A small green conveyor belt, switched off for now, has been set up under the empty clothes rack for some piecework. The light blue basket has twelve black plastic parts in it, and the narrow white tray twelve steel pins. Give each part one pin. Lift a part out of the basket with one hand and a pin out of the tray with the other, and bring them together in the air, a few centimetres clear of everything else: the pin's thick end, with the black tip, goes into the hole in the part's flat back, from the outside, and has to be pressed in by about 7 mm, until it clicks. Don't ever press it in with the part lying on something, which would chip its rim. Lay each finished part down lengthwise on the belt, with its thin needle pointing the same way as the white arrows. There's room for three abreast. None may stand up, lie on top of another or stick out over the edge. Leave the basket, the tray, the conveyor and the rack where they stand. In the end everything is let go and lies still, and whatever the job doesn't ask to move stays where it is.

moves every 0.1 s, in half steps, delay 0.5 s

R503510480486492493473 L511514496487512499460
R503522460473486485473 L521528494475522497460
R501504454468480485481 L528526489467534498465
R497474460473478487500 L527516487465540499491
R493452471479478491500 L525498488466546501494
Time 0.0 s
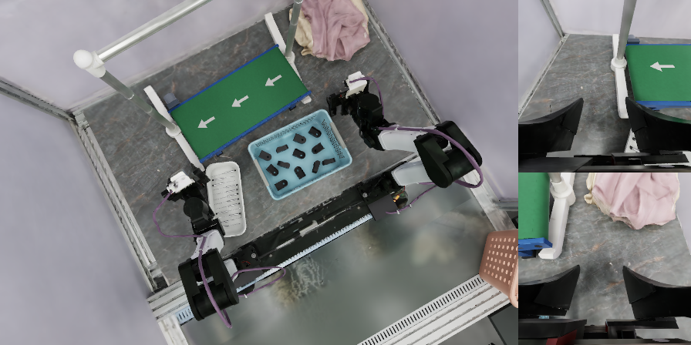C584 R570757352469543585592494538086 L429747281446522582583499555087

R491448473481478490500 L525486492466552501500
R494452470480478488500 L527474491467556503500
R496452467480478488500 L528472484467558503500
R496448463480478488500 L533468476467560503500
R494442459482478488500 L535462469469562504500
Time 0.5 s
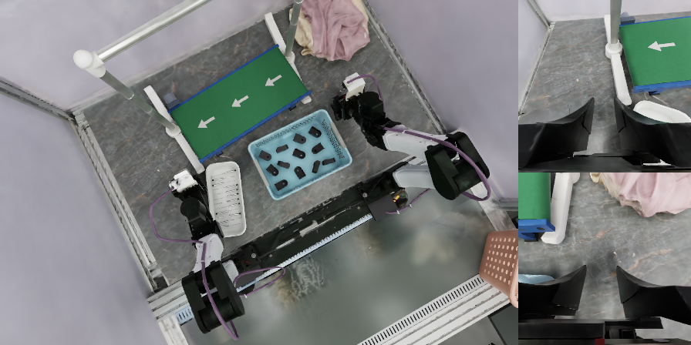C584 R570758346466556576589494545060 L433751278458535583590505544041

R492442447482476488500 L537460464470564506500
R490444437481474486500 L541462458473564509500
R484450422481472484500 L543472452471564509500
R477454410481470484500 L546480449473564509500
R477458404481468484500 L544488448473562507500
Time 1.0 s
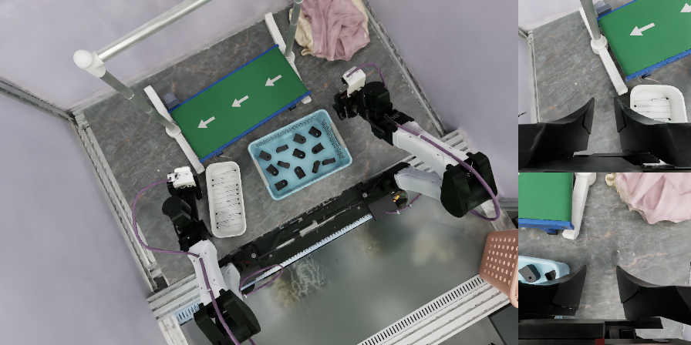C584 R568748342461565565584495555060 L435745276480549585598513516040

R480462402481470484500 L541494447473562507500
R485464403483470483500 L539502448470560506500
R485468403484470483500 L539506448470560506500
R489472403484472483500 L535504454472556505500
R490472405486472482500 L532502457474552504500
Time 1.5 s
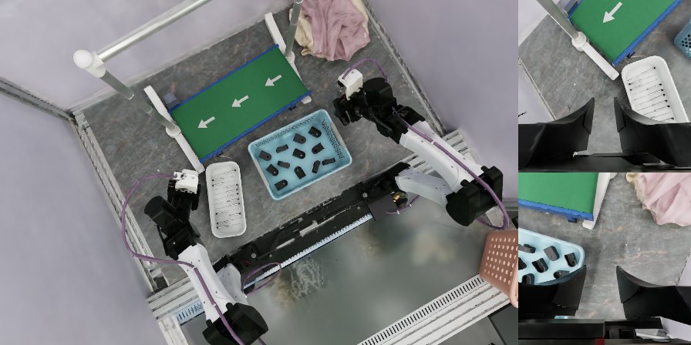C584 R565738332458573553575496566060 L438739269503563578596519480040

R491474407489474483500 L528502463475548503500
R490474409490476485500 L525502466475544503500
R486478411491478484500 L525504466474542504500
R485478420492482486500 L523504467474540504500
R490482442495488487500 L521502472480532504500
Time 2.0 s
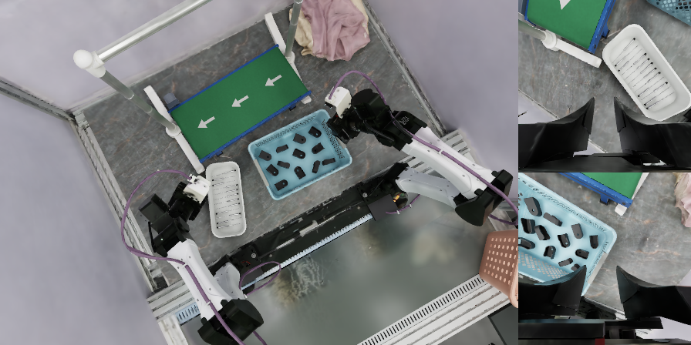C584 R559733314455582535559497581060 L443740261521577560583518447040

R490488454495492487500 L517500472482528503500
R490492465495494487500 L516498474484524502500
R487490467497494488500 L514498477484524502500
R487488473499494492500 L513498480486520501500
R491488478500496494500 L512496482487518501500
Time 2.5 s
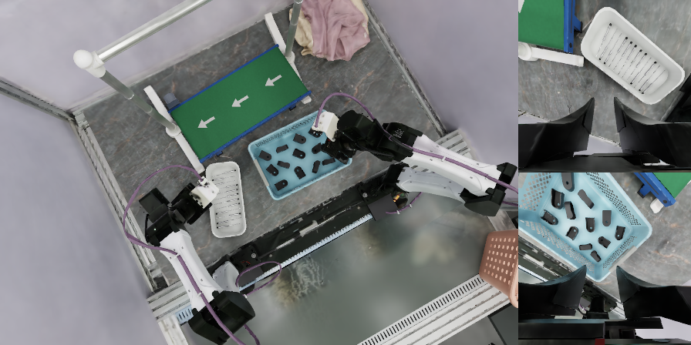C584 R554730297456588520540499592060 L446742257531585543568512427040

R493488483500498496500 L510494483489514500500
R496488489 L511494485487516499500
R498490494 L515496483485520500500
R498490501 L519498482483522500500
R499490503 L518498480485522500500
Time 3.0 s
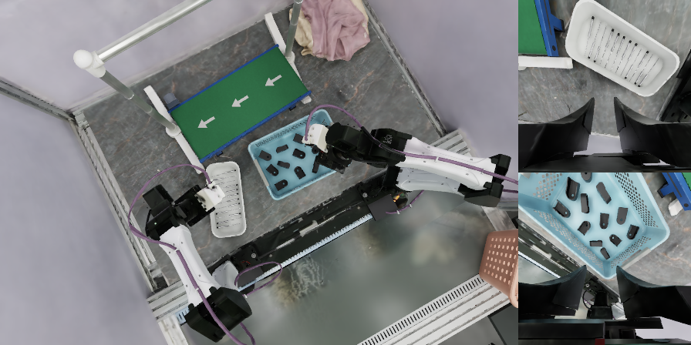C584 R551730289461591514533500594060 L448744254533589532557508418040

R499490503 L514496481487516499500
R499488503 L509492486490510497500
R499490503 L506490489492506497500
R500494500 L505488491495504498500
L506488493494504496500
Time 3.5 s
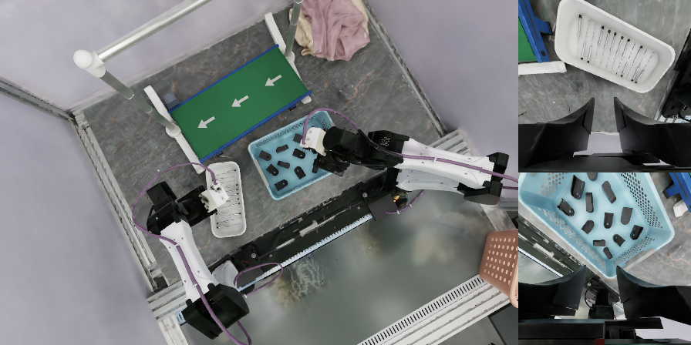C584 R550730287462592512532500595060 L449745252534591523549504413040

L508490493494502496500
L506492493497502497500
L508496493
L504498494
L503498497
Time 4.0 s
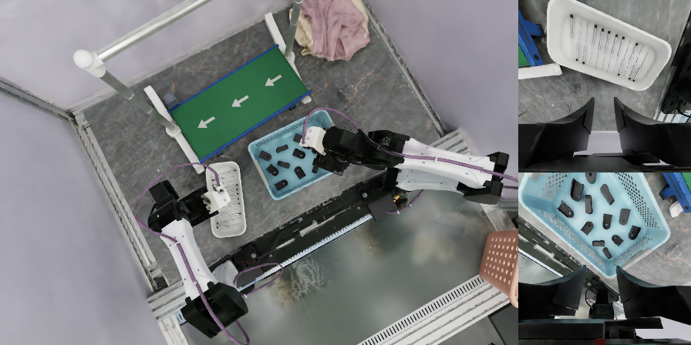C584 R550728288462591514533499595060 L450745251534592519545502411040

hold
hold
hold
hold
hold
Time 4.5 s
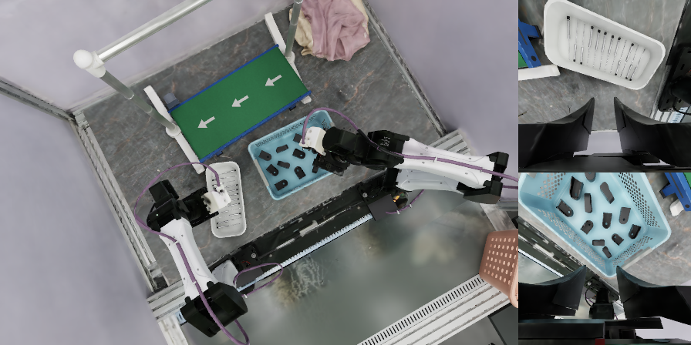C584 R550728288463592514533499594060 L451744250536592517544499410040

hold
hold
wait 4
R474508500499514509479 L512504514503496503471
R449516501498528516479 L525504529507492506471
R435528498495542519485 L541506533515498511480
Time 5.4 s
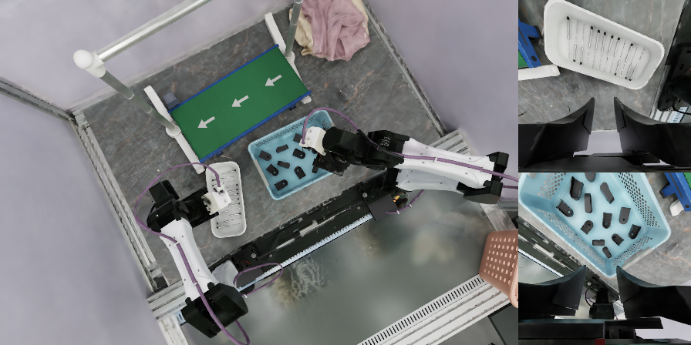C584 R550728288463592514533499594060 L451744250536592517544499410040

R434538496493554520500 L550510527519504514500
R446550494491558516500 L552516518521508515500
R451554491491560514500 L552514516519508516500
R456554492491556514500 L552518518519510516500
R459550495492554512500 L551518519519510516500
R471536499496540510500 L530518516514504514500
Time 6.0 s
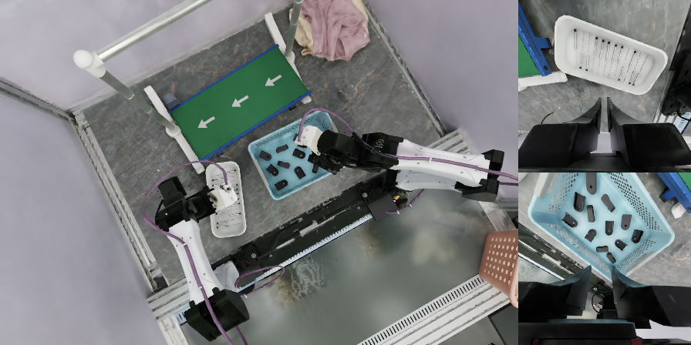C584 R544730287459590517542502591040 L456743254533592521541506409012

R475534501497538510500 L516526513513502512500
R479534502497536510500 L507532512513500510500
R481536501499534507500 L507540508513504510500
R488532503500528504500 L506530509510502509500
R493530505500524504500 L498516512509500507500
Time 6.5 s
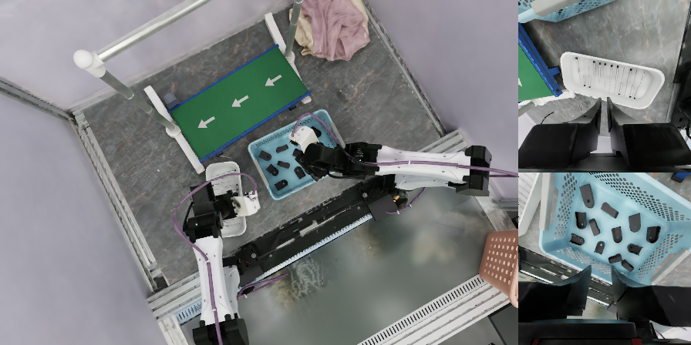C584 R536738283460589523566511574040 L469744255529591529526521406012

R500530506501520502500 L494510511506496504500
R505534507501518502500 L494510507501494504500
R506536504500518500500 L494512502
R506536504500518500500 L496512500
R506534504502518499500 L496512500498496501500
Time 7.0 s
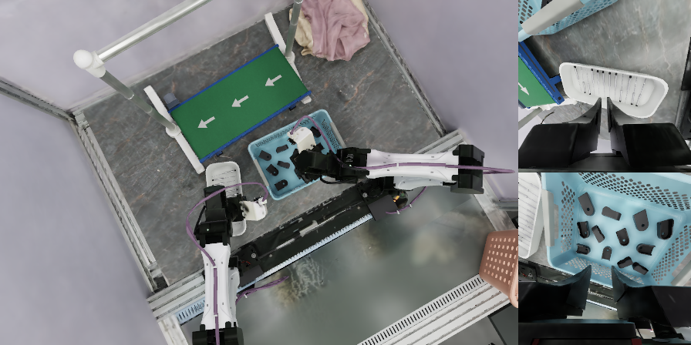C584 R532742282460588527577516562040 L473749255527591533520528406012

R507530506502514499500 L496512500
R509524507504510499500 L496512500
R510518509504506499500 L497512499
R510518509504504499500 L497510499
R510518509504504499500 L498506501
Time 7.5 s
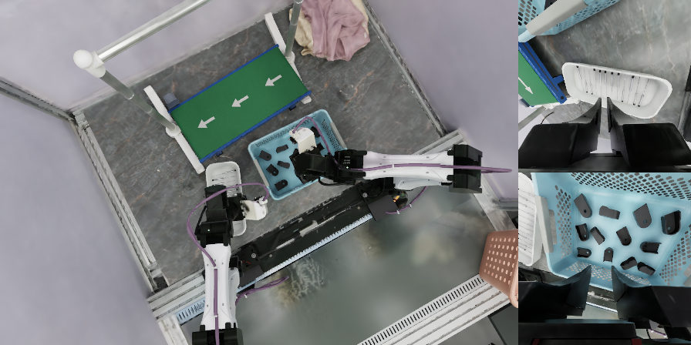C584 R531745282461588529582518554040 L473748256526590534519530407012

R512518508503504497500 L499504503
R509514507 L498502501
R504506505
R502504506
R503502503
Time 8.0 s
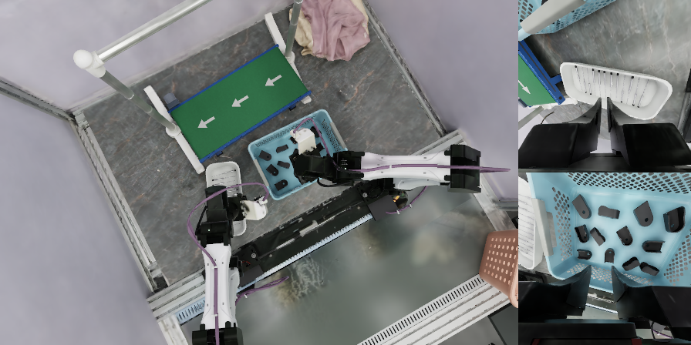C584 R530746281462587530584519551040 L472750256525591534520529407012

hold
hold
hold
R499522503501498491500 L494506496492494507500
R497542503500498483500 L487512494483486516500
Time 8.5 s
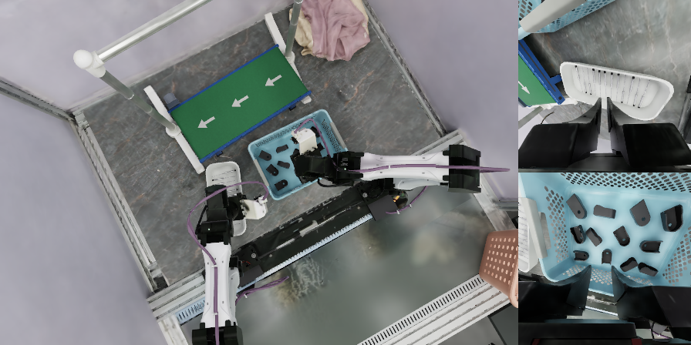C584 R532748282463587532585518550040 L472750256525591534521529407012

R494550502498498479500 L490516497478488520500
R488540503500498483500 L495512504478490520500
R481524501500498489500 L499514513481496512500
R477514503500498494500 L501516519481498506500
R480510504500498496500 L504518516483500500500
R482512503500498494500 L503516518485500500500
R479510502500498496500 L503508523491500499500
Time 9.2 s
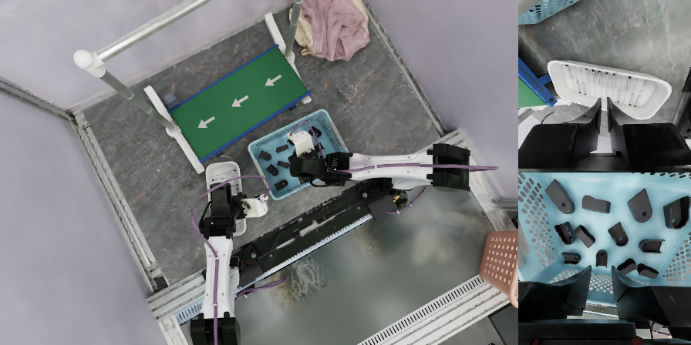C584 R533756282473591531586509550040 L472754254519595526522521405012

R479504502 L503500525496500500500
R484500502501498497500 L503500523496500500500
R486494503 L504498522497500499500
R486494503 L503498523496500500500
R490496502500498500500 L504498520
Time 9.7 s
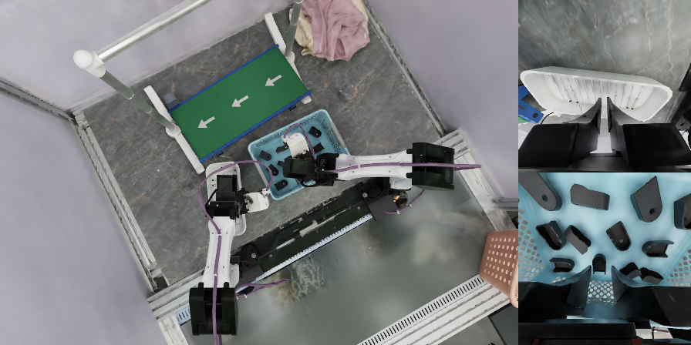C584 R533763282481593530587502550040 L472761254516598510521506403012

R493498503499498498500 L503498518497500499500
R492496501 L503496514
R492494501 L503496514497500499500
R489490500 L503494512
R489488500 L503494512
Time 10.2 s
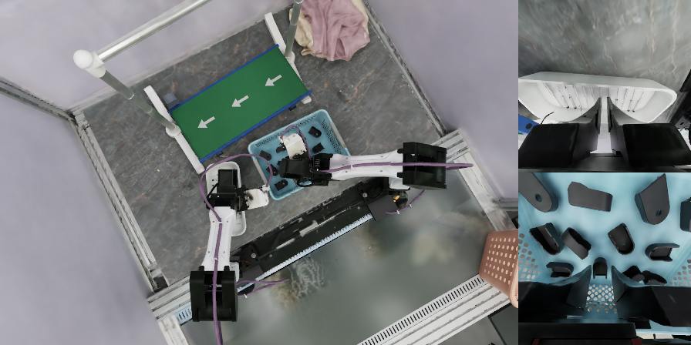C584 R532765282483594530587500550040 L472764254515599503521500402012

R489490500 L504494509
R489490500 L504494509
R492490501 L504494509
R497494499 L504494509
R504498499 L503494507
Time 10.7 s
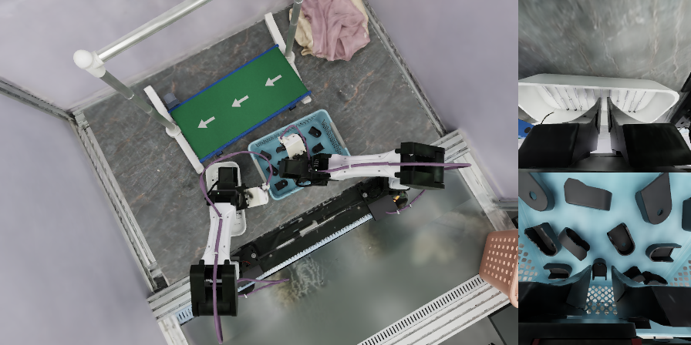C584 R533766282484594530587499550040 L472765255515599501521498402012

R508502499 L502492506
R507502497 L503494503
R504502499 L504496499
L503498497
hold
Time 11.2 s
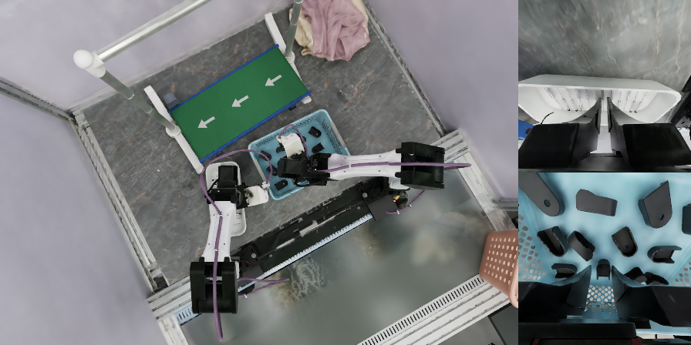C584 R530764282482594530587500550040 L472765256515599501521498402012

hold
hold
hold
hold
hold
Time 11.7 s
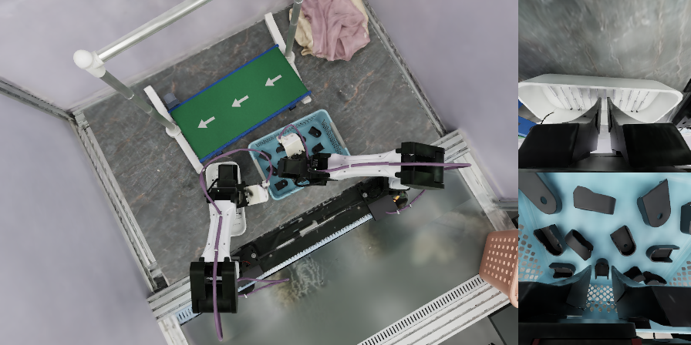C584 R531765282483594530586499551040 L472765257515599502521498402012

hold
hold
hold
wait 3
R500500500500500500460 L500504504502500499500
R500498500500500500460 L499508509504500500500
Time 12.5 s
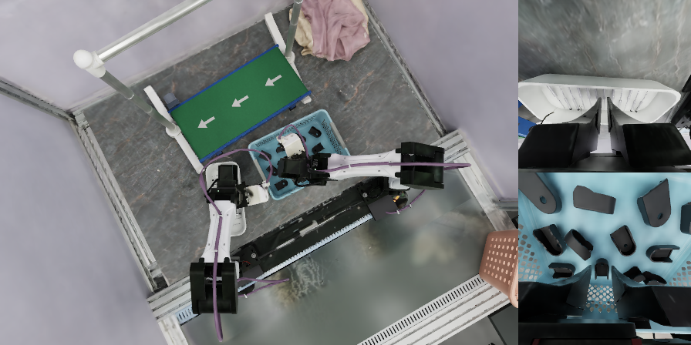C584 R531765282484594530586499551040 L472764256516599502522498402012

R500498500500500500474 L499512509
R500498500500500500474 L500516506
R500498500500500500474 L501518502
L500522496498500501500
L498522490496500500488
L499522486494500500488
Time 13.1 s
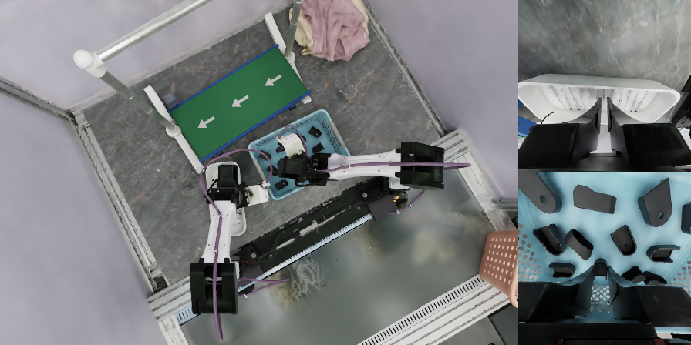C584 R531765282484594530586499551027 L472764256516599502522498402012

L499522486494500500494
L501520487
L499520486
L499520486
L499518487
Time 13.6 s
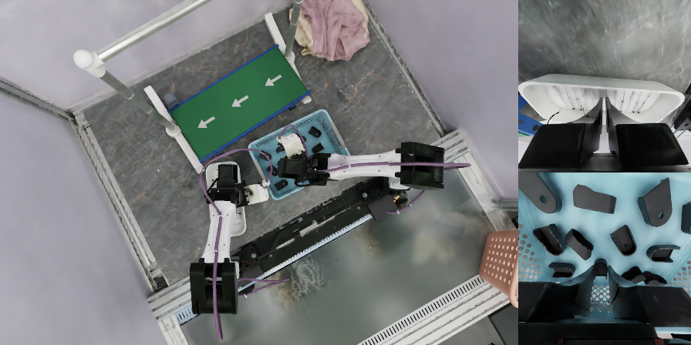C584 R531765282484594530586499551027 L472764258516599504522500402003

L501516491
L500514489
L500504496
L499504492
L500504494
L499504492
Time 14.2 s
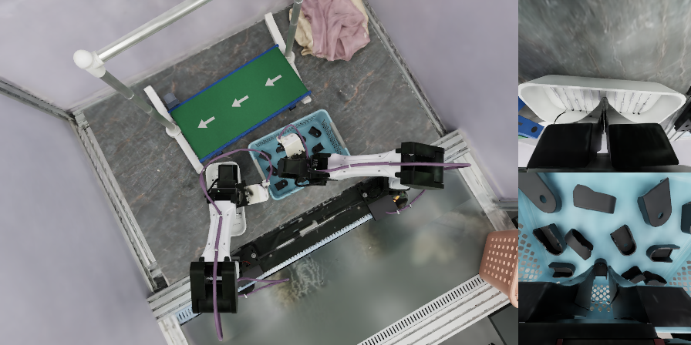C584 R531765282484594530586499551027 L472766257516599503522500402000

L500504494
L500504494
L500504494
L501504493
L500504494
L500504494
R500500500 L500502496500500500514
R502500499 L502500499500500500512
R502500499 L502500499500500500511
L501500493
R500488500500500504490 L501488493504500499500
R500476500501500508490 L501476493510500498500
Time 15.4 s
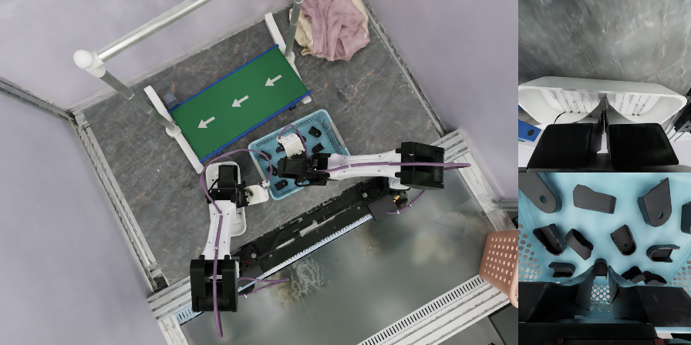C584 R531765282484594530586499551027 L472766257516599503522499402000

R502458499502500516490 L505458491520502496500
R504444499502500521490 L509442494528504495500
R508458499502500516490 L512432502534508488500
R512484497500500506490 L513436501531510486500
R514508499 L512450497525512486500
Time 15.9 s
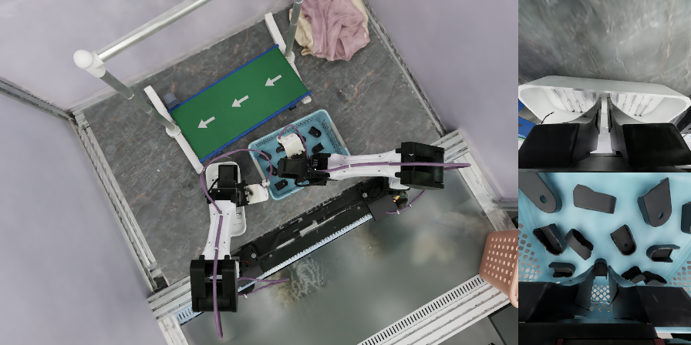C584 R531764282483594530586499551027 L472766258516599505522502402012

R516516498 L502462495520508490500
R516516498 L495468498517504493500
R516516498 L492470501516500496500
R514514499 L491470504514500497500
R508510499 L489470504514498499500
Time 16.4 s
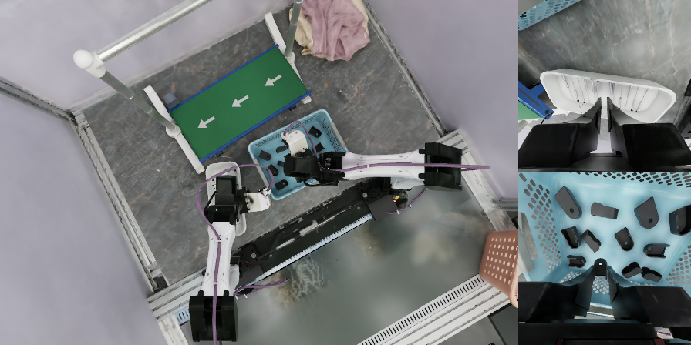C584 R529755282472591531586509551027 L474758256521596520520516403012

R504504499 L488470503514498499500
L490474502513498499500
L493480503511500500500
L494486502506502500500
L494488502
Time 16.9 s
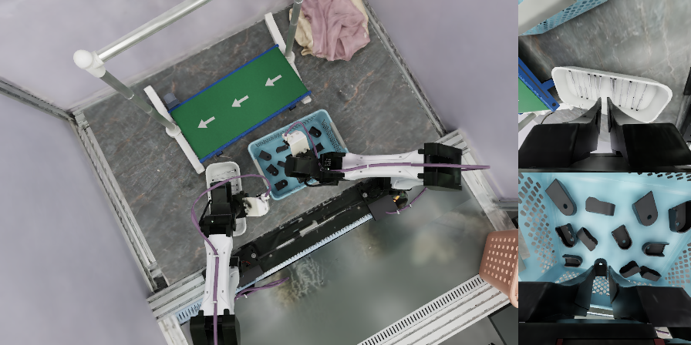C584 R531757282474592530586507551027 L474753256524593528520523405012

L495486504
L495486504
L498486505
L498488505
L499490507
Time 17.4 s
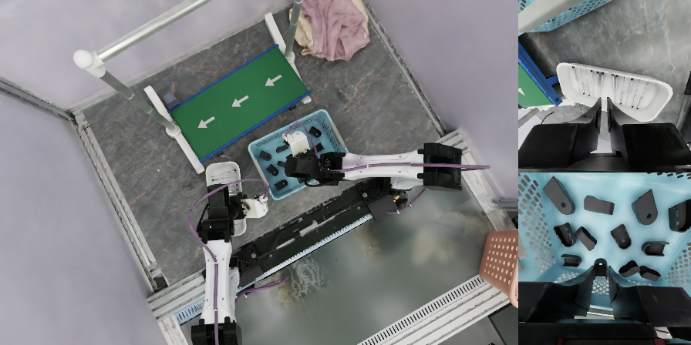C584 R531757282474592530586507551027 L473751256525591532522527406012

L499494507
L500494506
L500494506
L500494506
L500494506
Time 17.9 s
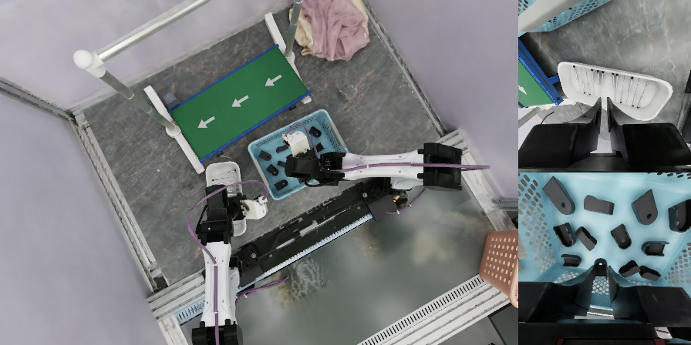C584 R531757282474592530586507551027 L472751255525591533521528406012

L500494504
L500496504
hold
hold
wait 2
L497498529498498501500
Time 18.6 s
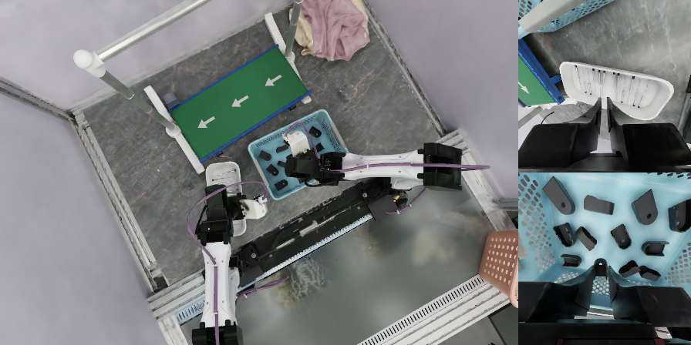C584 R532757282474592530586507551027 L472750256525591534521529407012

L493492559496496501500
L491492564
L490492573494494500500
L491492568492494501500
L490486573492492501500
L492494551490492502500
L494508528490494502500
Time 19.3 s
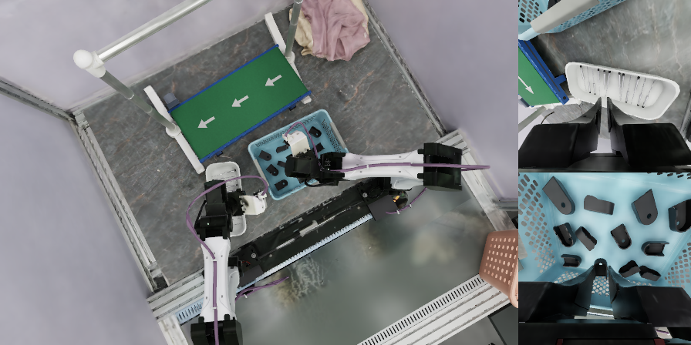C584 R532757282474592530586507551027 L472749261525591532521528406012

L494512517488494503500
L494516517490496502500
L494514517490496502500
L494512513493496503500
L496510510493494503500
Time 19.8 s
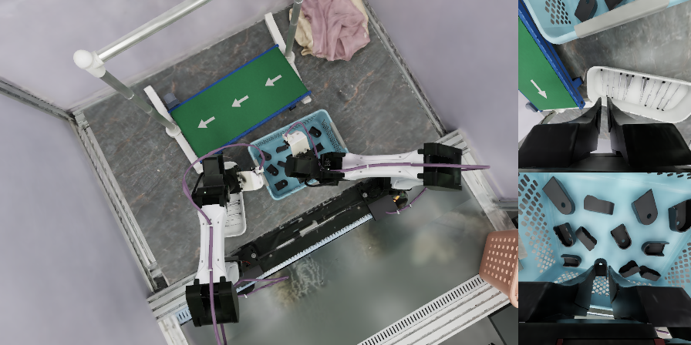C584 R532757282474592530586507551027 L470747275525592530523524406012

L496510510494494502500
L496510510493496503500
L495510509493496503500
L495508504495496504500
L496506495495496504500
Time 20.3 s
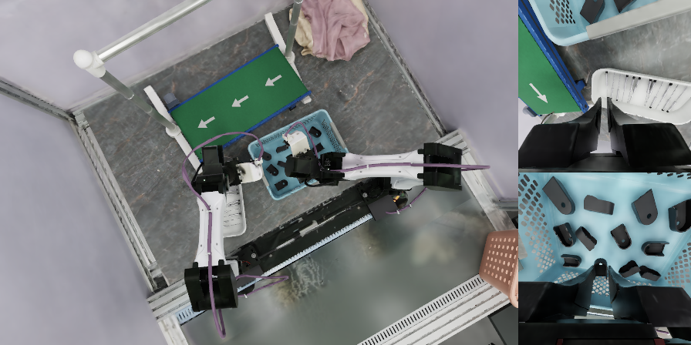C584 R532757282474592530586507551027 L470749280525593526524520405012

L497506493495496504500
L496506491495498504500
L497506493497498503500
L495506493
L497504493
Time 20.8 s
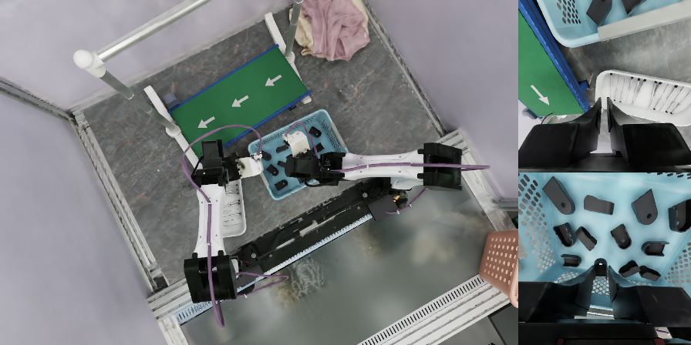C584 R532757282474592530586507551027 L470750283525593525525518405012

L498504494
L500504494
L500504494
L500504496
L500504496
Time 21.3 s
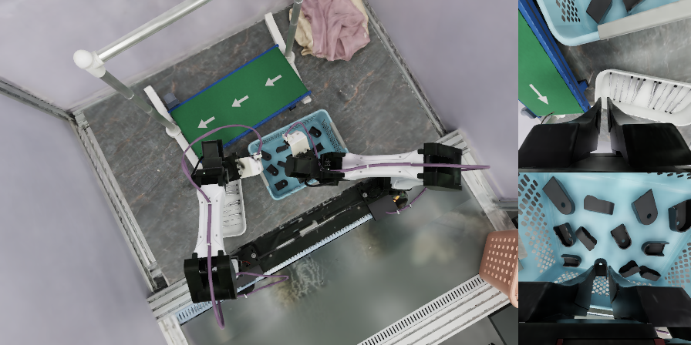C584 R532757282474592530586507551027 L469750283525594524526518405012

L500504496
L500504496
L502504495
L500504496
L501502497
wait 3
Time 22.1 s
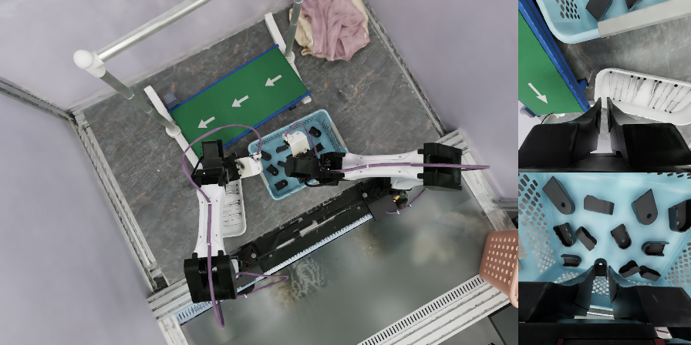C584 R532757282474592530586507551027 L469750282524594524526518405012

L501522502490498508500
L503540503482498514500
L501554504475498519500
L499542507481496516500
L491522516489496511500
L493508525496496506500
L494506528
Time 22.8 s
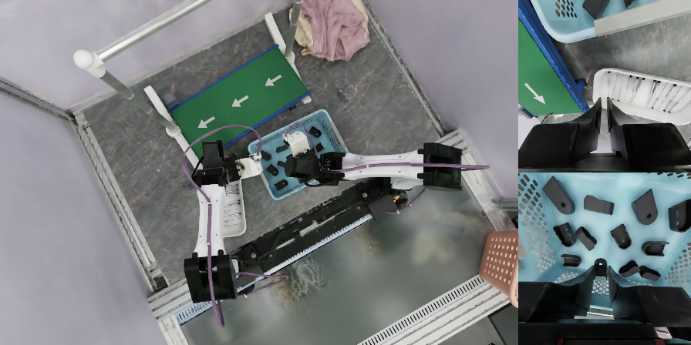C584 R532757282474592530586507551027 L469752281523595522526516405012

L496512521497498503500
L496512517496498501500
L497508519
L497506520499498503500
L497504520499498503500
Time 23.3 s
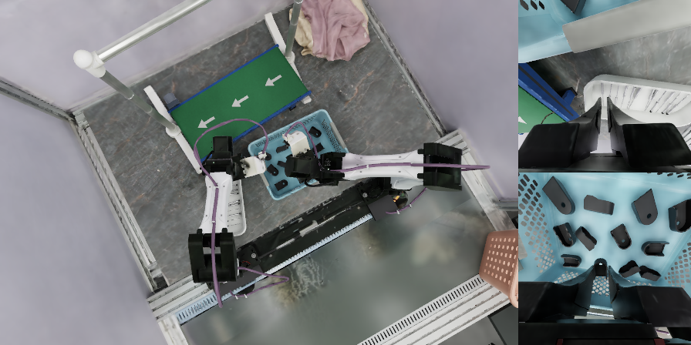C584 R532757282474592530586507551027 L470761280517598509525505403012

L497502520
L496500517
L496498517
L496496517
L496496517
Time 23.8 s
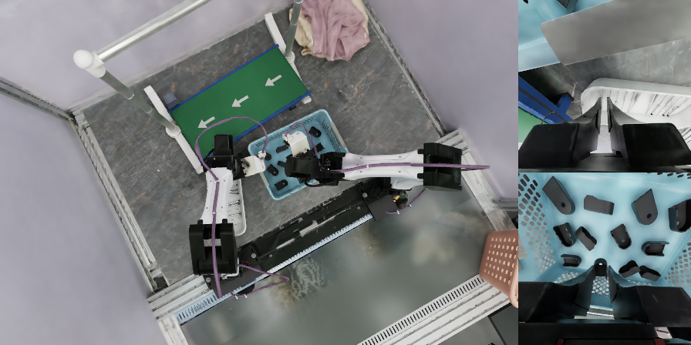C584 R532757282474592530586507551027 L470764280517598505525501403012

L496496517
L496496517
L497496514
L498496512
L499496507
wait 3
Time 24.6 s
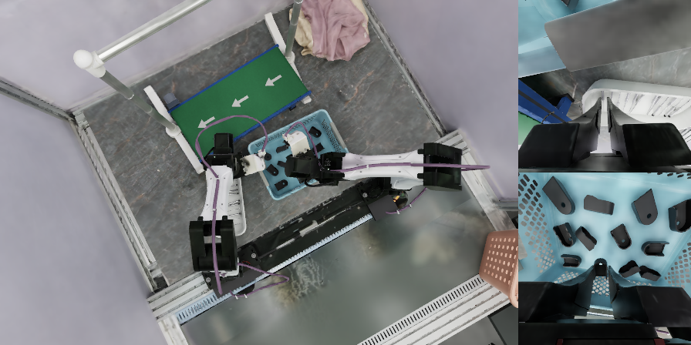C584 R532757282474592530586507551027 L470765281516599504526500403012

hold
hold
L501506497497500499506
L500510496496500500506
L500514496493500499505
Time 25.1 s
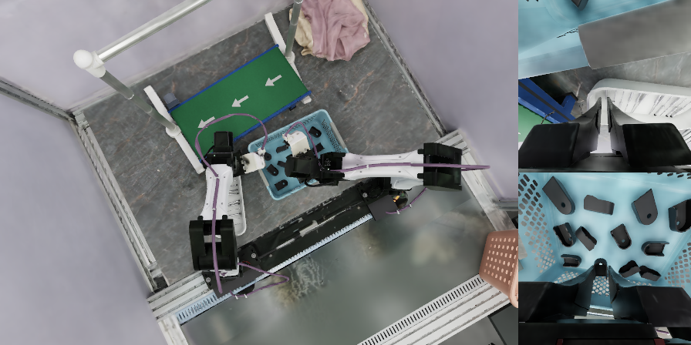C584 R532757282474592530586507551027 L469764282515599506526502403012

L502512495
L500508496
L502502495
L502502495497500499483
L502502495497502499483
L502502495497502499490
L502502495
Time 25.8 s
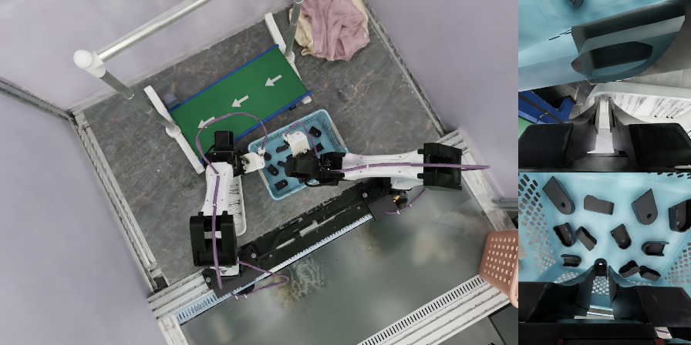C584 R532757282474592530586507551027 L469766282515599503526499403017

L502502495
L502502495
L500502496
L502502495
L502502495
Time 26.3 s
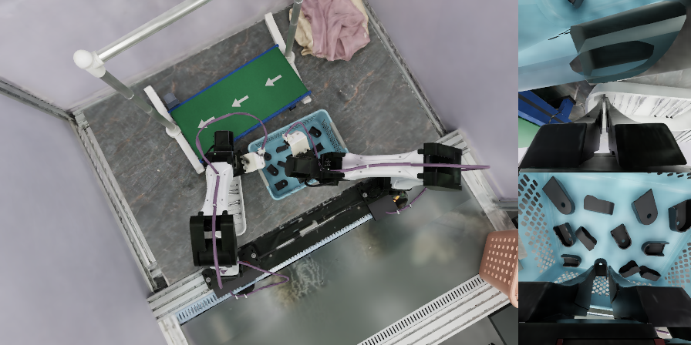C584 R532757282474592530586507551027 L469766282515599503526499403005

L502502495
L500502496
L500502496
L502502495
L503502497
L503502497
R499472498498504512490 L500476496506500500496
R503444497496508523490 L501452497515500500496
R483416490493516535490 L510416494528502495496
R461392483489522548490 L517382495541506490496
R431394474484526552490 L525378492542508475496
R408398468483526554490 L531392492536512462496
R395402458483522554490 L527428476527512459496
R393402454485518553490 L516450464521510461496
R397406457486518551490 L511456457522510463496
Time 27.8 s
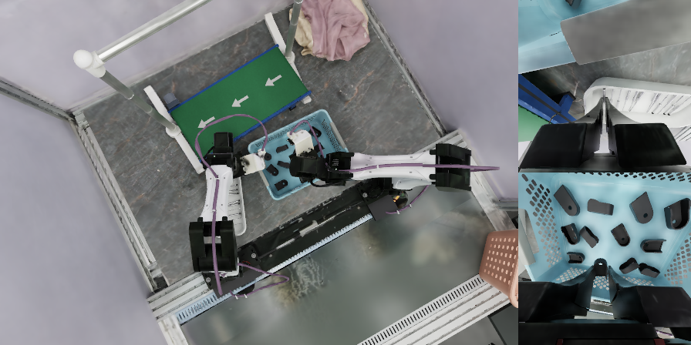C584 R531751282468589531586515548027 L470761281516599507526503403005

R422428473491514538490 L513462473521508472496
R423434475493514537490 L511462474522506474496
R422434473493514537490 L509466468520506475496
R416428469492514540490 L504466462519504473496
R405418463491514542490 L502460456523502471496
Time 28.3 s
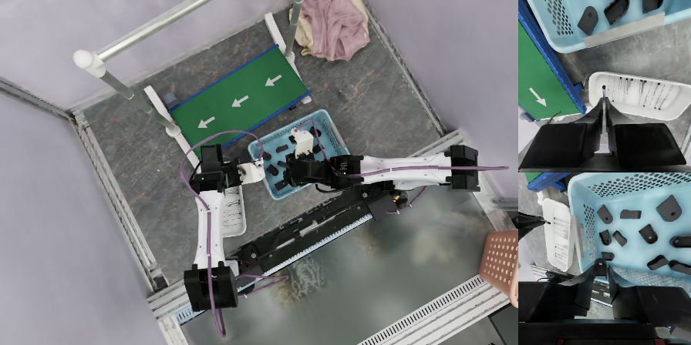C584 R519738276450581529585540535027 L473745277534591522523515404005

R403416463490516545490 L507458454524504469496
R415422470493516542490 L509464458521504472496
R423428470492514540490 L516462464520504468496
R432430476493514535490 L522466468518502469496
R435432477494512533490 L523468471516500470496
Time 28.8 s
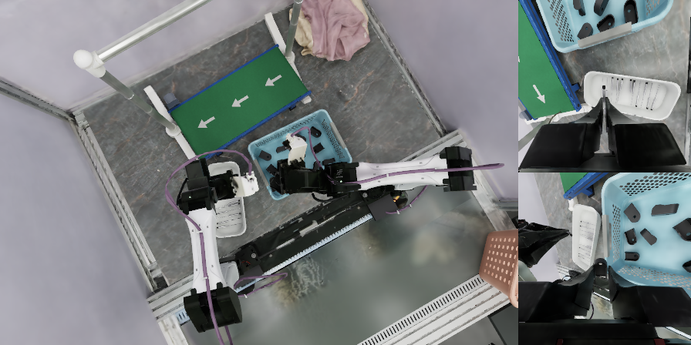C584 R508731270439574528579555528027 L472740270547584529524519405005

R440434479493512531490 L525468475515500473496
R449440481494510528490 L520470481514500475496
R463448489496508523490 L516478487512500482496
R471452492497506519490 L519480493512500487496
R476456494498504516490 L520478496512502491496
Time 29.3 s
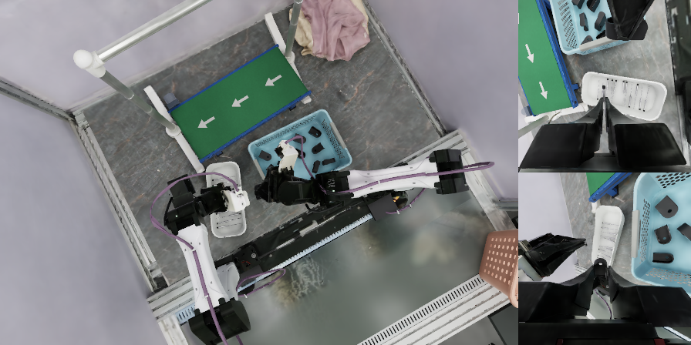C584 R496725264430565528571567521027 L472734263559573535528523407005

R479458496500504515490 L521478498512502493496
R481462495499504513490 L523476497513502495496
R483462494501502513490 L523476499515502494496
R483466496501502513490 L522476500513502495496
R490478497499502509490 L518482501510500494496
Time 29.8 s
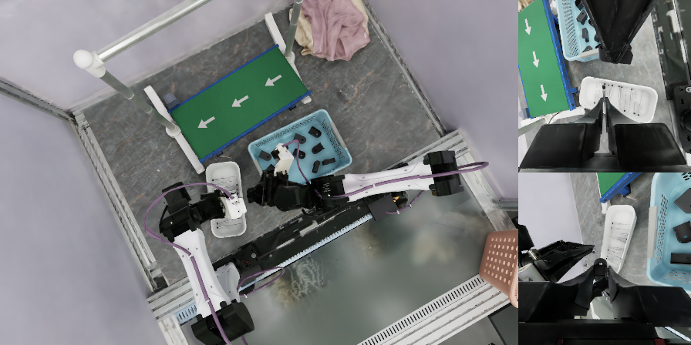C584 R491722262426561529567572518027 L474731260565566538530523407005

R496490500 L515490500509500494496
L512490502506500493496
L512492502507498495496
L512492502506498493496
L509492501505498496496
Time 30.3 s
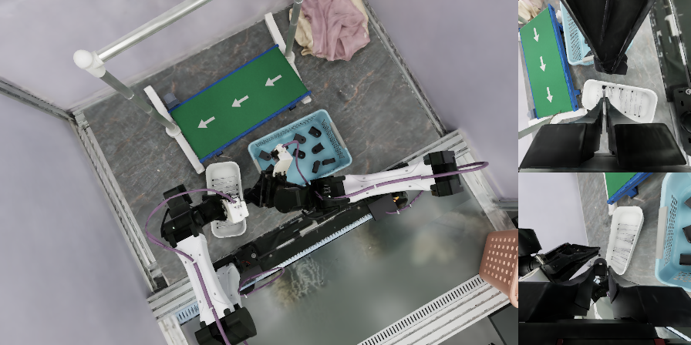C584 R489718261424557530563575517027 L476728259566564540529527408005

L505494502
L501498504
L500500504
L498502505
L497500503
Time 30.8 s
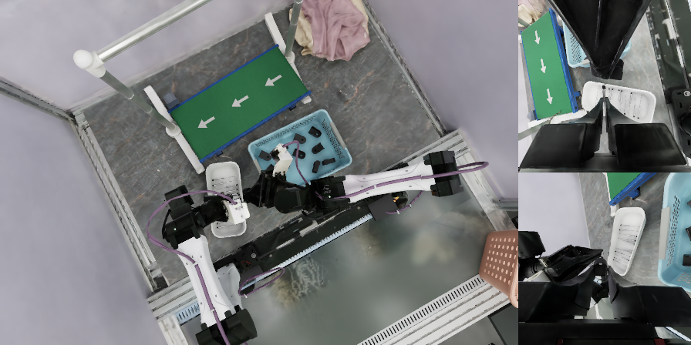C584 R488718261423556531563576516027 L477727259567562540529527408005

hold
hold
hold
L503496503502502499496
L507490508504504499496
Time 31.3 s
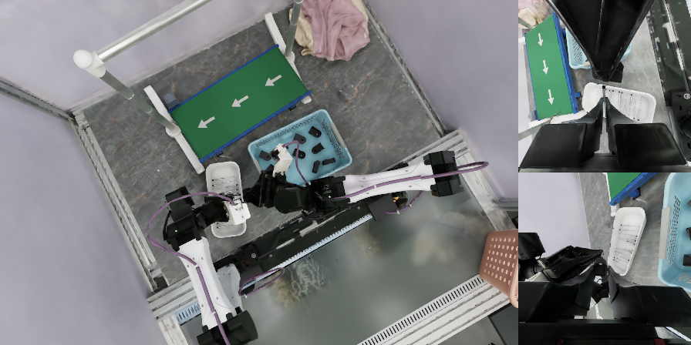C584 R488717261423556531563576516027 L478727259568561541530528409005

L509488507
L509488507
L505488507
L505486507
L504486505
L505484507
L504482505
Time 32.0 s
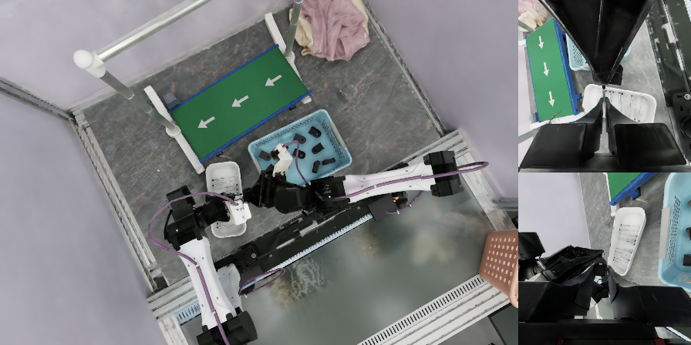C584 R488717261423556531563576516027 L479726259569561540529529409005

L505482507505500502496
L502484506
L499486507
L496488506
L496488506
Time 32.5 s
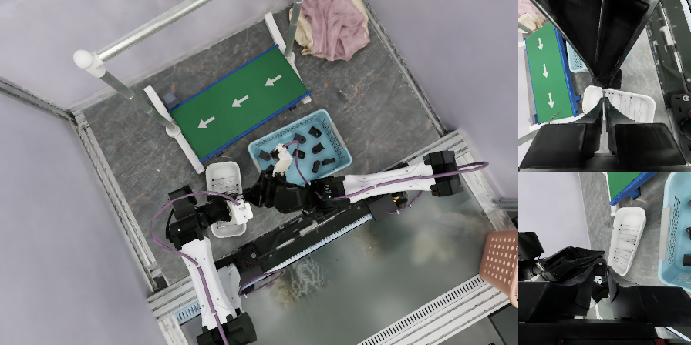C584 R488717261423556531563576516027 L480726259569560540528528408005

L496488506
L496488506
L496490506
L496490506
L498492505
R503504501 L497494503
R504506500 L499496503
R504508500 L499496503
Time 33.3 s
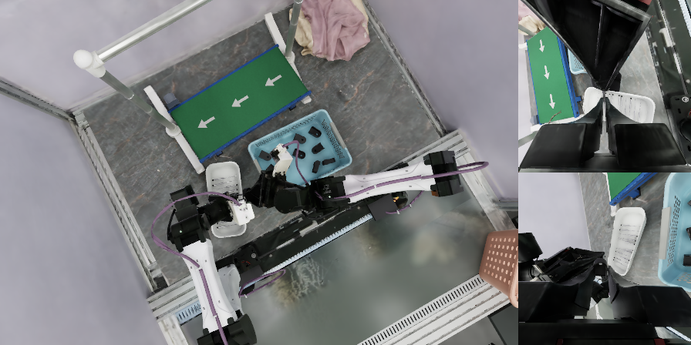C584 R488717261423556531562576516027 L481725259569560540528529408005

R504508500
R504508500
R504510500
R504510500
R504510500
R504510500 L493498499501502502496
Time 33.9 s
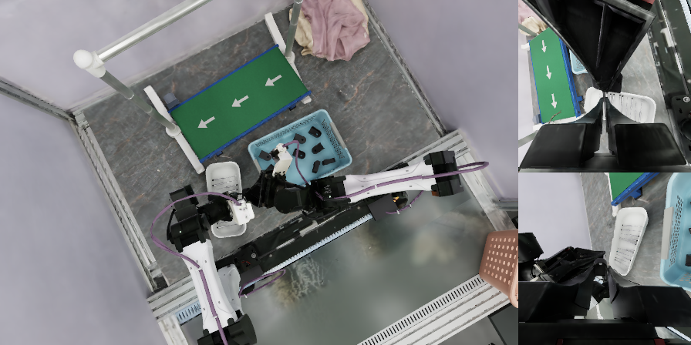C584 R488716261423556530562577516027 L481724260569560541528530409005

R504510500 L490496496500502504496
R504510500 L490496496
R503512501 L497498497
R500506500 L500504496495500498496
R500506500 L501504497
R500506500 L503502497
R500506500 L503502497
R500506500 L503502497
R500506500
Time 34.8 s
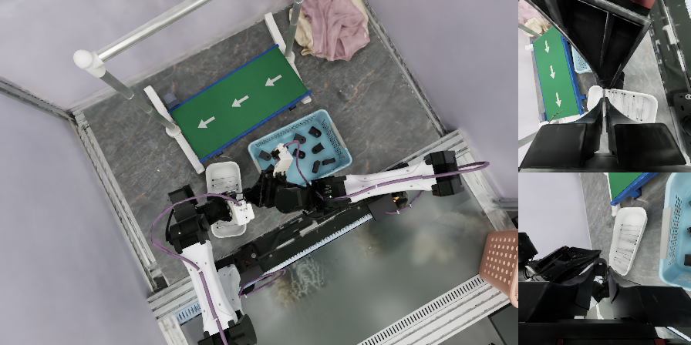C584 R488717261423556530562577516027 L480722260567561541527532409005

R500506500
R500504500
R500504500
R500504500
R500504500
R500504500
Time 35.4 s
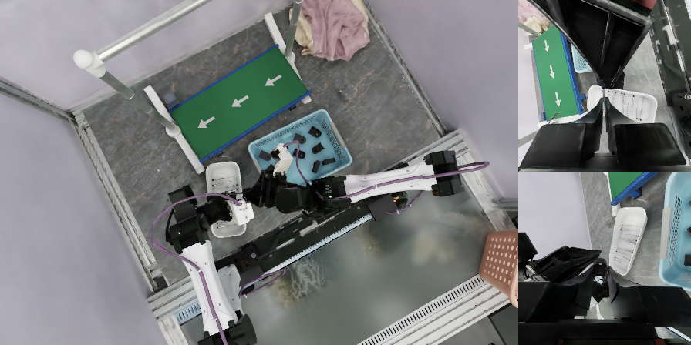C584 R488717261423556530562577516027 L480722260567561541527531409005

R500504500
R500504500
R500504500
R500504500
R500504500 L503502501499500498496
L505502502499496496496
L510500503
L512498502
L514492503503500497496
L517488504505500496496
R500508500501500497490 L523478504510504492496
R501516497500498496490 L532468504516508485496
R502540495500496489490 L549446504523514476496
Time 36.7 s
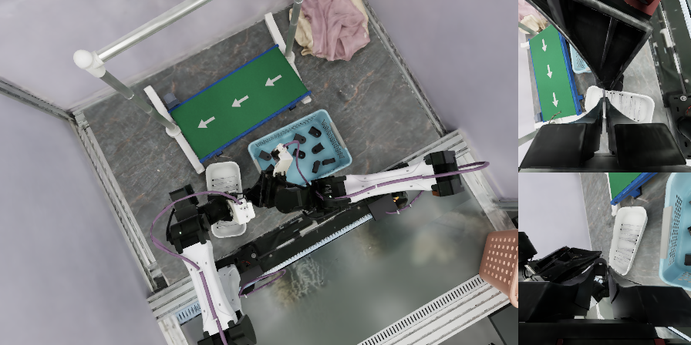C584 R488717261423556530562577516027 L481722260568562540529528408005

R503564490500494483490 L566426504529520465496
R504584490500494478490 L574414503532522461496
R507604491502494473490 L582402500535526458496
R508600493502494473490 L578406501534524461496
R510594494502496473490 L572410501533522463496
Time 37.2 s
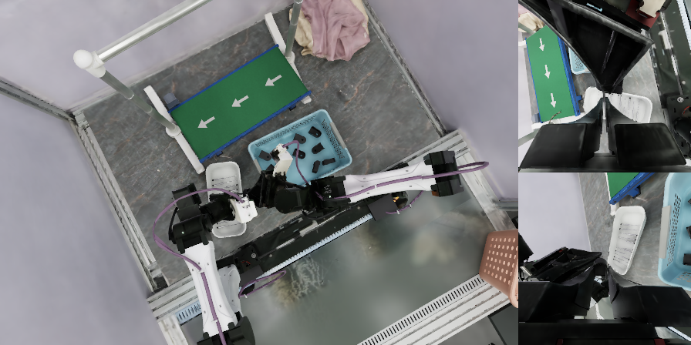C584 R489718261423557530563576516027 L482722260567562540529527408005

R512588493501496476490 L572410501533522463496
R512586493501496476490 L572410501532522461496
R513586495501496476490 L572408501534522461496
R513586495501496476490 L572408501534522461496
R513586495501496476490 L572408503534522461496
R512586493501496476490 L572408501534522461496
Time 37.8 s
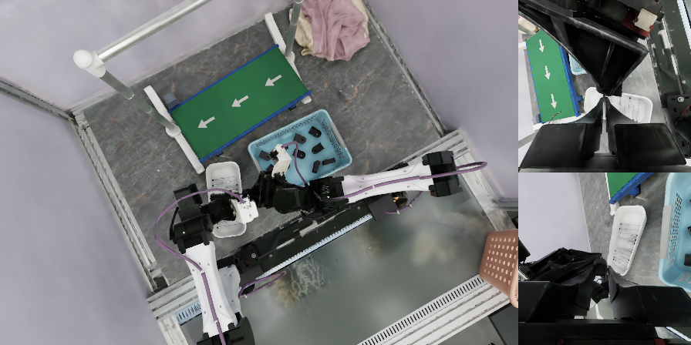C584 R488718260423557530563576516027 L482722260567563539528527408005

R513586495501496476490 L572408501534522461496
R513586495501496476490 L572408501534522461496
R510556498502498484490 L559424502529518469496
R508530503503500490490 L546438503525514477496
R507518506504502494490 L540446503522512480496
R506506504503500497490 L532456504520510486496
R504494505502500499490 L524466506516508487496
R504488505503502501490 L522470506515506490496
R504490505 L515476505513506490496
R504490505 L510482504512504491496
R504490505 L506486504512504491496
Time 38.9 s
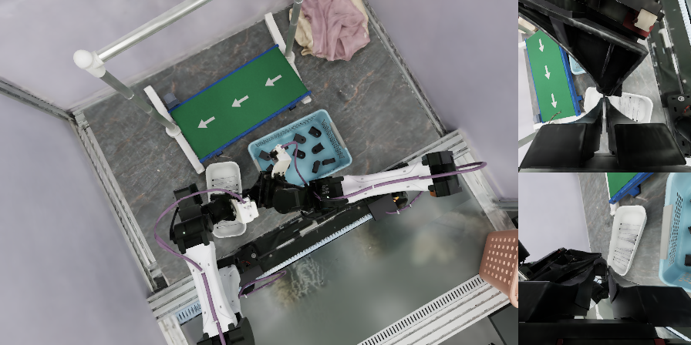C584 R488719260423557530563576516027 L482722260567563539528528408005

R504490505 L503490503510504492496
R506490504 L501494502508502493496
R506490504 L496498501506502493496
R506492504502500499490 L493504503505500496496
R506492504 L493504503505500496496
R506492504 L493504503
R506494504 L493504503
R504494505 L493504503
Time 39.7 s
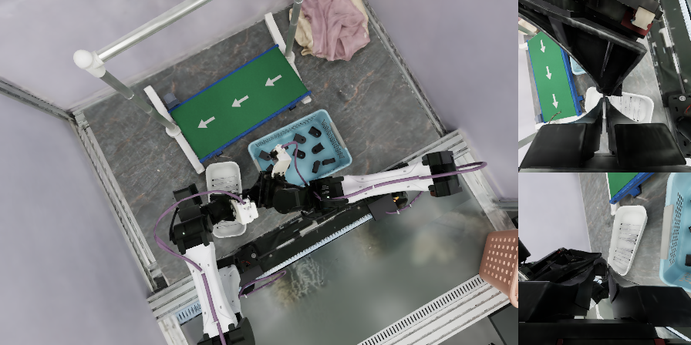C584 R488718260423557530562577516027 L482722260567563539527529408005

R503496503 L492506501
R501498504 L490508502
L492510501
L491512499
L493512499
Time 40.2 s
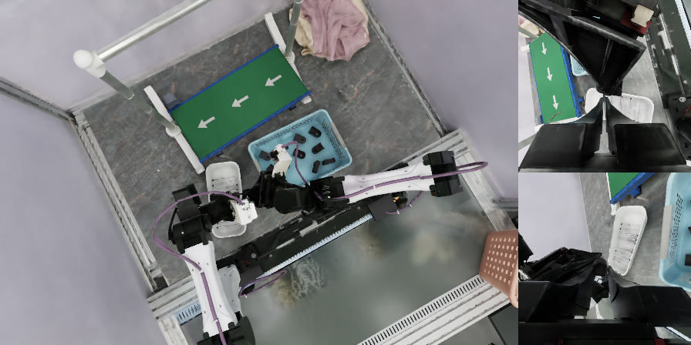C584 R488718260423556530562577516027 L482722260569561540527529408005

L493512499
L491510499498498505496
L491510499498498505496
L491508499498498505496
L491508499498498505496
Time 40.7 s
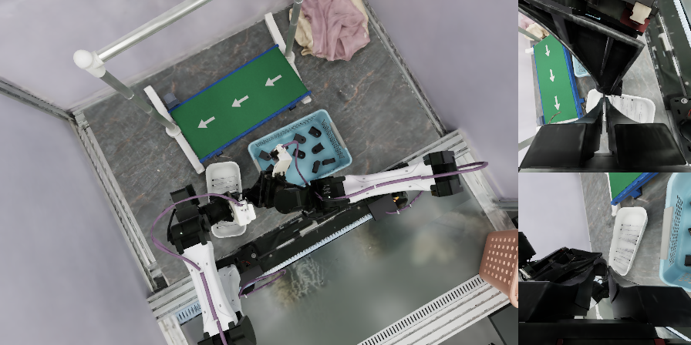C584 R488717261423556530562577517027 L482721260570558541528531409005

L491508499498498505496
L493506499
L493506499
L493506499
L493506499
L493506499
L494506500
L494506500
L494506500
L494506500
R499498498499500503524 L492506501
R499496498499500503524 L493506499
R500498500499500503523 L494506500
R491486499497500508500 L511496496
R486478497496502512500 L522492496499506492496
R483478496496500512500 L524490495498506490496
R485480495496500512500 L521490494498506490496
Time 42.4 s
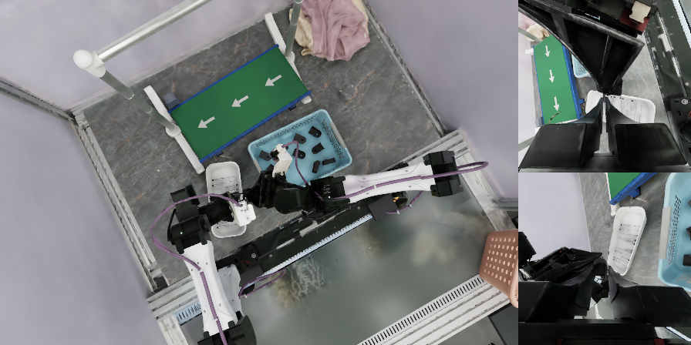C584 R489718261424558530564575517037 L481722260569559541528531409005

R507482501500498504500 L510498494501508493496
R533488502502494495500 L499506492505510496496
R557480503509482486500 L471518503506500504496
R574474503516472476500 L444530512504486511496
R561488501514474477500 L451526511502484510496
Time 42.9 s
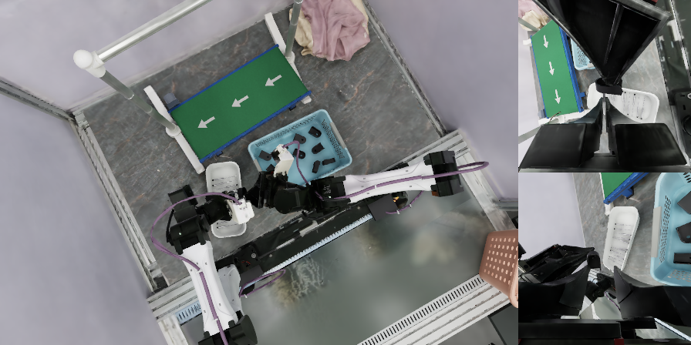C584 R490720261426560531566573518049 L479724261565563543528532410005

R553504509516472476500 L448520536501480514496
R542512513517468478500 L444514559501476519496
R542516518520464479500 L432514579501468523496
R532514511515472483500 L444508565501474519496
R536526514517470483500 L446498575503474523496
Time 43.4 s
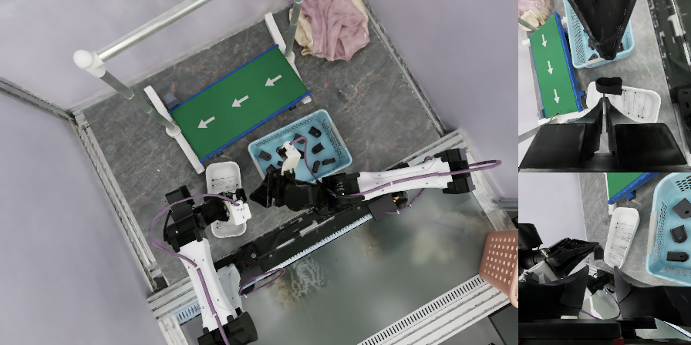C584 R497713262424559528565572524049 L476726260565563543528533410005

R537540522520470479500 L444490585504472526496
R540550529522468478500 L444486596505472528496
R543554539523468476490 L438484604506472530496
R545554538525464475490 L434484608504470533496
R540550529521468477492 L440482597506474530496
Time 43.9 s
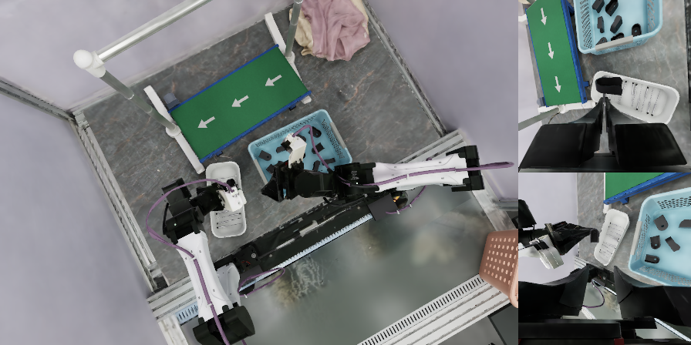C584 R503711266425562523565565540049 L469731268555569548536533413005

R542554530523468476500 L441482599506474532496
R543556532522468474500 L441480599506474532496
R540552529519470477500 L447478592507476529496
R540552536519472477500 L447478599509476529496
R542554535518472475500 L447478599507476529496
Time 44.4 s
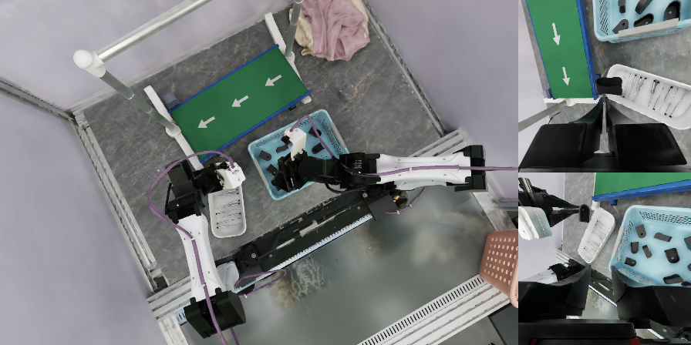C584 R510718274428567520564552557040 L463733282541577550540535415005

R538548530517474478500 L450476595509478527496
R539548534517476478500 L450476600509478527496
R539552534516474476500 L450478600509478527496
R537550533514476477500 L452476597510478526496
R537552533514476477500 L454478600510478526496
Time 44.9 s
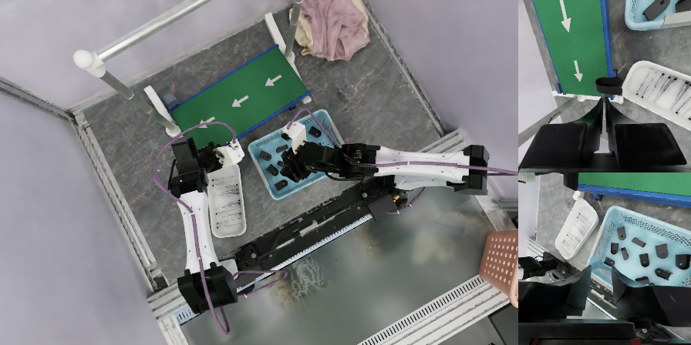C584 R517726282434572520560536571040 L457735295525583550542537417005

R535552527513476478500 L455480593510478526496
R534554525512478476500 L457476591512480525496
R525546520510482481500 L461476574513482521496
R520546513508484482500 L467484556511484517496
R516550509503484481500 L472488548512486514496
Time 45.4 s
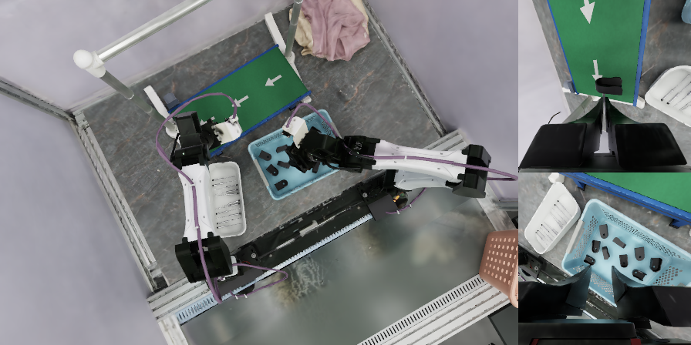C584 R523733290439577522555521581040 L452737311511586550543541419005

R513550506502486484500 L475492545512488513496
R509544505501488487500 L478492543513488512496
R506540504501490487500 L480486542515490511496
R501536504500492489500 L480480542517490510496
R501534504500492489500 L480480542516490509496
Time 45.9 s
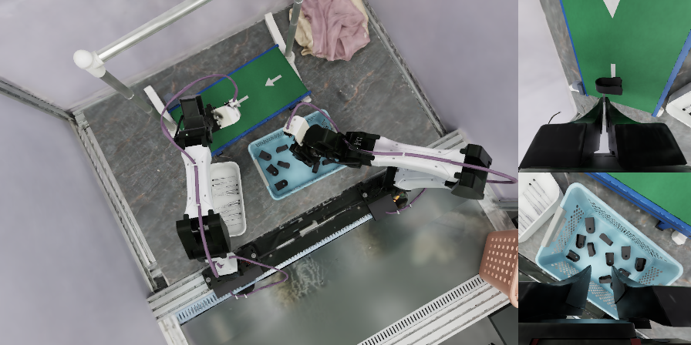C584 R529738295444580523549509587040 L448739322501587549543544421005

R502534506501494491500 L480484540514490509496
R503532503501494491500 L481486540514490509496
R501528502499496492500 L483478537514490509496
R501524502497496493500 L484468535516492509496
R498520501498498494500 L485466532516492507496
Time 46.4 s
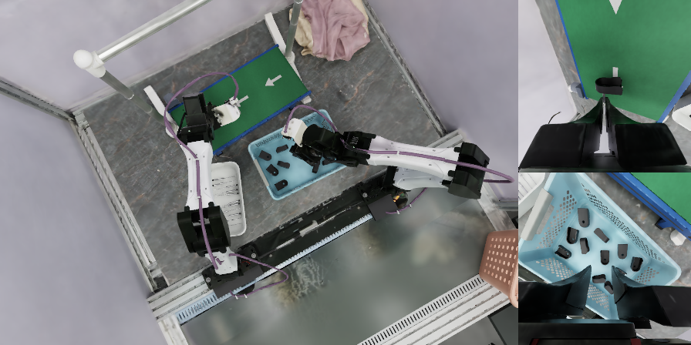C584 R531743297448582523545503589040 L447743324498587549543545422005

R498518501 L485466532516492507496
R497518499 L484466530516492507496
R497520499496498495500 L486468529514494507496
R499518498 L490480519509496505496
R499510498 L495490509
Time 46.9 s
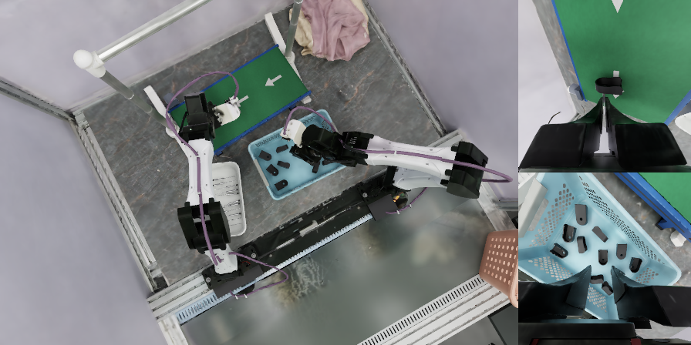C584 R532745297449583523542501591040 L446746325496587548543545422005

hold
L501506497
L501506497
L501504497
hold
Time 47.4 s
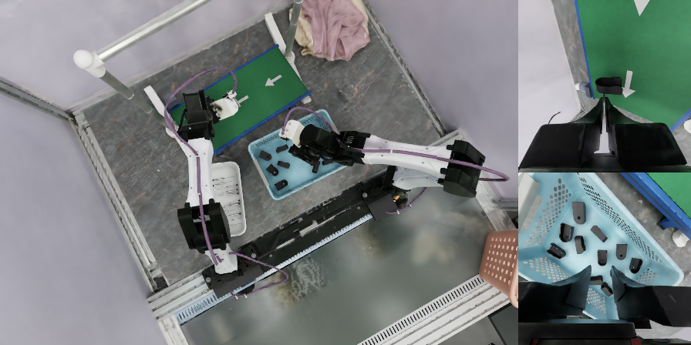C584 R532747298451584522542500591040 L445741329492584554544551427005

hold
hold
L501488493497492499496
L501476487493484499496
L494484507497488499496
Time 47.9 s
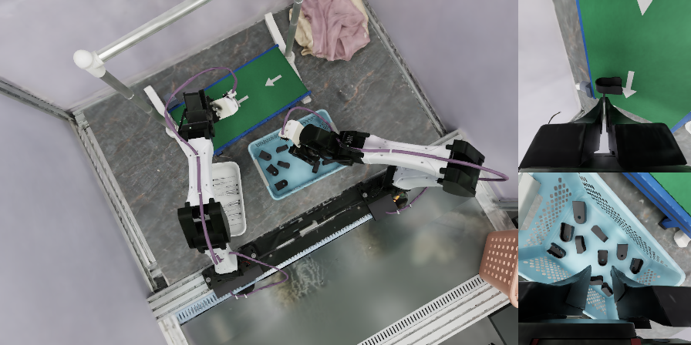C584 R532747297451585521542501591040 L444742330492584554544552427005

L489502526500496500496
L479528534
L477540533
L474528527498500501496
L475514514
L478504504503498501496
L483506500
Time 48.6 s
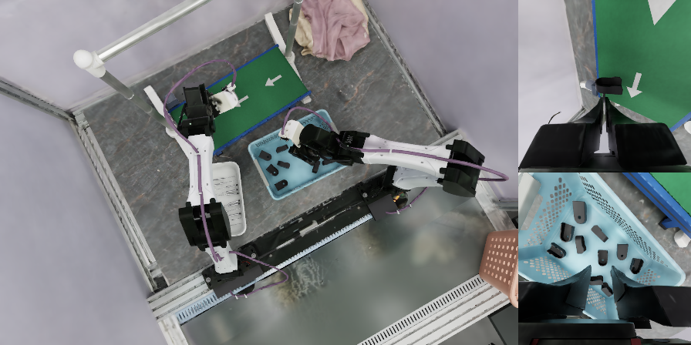C584 R532747297451585521542501591040 L444738333490583555547553430005

L486512497
L486520493
L488524487
L487526488
L483520494496500501496
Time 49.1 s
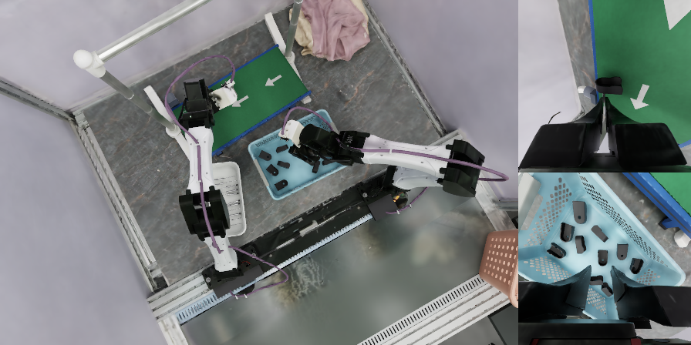C584 R532747297451585521542501591040 L443744337490584554548552429005

L481522497
L481522495
L483518494
L481510495
L481504495
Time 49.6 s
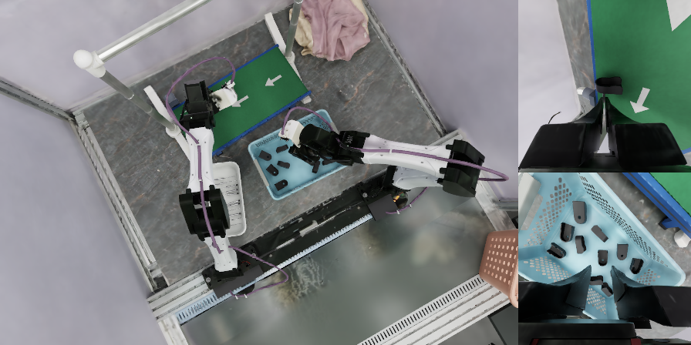C584 R532747297451585521542501591040 L443746338490583555547553429005

L481504497
L481504497
L483504496
L490504497
L499506498
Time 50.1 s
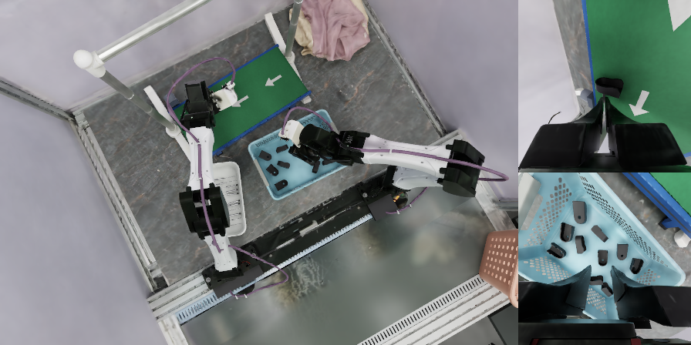C584 R532747297451585521542501591040 L443748338490584554548552429005

L504506499
L506506498
L505506496
L505508496
L505508496
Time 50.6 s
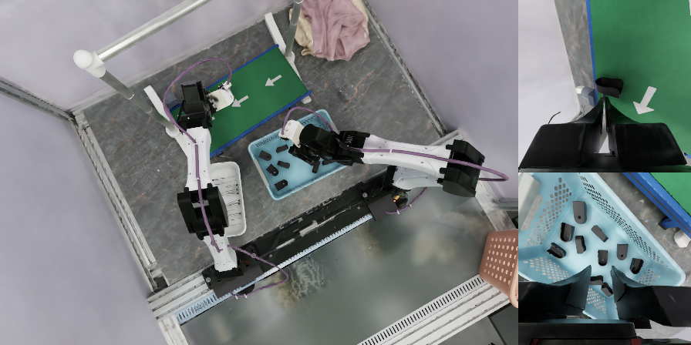C584 R532747297451585521542501591040 L440748337489583554548552429005

L505506496
L504502499
hold
L503498501
L503498501
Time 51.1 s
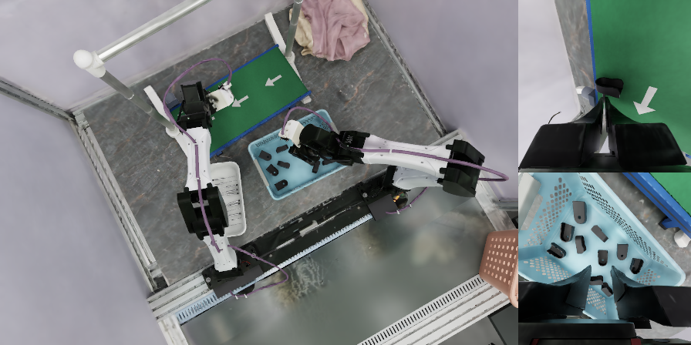C584 R532747297451585521542501591040 L440748337489583554547552429005

L503498501499500498514
L503498501499500498512
L503498501499500498510
hold
L503498501
hold
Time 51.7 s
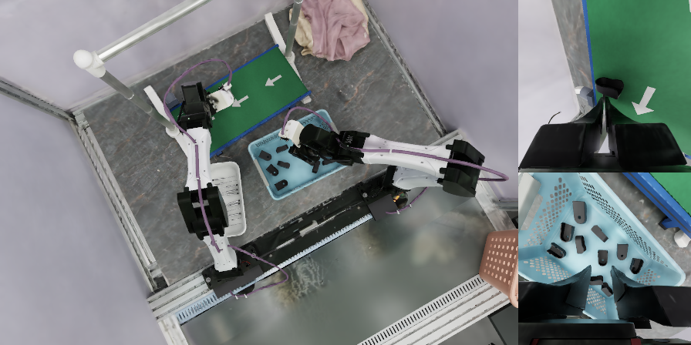C584 R532747297451585521542501591040 L440749337489584553547552429005

L506486489500500500504
L509472479
L519444467504502499511
L524418454506504498509
L536412434507510495506
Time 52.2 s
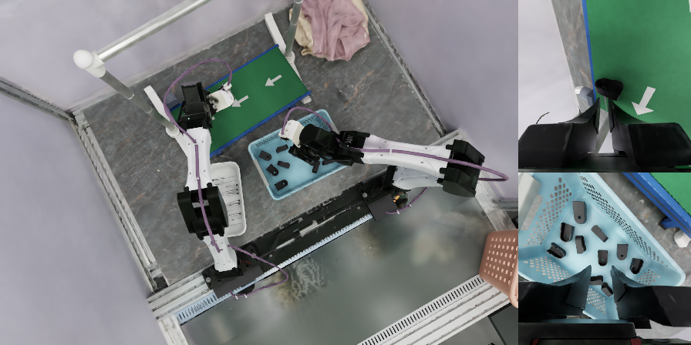C584 R532747297451585521542501591040 L440749337489584553547552429016

L545418424510516492500
L545444424508518493500
L542472421503520492486
L540488422501518493486
L537494416500518494489
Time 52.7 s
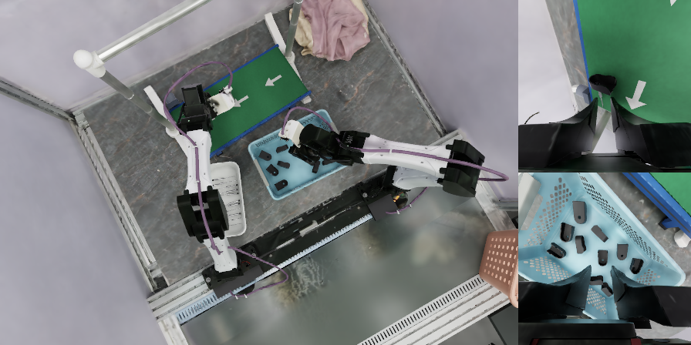C584 R532747297451585521542501591040 L442747333490585552548550427027

L537488416501518493500
L536482419503518492500
L536486417503518492500
L527488439502514495500
L530496434500514494500
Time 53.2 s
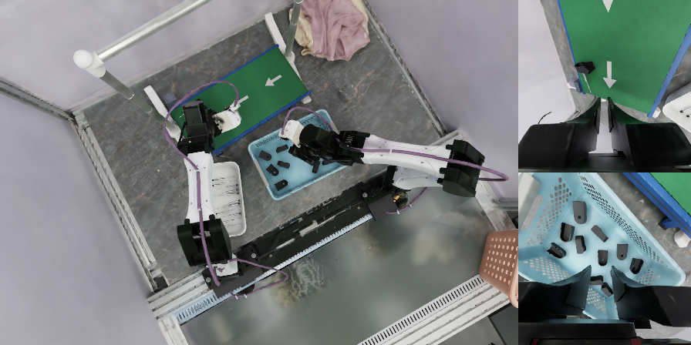C584 R532747297451585521542501591040 L449741317499586551544546423014

L530500430498514494500
L536510406494516491500
L529502426497514493500
L529500426497514493500
L529504422495514493500
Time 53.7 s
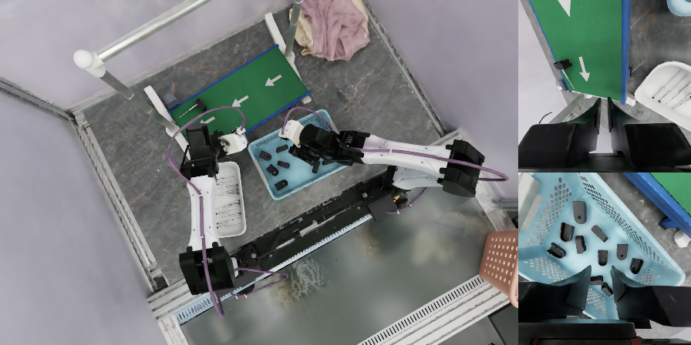C584 R532747297451585521542501591040 L454741302507587550539543419014

L532514401492514490500
L526510419493512492500
L524508421493512492500
L525512417493512492500
L529520400490512491500
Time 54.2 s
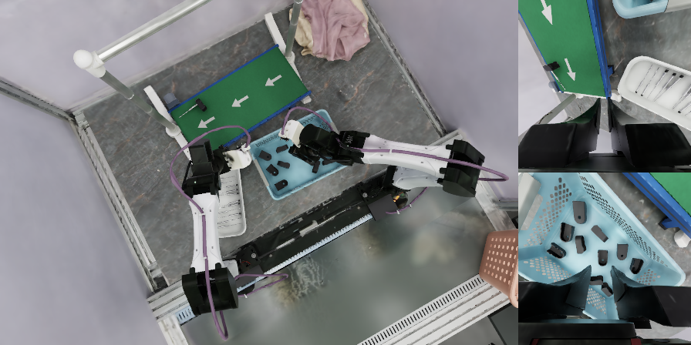C584 R532747297451585521542501591040 L459741291514587547535540416014

L529518389490512491500
L530516391492512490500
L527520396492512490500
L530524397489514489500
L530524404489514489500
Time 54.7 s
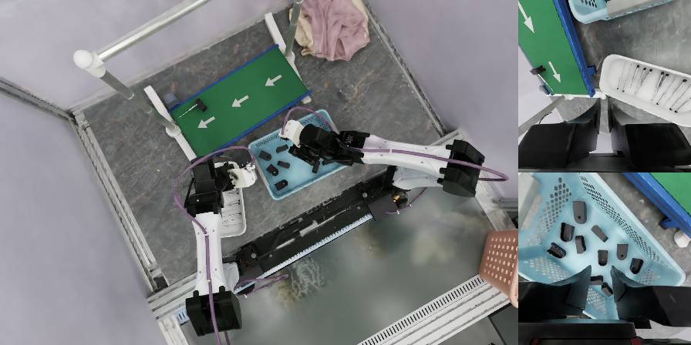C584 R532747297451585521542501591040 L464742277520588543530537412014

L529524411490512491500
L525522423492510490500
L521526434493508492500
L516530444491508493500
L515534451491506493500
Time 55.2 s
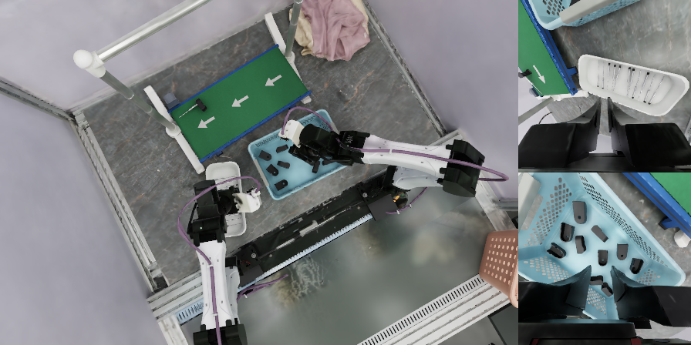C584 R532747297451585521542501591040 L468743261526588541525535410014

L513532458491506493500
L513528462493504492500
L514526464493504494500
L514524464495504493500
L511526463493504494500
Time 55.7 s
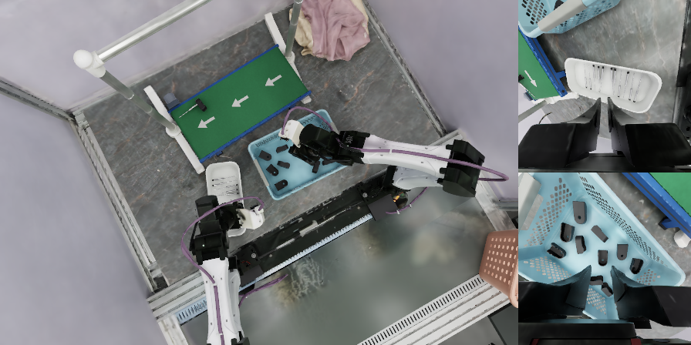C584 R531747297451584521542501591040 L471744251530587539521533408014

L511522468493504494500
L509520473493502494500
L508518477493502494500
L509518479493500494500
L509518479494500496500
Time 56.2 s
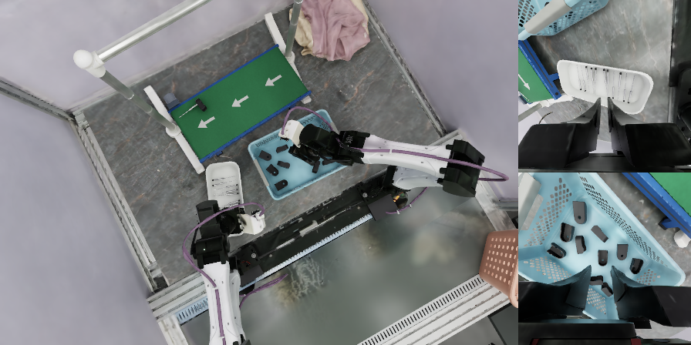C584 R531747297451584521542501591040 L472747247531587537520532407014

L509518479494500496500
L506514483494500496500
L504508490
L503504497
hold
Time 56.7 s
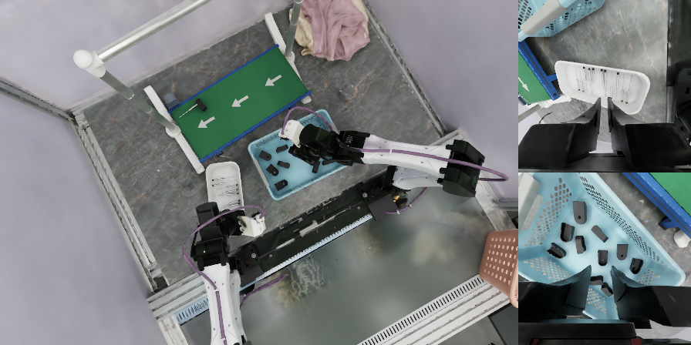C584 R532747297451584521542501591040 L473747246532587537519532407014

hold
hold
hold
R500522500497500493500 L488504503496490512500
R501542502494500485500 L476510505493478525500
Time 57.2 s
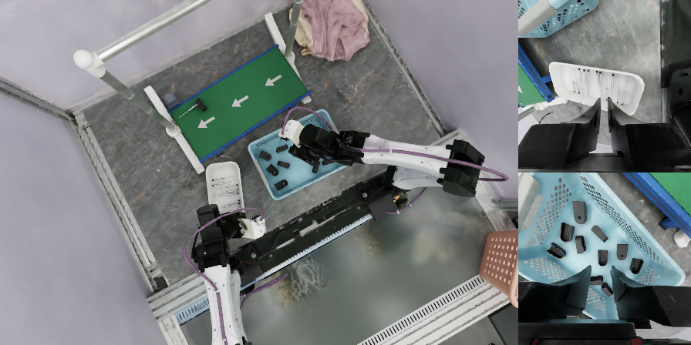C584 R532747297451585521542501591040 L474749244534587535520530407014

R499552503494500481500 L478514511491476536500
R499554503494500481500 L481516518492478544500
R500548500495500483500 L488528518487488533500
R498542501494500485500 L490538517485494521500
R500538500495500487500 L490538517485496510500
R502540499495500487500 L492534518486498508500
R502536499495500487500 L491526521490498506500
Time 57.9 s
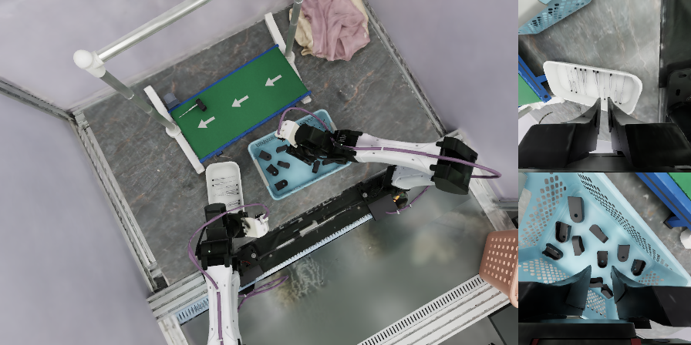C584 R531752298456588519542501591040 L475751243527591531519527406014

R502530499496500491500 L492514523496498506500
R502524499497500493500 L492508523499498507500
R506520498497500493500 L493506525500498506500
R506520500500500494500 L492506523500498506500
R508520499499500492500 L492504523500498506500
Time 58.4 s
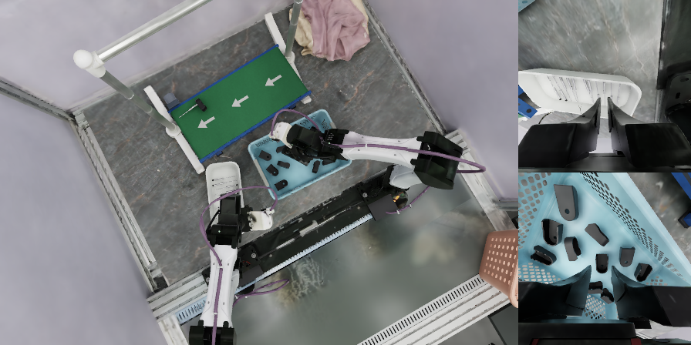C584 R530759298463591517542500591040 L475759242519597515517512402014

R512520497497500493500 L492500523500498506500
R511518496497500493500 L491500521502500506500
R509516496498500494500 L492498518502500506500
R509514496 L491494521505500507500
R509514496 L491494521505498507500
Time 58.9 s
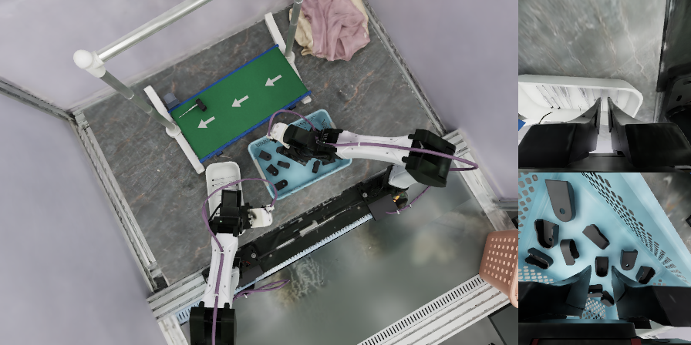C584 R530762298466593516542500591040 L475763242519598507517504401014

R509514496 L491494521505498507500
R509514496 L491494521507498506500
R509514496 L491492521507500506500
R507512497 L491492521507500506500
R507508497 L491494521507500506500
R506506498 L493494520507500506500
R506504498 L493494516506500504500
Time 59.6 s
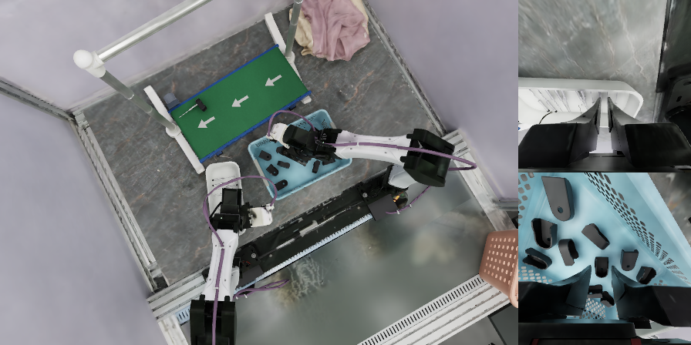C584 R530762298467593515542500591040 L475765241519598504517501401014

R506504498 L497494510
R506504498 L500494504
R504504499 L501496502
hold
hold
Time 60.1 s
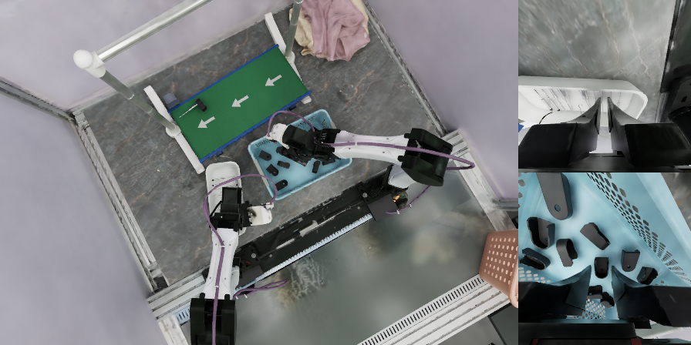C584 R531763298468594515542500591040 L475765243517598506517503401014

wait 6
R500500500500500500460 L502504495496500500500
R500500500500500500460 L501508491494500500500
R500500500500500500474 L500512489489500500500
R500498500500500500474 L500516485487500501500
R500498500500500500474 L501516487487500501500
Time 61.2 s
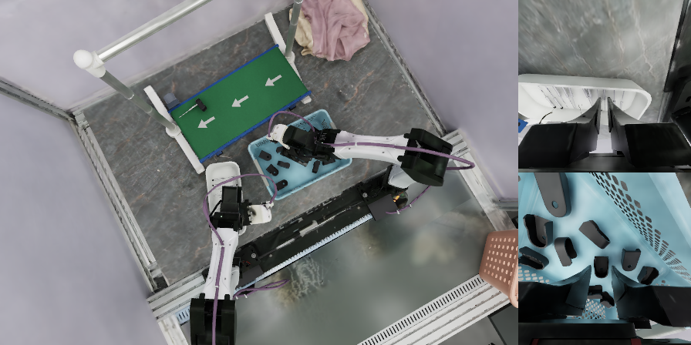C584 R532764297469594515542500591040 L474764244516598507517505402014

L502512488491500499500
L501508491494500500486
L501504493496500500486
L501504493496500500493
L501504493
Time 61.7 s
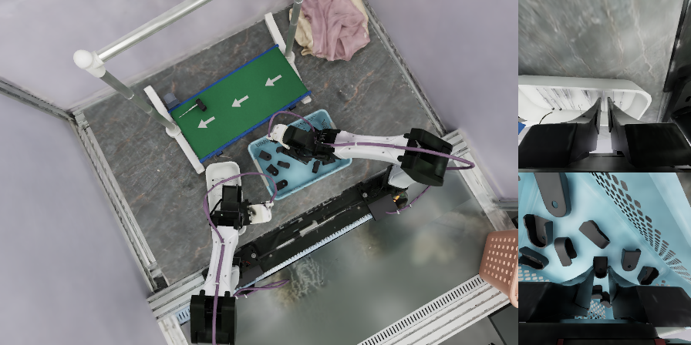C584 R532764297469594515542500591026 L474765244516599505517502401014

L501504493
L501504493
L500504494
L500504494
L500504494
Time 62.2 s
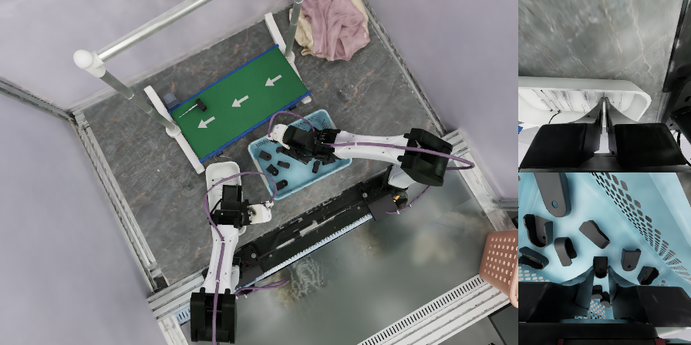C584 R532764297469594515542500591026 L474766243516599504517501401005

L501504493
L501504493
L501504493
L500504494
L500504494
L500504494
R501466497503502512490 L500480483506500500496
R504432494504504522490 L500458472514500499496
R501398493503514533490 L504436468528502495496
R493376494499526541490 L508422477538504491496
R471392486493536542490 L525420477533514480496
R455416479485540538490 L542424475522524470496
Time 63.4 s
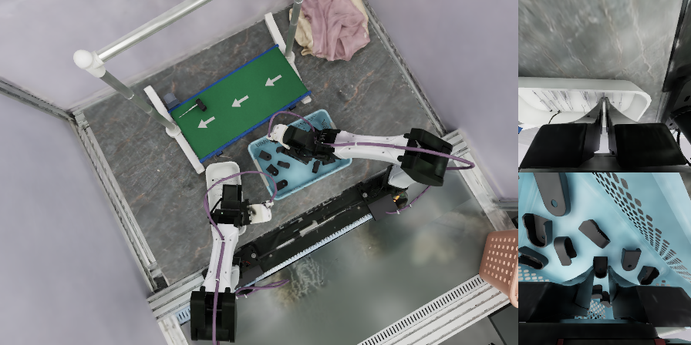C584 R532764297469594515542500591026 L474766243515599503517500401005

R432426469483542539490 L549420498516530459496
R410418463484542545490 L547408531517530452496
R401410462487538548490 L532416569524522454496
R399408469490538549490 L520434589526518457496
R404410476491536547490 L513452598527516461496
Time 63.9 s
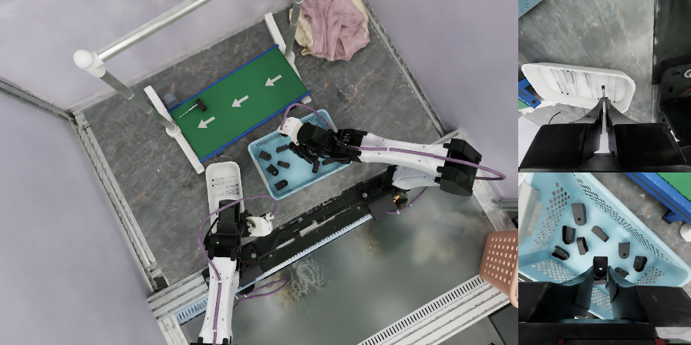C584 R531746297453586520550507586026 L475753239520596522515519403005

R405412473493534546490 L506458597529512465496
R404414470492532544490 L504458595532508468496
R402420466492532544490 L499458589531504470496
R420436478493528535490 L499458574532502478496
R422440477493528535490 L497460572532500478496
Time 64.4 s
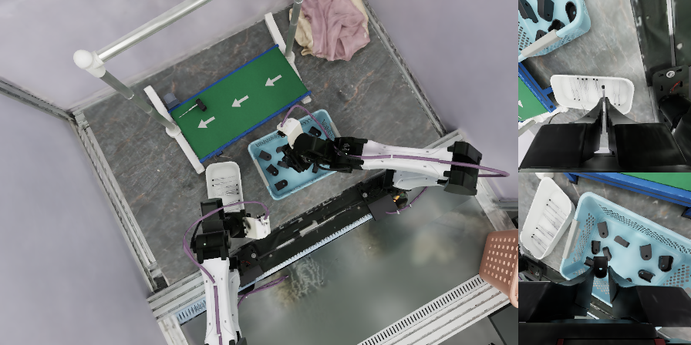C584 R519738288442579521563526573026 L479743243544587522513518403005

R421436476493528535490 L497462572532500478496
R410428465492528540490 L493462578532498477496
R425434474493524535490 L493462569529500482496
R428436475493524535490 L500454558532502478496
R432438480494524533490 L504446548535504475496
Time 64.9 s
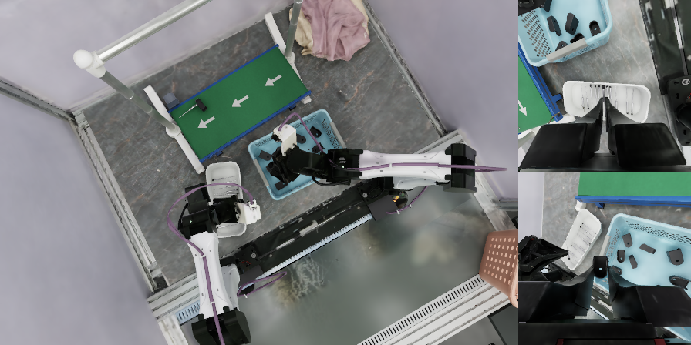C584 R507728280432569525566541563026 L479742254559577524516518403005

R429440474494522533490 L504444543534504471496
R436444474495518530490 L505448539531504475496
R454452488497516525490 L496448534527502483496
R468460500497514520490 L487448527526498490496
R474464506500510517490 L478450526523496493496
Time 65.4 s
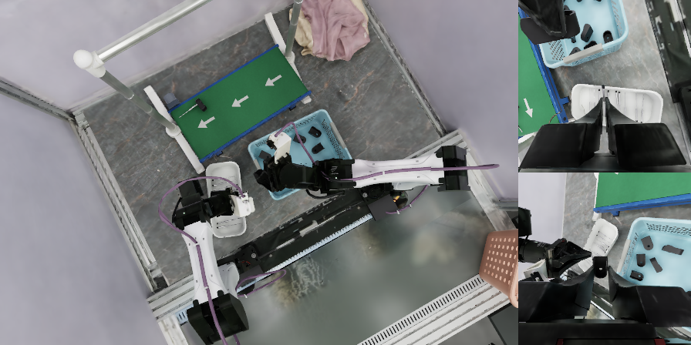C584 R497722273427562530566552554026 L479741261567568530521521404005

R478468504500508515490 L478454522522494496496
R477468503501506514490 L480456521520496496496
R477468503501506514490 L482458520520496496496
R479472502501506513490 L482456520518496497496
R487482499501504508490 L480458521518496497496
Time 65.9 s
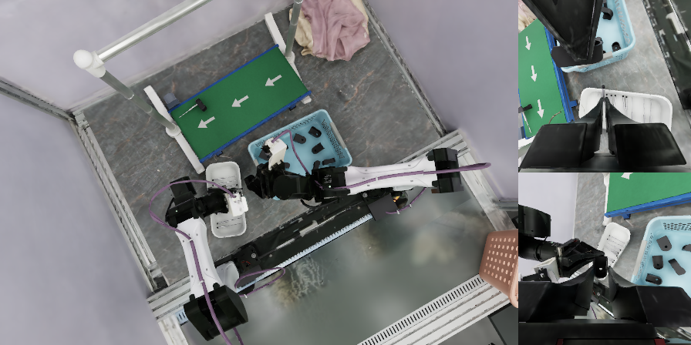C584 R491718269425557532565559548026 L478738264573558535524527407005

R493492499 L486462519516496498496
L490466517516498496496
L495470515516498496496
L495470515514500497496
L495470515514500499496
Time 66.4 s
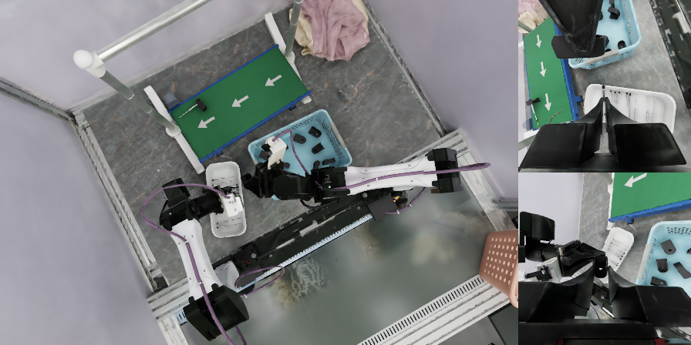C584 R488715270422553534563562546026 L475735265573556540527530408005

L495470515514500499496
L494474513513500499496
R502504499 L497482510510500498496
R502504499 L500488504506500500496
R502504499 L501494502
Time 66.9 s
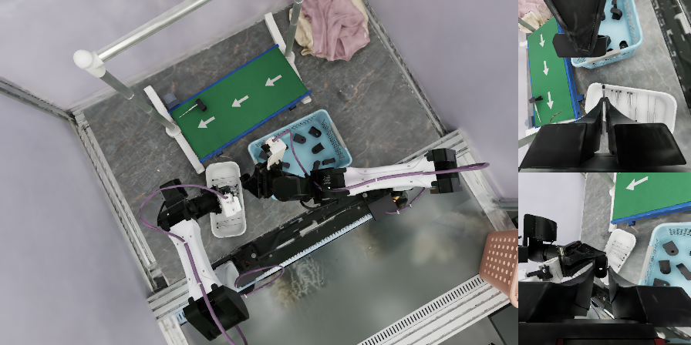C584 R488714270422552535563563546027 L474734266573555541528531409005

R502504499
R502504499
R502504499
R502504499
R502504499
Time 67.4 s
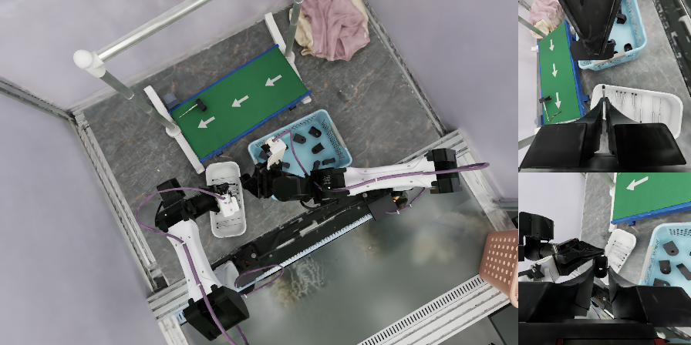C584 R487714270422552535563563546027 L473731267573552544529535411005

R502504499
R502504499 L514480492492494501496
R502504499 L529460486485488500496
R502504499 L534452488490492502496
R502504499 L535460495495496504496
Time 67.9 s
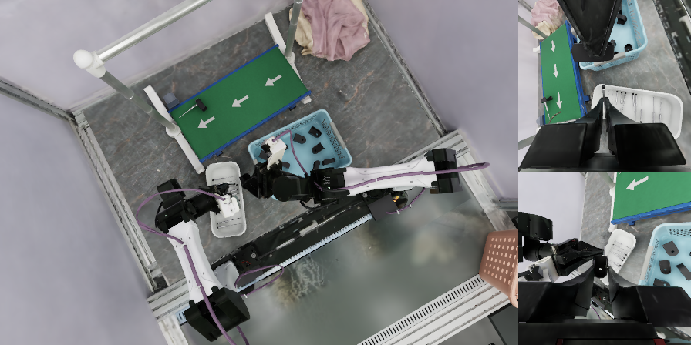C584 R487714270422552535563563546027 L473730267573552544529536411005

R502504499 L518488497495498504496
L508506499493500505496
L505508502495500504496
L505506502495500504496
L505504502
L503502503498500505496
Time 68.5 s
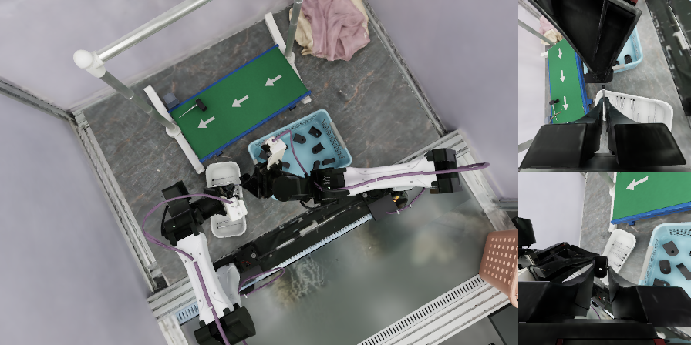C584 R488714270422552535563563546027 L479722266572551547530537412005

L503502503
L501502504
L501502504
L500502504
L500502504
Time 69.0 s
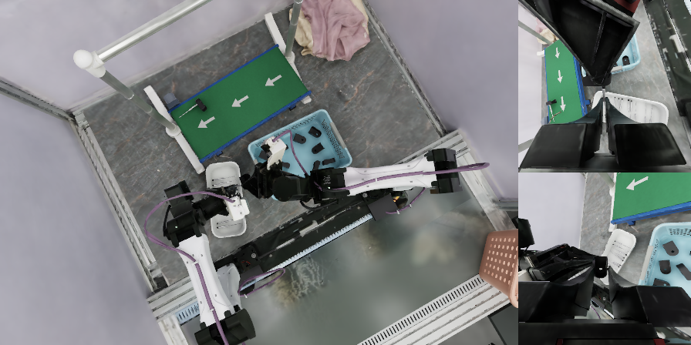C584 R488714270422552535563563546027 L480722265573552545531535411005

L500502504
L499502503
L497504503
L494504502
L494504502
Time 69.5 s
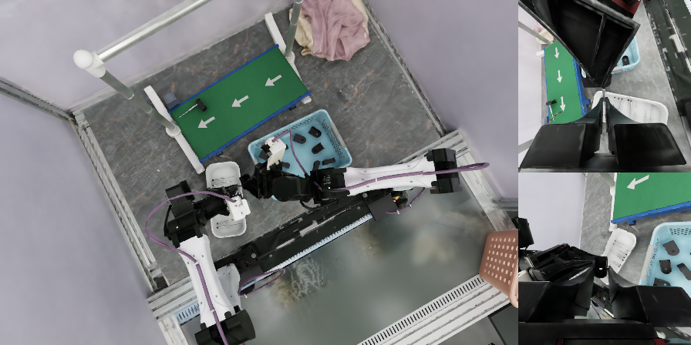C584 R487714270422552535562563546027 L480722265572552545530535411005

L494504502
L496504501
L497502503
hold
hold
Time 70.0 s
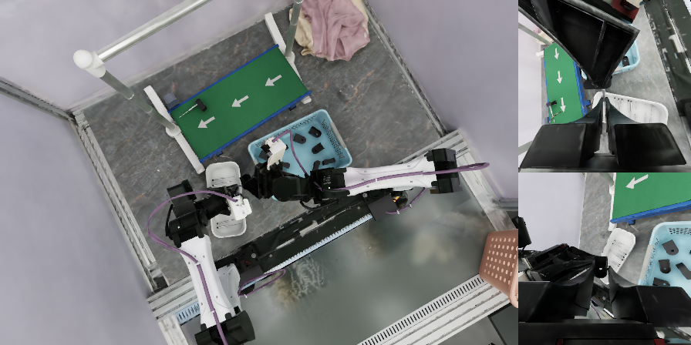C584 R488714270422552535563563546027 L481721266572553545530535411005

hold
hold
L504498499502504495496
L506498498504506494496
L510494498501502493496
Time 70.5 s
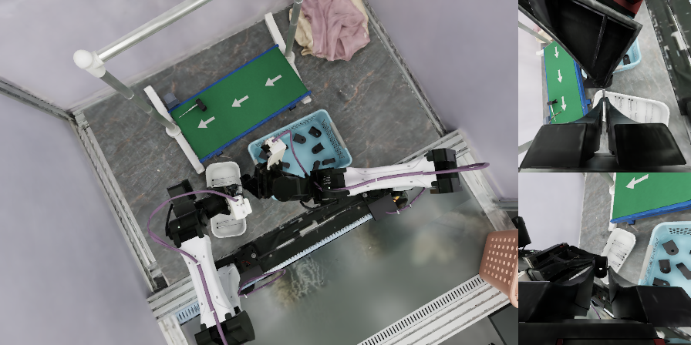C584 R488714270422552535563563546027 L480722266571554545529536411005

L512490497500500494496
L517484495501500491496
L522480496503502492496
R500506500 L528472495506504489496
R500514500499498498490 L533466496509508486496
R502530499500498494490 L539456495513510480496
R504544499499498487490 L545444495516512474496
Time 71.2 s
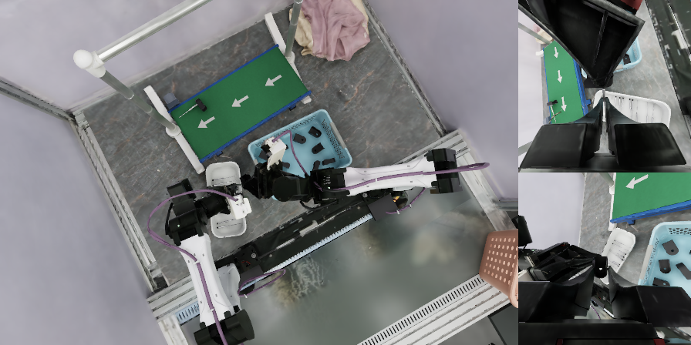C584 R488714270422552535563562546027 L480722266571554545529536411005

R504558499500498483490 L553436494519516471496
R506572498501498480490 L560426493522518468496
R506582500499498477490 L565418491523520465496
R508592499500498474490 L572410491526522462496
R511600500500498472490 L574406490527522461496
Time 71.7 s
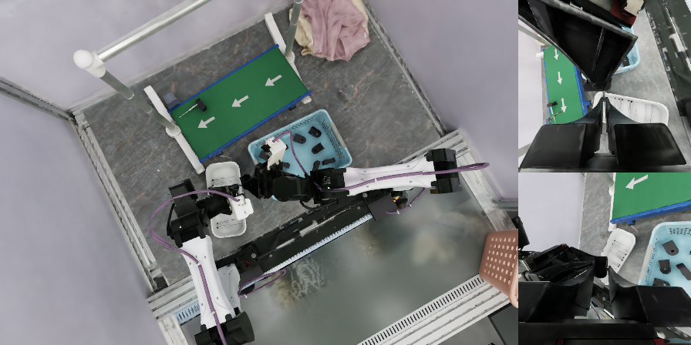C584 R488715270422552535563563546027 L482721266572554544528535411005

R512606497501496470490 L577400488529524458496
R516600498501498470490 L574402490527522461496
R516600498501496470490 L574404490527522461496
R516600498501496470490 L574404490527522461496
R517598500501498470490 L574402490529524460496
R518598497501496470490 L574402490529524460496
R518598497501496470490 L574402490529524460496
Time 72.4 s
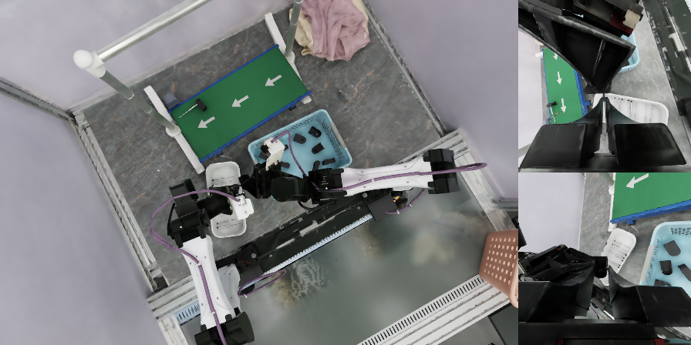C584 R487716270422552535563563546027 L482721266572554544528535411005

R519598499501496470490 L574402490529524460496
R518598497501496470490 L574402492529524460496
R516570496500496478490 L558422494524518469496
R514550497500498483490 L544440497521514477496
R511532496501498487490 L533452497517510483496
R512522497501498491490 L530460499514510486496
R511516500501498491490 L523468499512508487496
R511510500500498494490 L517474500511506489496
R511504500 L511480500511506489496
R510500498500498496490 L508484499509504490496
R510496498 L506488500507504491496
R511494500499498498490 L504492499505502491496
R511490500 L500496500503502492496
R511486500 L496500500504500494496
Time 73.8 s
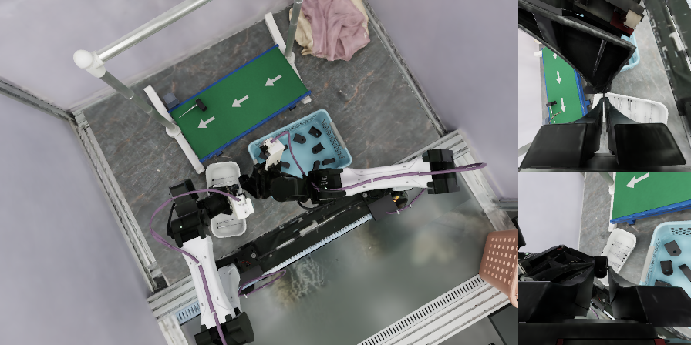C584 R487716270422552535563563546027 L482722266571555544528535411005

R510486498 L496500500502500495496
R510486498
R511486500
R511486500
R511486500
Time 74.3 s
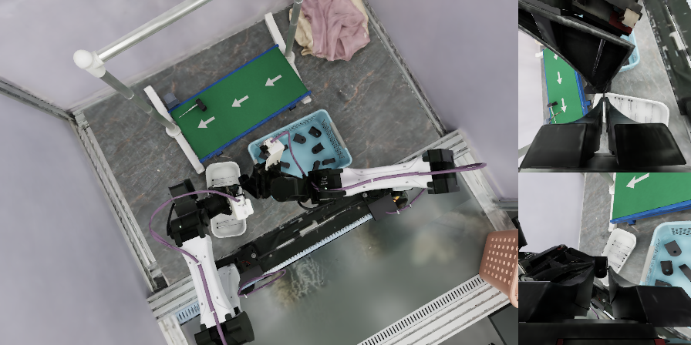C584 R486716270422552535563563546027 L482722266572554544527536411005

R510486498
R510488498
R510490498
R508492499 L496504500
R506496498 L492508501
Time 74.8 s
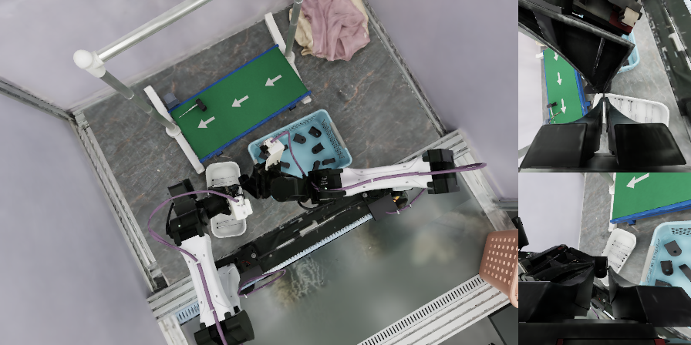C584 R486716270422552535563563546026 L482722266573553544528536411005

R504496499 L492508501
L490510502500498504496
L490510502500498504496
R503498501501500502525 L490510502
R503500501501500502525 L492510501
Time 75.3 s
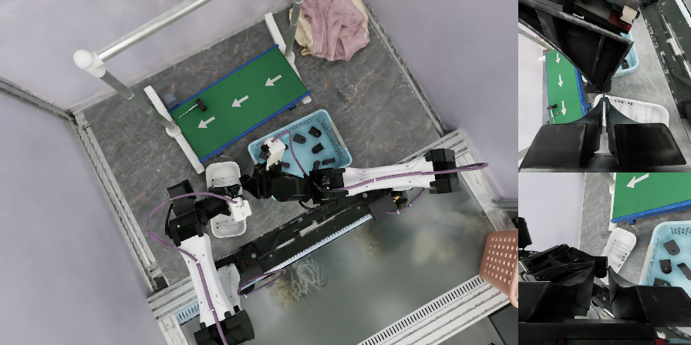C584 R487715269422553535563563546026 L482720265575550544528536411005

R503500501501500502523 L492510501
R492498501 L511502496
R486506501 L522498491497506493496
R486508501 L524496490496506491496
R485506500 L522496491496506491496
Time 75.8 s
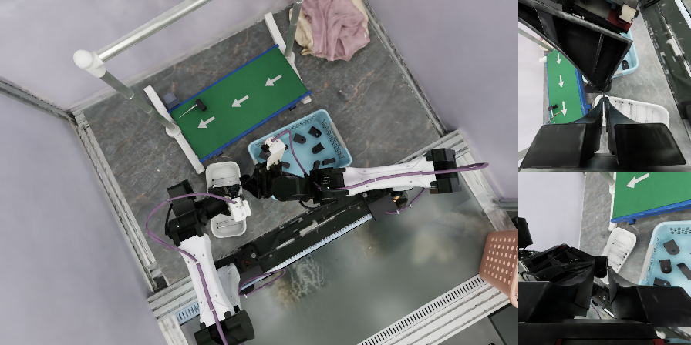C584 R488715270423553534563562546038 L481721266574551545529537412005

R506504498504498499500 L512502493500506494496
R528502495504496490500 L502506495502506495496
R553490487513482484500 L483516507502500499496
R569470479520468481500 L467522515503492503496
R575460478525456486500 L451520539501478508496
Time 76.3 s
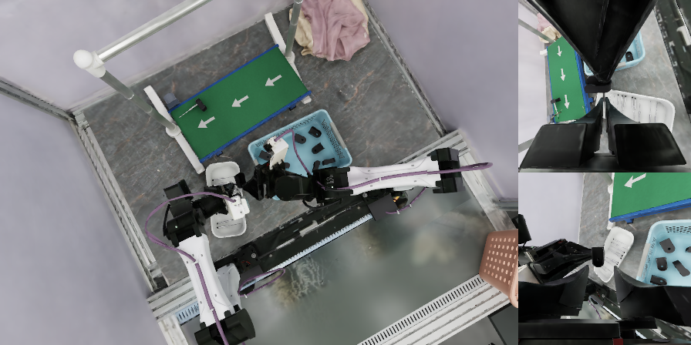C584 R490714270423553534563562546050 L478722267570554547529539412005

R571464483527450487500 L439514559504468516496
R551486488521460487500 L447506556504472516496
R550514501522460485500 L452498569503468518496
R553528513526458483500 L457492582502464521496
R564538524527454483489 L462486599504462526496
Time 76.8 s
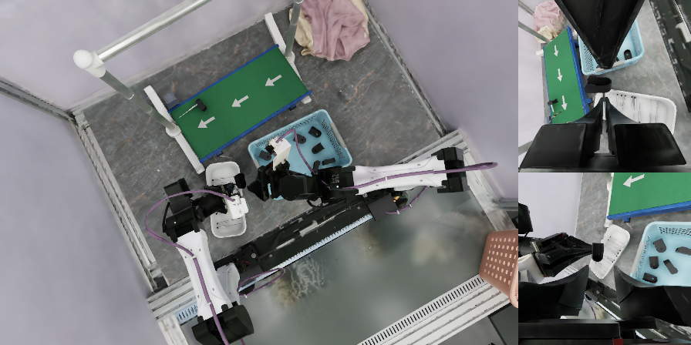C584 R494712269423555532562557554050 L477725267571554545528538412005

R564528524530450484489 L460476611506458530496
R546516514522458489492 L458470594510464526496
R548524513523456488500 L457458601514462529496
R553534515526454485500 L456454606517464532496
R564544524529452482500 L460456621516462535496
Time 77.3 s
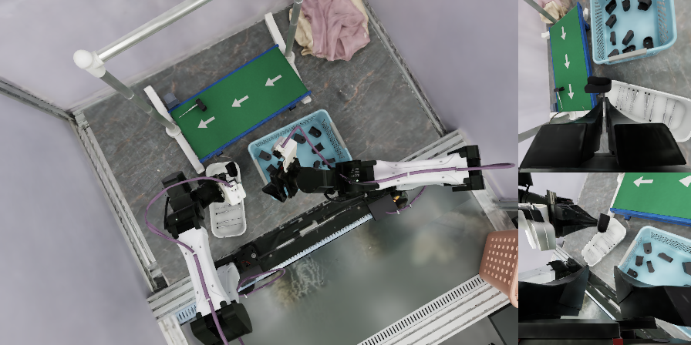C584 R504711269420556520549544575049 L471727277559560554536541416005

R565542528531450481500 L465456628517464536496
R549530515523460487500 L462458599517468527496
R548532513522458485500 L460456598520466529496
R552534516524456484500 L461456602520466529496
R546528512518462486500 L466452593520470524496
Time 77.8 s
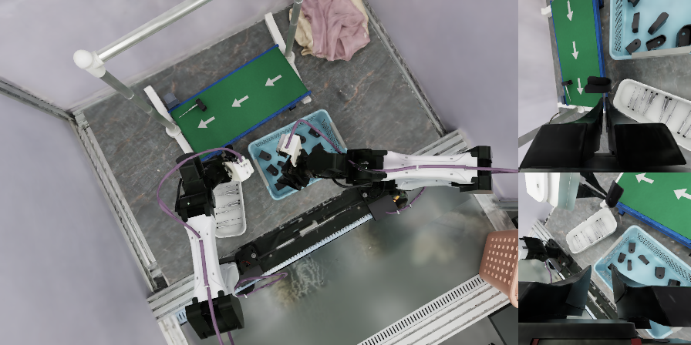C584 R513717275421560510533528590040 L470729290541569560541545420005

R552534518520462486500 L474458601520470524496
R555536519522458485500 L471462600521468526496
R546530514516464487500 L472458591522472522496
R550532517518466486500 L477464598522472523496
R550532517518464486500 L477468600520472524496
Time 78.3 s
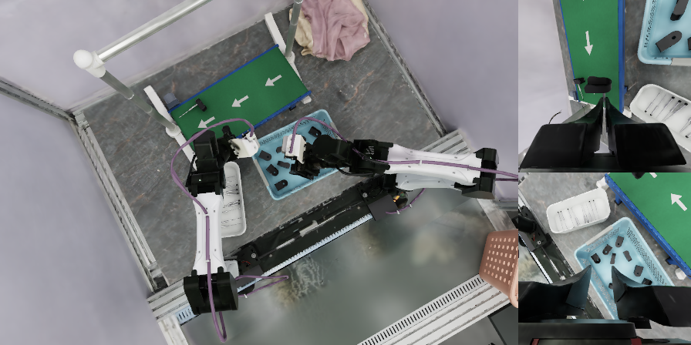C584 R521723282425566504514510598040 L468730305522574563542552425005

R542528509514468488500 L481460592523476521496
R545530514514470486500 L483466597523476521496
R547532516516468485500 L482470595522474522496
R543528511510474487500 L482462589523476519496
R546534514511472485500 L487470596523474519496
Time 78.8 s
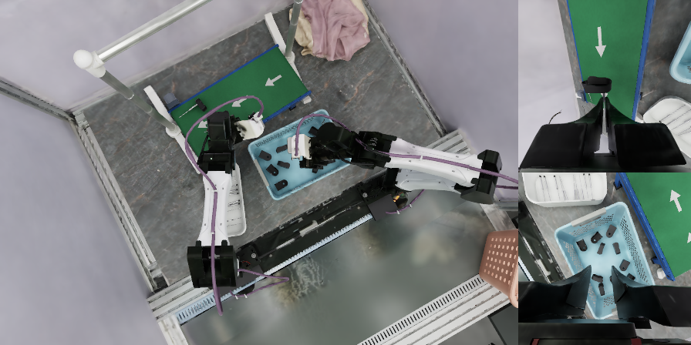C584 R528729288430571500496497600040 L467733318506576565541557429005

R546532512511470485500 L485478592523474521496
R542530507509472486500 L484472588525474518496
R542534509511472485500 L486488572523478514496
R540534503509470484500 L484492552522480511496
R538534504509472484500 L485486549523482510496
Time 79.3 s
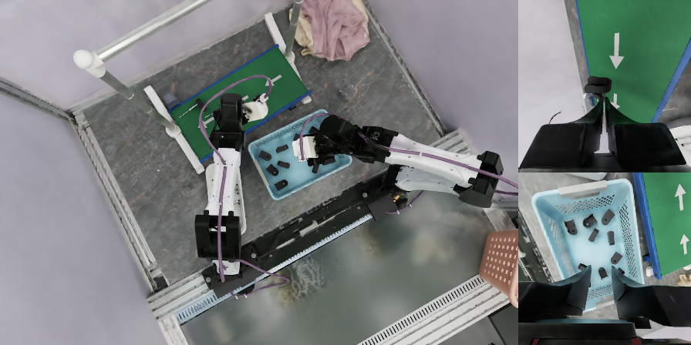C584 R535735294436576499481485597040 L467737331493575565539562432005

R533530502505476485500 L487478548525484507496
R528534495503478486500 L491464542526486505496
R527536491499482487500 L492452540525488503496
R524536490497484486500 L494452533522490502496
R522532489497486488500 L493454531520490503496
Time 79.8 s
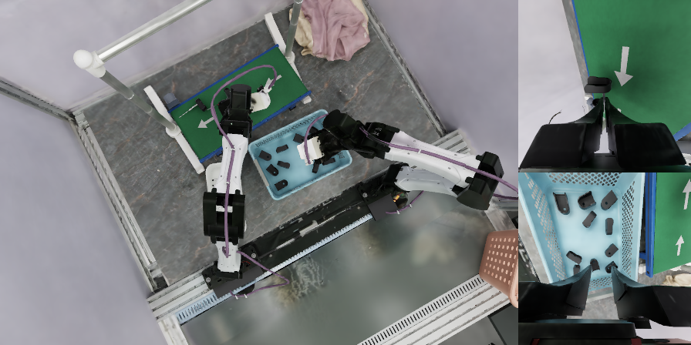C584 R541739299441581499467476591040 L467745340483574564537566434005

R518528491497488488500 L493454531520490503496
R520528490497490488500 L490454530520490501496
R519528493497490488500 L492454529520490501496
R517524493496494491500 L491458527518490501496
R515518494496496491500 L495470519513492501496
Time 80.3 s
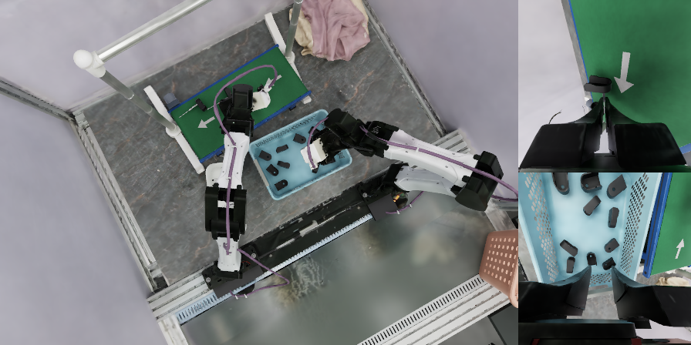C584 R544743301445583499456472585040 L467748342480573565537567436005

R512512493495498493500 L497486510507496501496
R510510494495500493500
R510510492493500494500 L499506498
R510510492493502494500 L500506496
R510510492493502494500 L500506496
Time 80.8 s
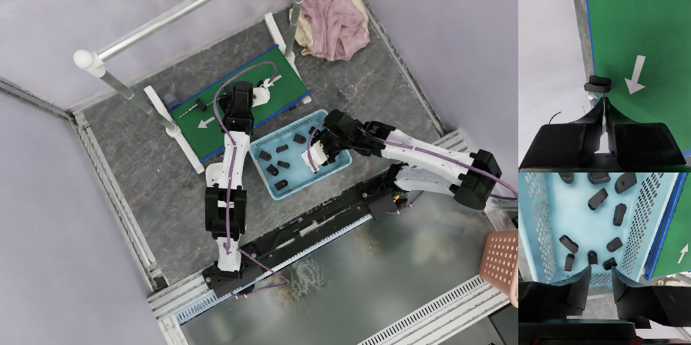C584 R546746301448585497450472582040 L466743345478569569538572442005

R510508492494500496500 L500504496
R508506493496500495500 L500506496
R506502493 L500504496
R502502495 L500504496
L501504497
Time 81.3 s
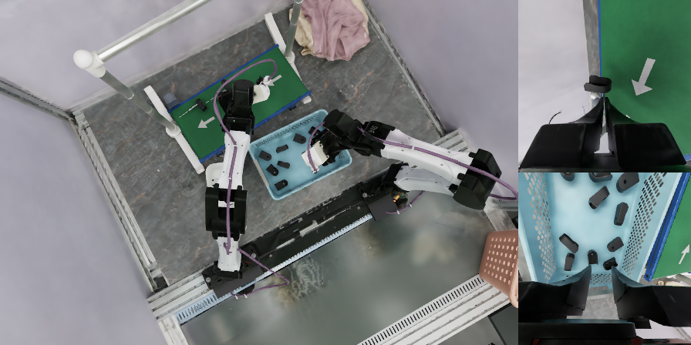C584 R546747301448586497449472581040 L466742346476566571539573444005

L500504496
R497498499 L501504497
R496496500 L501504497
R496496500 L501504497
R496496501 L501504497
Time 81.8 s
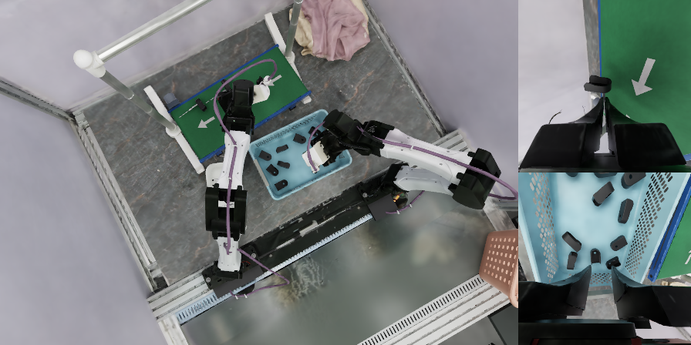C584 R548748300451587495448475582040 L466742346476566571539573444005

R496496501 L501504497
R496496501 L499504498
R496496501 L501504497
R498496501 L499504498
R498496501 L501520493493504499496
R497498499 L504534488490506496496
R498498501 L504544479477506490496
R498498501 L507550474469504487496
R498498501 L504542477469502487496
R498498501 L497516497482500488496
L492502507491498488496
L488500513496496489496
L488500513498496490496
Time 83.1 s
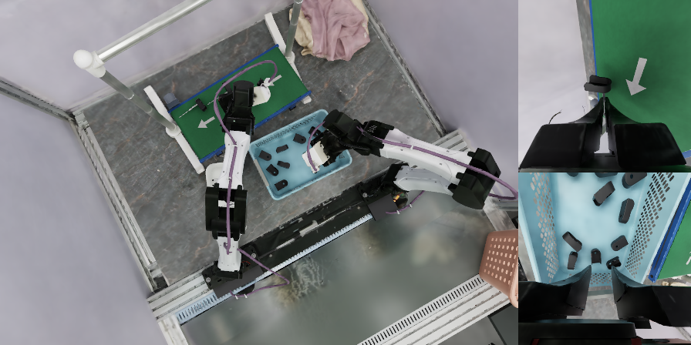C584 R548748300451587495448476582040 L467745344479571568539570439005

L487500516501496493496
L487498516504496494496
L485498521507496497496
L487496520507496497496
L486496519506496498496
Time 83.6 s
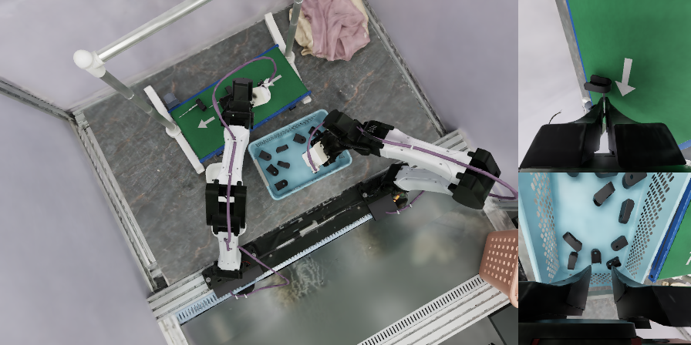C584 R548748300451587495448476582040 L468748344482578561540562432005

L488496518506496498496
L488496518506496498496
L486496514505496496496
L486496514505496496496
L488496513505496496496
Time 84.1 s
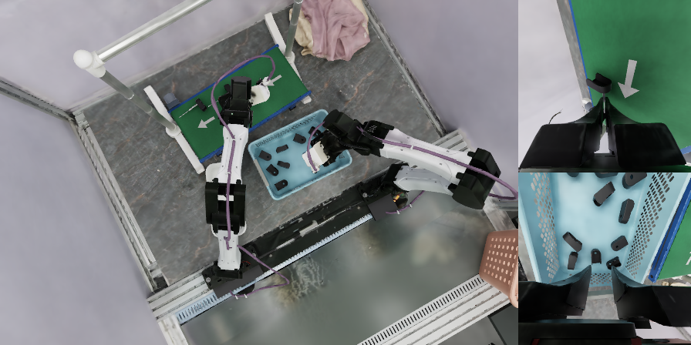C584 R548748300451587495448476582040 L467748345483577561541562433005

L491496510
L495496504
L499496503
hold
hold
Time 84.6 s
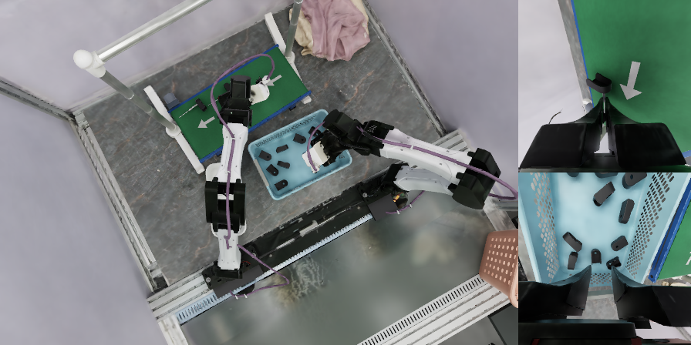C584 R548748300451587495448476582040 L467748346483577561541562433005

L503496501
hold
hold
hold
L500498500501500502514
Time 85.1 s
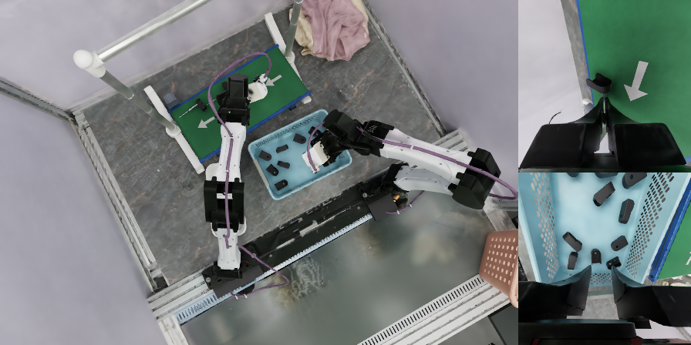C584 R548748300451587495448476582040 L466748347483577562543562435005

L500498500501500502512
L500498500501500502511
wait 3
L507492484498502501505
L512482470496502500505
L523466445490510497511
L535444426487518494508
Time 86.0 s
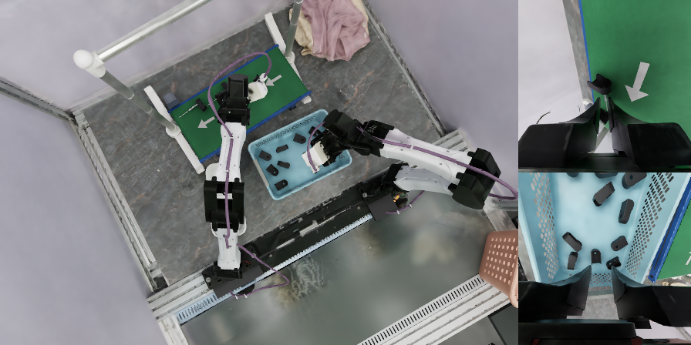C584 R548748300451587495448475582040 L466748347483576563543563435016

L530440404484524491506
L527446395481530490500
L521468397481530490500
L518490394477530492485
L510504390477528490485
L502506387475526491488
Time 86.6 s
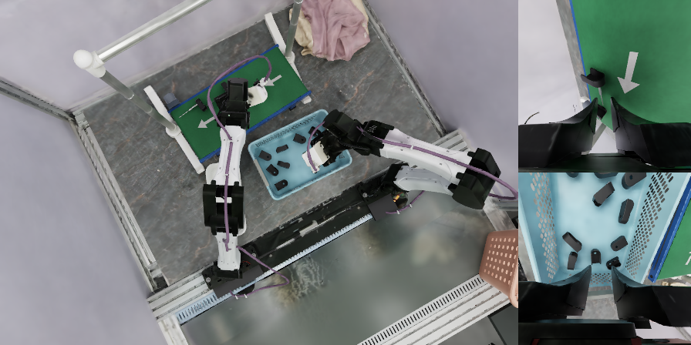C584 R548748300451587495448475582040 L466746342485579560543560432027

L497502385478524489500
L498496387480522488500
L502500387480522488500
L506504386480522487500
L510510384480522487500
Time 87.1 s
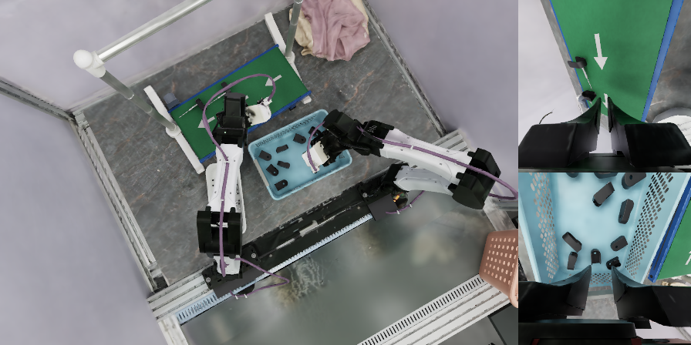C584 R548748300451587495448475582040 L470741325498584554536551422013

L510514386481520486500
L512516385481520486500
L514516384483520483500
L514518389483518483500
L517520386483518483500
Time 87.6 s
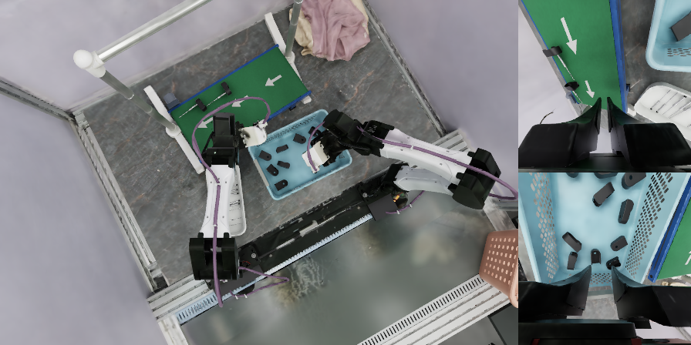C584 R548748300451587495448475582040 L468741308507588547531543415013

L521522390484518483500
L523524396484518483500
L520520416485516484500
L519522430486514486500
L518528437486512486500
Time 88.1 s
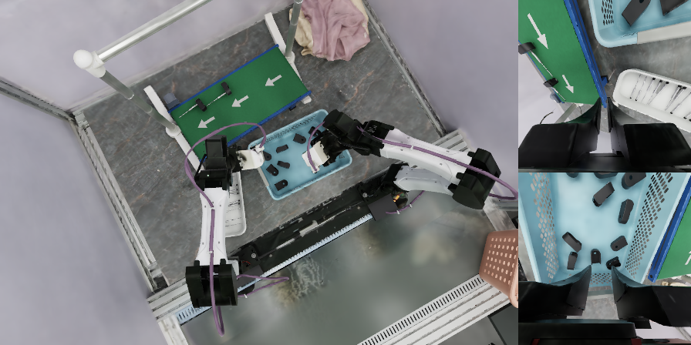C584 R548748300451587495448475582040 L468742291516590541527536411013

L516532438486510486500
L516528442487508488500
L514522449488508487500
L516520453489508489500
L516520453489508489500
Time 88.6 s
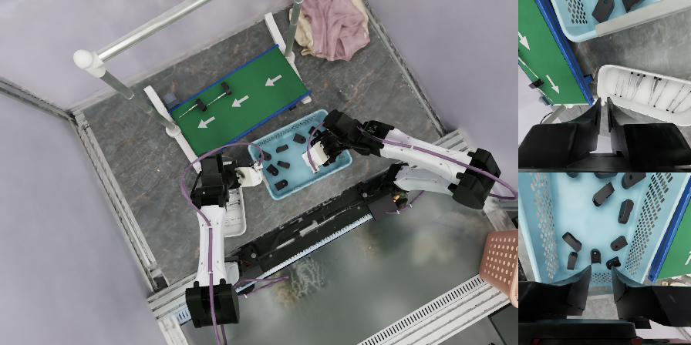C584 R548748300451587495448475582040 L469744279523590537524532408013

L516520453489508489500
L516518455489508489500
L514514460490508491500
L516512464490506491500
L516512465490506491500
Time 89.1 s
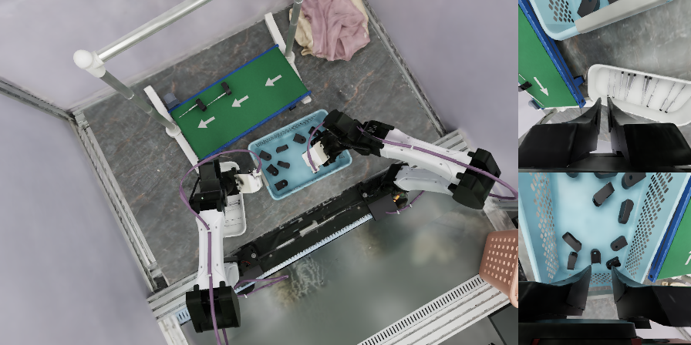C584 R548748300451587495448475582040 L469747274527590534523528407013

L514512464490506491500
L514512466490506491500
L514510466490506491500
L513508469491504493500
L509506479494504496500
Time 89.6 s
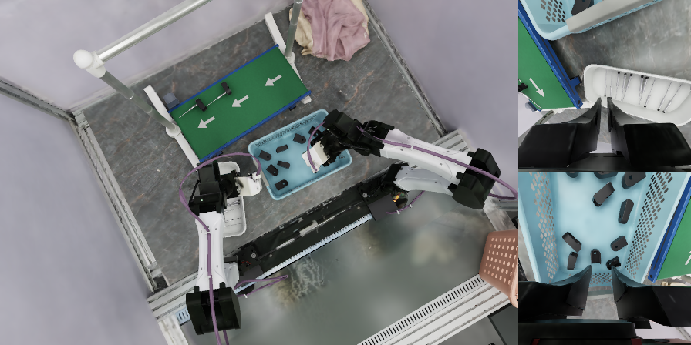C584 R548748300451587495448475582040 L469748272528590533522528407013

L506504489
L502502495
hold
hold
hold
hold
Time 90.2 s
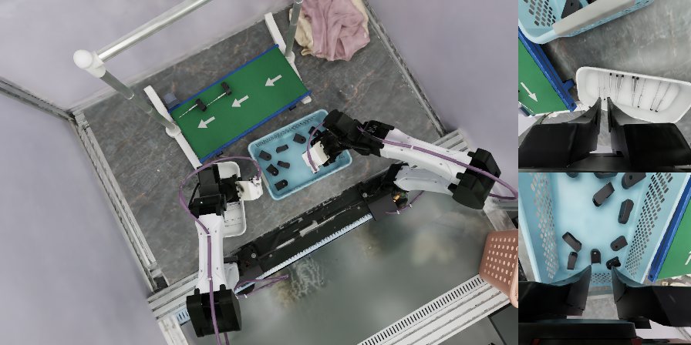C584 R548748300451587495448475582040 L471749268532590529521523405013

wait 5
R499520498495500493500 L486506503495492515500
R500540496490500485500 L476512505490484528500
R499550496486500482500 L480516508487484538500
R497552499486500480500 L486520514485488543500
R499550498486500480500 L496530527483494528500
R497544499486500482500 L497530540484498515500
R501542497489500483500 L499524546490498506500
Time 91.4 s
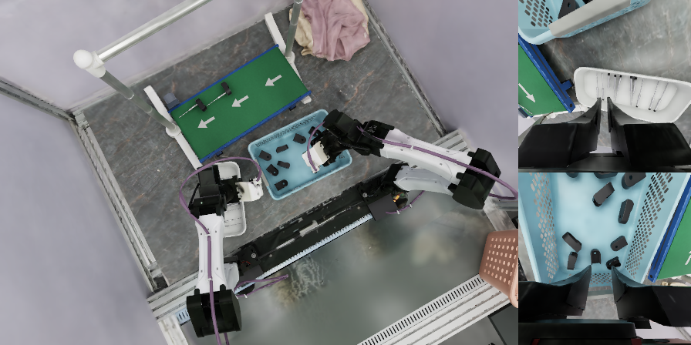C584 R547748300451587495448476582040 L471750268531591528521522405013

R503540497490500485500 L497520540493498505500
R502536495490500487500 L496518532495498504500
R503530497491500488500 L496512527
R505526496492500490500 L496510523498498505500
R507522495494500491500 L496508521498498505500
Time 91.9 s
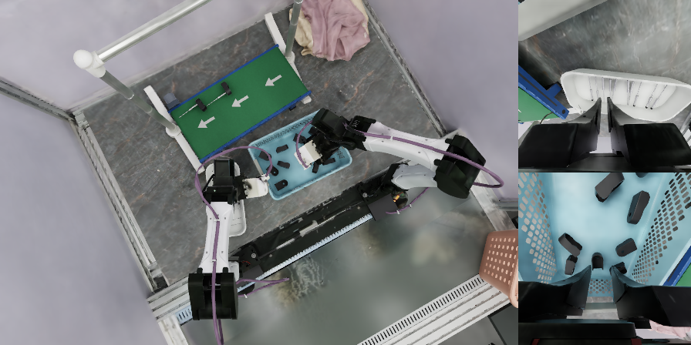C584 R547756301461591488446488583040 L472757267518597515519511402013

R508520493494500491500 L497508519498498505500
R509522490494500490500 L496510517497498503500
R513522490494500490500 L495508515498498505500
R512520491494500491500 L497506514498498505500
R512518491494500491500 L496506512
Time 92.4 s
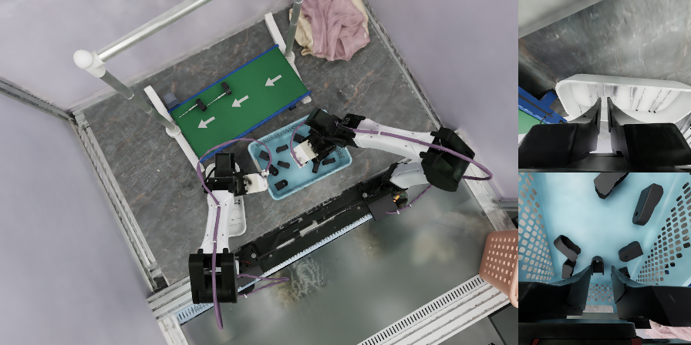C584 R546761301466593485446494584040 L472761268518598509519505402013

R512516491494500491500 L495504515
R512516491494500491500 L495502515
R512516491495500493500 L495502515
R512514491495500493500 L494502513
R510512492495500493500 L494502513
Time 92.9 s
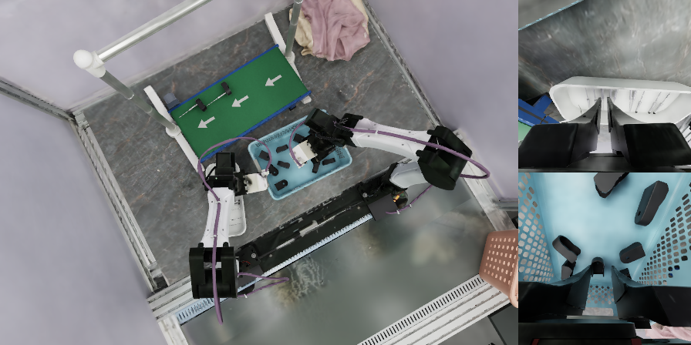C584 R546762301467593484446495584040 L472764268518598505518502402013

R510510494496500495500 L496502512
R509506494 L496500512
R507502495 L497496514
R507502495 L496494512
R507502495 L499496507
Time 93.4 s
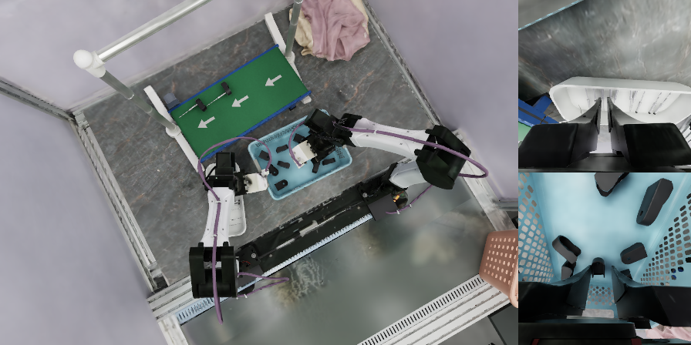C584 R547763301468593483446496584040 L472764268518598505518502402013

R507502495
R505502496
R505502496
R504502499
R504502499
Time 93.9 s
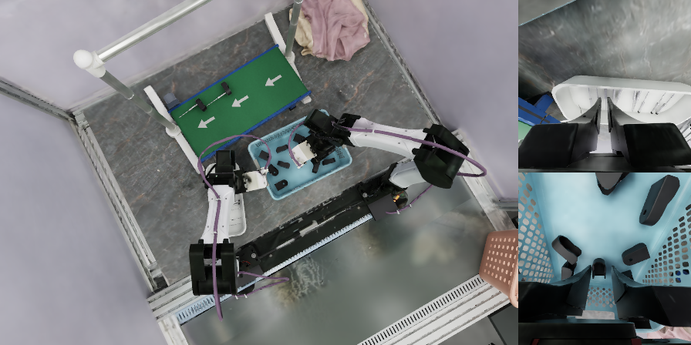C584 R547764300469594483445498584040 L471764269515599506520503402013

hold
hold
hold
hold
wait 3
R500498500500500500460 L501506497496500500500
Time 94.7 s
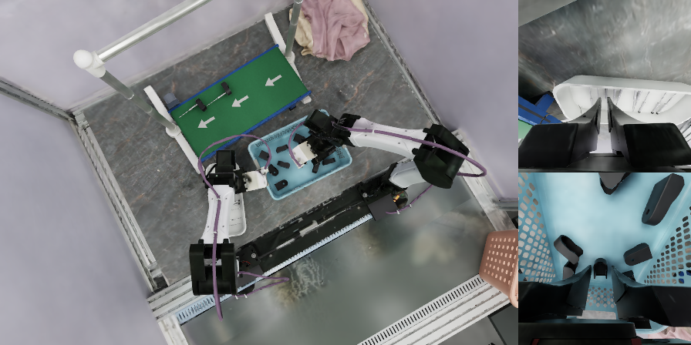C584 R547764300470594482445499584040 L471764269515599506520503402013

R500498500500500500460 L502510495493500499500
R500498500500500500474 L501514493493500499500
R498498501500500500474 L501512493493500499500
R498498501500500500474 L501506497
L501504497
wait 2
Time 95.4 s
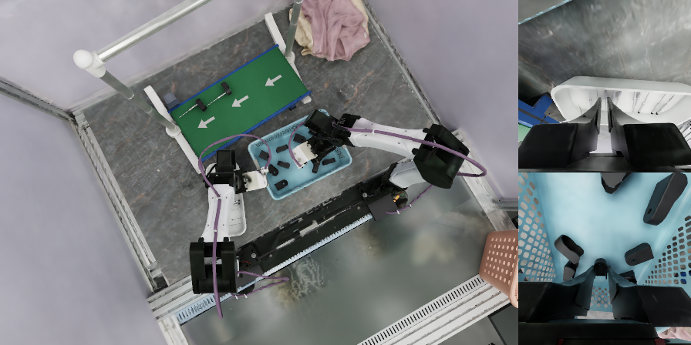C584 R548764300470594482445499584026 L471765269515599504520501402013

L500500500499500498487
L500500500499500498487
R497498503 L501498502499500498494
R496498501 L503498501
R496498501
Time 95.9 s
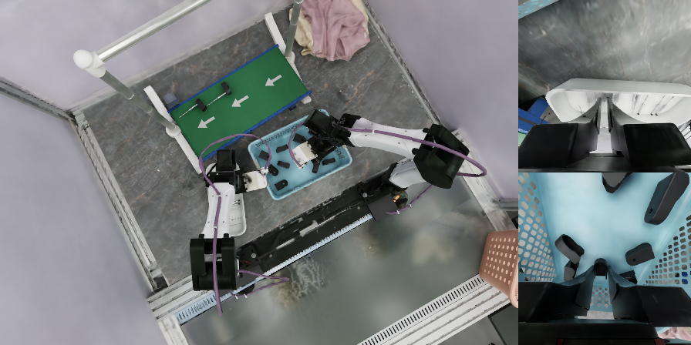C584 R548764300471594481445500584026 L471766268515599503520500402013

R496498501
R497498503
R497498503
R496498501
hold
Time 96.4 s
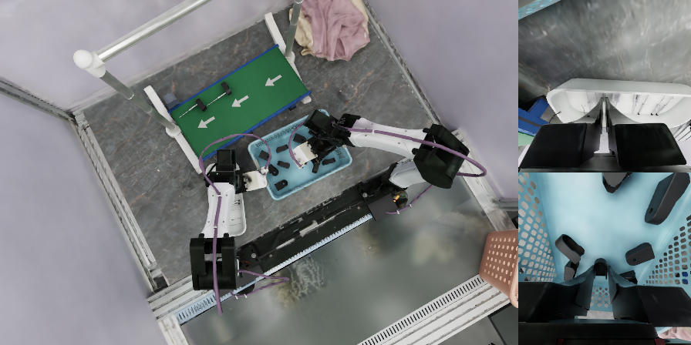C584 R548764300471594481445500584026 L471766269515599503520500402005

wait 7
R504468494504500511490 L500476500512500502496
R509438486509498522490 L500450500522500502496
R510402470500502532490 L497420503538496502496
R513386456487504538490 L493400499546492503496
R491402450467508530490 L489412494543480506496
R467420451453510523490 L486432491537470507496
R437430456450510520490 L484458487529464508496
R426436461452510519490 L482470488525460509496
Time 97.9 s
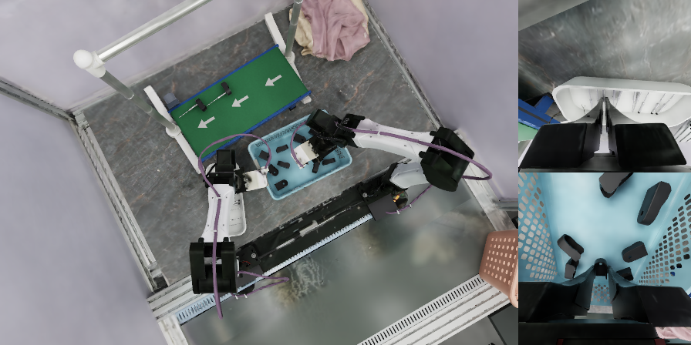C584 R547758300464592484445493584026 L471762270516598508520505402005

R431448463455510518490 L480472493526460511496
R431448461455508518490 L480468497530460510496
R425446463456506520490 L478466498532460511496
R417442464459504521490 L477466496532460511496
R410440465462504524490 L480464497532462511496
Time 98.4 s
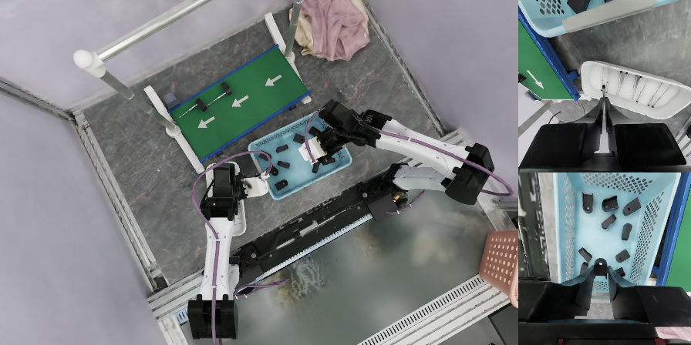C584 R541739294446580473450495586026 L471745269513593534529530409005

R410438465462504524490 L480464497532462511496
R413438466463502526490 L478466498532462509496
R409436467463502526490 L478466498532462509496
R409434465461500526490 L480464497533462508496
R411434467463500526490 L481464497533464508496
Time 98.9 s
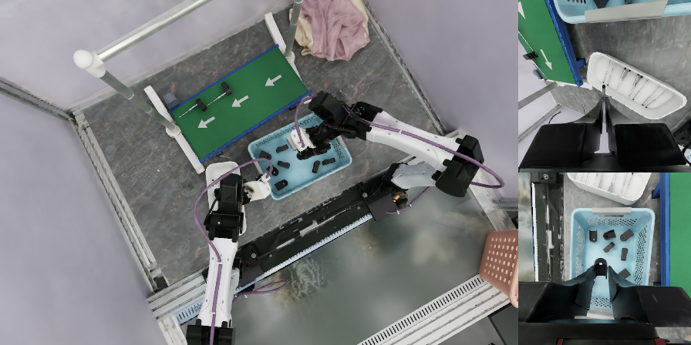C584 R529731290437566459455512588026 L471738267503588548542543420005

R409430465463500526490 L483460494536462509496
R409430465464500527490 L480456493540460510496
R426440471471500525490 L479464496533464508496
R430442470471500525490 L479462491537460507496
R430442470470500523490 L478458487540458508496
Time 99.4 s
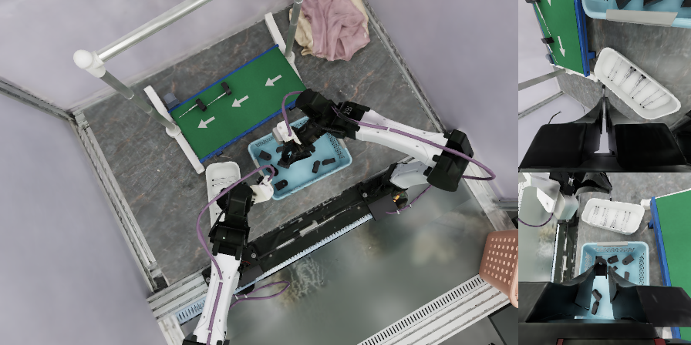C584 R514722285430549448455526586026 L471732265492580560550555433005

R428448466468500522490 L486452480544456508496
R429454464467500520490 L490450474546456507496
R436458465471500518490 L490458476543456506496
R444464468473500517490 L491462482539456506496
R455470473478500515490 L487464490536460503496
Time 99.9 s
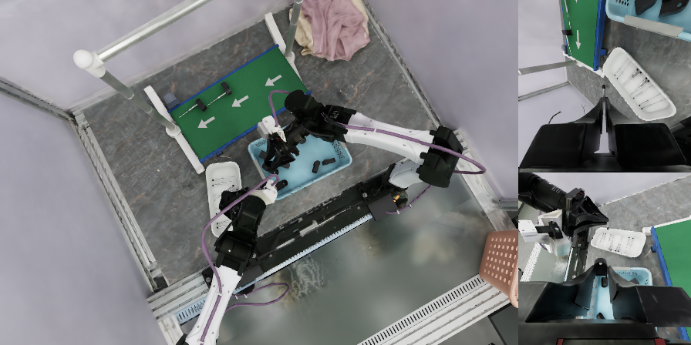C584 R501714280424530442454538580026 L472724262482569570556566449005

R471480481486502512490 L488464503531466503496
R484486487493502509490 L490464513529472501496
R493490492497502508490 L494464517526476500496
R495498493500502506490 L497466519524480501496
R497502493 L499466520524482501496
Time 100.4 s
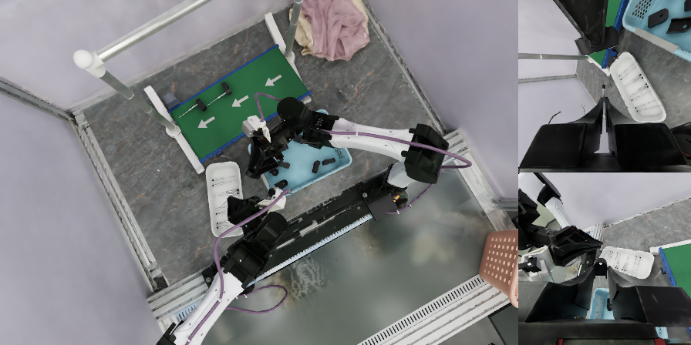C584 R490708274423514438451549572026 L477719258472555578559575469005

R498506494 L499466520524484501496
R498506494 L501466519524484501496
R498506494 L499466518523486499496
R499506496 L497468514523486497496
R499506496 L492470512523488497496
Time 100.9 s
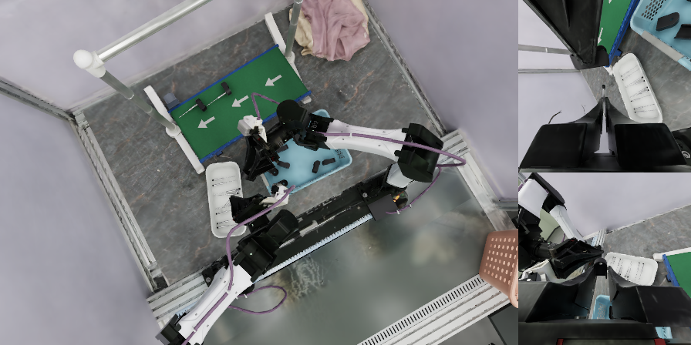C584 R487706273422509437450551570026 L478718259464551578559577477005

R497504497 L492470512523488497496
L492472512521488498496
R496498501 L492472512521488498496
L493474509519490499496
L494478507514492499496
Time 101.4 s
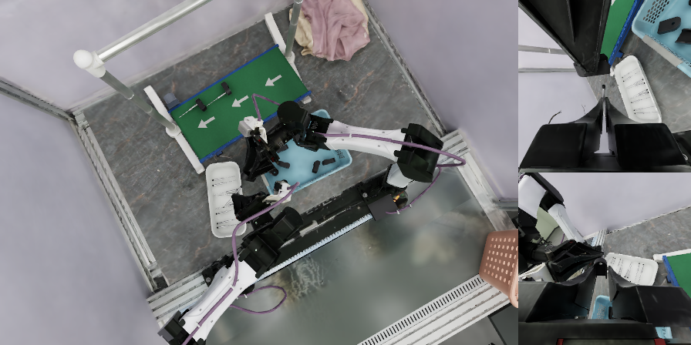C584 R487707273423508437449550570026 L479717261462550578559578479005

L495484504511494500496
L496490501506496500496
L497496499
hold
hold
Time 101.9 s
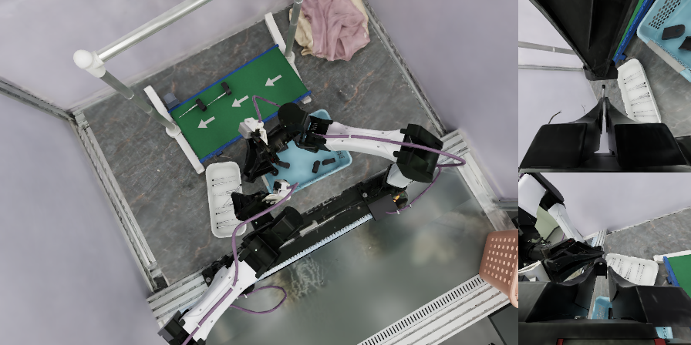C584 R487707272422507437448549570026 L479715262460545580560579485005

hold
hold
hold
hold
L502500499494498502496
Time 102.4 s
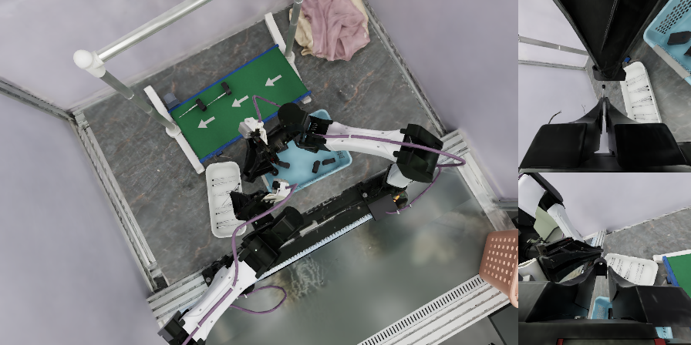C584 R487707272422507438449549570026 L479713262458542580560579491005

L502498499494496502496
L506498504494498502496
L506502504493500505496
L503506503493500505496
L503504503495500504496
L503504503495500504496
L503504503495500504496
L504504505495500504496
L504504505495500504496
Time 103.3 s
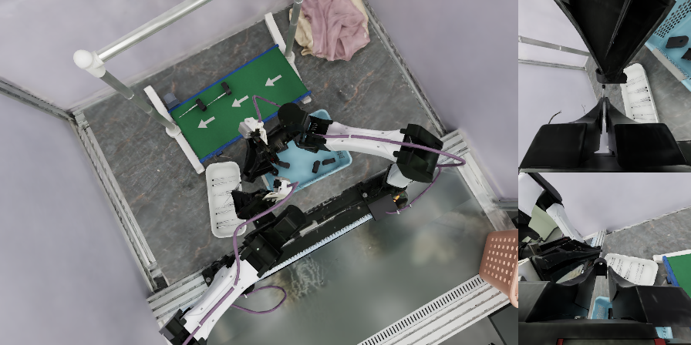C584 R487707272422507438449549570026 L480711263458542580561578491005

L501504504495500504496
L501504502
hold
hold
hold
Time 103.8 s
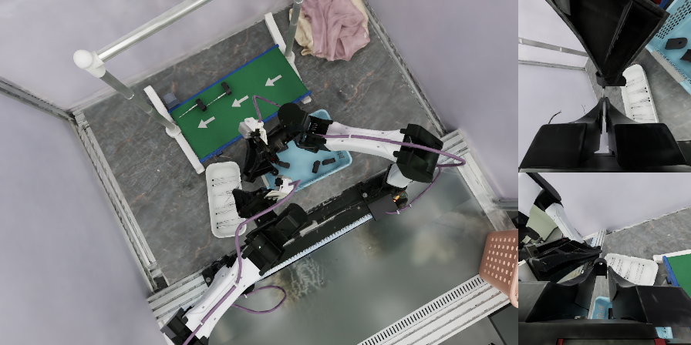C584 R487707272422507438449549570026 L480711264457542580561579491005

hold
hold
hold
hold
hold
L503502503501500497496
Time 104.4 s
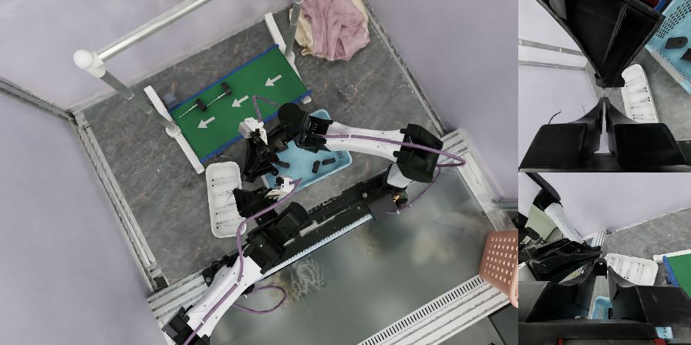C584 R487707272422507438449549570026 L481711264457543579560579490005

L505500507507500495496
L507500508505500496496
L511498511
L513496516
L516492519505500496496
R500504496499498498490 L519488520507502491496
R501508491499496496490 L523486521510502487496
R502518478497494493490 L532478526518504480496
R502528467496490489490 L543470532522506474496
R502536456495488487490 L549464536526506468496
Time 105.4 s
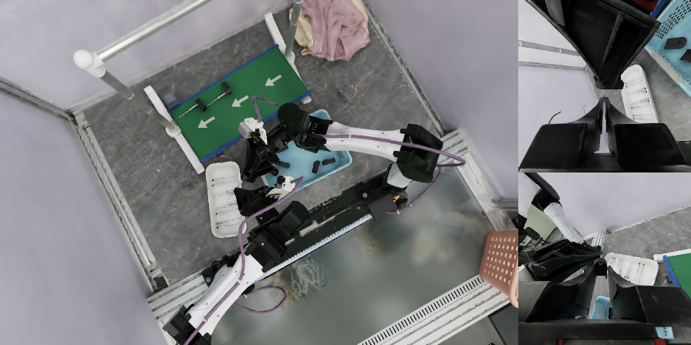C584 R487707272422508438449550570026 L482711265457543579560579490005

R504544447493486483490 L555456540529506465496
R505552438493484481490 L561450545532508461496
R507558431494482479490 L566444547535508458496
R507562426493480477490 L569442548537508457496
R507568420492478475490 L571438549538510455496
R507566422493478477490 L569438550536510455496
R509566425493480477490 L564442546535508458496
R510564427493480477490 L564442546535508458496
R510566427493480477490 L564442546535508458496
R510564427493480477490 L566442547535508458496
R510564427493480477490 L564442548535508458496
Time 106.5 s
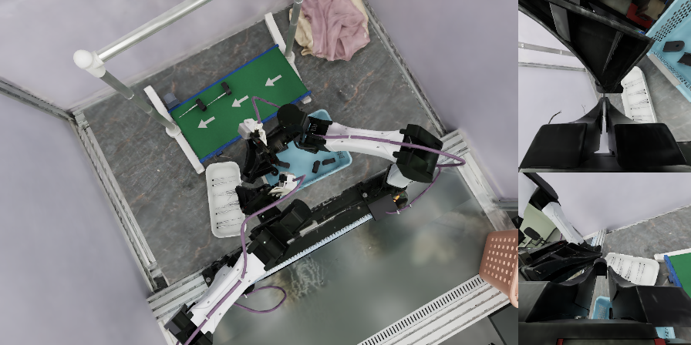C584 R487707272422508438449550570026 L483711266457543579560579490005

R510566427493480477490 L564442548535508458496
R510566427493480477490 L564442548537508457496
R506544450494486485490 L552452539530506467496
R503528469496490491490 L543460532524506473496
R500516483499494496490 L535466527521504477496
R500506496500498500490 L526474522516504481496
R500498504501500502490 L520480518514502486496
R499494509 L517484517512502487496
R499494509 L511488511511502489496
R499496507 L507492508509500490496
R499496507 L503496503508500493496
R500496504 L498500501506500493496
R500496504 L495502498504500494496
R500496504 L491506493
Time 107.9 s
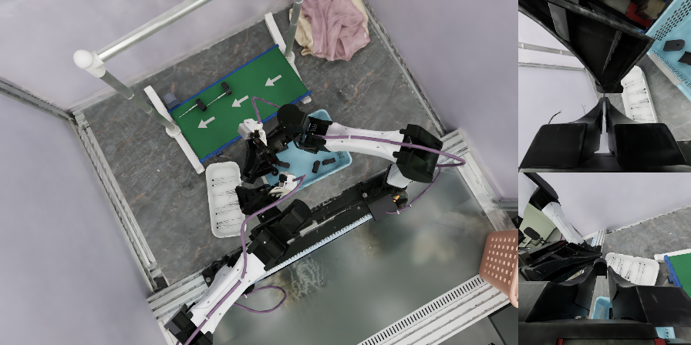C584 R487707272422508438449550570026 L482711266457543579560579490005

R500498504 L490508491503500497496
R499498503 L490508491
L489508494
R497498503 L489508494
R497498503 L489508494
L489508494
L489508494
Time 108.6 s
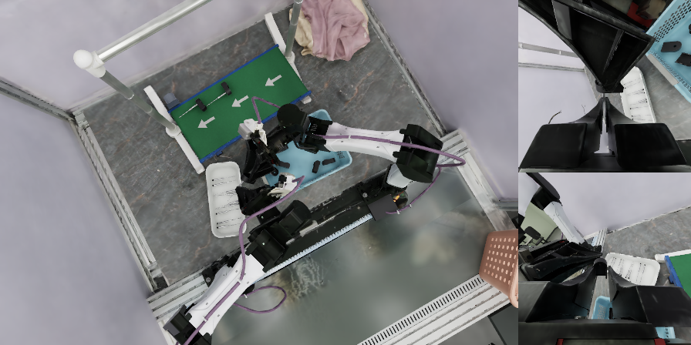C584 R487707271423508437448550570026 L483711266458544580562578489005

L489508494
L489508494
L489508494497498508496
L489506494497498508496
R499496503 L489506494497498508496
R499496503 L491504493497498508496
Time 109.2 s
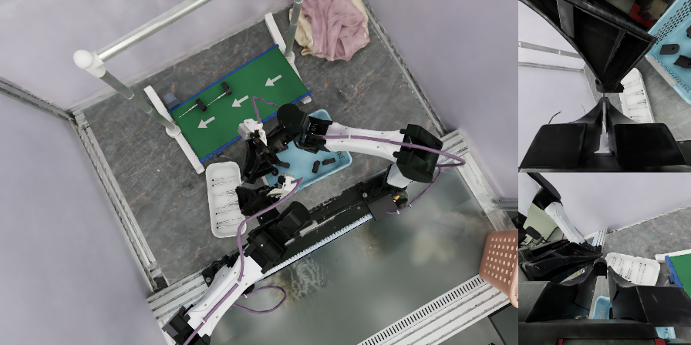C584 R487707271423508437448550569026 L483711266459543581563577491005

R499494503 L491502495497498508496
R499494503 L491502495498498505496
R499494503 L491500495498498505496
R499494503 L494502496498498505496
R501494502 L494502496
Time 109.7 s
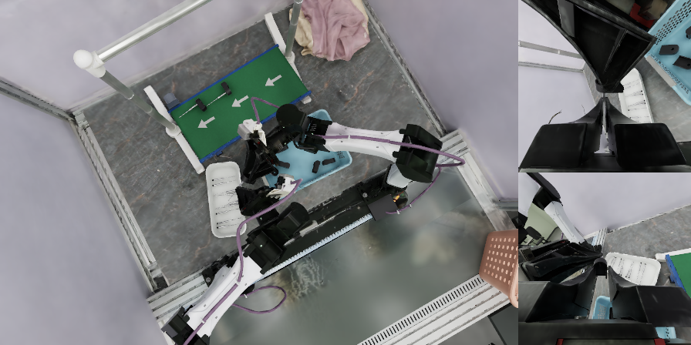C584 R487708271423509437449551569026 L483711266460542581564577491005

R501494502 L494502496
R501496502 L494502496
R501496502 L494502496
R501496502 L494502496
R501496502 L494502496
R501496502 L494504496
R501496502 L494502496
R501496502 L494504496
R501496502501500502525 L494502496
R501496502501500502525 L494502496
R501496502501500502523 L494504496
R502500495 L512498508503502492496
R503502486 L522494517509502484496
R502502488 L522494517509502484496
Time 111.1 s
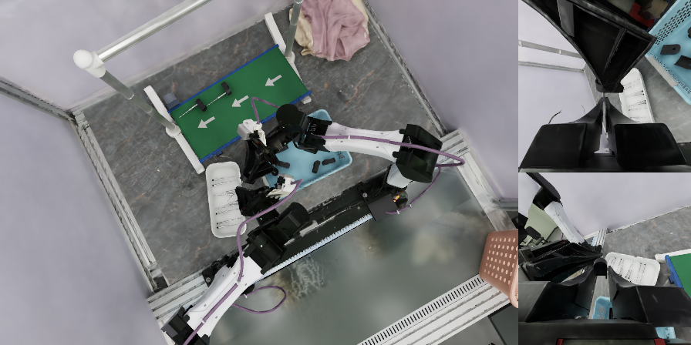C584 R487708271423508437449550570027 L482711265459542581563577492005

R503502490 L522494517509502484496
R516504498500496494500 L521494515507502484496
R531506507499492487500 L519496514506502487496
R545504525507496486500 L515496511504504488496
R554498543514500486500 L512496508503502492496
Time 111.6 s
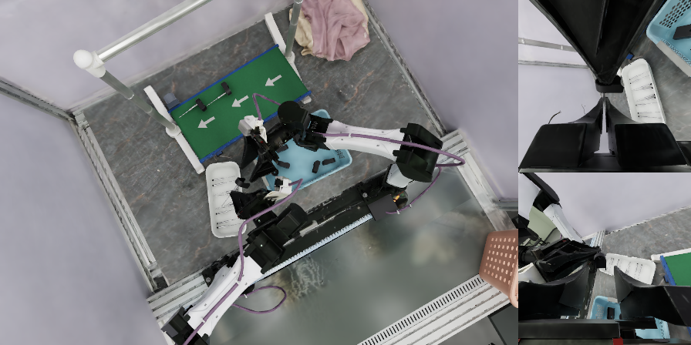C584 R487707274421508439449549571050 L479712263454542578556582489005

R563494555529506493500 L502504495499504496496
R571500553541508494500 L493512481494504500496
R581526535550504491500 L487526473483512505496
R585550524554504489500 L485538467471520509496
R590568516556500484483 L480540493459528516496
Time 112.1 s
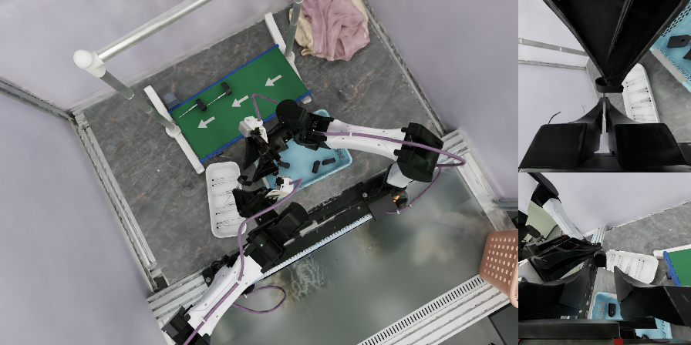C584 R489709275423512437450550570050 L481712264456542580560580491005

R597580511556498480483 L475540523449534525496
R580578507540498477487 L479534528458528523496
R582584506540496475500 L483526543455530518496
R584586505541492473500 L484516556453530512496
R593588501545486471500 L469510573449524507496
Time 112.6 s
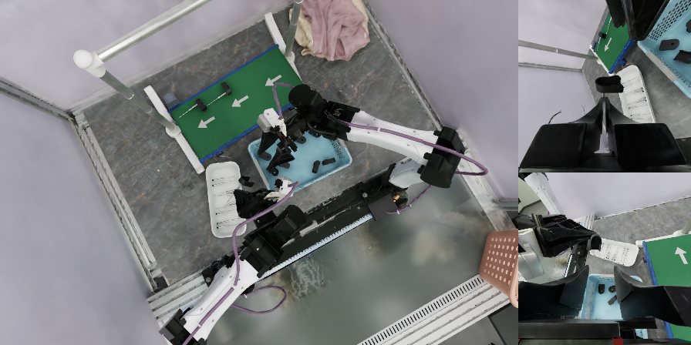C584 R500706283421526445452529583048 L481712264462546581563576487005

R599584499546480471500 L467510578448526506496
R598580497545476471500 L471520574446530500496
R597582496542472470500 L475526566444534499496
R579570492528478474500 L486524540454530497496
R575566489526476473500 L488528539457530494496
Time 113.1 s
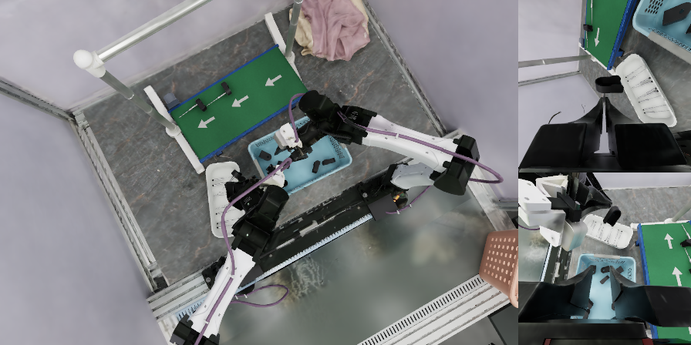C584 R512715284425545453450507586033 L474717271464563569555574462005

R575562487524474473500 L488530539460530490496
R569556485520476475500 L485526538464526491496
R571556484518474475500 L481532544466524490496
R569556485516474476500 L482536542466526486496
R569554483514474475500 L484532545470524484496
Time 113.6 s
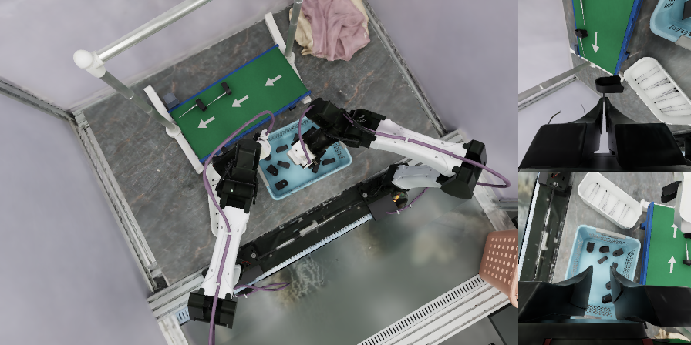C584 R524724285435564458439490579033 L466718288470579554553561441005

R569554483512474476500 L479536549472524483496
R568552481511474474500 L482540546474524483496
R568552481509474475500 L484540547475524482496
R568554481509472473500 L483544548481524480496
R569554483507472474500 L486544545483524479496
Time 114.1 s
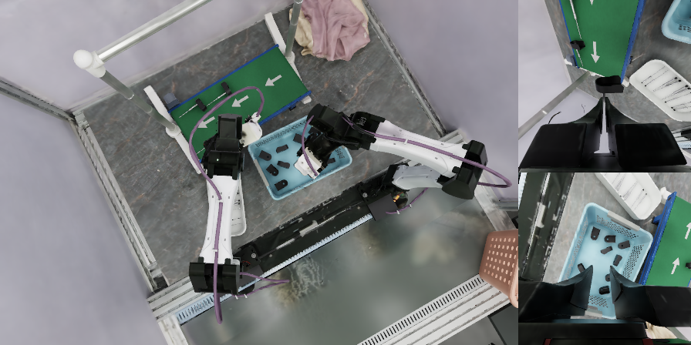C584 R531730285446574460428484567033 L460722301479588544551548428005

R567554484507474474500 L490542539485522478496
R562550482502478473500 L499534529486520482496
R555550482500480474500 L505538513487518484496
R551550482498482473500 L512540497488516487496
R549552483498484473500 L512540491489514489496
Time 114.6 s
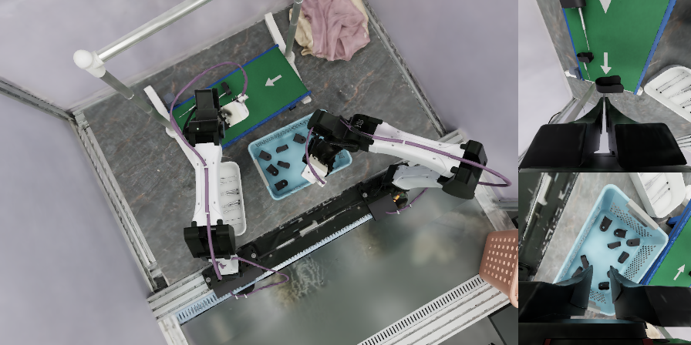C584 R536735285456580460418482554033 L452727315490592538550537422005

R548550481496488474500 L510538492490512491496
R546544481496490474500 L508540493490512491496
R546540481494490474500 L509542494492510490496
R545540482494492474500 L507540497493510492496
R546538481494492474500 L509536496493510492496
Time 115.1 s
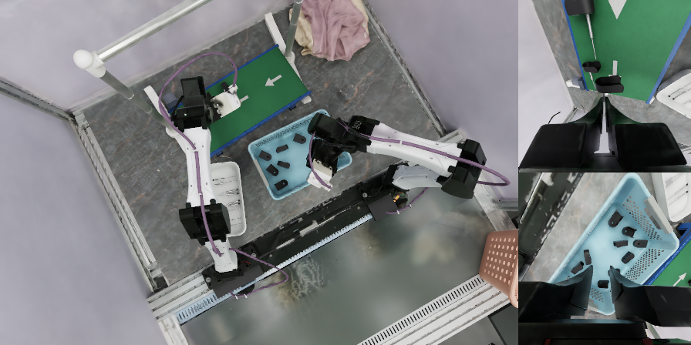C584 R540739284464584460411482543033 L449733323499593536548532418005

R545536482495492476500 L509538494493510492496
R544534480493494477500 L512534491493510492496
R544532480493496477500 L512528491493508492496
R544530480493498477500 L513524488493508494496
R544528480493498477500 L514524486491508495496
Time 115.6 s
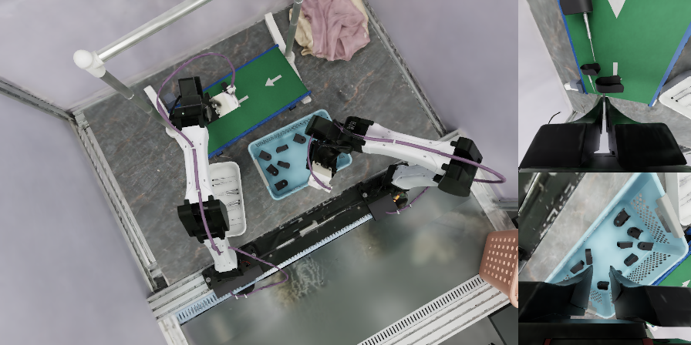C584 R541742284468586460409484538033 L448736324501594535547530417005

R544528480493498477500 L514524486491508495496
R541526484492498480500 L515524483491508495496
R528516489494500485500 L513524484491508495496
R515506494497500493500 L509520486492506497496
R506500498 L506508493495504498496
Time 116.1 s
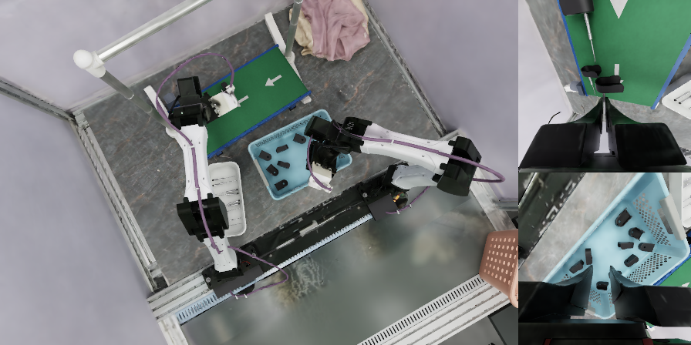C584 R541743284470587460408484535033 L447737325502593536547530417005

L504504494
L502504495
L502500495
L501498497
L500496500
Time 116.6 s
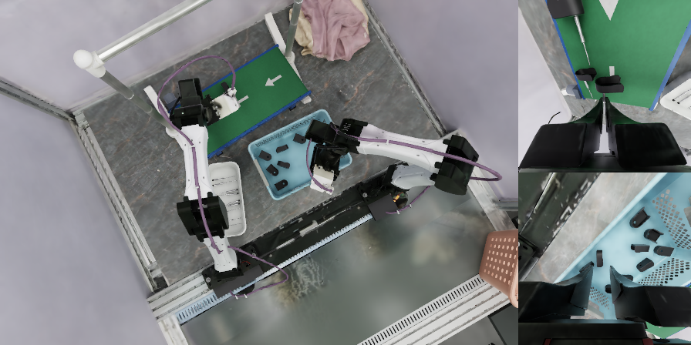C584 R546747282479588457406494535033 L448740324505594533545528415005

L500496500
L499494503
L500492504
L500492504
L500492504
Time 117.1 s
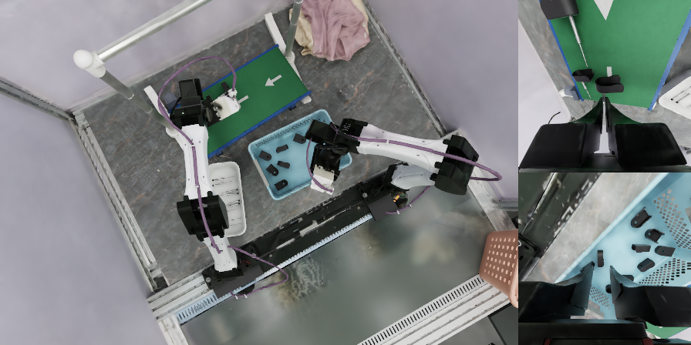C584 R547747282479588457406495535033 L449741323506595531544526414005

R499518498497500493500 L496500512505494502496
R500540496491500484500 L492508518505488502496
R499550496490500480500 L494516517505490502496
R496550500490500480500 L495520519505492502496
R490540502491500484500 L496524510505494502496
R486534503495500487500 L499526503503496503496
R483526507496500489500 L500532496
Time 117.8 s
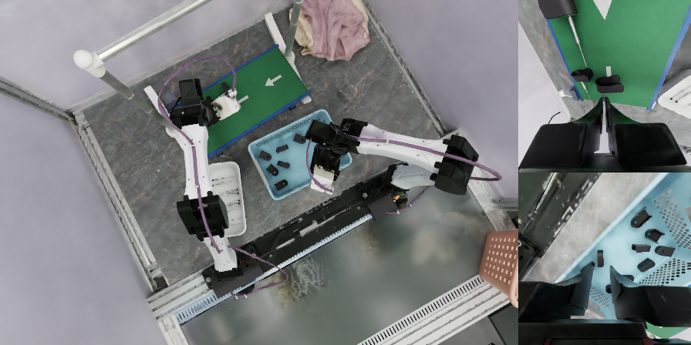C584 R547748282480588456406496535033 L449741323506595531545525414005

R480520508497500493500 L501522493
R480518508 L501508497
R488522507497502493500 L500498500503496503496
R493522505497502493500 L499496498
R501524502497500488500 L499496498
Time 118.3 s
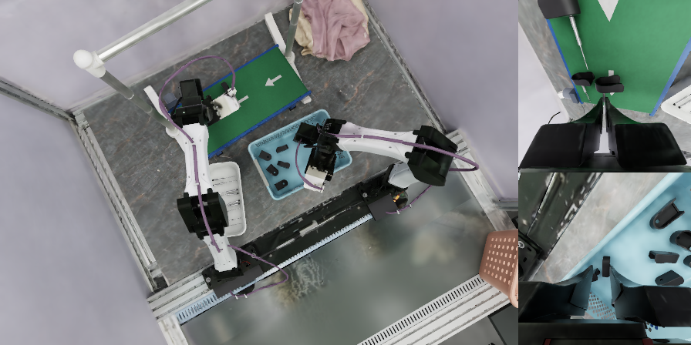C584 R549758281494586450407513534033 L449745324506595532546525415005

R507522501497500488500 L499496498
R506514500498500490500 L499496498
R506510500497502493500 L499496498
R504506500498502494500 L499496498
R503504501 L499492498
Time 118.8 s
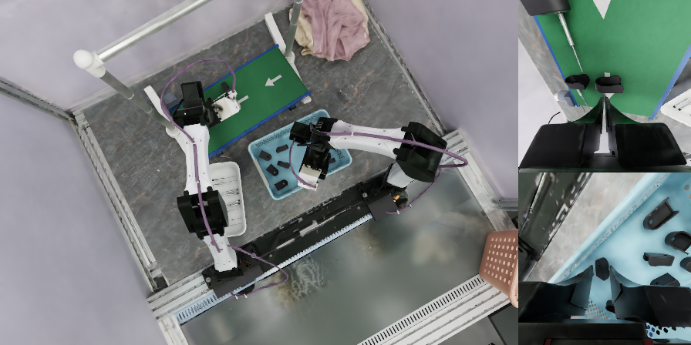C584 R545760281495585448407515534033 L449747324506595531547525415005

R503502501499502496467 L498486501
R502502499499502496467 L499484503
R502502499499502496472 L499484503
R502502499499502496472 L501490502
R503502501499502496472 L500496500
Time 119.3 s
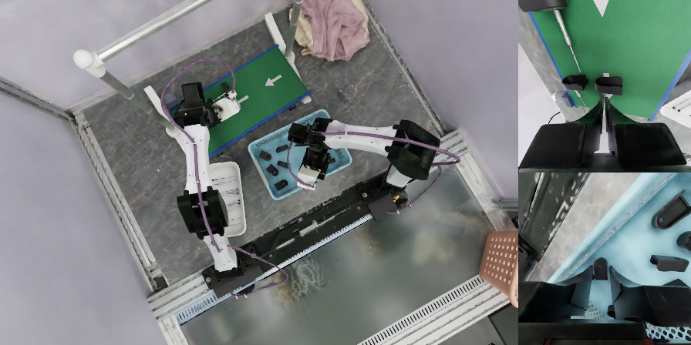C584 R547763281499585447408519533033 L449749323505595530548524415005

hold
hold
hold
hold
hold
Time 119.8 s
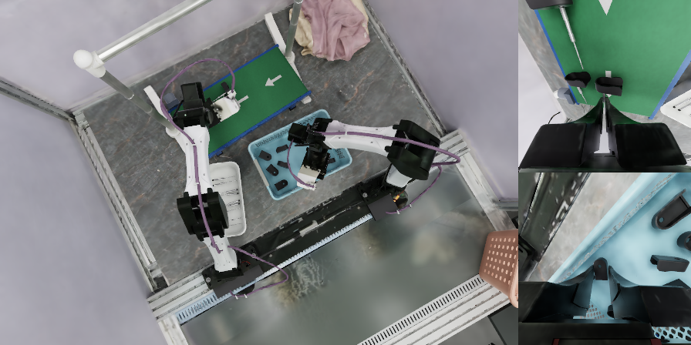C584 R547763281499585447408519533029 L448747323504595532548526416005

hold
R499478498501514502490 L502500499500500500514
R496456495503528507490 L502500499500500500512
R482452503503542507490 L502484495502496499515
R464450512502552510490 L502464488506492500505
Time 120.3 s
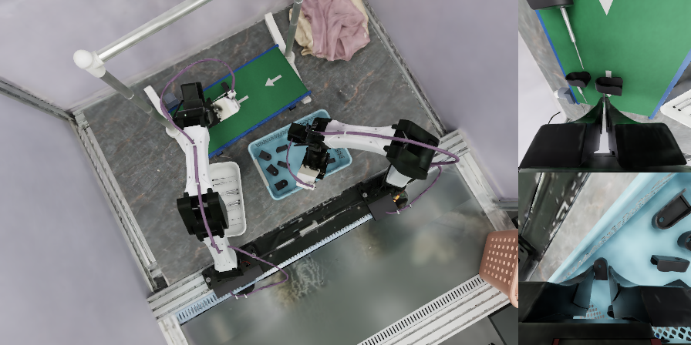C584 R546763281499585447408520534029 L448747323504595532548526416005

R443462525501558513490 L503446486511478496511
R431472532499562513490 L503432486516464491508
R420470536500562517490 L504442488519452488506
R412470539501562519490 L505462485518446486500
R411470540501562519490 L507486474515444483488
R409472541499562520490 L507498469514442481488
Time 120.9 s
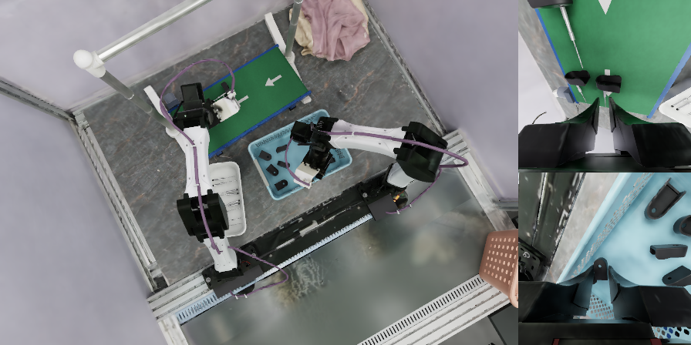C584 R547759282493586449416523550029 L448745322504594533550526417021

R406474546500562522490 L507502465514440481491
R402478550501560525490 L507498465517440483500
R421496540503542523490 L508498467517438483500
R438512529504526520490 L508498467517438483500
R464516517503510514490 L506500467517438483500
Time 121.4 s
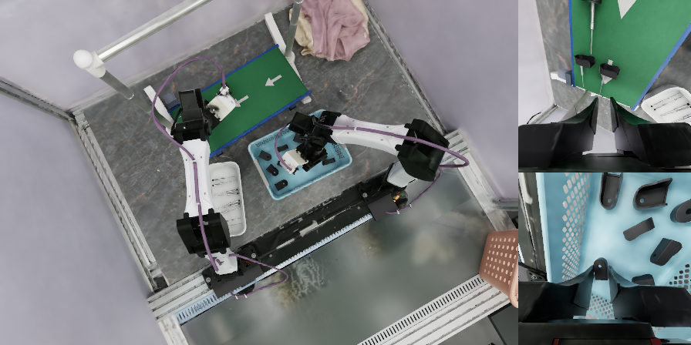C584 R539759287477587456441523577029 L449736317500591542571530436021

R483518507500502506490 L506504465515438483500
R487506505503498507490 L505506464515438483500
R485496506504498509490 L505506464515438483500
R483494507504498511514 L504508462515438483500
R484494509504498511513 L504506462513438484500
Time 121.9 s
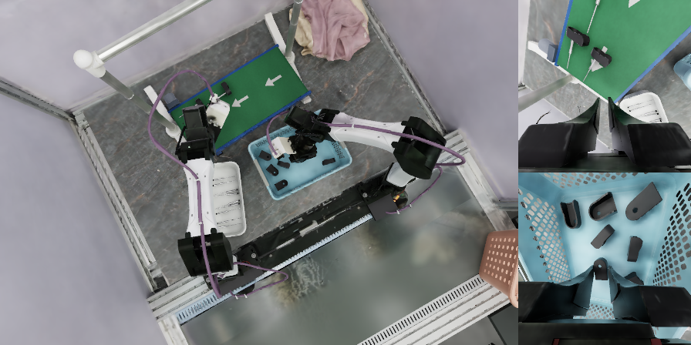C584 R530760292463586464463523590029 L452737306494589546591524465016

R481478512507496519512 L504508462513438484500
R479462517512494525500 L504508462514438486500
R473440524516494541500 L503510460514438486500
R462418530522492556500 L503510460514438486500
R455408527523490568500 L501510461513436484500
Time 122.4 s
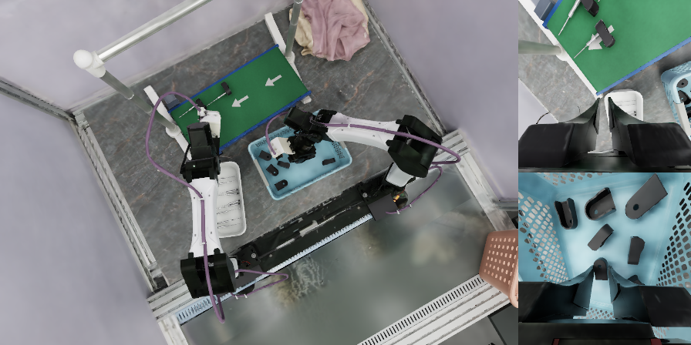C584 R530763292464586463465524590034 L454738295487587548599515500016

R447410519523488575500 L501512459511436485500
R453422506521486574500 L500512457511436485500
R459426499523486573500 L501514454509436486500
R459422499523486573500 L501516450507436486500
R459416499523486575500 L503518447506436487500
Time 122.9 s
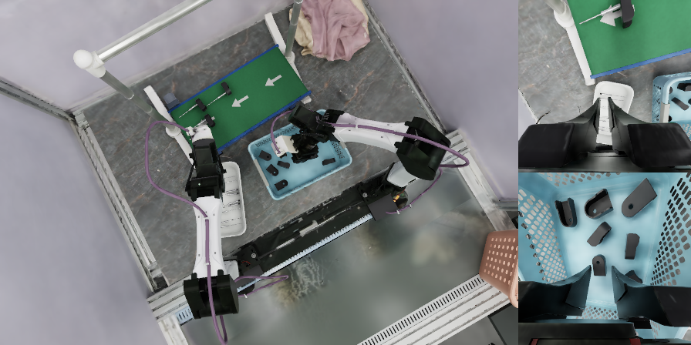C584 R531759294456583467463517591040 L456739285479586547594505533016

R465422499523486568500 L500520442503436486500
R479434496521488563500 L499522438503436486500
R488452496516490541500 L498522436501436487500
R493466499512494525500 L500522435501436487500
R484466504510494520500 L500522435499436487500
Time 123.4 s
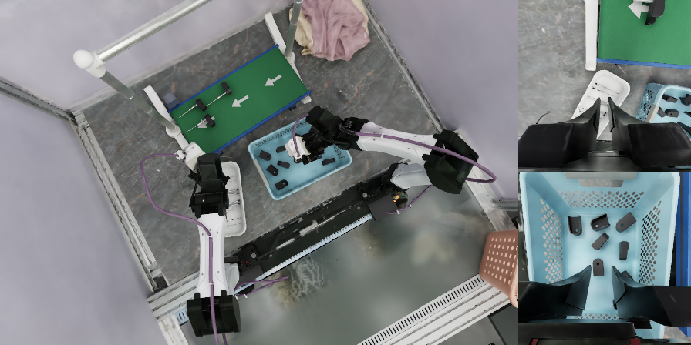C584 R529753293433569471459498591040 L458740276472584546577491563016

R485468506509494518500 L499524434499436487500
R485466506509494518500 L497524432499436487500
R485468506509494518500 L498526430500436489500
R484466504511494517500 L497524428500436489500
R484468504511494517500 L498524432498440490500
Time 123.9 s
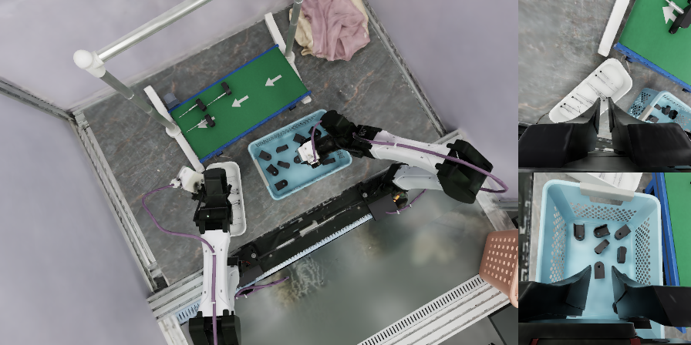C584 R530750291423558472458488590040 L461742266467585541550479584016

R484470504509496516500 L493520445495452493500
R488476503507496512500 L491522452494456496500
R494488500503498507500 L490522454493462499500
L493522455493464499500
L490518463492474501500
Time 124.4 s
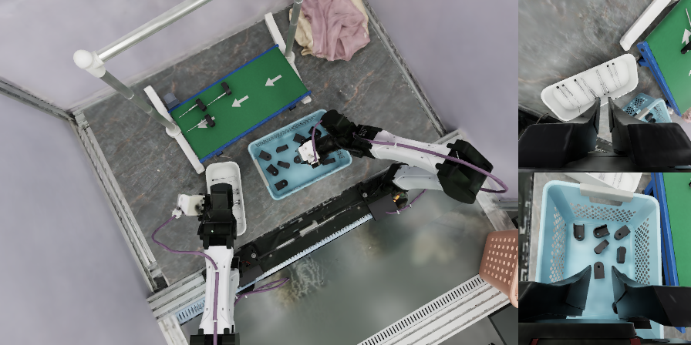C584 R530749291422557472458487590040 L463743256464586535516469594016

L488520470490478502500
L487526473489480504500
L487530473489480504500
L489532472489482504500
L488526475489482504500
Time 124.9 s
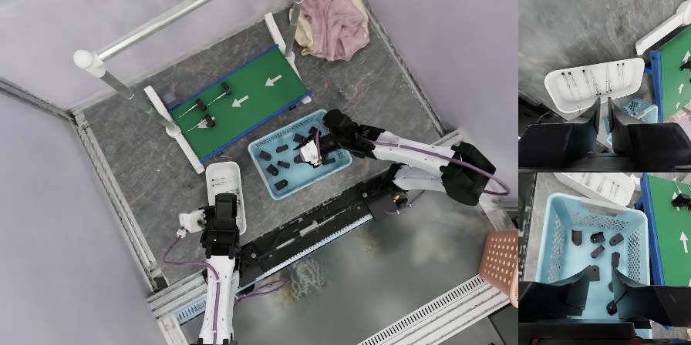C584 R528746291419552472457480588040 L465745250464588531493464593016

L486520480490488506500
L485514484490492506500
L485514484488494507500
L486512486488496509500
L488512486488496509500
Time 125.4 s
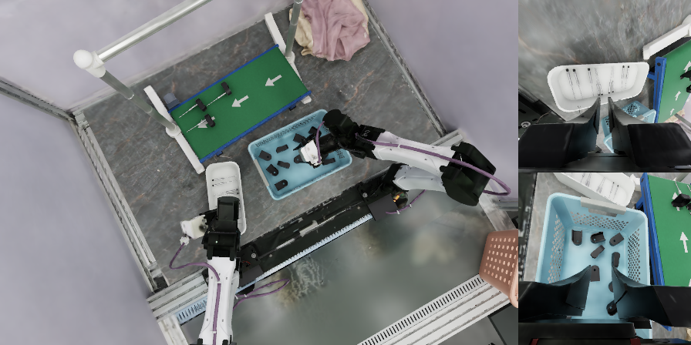C584 R528746291419552472457480588040 L465748248464589528482464592016

L488510486490496506500
L490508487491498506500
L494506490493500503500
L498504494
hold
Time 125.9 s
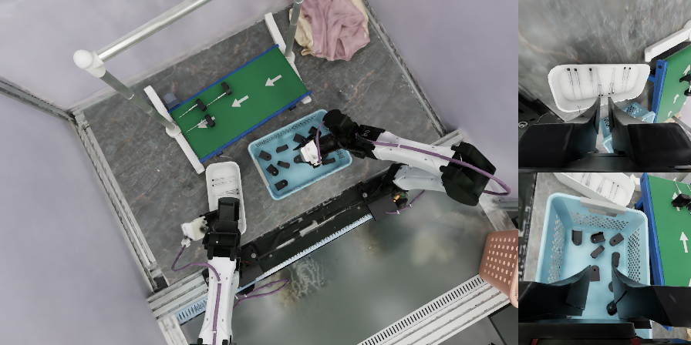C584 R528746291419552472457480588040 L465748247463589527479463591016

hold
hold
hold
R512516493500492494500 L510504504500512489500
R526530485500484489500 L521508509500526478500
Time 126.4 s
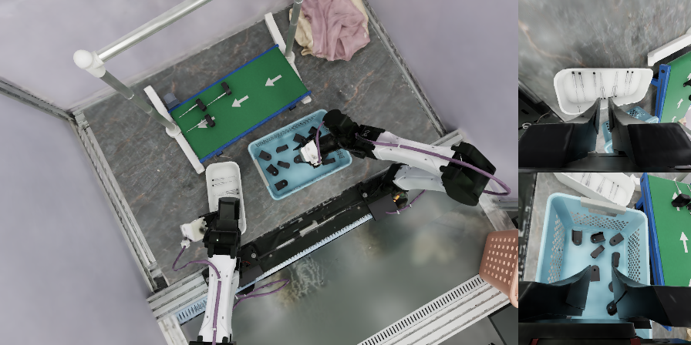C584 R528746291419552472457480588040 L464749246460589523479467592016

R520546490493488483500 L513514510500526468500
R507558497487492479500 L506516515504524462500
R497566499485496478500 L501526523496514469500
R492554501486496482500 L505534528488510477500
R487526505492496490500 L511530532490508485500
R483516507496496495500 L509528533490506487500
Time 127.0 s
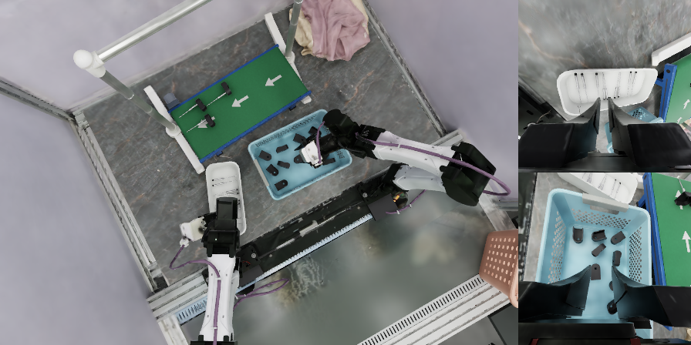C584 R530747291421554471455481587040 L464751244464591521481470594016

R483516507496496495500 L505512539500502489500
R487516505496496495500 L503500540505502491500
R487512505497496497500 L504498537505500491500
R489506504497496499500 L503496535508500493500
R489504504 L503496535508500493500
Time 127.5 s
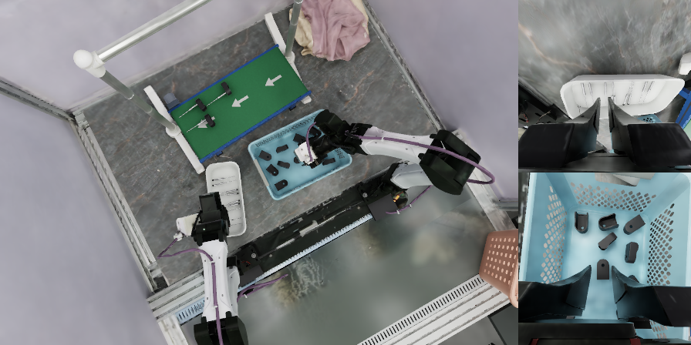C584 R532758290429561466453494588040 L462759242476597508480487597016

R490506502497496499500 L504496531508500493500
R492508501 L505498528506500493500
R492504501 L504496526506500493500
R490502502 L505496524505500491500
R490500502 L505496524508500493500
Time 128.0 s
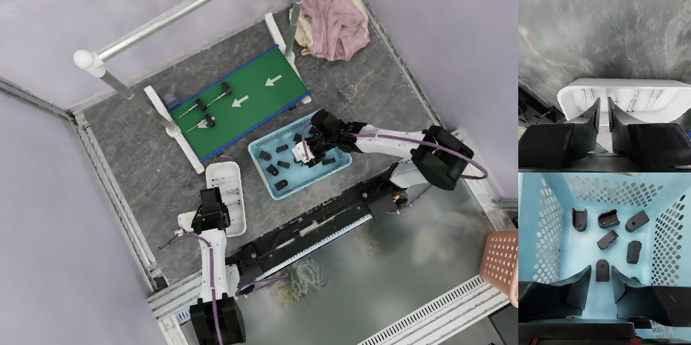C584 R532761290431563464452498588040 L462764242478598501481495598016

R490500502 L505494524508500493500
R490500502 L505494524508500493500
R490500502 L505494524508500493500
R490498502 L505494524508500493500
R490496502 L505496524508500493500
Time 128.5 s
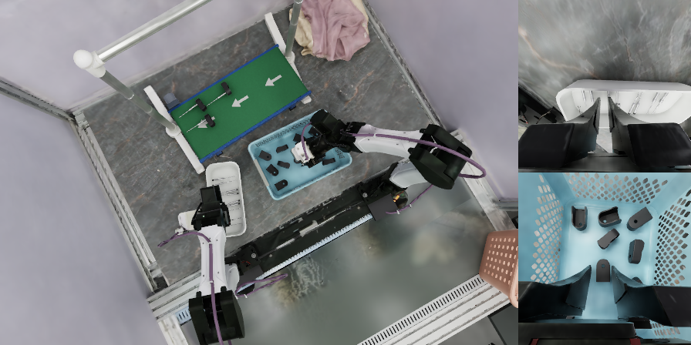C584 R532762290432563464452499588040 L462765242479598499481497598016

R494494500 L506496521509500494500
L505496517507500497500
L502496510
L499496503
L497496499
L497496499
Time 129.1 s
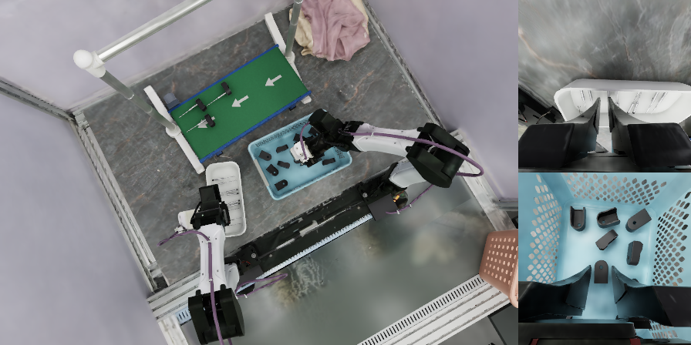C584 R531763291432563463451499587040 L463765243481598499481497598016

L497496499
L499496496
L499498496
L499498496
L499498496
L499500496
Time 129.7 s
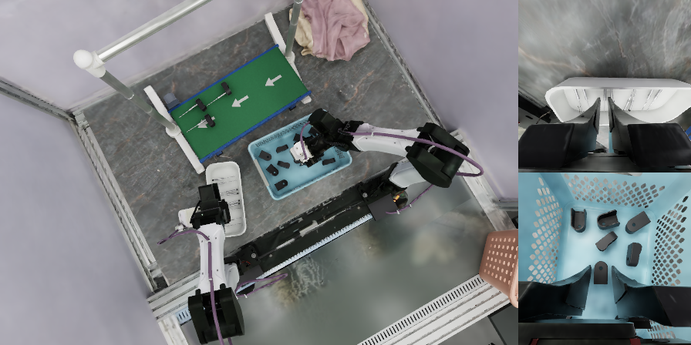C584 R530762291432562462451499587040 L463765246483598503481494598016

L499500496
R500500500499502498460 L500504494496500501500
R500500500499502498460 L500510489494500500500
R500500500499502498474 L500510489491500499500
R500500500499502498474 L501516487489500500500
R500502500499502498474 L502520484487500499500
R501500502 L501516487488500498500
L500512489491500499500
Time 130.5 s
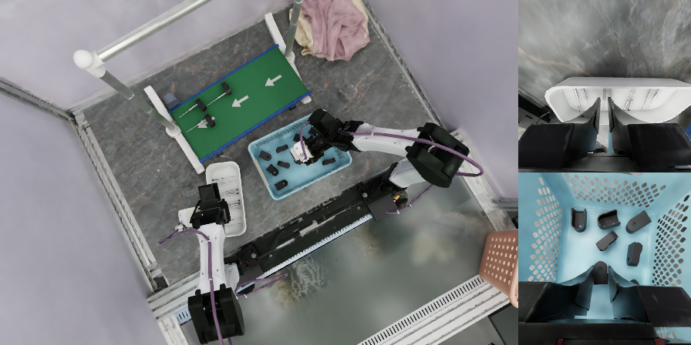C584 R531762291432563462451499587027 L463764246483598503481494598016

L500508494
L500506494
L498504494496500501484
L499504496498500501484
L499504496498500501491
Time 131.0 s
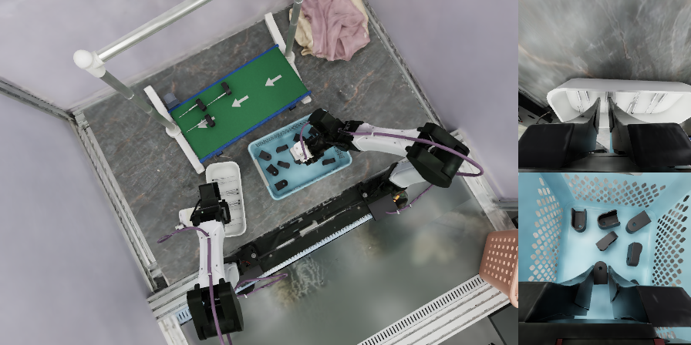C584 R531762291432563462451499587027 L464766244484599498481498598016

hold
hold
hold
hold
hold
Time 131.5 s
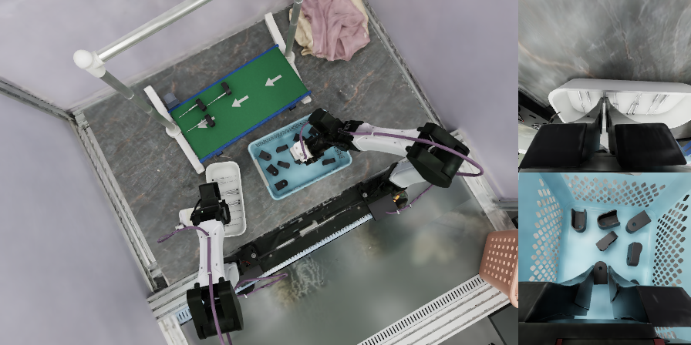C584 R531762291432563462451500587027 L464766244484599497481499598005

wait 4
L499502496
L499502496
L499502496
R500476500506500509490 L501476487510500503496
R499452503513502516490 L504452477519500505496
R496422510521508526490 L511426478536504505496
R496406517528514532490 L518416480544510502496
R497420520529526529490 L529424491535522490496
R494438524527536526490 L540438499525534481496
R494452524527544524490 L551442514516544470496
R488450520529544525490 L555428534519548462496
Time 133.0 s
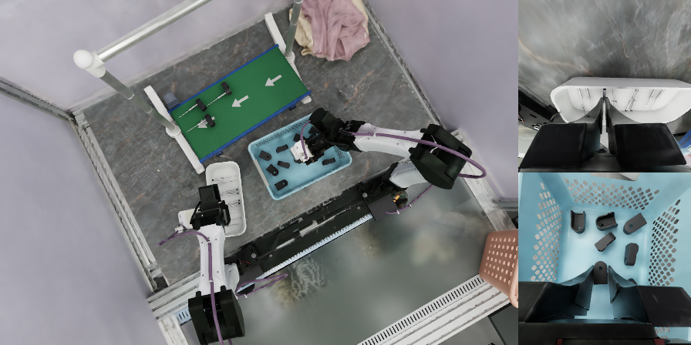C584 R530759291430562465452495588027 L463762244481598505481492598005

R481444518532546530490 L561412551522550459496
R475440519532546532490 L569412554523552454496
R480454519524536527490 L560436536516542464496
R480454519522536528490 L563438533516542464496
R479452517523536530490 L564436530517542463496
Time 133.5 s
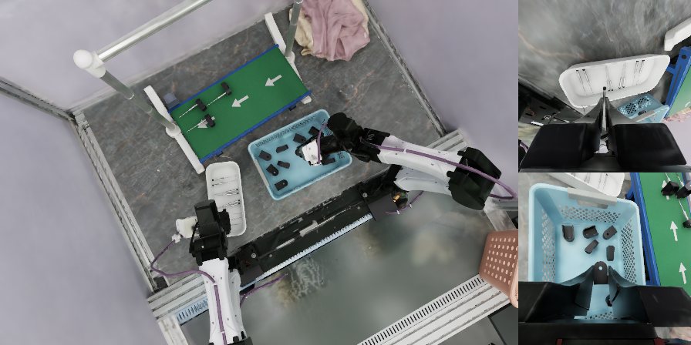C584 R530745295417554487469473591027 L466749244486595527492472596005

R478446504526536533490 L569422539520546460496
R475440501527536535490 L574418544522548459496
R477434507527540536490 L578418540520550458496
R478432511526542539490 L583418536521552455496
R482440509526544537490 L586416532521552455496
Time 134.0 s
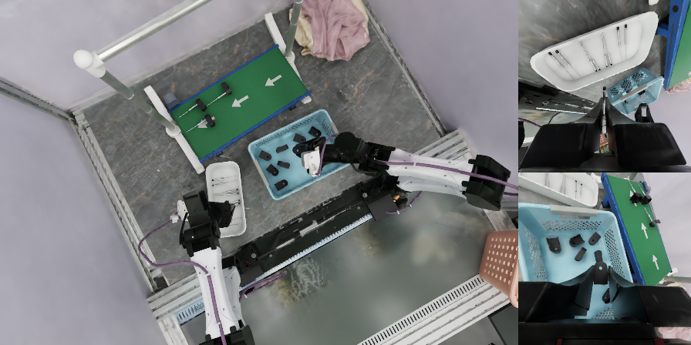C584 R527738295411544511490457590027 L473739252511594531508468594005

R486444508526544537490 L587416530520552453496
R489442504525544535490 L588414525520552453496
R493440503526544537490 L590414524520552453496
R497440497525542535490 L591418517520550453496
R498438490524540533490 L592420515520548453496
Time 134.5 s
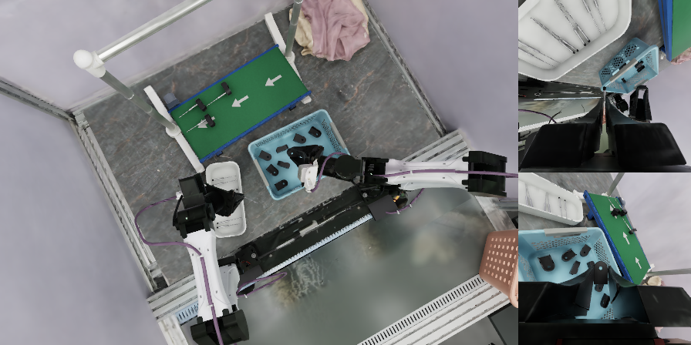C584 R521731291409529530508443582027 L482730260535588530523460589005

R501440480522534532490 L593426506518546454496
R501440471519530531490 L593430501519546456496
R504448473518526529490 L593442495519544456496
R508456477514522525490 L587452491517540457496
R512460487511520522490 L574458492516534459496
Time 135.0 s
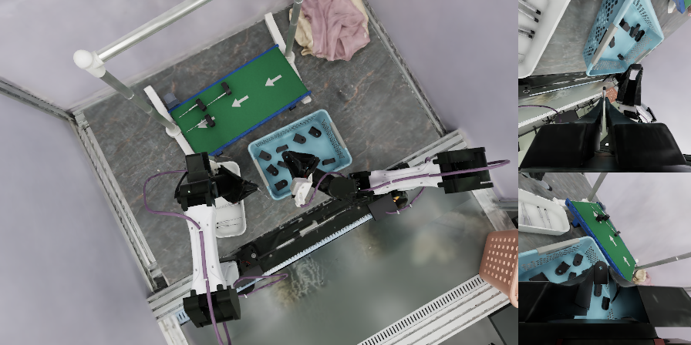C584 R517728287414513549529433569027 L494721266559578521539450578005

R510464494506514519490 L559464502514526464496
R507470497501510514490 L548466511514518471496
R506478498500504511490 L539468517513514473496
R505484496499502507490 L535468516514510475496
R504488494499500507490 L532468515514510475496
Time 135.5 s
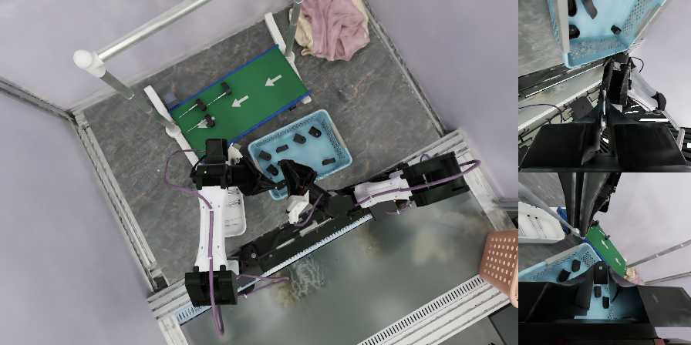C584 R516725281419499558541428556027 L508718267574567507548441565005

R501490493499500507490 L532468515513510478496
R501490493 L532468515513510478496
R501492491500498504490 L532468515513508478496
R501492493 L528464510513506478496
R501490493 L525460507513506478496
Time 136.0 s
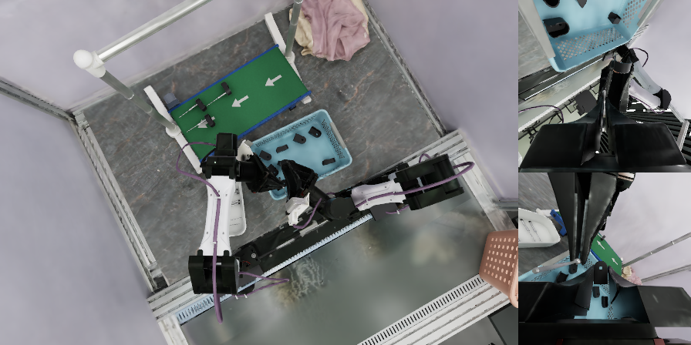C584 R516723280421495561545428553027 L513721268578562500550438561005

R501490493 L521460504511506478496
R501490493 L521460504509504479496
R501490493 L521460504509504479496
R502492495 L520460503509504479496
R501492497 L519462503510504481496
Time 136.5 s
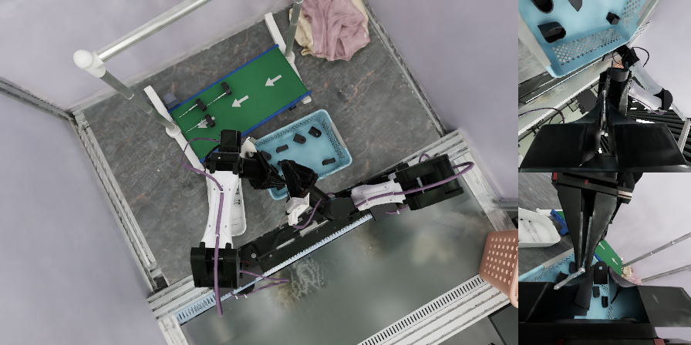C584 R516723280421495561545428552027 L515722269579561498551437559005

R501494497 L516466502509504484496
R499496498 L513472501507502486496
L510480498504502490496
L501490497
L497494497
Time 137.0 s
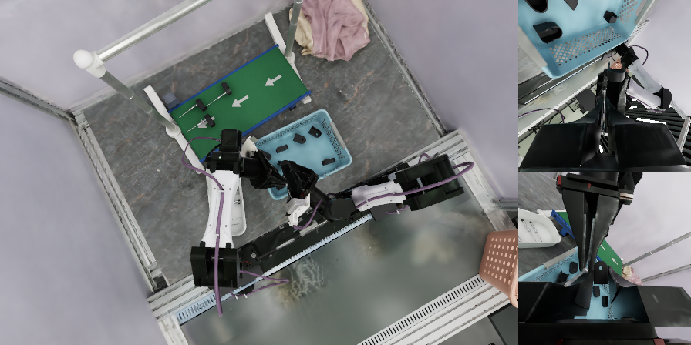C584 R516723280421495562546428552027 L516721270580560498550435558005

L495498498
L497500497
L497500497
L497500497
L497502497
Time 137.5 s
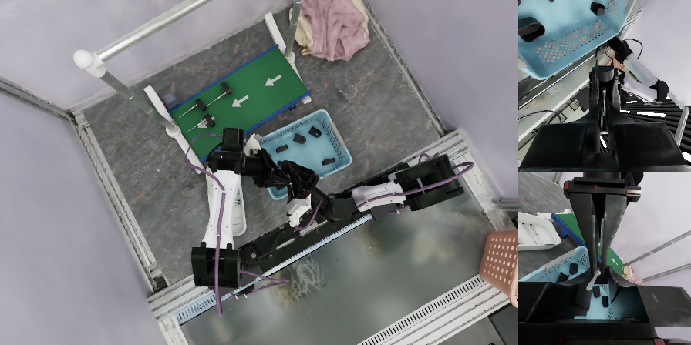C584 R516722280421494561547429553027 L518718270585553498546430554005

L497504499
L497504499
L497506499
L497504499
L497510508501496504496
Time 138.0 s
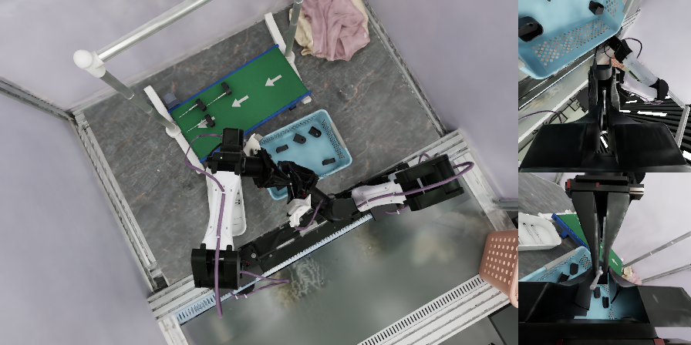C584 R516722279421493561547429553027 L518717270585553499545429554005

L497512514505492507496
L497516519507490508496
L496518521507490508496
L497520514502494506496
L497522508497496503496
L496522506495498504496
L496522506495498504496
L495524509495498504496
L496526510495498504496
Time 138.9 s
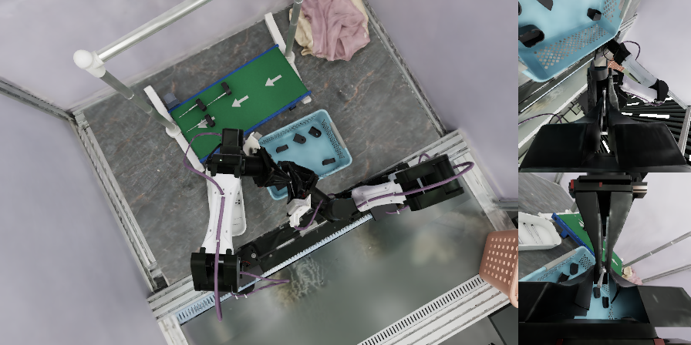C584 R516722279421494561547429553027 L518716272584554503545427551005

L494526513493498505496
L495528515493496503496
L495528515493496503496
L494524513495496504496
L494522513495496504496
L494522513495496504496
L494520513
L496514510
L498508505
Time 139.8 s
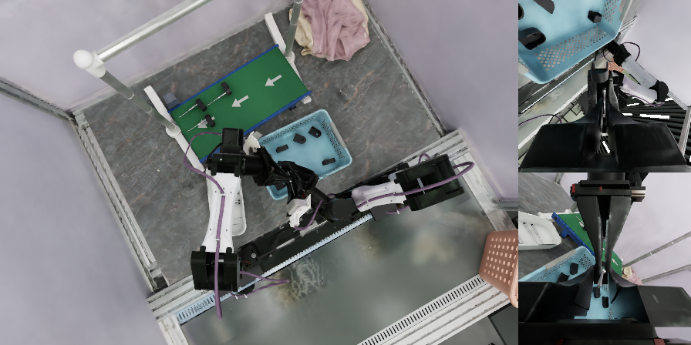C584 R516722279421494561546429553027 L518717272584554503545427551005

hold
hold
hold
hold
hold
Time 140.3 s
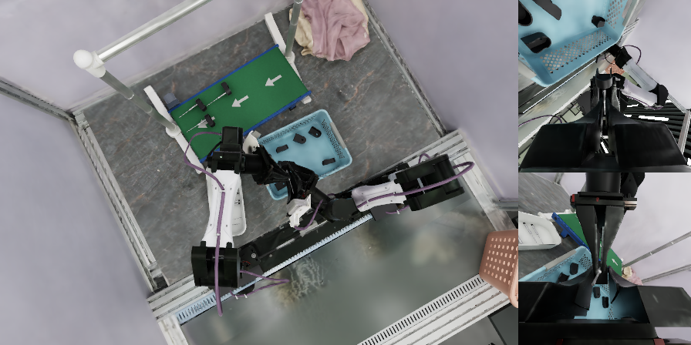C584 R516722279421494561546429553027 L518720274583556503546429553005

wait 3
L500500500
L499500503499502498496
L499502507
L499506513
L497508519
L496508523503502501496
R495488493497498508490 L491510527508500503496
R490480487496494512490 L487514531512500508496
R486468475494488517490 L480522540516498513496
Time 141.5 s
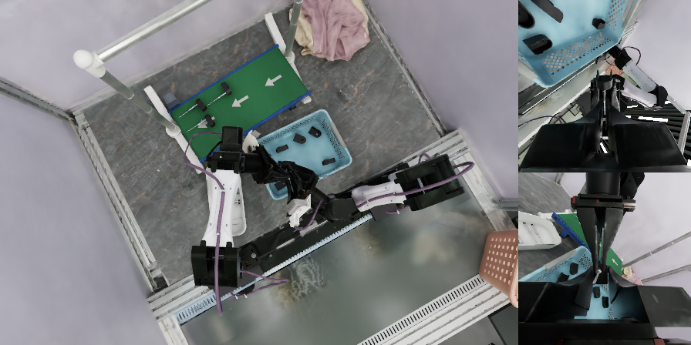C584 R516722279421494561546429553027 L517721274583556503546429554005

R479456463494482522490 L473532552520496518496
R475446454491478527490 L467538558523494519496
R471436445490474530490 L462542567524492523496
R471430438489472532490 L456548574527490524496
R468422431489468537490 L452552579528490527496
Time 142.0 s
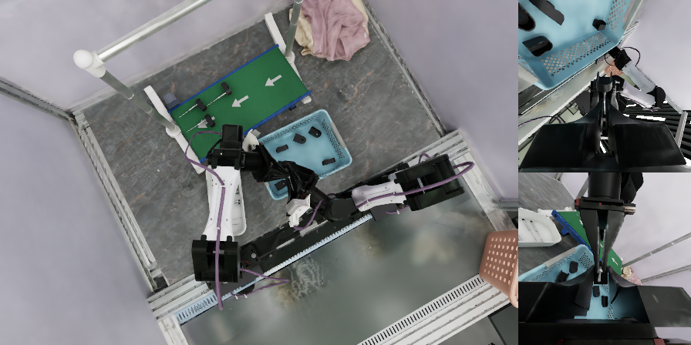C584 R516723280421495561545428552027 L518722275583555502545430555005

R466416425487466538490 L449554583529488529496
R466412421488464539490 L446556586529488529496
R467412423488466539490 L447554584529488529496
R467412423488466539490 L448552581529488529496
R468412425486466540490 L448552581532488530496
R467414429488468539490 L450550580532488530496
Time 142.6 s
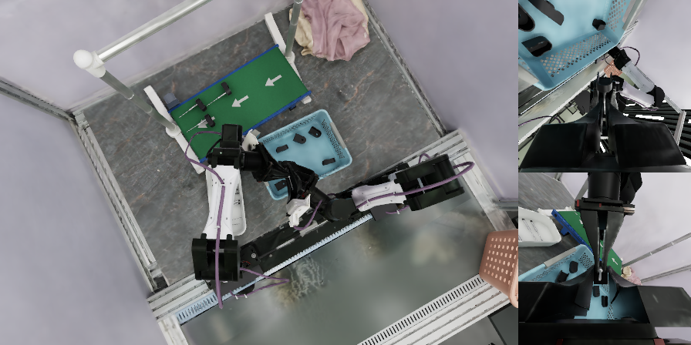C584 R516723280421495561545427552027 L518722276584554502544430556005

R467414429488468539490 L450550580532488530496
R467414429488468539490 L450550580532488530496
R467414429488468539490 L450550580532488530496
R467414429488468539490 L450550580532488530496
R472426440488474535490 L465534557523492521496
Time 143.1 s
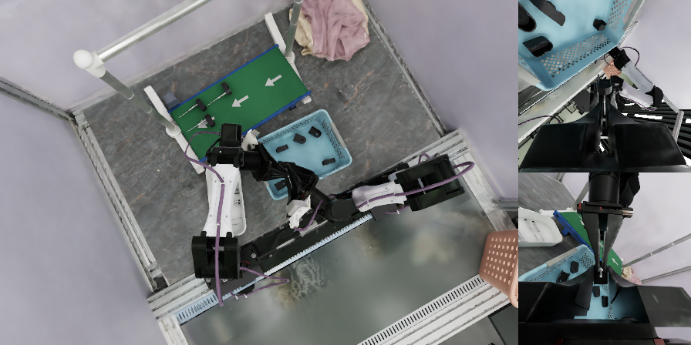C584 R516723279420495560544427553027 L517722276584554501544430557005

R475436449490478530490 L478518537517496515496
R478444457491482527490 L487506522512500508496
R482452466492486523490 L494498511511500506496
R485458474493488520490 L498490501510502504496
R487464479494492517490 L500484496509502505496
R487470484493494516490 L502482488508502503496
R489478489496496512490 L503486490506502504496
R493484494497498508490 L503490492506502504496
R495492498498500505490 L503492492506502504496
R496496501499502503490 L504492494504502505496
R499500507500504500490 L504494494506502504496
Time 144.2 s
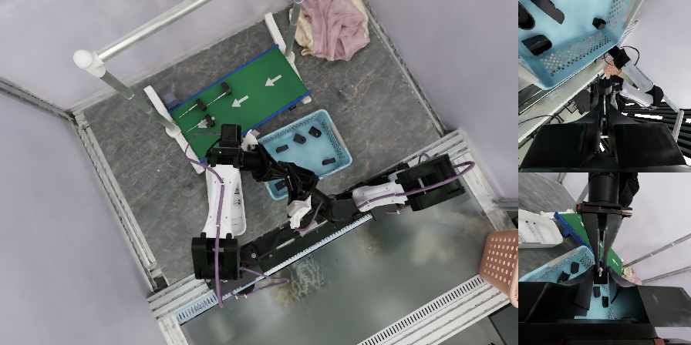C584 R516722278420494560545428553027 L517722276584554501544430557005

R502504510 L502494495506502504496
R501504508 L500494496
R500504506 L501494497
R500506506 L501496497
R501506508 L502496499
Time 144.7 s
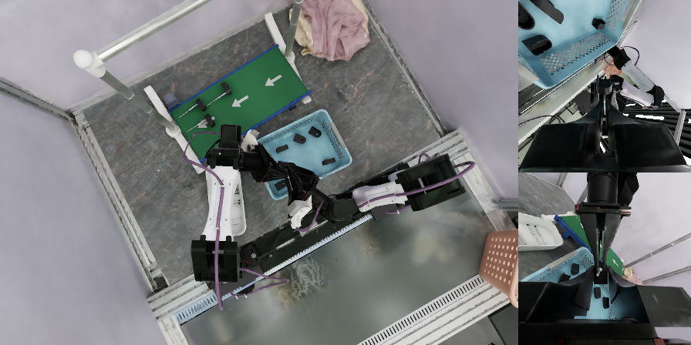C584 R516722278420493559546429554027 L517721275584554502544430556005

R503506507 L502496499
R503508507 L502496499
R502506506 L501498497
R502508506 L501498497
R502506506 L501498497
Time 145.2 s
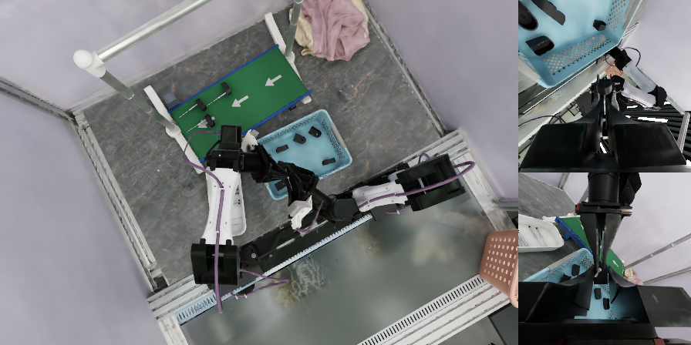C584 R516721278419493559546430554027 L517721275583556503546430554005

R501506504 L503498497
R501506504 L503496497
R501506504 L503496497
R501506504 L503496497
R501506504 L503496497
R501504504 L503496497
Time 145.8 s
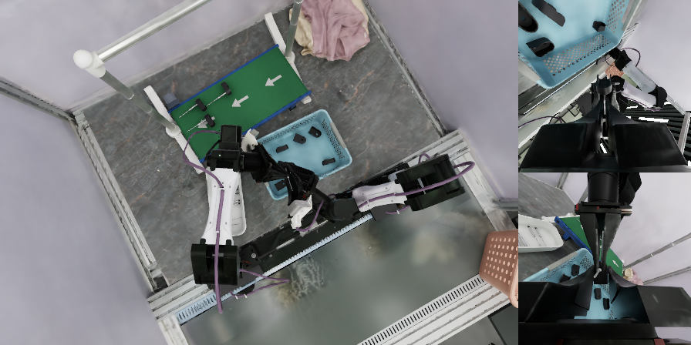C584 R516721278420493559546430554027 L517721275582556504546429554005

R503504503 L503496497
R503504503 L503496497
R503504501 L501496497
R503504501 L501496497
R503504501 L501496497
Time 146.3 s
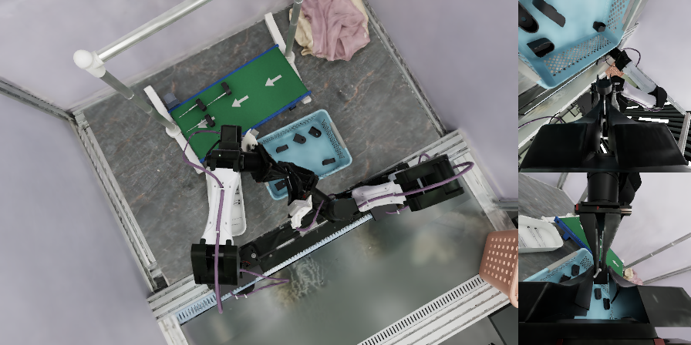C584 R516721278420492559547430554027 L517721276582557504546429553005

R501504502 L501496497
R501504502500502496524 L501496497
R501504502500502496524 L501496497
R501504502500502496523 L501496497
R494494490499494503500 L499502503
R489486483497490508500 L495508509
R489484483497490510500 L496508510
R490484485497490510500 L495508509
R501486480499496507500 L488518509502502506496
R514486477499502503500 L478526511502506510496
R521492461500500496500 L465536520506516521496
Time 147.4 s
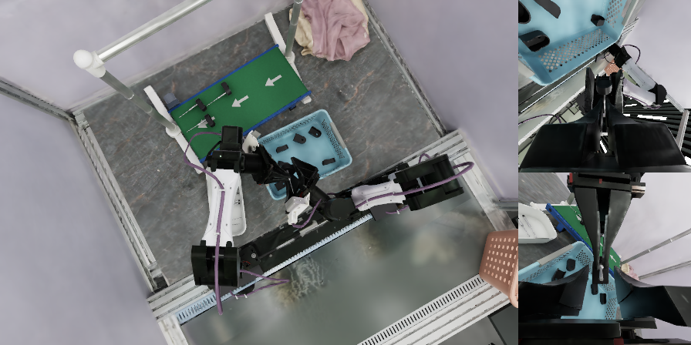C584 R518724281423496564546427550050 L518719274583555502545429554005

R525496455502498488500 L454542529512522534496
R522504463501490480500 L444542544519528542496
R517514474500486474500 L440538543523530547496
R516516485499486470500 L437534547524530549496
R516520485498484468500 L435536548523530551496
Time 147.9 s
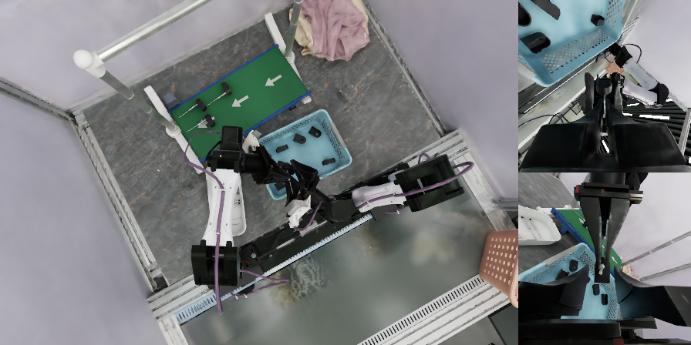C584 R517724278422496562545427552050 L517720274583555501547428552005

R513520480497480467507 L435536548523530551496
R513516478496480469507 L435536548523532551496
R514514475496478467506 L438534549523532551496
R516516474495476465500 L438532551523532553496
R519518471494470464500 L439532552525532552496
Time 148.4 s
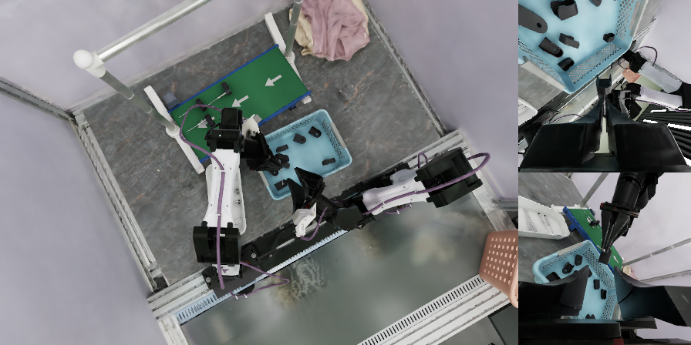C584 R521723273418503557535424555050 L511723283571570499567433531005

R520520470493466462500 L441530552525532552496
R521524477493462460500 L442530555525532552496
R520528486492462458500 L439528559527530552496
R518526497490462459500 L441528562529530551496
R517524504490464459500 L441524567530530553496
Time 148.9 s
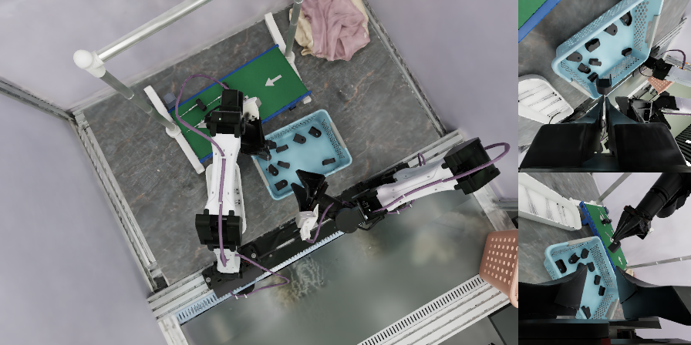C584 R523723269413519546515422560057 L502725294552585503585448506005

R516520502491462461500 L442520577534530553496
R517518500493460462500 L444518587538530552496
R518518501496460463500 L444516587540528551496
R518516501496460463500 L444514591540528551496
R517512504497460465500 L445512593542526550496
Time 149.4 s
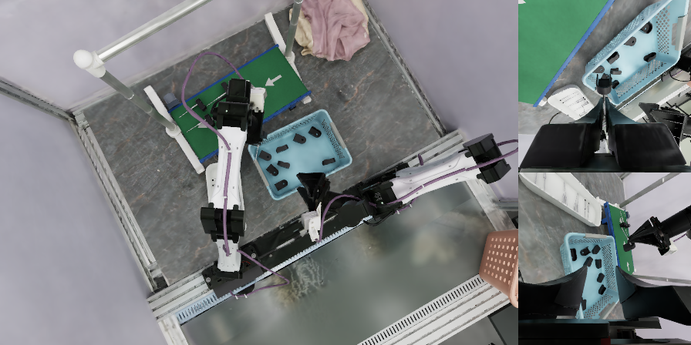C584 R526726267412539526486426566057 L496728302532594510594470482005

R517510504495460465500 L447512592540526551496
R517516506496460463500 L447512588540526551496
R520522507495460461500 L449504587542526552496
R522524506497460460500 L449496587544526551496
R523522508496460463500 L450478589549524552496
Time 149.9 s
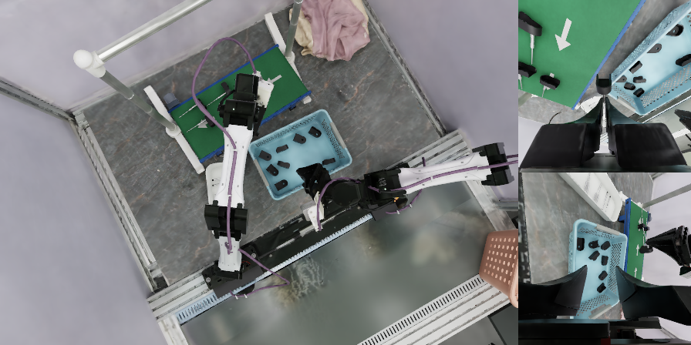C584 R528729271419559508460436566057 L489729313513596525592498460005

R523520508496460463500 L452460590552524550496
R523520510494462464500 L452450590555524551496
R519518510494464464500 L453452588555524551496
R517518510494466464500 L454458585553524552496
R514520509492466464500 L460468578550522549496
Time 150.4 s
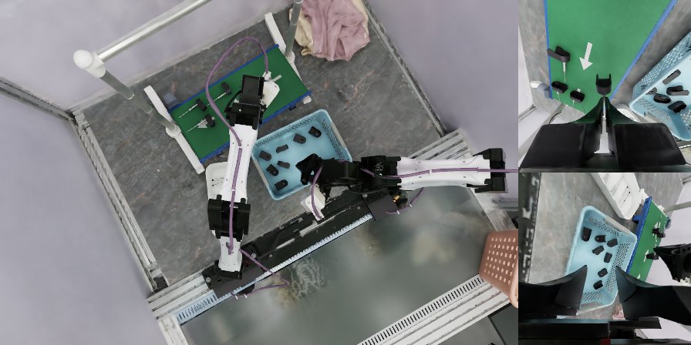C584 R530730275432573494439449560057 L484736324498593538579525444005

R514520509493470466500 L467472574546520546496
R516518502494476474500 L474464560540512536496
R516514496494480481500 L480462551534504525496
R512510493494484485500 L484462545529498519496
R507508495493486488500 L484474536523496514496
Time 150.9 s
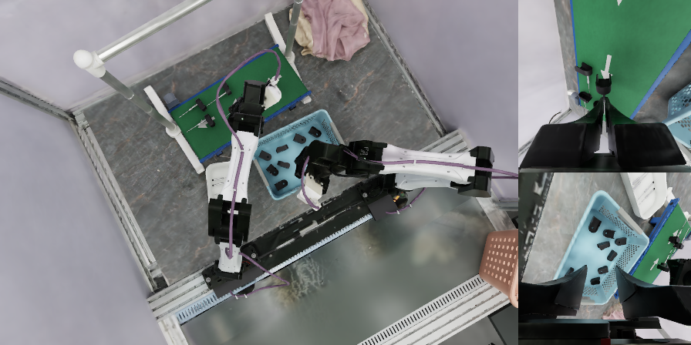C584 R530732280450585483421464550057 L478739333487581557557553437005

R503508497493488488500 L485488527518494512496
R505510496494490490500 L485500521513492510496
R507508495494490490500 L484508519510492509496
R507508495494492490500 L483514517508490510496
R505506496494492490500 L483520517506490510496
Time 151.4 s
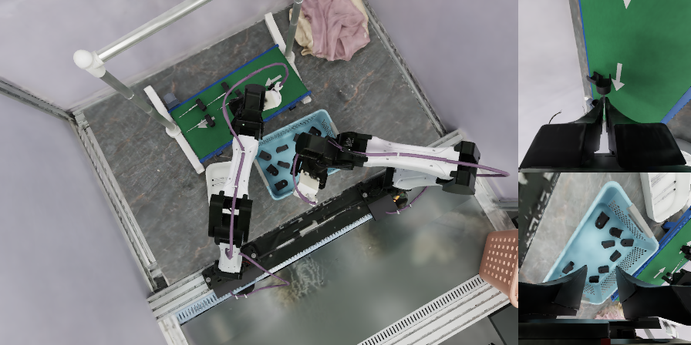C584 R530735282463590477413475542057 L476740340484572568540568439005

R507504495494492491500 L484522515506490509496
R509504494495494493500 L484518513506490509496
R510502494495494493500 L483508511507490508496
R510502494495494493500 L483504511507490508496
R510502494495494493500 L485506510507490508496
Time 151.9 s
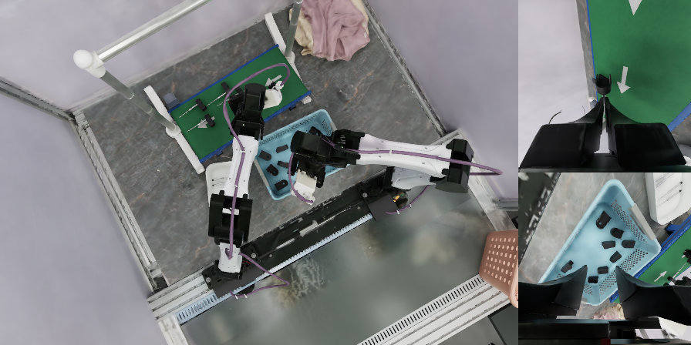C584 R530736283467591476411478540057 L476739342484569571538571440005

R509504494494496496500 L484506509507488508496
R507504495 L486508508505490507496
R503502497 L489508504502492506496
R503502497 L494504502
hold
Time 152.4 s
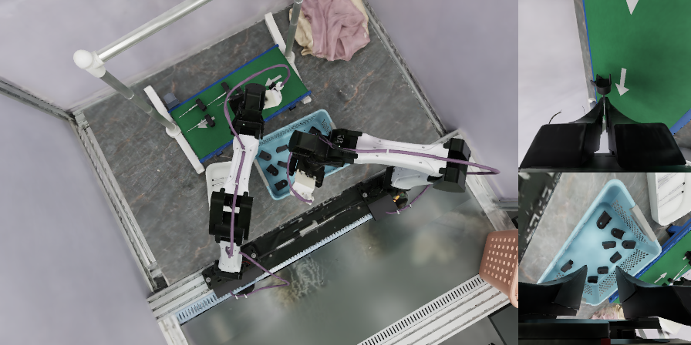C584 R529736283469592475410480539057 L476741343483569571537571440005

L501494502
L503494501
L503496501
L503496501
L502496499
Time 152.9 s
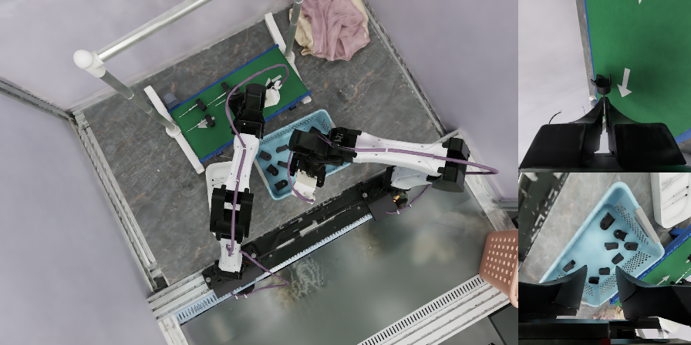C584 R530736282471591472409482538057 L474743344478567571536573443005

L500496500
L500496500
L500496500
L503496501
L501500502503496497496
L501506502506490498496
L503516501504492499496
L504524500503496501496
L503528497
L498532494
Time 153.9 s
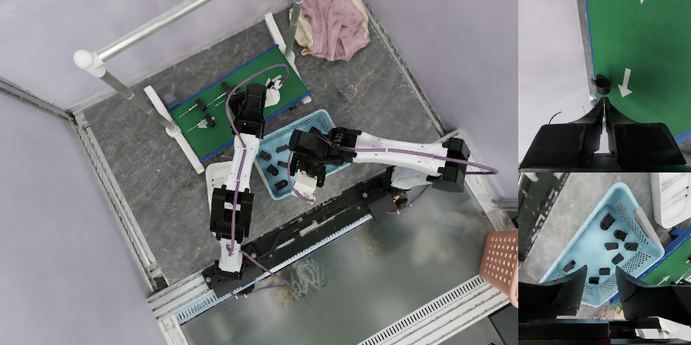C584 R530736282471591472409482538057 L474742344477566571537574443005

L500530485
L505524481498496501496
L510524470
L510518466
L503512471
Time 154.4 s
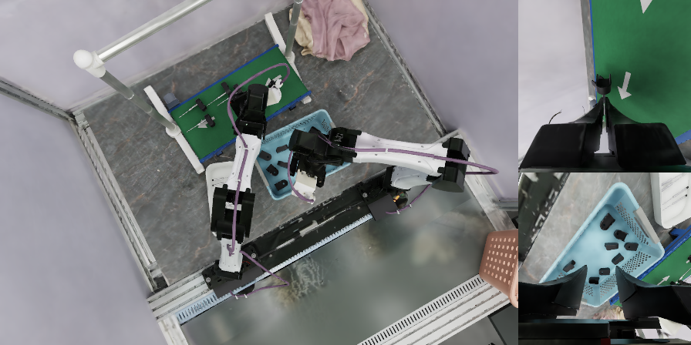C584 R530736282471591472409482538057 L475743344477565573539574446005

L489492478503498501496
L483488479
L478488477501500502496
L480490476
L476490477497502503496
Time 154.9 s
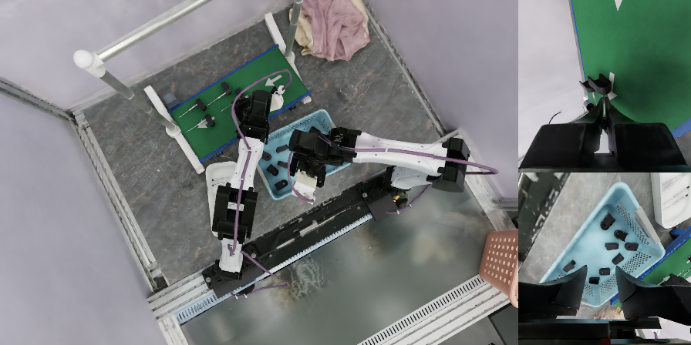C584 R531736282471591472409482538057 L478748341476566571539573445005

L472490479
L470490480
L472490483
L478490487
L481490490
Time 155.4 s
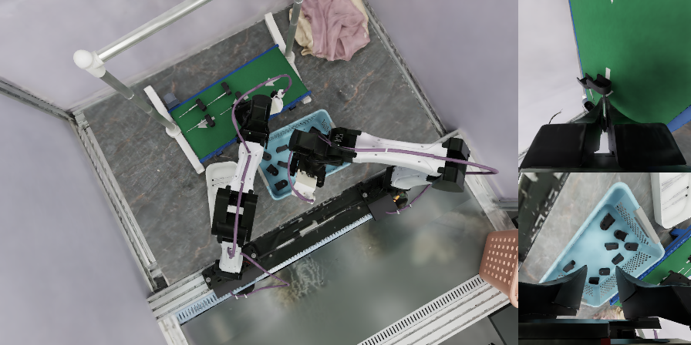C584 R530736282471591472409482538057 L477749338476565572540574446005

L484490491
L484490493
L490490497
L499492498
L504496499
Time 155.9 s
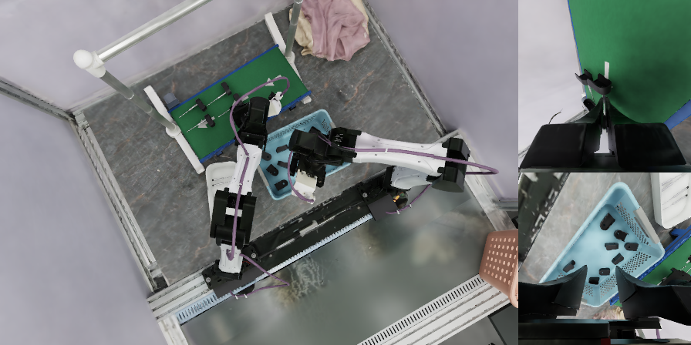C584 R530736282471591472409482538057 L476749337476566571539574445005

L504500499
L504504499
L504504499
L504502499
hold
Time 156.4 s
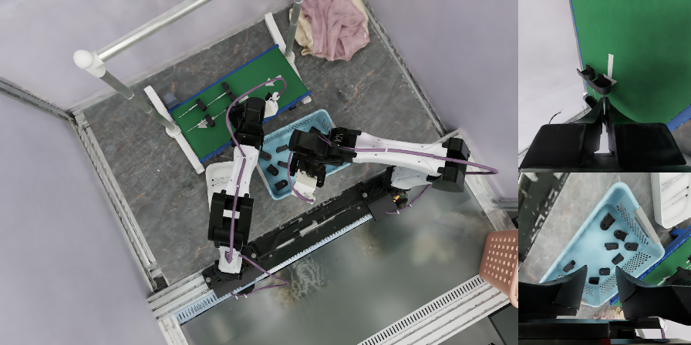C584 R530736282471591472409482538057 L473747336475565571538574445005

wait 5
L502502499499500498514
L500502500499500498512
L500500500499500498511
hold
hold
hold
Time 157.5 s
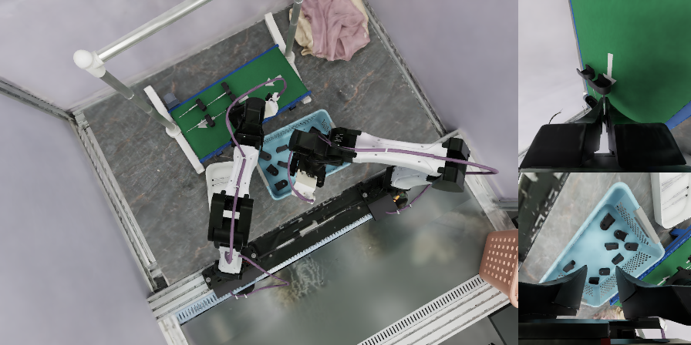C584 R530736282471591472409482538057 L473747336476566571538574445005

L503488486504494499505
L504478473505488496505
L506468457511476489511
L509458451515464483508
L502462452517452478506
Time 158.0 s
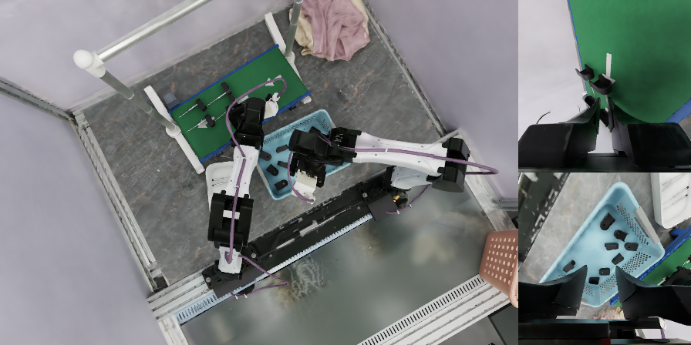C584 R530736282471591472409482538057 L473748335476566571538573444016

L497474454518446475500
L485492452517442474487
L481504447516440474487
L478508446516442474490
L479506448516442476500
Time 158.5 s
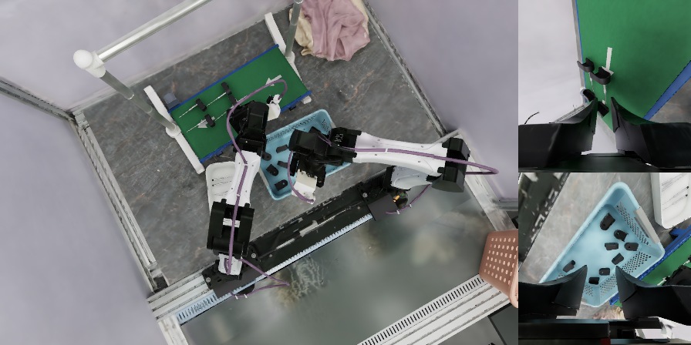C584 R530736282471591472409482538057 L475743330475565571547573450027

L479504448516442476500
L479502448516442476500
L478504446516442476500
L478506444514442477500
L478508444515442479500
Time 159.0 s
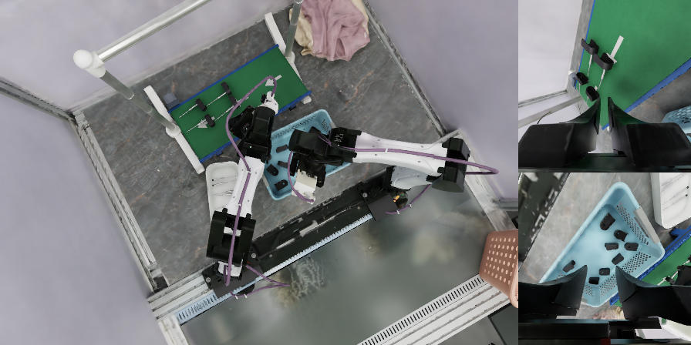C584 R530736282471591472409482538057 L475741322465564568570566474015

L478508444515444479500
L478510444513444480500
L478508444513444480500
L477506447515442479500
L474508446513442480500
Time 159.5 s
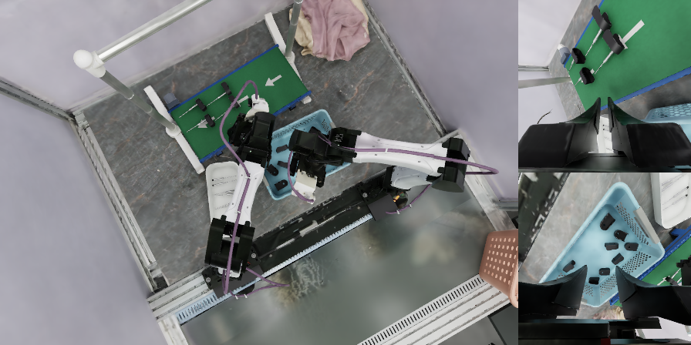C584 R530736282471591472409482538057 L473741314456565562584554502015

L474508446513442480500
L471508445512442482500
L469510444512442482500
L465510445512442482500
L463510446512442482500
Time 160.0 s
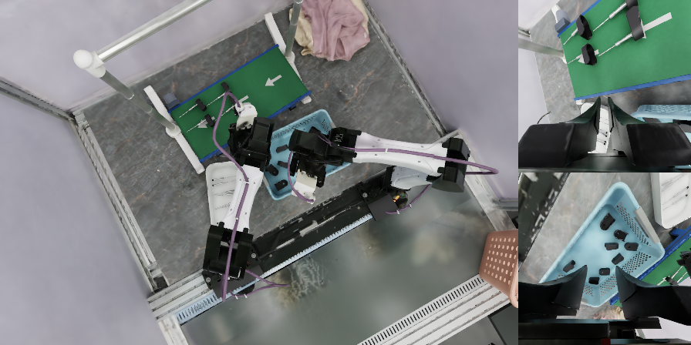C584 R530736282471591472409482538057 L472742306451569554587538531015

L464508448512442480500
L466510447512442480500
L470512447511444478500
L474516446510444477500
L477516447507446475500
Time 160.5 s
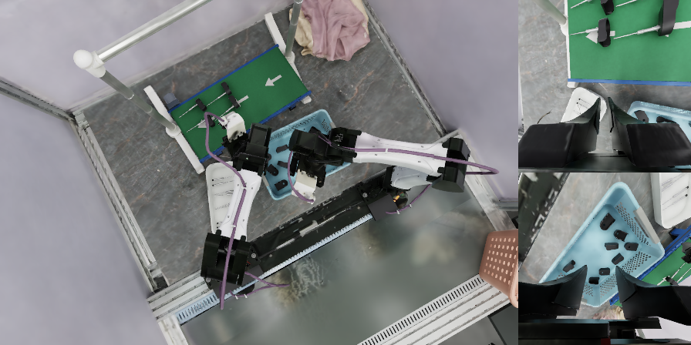C584 R530736282471591472409482538057 L472743298448573545579521558015

L477516447507448475500
L477516447506450478500
R472514505501500502500 L475516449505454481500
R446528511501500504500 L477514453504460483500
R434534512 L478514461501468487500
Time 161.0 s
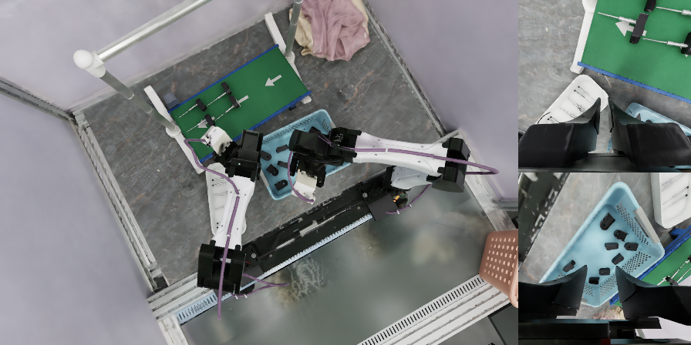C584 R530736282471591472409482538057 L468743290447577536559503581015

R428554514 L480516461501466487500
R430556513501500502500 L485518463502466484500
R435552511 L485520463500466485500
R451536507 L485520457501460480500
R464516501 L483518453504454477500
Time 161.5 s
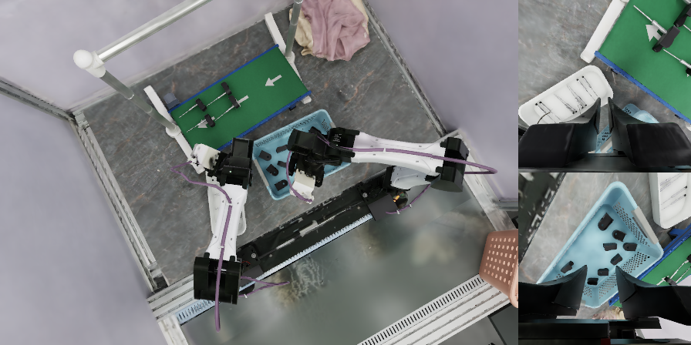C584 R528738282470591472409482538057 L466743283450582529536489593015

R472500500 L480522450504452477500
R478500498 L481522452503456480500
R481500497 L484520459501462482500
R483500496 L487520468497474488500
R486500497 L488522475496478491500
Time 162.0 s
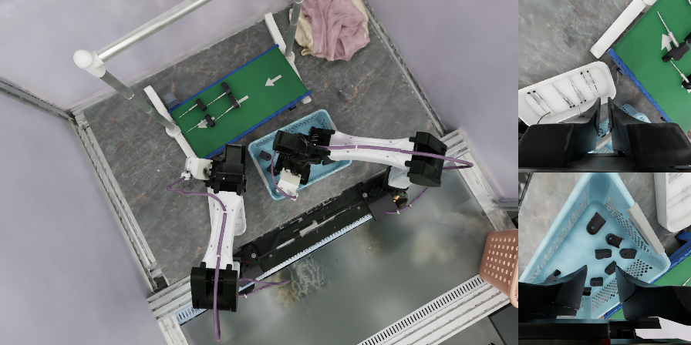C584 R521748285472592472409484538057 L465744279455586525517481597015

R490502496 L487526477493482494500
R495504498 L486530475493480494500
L484530476494480496500
L484528481496482495500
L486520486497486497500
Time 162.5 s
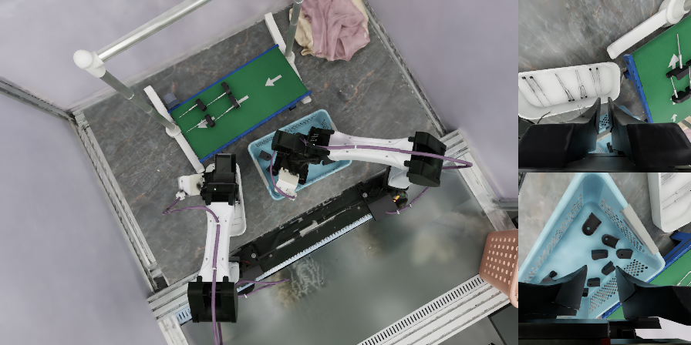C584 R519748285470591473409482538057 L463745273461589522493473596015

L486514493497490499500
L490512496496494501500
L489512494496496501500
L489512494494496502500
L489512494494496502500
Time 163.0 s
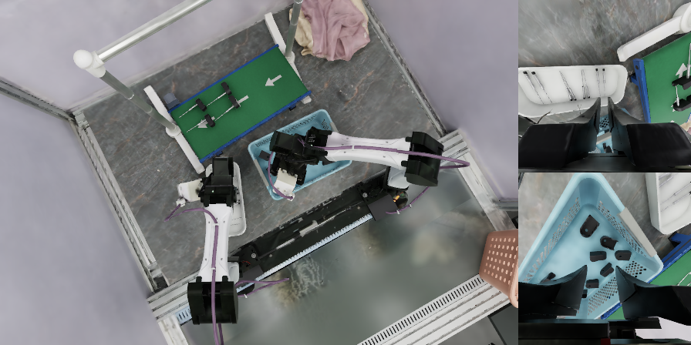C584 R518749284470591473409482538057 L462748270463591518484475595015

L491510493494496502500
L491510495494496502500
L493510494
L495510493
L496506495
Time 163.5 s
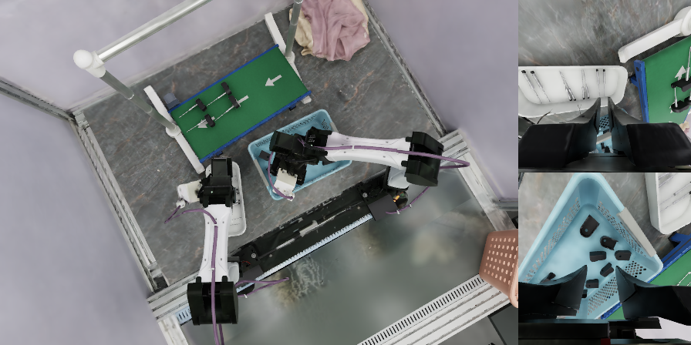C584 R518748285470591473409482538057 L462748270464591518482474595015

L496502495
L497500497
L497500497
L497500497
L499500496
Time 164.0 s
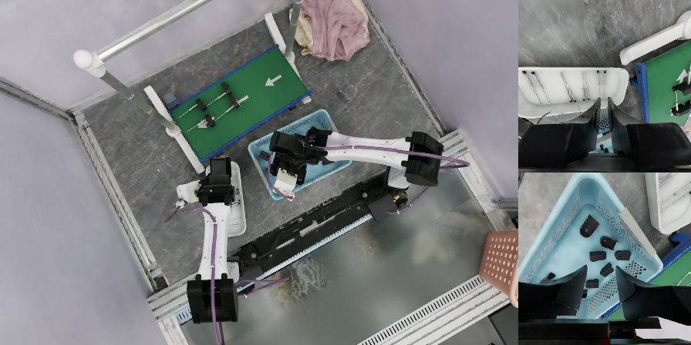C584 R518748285470591473409482538057 L461750270464592516480475595015

hold
hold
hold
hold
R501518497499498492500 L509502522503510486500
R505538496499494486500 L518504545505520470500
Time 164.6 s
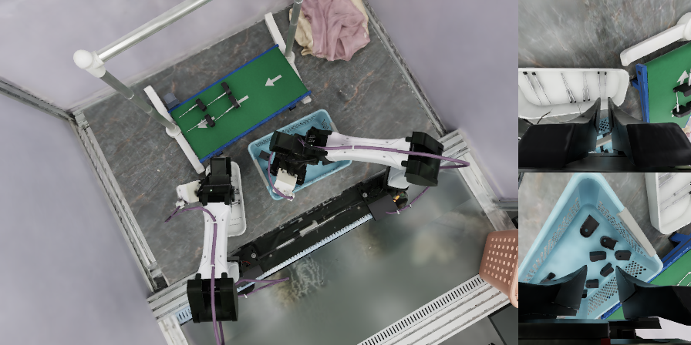C584 R518748285470591473409482538057 L461750270463591515480476595015

R503546497497496482500 L512510545504520462500
R505548496497496482500 L506506552509520458500
R506544498498498484500 L503510540505512470500
R504538499497498486500 L503518529501506482500
R507534497497498488500 L507520523498504490500
R507532497497496488500 L508520520497504493500
R507528497498496490500 L508514520500504494500
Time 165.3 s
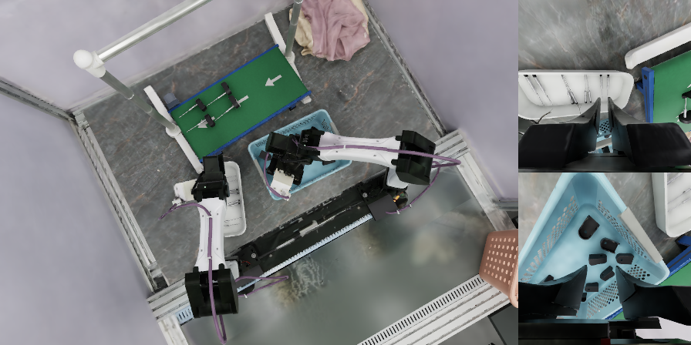C584 R517753284475592471408487538057 L459754270471595511479482596015

R506522498499496492500 L508508525501504493500
R507518497499498492500 L508504525504504494500
R507514497500498494500 L508502525504504494500
R507510497500498494500 L507502523504504494500
R508510499500496494500 L508498525506504493500
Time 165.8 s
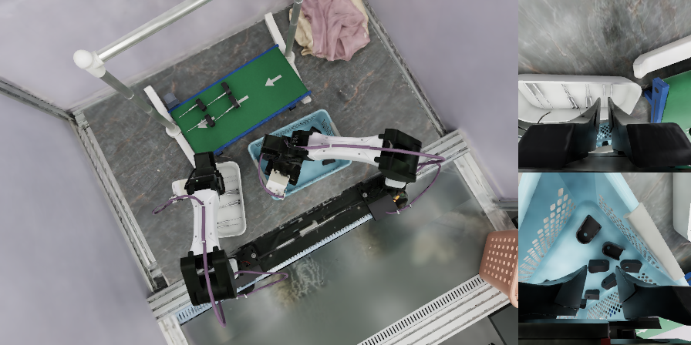C584 R517760284481593470408494538057 L458760269479598504478492597015

R510512498500498494500 L508498525506504493500
R514514497500498494500 L507498523506504493500
R516512496500498494500 L507498523506504493500
R516510496500496494500 L509498522506504493500
R516510496500496494500 L507496523509504494500
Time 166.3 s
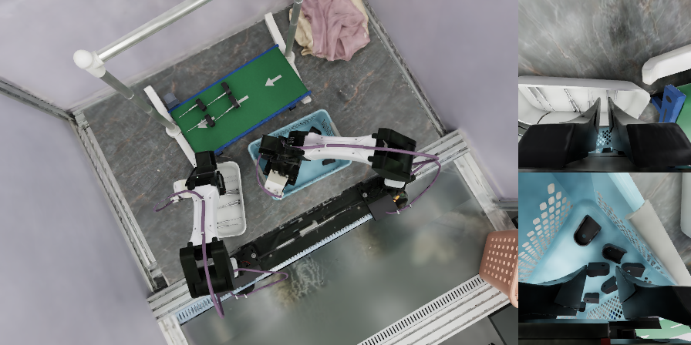C584 R517762284483594469408496538057 L459764268480598499478497598015

R516510496500498494500 L507494523509504494500
R516510496500498494500 L507494523509504494500
R516510496500498494500 L507494523509504494500
R516510496500498494500 L507494523509504494500
R514510497500498494500 L507494523509504494500
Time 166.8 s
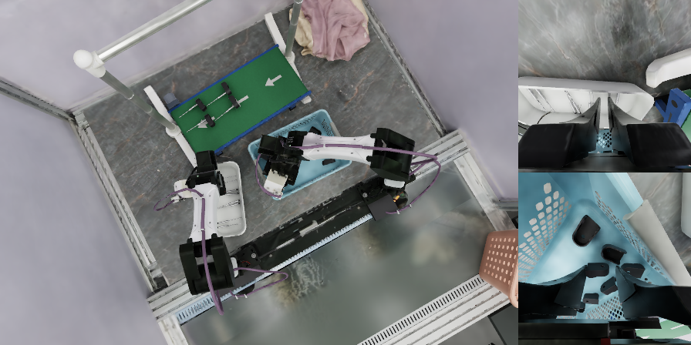C584 R516763285484594469407496538057 L459765267480598497478499598015

R514508497 L506494521507504495500
R512506497 L507494519507502495500
R510504498 L505494513
R504502500 L504496509
L501496504
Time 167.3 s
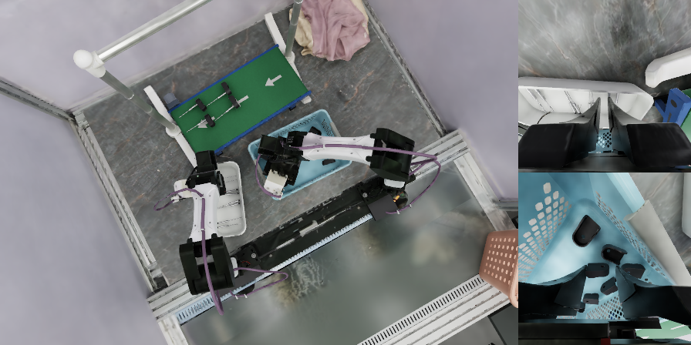C584 R516763284484594469407497538057 L459765268480598497479498598015

hold
hold
hold
hold
R500498500498500501460 L500506496496500500500
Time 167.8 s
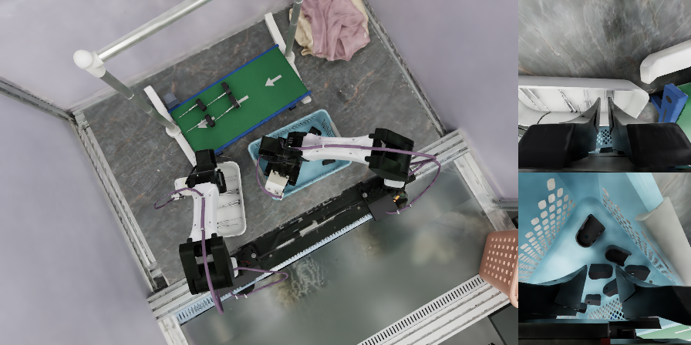C584 R518764284486594469407499537057 L460764270482598501480496598015

R500498500498500501460 L500510494494500500500
R500498500500500500460 L501514491493500499500
R498498501498500501460 L501516491491500499500
R498498501498500501460 L502518488491500499500
R498498501498500501460 L501514491493500499500
L501510491
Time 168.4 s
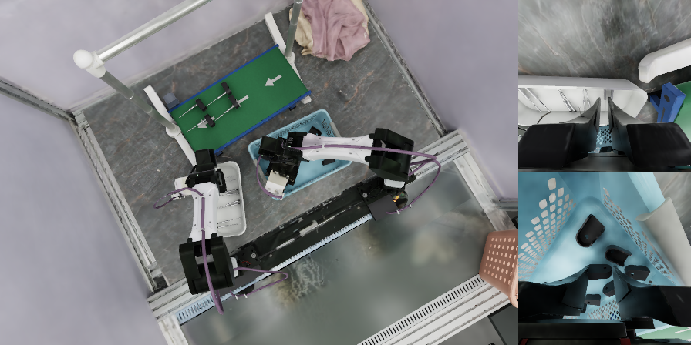C584 R518764284486594469407499537045 L460764270483598501480496598015

L501506493
L500506494
R497498497 L500504494498500501485
R497498497 L500502496498500501485
R495498498 L500502496498500501492
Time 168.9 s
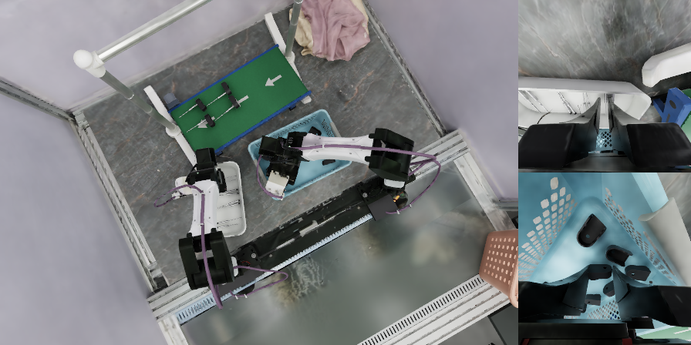C584 R518764284487594469407499536045 L460766270483599498480498598015

R496498500 L500502496
R496498500 L499502496
R496496500
R496498500
R496498500
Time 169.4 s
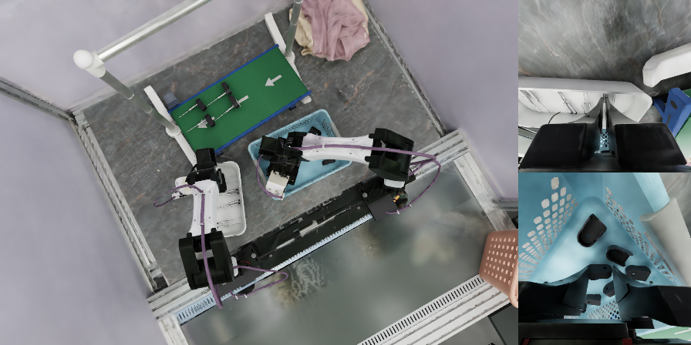C584 R518764284487594469407499536045 L460766270483599498480499598005

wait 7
R498474501504500509490 L499472498512500502496
R496450500505500517490 L501442497524500506496
R488418496504496531490 L508408493538506502496
R485392495503492544490 L516384487546512501496
R482396492497486553490 L529398486537526490496
R480418488493482557490 L545428482520540479496
R486442491489480554490 L561456480509548473496
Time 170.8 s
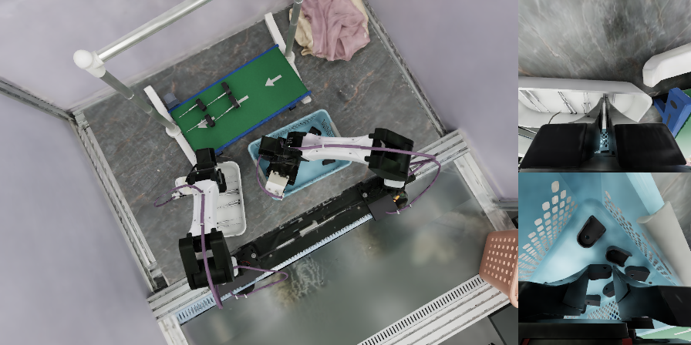C584 R518764284486594468407499536045 L460766270483599499480498598005

R489452494489480552490 L573462484507552469496
R490446491489480554490 L581450493513554469496
R489438489490480556490 L586438500520556468496
R490436487490480556490 L591436502522558468496
R492436486490480556490 L597436500522558468496
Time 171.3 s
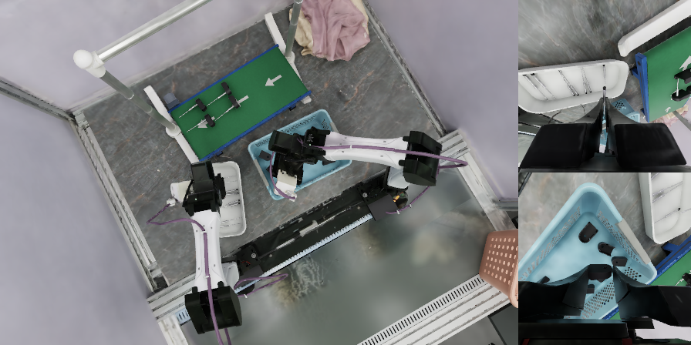C584 R516748282466588466408477531045 L463747269485596523490475596005

R497440486490480556490 L598440497522558468496
R500440485490480556490 L595440496522558468496
R502438484490480556490 L593438495522556468496
R501436482491480558490 L593438495522556468496
R504436483493480557490 L593438495522556468496
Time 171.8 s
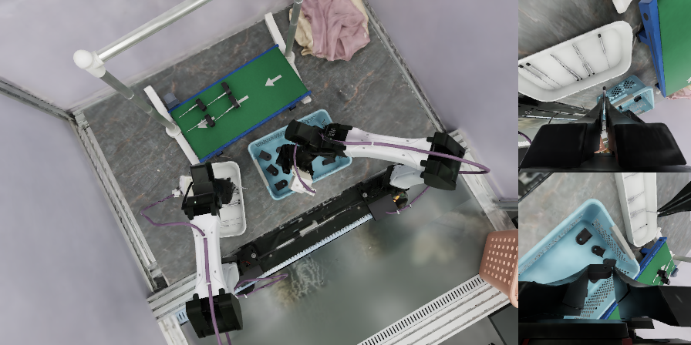C584 R517742282449574456414456526045 L474743267508596527514472595005

R504438483493480557490 L594442493519556467496
R508446488492482551490 L592444493519554467496
R512454491492486544490 L591448491516554465496
R513476495496492527490 L591448491516554465496
R512492497499498513490 L590446492516554465496
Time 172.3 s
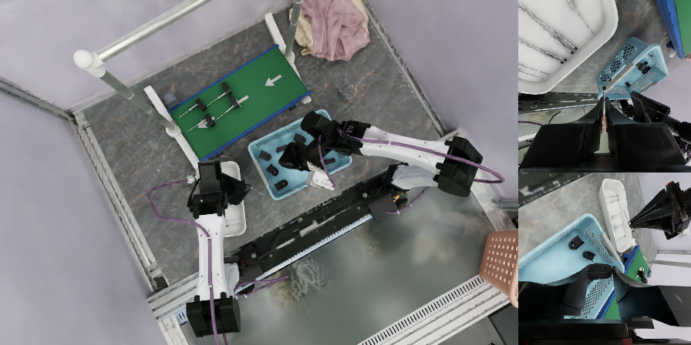C584 R518734281436554446426437524045 L488736266531591529537461584005

R507494497503500507490 L590446492515552468496
R507496497 L588446493515552468496
R507496497 L584448494513550469496
R507496497 L576452496512546470496
R506496498 L564456494510538472496
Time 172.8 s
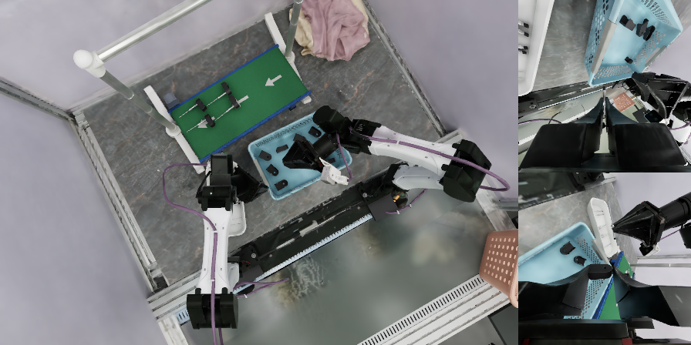C584 R520729281430537440439424524045 L502730266551583522553449567005

R506496498 L548464502508528477496
R504496499 L535470507507522480496
R500496500 L527474513506516483496
L524478512504514483496
L523478510504514483496
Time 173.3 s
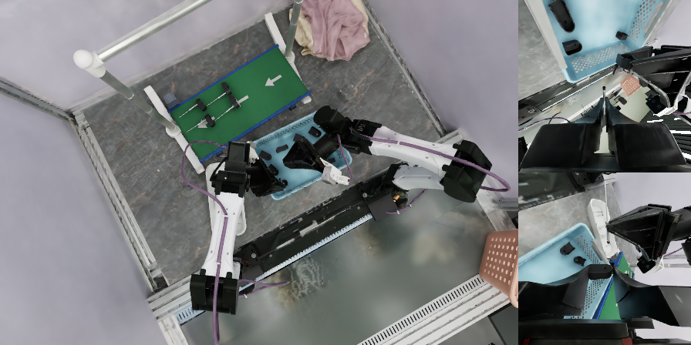C584 R521729280429537440440424524045 L514726267565575510563439548005

L523476510504512483496
L522476513504512483496
L522476506504510483496
L520474503505510485496
L520472496503508486496
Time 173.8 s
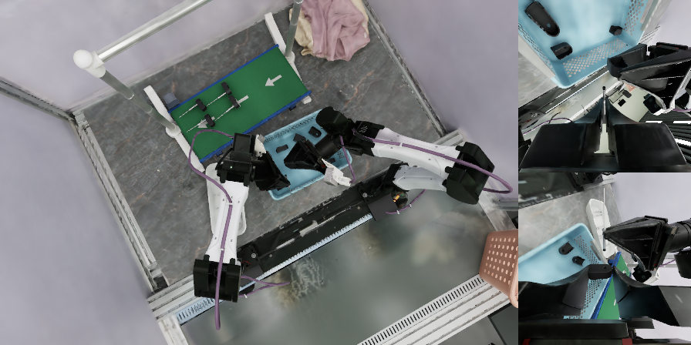C584 R521728280428536440442422523045 L518726270568573505565436541005

L520470496503508486496
L518472497503506486496
L517474495503506486496
L516476496502504488496
L514482497503504490496
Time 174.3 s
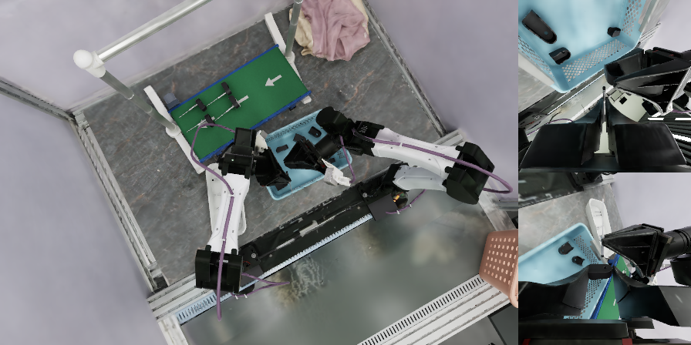C584 R521728280428536440442422523045 L518726272570572503565435539005

L510486498501502493496
L504492499
hold
hold
hold
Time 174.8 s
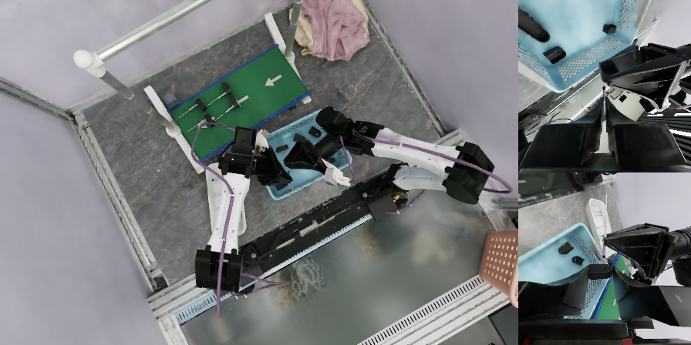C584 R521728280428536440442422523045 L520724272572569503563432537005

hold
L499502507505498502496
L499502513508494503496
L499504518510492504496
L498504516508494503496
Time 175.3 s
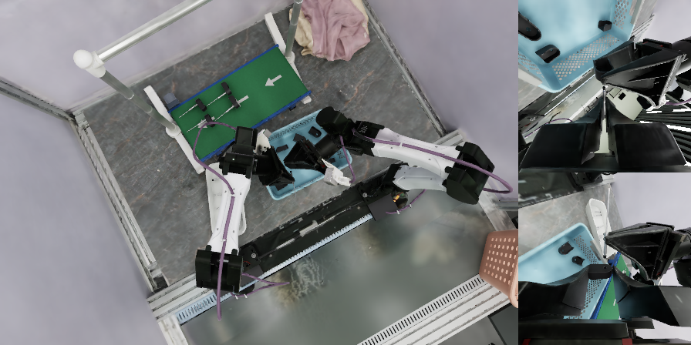C584 R521728280428536440442422523045 L521723272574567502562430537005

L496506510504496505496
L494508507502496506496
L495510509500496504496
L494510511500496504496
L494510513500496504496
L494512513500496504496
L495512515500496504496
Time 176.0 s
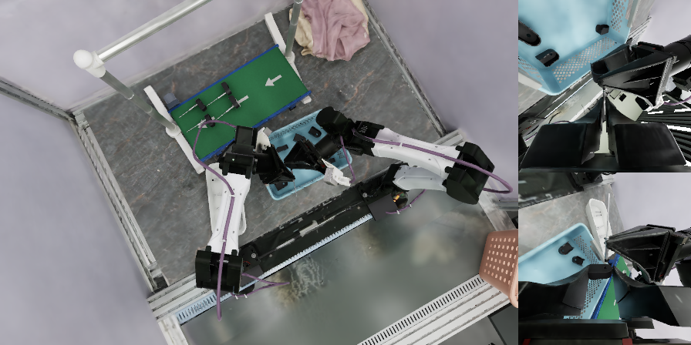C584 R521728280428536440442422523045 L521722274575566504561429535005

L495514515500496504496
L495514515500496504496
L494514513500496504496
L494514513500496504496
L494514513500496504496
L496514512
L496510510
L495506509
L496502506
L497502503
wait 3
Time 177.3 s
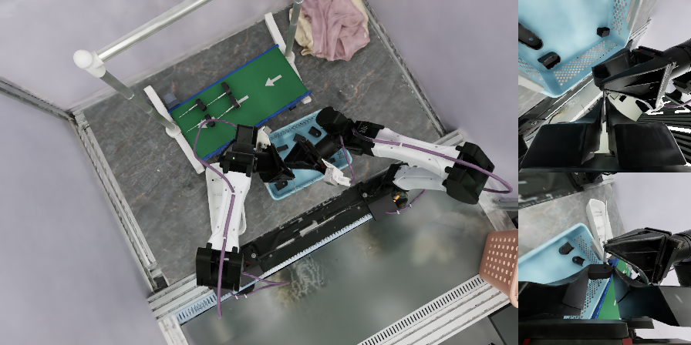C584 R521728280428536440442422523045 L521724275574567505561429535005

hold
L496500501497502499496
L494502502496504500496
L496504506
L497504510499504498496
L497502510
L496504512502502499496
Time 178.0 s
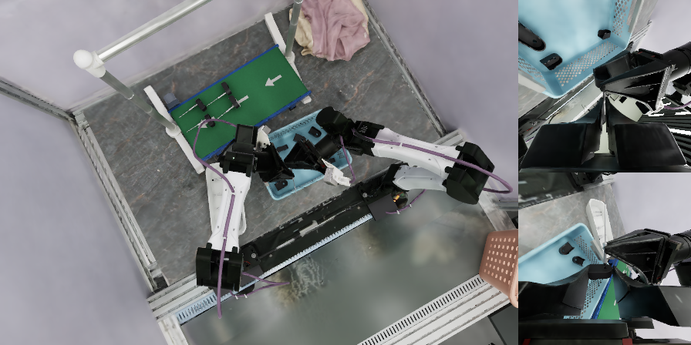C584 R521728280428536440442422523045 L521724275573568506562430535005

R503494490496494501490 L494506517507502501496
R504488477491490504490 L492508523510500503496
R507480463488484507490 L484510536517498506496
R508472449484478509490 L479512549523496508496
R510466438480474510490 L474514558525494509496
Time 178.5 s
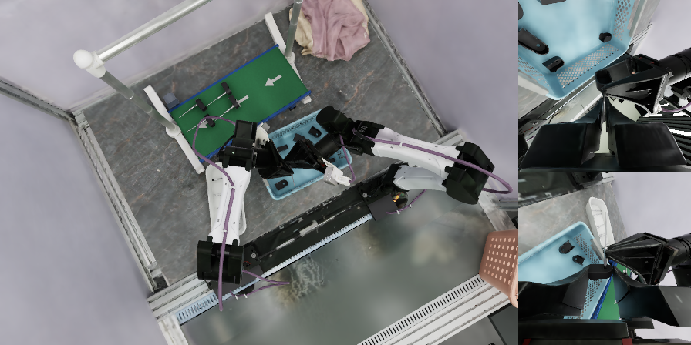C584 R521728281428536441442422523045 L520725278573568504562431537005

R512462428479470513490 L471516568530492512496
R514458421477468513490 L468518575533490513496
R515454414475464514490 L464520581536490514496
R516452410475462514490 L461520587536488514496
R518450405474460515490 L458522590536488516496
R517450407475462514490 L460520587536488516496
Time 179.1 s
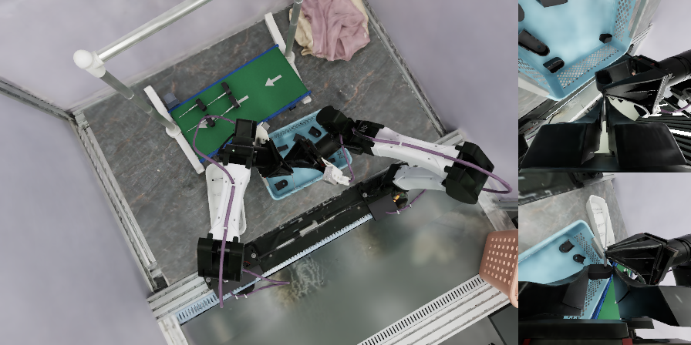C584 R521729281428537442441423524045 L520726278573568504562431538005

R515450408476462516490 L459520585536488516496
R515450408476462516490 L459520585536488516496
R515452408475462514490 L461520585536488516496
R517452409475462514490 L461520585536488516496
R517452409475462514490 L461520587537488517496
R517452409475462514490 L461520587537488517496
R516452410475462514490 L461520587537488517496
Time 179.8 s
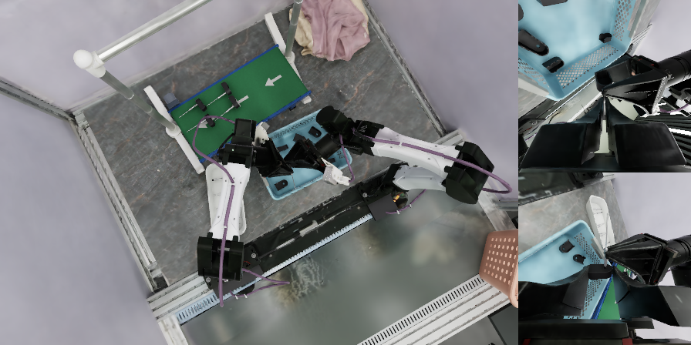C584 R521729281428537442441423523045 L520726278574567503561431539005

R516452410475462514490 L460520587537488517496
R516450410476462516490 L460520587537488517496
R516450410476462516490 L461520587537488517496
R516450410476462516490 L461522587537488517496
R516452410475462514490 L461520587537488517496
R516452410475462514490 L461520587537488517496
R516452410475462514490 L461520587537488517496
R516450410475462514490 L461520587537488517496
R511462431481472512490 L470514564529492512496
R508470449487478510490 L479510545523496508496
R504478462490484508490 L485506532517498506496
R503484471493488505490 L489504522512500504496
R503486475493490505490 L493500514512500504496
R503488480495492504490 L494498507512500502496
R501488482495492504490 L494498502510500503496
R503490486497494503490 L497496497510502503496
R502492488496494501490 L497494493510502503496
R501492491496496501490 L499494487507502501496
R502494495 L501492482507502501496
R500494496498498501490 L501490480507502501496
R502494495 L501492480507502501496
R502496495 L501492482505502502496
R502496495 L501492480
R502496495 L501492482
R502496495 L501492482
R502496495 L501494482
R501496497 L501496487
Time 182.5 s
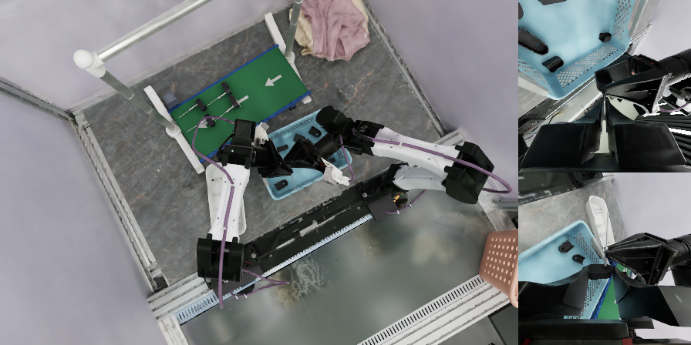C584 R521729281428537442442422523045 L520725278574567504561431538005

L501500491
L501502493
L500502494
L500502494
L500500496
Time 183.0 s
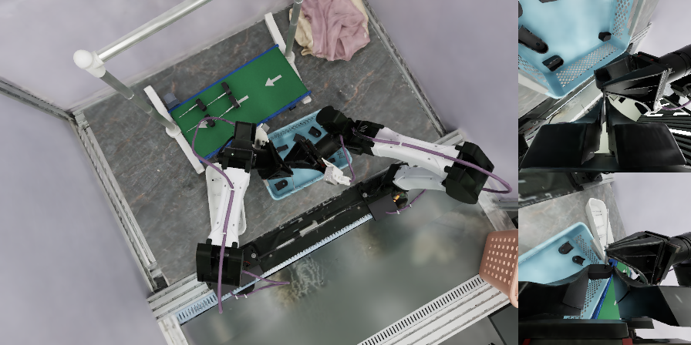C584 R521728281428535440442422524045 L520724277573568505562430536005

L500500496
hold
R500502504
hold
L501496487
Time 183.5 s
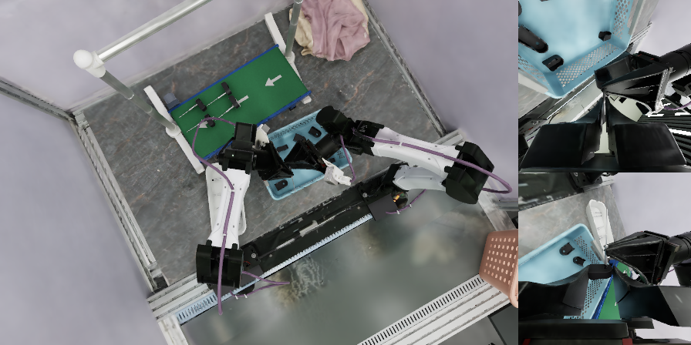C584 R521728280429535440441423524045 L520724276573568505562430536005

L502490478
L505486464496500500496
R500500504 L507480458495502498496
R499502509 L509480462493502499496
R500506511 L507486469491502499496
L506494487495500498496
R497496493495496504490 L505506507
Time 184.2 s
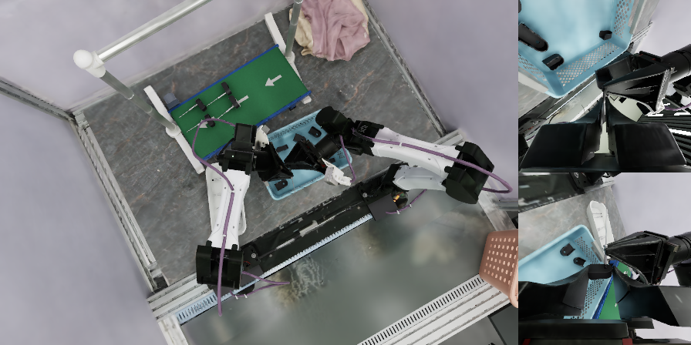C584 R521728279429535439441423524045 L520725275573568505562431536005

R498494490496494506490 L506510515
R498494490495494504490 L507510517
R498494490496494506490 L506512521
R498494490495494504490 L506514526
R497496493497496503490 L507514529
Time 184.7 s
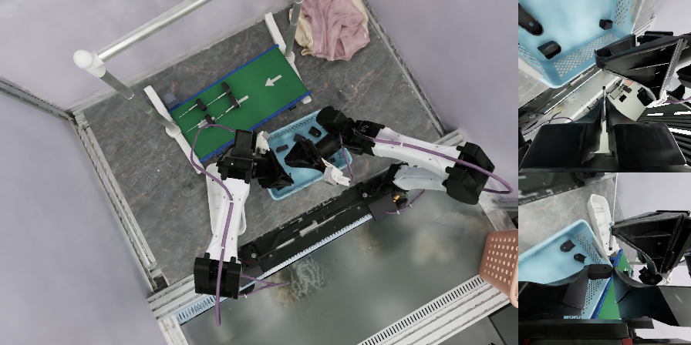C584 R522729281428539442440423523045 L520721270573568503563431537005

R498498494 L506512532
L506506530
L506502530
L505500528
L505500528
L505500528
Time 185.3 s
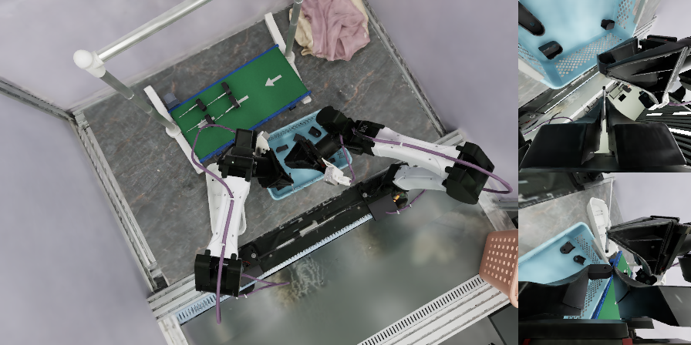C584 R521728281428537441441423523045 L520723270573569502563432538005

L505500528
L505500524
L504498516
L502496510
L500494506
L500496504
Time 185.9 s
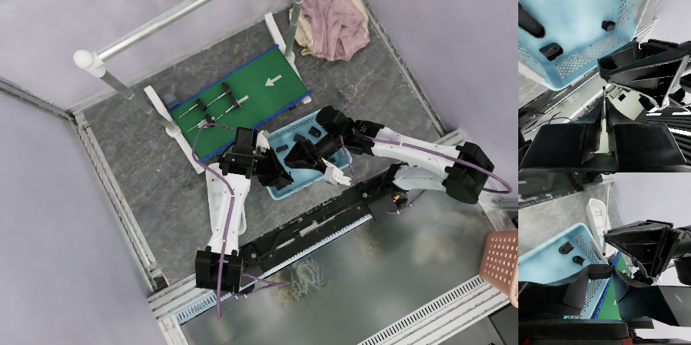C584 R521728281428536440442422523045 L520724272573569501563433539005

hold
hold
hold
hold
L498502505503498501496
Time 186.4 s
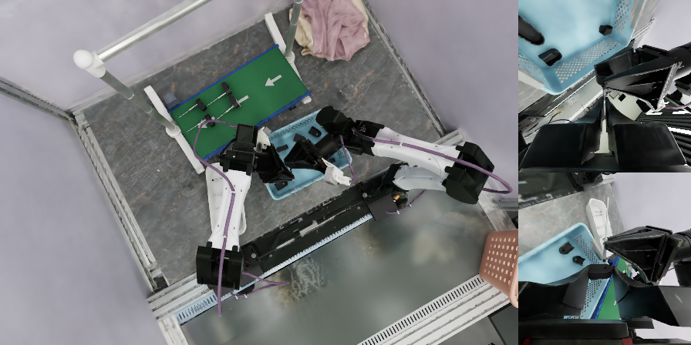C584 R521728281428536440442422523045 L521724274573568502562431537005

L499504513505498502496
L497506514
L496506512
L497510514
L496510517
L496512521
L494510524
R503492486495494504490 L492510529507498506496
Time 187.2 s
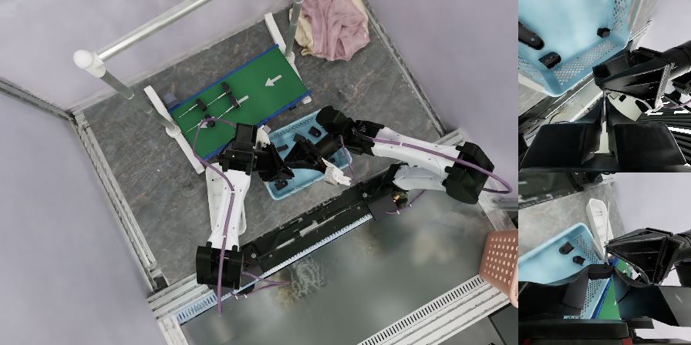C584 R521728280428536440441422523045 L521723275574567504562430536005

R504486473491488506490 L490512534512496508496
R507476454486480508490 L483514548520492512496
R511468435480474510490 L475518566525490514496
R513462424477468513490 L468522577530488516496
R516454412474464515490 L463524590535484518496
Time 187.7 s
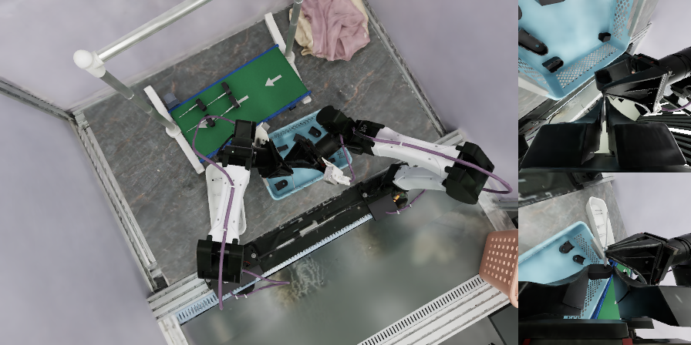C584 R521728281428537441441423524045 L520725278574567504562430537005

R517450403472460516490 L458524599538484519496
R520444393470456516490 L452526607541482522496
R522442388468454517490 L450528613544480523496
R524440383469450519490 L447528616545480525496
R523440385471452518490 L448528613544480523496
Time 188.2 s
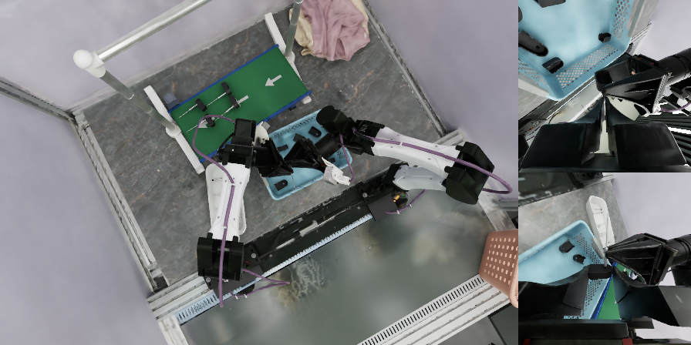C584 R521729281428537442441423524045 L520725279574567503561430537005

R523444392470454516490 L452526607542480524496
R525444391470454516490 L452526607542480524496
R523444392470454516490 L452526607542480524496
R523444392470454516490 L451526610542480524496
R523444392470454516490 L451526610542480524496
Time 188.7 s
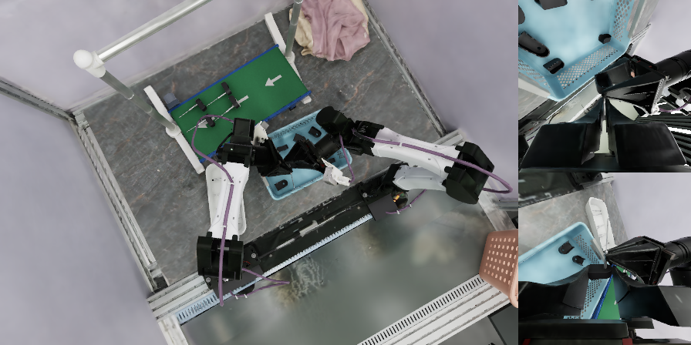C584 R521728281428536441442422524045 L520726279574567504561430538005

R523444392470454516490 L453526609542480524496
R523444392470454516490 L453526609542480524496
R523444392470454516490 L453526609542480524496
R523444392470454516490 L451526610542480524496
R523444392470454516490 L451526610542480524496
R523444392470454516490 L453526609542480524496
R523444392470454516490 L453526609542480524496
R524444393470454516490 L451526610542480524496
R523444392470454516490 L453526609542480524496
R524444393470454516490 L451526610542480524496
R524444393470454516490 L451526610542480524496
R523444392470454516490 L453526609542480524496
R518456415479464513490 L463520584533484517496
R513468435485474510490 L473514561522488513496
R511468437487474510490 L474514558522490513496
R509476453490480506490 L483510543517492510496
R506484467493486505490 L488508530512494508496
R505484470493486505490 L490508528512494508496
R505488474495490504490 L492504518510496509496
R505490481494492502490 L496502510509496507496
R504492483496492501490 L497500503507498508496
R504494488496494501490 L499498498507498506496
R504494490 L500496494507498506496
R504496494498496501490 L502494488504498505496
R503498497 L504492483504500505496
R503498501500498500490 L506492478
L506492478
L504492479
L503492481
L503492481
L503494481
L503494481
L502494484
R501504502 L501496487
R501508504 L500500489
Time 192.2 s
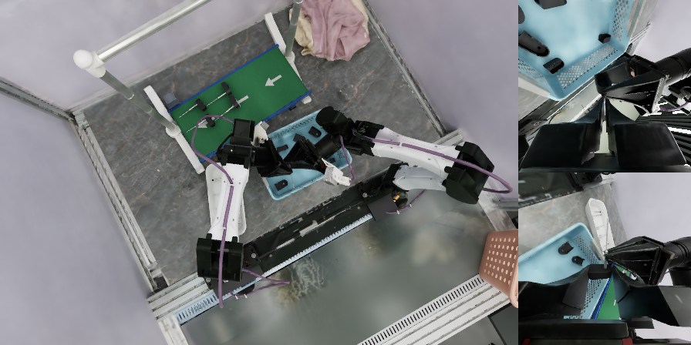C584 R521728280428536440442422523045 L520725279574567504561430537005

R502510506500504496490 L501502491
R502510506500504496490 L501502491
R500508506 L501500491
R500508506 L501500491
R500508506 L500500494
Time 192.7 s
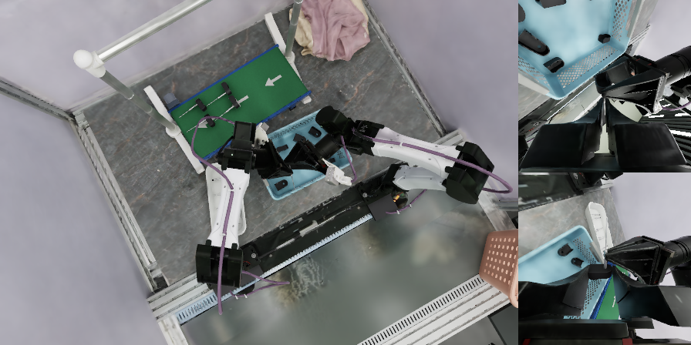C584 R521727279429534438443421522045 L520724278573568507562430536005

R501506504 L500500494
R501506504 L500500494
R501506504 L500500494
R501506504 L500500494
R501506504 L500500494
R501506504 L500500494
R501506504 L500498494
R500504504 L500498496
R501504504 L500498496
R500504504 L500498496
R500504504 L500498496497500499525
R500504504 L500498496497500499525
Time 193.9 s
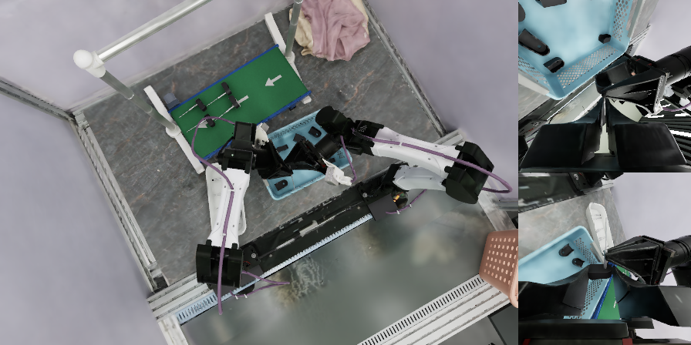C584 R521727279429534438442422523045 L520725278573568507562430536005

R500504504 L500498496497500499521
R496482489499494509490 L501504513
R493470481497488514490 L503510523508500499500
R493470481495488515490 L501510525509500501500
R493470483495490515490 L501510523509500501500
R501478487498488516490 L488500507501500502500
R508488493501490514490 L473490487493500505500
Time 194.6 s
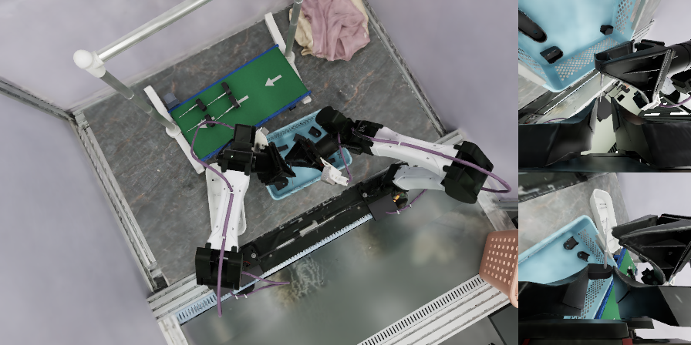C584 R522732283428541444438426525045 L520723274573568502562432540028

R523514508504498505490 L457476483489488511500
R535536518507508495490 L442460484488474518500
R536532546510518487490 L431458500492462523500
R529522568513526480490 L428460507498456527500
R520510572514526481490 L438470512500460526500
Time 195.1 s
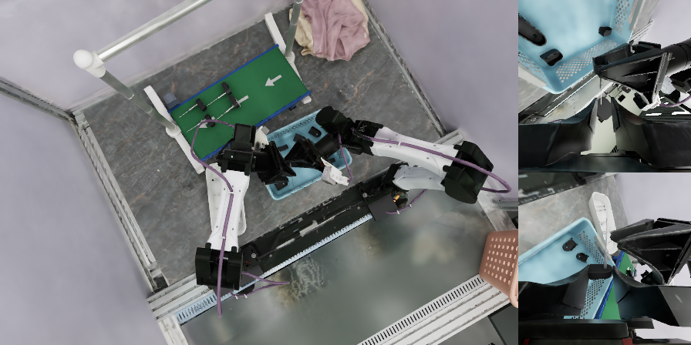C584 R522731282428539442439424524045 L520723274573568503562431538028

R509496581517528483490 L439492514497460525500
R500488586519528484490 L437508515495458526500
R497486594519530484490 L433518516493456525500
R495488601519532482490 L430526513493454526490
R496494603516534481490 L431530515493454526490
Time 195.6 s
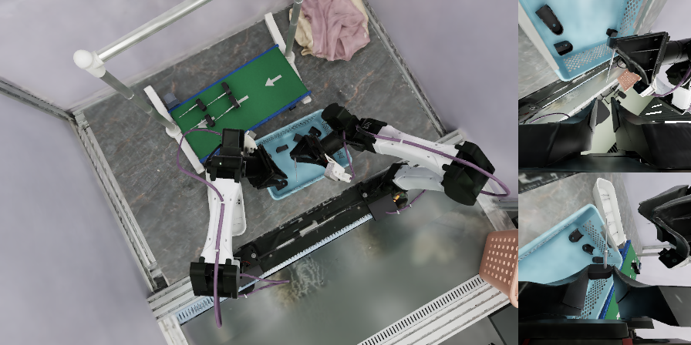C584 R527736288426544449438427528045 L512719272568573509561437548028

R499494600514534481490 L432532514495454526492
R498492602514536481490 L431532517495454526500
R499492604514536481490 L429532517495452526500
R498494602515536483490 L429530517495454526500
R499496604515536483490 L427530516495452526500
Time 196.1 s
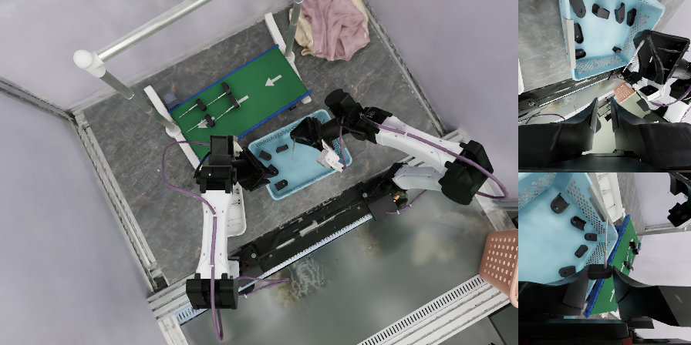C584 R526732304422553467438428530045 L503719273557580520556444561023

R499498606517536483490 L426530515495452526500
R497494605517536484490 L428530514495452526500
R496496609518536486490 L427530512495452526500
R497498611518538486490 L425532513495452526500
R497496607519536488490 L428528514495454526500
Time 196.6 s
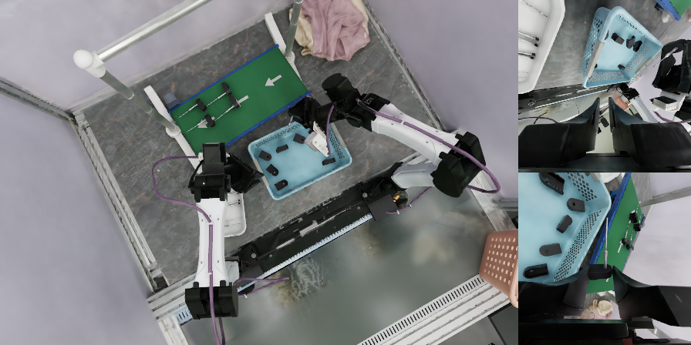C584 R524731321422562487438430536045 L495725274543586527548453574019

R494496610521536487490 L427528512495454526500
R493496613522536489490 L426530510495452526500
R492494604520534490490 L430528509494456524500
R491500607520534490490 L428528507495456526500
R492502609522534489490 L426528508495456526500
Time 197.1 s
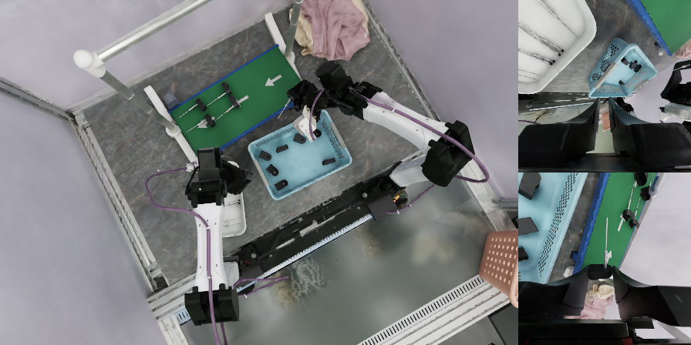C584 R523732337428569505439433542045 L486731274528591530535461585019

R490498599520532492490 L431526506494458524500
R487504602520532492490 L428530503493456526500
R486504600520534492490 L427532506493454526500
R484500595521530494490 L431532504493458525500
R481502581519528494490 L426534504493456525500
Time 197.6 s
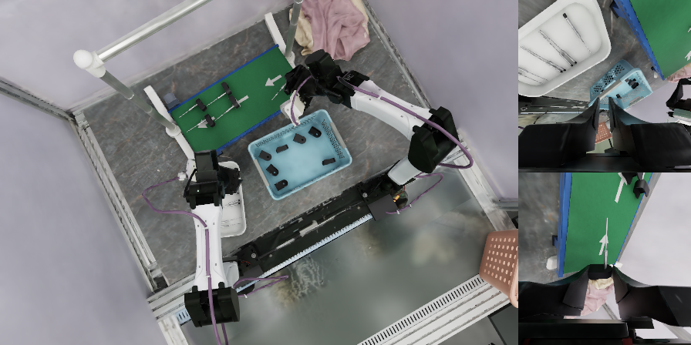C584 R522735353436574521440435547045 L479736275514594530522467592019

R482502568517524495490 L426536504493456526500
R479498560516522496490 L430538502491456525500
R480494547514518499490 L438532501492462523500
R480492536513512499490 L444530501494466522500
R478490526512508502490 L450528499493470520500
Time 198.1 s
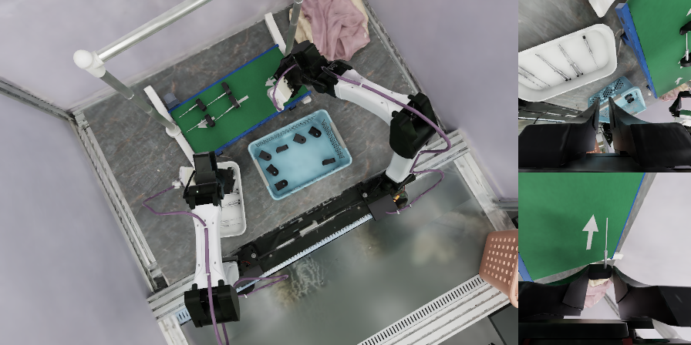C584 R519740367446576535443436551045 L472740275501596528507472596019

R475488525510506503490 L455530496493472520500
R475490525510504503490 L458530497492474518500
R475490523510504503490 L460528497492476518500
R477492522508502503490 L462528496492476518500
R478490520508502503490 L465524494492480518500
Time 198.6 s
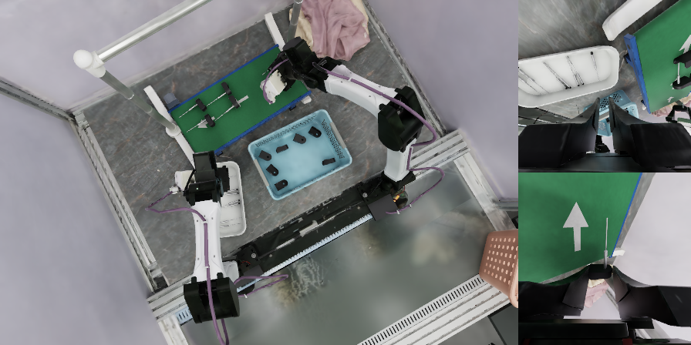C584 R517744374452577542445436554045 L467745276491596525495475597019

R481488518508502503490 L469520493494482517500
R484484515510504503490 L470514495495486515500
R486484514510504503490 L472510494495488515500
R486484514510504503490 L474508495495490515500
R486484514508502503490 L474508495495490515500
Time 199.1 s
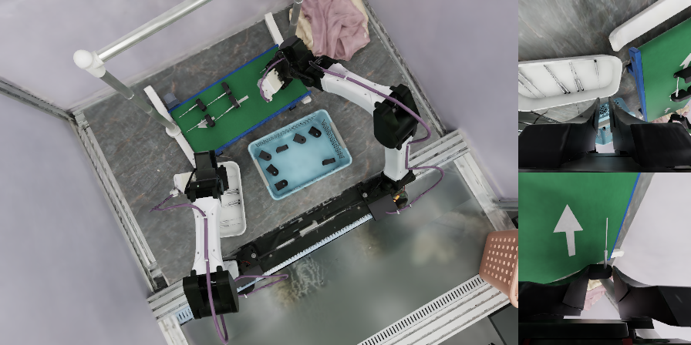C584 R515745377452577543445436554045 L464748276486597521487477596019

R486486512508502503490 L476508494496492512500
R491488510505502502490 L481506495497494510500
R496494506 L488502496499496507500
L493502499
hold
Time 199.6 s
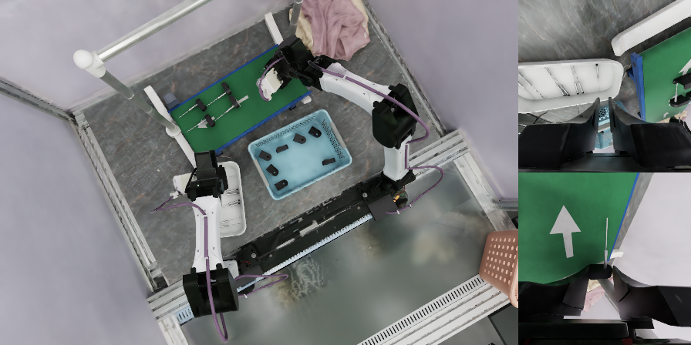C584 R515745377452576543445436553045 L463750275483597519484478596019

hold
hold
hold
R500508500
R501512502501500502490
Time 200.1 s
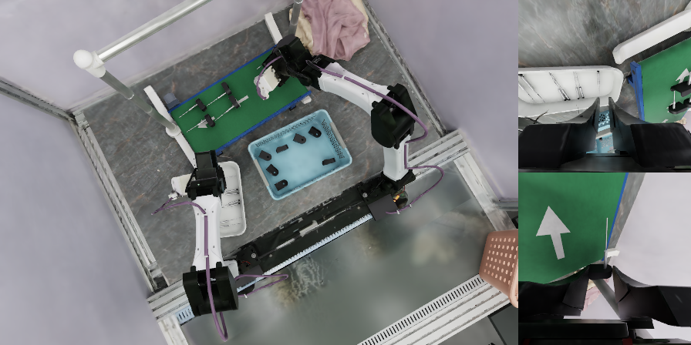C584 R513743379452574546446433552045 L460750275477596517481478596019

R501512502
R504516499
R509524494497500499490
R512528491
R513526490496500495490
R512524491
R512522491
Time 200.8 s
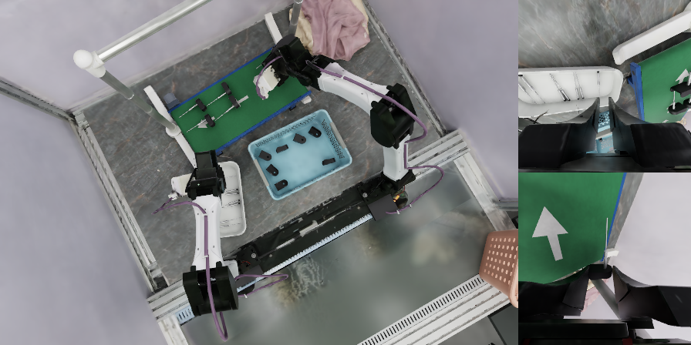C584 R512743379451573547447432551045 L460751275477596517481478596019

R512522491
R512522491
R510520494
R507510497
R504504499
hold
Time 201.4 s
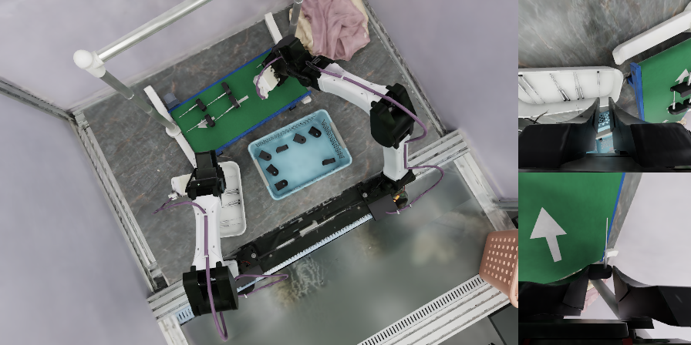C584 R512744380451573547448432551045 L460751275477596517481478596019

hold
R501496502
R501496502
R501496502
R501496502
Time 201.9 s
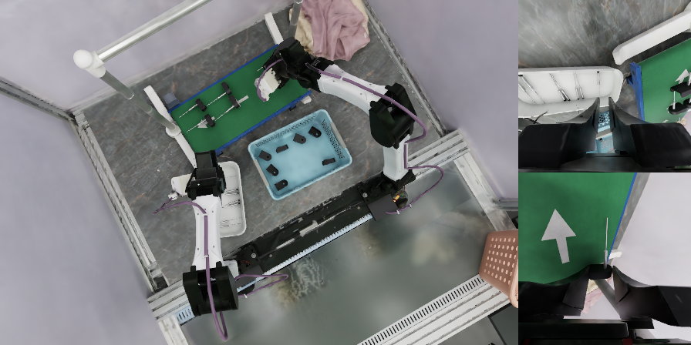C584 R513746378452575546446433552045 L460751275477596517481478596019

R501496502
R501496502
R501496502
R501496502500500500514
R499496503500500500509
R498496501500500500509
R498496501
R498496501
hold
R512486491499504503500
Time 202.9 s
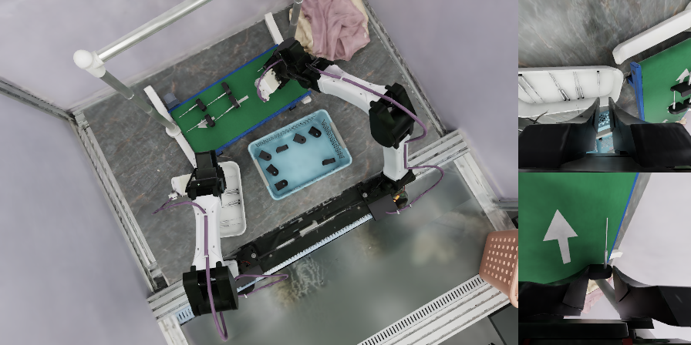C584 R514747378452575546446434552049 L460751275477596517481478596019

R522474480497506503500
R539460467489520511500
R551444456483534517500
R551432449479544523500
R544432448479550528500
R536450438477554529500
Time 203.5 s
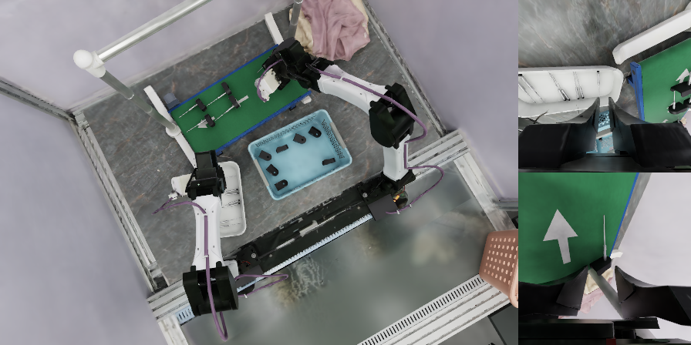C584 R514747378452575546446434552054 L460751275477596517481478596019

R527470427474554527500
R514486412472552526500
R508492406473552528500
R510494406473554528500
R510494406473554530500
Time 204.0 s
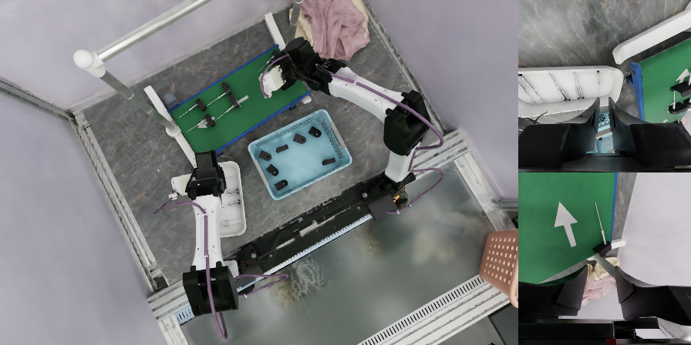C584 R520737373453573550465433566054 L460751275477596517481478596019

R510494408473556530500
R510494406473556530500
R508496406473556530500
R508498406473556528500
R510500408473558528500
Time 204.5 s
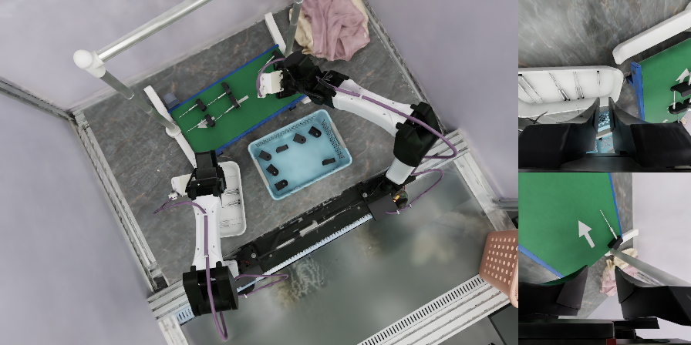C584 R521735359457574552495441580054 L460751275477596517481478596019

R510500408473558528500
R513502409474558527500
R513502409474558527500
R512502411474558527500
R513502413474558527500
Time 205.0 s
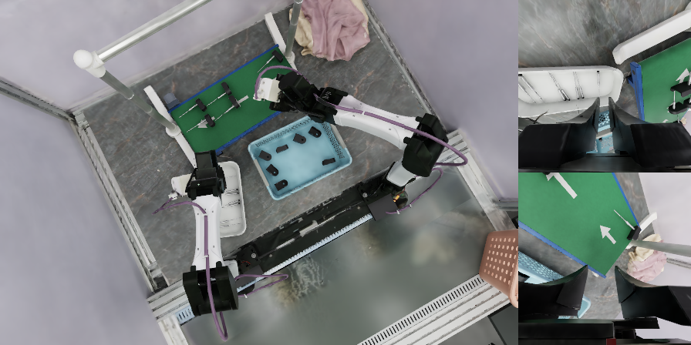C584 R519735343460575553528455585054 L460751275477596517481478596019

R512502411474558527500
R511502409474558527500
R507506411476554527500
R504508414478550526500
R511508442484538519500
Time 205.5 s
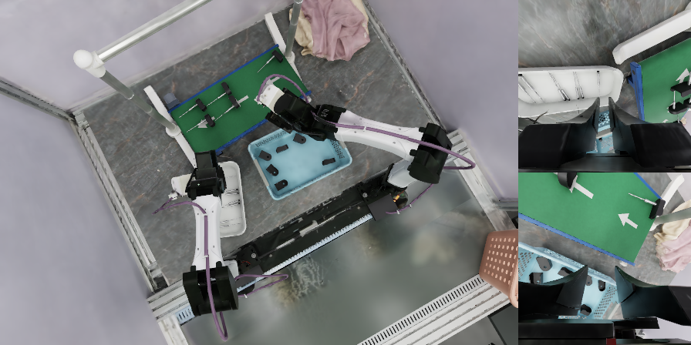C584 R518735326463577552558475578054 L460751275477596517481478596019

R511518457485536517500
R512526471487534516500
R511528474489530515500
R509528479493524514500
R504522490496520512500
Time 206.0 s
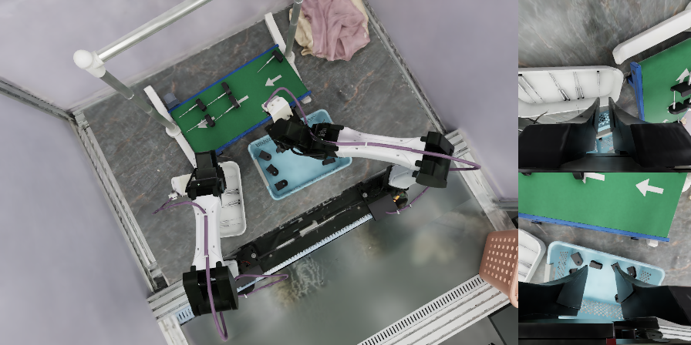C584 R515737309464579550579497561054 L460751275477596517481478596019

R503516497498518512500
R502514499499516509500
R504514500499514507500
R507518501500512504500
R511522500499510503500
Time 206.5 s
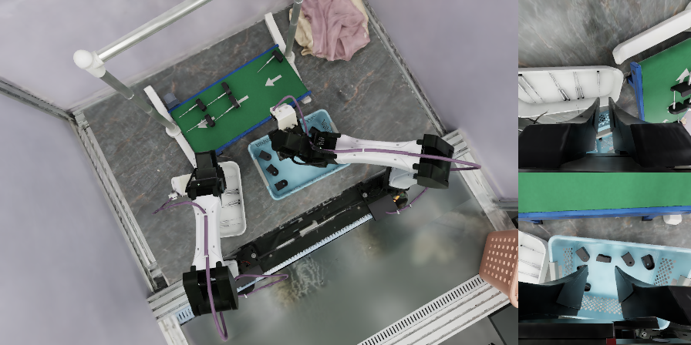C584 R517743304467581548587507548054 L460751275477596517481478596019

R511522500499510503500
R509518501501508502500
R507512501501506502500
R507510501
R510510503
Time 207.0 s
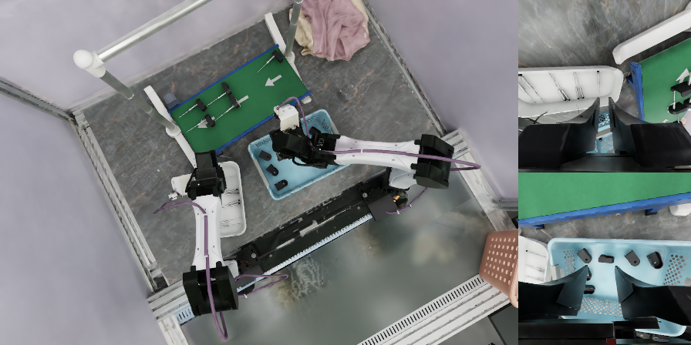C584 R517745303467581548590512542054 L460751275477596517481478596019

R510510503
R512510502
R510506503
R505502502
R501496504
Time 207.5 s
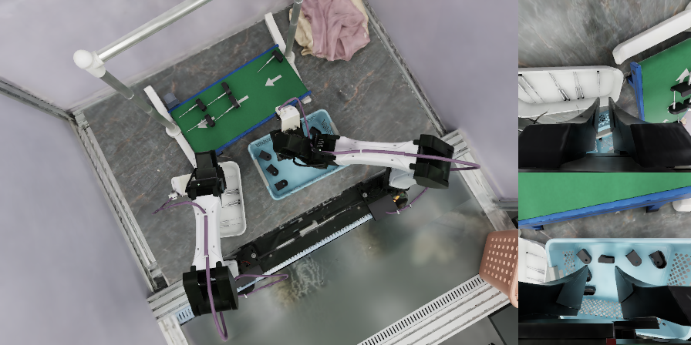C584 R517747303466581548591514540054 L460751275477596517481478596019

R500494504
R501496502
R501496502
hold
hold
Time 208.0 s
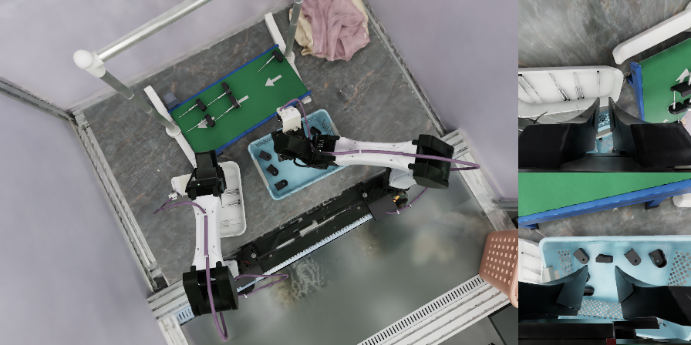C584 R518748303468581548591513539054 L460751275477596517481478596019

hold
hold
hold
hold
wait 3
R498522501499502492500 L506498521503510486500
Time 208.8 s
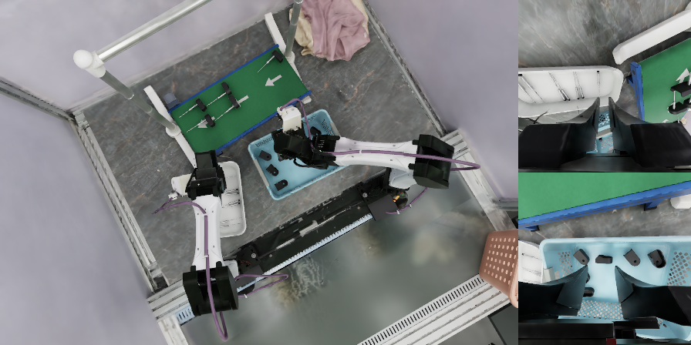C584 R518748303468581549591513538054 L460751275477596517481478596019

R496542501497504486500 L515498543507520474500
R494550502495502483500 L510502548507522465500
R490556502495502483500 L498494548511518463500
R488550503496500484500 L488506530505506474500
R490546502497500486500 L487516516497500486500
R490538502497500488500 L490518513496498495500
R490536502497500488500 L492516512495496498500
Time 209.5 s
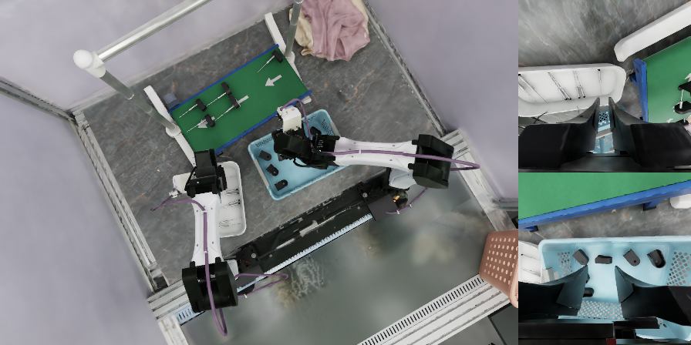C584 R518750303469581549592512538054 L462753276484597516485482597019

R486532503498500490500 L492512512497496497500
R486524503499502492500 L491506514
R492524501499500492500 L491506514499496498500
R494520500499500492500 L491502514500496500500
R494518500500500494500 L491500514
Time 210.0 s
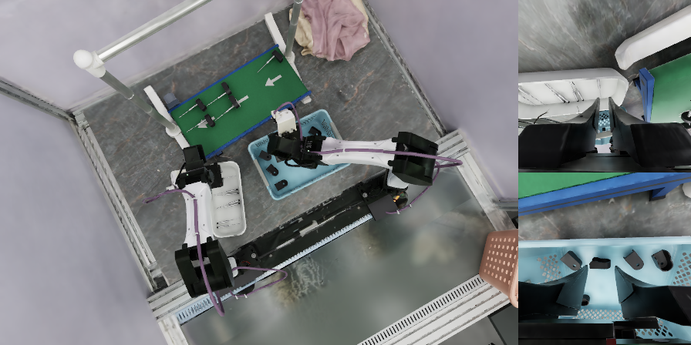C584 R518758303477585548593504537054 L461759277497599511486488598019

R496520500499500492500 L490500513500496500500
R498520501499500492500 L492500512500496500500
R497518499499500492500 L492498512
R497516499500500494500 L493498509500496500500
R496514500500500494500 L494498507
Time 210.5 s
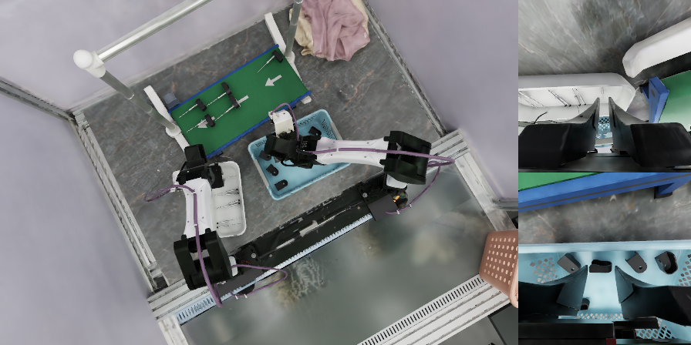C584 R518761304479586547593502537054 L461763275498600506486494599019

R496514500 L492496507
R497514499 L492496507
R496514500 L494496507
R497512499 L493496505
R499506498 L493496505
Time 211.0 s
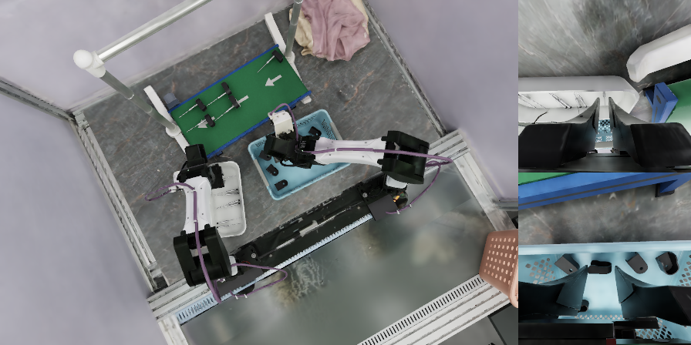C584 R518762304480586547593501537054 L461765275499600504486496599019

L493496505
R503500497 L493496505
R503500497 L493496505
L493496505
L495496504
L498496505
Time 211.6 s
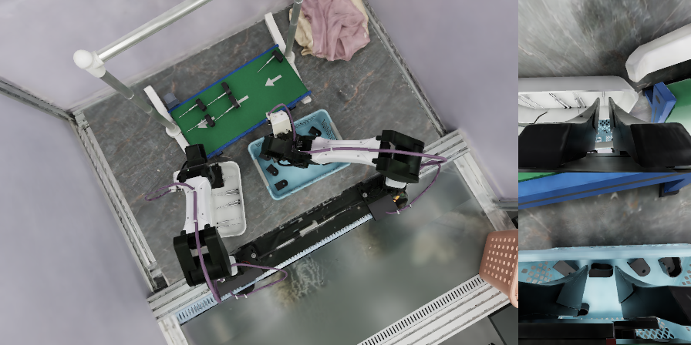C584 R517764304482586547593499537054 L461765275499600505486495599019

L500496504
L500496504
L500496504
hold
hold
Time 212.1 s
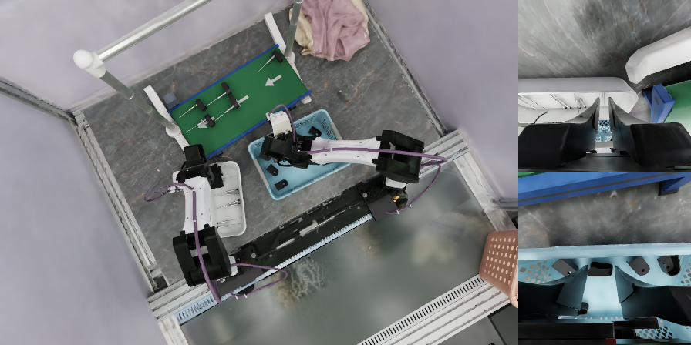C584 R517764304482587547593499537054 L461765275499600504485495599019

hold
hold
hold
R500498500498500501460 L500508496495502498500
R500500500498500501460 L502514495495502498500
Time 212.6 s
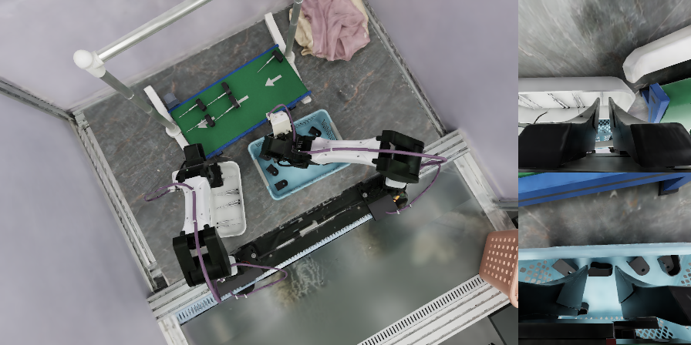C584 R517764304482587547593499537054 L460764276498600505484494599019

R500498500498500501460 L501518493492502497500
R500498500498500501460 L504520488492502497500
R500498500498500501460 L504520488492502497500
L503514490495500498500
L503510492
L501508493
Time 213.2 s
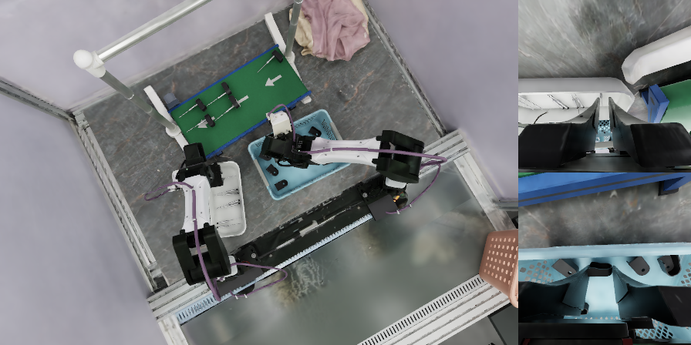C584 R517764304482587547593499537045 L460765276499600504484495599019

L501508493
L501508493
L502506495497502499481
L502502495497502499481
L501502497499500498490
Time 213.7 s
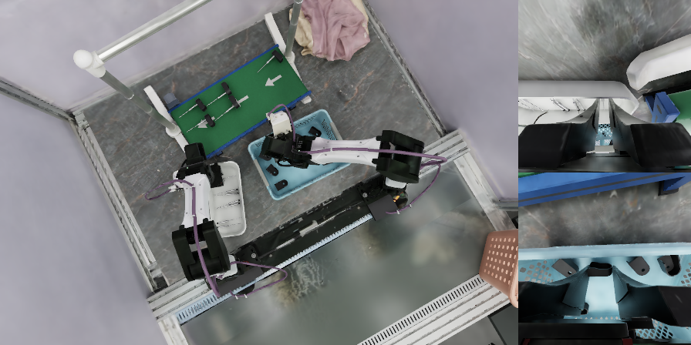C584 R517764304483587547593499537045 L460767275499600502484498599019

hold
hold
hold
R493466499501500513490 L502470499512502502496
R490434496503500523490 L502438499523502504496
R482410492499502539490 L512398497538508502496
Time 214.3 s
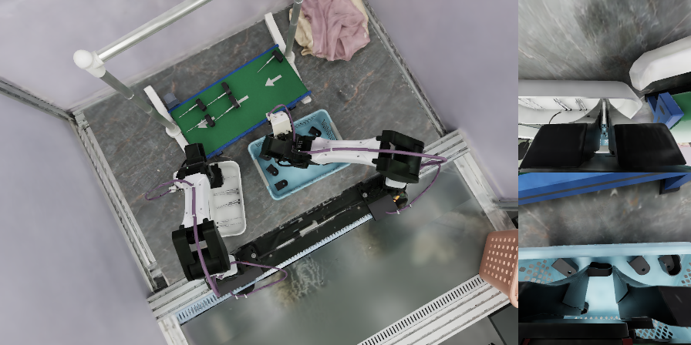C584 R517764303482587546593499537045 L461767275500600501484499599005

R479404491493502548490 L520366496550514501496
R483426490484504552490 L534380499546526490496
R482448492480504551490 L549410498535536480496
R485460495476506553490 L565444500526544473496
R483456496475506555490 L578454506525548471496
R484448498474506558490 L587446513531550470496
R484442502475504562490 L594438519536550471496
R486440503475504562490 L599432521540552471496
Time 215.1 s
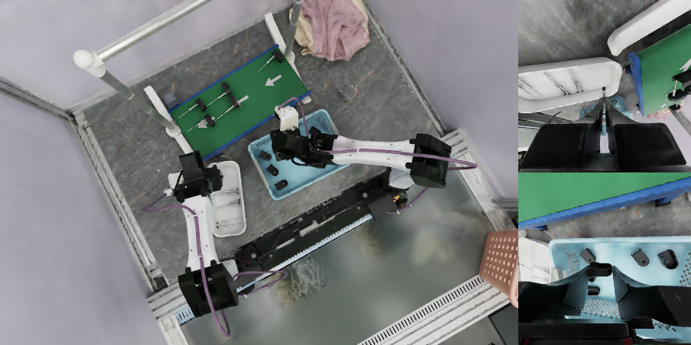C584 R515748302462582544590522537045 L462748277499597526489474596005

R489440504475504562490 L602430524543552472496
R491440504475504562490 L601428526545554471496
R491438506478502563490 L599426527546552471496
R494436507478502563490 L599426527548554468496
R494434507480502562490 L599424527548554468496
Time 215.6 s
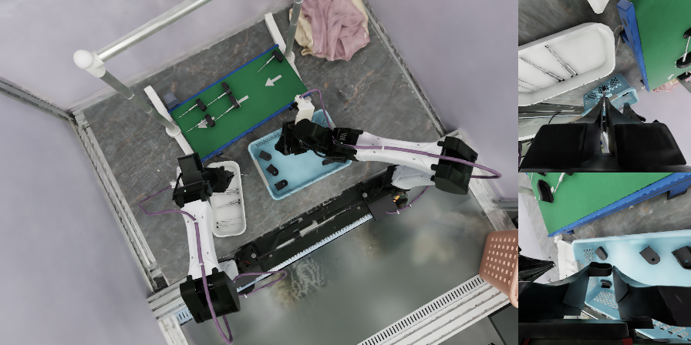C584 R516740303442574535581552525045 L473742277522592534504465594005

R494430507480502564490 L601426526548554468496
R499426507480502564490 L601426526548554468496
R501426508482502563490 L601428526547554466496
R506424509483504565490 L600426524547554466496
R507426508484504562490 L600426523545554467496
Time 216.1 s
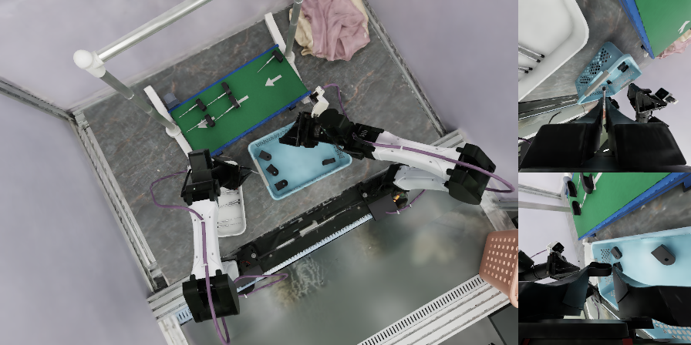C584 R518732305424558530562578510045 L489735280546579539520448583005

R512430508486504562490 L601426520545554467496
R514434509487504559490 L595428518543554468496
R517438510486504557490 L593432517542552466496
R516452507486504551490 L586438515539548467496
R513464506487502542490 L579442514538544470496
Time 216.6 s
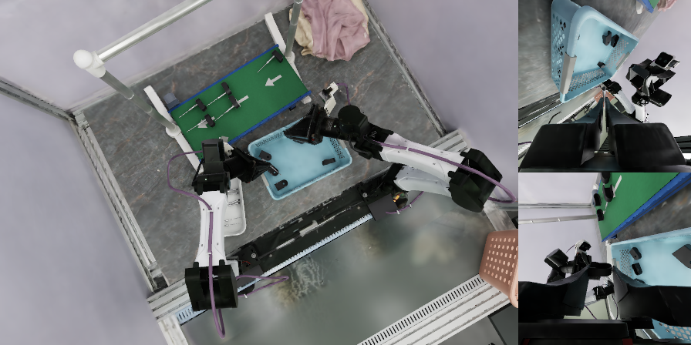C584 R521725308411536529536593494045 L505728284569563536529431566005

R512474502491502536490 L566444510533540474496
R509478501495500526490 L549450515530532477496
R507486497500500517490 L535458516527526481496
R505492496504498509490 L524466516522520485496
R505500496504498505490 L520470513521518487496
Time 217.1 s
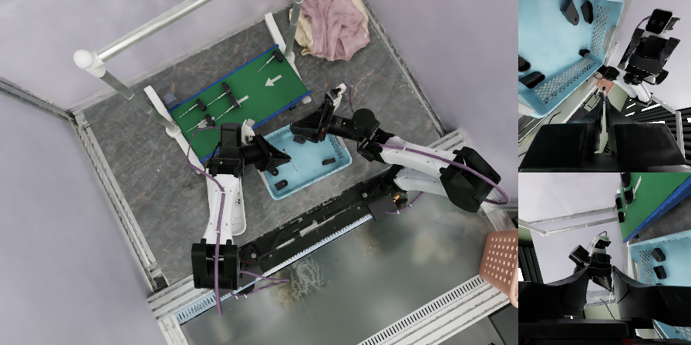C584 R524718311406514532509598481045 L520723289585547524532418547005

R505508496 L520470512519518488496
R505510496503498501490 L518470508517516489496
R505512496 L519472505514516488496
R505512496502498499490 L518474501513516488496
R505512496 L518474497513516488496
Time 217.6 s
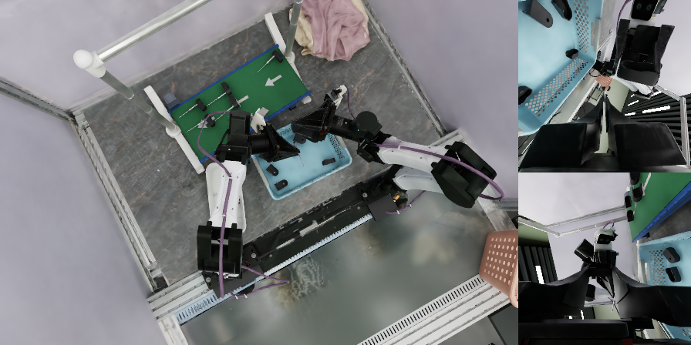C584 R524716312406506532498597476045 L526721294590539517531412537005

R504512494 L517472493511514489496
R504512494 L514472488511512489496
R504512494 L514470488509512490496
R504510494 L514470488510512492496
R503506497 L516472487510512492496
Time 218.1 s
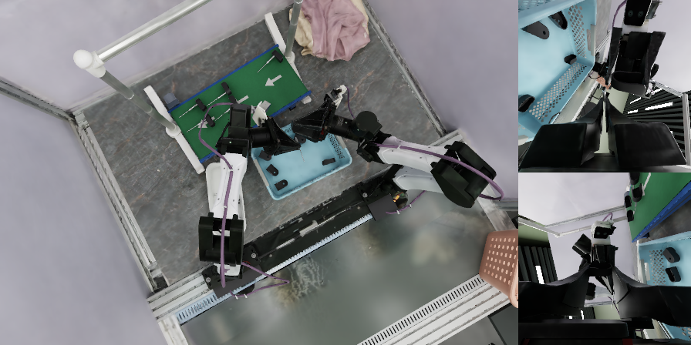C584 R524716312406507532499597476045 L526721298592537516530410533005

L513476488510510492496
R500494500 L511484489506506493496
R500496500 L506490493503504497496
L502494499
L498496501
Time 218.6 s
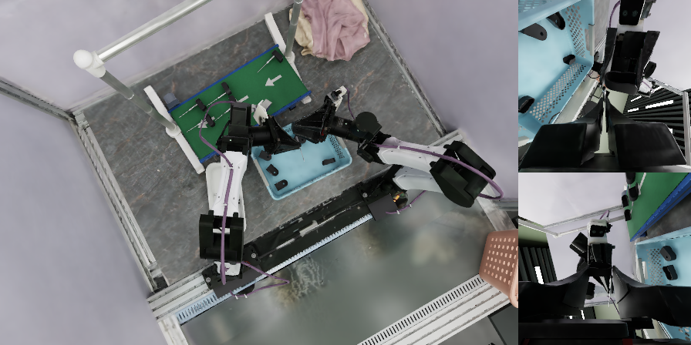C584 R525718311405508532500597475045 L527720298592535515530410531005

L498496501
L499496503
L499496503
L499496503
hold
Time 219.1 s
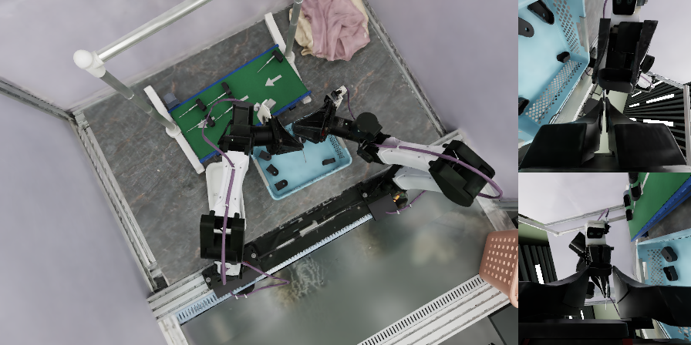C584 R525717311405506532499597477045 L528718296594532511528408528005

hold
hold
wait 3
L497496503501492502496
L494492511503488503496
L494494507503490503496
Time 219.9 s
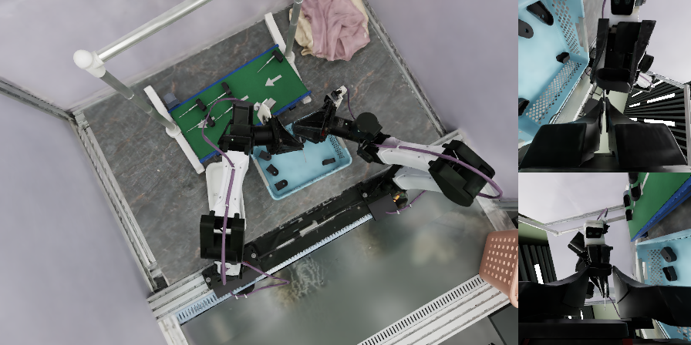C584 R525717311405506532499597477045 L528717297594532512528408527005

L494502502501492504496
L496514500497494503496
L494522502493494505496
L495524504493494505496
L494524507493494505496
L493524509493494505496
L494524511493494505496
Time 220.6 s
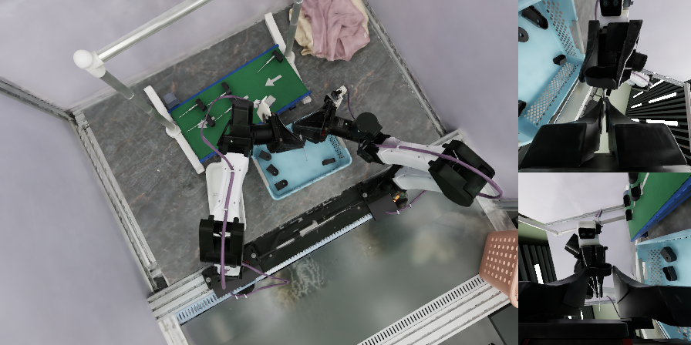C584 R525717311405506532499597477045 L528714297594531514527407524005

L494524511493494505496
L494524511493494505496
L494524511493494505496
L494524511493494505496
L494522511493494505496
L495520509494496502496
L494516507494496502496
L495508504
L496502501
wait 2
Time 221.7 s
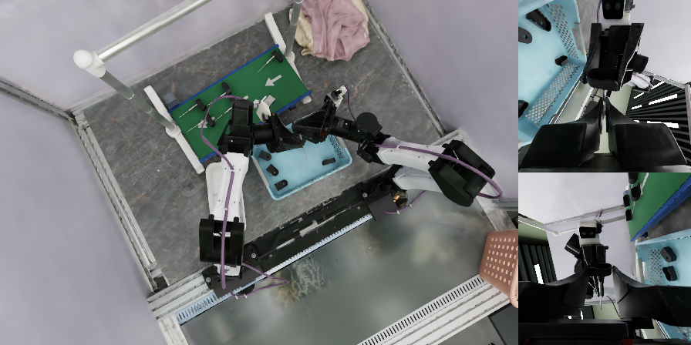C584 R525717311405506532499597477045 L528715298593532515528407525005

hold
L497504499499504498496
L495506498499506498496
L494506507
L496502512
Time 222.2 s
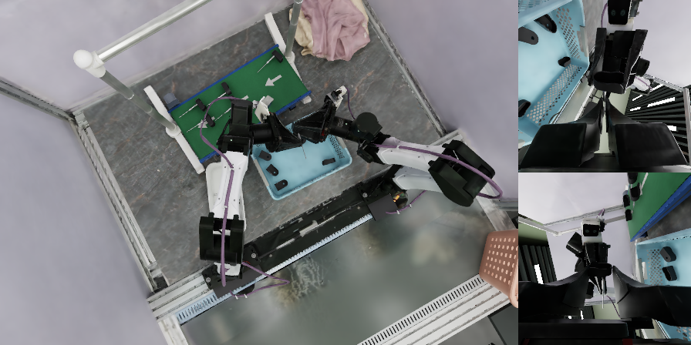C584 R525718311405507532499597477045 L528717299593533516528408527005

R500494500 L497496519504504499496
R500490500 L495498519504502500496
R497486486504494505490 L491500521508498503496
R495484472504486505490 L486506529511494506496
R494478453506476509490 L474512543515488511496
R490474433506466510490 L465520557519482516496
R491470418506460510490 L455524570520478518496
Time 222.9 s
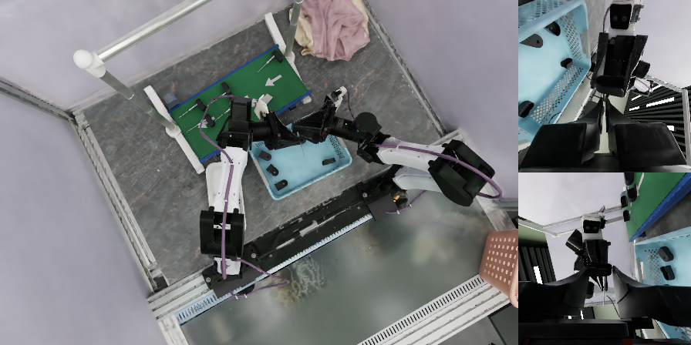C584 R525719312406508532500597476045 L527719301593534515528409529005

R489468403507452512490 L446528580523474521496
R489464392510448513490 L440532587524472523496
R489462382510442513490 L432534594527468526496
R489462375510440515490 L427536598527466526496
R491460370510438515490 L421538605528464527496
R492460378510442515490 L427536598526466526496
R493462380510442513490 L428536595526466526496
R491460381510442515490 L429534597526466528496
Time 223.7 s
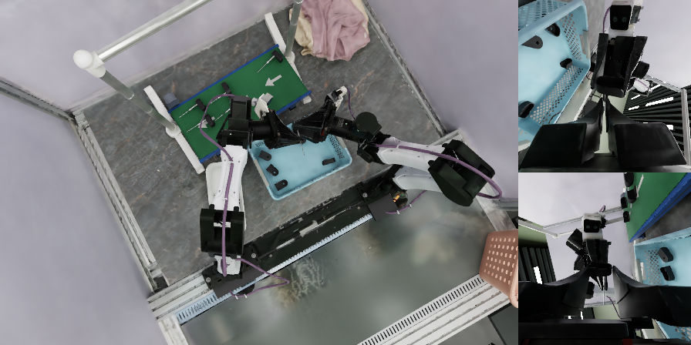C584 R525719312406508533500597476045 L527719302593533514528409529005

R491460381510442515490 L429534597528466527496
R491460381510442515490 L427534598528466527496
R491460381510442515490 L427534598528466527496
R491460381510442515490 L427534598528466527496
R492460383510442515490 L429534597528466527496
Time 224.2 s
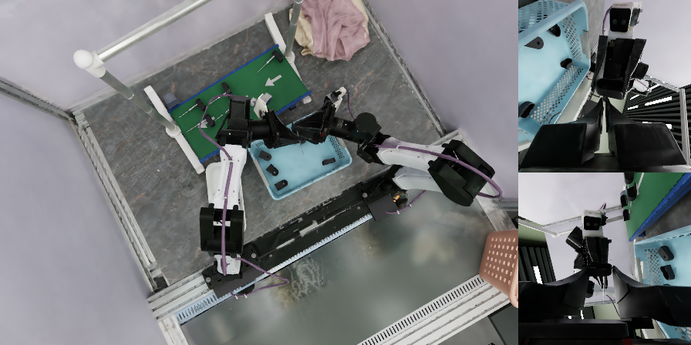C584 R525719311405508532500597476045 L526719302594532514527408530005

R493466408509456512490 L444526576522474522496
R493472434506470510490 L458516556517482515496
R494472436506470510490 L458516556517482515496
R494476453506478509490 L470510542515486511496
R496480469505484507490 L480504530512490508496
R497480471505486507490 L481502529512492508496
R497482477504490505490 L486500519511494506496
R498484484504492505490 L489496511511496506496
R499486487504494505490 L493494505509496505496
R501486491504496505490 L496494500509496505496
R500486496504496505490 L498492494509498505496
R502488499503498503490 L501490491508498503496
R503488501503500503490 L503490486508500503496
R501490502 L505488481505500502496
R501490504 L505486481
R501490504 L504486483
R500490506 L505486485
R501490508 L505486485
R501490508 L505486485
R501490508 L505486485
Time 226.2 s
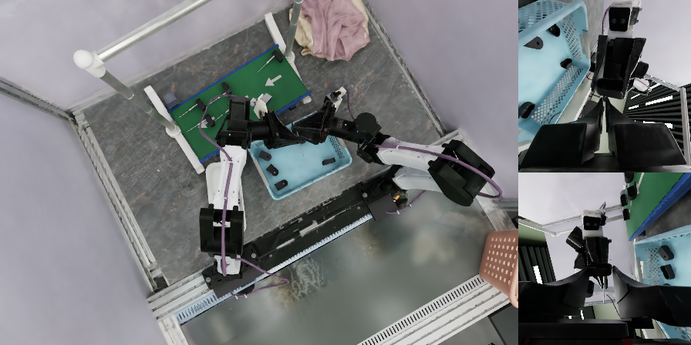C584 R525719311405508531500597476045 L526719302594532514527408529005

R501490508 L504488488
R501490508503506503490 L504488490
R502494510501506502490 L503492492
R502498510500506500490 L503494492
R502500510499506498490 L503496492
R502500510499506498490 L503496492
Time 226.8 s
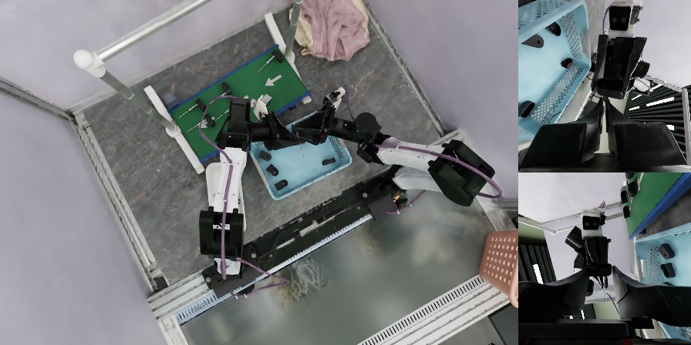C584 R525718310405507529500597476045 L526719301593533515528408528005

R500500511499506498490 L501496493
R502500510499506498490 L501496493
R502500510499506498490 L502496495
R502500510499506498490 L502496495
R500500511500506500490 L500496496
R500500511 L500496496
R500500511 L500496496
R499500509 L502496495
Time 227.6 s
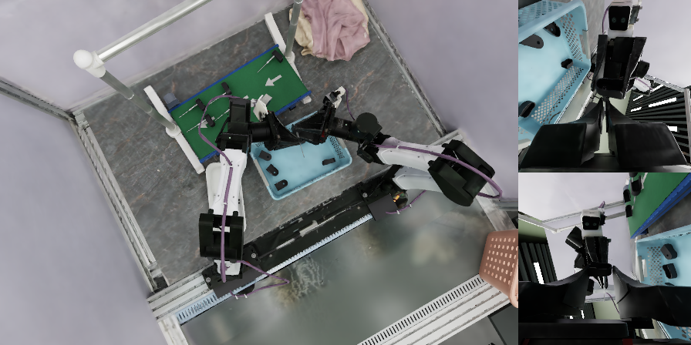C584 R525718309404506529499597477045 L526718301593534516529408527005

R499500509 L500498496
R499500509 L500496496
R499500509 L500496496
R499500509 L500496496499502498524
R499500509 L502496495499502498524
R500500506 L501496497499502498521
R493494473501486502490 L500506511506498504500
R489492457501476502490 L498512516507496506500
R489492457501476502490 L499514518507496506500
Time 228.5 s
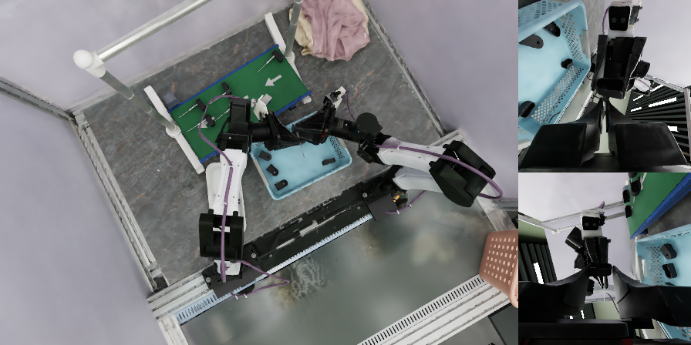C584 R525718310405507529500597477045 L527718301593534516529408527006

R489492457501476502490 L499514518507496506500
R497504460500476500490 L483512494505502507500
R508514467499476496490 L465512471501506508500
R526540485491488484490 L450506455505512513500
R541564501487500473490 L437494450508514514500
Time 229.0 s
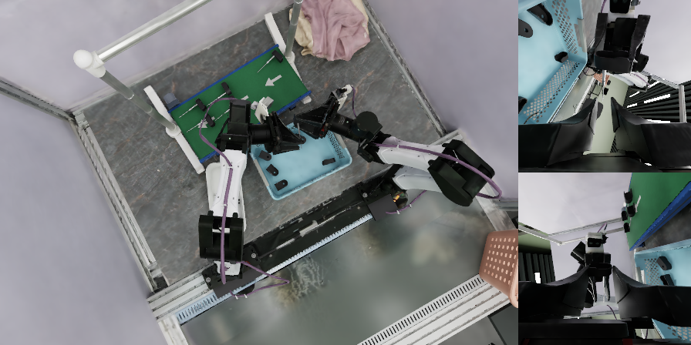C584 R526719317409508542498597477045 L527716298594531512526408530028

R549576521483514462490 L435482457522520517500
R550584527481520454490 L440480464529524519500
R538578541480526450490 L445492466535530523500
R529564555484530448490 L444510468536530525500
R518544566487532451490 L441532472533532528486
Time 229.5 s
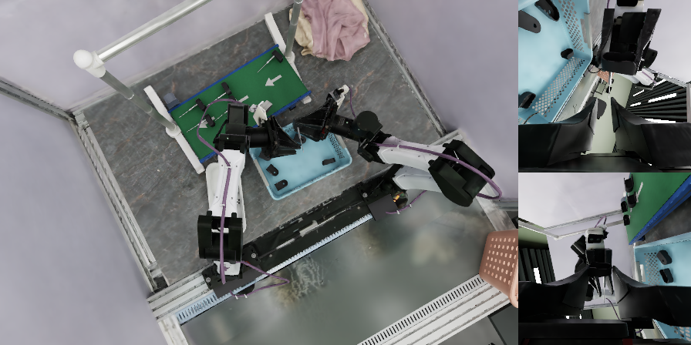C584 R527719314407509536500597477045 L524718294594534509531409526028

R518536566490532454490 L440546474531530529486
R519538564488532453490 L440550479533530530489
R518546562485532452490 L440548479533532530500
R516552561484532450490 L441546481536532531500
R516552556484530450490 L439544481536532531500
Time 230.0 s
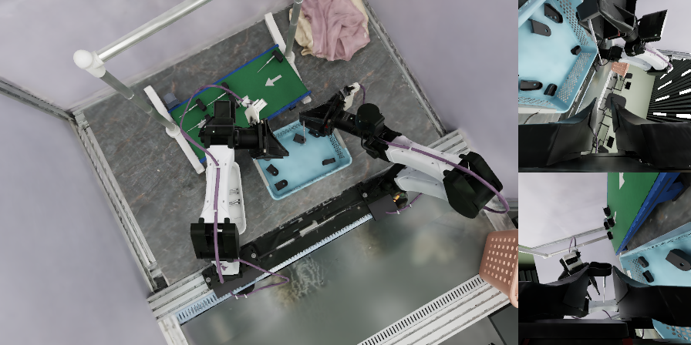C584 R532725322417530547517594470045 L515712289591542505542409498026

R514552551484530450490 L440546479538532530500
R516548550485530452490 L438544475538532530500
R517548547483530451490 L438540469536532531500
R519548546483530451490 L438536469539532532500
R521546548483532451490 L439534471541532533500
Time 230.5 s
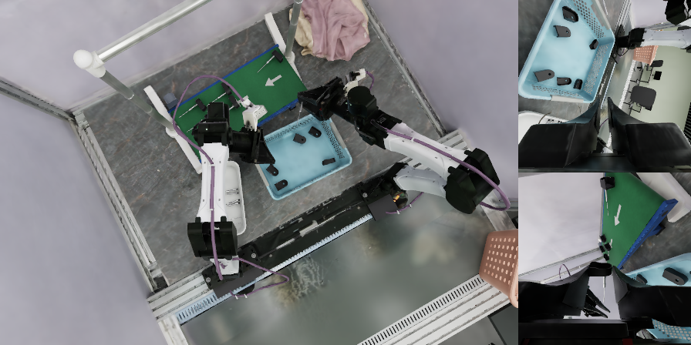C584 R532724336436546561529589464045 L506719286584555501552421468014

R524548544483532451490 L439536473541532533500
R525550542483532451490 L438538475543532532500
R527550541483534451490 L438538480543532532500
R527550541483534451490 L438540480541532533500
R527548541483536453490 L438538480541532533500
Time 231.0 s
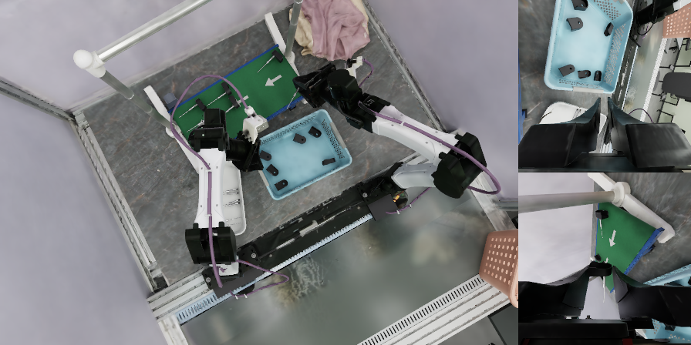C584 R530724348459560569541579456045 L498726282574567500554441440014

R526552537484536455490 L437540478541532533500
R524558533485536457490 L438540473540532531500
R523570519486534458490 L439538471538530530500
R523578508486534458490 L443538471536528531500
R523584497486530460490 L445538470535528529500
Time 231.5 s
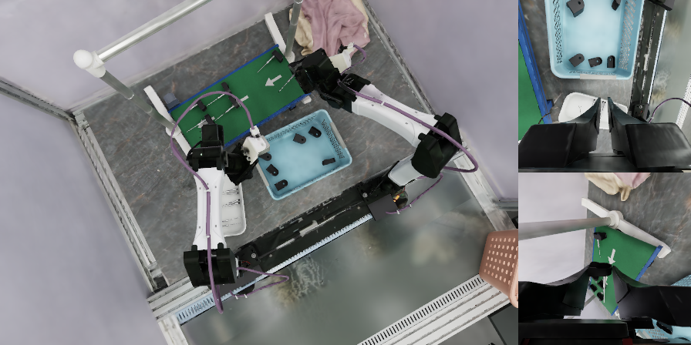C584 R528726360485569571550567445045 L490732276562578505547468418014

R521584494489530461490 L448540471533528530500
R530566488489522468490 L458530482523518521500
R532556487493516477490 L461530488523518521500
R532548487493510483490 L461530490522516522500
R527542491496506489490 L462532485519516520500
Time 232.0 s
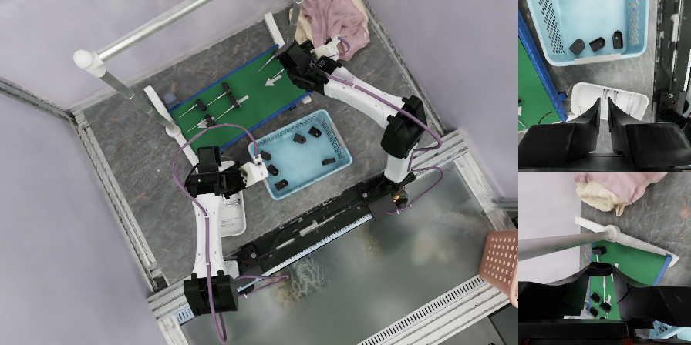C584 R524732369509572569551556435045 L482738269552584514533496406014

R526544490495506487490 L468528485516512517500
R528544489493504488490 L473526491512510514500
R529540486492504486490 L479530491509506512500
R529538486492504486490 L481528490506504510500
R529538486492506486490 L483526490504504511500
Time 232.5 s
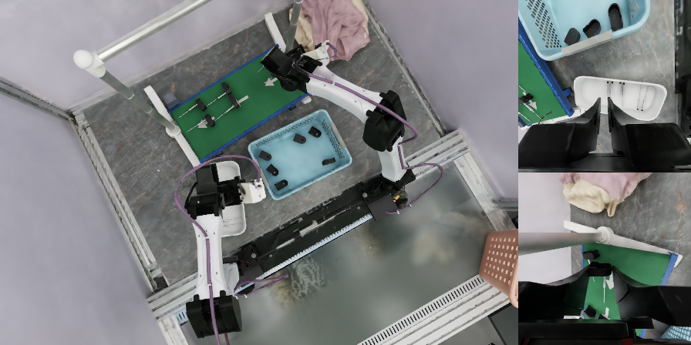C584 R522740370520572567550551430045 L477743264544587523518516403014

R531538486492506486490 L483524490504502509500
R531538486492504486490 L483524490501500508500
R529536486492504486490 L484520491500498506500
R523526488493504488490 L484516493498498505500
R515514494497502493490 L485512495497496503500
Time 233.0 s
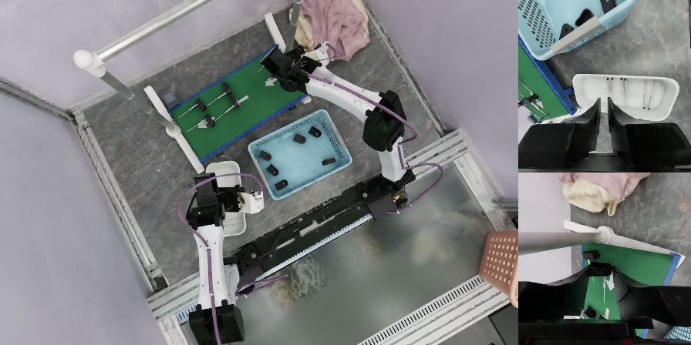C584 R522741370520572567550551430045 L475746262541587528510527404014

R509502496 L486512493495496504500
R504494500 L488512492493494503500
R501492502 L487512490493494503500
R499490503 L490512491494494502500
R498490501 L493512492494496500500
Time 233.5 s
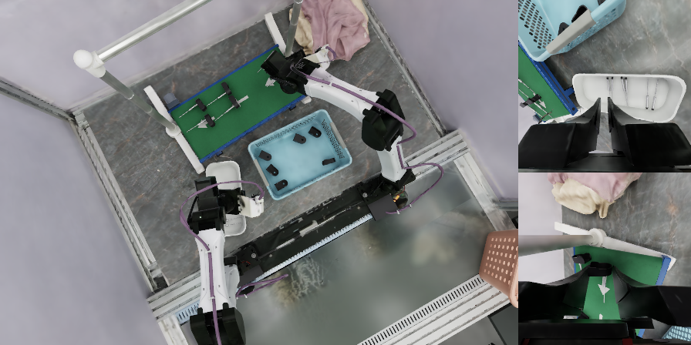C584 R525745368525573564551546428045 L474748262540587531506531405014

R498490501 L497510493
R498490501 L499504498
R498490501
R498490501
R498490501
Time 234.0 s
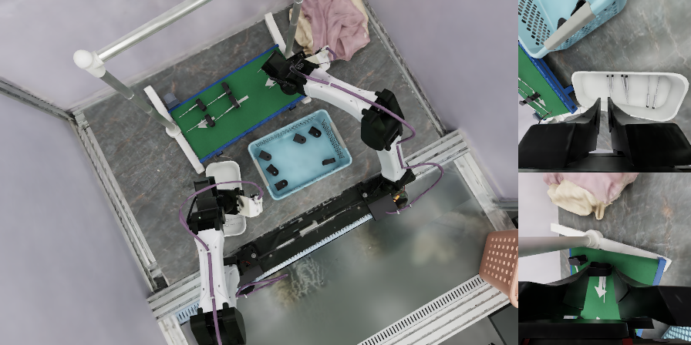C584 R526746368526572564552545427045 L473748262538587531506531405014

R498490501
R499490503
R499490503
R499490503501500502514
R497492503501500502509
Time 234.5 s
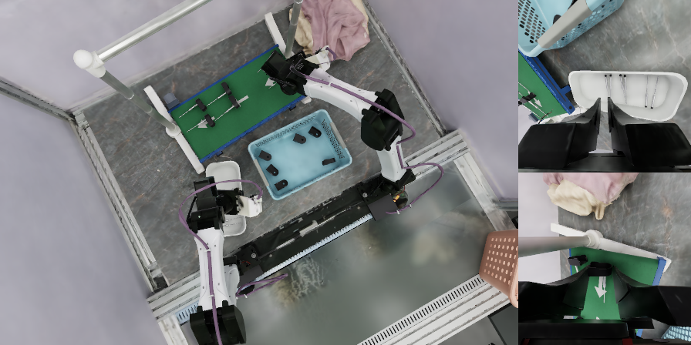C584 R526747368526572564552545427045 L472749261538588530507529405014

R497496503501500502509
R497498503
R497498503
R497498503
R498484490
R498470479501496504500
R500450457498482501500
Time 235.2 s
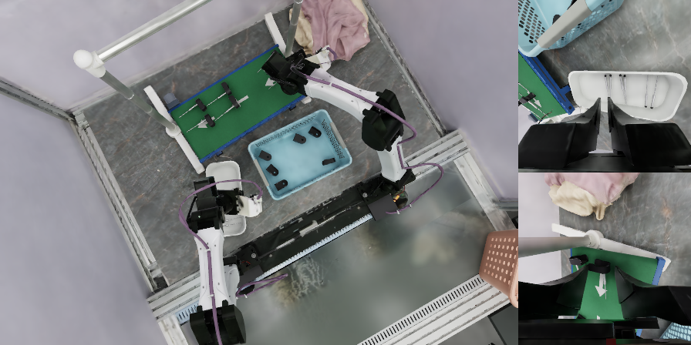C584 R526746368526572564552545427054 L472749261538588529507529405014

R502436435492468497500
R509450415487454490500
R513472404481448486500
R512504418481456484500
R511518420479456485506
R512524418477456486506
R520526415477458486505
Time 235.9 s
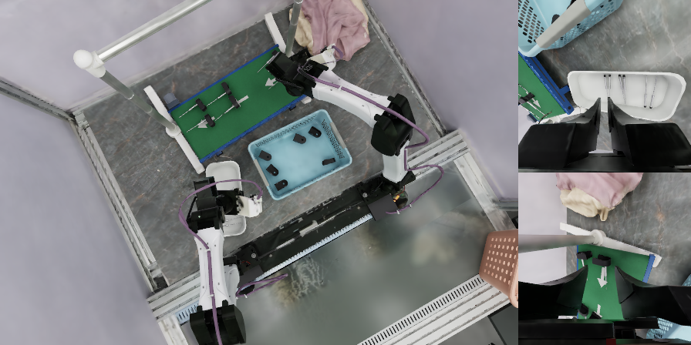C584 R527736364521571567555548432054 L472749261538588529507528404014

R520514410478456487500
R521512408480454487500
R522518409479456485500
R524524404477454486500
R528528403476454484500
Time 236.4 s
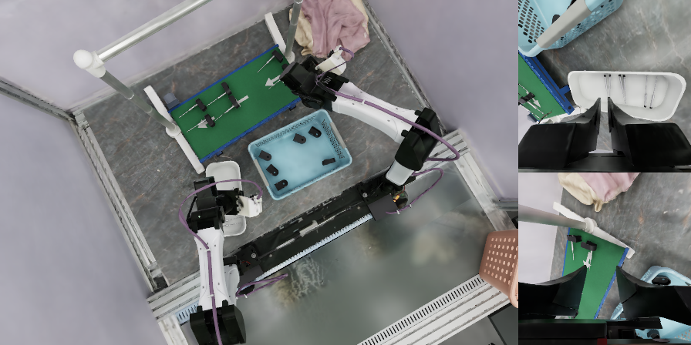C584 R533732350512575565573538443059 L472749261538588529507529404014

R529534406475458482500
R530534404475456482500
R532538403475456482500
R531540410478460483500
R534542407478458483500
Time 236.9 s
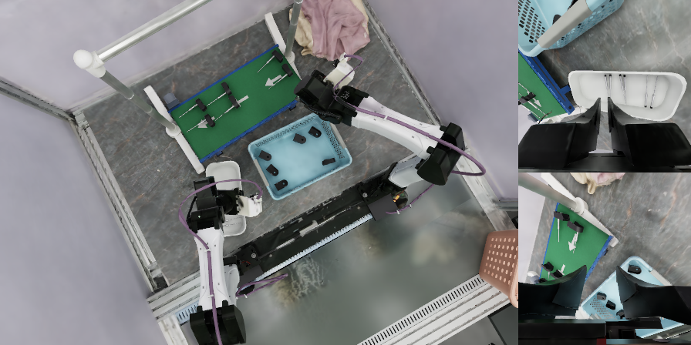C584 R539729336503578562585531458059 L472749261538588529507529404014

R533542405476458484500
R530544415478462483500
R532546412477462481500
R533548409477460481500
R532548418478464483500
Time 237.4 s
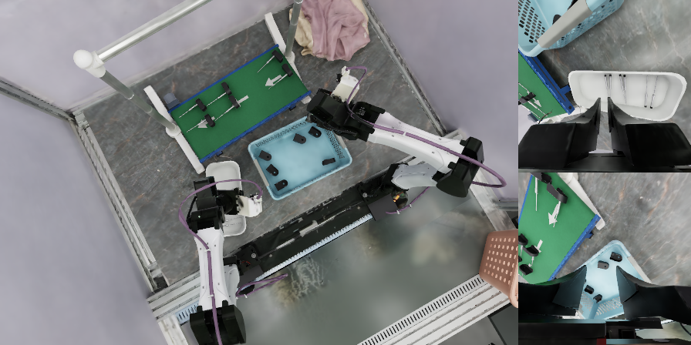C584 R546730322495582556594522475059 L472749261538588529507529404014

R534548418478464483500
R530546423479464485500
R529548422478464483500
R522542437481472484500
R520542447481476486500
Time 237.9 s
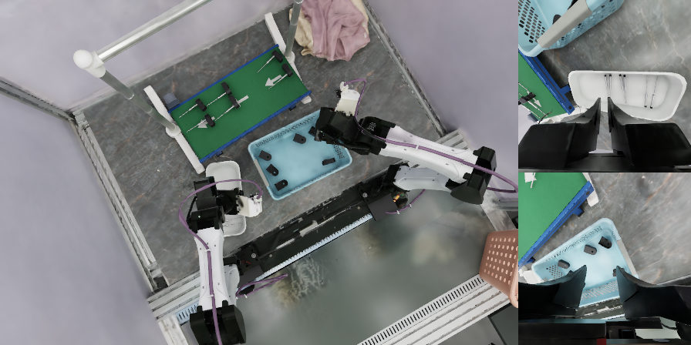C584 R552734309490586550599515493059 L472749261538588529507529404014

R516544455483478485500
R517546457484478487500
R511540459485480489500
R509536462486482491500
R506534465486484493500
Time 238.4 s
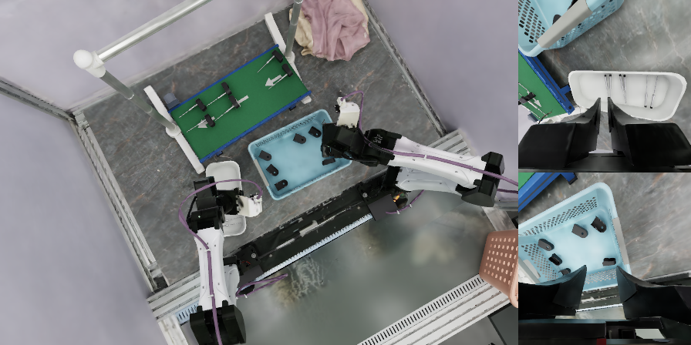C584 R556738299486589543599511509059 L472749261538588529507529404014

R506534467486484493500
R504534468486484493500
R501530471489486494500
R499524475490488496500
R497522477490490496500
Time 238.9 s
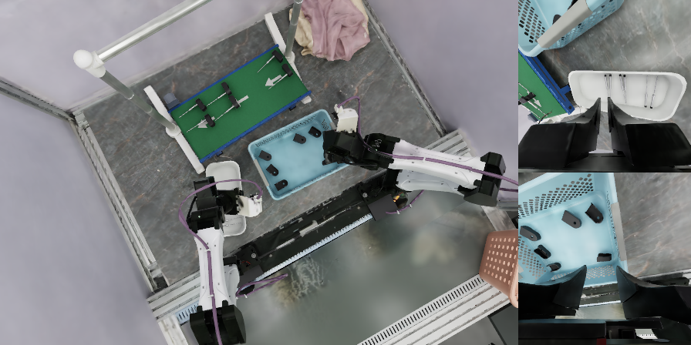C584 R559742295488591539598506516059 L472749261538588529507529404014

R498520479490492496500
R498520479490492496500
R498520479490492496500
R500518483490492496500
R500514489494496496500
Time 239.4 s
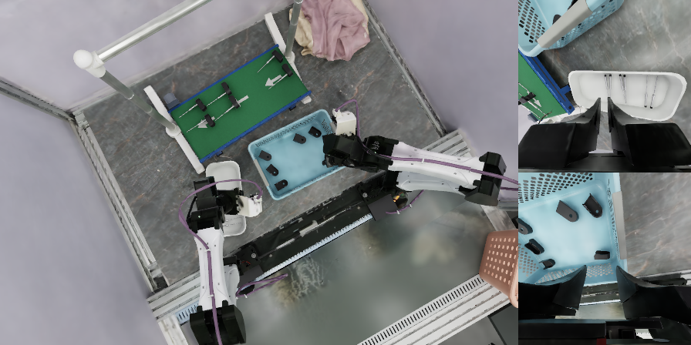C584 R560744293488592538598505520059 L472749261538588529507529404014

R500510494496498495500
R501506497
hold
hold
hold
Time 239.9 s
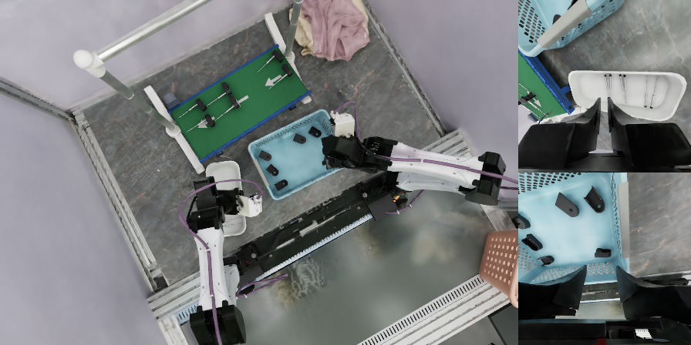C584 R560746291487593534597505523059 L472749261538588529507529404014

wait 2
R495518504498500490500 L493506526491492510500
R491540506494500479500 L487512553482482520500
R490548506492500475500 L489530543475486519500
R486538508494500479500 L495548519475494512500
R480510510500500494500 L490538496484496509500
R480510510499500492500 L489534489486498508500
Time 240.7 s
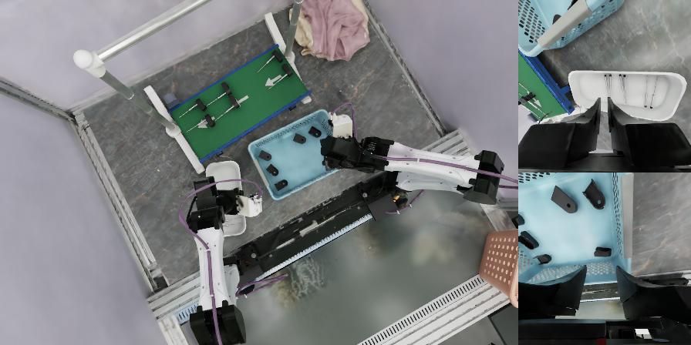C584 R560747291489594533597503524059 L472749261538588529508529404014

R484516509497500488500 L487528490488498507500
R488520507497500488500 L489526489490498506500
R488518509497500488500 L489526489490498506500
R488512509499500492500 L488522492490498508500
R487510510499500492500 L487522490490500508500
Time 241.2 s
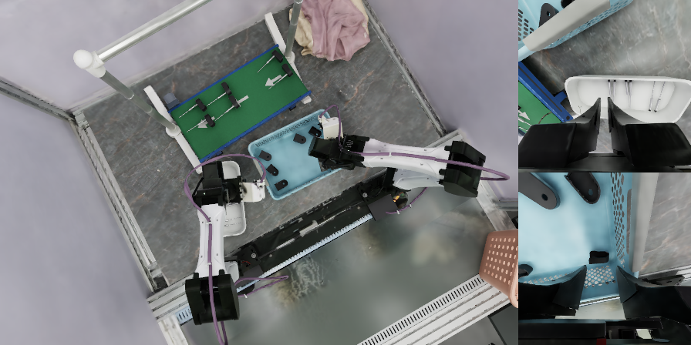C584 R560756290504596527596489524059 L474755267535592517509515402014

R490508508499500492500 L489522489490500508500
R492504507500500494500 L489520489492500507500
R492500507 L489514489494500507500
R496498506501500497500 L490516487494500507500
R500500504500500496500 L490516485494500507500
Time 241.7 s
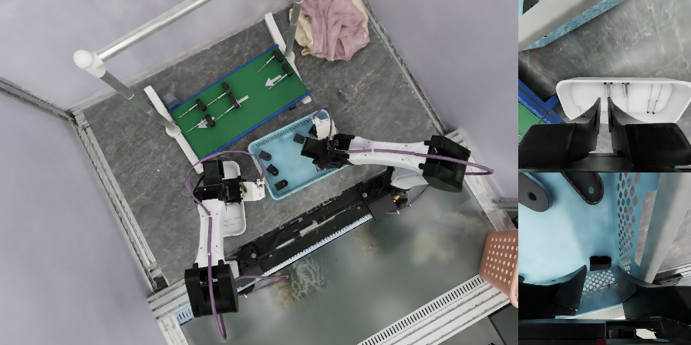C584 R559761291513596524595481525059 L474759265535593511510508401014

R500498504 L490516485494500507500
R500498504 L490516485494500507500
R496494506 L490514485494500507500
R496494506 L490512485495500509500
R496494506 L490512487495500509500
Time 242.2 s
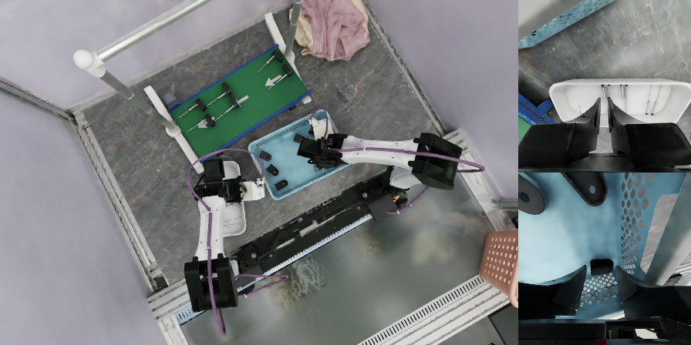C584 R559763291516596523594478525059 L474761264535593508510505401014

R496494506 L490512487496500506500
R496494506 L495512487495500504500
R498494505 L497510488
R501496504 L500506494
R505498502
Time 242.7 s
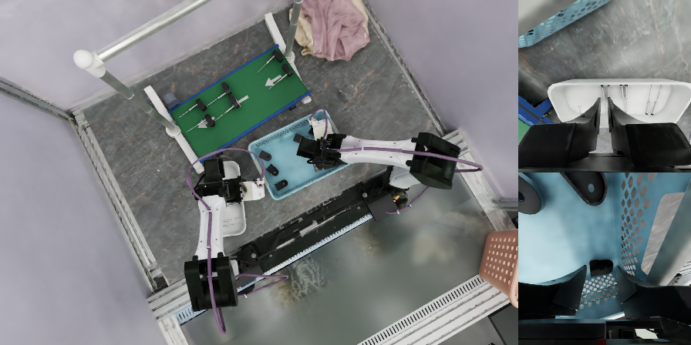C584 R559764290517596523594477525059 L473761264535593508510504401014

R507500501
R507500501
R507500501
R505500502
R505500502
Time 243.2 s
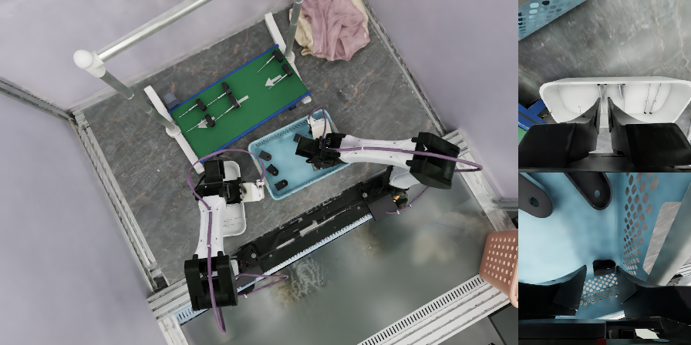C584 R558763291516596523594478525059 L472763263532594506510503401014

hold
hold
hold
R502500499500500500460 L500506496497500499495
R502500499500500500460 L501512493495500498495
R500500500500500500460 L501516491493500499500
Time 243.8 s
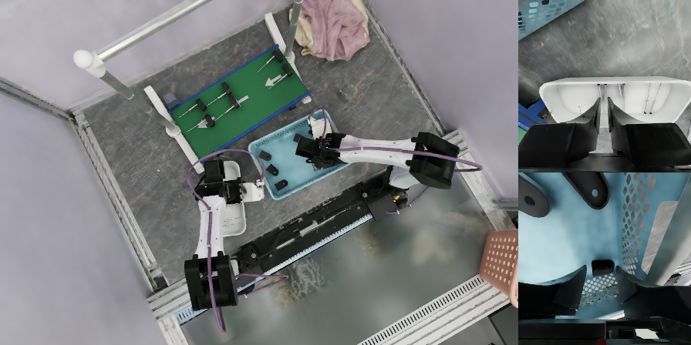C584 R558763291517596523594477525059 L472763263532594506510503401014

R500500500498500501460 L503518490491500499500
R500500500499500503460 L501516493493500499500
R499500498501500502460 L501512493493500499500
L500508496
L501506497
L501504497
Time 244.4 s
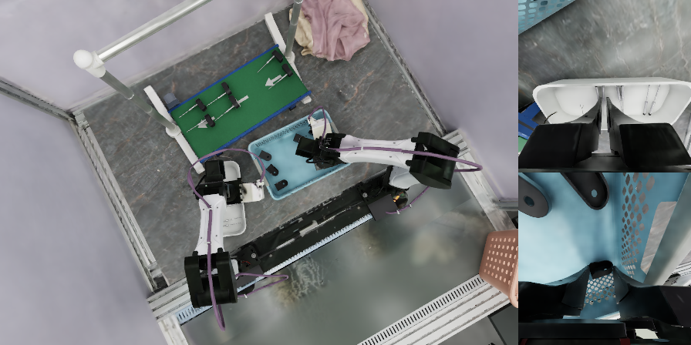C584 R559763291517596524594477525046 L472764262533594503510500401009

L501504497
L501502497497500499491
L502500499500500500491
L501500497497500499495
hold
R496498501
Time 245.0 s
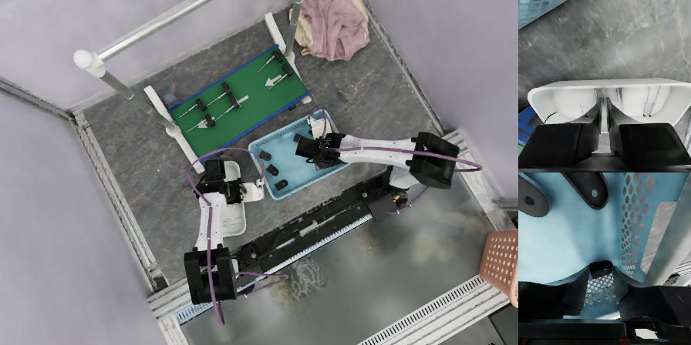C584 R559763291517596524594477526046 L472766261533594502510498401009

L500500496
hold
hold
hold
hold
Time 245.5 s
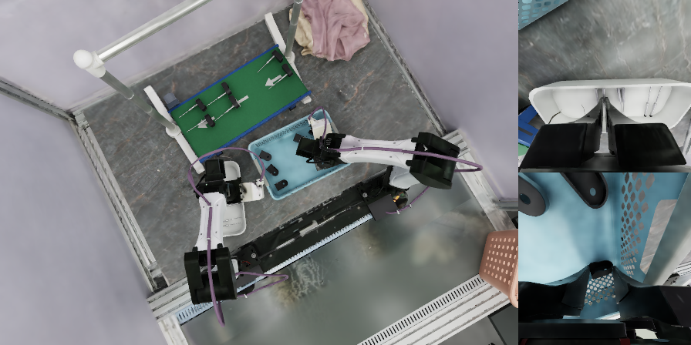C584 R559763291517596524594477526046 L472766262533594502510499401005

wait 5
R502478499502500510490 L501470497513500501496
R504456499506500521490 L501442497529500503496
R499434498510502535490 L504416483538496502496
R494426496510502541490 L508396477544492502496
R493438494505508539490 L519404477521480494496
R494456491500514537490 L531424470493472483496
R496470491494518533490 L555442482471466475496
R494474491491520536490 L575438504468462470496
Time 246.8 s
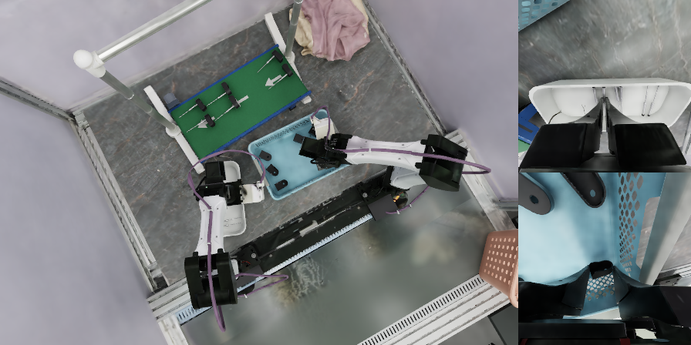C584 R559760291510596526595483525046 L473763260532594506510503401005

R488472492491518536490 L591436517472462468496
R484472493491516538490 L597440517471462466496
R480478493493512531490 L577452510475468471496
R479480496493512531490 L580452511475470471496
R479478496493512531490 L585450513475472469496
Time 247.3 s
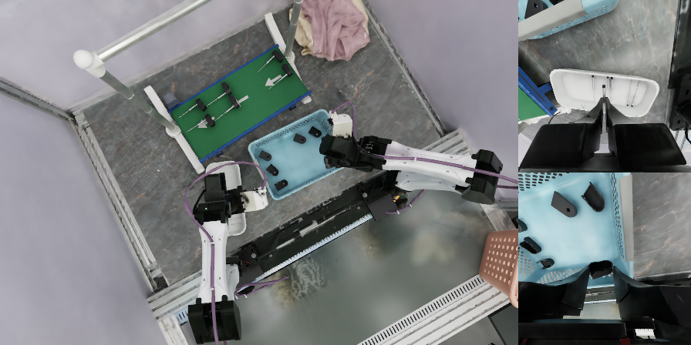C584 R559748291487594533598507518046 L476749257534593515523507403005

R480480497492510529490 L577452514481476473496
R478474500494510533490 L587450517479476470496
R478472500494510535490 L588448516477474468496
R478476500495508530490 L580450517480478471496
R478472500494508533490 L587448519479478470496
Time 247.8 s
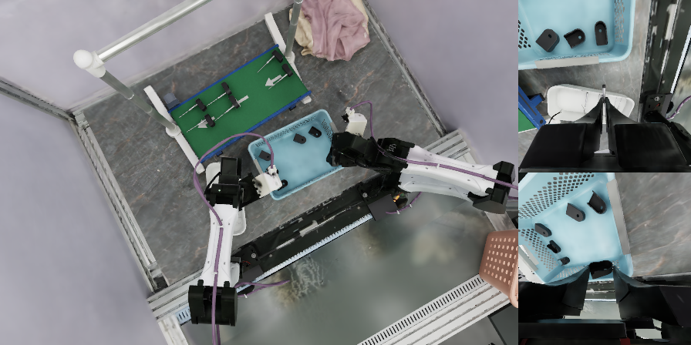C584 R560743291474590534596526507046 L490743259544589505540485409005

R477470503494510535490 L590446520477474468496
R477476503494508528490 L579448520483478473496
R477472503496508532490 L585446524481478469496
R475468503494510535490 L590444526480476467496
R477472503496508532490 L581446530486478469496
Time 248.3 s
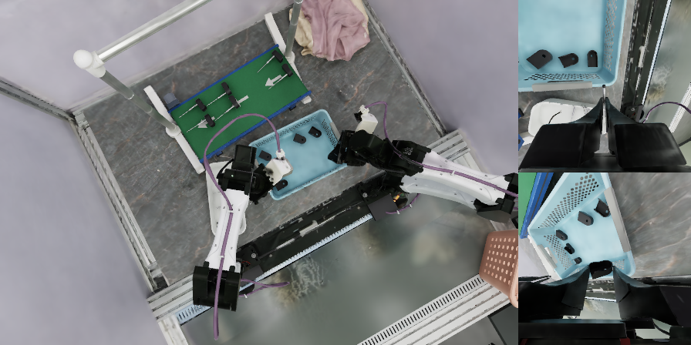C584 R560739292462585537591542498046 L504739262555583497548465420005

R478466504496508534490 L587444534485478467496
R476464505497510536490 L592440536484476465496
R478470504497508531490 L581442536489480468496
R478464504499508535490 L590440537488480466496
R480462508498510538490 L593438538485478463496
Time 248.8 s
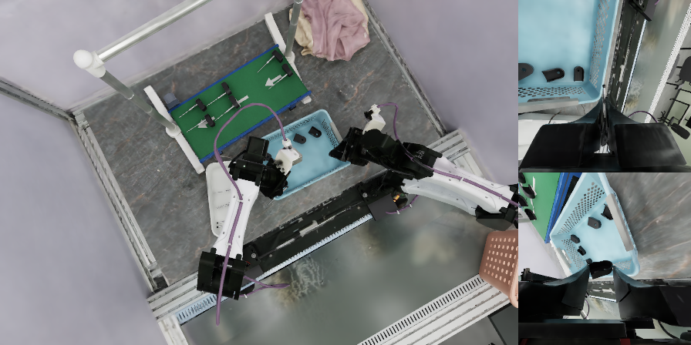C584 R560735293453579540583555489046 L516736263565576490554446435005

R481458512499514539490 L601436548483478462496
R483456511499514541490 L604438551480478461496
R479462506500506532490 L579442546491484467496
R479464506500506532490 L564444552492486469496
R481468506500504528490 L553446556494486470496
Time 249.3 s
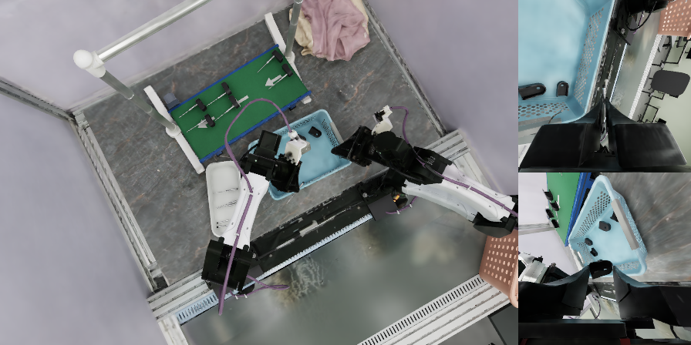C584 R560731294444570545571568482046 L529733266574566489555431453005

R483466505500504528490 L552448559494488470496
R482468503503502523490 L546456555498492473496
R479474502502498516490 L537454550504494477496
R481482501502494510490 L531452546509498479496
R483482500503494507490 L526450539512498480496
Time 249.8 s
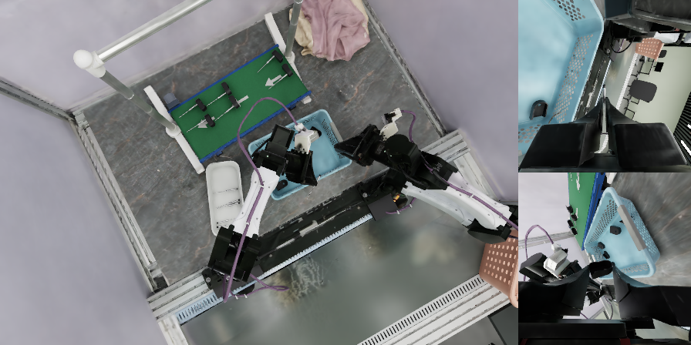C584 R561727296438559552555579475046 L542731271583555489551418473005

R483482500505494507490 L523452536512500482496
R482482499505492507490 L522456534512500482496
R485484500504494505490 L520456535513500484496
R487490499501494504490 L520458533513502484496
R490494497 L517456527513502484496
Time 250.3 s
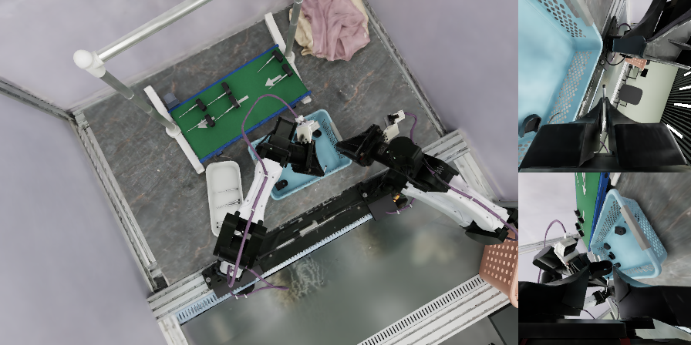C584 R561726297436555554548583472046 L547732278587549490547413485005

R495496498 L513454523516502485496
R499496498 L511454517516502485496
L510454515516504487496
L510454515518504486496
L510454515518504486496
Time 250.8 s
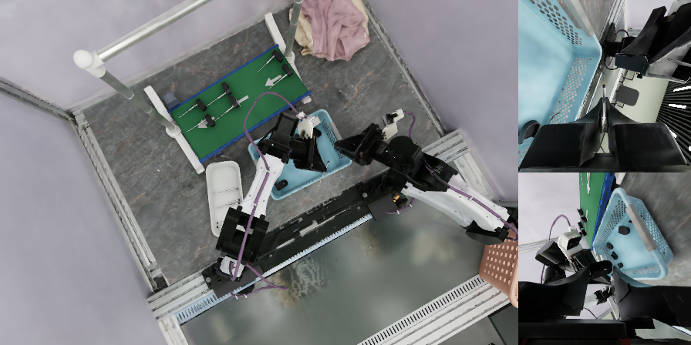C584 R559724297434553554546585474046 L549732281588547491546412488005

L508458514516504487496
L506466509513502490496
L502474506509502494496
L499482503506500498496
L498486501
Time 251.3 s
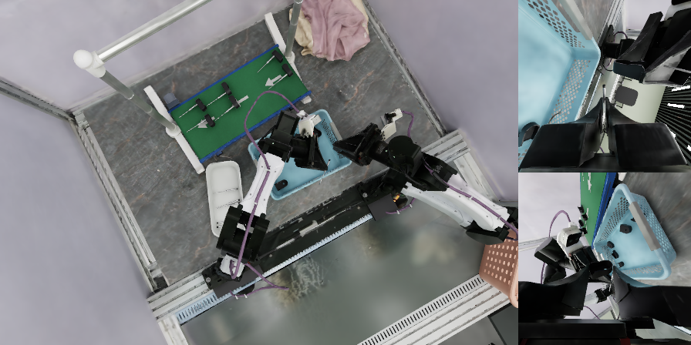C584 R558724297433552552546585475046 L550731282588546491545411488005

L497490499
L497494497
hold
L497504499
L497508499
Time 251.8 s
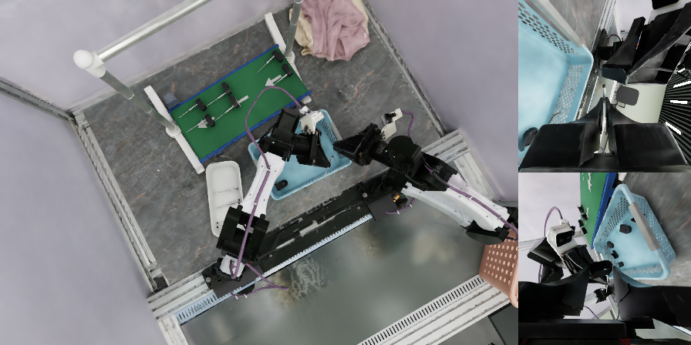C584 R558724297433552552546585475046 L551728284590542492540410483005

L497508499
L497508499
L497508499
L497508499
L497508499
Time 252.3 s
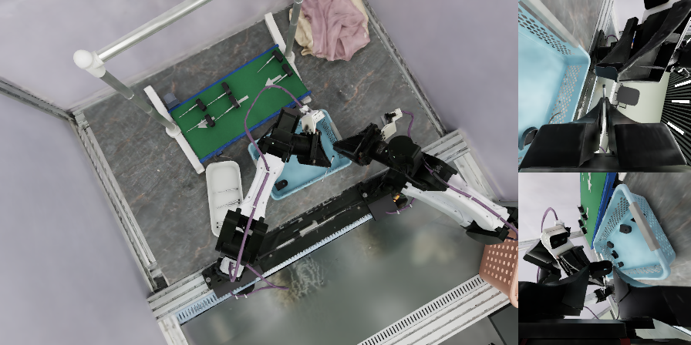C584 R558724297433552552547585475046 L551726284591541493540410482005

L497508499
L503506503496498501496
L507504506494496502496
L507504508494494502496
L510504509496496501496
L510504509
L509506512
L510506513
L512506514
L514506518
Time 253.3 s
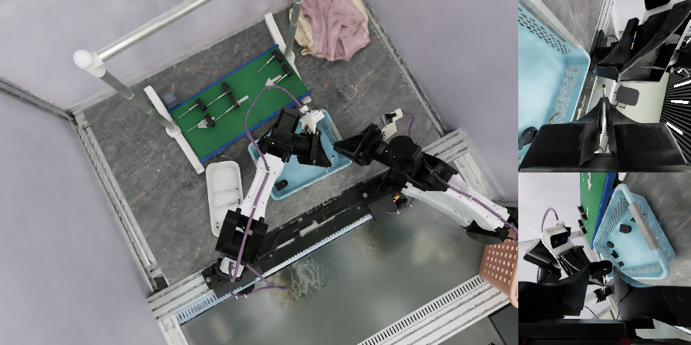C584 R559724297433552552547585475046 L551725284591541493540410483005

L514506520
L515506522
L514512518
L512516514
L512518513
L512516513
L512516513
L510514509
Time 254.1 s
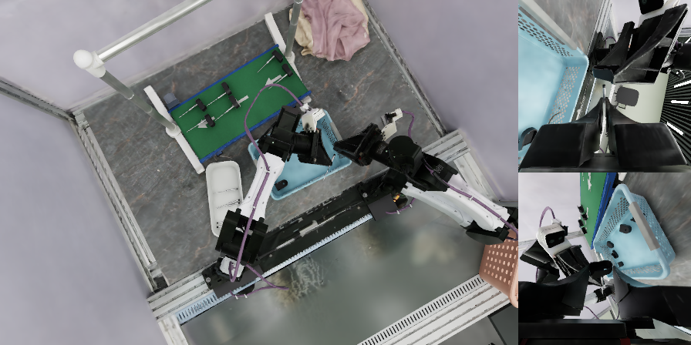C584 R559724297433552552547585475046 L552724285591541493539410482005

L507510506
L504502505
L502498506
L501500504
hold
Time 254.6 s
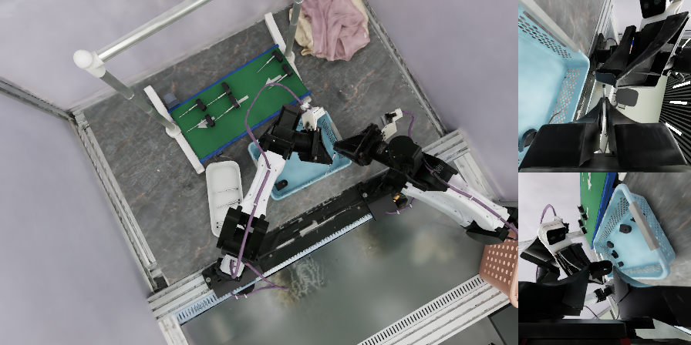C584 R559724297433552552547585475046 L552725286591541493540410484005

hold
hold
hold
hold
hold
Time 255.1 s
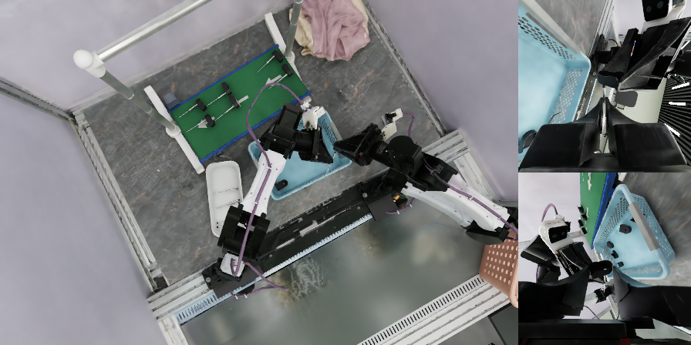C584 R559724297433552553547585475046 L553726287591542494540410484005

L499502498500502500496
L502502499
L504502505
L506500510
L509498516
R497498497 L507498519503502501496
R492498486497492503490 L504500520505500502496
R487496473493484505490 L501498525512498502496
R480496456490476506490 L498496538520494501496
R474496441487468510490 L496494555527490502496
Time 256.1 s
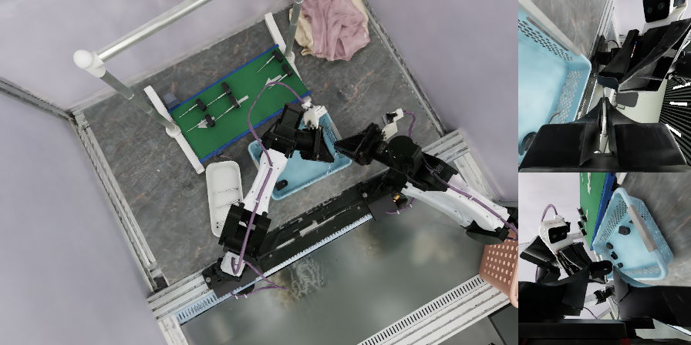C584 R559724297434553554547585475046 L554726288591542494540410483005

R471494432483462511490 L496492566532488500496
R468494420481456512490 L494488576537486500496
R467494412479452513490 L491486585539484501496
R464494405477448513490 L490484594543482500496
R464494400475446514490 L490482599546480501496
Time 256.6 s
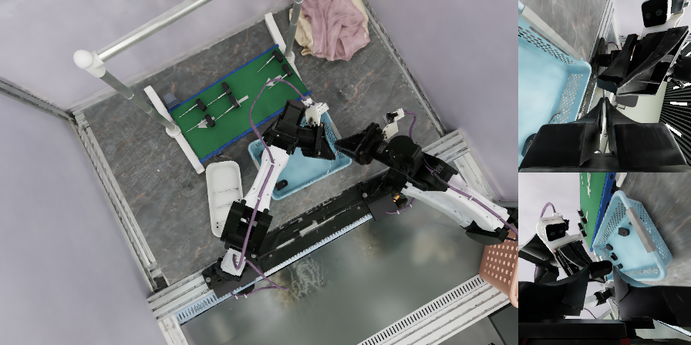C584 R559724298435553555547585474046 L555726290591542493540410483005

R463494396475444512490 L487480602548480500496
R464494400475446512490 L486482600546480501496
R467496408477450512490 L487482596544480502496
R467496408477450512490 L487482596544480502496
R467496408478450511490 L487482596544480502496
R467496408478450511490 L487482596544480502496
R467496408478450511490 L487482596544480502496
R468496409477450512490 L487482598546480501496
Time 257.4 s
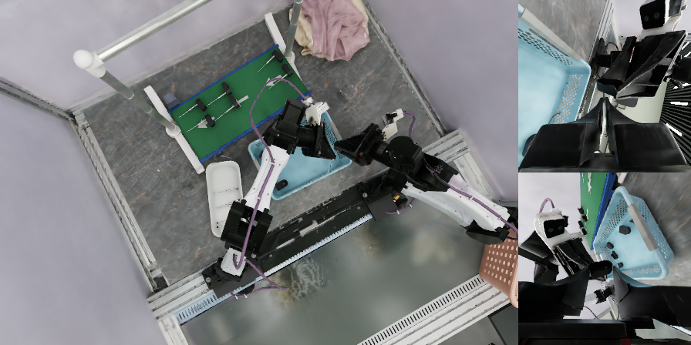C584 R559724297434552554547585475046 L555726290591542493540410483005

R468496409477450512490 L487482598546480501496
R474496431482462509490 L489486574534486499496
R481498452488472507490 L491488553523490499496
R481498454490474506490 L490490551523490499496
R484498465491480506490 L493492537517494500496
R488498477495486504490 L495496526513496499496
R487498479495488504490 L494496524511496500496
R491498484495490504490 L493496516508498499496
R493498488496492501490 L492498507506498500496
R494500490496494501490 L493500503506498500496
R495500493 L492500497504500500496
R496500495498496501490 L492500490
R497500499500498500490 L490502485502500499496
R497500499 L489502478500502500496
L489500478
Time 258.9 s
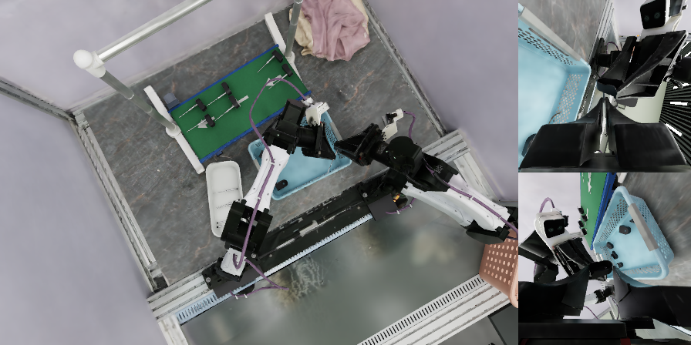C584 R559724297434552553547585475046 L555726290591542493540410483005

R497496503 L488498481
R496496501 L488498481
R496496501 L488498481
R496496501 L488498481
R496496501 L488498481
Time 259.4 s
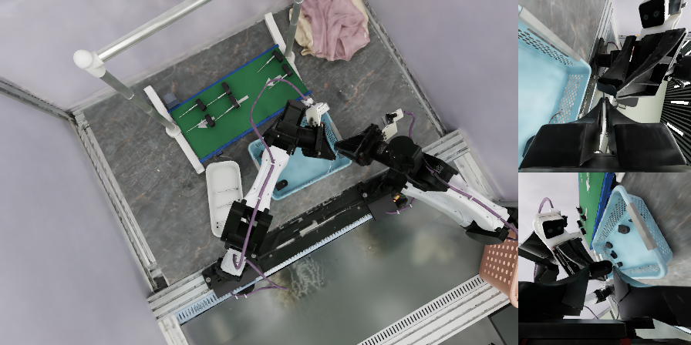C584 R559724297434553553547584474046 L555726290591541493539410482005

R497496503 L490498485
R499496507 L492498490
R500496511504506500490 L493500494
R502498510504506500490 L493500494
R502498510504506500490 L495500493
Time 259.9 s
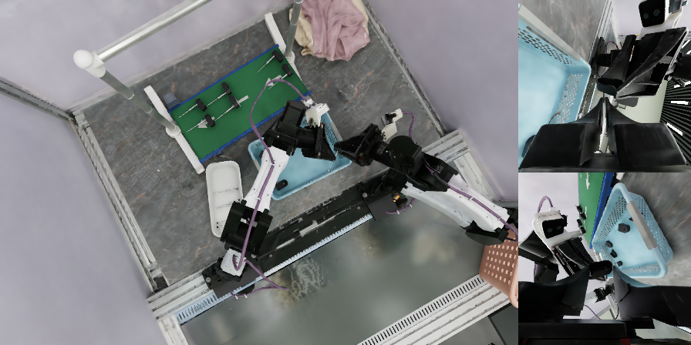C584 R559724296433553551547584475046 L555726289591541493539410482005

R503498512504508499490 L495500493
R503498512504508499490 L495500493
R504498511504508499490 L496500495
R504500511502508499490 L498500494
R504498511500506500490 L498500494
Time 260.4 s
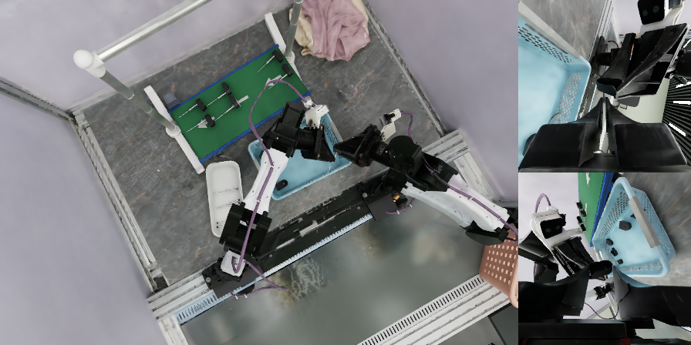C584 R558724295431553550547585475046 L554726288591542494540410480005

R504500509500506500490 L498500494
R504500509 L498500494
R506500509 L500500494
R506500509 L500500494
R505500507 L500500494
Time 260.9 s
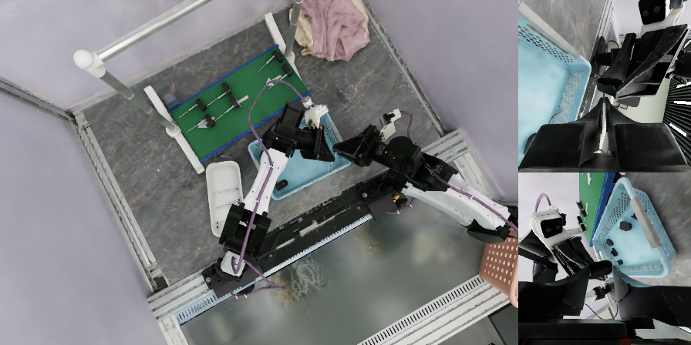C584 R558724295431553550548585476046 L554726288591542494540411480005

R505500507 L500502494
R504500505 L500502494
R504500505 L500502494
R504500505 L500502494
R505500507 L500502494
R504500505 L500502494
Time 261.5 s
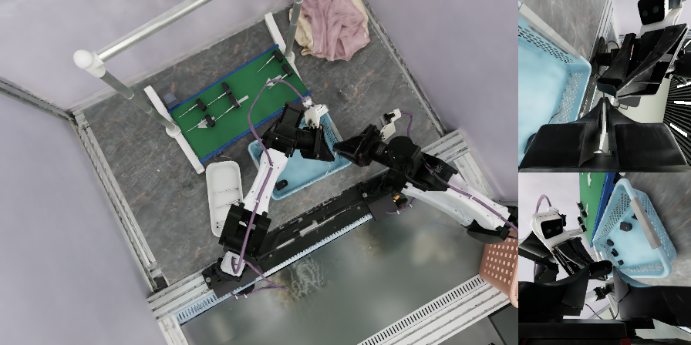C584 R558724296432552551547585476046 L554726288591542494540411480005

R504500505 L500502494
R504500505 L500502494
R504500505 L500502494
R504500505 L500502494
R504500505 L500502494494500500524
R504500505 L500502494494500500524
R504500505 L500500494494500500521
R488502477494486502490 L507488512507500495500
R484504465493480503490 L511482522516500491500
R483504464491480504490 L512480523516500491500
R484504465491480504490 L512482523517500493500
R493516460489478500490 L491478516511500496500
R504528457488476496490 L471476509504500499500
R520532464489482494490 L447468519500486504500
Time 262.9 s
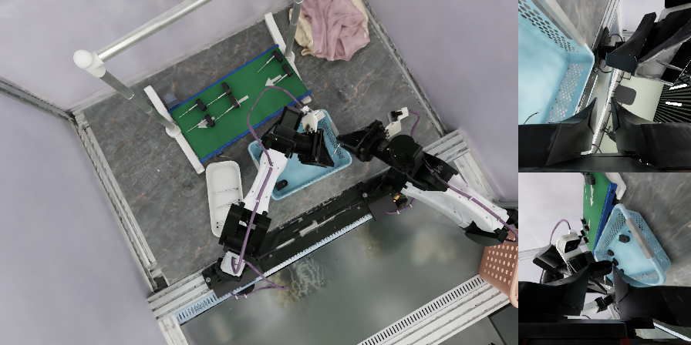C584 R561723301439551561546585474046 L552728284589544490543411489028

R532540472489488489490 L429464526497472510500
R532534500488502486490 L424466520495460515500
R527526524487510484490 L424480509492450518500
R510510548484520481490 L427508490486446523500
R497490562482524481490 L428528486482444525500
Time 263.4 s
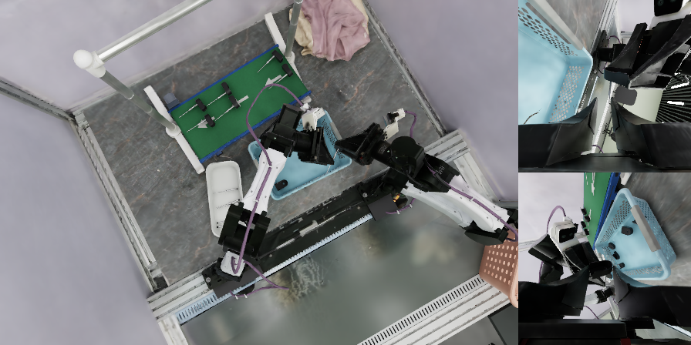C584 R559722297432550554545586476046 L551727286590543491542410487028

R481484561479522480490 L424540483480442525486
R477482565480524482490 L422546482481440527486
R474484571482526481490 L419548476481440527490
R473486571482526481490 L421548474481440527500
R471494574484526481490 L420550472479440528500
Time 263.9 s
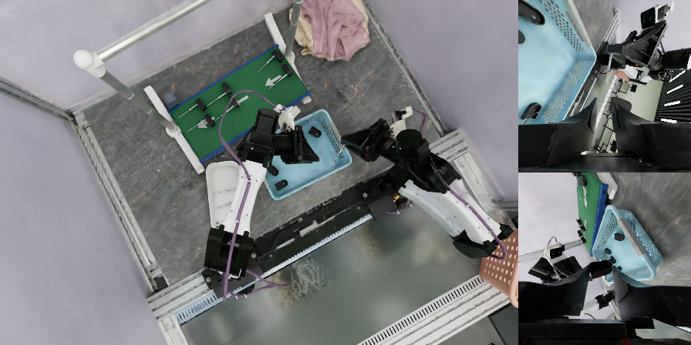C584 R564724302441557557547582467046 L537719286588547510547412500028

R471504574481528480490 L417554471479438528500
R473522573480530478490 L416556469477438529500
R475534572480530476490 L414560463475438529500
R489534548484524481490 L432552476477452524500
R493544542485524478490 L430556470475452525500
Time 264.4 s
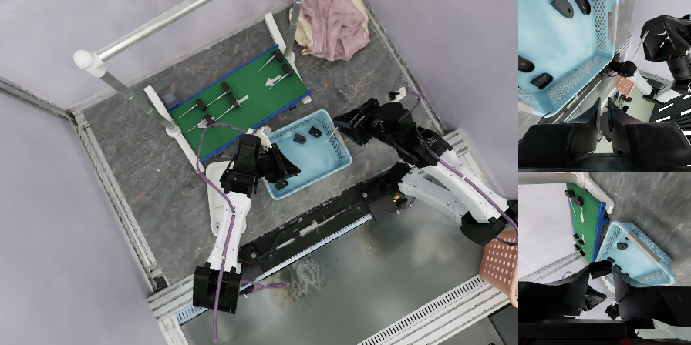C584 R558720315457572555552569450046 L524724278576559528553419526014

R493548542484524476490 L426560465474450526500
R494544535485520478490 L435558466475458523500
R493556537481520475490 L430554459477454522500
R495562536481522473490 L425554457477452524500
R497550529484518476490 L432556460477458522500
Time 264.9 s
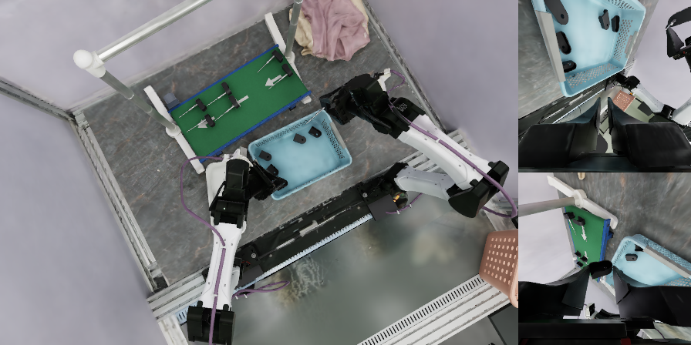C584 R550722330473581552551558436046 L512727271558568544550427547014

R495560530483518474490 L430554459477456522500
R498564527482520471490 L431552461477454522500
R501550523485518474490 L438554464476460520500
R497556525483516474490 L432554458475456523500
R501556519483518473490 L425554457474452526500
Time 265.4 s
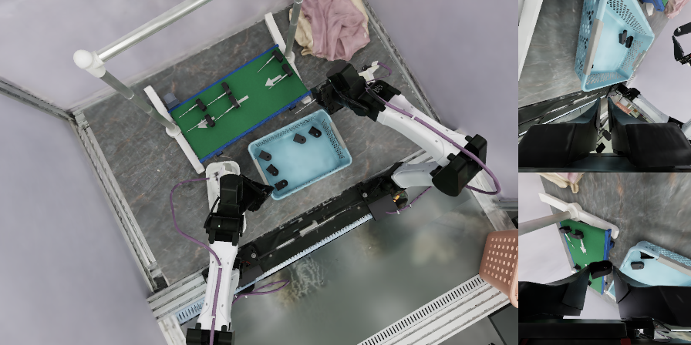C584 R544729340486587548548548427046 L503731264543576550543435563014

R495552526485516474490 L413562449472444526500
R491552525485514474490 L408562442471440529500
R499548513487510477490 L403562440469438530500
R502538510491506482490 L402564438467438530500
R516530498491504484490 L399564435465436531500
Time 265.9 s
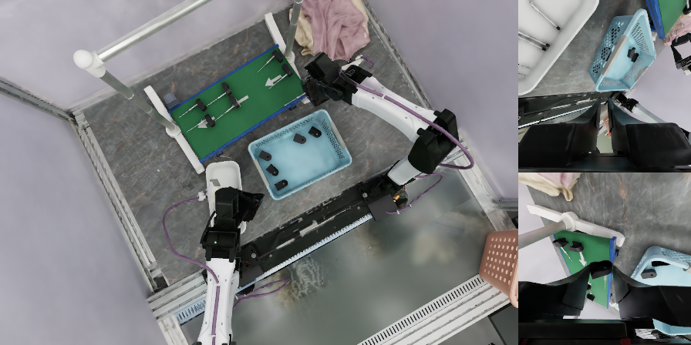C584 R538737348498590543546539420046 L495733258528581552533441574014

R523524488492504486490 L402562434467438530500
R526518485492502486490 L421552443470452527500
R526518485492502486490 L427548447473456524500
R526518483492502486490 L432546454475460523500
R526518485492502486490 L433546456477460522500
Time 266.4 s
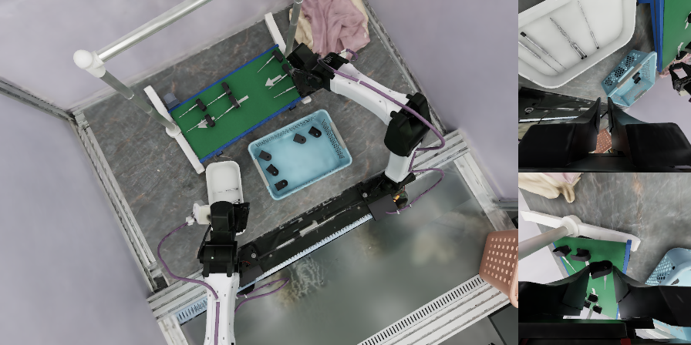C584 R531743356505592540544534417046 L483738251505587550513450586014

R523516487493502488490 L443540460478468522500
R517514489494502491490 L453538463480474519500
R510508494498502494490 L459540467480476519500
R505502496 L461542466480478519500
L461542468480478519500
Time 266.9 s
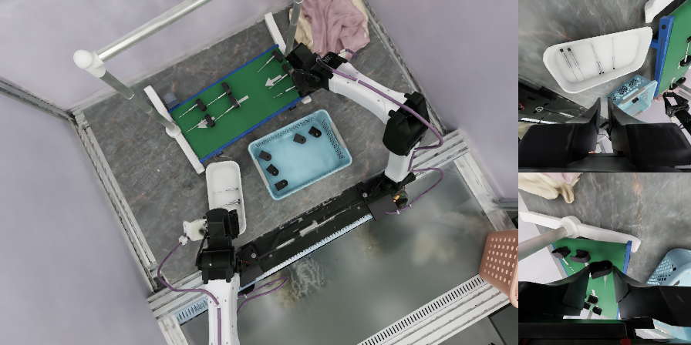C584 R532744356507592539544533416046 L473742244488590541494458590014

L461542468480480519500
L464542469480480519500
L467538470479482517500
L470532473481486516500
L471528475483490516500
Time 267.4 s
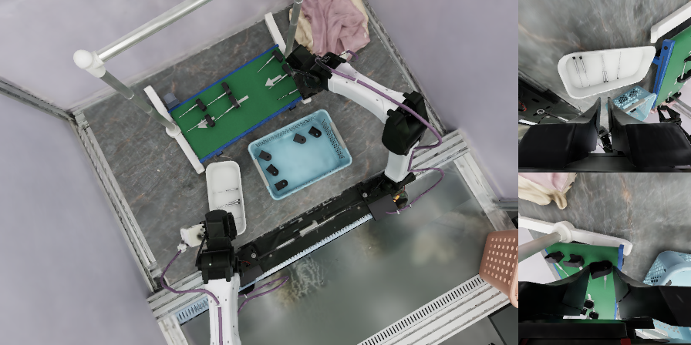C584 R535746355512592537544528415046 L469745242481591536485461591014

L473526476484492515500
L475526475484494515500
L475524475484494515500
L476524477485494517500
L477520479486494514500
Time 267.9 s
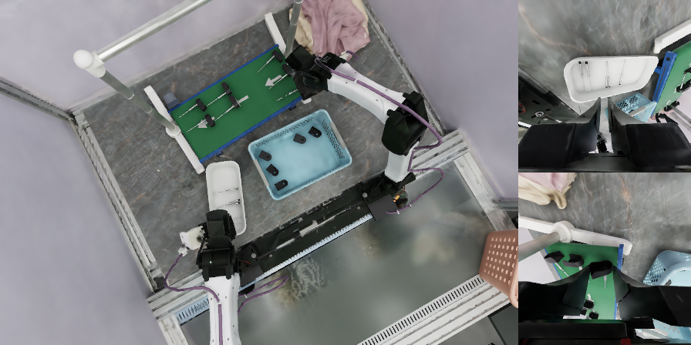C584 R534746355512592537544528415046 L468747241477592533479463590014

L481514484488496513500
L487506488493498509500
L491502495496498506500
L497500497
hold
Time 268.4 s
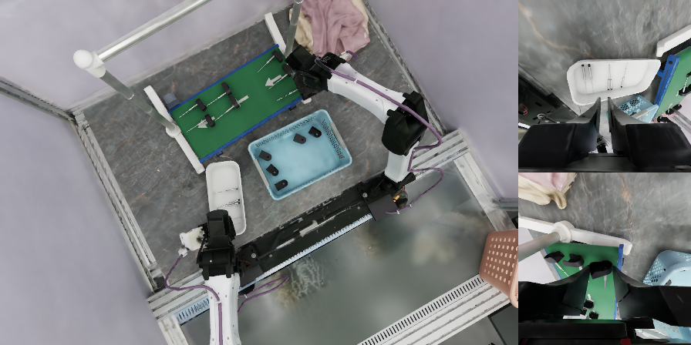C584 R534746355512592537544528415046 L467749240475592530478465591014

hold
hold
hold
R500498500500500500514
R500498500500500500509
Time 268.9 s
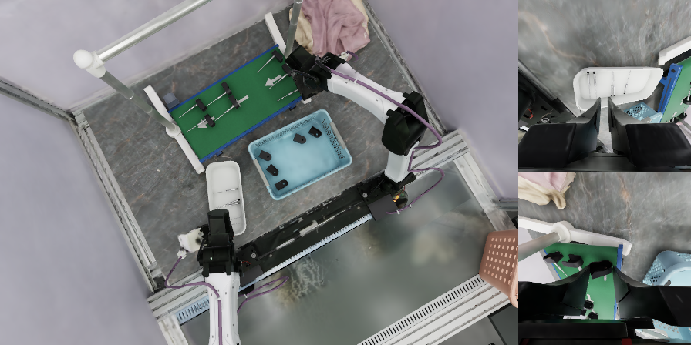C584 R535746354512592537544528415045 L464750238469592525477468592014

R500498500500500500508
hold
hold
hold
R501482493501496502500
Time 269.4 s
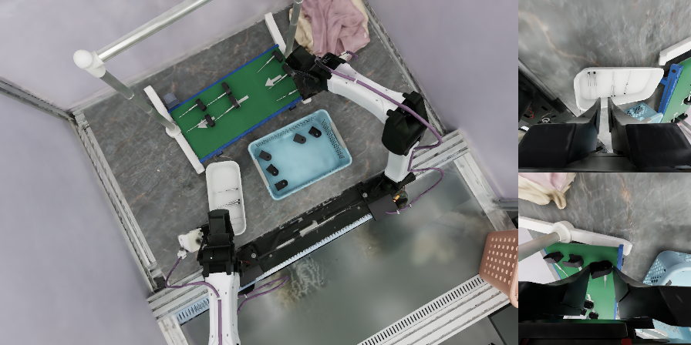C584 R534746354512592537544528415050 L464750238469592525477468592014

R502466484503494503500
R501444470504478505500
R496422458506464504500
R486420443506450504500
R472436431504440505500
R470464415498436501491
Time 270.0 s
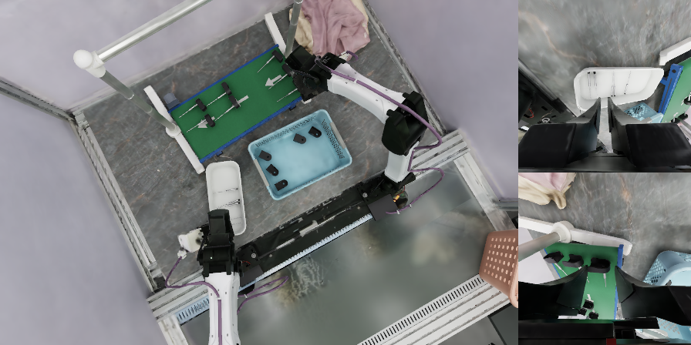C584 R534746354512592537544528415054 L464750238469592524477468592014

R464480411497436499491
R461482412498436501493
R459480415499436503500
R459480415500436504500
R460480417502436506500
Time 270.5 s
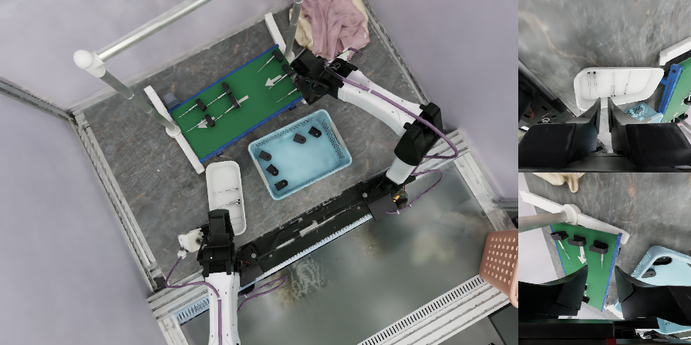C584 R533735347502590542560533427052 L464750238469592524477468592014

R458486416502436506500
R457488414502436506500
R456492416500436506500
R456496416500436506500
R457500418500436506500
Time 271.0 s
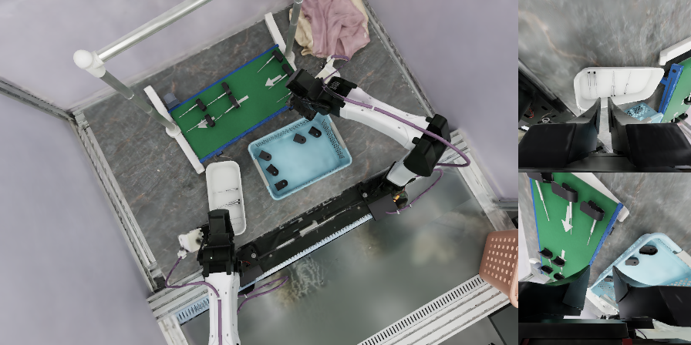C584 R527734330490591540583529452045 L464750238470592525477468592014

R456502416500436506500
R458506418500436506500
R458508418501438508500
R461514419499440507500
R462516421499442507500
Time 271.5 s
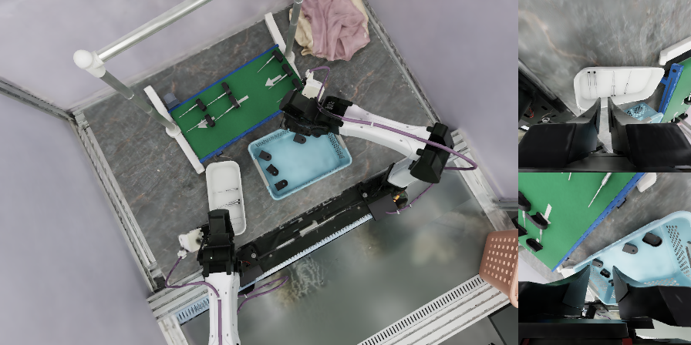C584 R521735314479592534595528484045 L464750238470592525477468592014

R468508446499456507500
R470514452498460505500
R473518455497462503500
R473526453496462501500
R477526460496468501500
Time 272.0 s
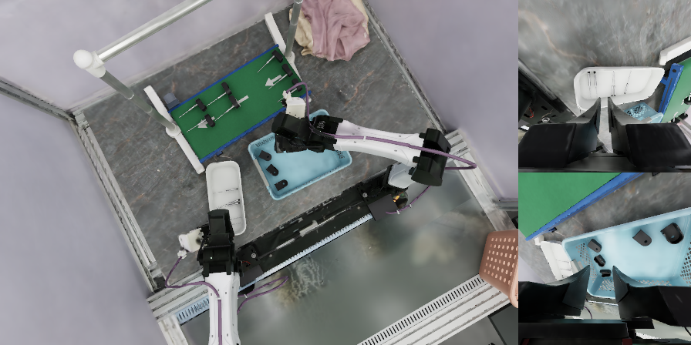C584 R515739299470592525595527517045 L464750238470592525477468592014

R483528468496472501500
R486528475496476501500
R485528478496476501500
R483528479496478501500
R485526478496478501500
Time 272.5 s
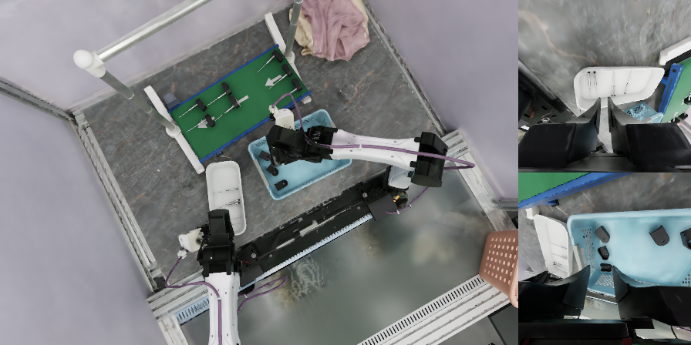C584 R512741290464592519589527536045 L464750238470592525477468592014

R485524478494480502500
R485524478494480502500
R486522482494482502500
R488518486494486502500
R488512487494488502500
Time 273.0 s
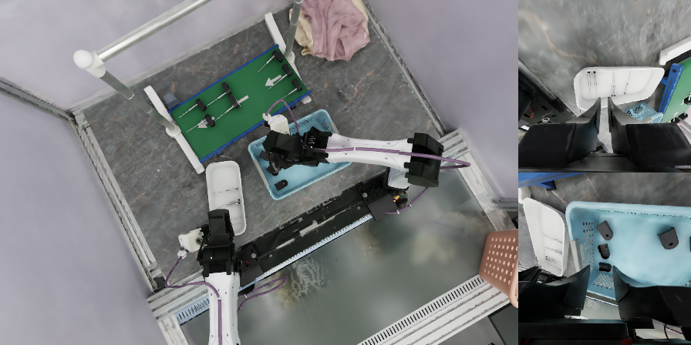C584 R511744287464592515586526545045 L464750238470592525477468592014

R489510489494490502500
R489510489494490502500
R489510489496490501500
R490508491496492501500
R493502494
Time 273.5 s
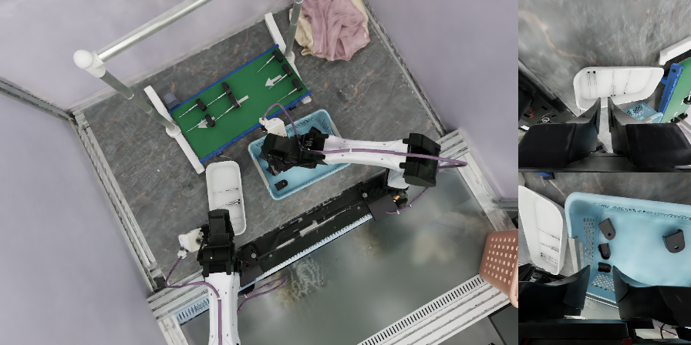C584 R510747286464592513583526549045 L464750238470592525477468592014

R494498496
R496496500
hold
hold
hold
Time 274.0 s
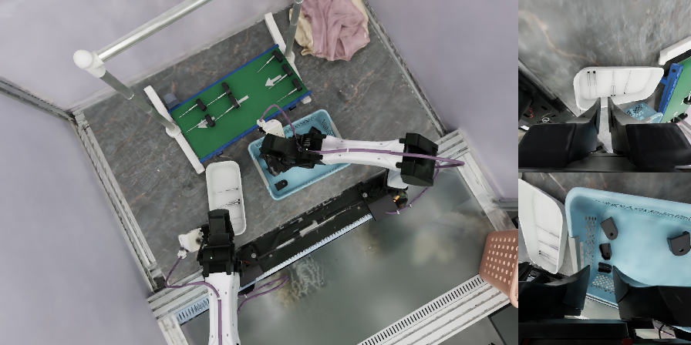C584 R510748285464593510581526552045 L464750238470592525477468592014

R498518501500502496500 L510504504502514488500
R496538500497500488500 L521508509503528480500
R493546499499500486500 L515514516504532468500
R492542501497502488500 L506516521507532463500
R492530501499502492500 L495534515494518470500
R493522503500502494500 L497546508487510479500
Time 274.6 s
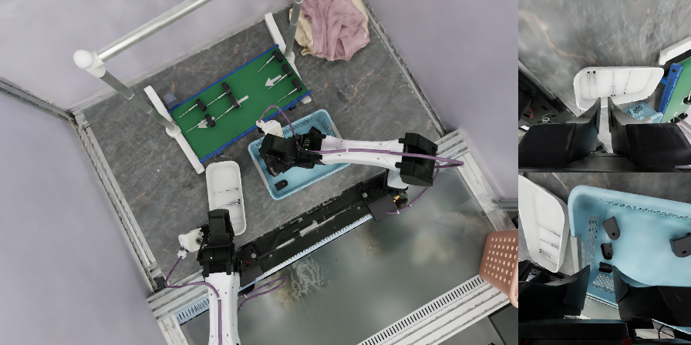C584 R509748284463592509580527553045 L465750238470592525478468592014

R491520504500502494500 L498546505483504490500
R491520504 L499542503486500493500
R491516504500502496500 L497538499487500494500
R491512504 L499534498490498496500
R491508504501502497500 L500530496490498496500
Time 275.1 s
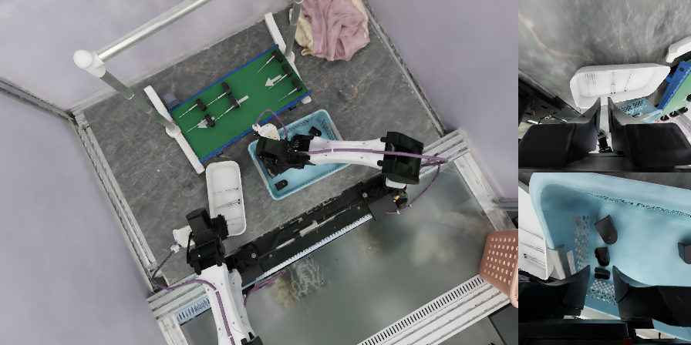C584 R509758284471596507582521553045 L463753239488596524478474594014

R495506504 L500528494491500495500
R495502504 L501526491491500495500
R497502503501502497500 L501522491494500496500
R501506502 L501518491494498496500
R501504502 L501514491
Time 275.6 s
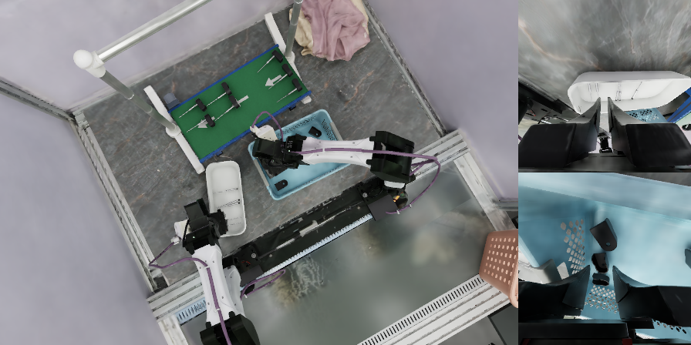C584 R509763284475597506583518553045 L464760240494599512478487597014

L503514490495500498500
L501510491
L501510491
L501508491
L501506491
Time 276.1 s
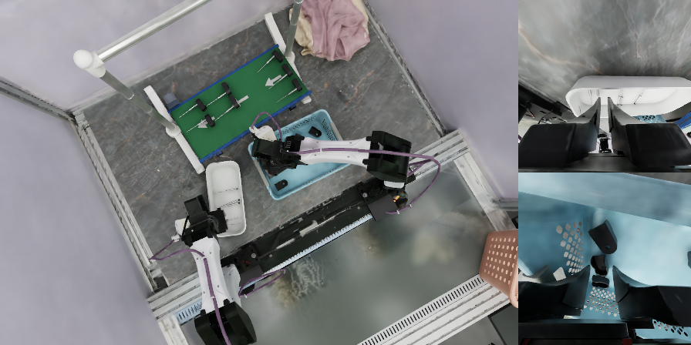C584 R509764284476597506583517553045 L464763240496600507478492597014

L501506491
L503506490
L503506490
L503506490
L502504495
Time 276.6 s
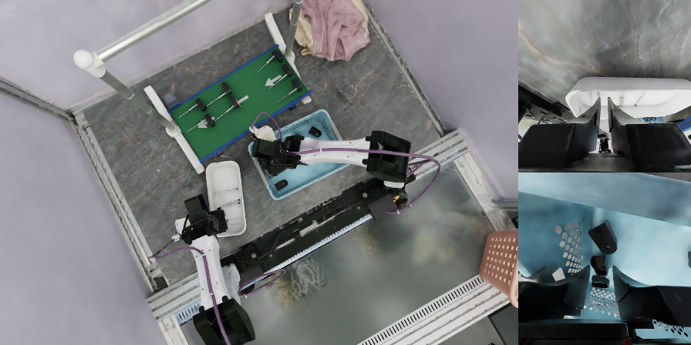C584 R509764284476597506583517553045 L464763240497600506478493597014

R503502501 L499500498
R504502500
R504502500
hold
hold
hold
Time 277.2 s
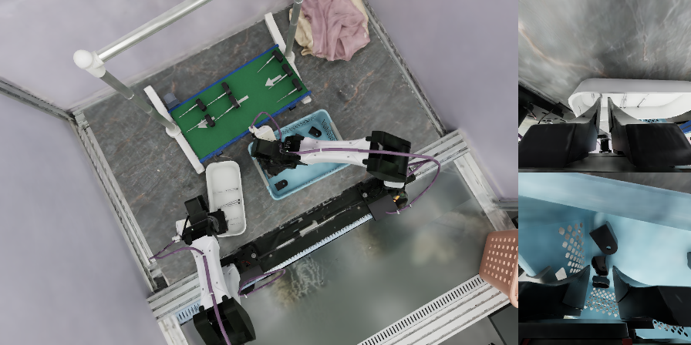C584 R508764284476597506583517553045 L464764238497600505478495597014

R502502499499500498460 L503506497495498498500
R500502500499500498460 L505510491491498495500
R500502500499500498468 L506514489489498494500
R500502500500500500469 L507516486486498493500
R500502500500500500469 L507516486486500493500
L506514489489500494500
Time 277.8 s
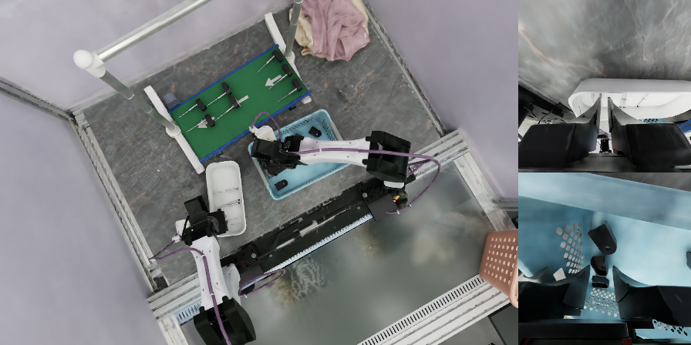C584 R509764284477597506584517552038 L464764239497600506478494597014

L505508491491500495500
L504506494
L505506496
L505504496
L503504497497500499485
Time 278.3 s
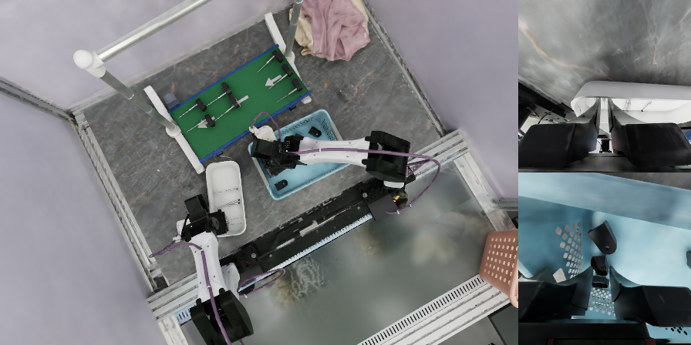C584 R509764284477597506584516552032 L465767237500600499478501598014

L502502499497500499485
L503502497497500499492
L502502495
L502502495
L502502495
L502502495
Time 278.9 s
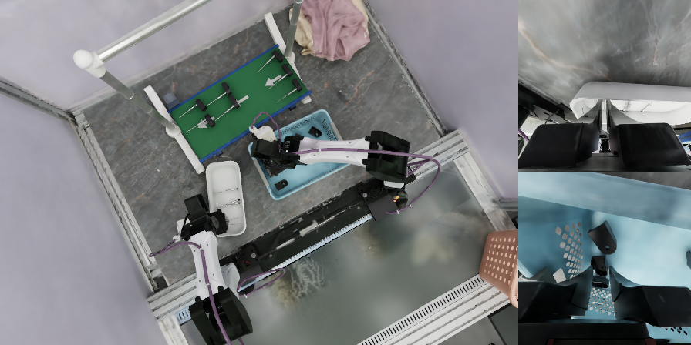C584 R509764284477597506584516552032 L464767237500600500478500598006

L503502497
L503502497
L502502495
L503502497
L503502497
L502502495
L503502497
L503502497
R501500502500500500514 L501500497
R501498502500500500513 L500500500500500500496
R501498502500500500513
R498496501 L499500498
R498482501501500504500 L503488490503500501496
R498468501503500507500 L508476482505500502496
R498450501503500514500 L505460485516500507496
R498432501503500518500 L503448492524500512496
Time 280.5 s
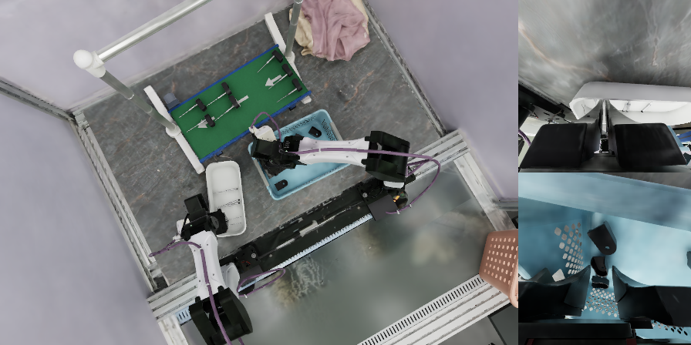C584 R509765284477597506584516552043 L464767237500600500478500598005

R498420501504500522500 L500460496519500510496
R492414501505500524500 L502480495509500505496
R492424501504500522500 L503498492
R496438500502500516500 L502502495
R500448500501500514500
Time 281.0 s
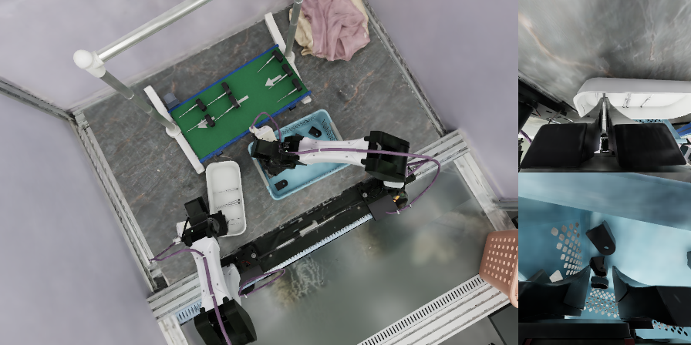C584 R509765284478597506584516552044 L465763237498600506478494597005

R500450500501500514500 L498498501501500502496
R500448500501500514500
R496444500501500514500 L497496503
R496446500501500514500 L497496503
R496454500503500512500 L497496503
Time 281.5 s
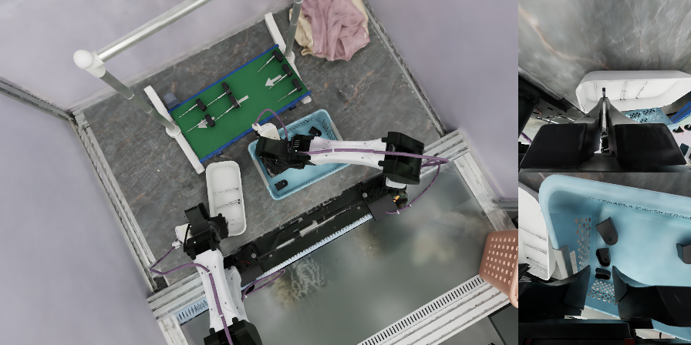C584 R509756284470595508582522553044 L465760237495599512478487597005

R497458499503500512500 L497496503
R497462499502500510500 L497496503
R497464499502500510500 L497498503
R497464499502500510500 L497498503
R497464499502500510500 L497496503
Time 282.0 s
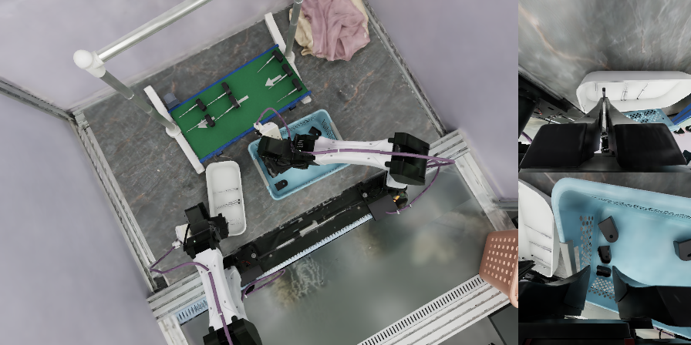C584 R509753284467594509582524553044 L465760236495599511478488597005

R497468499501500508500 L497498503
R500480500 L497498503
R502496499
R502504499
R502504499
R502504499
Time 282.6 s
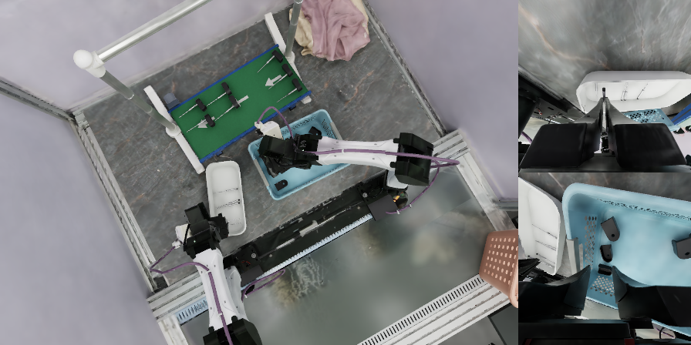C584 R509750284464593509581526553044 L465760236495599511478488597005

R502504499
R502504499
R502504499
R502504499
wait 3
R489502504509488507496
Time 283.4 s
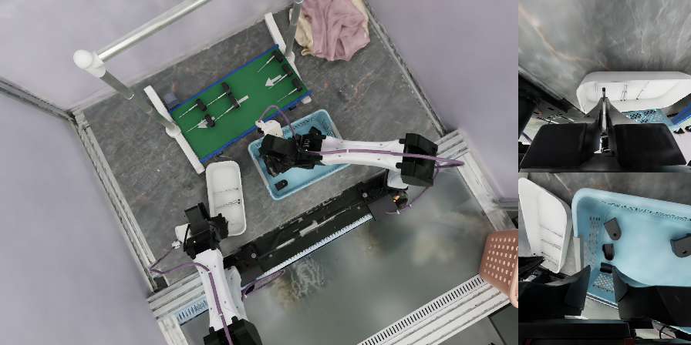C584 R509747284462592510580527553044 L464760236495599512478488597005

R477502512521478515500
R478508509532466520500
R481512507539458523500
R490524502526470511500
R489524504515482505500
R484514509508494503500
R487528510506496498500
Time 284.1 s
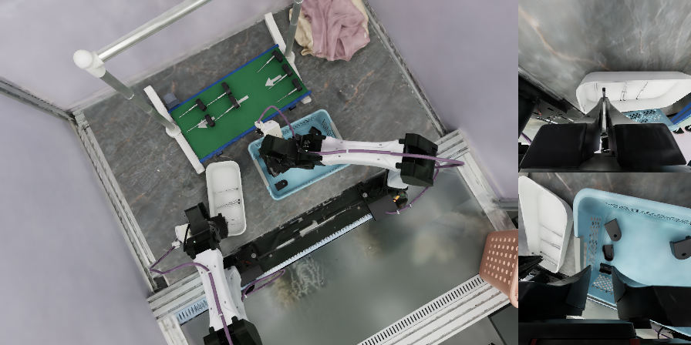C584 R508749284461591511578527556041 L464760237494599512478487597005

R488536509504498494500
R488536509504498494500
R484526509505498496500
R480516510504498500500
R478510509505496502500
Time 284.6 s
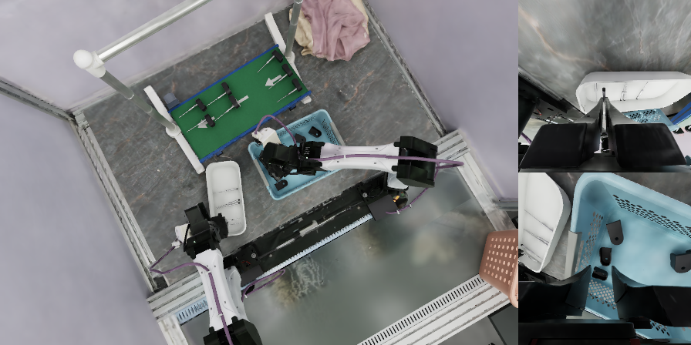C584 R509754283458590513570523568040 L464760237494599512478487597005

R480506508505496502500
R480506510505496502500
R480506510506496504500
R484506509505496502500
R488508507505496502500
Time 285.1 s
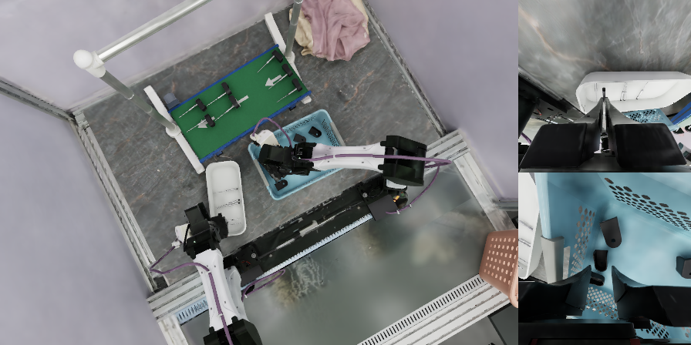C584 R510761283465593512571518568040 L464760237494599512478487597005

R488506507505496502500
R486502508506496504500
R486502508506496504500
R486502508506496504500
R486502508506496504500
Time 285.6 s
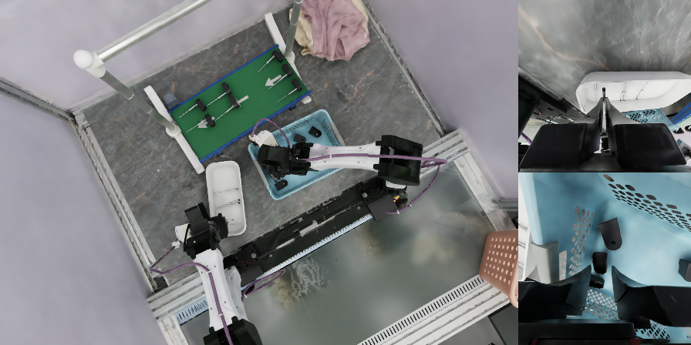C584 R510763283466593511571517568040 L464760237494599512478487597005

R486500508506496504500
R488500507506498504500
R489498504
R493496503
R494498502
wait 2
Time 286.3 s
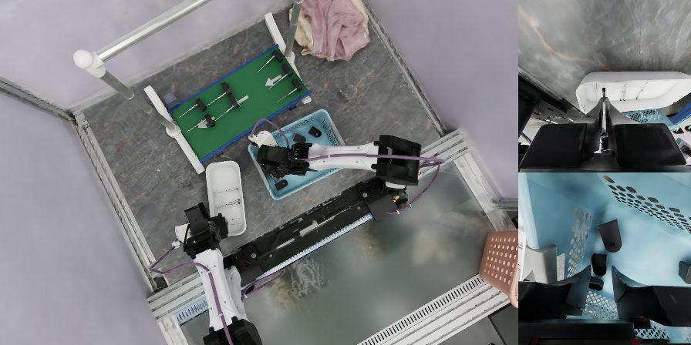C584 R509764283466593512571517569040 L464760237494599512478487597005

hold
hold
hold
R502498499497500499460
R502500499497500499460
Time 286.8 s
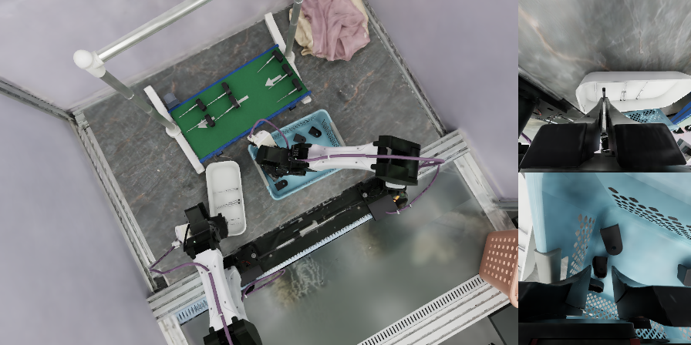C584 R508764284465593514570516569040 L464760237494599512478487597005

R502500499499500498473
R504502499499500498473
R506502498499500498473
R504500499
R504500499
R504500499
R504500499
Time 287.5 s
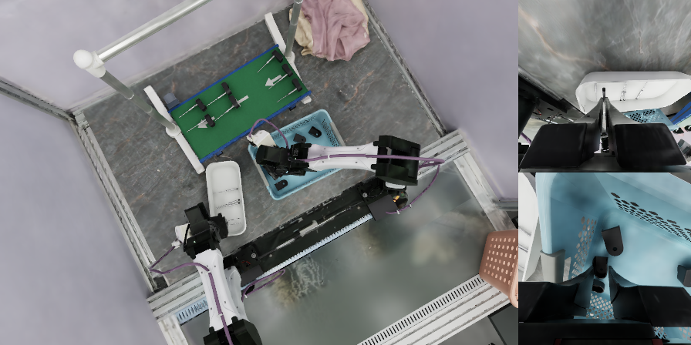C584 R508764284464592514570517569028 L464760237494599512478487597005

R504500499
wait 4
R501476497499500507490 L503476486509500505496
R503452497499498513490 L505454474515500511496
R504420488496492521490 L496438474518508523496
R505392481492486529490 L488438475511514532496
R505386474483476533490 L487450479495520536496
R508398471473470530490 L489462483486524540496
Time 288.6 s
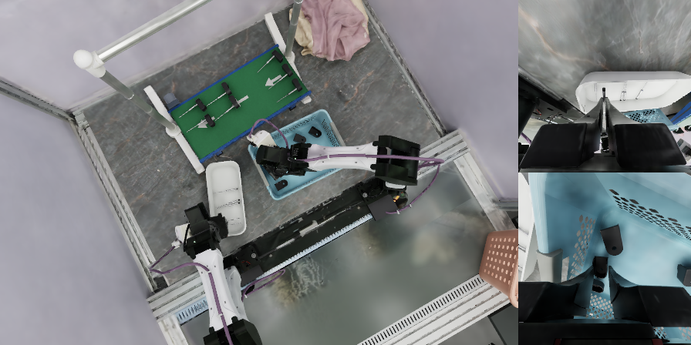C584 R508764284465593514570516569028 L464759237494599512478487597005

R509414473470468527490 L493464488484528541496
R509422475468468523490 L495466493485526543496
R502414473470468527490 L498468494484526541496
R494400470470468532490 L503470497484528541496
R486388471471468535490 L501470497484528541496
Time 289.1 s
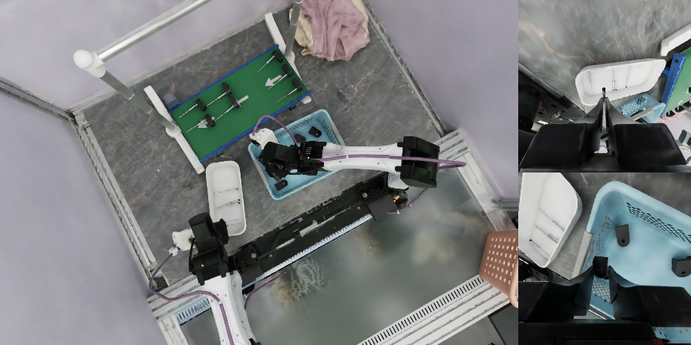C584 R506749281451587508562529573028 L463747237479594529490469595005

R484380472472468537490 L501468497485530543496
R487382473472468537490 L502468499485532543496
R491384473472468537490 L502468499486532545496
R493384473472468537490 L500466500487532544496
R493382473470468538490 L500466500488532546496
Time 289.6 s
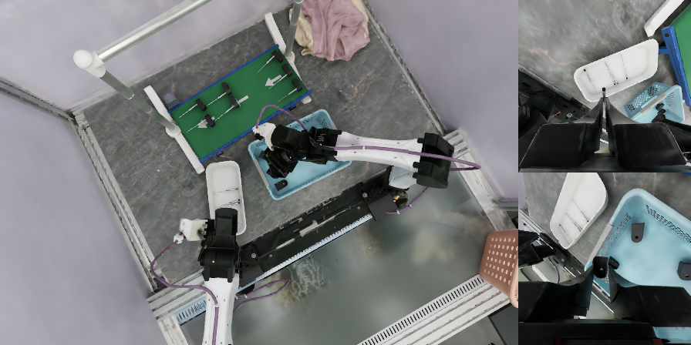C584 R507737279442580486548548574028 L467739239467589532522475594005

R493378473471466540490 L499464503488534546496
R496380474471466540490 L501464504488534546496
R496386474472466537490 L500462504489536548496
R496392474471466535490 L500462504487538548496
R493402481474470532490 L499462507488540550496
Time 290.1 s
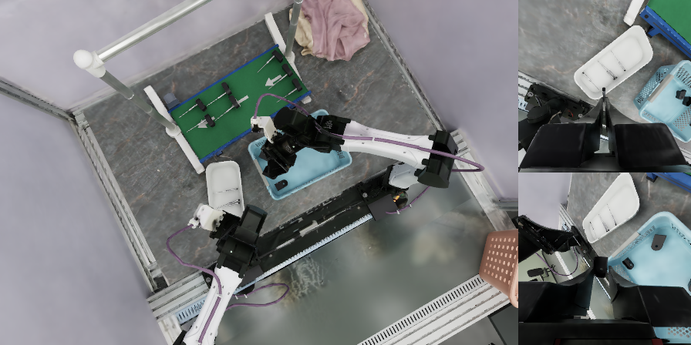C584 R504721277433566466529566570028 L473732241458583536550488586005

R491414488475472529490 L499460509488540550496
R490448497484484519490 L500458511488542550496
R491472504492492512490 L501458513489542552496
R495486504497496508490 L500458517489544552496
R495486504497496508490 L502458521489544554496
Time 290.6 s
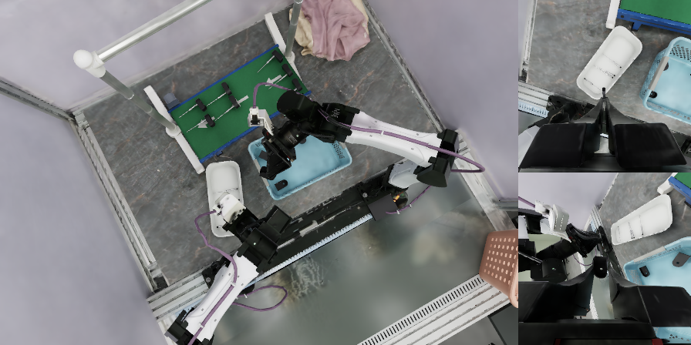C584 R501701274428545447504579562028 L479726244451576544571505570005

R495486504497498508490 L504458526489546554496
R495486504497498508490 L506458530489546554496
R495486504496498506490 L506458532489546554496
R495486504497496508490 L510460535491546553496
R496488501498496505490 L505468528495536541496
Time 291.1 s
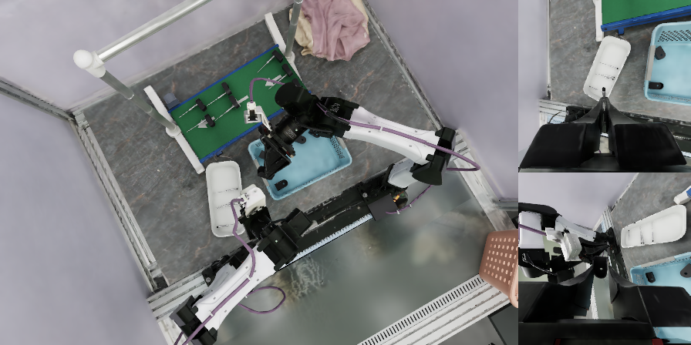C584 R500695274429537441495582557028 L485720247448567553583525549005

R497490499498496505490 L507472527496532538496
R499492498 L507472529499530535496
R501496497 L512474530498528533496
L511476528500522526496
L508478525502514521496
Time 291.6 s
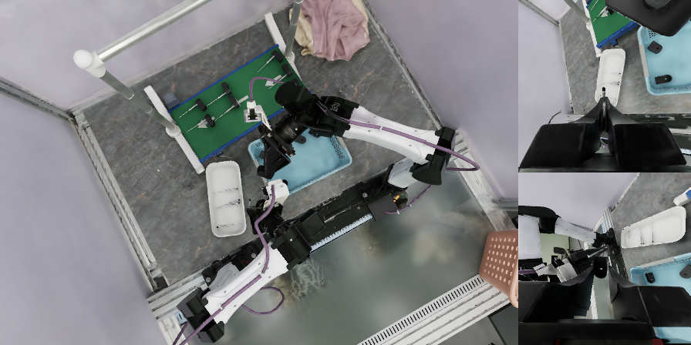C584 R499695274428536440494582557028 L489714251449559562584548524005

L507478523504510516496
L506480521503508514496
L506482521505506513496
L506484519504506511496
L501488514504504511496
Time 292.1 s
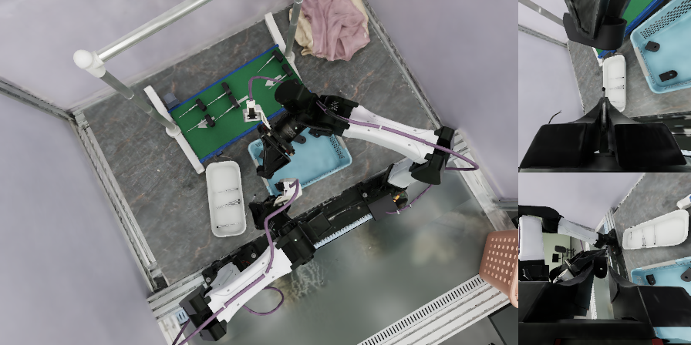C584 R499694274429534439491582556028 L491711255452555568580560508005

L498490512504502509496
L497492510504502509496
L497492510506502509496
L495494509506500509496
L497494508505500507496
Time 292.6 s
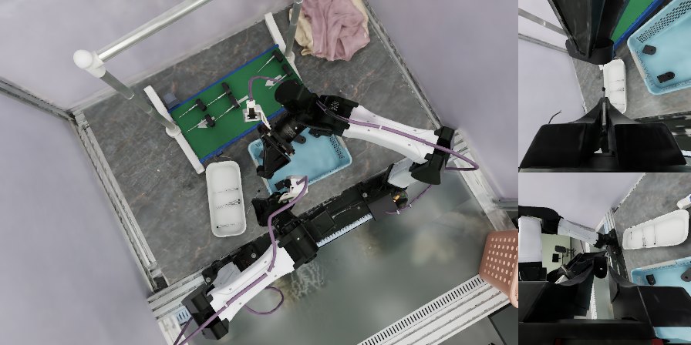C584 R499694274429534439491582556028 L493709257453554570578562505005

L495498504502500506496
hold
hold
hold
hold
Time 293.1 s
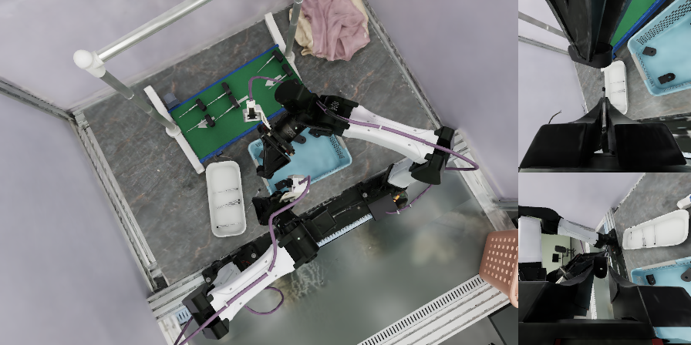C584 R499694274429534439491582556028 L494708258453552571577564504005

hold
hold
hold
hold
hold
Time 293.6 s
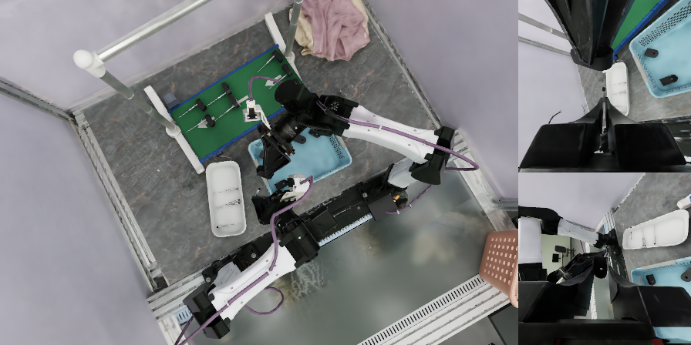C584 R499694274429534439491582556028 L493707259452550572576565505005

L509488516501502502496
L518474534503504501496
L522468539
L525464540
L519474527
L512482519504500499496
L508486514
L507484512
L508484514
L508484514
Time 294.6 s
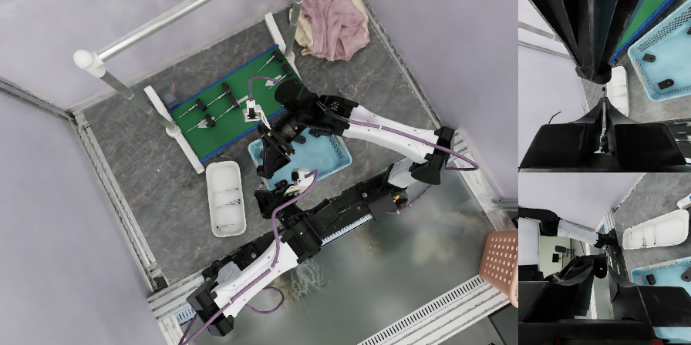C584 R499694274429534439491583556028 L496704263453550573575566504005

L506486510
L506488510
L506488509
L504488509
L504488509
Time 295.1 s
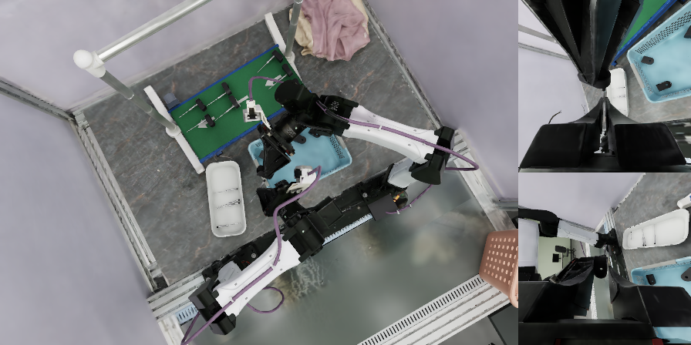C584 R499694274429534439492583556028 L497703264453550573575566504005

L503490507
L501496504
hold
hold
hold
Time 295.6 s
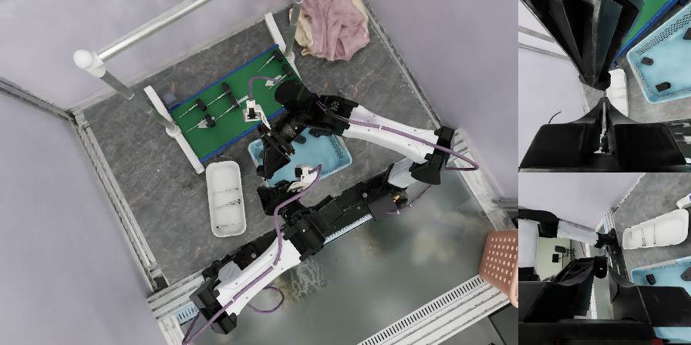C584 R499694274429534439492582556028 L497702265453549573575566504005

L501498502499502503496
L501496504500504504496
L503494507
L506492509
L509490512500500500496
L510488515501498497496
R499506496 L511486517507498495496
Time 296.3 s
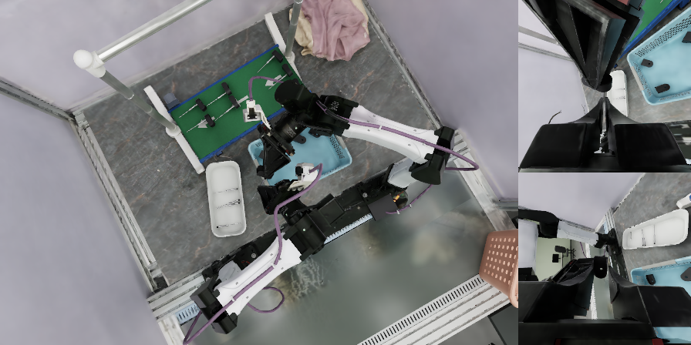C584 R499694274429534439492582556028 L498701266453549574575566504005

R498512490499498496490 L516480517513500490496
R498524479499496492490 L521470520523500487496
R497536471497494488490 L526460526530500484496
R497548465496492484490 L530450531535498480496
R496558457494490481490 L534442536540498477496
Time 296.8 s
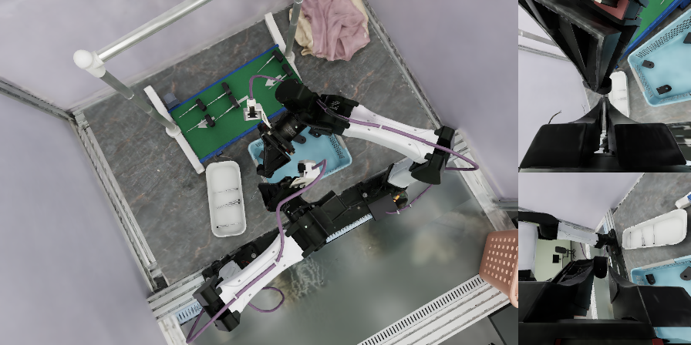C584 R499694275428534440493583556028 L498700268452548573574567504005

R496566452496488478490 L536436537544498476496
R497574445495488476490 L538430541547498473496
R496580441494486474490 L539426543549498472496
R497586439493486473490 L539422545551496471496
R497586439493486473490 L540424542551498471496
R500582440494486474490 L538426541549498472496
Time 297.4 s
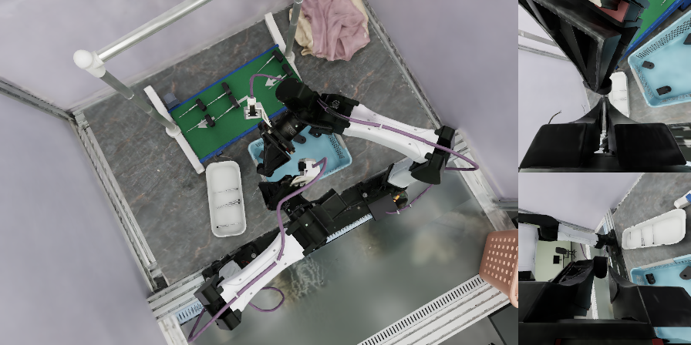C584 R499694275428534440493583555028 L498700268452548573574567504005

R501580444494486474490 L536426542549496472496
R501582444494486474490 L536426542549496472496
R501582444494486474490 L536426542549496472496
R501582444494486474490 L536426542549496472496
R501582444494486474490 L536426542549496472496
R501582444494486474490 L536426542549496472496
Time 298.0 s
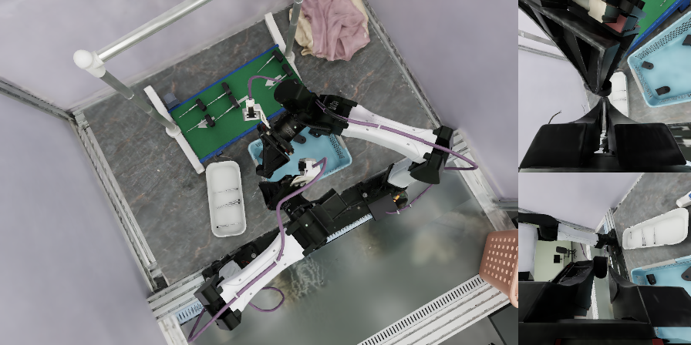C584 R499694275428534439493583555027 L499700268452548573574567504005

R499556460498490484490 L530440531539498478496
R500536474498494490490 L525452525529500482496
R500520483500496496490 L521460520524500484496
R501508491502498499490 L517470515518500486496
R501500497503500501490 L514476509515500490496
R503494501503500503490 L514482507512502491496
R503496501 L510488503510502492496
L506492500508502493496
L505496496507502495496
L501500493505502496496
L497506488503502497496
R502498499 L494510485501502497496
L493512483
L493510483
L493510483
R502496499 L493508481
R502496499 L493508481
R502496499 L493508481
R502496499 L491508484
R502496499 L493506488
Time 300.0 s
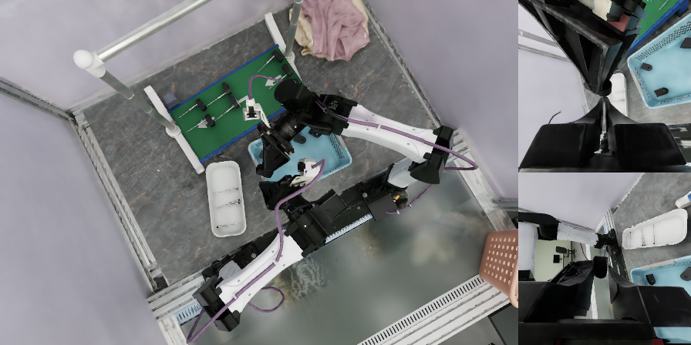C584 R499694275428534439493583555027 L499700268453548574575566506005

R503496501 L494506491495500504496
R503496503 L495506493493500505496
R503496503 L495506493493500505496
R503496503 L493506494493500505496
R503496503 L495506493493500505496
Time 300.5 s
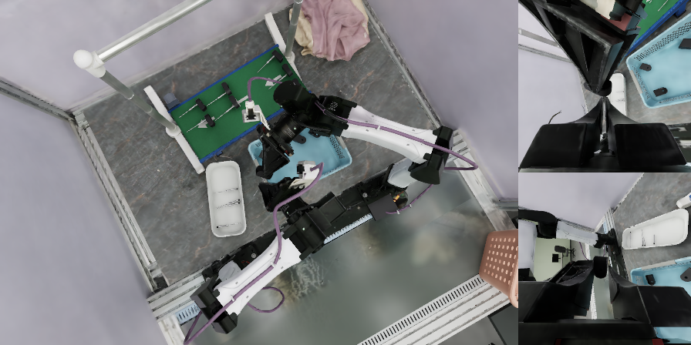C584 R499694274429535439492582556027 L498700268454547575576564506005

R501496504 L495506493493500505496
R501498504 L495506493493500505496
R501498504 L495506493493500505496
R501498504 L495506493493500505496
L495506493493500505496
R501498504 L495506493493500505496
R501498504 L495506493493500505496
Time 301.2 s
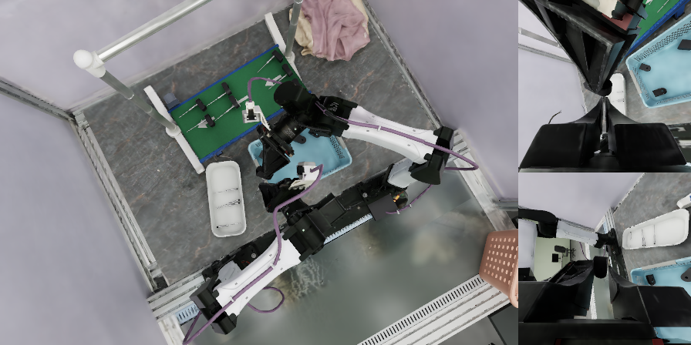C584 R499694274429535439492582556027 L499700267454547576577564507005

R501498504 L495506493493500505496
R501498504498502501524 L494506496491500506496
R501496504498502501524 L494506496491500506496
R500496504498502501522 L494506496491500506496
R495502498 L509504507
R491512488496496495500 L517502515505500491496
R493514488496496495500 L517502517507500491496
R493514488496496495500 L517498515509500490496
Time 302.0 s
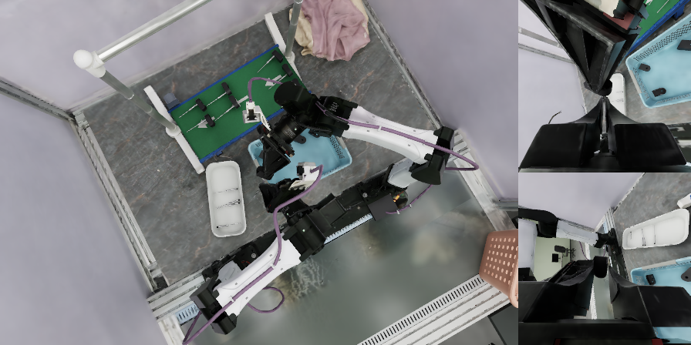C584 R499694274428534439492582556038 L498700266453547575575565506005

R504512494494494491500 L514496514509500490496
R516512502494492490500 L511496511506500493496
R524506523497494486500 L505496507505500496496
R531494539502496488500 L501496504
R529482566519506494500
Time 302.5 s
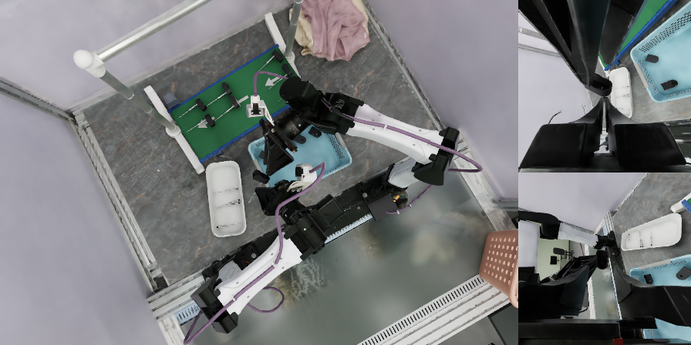C584 R500692276426533441491582557050 L496701265451549572572569502005

R528484581533512497500
R525508585544518502500
R522534586551522503500
R528562579549524500489 L494506485498500501496
R535566570549526500489 L489516472496500500496
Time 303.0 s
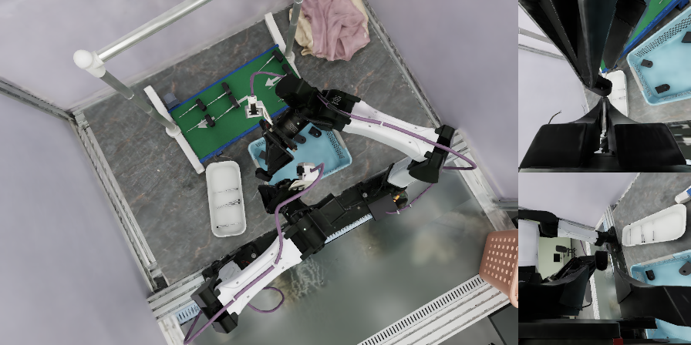C584 R501693278429536439494583556050 L498701266453549574575566504005

R537556565553526503492 L486532465481506506496
R536550563553524504500 L484546459465512510496
R533550566553524504500 L480548487453518512496
R534554568553526503500 L479548513448526515496
R533556566553526503500 L464548538445526513496
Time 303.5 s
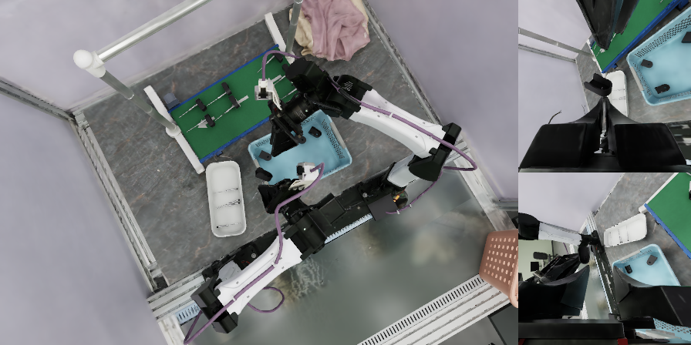C584 R505697291425548455501570571044 L498701266453549574575566504005

R531552567551526503500 L461550552444526512496
R521528558543520504500 L478542541455524507496
R519524559541518505500 L481544544457526504496
R519526559540518503500 L481544551455528501496
R523528551538518502500 L479536549460522497496
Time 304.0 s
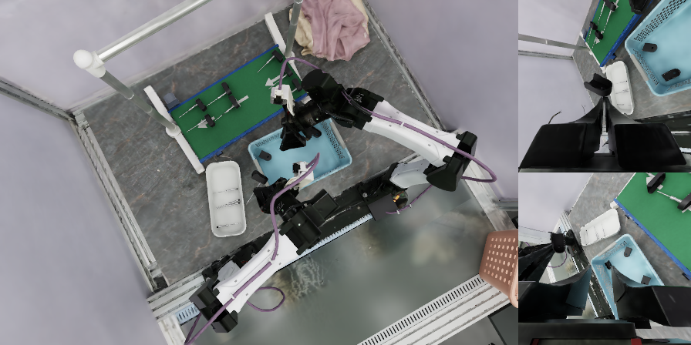C584 R513710297422558476513552585040 L494708265453559565571569488005

R526532550537518500500 L474532558463522493496
R526532550538520502500 L478530563466524490496
R525526546535518501500 L482526557471522488496
R527530545535518501500 L476528559471520488496
R527530545535516501500 L475530562473522485496
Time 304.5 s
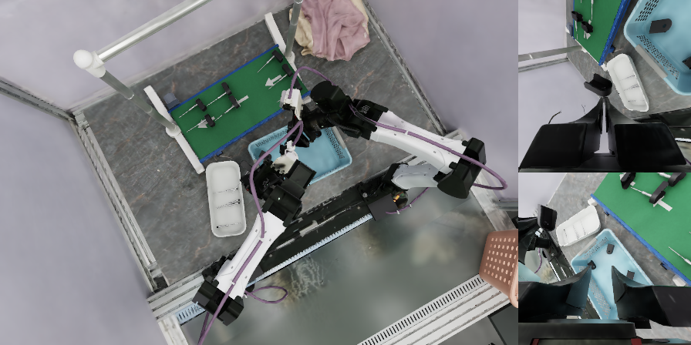C584 R518720302421562495521536591040 L484715274454574550565566463005

R525528540532514500500 L478526558476520484496
R526532537532514500500 L473528562478522483496
R522530539534514499500 L474530564479524480496
R522530534532514500500 L477528565481524480496
R519532531532514500500 L474532569485526478496
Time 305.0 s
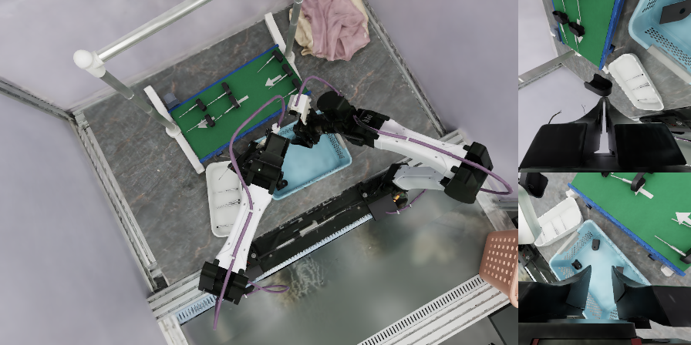C584 R523730307423563510530523593040 L475721284459584536564555446005

R514530529532514500500 L475534566487528477496
R511528528530512501500 L480532562489528478496
R507516527529512501500 L490524556494524481496
R503500529522510502500 L500528543497522482496
R500492526518506501500 L507530529498518484496
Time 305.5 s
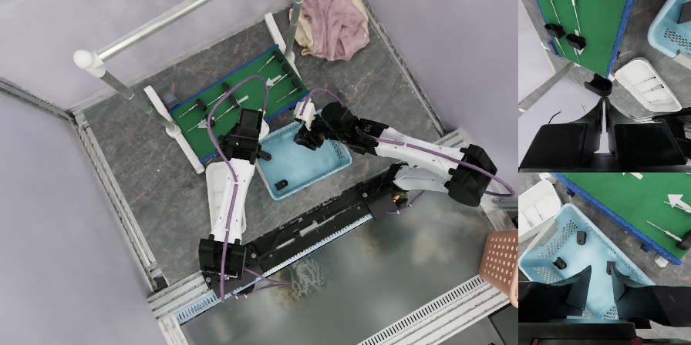C584 R529741309427565521537511592040 L466727296467591526563542434005

R500490522513504501500 L508530525499514486496
R502494516511504500500 L506530521499510487496
R504496516510504498500 L507528519500508489496
R504496516510504498500 L509524516501508491496
R505498513508504499500 L510524513501508491496
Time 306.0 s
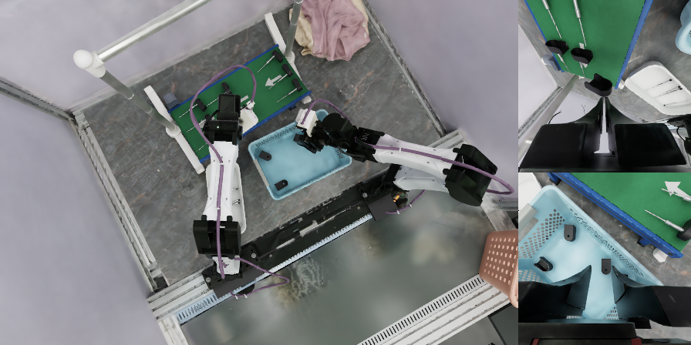C584 R531747309429563530540502591040 L459733304477595522559532425005

R505498513508502499500 L509528512500508489496
R505498513508502499500 L508532510498506490496
R504498511508502499500 L509532505496504491496
R504498509506502500500 L511528500496504491496
R502498506 L514524499496504491496
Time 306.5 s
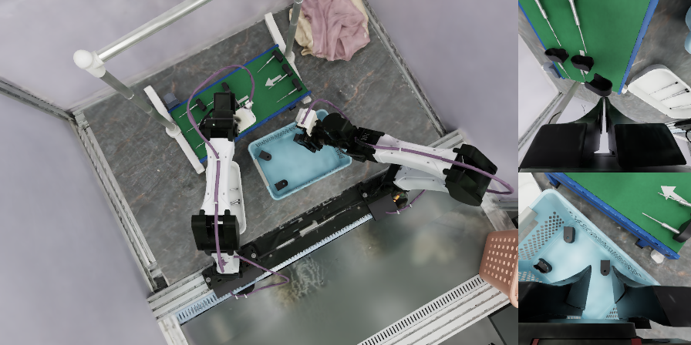C584 R531747310428562531541501591040 L457736307480595522556530423005

R501496504 L514520497496504491496
R501496502 L514518497496504491496
L514518497497504493496
L511516496497502493496
L509514496
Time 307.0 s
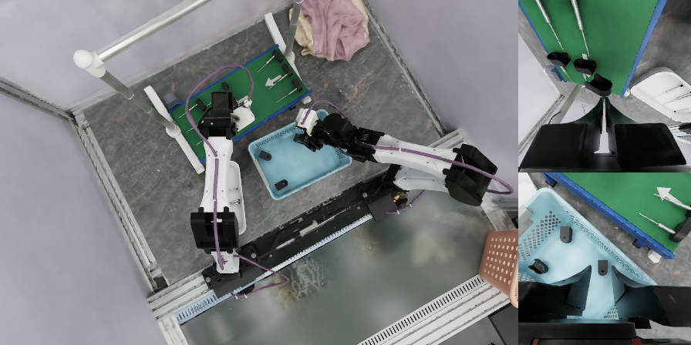C584 R531747311429562533541498591040 L457738309481595524555530422005

L506506500
hold
hold
hold
hold
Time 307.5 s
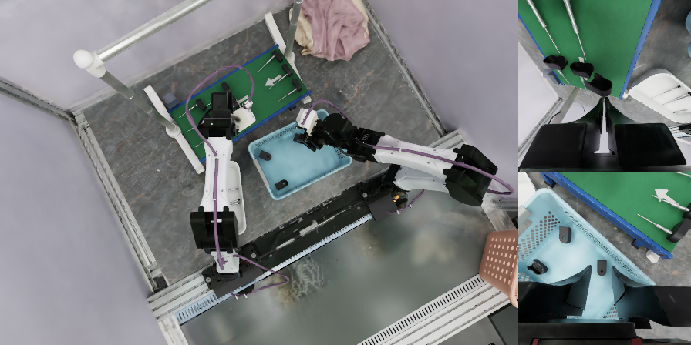C584 R531747311429562534541497591040 L458740308484596523555528421005

R500522500494500491500 L497508503503496501496
R501544502490500485500 L496518506504492500496
R499554503489500483500 L498522505503494501496
R495552504489500483500 L497522503
R490540506492500486500 L495522504
R487532510493500488500 L493522503501496502496
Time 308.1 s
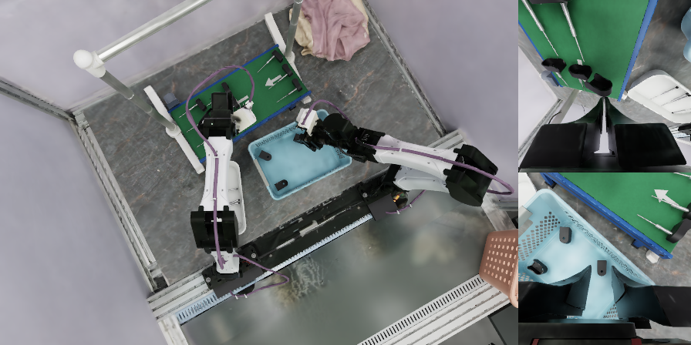C584 R531746311429561534541497591040 L458741309486596523555527421005

R487526510494500490500 L493520503
R488524507494500491500 L493512503
R488520507495500493500 L494506500
R488518507495500493500 L494500500
R487510510 L495498498
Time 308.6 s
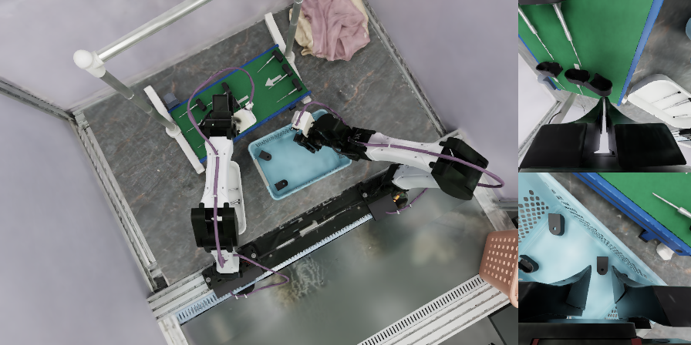C584 R532756311435570530541499591040 L459745309486596523556527421005

R488508509 L495498498
R490508506497500497500 L495498498
R491512506 L495496498
R495514504496500495500 L496496500
R493508505 L497496499
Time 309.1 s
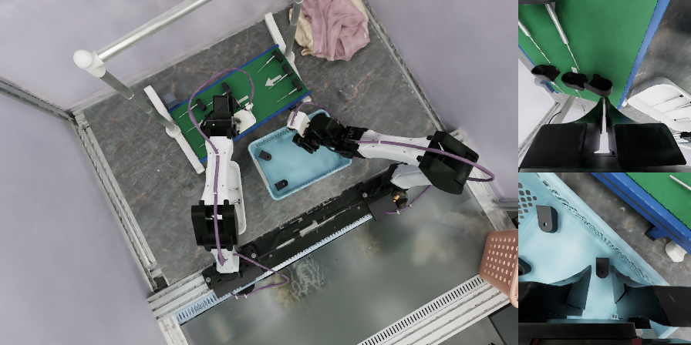C584 R532761311439574528541499591040 L458747309486596522556526421005

R491504506 L498496501
R491502506499500498460 L498496501
R492502507499500498460 L498496501
R491502506499500498474 L498496501
R491502506499500498474 L498496501
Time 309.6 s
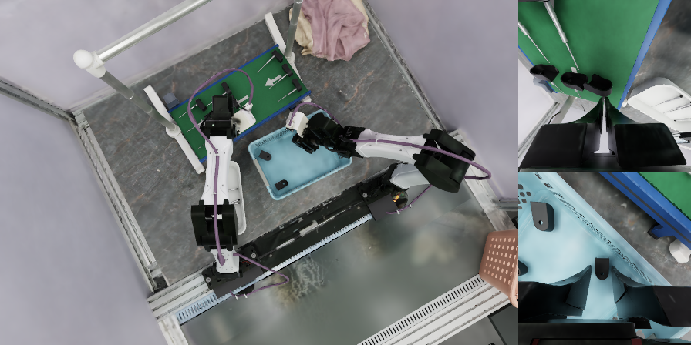C584 R532763311441576527541500591040 L458748309486596522556526422005

R491500506499500498474 L498496501
R497500503 L498496501
L500496500
hold
R504502499
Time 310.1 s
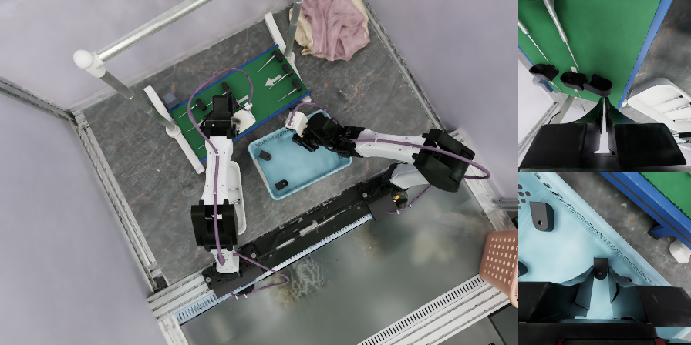C584 R532763311441576527541500591027 L458748309486596522557526422005

R504502499
hold
hold
hold
hold
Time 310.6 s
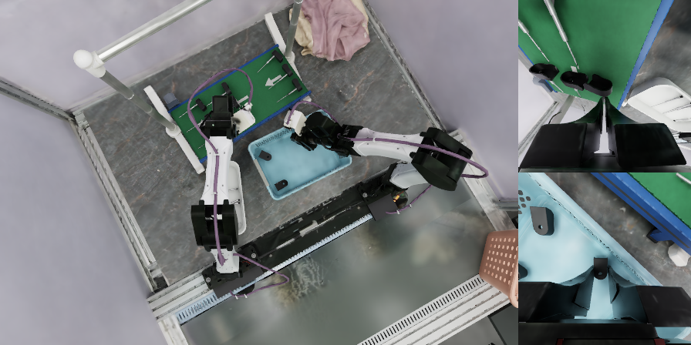C584 R531763312441576527541500591027 L458748309485596522557527422005

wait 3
R504486488501484502490 L500496500500500500514
R507470475501470504490 L500496500500500500512
R511466468501454504490 L504480494502496499515
R511462463501444504490 L506462487508492499505
R514470460501438504490 L510444483513476495511
R519478456501436504490 L513432480520464492508
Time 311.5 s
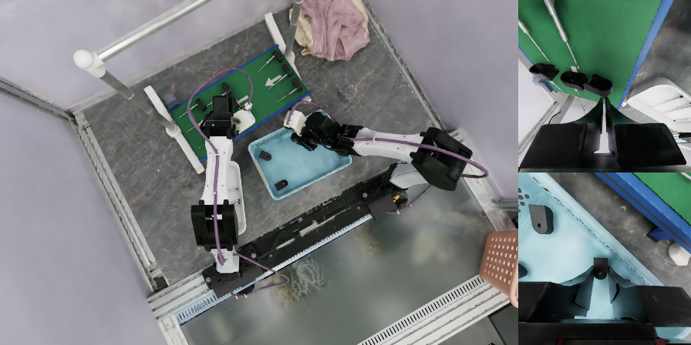C584 R531763312441576527541500591027 L458748309485596522557527422005

R524482452501434504490 L516446474522454489506
R526484451500434504490 L515468468521450487500
R527488450500436504490 L516492459517448484491
R529490448500436504490 L516502459517446484491
R527488450500438504490 L517504461520444486492
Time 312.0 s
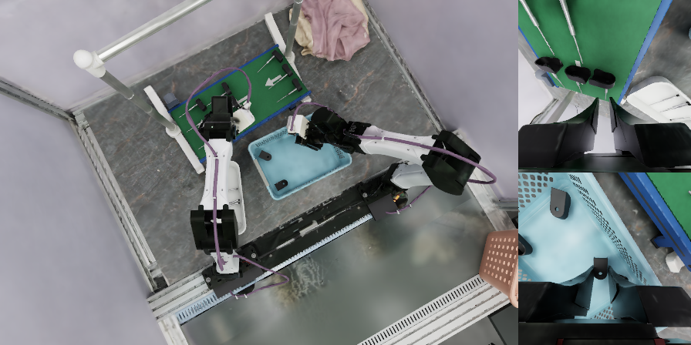C584 R534759309437577513518498598027 L458743308485595526561530427024

R524484452500438506490 L515502462522444485500
R516486464501442508490 L514502460525442486500
R508490471502448510490 L514504460525442486500
R503508480499464509490 L515504462525442486500
R499528486496480506490 L513506462522442485500
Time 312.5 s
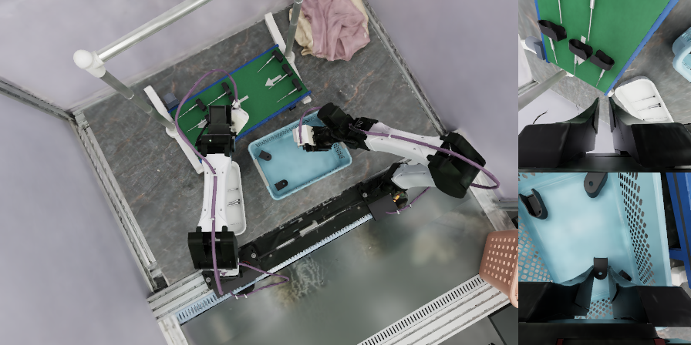C584 R540759303438578492484498599027 L459737300483593531582531452019

R501536482488490498490 L512508461522442485500
R503532480485496495490 L511510459520442486500
R504522479486498497490 L511510459521442487500
R501510482489498500490 L510510460521442487500
R500502483493498503514 L510512460521442487500
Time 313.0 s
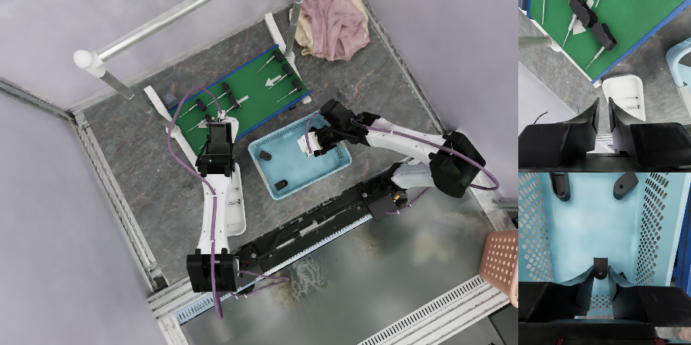C584 R542758301440577478458493591027 L460738289479592534595527486018

R498500484493498503513 L508512456521440487500
R510490481496498506513 L508512456521440487500
R522478478499496509500 L508512456519440488500
R547462473501500497500 L506512457519442488500
R569452468499502487500 L507514452517442489500
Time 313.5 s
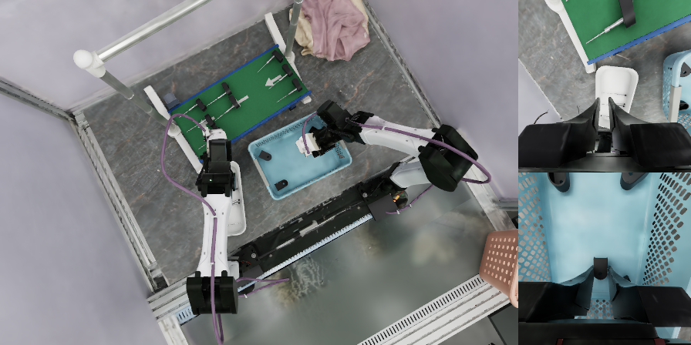C584 R543763301443578475457497590027 L460739278474590535596519522018

R578446469497506467500 L507516448514442488500
R583446475494510448500 L506518444513442488500
R568432486500512442500 L504518447509444490500
R558422490505512442500 L504520445507448491500
R555436482504512447500 L503518454504458494500
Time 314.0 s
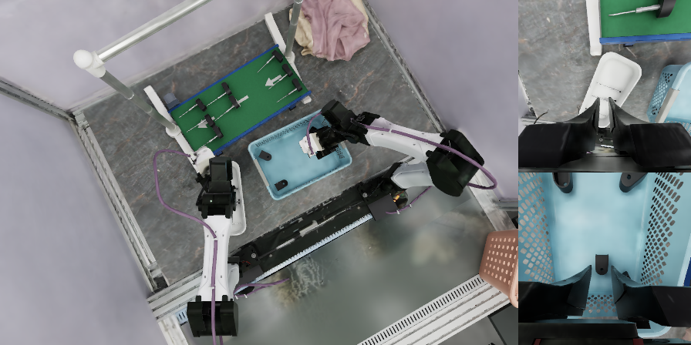C584 R545758300441577477457494590039 L461740268469588536583507555018

R545440488507514454500 L502518456502462495500
R531442496511514459500 L501516459500464496500
R514434503516514464500 L500518457500464496500
R510448504514512471500 L500518461499472498500
R491480504519512473500 L499518455501468497500
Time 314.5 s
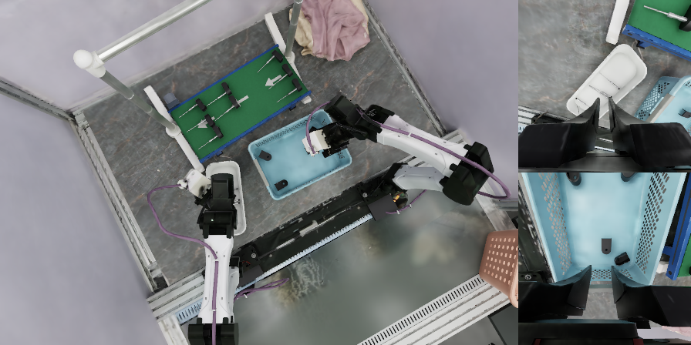C584 R551743301456588483459497591039 L462741258465587535561493579018

R473510502525510475500 L499518449501464497500
R464546495526506474500 L500520446502464495500
R464566495525502477500 L500520446501466497500
R472568500524504484500 L499518455499472498500
R489580500522504480500 L499520455497470499500
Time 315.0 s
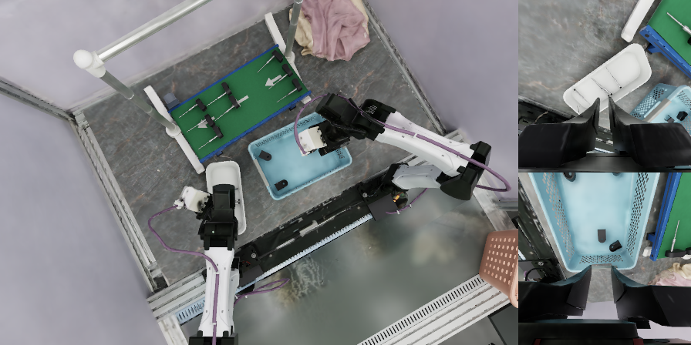C584 R549730302469595494462493592039 L463742252463587533542485589018

R499580498522506480500 L497520456497468497500
R504574499522504480500 L495520455497468497500
R506558500519506484500 L495518461496474500500
R507536501513506490500 L494518459497470499500
R510520503509506494500 L496520457497468499500
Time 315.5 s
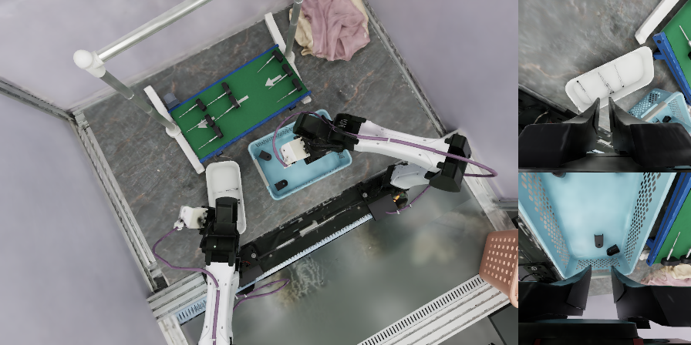C584 R542738300482598505458488590039 L464743245462587532524476594018

R513512499507504495500 L495522455497466499500
R514510499504504494500 L493518462494474500500
R516510498504504494500 L492520469493480503500
R516510496504504494500 L491524473493482503500
R516510496504504494500 L494528474494484502500
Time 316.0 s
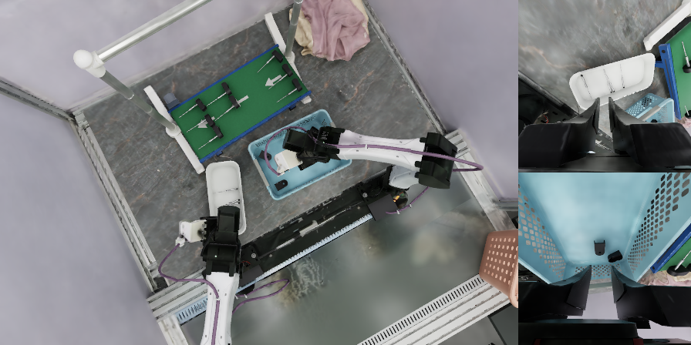C584 R541748299490599512456485589039 L465743240461587531505469595018

R514508497504502494500 L494528474494486502500
R508504499 L495526476495486504500
R504502500 L494520481493490505500
L493516483491494506500
L490512485490496506500
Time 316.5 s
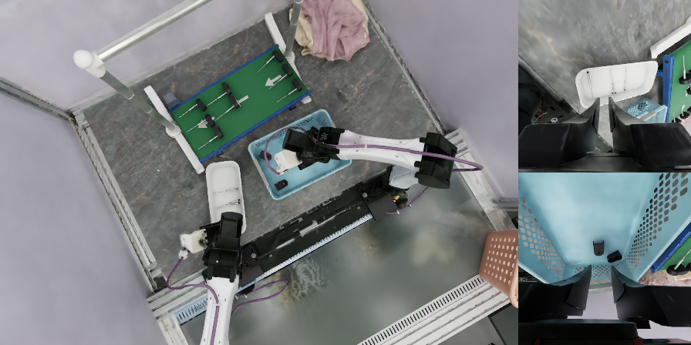C584 R542749299491599513457484589039 L465745236460588528490466593018

L490510485490500508500
L490512485488500509500
L490512485488500509500
L492510486490500506500
L494508490491500506500
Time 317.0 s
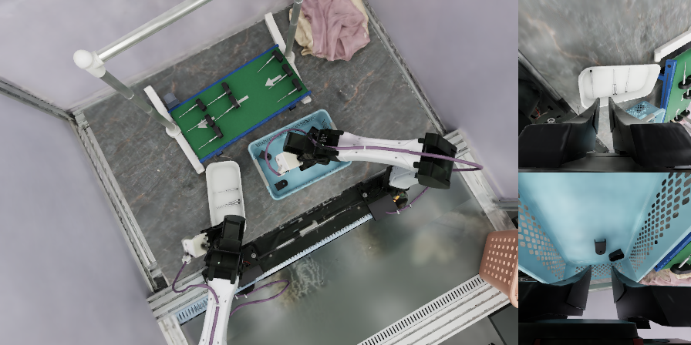C584 R543750299493599515457483589039 L466748235461588528483463592018

L497504493494502502500
L499502496
hold
hold
R498510505498504494500 L509510512503516490500
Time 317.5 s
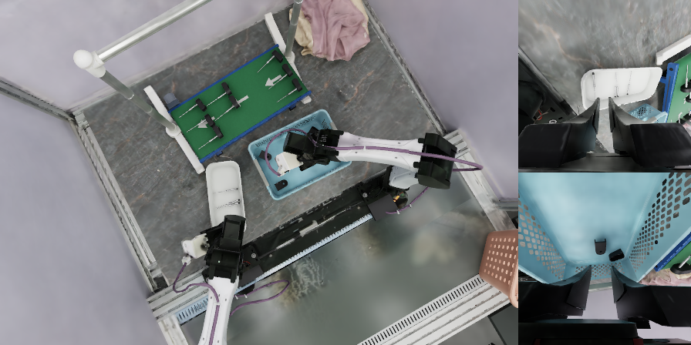C584 R543750299493599515457483589039 L465749234459588525483465592018

R497520510496506489500 L514520520505528481500
R494542511493506483500 L506538519494516481500
R490548513493506481500 L502542521487504484500
R488534509495504487500 L505532524487502488500
R488528509496504489500 L509530522487500490500
R488522509497504493500 L511522522494500490500
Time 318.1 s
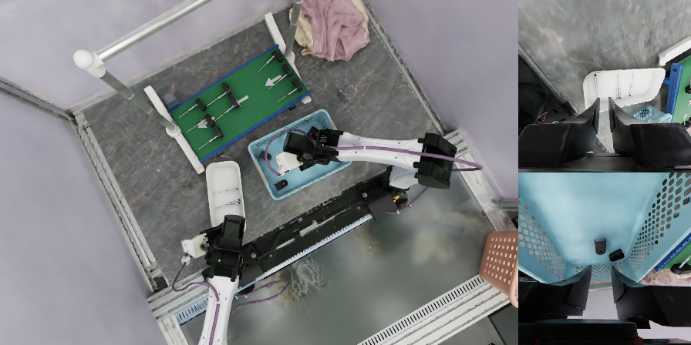C584 R543750299494599515457484589039 L464750233458588523485468593018

R488522509497504493500 L511518522496500491500
R491520510497504493500 L511518517494500491500
R488516509498504494500 L511516517496500491500
R487512510499504496500 L511512517499500492500
R488508509 L509508518503500490500
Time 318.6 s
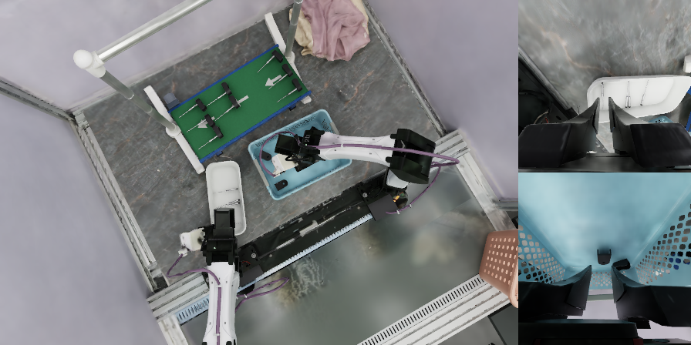C584 R543760299506599511456493589039 L462758232462592511484482597018

R491512506497506497500 L509506518503500492500
R494516502494506496500 L511506517503500490500
R498518501494506496500 L510506513503498490500
R503520497491504495500 L510504513503498490500
R502514495492504497500 L510500515505498491500
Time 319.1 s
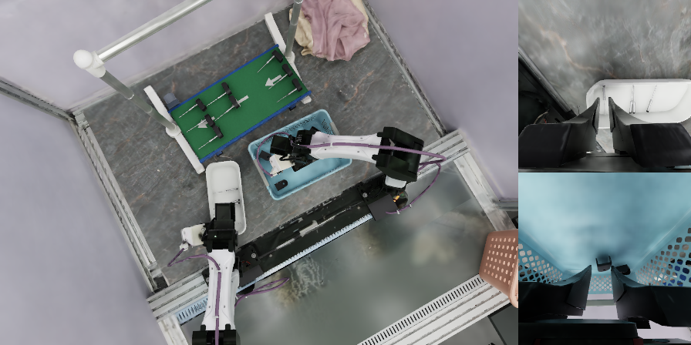C584 R543763300512599511455495589039 L462761232462593503484491598018

R501506497493504499500 L510498515505498491500
R502504499496504500500 L510496515507498491500
R502502499496504500500 L510496515507498491500
R502502499496504500500 L509496516508498493500
R502502499495504498500 L505496513507500495500
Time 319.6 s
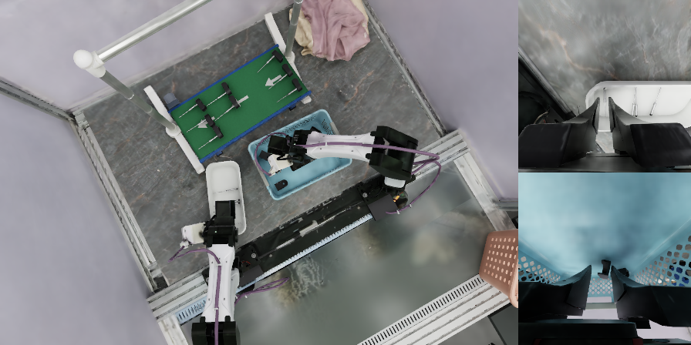C584 R542766301513598512456496589039 L462763232463593500484494599018

R502502499495504498500 L503494512
L501494508
L500496506
R498494501 L500496504
R498494501 L500496504
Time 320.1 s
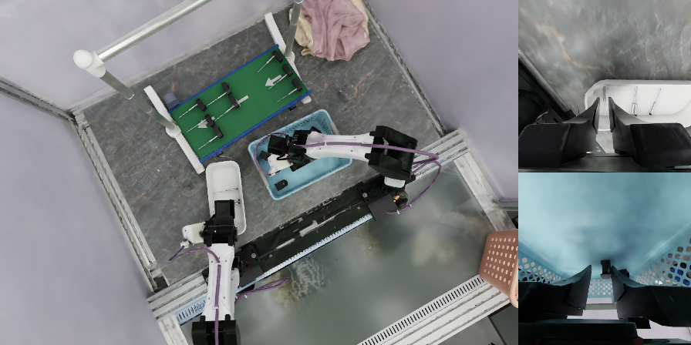C584 R542766300513599511456496590039 L463763233466594500483494598018

L499496503
L499496503
L499496503
hold
hold
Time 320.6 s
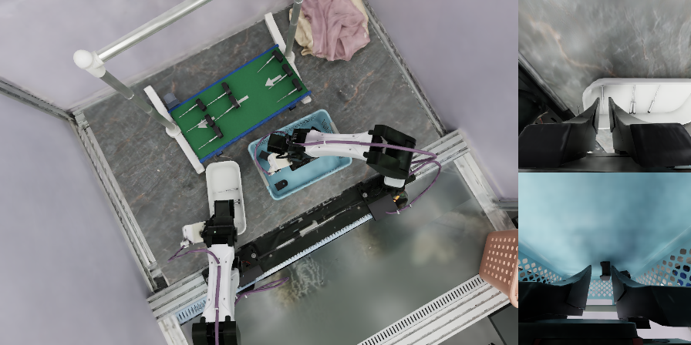C584 R542766300514599509457498590039 L464763233467594501483493598018

hold
hold
R500500500501500502518
R500500500501500502518
R500500500501500502513
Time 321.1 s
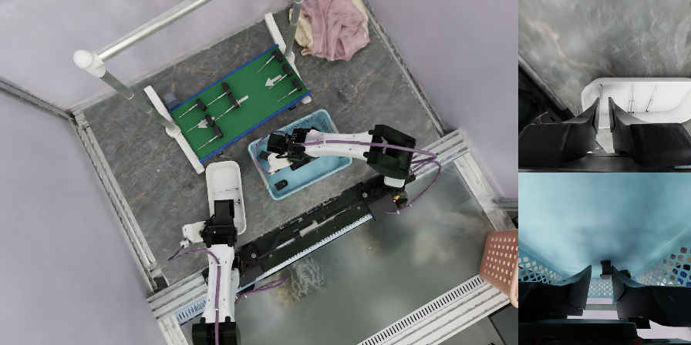C584 R542766300515599508457499590039 L464763234467594502483492598018

hold
hold
hold
R496484500504502509500
R491466499505506517500
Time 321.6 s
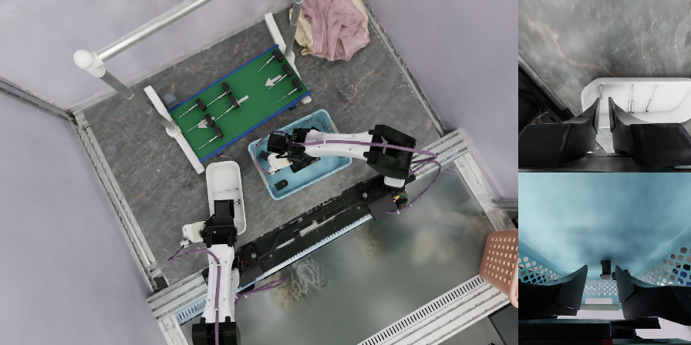C584 R542766300515599508457499590056 L464763234467594503483492598018

R486454497507518529500
R480444497509528539500
R478452498508538542500
R478466500506542541500
R481476501503546540500
R484478502503548540500
R482474503504548542500
R479472506504548543500
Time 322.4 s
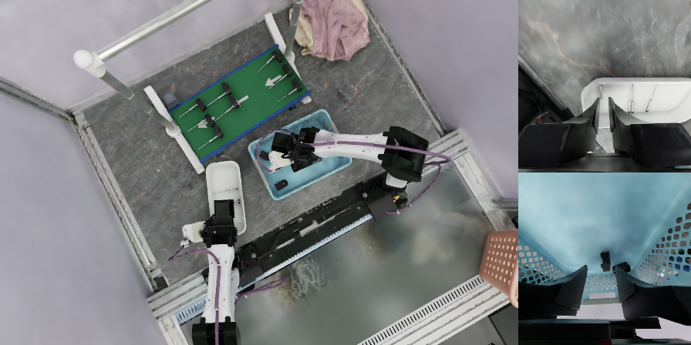C584 R542760300504599511465491593056 L464763234467594503483492598018

R478472509505548545500
R478472511505550545500
R479470513505550545500
R478470515505550545500
R479470517505550545500
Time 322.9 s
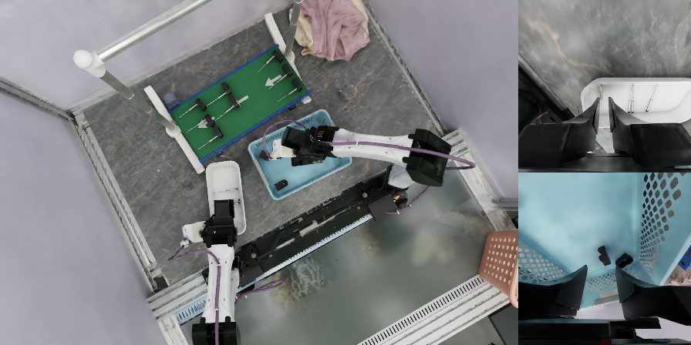C584 R541756300488598515494484599056 L464763234467594503483492598018

R480470521507550545500
R481468523510552546500
R483466526512552545500
R483466528512554545500
R485464532512554545500
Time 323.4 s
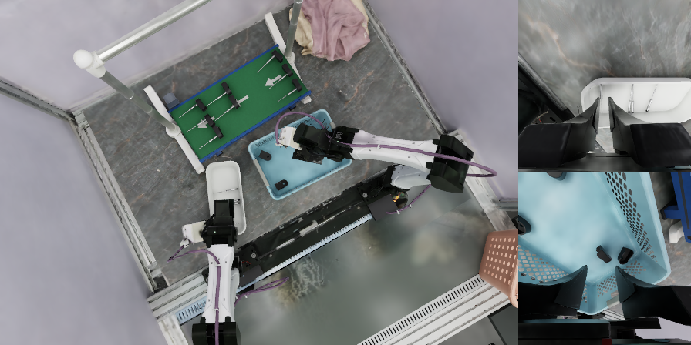C584 R541752301472594522526485596056 L464763234467594503483492598018

R486466534512554545500
R487464533512554545500
R486462534512554547500
R484460536515554548500
R482464535515554548500
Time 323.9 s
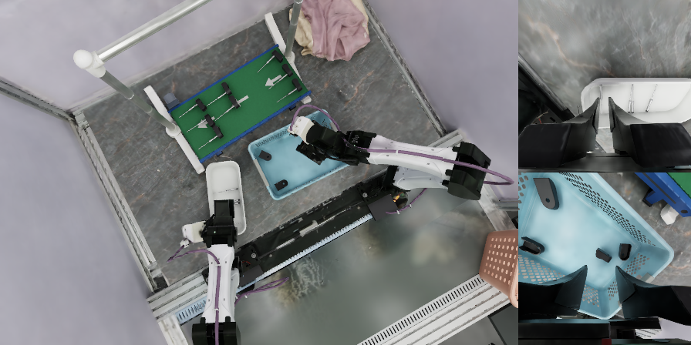C584 R542749302461586533554492584056 L464763234466594503484491598018

R481470533515554548500
R481480523512542540500
R484488515511532532500
R487488512510522524500
R490490508510516520500
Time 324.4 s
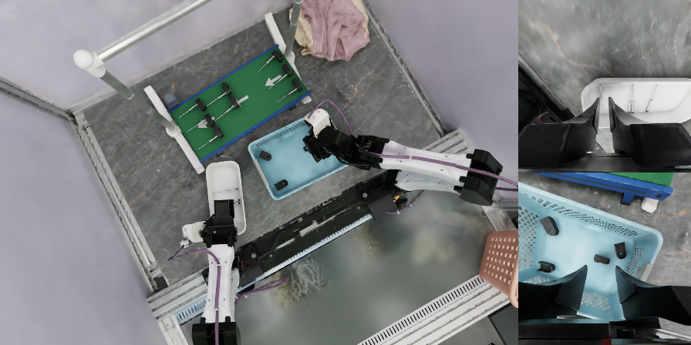C584 R543746305457577548577504564056 L464763234466594503484491598018

R491490506511514517500
R493492505510512515500
R491492506510510515500
R490486508510510513500
R488482509512508513500
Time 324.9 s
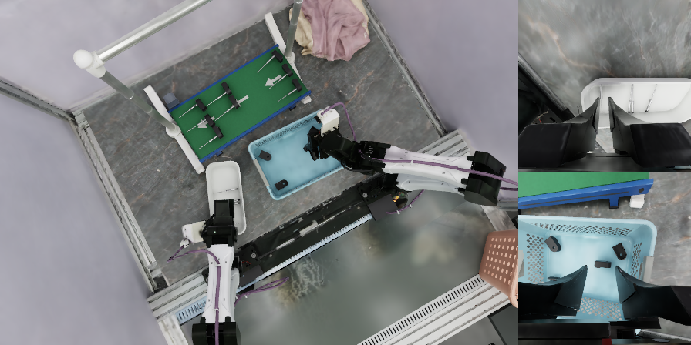C584 R543747306457570557587514548056 L464763234466594503484491598018

R487480510511506511500
R487480512511504511500
R487480512511504511500
R489480511510504509500
R490484508507502508500
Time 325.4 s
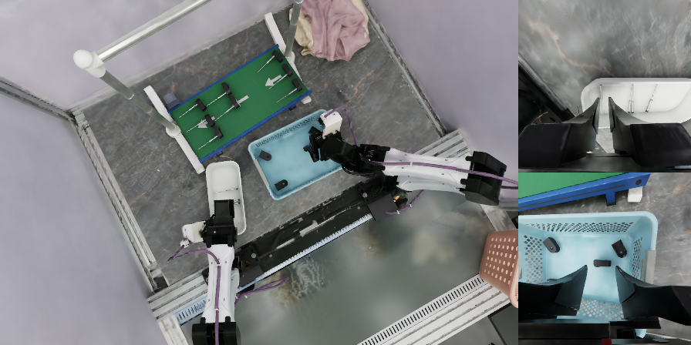C584 R544749305458569559588516544056 L464763234466594503484491598018

R494490507507502506500
R497496503
hold
hold
hold
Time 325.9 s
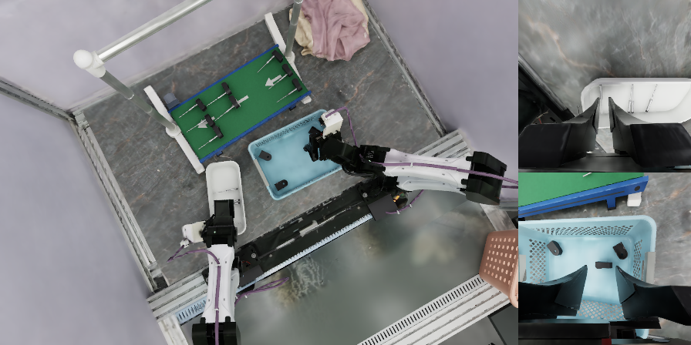C584 R543748306457566562589518543056 L464763234466594503484491598018

hold
hold
R497522499496498489500
R493544499492498480500
R491554499490498476500
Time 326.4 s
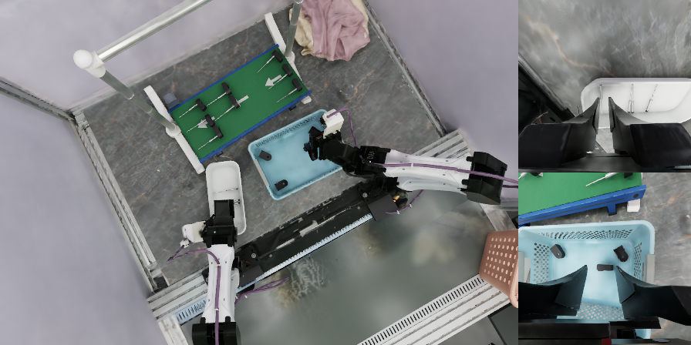C584 R542747306456563564589519542056 L464763234466594503484491598018

R486544501491498478500
R482528503494498485500
R480524504495498487500
R486526501495498487500
R486524501496498489500
R484516502496498491500
R482512503497498493500
R482506503
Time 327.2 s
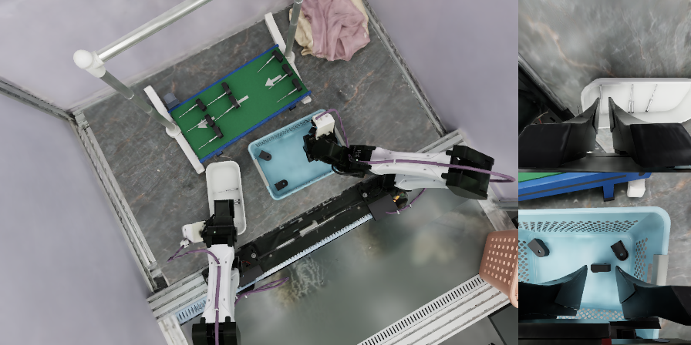C584 R543756306465571561590508542056 L464763234466594503484491598018

R486506501496498495500
R488506503
R490506502498498494500
R494510500498498494500
R494506500
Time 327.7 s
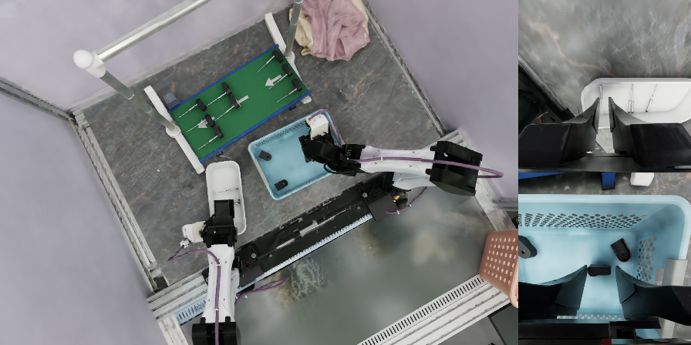C584 R542761306471575560591502542056 L464763234466594503484491598018

R492502501
R492500501
R492500501
R492500501
R492500501
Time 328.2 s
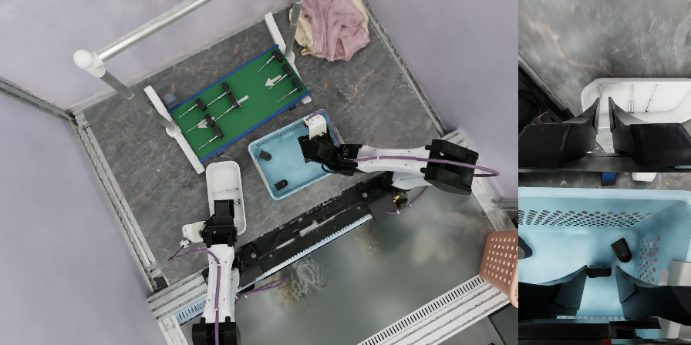C584 R543763306473576559591500542056 L464763234466594503484491598018

R492500501
R494498500
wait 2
R504504499
R504504499
R503504497
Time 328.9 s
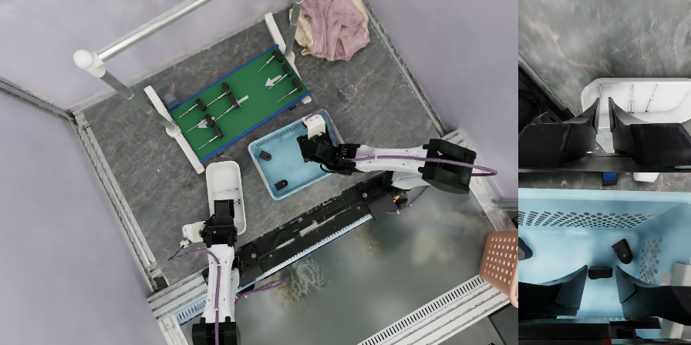C584 R542763307473576559591500542056 L464763234466594503484491598018

R503502497
R503502497
hold
hold
hold
hold
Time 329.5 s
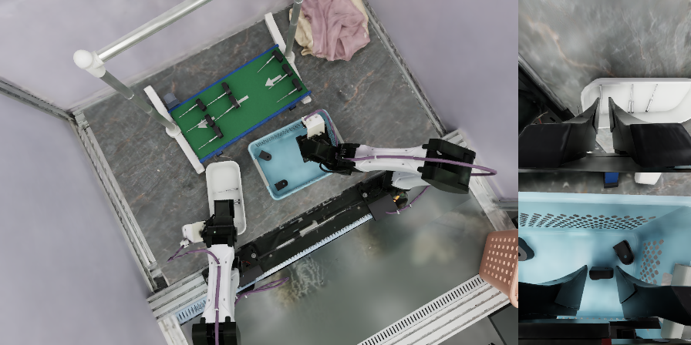C584 R541763307473576559591500542056 L464763234466594503484491598018

hold
R500500500500502500460 L500508494494500500500
R498500501500502500460 L500512489489500500500
R498500501500500500460 L500516485485500500500
R498500501501500502460 L500516485485500500500
R500502500500500500460 L500514485487500499500
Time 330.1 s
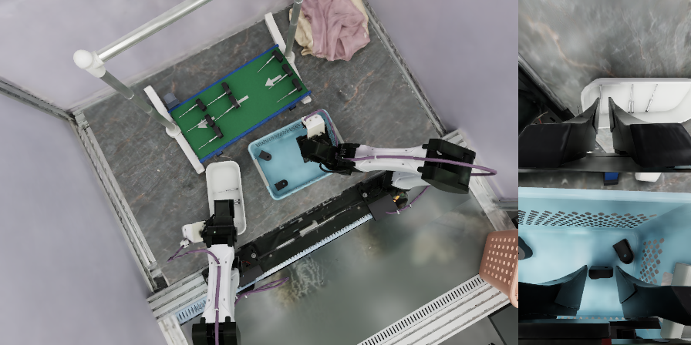C584 R542763306473577558591500542056 L464763234466594503484491598018

R500500500500500500460 L500510489489500500500
L500506494494500500500
L500504496
L500504496
L499504496
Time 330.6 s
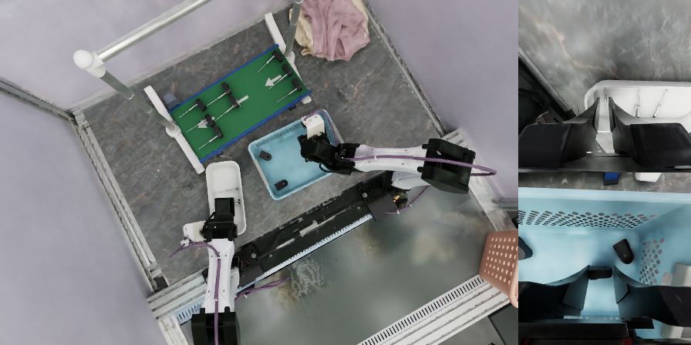C584 R542763306473577558591499542045 L464765232467594495484499599018

L499502498500500500482
L499500498500500500482
L500500496500500500490
L500500496
L500500496
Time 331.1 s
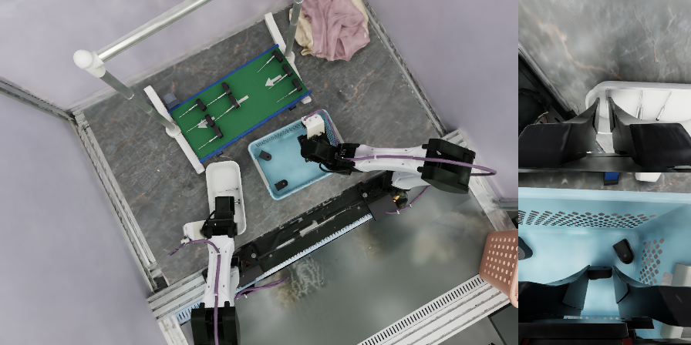C584 R542763306473577558591499542045 L464766231467594492484502599018

L500500496
L500500496
L500500496
L500500496
L500502494
L500502494
L500502494
L501502493
L501502493
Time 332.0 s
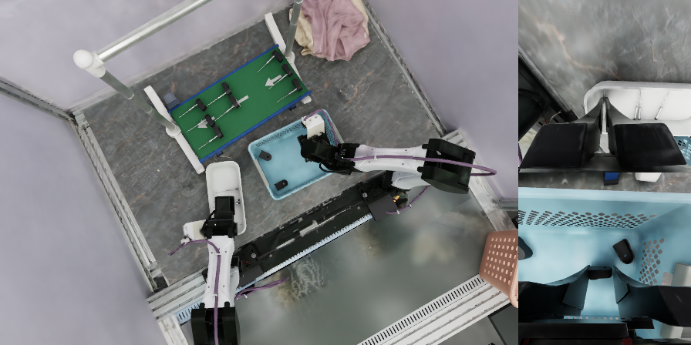C584 R542763306473577558591499542045 L464765232467594494484501599005

L500502494
R500472500503498512490 L500478474502500499496
R497442499508496525490 L502454456509500501496
R494418496511484532490 L507432463525506499496
R493408492513472533490 L512428476533512496496
R492434490514458520490 L517434493529522491496
R493462488514448507490 L522438511525534486496
R497484488514444499490 L536438535525544481496
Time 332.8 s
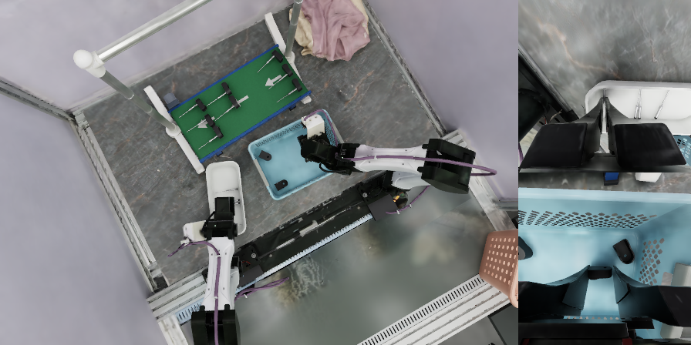C584 R541762306472576558590501543045 L464764231467594496484499599005

R497488488516440498490 L545432558532548477496
R495480487518438501490 L557438568529556475496
R493474488519436503490 L565442575531558475496
R492472486517436504490 L567444581531560475496
R493474481517438504490 L569446582531562475496
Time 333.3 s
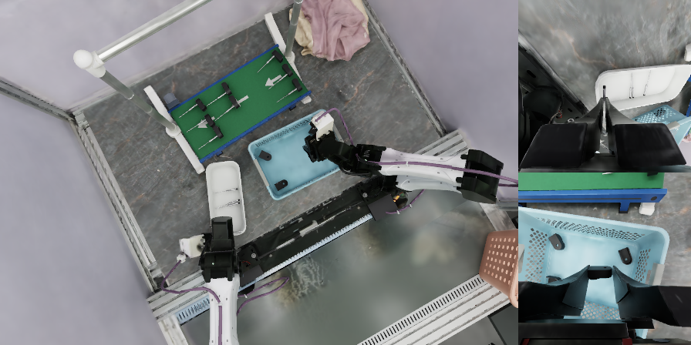C584 R540748305450566556580510559045 L465752228469593518491478597005

R493480477517438504490 L572446583531562475496
R494482474517438504490 L574446582533564476496
R497486471516440502490 L574444582533562476496
R499488470516440502490 L573442581535562475496
R500488468515440500490 L573442581535562473496
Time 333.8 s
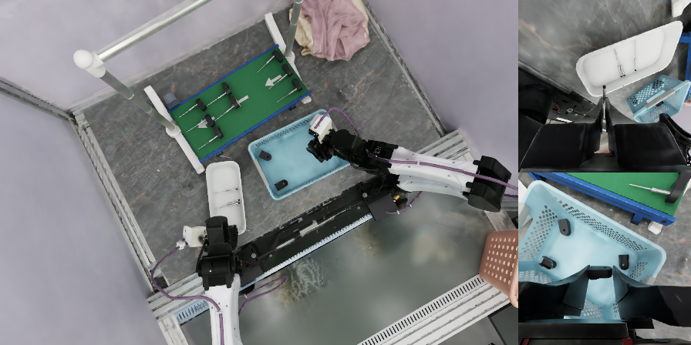C584 R540745304436564542557503582045 L472746234487594533515469594005

R498486468514440503490 L572442579535562473496
R498482468514440503490 L574440578535562473496
R494474470515440505490 L574440576536564473496
R491468471516440507490 L574438576536562473496
R490468470516440507490 L573440574536562473496
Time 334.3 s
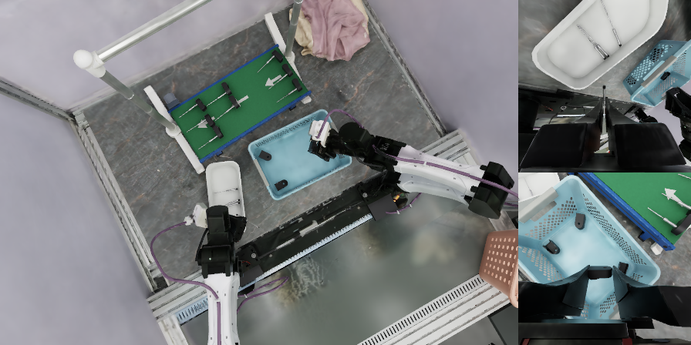C584 R539742301424560525529496596045 L482743242510592538539461584005

R494474468515440505490 L574440572536562471496
R497480467512440504490 L575440569536562471496
R498480468512440502490 L574440565535562469496
R500480468512440502490 L573440563535562469496
R502480467512440502490 L572442562534562467496
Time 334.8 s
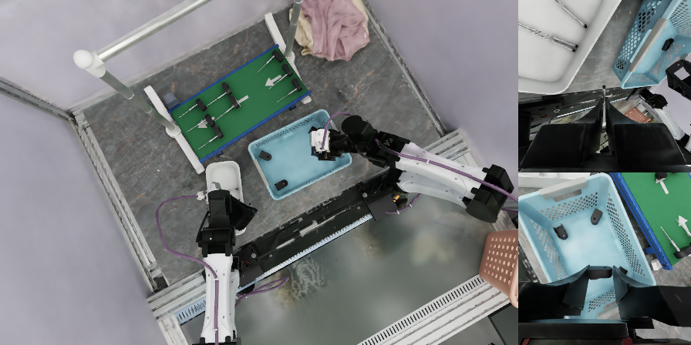C584 R540740298420560506498488599045 L492741249533588535557452567005

R503482464510440503490 L573444559532562466496
R505484464510440503490 L574444555532562466496
R505484464508442503490 L573444553529562465496
R506480465508442503490 L571446547526560464496
R506478465505444502490 L569448543524560462496
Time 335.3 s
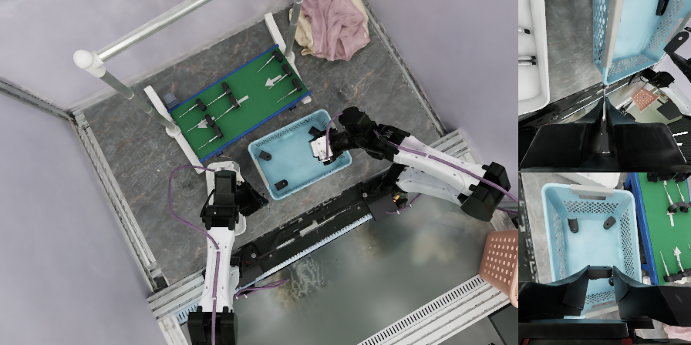C584 R539737295422562487468479592045 L502738257552581526568442544005

R504478468505446502490 L566450542520558464496
R504478468503448503490 L566450540518556465496
R502480467503450501490 L565452545518554465496
R500478468501454502490 L562456542516550465496
R501482471497464503490 L551460531513538469496
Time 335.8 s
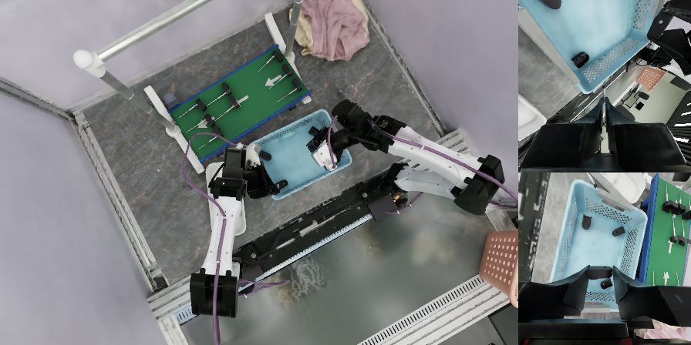C584 R538734293430565469440472575045 L512734265568573512571431517005

R503486471493476503490 L541464527510528472496
R503490471490486502490 L535466523509520475496
R500490474488494503490 L533466528510514477496
R497490477488496503490 L533470530508512477496
R496490480489498504490 L532472526508510477496
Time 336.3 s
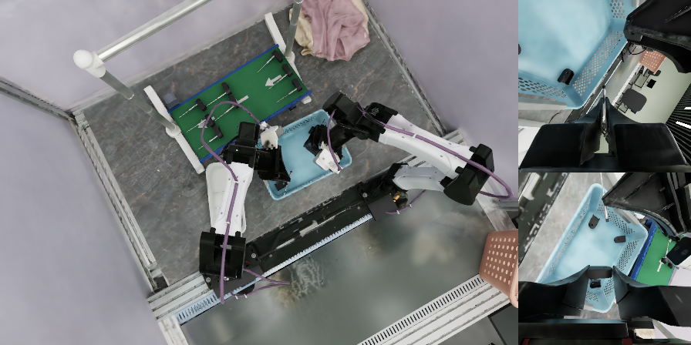C584 R537731292441569458423467554045 L520732274575565494565424493005

R496488480489498504490 L533472528508510477496
R494488481489498504490 L532472526508510477496
R493488483489500504490 L532472526508510477496
R493488483489500504490 L530472522506508478496
R493488483489500504490 L528472517506506478496
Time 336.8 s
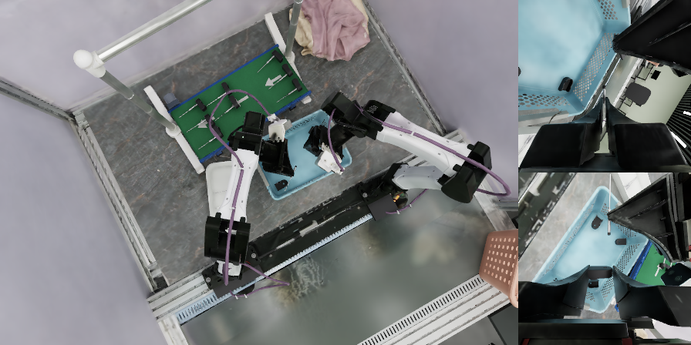C584 R537731292444570455420467549045 L523731278576564489562423485005

R493488483489500504490 L524470512504504479496
R493488483489500504490 L524470512506504478496
R493490483489498504490 L524470512506504478496
R495492487491498504490 L524470512507504480496
R497494493 L522472511505504481496
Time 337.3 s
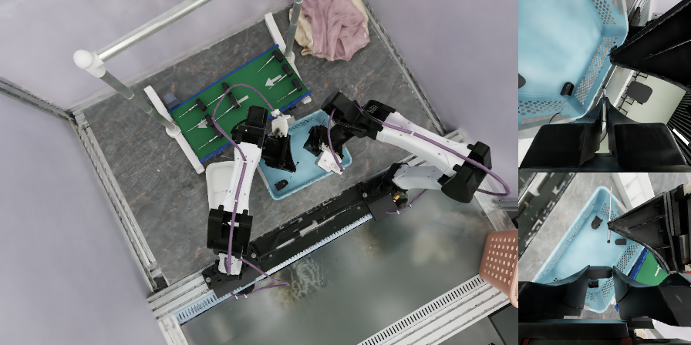C584 R537731292444570456420467549045 L525732281577563487561422483005

R499496496 L517478506504504483496
L512486504502502488496
R504502499 L506494500500502494496
R504504500 L503498501
R504504500
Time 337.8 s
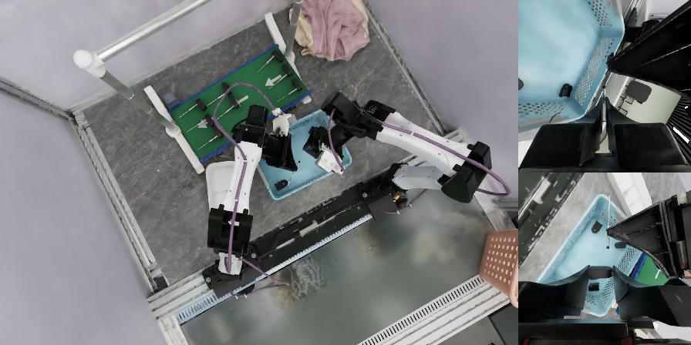C584 R536729290442567452420467550045 L526730282578561487558421482005

R504504500
R504504500
hold
hold
hold
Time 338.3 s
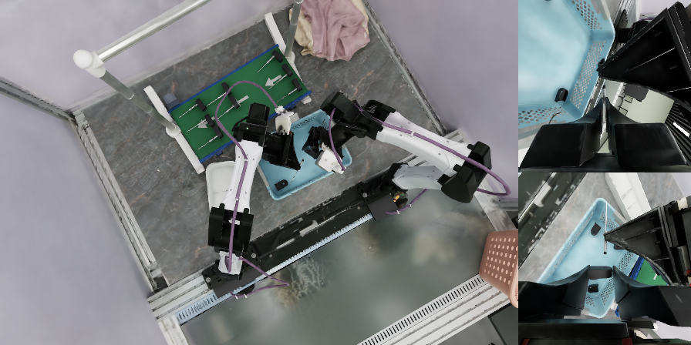C584 R536729289442565451420467551045 L528728282582556486553417480005

L504500505
L510498509500498500496
L513498512
L513500510
L509502512
L507502512
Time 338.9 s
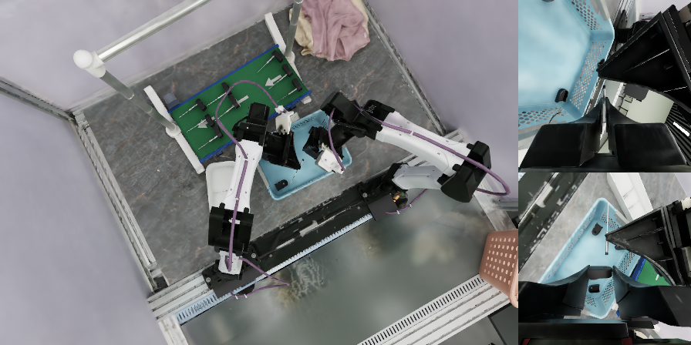C584 R536729289443566451420468551045 L528728283582555486552417480005

L505502513
L505502513
L505502513
L504502511
L506502510
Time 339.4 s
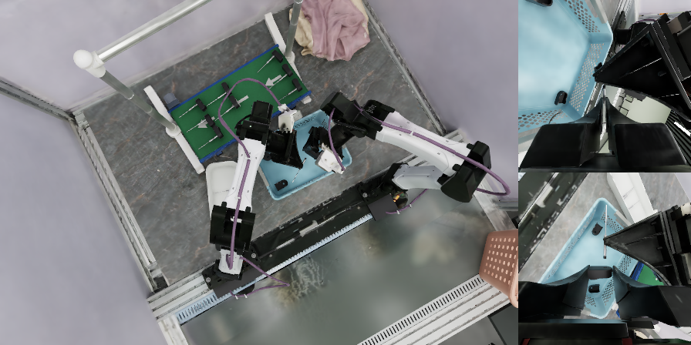C584 R536729289443566451420468551045 L530728284582555486552417479005

L506502509
L504502505
L502502506
L500502504
L500502506
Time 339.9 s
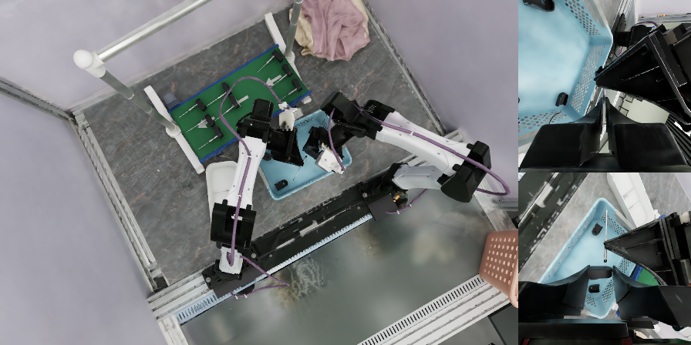C584 R536729289443566451420468551045 L530728285582555486552417479005

L500502504
L500502504
L500502504
hold
hold
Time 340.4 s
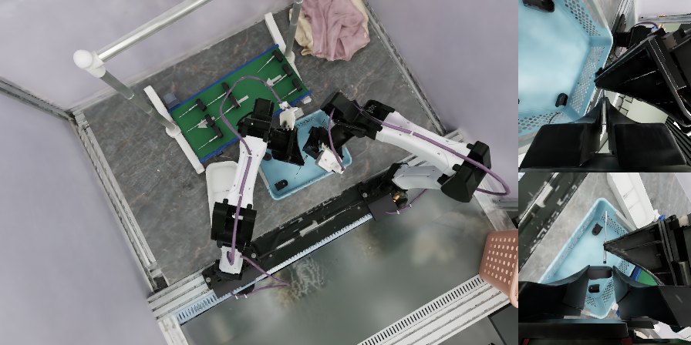C584 R536729289443566451420468551045 L531728285582555486552417479005

hold
hold
L501502502504502499496
L502504506507504497496
L504504509506502498496
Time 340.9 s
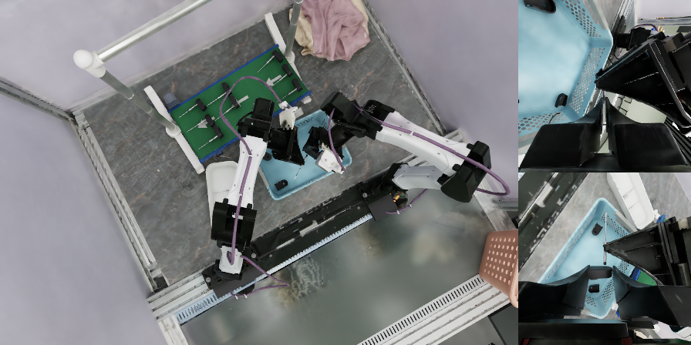C584 R536729289443566451420468551045 L531728286582555487553417480005

L506504510502502499496
L509502516
L510502520504502499496
R497492486495498504490 L507500523510502498496
R491486473488494509490 L506498526514500497496
R487478458483490511490 L506496536522500496496
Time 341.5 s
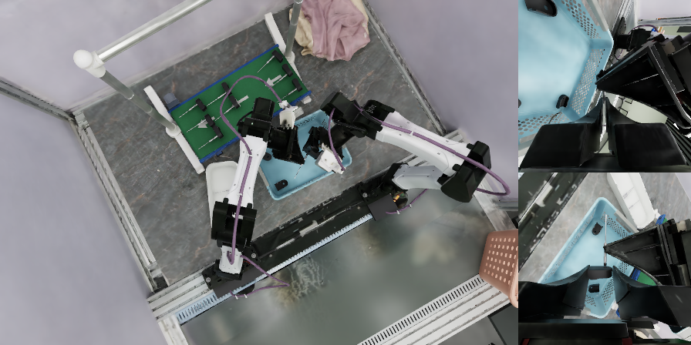C584 R536729289443566451420468551045 L531728287582555487552417480005

R483470442476486516490 L507494551530500494496
R481464432473482517490 L509492561536500492496
R480460422470480521490 L512490568542500492496
R478456414468478522490 L513488575546500490496
R477452406464474523490 L513486581550500491496
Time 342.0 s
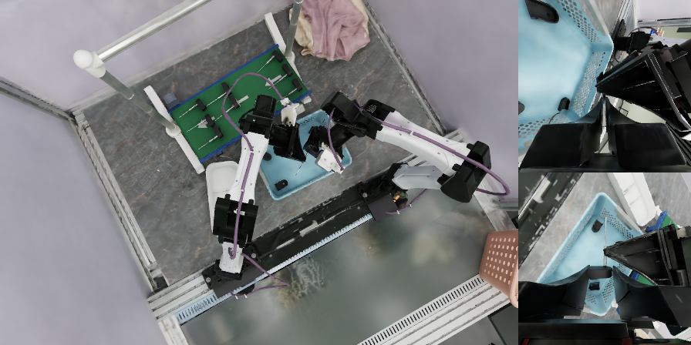C584 R537730290443567453420468551045 L532729289583555487552417479005

R477450399462474524490 L515484585552500490496
R477448395462472524490 L514482589554498489496
R477448399462472524490 L513484587552498490496
R480452407463474521490 L512484584550498491496
R480452407463476521490 L512484584550498491496
R480450407463476521490 L512484584550498491496
R480450407463476521490 L512484584550498491496
R480452407463476521490 L512484584550498491496
R480450407463476521490 L512484584550498491496
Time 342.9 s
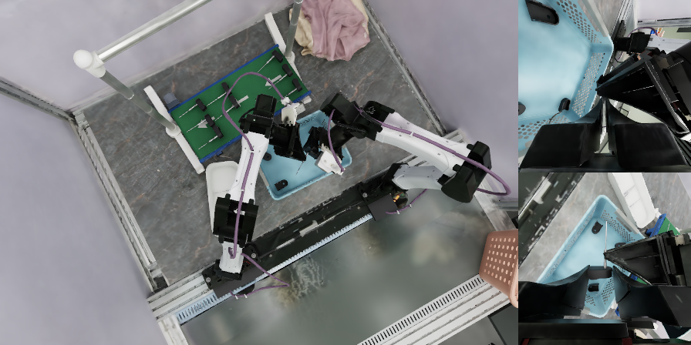C584 R536730290443567452420467550045 L533729289583555487552417479005

R480450407463474521490 L512484584550498491496
R486466432474482515490 L510486569542500492496
R489476457483490511490 L510488556534500493496
R491484471488494507490 L507490551530500494496
R496490484493498505490 L507492538524500495496
R500494494494500502490 L506492526518500497496
R502496499496502501490 L504494520516500496496
R501496497 L502494510512500497496
R500494494 L498494501508502499496
R499494492 L497494493504502500496
R498494490 L495494487502502499496
R498494490 L493494481
R498494490 L492494475498502501496
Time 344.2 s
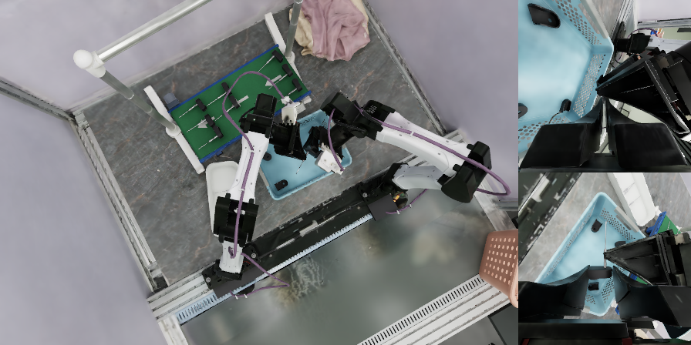C584 R537730290443568454420467550045 L533729290583555488551417477005

R498494490 L491494471
R497492493 L489492472
R497492493 L490492474
R497492497 L488492477
R497494497 L489494478
R497494497 L489494478
R497494499 L489494478
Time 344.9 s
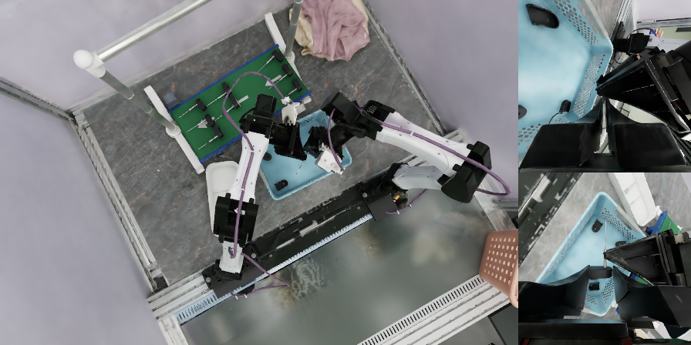C584 R537730290443568453420468550045 L533729290583554488550417477005

R498494501 L491494482
R500498504 L493498488
R499502509 L493500492
R499504509 L493504494
R499504509 L493504494
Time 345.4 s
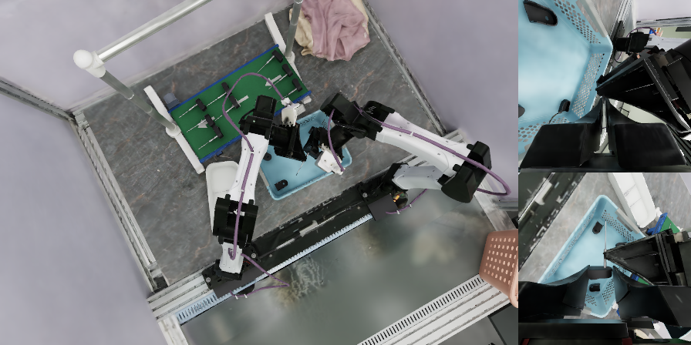C584 R537730289443567452420468551045 L533729289584554488550417477005

R499504509 L493504494
R501504508 L496504495
R501504508 L496502495
R501504508 L496504495494498502496
R501504508 L496502495494498502496
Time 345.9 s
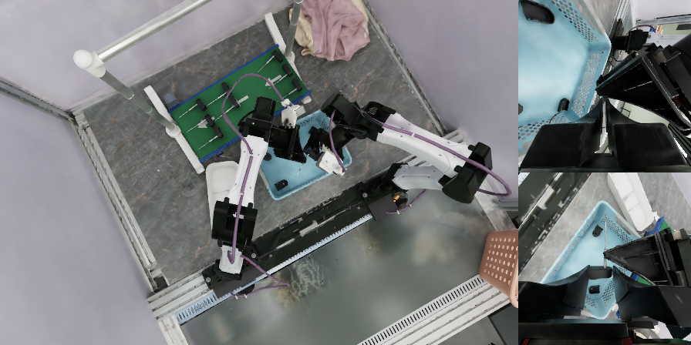C584 R536729288442565450420468550045 L533728288584554488550417476004

R501504508 L496504495
R501504508 L496502495
R501504508 L496502495
R500504506 L496502495
R500502506 L496502495
R500502506 L498502494
R500502506 L498502494
R500504506 L498502494
R500502506 L497504497
R500504506 L499504496494500502525
R500504506 L499502496494500502525
R500502506 L499502496496500501521
R496496491494496502490 L506498515507500495500
R495494483493494503490 L510496524514500492500
R495494483493494503490 L510494526514500492500
R497494482493496503490 L510494524514500492500
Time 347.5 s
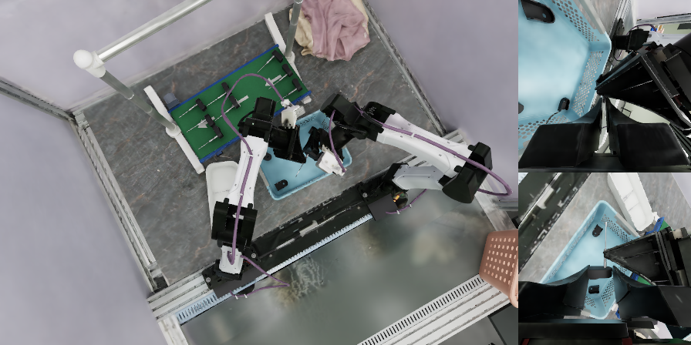C584 R536729289442566452420467550045 L532728286582555486552417478017

R507498486493494505490 L488488507509504494500
R517504489496492506490 L466482486506510498500
R528516506500498504490 L440472479513516506500
R538526519503506501490 L423464479522522513500
R520522539504516499490 L429468485530524516500
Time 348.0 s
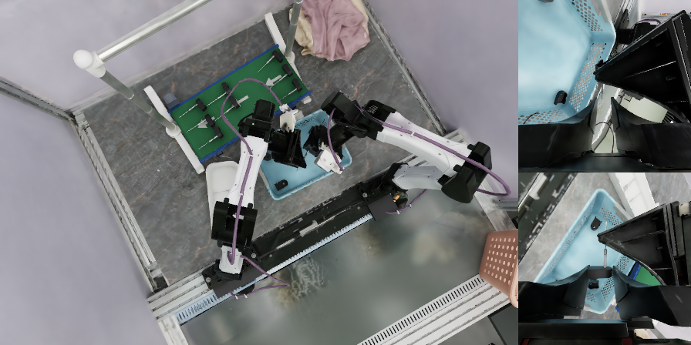C584 R537730291443569455421467551045 L531729284581557484554418481028

R492506555506520500490 L436476487535524518500
R471494568509520501490 L449484486533522519500
R455490582511524500490 L451490485536520520500
R450490591513526499490 L451498485536518520500
R450490589514528499490 L450506483534518521500
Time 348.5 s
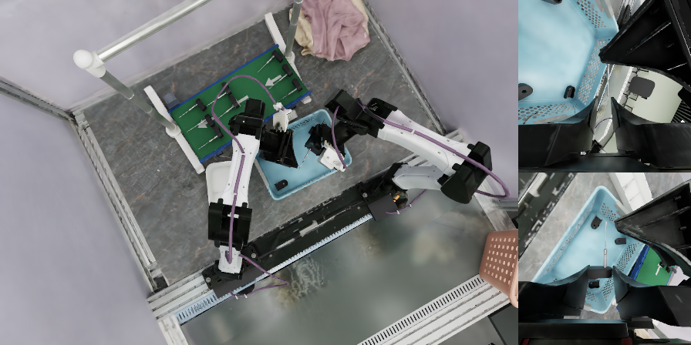C584 R539732293441567455422466552045 L523728284579559484554420472028

R450490591514528499490 L448514482534518521485
R449492594514528499490 L448520484535520523485
R451492593514528499490 L448522484535518523489
R450494595514528499490 L448520482536520525500
R450496595514528499490 L448520482538520524500
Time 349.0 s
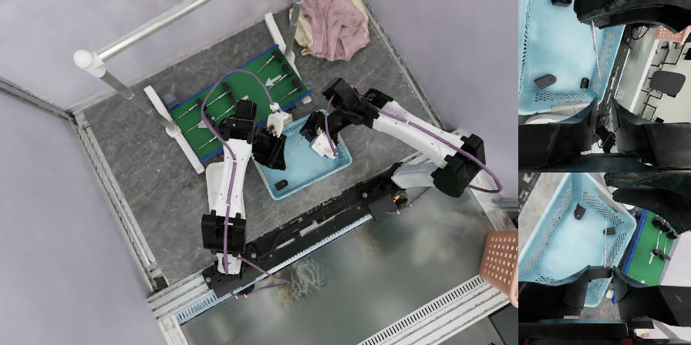C584 R533730304436567463428463558045 L514726282572569488556433451028

R449496594515528500490 L448520482536520525500
R450498595515528500490 L445522481536520525500
R448500596515528500490 L444524479536520525500
R449498594515526500490 L447524480533520523500
R447504594516526502490 L445526475534520525500
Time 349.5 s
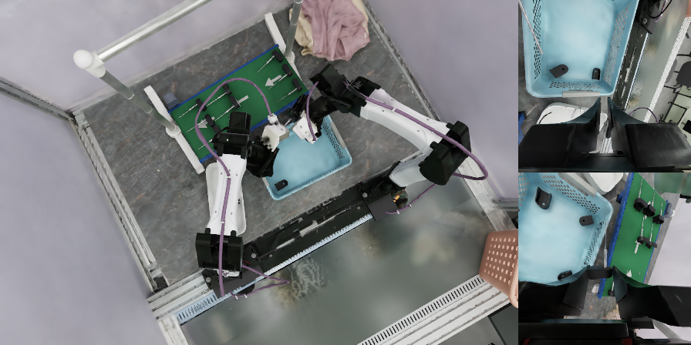C584 R522729318432569475435459564045 L506729277563577495556450434014

R448506592515526500490 L442526474536520526500
R451508588513524501490 L446528472534520525500
R450510589513526501490 L447524474531518524500
R450512591516526502490 L450524477531518524500
R452510584516524502490 L452526478526516522500
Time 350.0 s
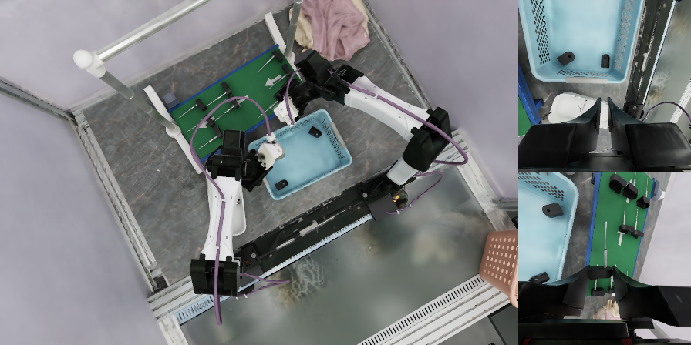C584 R512729333430570487443456569045 L497732271554584503552470420014

R449512587516524502490 L453526474526516522500
R447514588516524502490 L452526476529518523500
R449512583515524505490 L454526477526516522500
R455518572515522505490 L452528476529518523500
R463520558514520503490 L452526483529518523500
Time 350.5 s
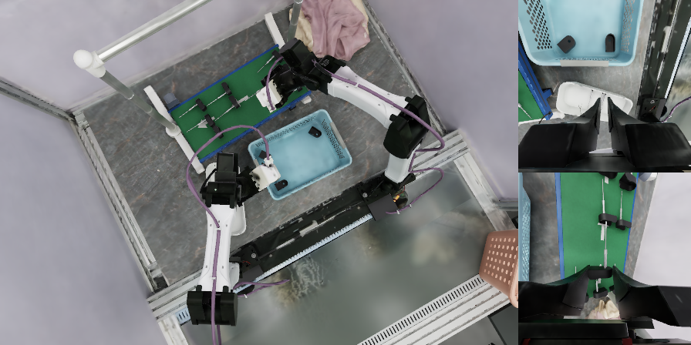C584 R502733347429571497450453572045 L489737263545588513545491411014

R465514553515518505490 L452528483526518522500
R473502539513514506490 L465518494520512518500
R479500528510512504490 L476520499515510516500
R484498519510508504490 L482522499512508513500
R485500517509508505490 L483526494509506512500
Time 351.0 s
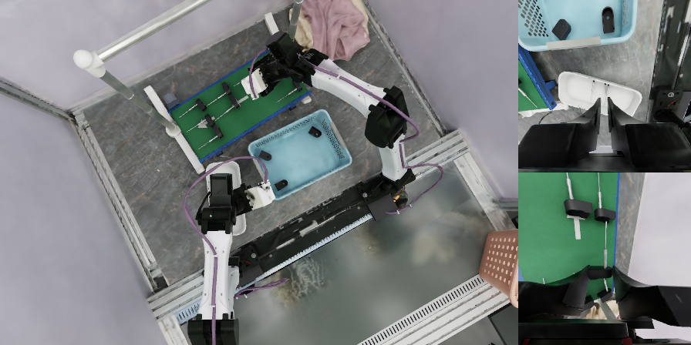C584 R494739359429570507457449574045 L481741256537590524537509407014

R486504514508506503490 L483522494509504512500
R489510511507506501490 L482520499508504510500
R491514510506506500490 L484520498508502510500
R492516507504506500490 L484520498508502510500
R492514507504506500490 L486518497507502508500
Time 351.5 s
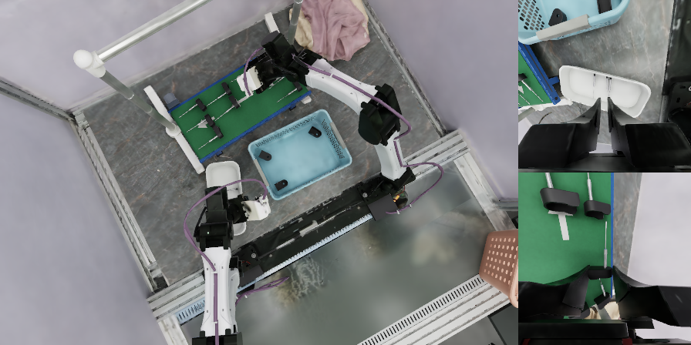C584 R491742363429570511460447575045 L477745252533589531529522407014

R492512507507506501490 L487512501505500507500
R494510507504506500490 L489510504502500506500
R496510506504506500490 L493508505
R498510505504506500490 L493508503
R498512505504506500490 L494510500
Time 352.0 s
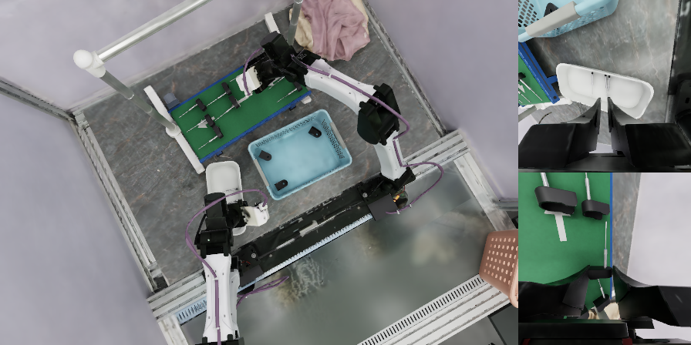C584 R491743364429569512460447574045 L475748251531588535525528407014

R497510503504506499490 L494510500
R497504503 L494510500
R497498503 L496506500
R500498504 L496502501
hold
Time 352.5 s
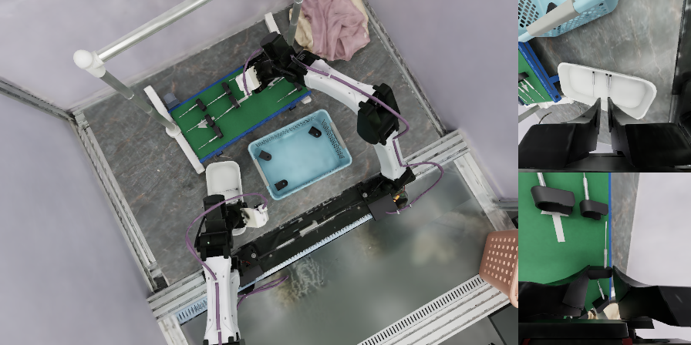C584 R490744364429569513461445574045 L475748251530588537524531408014

hold
hold
hold
hold
hold
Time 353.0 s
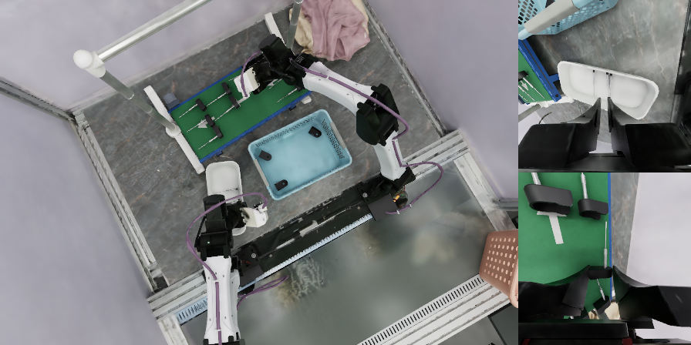C584 R490744365429569516462444574045 L474749251529588538524532408014

hold
hold
hold
R500502500
R499506503
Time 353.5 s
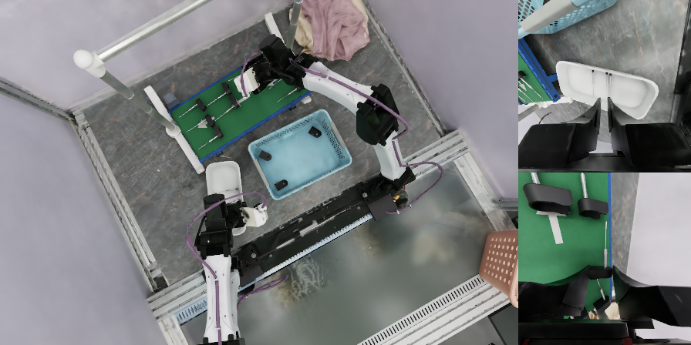C584 R490745365429569516462445574045 L474749251528589537524531408014

R500506500501500502514
R500506500500500500509
R509488496499502503509
R520476490499504503500
R536452481494516507500
R546422475492528512500
R562410460487540512500
R565400457487546516500
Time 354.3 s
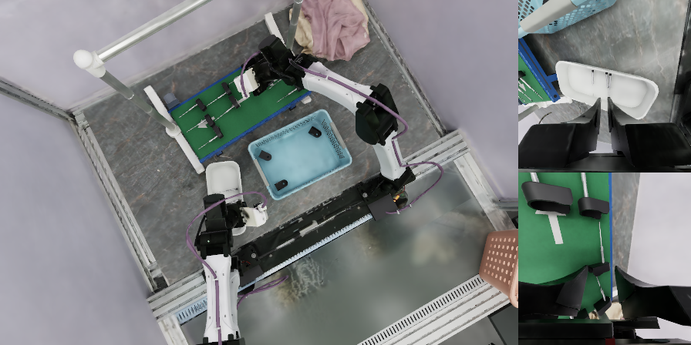C584 R490745365430569516462445574054 L474749251528589537524530408014

R552412468493540516500
R550426463493538516463
R549442455493538514463
R557454443489536511474
R560450439490538513500
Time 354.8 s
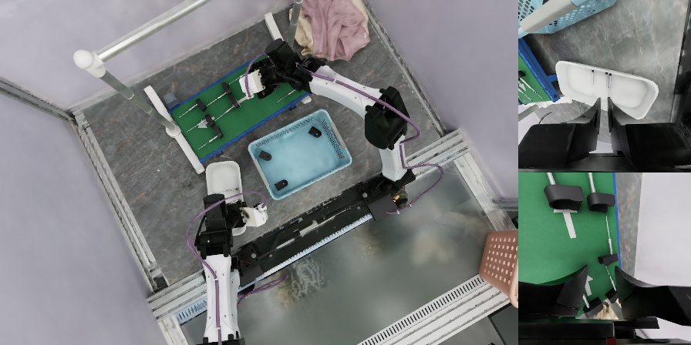C584 R497743360432570519471450582054 L474749251528589537524530408014

R561444441491540514500
R558448447491538514500
R559458444491538514500
R562468441491538514500
R559478444492536512500
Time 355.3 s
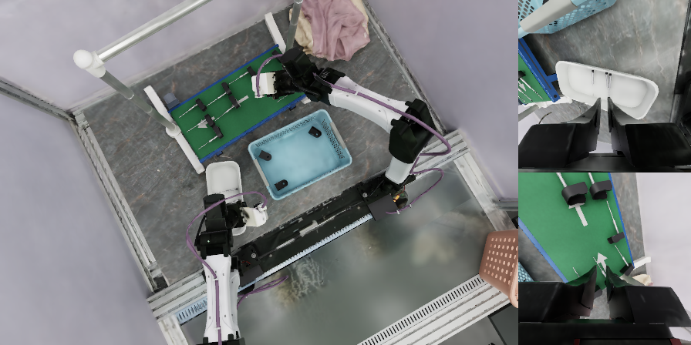C584 R508736351435570528492457590017 L474749251528589537524530408014

R559482444492536512500
R558484445493536514500
R556490447494532511500
R558496447494532511500
R558500447492532512500
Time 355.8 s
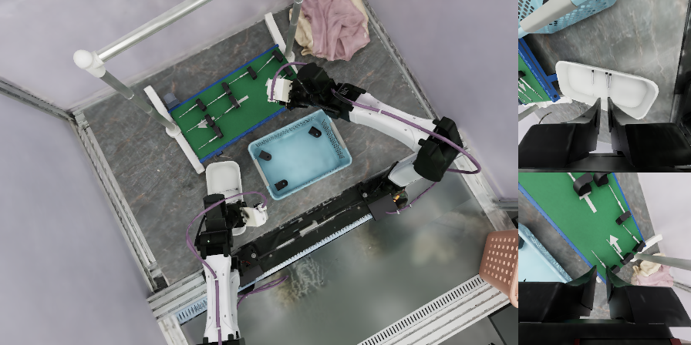C584 R520732339438570536514465593017 L474749251528589537524530408014

R555506450493530509500
R553518451492532512500
R549524455494532511500
R546532460493530509500
R529530475495526509500
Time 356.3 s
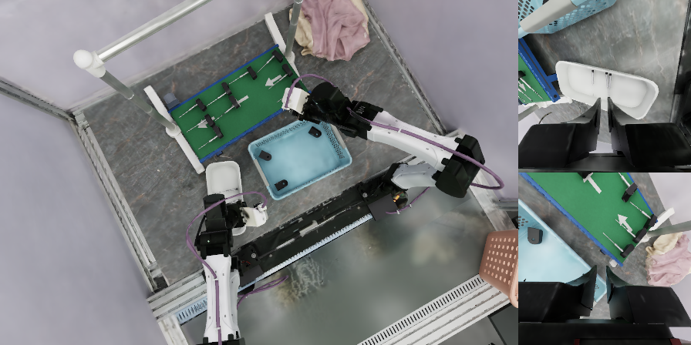C584 R531732328442570541531472591017 L474749251528589537524530408014

R514524492497522510500
R504522500501518508500
R503520503500514506500
R501518502502512506500
R501518502501510504500
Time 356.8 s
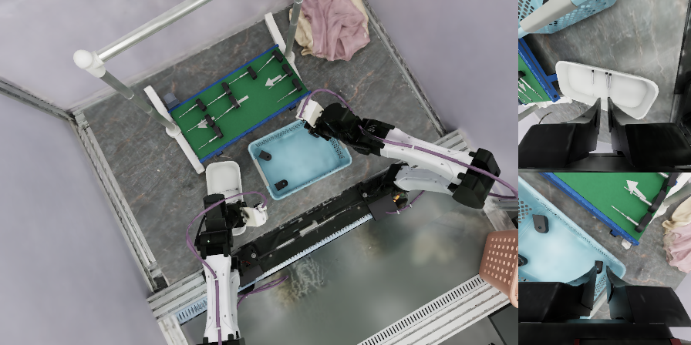C584 R541738318447572544546480587017 L474749251528589537524530408014

R503522501503510503500
R503522501503508501500
R503520503503508501500
R503516503503508501500
R501510504503506503500
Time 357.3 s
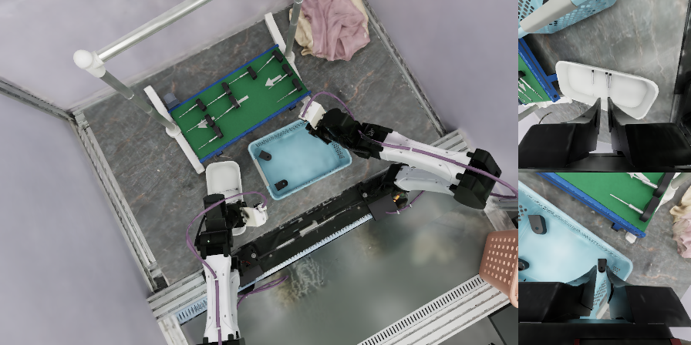C584 R542742317449573546553484583017 L474749251528589537524530408014

R503506503504504500500
R503504503
R503502503
R503504503
R503502503
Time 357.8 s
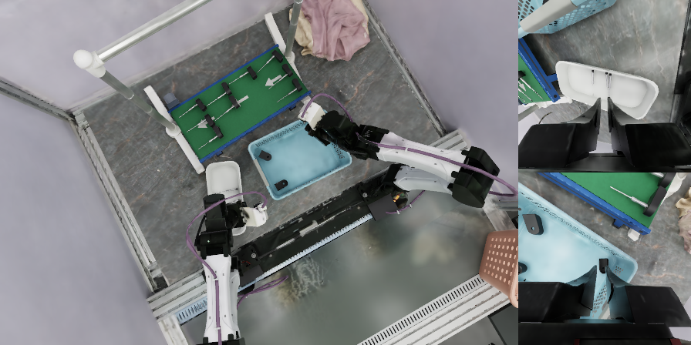C584 R542746316451573547556486582017 L474749251528589537524530408014

hold
hold
hold
hold
hold
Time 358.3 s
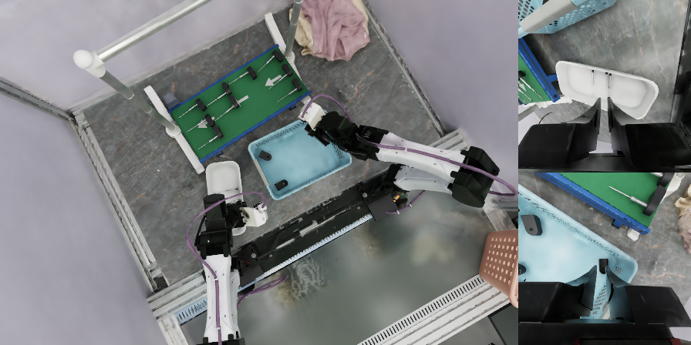C584 R542746316451573548557485581017 L474749251528589537524530408014

hold
R499516498496498495500 L509502529495502498492
R499532496494496490500 L518506555490504497492
R499542496492496486500 L523506573488504496495
R497542499492496486500 L519528553483504496500
R492534501493496488500 L512540525481500497500
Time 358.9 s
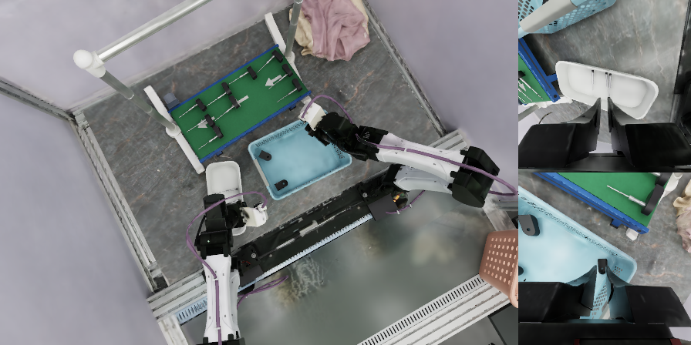C584 R542746317452572549557484580017 L474749251529589537524530408014

R491516504495496493500 L506526510491500499500
R489520504495496493500 L508526503488500498500
R485518506495496493500 L506522504493500499500
R483518507495498493500 L506520504493500499500
R481516507495498493500 L507522501493500499500
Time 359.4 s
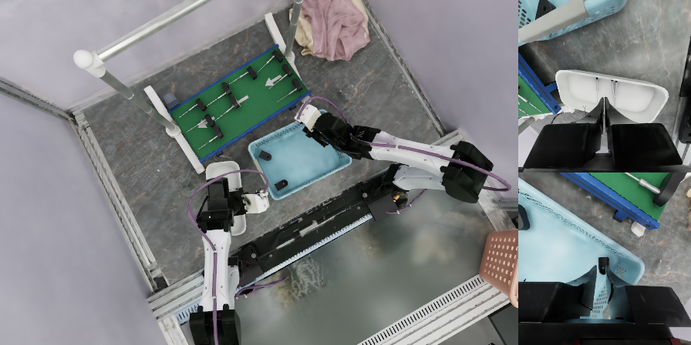C584 R543753316457577546556483581017 L475753258531592525522519404002

R480508508496496495500 L507518501493500499500
R480504508 L507516501
R483502507497496499500 L508516499496500500500
R485502506497496499500 L507514497496500500500
R485498506 L507514497
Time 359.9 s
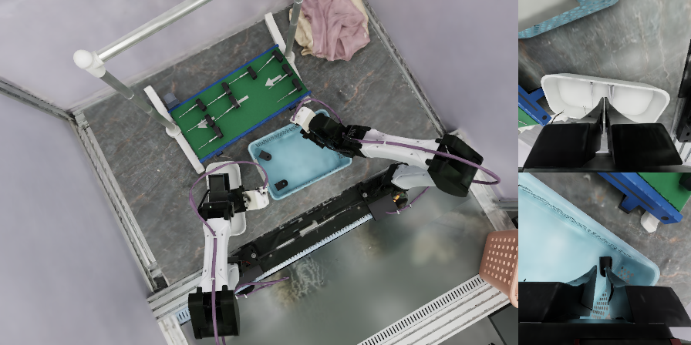C584 R544760316463582543555482582017 L476758257531593517522510403002

R487498505499498498500 L506516493493500499500
R489498504 L506516489493500499500
R489496504 L507514491
R489494504 L508510493
R489492504500498500482 L508508493
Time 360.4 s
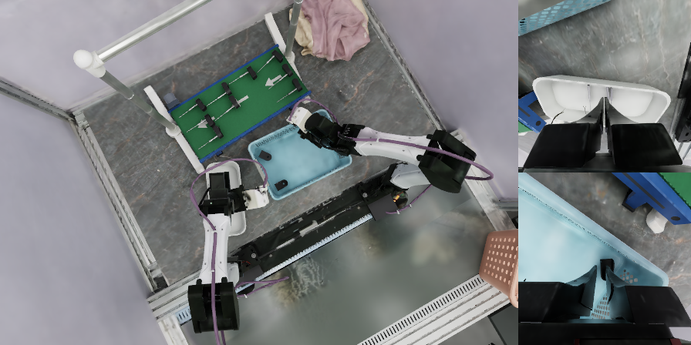C584 R544763316466585541554482582017 L476760256532594513522506403002

R489492504500498500482 L508508493
R489492504500498500491 L508508493
R491494504 L508508493
R496496501 L506508493
L506508493
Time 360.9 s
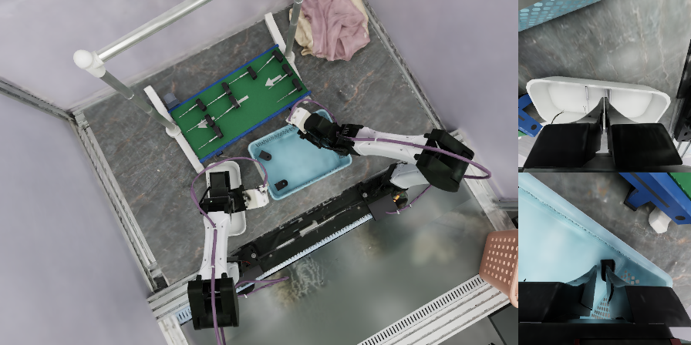C584 R544764316466585541554482582013 L476762256532594511522504403002

R504502499 L504508494
R504502499 L503506492
L501504493
L500502496
hold
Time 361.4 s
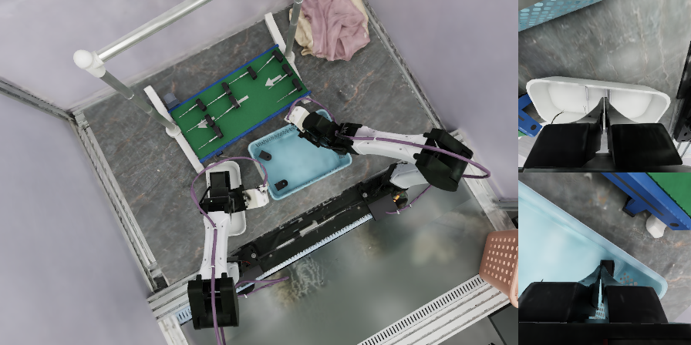C584 R542763317465584541554482582002 L476762256532594511523504403002

hold
hold
R514482499499516503499 L500504494
R528462495500532504499 L500508489498500501500
R519458482500548504499 L500510489496500500500
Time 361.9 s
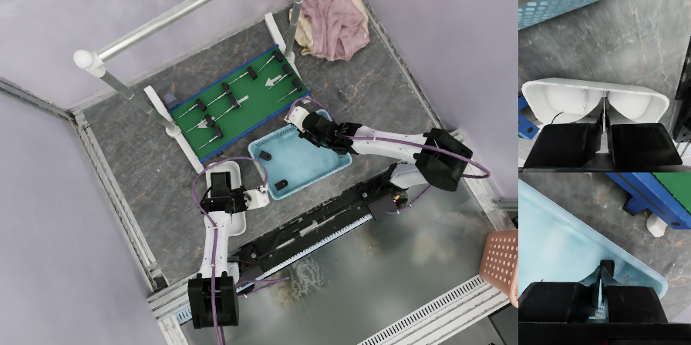C584 R542763317466585541554482582002 L476763255532594510523503403002

R502454473503558507499 L500508494496500500500
R469468461504554509499 L499506498
R457484452504548509499 L499508498496500500500
R469498465503540507499 L500506500
R482520481503526503499 L500506500
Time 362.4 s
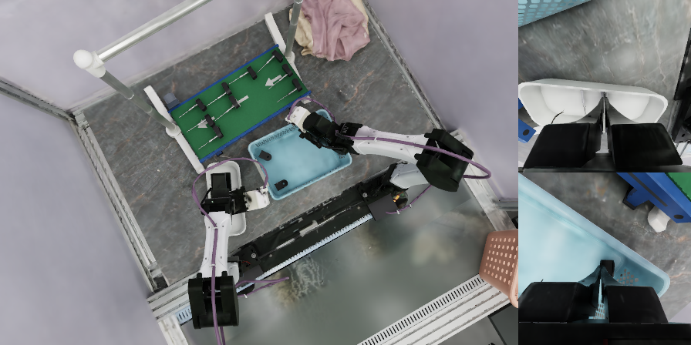C584 R544762315469586541557483580002 L476764254532594509523501403002

R495532498503512501499 L500506500
R504534505503506497499 L500506500496500500505
R506532504501504493499 L500506500496500500505
R510522503502504495499 L500506500496500501508
R510516503503504497499 L499506498496500501507
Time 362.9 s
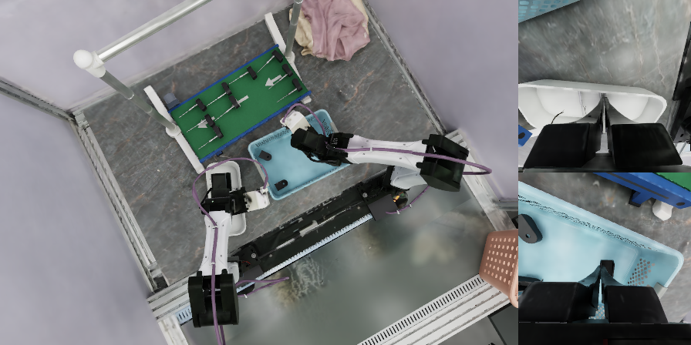C584 R536757307473584546572486567002 L477764253532594508523500403002

R508506503 L499506498496500500506
R506504504 L500506494
R506504504 L500506494
R506504504 L500506494
R506504504504504499516 L500506494494500500508
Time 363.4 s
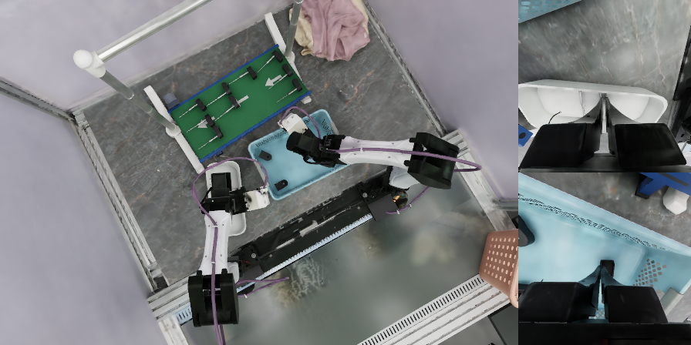C584 R536762306477586546573484566002 L477764254532594508523500403007

R507504501504504499516 L500506496496500500508
R507490491502502506514 L500504494494500500510
R506476478498500512500 L499504492494500500505
R509452464485492521523 L500496489498500501500
R506428457473486530523 L501488487503500501500
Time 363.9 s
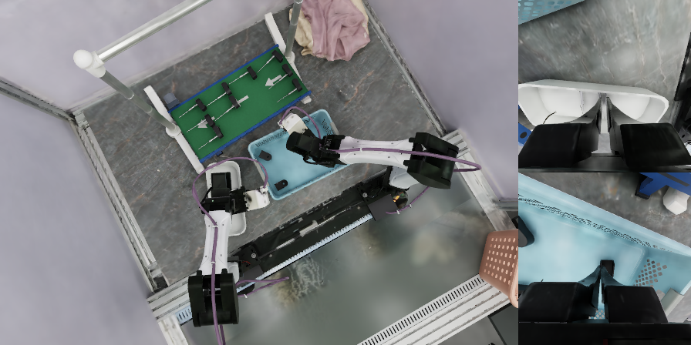C584 R536762306477586546573484566002 L476764254532594508523501403011

R517418474464486534516 L500474483510502503500
R532424494461490531500 L499460481518502501500
R534454510473496519500 L494446481525504503495
R526478505486498508500 L491446482526504505495
R511496496494496500500 L490454480522504506500
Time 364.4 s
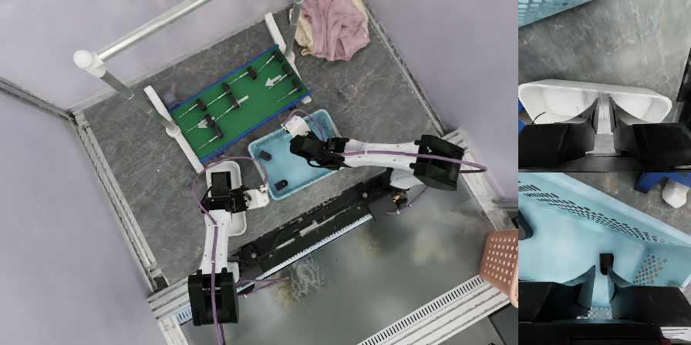C584 R538760304473585546574487566031 L476764255532594509523502403020

R507500491497494497500 L487466484517502506500
R505500491497494499500 L485474489515502505500
R505500491497494499500 L484478491513500506500
R505500491497494499500 L483478496513498506500
R503498492497494499500 L486478497515498505500
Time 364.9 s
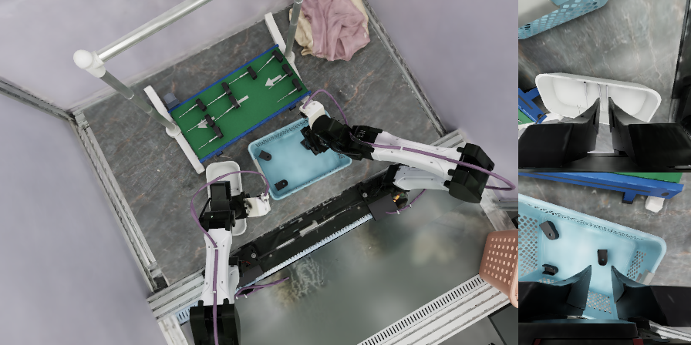C584 R541748307459583538576508564039 L477757253532592521522515404017

R504496494497494499500 L484478498515498505500
R504496494497494499500 L484482498513498506500
R501496493 L487486499509500505500
R500494496 L488492498506500504500
R499494498 L490496497
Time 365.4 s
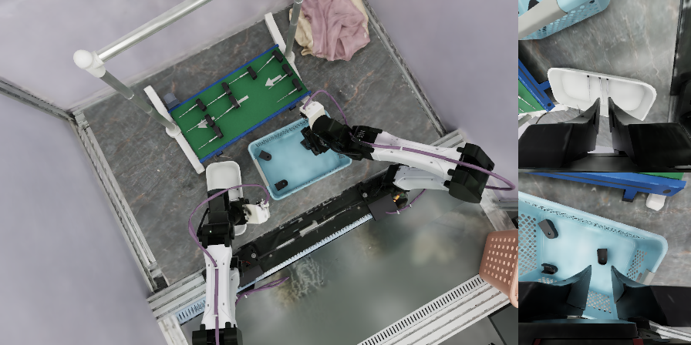C584 R541748307460583538576508564039 L476752251531590530522524405017

R498494501 L491496499
R496496501 L491496499
R496496501 L491494499
R497498503 L492496501
R497496503 L494498500
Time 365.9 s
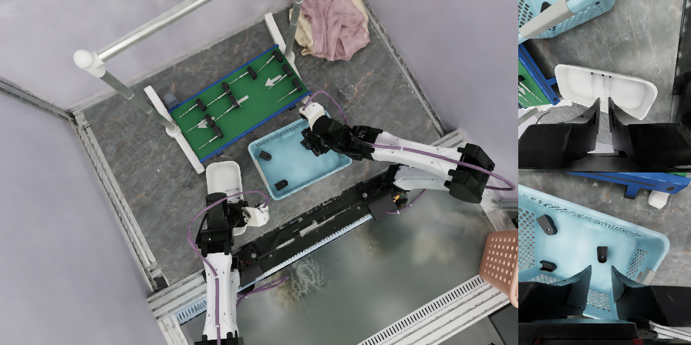C584 R542748306460584536575507566039 L475750251530589535522529407017

R497498503 L496500500
R496498501 L496500500
R496498501
R496498501
R497498503
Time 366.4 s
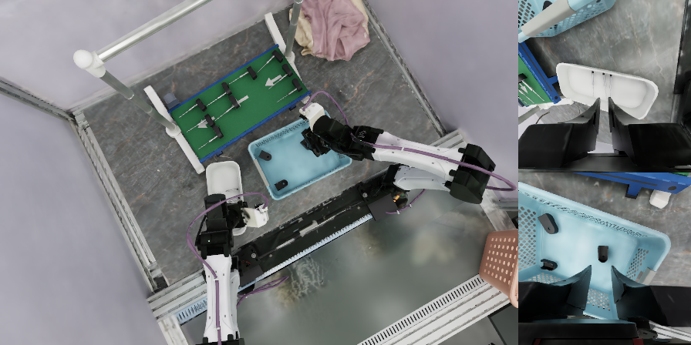C584 R542748305459584535574508567039 L474749251529588536522531407017

R497496503
R488508509499500496500 L496504523492498501500
R481520512496496491500 L493508548487498499500
R479542513491498484500 L494524545480500497500
R488562509488498477500 L495532541480500497500
R497550503491498482500 L497518529491500499500
R499544503491498484500 L498506527498500501500
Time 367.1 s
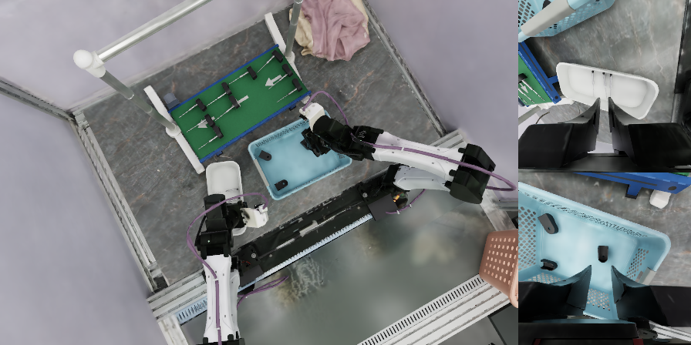C584 R542748306459584535574508567039 L474749251529589536522531407017

R501538502493498488500 L498504527500500500500
R501536502493500488500 L498504527
R504538500493500488500 L497504525500500500500
R502534499496500489500 L499502524500500500500
R498528501496500491500 L498504522
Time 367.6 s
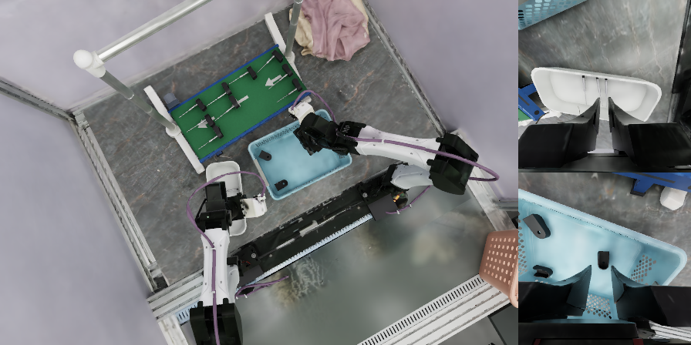C584 R539755307467589531574504567039 L474758252531593518522512403017

R501526502496500491500 L497502520500500500500
R503522501497500493500 L497500520502500499500
R503518501498500494500 L499498520
R506518498498500494500 L499498518503500501500
R507520497497500493500 L500498515503500501500
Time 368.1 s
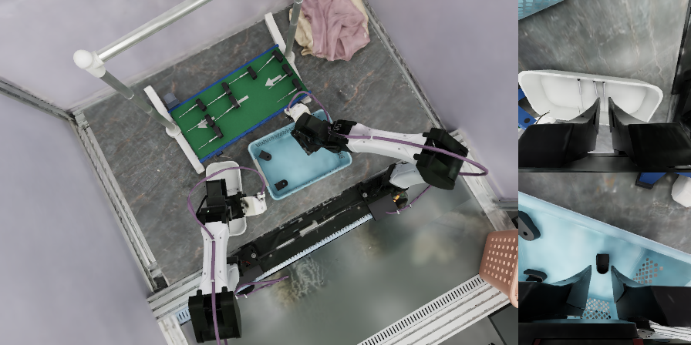C584 R539760307473592528574502567039 L474761251531594513522506403017

R507518497498500494500 L500498515
R506516498498500494500 L500498515
R506512500 L500496515
R506512500 L500496515
R506512500 L500496515
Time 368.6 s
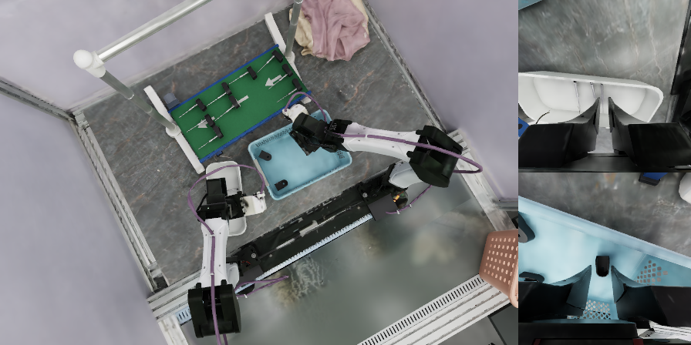C584 R539762307475593527574501567039 L474763250532594510522503403017

R506512498 L500496515
R506512498 L500496515
R504508499 L501494513
R502504499 L501494513
L499494509
L500496504
hold
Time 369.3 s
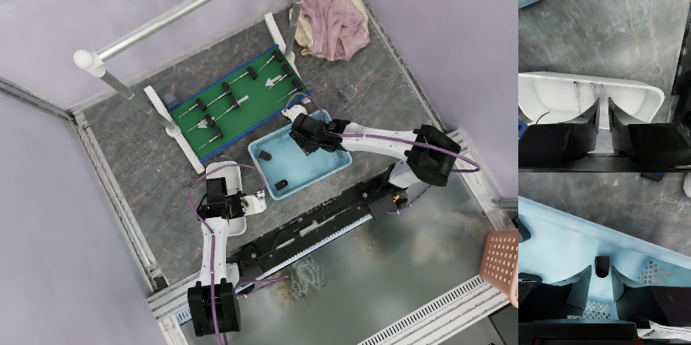C584 R539764307476594526575500567039 L474763251532594510522502403017

hold
hold
R503502501500500500461 L500506496495500498500
R503502501500500500461 L501512491493500499500
R501502502500500500474 L502516488490500497500
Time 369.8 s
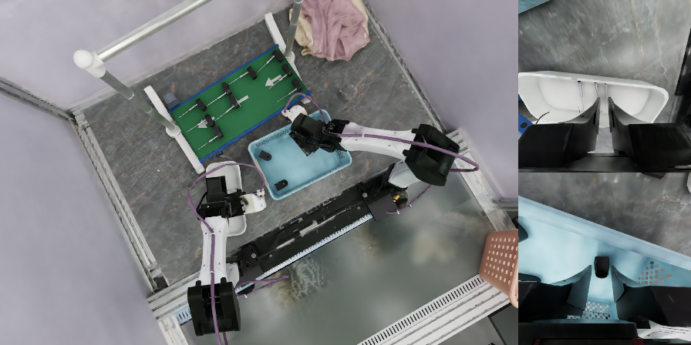C584 R539764307477594526575500567039 L473763252531594511522504403017

R502502499500500500474 L505518485488500498500
R500502500500500500474 L505518485488500498500
R502500499 L504514488490500497500
R502500499 L503510490493500499500
R502500499 L501506493
L501504493
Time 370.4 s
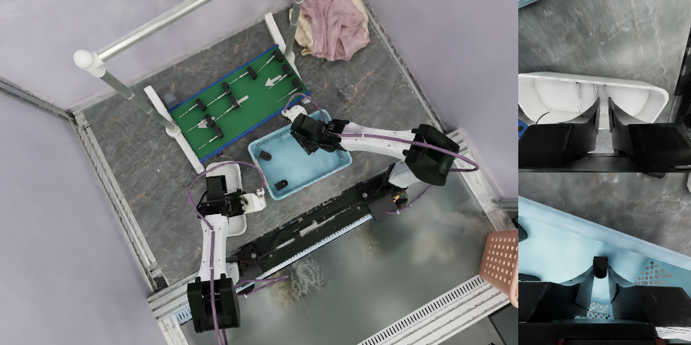C584 R539764307477594526574500567026 L473764252532595509522501403017

L501504493
L502502495497500499484
L503500497499500498484
L502500495499500498491
L502500495
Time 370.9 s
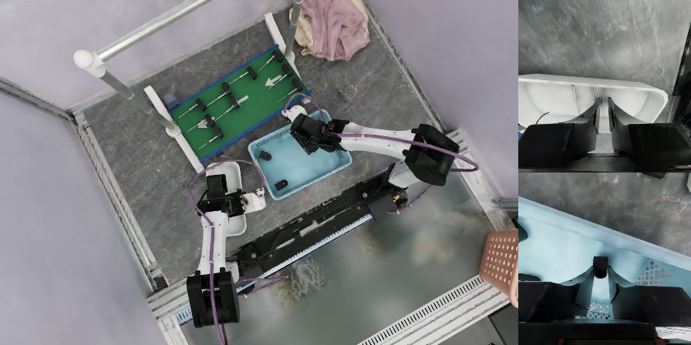C584 R539764307477594526574500567026 L474766251532595505523498403016

L502500495
L502500495
L502500495
L502500495
L502500495
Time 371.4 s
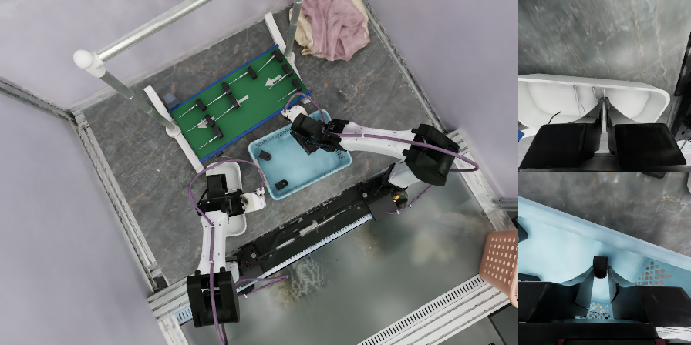C584 R539764307477594526574500567026 L474766251532595506523498403005

L502500495
L502500495
L502500495
L502500495
L502500495
L502500495
R507470491501498508490 L504474490511500500496
R514438481503498518490 L504450483522500502496
R513402469489504526490 L510428481535500501496
R504378462477508533490 L513420480540502499496
R476396456464512527490 L522438478525498486496
R450418451455516522490 L527456476507496475496
R440442453457514517490 L525476481494496474496
R431454452457512515490 L518476491488492470496
R426460450456512513490 L515464505490488470496
R420456450457510515490 L510458513491486467496
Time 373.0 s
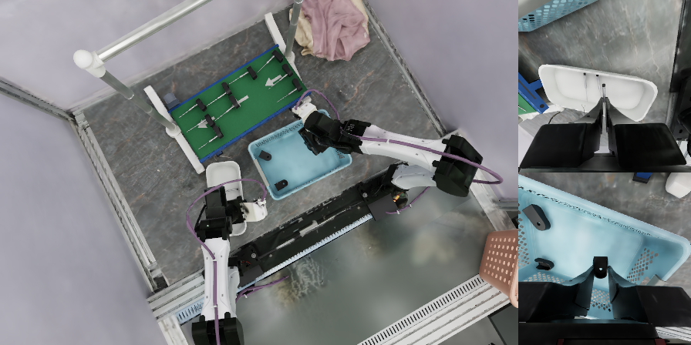C584 R542752305466591525575511566026 L474753250531591526522520405005

R410450448455510518490 L507460517491486467496
R408450447455510518490 L502464516489486468496
R410452448455508516490 L500464517490488470496
R409454446455508516490 L497462520490488470496
R409452444453508517490 L496464521490486470496
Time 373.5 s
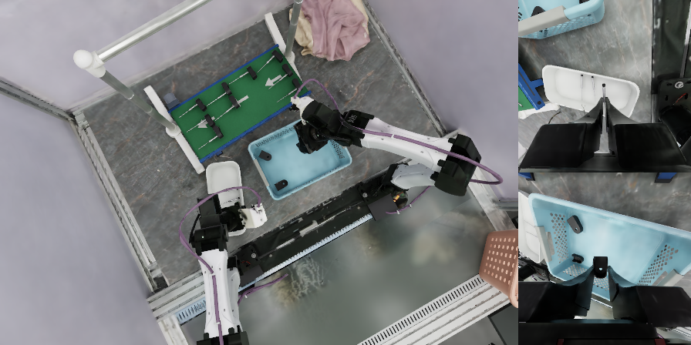C584 R532742300457590510577531555026 L477747246543587526530513406005

R409452446455506516490 L493466520491486471496
R404450444455506518490 L489468522490484470496
R399448446456506520490 L487466522489482468496
R412452453462504517490 L489470522491486471496
R408450453461504520490 L492470523491486471496
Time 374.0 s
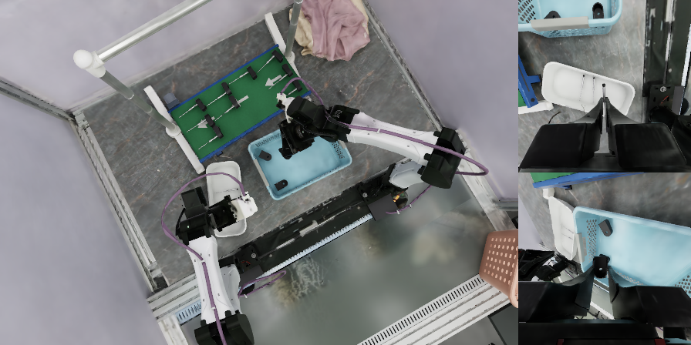C584 R517735294448585494576549542026 L476742248555580524541499409005

R405448452461506520490 L494468524490484470496
R412450453462504519490 L494470522491486471496
R417452454464502519490 L498474522489484472496
R425454457466502518490 L504476520490486474496
R431456461470502516490 L506478519490486476496
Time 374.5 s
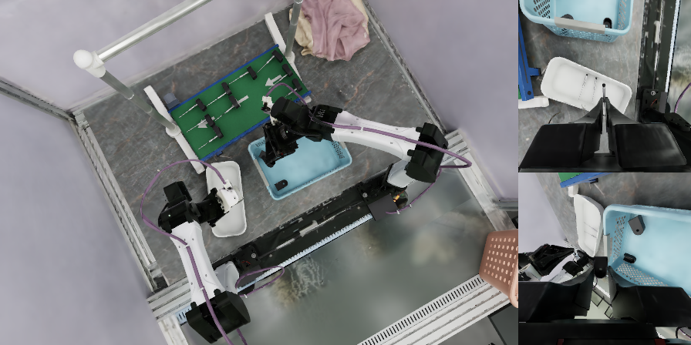C584 R503731288442579479574562527026 L472738252564573524550484415005

R438458463474500515490 L504478520491486478496
R445460464475500514490 L502480516492486480496
R457464472481498512490 L506480519493488483496
R468472478487498510490 L508480520494490485496
R475476482492496507490 L509480522494490485496
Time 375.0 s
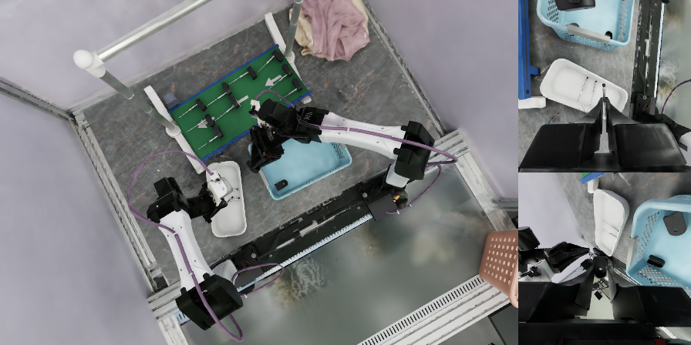C584 R491727282436570469571570512026 L471735255572565525553472420005

R478478483495496509490 L510482524494492485496
R481480484495494509490 L512482525494492485496
R481480484494494507490 L513484523495494487496
R480480482494494507490 L512486519496496489496
R483480483494494507490 L508488514497496493496
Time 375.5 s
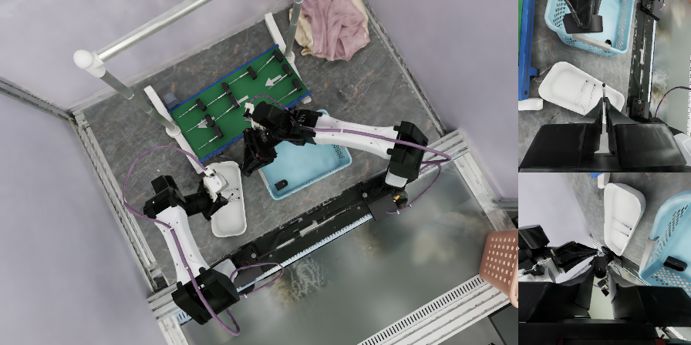C584 R486725280433566465569573505026 L472733257575560526555465424005

R483480483494494507490 L505492513497498493496
R485484484496496506490 L504492511498498494496
R488488487497496503490 L504492511500498494496
R493494494 L504492509
R496496500 L504494505
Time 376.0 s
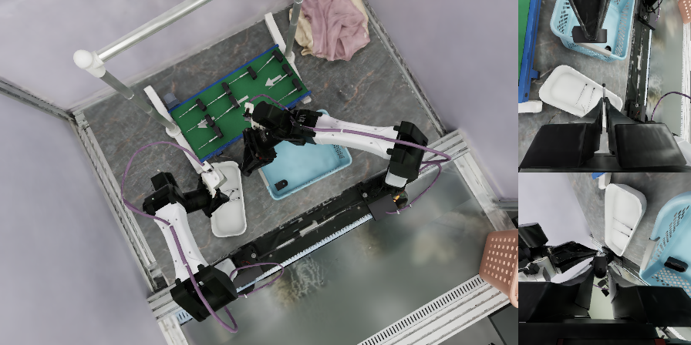C584 R486724280433565465568573505026 L473731259577557527555461426005

L503498503
R503502503
R503502503 L500500500
R503502501
R503504501
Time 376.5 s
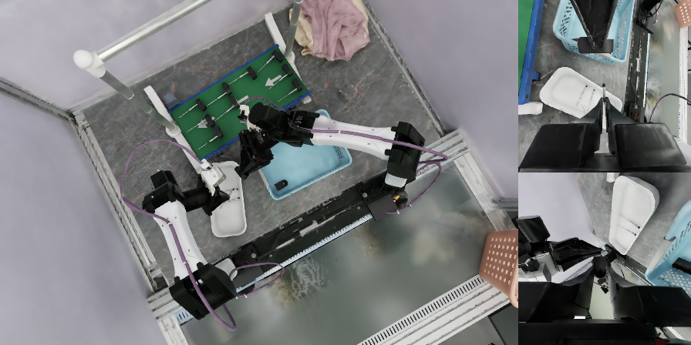C584 R483722278432562462566575506026 L473731260578556528555459427005

R503504501
R503502501
R503504501
R503502501
L507494512502500499496
R503502501 L515488522505500496496
R503502501 L520482529507500495496
L519484531507498495496
L509488529507498497496
L509488529506498500496
L509488529505498502496
L510490526
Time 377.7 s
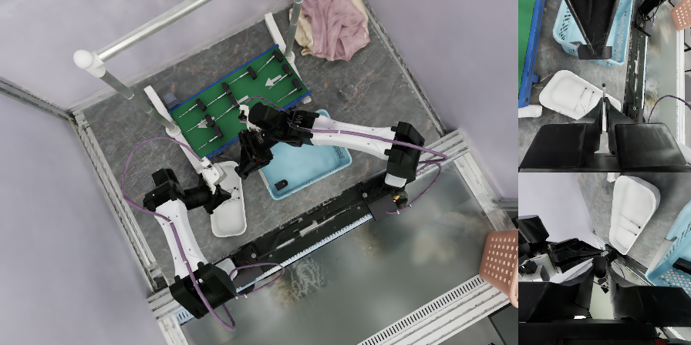C584 R483722278432562462566575505026 L475729261579554527554458427005

L506492521
L501494519507498501496
L500494517507498501496
L500494517507500501496
L502494516508500503496
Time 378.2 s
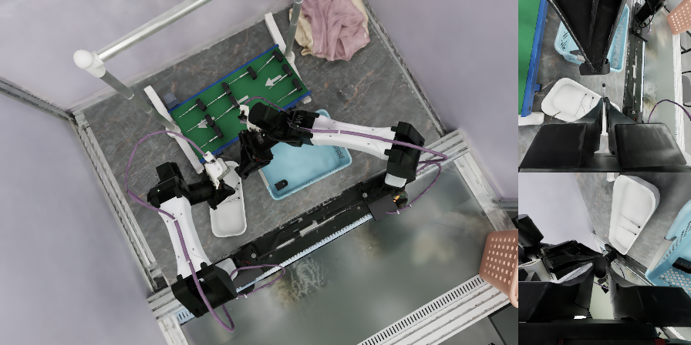C584 R484722278432563461566575505026 L478727265580553527553458426005

L500494515510500503496
L499498513507500501496
L498498512507500501496
L498498512507500501496
L498498512507500501496
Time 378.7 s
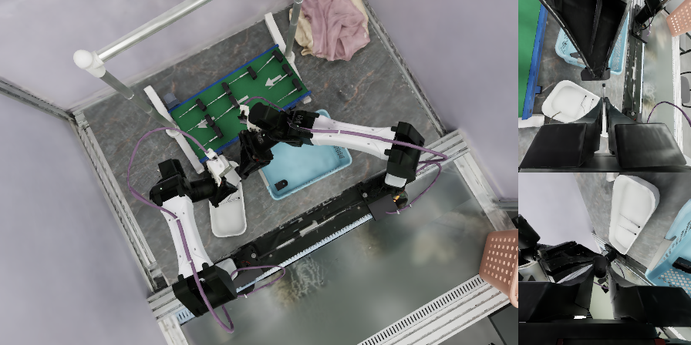C584 R484722278432563461566575505026 L479726266580553527553457427005

L497498510507500501496
L499498507
L500498504
hold
hold
hold
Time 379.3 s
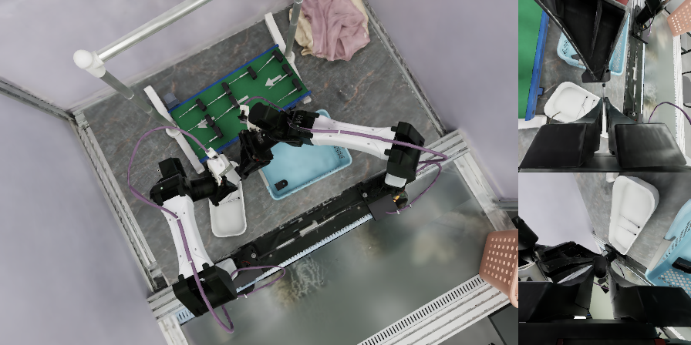C584 R484722278432563462566575505026 L479725267580553528553459426005

hold
L502498499498500501496
L503498501497500503496
L506494504
L506492510
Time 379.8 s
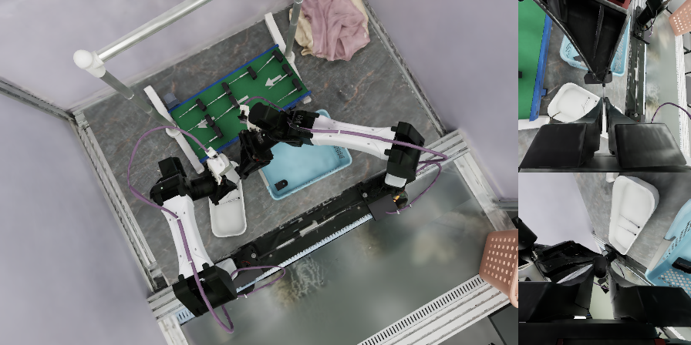C584 R484722278432563462566575505026 L479725268580553529553460425005

L507492512501498502496
L507490512
R500504494 L510482515507502497496
R500508485497498499490 L514474518513504495496
R500520472497494497490 L521460526521504487496
R499532460495490493490 L526448533527504483496
R501542448494488490490 L528438538533504480496
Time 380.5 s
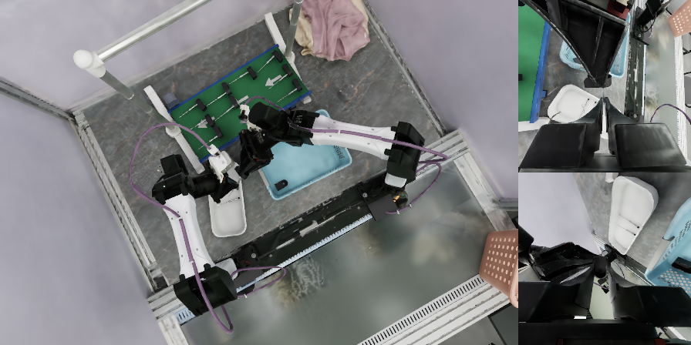C584 R484722278432563462567574505026 L480725269580553528554459426005

R503550436495484487490 L533428545539506478496
R503558428494482485490 L536420548542506475496
R504566419493480483490 L540412551545508473496
R506572413493480481490 L540408553549508472496
R506576407492478480490 L542404552551508471496
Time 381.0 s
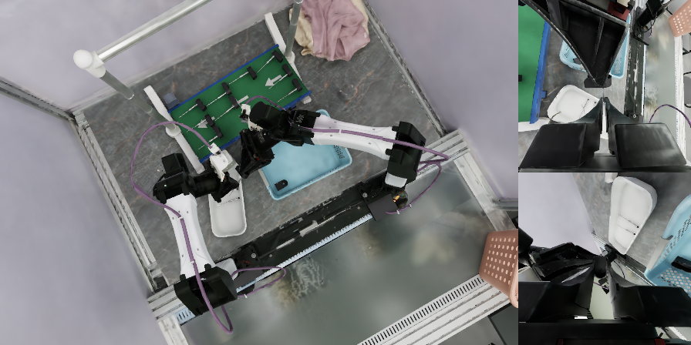C584 R484722278432563462567574504026 L481724269580554528554459426005

R508576413492480480490 L538410552549508472496
R506576413492480480490 L537412550547508473496
R506576413492480480490 L537410550547508473496
R507574415493480481490 L538410552549506472496
R508574417493480481490 L537410554549506472496
R506574418493480481490 L537410554549506472496
R508574417492480480490 L537410554551506471496
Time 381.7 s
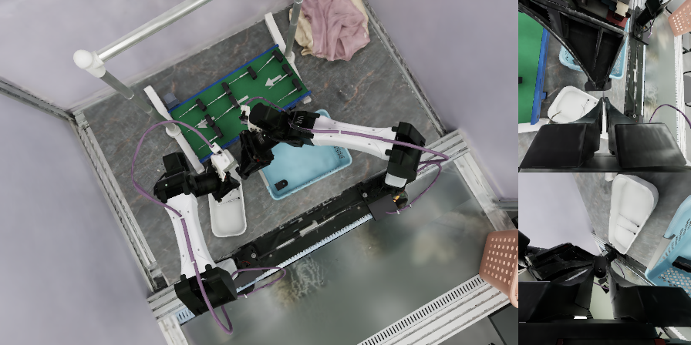C584 R484722277433563462567574505026 L481724269580554527553460425005

R508574417492480480490 L537410554551506471496
R505556442494486485490 L531426546543506478496
R500538463496492491490 L524440538535504484496
R497524482498496494490 L519452531528504489496
R497512493499498498490 L512464525522502491496
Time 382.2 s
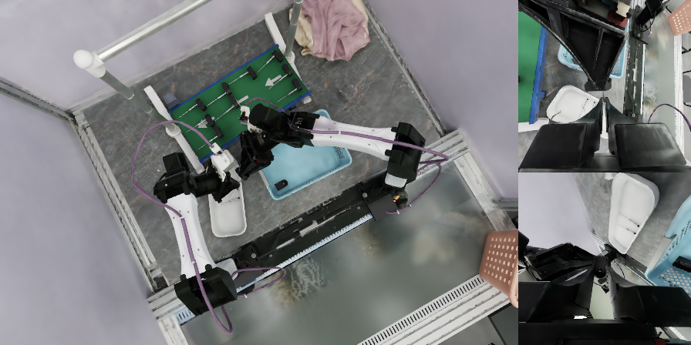C584 R484723277433563461567574505026 L481724269579554527553459426005

R497504503500500500490 L509472522519502493496
R497498508501502502490 L507478519516502496496
R497498508 L503484512513500495496
R497498503 L500490504509500496496
L497494499507500495496
L497498497505500496496
L495502493
L492506490504500499496
L490510487501500497496
L492510486
L492510486
L494512485
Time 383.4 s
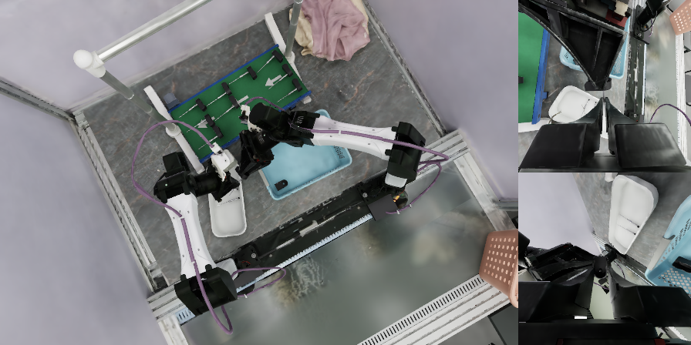C584 R484722278432563462567574504026 L481724270579554527553461425005

L494512485
L494512485
L494512485
L496512484
L496512484494500500496
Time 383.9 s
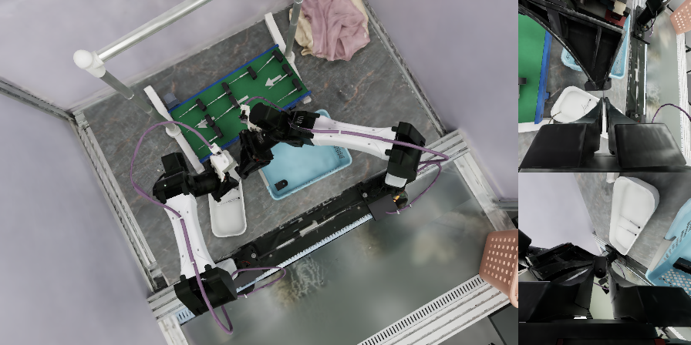C584 R484722278432562462566575504026 L481724270579554528553462424005

L496510489495500504496
L496510491493500505496
L495508493496500506496
L495508493496500506496
L495508493496500506496
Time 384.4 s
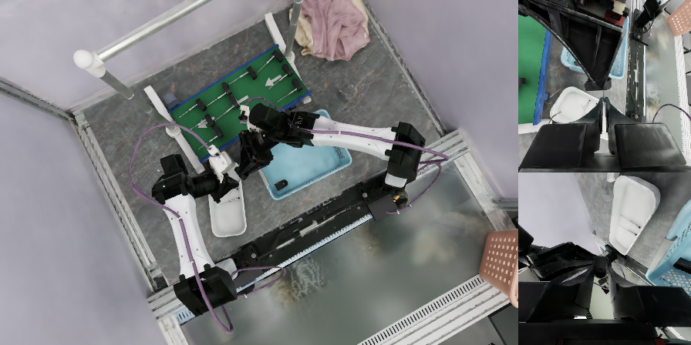C584 R483722277432562462566575505026 L481724269581551529552461424005

L495508493496500506496
L493508494496500506496
L496506495
L496506495
R500500504 L496506495
R500500504 L497506497
R500500504 L495506498
R500500504 L495506498
R500500504 L495506498
R500500504 L497506497
R500500504 L497506497
L497506497
R500500504500500500525 L497506497
R500500504500500500525 L497506497
R500500504500500500523 L497506497
R498498494 L507490508503500492496
R496498480501494502500 L513482516508498488496
R495498476501494502500 L513480516509498486496
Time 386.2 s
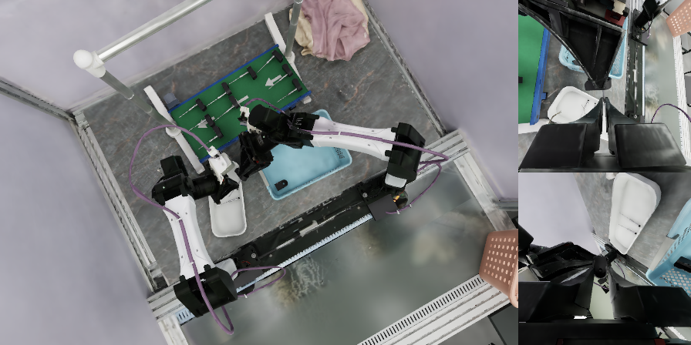C584 R484722276432563462566575505027 L481724268581551529552461424005

R496498480501494502500 L513480516510498487496
R516494491502490499500 L513480516510498487496
R535490507503488497500 L512482514508498488496
R546482524512482502500 L510484513507500491496
R552474537523478508500 L505490513506500493496
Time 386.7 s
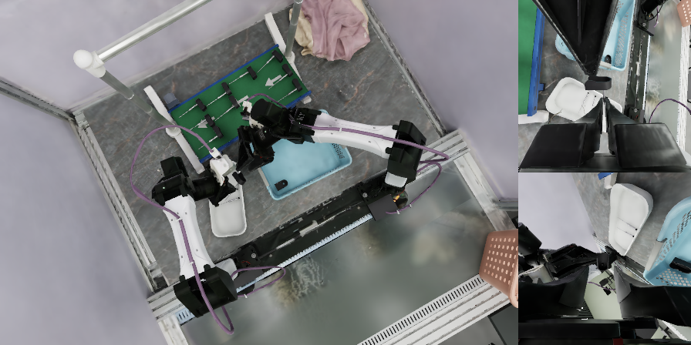C584 R484723280432563463567574503050 L478727266577559525554461426005

R545466547533476517500 L502494510
R535460544540472525500 L499496509
R528462527544470530500 L498500505
R525468518546470533500 L498500505
R525482507548470533465 L497502503
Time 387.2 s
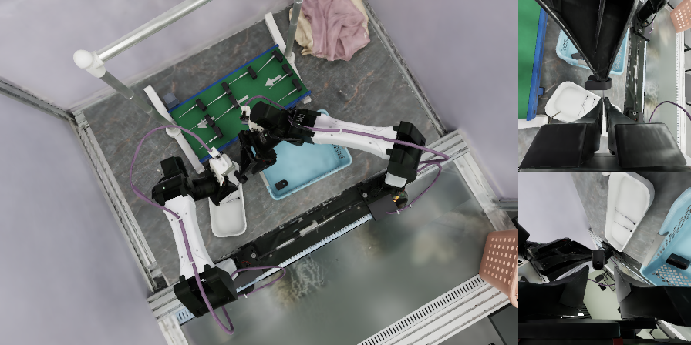C584 R487723278435565459567574511050 L480726267579555527553460425005

R525498503549470530465
R523516497550470527475
R519526494552470527500
R515528490552468529500
R515524490552468529500
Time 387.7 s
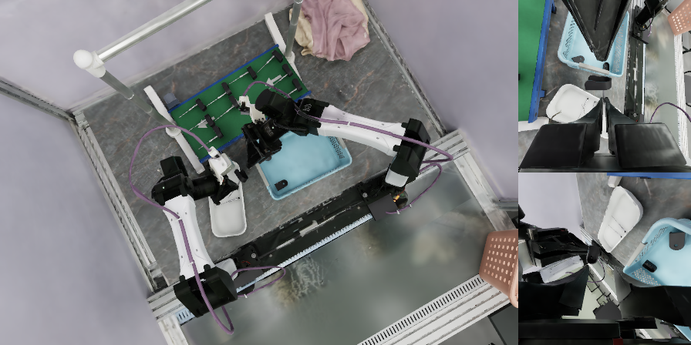C584 R492719284434565462553576537045 L480725268580553528553460425005

R512520493555468530500 L491510488502504506496
R513520495555468530500 L482520477503508507496
R513522495555468530500 L467532470496506517496
R513522495555468530500 L454546465484502524496
R513520499550472527500 L462538496478502532496
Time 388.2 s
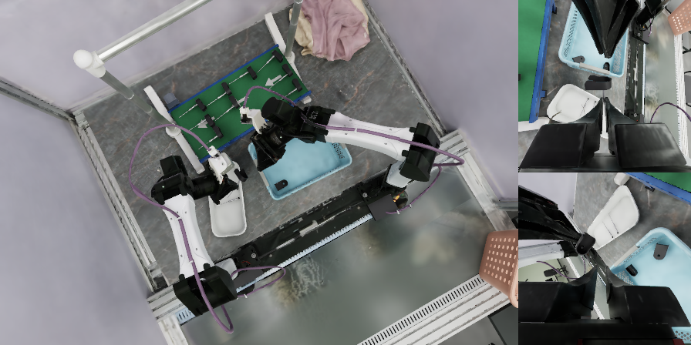C584 R496724281433565463533570564016 L480725268580553528553460425005

R512516502547474526500 L473524528477502539496
R509512505542478524500 L481508551481500540496
R509512505539480523500 L491498568489502543496
R509512505537480522500 L490500573494502543496
R510512504534482521500 L489504575496502543496
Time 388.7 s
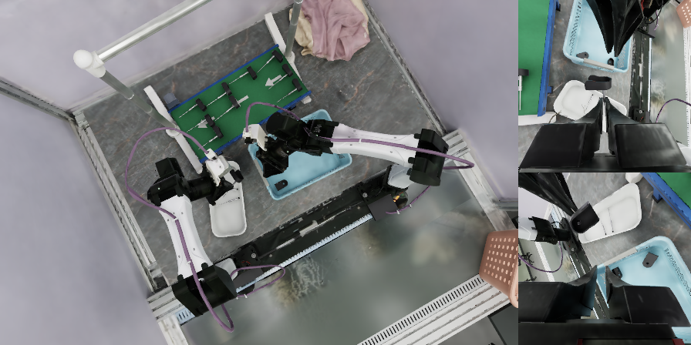C584 R500730276433566465507552585016 L476727268577557528554465423005

R512512504533484519500 L491510581499504541496
R512512502531484518500 L493514580501502540496
R513510501531484518500 L494516587506502541496
R509506505526490516500 L491514564504500533496
R511508506525490514500 L492520566507500534496
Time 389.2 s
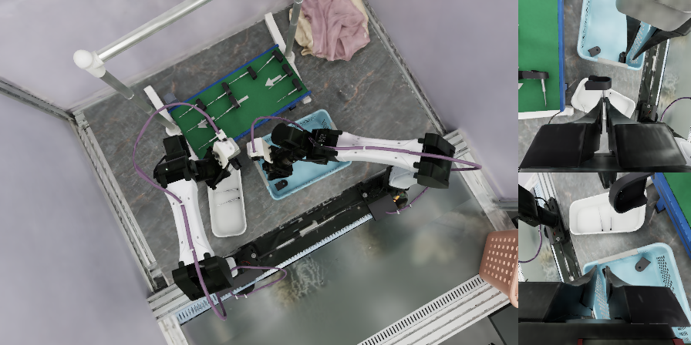C584 R503734274432566467488534593016 L475726279565573522556474422005

R513510506525488514500 L493524569509500533496
R516514502527486515500 L497526585512500536496
R518518501527484515500 L505534593514500535496
R516516502528484517500 L503538589514498535496
R513514506528486517500 L498534581515496533496
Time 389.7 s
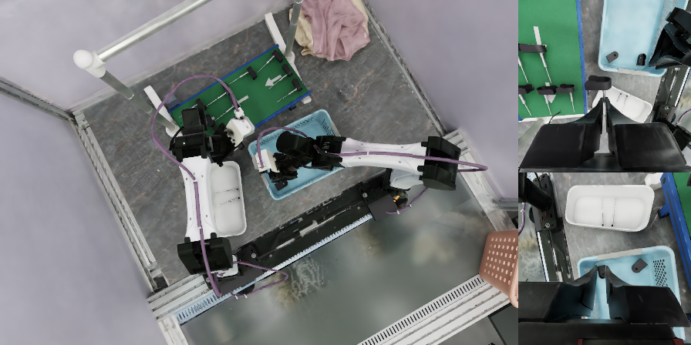C584 R506738272432566467474520594016 L477727295552583521555487417005

R507508508523490514500 L491524564513494527496
R503508507520492513500 L489518554513494523496
R502506510518494512500 L489514548512494519496
R504510509517496510500 L492514544509494516496
R506508509514496509500 L495516541508494514496
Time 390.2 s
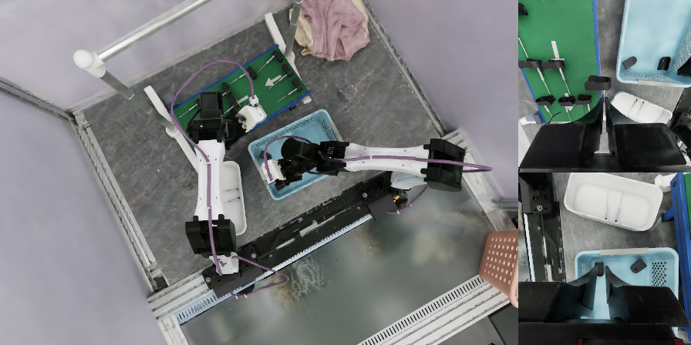C584 R510742270433567467462507592016 L480733308540589524552499414005

R501504508513498510500 L497514536507494512496
R501504508512498508500 L495510530507494512496
R501504508512500508500 L495506530507494512496
R503504507511500506500 L495506530507494512496
R506506509509500507500 L497508529507494512496
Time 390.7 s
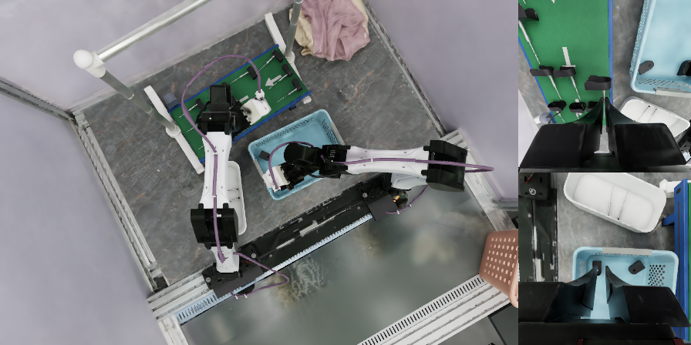C584 R511745270433567468455498589016 L480738316533590527551507414005

R504504509509502505500 L496506523506494510496
R504502509507504506500 L494502517506494509496
R502498510505504507500 L493498516506494509496
R501498508504504505500 L493496514506494509496
R501498508504504505500 L493496514506494509496
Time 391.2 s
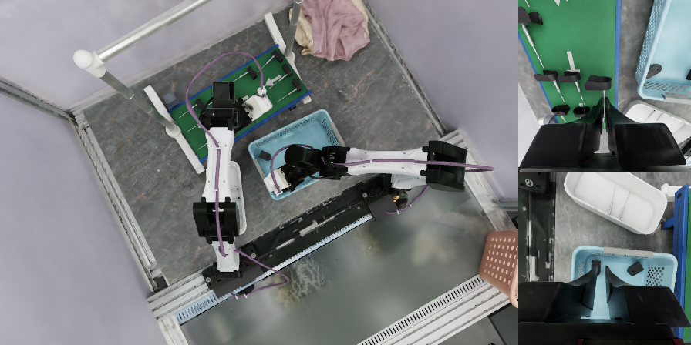C584 R511746269433567468452493587016 L480740320531591528551509414005

R501498508504504505500 L493498514506494509496
R503498507504504505500 L496498510505496507496
R500498506 L497498508502498506496
R500496504 L498498505
hold
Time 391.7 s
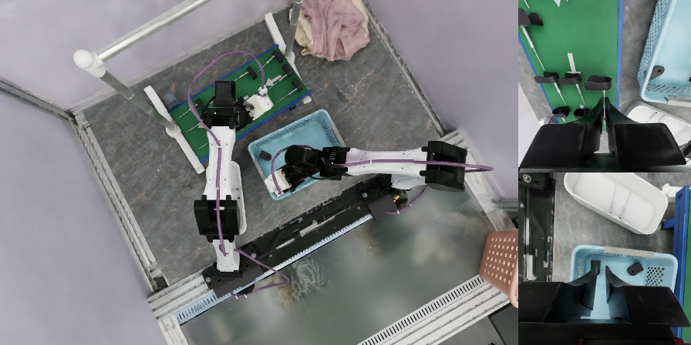C584 R511746269433567468451492587016 L481741321530591528551510415005

hold
L500504494
L501504493
L501504493
L501504493
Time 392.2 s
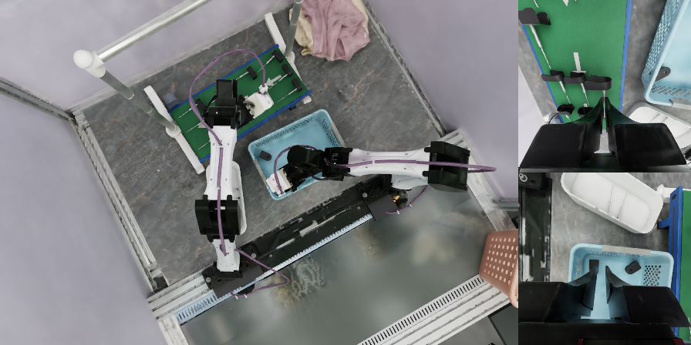C584 R511746270431566471452489587016 L480741323526591531552514416005

L501504493
L501504493
R501524497497504493500 L507518495501496497496
R500546496494506485500 L512534497504494499496
R499556496495506483500 L511538496504494499496
R496562495494504481500 L508524499506498500496
R497560497494504481500 L501506513509498501496
R493550499496502484500 L495502515509498501496
R491540499497502486500 L494506511506498500496
R487532499498502490500 L494506507
R483524500497502493500 L494508502
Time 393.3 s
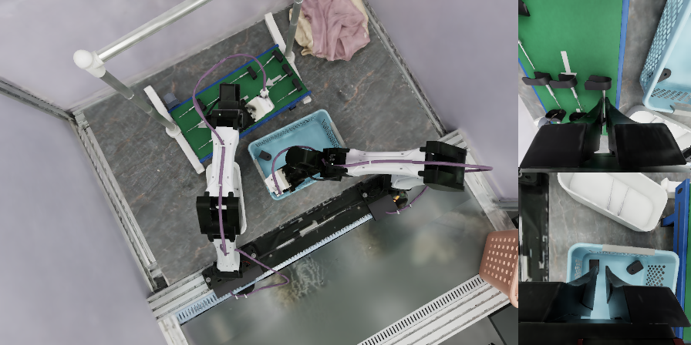C584 R512750270433569471453491588016 L481748320526592528553510416005

R481522501498502494500 L498508501
R482516499 L497508499
R483514500499502496500 L498506501
R485514500499502496500 L497506499
R487516499498502494500 L497506499
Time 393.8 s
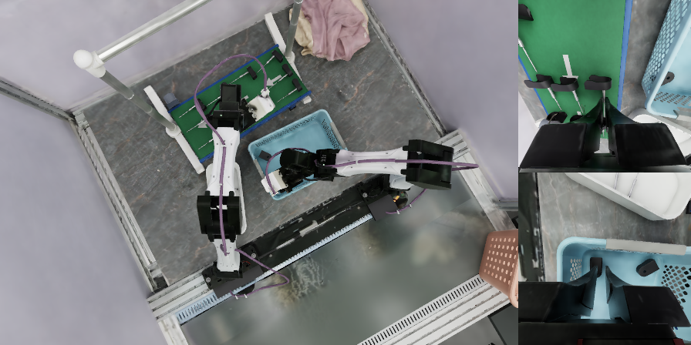C584 R513758270440574471453497588016 L481748322526592530553513416005

R490518497498502494500 L498506501
R488512498 L498506501
R488508498 L497504499
R488508498497502497484 L498504501
R488506498497502497484 L498504501
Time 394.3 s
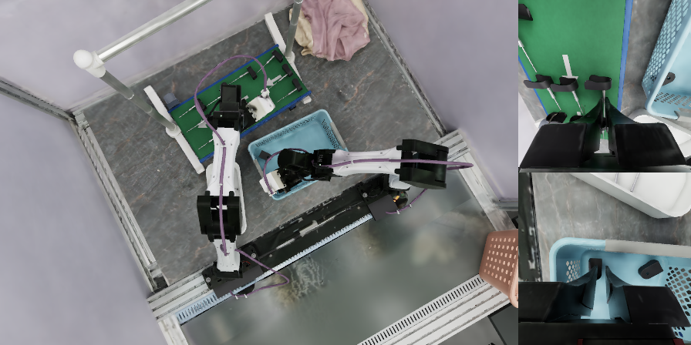C584 R513761270442576470453498588016 L481748322526591531553513416005

R488506498497502497492 L497504499
R488506498 L498504501
R491506499 L497504499
R497506499 L497504499
R501506497 L497504499
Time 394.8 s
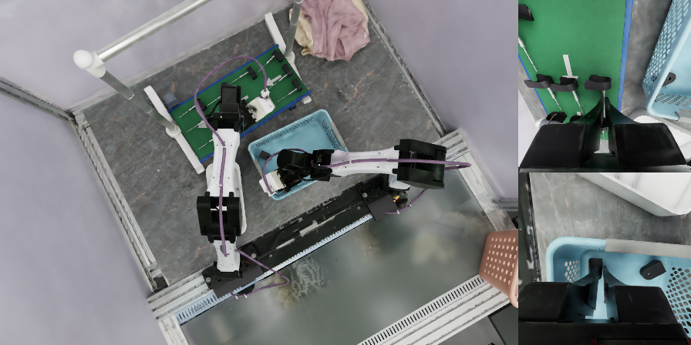C584 R513762270442576470453498588005 L481748322526591532554514417005

R504506499 L497504499
R504506499
R504506499
R504506499
R504506499
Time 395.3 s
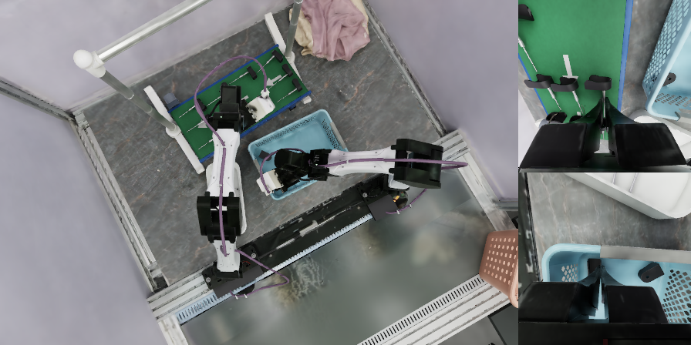C584 R511762270442576470454499589002 L481748322526591532554514417005

R506506498
R506506498
R506506498
R506506498
R506506498
R523488493501482497499 L499502498498500501514
R543472489501466497499 L499502498498500501512
R565468506501450497499 L498486490501502502515
R583464525499442498499 L496462484504504500505
R583462551499444503499 L494436474508512503511
R577460562500446506499 L491416461510518504508
R561458549500452511499 L491408461510522504506
R549458543501456513499 L484412444515524505500
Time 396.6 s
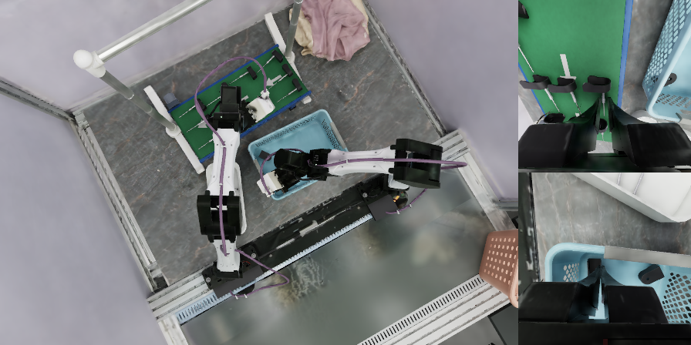C584 R512762269445576466447499585002 L481750321526591531554513417016

R543462539500460511499 L480428428517528506500
R538468535499464509499 L483450419513528506500
R530474538499472507499 L485456426514526503491
R528482538499476507499 L490460437515524500491
R523482542499480507499 L491470428513524499493
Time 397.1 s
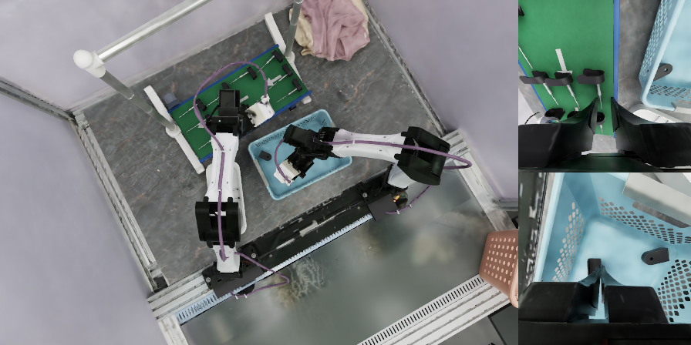C584 R526760280458578454428502569002 L480746317525592531549515414027

R517480532499484507499 L494468448513520499500
R507488523499490507499 L497470449513520499500
R501498514499496507499 L500474446512520497500
R495508515498502505499 L499486427510520498500
R493504514499502507499 L501480444509518496500
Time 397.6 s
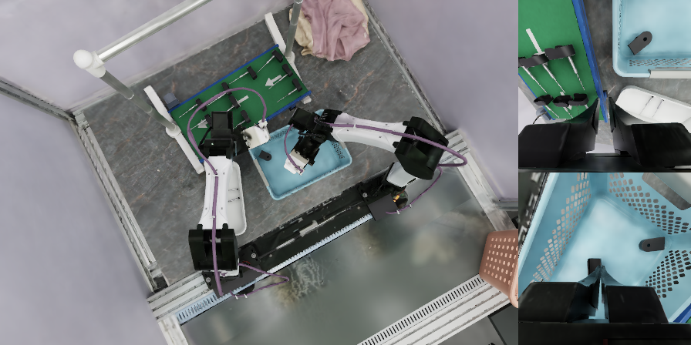C584 R531759289463578449418499557002 L475745300525593527538516409019

R494500511498504505499 L503480447512518497500
R497498508497504503499 L504486447512520497500
R498502505498504501499 L503498426509522496500
R498502505 L504490447509518496500
R499502507 L504498457511518496500
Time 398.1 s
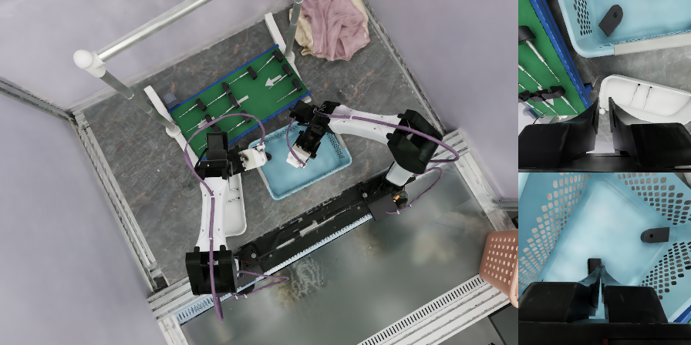C584 R532762294465578447416499554002 L473747285526594524531516406019

R499502509 L507512458509518496500
R499502509 L507526448507518495500
R499502507500502500517 L508508467507516495500
R499502507500502500517 L509486496511512496500
R502488516506502504514 L510474513513508495500
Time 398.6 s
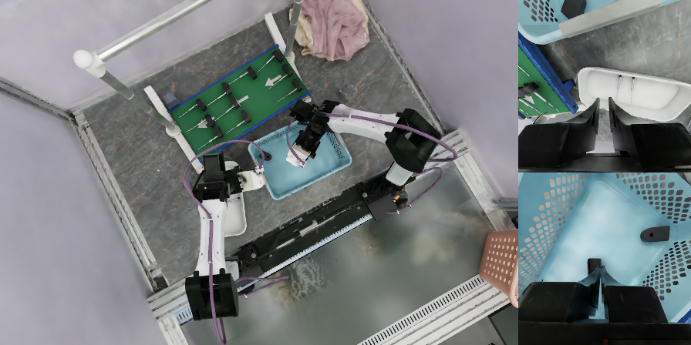C584 R532762294465577447417500555002 L471750272527594523523517404019

R507464523513504510500 L510476513511506496500
R514444531527508509500 L510476509509506494500
R522430539541512505500 L510476509509506494500
R525430529551516497500 L509478507507506495500
R528440521554520489500 L506484504505504496500
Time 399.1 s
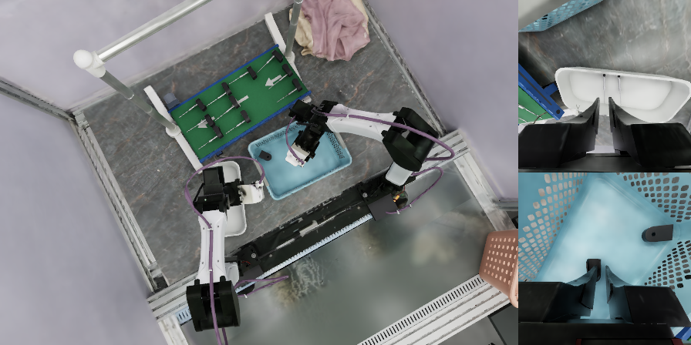C584 R532764294465577446417501555017 L471756263528594520518515403019

R521458498543514489530 L503490501
R517470489531508492530 L501494502
R514474492521506498522 L499494503
R510476494515504500500 L499494503
R507474491514500503500 L499496503
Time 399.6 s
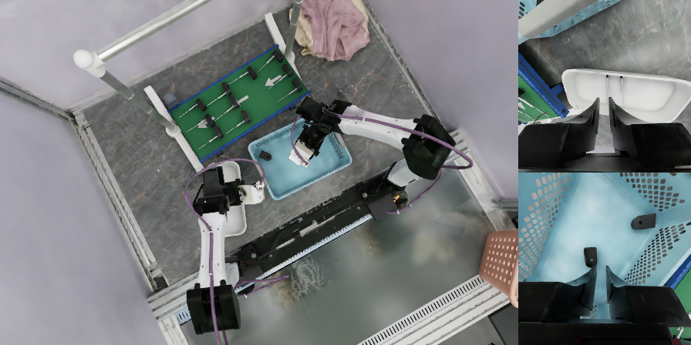C584 R533756299460583462420488559017 L472754265530593523516519403019

R504472488512498504500
R504472488510498504500
R506472487510498504500
R507474491510500504500
R509478494508500503500
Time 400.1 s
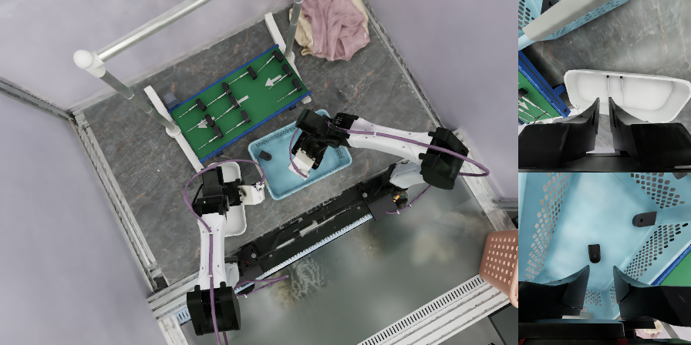C584 R535753297464590475420484558047 L472753265531592523515519403019

R508482499505502502500
R509484501
R509484501
R509484501
R508486499
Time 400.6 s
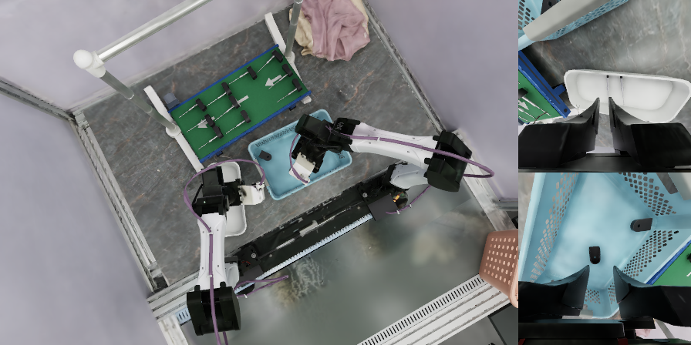C584 R534750295463590478419480555047 L472753265531592523515519403019

R507492497
R507500497
R507504495
R505504496
R501502497
hold
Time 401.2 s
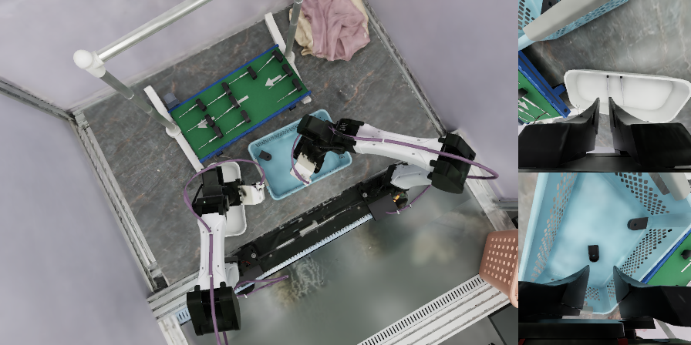C584 R534748295461590480420477555047 L472753265531592523515519403019

hold
hold
R500522496498500494500 L497510519492500501500
R503544490495500487500 L493520537485500500500
R501554491493500483500 L495534530480500499500
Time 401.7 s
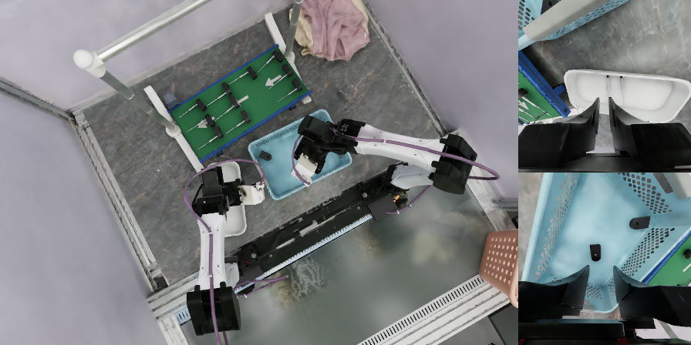C584 R535748294462590480420479556047 L472753265531592523515519403019

R497556497493500481500 L498546505478500498500
R493550503494500485500 L501542482480500499500
R490542506496500489500 L501532482485500500500
R484532509497500493500 L501528482487500499500
R480524510498500494500 L501526482487500499500
R475518512 L501524480487500501500
R473516513499500498500 L501524480487500501500
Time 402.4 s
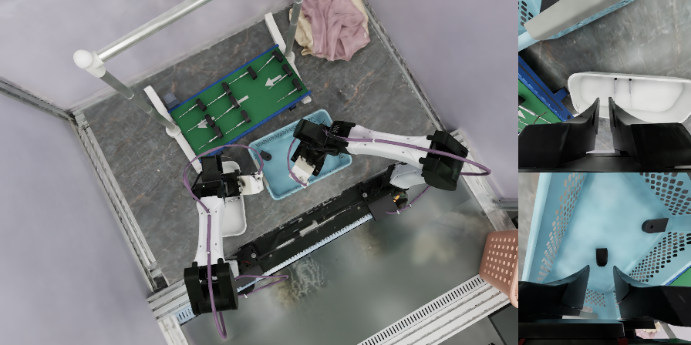C584 R537755292471593476418488556047 L471757270532593516515512402019

R477510512 L501518482489500500500
R478510511 L501520480489500500500
R486514508499500498500 L502522478489500500500
R491516506 L502522478489500500500
R494518502497500497500 L502520478489500500500
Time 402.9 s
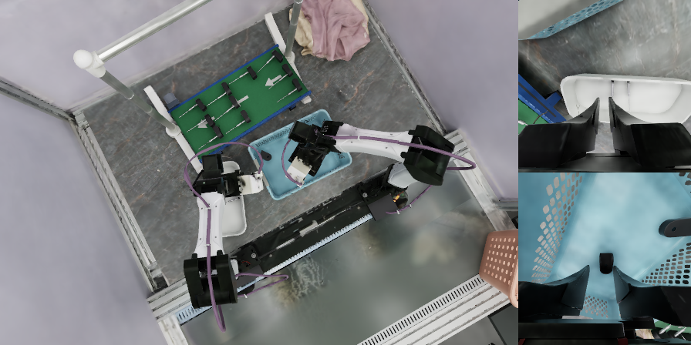C584 R538762292478594473417497556047 L472760269532594512515507401019

R498516501 L502520478489500500500
R500514500 L502518478489500500500
R500512500 L500518478491500499500
R500510500 L501518480491500499500
R498506501 L501518480491500499500
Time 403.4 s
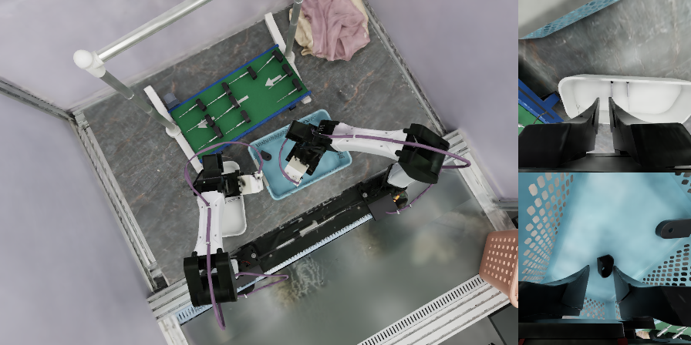C584 R536763293478594473417497556047 L472760269532594511515506401019

R496502501 L501516480492500501500
R494498502 L500510485
R494496502 L500504489
R494496502 L499500496
R494496500
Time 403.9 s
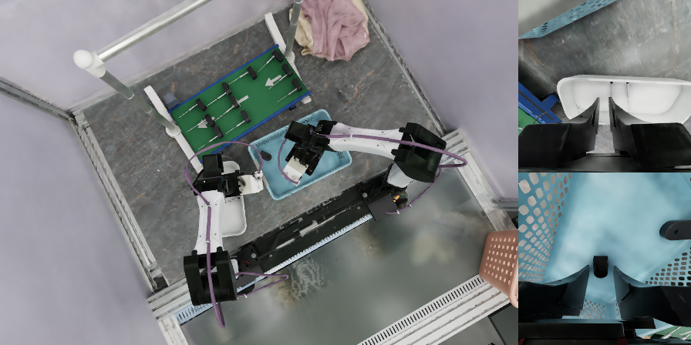C584 R536765293480594473417499556047 L472761268533594510515505401019

R494496500
R496498500
hold
hold
hold
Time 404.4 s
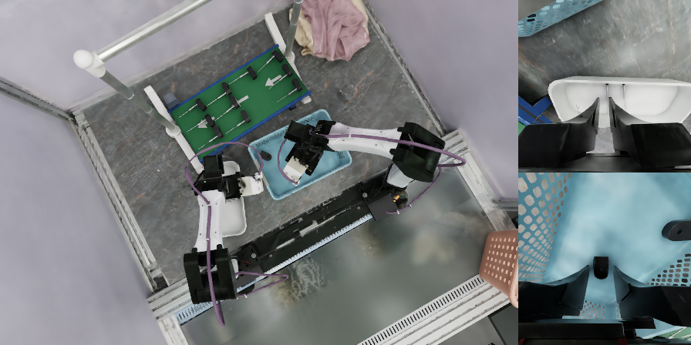C584 R536765293481594472417499556047 L472763266533594507515502401019

hold
R502500499502500499460 L501506497497500499500
R502500499502500499460 L502512495495500498500
R502500499502500499464 L501516493493500499500
R503500501502500499474 L503520490490500497500
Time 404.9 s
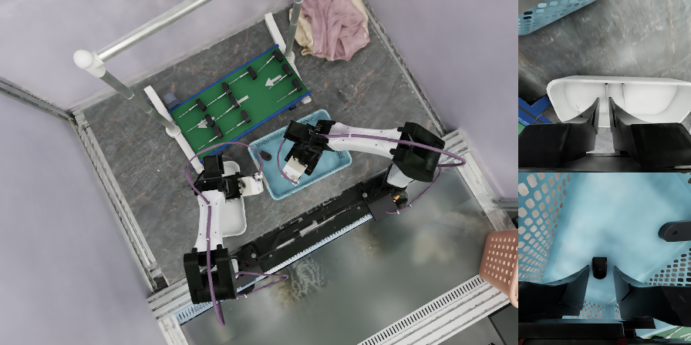C584 R535765293480594472417499556047 L472763266532594507515502401019

R503500501502500499474 L503520490490500497500
R501500502502500499474 L503516492493500499500
L502510495
L501506497
L501506497
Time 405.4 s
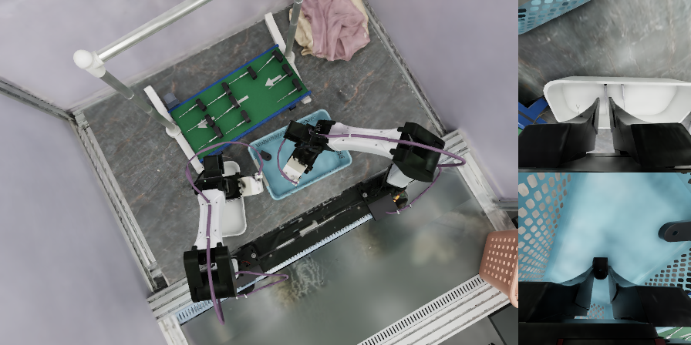C584 R535765293480594472417499556026 L472764266532595505515500401019

L501504497
L502502499499500498481
L503500501500500500481
L502500499500500500489
hold
hold
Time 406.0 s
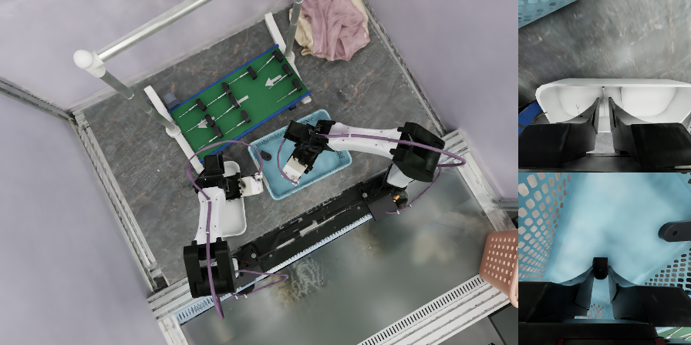C584 R535765293480594472417499556026 L472766265533595502515497401019

hold
R501470497502498510490 L502478499511500500496
R504440494506498519490 L502454499520500503496
R500402489505496535490 L505430496532500500496
R496374484504492548490 L508408503543502500496
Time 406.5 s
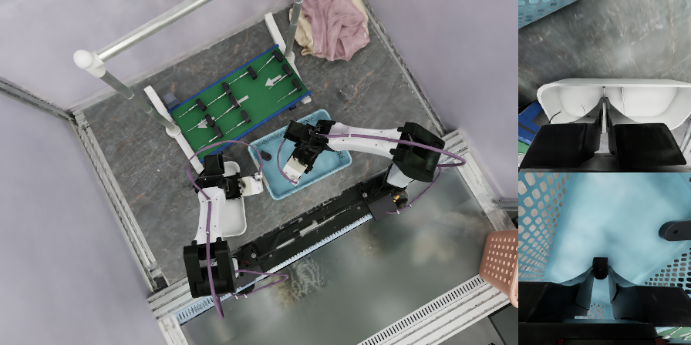C584 R536765293480594472417499556026 L472766265532595502515497401005

R477388475498490548490 L514416499536504492496
R460412464492488544490 L522432491524506484496
R453440458488488535490 L530452488513508478496
R437446456489486537490 L528460489505508470496
R422434450492484544490 L525456492503508464496
R410422448492486551490 L523450499503506460496
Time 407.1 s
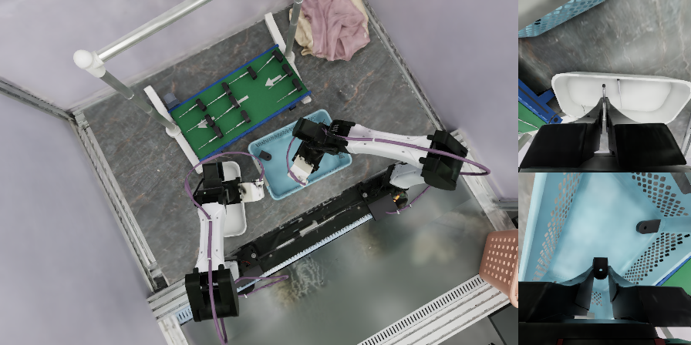C584 R534750293464591478418481555026 L472756264531594516515512402005

R407416445491486553490 L519440510506506461496
R406414443491486553490 L515440516508504460496
R412418442491484549490 L512444514507504463496
R413418438491484549490 L510446513507502463496
R412416436490482551490 L508444514507502463496
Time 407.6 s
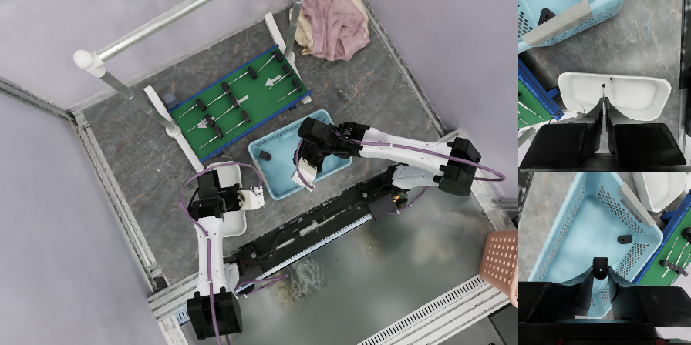C584 R528741288451583473420469551026 L474750259541589518516513402005

R422420445491484547490 L508448514509500468496
R421420443491484547490 L506446515508500467496
R423422442490484545490 L508446514508500467496
R428428443490484540490 L506448515507500469496
R433436445491484538490 L513450516506498467496
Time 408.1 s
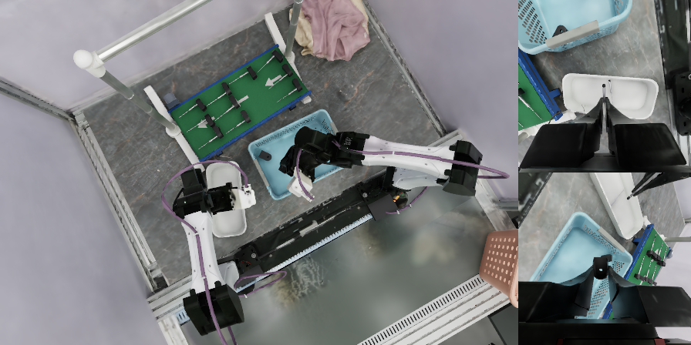C584 R515733279437570467424453545026 L474744259556581517519507402005

R438444454492486533490 L521452515506496467496
R444446458491488532490 L522454517507496469496
R449448460492488529490 L518456519508494471496
R454450465491488527490 L514458520507494475496
R459452467493490525490 L512460519509494479496
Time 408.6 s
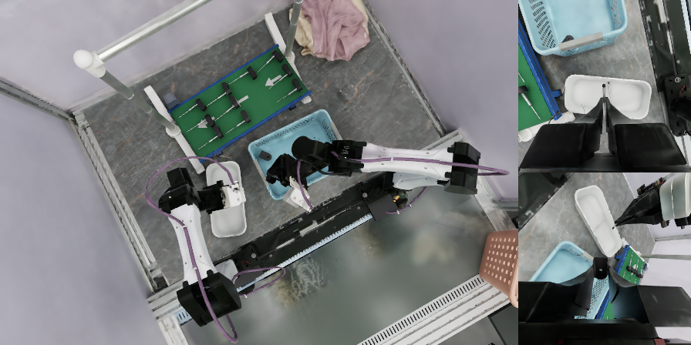C584 R505725271428556460431440541027 L473739260567572516522502402005

R468458474493492520490 L513462521510496483496
R474460478494492517490 L515462522511498485496
R479464480495494515490 L517462526512500487496
R480466482494494513490 L517462527512500487496
R483468483494494513490 L516466524511500489496
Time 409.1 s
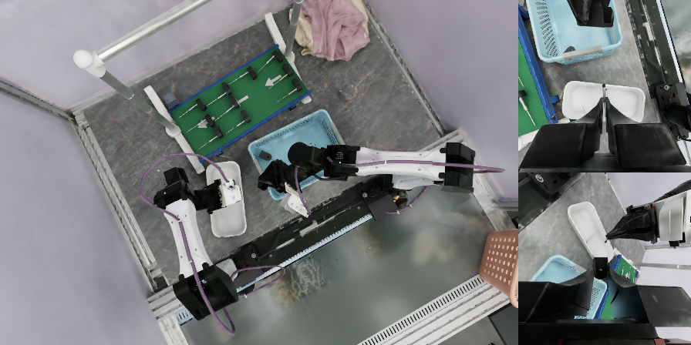C584 R499722266425549456435435539027 L476736259576564515523496403005

R483470483494494513490 L513468521511500489496
R483472485496494510490 L511472517509500490496
R488480487497496508490 L509472518510500492496
R493490494 L509472518510500492496
L507472519510500492496
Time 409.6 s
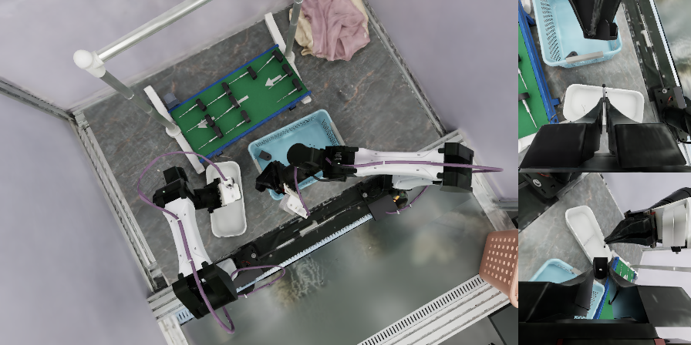C584 R498721265424546455436433539027 L477734260578560516524496403005

R503504501 L509476516510500492496
R503506503 L506486510507500495496
R503508503 L505494502
R503508503
R503506503
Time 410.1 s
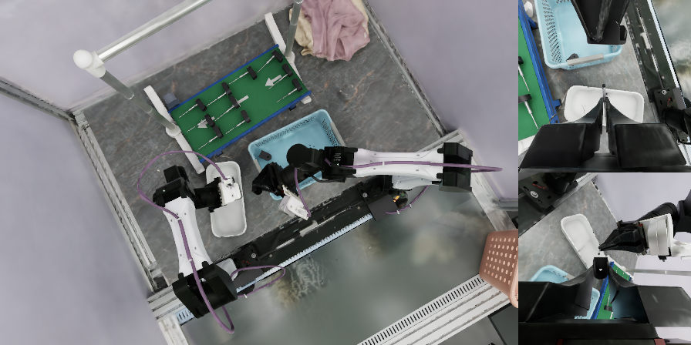C584 R495716263423541451439431539027 L478733261579559517524496403005

R503506503
R503506503
R503506503
R503506503
R503506501 L520484507493492499496
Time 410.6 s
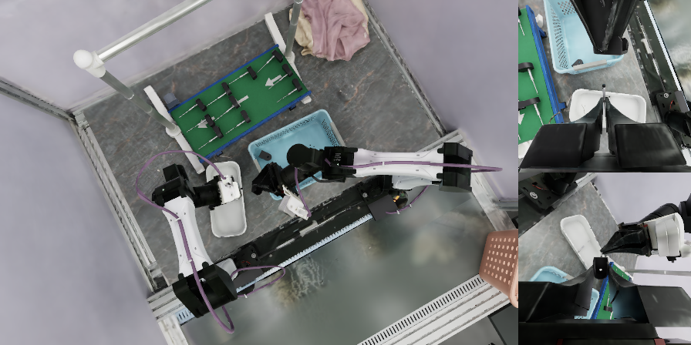C584 R495716263423540451439430539027 L479730263581556519524498403005

R503506501 L540466514487484494496
R503506501 L546460514492488497496
R503506501 L537460517504494500496
R503506501 L517472517507496501496
R503506501 L507484517504496500496
R503506501 L502490516
R503504501 L502490516504496500496
R503504501 L502490516504496500496
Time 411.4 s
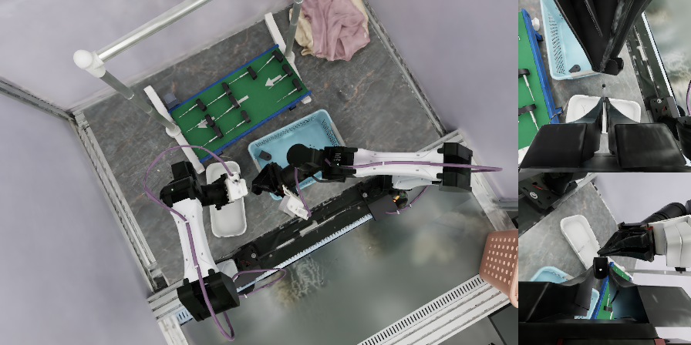C584 R495716263423541451439431539027 L485727263581556517524494403005

L504490516507498501496
L501490514507498501496
L500490515507498501496
L499490513507496501496
L499490513506496500496
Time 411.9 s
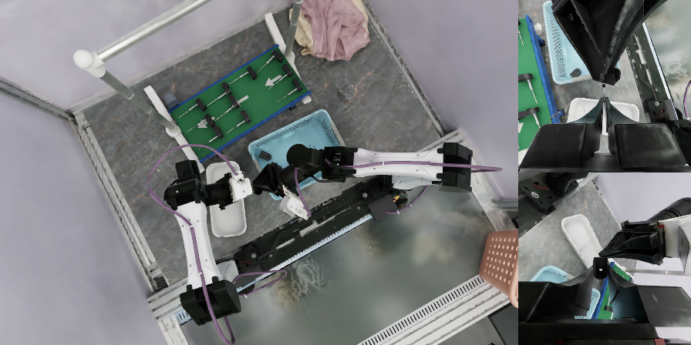C584 R495717263423541451439431539027 L487725263581556517524494403005

R499496503 L498490512506496500496
R499496503 L497492510
R499496503 L499492507
L500494504
R499496503 L501494502
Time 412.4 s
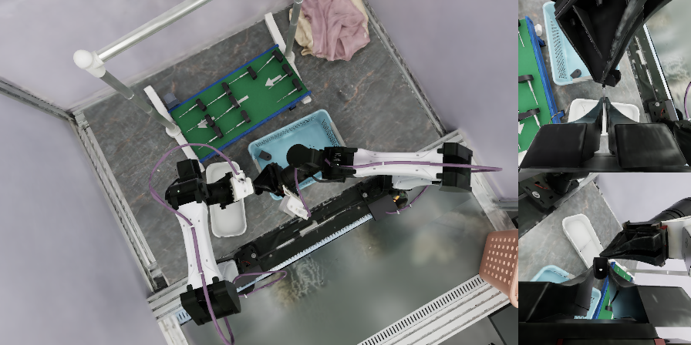C584 R495717263423542451438431539027 L487725264581556517524495403005

L502496499
L502496499
hold
hold
hold
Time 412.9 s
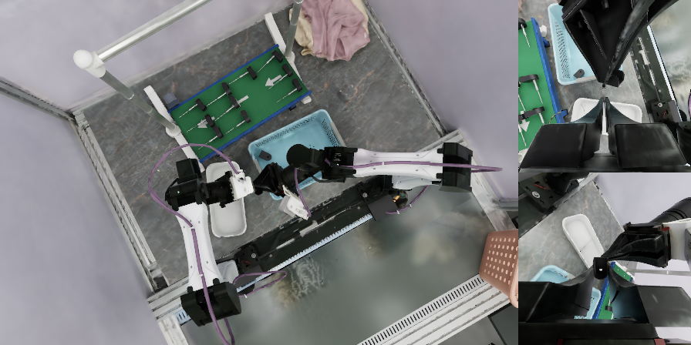C584 R495717263423541451438431539027 L487724265580557519525497403005

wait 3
L505500502500500496496
L508502503501498493496
L509504501501498493496
L507504497500500496496
L507506497
R499504498 L506508498
R499504498 L506508498
R499504498 L506508498
R500504500 L506508498
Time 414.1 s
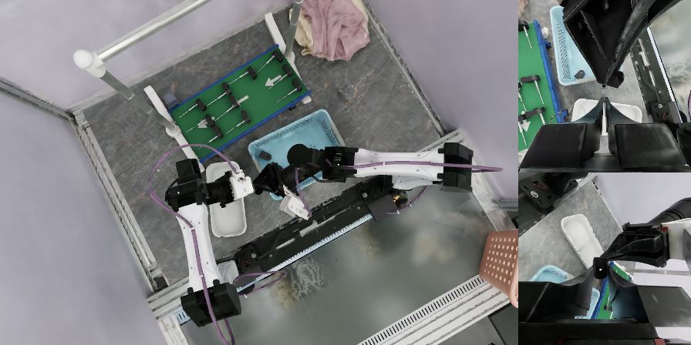C584 R495716263423541452439430538027 L487723265581556520526498403005

R500504500 L506508498
R500506500 L503508497
R499504498 L499508496
L499508496
L497508497
L497506497
L497506497
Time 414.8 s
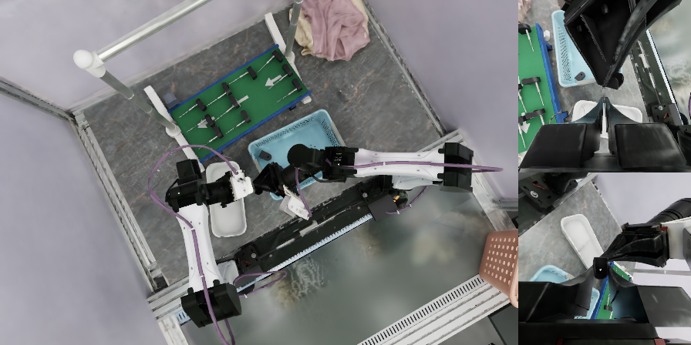C584 R495716263423541452439430538027 L488723265582553521526498403005

L497506497
L497506497
L497506497
L497504497
L497504497
L497504497
L497504497
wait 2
L503500501496496501496
L506496504492492501496
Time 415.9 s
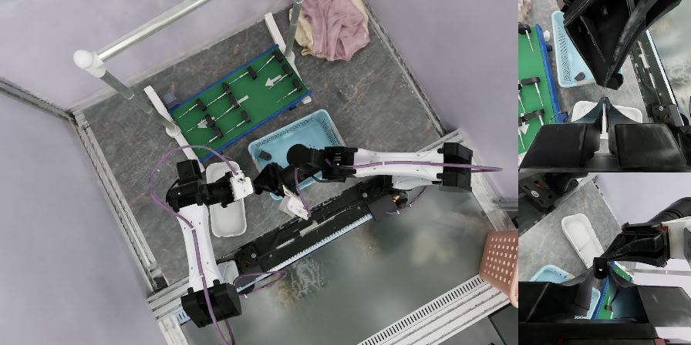C584 R495717263423542452439431538027 L488724265582553521526498403005

L512490504496494500496
L516486507
R500504500502498499490 L522474506505500491496
R501512497501498497490 L531462507510502483496
R501534493501498491490 L548438511516506470496
R504556490500496485490 L564414513524508458496
R507574484501496480490 L572400512527510455496
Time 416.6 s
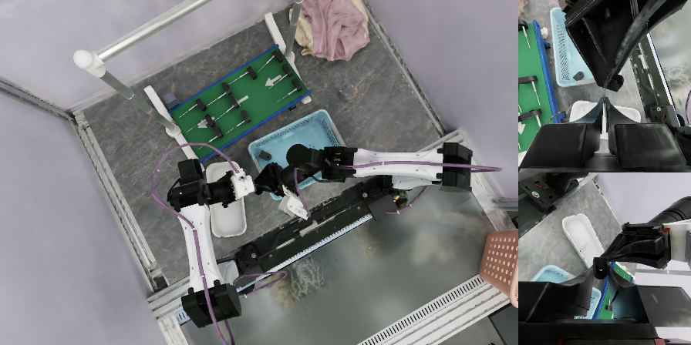C584 R495717263423542452438432539027 L489724265581554521528495404005

R508592482499496477490 L579388514532514451496
R508590482499496477490 L574392513531512453496
R511582485499496477490 L568396514530510456496
R513580484500496478490 L568394514529510454496
R513580484500496478490 L571394515529510454496
R514580486500496478490 L571394515529510454496
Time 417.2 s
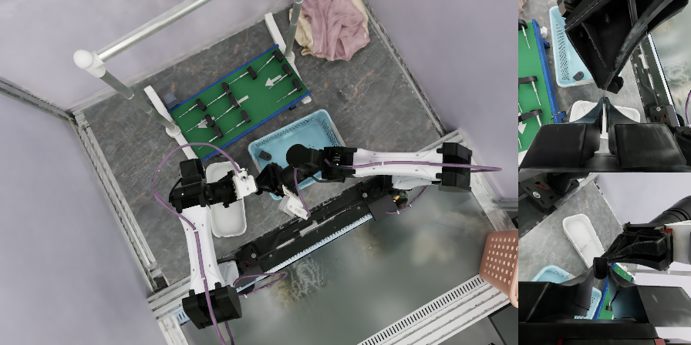C584 R495718263424542451438432539026 L490724265581556520527496404005

R514580486500496478490 L571392515531510453496
R514578486500496478490 L571392515530510451496
R514578486502498478490 L571392515530510451496
R514578486502498478490 L571392515530510451496
R514578486502498478490 L571392515530510451496
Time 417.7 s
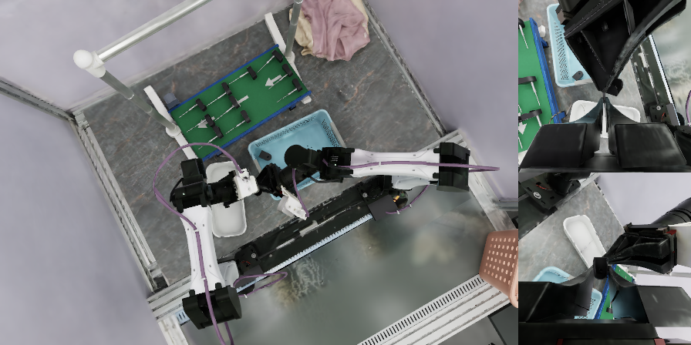C584 R495719262424542450437433539026 L490724265580557519527496404005

R510548492501498487490 L557412514524508462496
R507524497501500493490 L546430512520506470496
R506514500503500497490 L539436512518506475496
R505498502503500501490 L530450512516504481496
R504486505503502503490 L523460510513502484496
R505484507 L522462511511500485496
R505484507 L514470509510500487496
R504486505 L509476507508500488496
R504486505 L507482506506500489496
R504486505 L502486506504498490496
R504486505 L501490504505498491496
R504486505 L496494501503498492496
R504488505 L494498500501498493496
R504490505 L491502499500498494496
R503492503 L490504497
R503496503 L490506497495496498496
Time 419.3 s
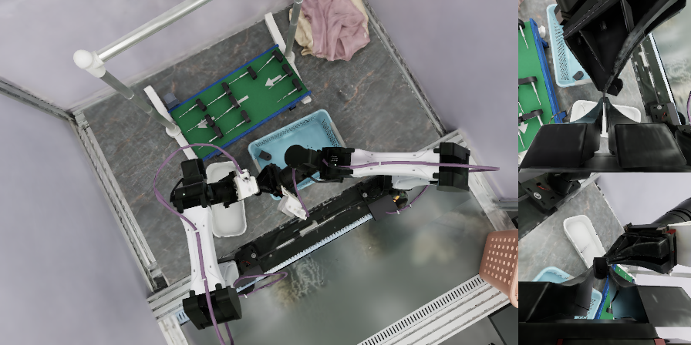C584 R495719262424542450437432539027 L490724265580557520526497403005

L490508497494496500496
L488510496494496500496
L488510496494496500496
L488510496494496500496
L490510497494496502496
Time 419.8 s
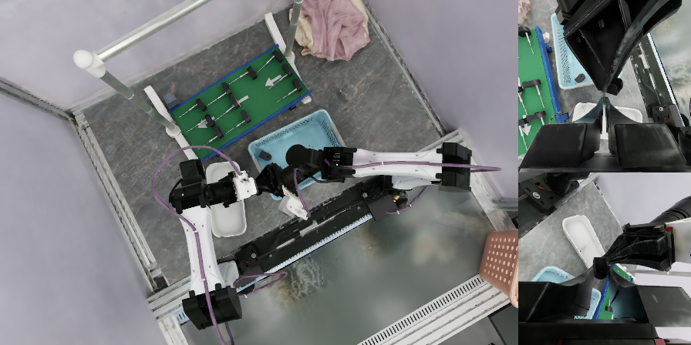C584 R495717262423542451438432539027 L490723265582554521525499403005

L490510497497498503496
L491510499498498505496
L491510499498498505496
L491510499499498507496
L491508499499500507496
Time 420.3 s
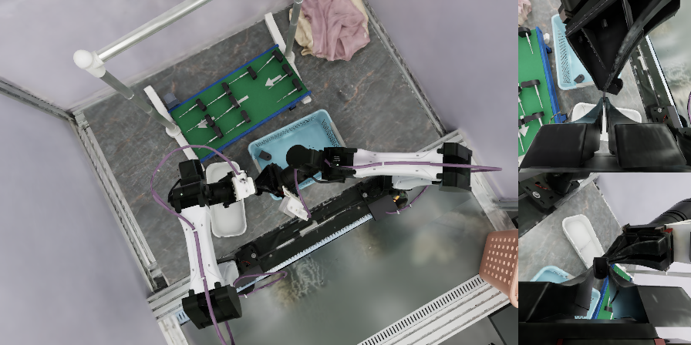C584 R495717262424542451438431538027 L490722265583552521526497403005

L491508499499500507496
L491508499499500507496
L491508499499500507496
L491508499499500507496
L491508499499500507496
L491508499498500505496
L491508499498500505496
L491508499499500507496
L491508499499500507496
L492508501499500507496
R500500500498500501525 L492508501499500507496
R500500500498500501525 L492508501499500507496
R500500500498500501523 L492508501499500507496
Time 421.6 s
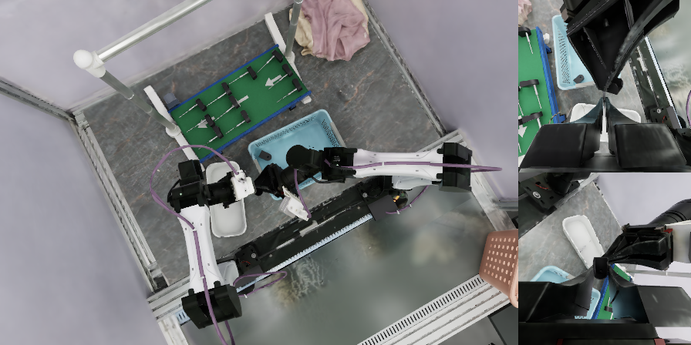C584 R495717262424542451438431538027 L490723265583551521526496404005

R497502497 L508494503
R495510493 L519486505507504491496
R495510493 L520484507507502491496
R495510493 L519484505507502491496
R512506502497498497500 L510490498508506493496
R528502510495498493500 L500496489509508494496
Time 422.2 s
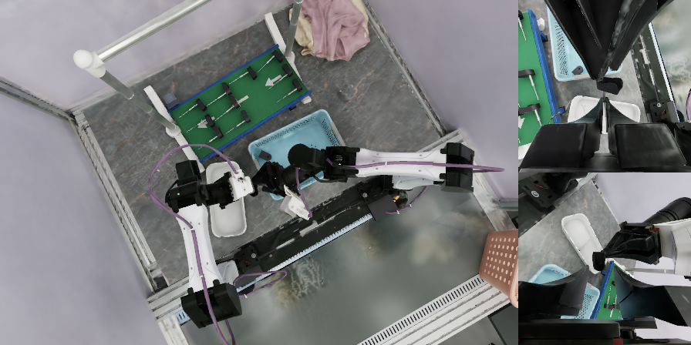C584 R496716263423542452439431538050 L486726264579558520528495404005

R540490525488512492500 L479508485505504502496
R547474537480526493500 L462522481499500509496
R546464533476536494500 L457520515495490519496
R537464533474542495500 L458520547491488532496
R523478525479536496500 L466516555491488532496
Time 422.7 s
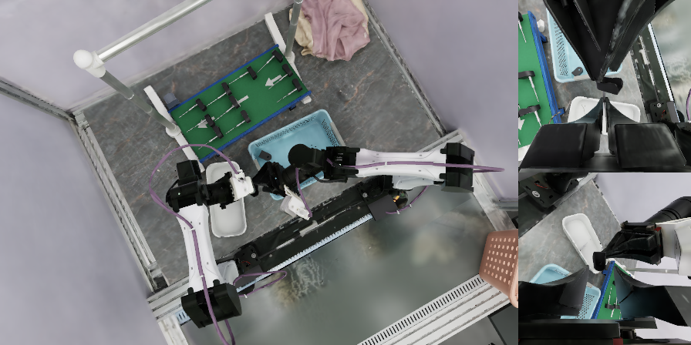C584 R496717263423542452438432539050 L487725264579558520527496404005

R520490529478538494500 L473502582500490537496
R519494531479538496500 L477492593503488540496
R519490531482536499500 L481486594507490538496
R520490533481540501489 L484484601509490539496
R518492534480542504489 L483486602510488541496
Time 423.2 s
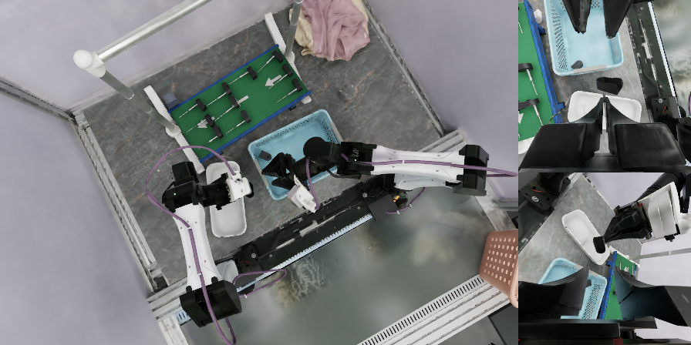C584 R504713269417540460444439555050 L483728265576562519529495404005

R514496531482538503492 L481486594511488539496
R514498531482538503500 L484486601515486537496
R514498531481540501500 L485484603517486536496
R513498527484536502500 L484482601518486534496
R516500528481538501500 L487482608522484534496
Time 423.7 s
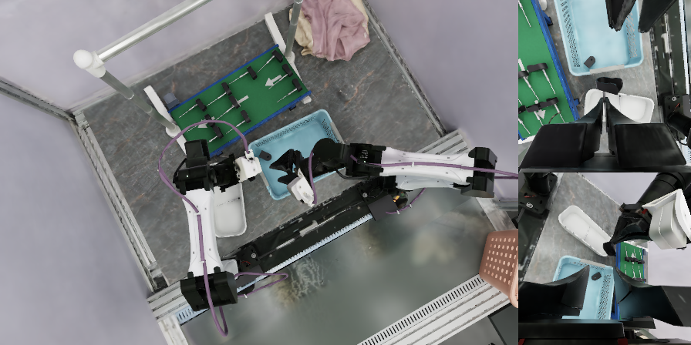C584 R508714273413541473454450573044 L483727278563575519530500404005

R516504528481540501500 L488482610524482533496
R515504526483536500500 L487480608526482533496
R515506526481538501500 L490478616530482531496
R516506524481538501500 L490478620532480530496
R515506522484536502500 L490476614531480529496
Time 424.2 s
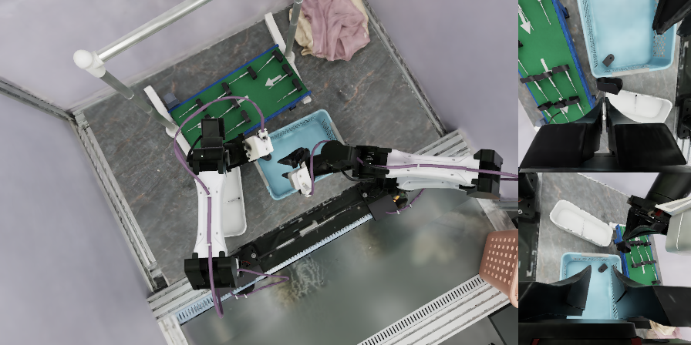C584 R513718277410542487469461587040 L485727292548584523531508405005

R517506521483538500500 L492478620534478525496
R517508521481538501500 L494478621536476525496
R516508519483536500500 L494476614535478523496
R521512520482536499500 L498478619539476521496
R521514520482536499500 L502480622540476519496
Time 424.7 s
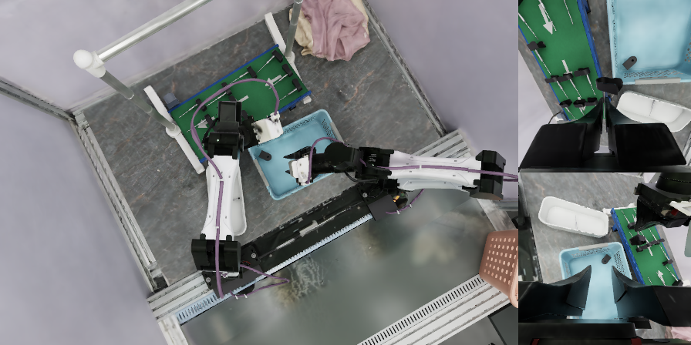C584 R517723282411545501488473596040 L486728307534588532533521408005

R519512516486530497500 L499476610536478516496
R521516515485532495500 L501480616538476515496
R522520517484532493500 L502480618540474514496
R521518515487528494500 L501476605539476512496
R521520515487530494500 L503482604540476510496
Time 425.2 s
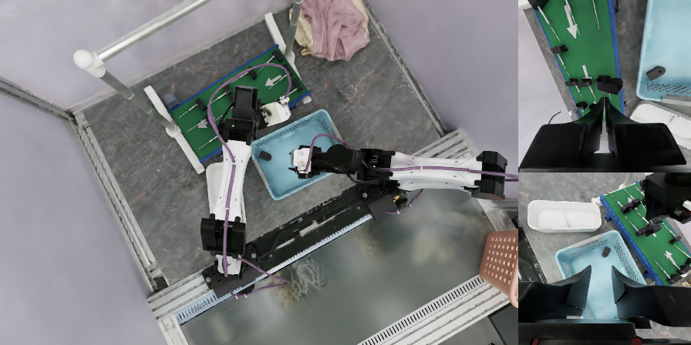C584 R520726285413548514507485599040 L489730322521588543536534413005

R519520516487530494500 L502482601540478510496
R517520517487530494500 L500476603542478507496
R514516514491522495500 L499470589539480506496
R513518510493520492500 L495472569534482504496
R510520509493518492500 L494472556529484503496
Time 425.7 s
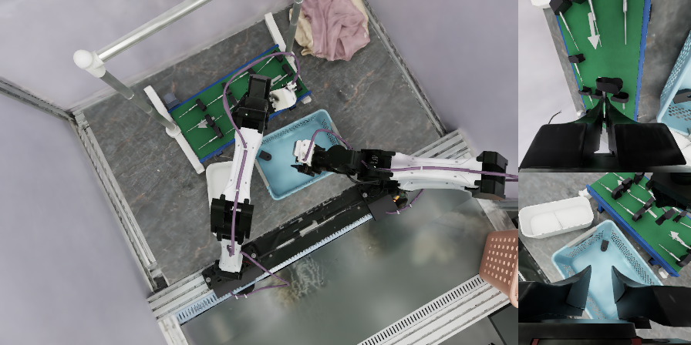C584 R523729287418552523524495597040 L492735336511584553539545420005

R507522508494516491500 L494476550527486502496
R505520507495514493500 L494488543523488504496
R505516507498512494500 L494494539520488503496
R504514505498512494500 L494496535519488503496
R504514505500512494500 L493500531519488503496
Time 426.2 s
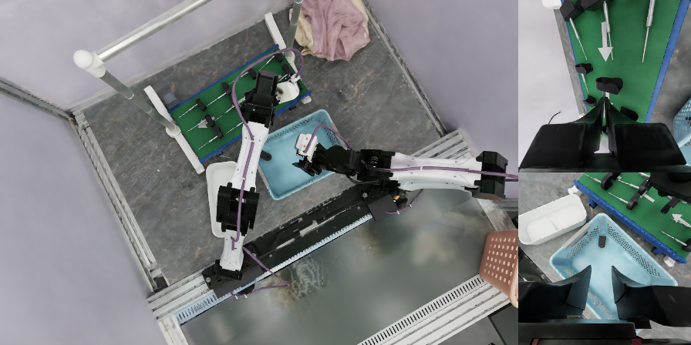C584 R525731289422555529536502593040 L494740345505579561542553427005

R504516505500510494500 L492504529517490504496
R504512505500508494500 L491502527517490504496
R504508505502506495500 L491494527516490502496
R504508505502506495500 L491488527516490502496
R502506506505504496500 L491484527514490503496
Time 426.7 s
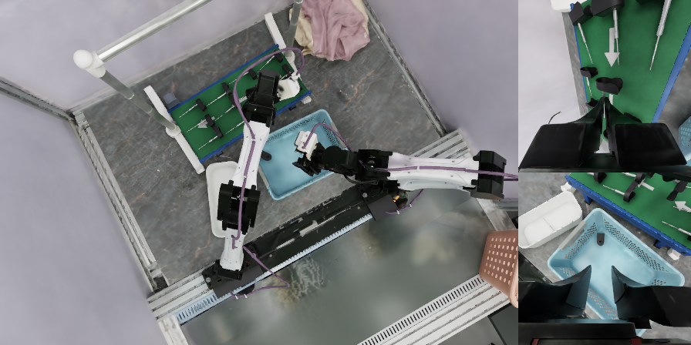C584 R526734290425558532542506590040 L494741348504576564543557430005

R501506504505504496500 L493484525514490503496
R501504504505502496500 L493484525514490503496
L494480524514492503496
L496478521513494501496
L497482514509496501496
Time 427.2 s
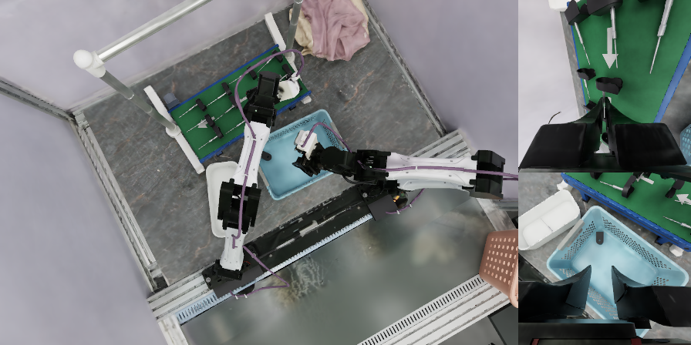C584 R526735290426559533545507589040 L494743349504576565544557430005

R497496499 L499486509506498500496
R497496499 L500492504
R497496499 L501494504
R497496499 L503496501
R497496499
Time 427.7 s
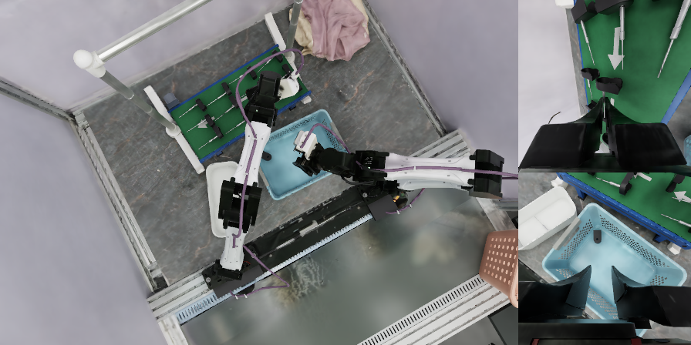C584 R526736290428560535547505588040 L493743351500573568545561435005

R497496499 L502496499
R497496499 L502496499
R498496501 L502496499
R498496501
R498496501
R497496499
R498496501
R498496501
L501502504
L502504506502502499496
L502510506
L501522504
L500528500
L500534496
L501542491
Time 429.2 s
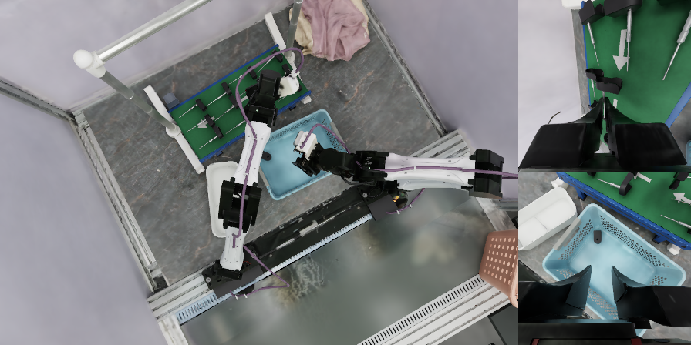C584 R526736290428560535547504588040 L493741352499571570546563437005

L500550485493500503496
L502546484493500503496
L501538487494500502496
L499538487494500500496
L496536489494500500496
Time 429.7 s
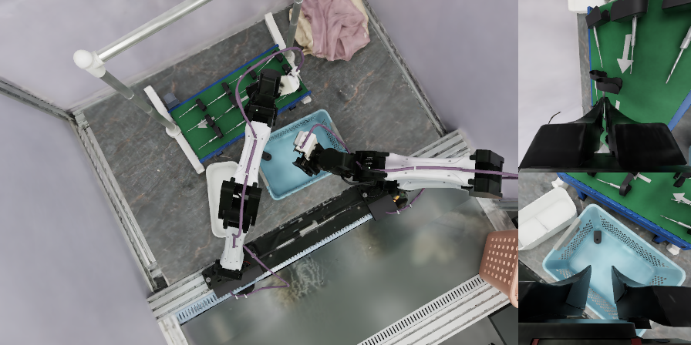C584 R526736290428560535547504588040 L493741353500569572546564439005

L496532489
L494532490
L494532490494500502496
L494528490
L498516494
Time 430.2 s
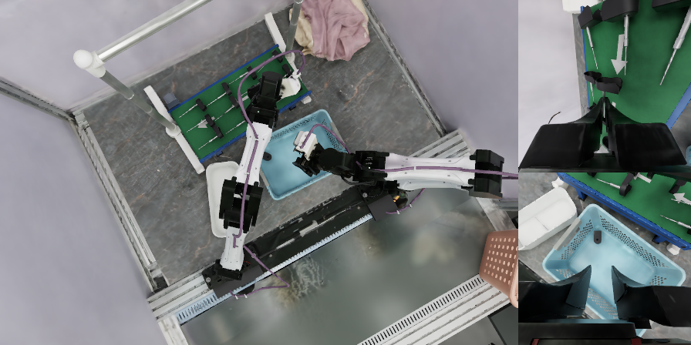C584 R526736290428560535547504588040 L495743352500570571545564438005

L499508498
hold
hold
hold
hold
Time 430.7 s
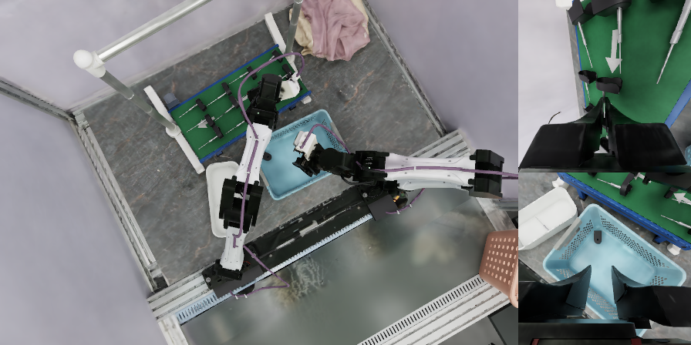C584 R526736290428560535546504589040 L494746351500572570545562436005

L500502500498500501514
L500502500498500501512
L500502500500500500510
hold
L500496500
L500494500
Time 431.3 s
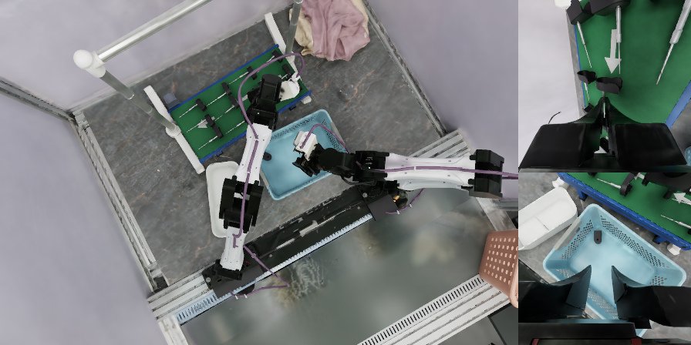C584 R526736290428560535546504589040 L494747351500571570545563436005

L501486491500498500504
L501476482
L504466462498498501511
L506452444496498500509
L512428428494502500506
L516414421489504500500
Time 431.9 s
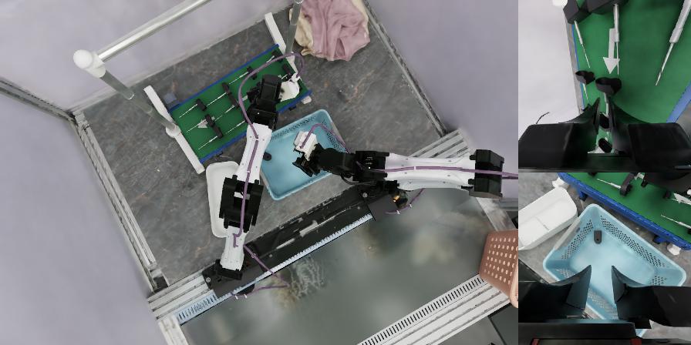C584 R526736290428560535546504589040 L494748351500572569545562436016

L513416435493504499500
L500418429493506499490
L484428418490510497490
L481448426488508498493
L478448425490512496500
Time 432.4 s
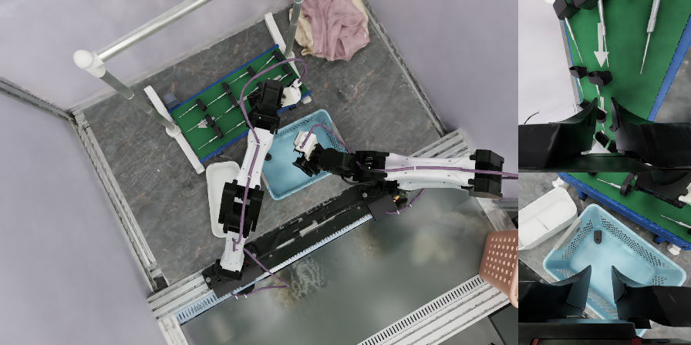C584 R526736290428560535546504589040 L496746344500575566543560433027

L468450425490512496500
L465462428490510497500
L456460423490510497500
L455460421492510497500
L461470425490510497500
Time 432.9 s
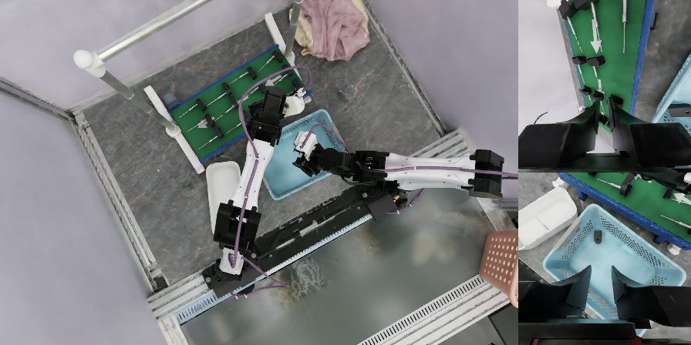C584 R526736290428560535546504589040 L496735333503577563541557429018

L461470419490510496500
L462472416490510496500
L466482421490510496500
L467486416490510496500
L468488414491510493500
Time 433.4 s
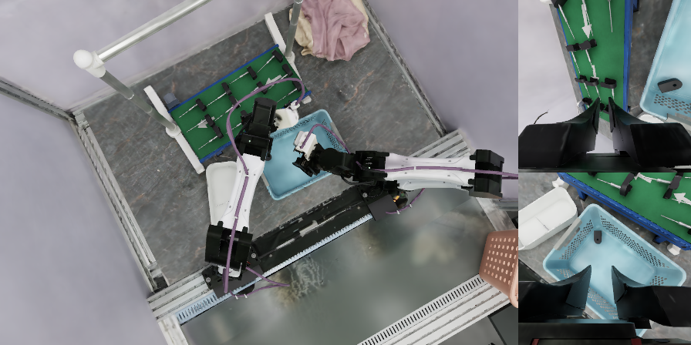C584 R526736290428560535546504589040 L491731321506581559538553424018

L473496422491510493500
L475498415491510493500
L478502414493510492500
L483508421491510493500
L482512417491510493500
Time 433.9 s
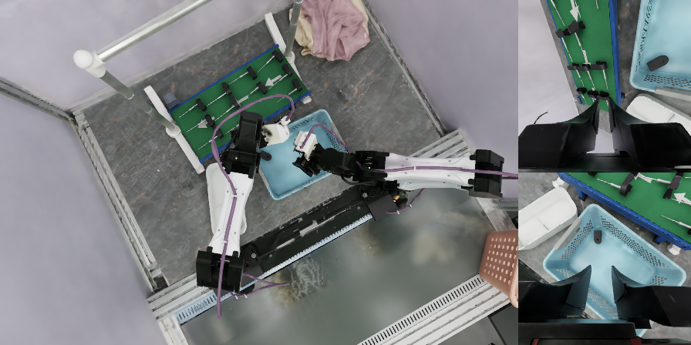C584 R526736290428560535546504589040 L484728308510583555536549420018

L484514416491510493500
L487518423491510493500
L489520418490508491500
L491524418492508490500
L493526423490508491500
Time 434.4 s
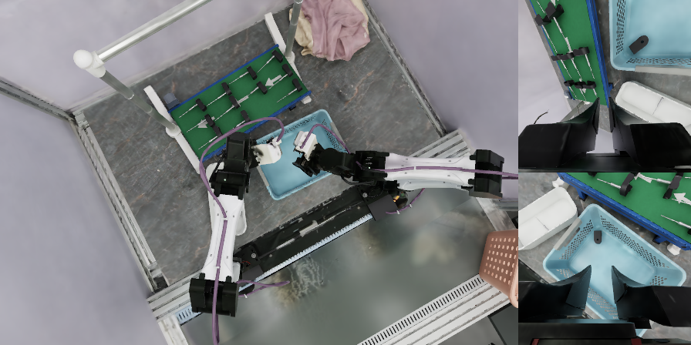C584 R526736290428560535546504589040 L480729294514585551534545417018

R470502506499500503500 L492528421490508491500
R441504513500500506500 L494530425492508490500
R426506515501500508500 L496534424492508490500
R416514516500498506500 L497536422492508490500
R418514520500498506500 L500530431492508490500
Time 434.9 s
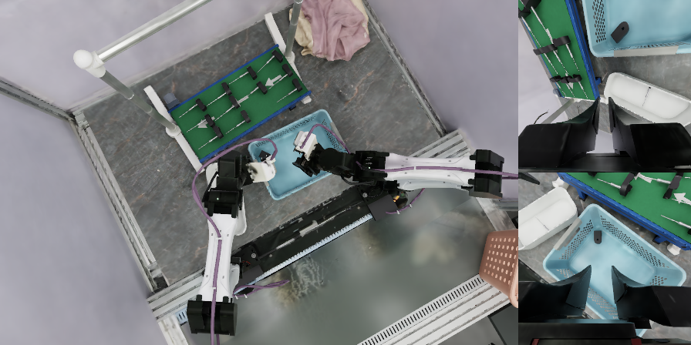C584 R526736290428560535546504589040 L476734281518586548533540415018

R416512521 L499532434492506490500
R434512518 L502526445492506490500
R449516512501500504500 L503526454492506490500
R461518509 L504526462492506490500
R465522510 L505528464492504490500
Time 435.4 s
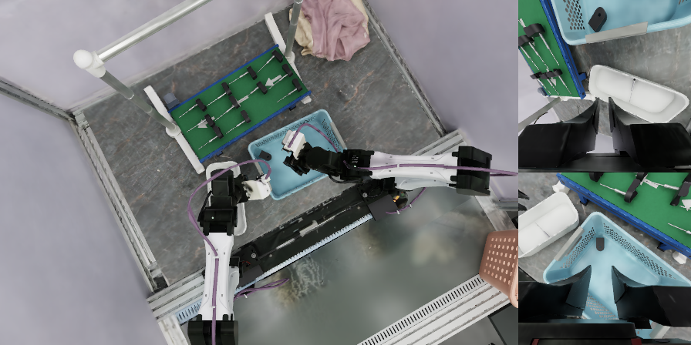C584 R517738291428560534546505589040 L474739269521587545532537413018

R471522509 L506524465493504492500
R476520510 L506518472495504493500
R476514510501500502500 L506512476497504493500
R474512510 L504514479497504493500
R476514510 L504514479497502493500
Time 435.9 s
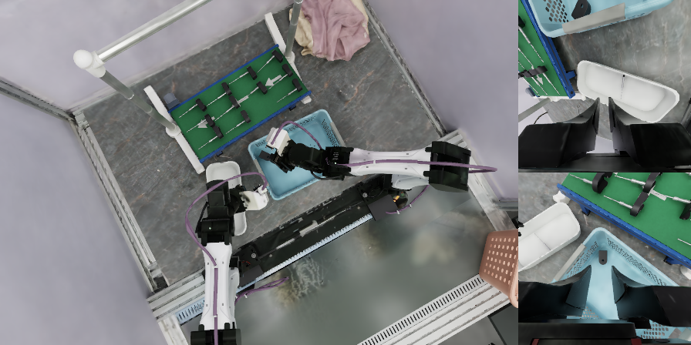C584 R507742294428560534546505589040 L473744262523587542532534412018

R479516506 L505514481497504493500
R485516506 L507508484499502492500
R487510505 L507502491500502494500
R489504504 L508500493500502494500
R489502504 L508500493500502494500
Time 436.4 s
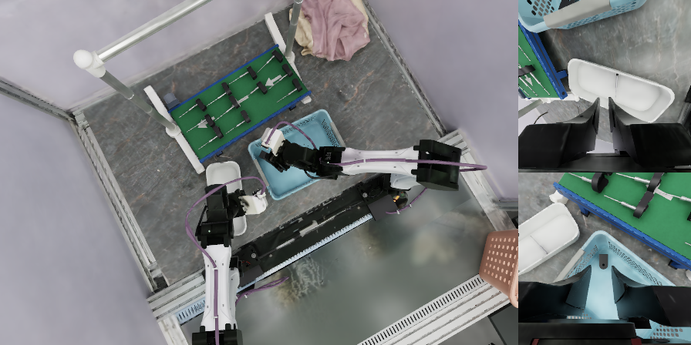C584 R504745295428561534546505588040 L473748258525588540532532411018

R491504504 L508500493500502494500
R491506504 L506500493500502494500
R493506503 L504500494
R496504501 L502502495
L501504493
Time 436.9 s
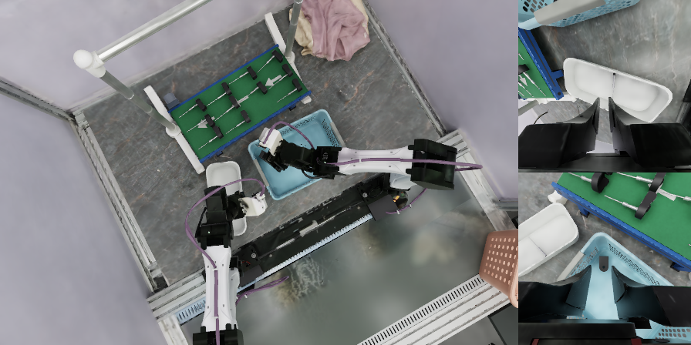C584 R503746295428561534546505588040 L472749257525588540532531410018

L501504493
L500504494
L500502494
hold
hold
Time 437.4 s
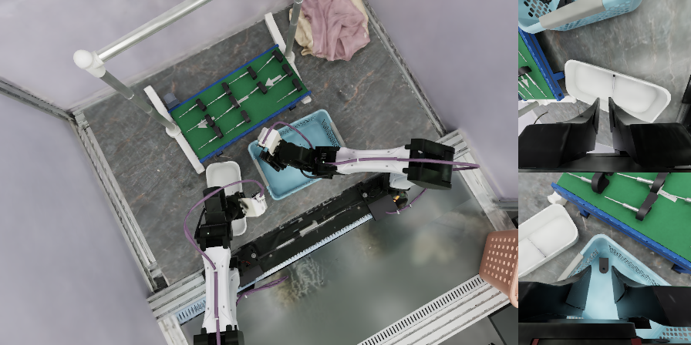C584 R502747295428560534546505589040 L473749257528587540532531411018

hold
hold
hold
R500522504499500492500
R497544508499500486500
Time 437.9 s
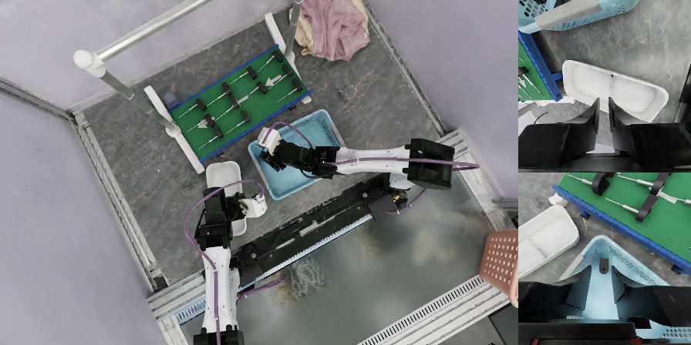C584 R501747295427560534546505589040 L473749256528588539532530410018

R494554507498500484500
R497554503498500484500
R502548499499500486500
R502540499497500488500
R502536499498500490500
R502534499498500490500
R502528499499500492500
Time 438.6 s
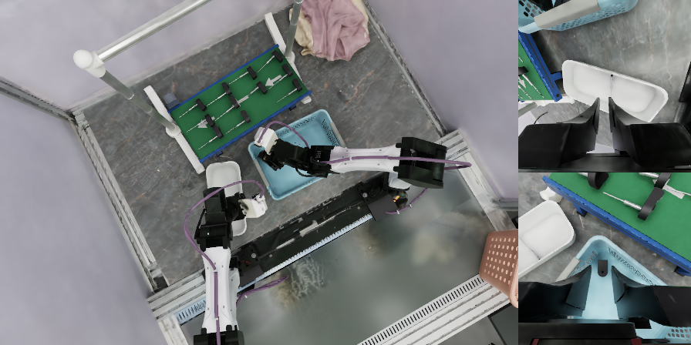C584 R500752297430563534547504588040 L473749256528588539532530410018

R499524498499500492500
R500518500
R502516499
R504518499500500494500
R507520497500500494500
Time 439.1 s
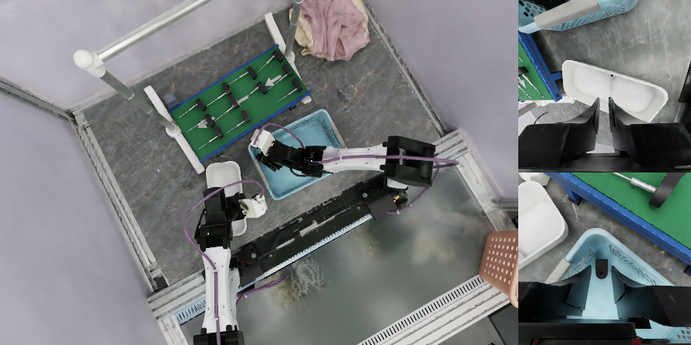C584 R500759297434568533547502588040 L473749256528588539532530410018

R510522498499500492500
R510516498500500494500
R508512499
R508512499500500496460
R507512497500500496460
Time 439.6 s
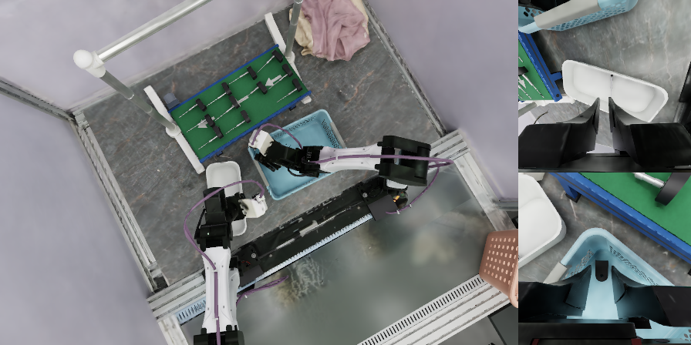C584 R500761297436569533547501588040 L473749256528588539532530410018

R507510497500500496474
R508510499500500496474
R508510499500500496474
R508510499
R508510499
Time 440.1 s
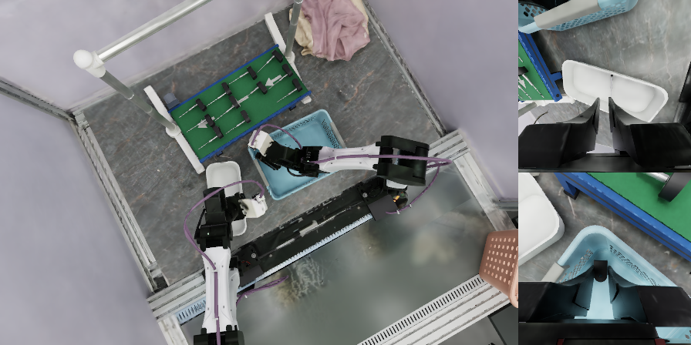C584 R500762297436570533547501588026 L473749256528588539532530410018

R508510499
R508510499
R508510499
R508510499
R507508501
R507508501
R507510501
R506508500
R506508500
R507508501
R522488506499516496490
R536468514499532498490
R563464501499546498490
R587460487498556501490
R571460478498544505490
R554458463499536513490
R537454459497532520490
R519470460498520522490
R502486467497508520490
R490494487498504516490
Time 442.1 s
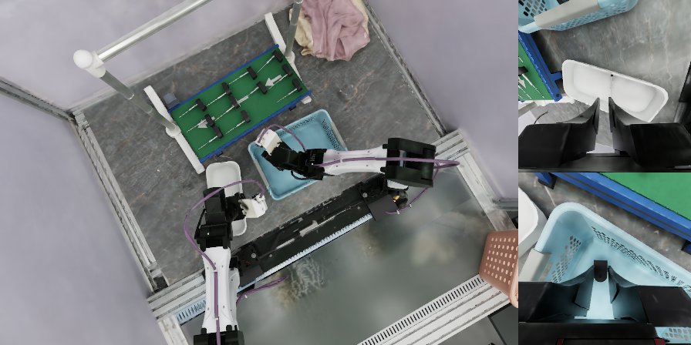C584 R509762296447572544561497579027 L473749256528588539532530410018

R492502490497502508490
R494502490496500506490
R496502489495500504490
R496502489495500504514
R496502489495500504513
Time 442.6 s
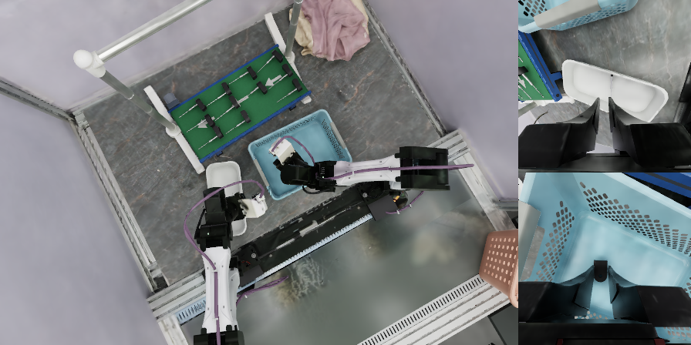C584 R518762290451571550569497572027 L473749256528588539532530410018

R496502489495500504513
R491492488494500507500
R485482489496500510500
R485482489496500510500
R486482491497500510500
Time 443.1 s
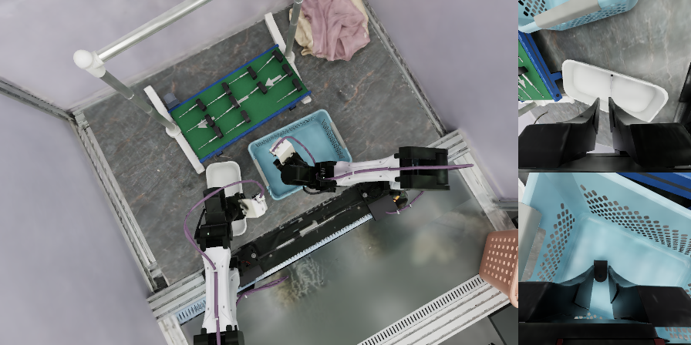C584 R518763290451571550569497572032 L473749256528588539532530410018

R486462491498496516500
R487442488500492522500
R484432483502478527500
R482434477506464526500
R483452479508450520500
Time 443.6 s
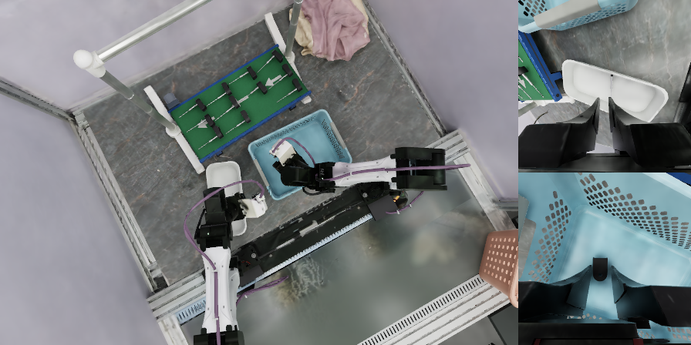C584 R518765289452572550570497572039 L473749256528588539532530410018

R481464480513442516500
R483470485514440514500
R486472491515438516500
R487470494515436516500
R489470494516434517500
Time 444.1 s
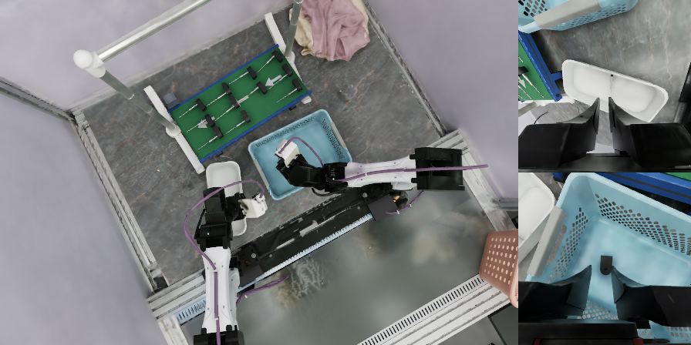C584 R517756286439566544563506577039 L473749256528588539532530410018

R489470489516432519500
R490470487516432519500
R492470486516432519525
R493470488517430521525
R496470489517430521517
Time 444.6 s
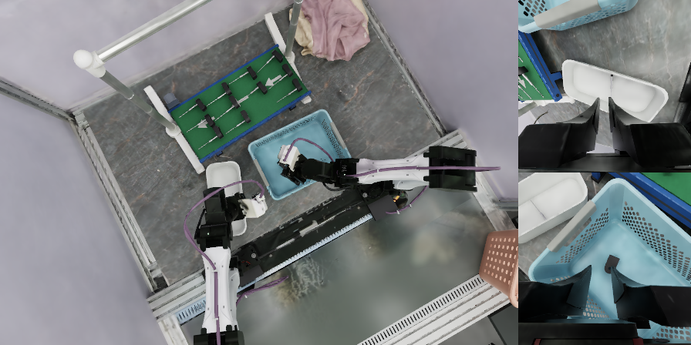C584 R517753283425561524535507594039 L473749256528588539532530410018

R499472487517430521500
R502474484515428522500
R504474483514428520500
R504476483512430519500
R500474485512430519500
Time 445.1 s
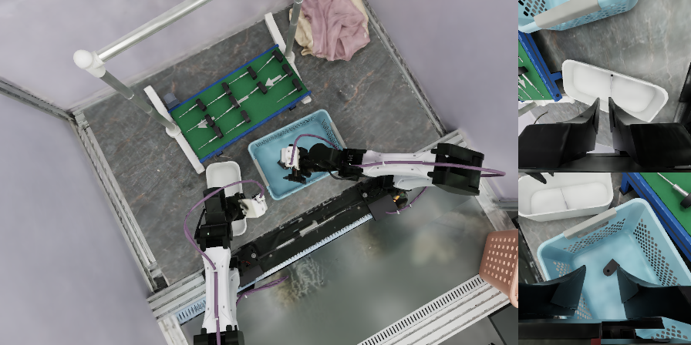C584 R517750283417555499501503600063 L473749256528588539532530410018

R501482487511432517500
R504488488511432517500
R507500486509434516500
R512508487509436516500
R507510491505450513500
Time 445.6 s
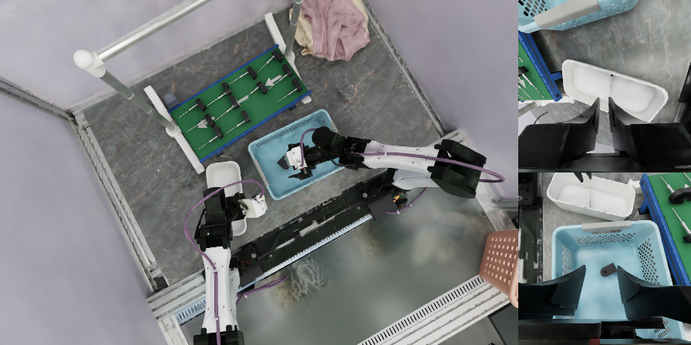C584 R519747282417548473467496594063 L473749256528588539532530410018

R505506496502466510500
R498500501499478509500
R493496505499484507500
R489496511498488505500
R489496511497490503500
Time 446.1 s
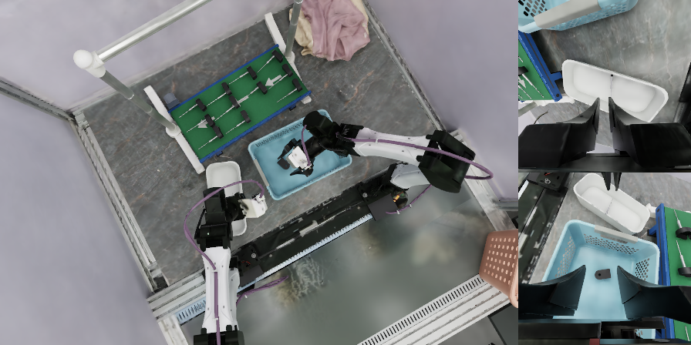C584 R518746282427545450438486577063 L473749256528588539532530410018

R493498509495492504500
R497498503494492502500
R498498501493494503500
R498496501493494503500
R498496501493494505500
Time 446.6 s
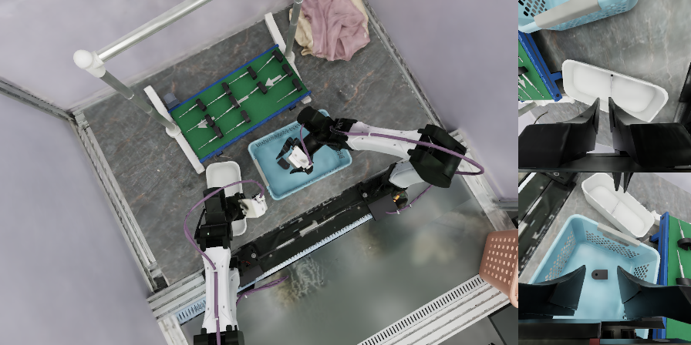C584 R517747283431545444431482570063 L473749256528588539532530410018

R498496501493494505500
R498496501495494504500
R499496498494494502500
R501496497
R500498496
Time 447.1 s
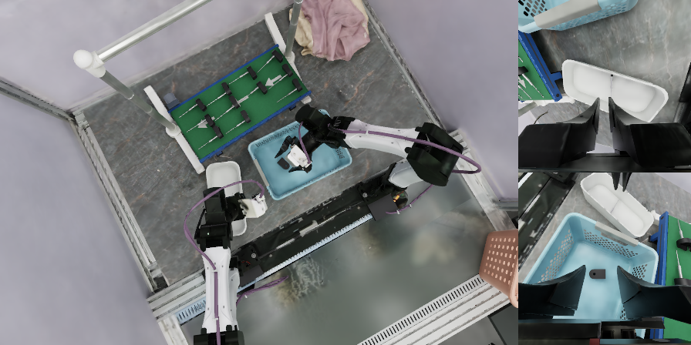C584 R517747284431546443431482570063 L473749256528588539532530410018

hold
hold
hold
hold
hold
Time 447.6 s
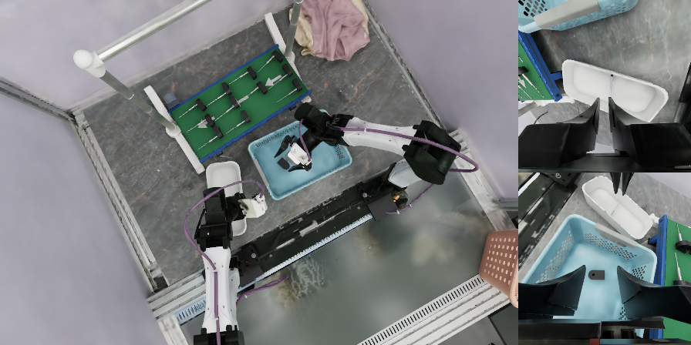C584 R516746285432543441429483568063 L473749256528588539532530410018

R506512504499504496500 L497522520485502500500
R510522509498504494500 L496546538471502499500
R510524509498504494500 L495544541471502499500
R507540508494504490500 L498542527476502499500
R503552503492502486500 L499524507487502499500
R503546501493502488500 L500506506
R499540503496502489500 L501514502493502499500
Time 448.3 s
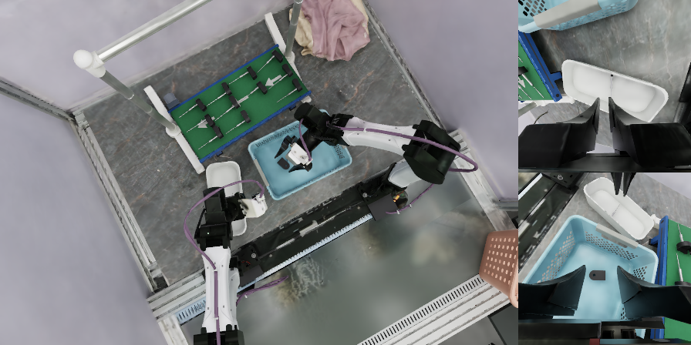C584 R516747284432543440429483568063 L473750257529589537532527409018

R496528506498502494500 L501516497491502499500
R494524507498502494500 L501514497493502499500
R494526507498502494500 L500514496491502499500
R492520507499502496500 L500512496493502499500
R490518508501502497500 L502512495493500499500
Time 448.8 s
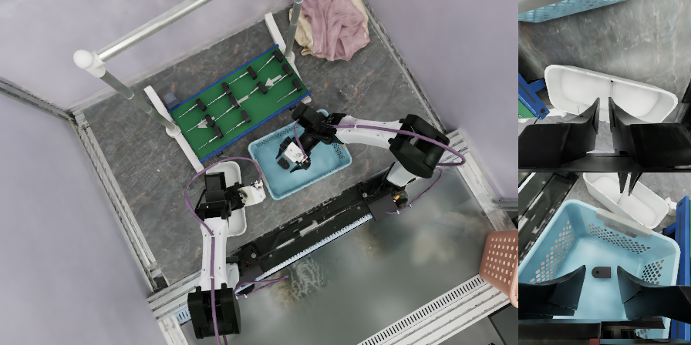C584 R518755285435545438429493570063 L473758259530593522532512406018

R492510507 L500508496
R494510507502502499500 L501510493495500498500
R494508507502502499500 L502512488493500499500
R496512506501502497500 L502512488493500499500
R500512504 L504512488493500499500
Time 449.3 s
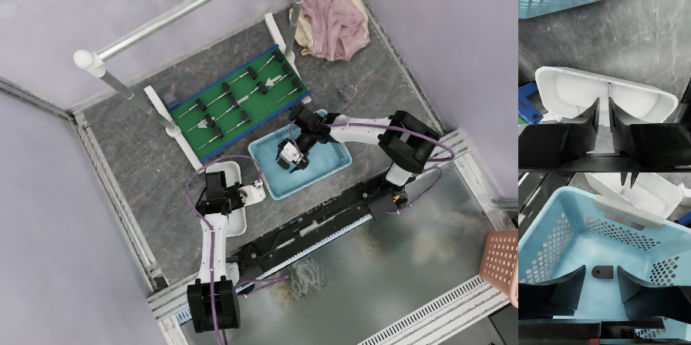C584 R518760285438546437429499570063 L473761259530594518532508406018

R500508504 L504510488493500499500
R500504504 L502510488493500499500
R498504505 L504510488493500499500
R500504504 L504510488493500499500
R498504505 L502508488493500499500
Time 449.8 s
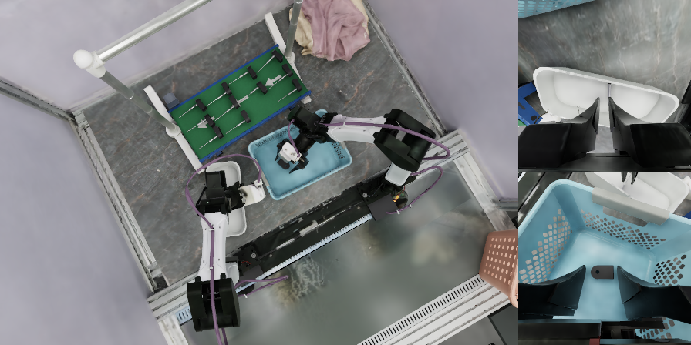C584 R518762285438547436429501570063 L473761259530594518532507406018

R498504505 L503506490
R500504504 L503504490
R500504504 L503502490
R501506502 L501500493
R503506501 L501502493
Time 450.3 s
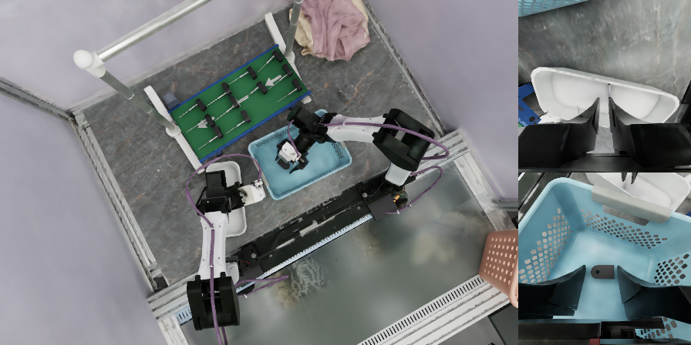C584 R518762285439547436429501570063 L473762258530594517532506406018

R504506500 L502500495
R506506500 L502500495
R506506498 L501500497
R506504498
R506504498
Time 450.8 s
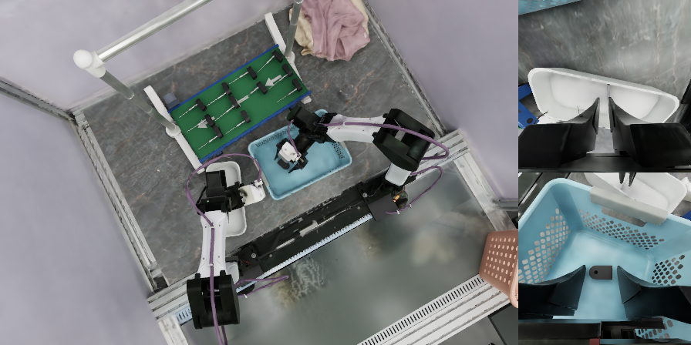C584 R517762285438546437429499570063 L473762258530594516532505406018

R504502499
hold
hold
hold
R500500500497500499460 L500508496497500499506
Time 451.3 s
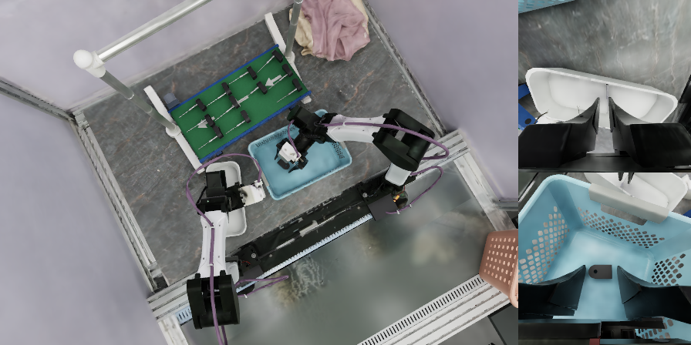C584 R517763286438547438429499570063 L473762258531594515532505405018

R500502500497500499460 L501514493493500499506
R500502500497500499460 L503518490491500499500
R499502498497500499460 L502522488488500498500
R499500498497500499460 L502520488490500497500
R501500497497500499460 L503516490493500499500
R499500498 L501510493
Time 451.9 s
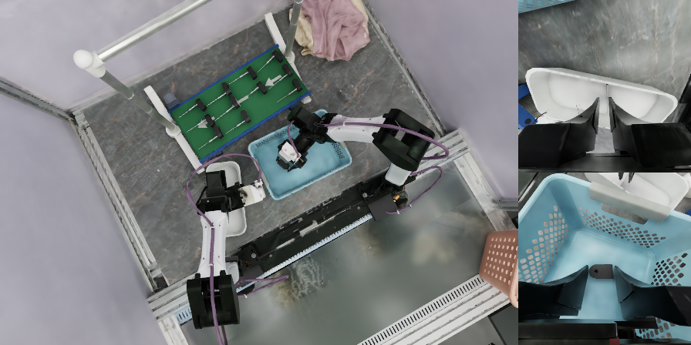C584 R518763285438547438429500570048 L473763258531594515532504405021

L501506497
L501506497
L501506497
L501504497500500500476
L502502499500500500476
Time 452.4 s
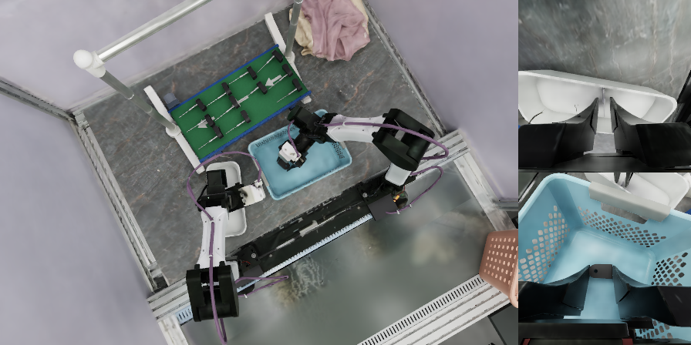C584 R518763286438547437429500571045 L473766256531595509532499405023

L501500497500500500485
hold
hold
hold
R501476502507500506490 L500476496513500501496
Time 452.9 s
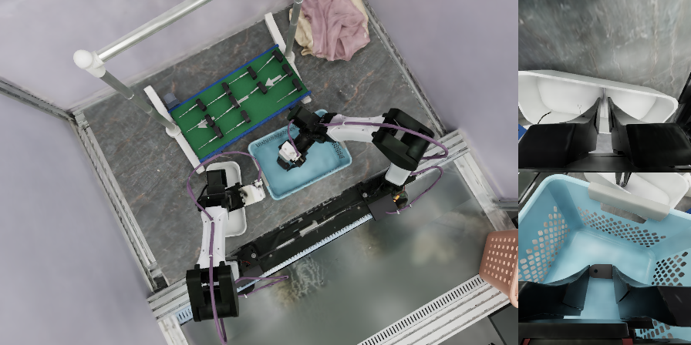C584 R518763286438547437429501571045 L473766256531595510532499405010

R501452504512502513490 L501450493527500502496
R501428513524508516490 L503426486538498502496
R497404520534514521490 L504408490544496502496
R496406527543524517490 L510412492522486496496
R495424530547530509490 L515422490499476486496
R505446524547532505490 L531432507474468478496
R512454525548532502490 L542426530468464474496
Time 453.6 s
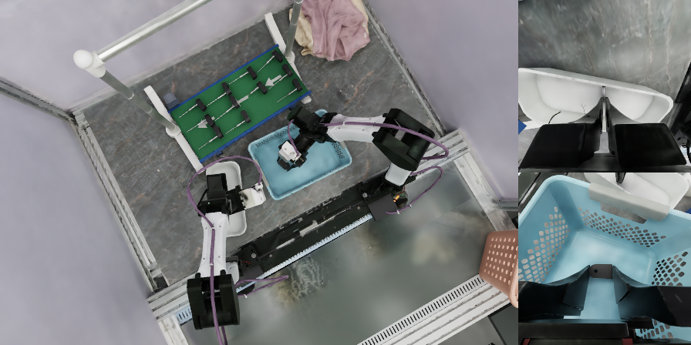C584 R518762286437547438430500571045 L474763254531594515532505405005

R521458530549532504490 L557426546465464473496
R522456534548530507490 L568430546465466471496
R517466532537524507490 L556442532473472476496
R521468530537524507490 L560444532473474476496
R525470531539526506490 L565446532469474476496
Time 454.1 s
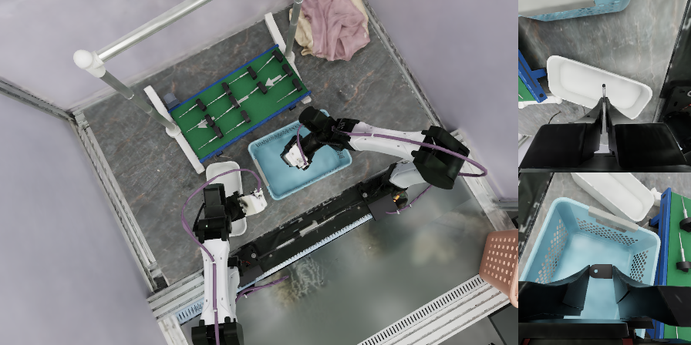C584 R520749288429556457439482577045 L475748253531591526542512410005

R522472523533522506490 L558452531474478478496
R524464527535524507490 L564448537473478476496
R526464533539528506490 L567446533471474475496
R524472527533522506490 L557450529478480478496
R528468527535524507490 L565450534476478477496
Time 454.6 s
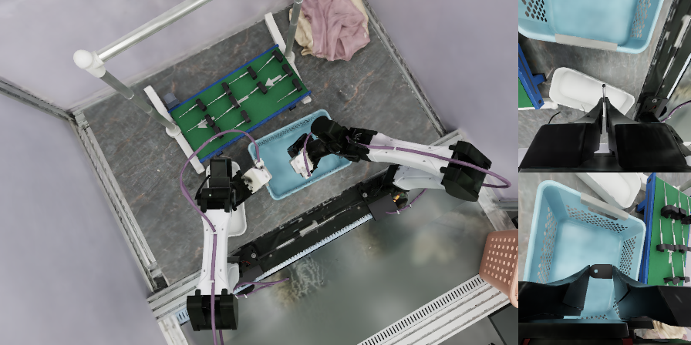C584 R525745291426564480449465578045 L484740261539591513557487419005

R530466533537528507490 L571448532473476474496
R526470526531524507490 L559452530478482478496
R528462527534524510490 L569452537478480477496
R530462533536528509490 L572452534473478476496
R526466528532524509490 L564454530478480478496
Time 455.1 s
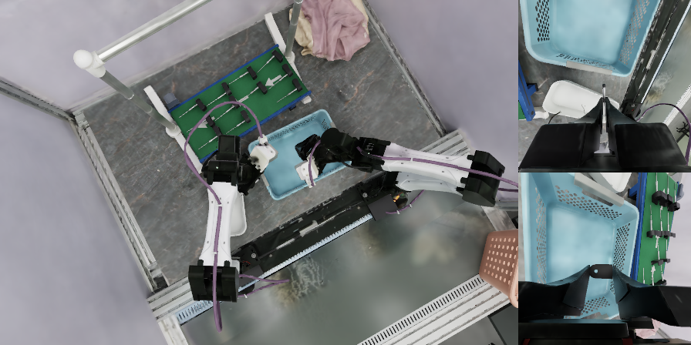C584 R530742294425567500457451576045 L493734269548588503564468430005

R528462527534526510490 L572456536478480477496
R532460532537530511490 L578458533474476474496
R528466527532526511490 L568458535480480478496
R531460529535526512490 L579464535480480476496
R532458530535530512490 L586466537481478473496
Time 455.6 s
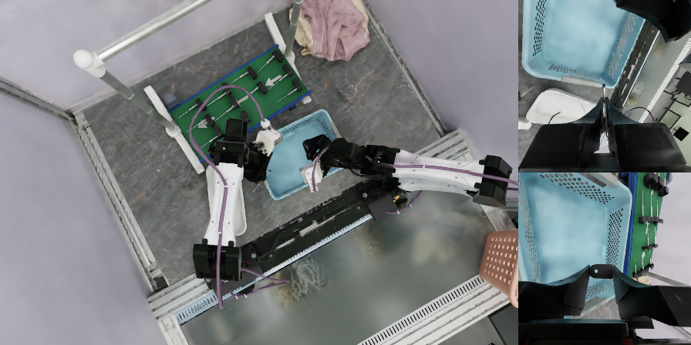C584 R535739296427566518463439570045 L503729275557582497567451445005

R527462526530524512490 L574466533486482475496
R529460523531526513490 L582474532485482474496
R533460523534528514490 L587478534484480472496
R535460518538526513490 L599484532481478469496
R536458520538528515490 L604490527477478468496
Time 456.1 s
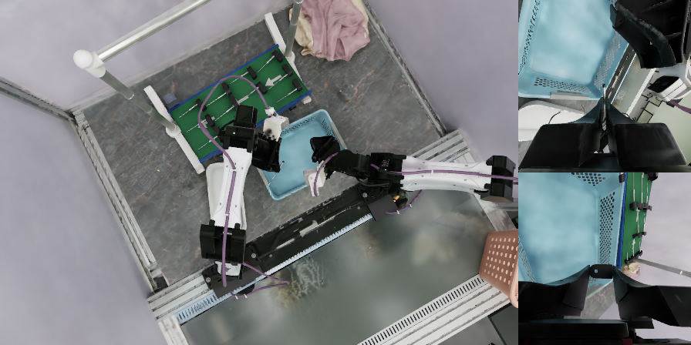C584 R540736298430561536469428562045 L513727281566575492568437462005

R529460523530524516490 L581488519483484474496
R526462522527524515490 L570492519482484477496
R523462521524522516490 L565490522483486479496
R521464515524520516490 L563490522483486479496
R519470514520518518490 L551490519486490482496
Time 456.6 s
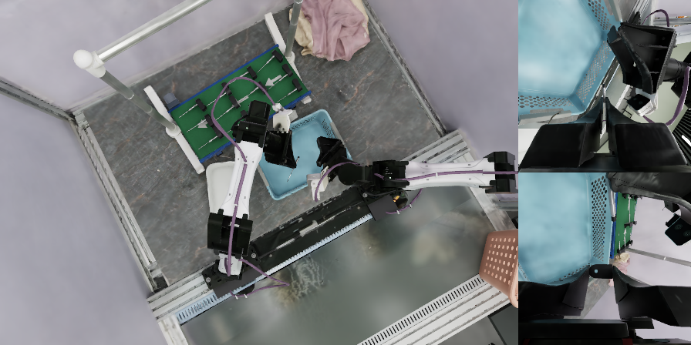C584 R545733298433554551473418551045 L526727284575566490563425481005

R512472513514514518490 L546490514491494484496
R504472511508510520490 L542488513495496487496
R499470509506508519490 L538488515497498488496
R498472505504508520490 L538490513497500488496
R498474505505506517490 L536490514500500489496
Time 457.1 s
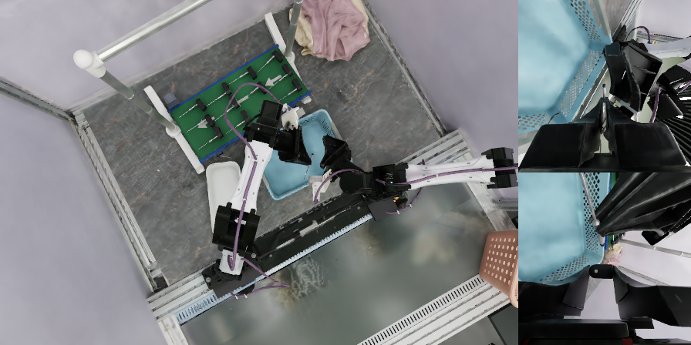C584 R549732300438547562475413542045 L537728286581557490557418497005

R498476505503506518490 L536484514502500488496
R497476503503506518490 L536480516504500488496
R497476503503506518490 L532478515504502490496
R497476503503506518490 L527480513506502489496
R497476503503506518490 L520478513507502491496
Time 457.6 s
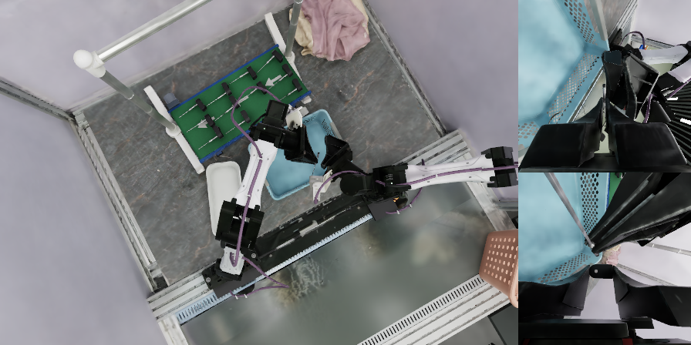C584 R550731300439546564475412540045 L541729287583554489555417505005

R497476503503506518490 L519474514509502490496
R498478505503506518490 L518474512511502489496
R498482505503504514490 L518474512511502489496
R500490504503504507490 L518476512510502492496
R499494503 L512478508509502494496
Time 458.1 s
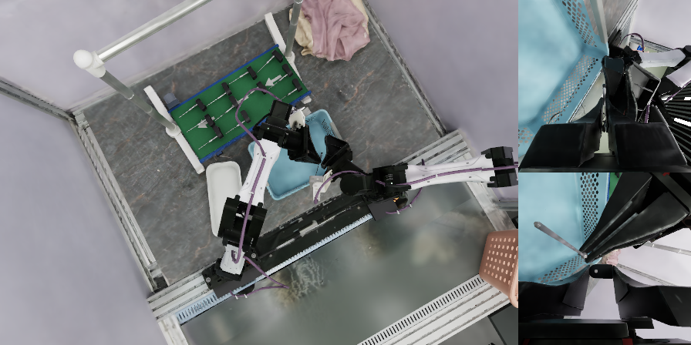C584 R550731300439546564476412540045 L544731287584553488554416509005

L507484506505502496496
L501494502
hold
hold
L497504499
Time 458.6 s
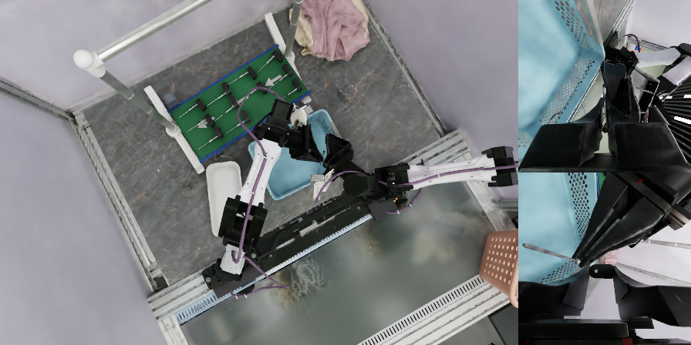C584 R549728300437540566484409539045 L546729289586551489551415507005

hold
hold
hold
hold
hold
hold
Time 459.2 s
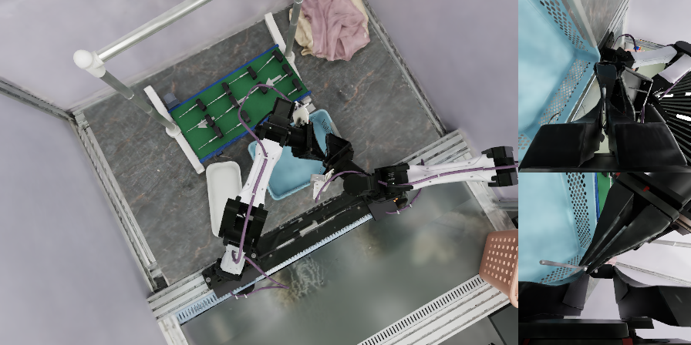C584 R549728301437539567484409539045 L547727289586549490550413505005

hold
L498504501502508499496
L498504501504516494496
L500504506505514496496
L502504506503508497496
L501500504
L502496506
L503496507
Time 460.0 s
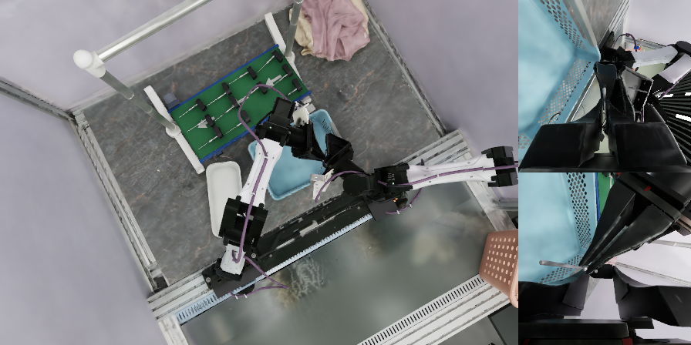C584 R549728301437540567484409539045 L547727289586549489550414504005

L503498507
L502500506
L502500506
L502498506
L502498506
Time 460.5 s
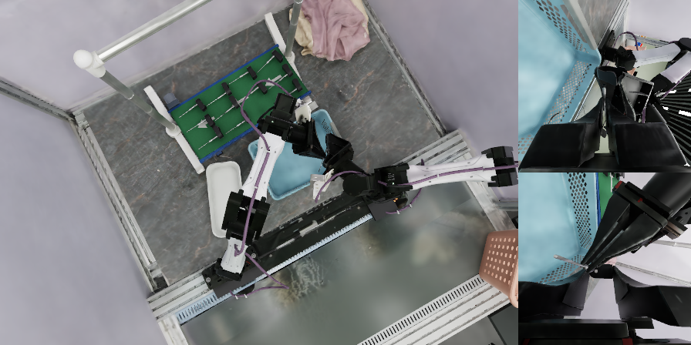C584 R550728301437540567484409539045 L548728291586549486550413502005

L501496504
hold
hold
hold
L500500500
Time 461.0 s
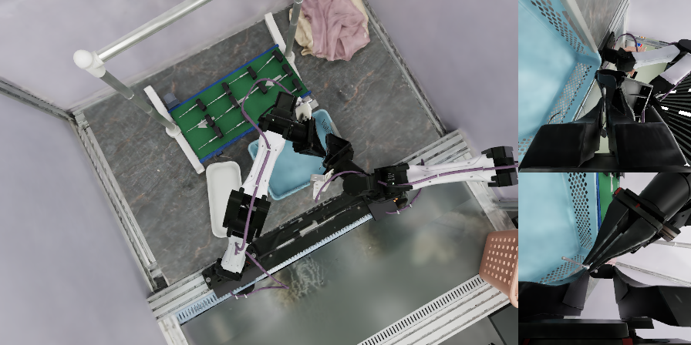C584 R550729301437540567483409539045 L548729292586549486549413502005

L502500499499506498496
L504502505500504500496
L507502512
L505506513500500500496
L507506517503500501496
R491496493496496506490 L504510522509498501496
R480492487494492511490 L504512531516498502496
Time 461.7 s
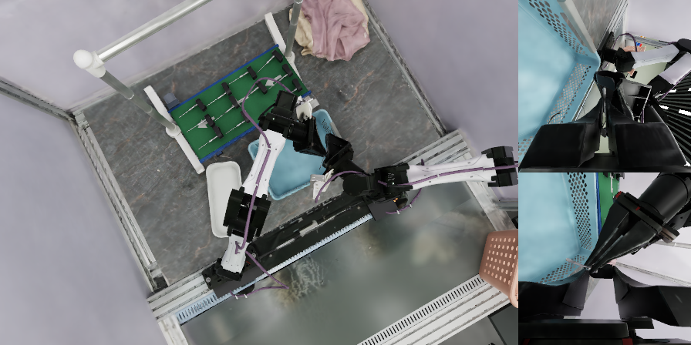C584 R549728300437540567484409539045 L548728293586548485549413501005

R466484475490484517490 L501516545525494503496
R453476463486480523490 L498520559532492504496
R445470455483476526490 L495522569536490505496
R436464448480472532490 L494526578539488506496
R431458441479468534490 L494528587543488504496
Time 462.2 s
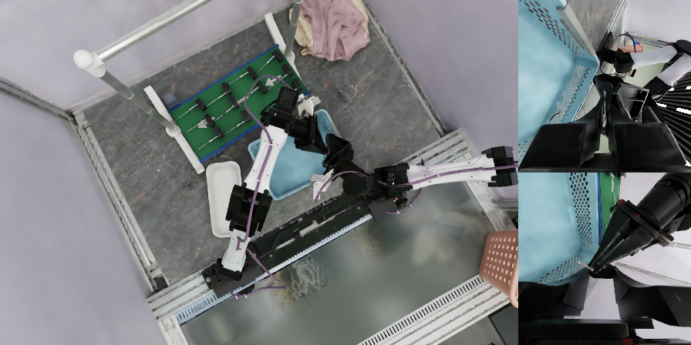C584 R550729301438541567482409538045 L549728294586547483548412502005

R424452434476464538490 L490530594545486506496
R422448430476462538490 L490530599546486507496
R419444427475460540490 L487532602548484507496
R420444429475462540490 L488530600548486507496
R420446431475462540490 L487528596546486507496
R424448434477466539490 L488528593545486506496
R424448434477466539490 L488528593545486506496
R424448434477464539490 L488528593545486506496
R424448434477464539490 L488528593546486507496
R424448434475464540490 L488528593546486507496
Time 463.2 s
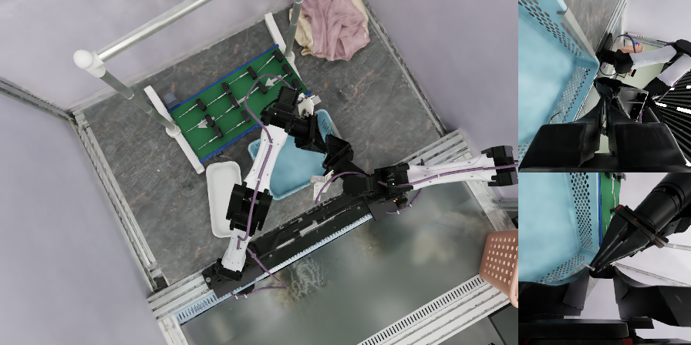C584 R549729300437541566482409538045 L550729295587547483548412502005

R424448434477464539490 L488530593546486507496
R435456446479472534490 L491520564532490504496
R446462457483476528490 L494514539520494503496
R453466463484480526490 L497510525514496503496
R460474471487484522490 L496506510510496503496
R467478477490488519490 L493502499508498503496
R474482483491490516490 L494500490507498501496
R477484486493492516490 L492498486505500502496
R482484492494496513490 L493496488507500501496
R488486498496500512490 L495494493507500501496
R494488502498502512490 L495494493507500501496
R498490505499504509490 L495494493508500503496
R501492508500506506490 L495494493508500503496
R504494511502508506490 L496494495508498503496
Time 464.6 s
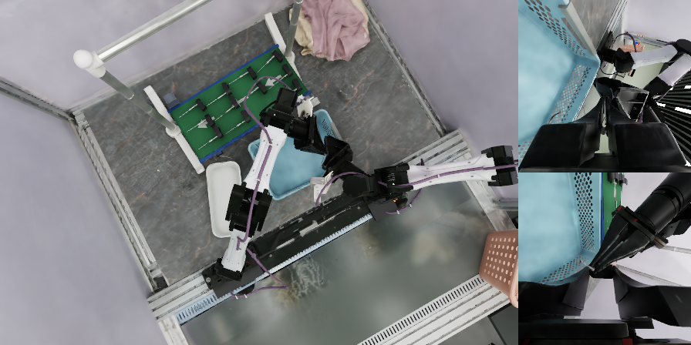C584 R549729299436542564480410539045 L549729294587546483548412503005

R504494511502508506490 L496494495508498503496
R504494511502506506490 L496494495505498502496
R506496510502506506490 L497494497
R506496510501506504490 L497496497
R508498510501506504490 L499496498
R508498510501506504490 L499498498
R508498510501506504490 L499496498
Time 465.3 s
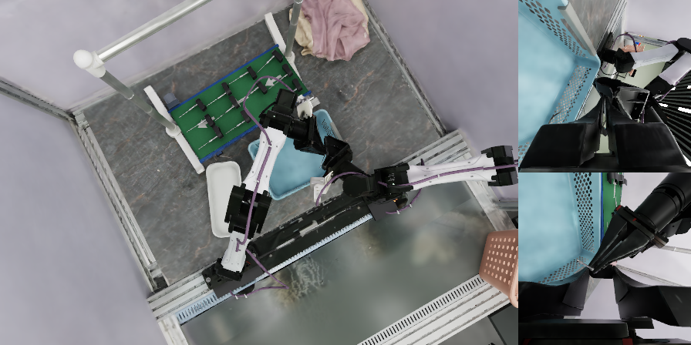C584 R548729299435542564481410539045 L549729294587547484547412500005

R508500510503506501490 L499498498
R507500508503506501490
R507502508503506501490
R507502508
R507502508
R507502506
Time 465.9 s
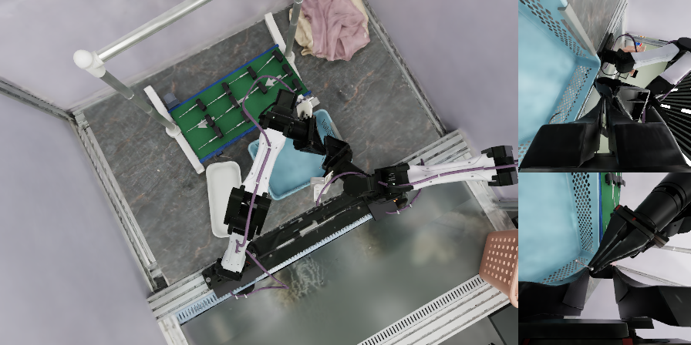C584 R548728299435541564482410539045 L549729294587548486548412499005

R507502506 L500498496
R507502506
R509502505 L500498496
R509502505
R506502504 L500500496
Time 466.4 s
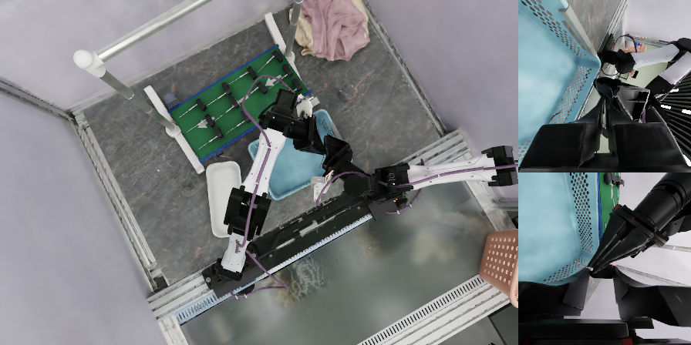C584 R548728299434540564483410539045 L548729294587548486548413499005

R506502504 L500500496
R506502504
R506502504 L500500496
R506502504
R506502504
R506502504
R505502502 L499500496
R505502502 L499500496
R505502502 L500500496
R505502502500502496524 L500500496
R505502502500502496524 L500500496
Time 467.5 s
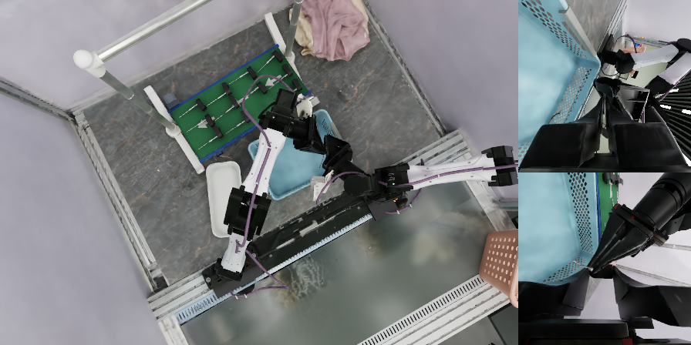C584 R548728299435539565484409539045 L549729294587548486548412499005

R505502502500502496523 L499500496
R491506488495492498500 L502500506
R478508478491484499500 L504498511510500498496
R477508479490484502500 L503498514510500498496
R477508479490484502500 L503500514510500498496
R499510481492488497500 L489506515513502501496
R524514484494494490500 L477514512514506503496
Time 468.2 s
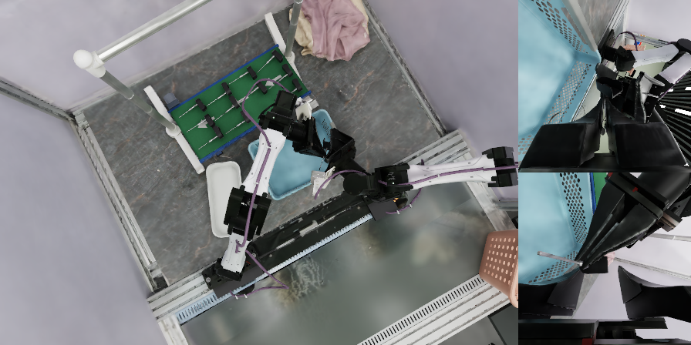C584 R552727303441537572486408536067 L548729292586548483549413504005

R543506485496496491500 L458522519525506509496
R557496486497500493500 L441528526533506519496
R559486487499500498500 L435522541540504525496
R559480487500502500500 L435510548542502530496
R556470488501502504500 L440498554548504533496
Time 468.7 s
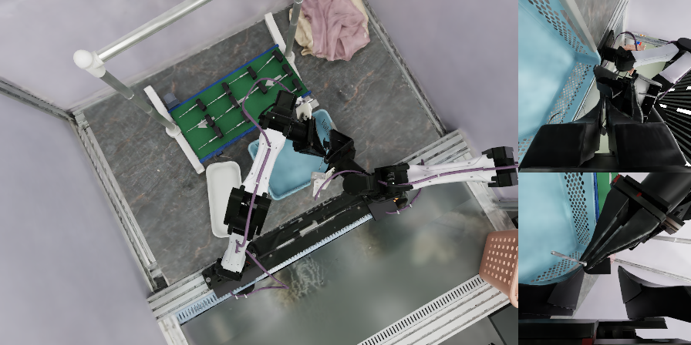C584 R552728302440539570483409537067 L548729292586548484548413501005

R552464490500504506500 L442492560551506536496
R541470494500504504500 L438494561552508539496
R532480498 L435498563551508542496
R520488503501504502500 L431504564550508545496
R510490503 L429508565548508545496
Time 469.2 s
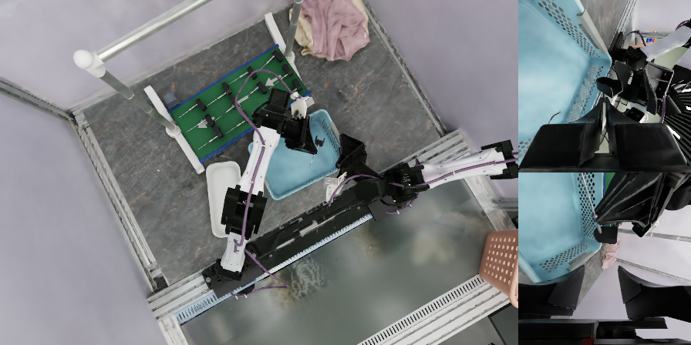C584 R560728298438542566480410539067 L541732296582555489553417483005

R503488503 L429510569546508546496
R501488502 L428514574546506546496
R501486502 L427520577545506549496
R501486502 L424530580542506550496
R501486502 L423530582543506549496
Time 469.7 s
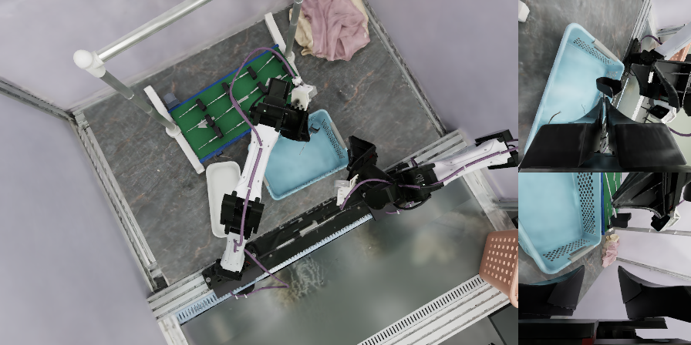C584 R565725296437542565482410540067 L535727305572569504563437454005

R501486502 L424530584544504551496
R501488502 L421534583542504552496
R501490502 L421528588545504553496
R501494502 L421528588545504553496
L420528586544504556496
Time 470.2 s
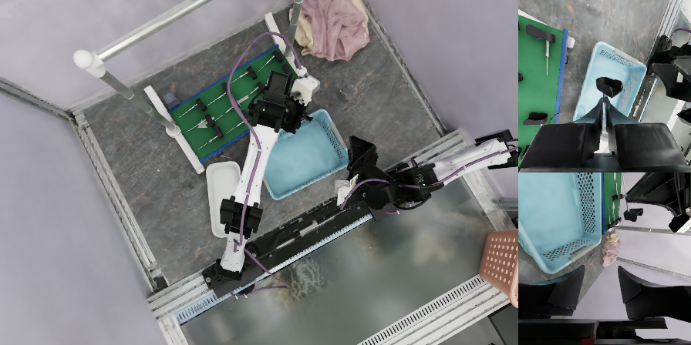C584 R565725296437542566483410540067 L527723315558578521568467434005

L420530580542502556496
L419520578542502556496
L423514572539502555496
L426502568539500553496
L433502564538500552496
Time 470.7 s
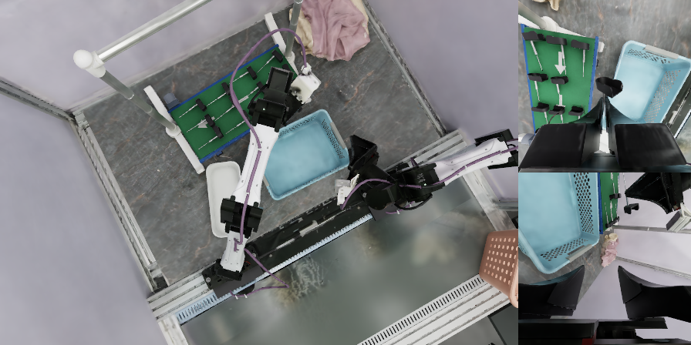C584 R566723296437540566484410540067 L519726326541583537566501425005

L436506556535500550496
L449496544529498540496
L460494535525494529496
L473490530521494520496
L478498522515492516496
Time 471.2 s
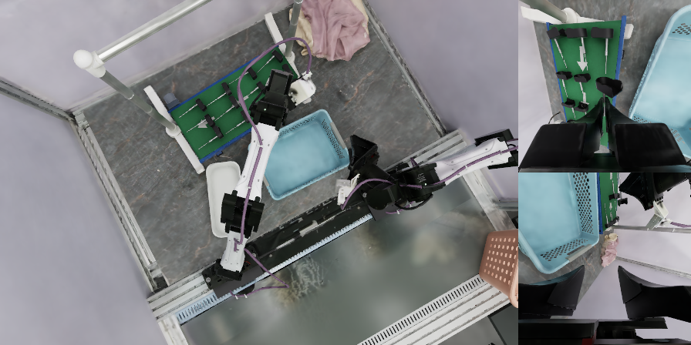C584 R566723296437540566485410540067 L509734334521585549556530423005

L481500516512492514496
L483500516512492513496
L484504513512492513496
L483506511509492512496
L484504513511492511496
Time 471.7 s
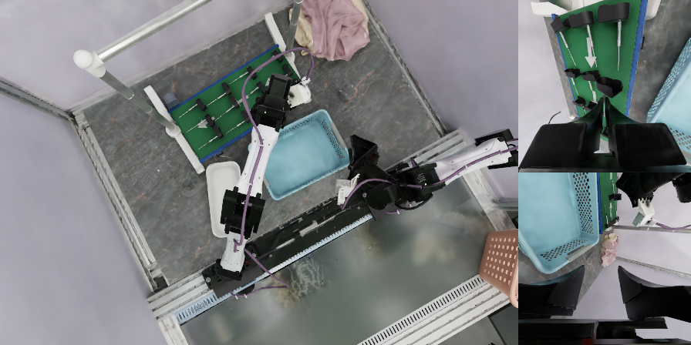C584 R566723296437540566485410540067 L503739338509583555547545424005

L484496513511492511496
L484494513511492511496
L484488515510492509496
L486484514510492509496
L486486512510490509496
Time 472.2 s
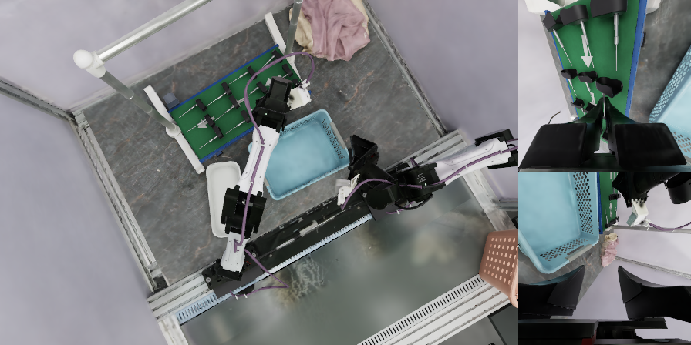C584 R566723296437540566484409539067 L503743338507583555545546424005

L486486512510490509496
L486486512509492507496
L488490509506494504496
L491494504503496503496
L494496500
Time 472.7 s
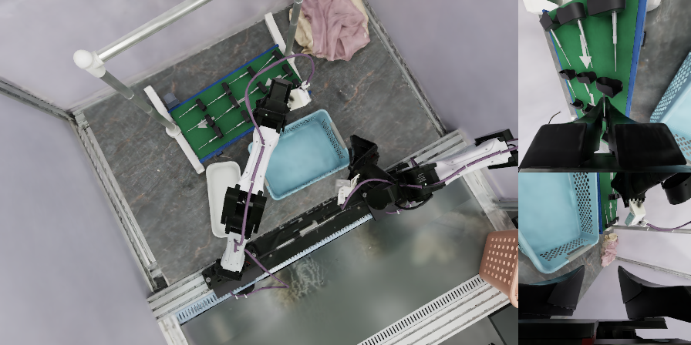C584 R566723296437540566484409539067 L502744338506583555544547424005

L497498499
hold
hold
hold
L501504504501498497496
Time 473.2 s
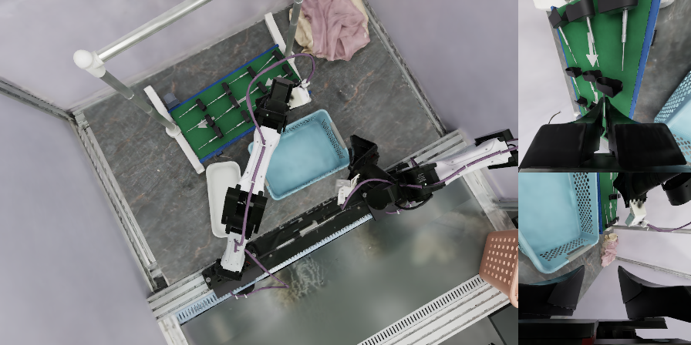C584 R566723296437540566484409539067 L501742340502581559545552427005

L500508511
L500514511
L502520510
L504526505
L504534500
L504540494
L503538492
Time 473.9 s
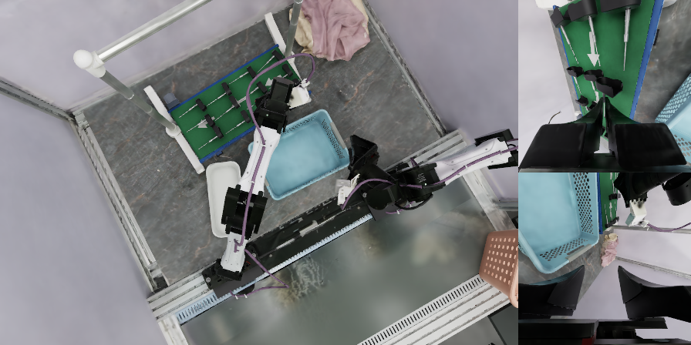C584 R566723296437540566484409539067 L501742340501580560545553428005

L505528496497498499496
L504518500
L503508503
L503508503
L503510501
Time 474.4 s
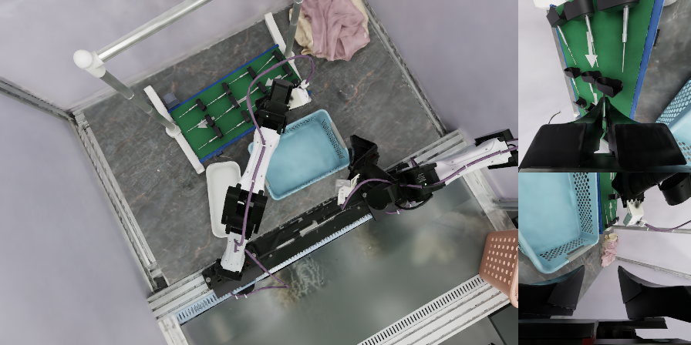C584 R566723296437540566484409539067 L501745340501580560545553428005

L503510501
L503510501
L503510501
L503510501
L502510499
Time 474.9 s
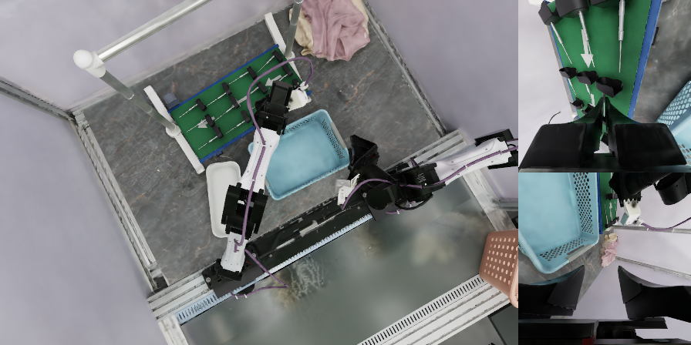C584 R566723296437540566484409539067 L501746340501580559545553428005

L502510499
L502510499
L500508500
L500510500
L500510500
L501512502
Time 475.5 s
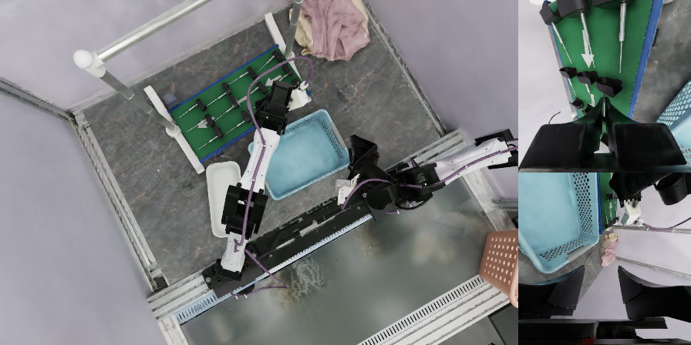C584 R566723296437540566484409539067 L501746340501580560546553429005

L503512503
L503512503
L503510503
L503506503
L501502504
L501502504
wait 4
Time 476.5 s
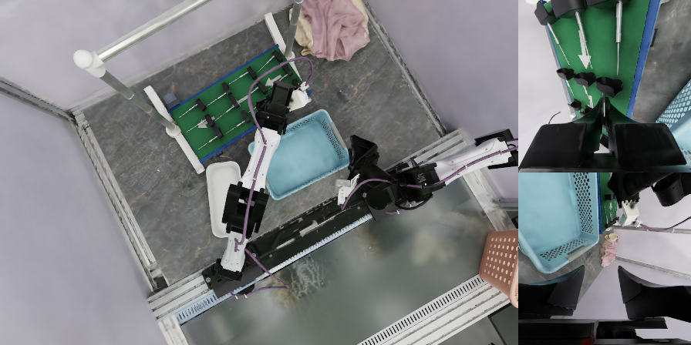C584 R566723296437540566484409539067 L501748340501581559546552428005

hold
hold
hold
hold
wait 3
L502500499500500500514
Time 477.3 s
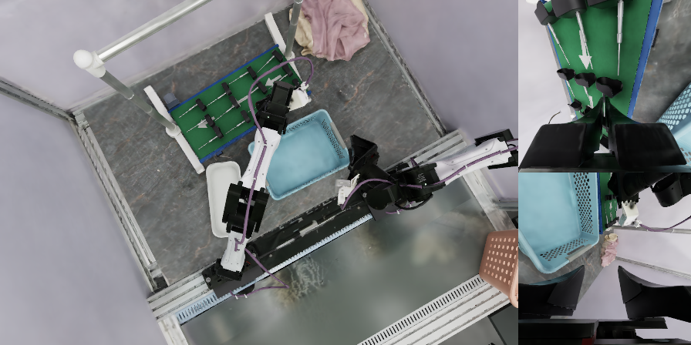C584 R566723296437540566484409539067 L501748340501580559546553428005

L500500500500500500512
L499500498500500500510
hold
L500494500
L500494500
L499480487500500500504
L501468476502498499500
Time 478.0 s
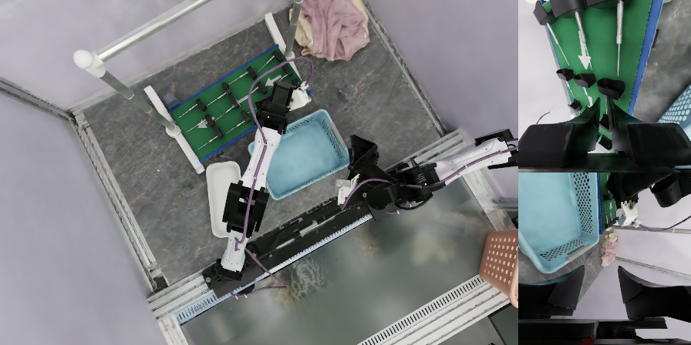C584 R566723296437540566484409539067 L501749340500581559546552428016

L503444454502498499511
L504420434500498500509
L493400406502500499506
L480392390
L466412382501498502512
L465430391497496503512
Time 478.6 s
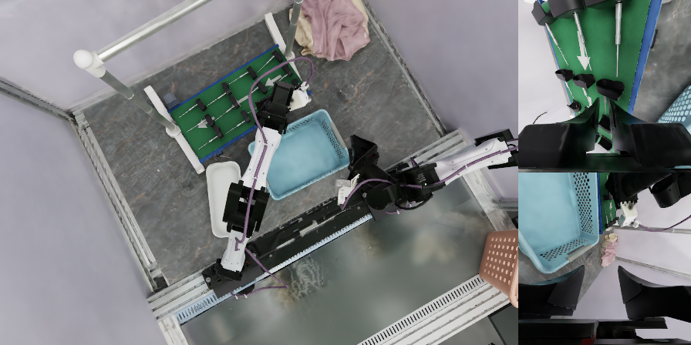C584 R566723296437540566484409539067 L502749339501581559546552428020

L467452401496496506509
L470466402494498507500
L468474403492498507500
L470470413493498505500
L471470428495496504500
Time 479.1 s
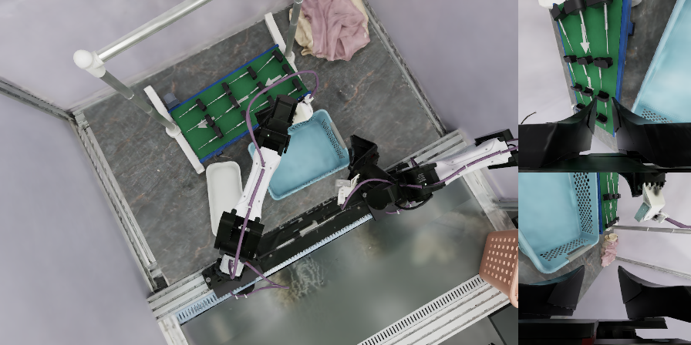C584 R566723296437540566484409539067 L502733324503579561546553429034

L476484445495496504500
L477498449493496505500
L480508450494498507500
L479510448494498507500
L479502452496498506500
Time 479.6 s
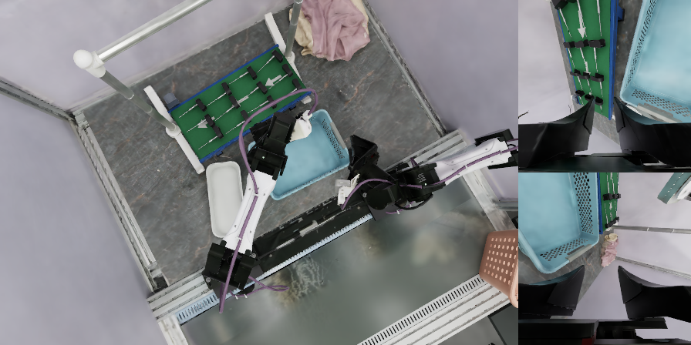C584 R566723296437540566484409539067 L499724310503579561546553429039

L479496459
L481498462
L480504461
L482506460495498504500
L482506466497498503500
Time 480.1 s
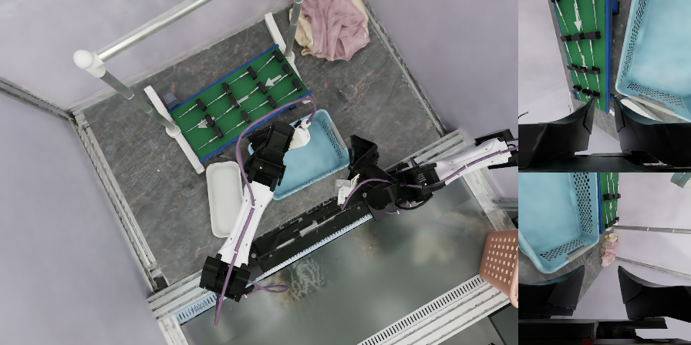C584 R566723296437540566484409539067 L498723304503580560546552428039

L483502473
L485504478
L486504480
L486504482498498505500
L486504482
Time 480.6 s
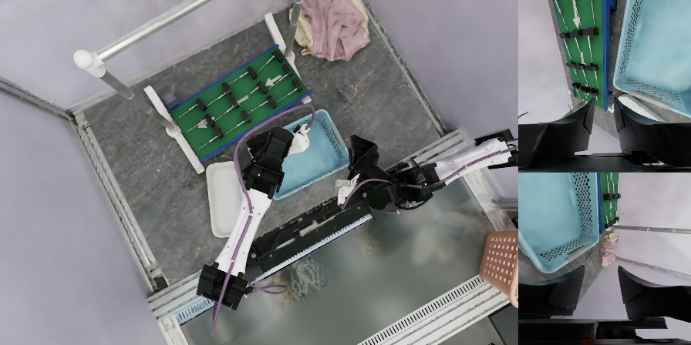C584 R566723296437540566484409539067 L497722300503580560546552428039

L488502486
L491500488
L495502493
L499504496
L499504498
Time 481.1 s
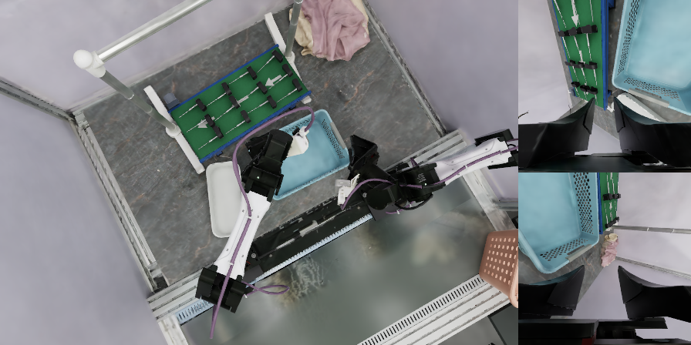C584 R566723296437540566484409539067 L496722299503580560546552428039

L501504497
hold
hold
hold
hold
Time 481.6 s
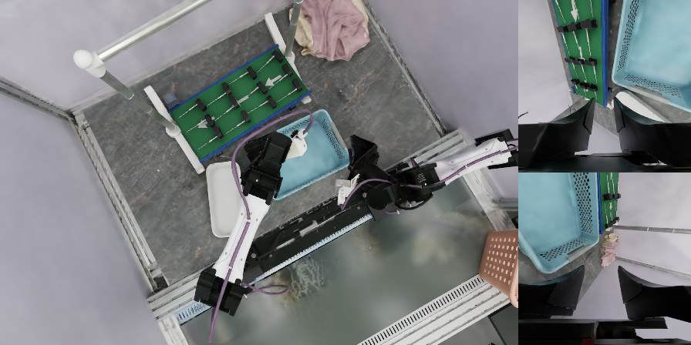C584 R566723296437540566484410539067 L495722297501580560546553429039

hold
hold
hold
hold
hold
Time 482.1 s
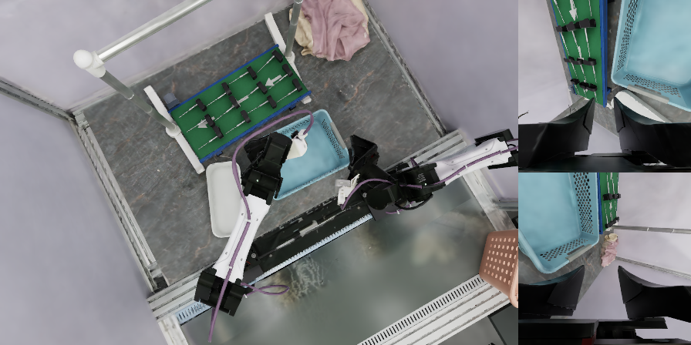C584 R566723296437540566484410539067 L495722297501580560546553428039

hold
hold
hold
hold
hold
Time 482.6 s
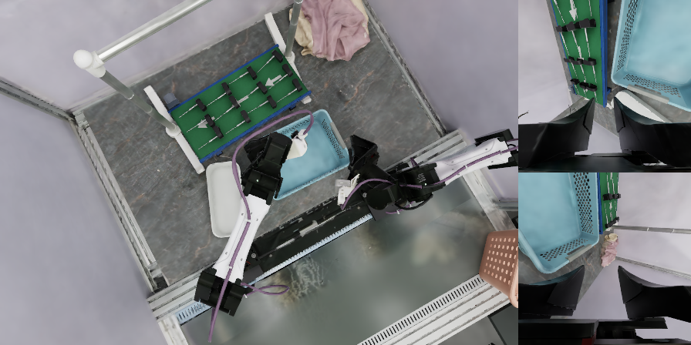C584 R566723296437540566484410539067 L495722297501580560546553428039

hold
hold
hold
hold
hold
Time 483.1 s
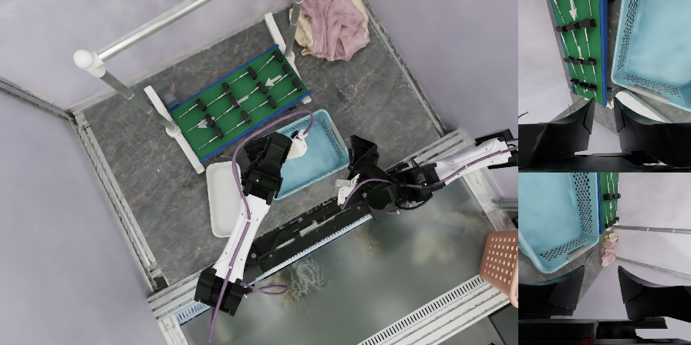C584 R566723296437540566484410539067 L495722297501580560546553428039

done
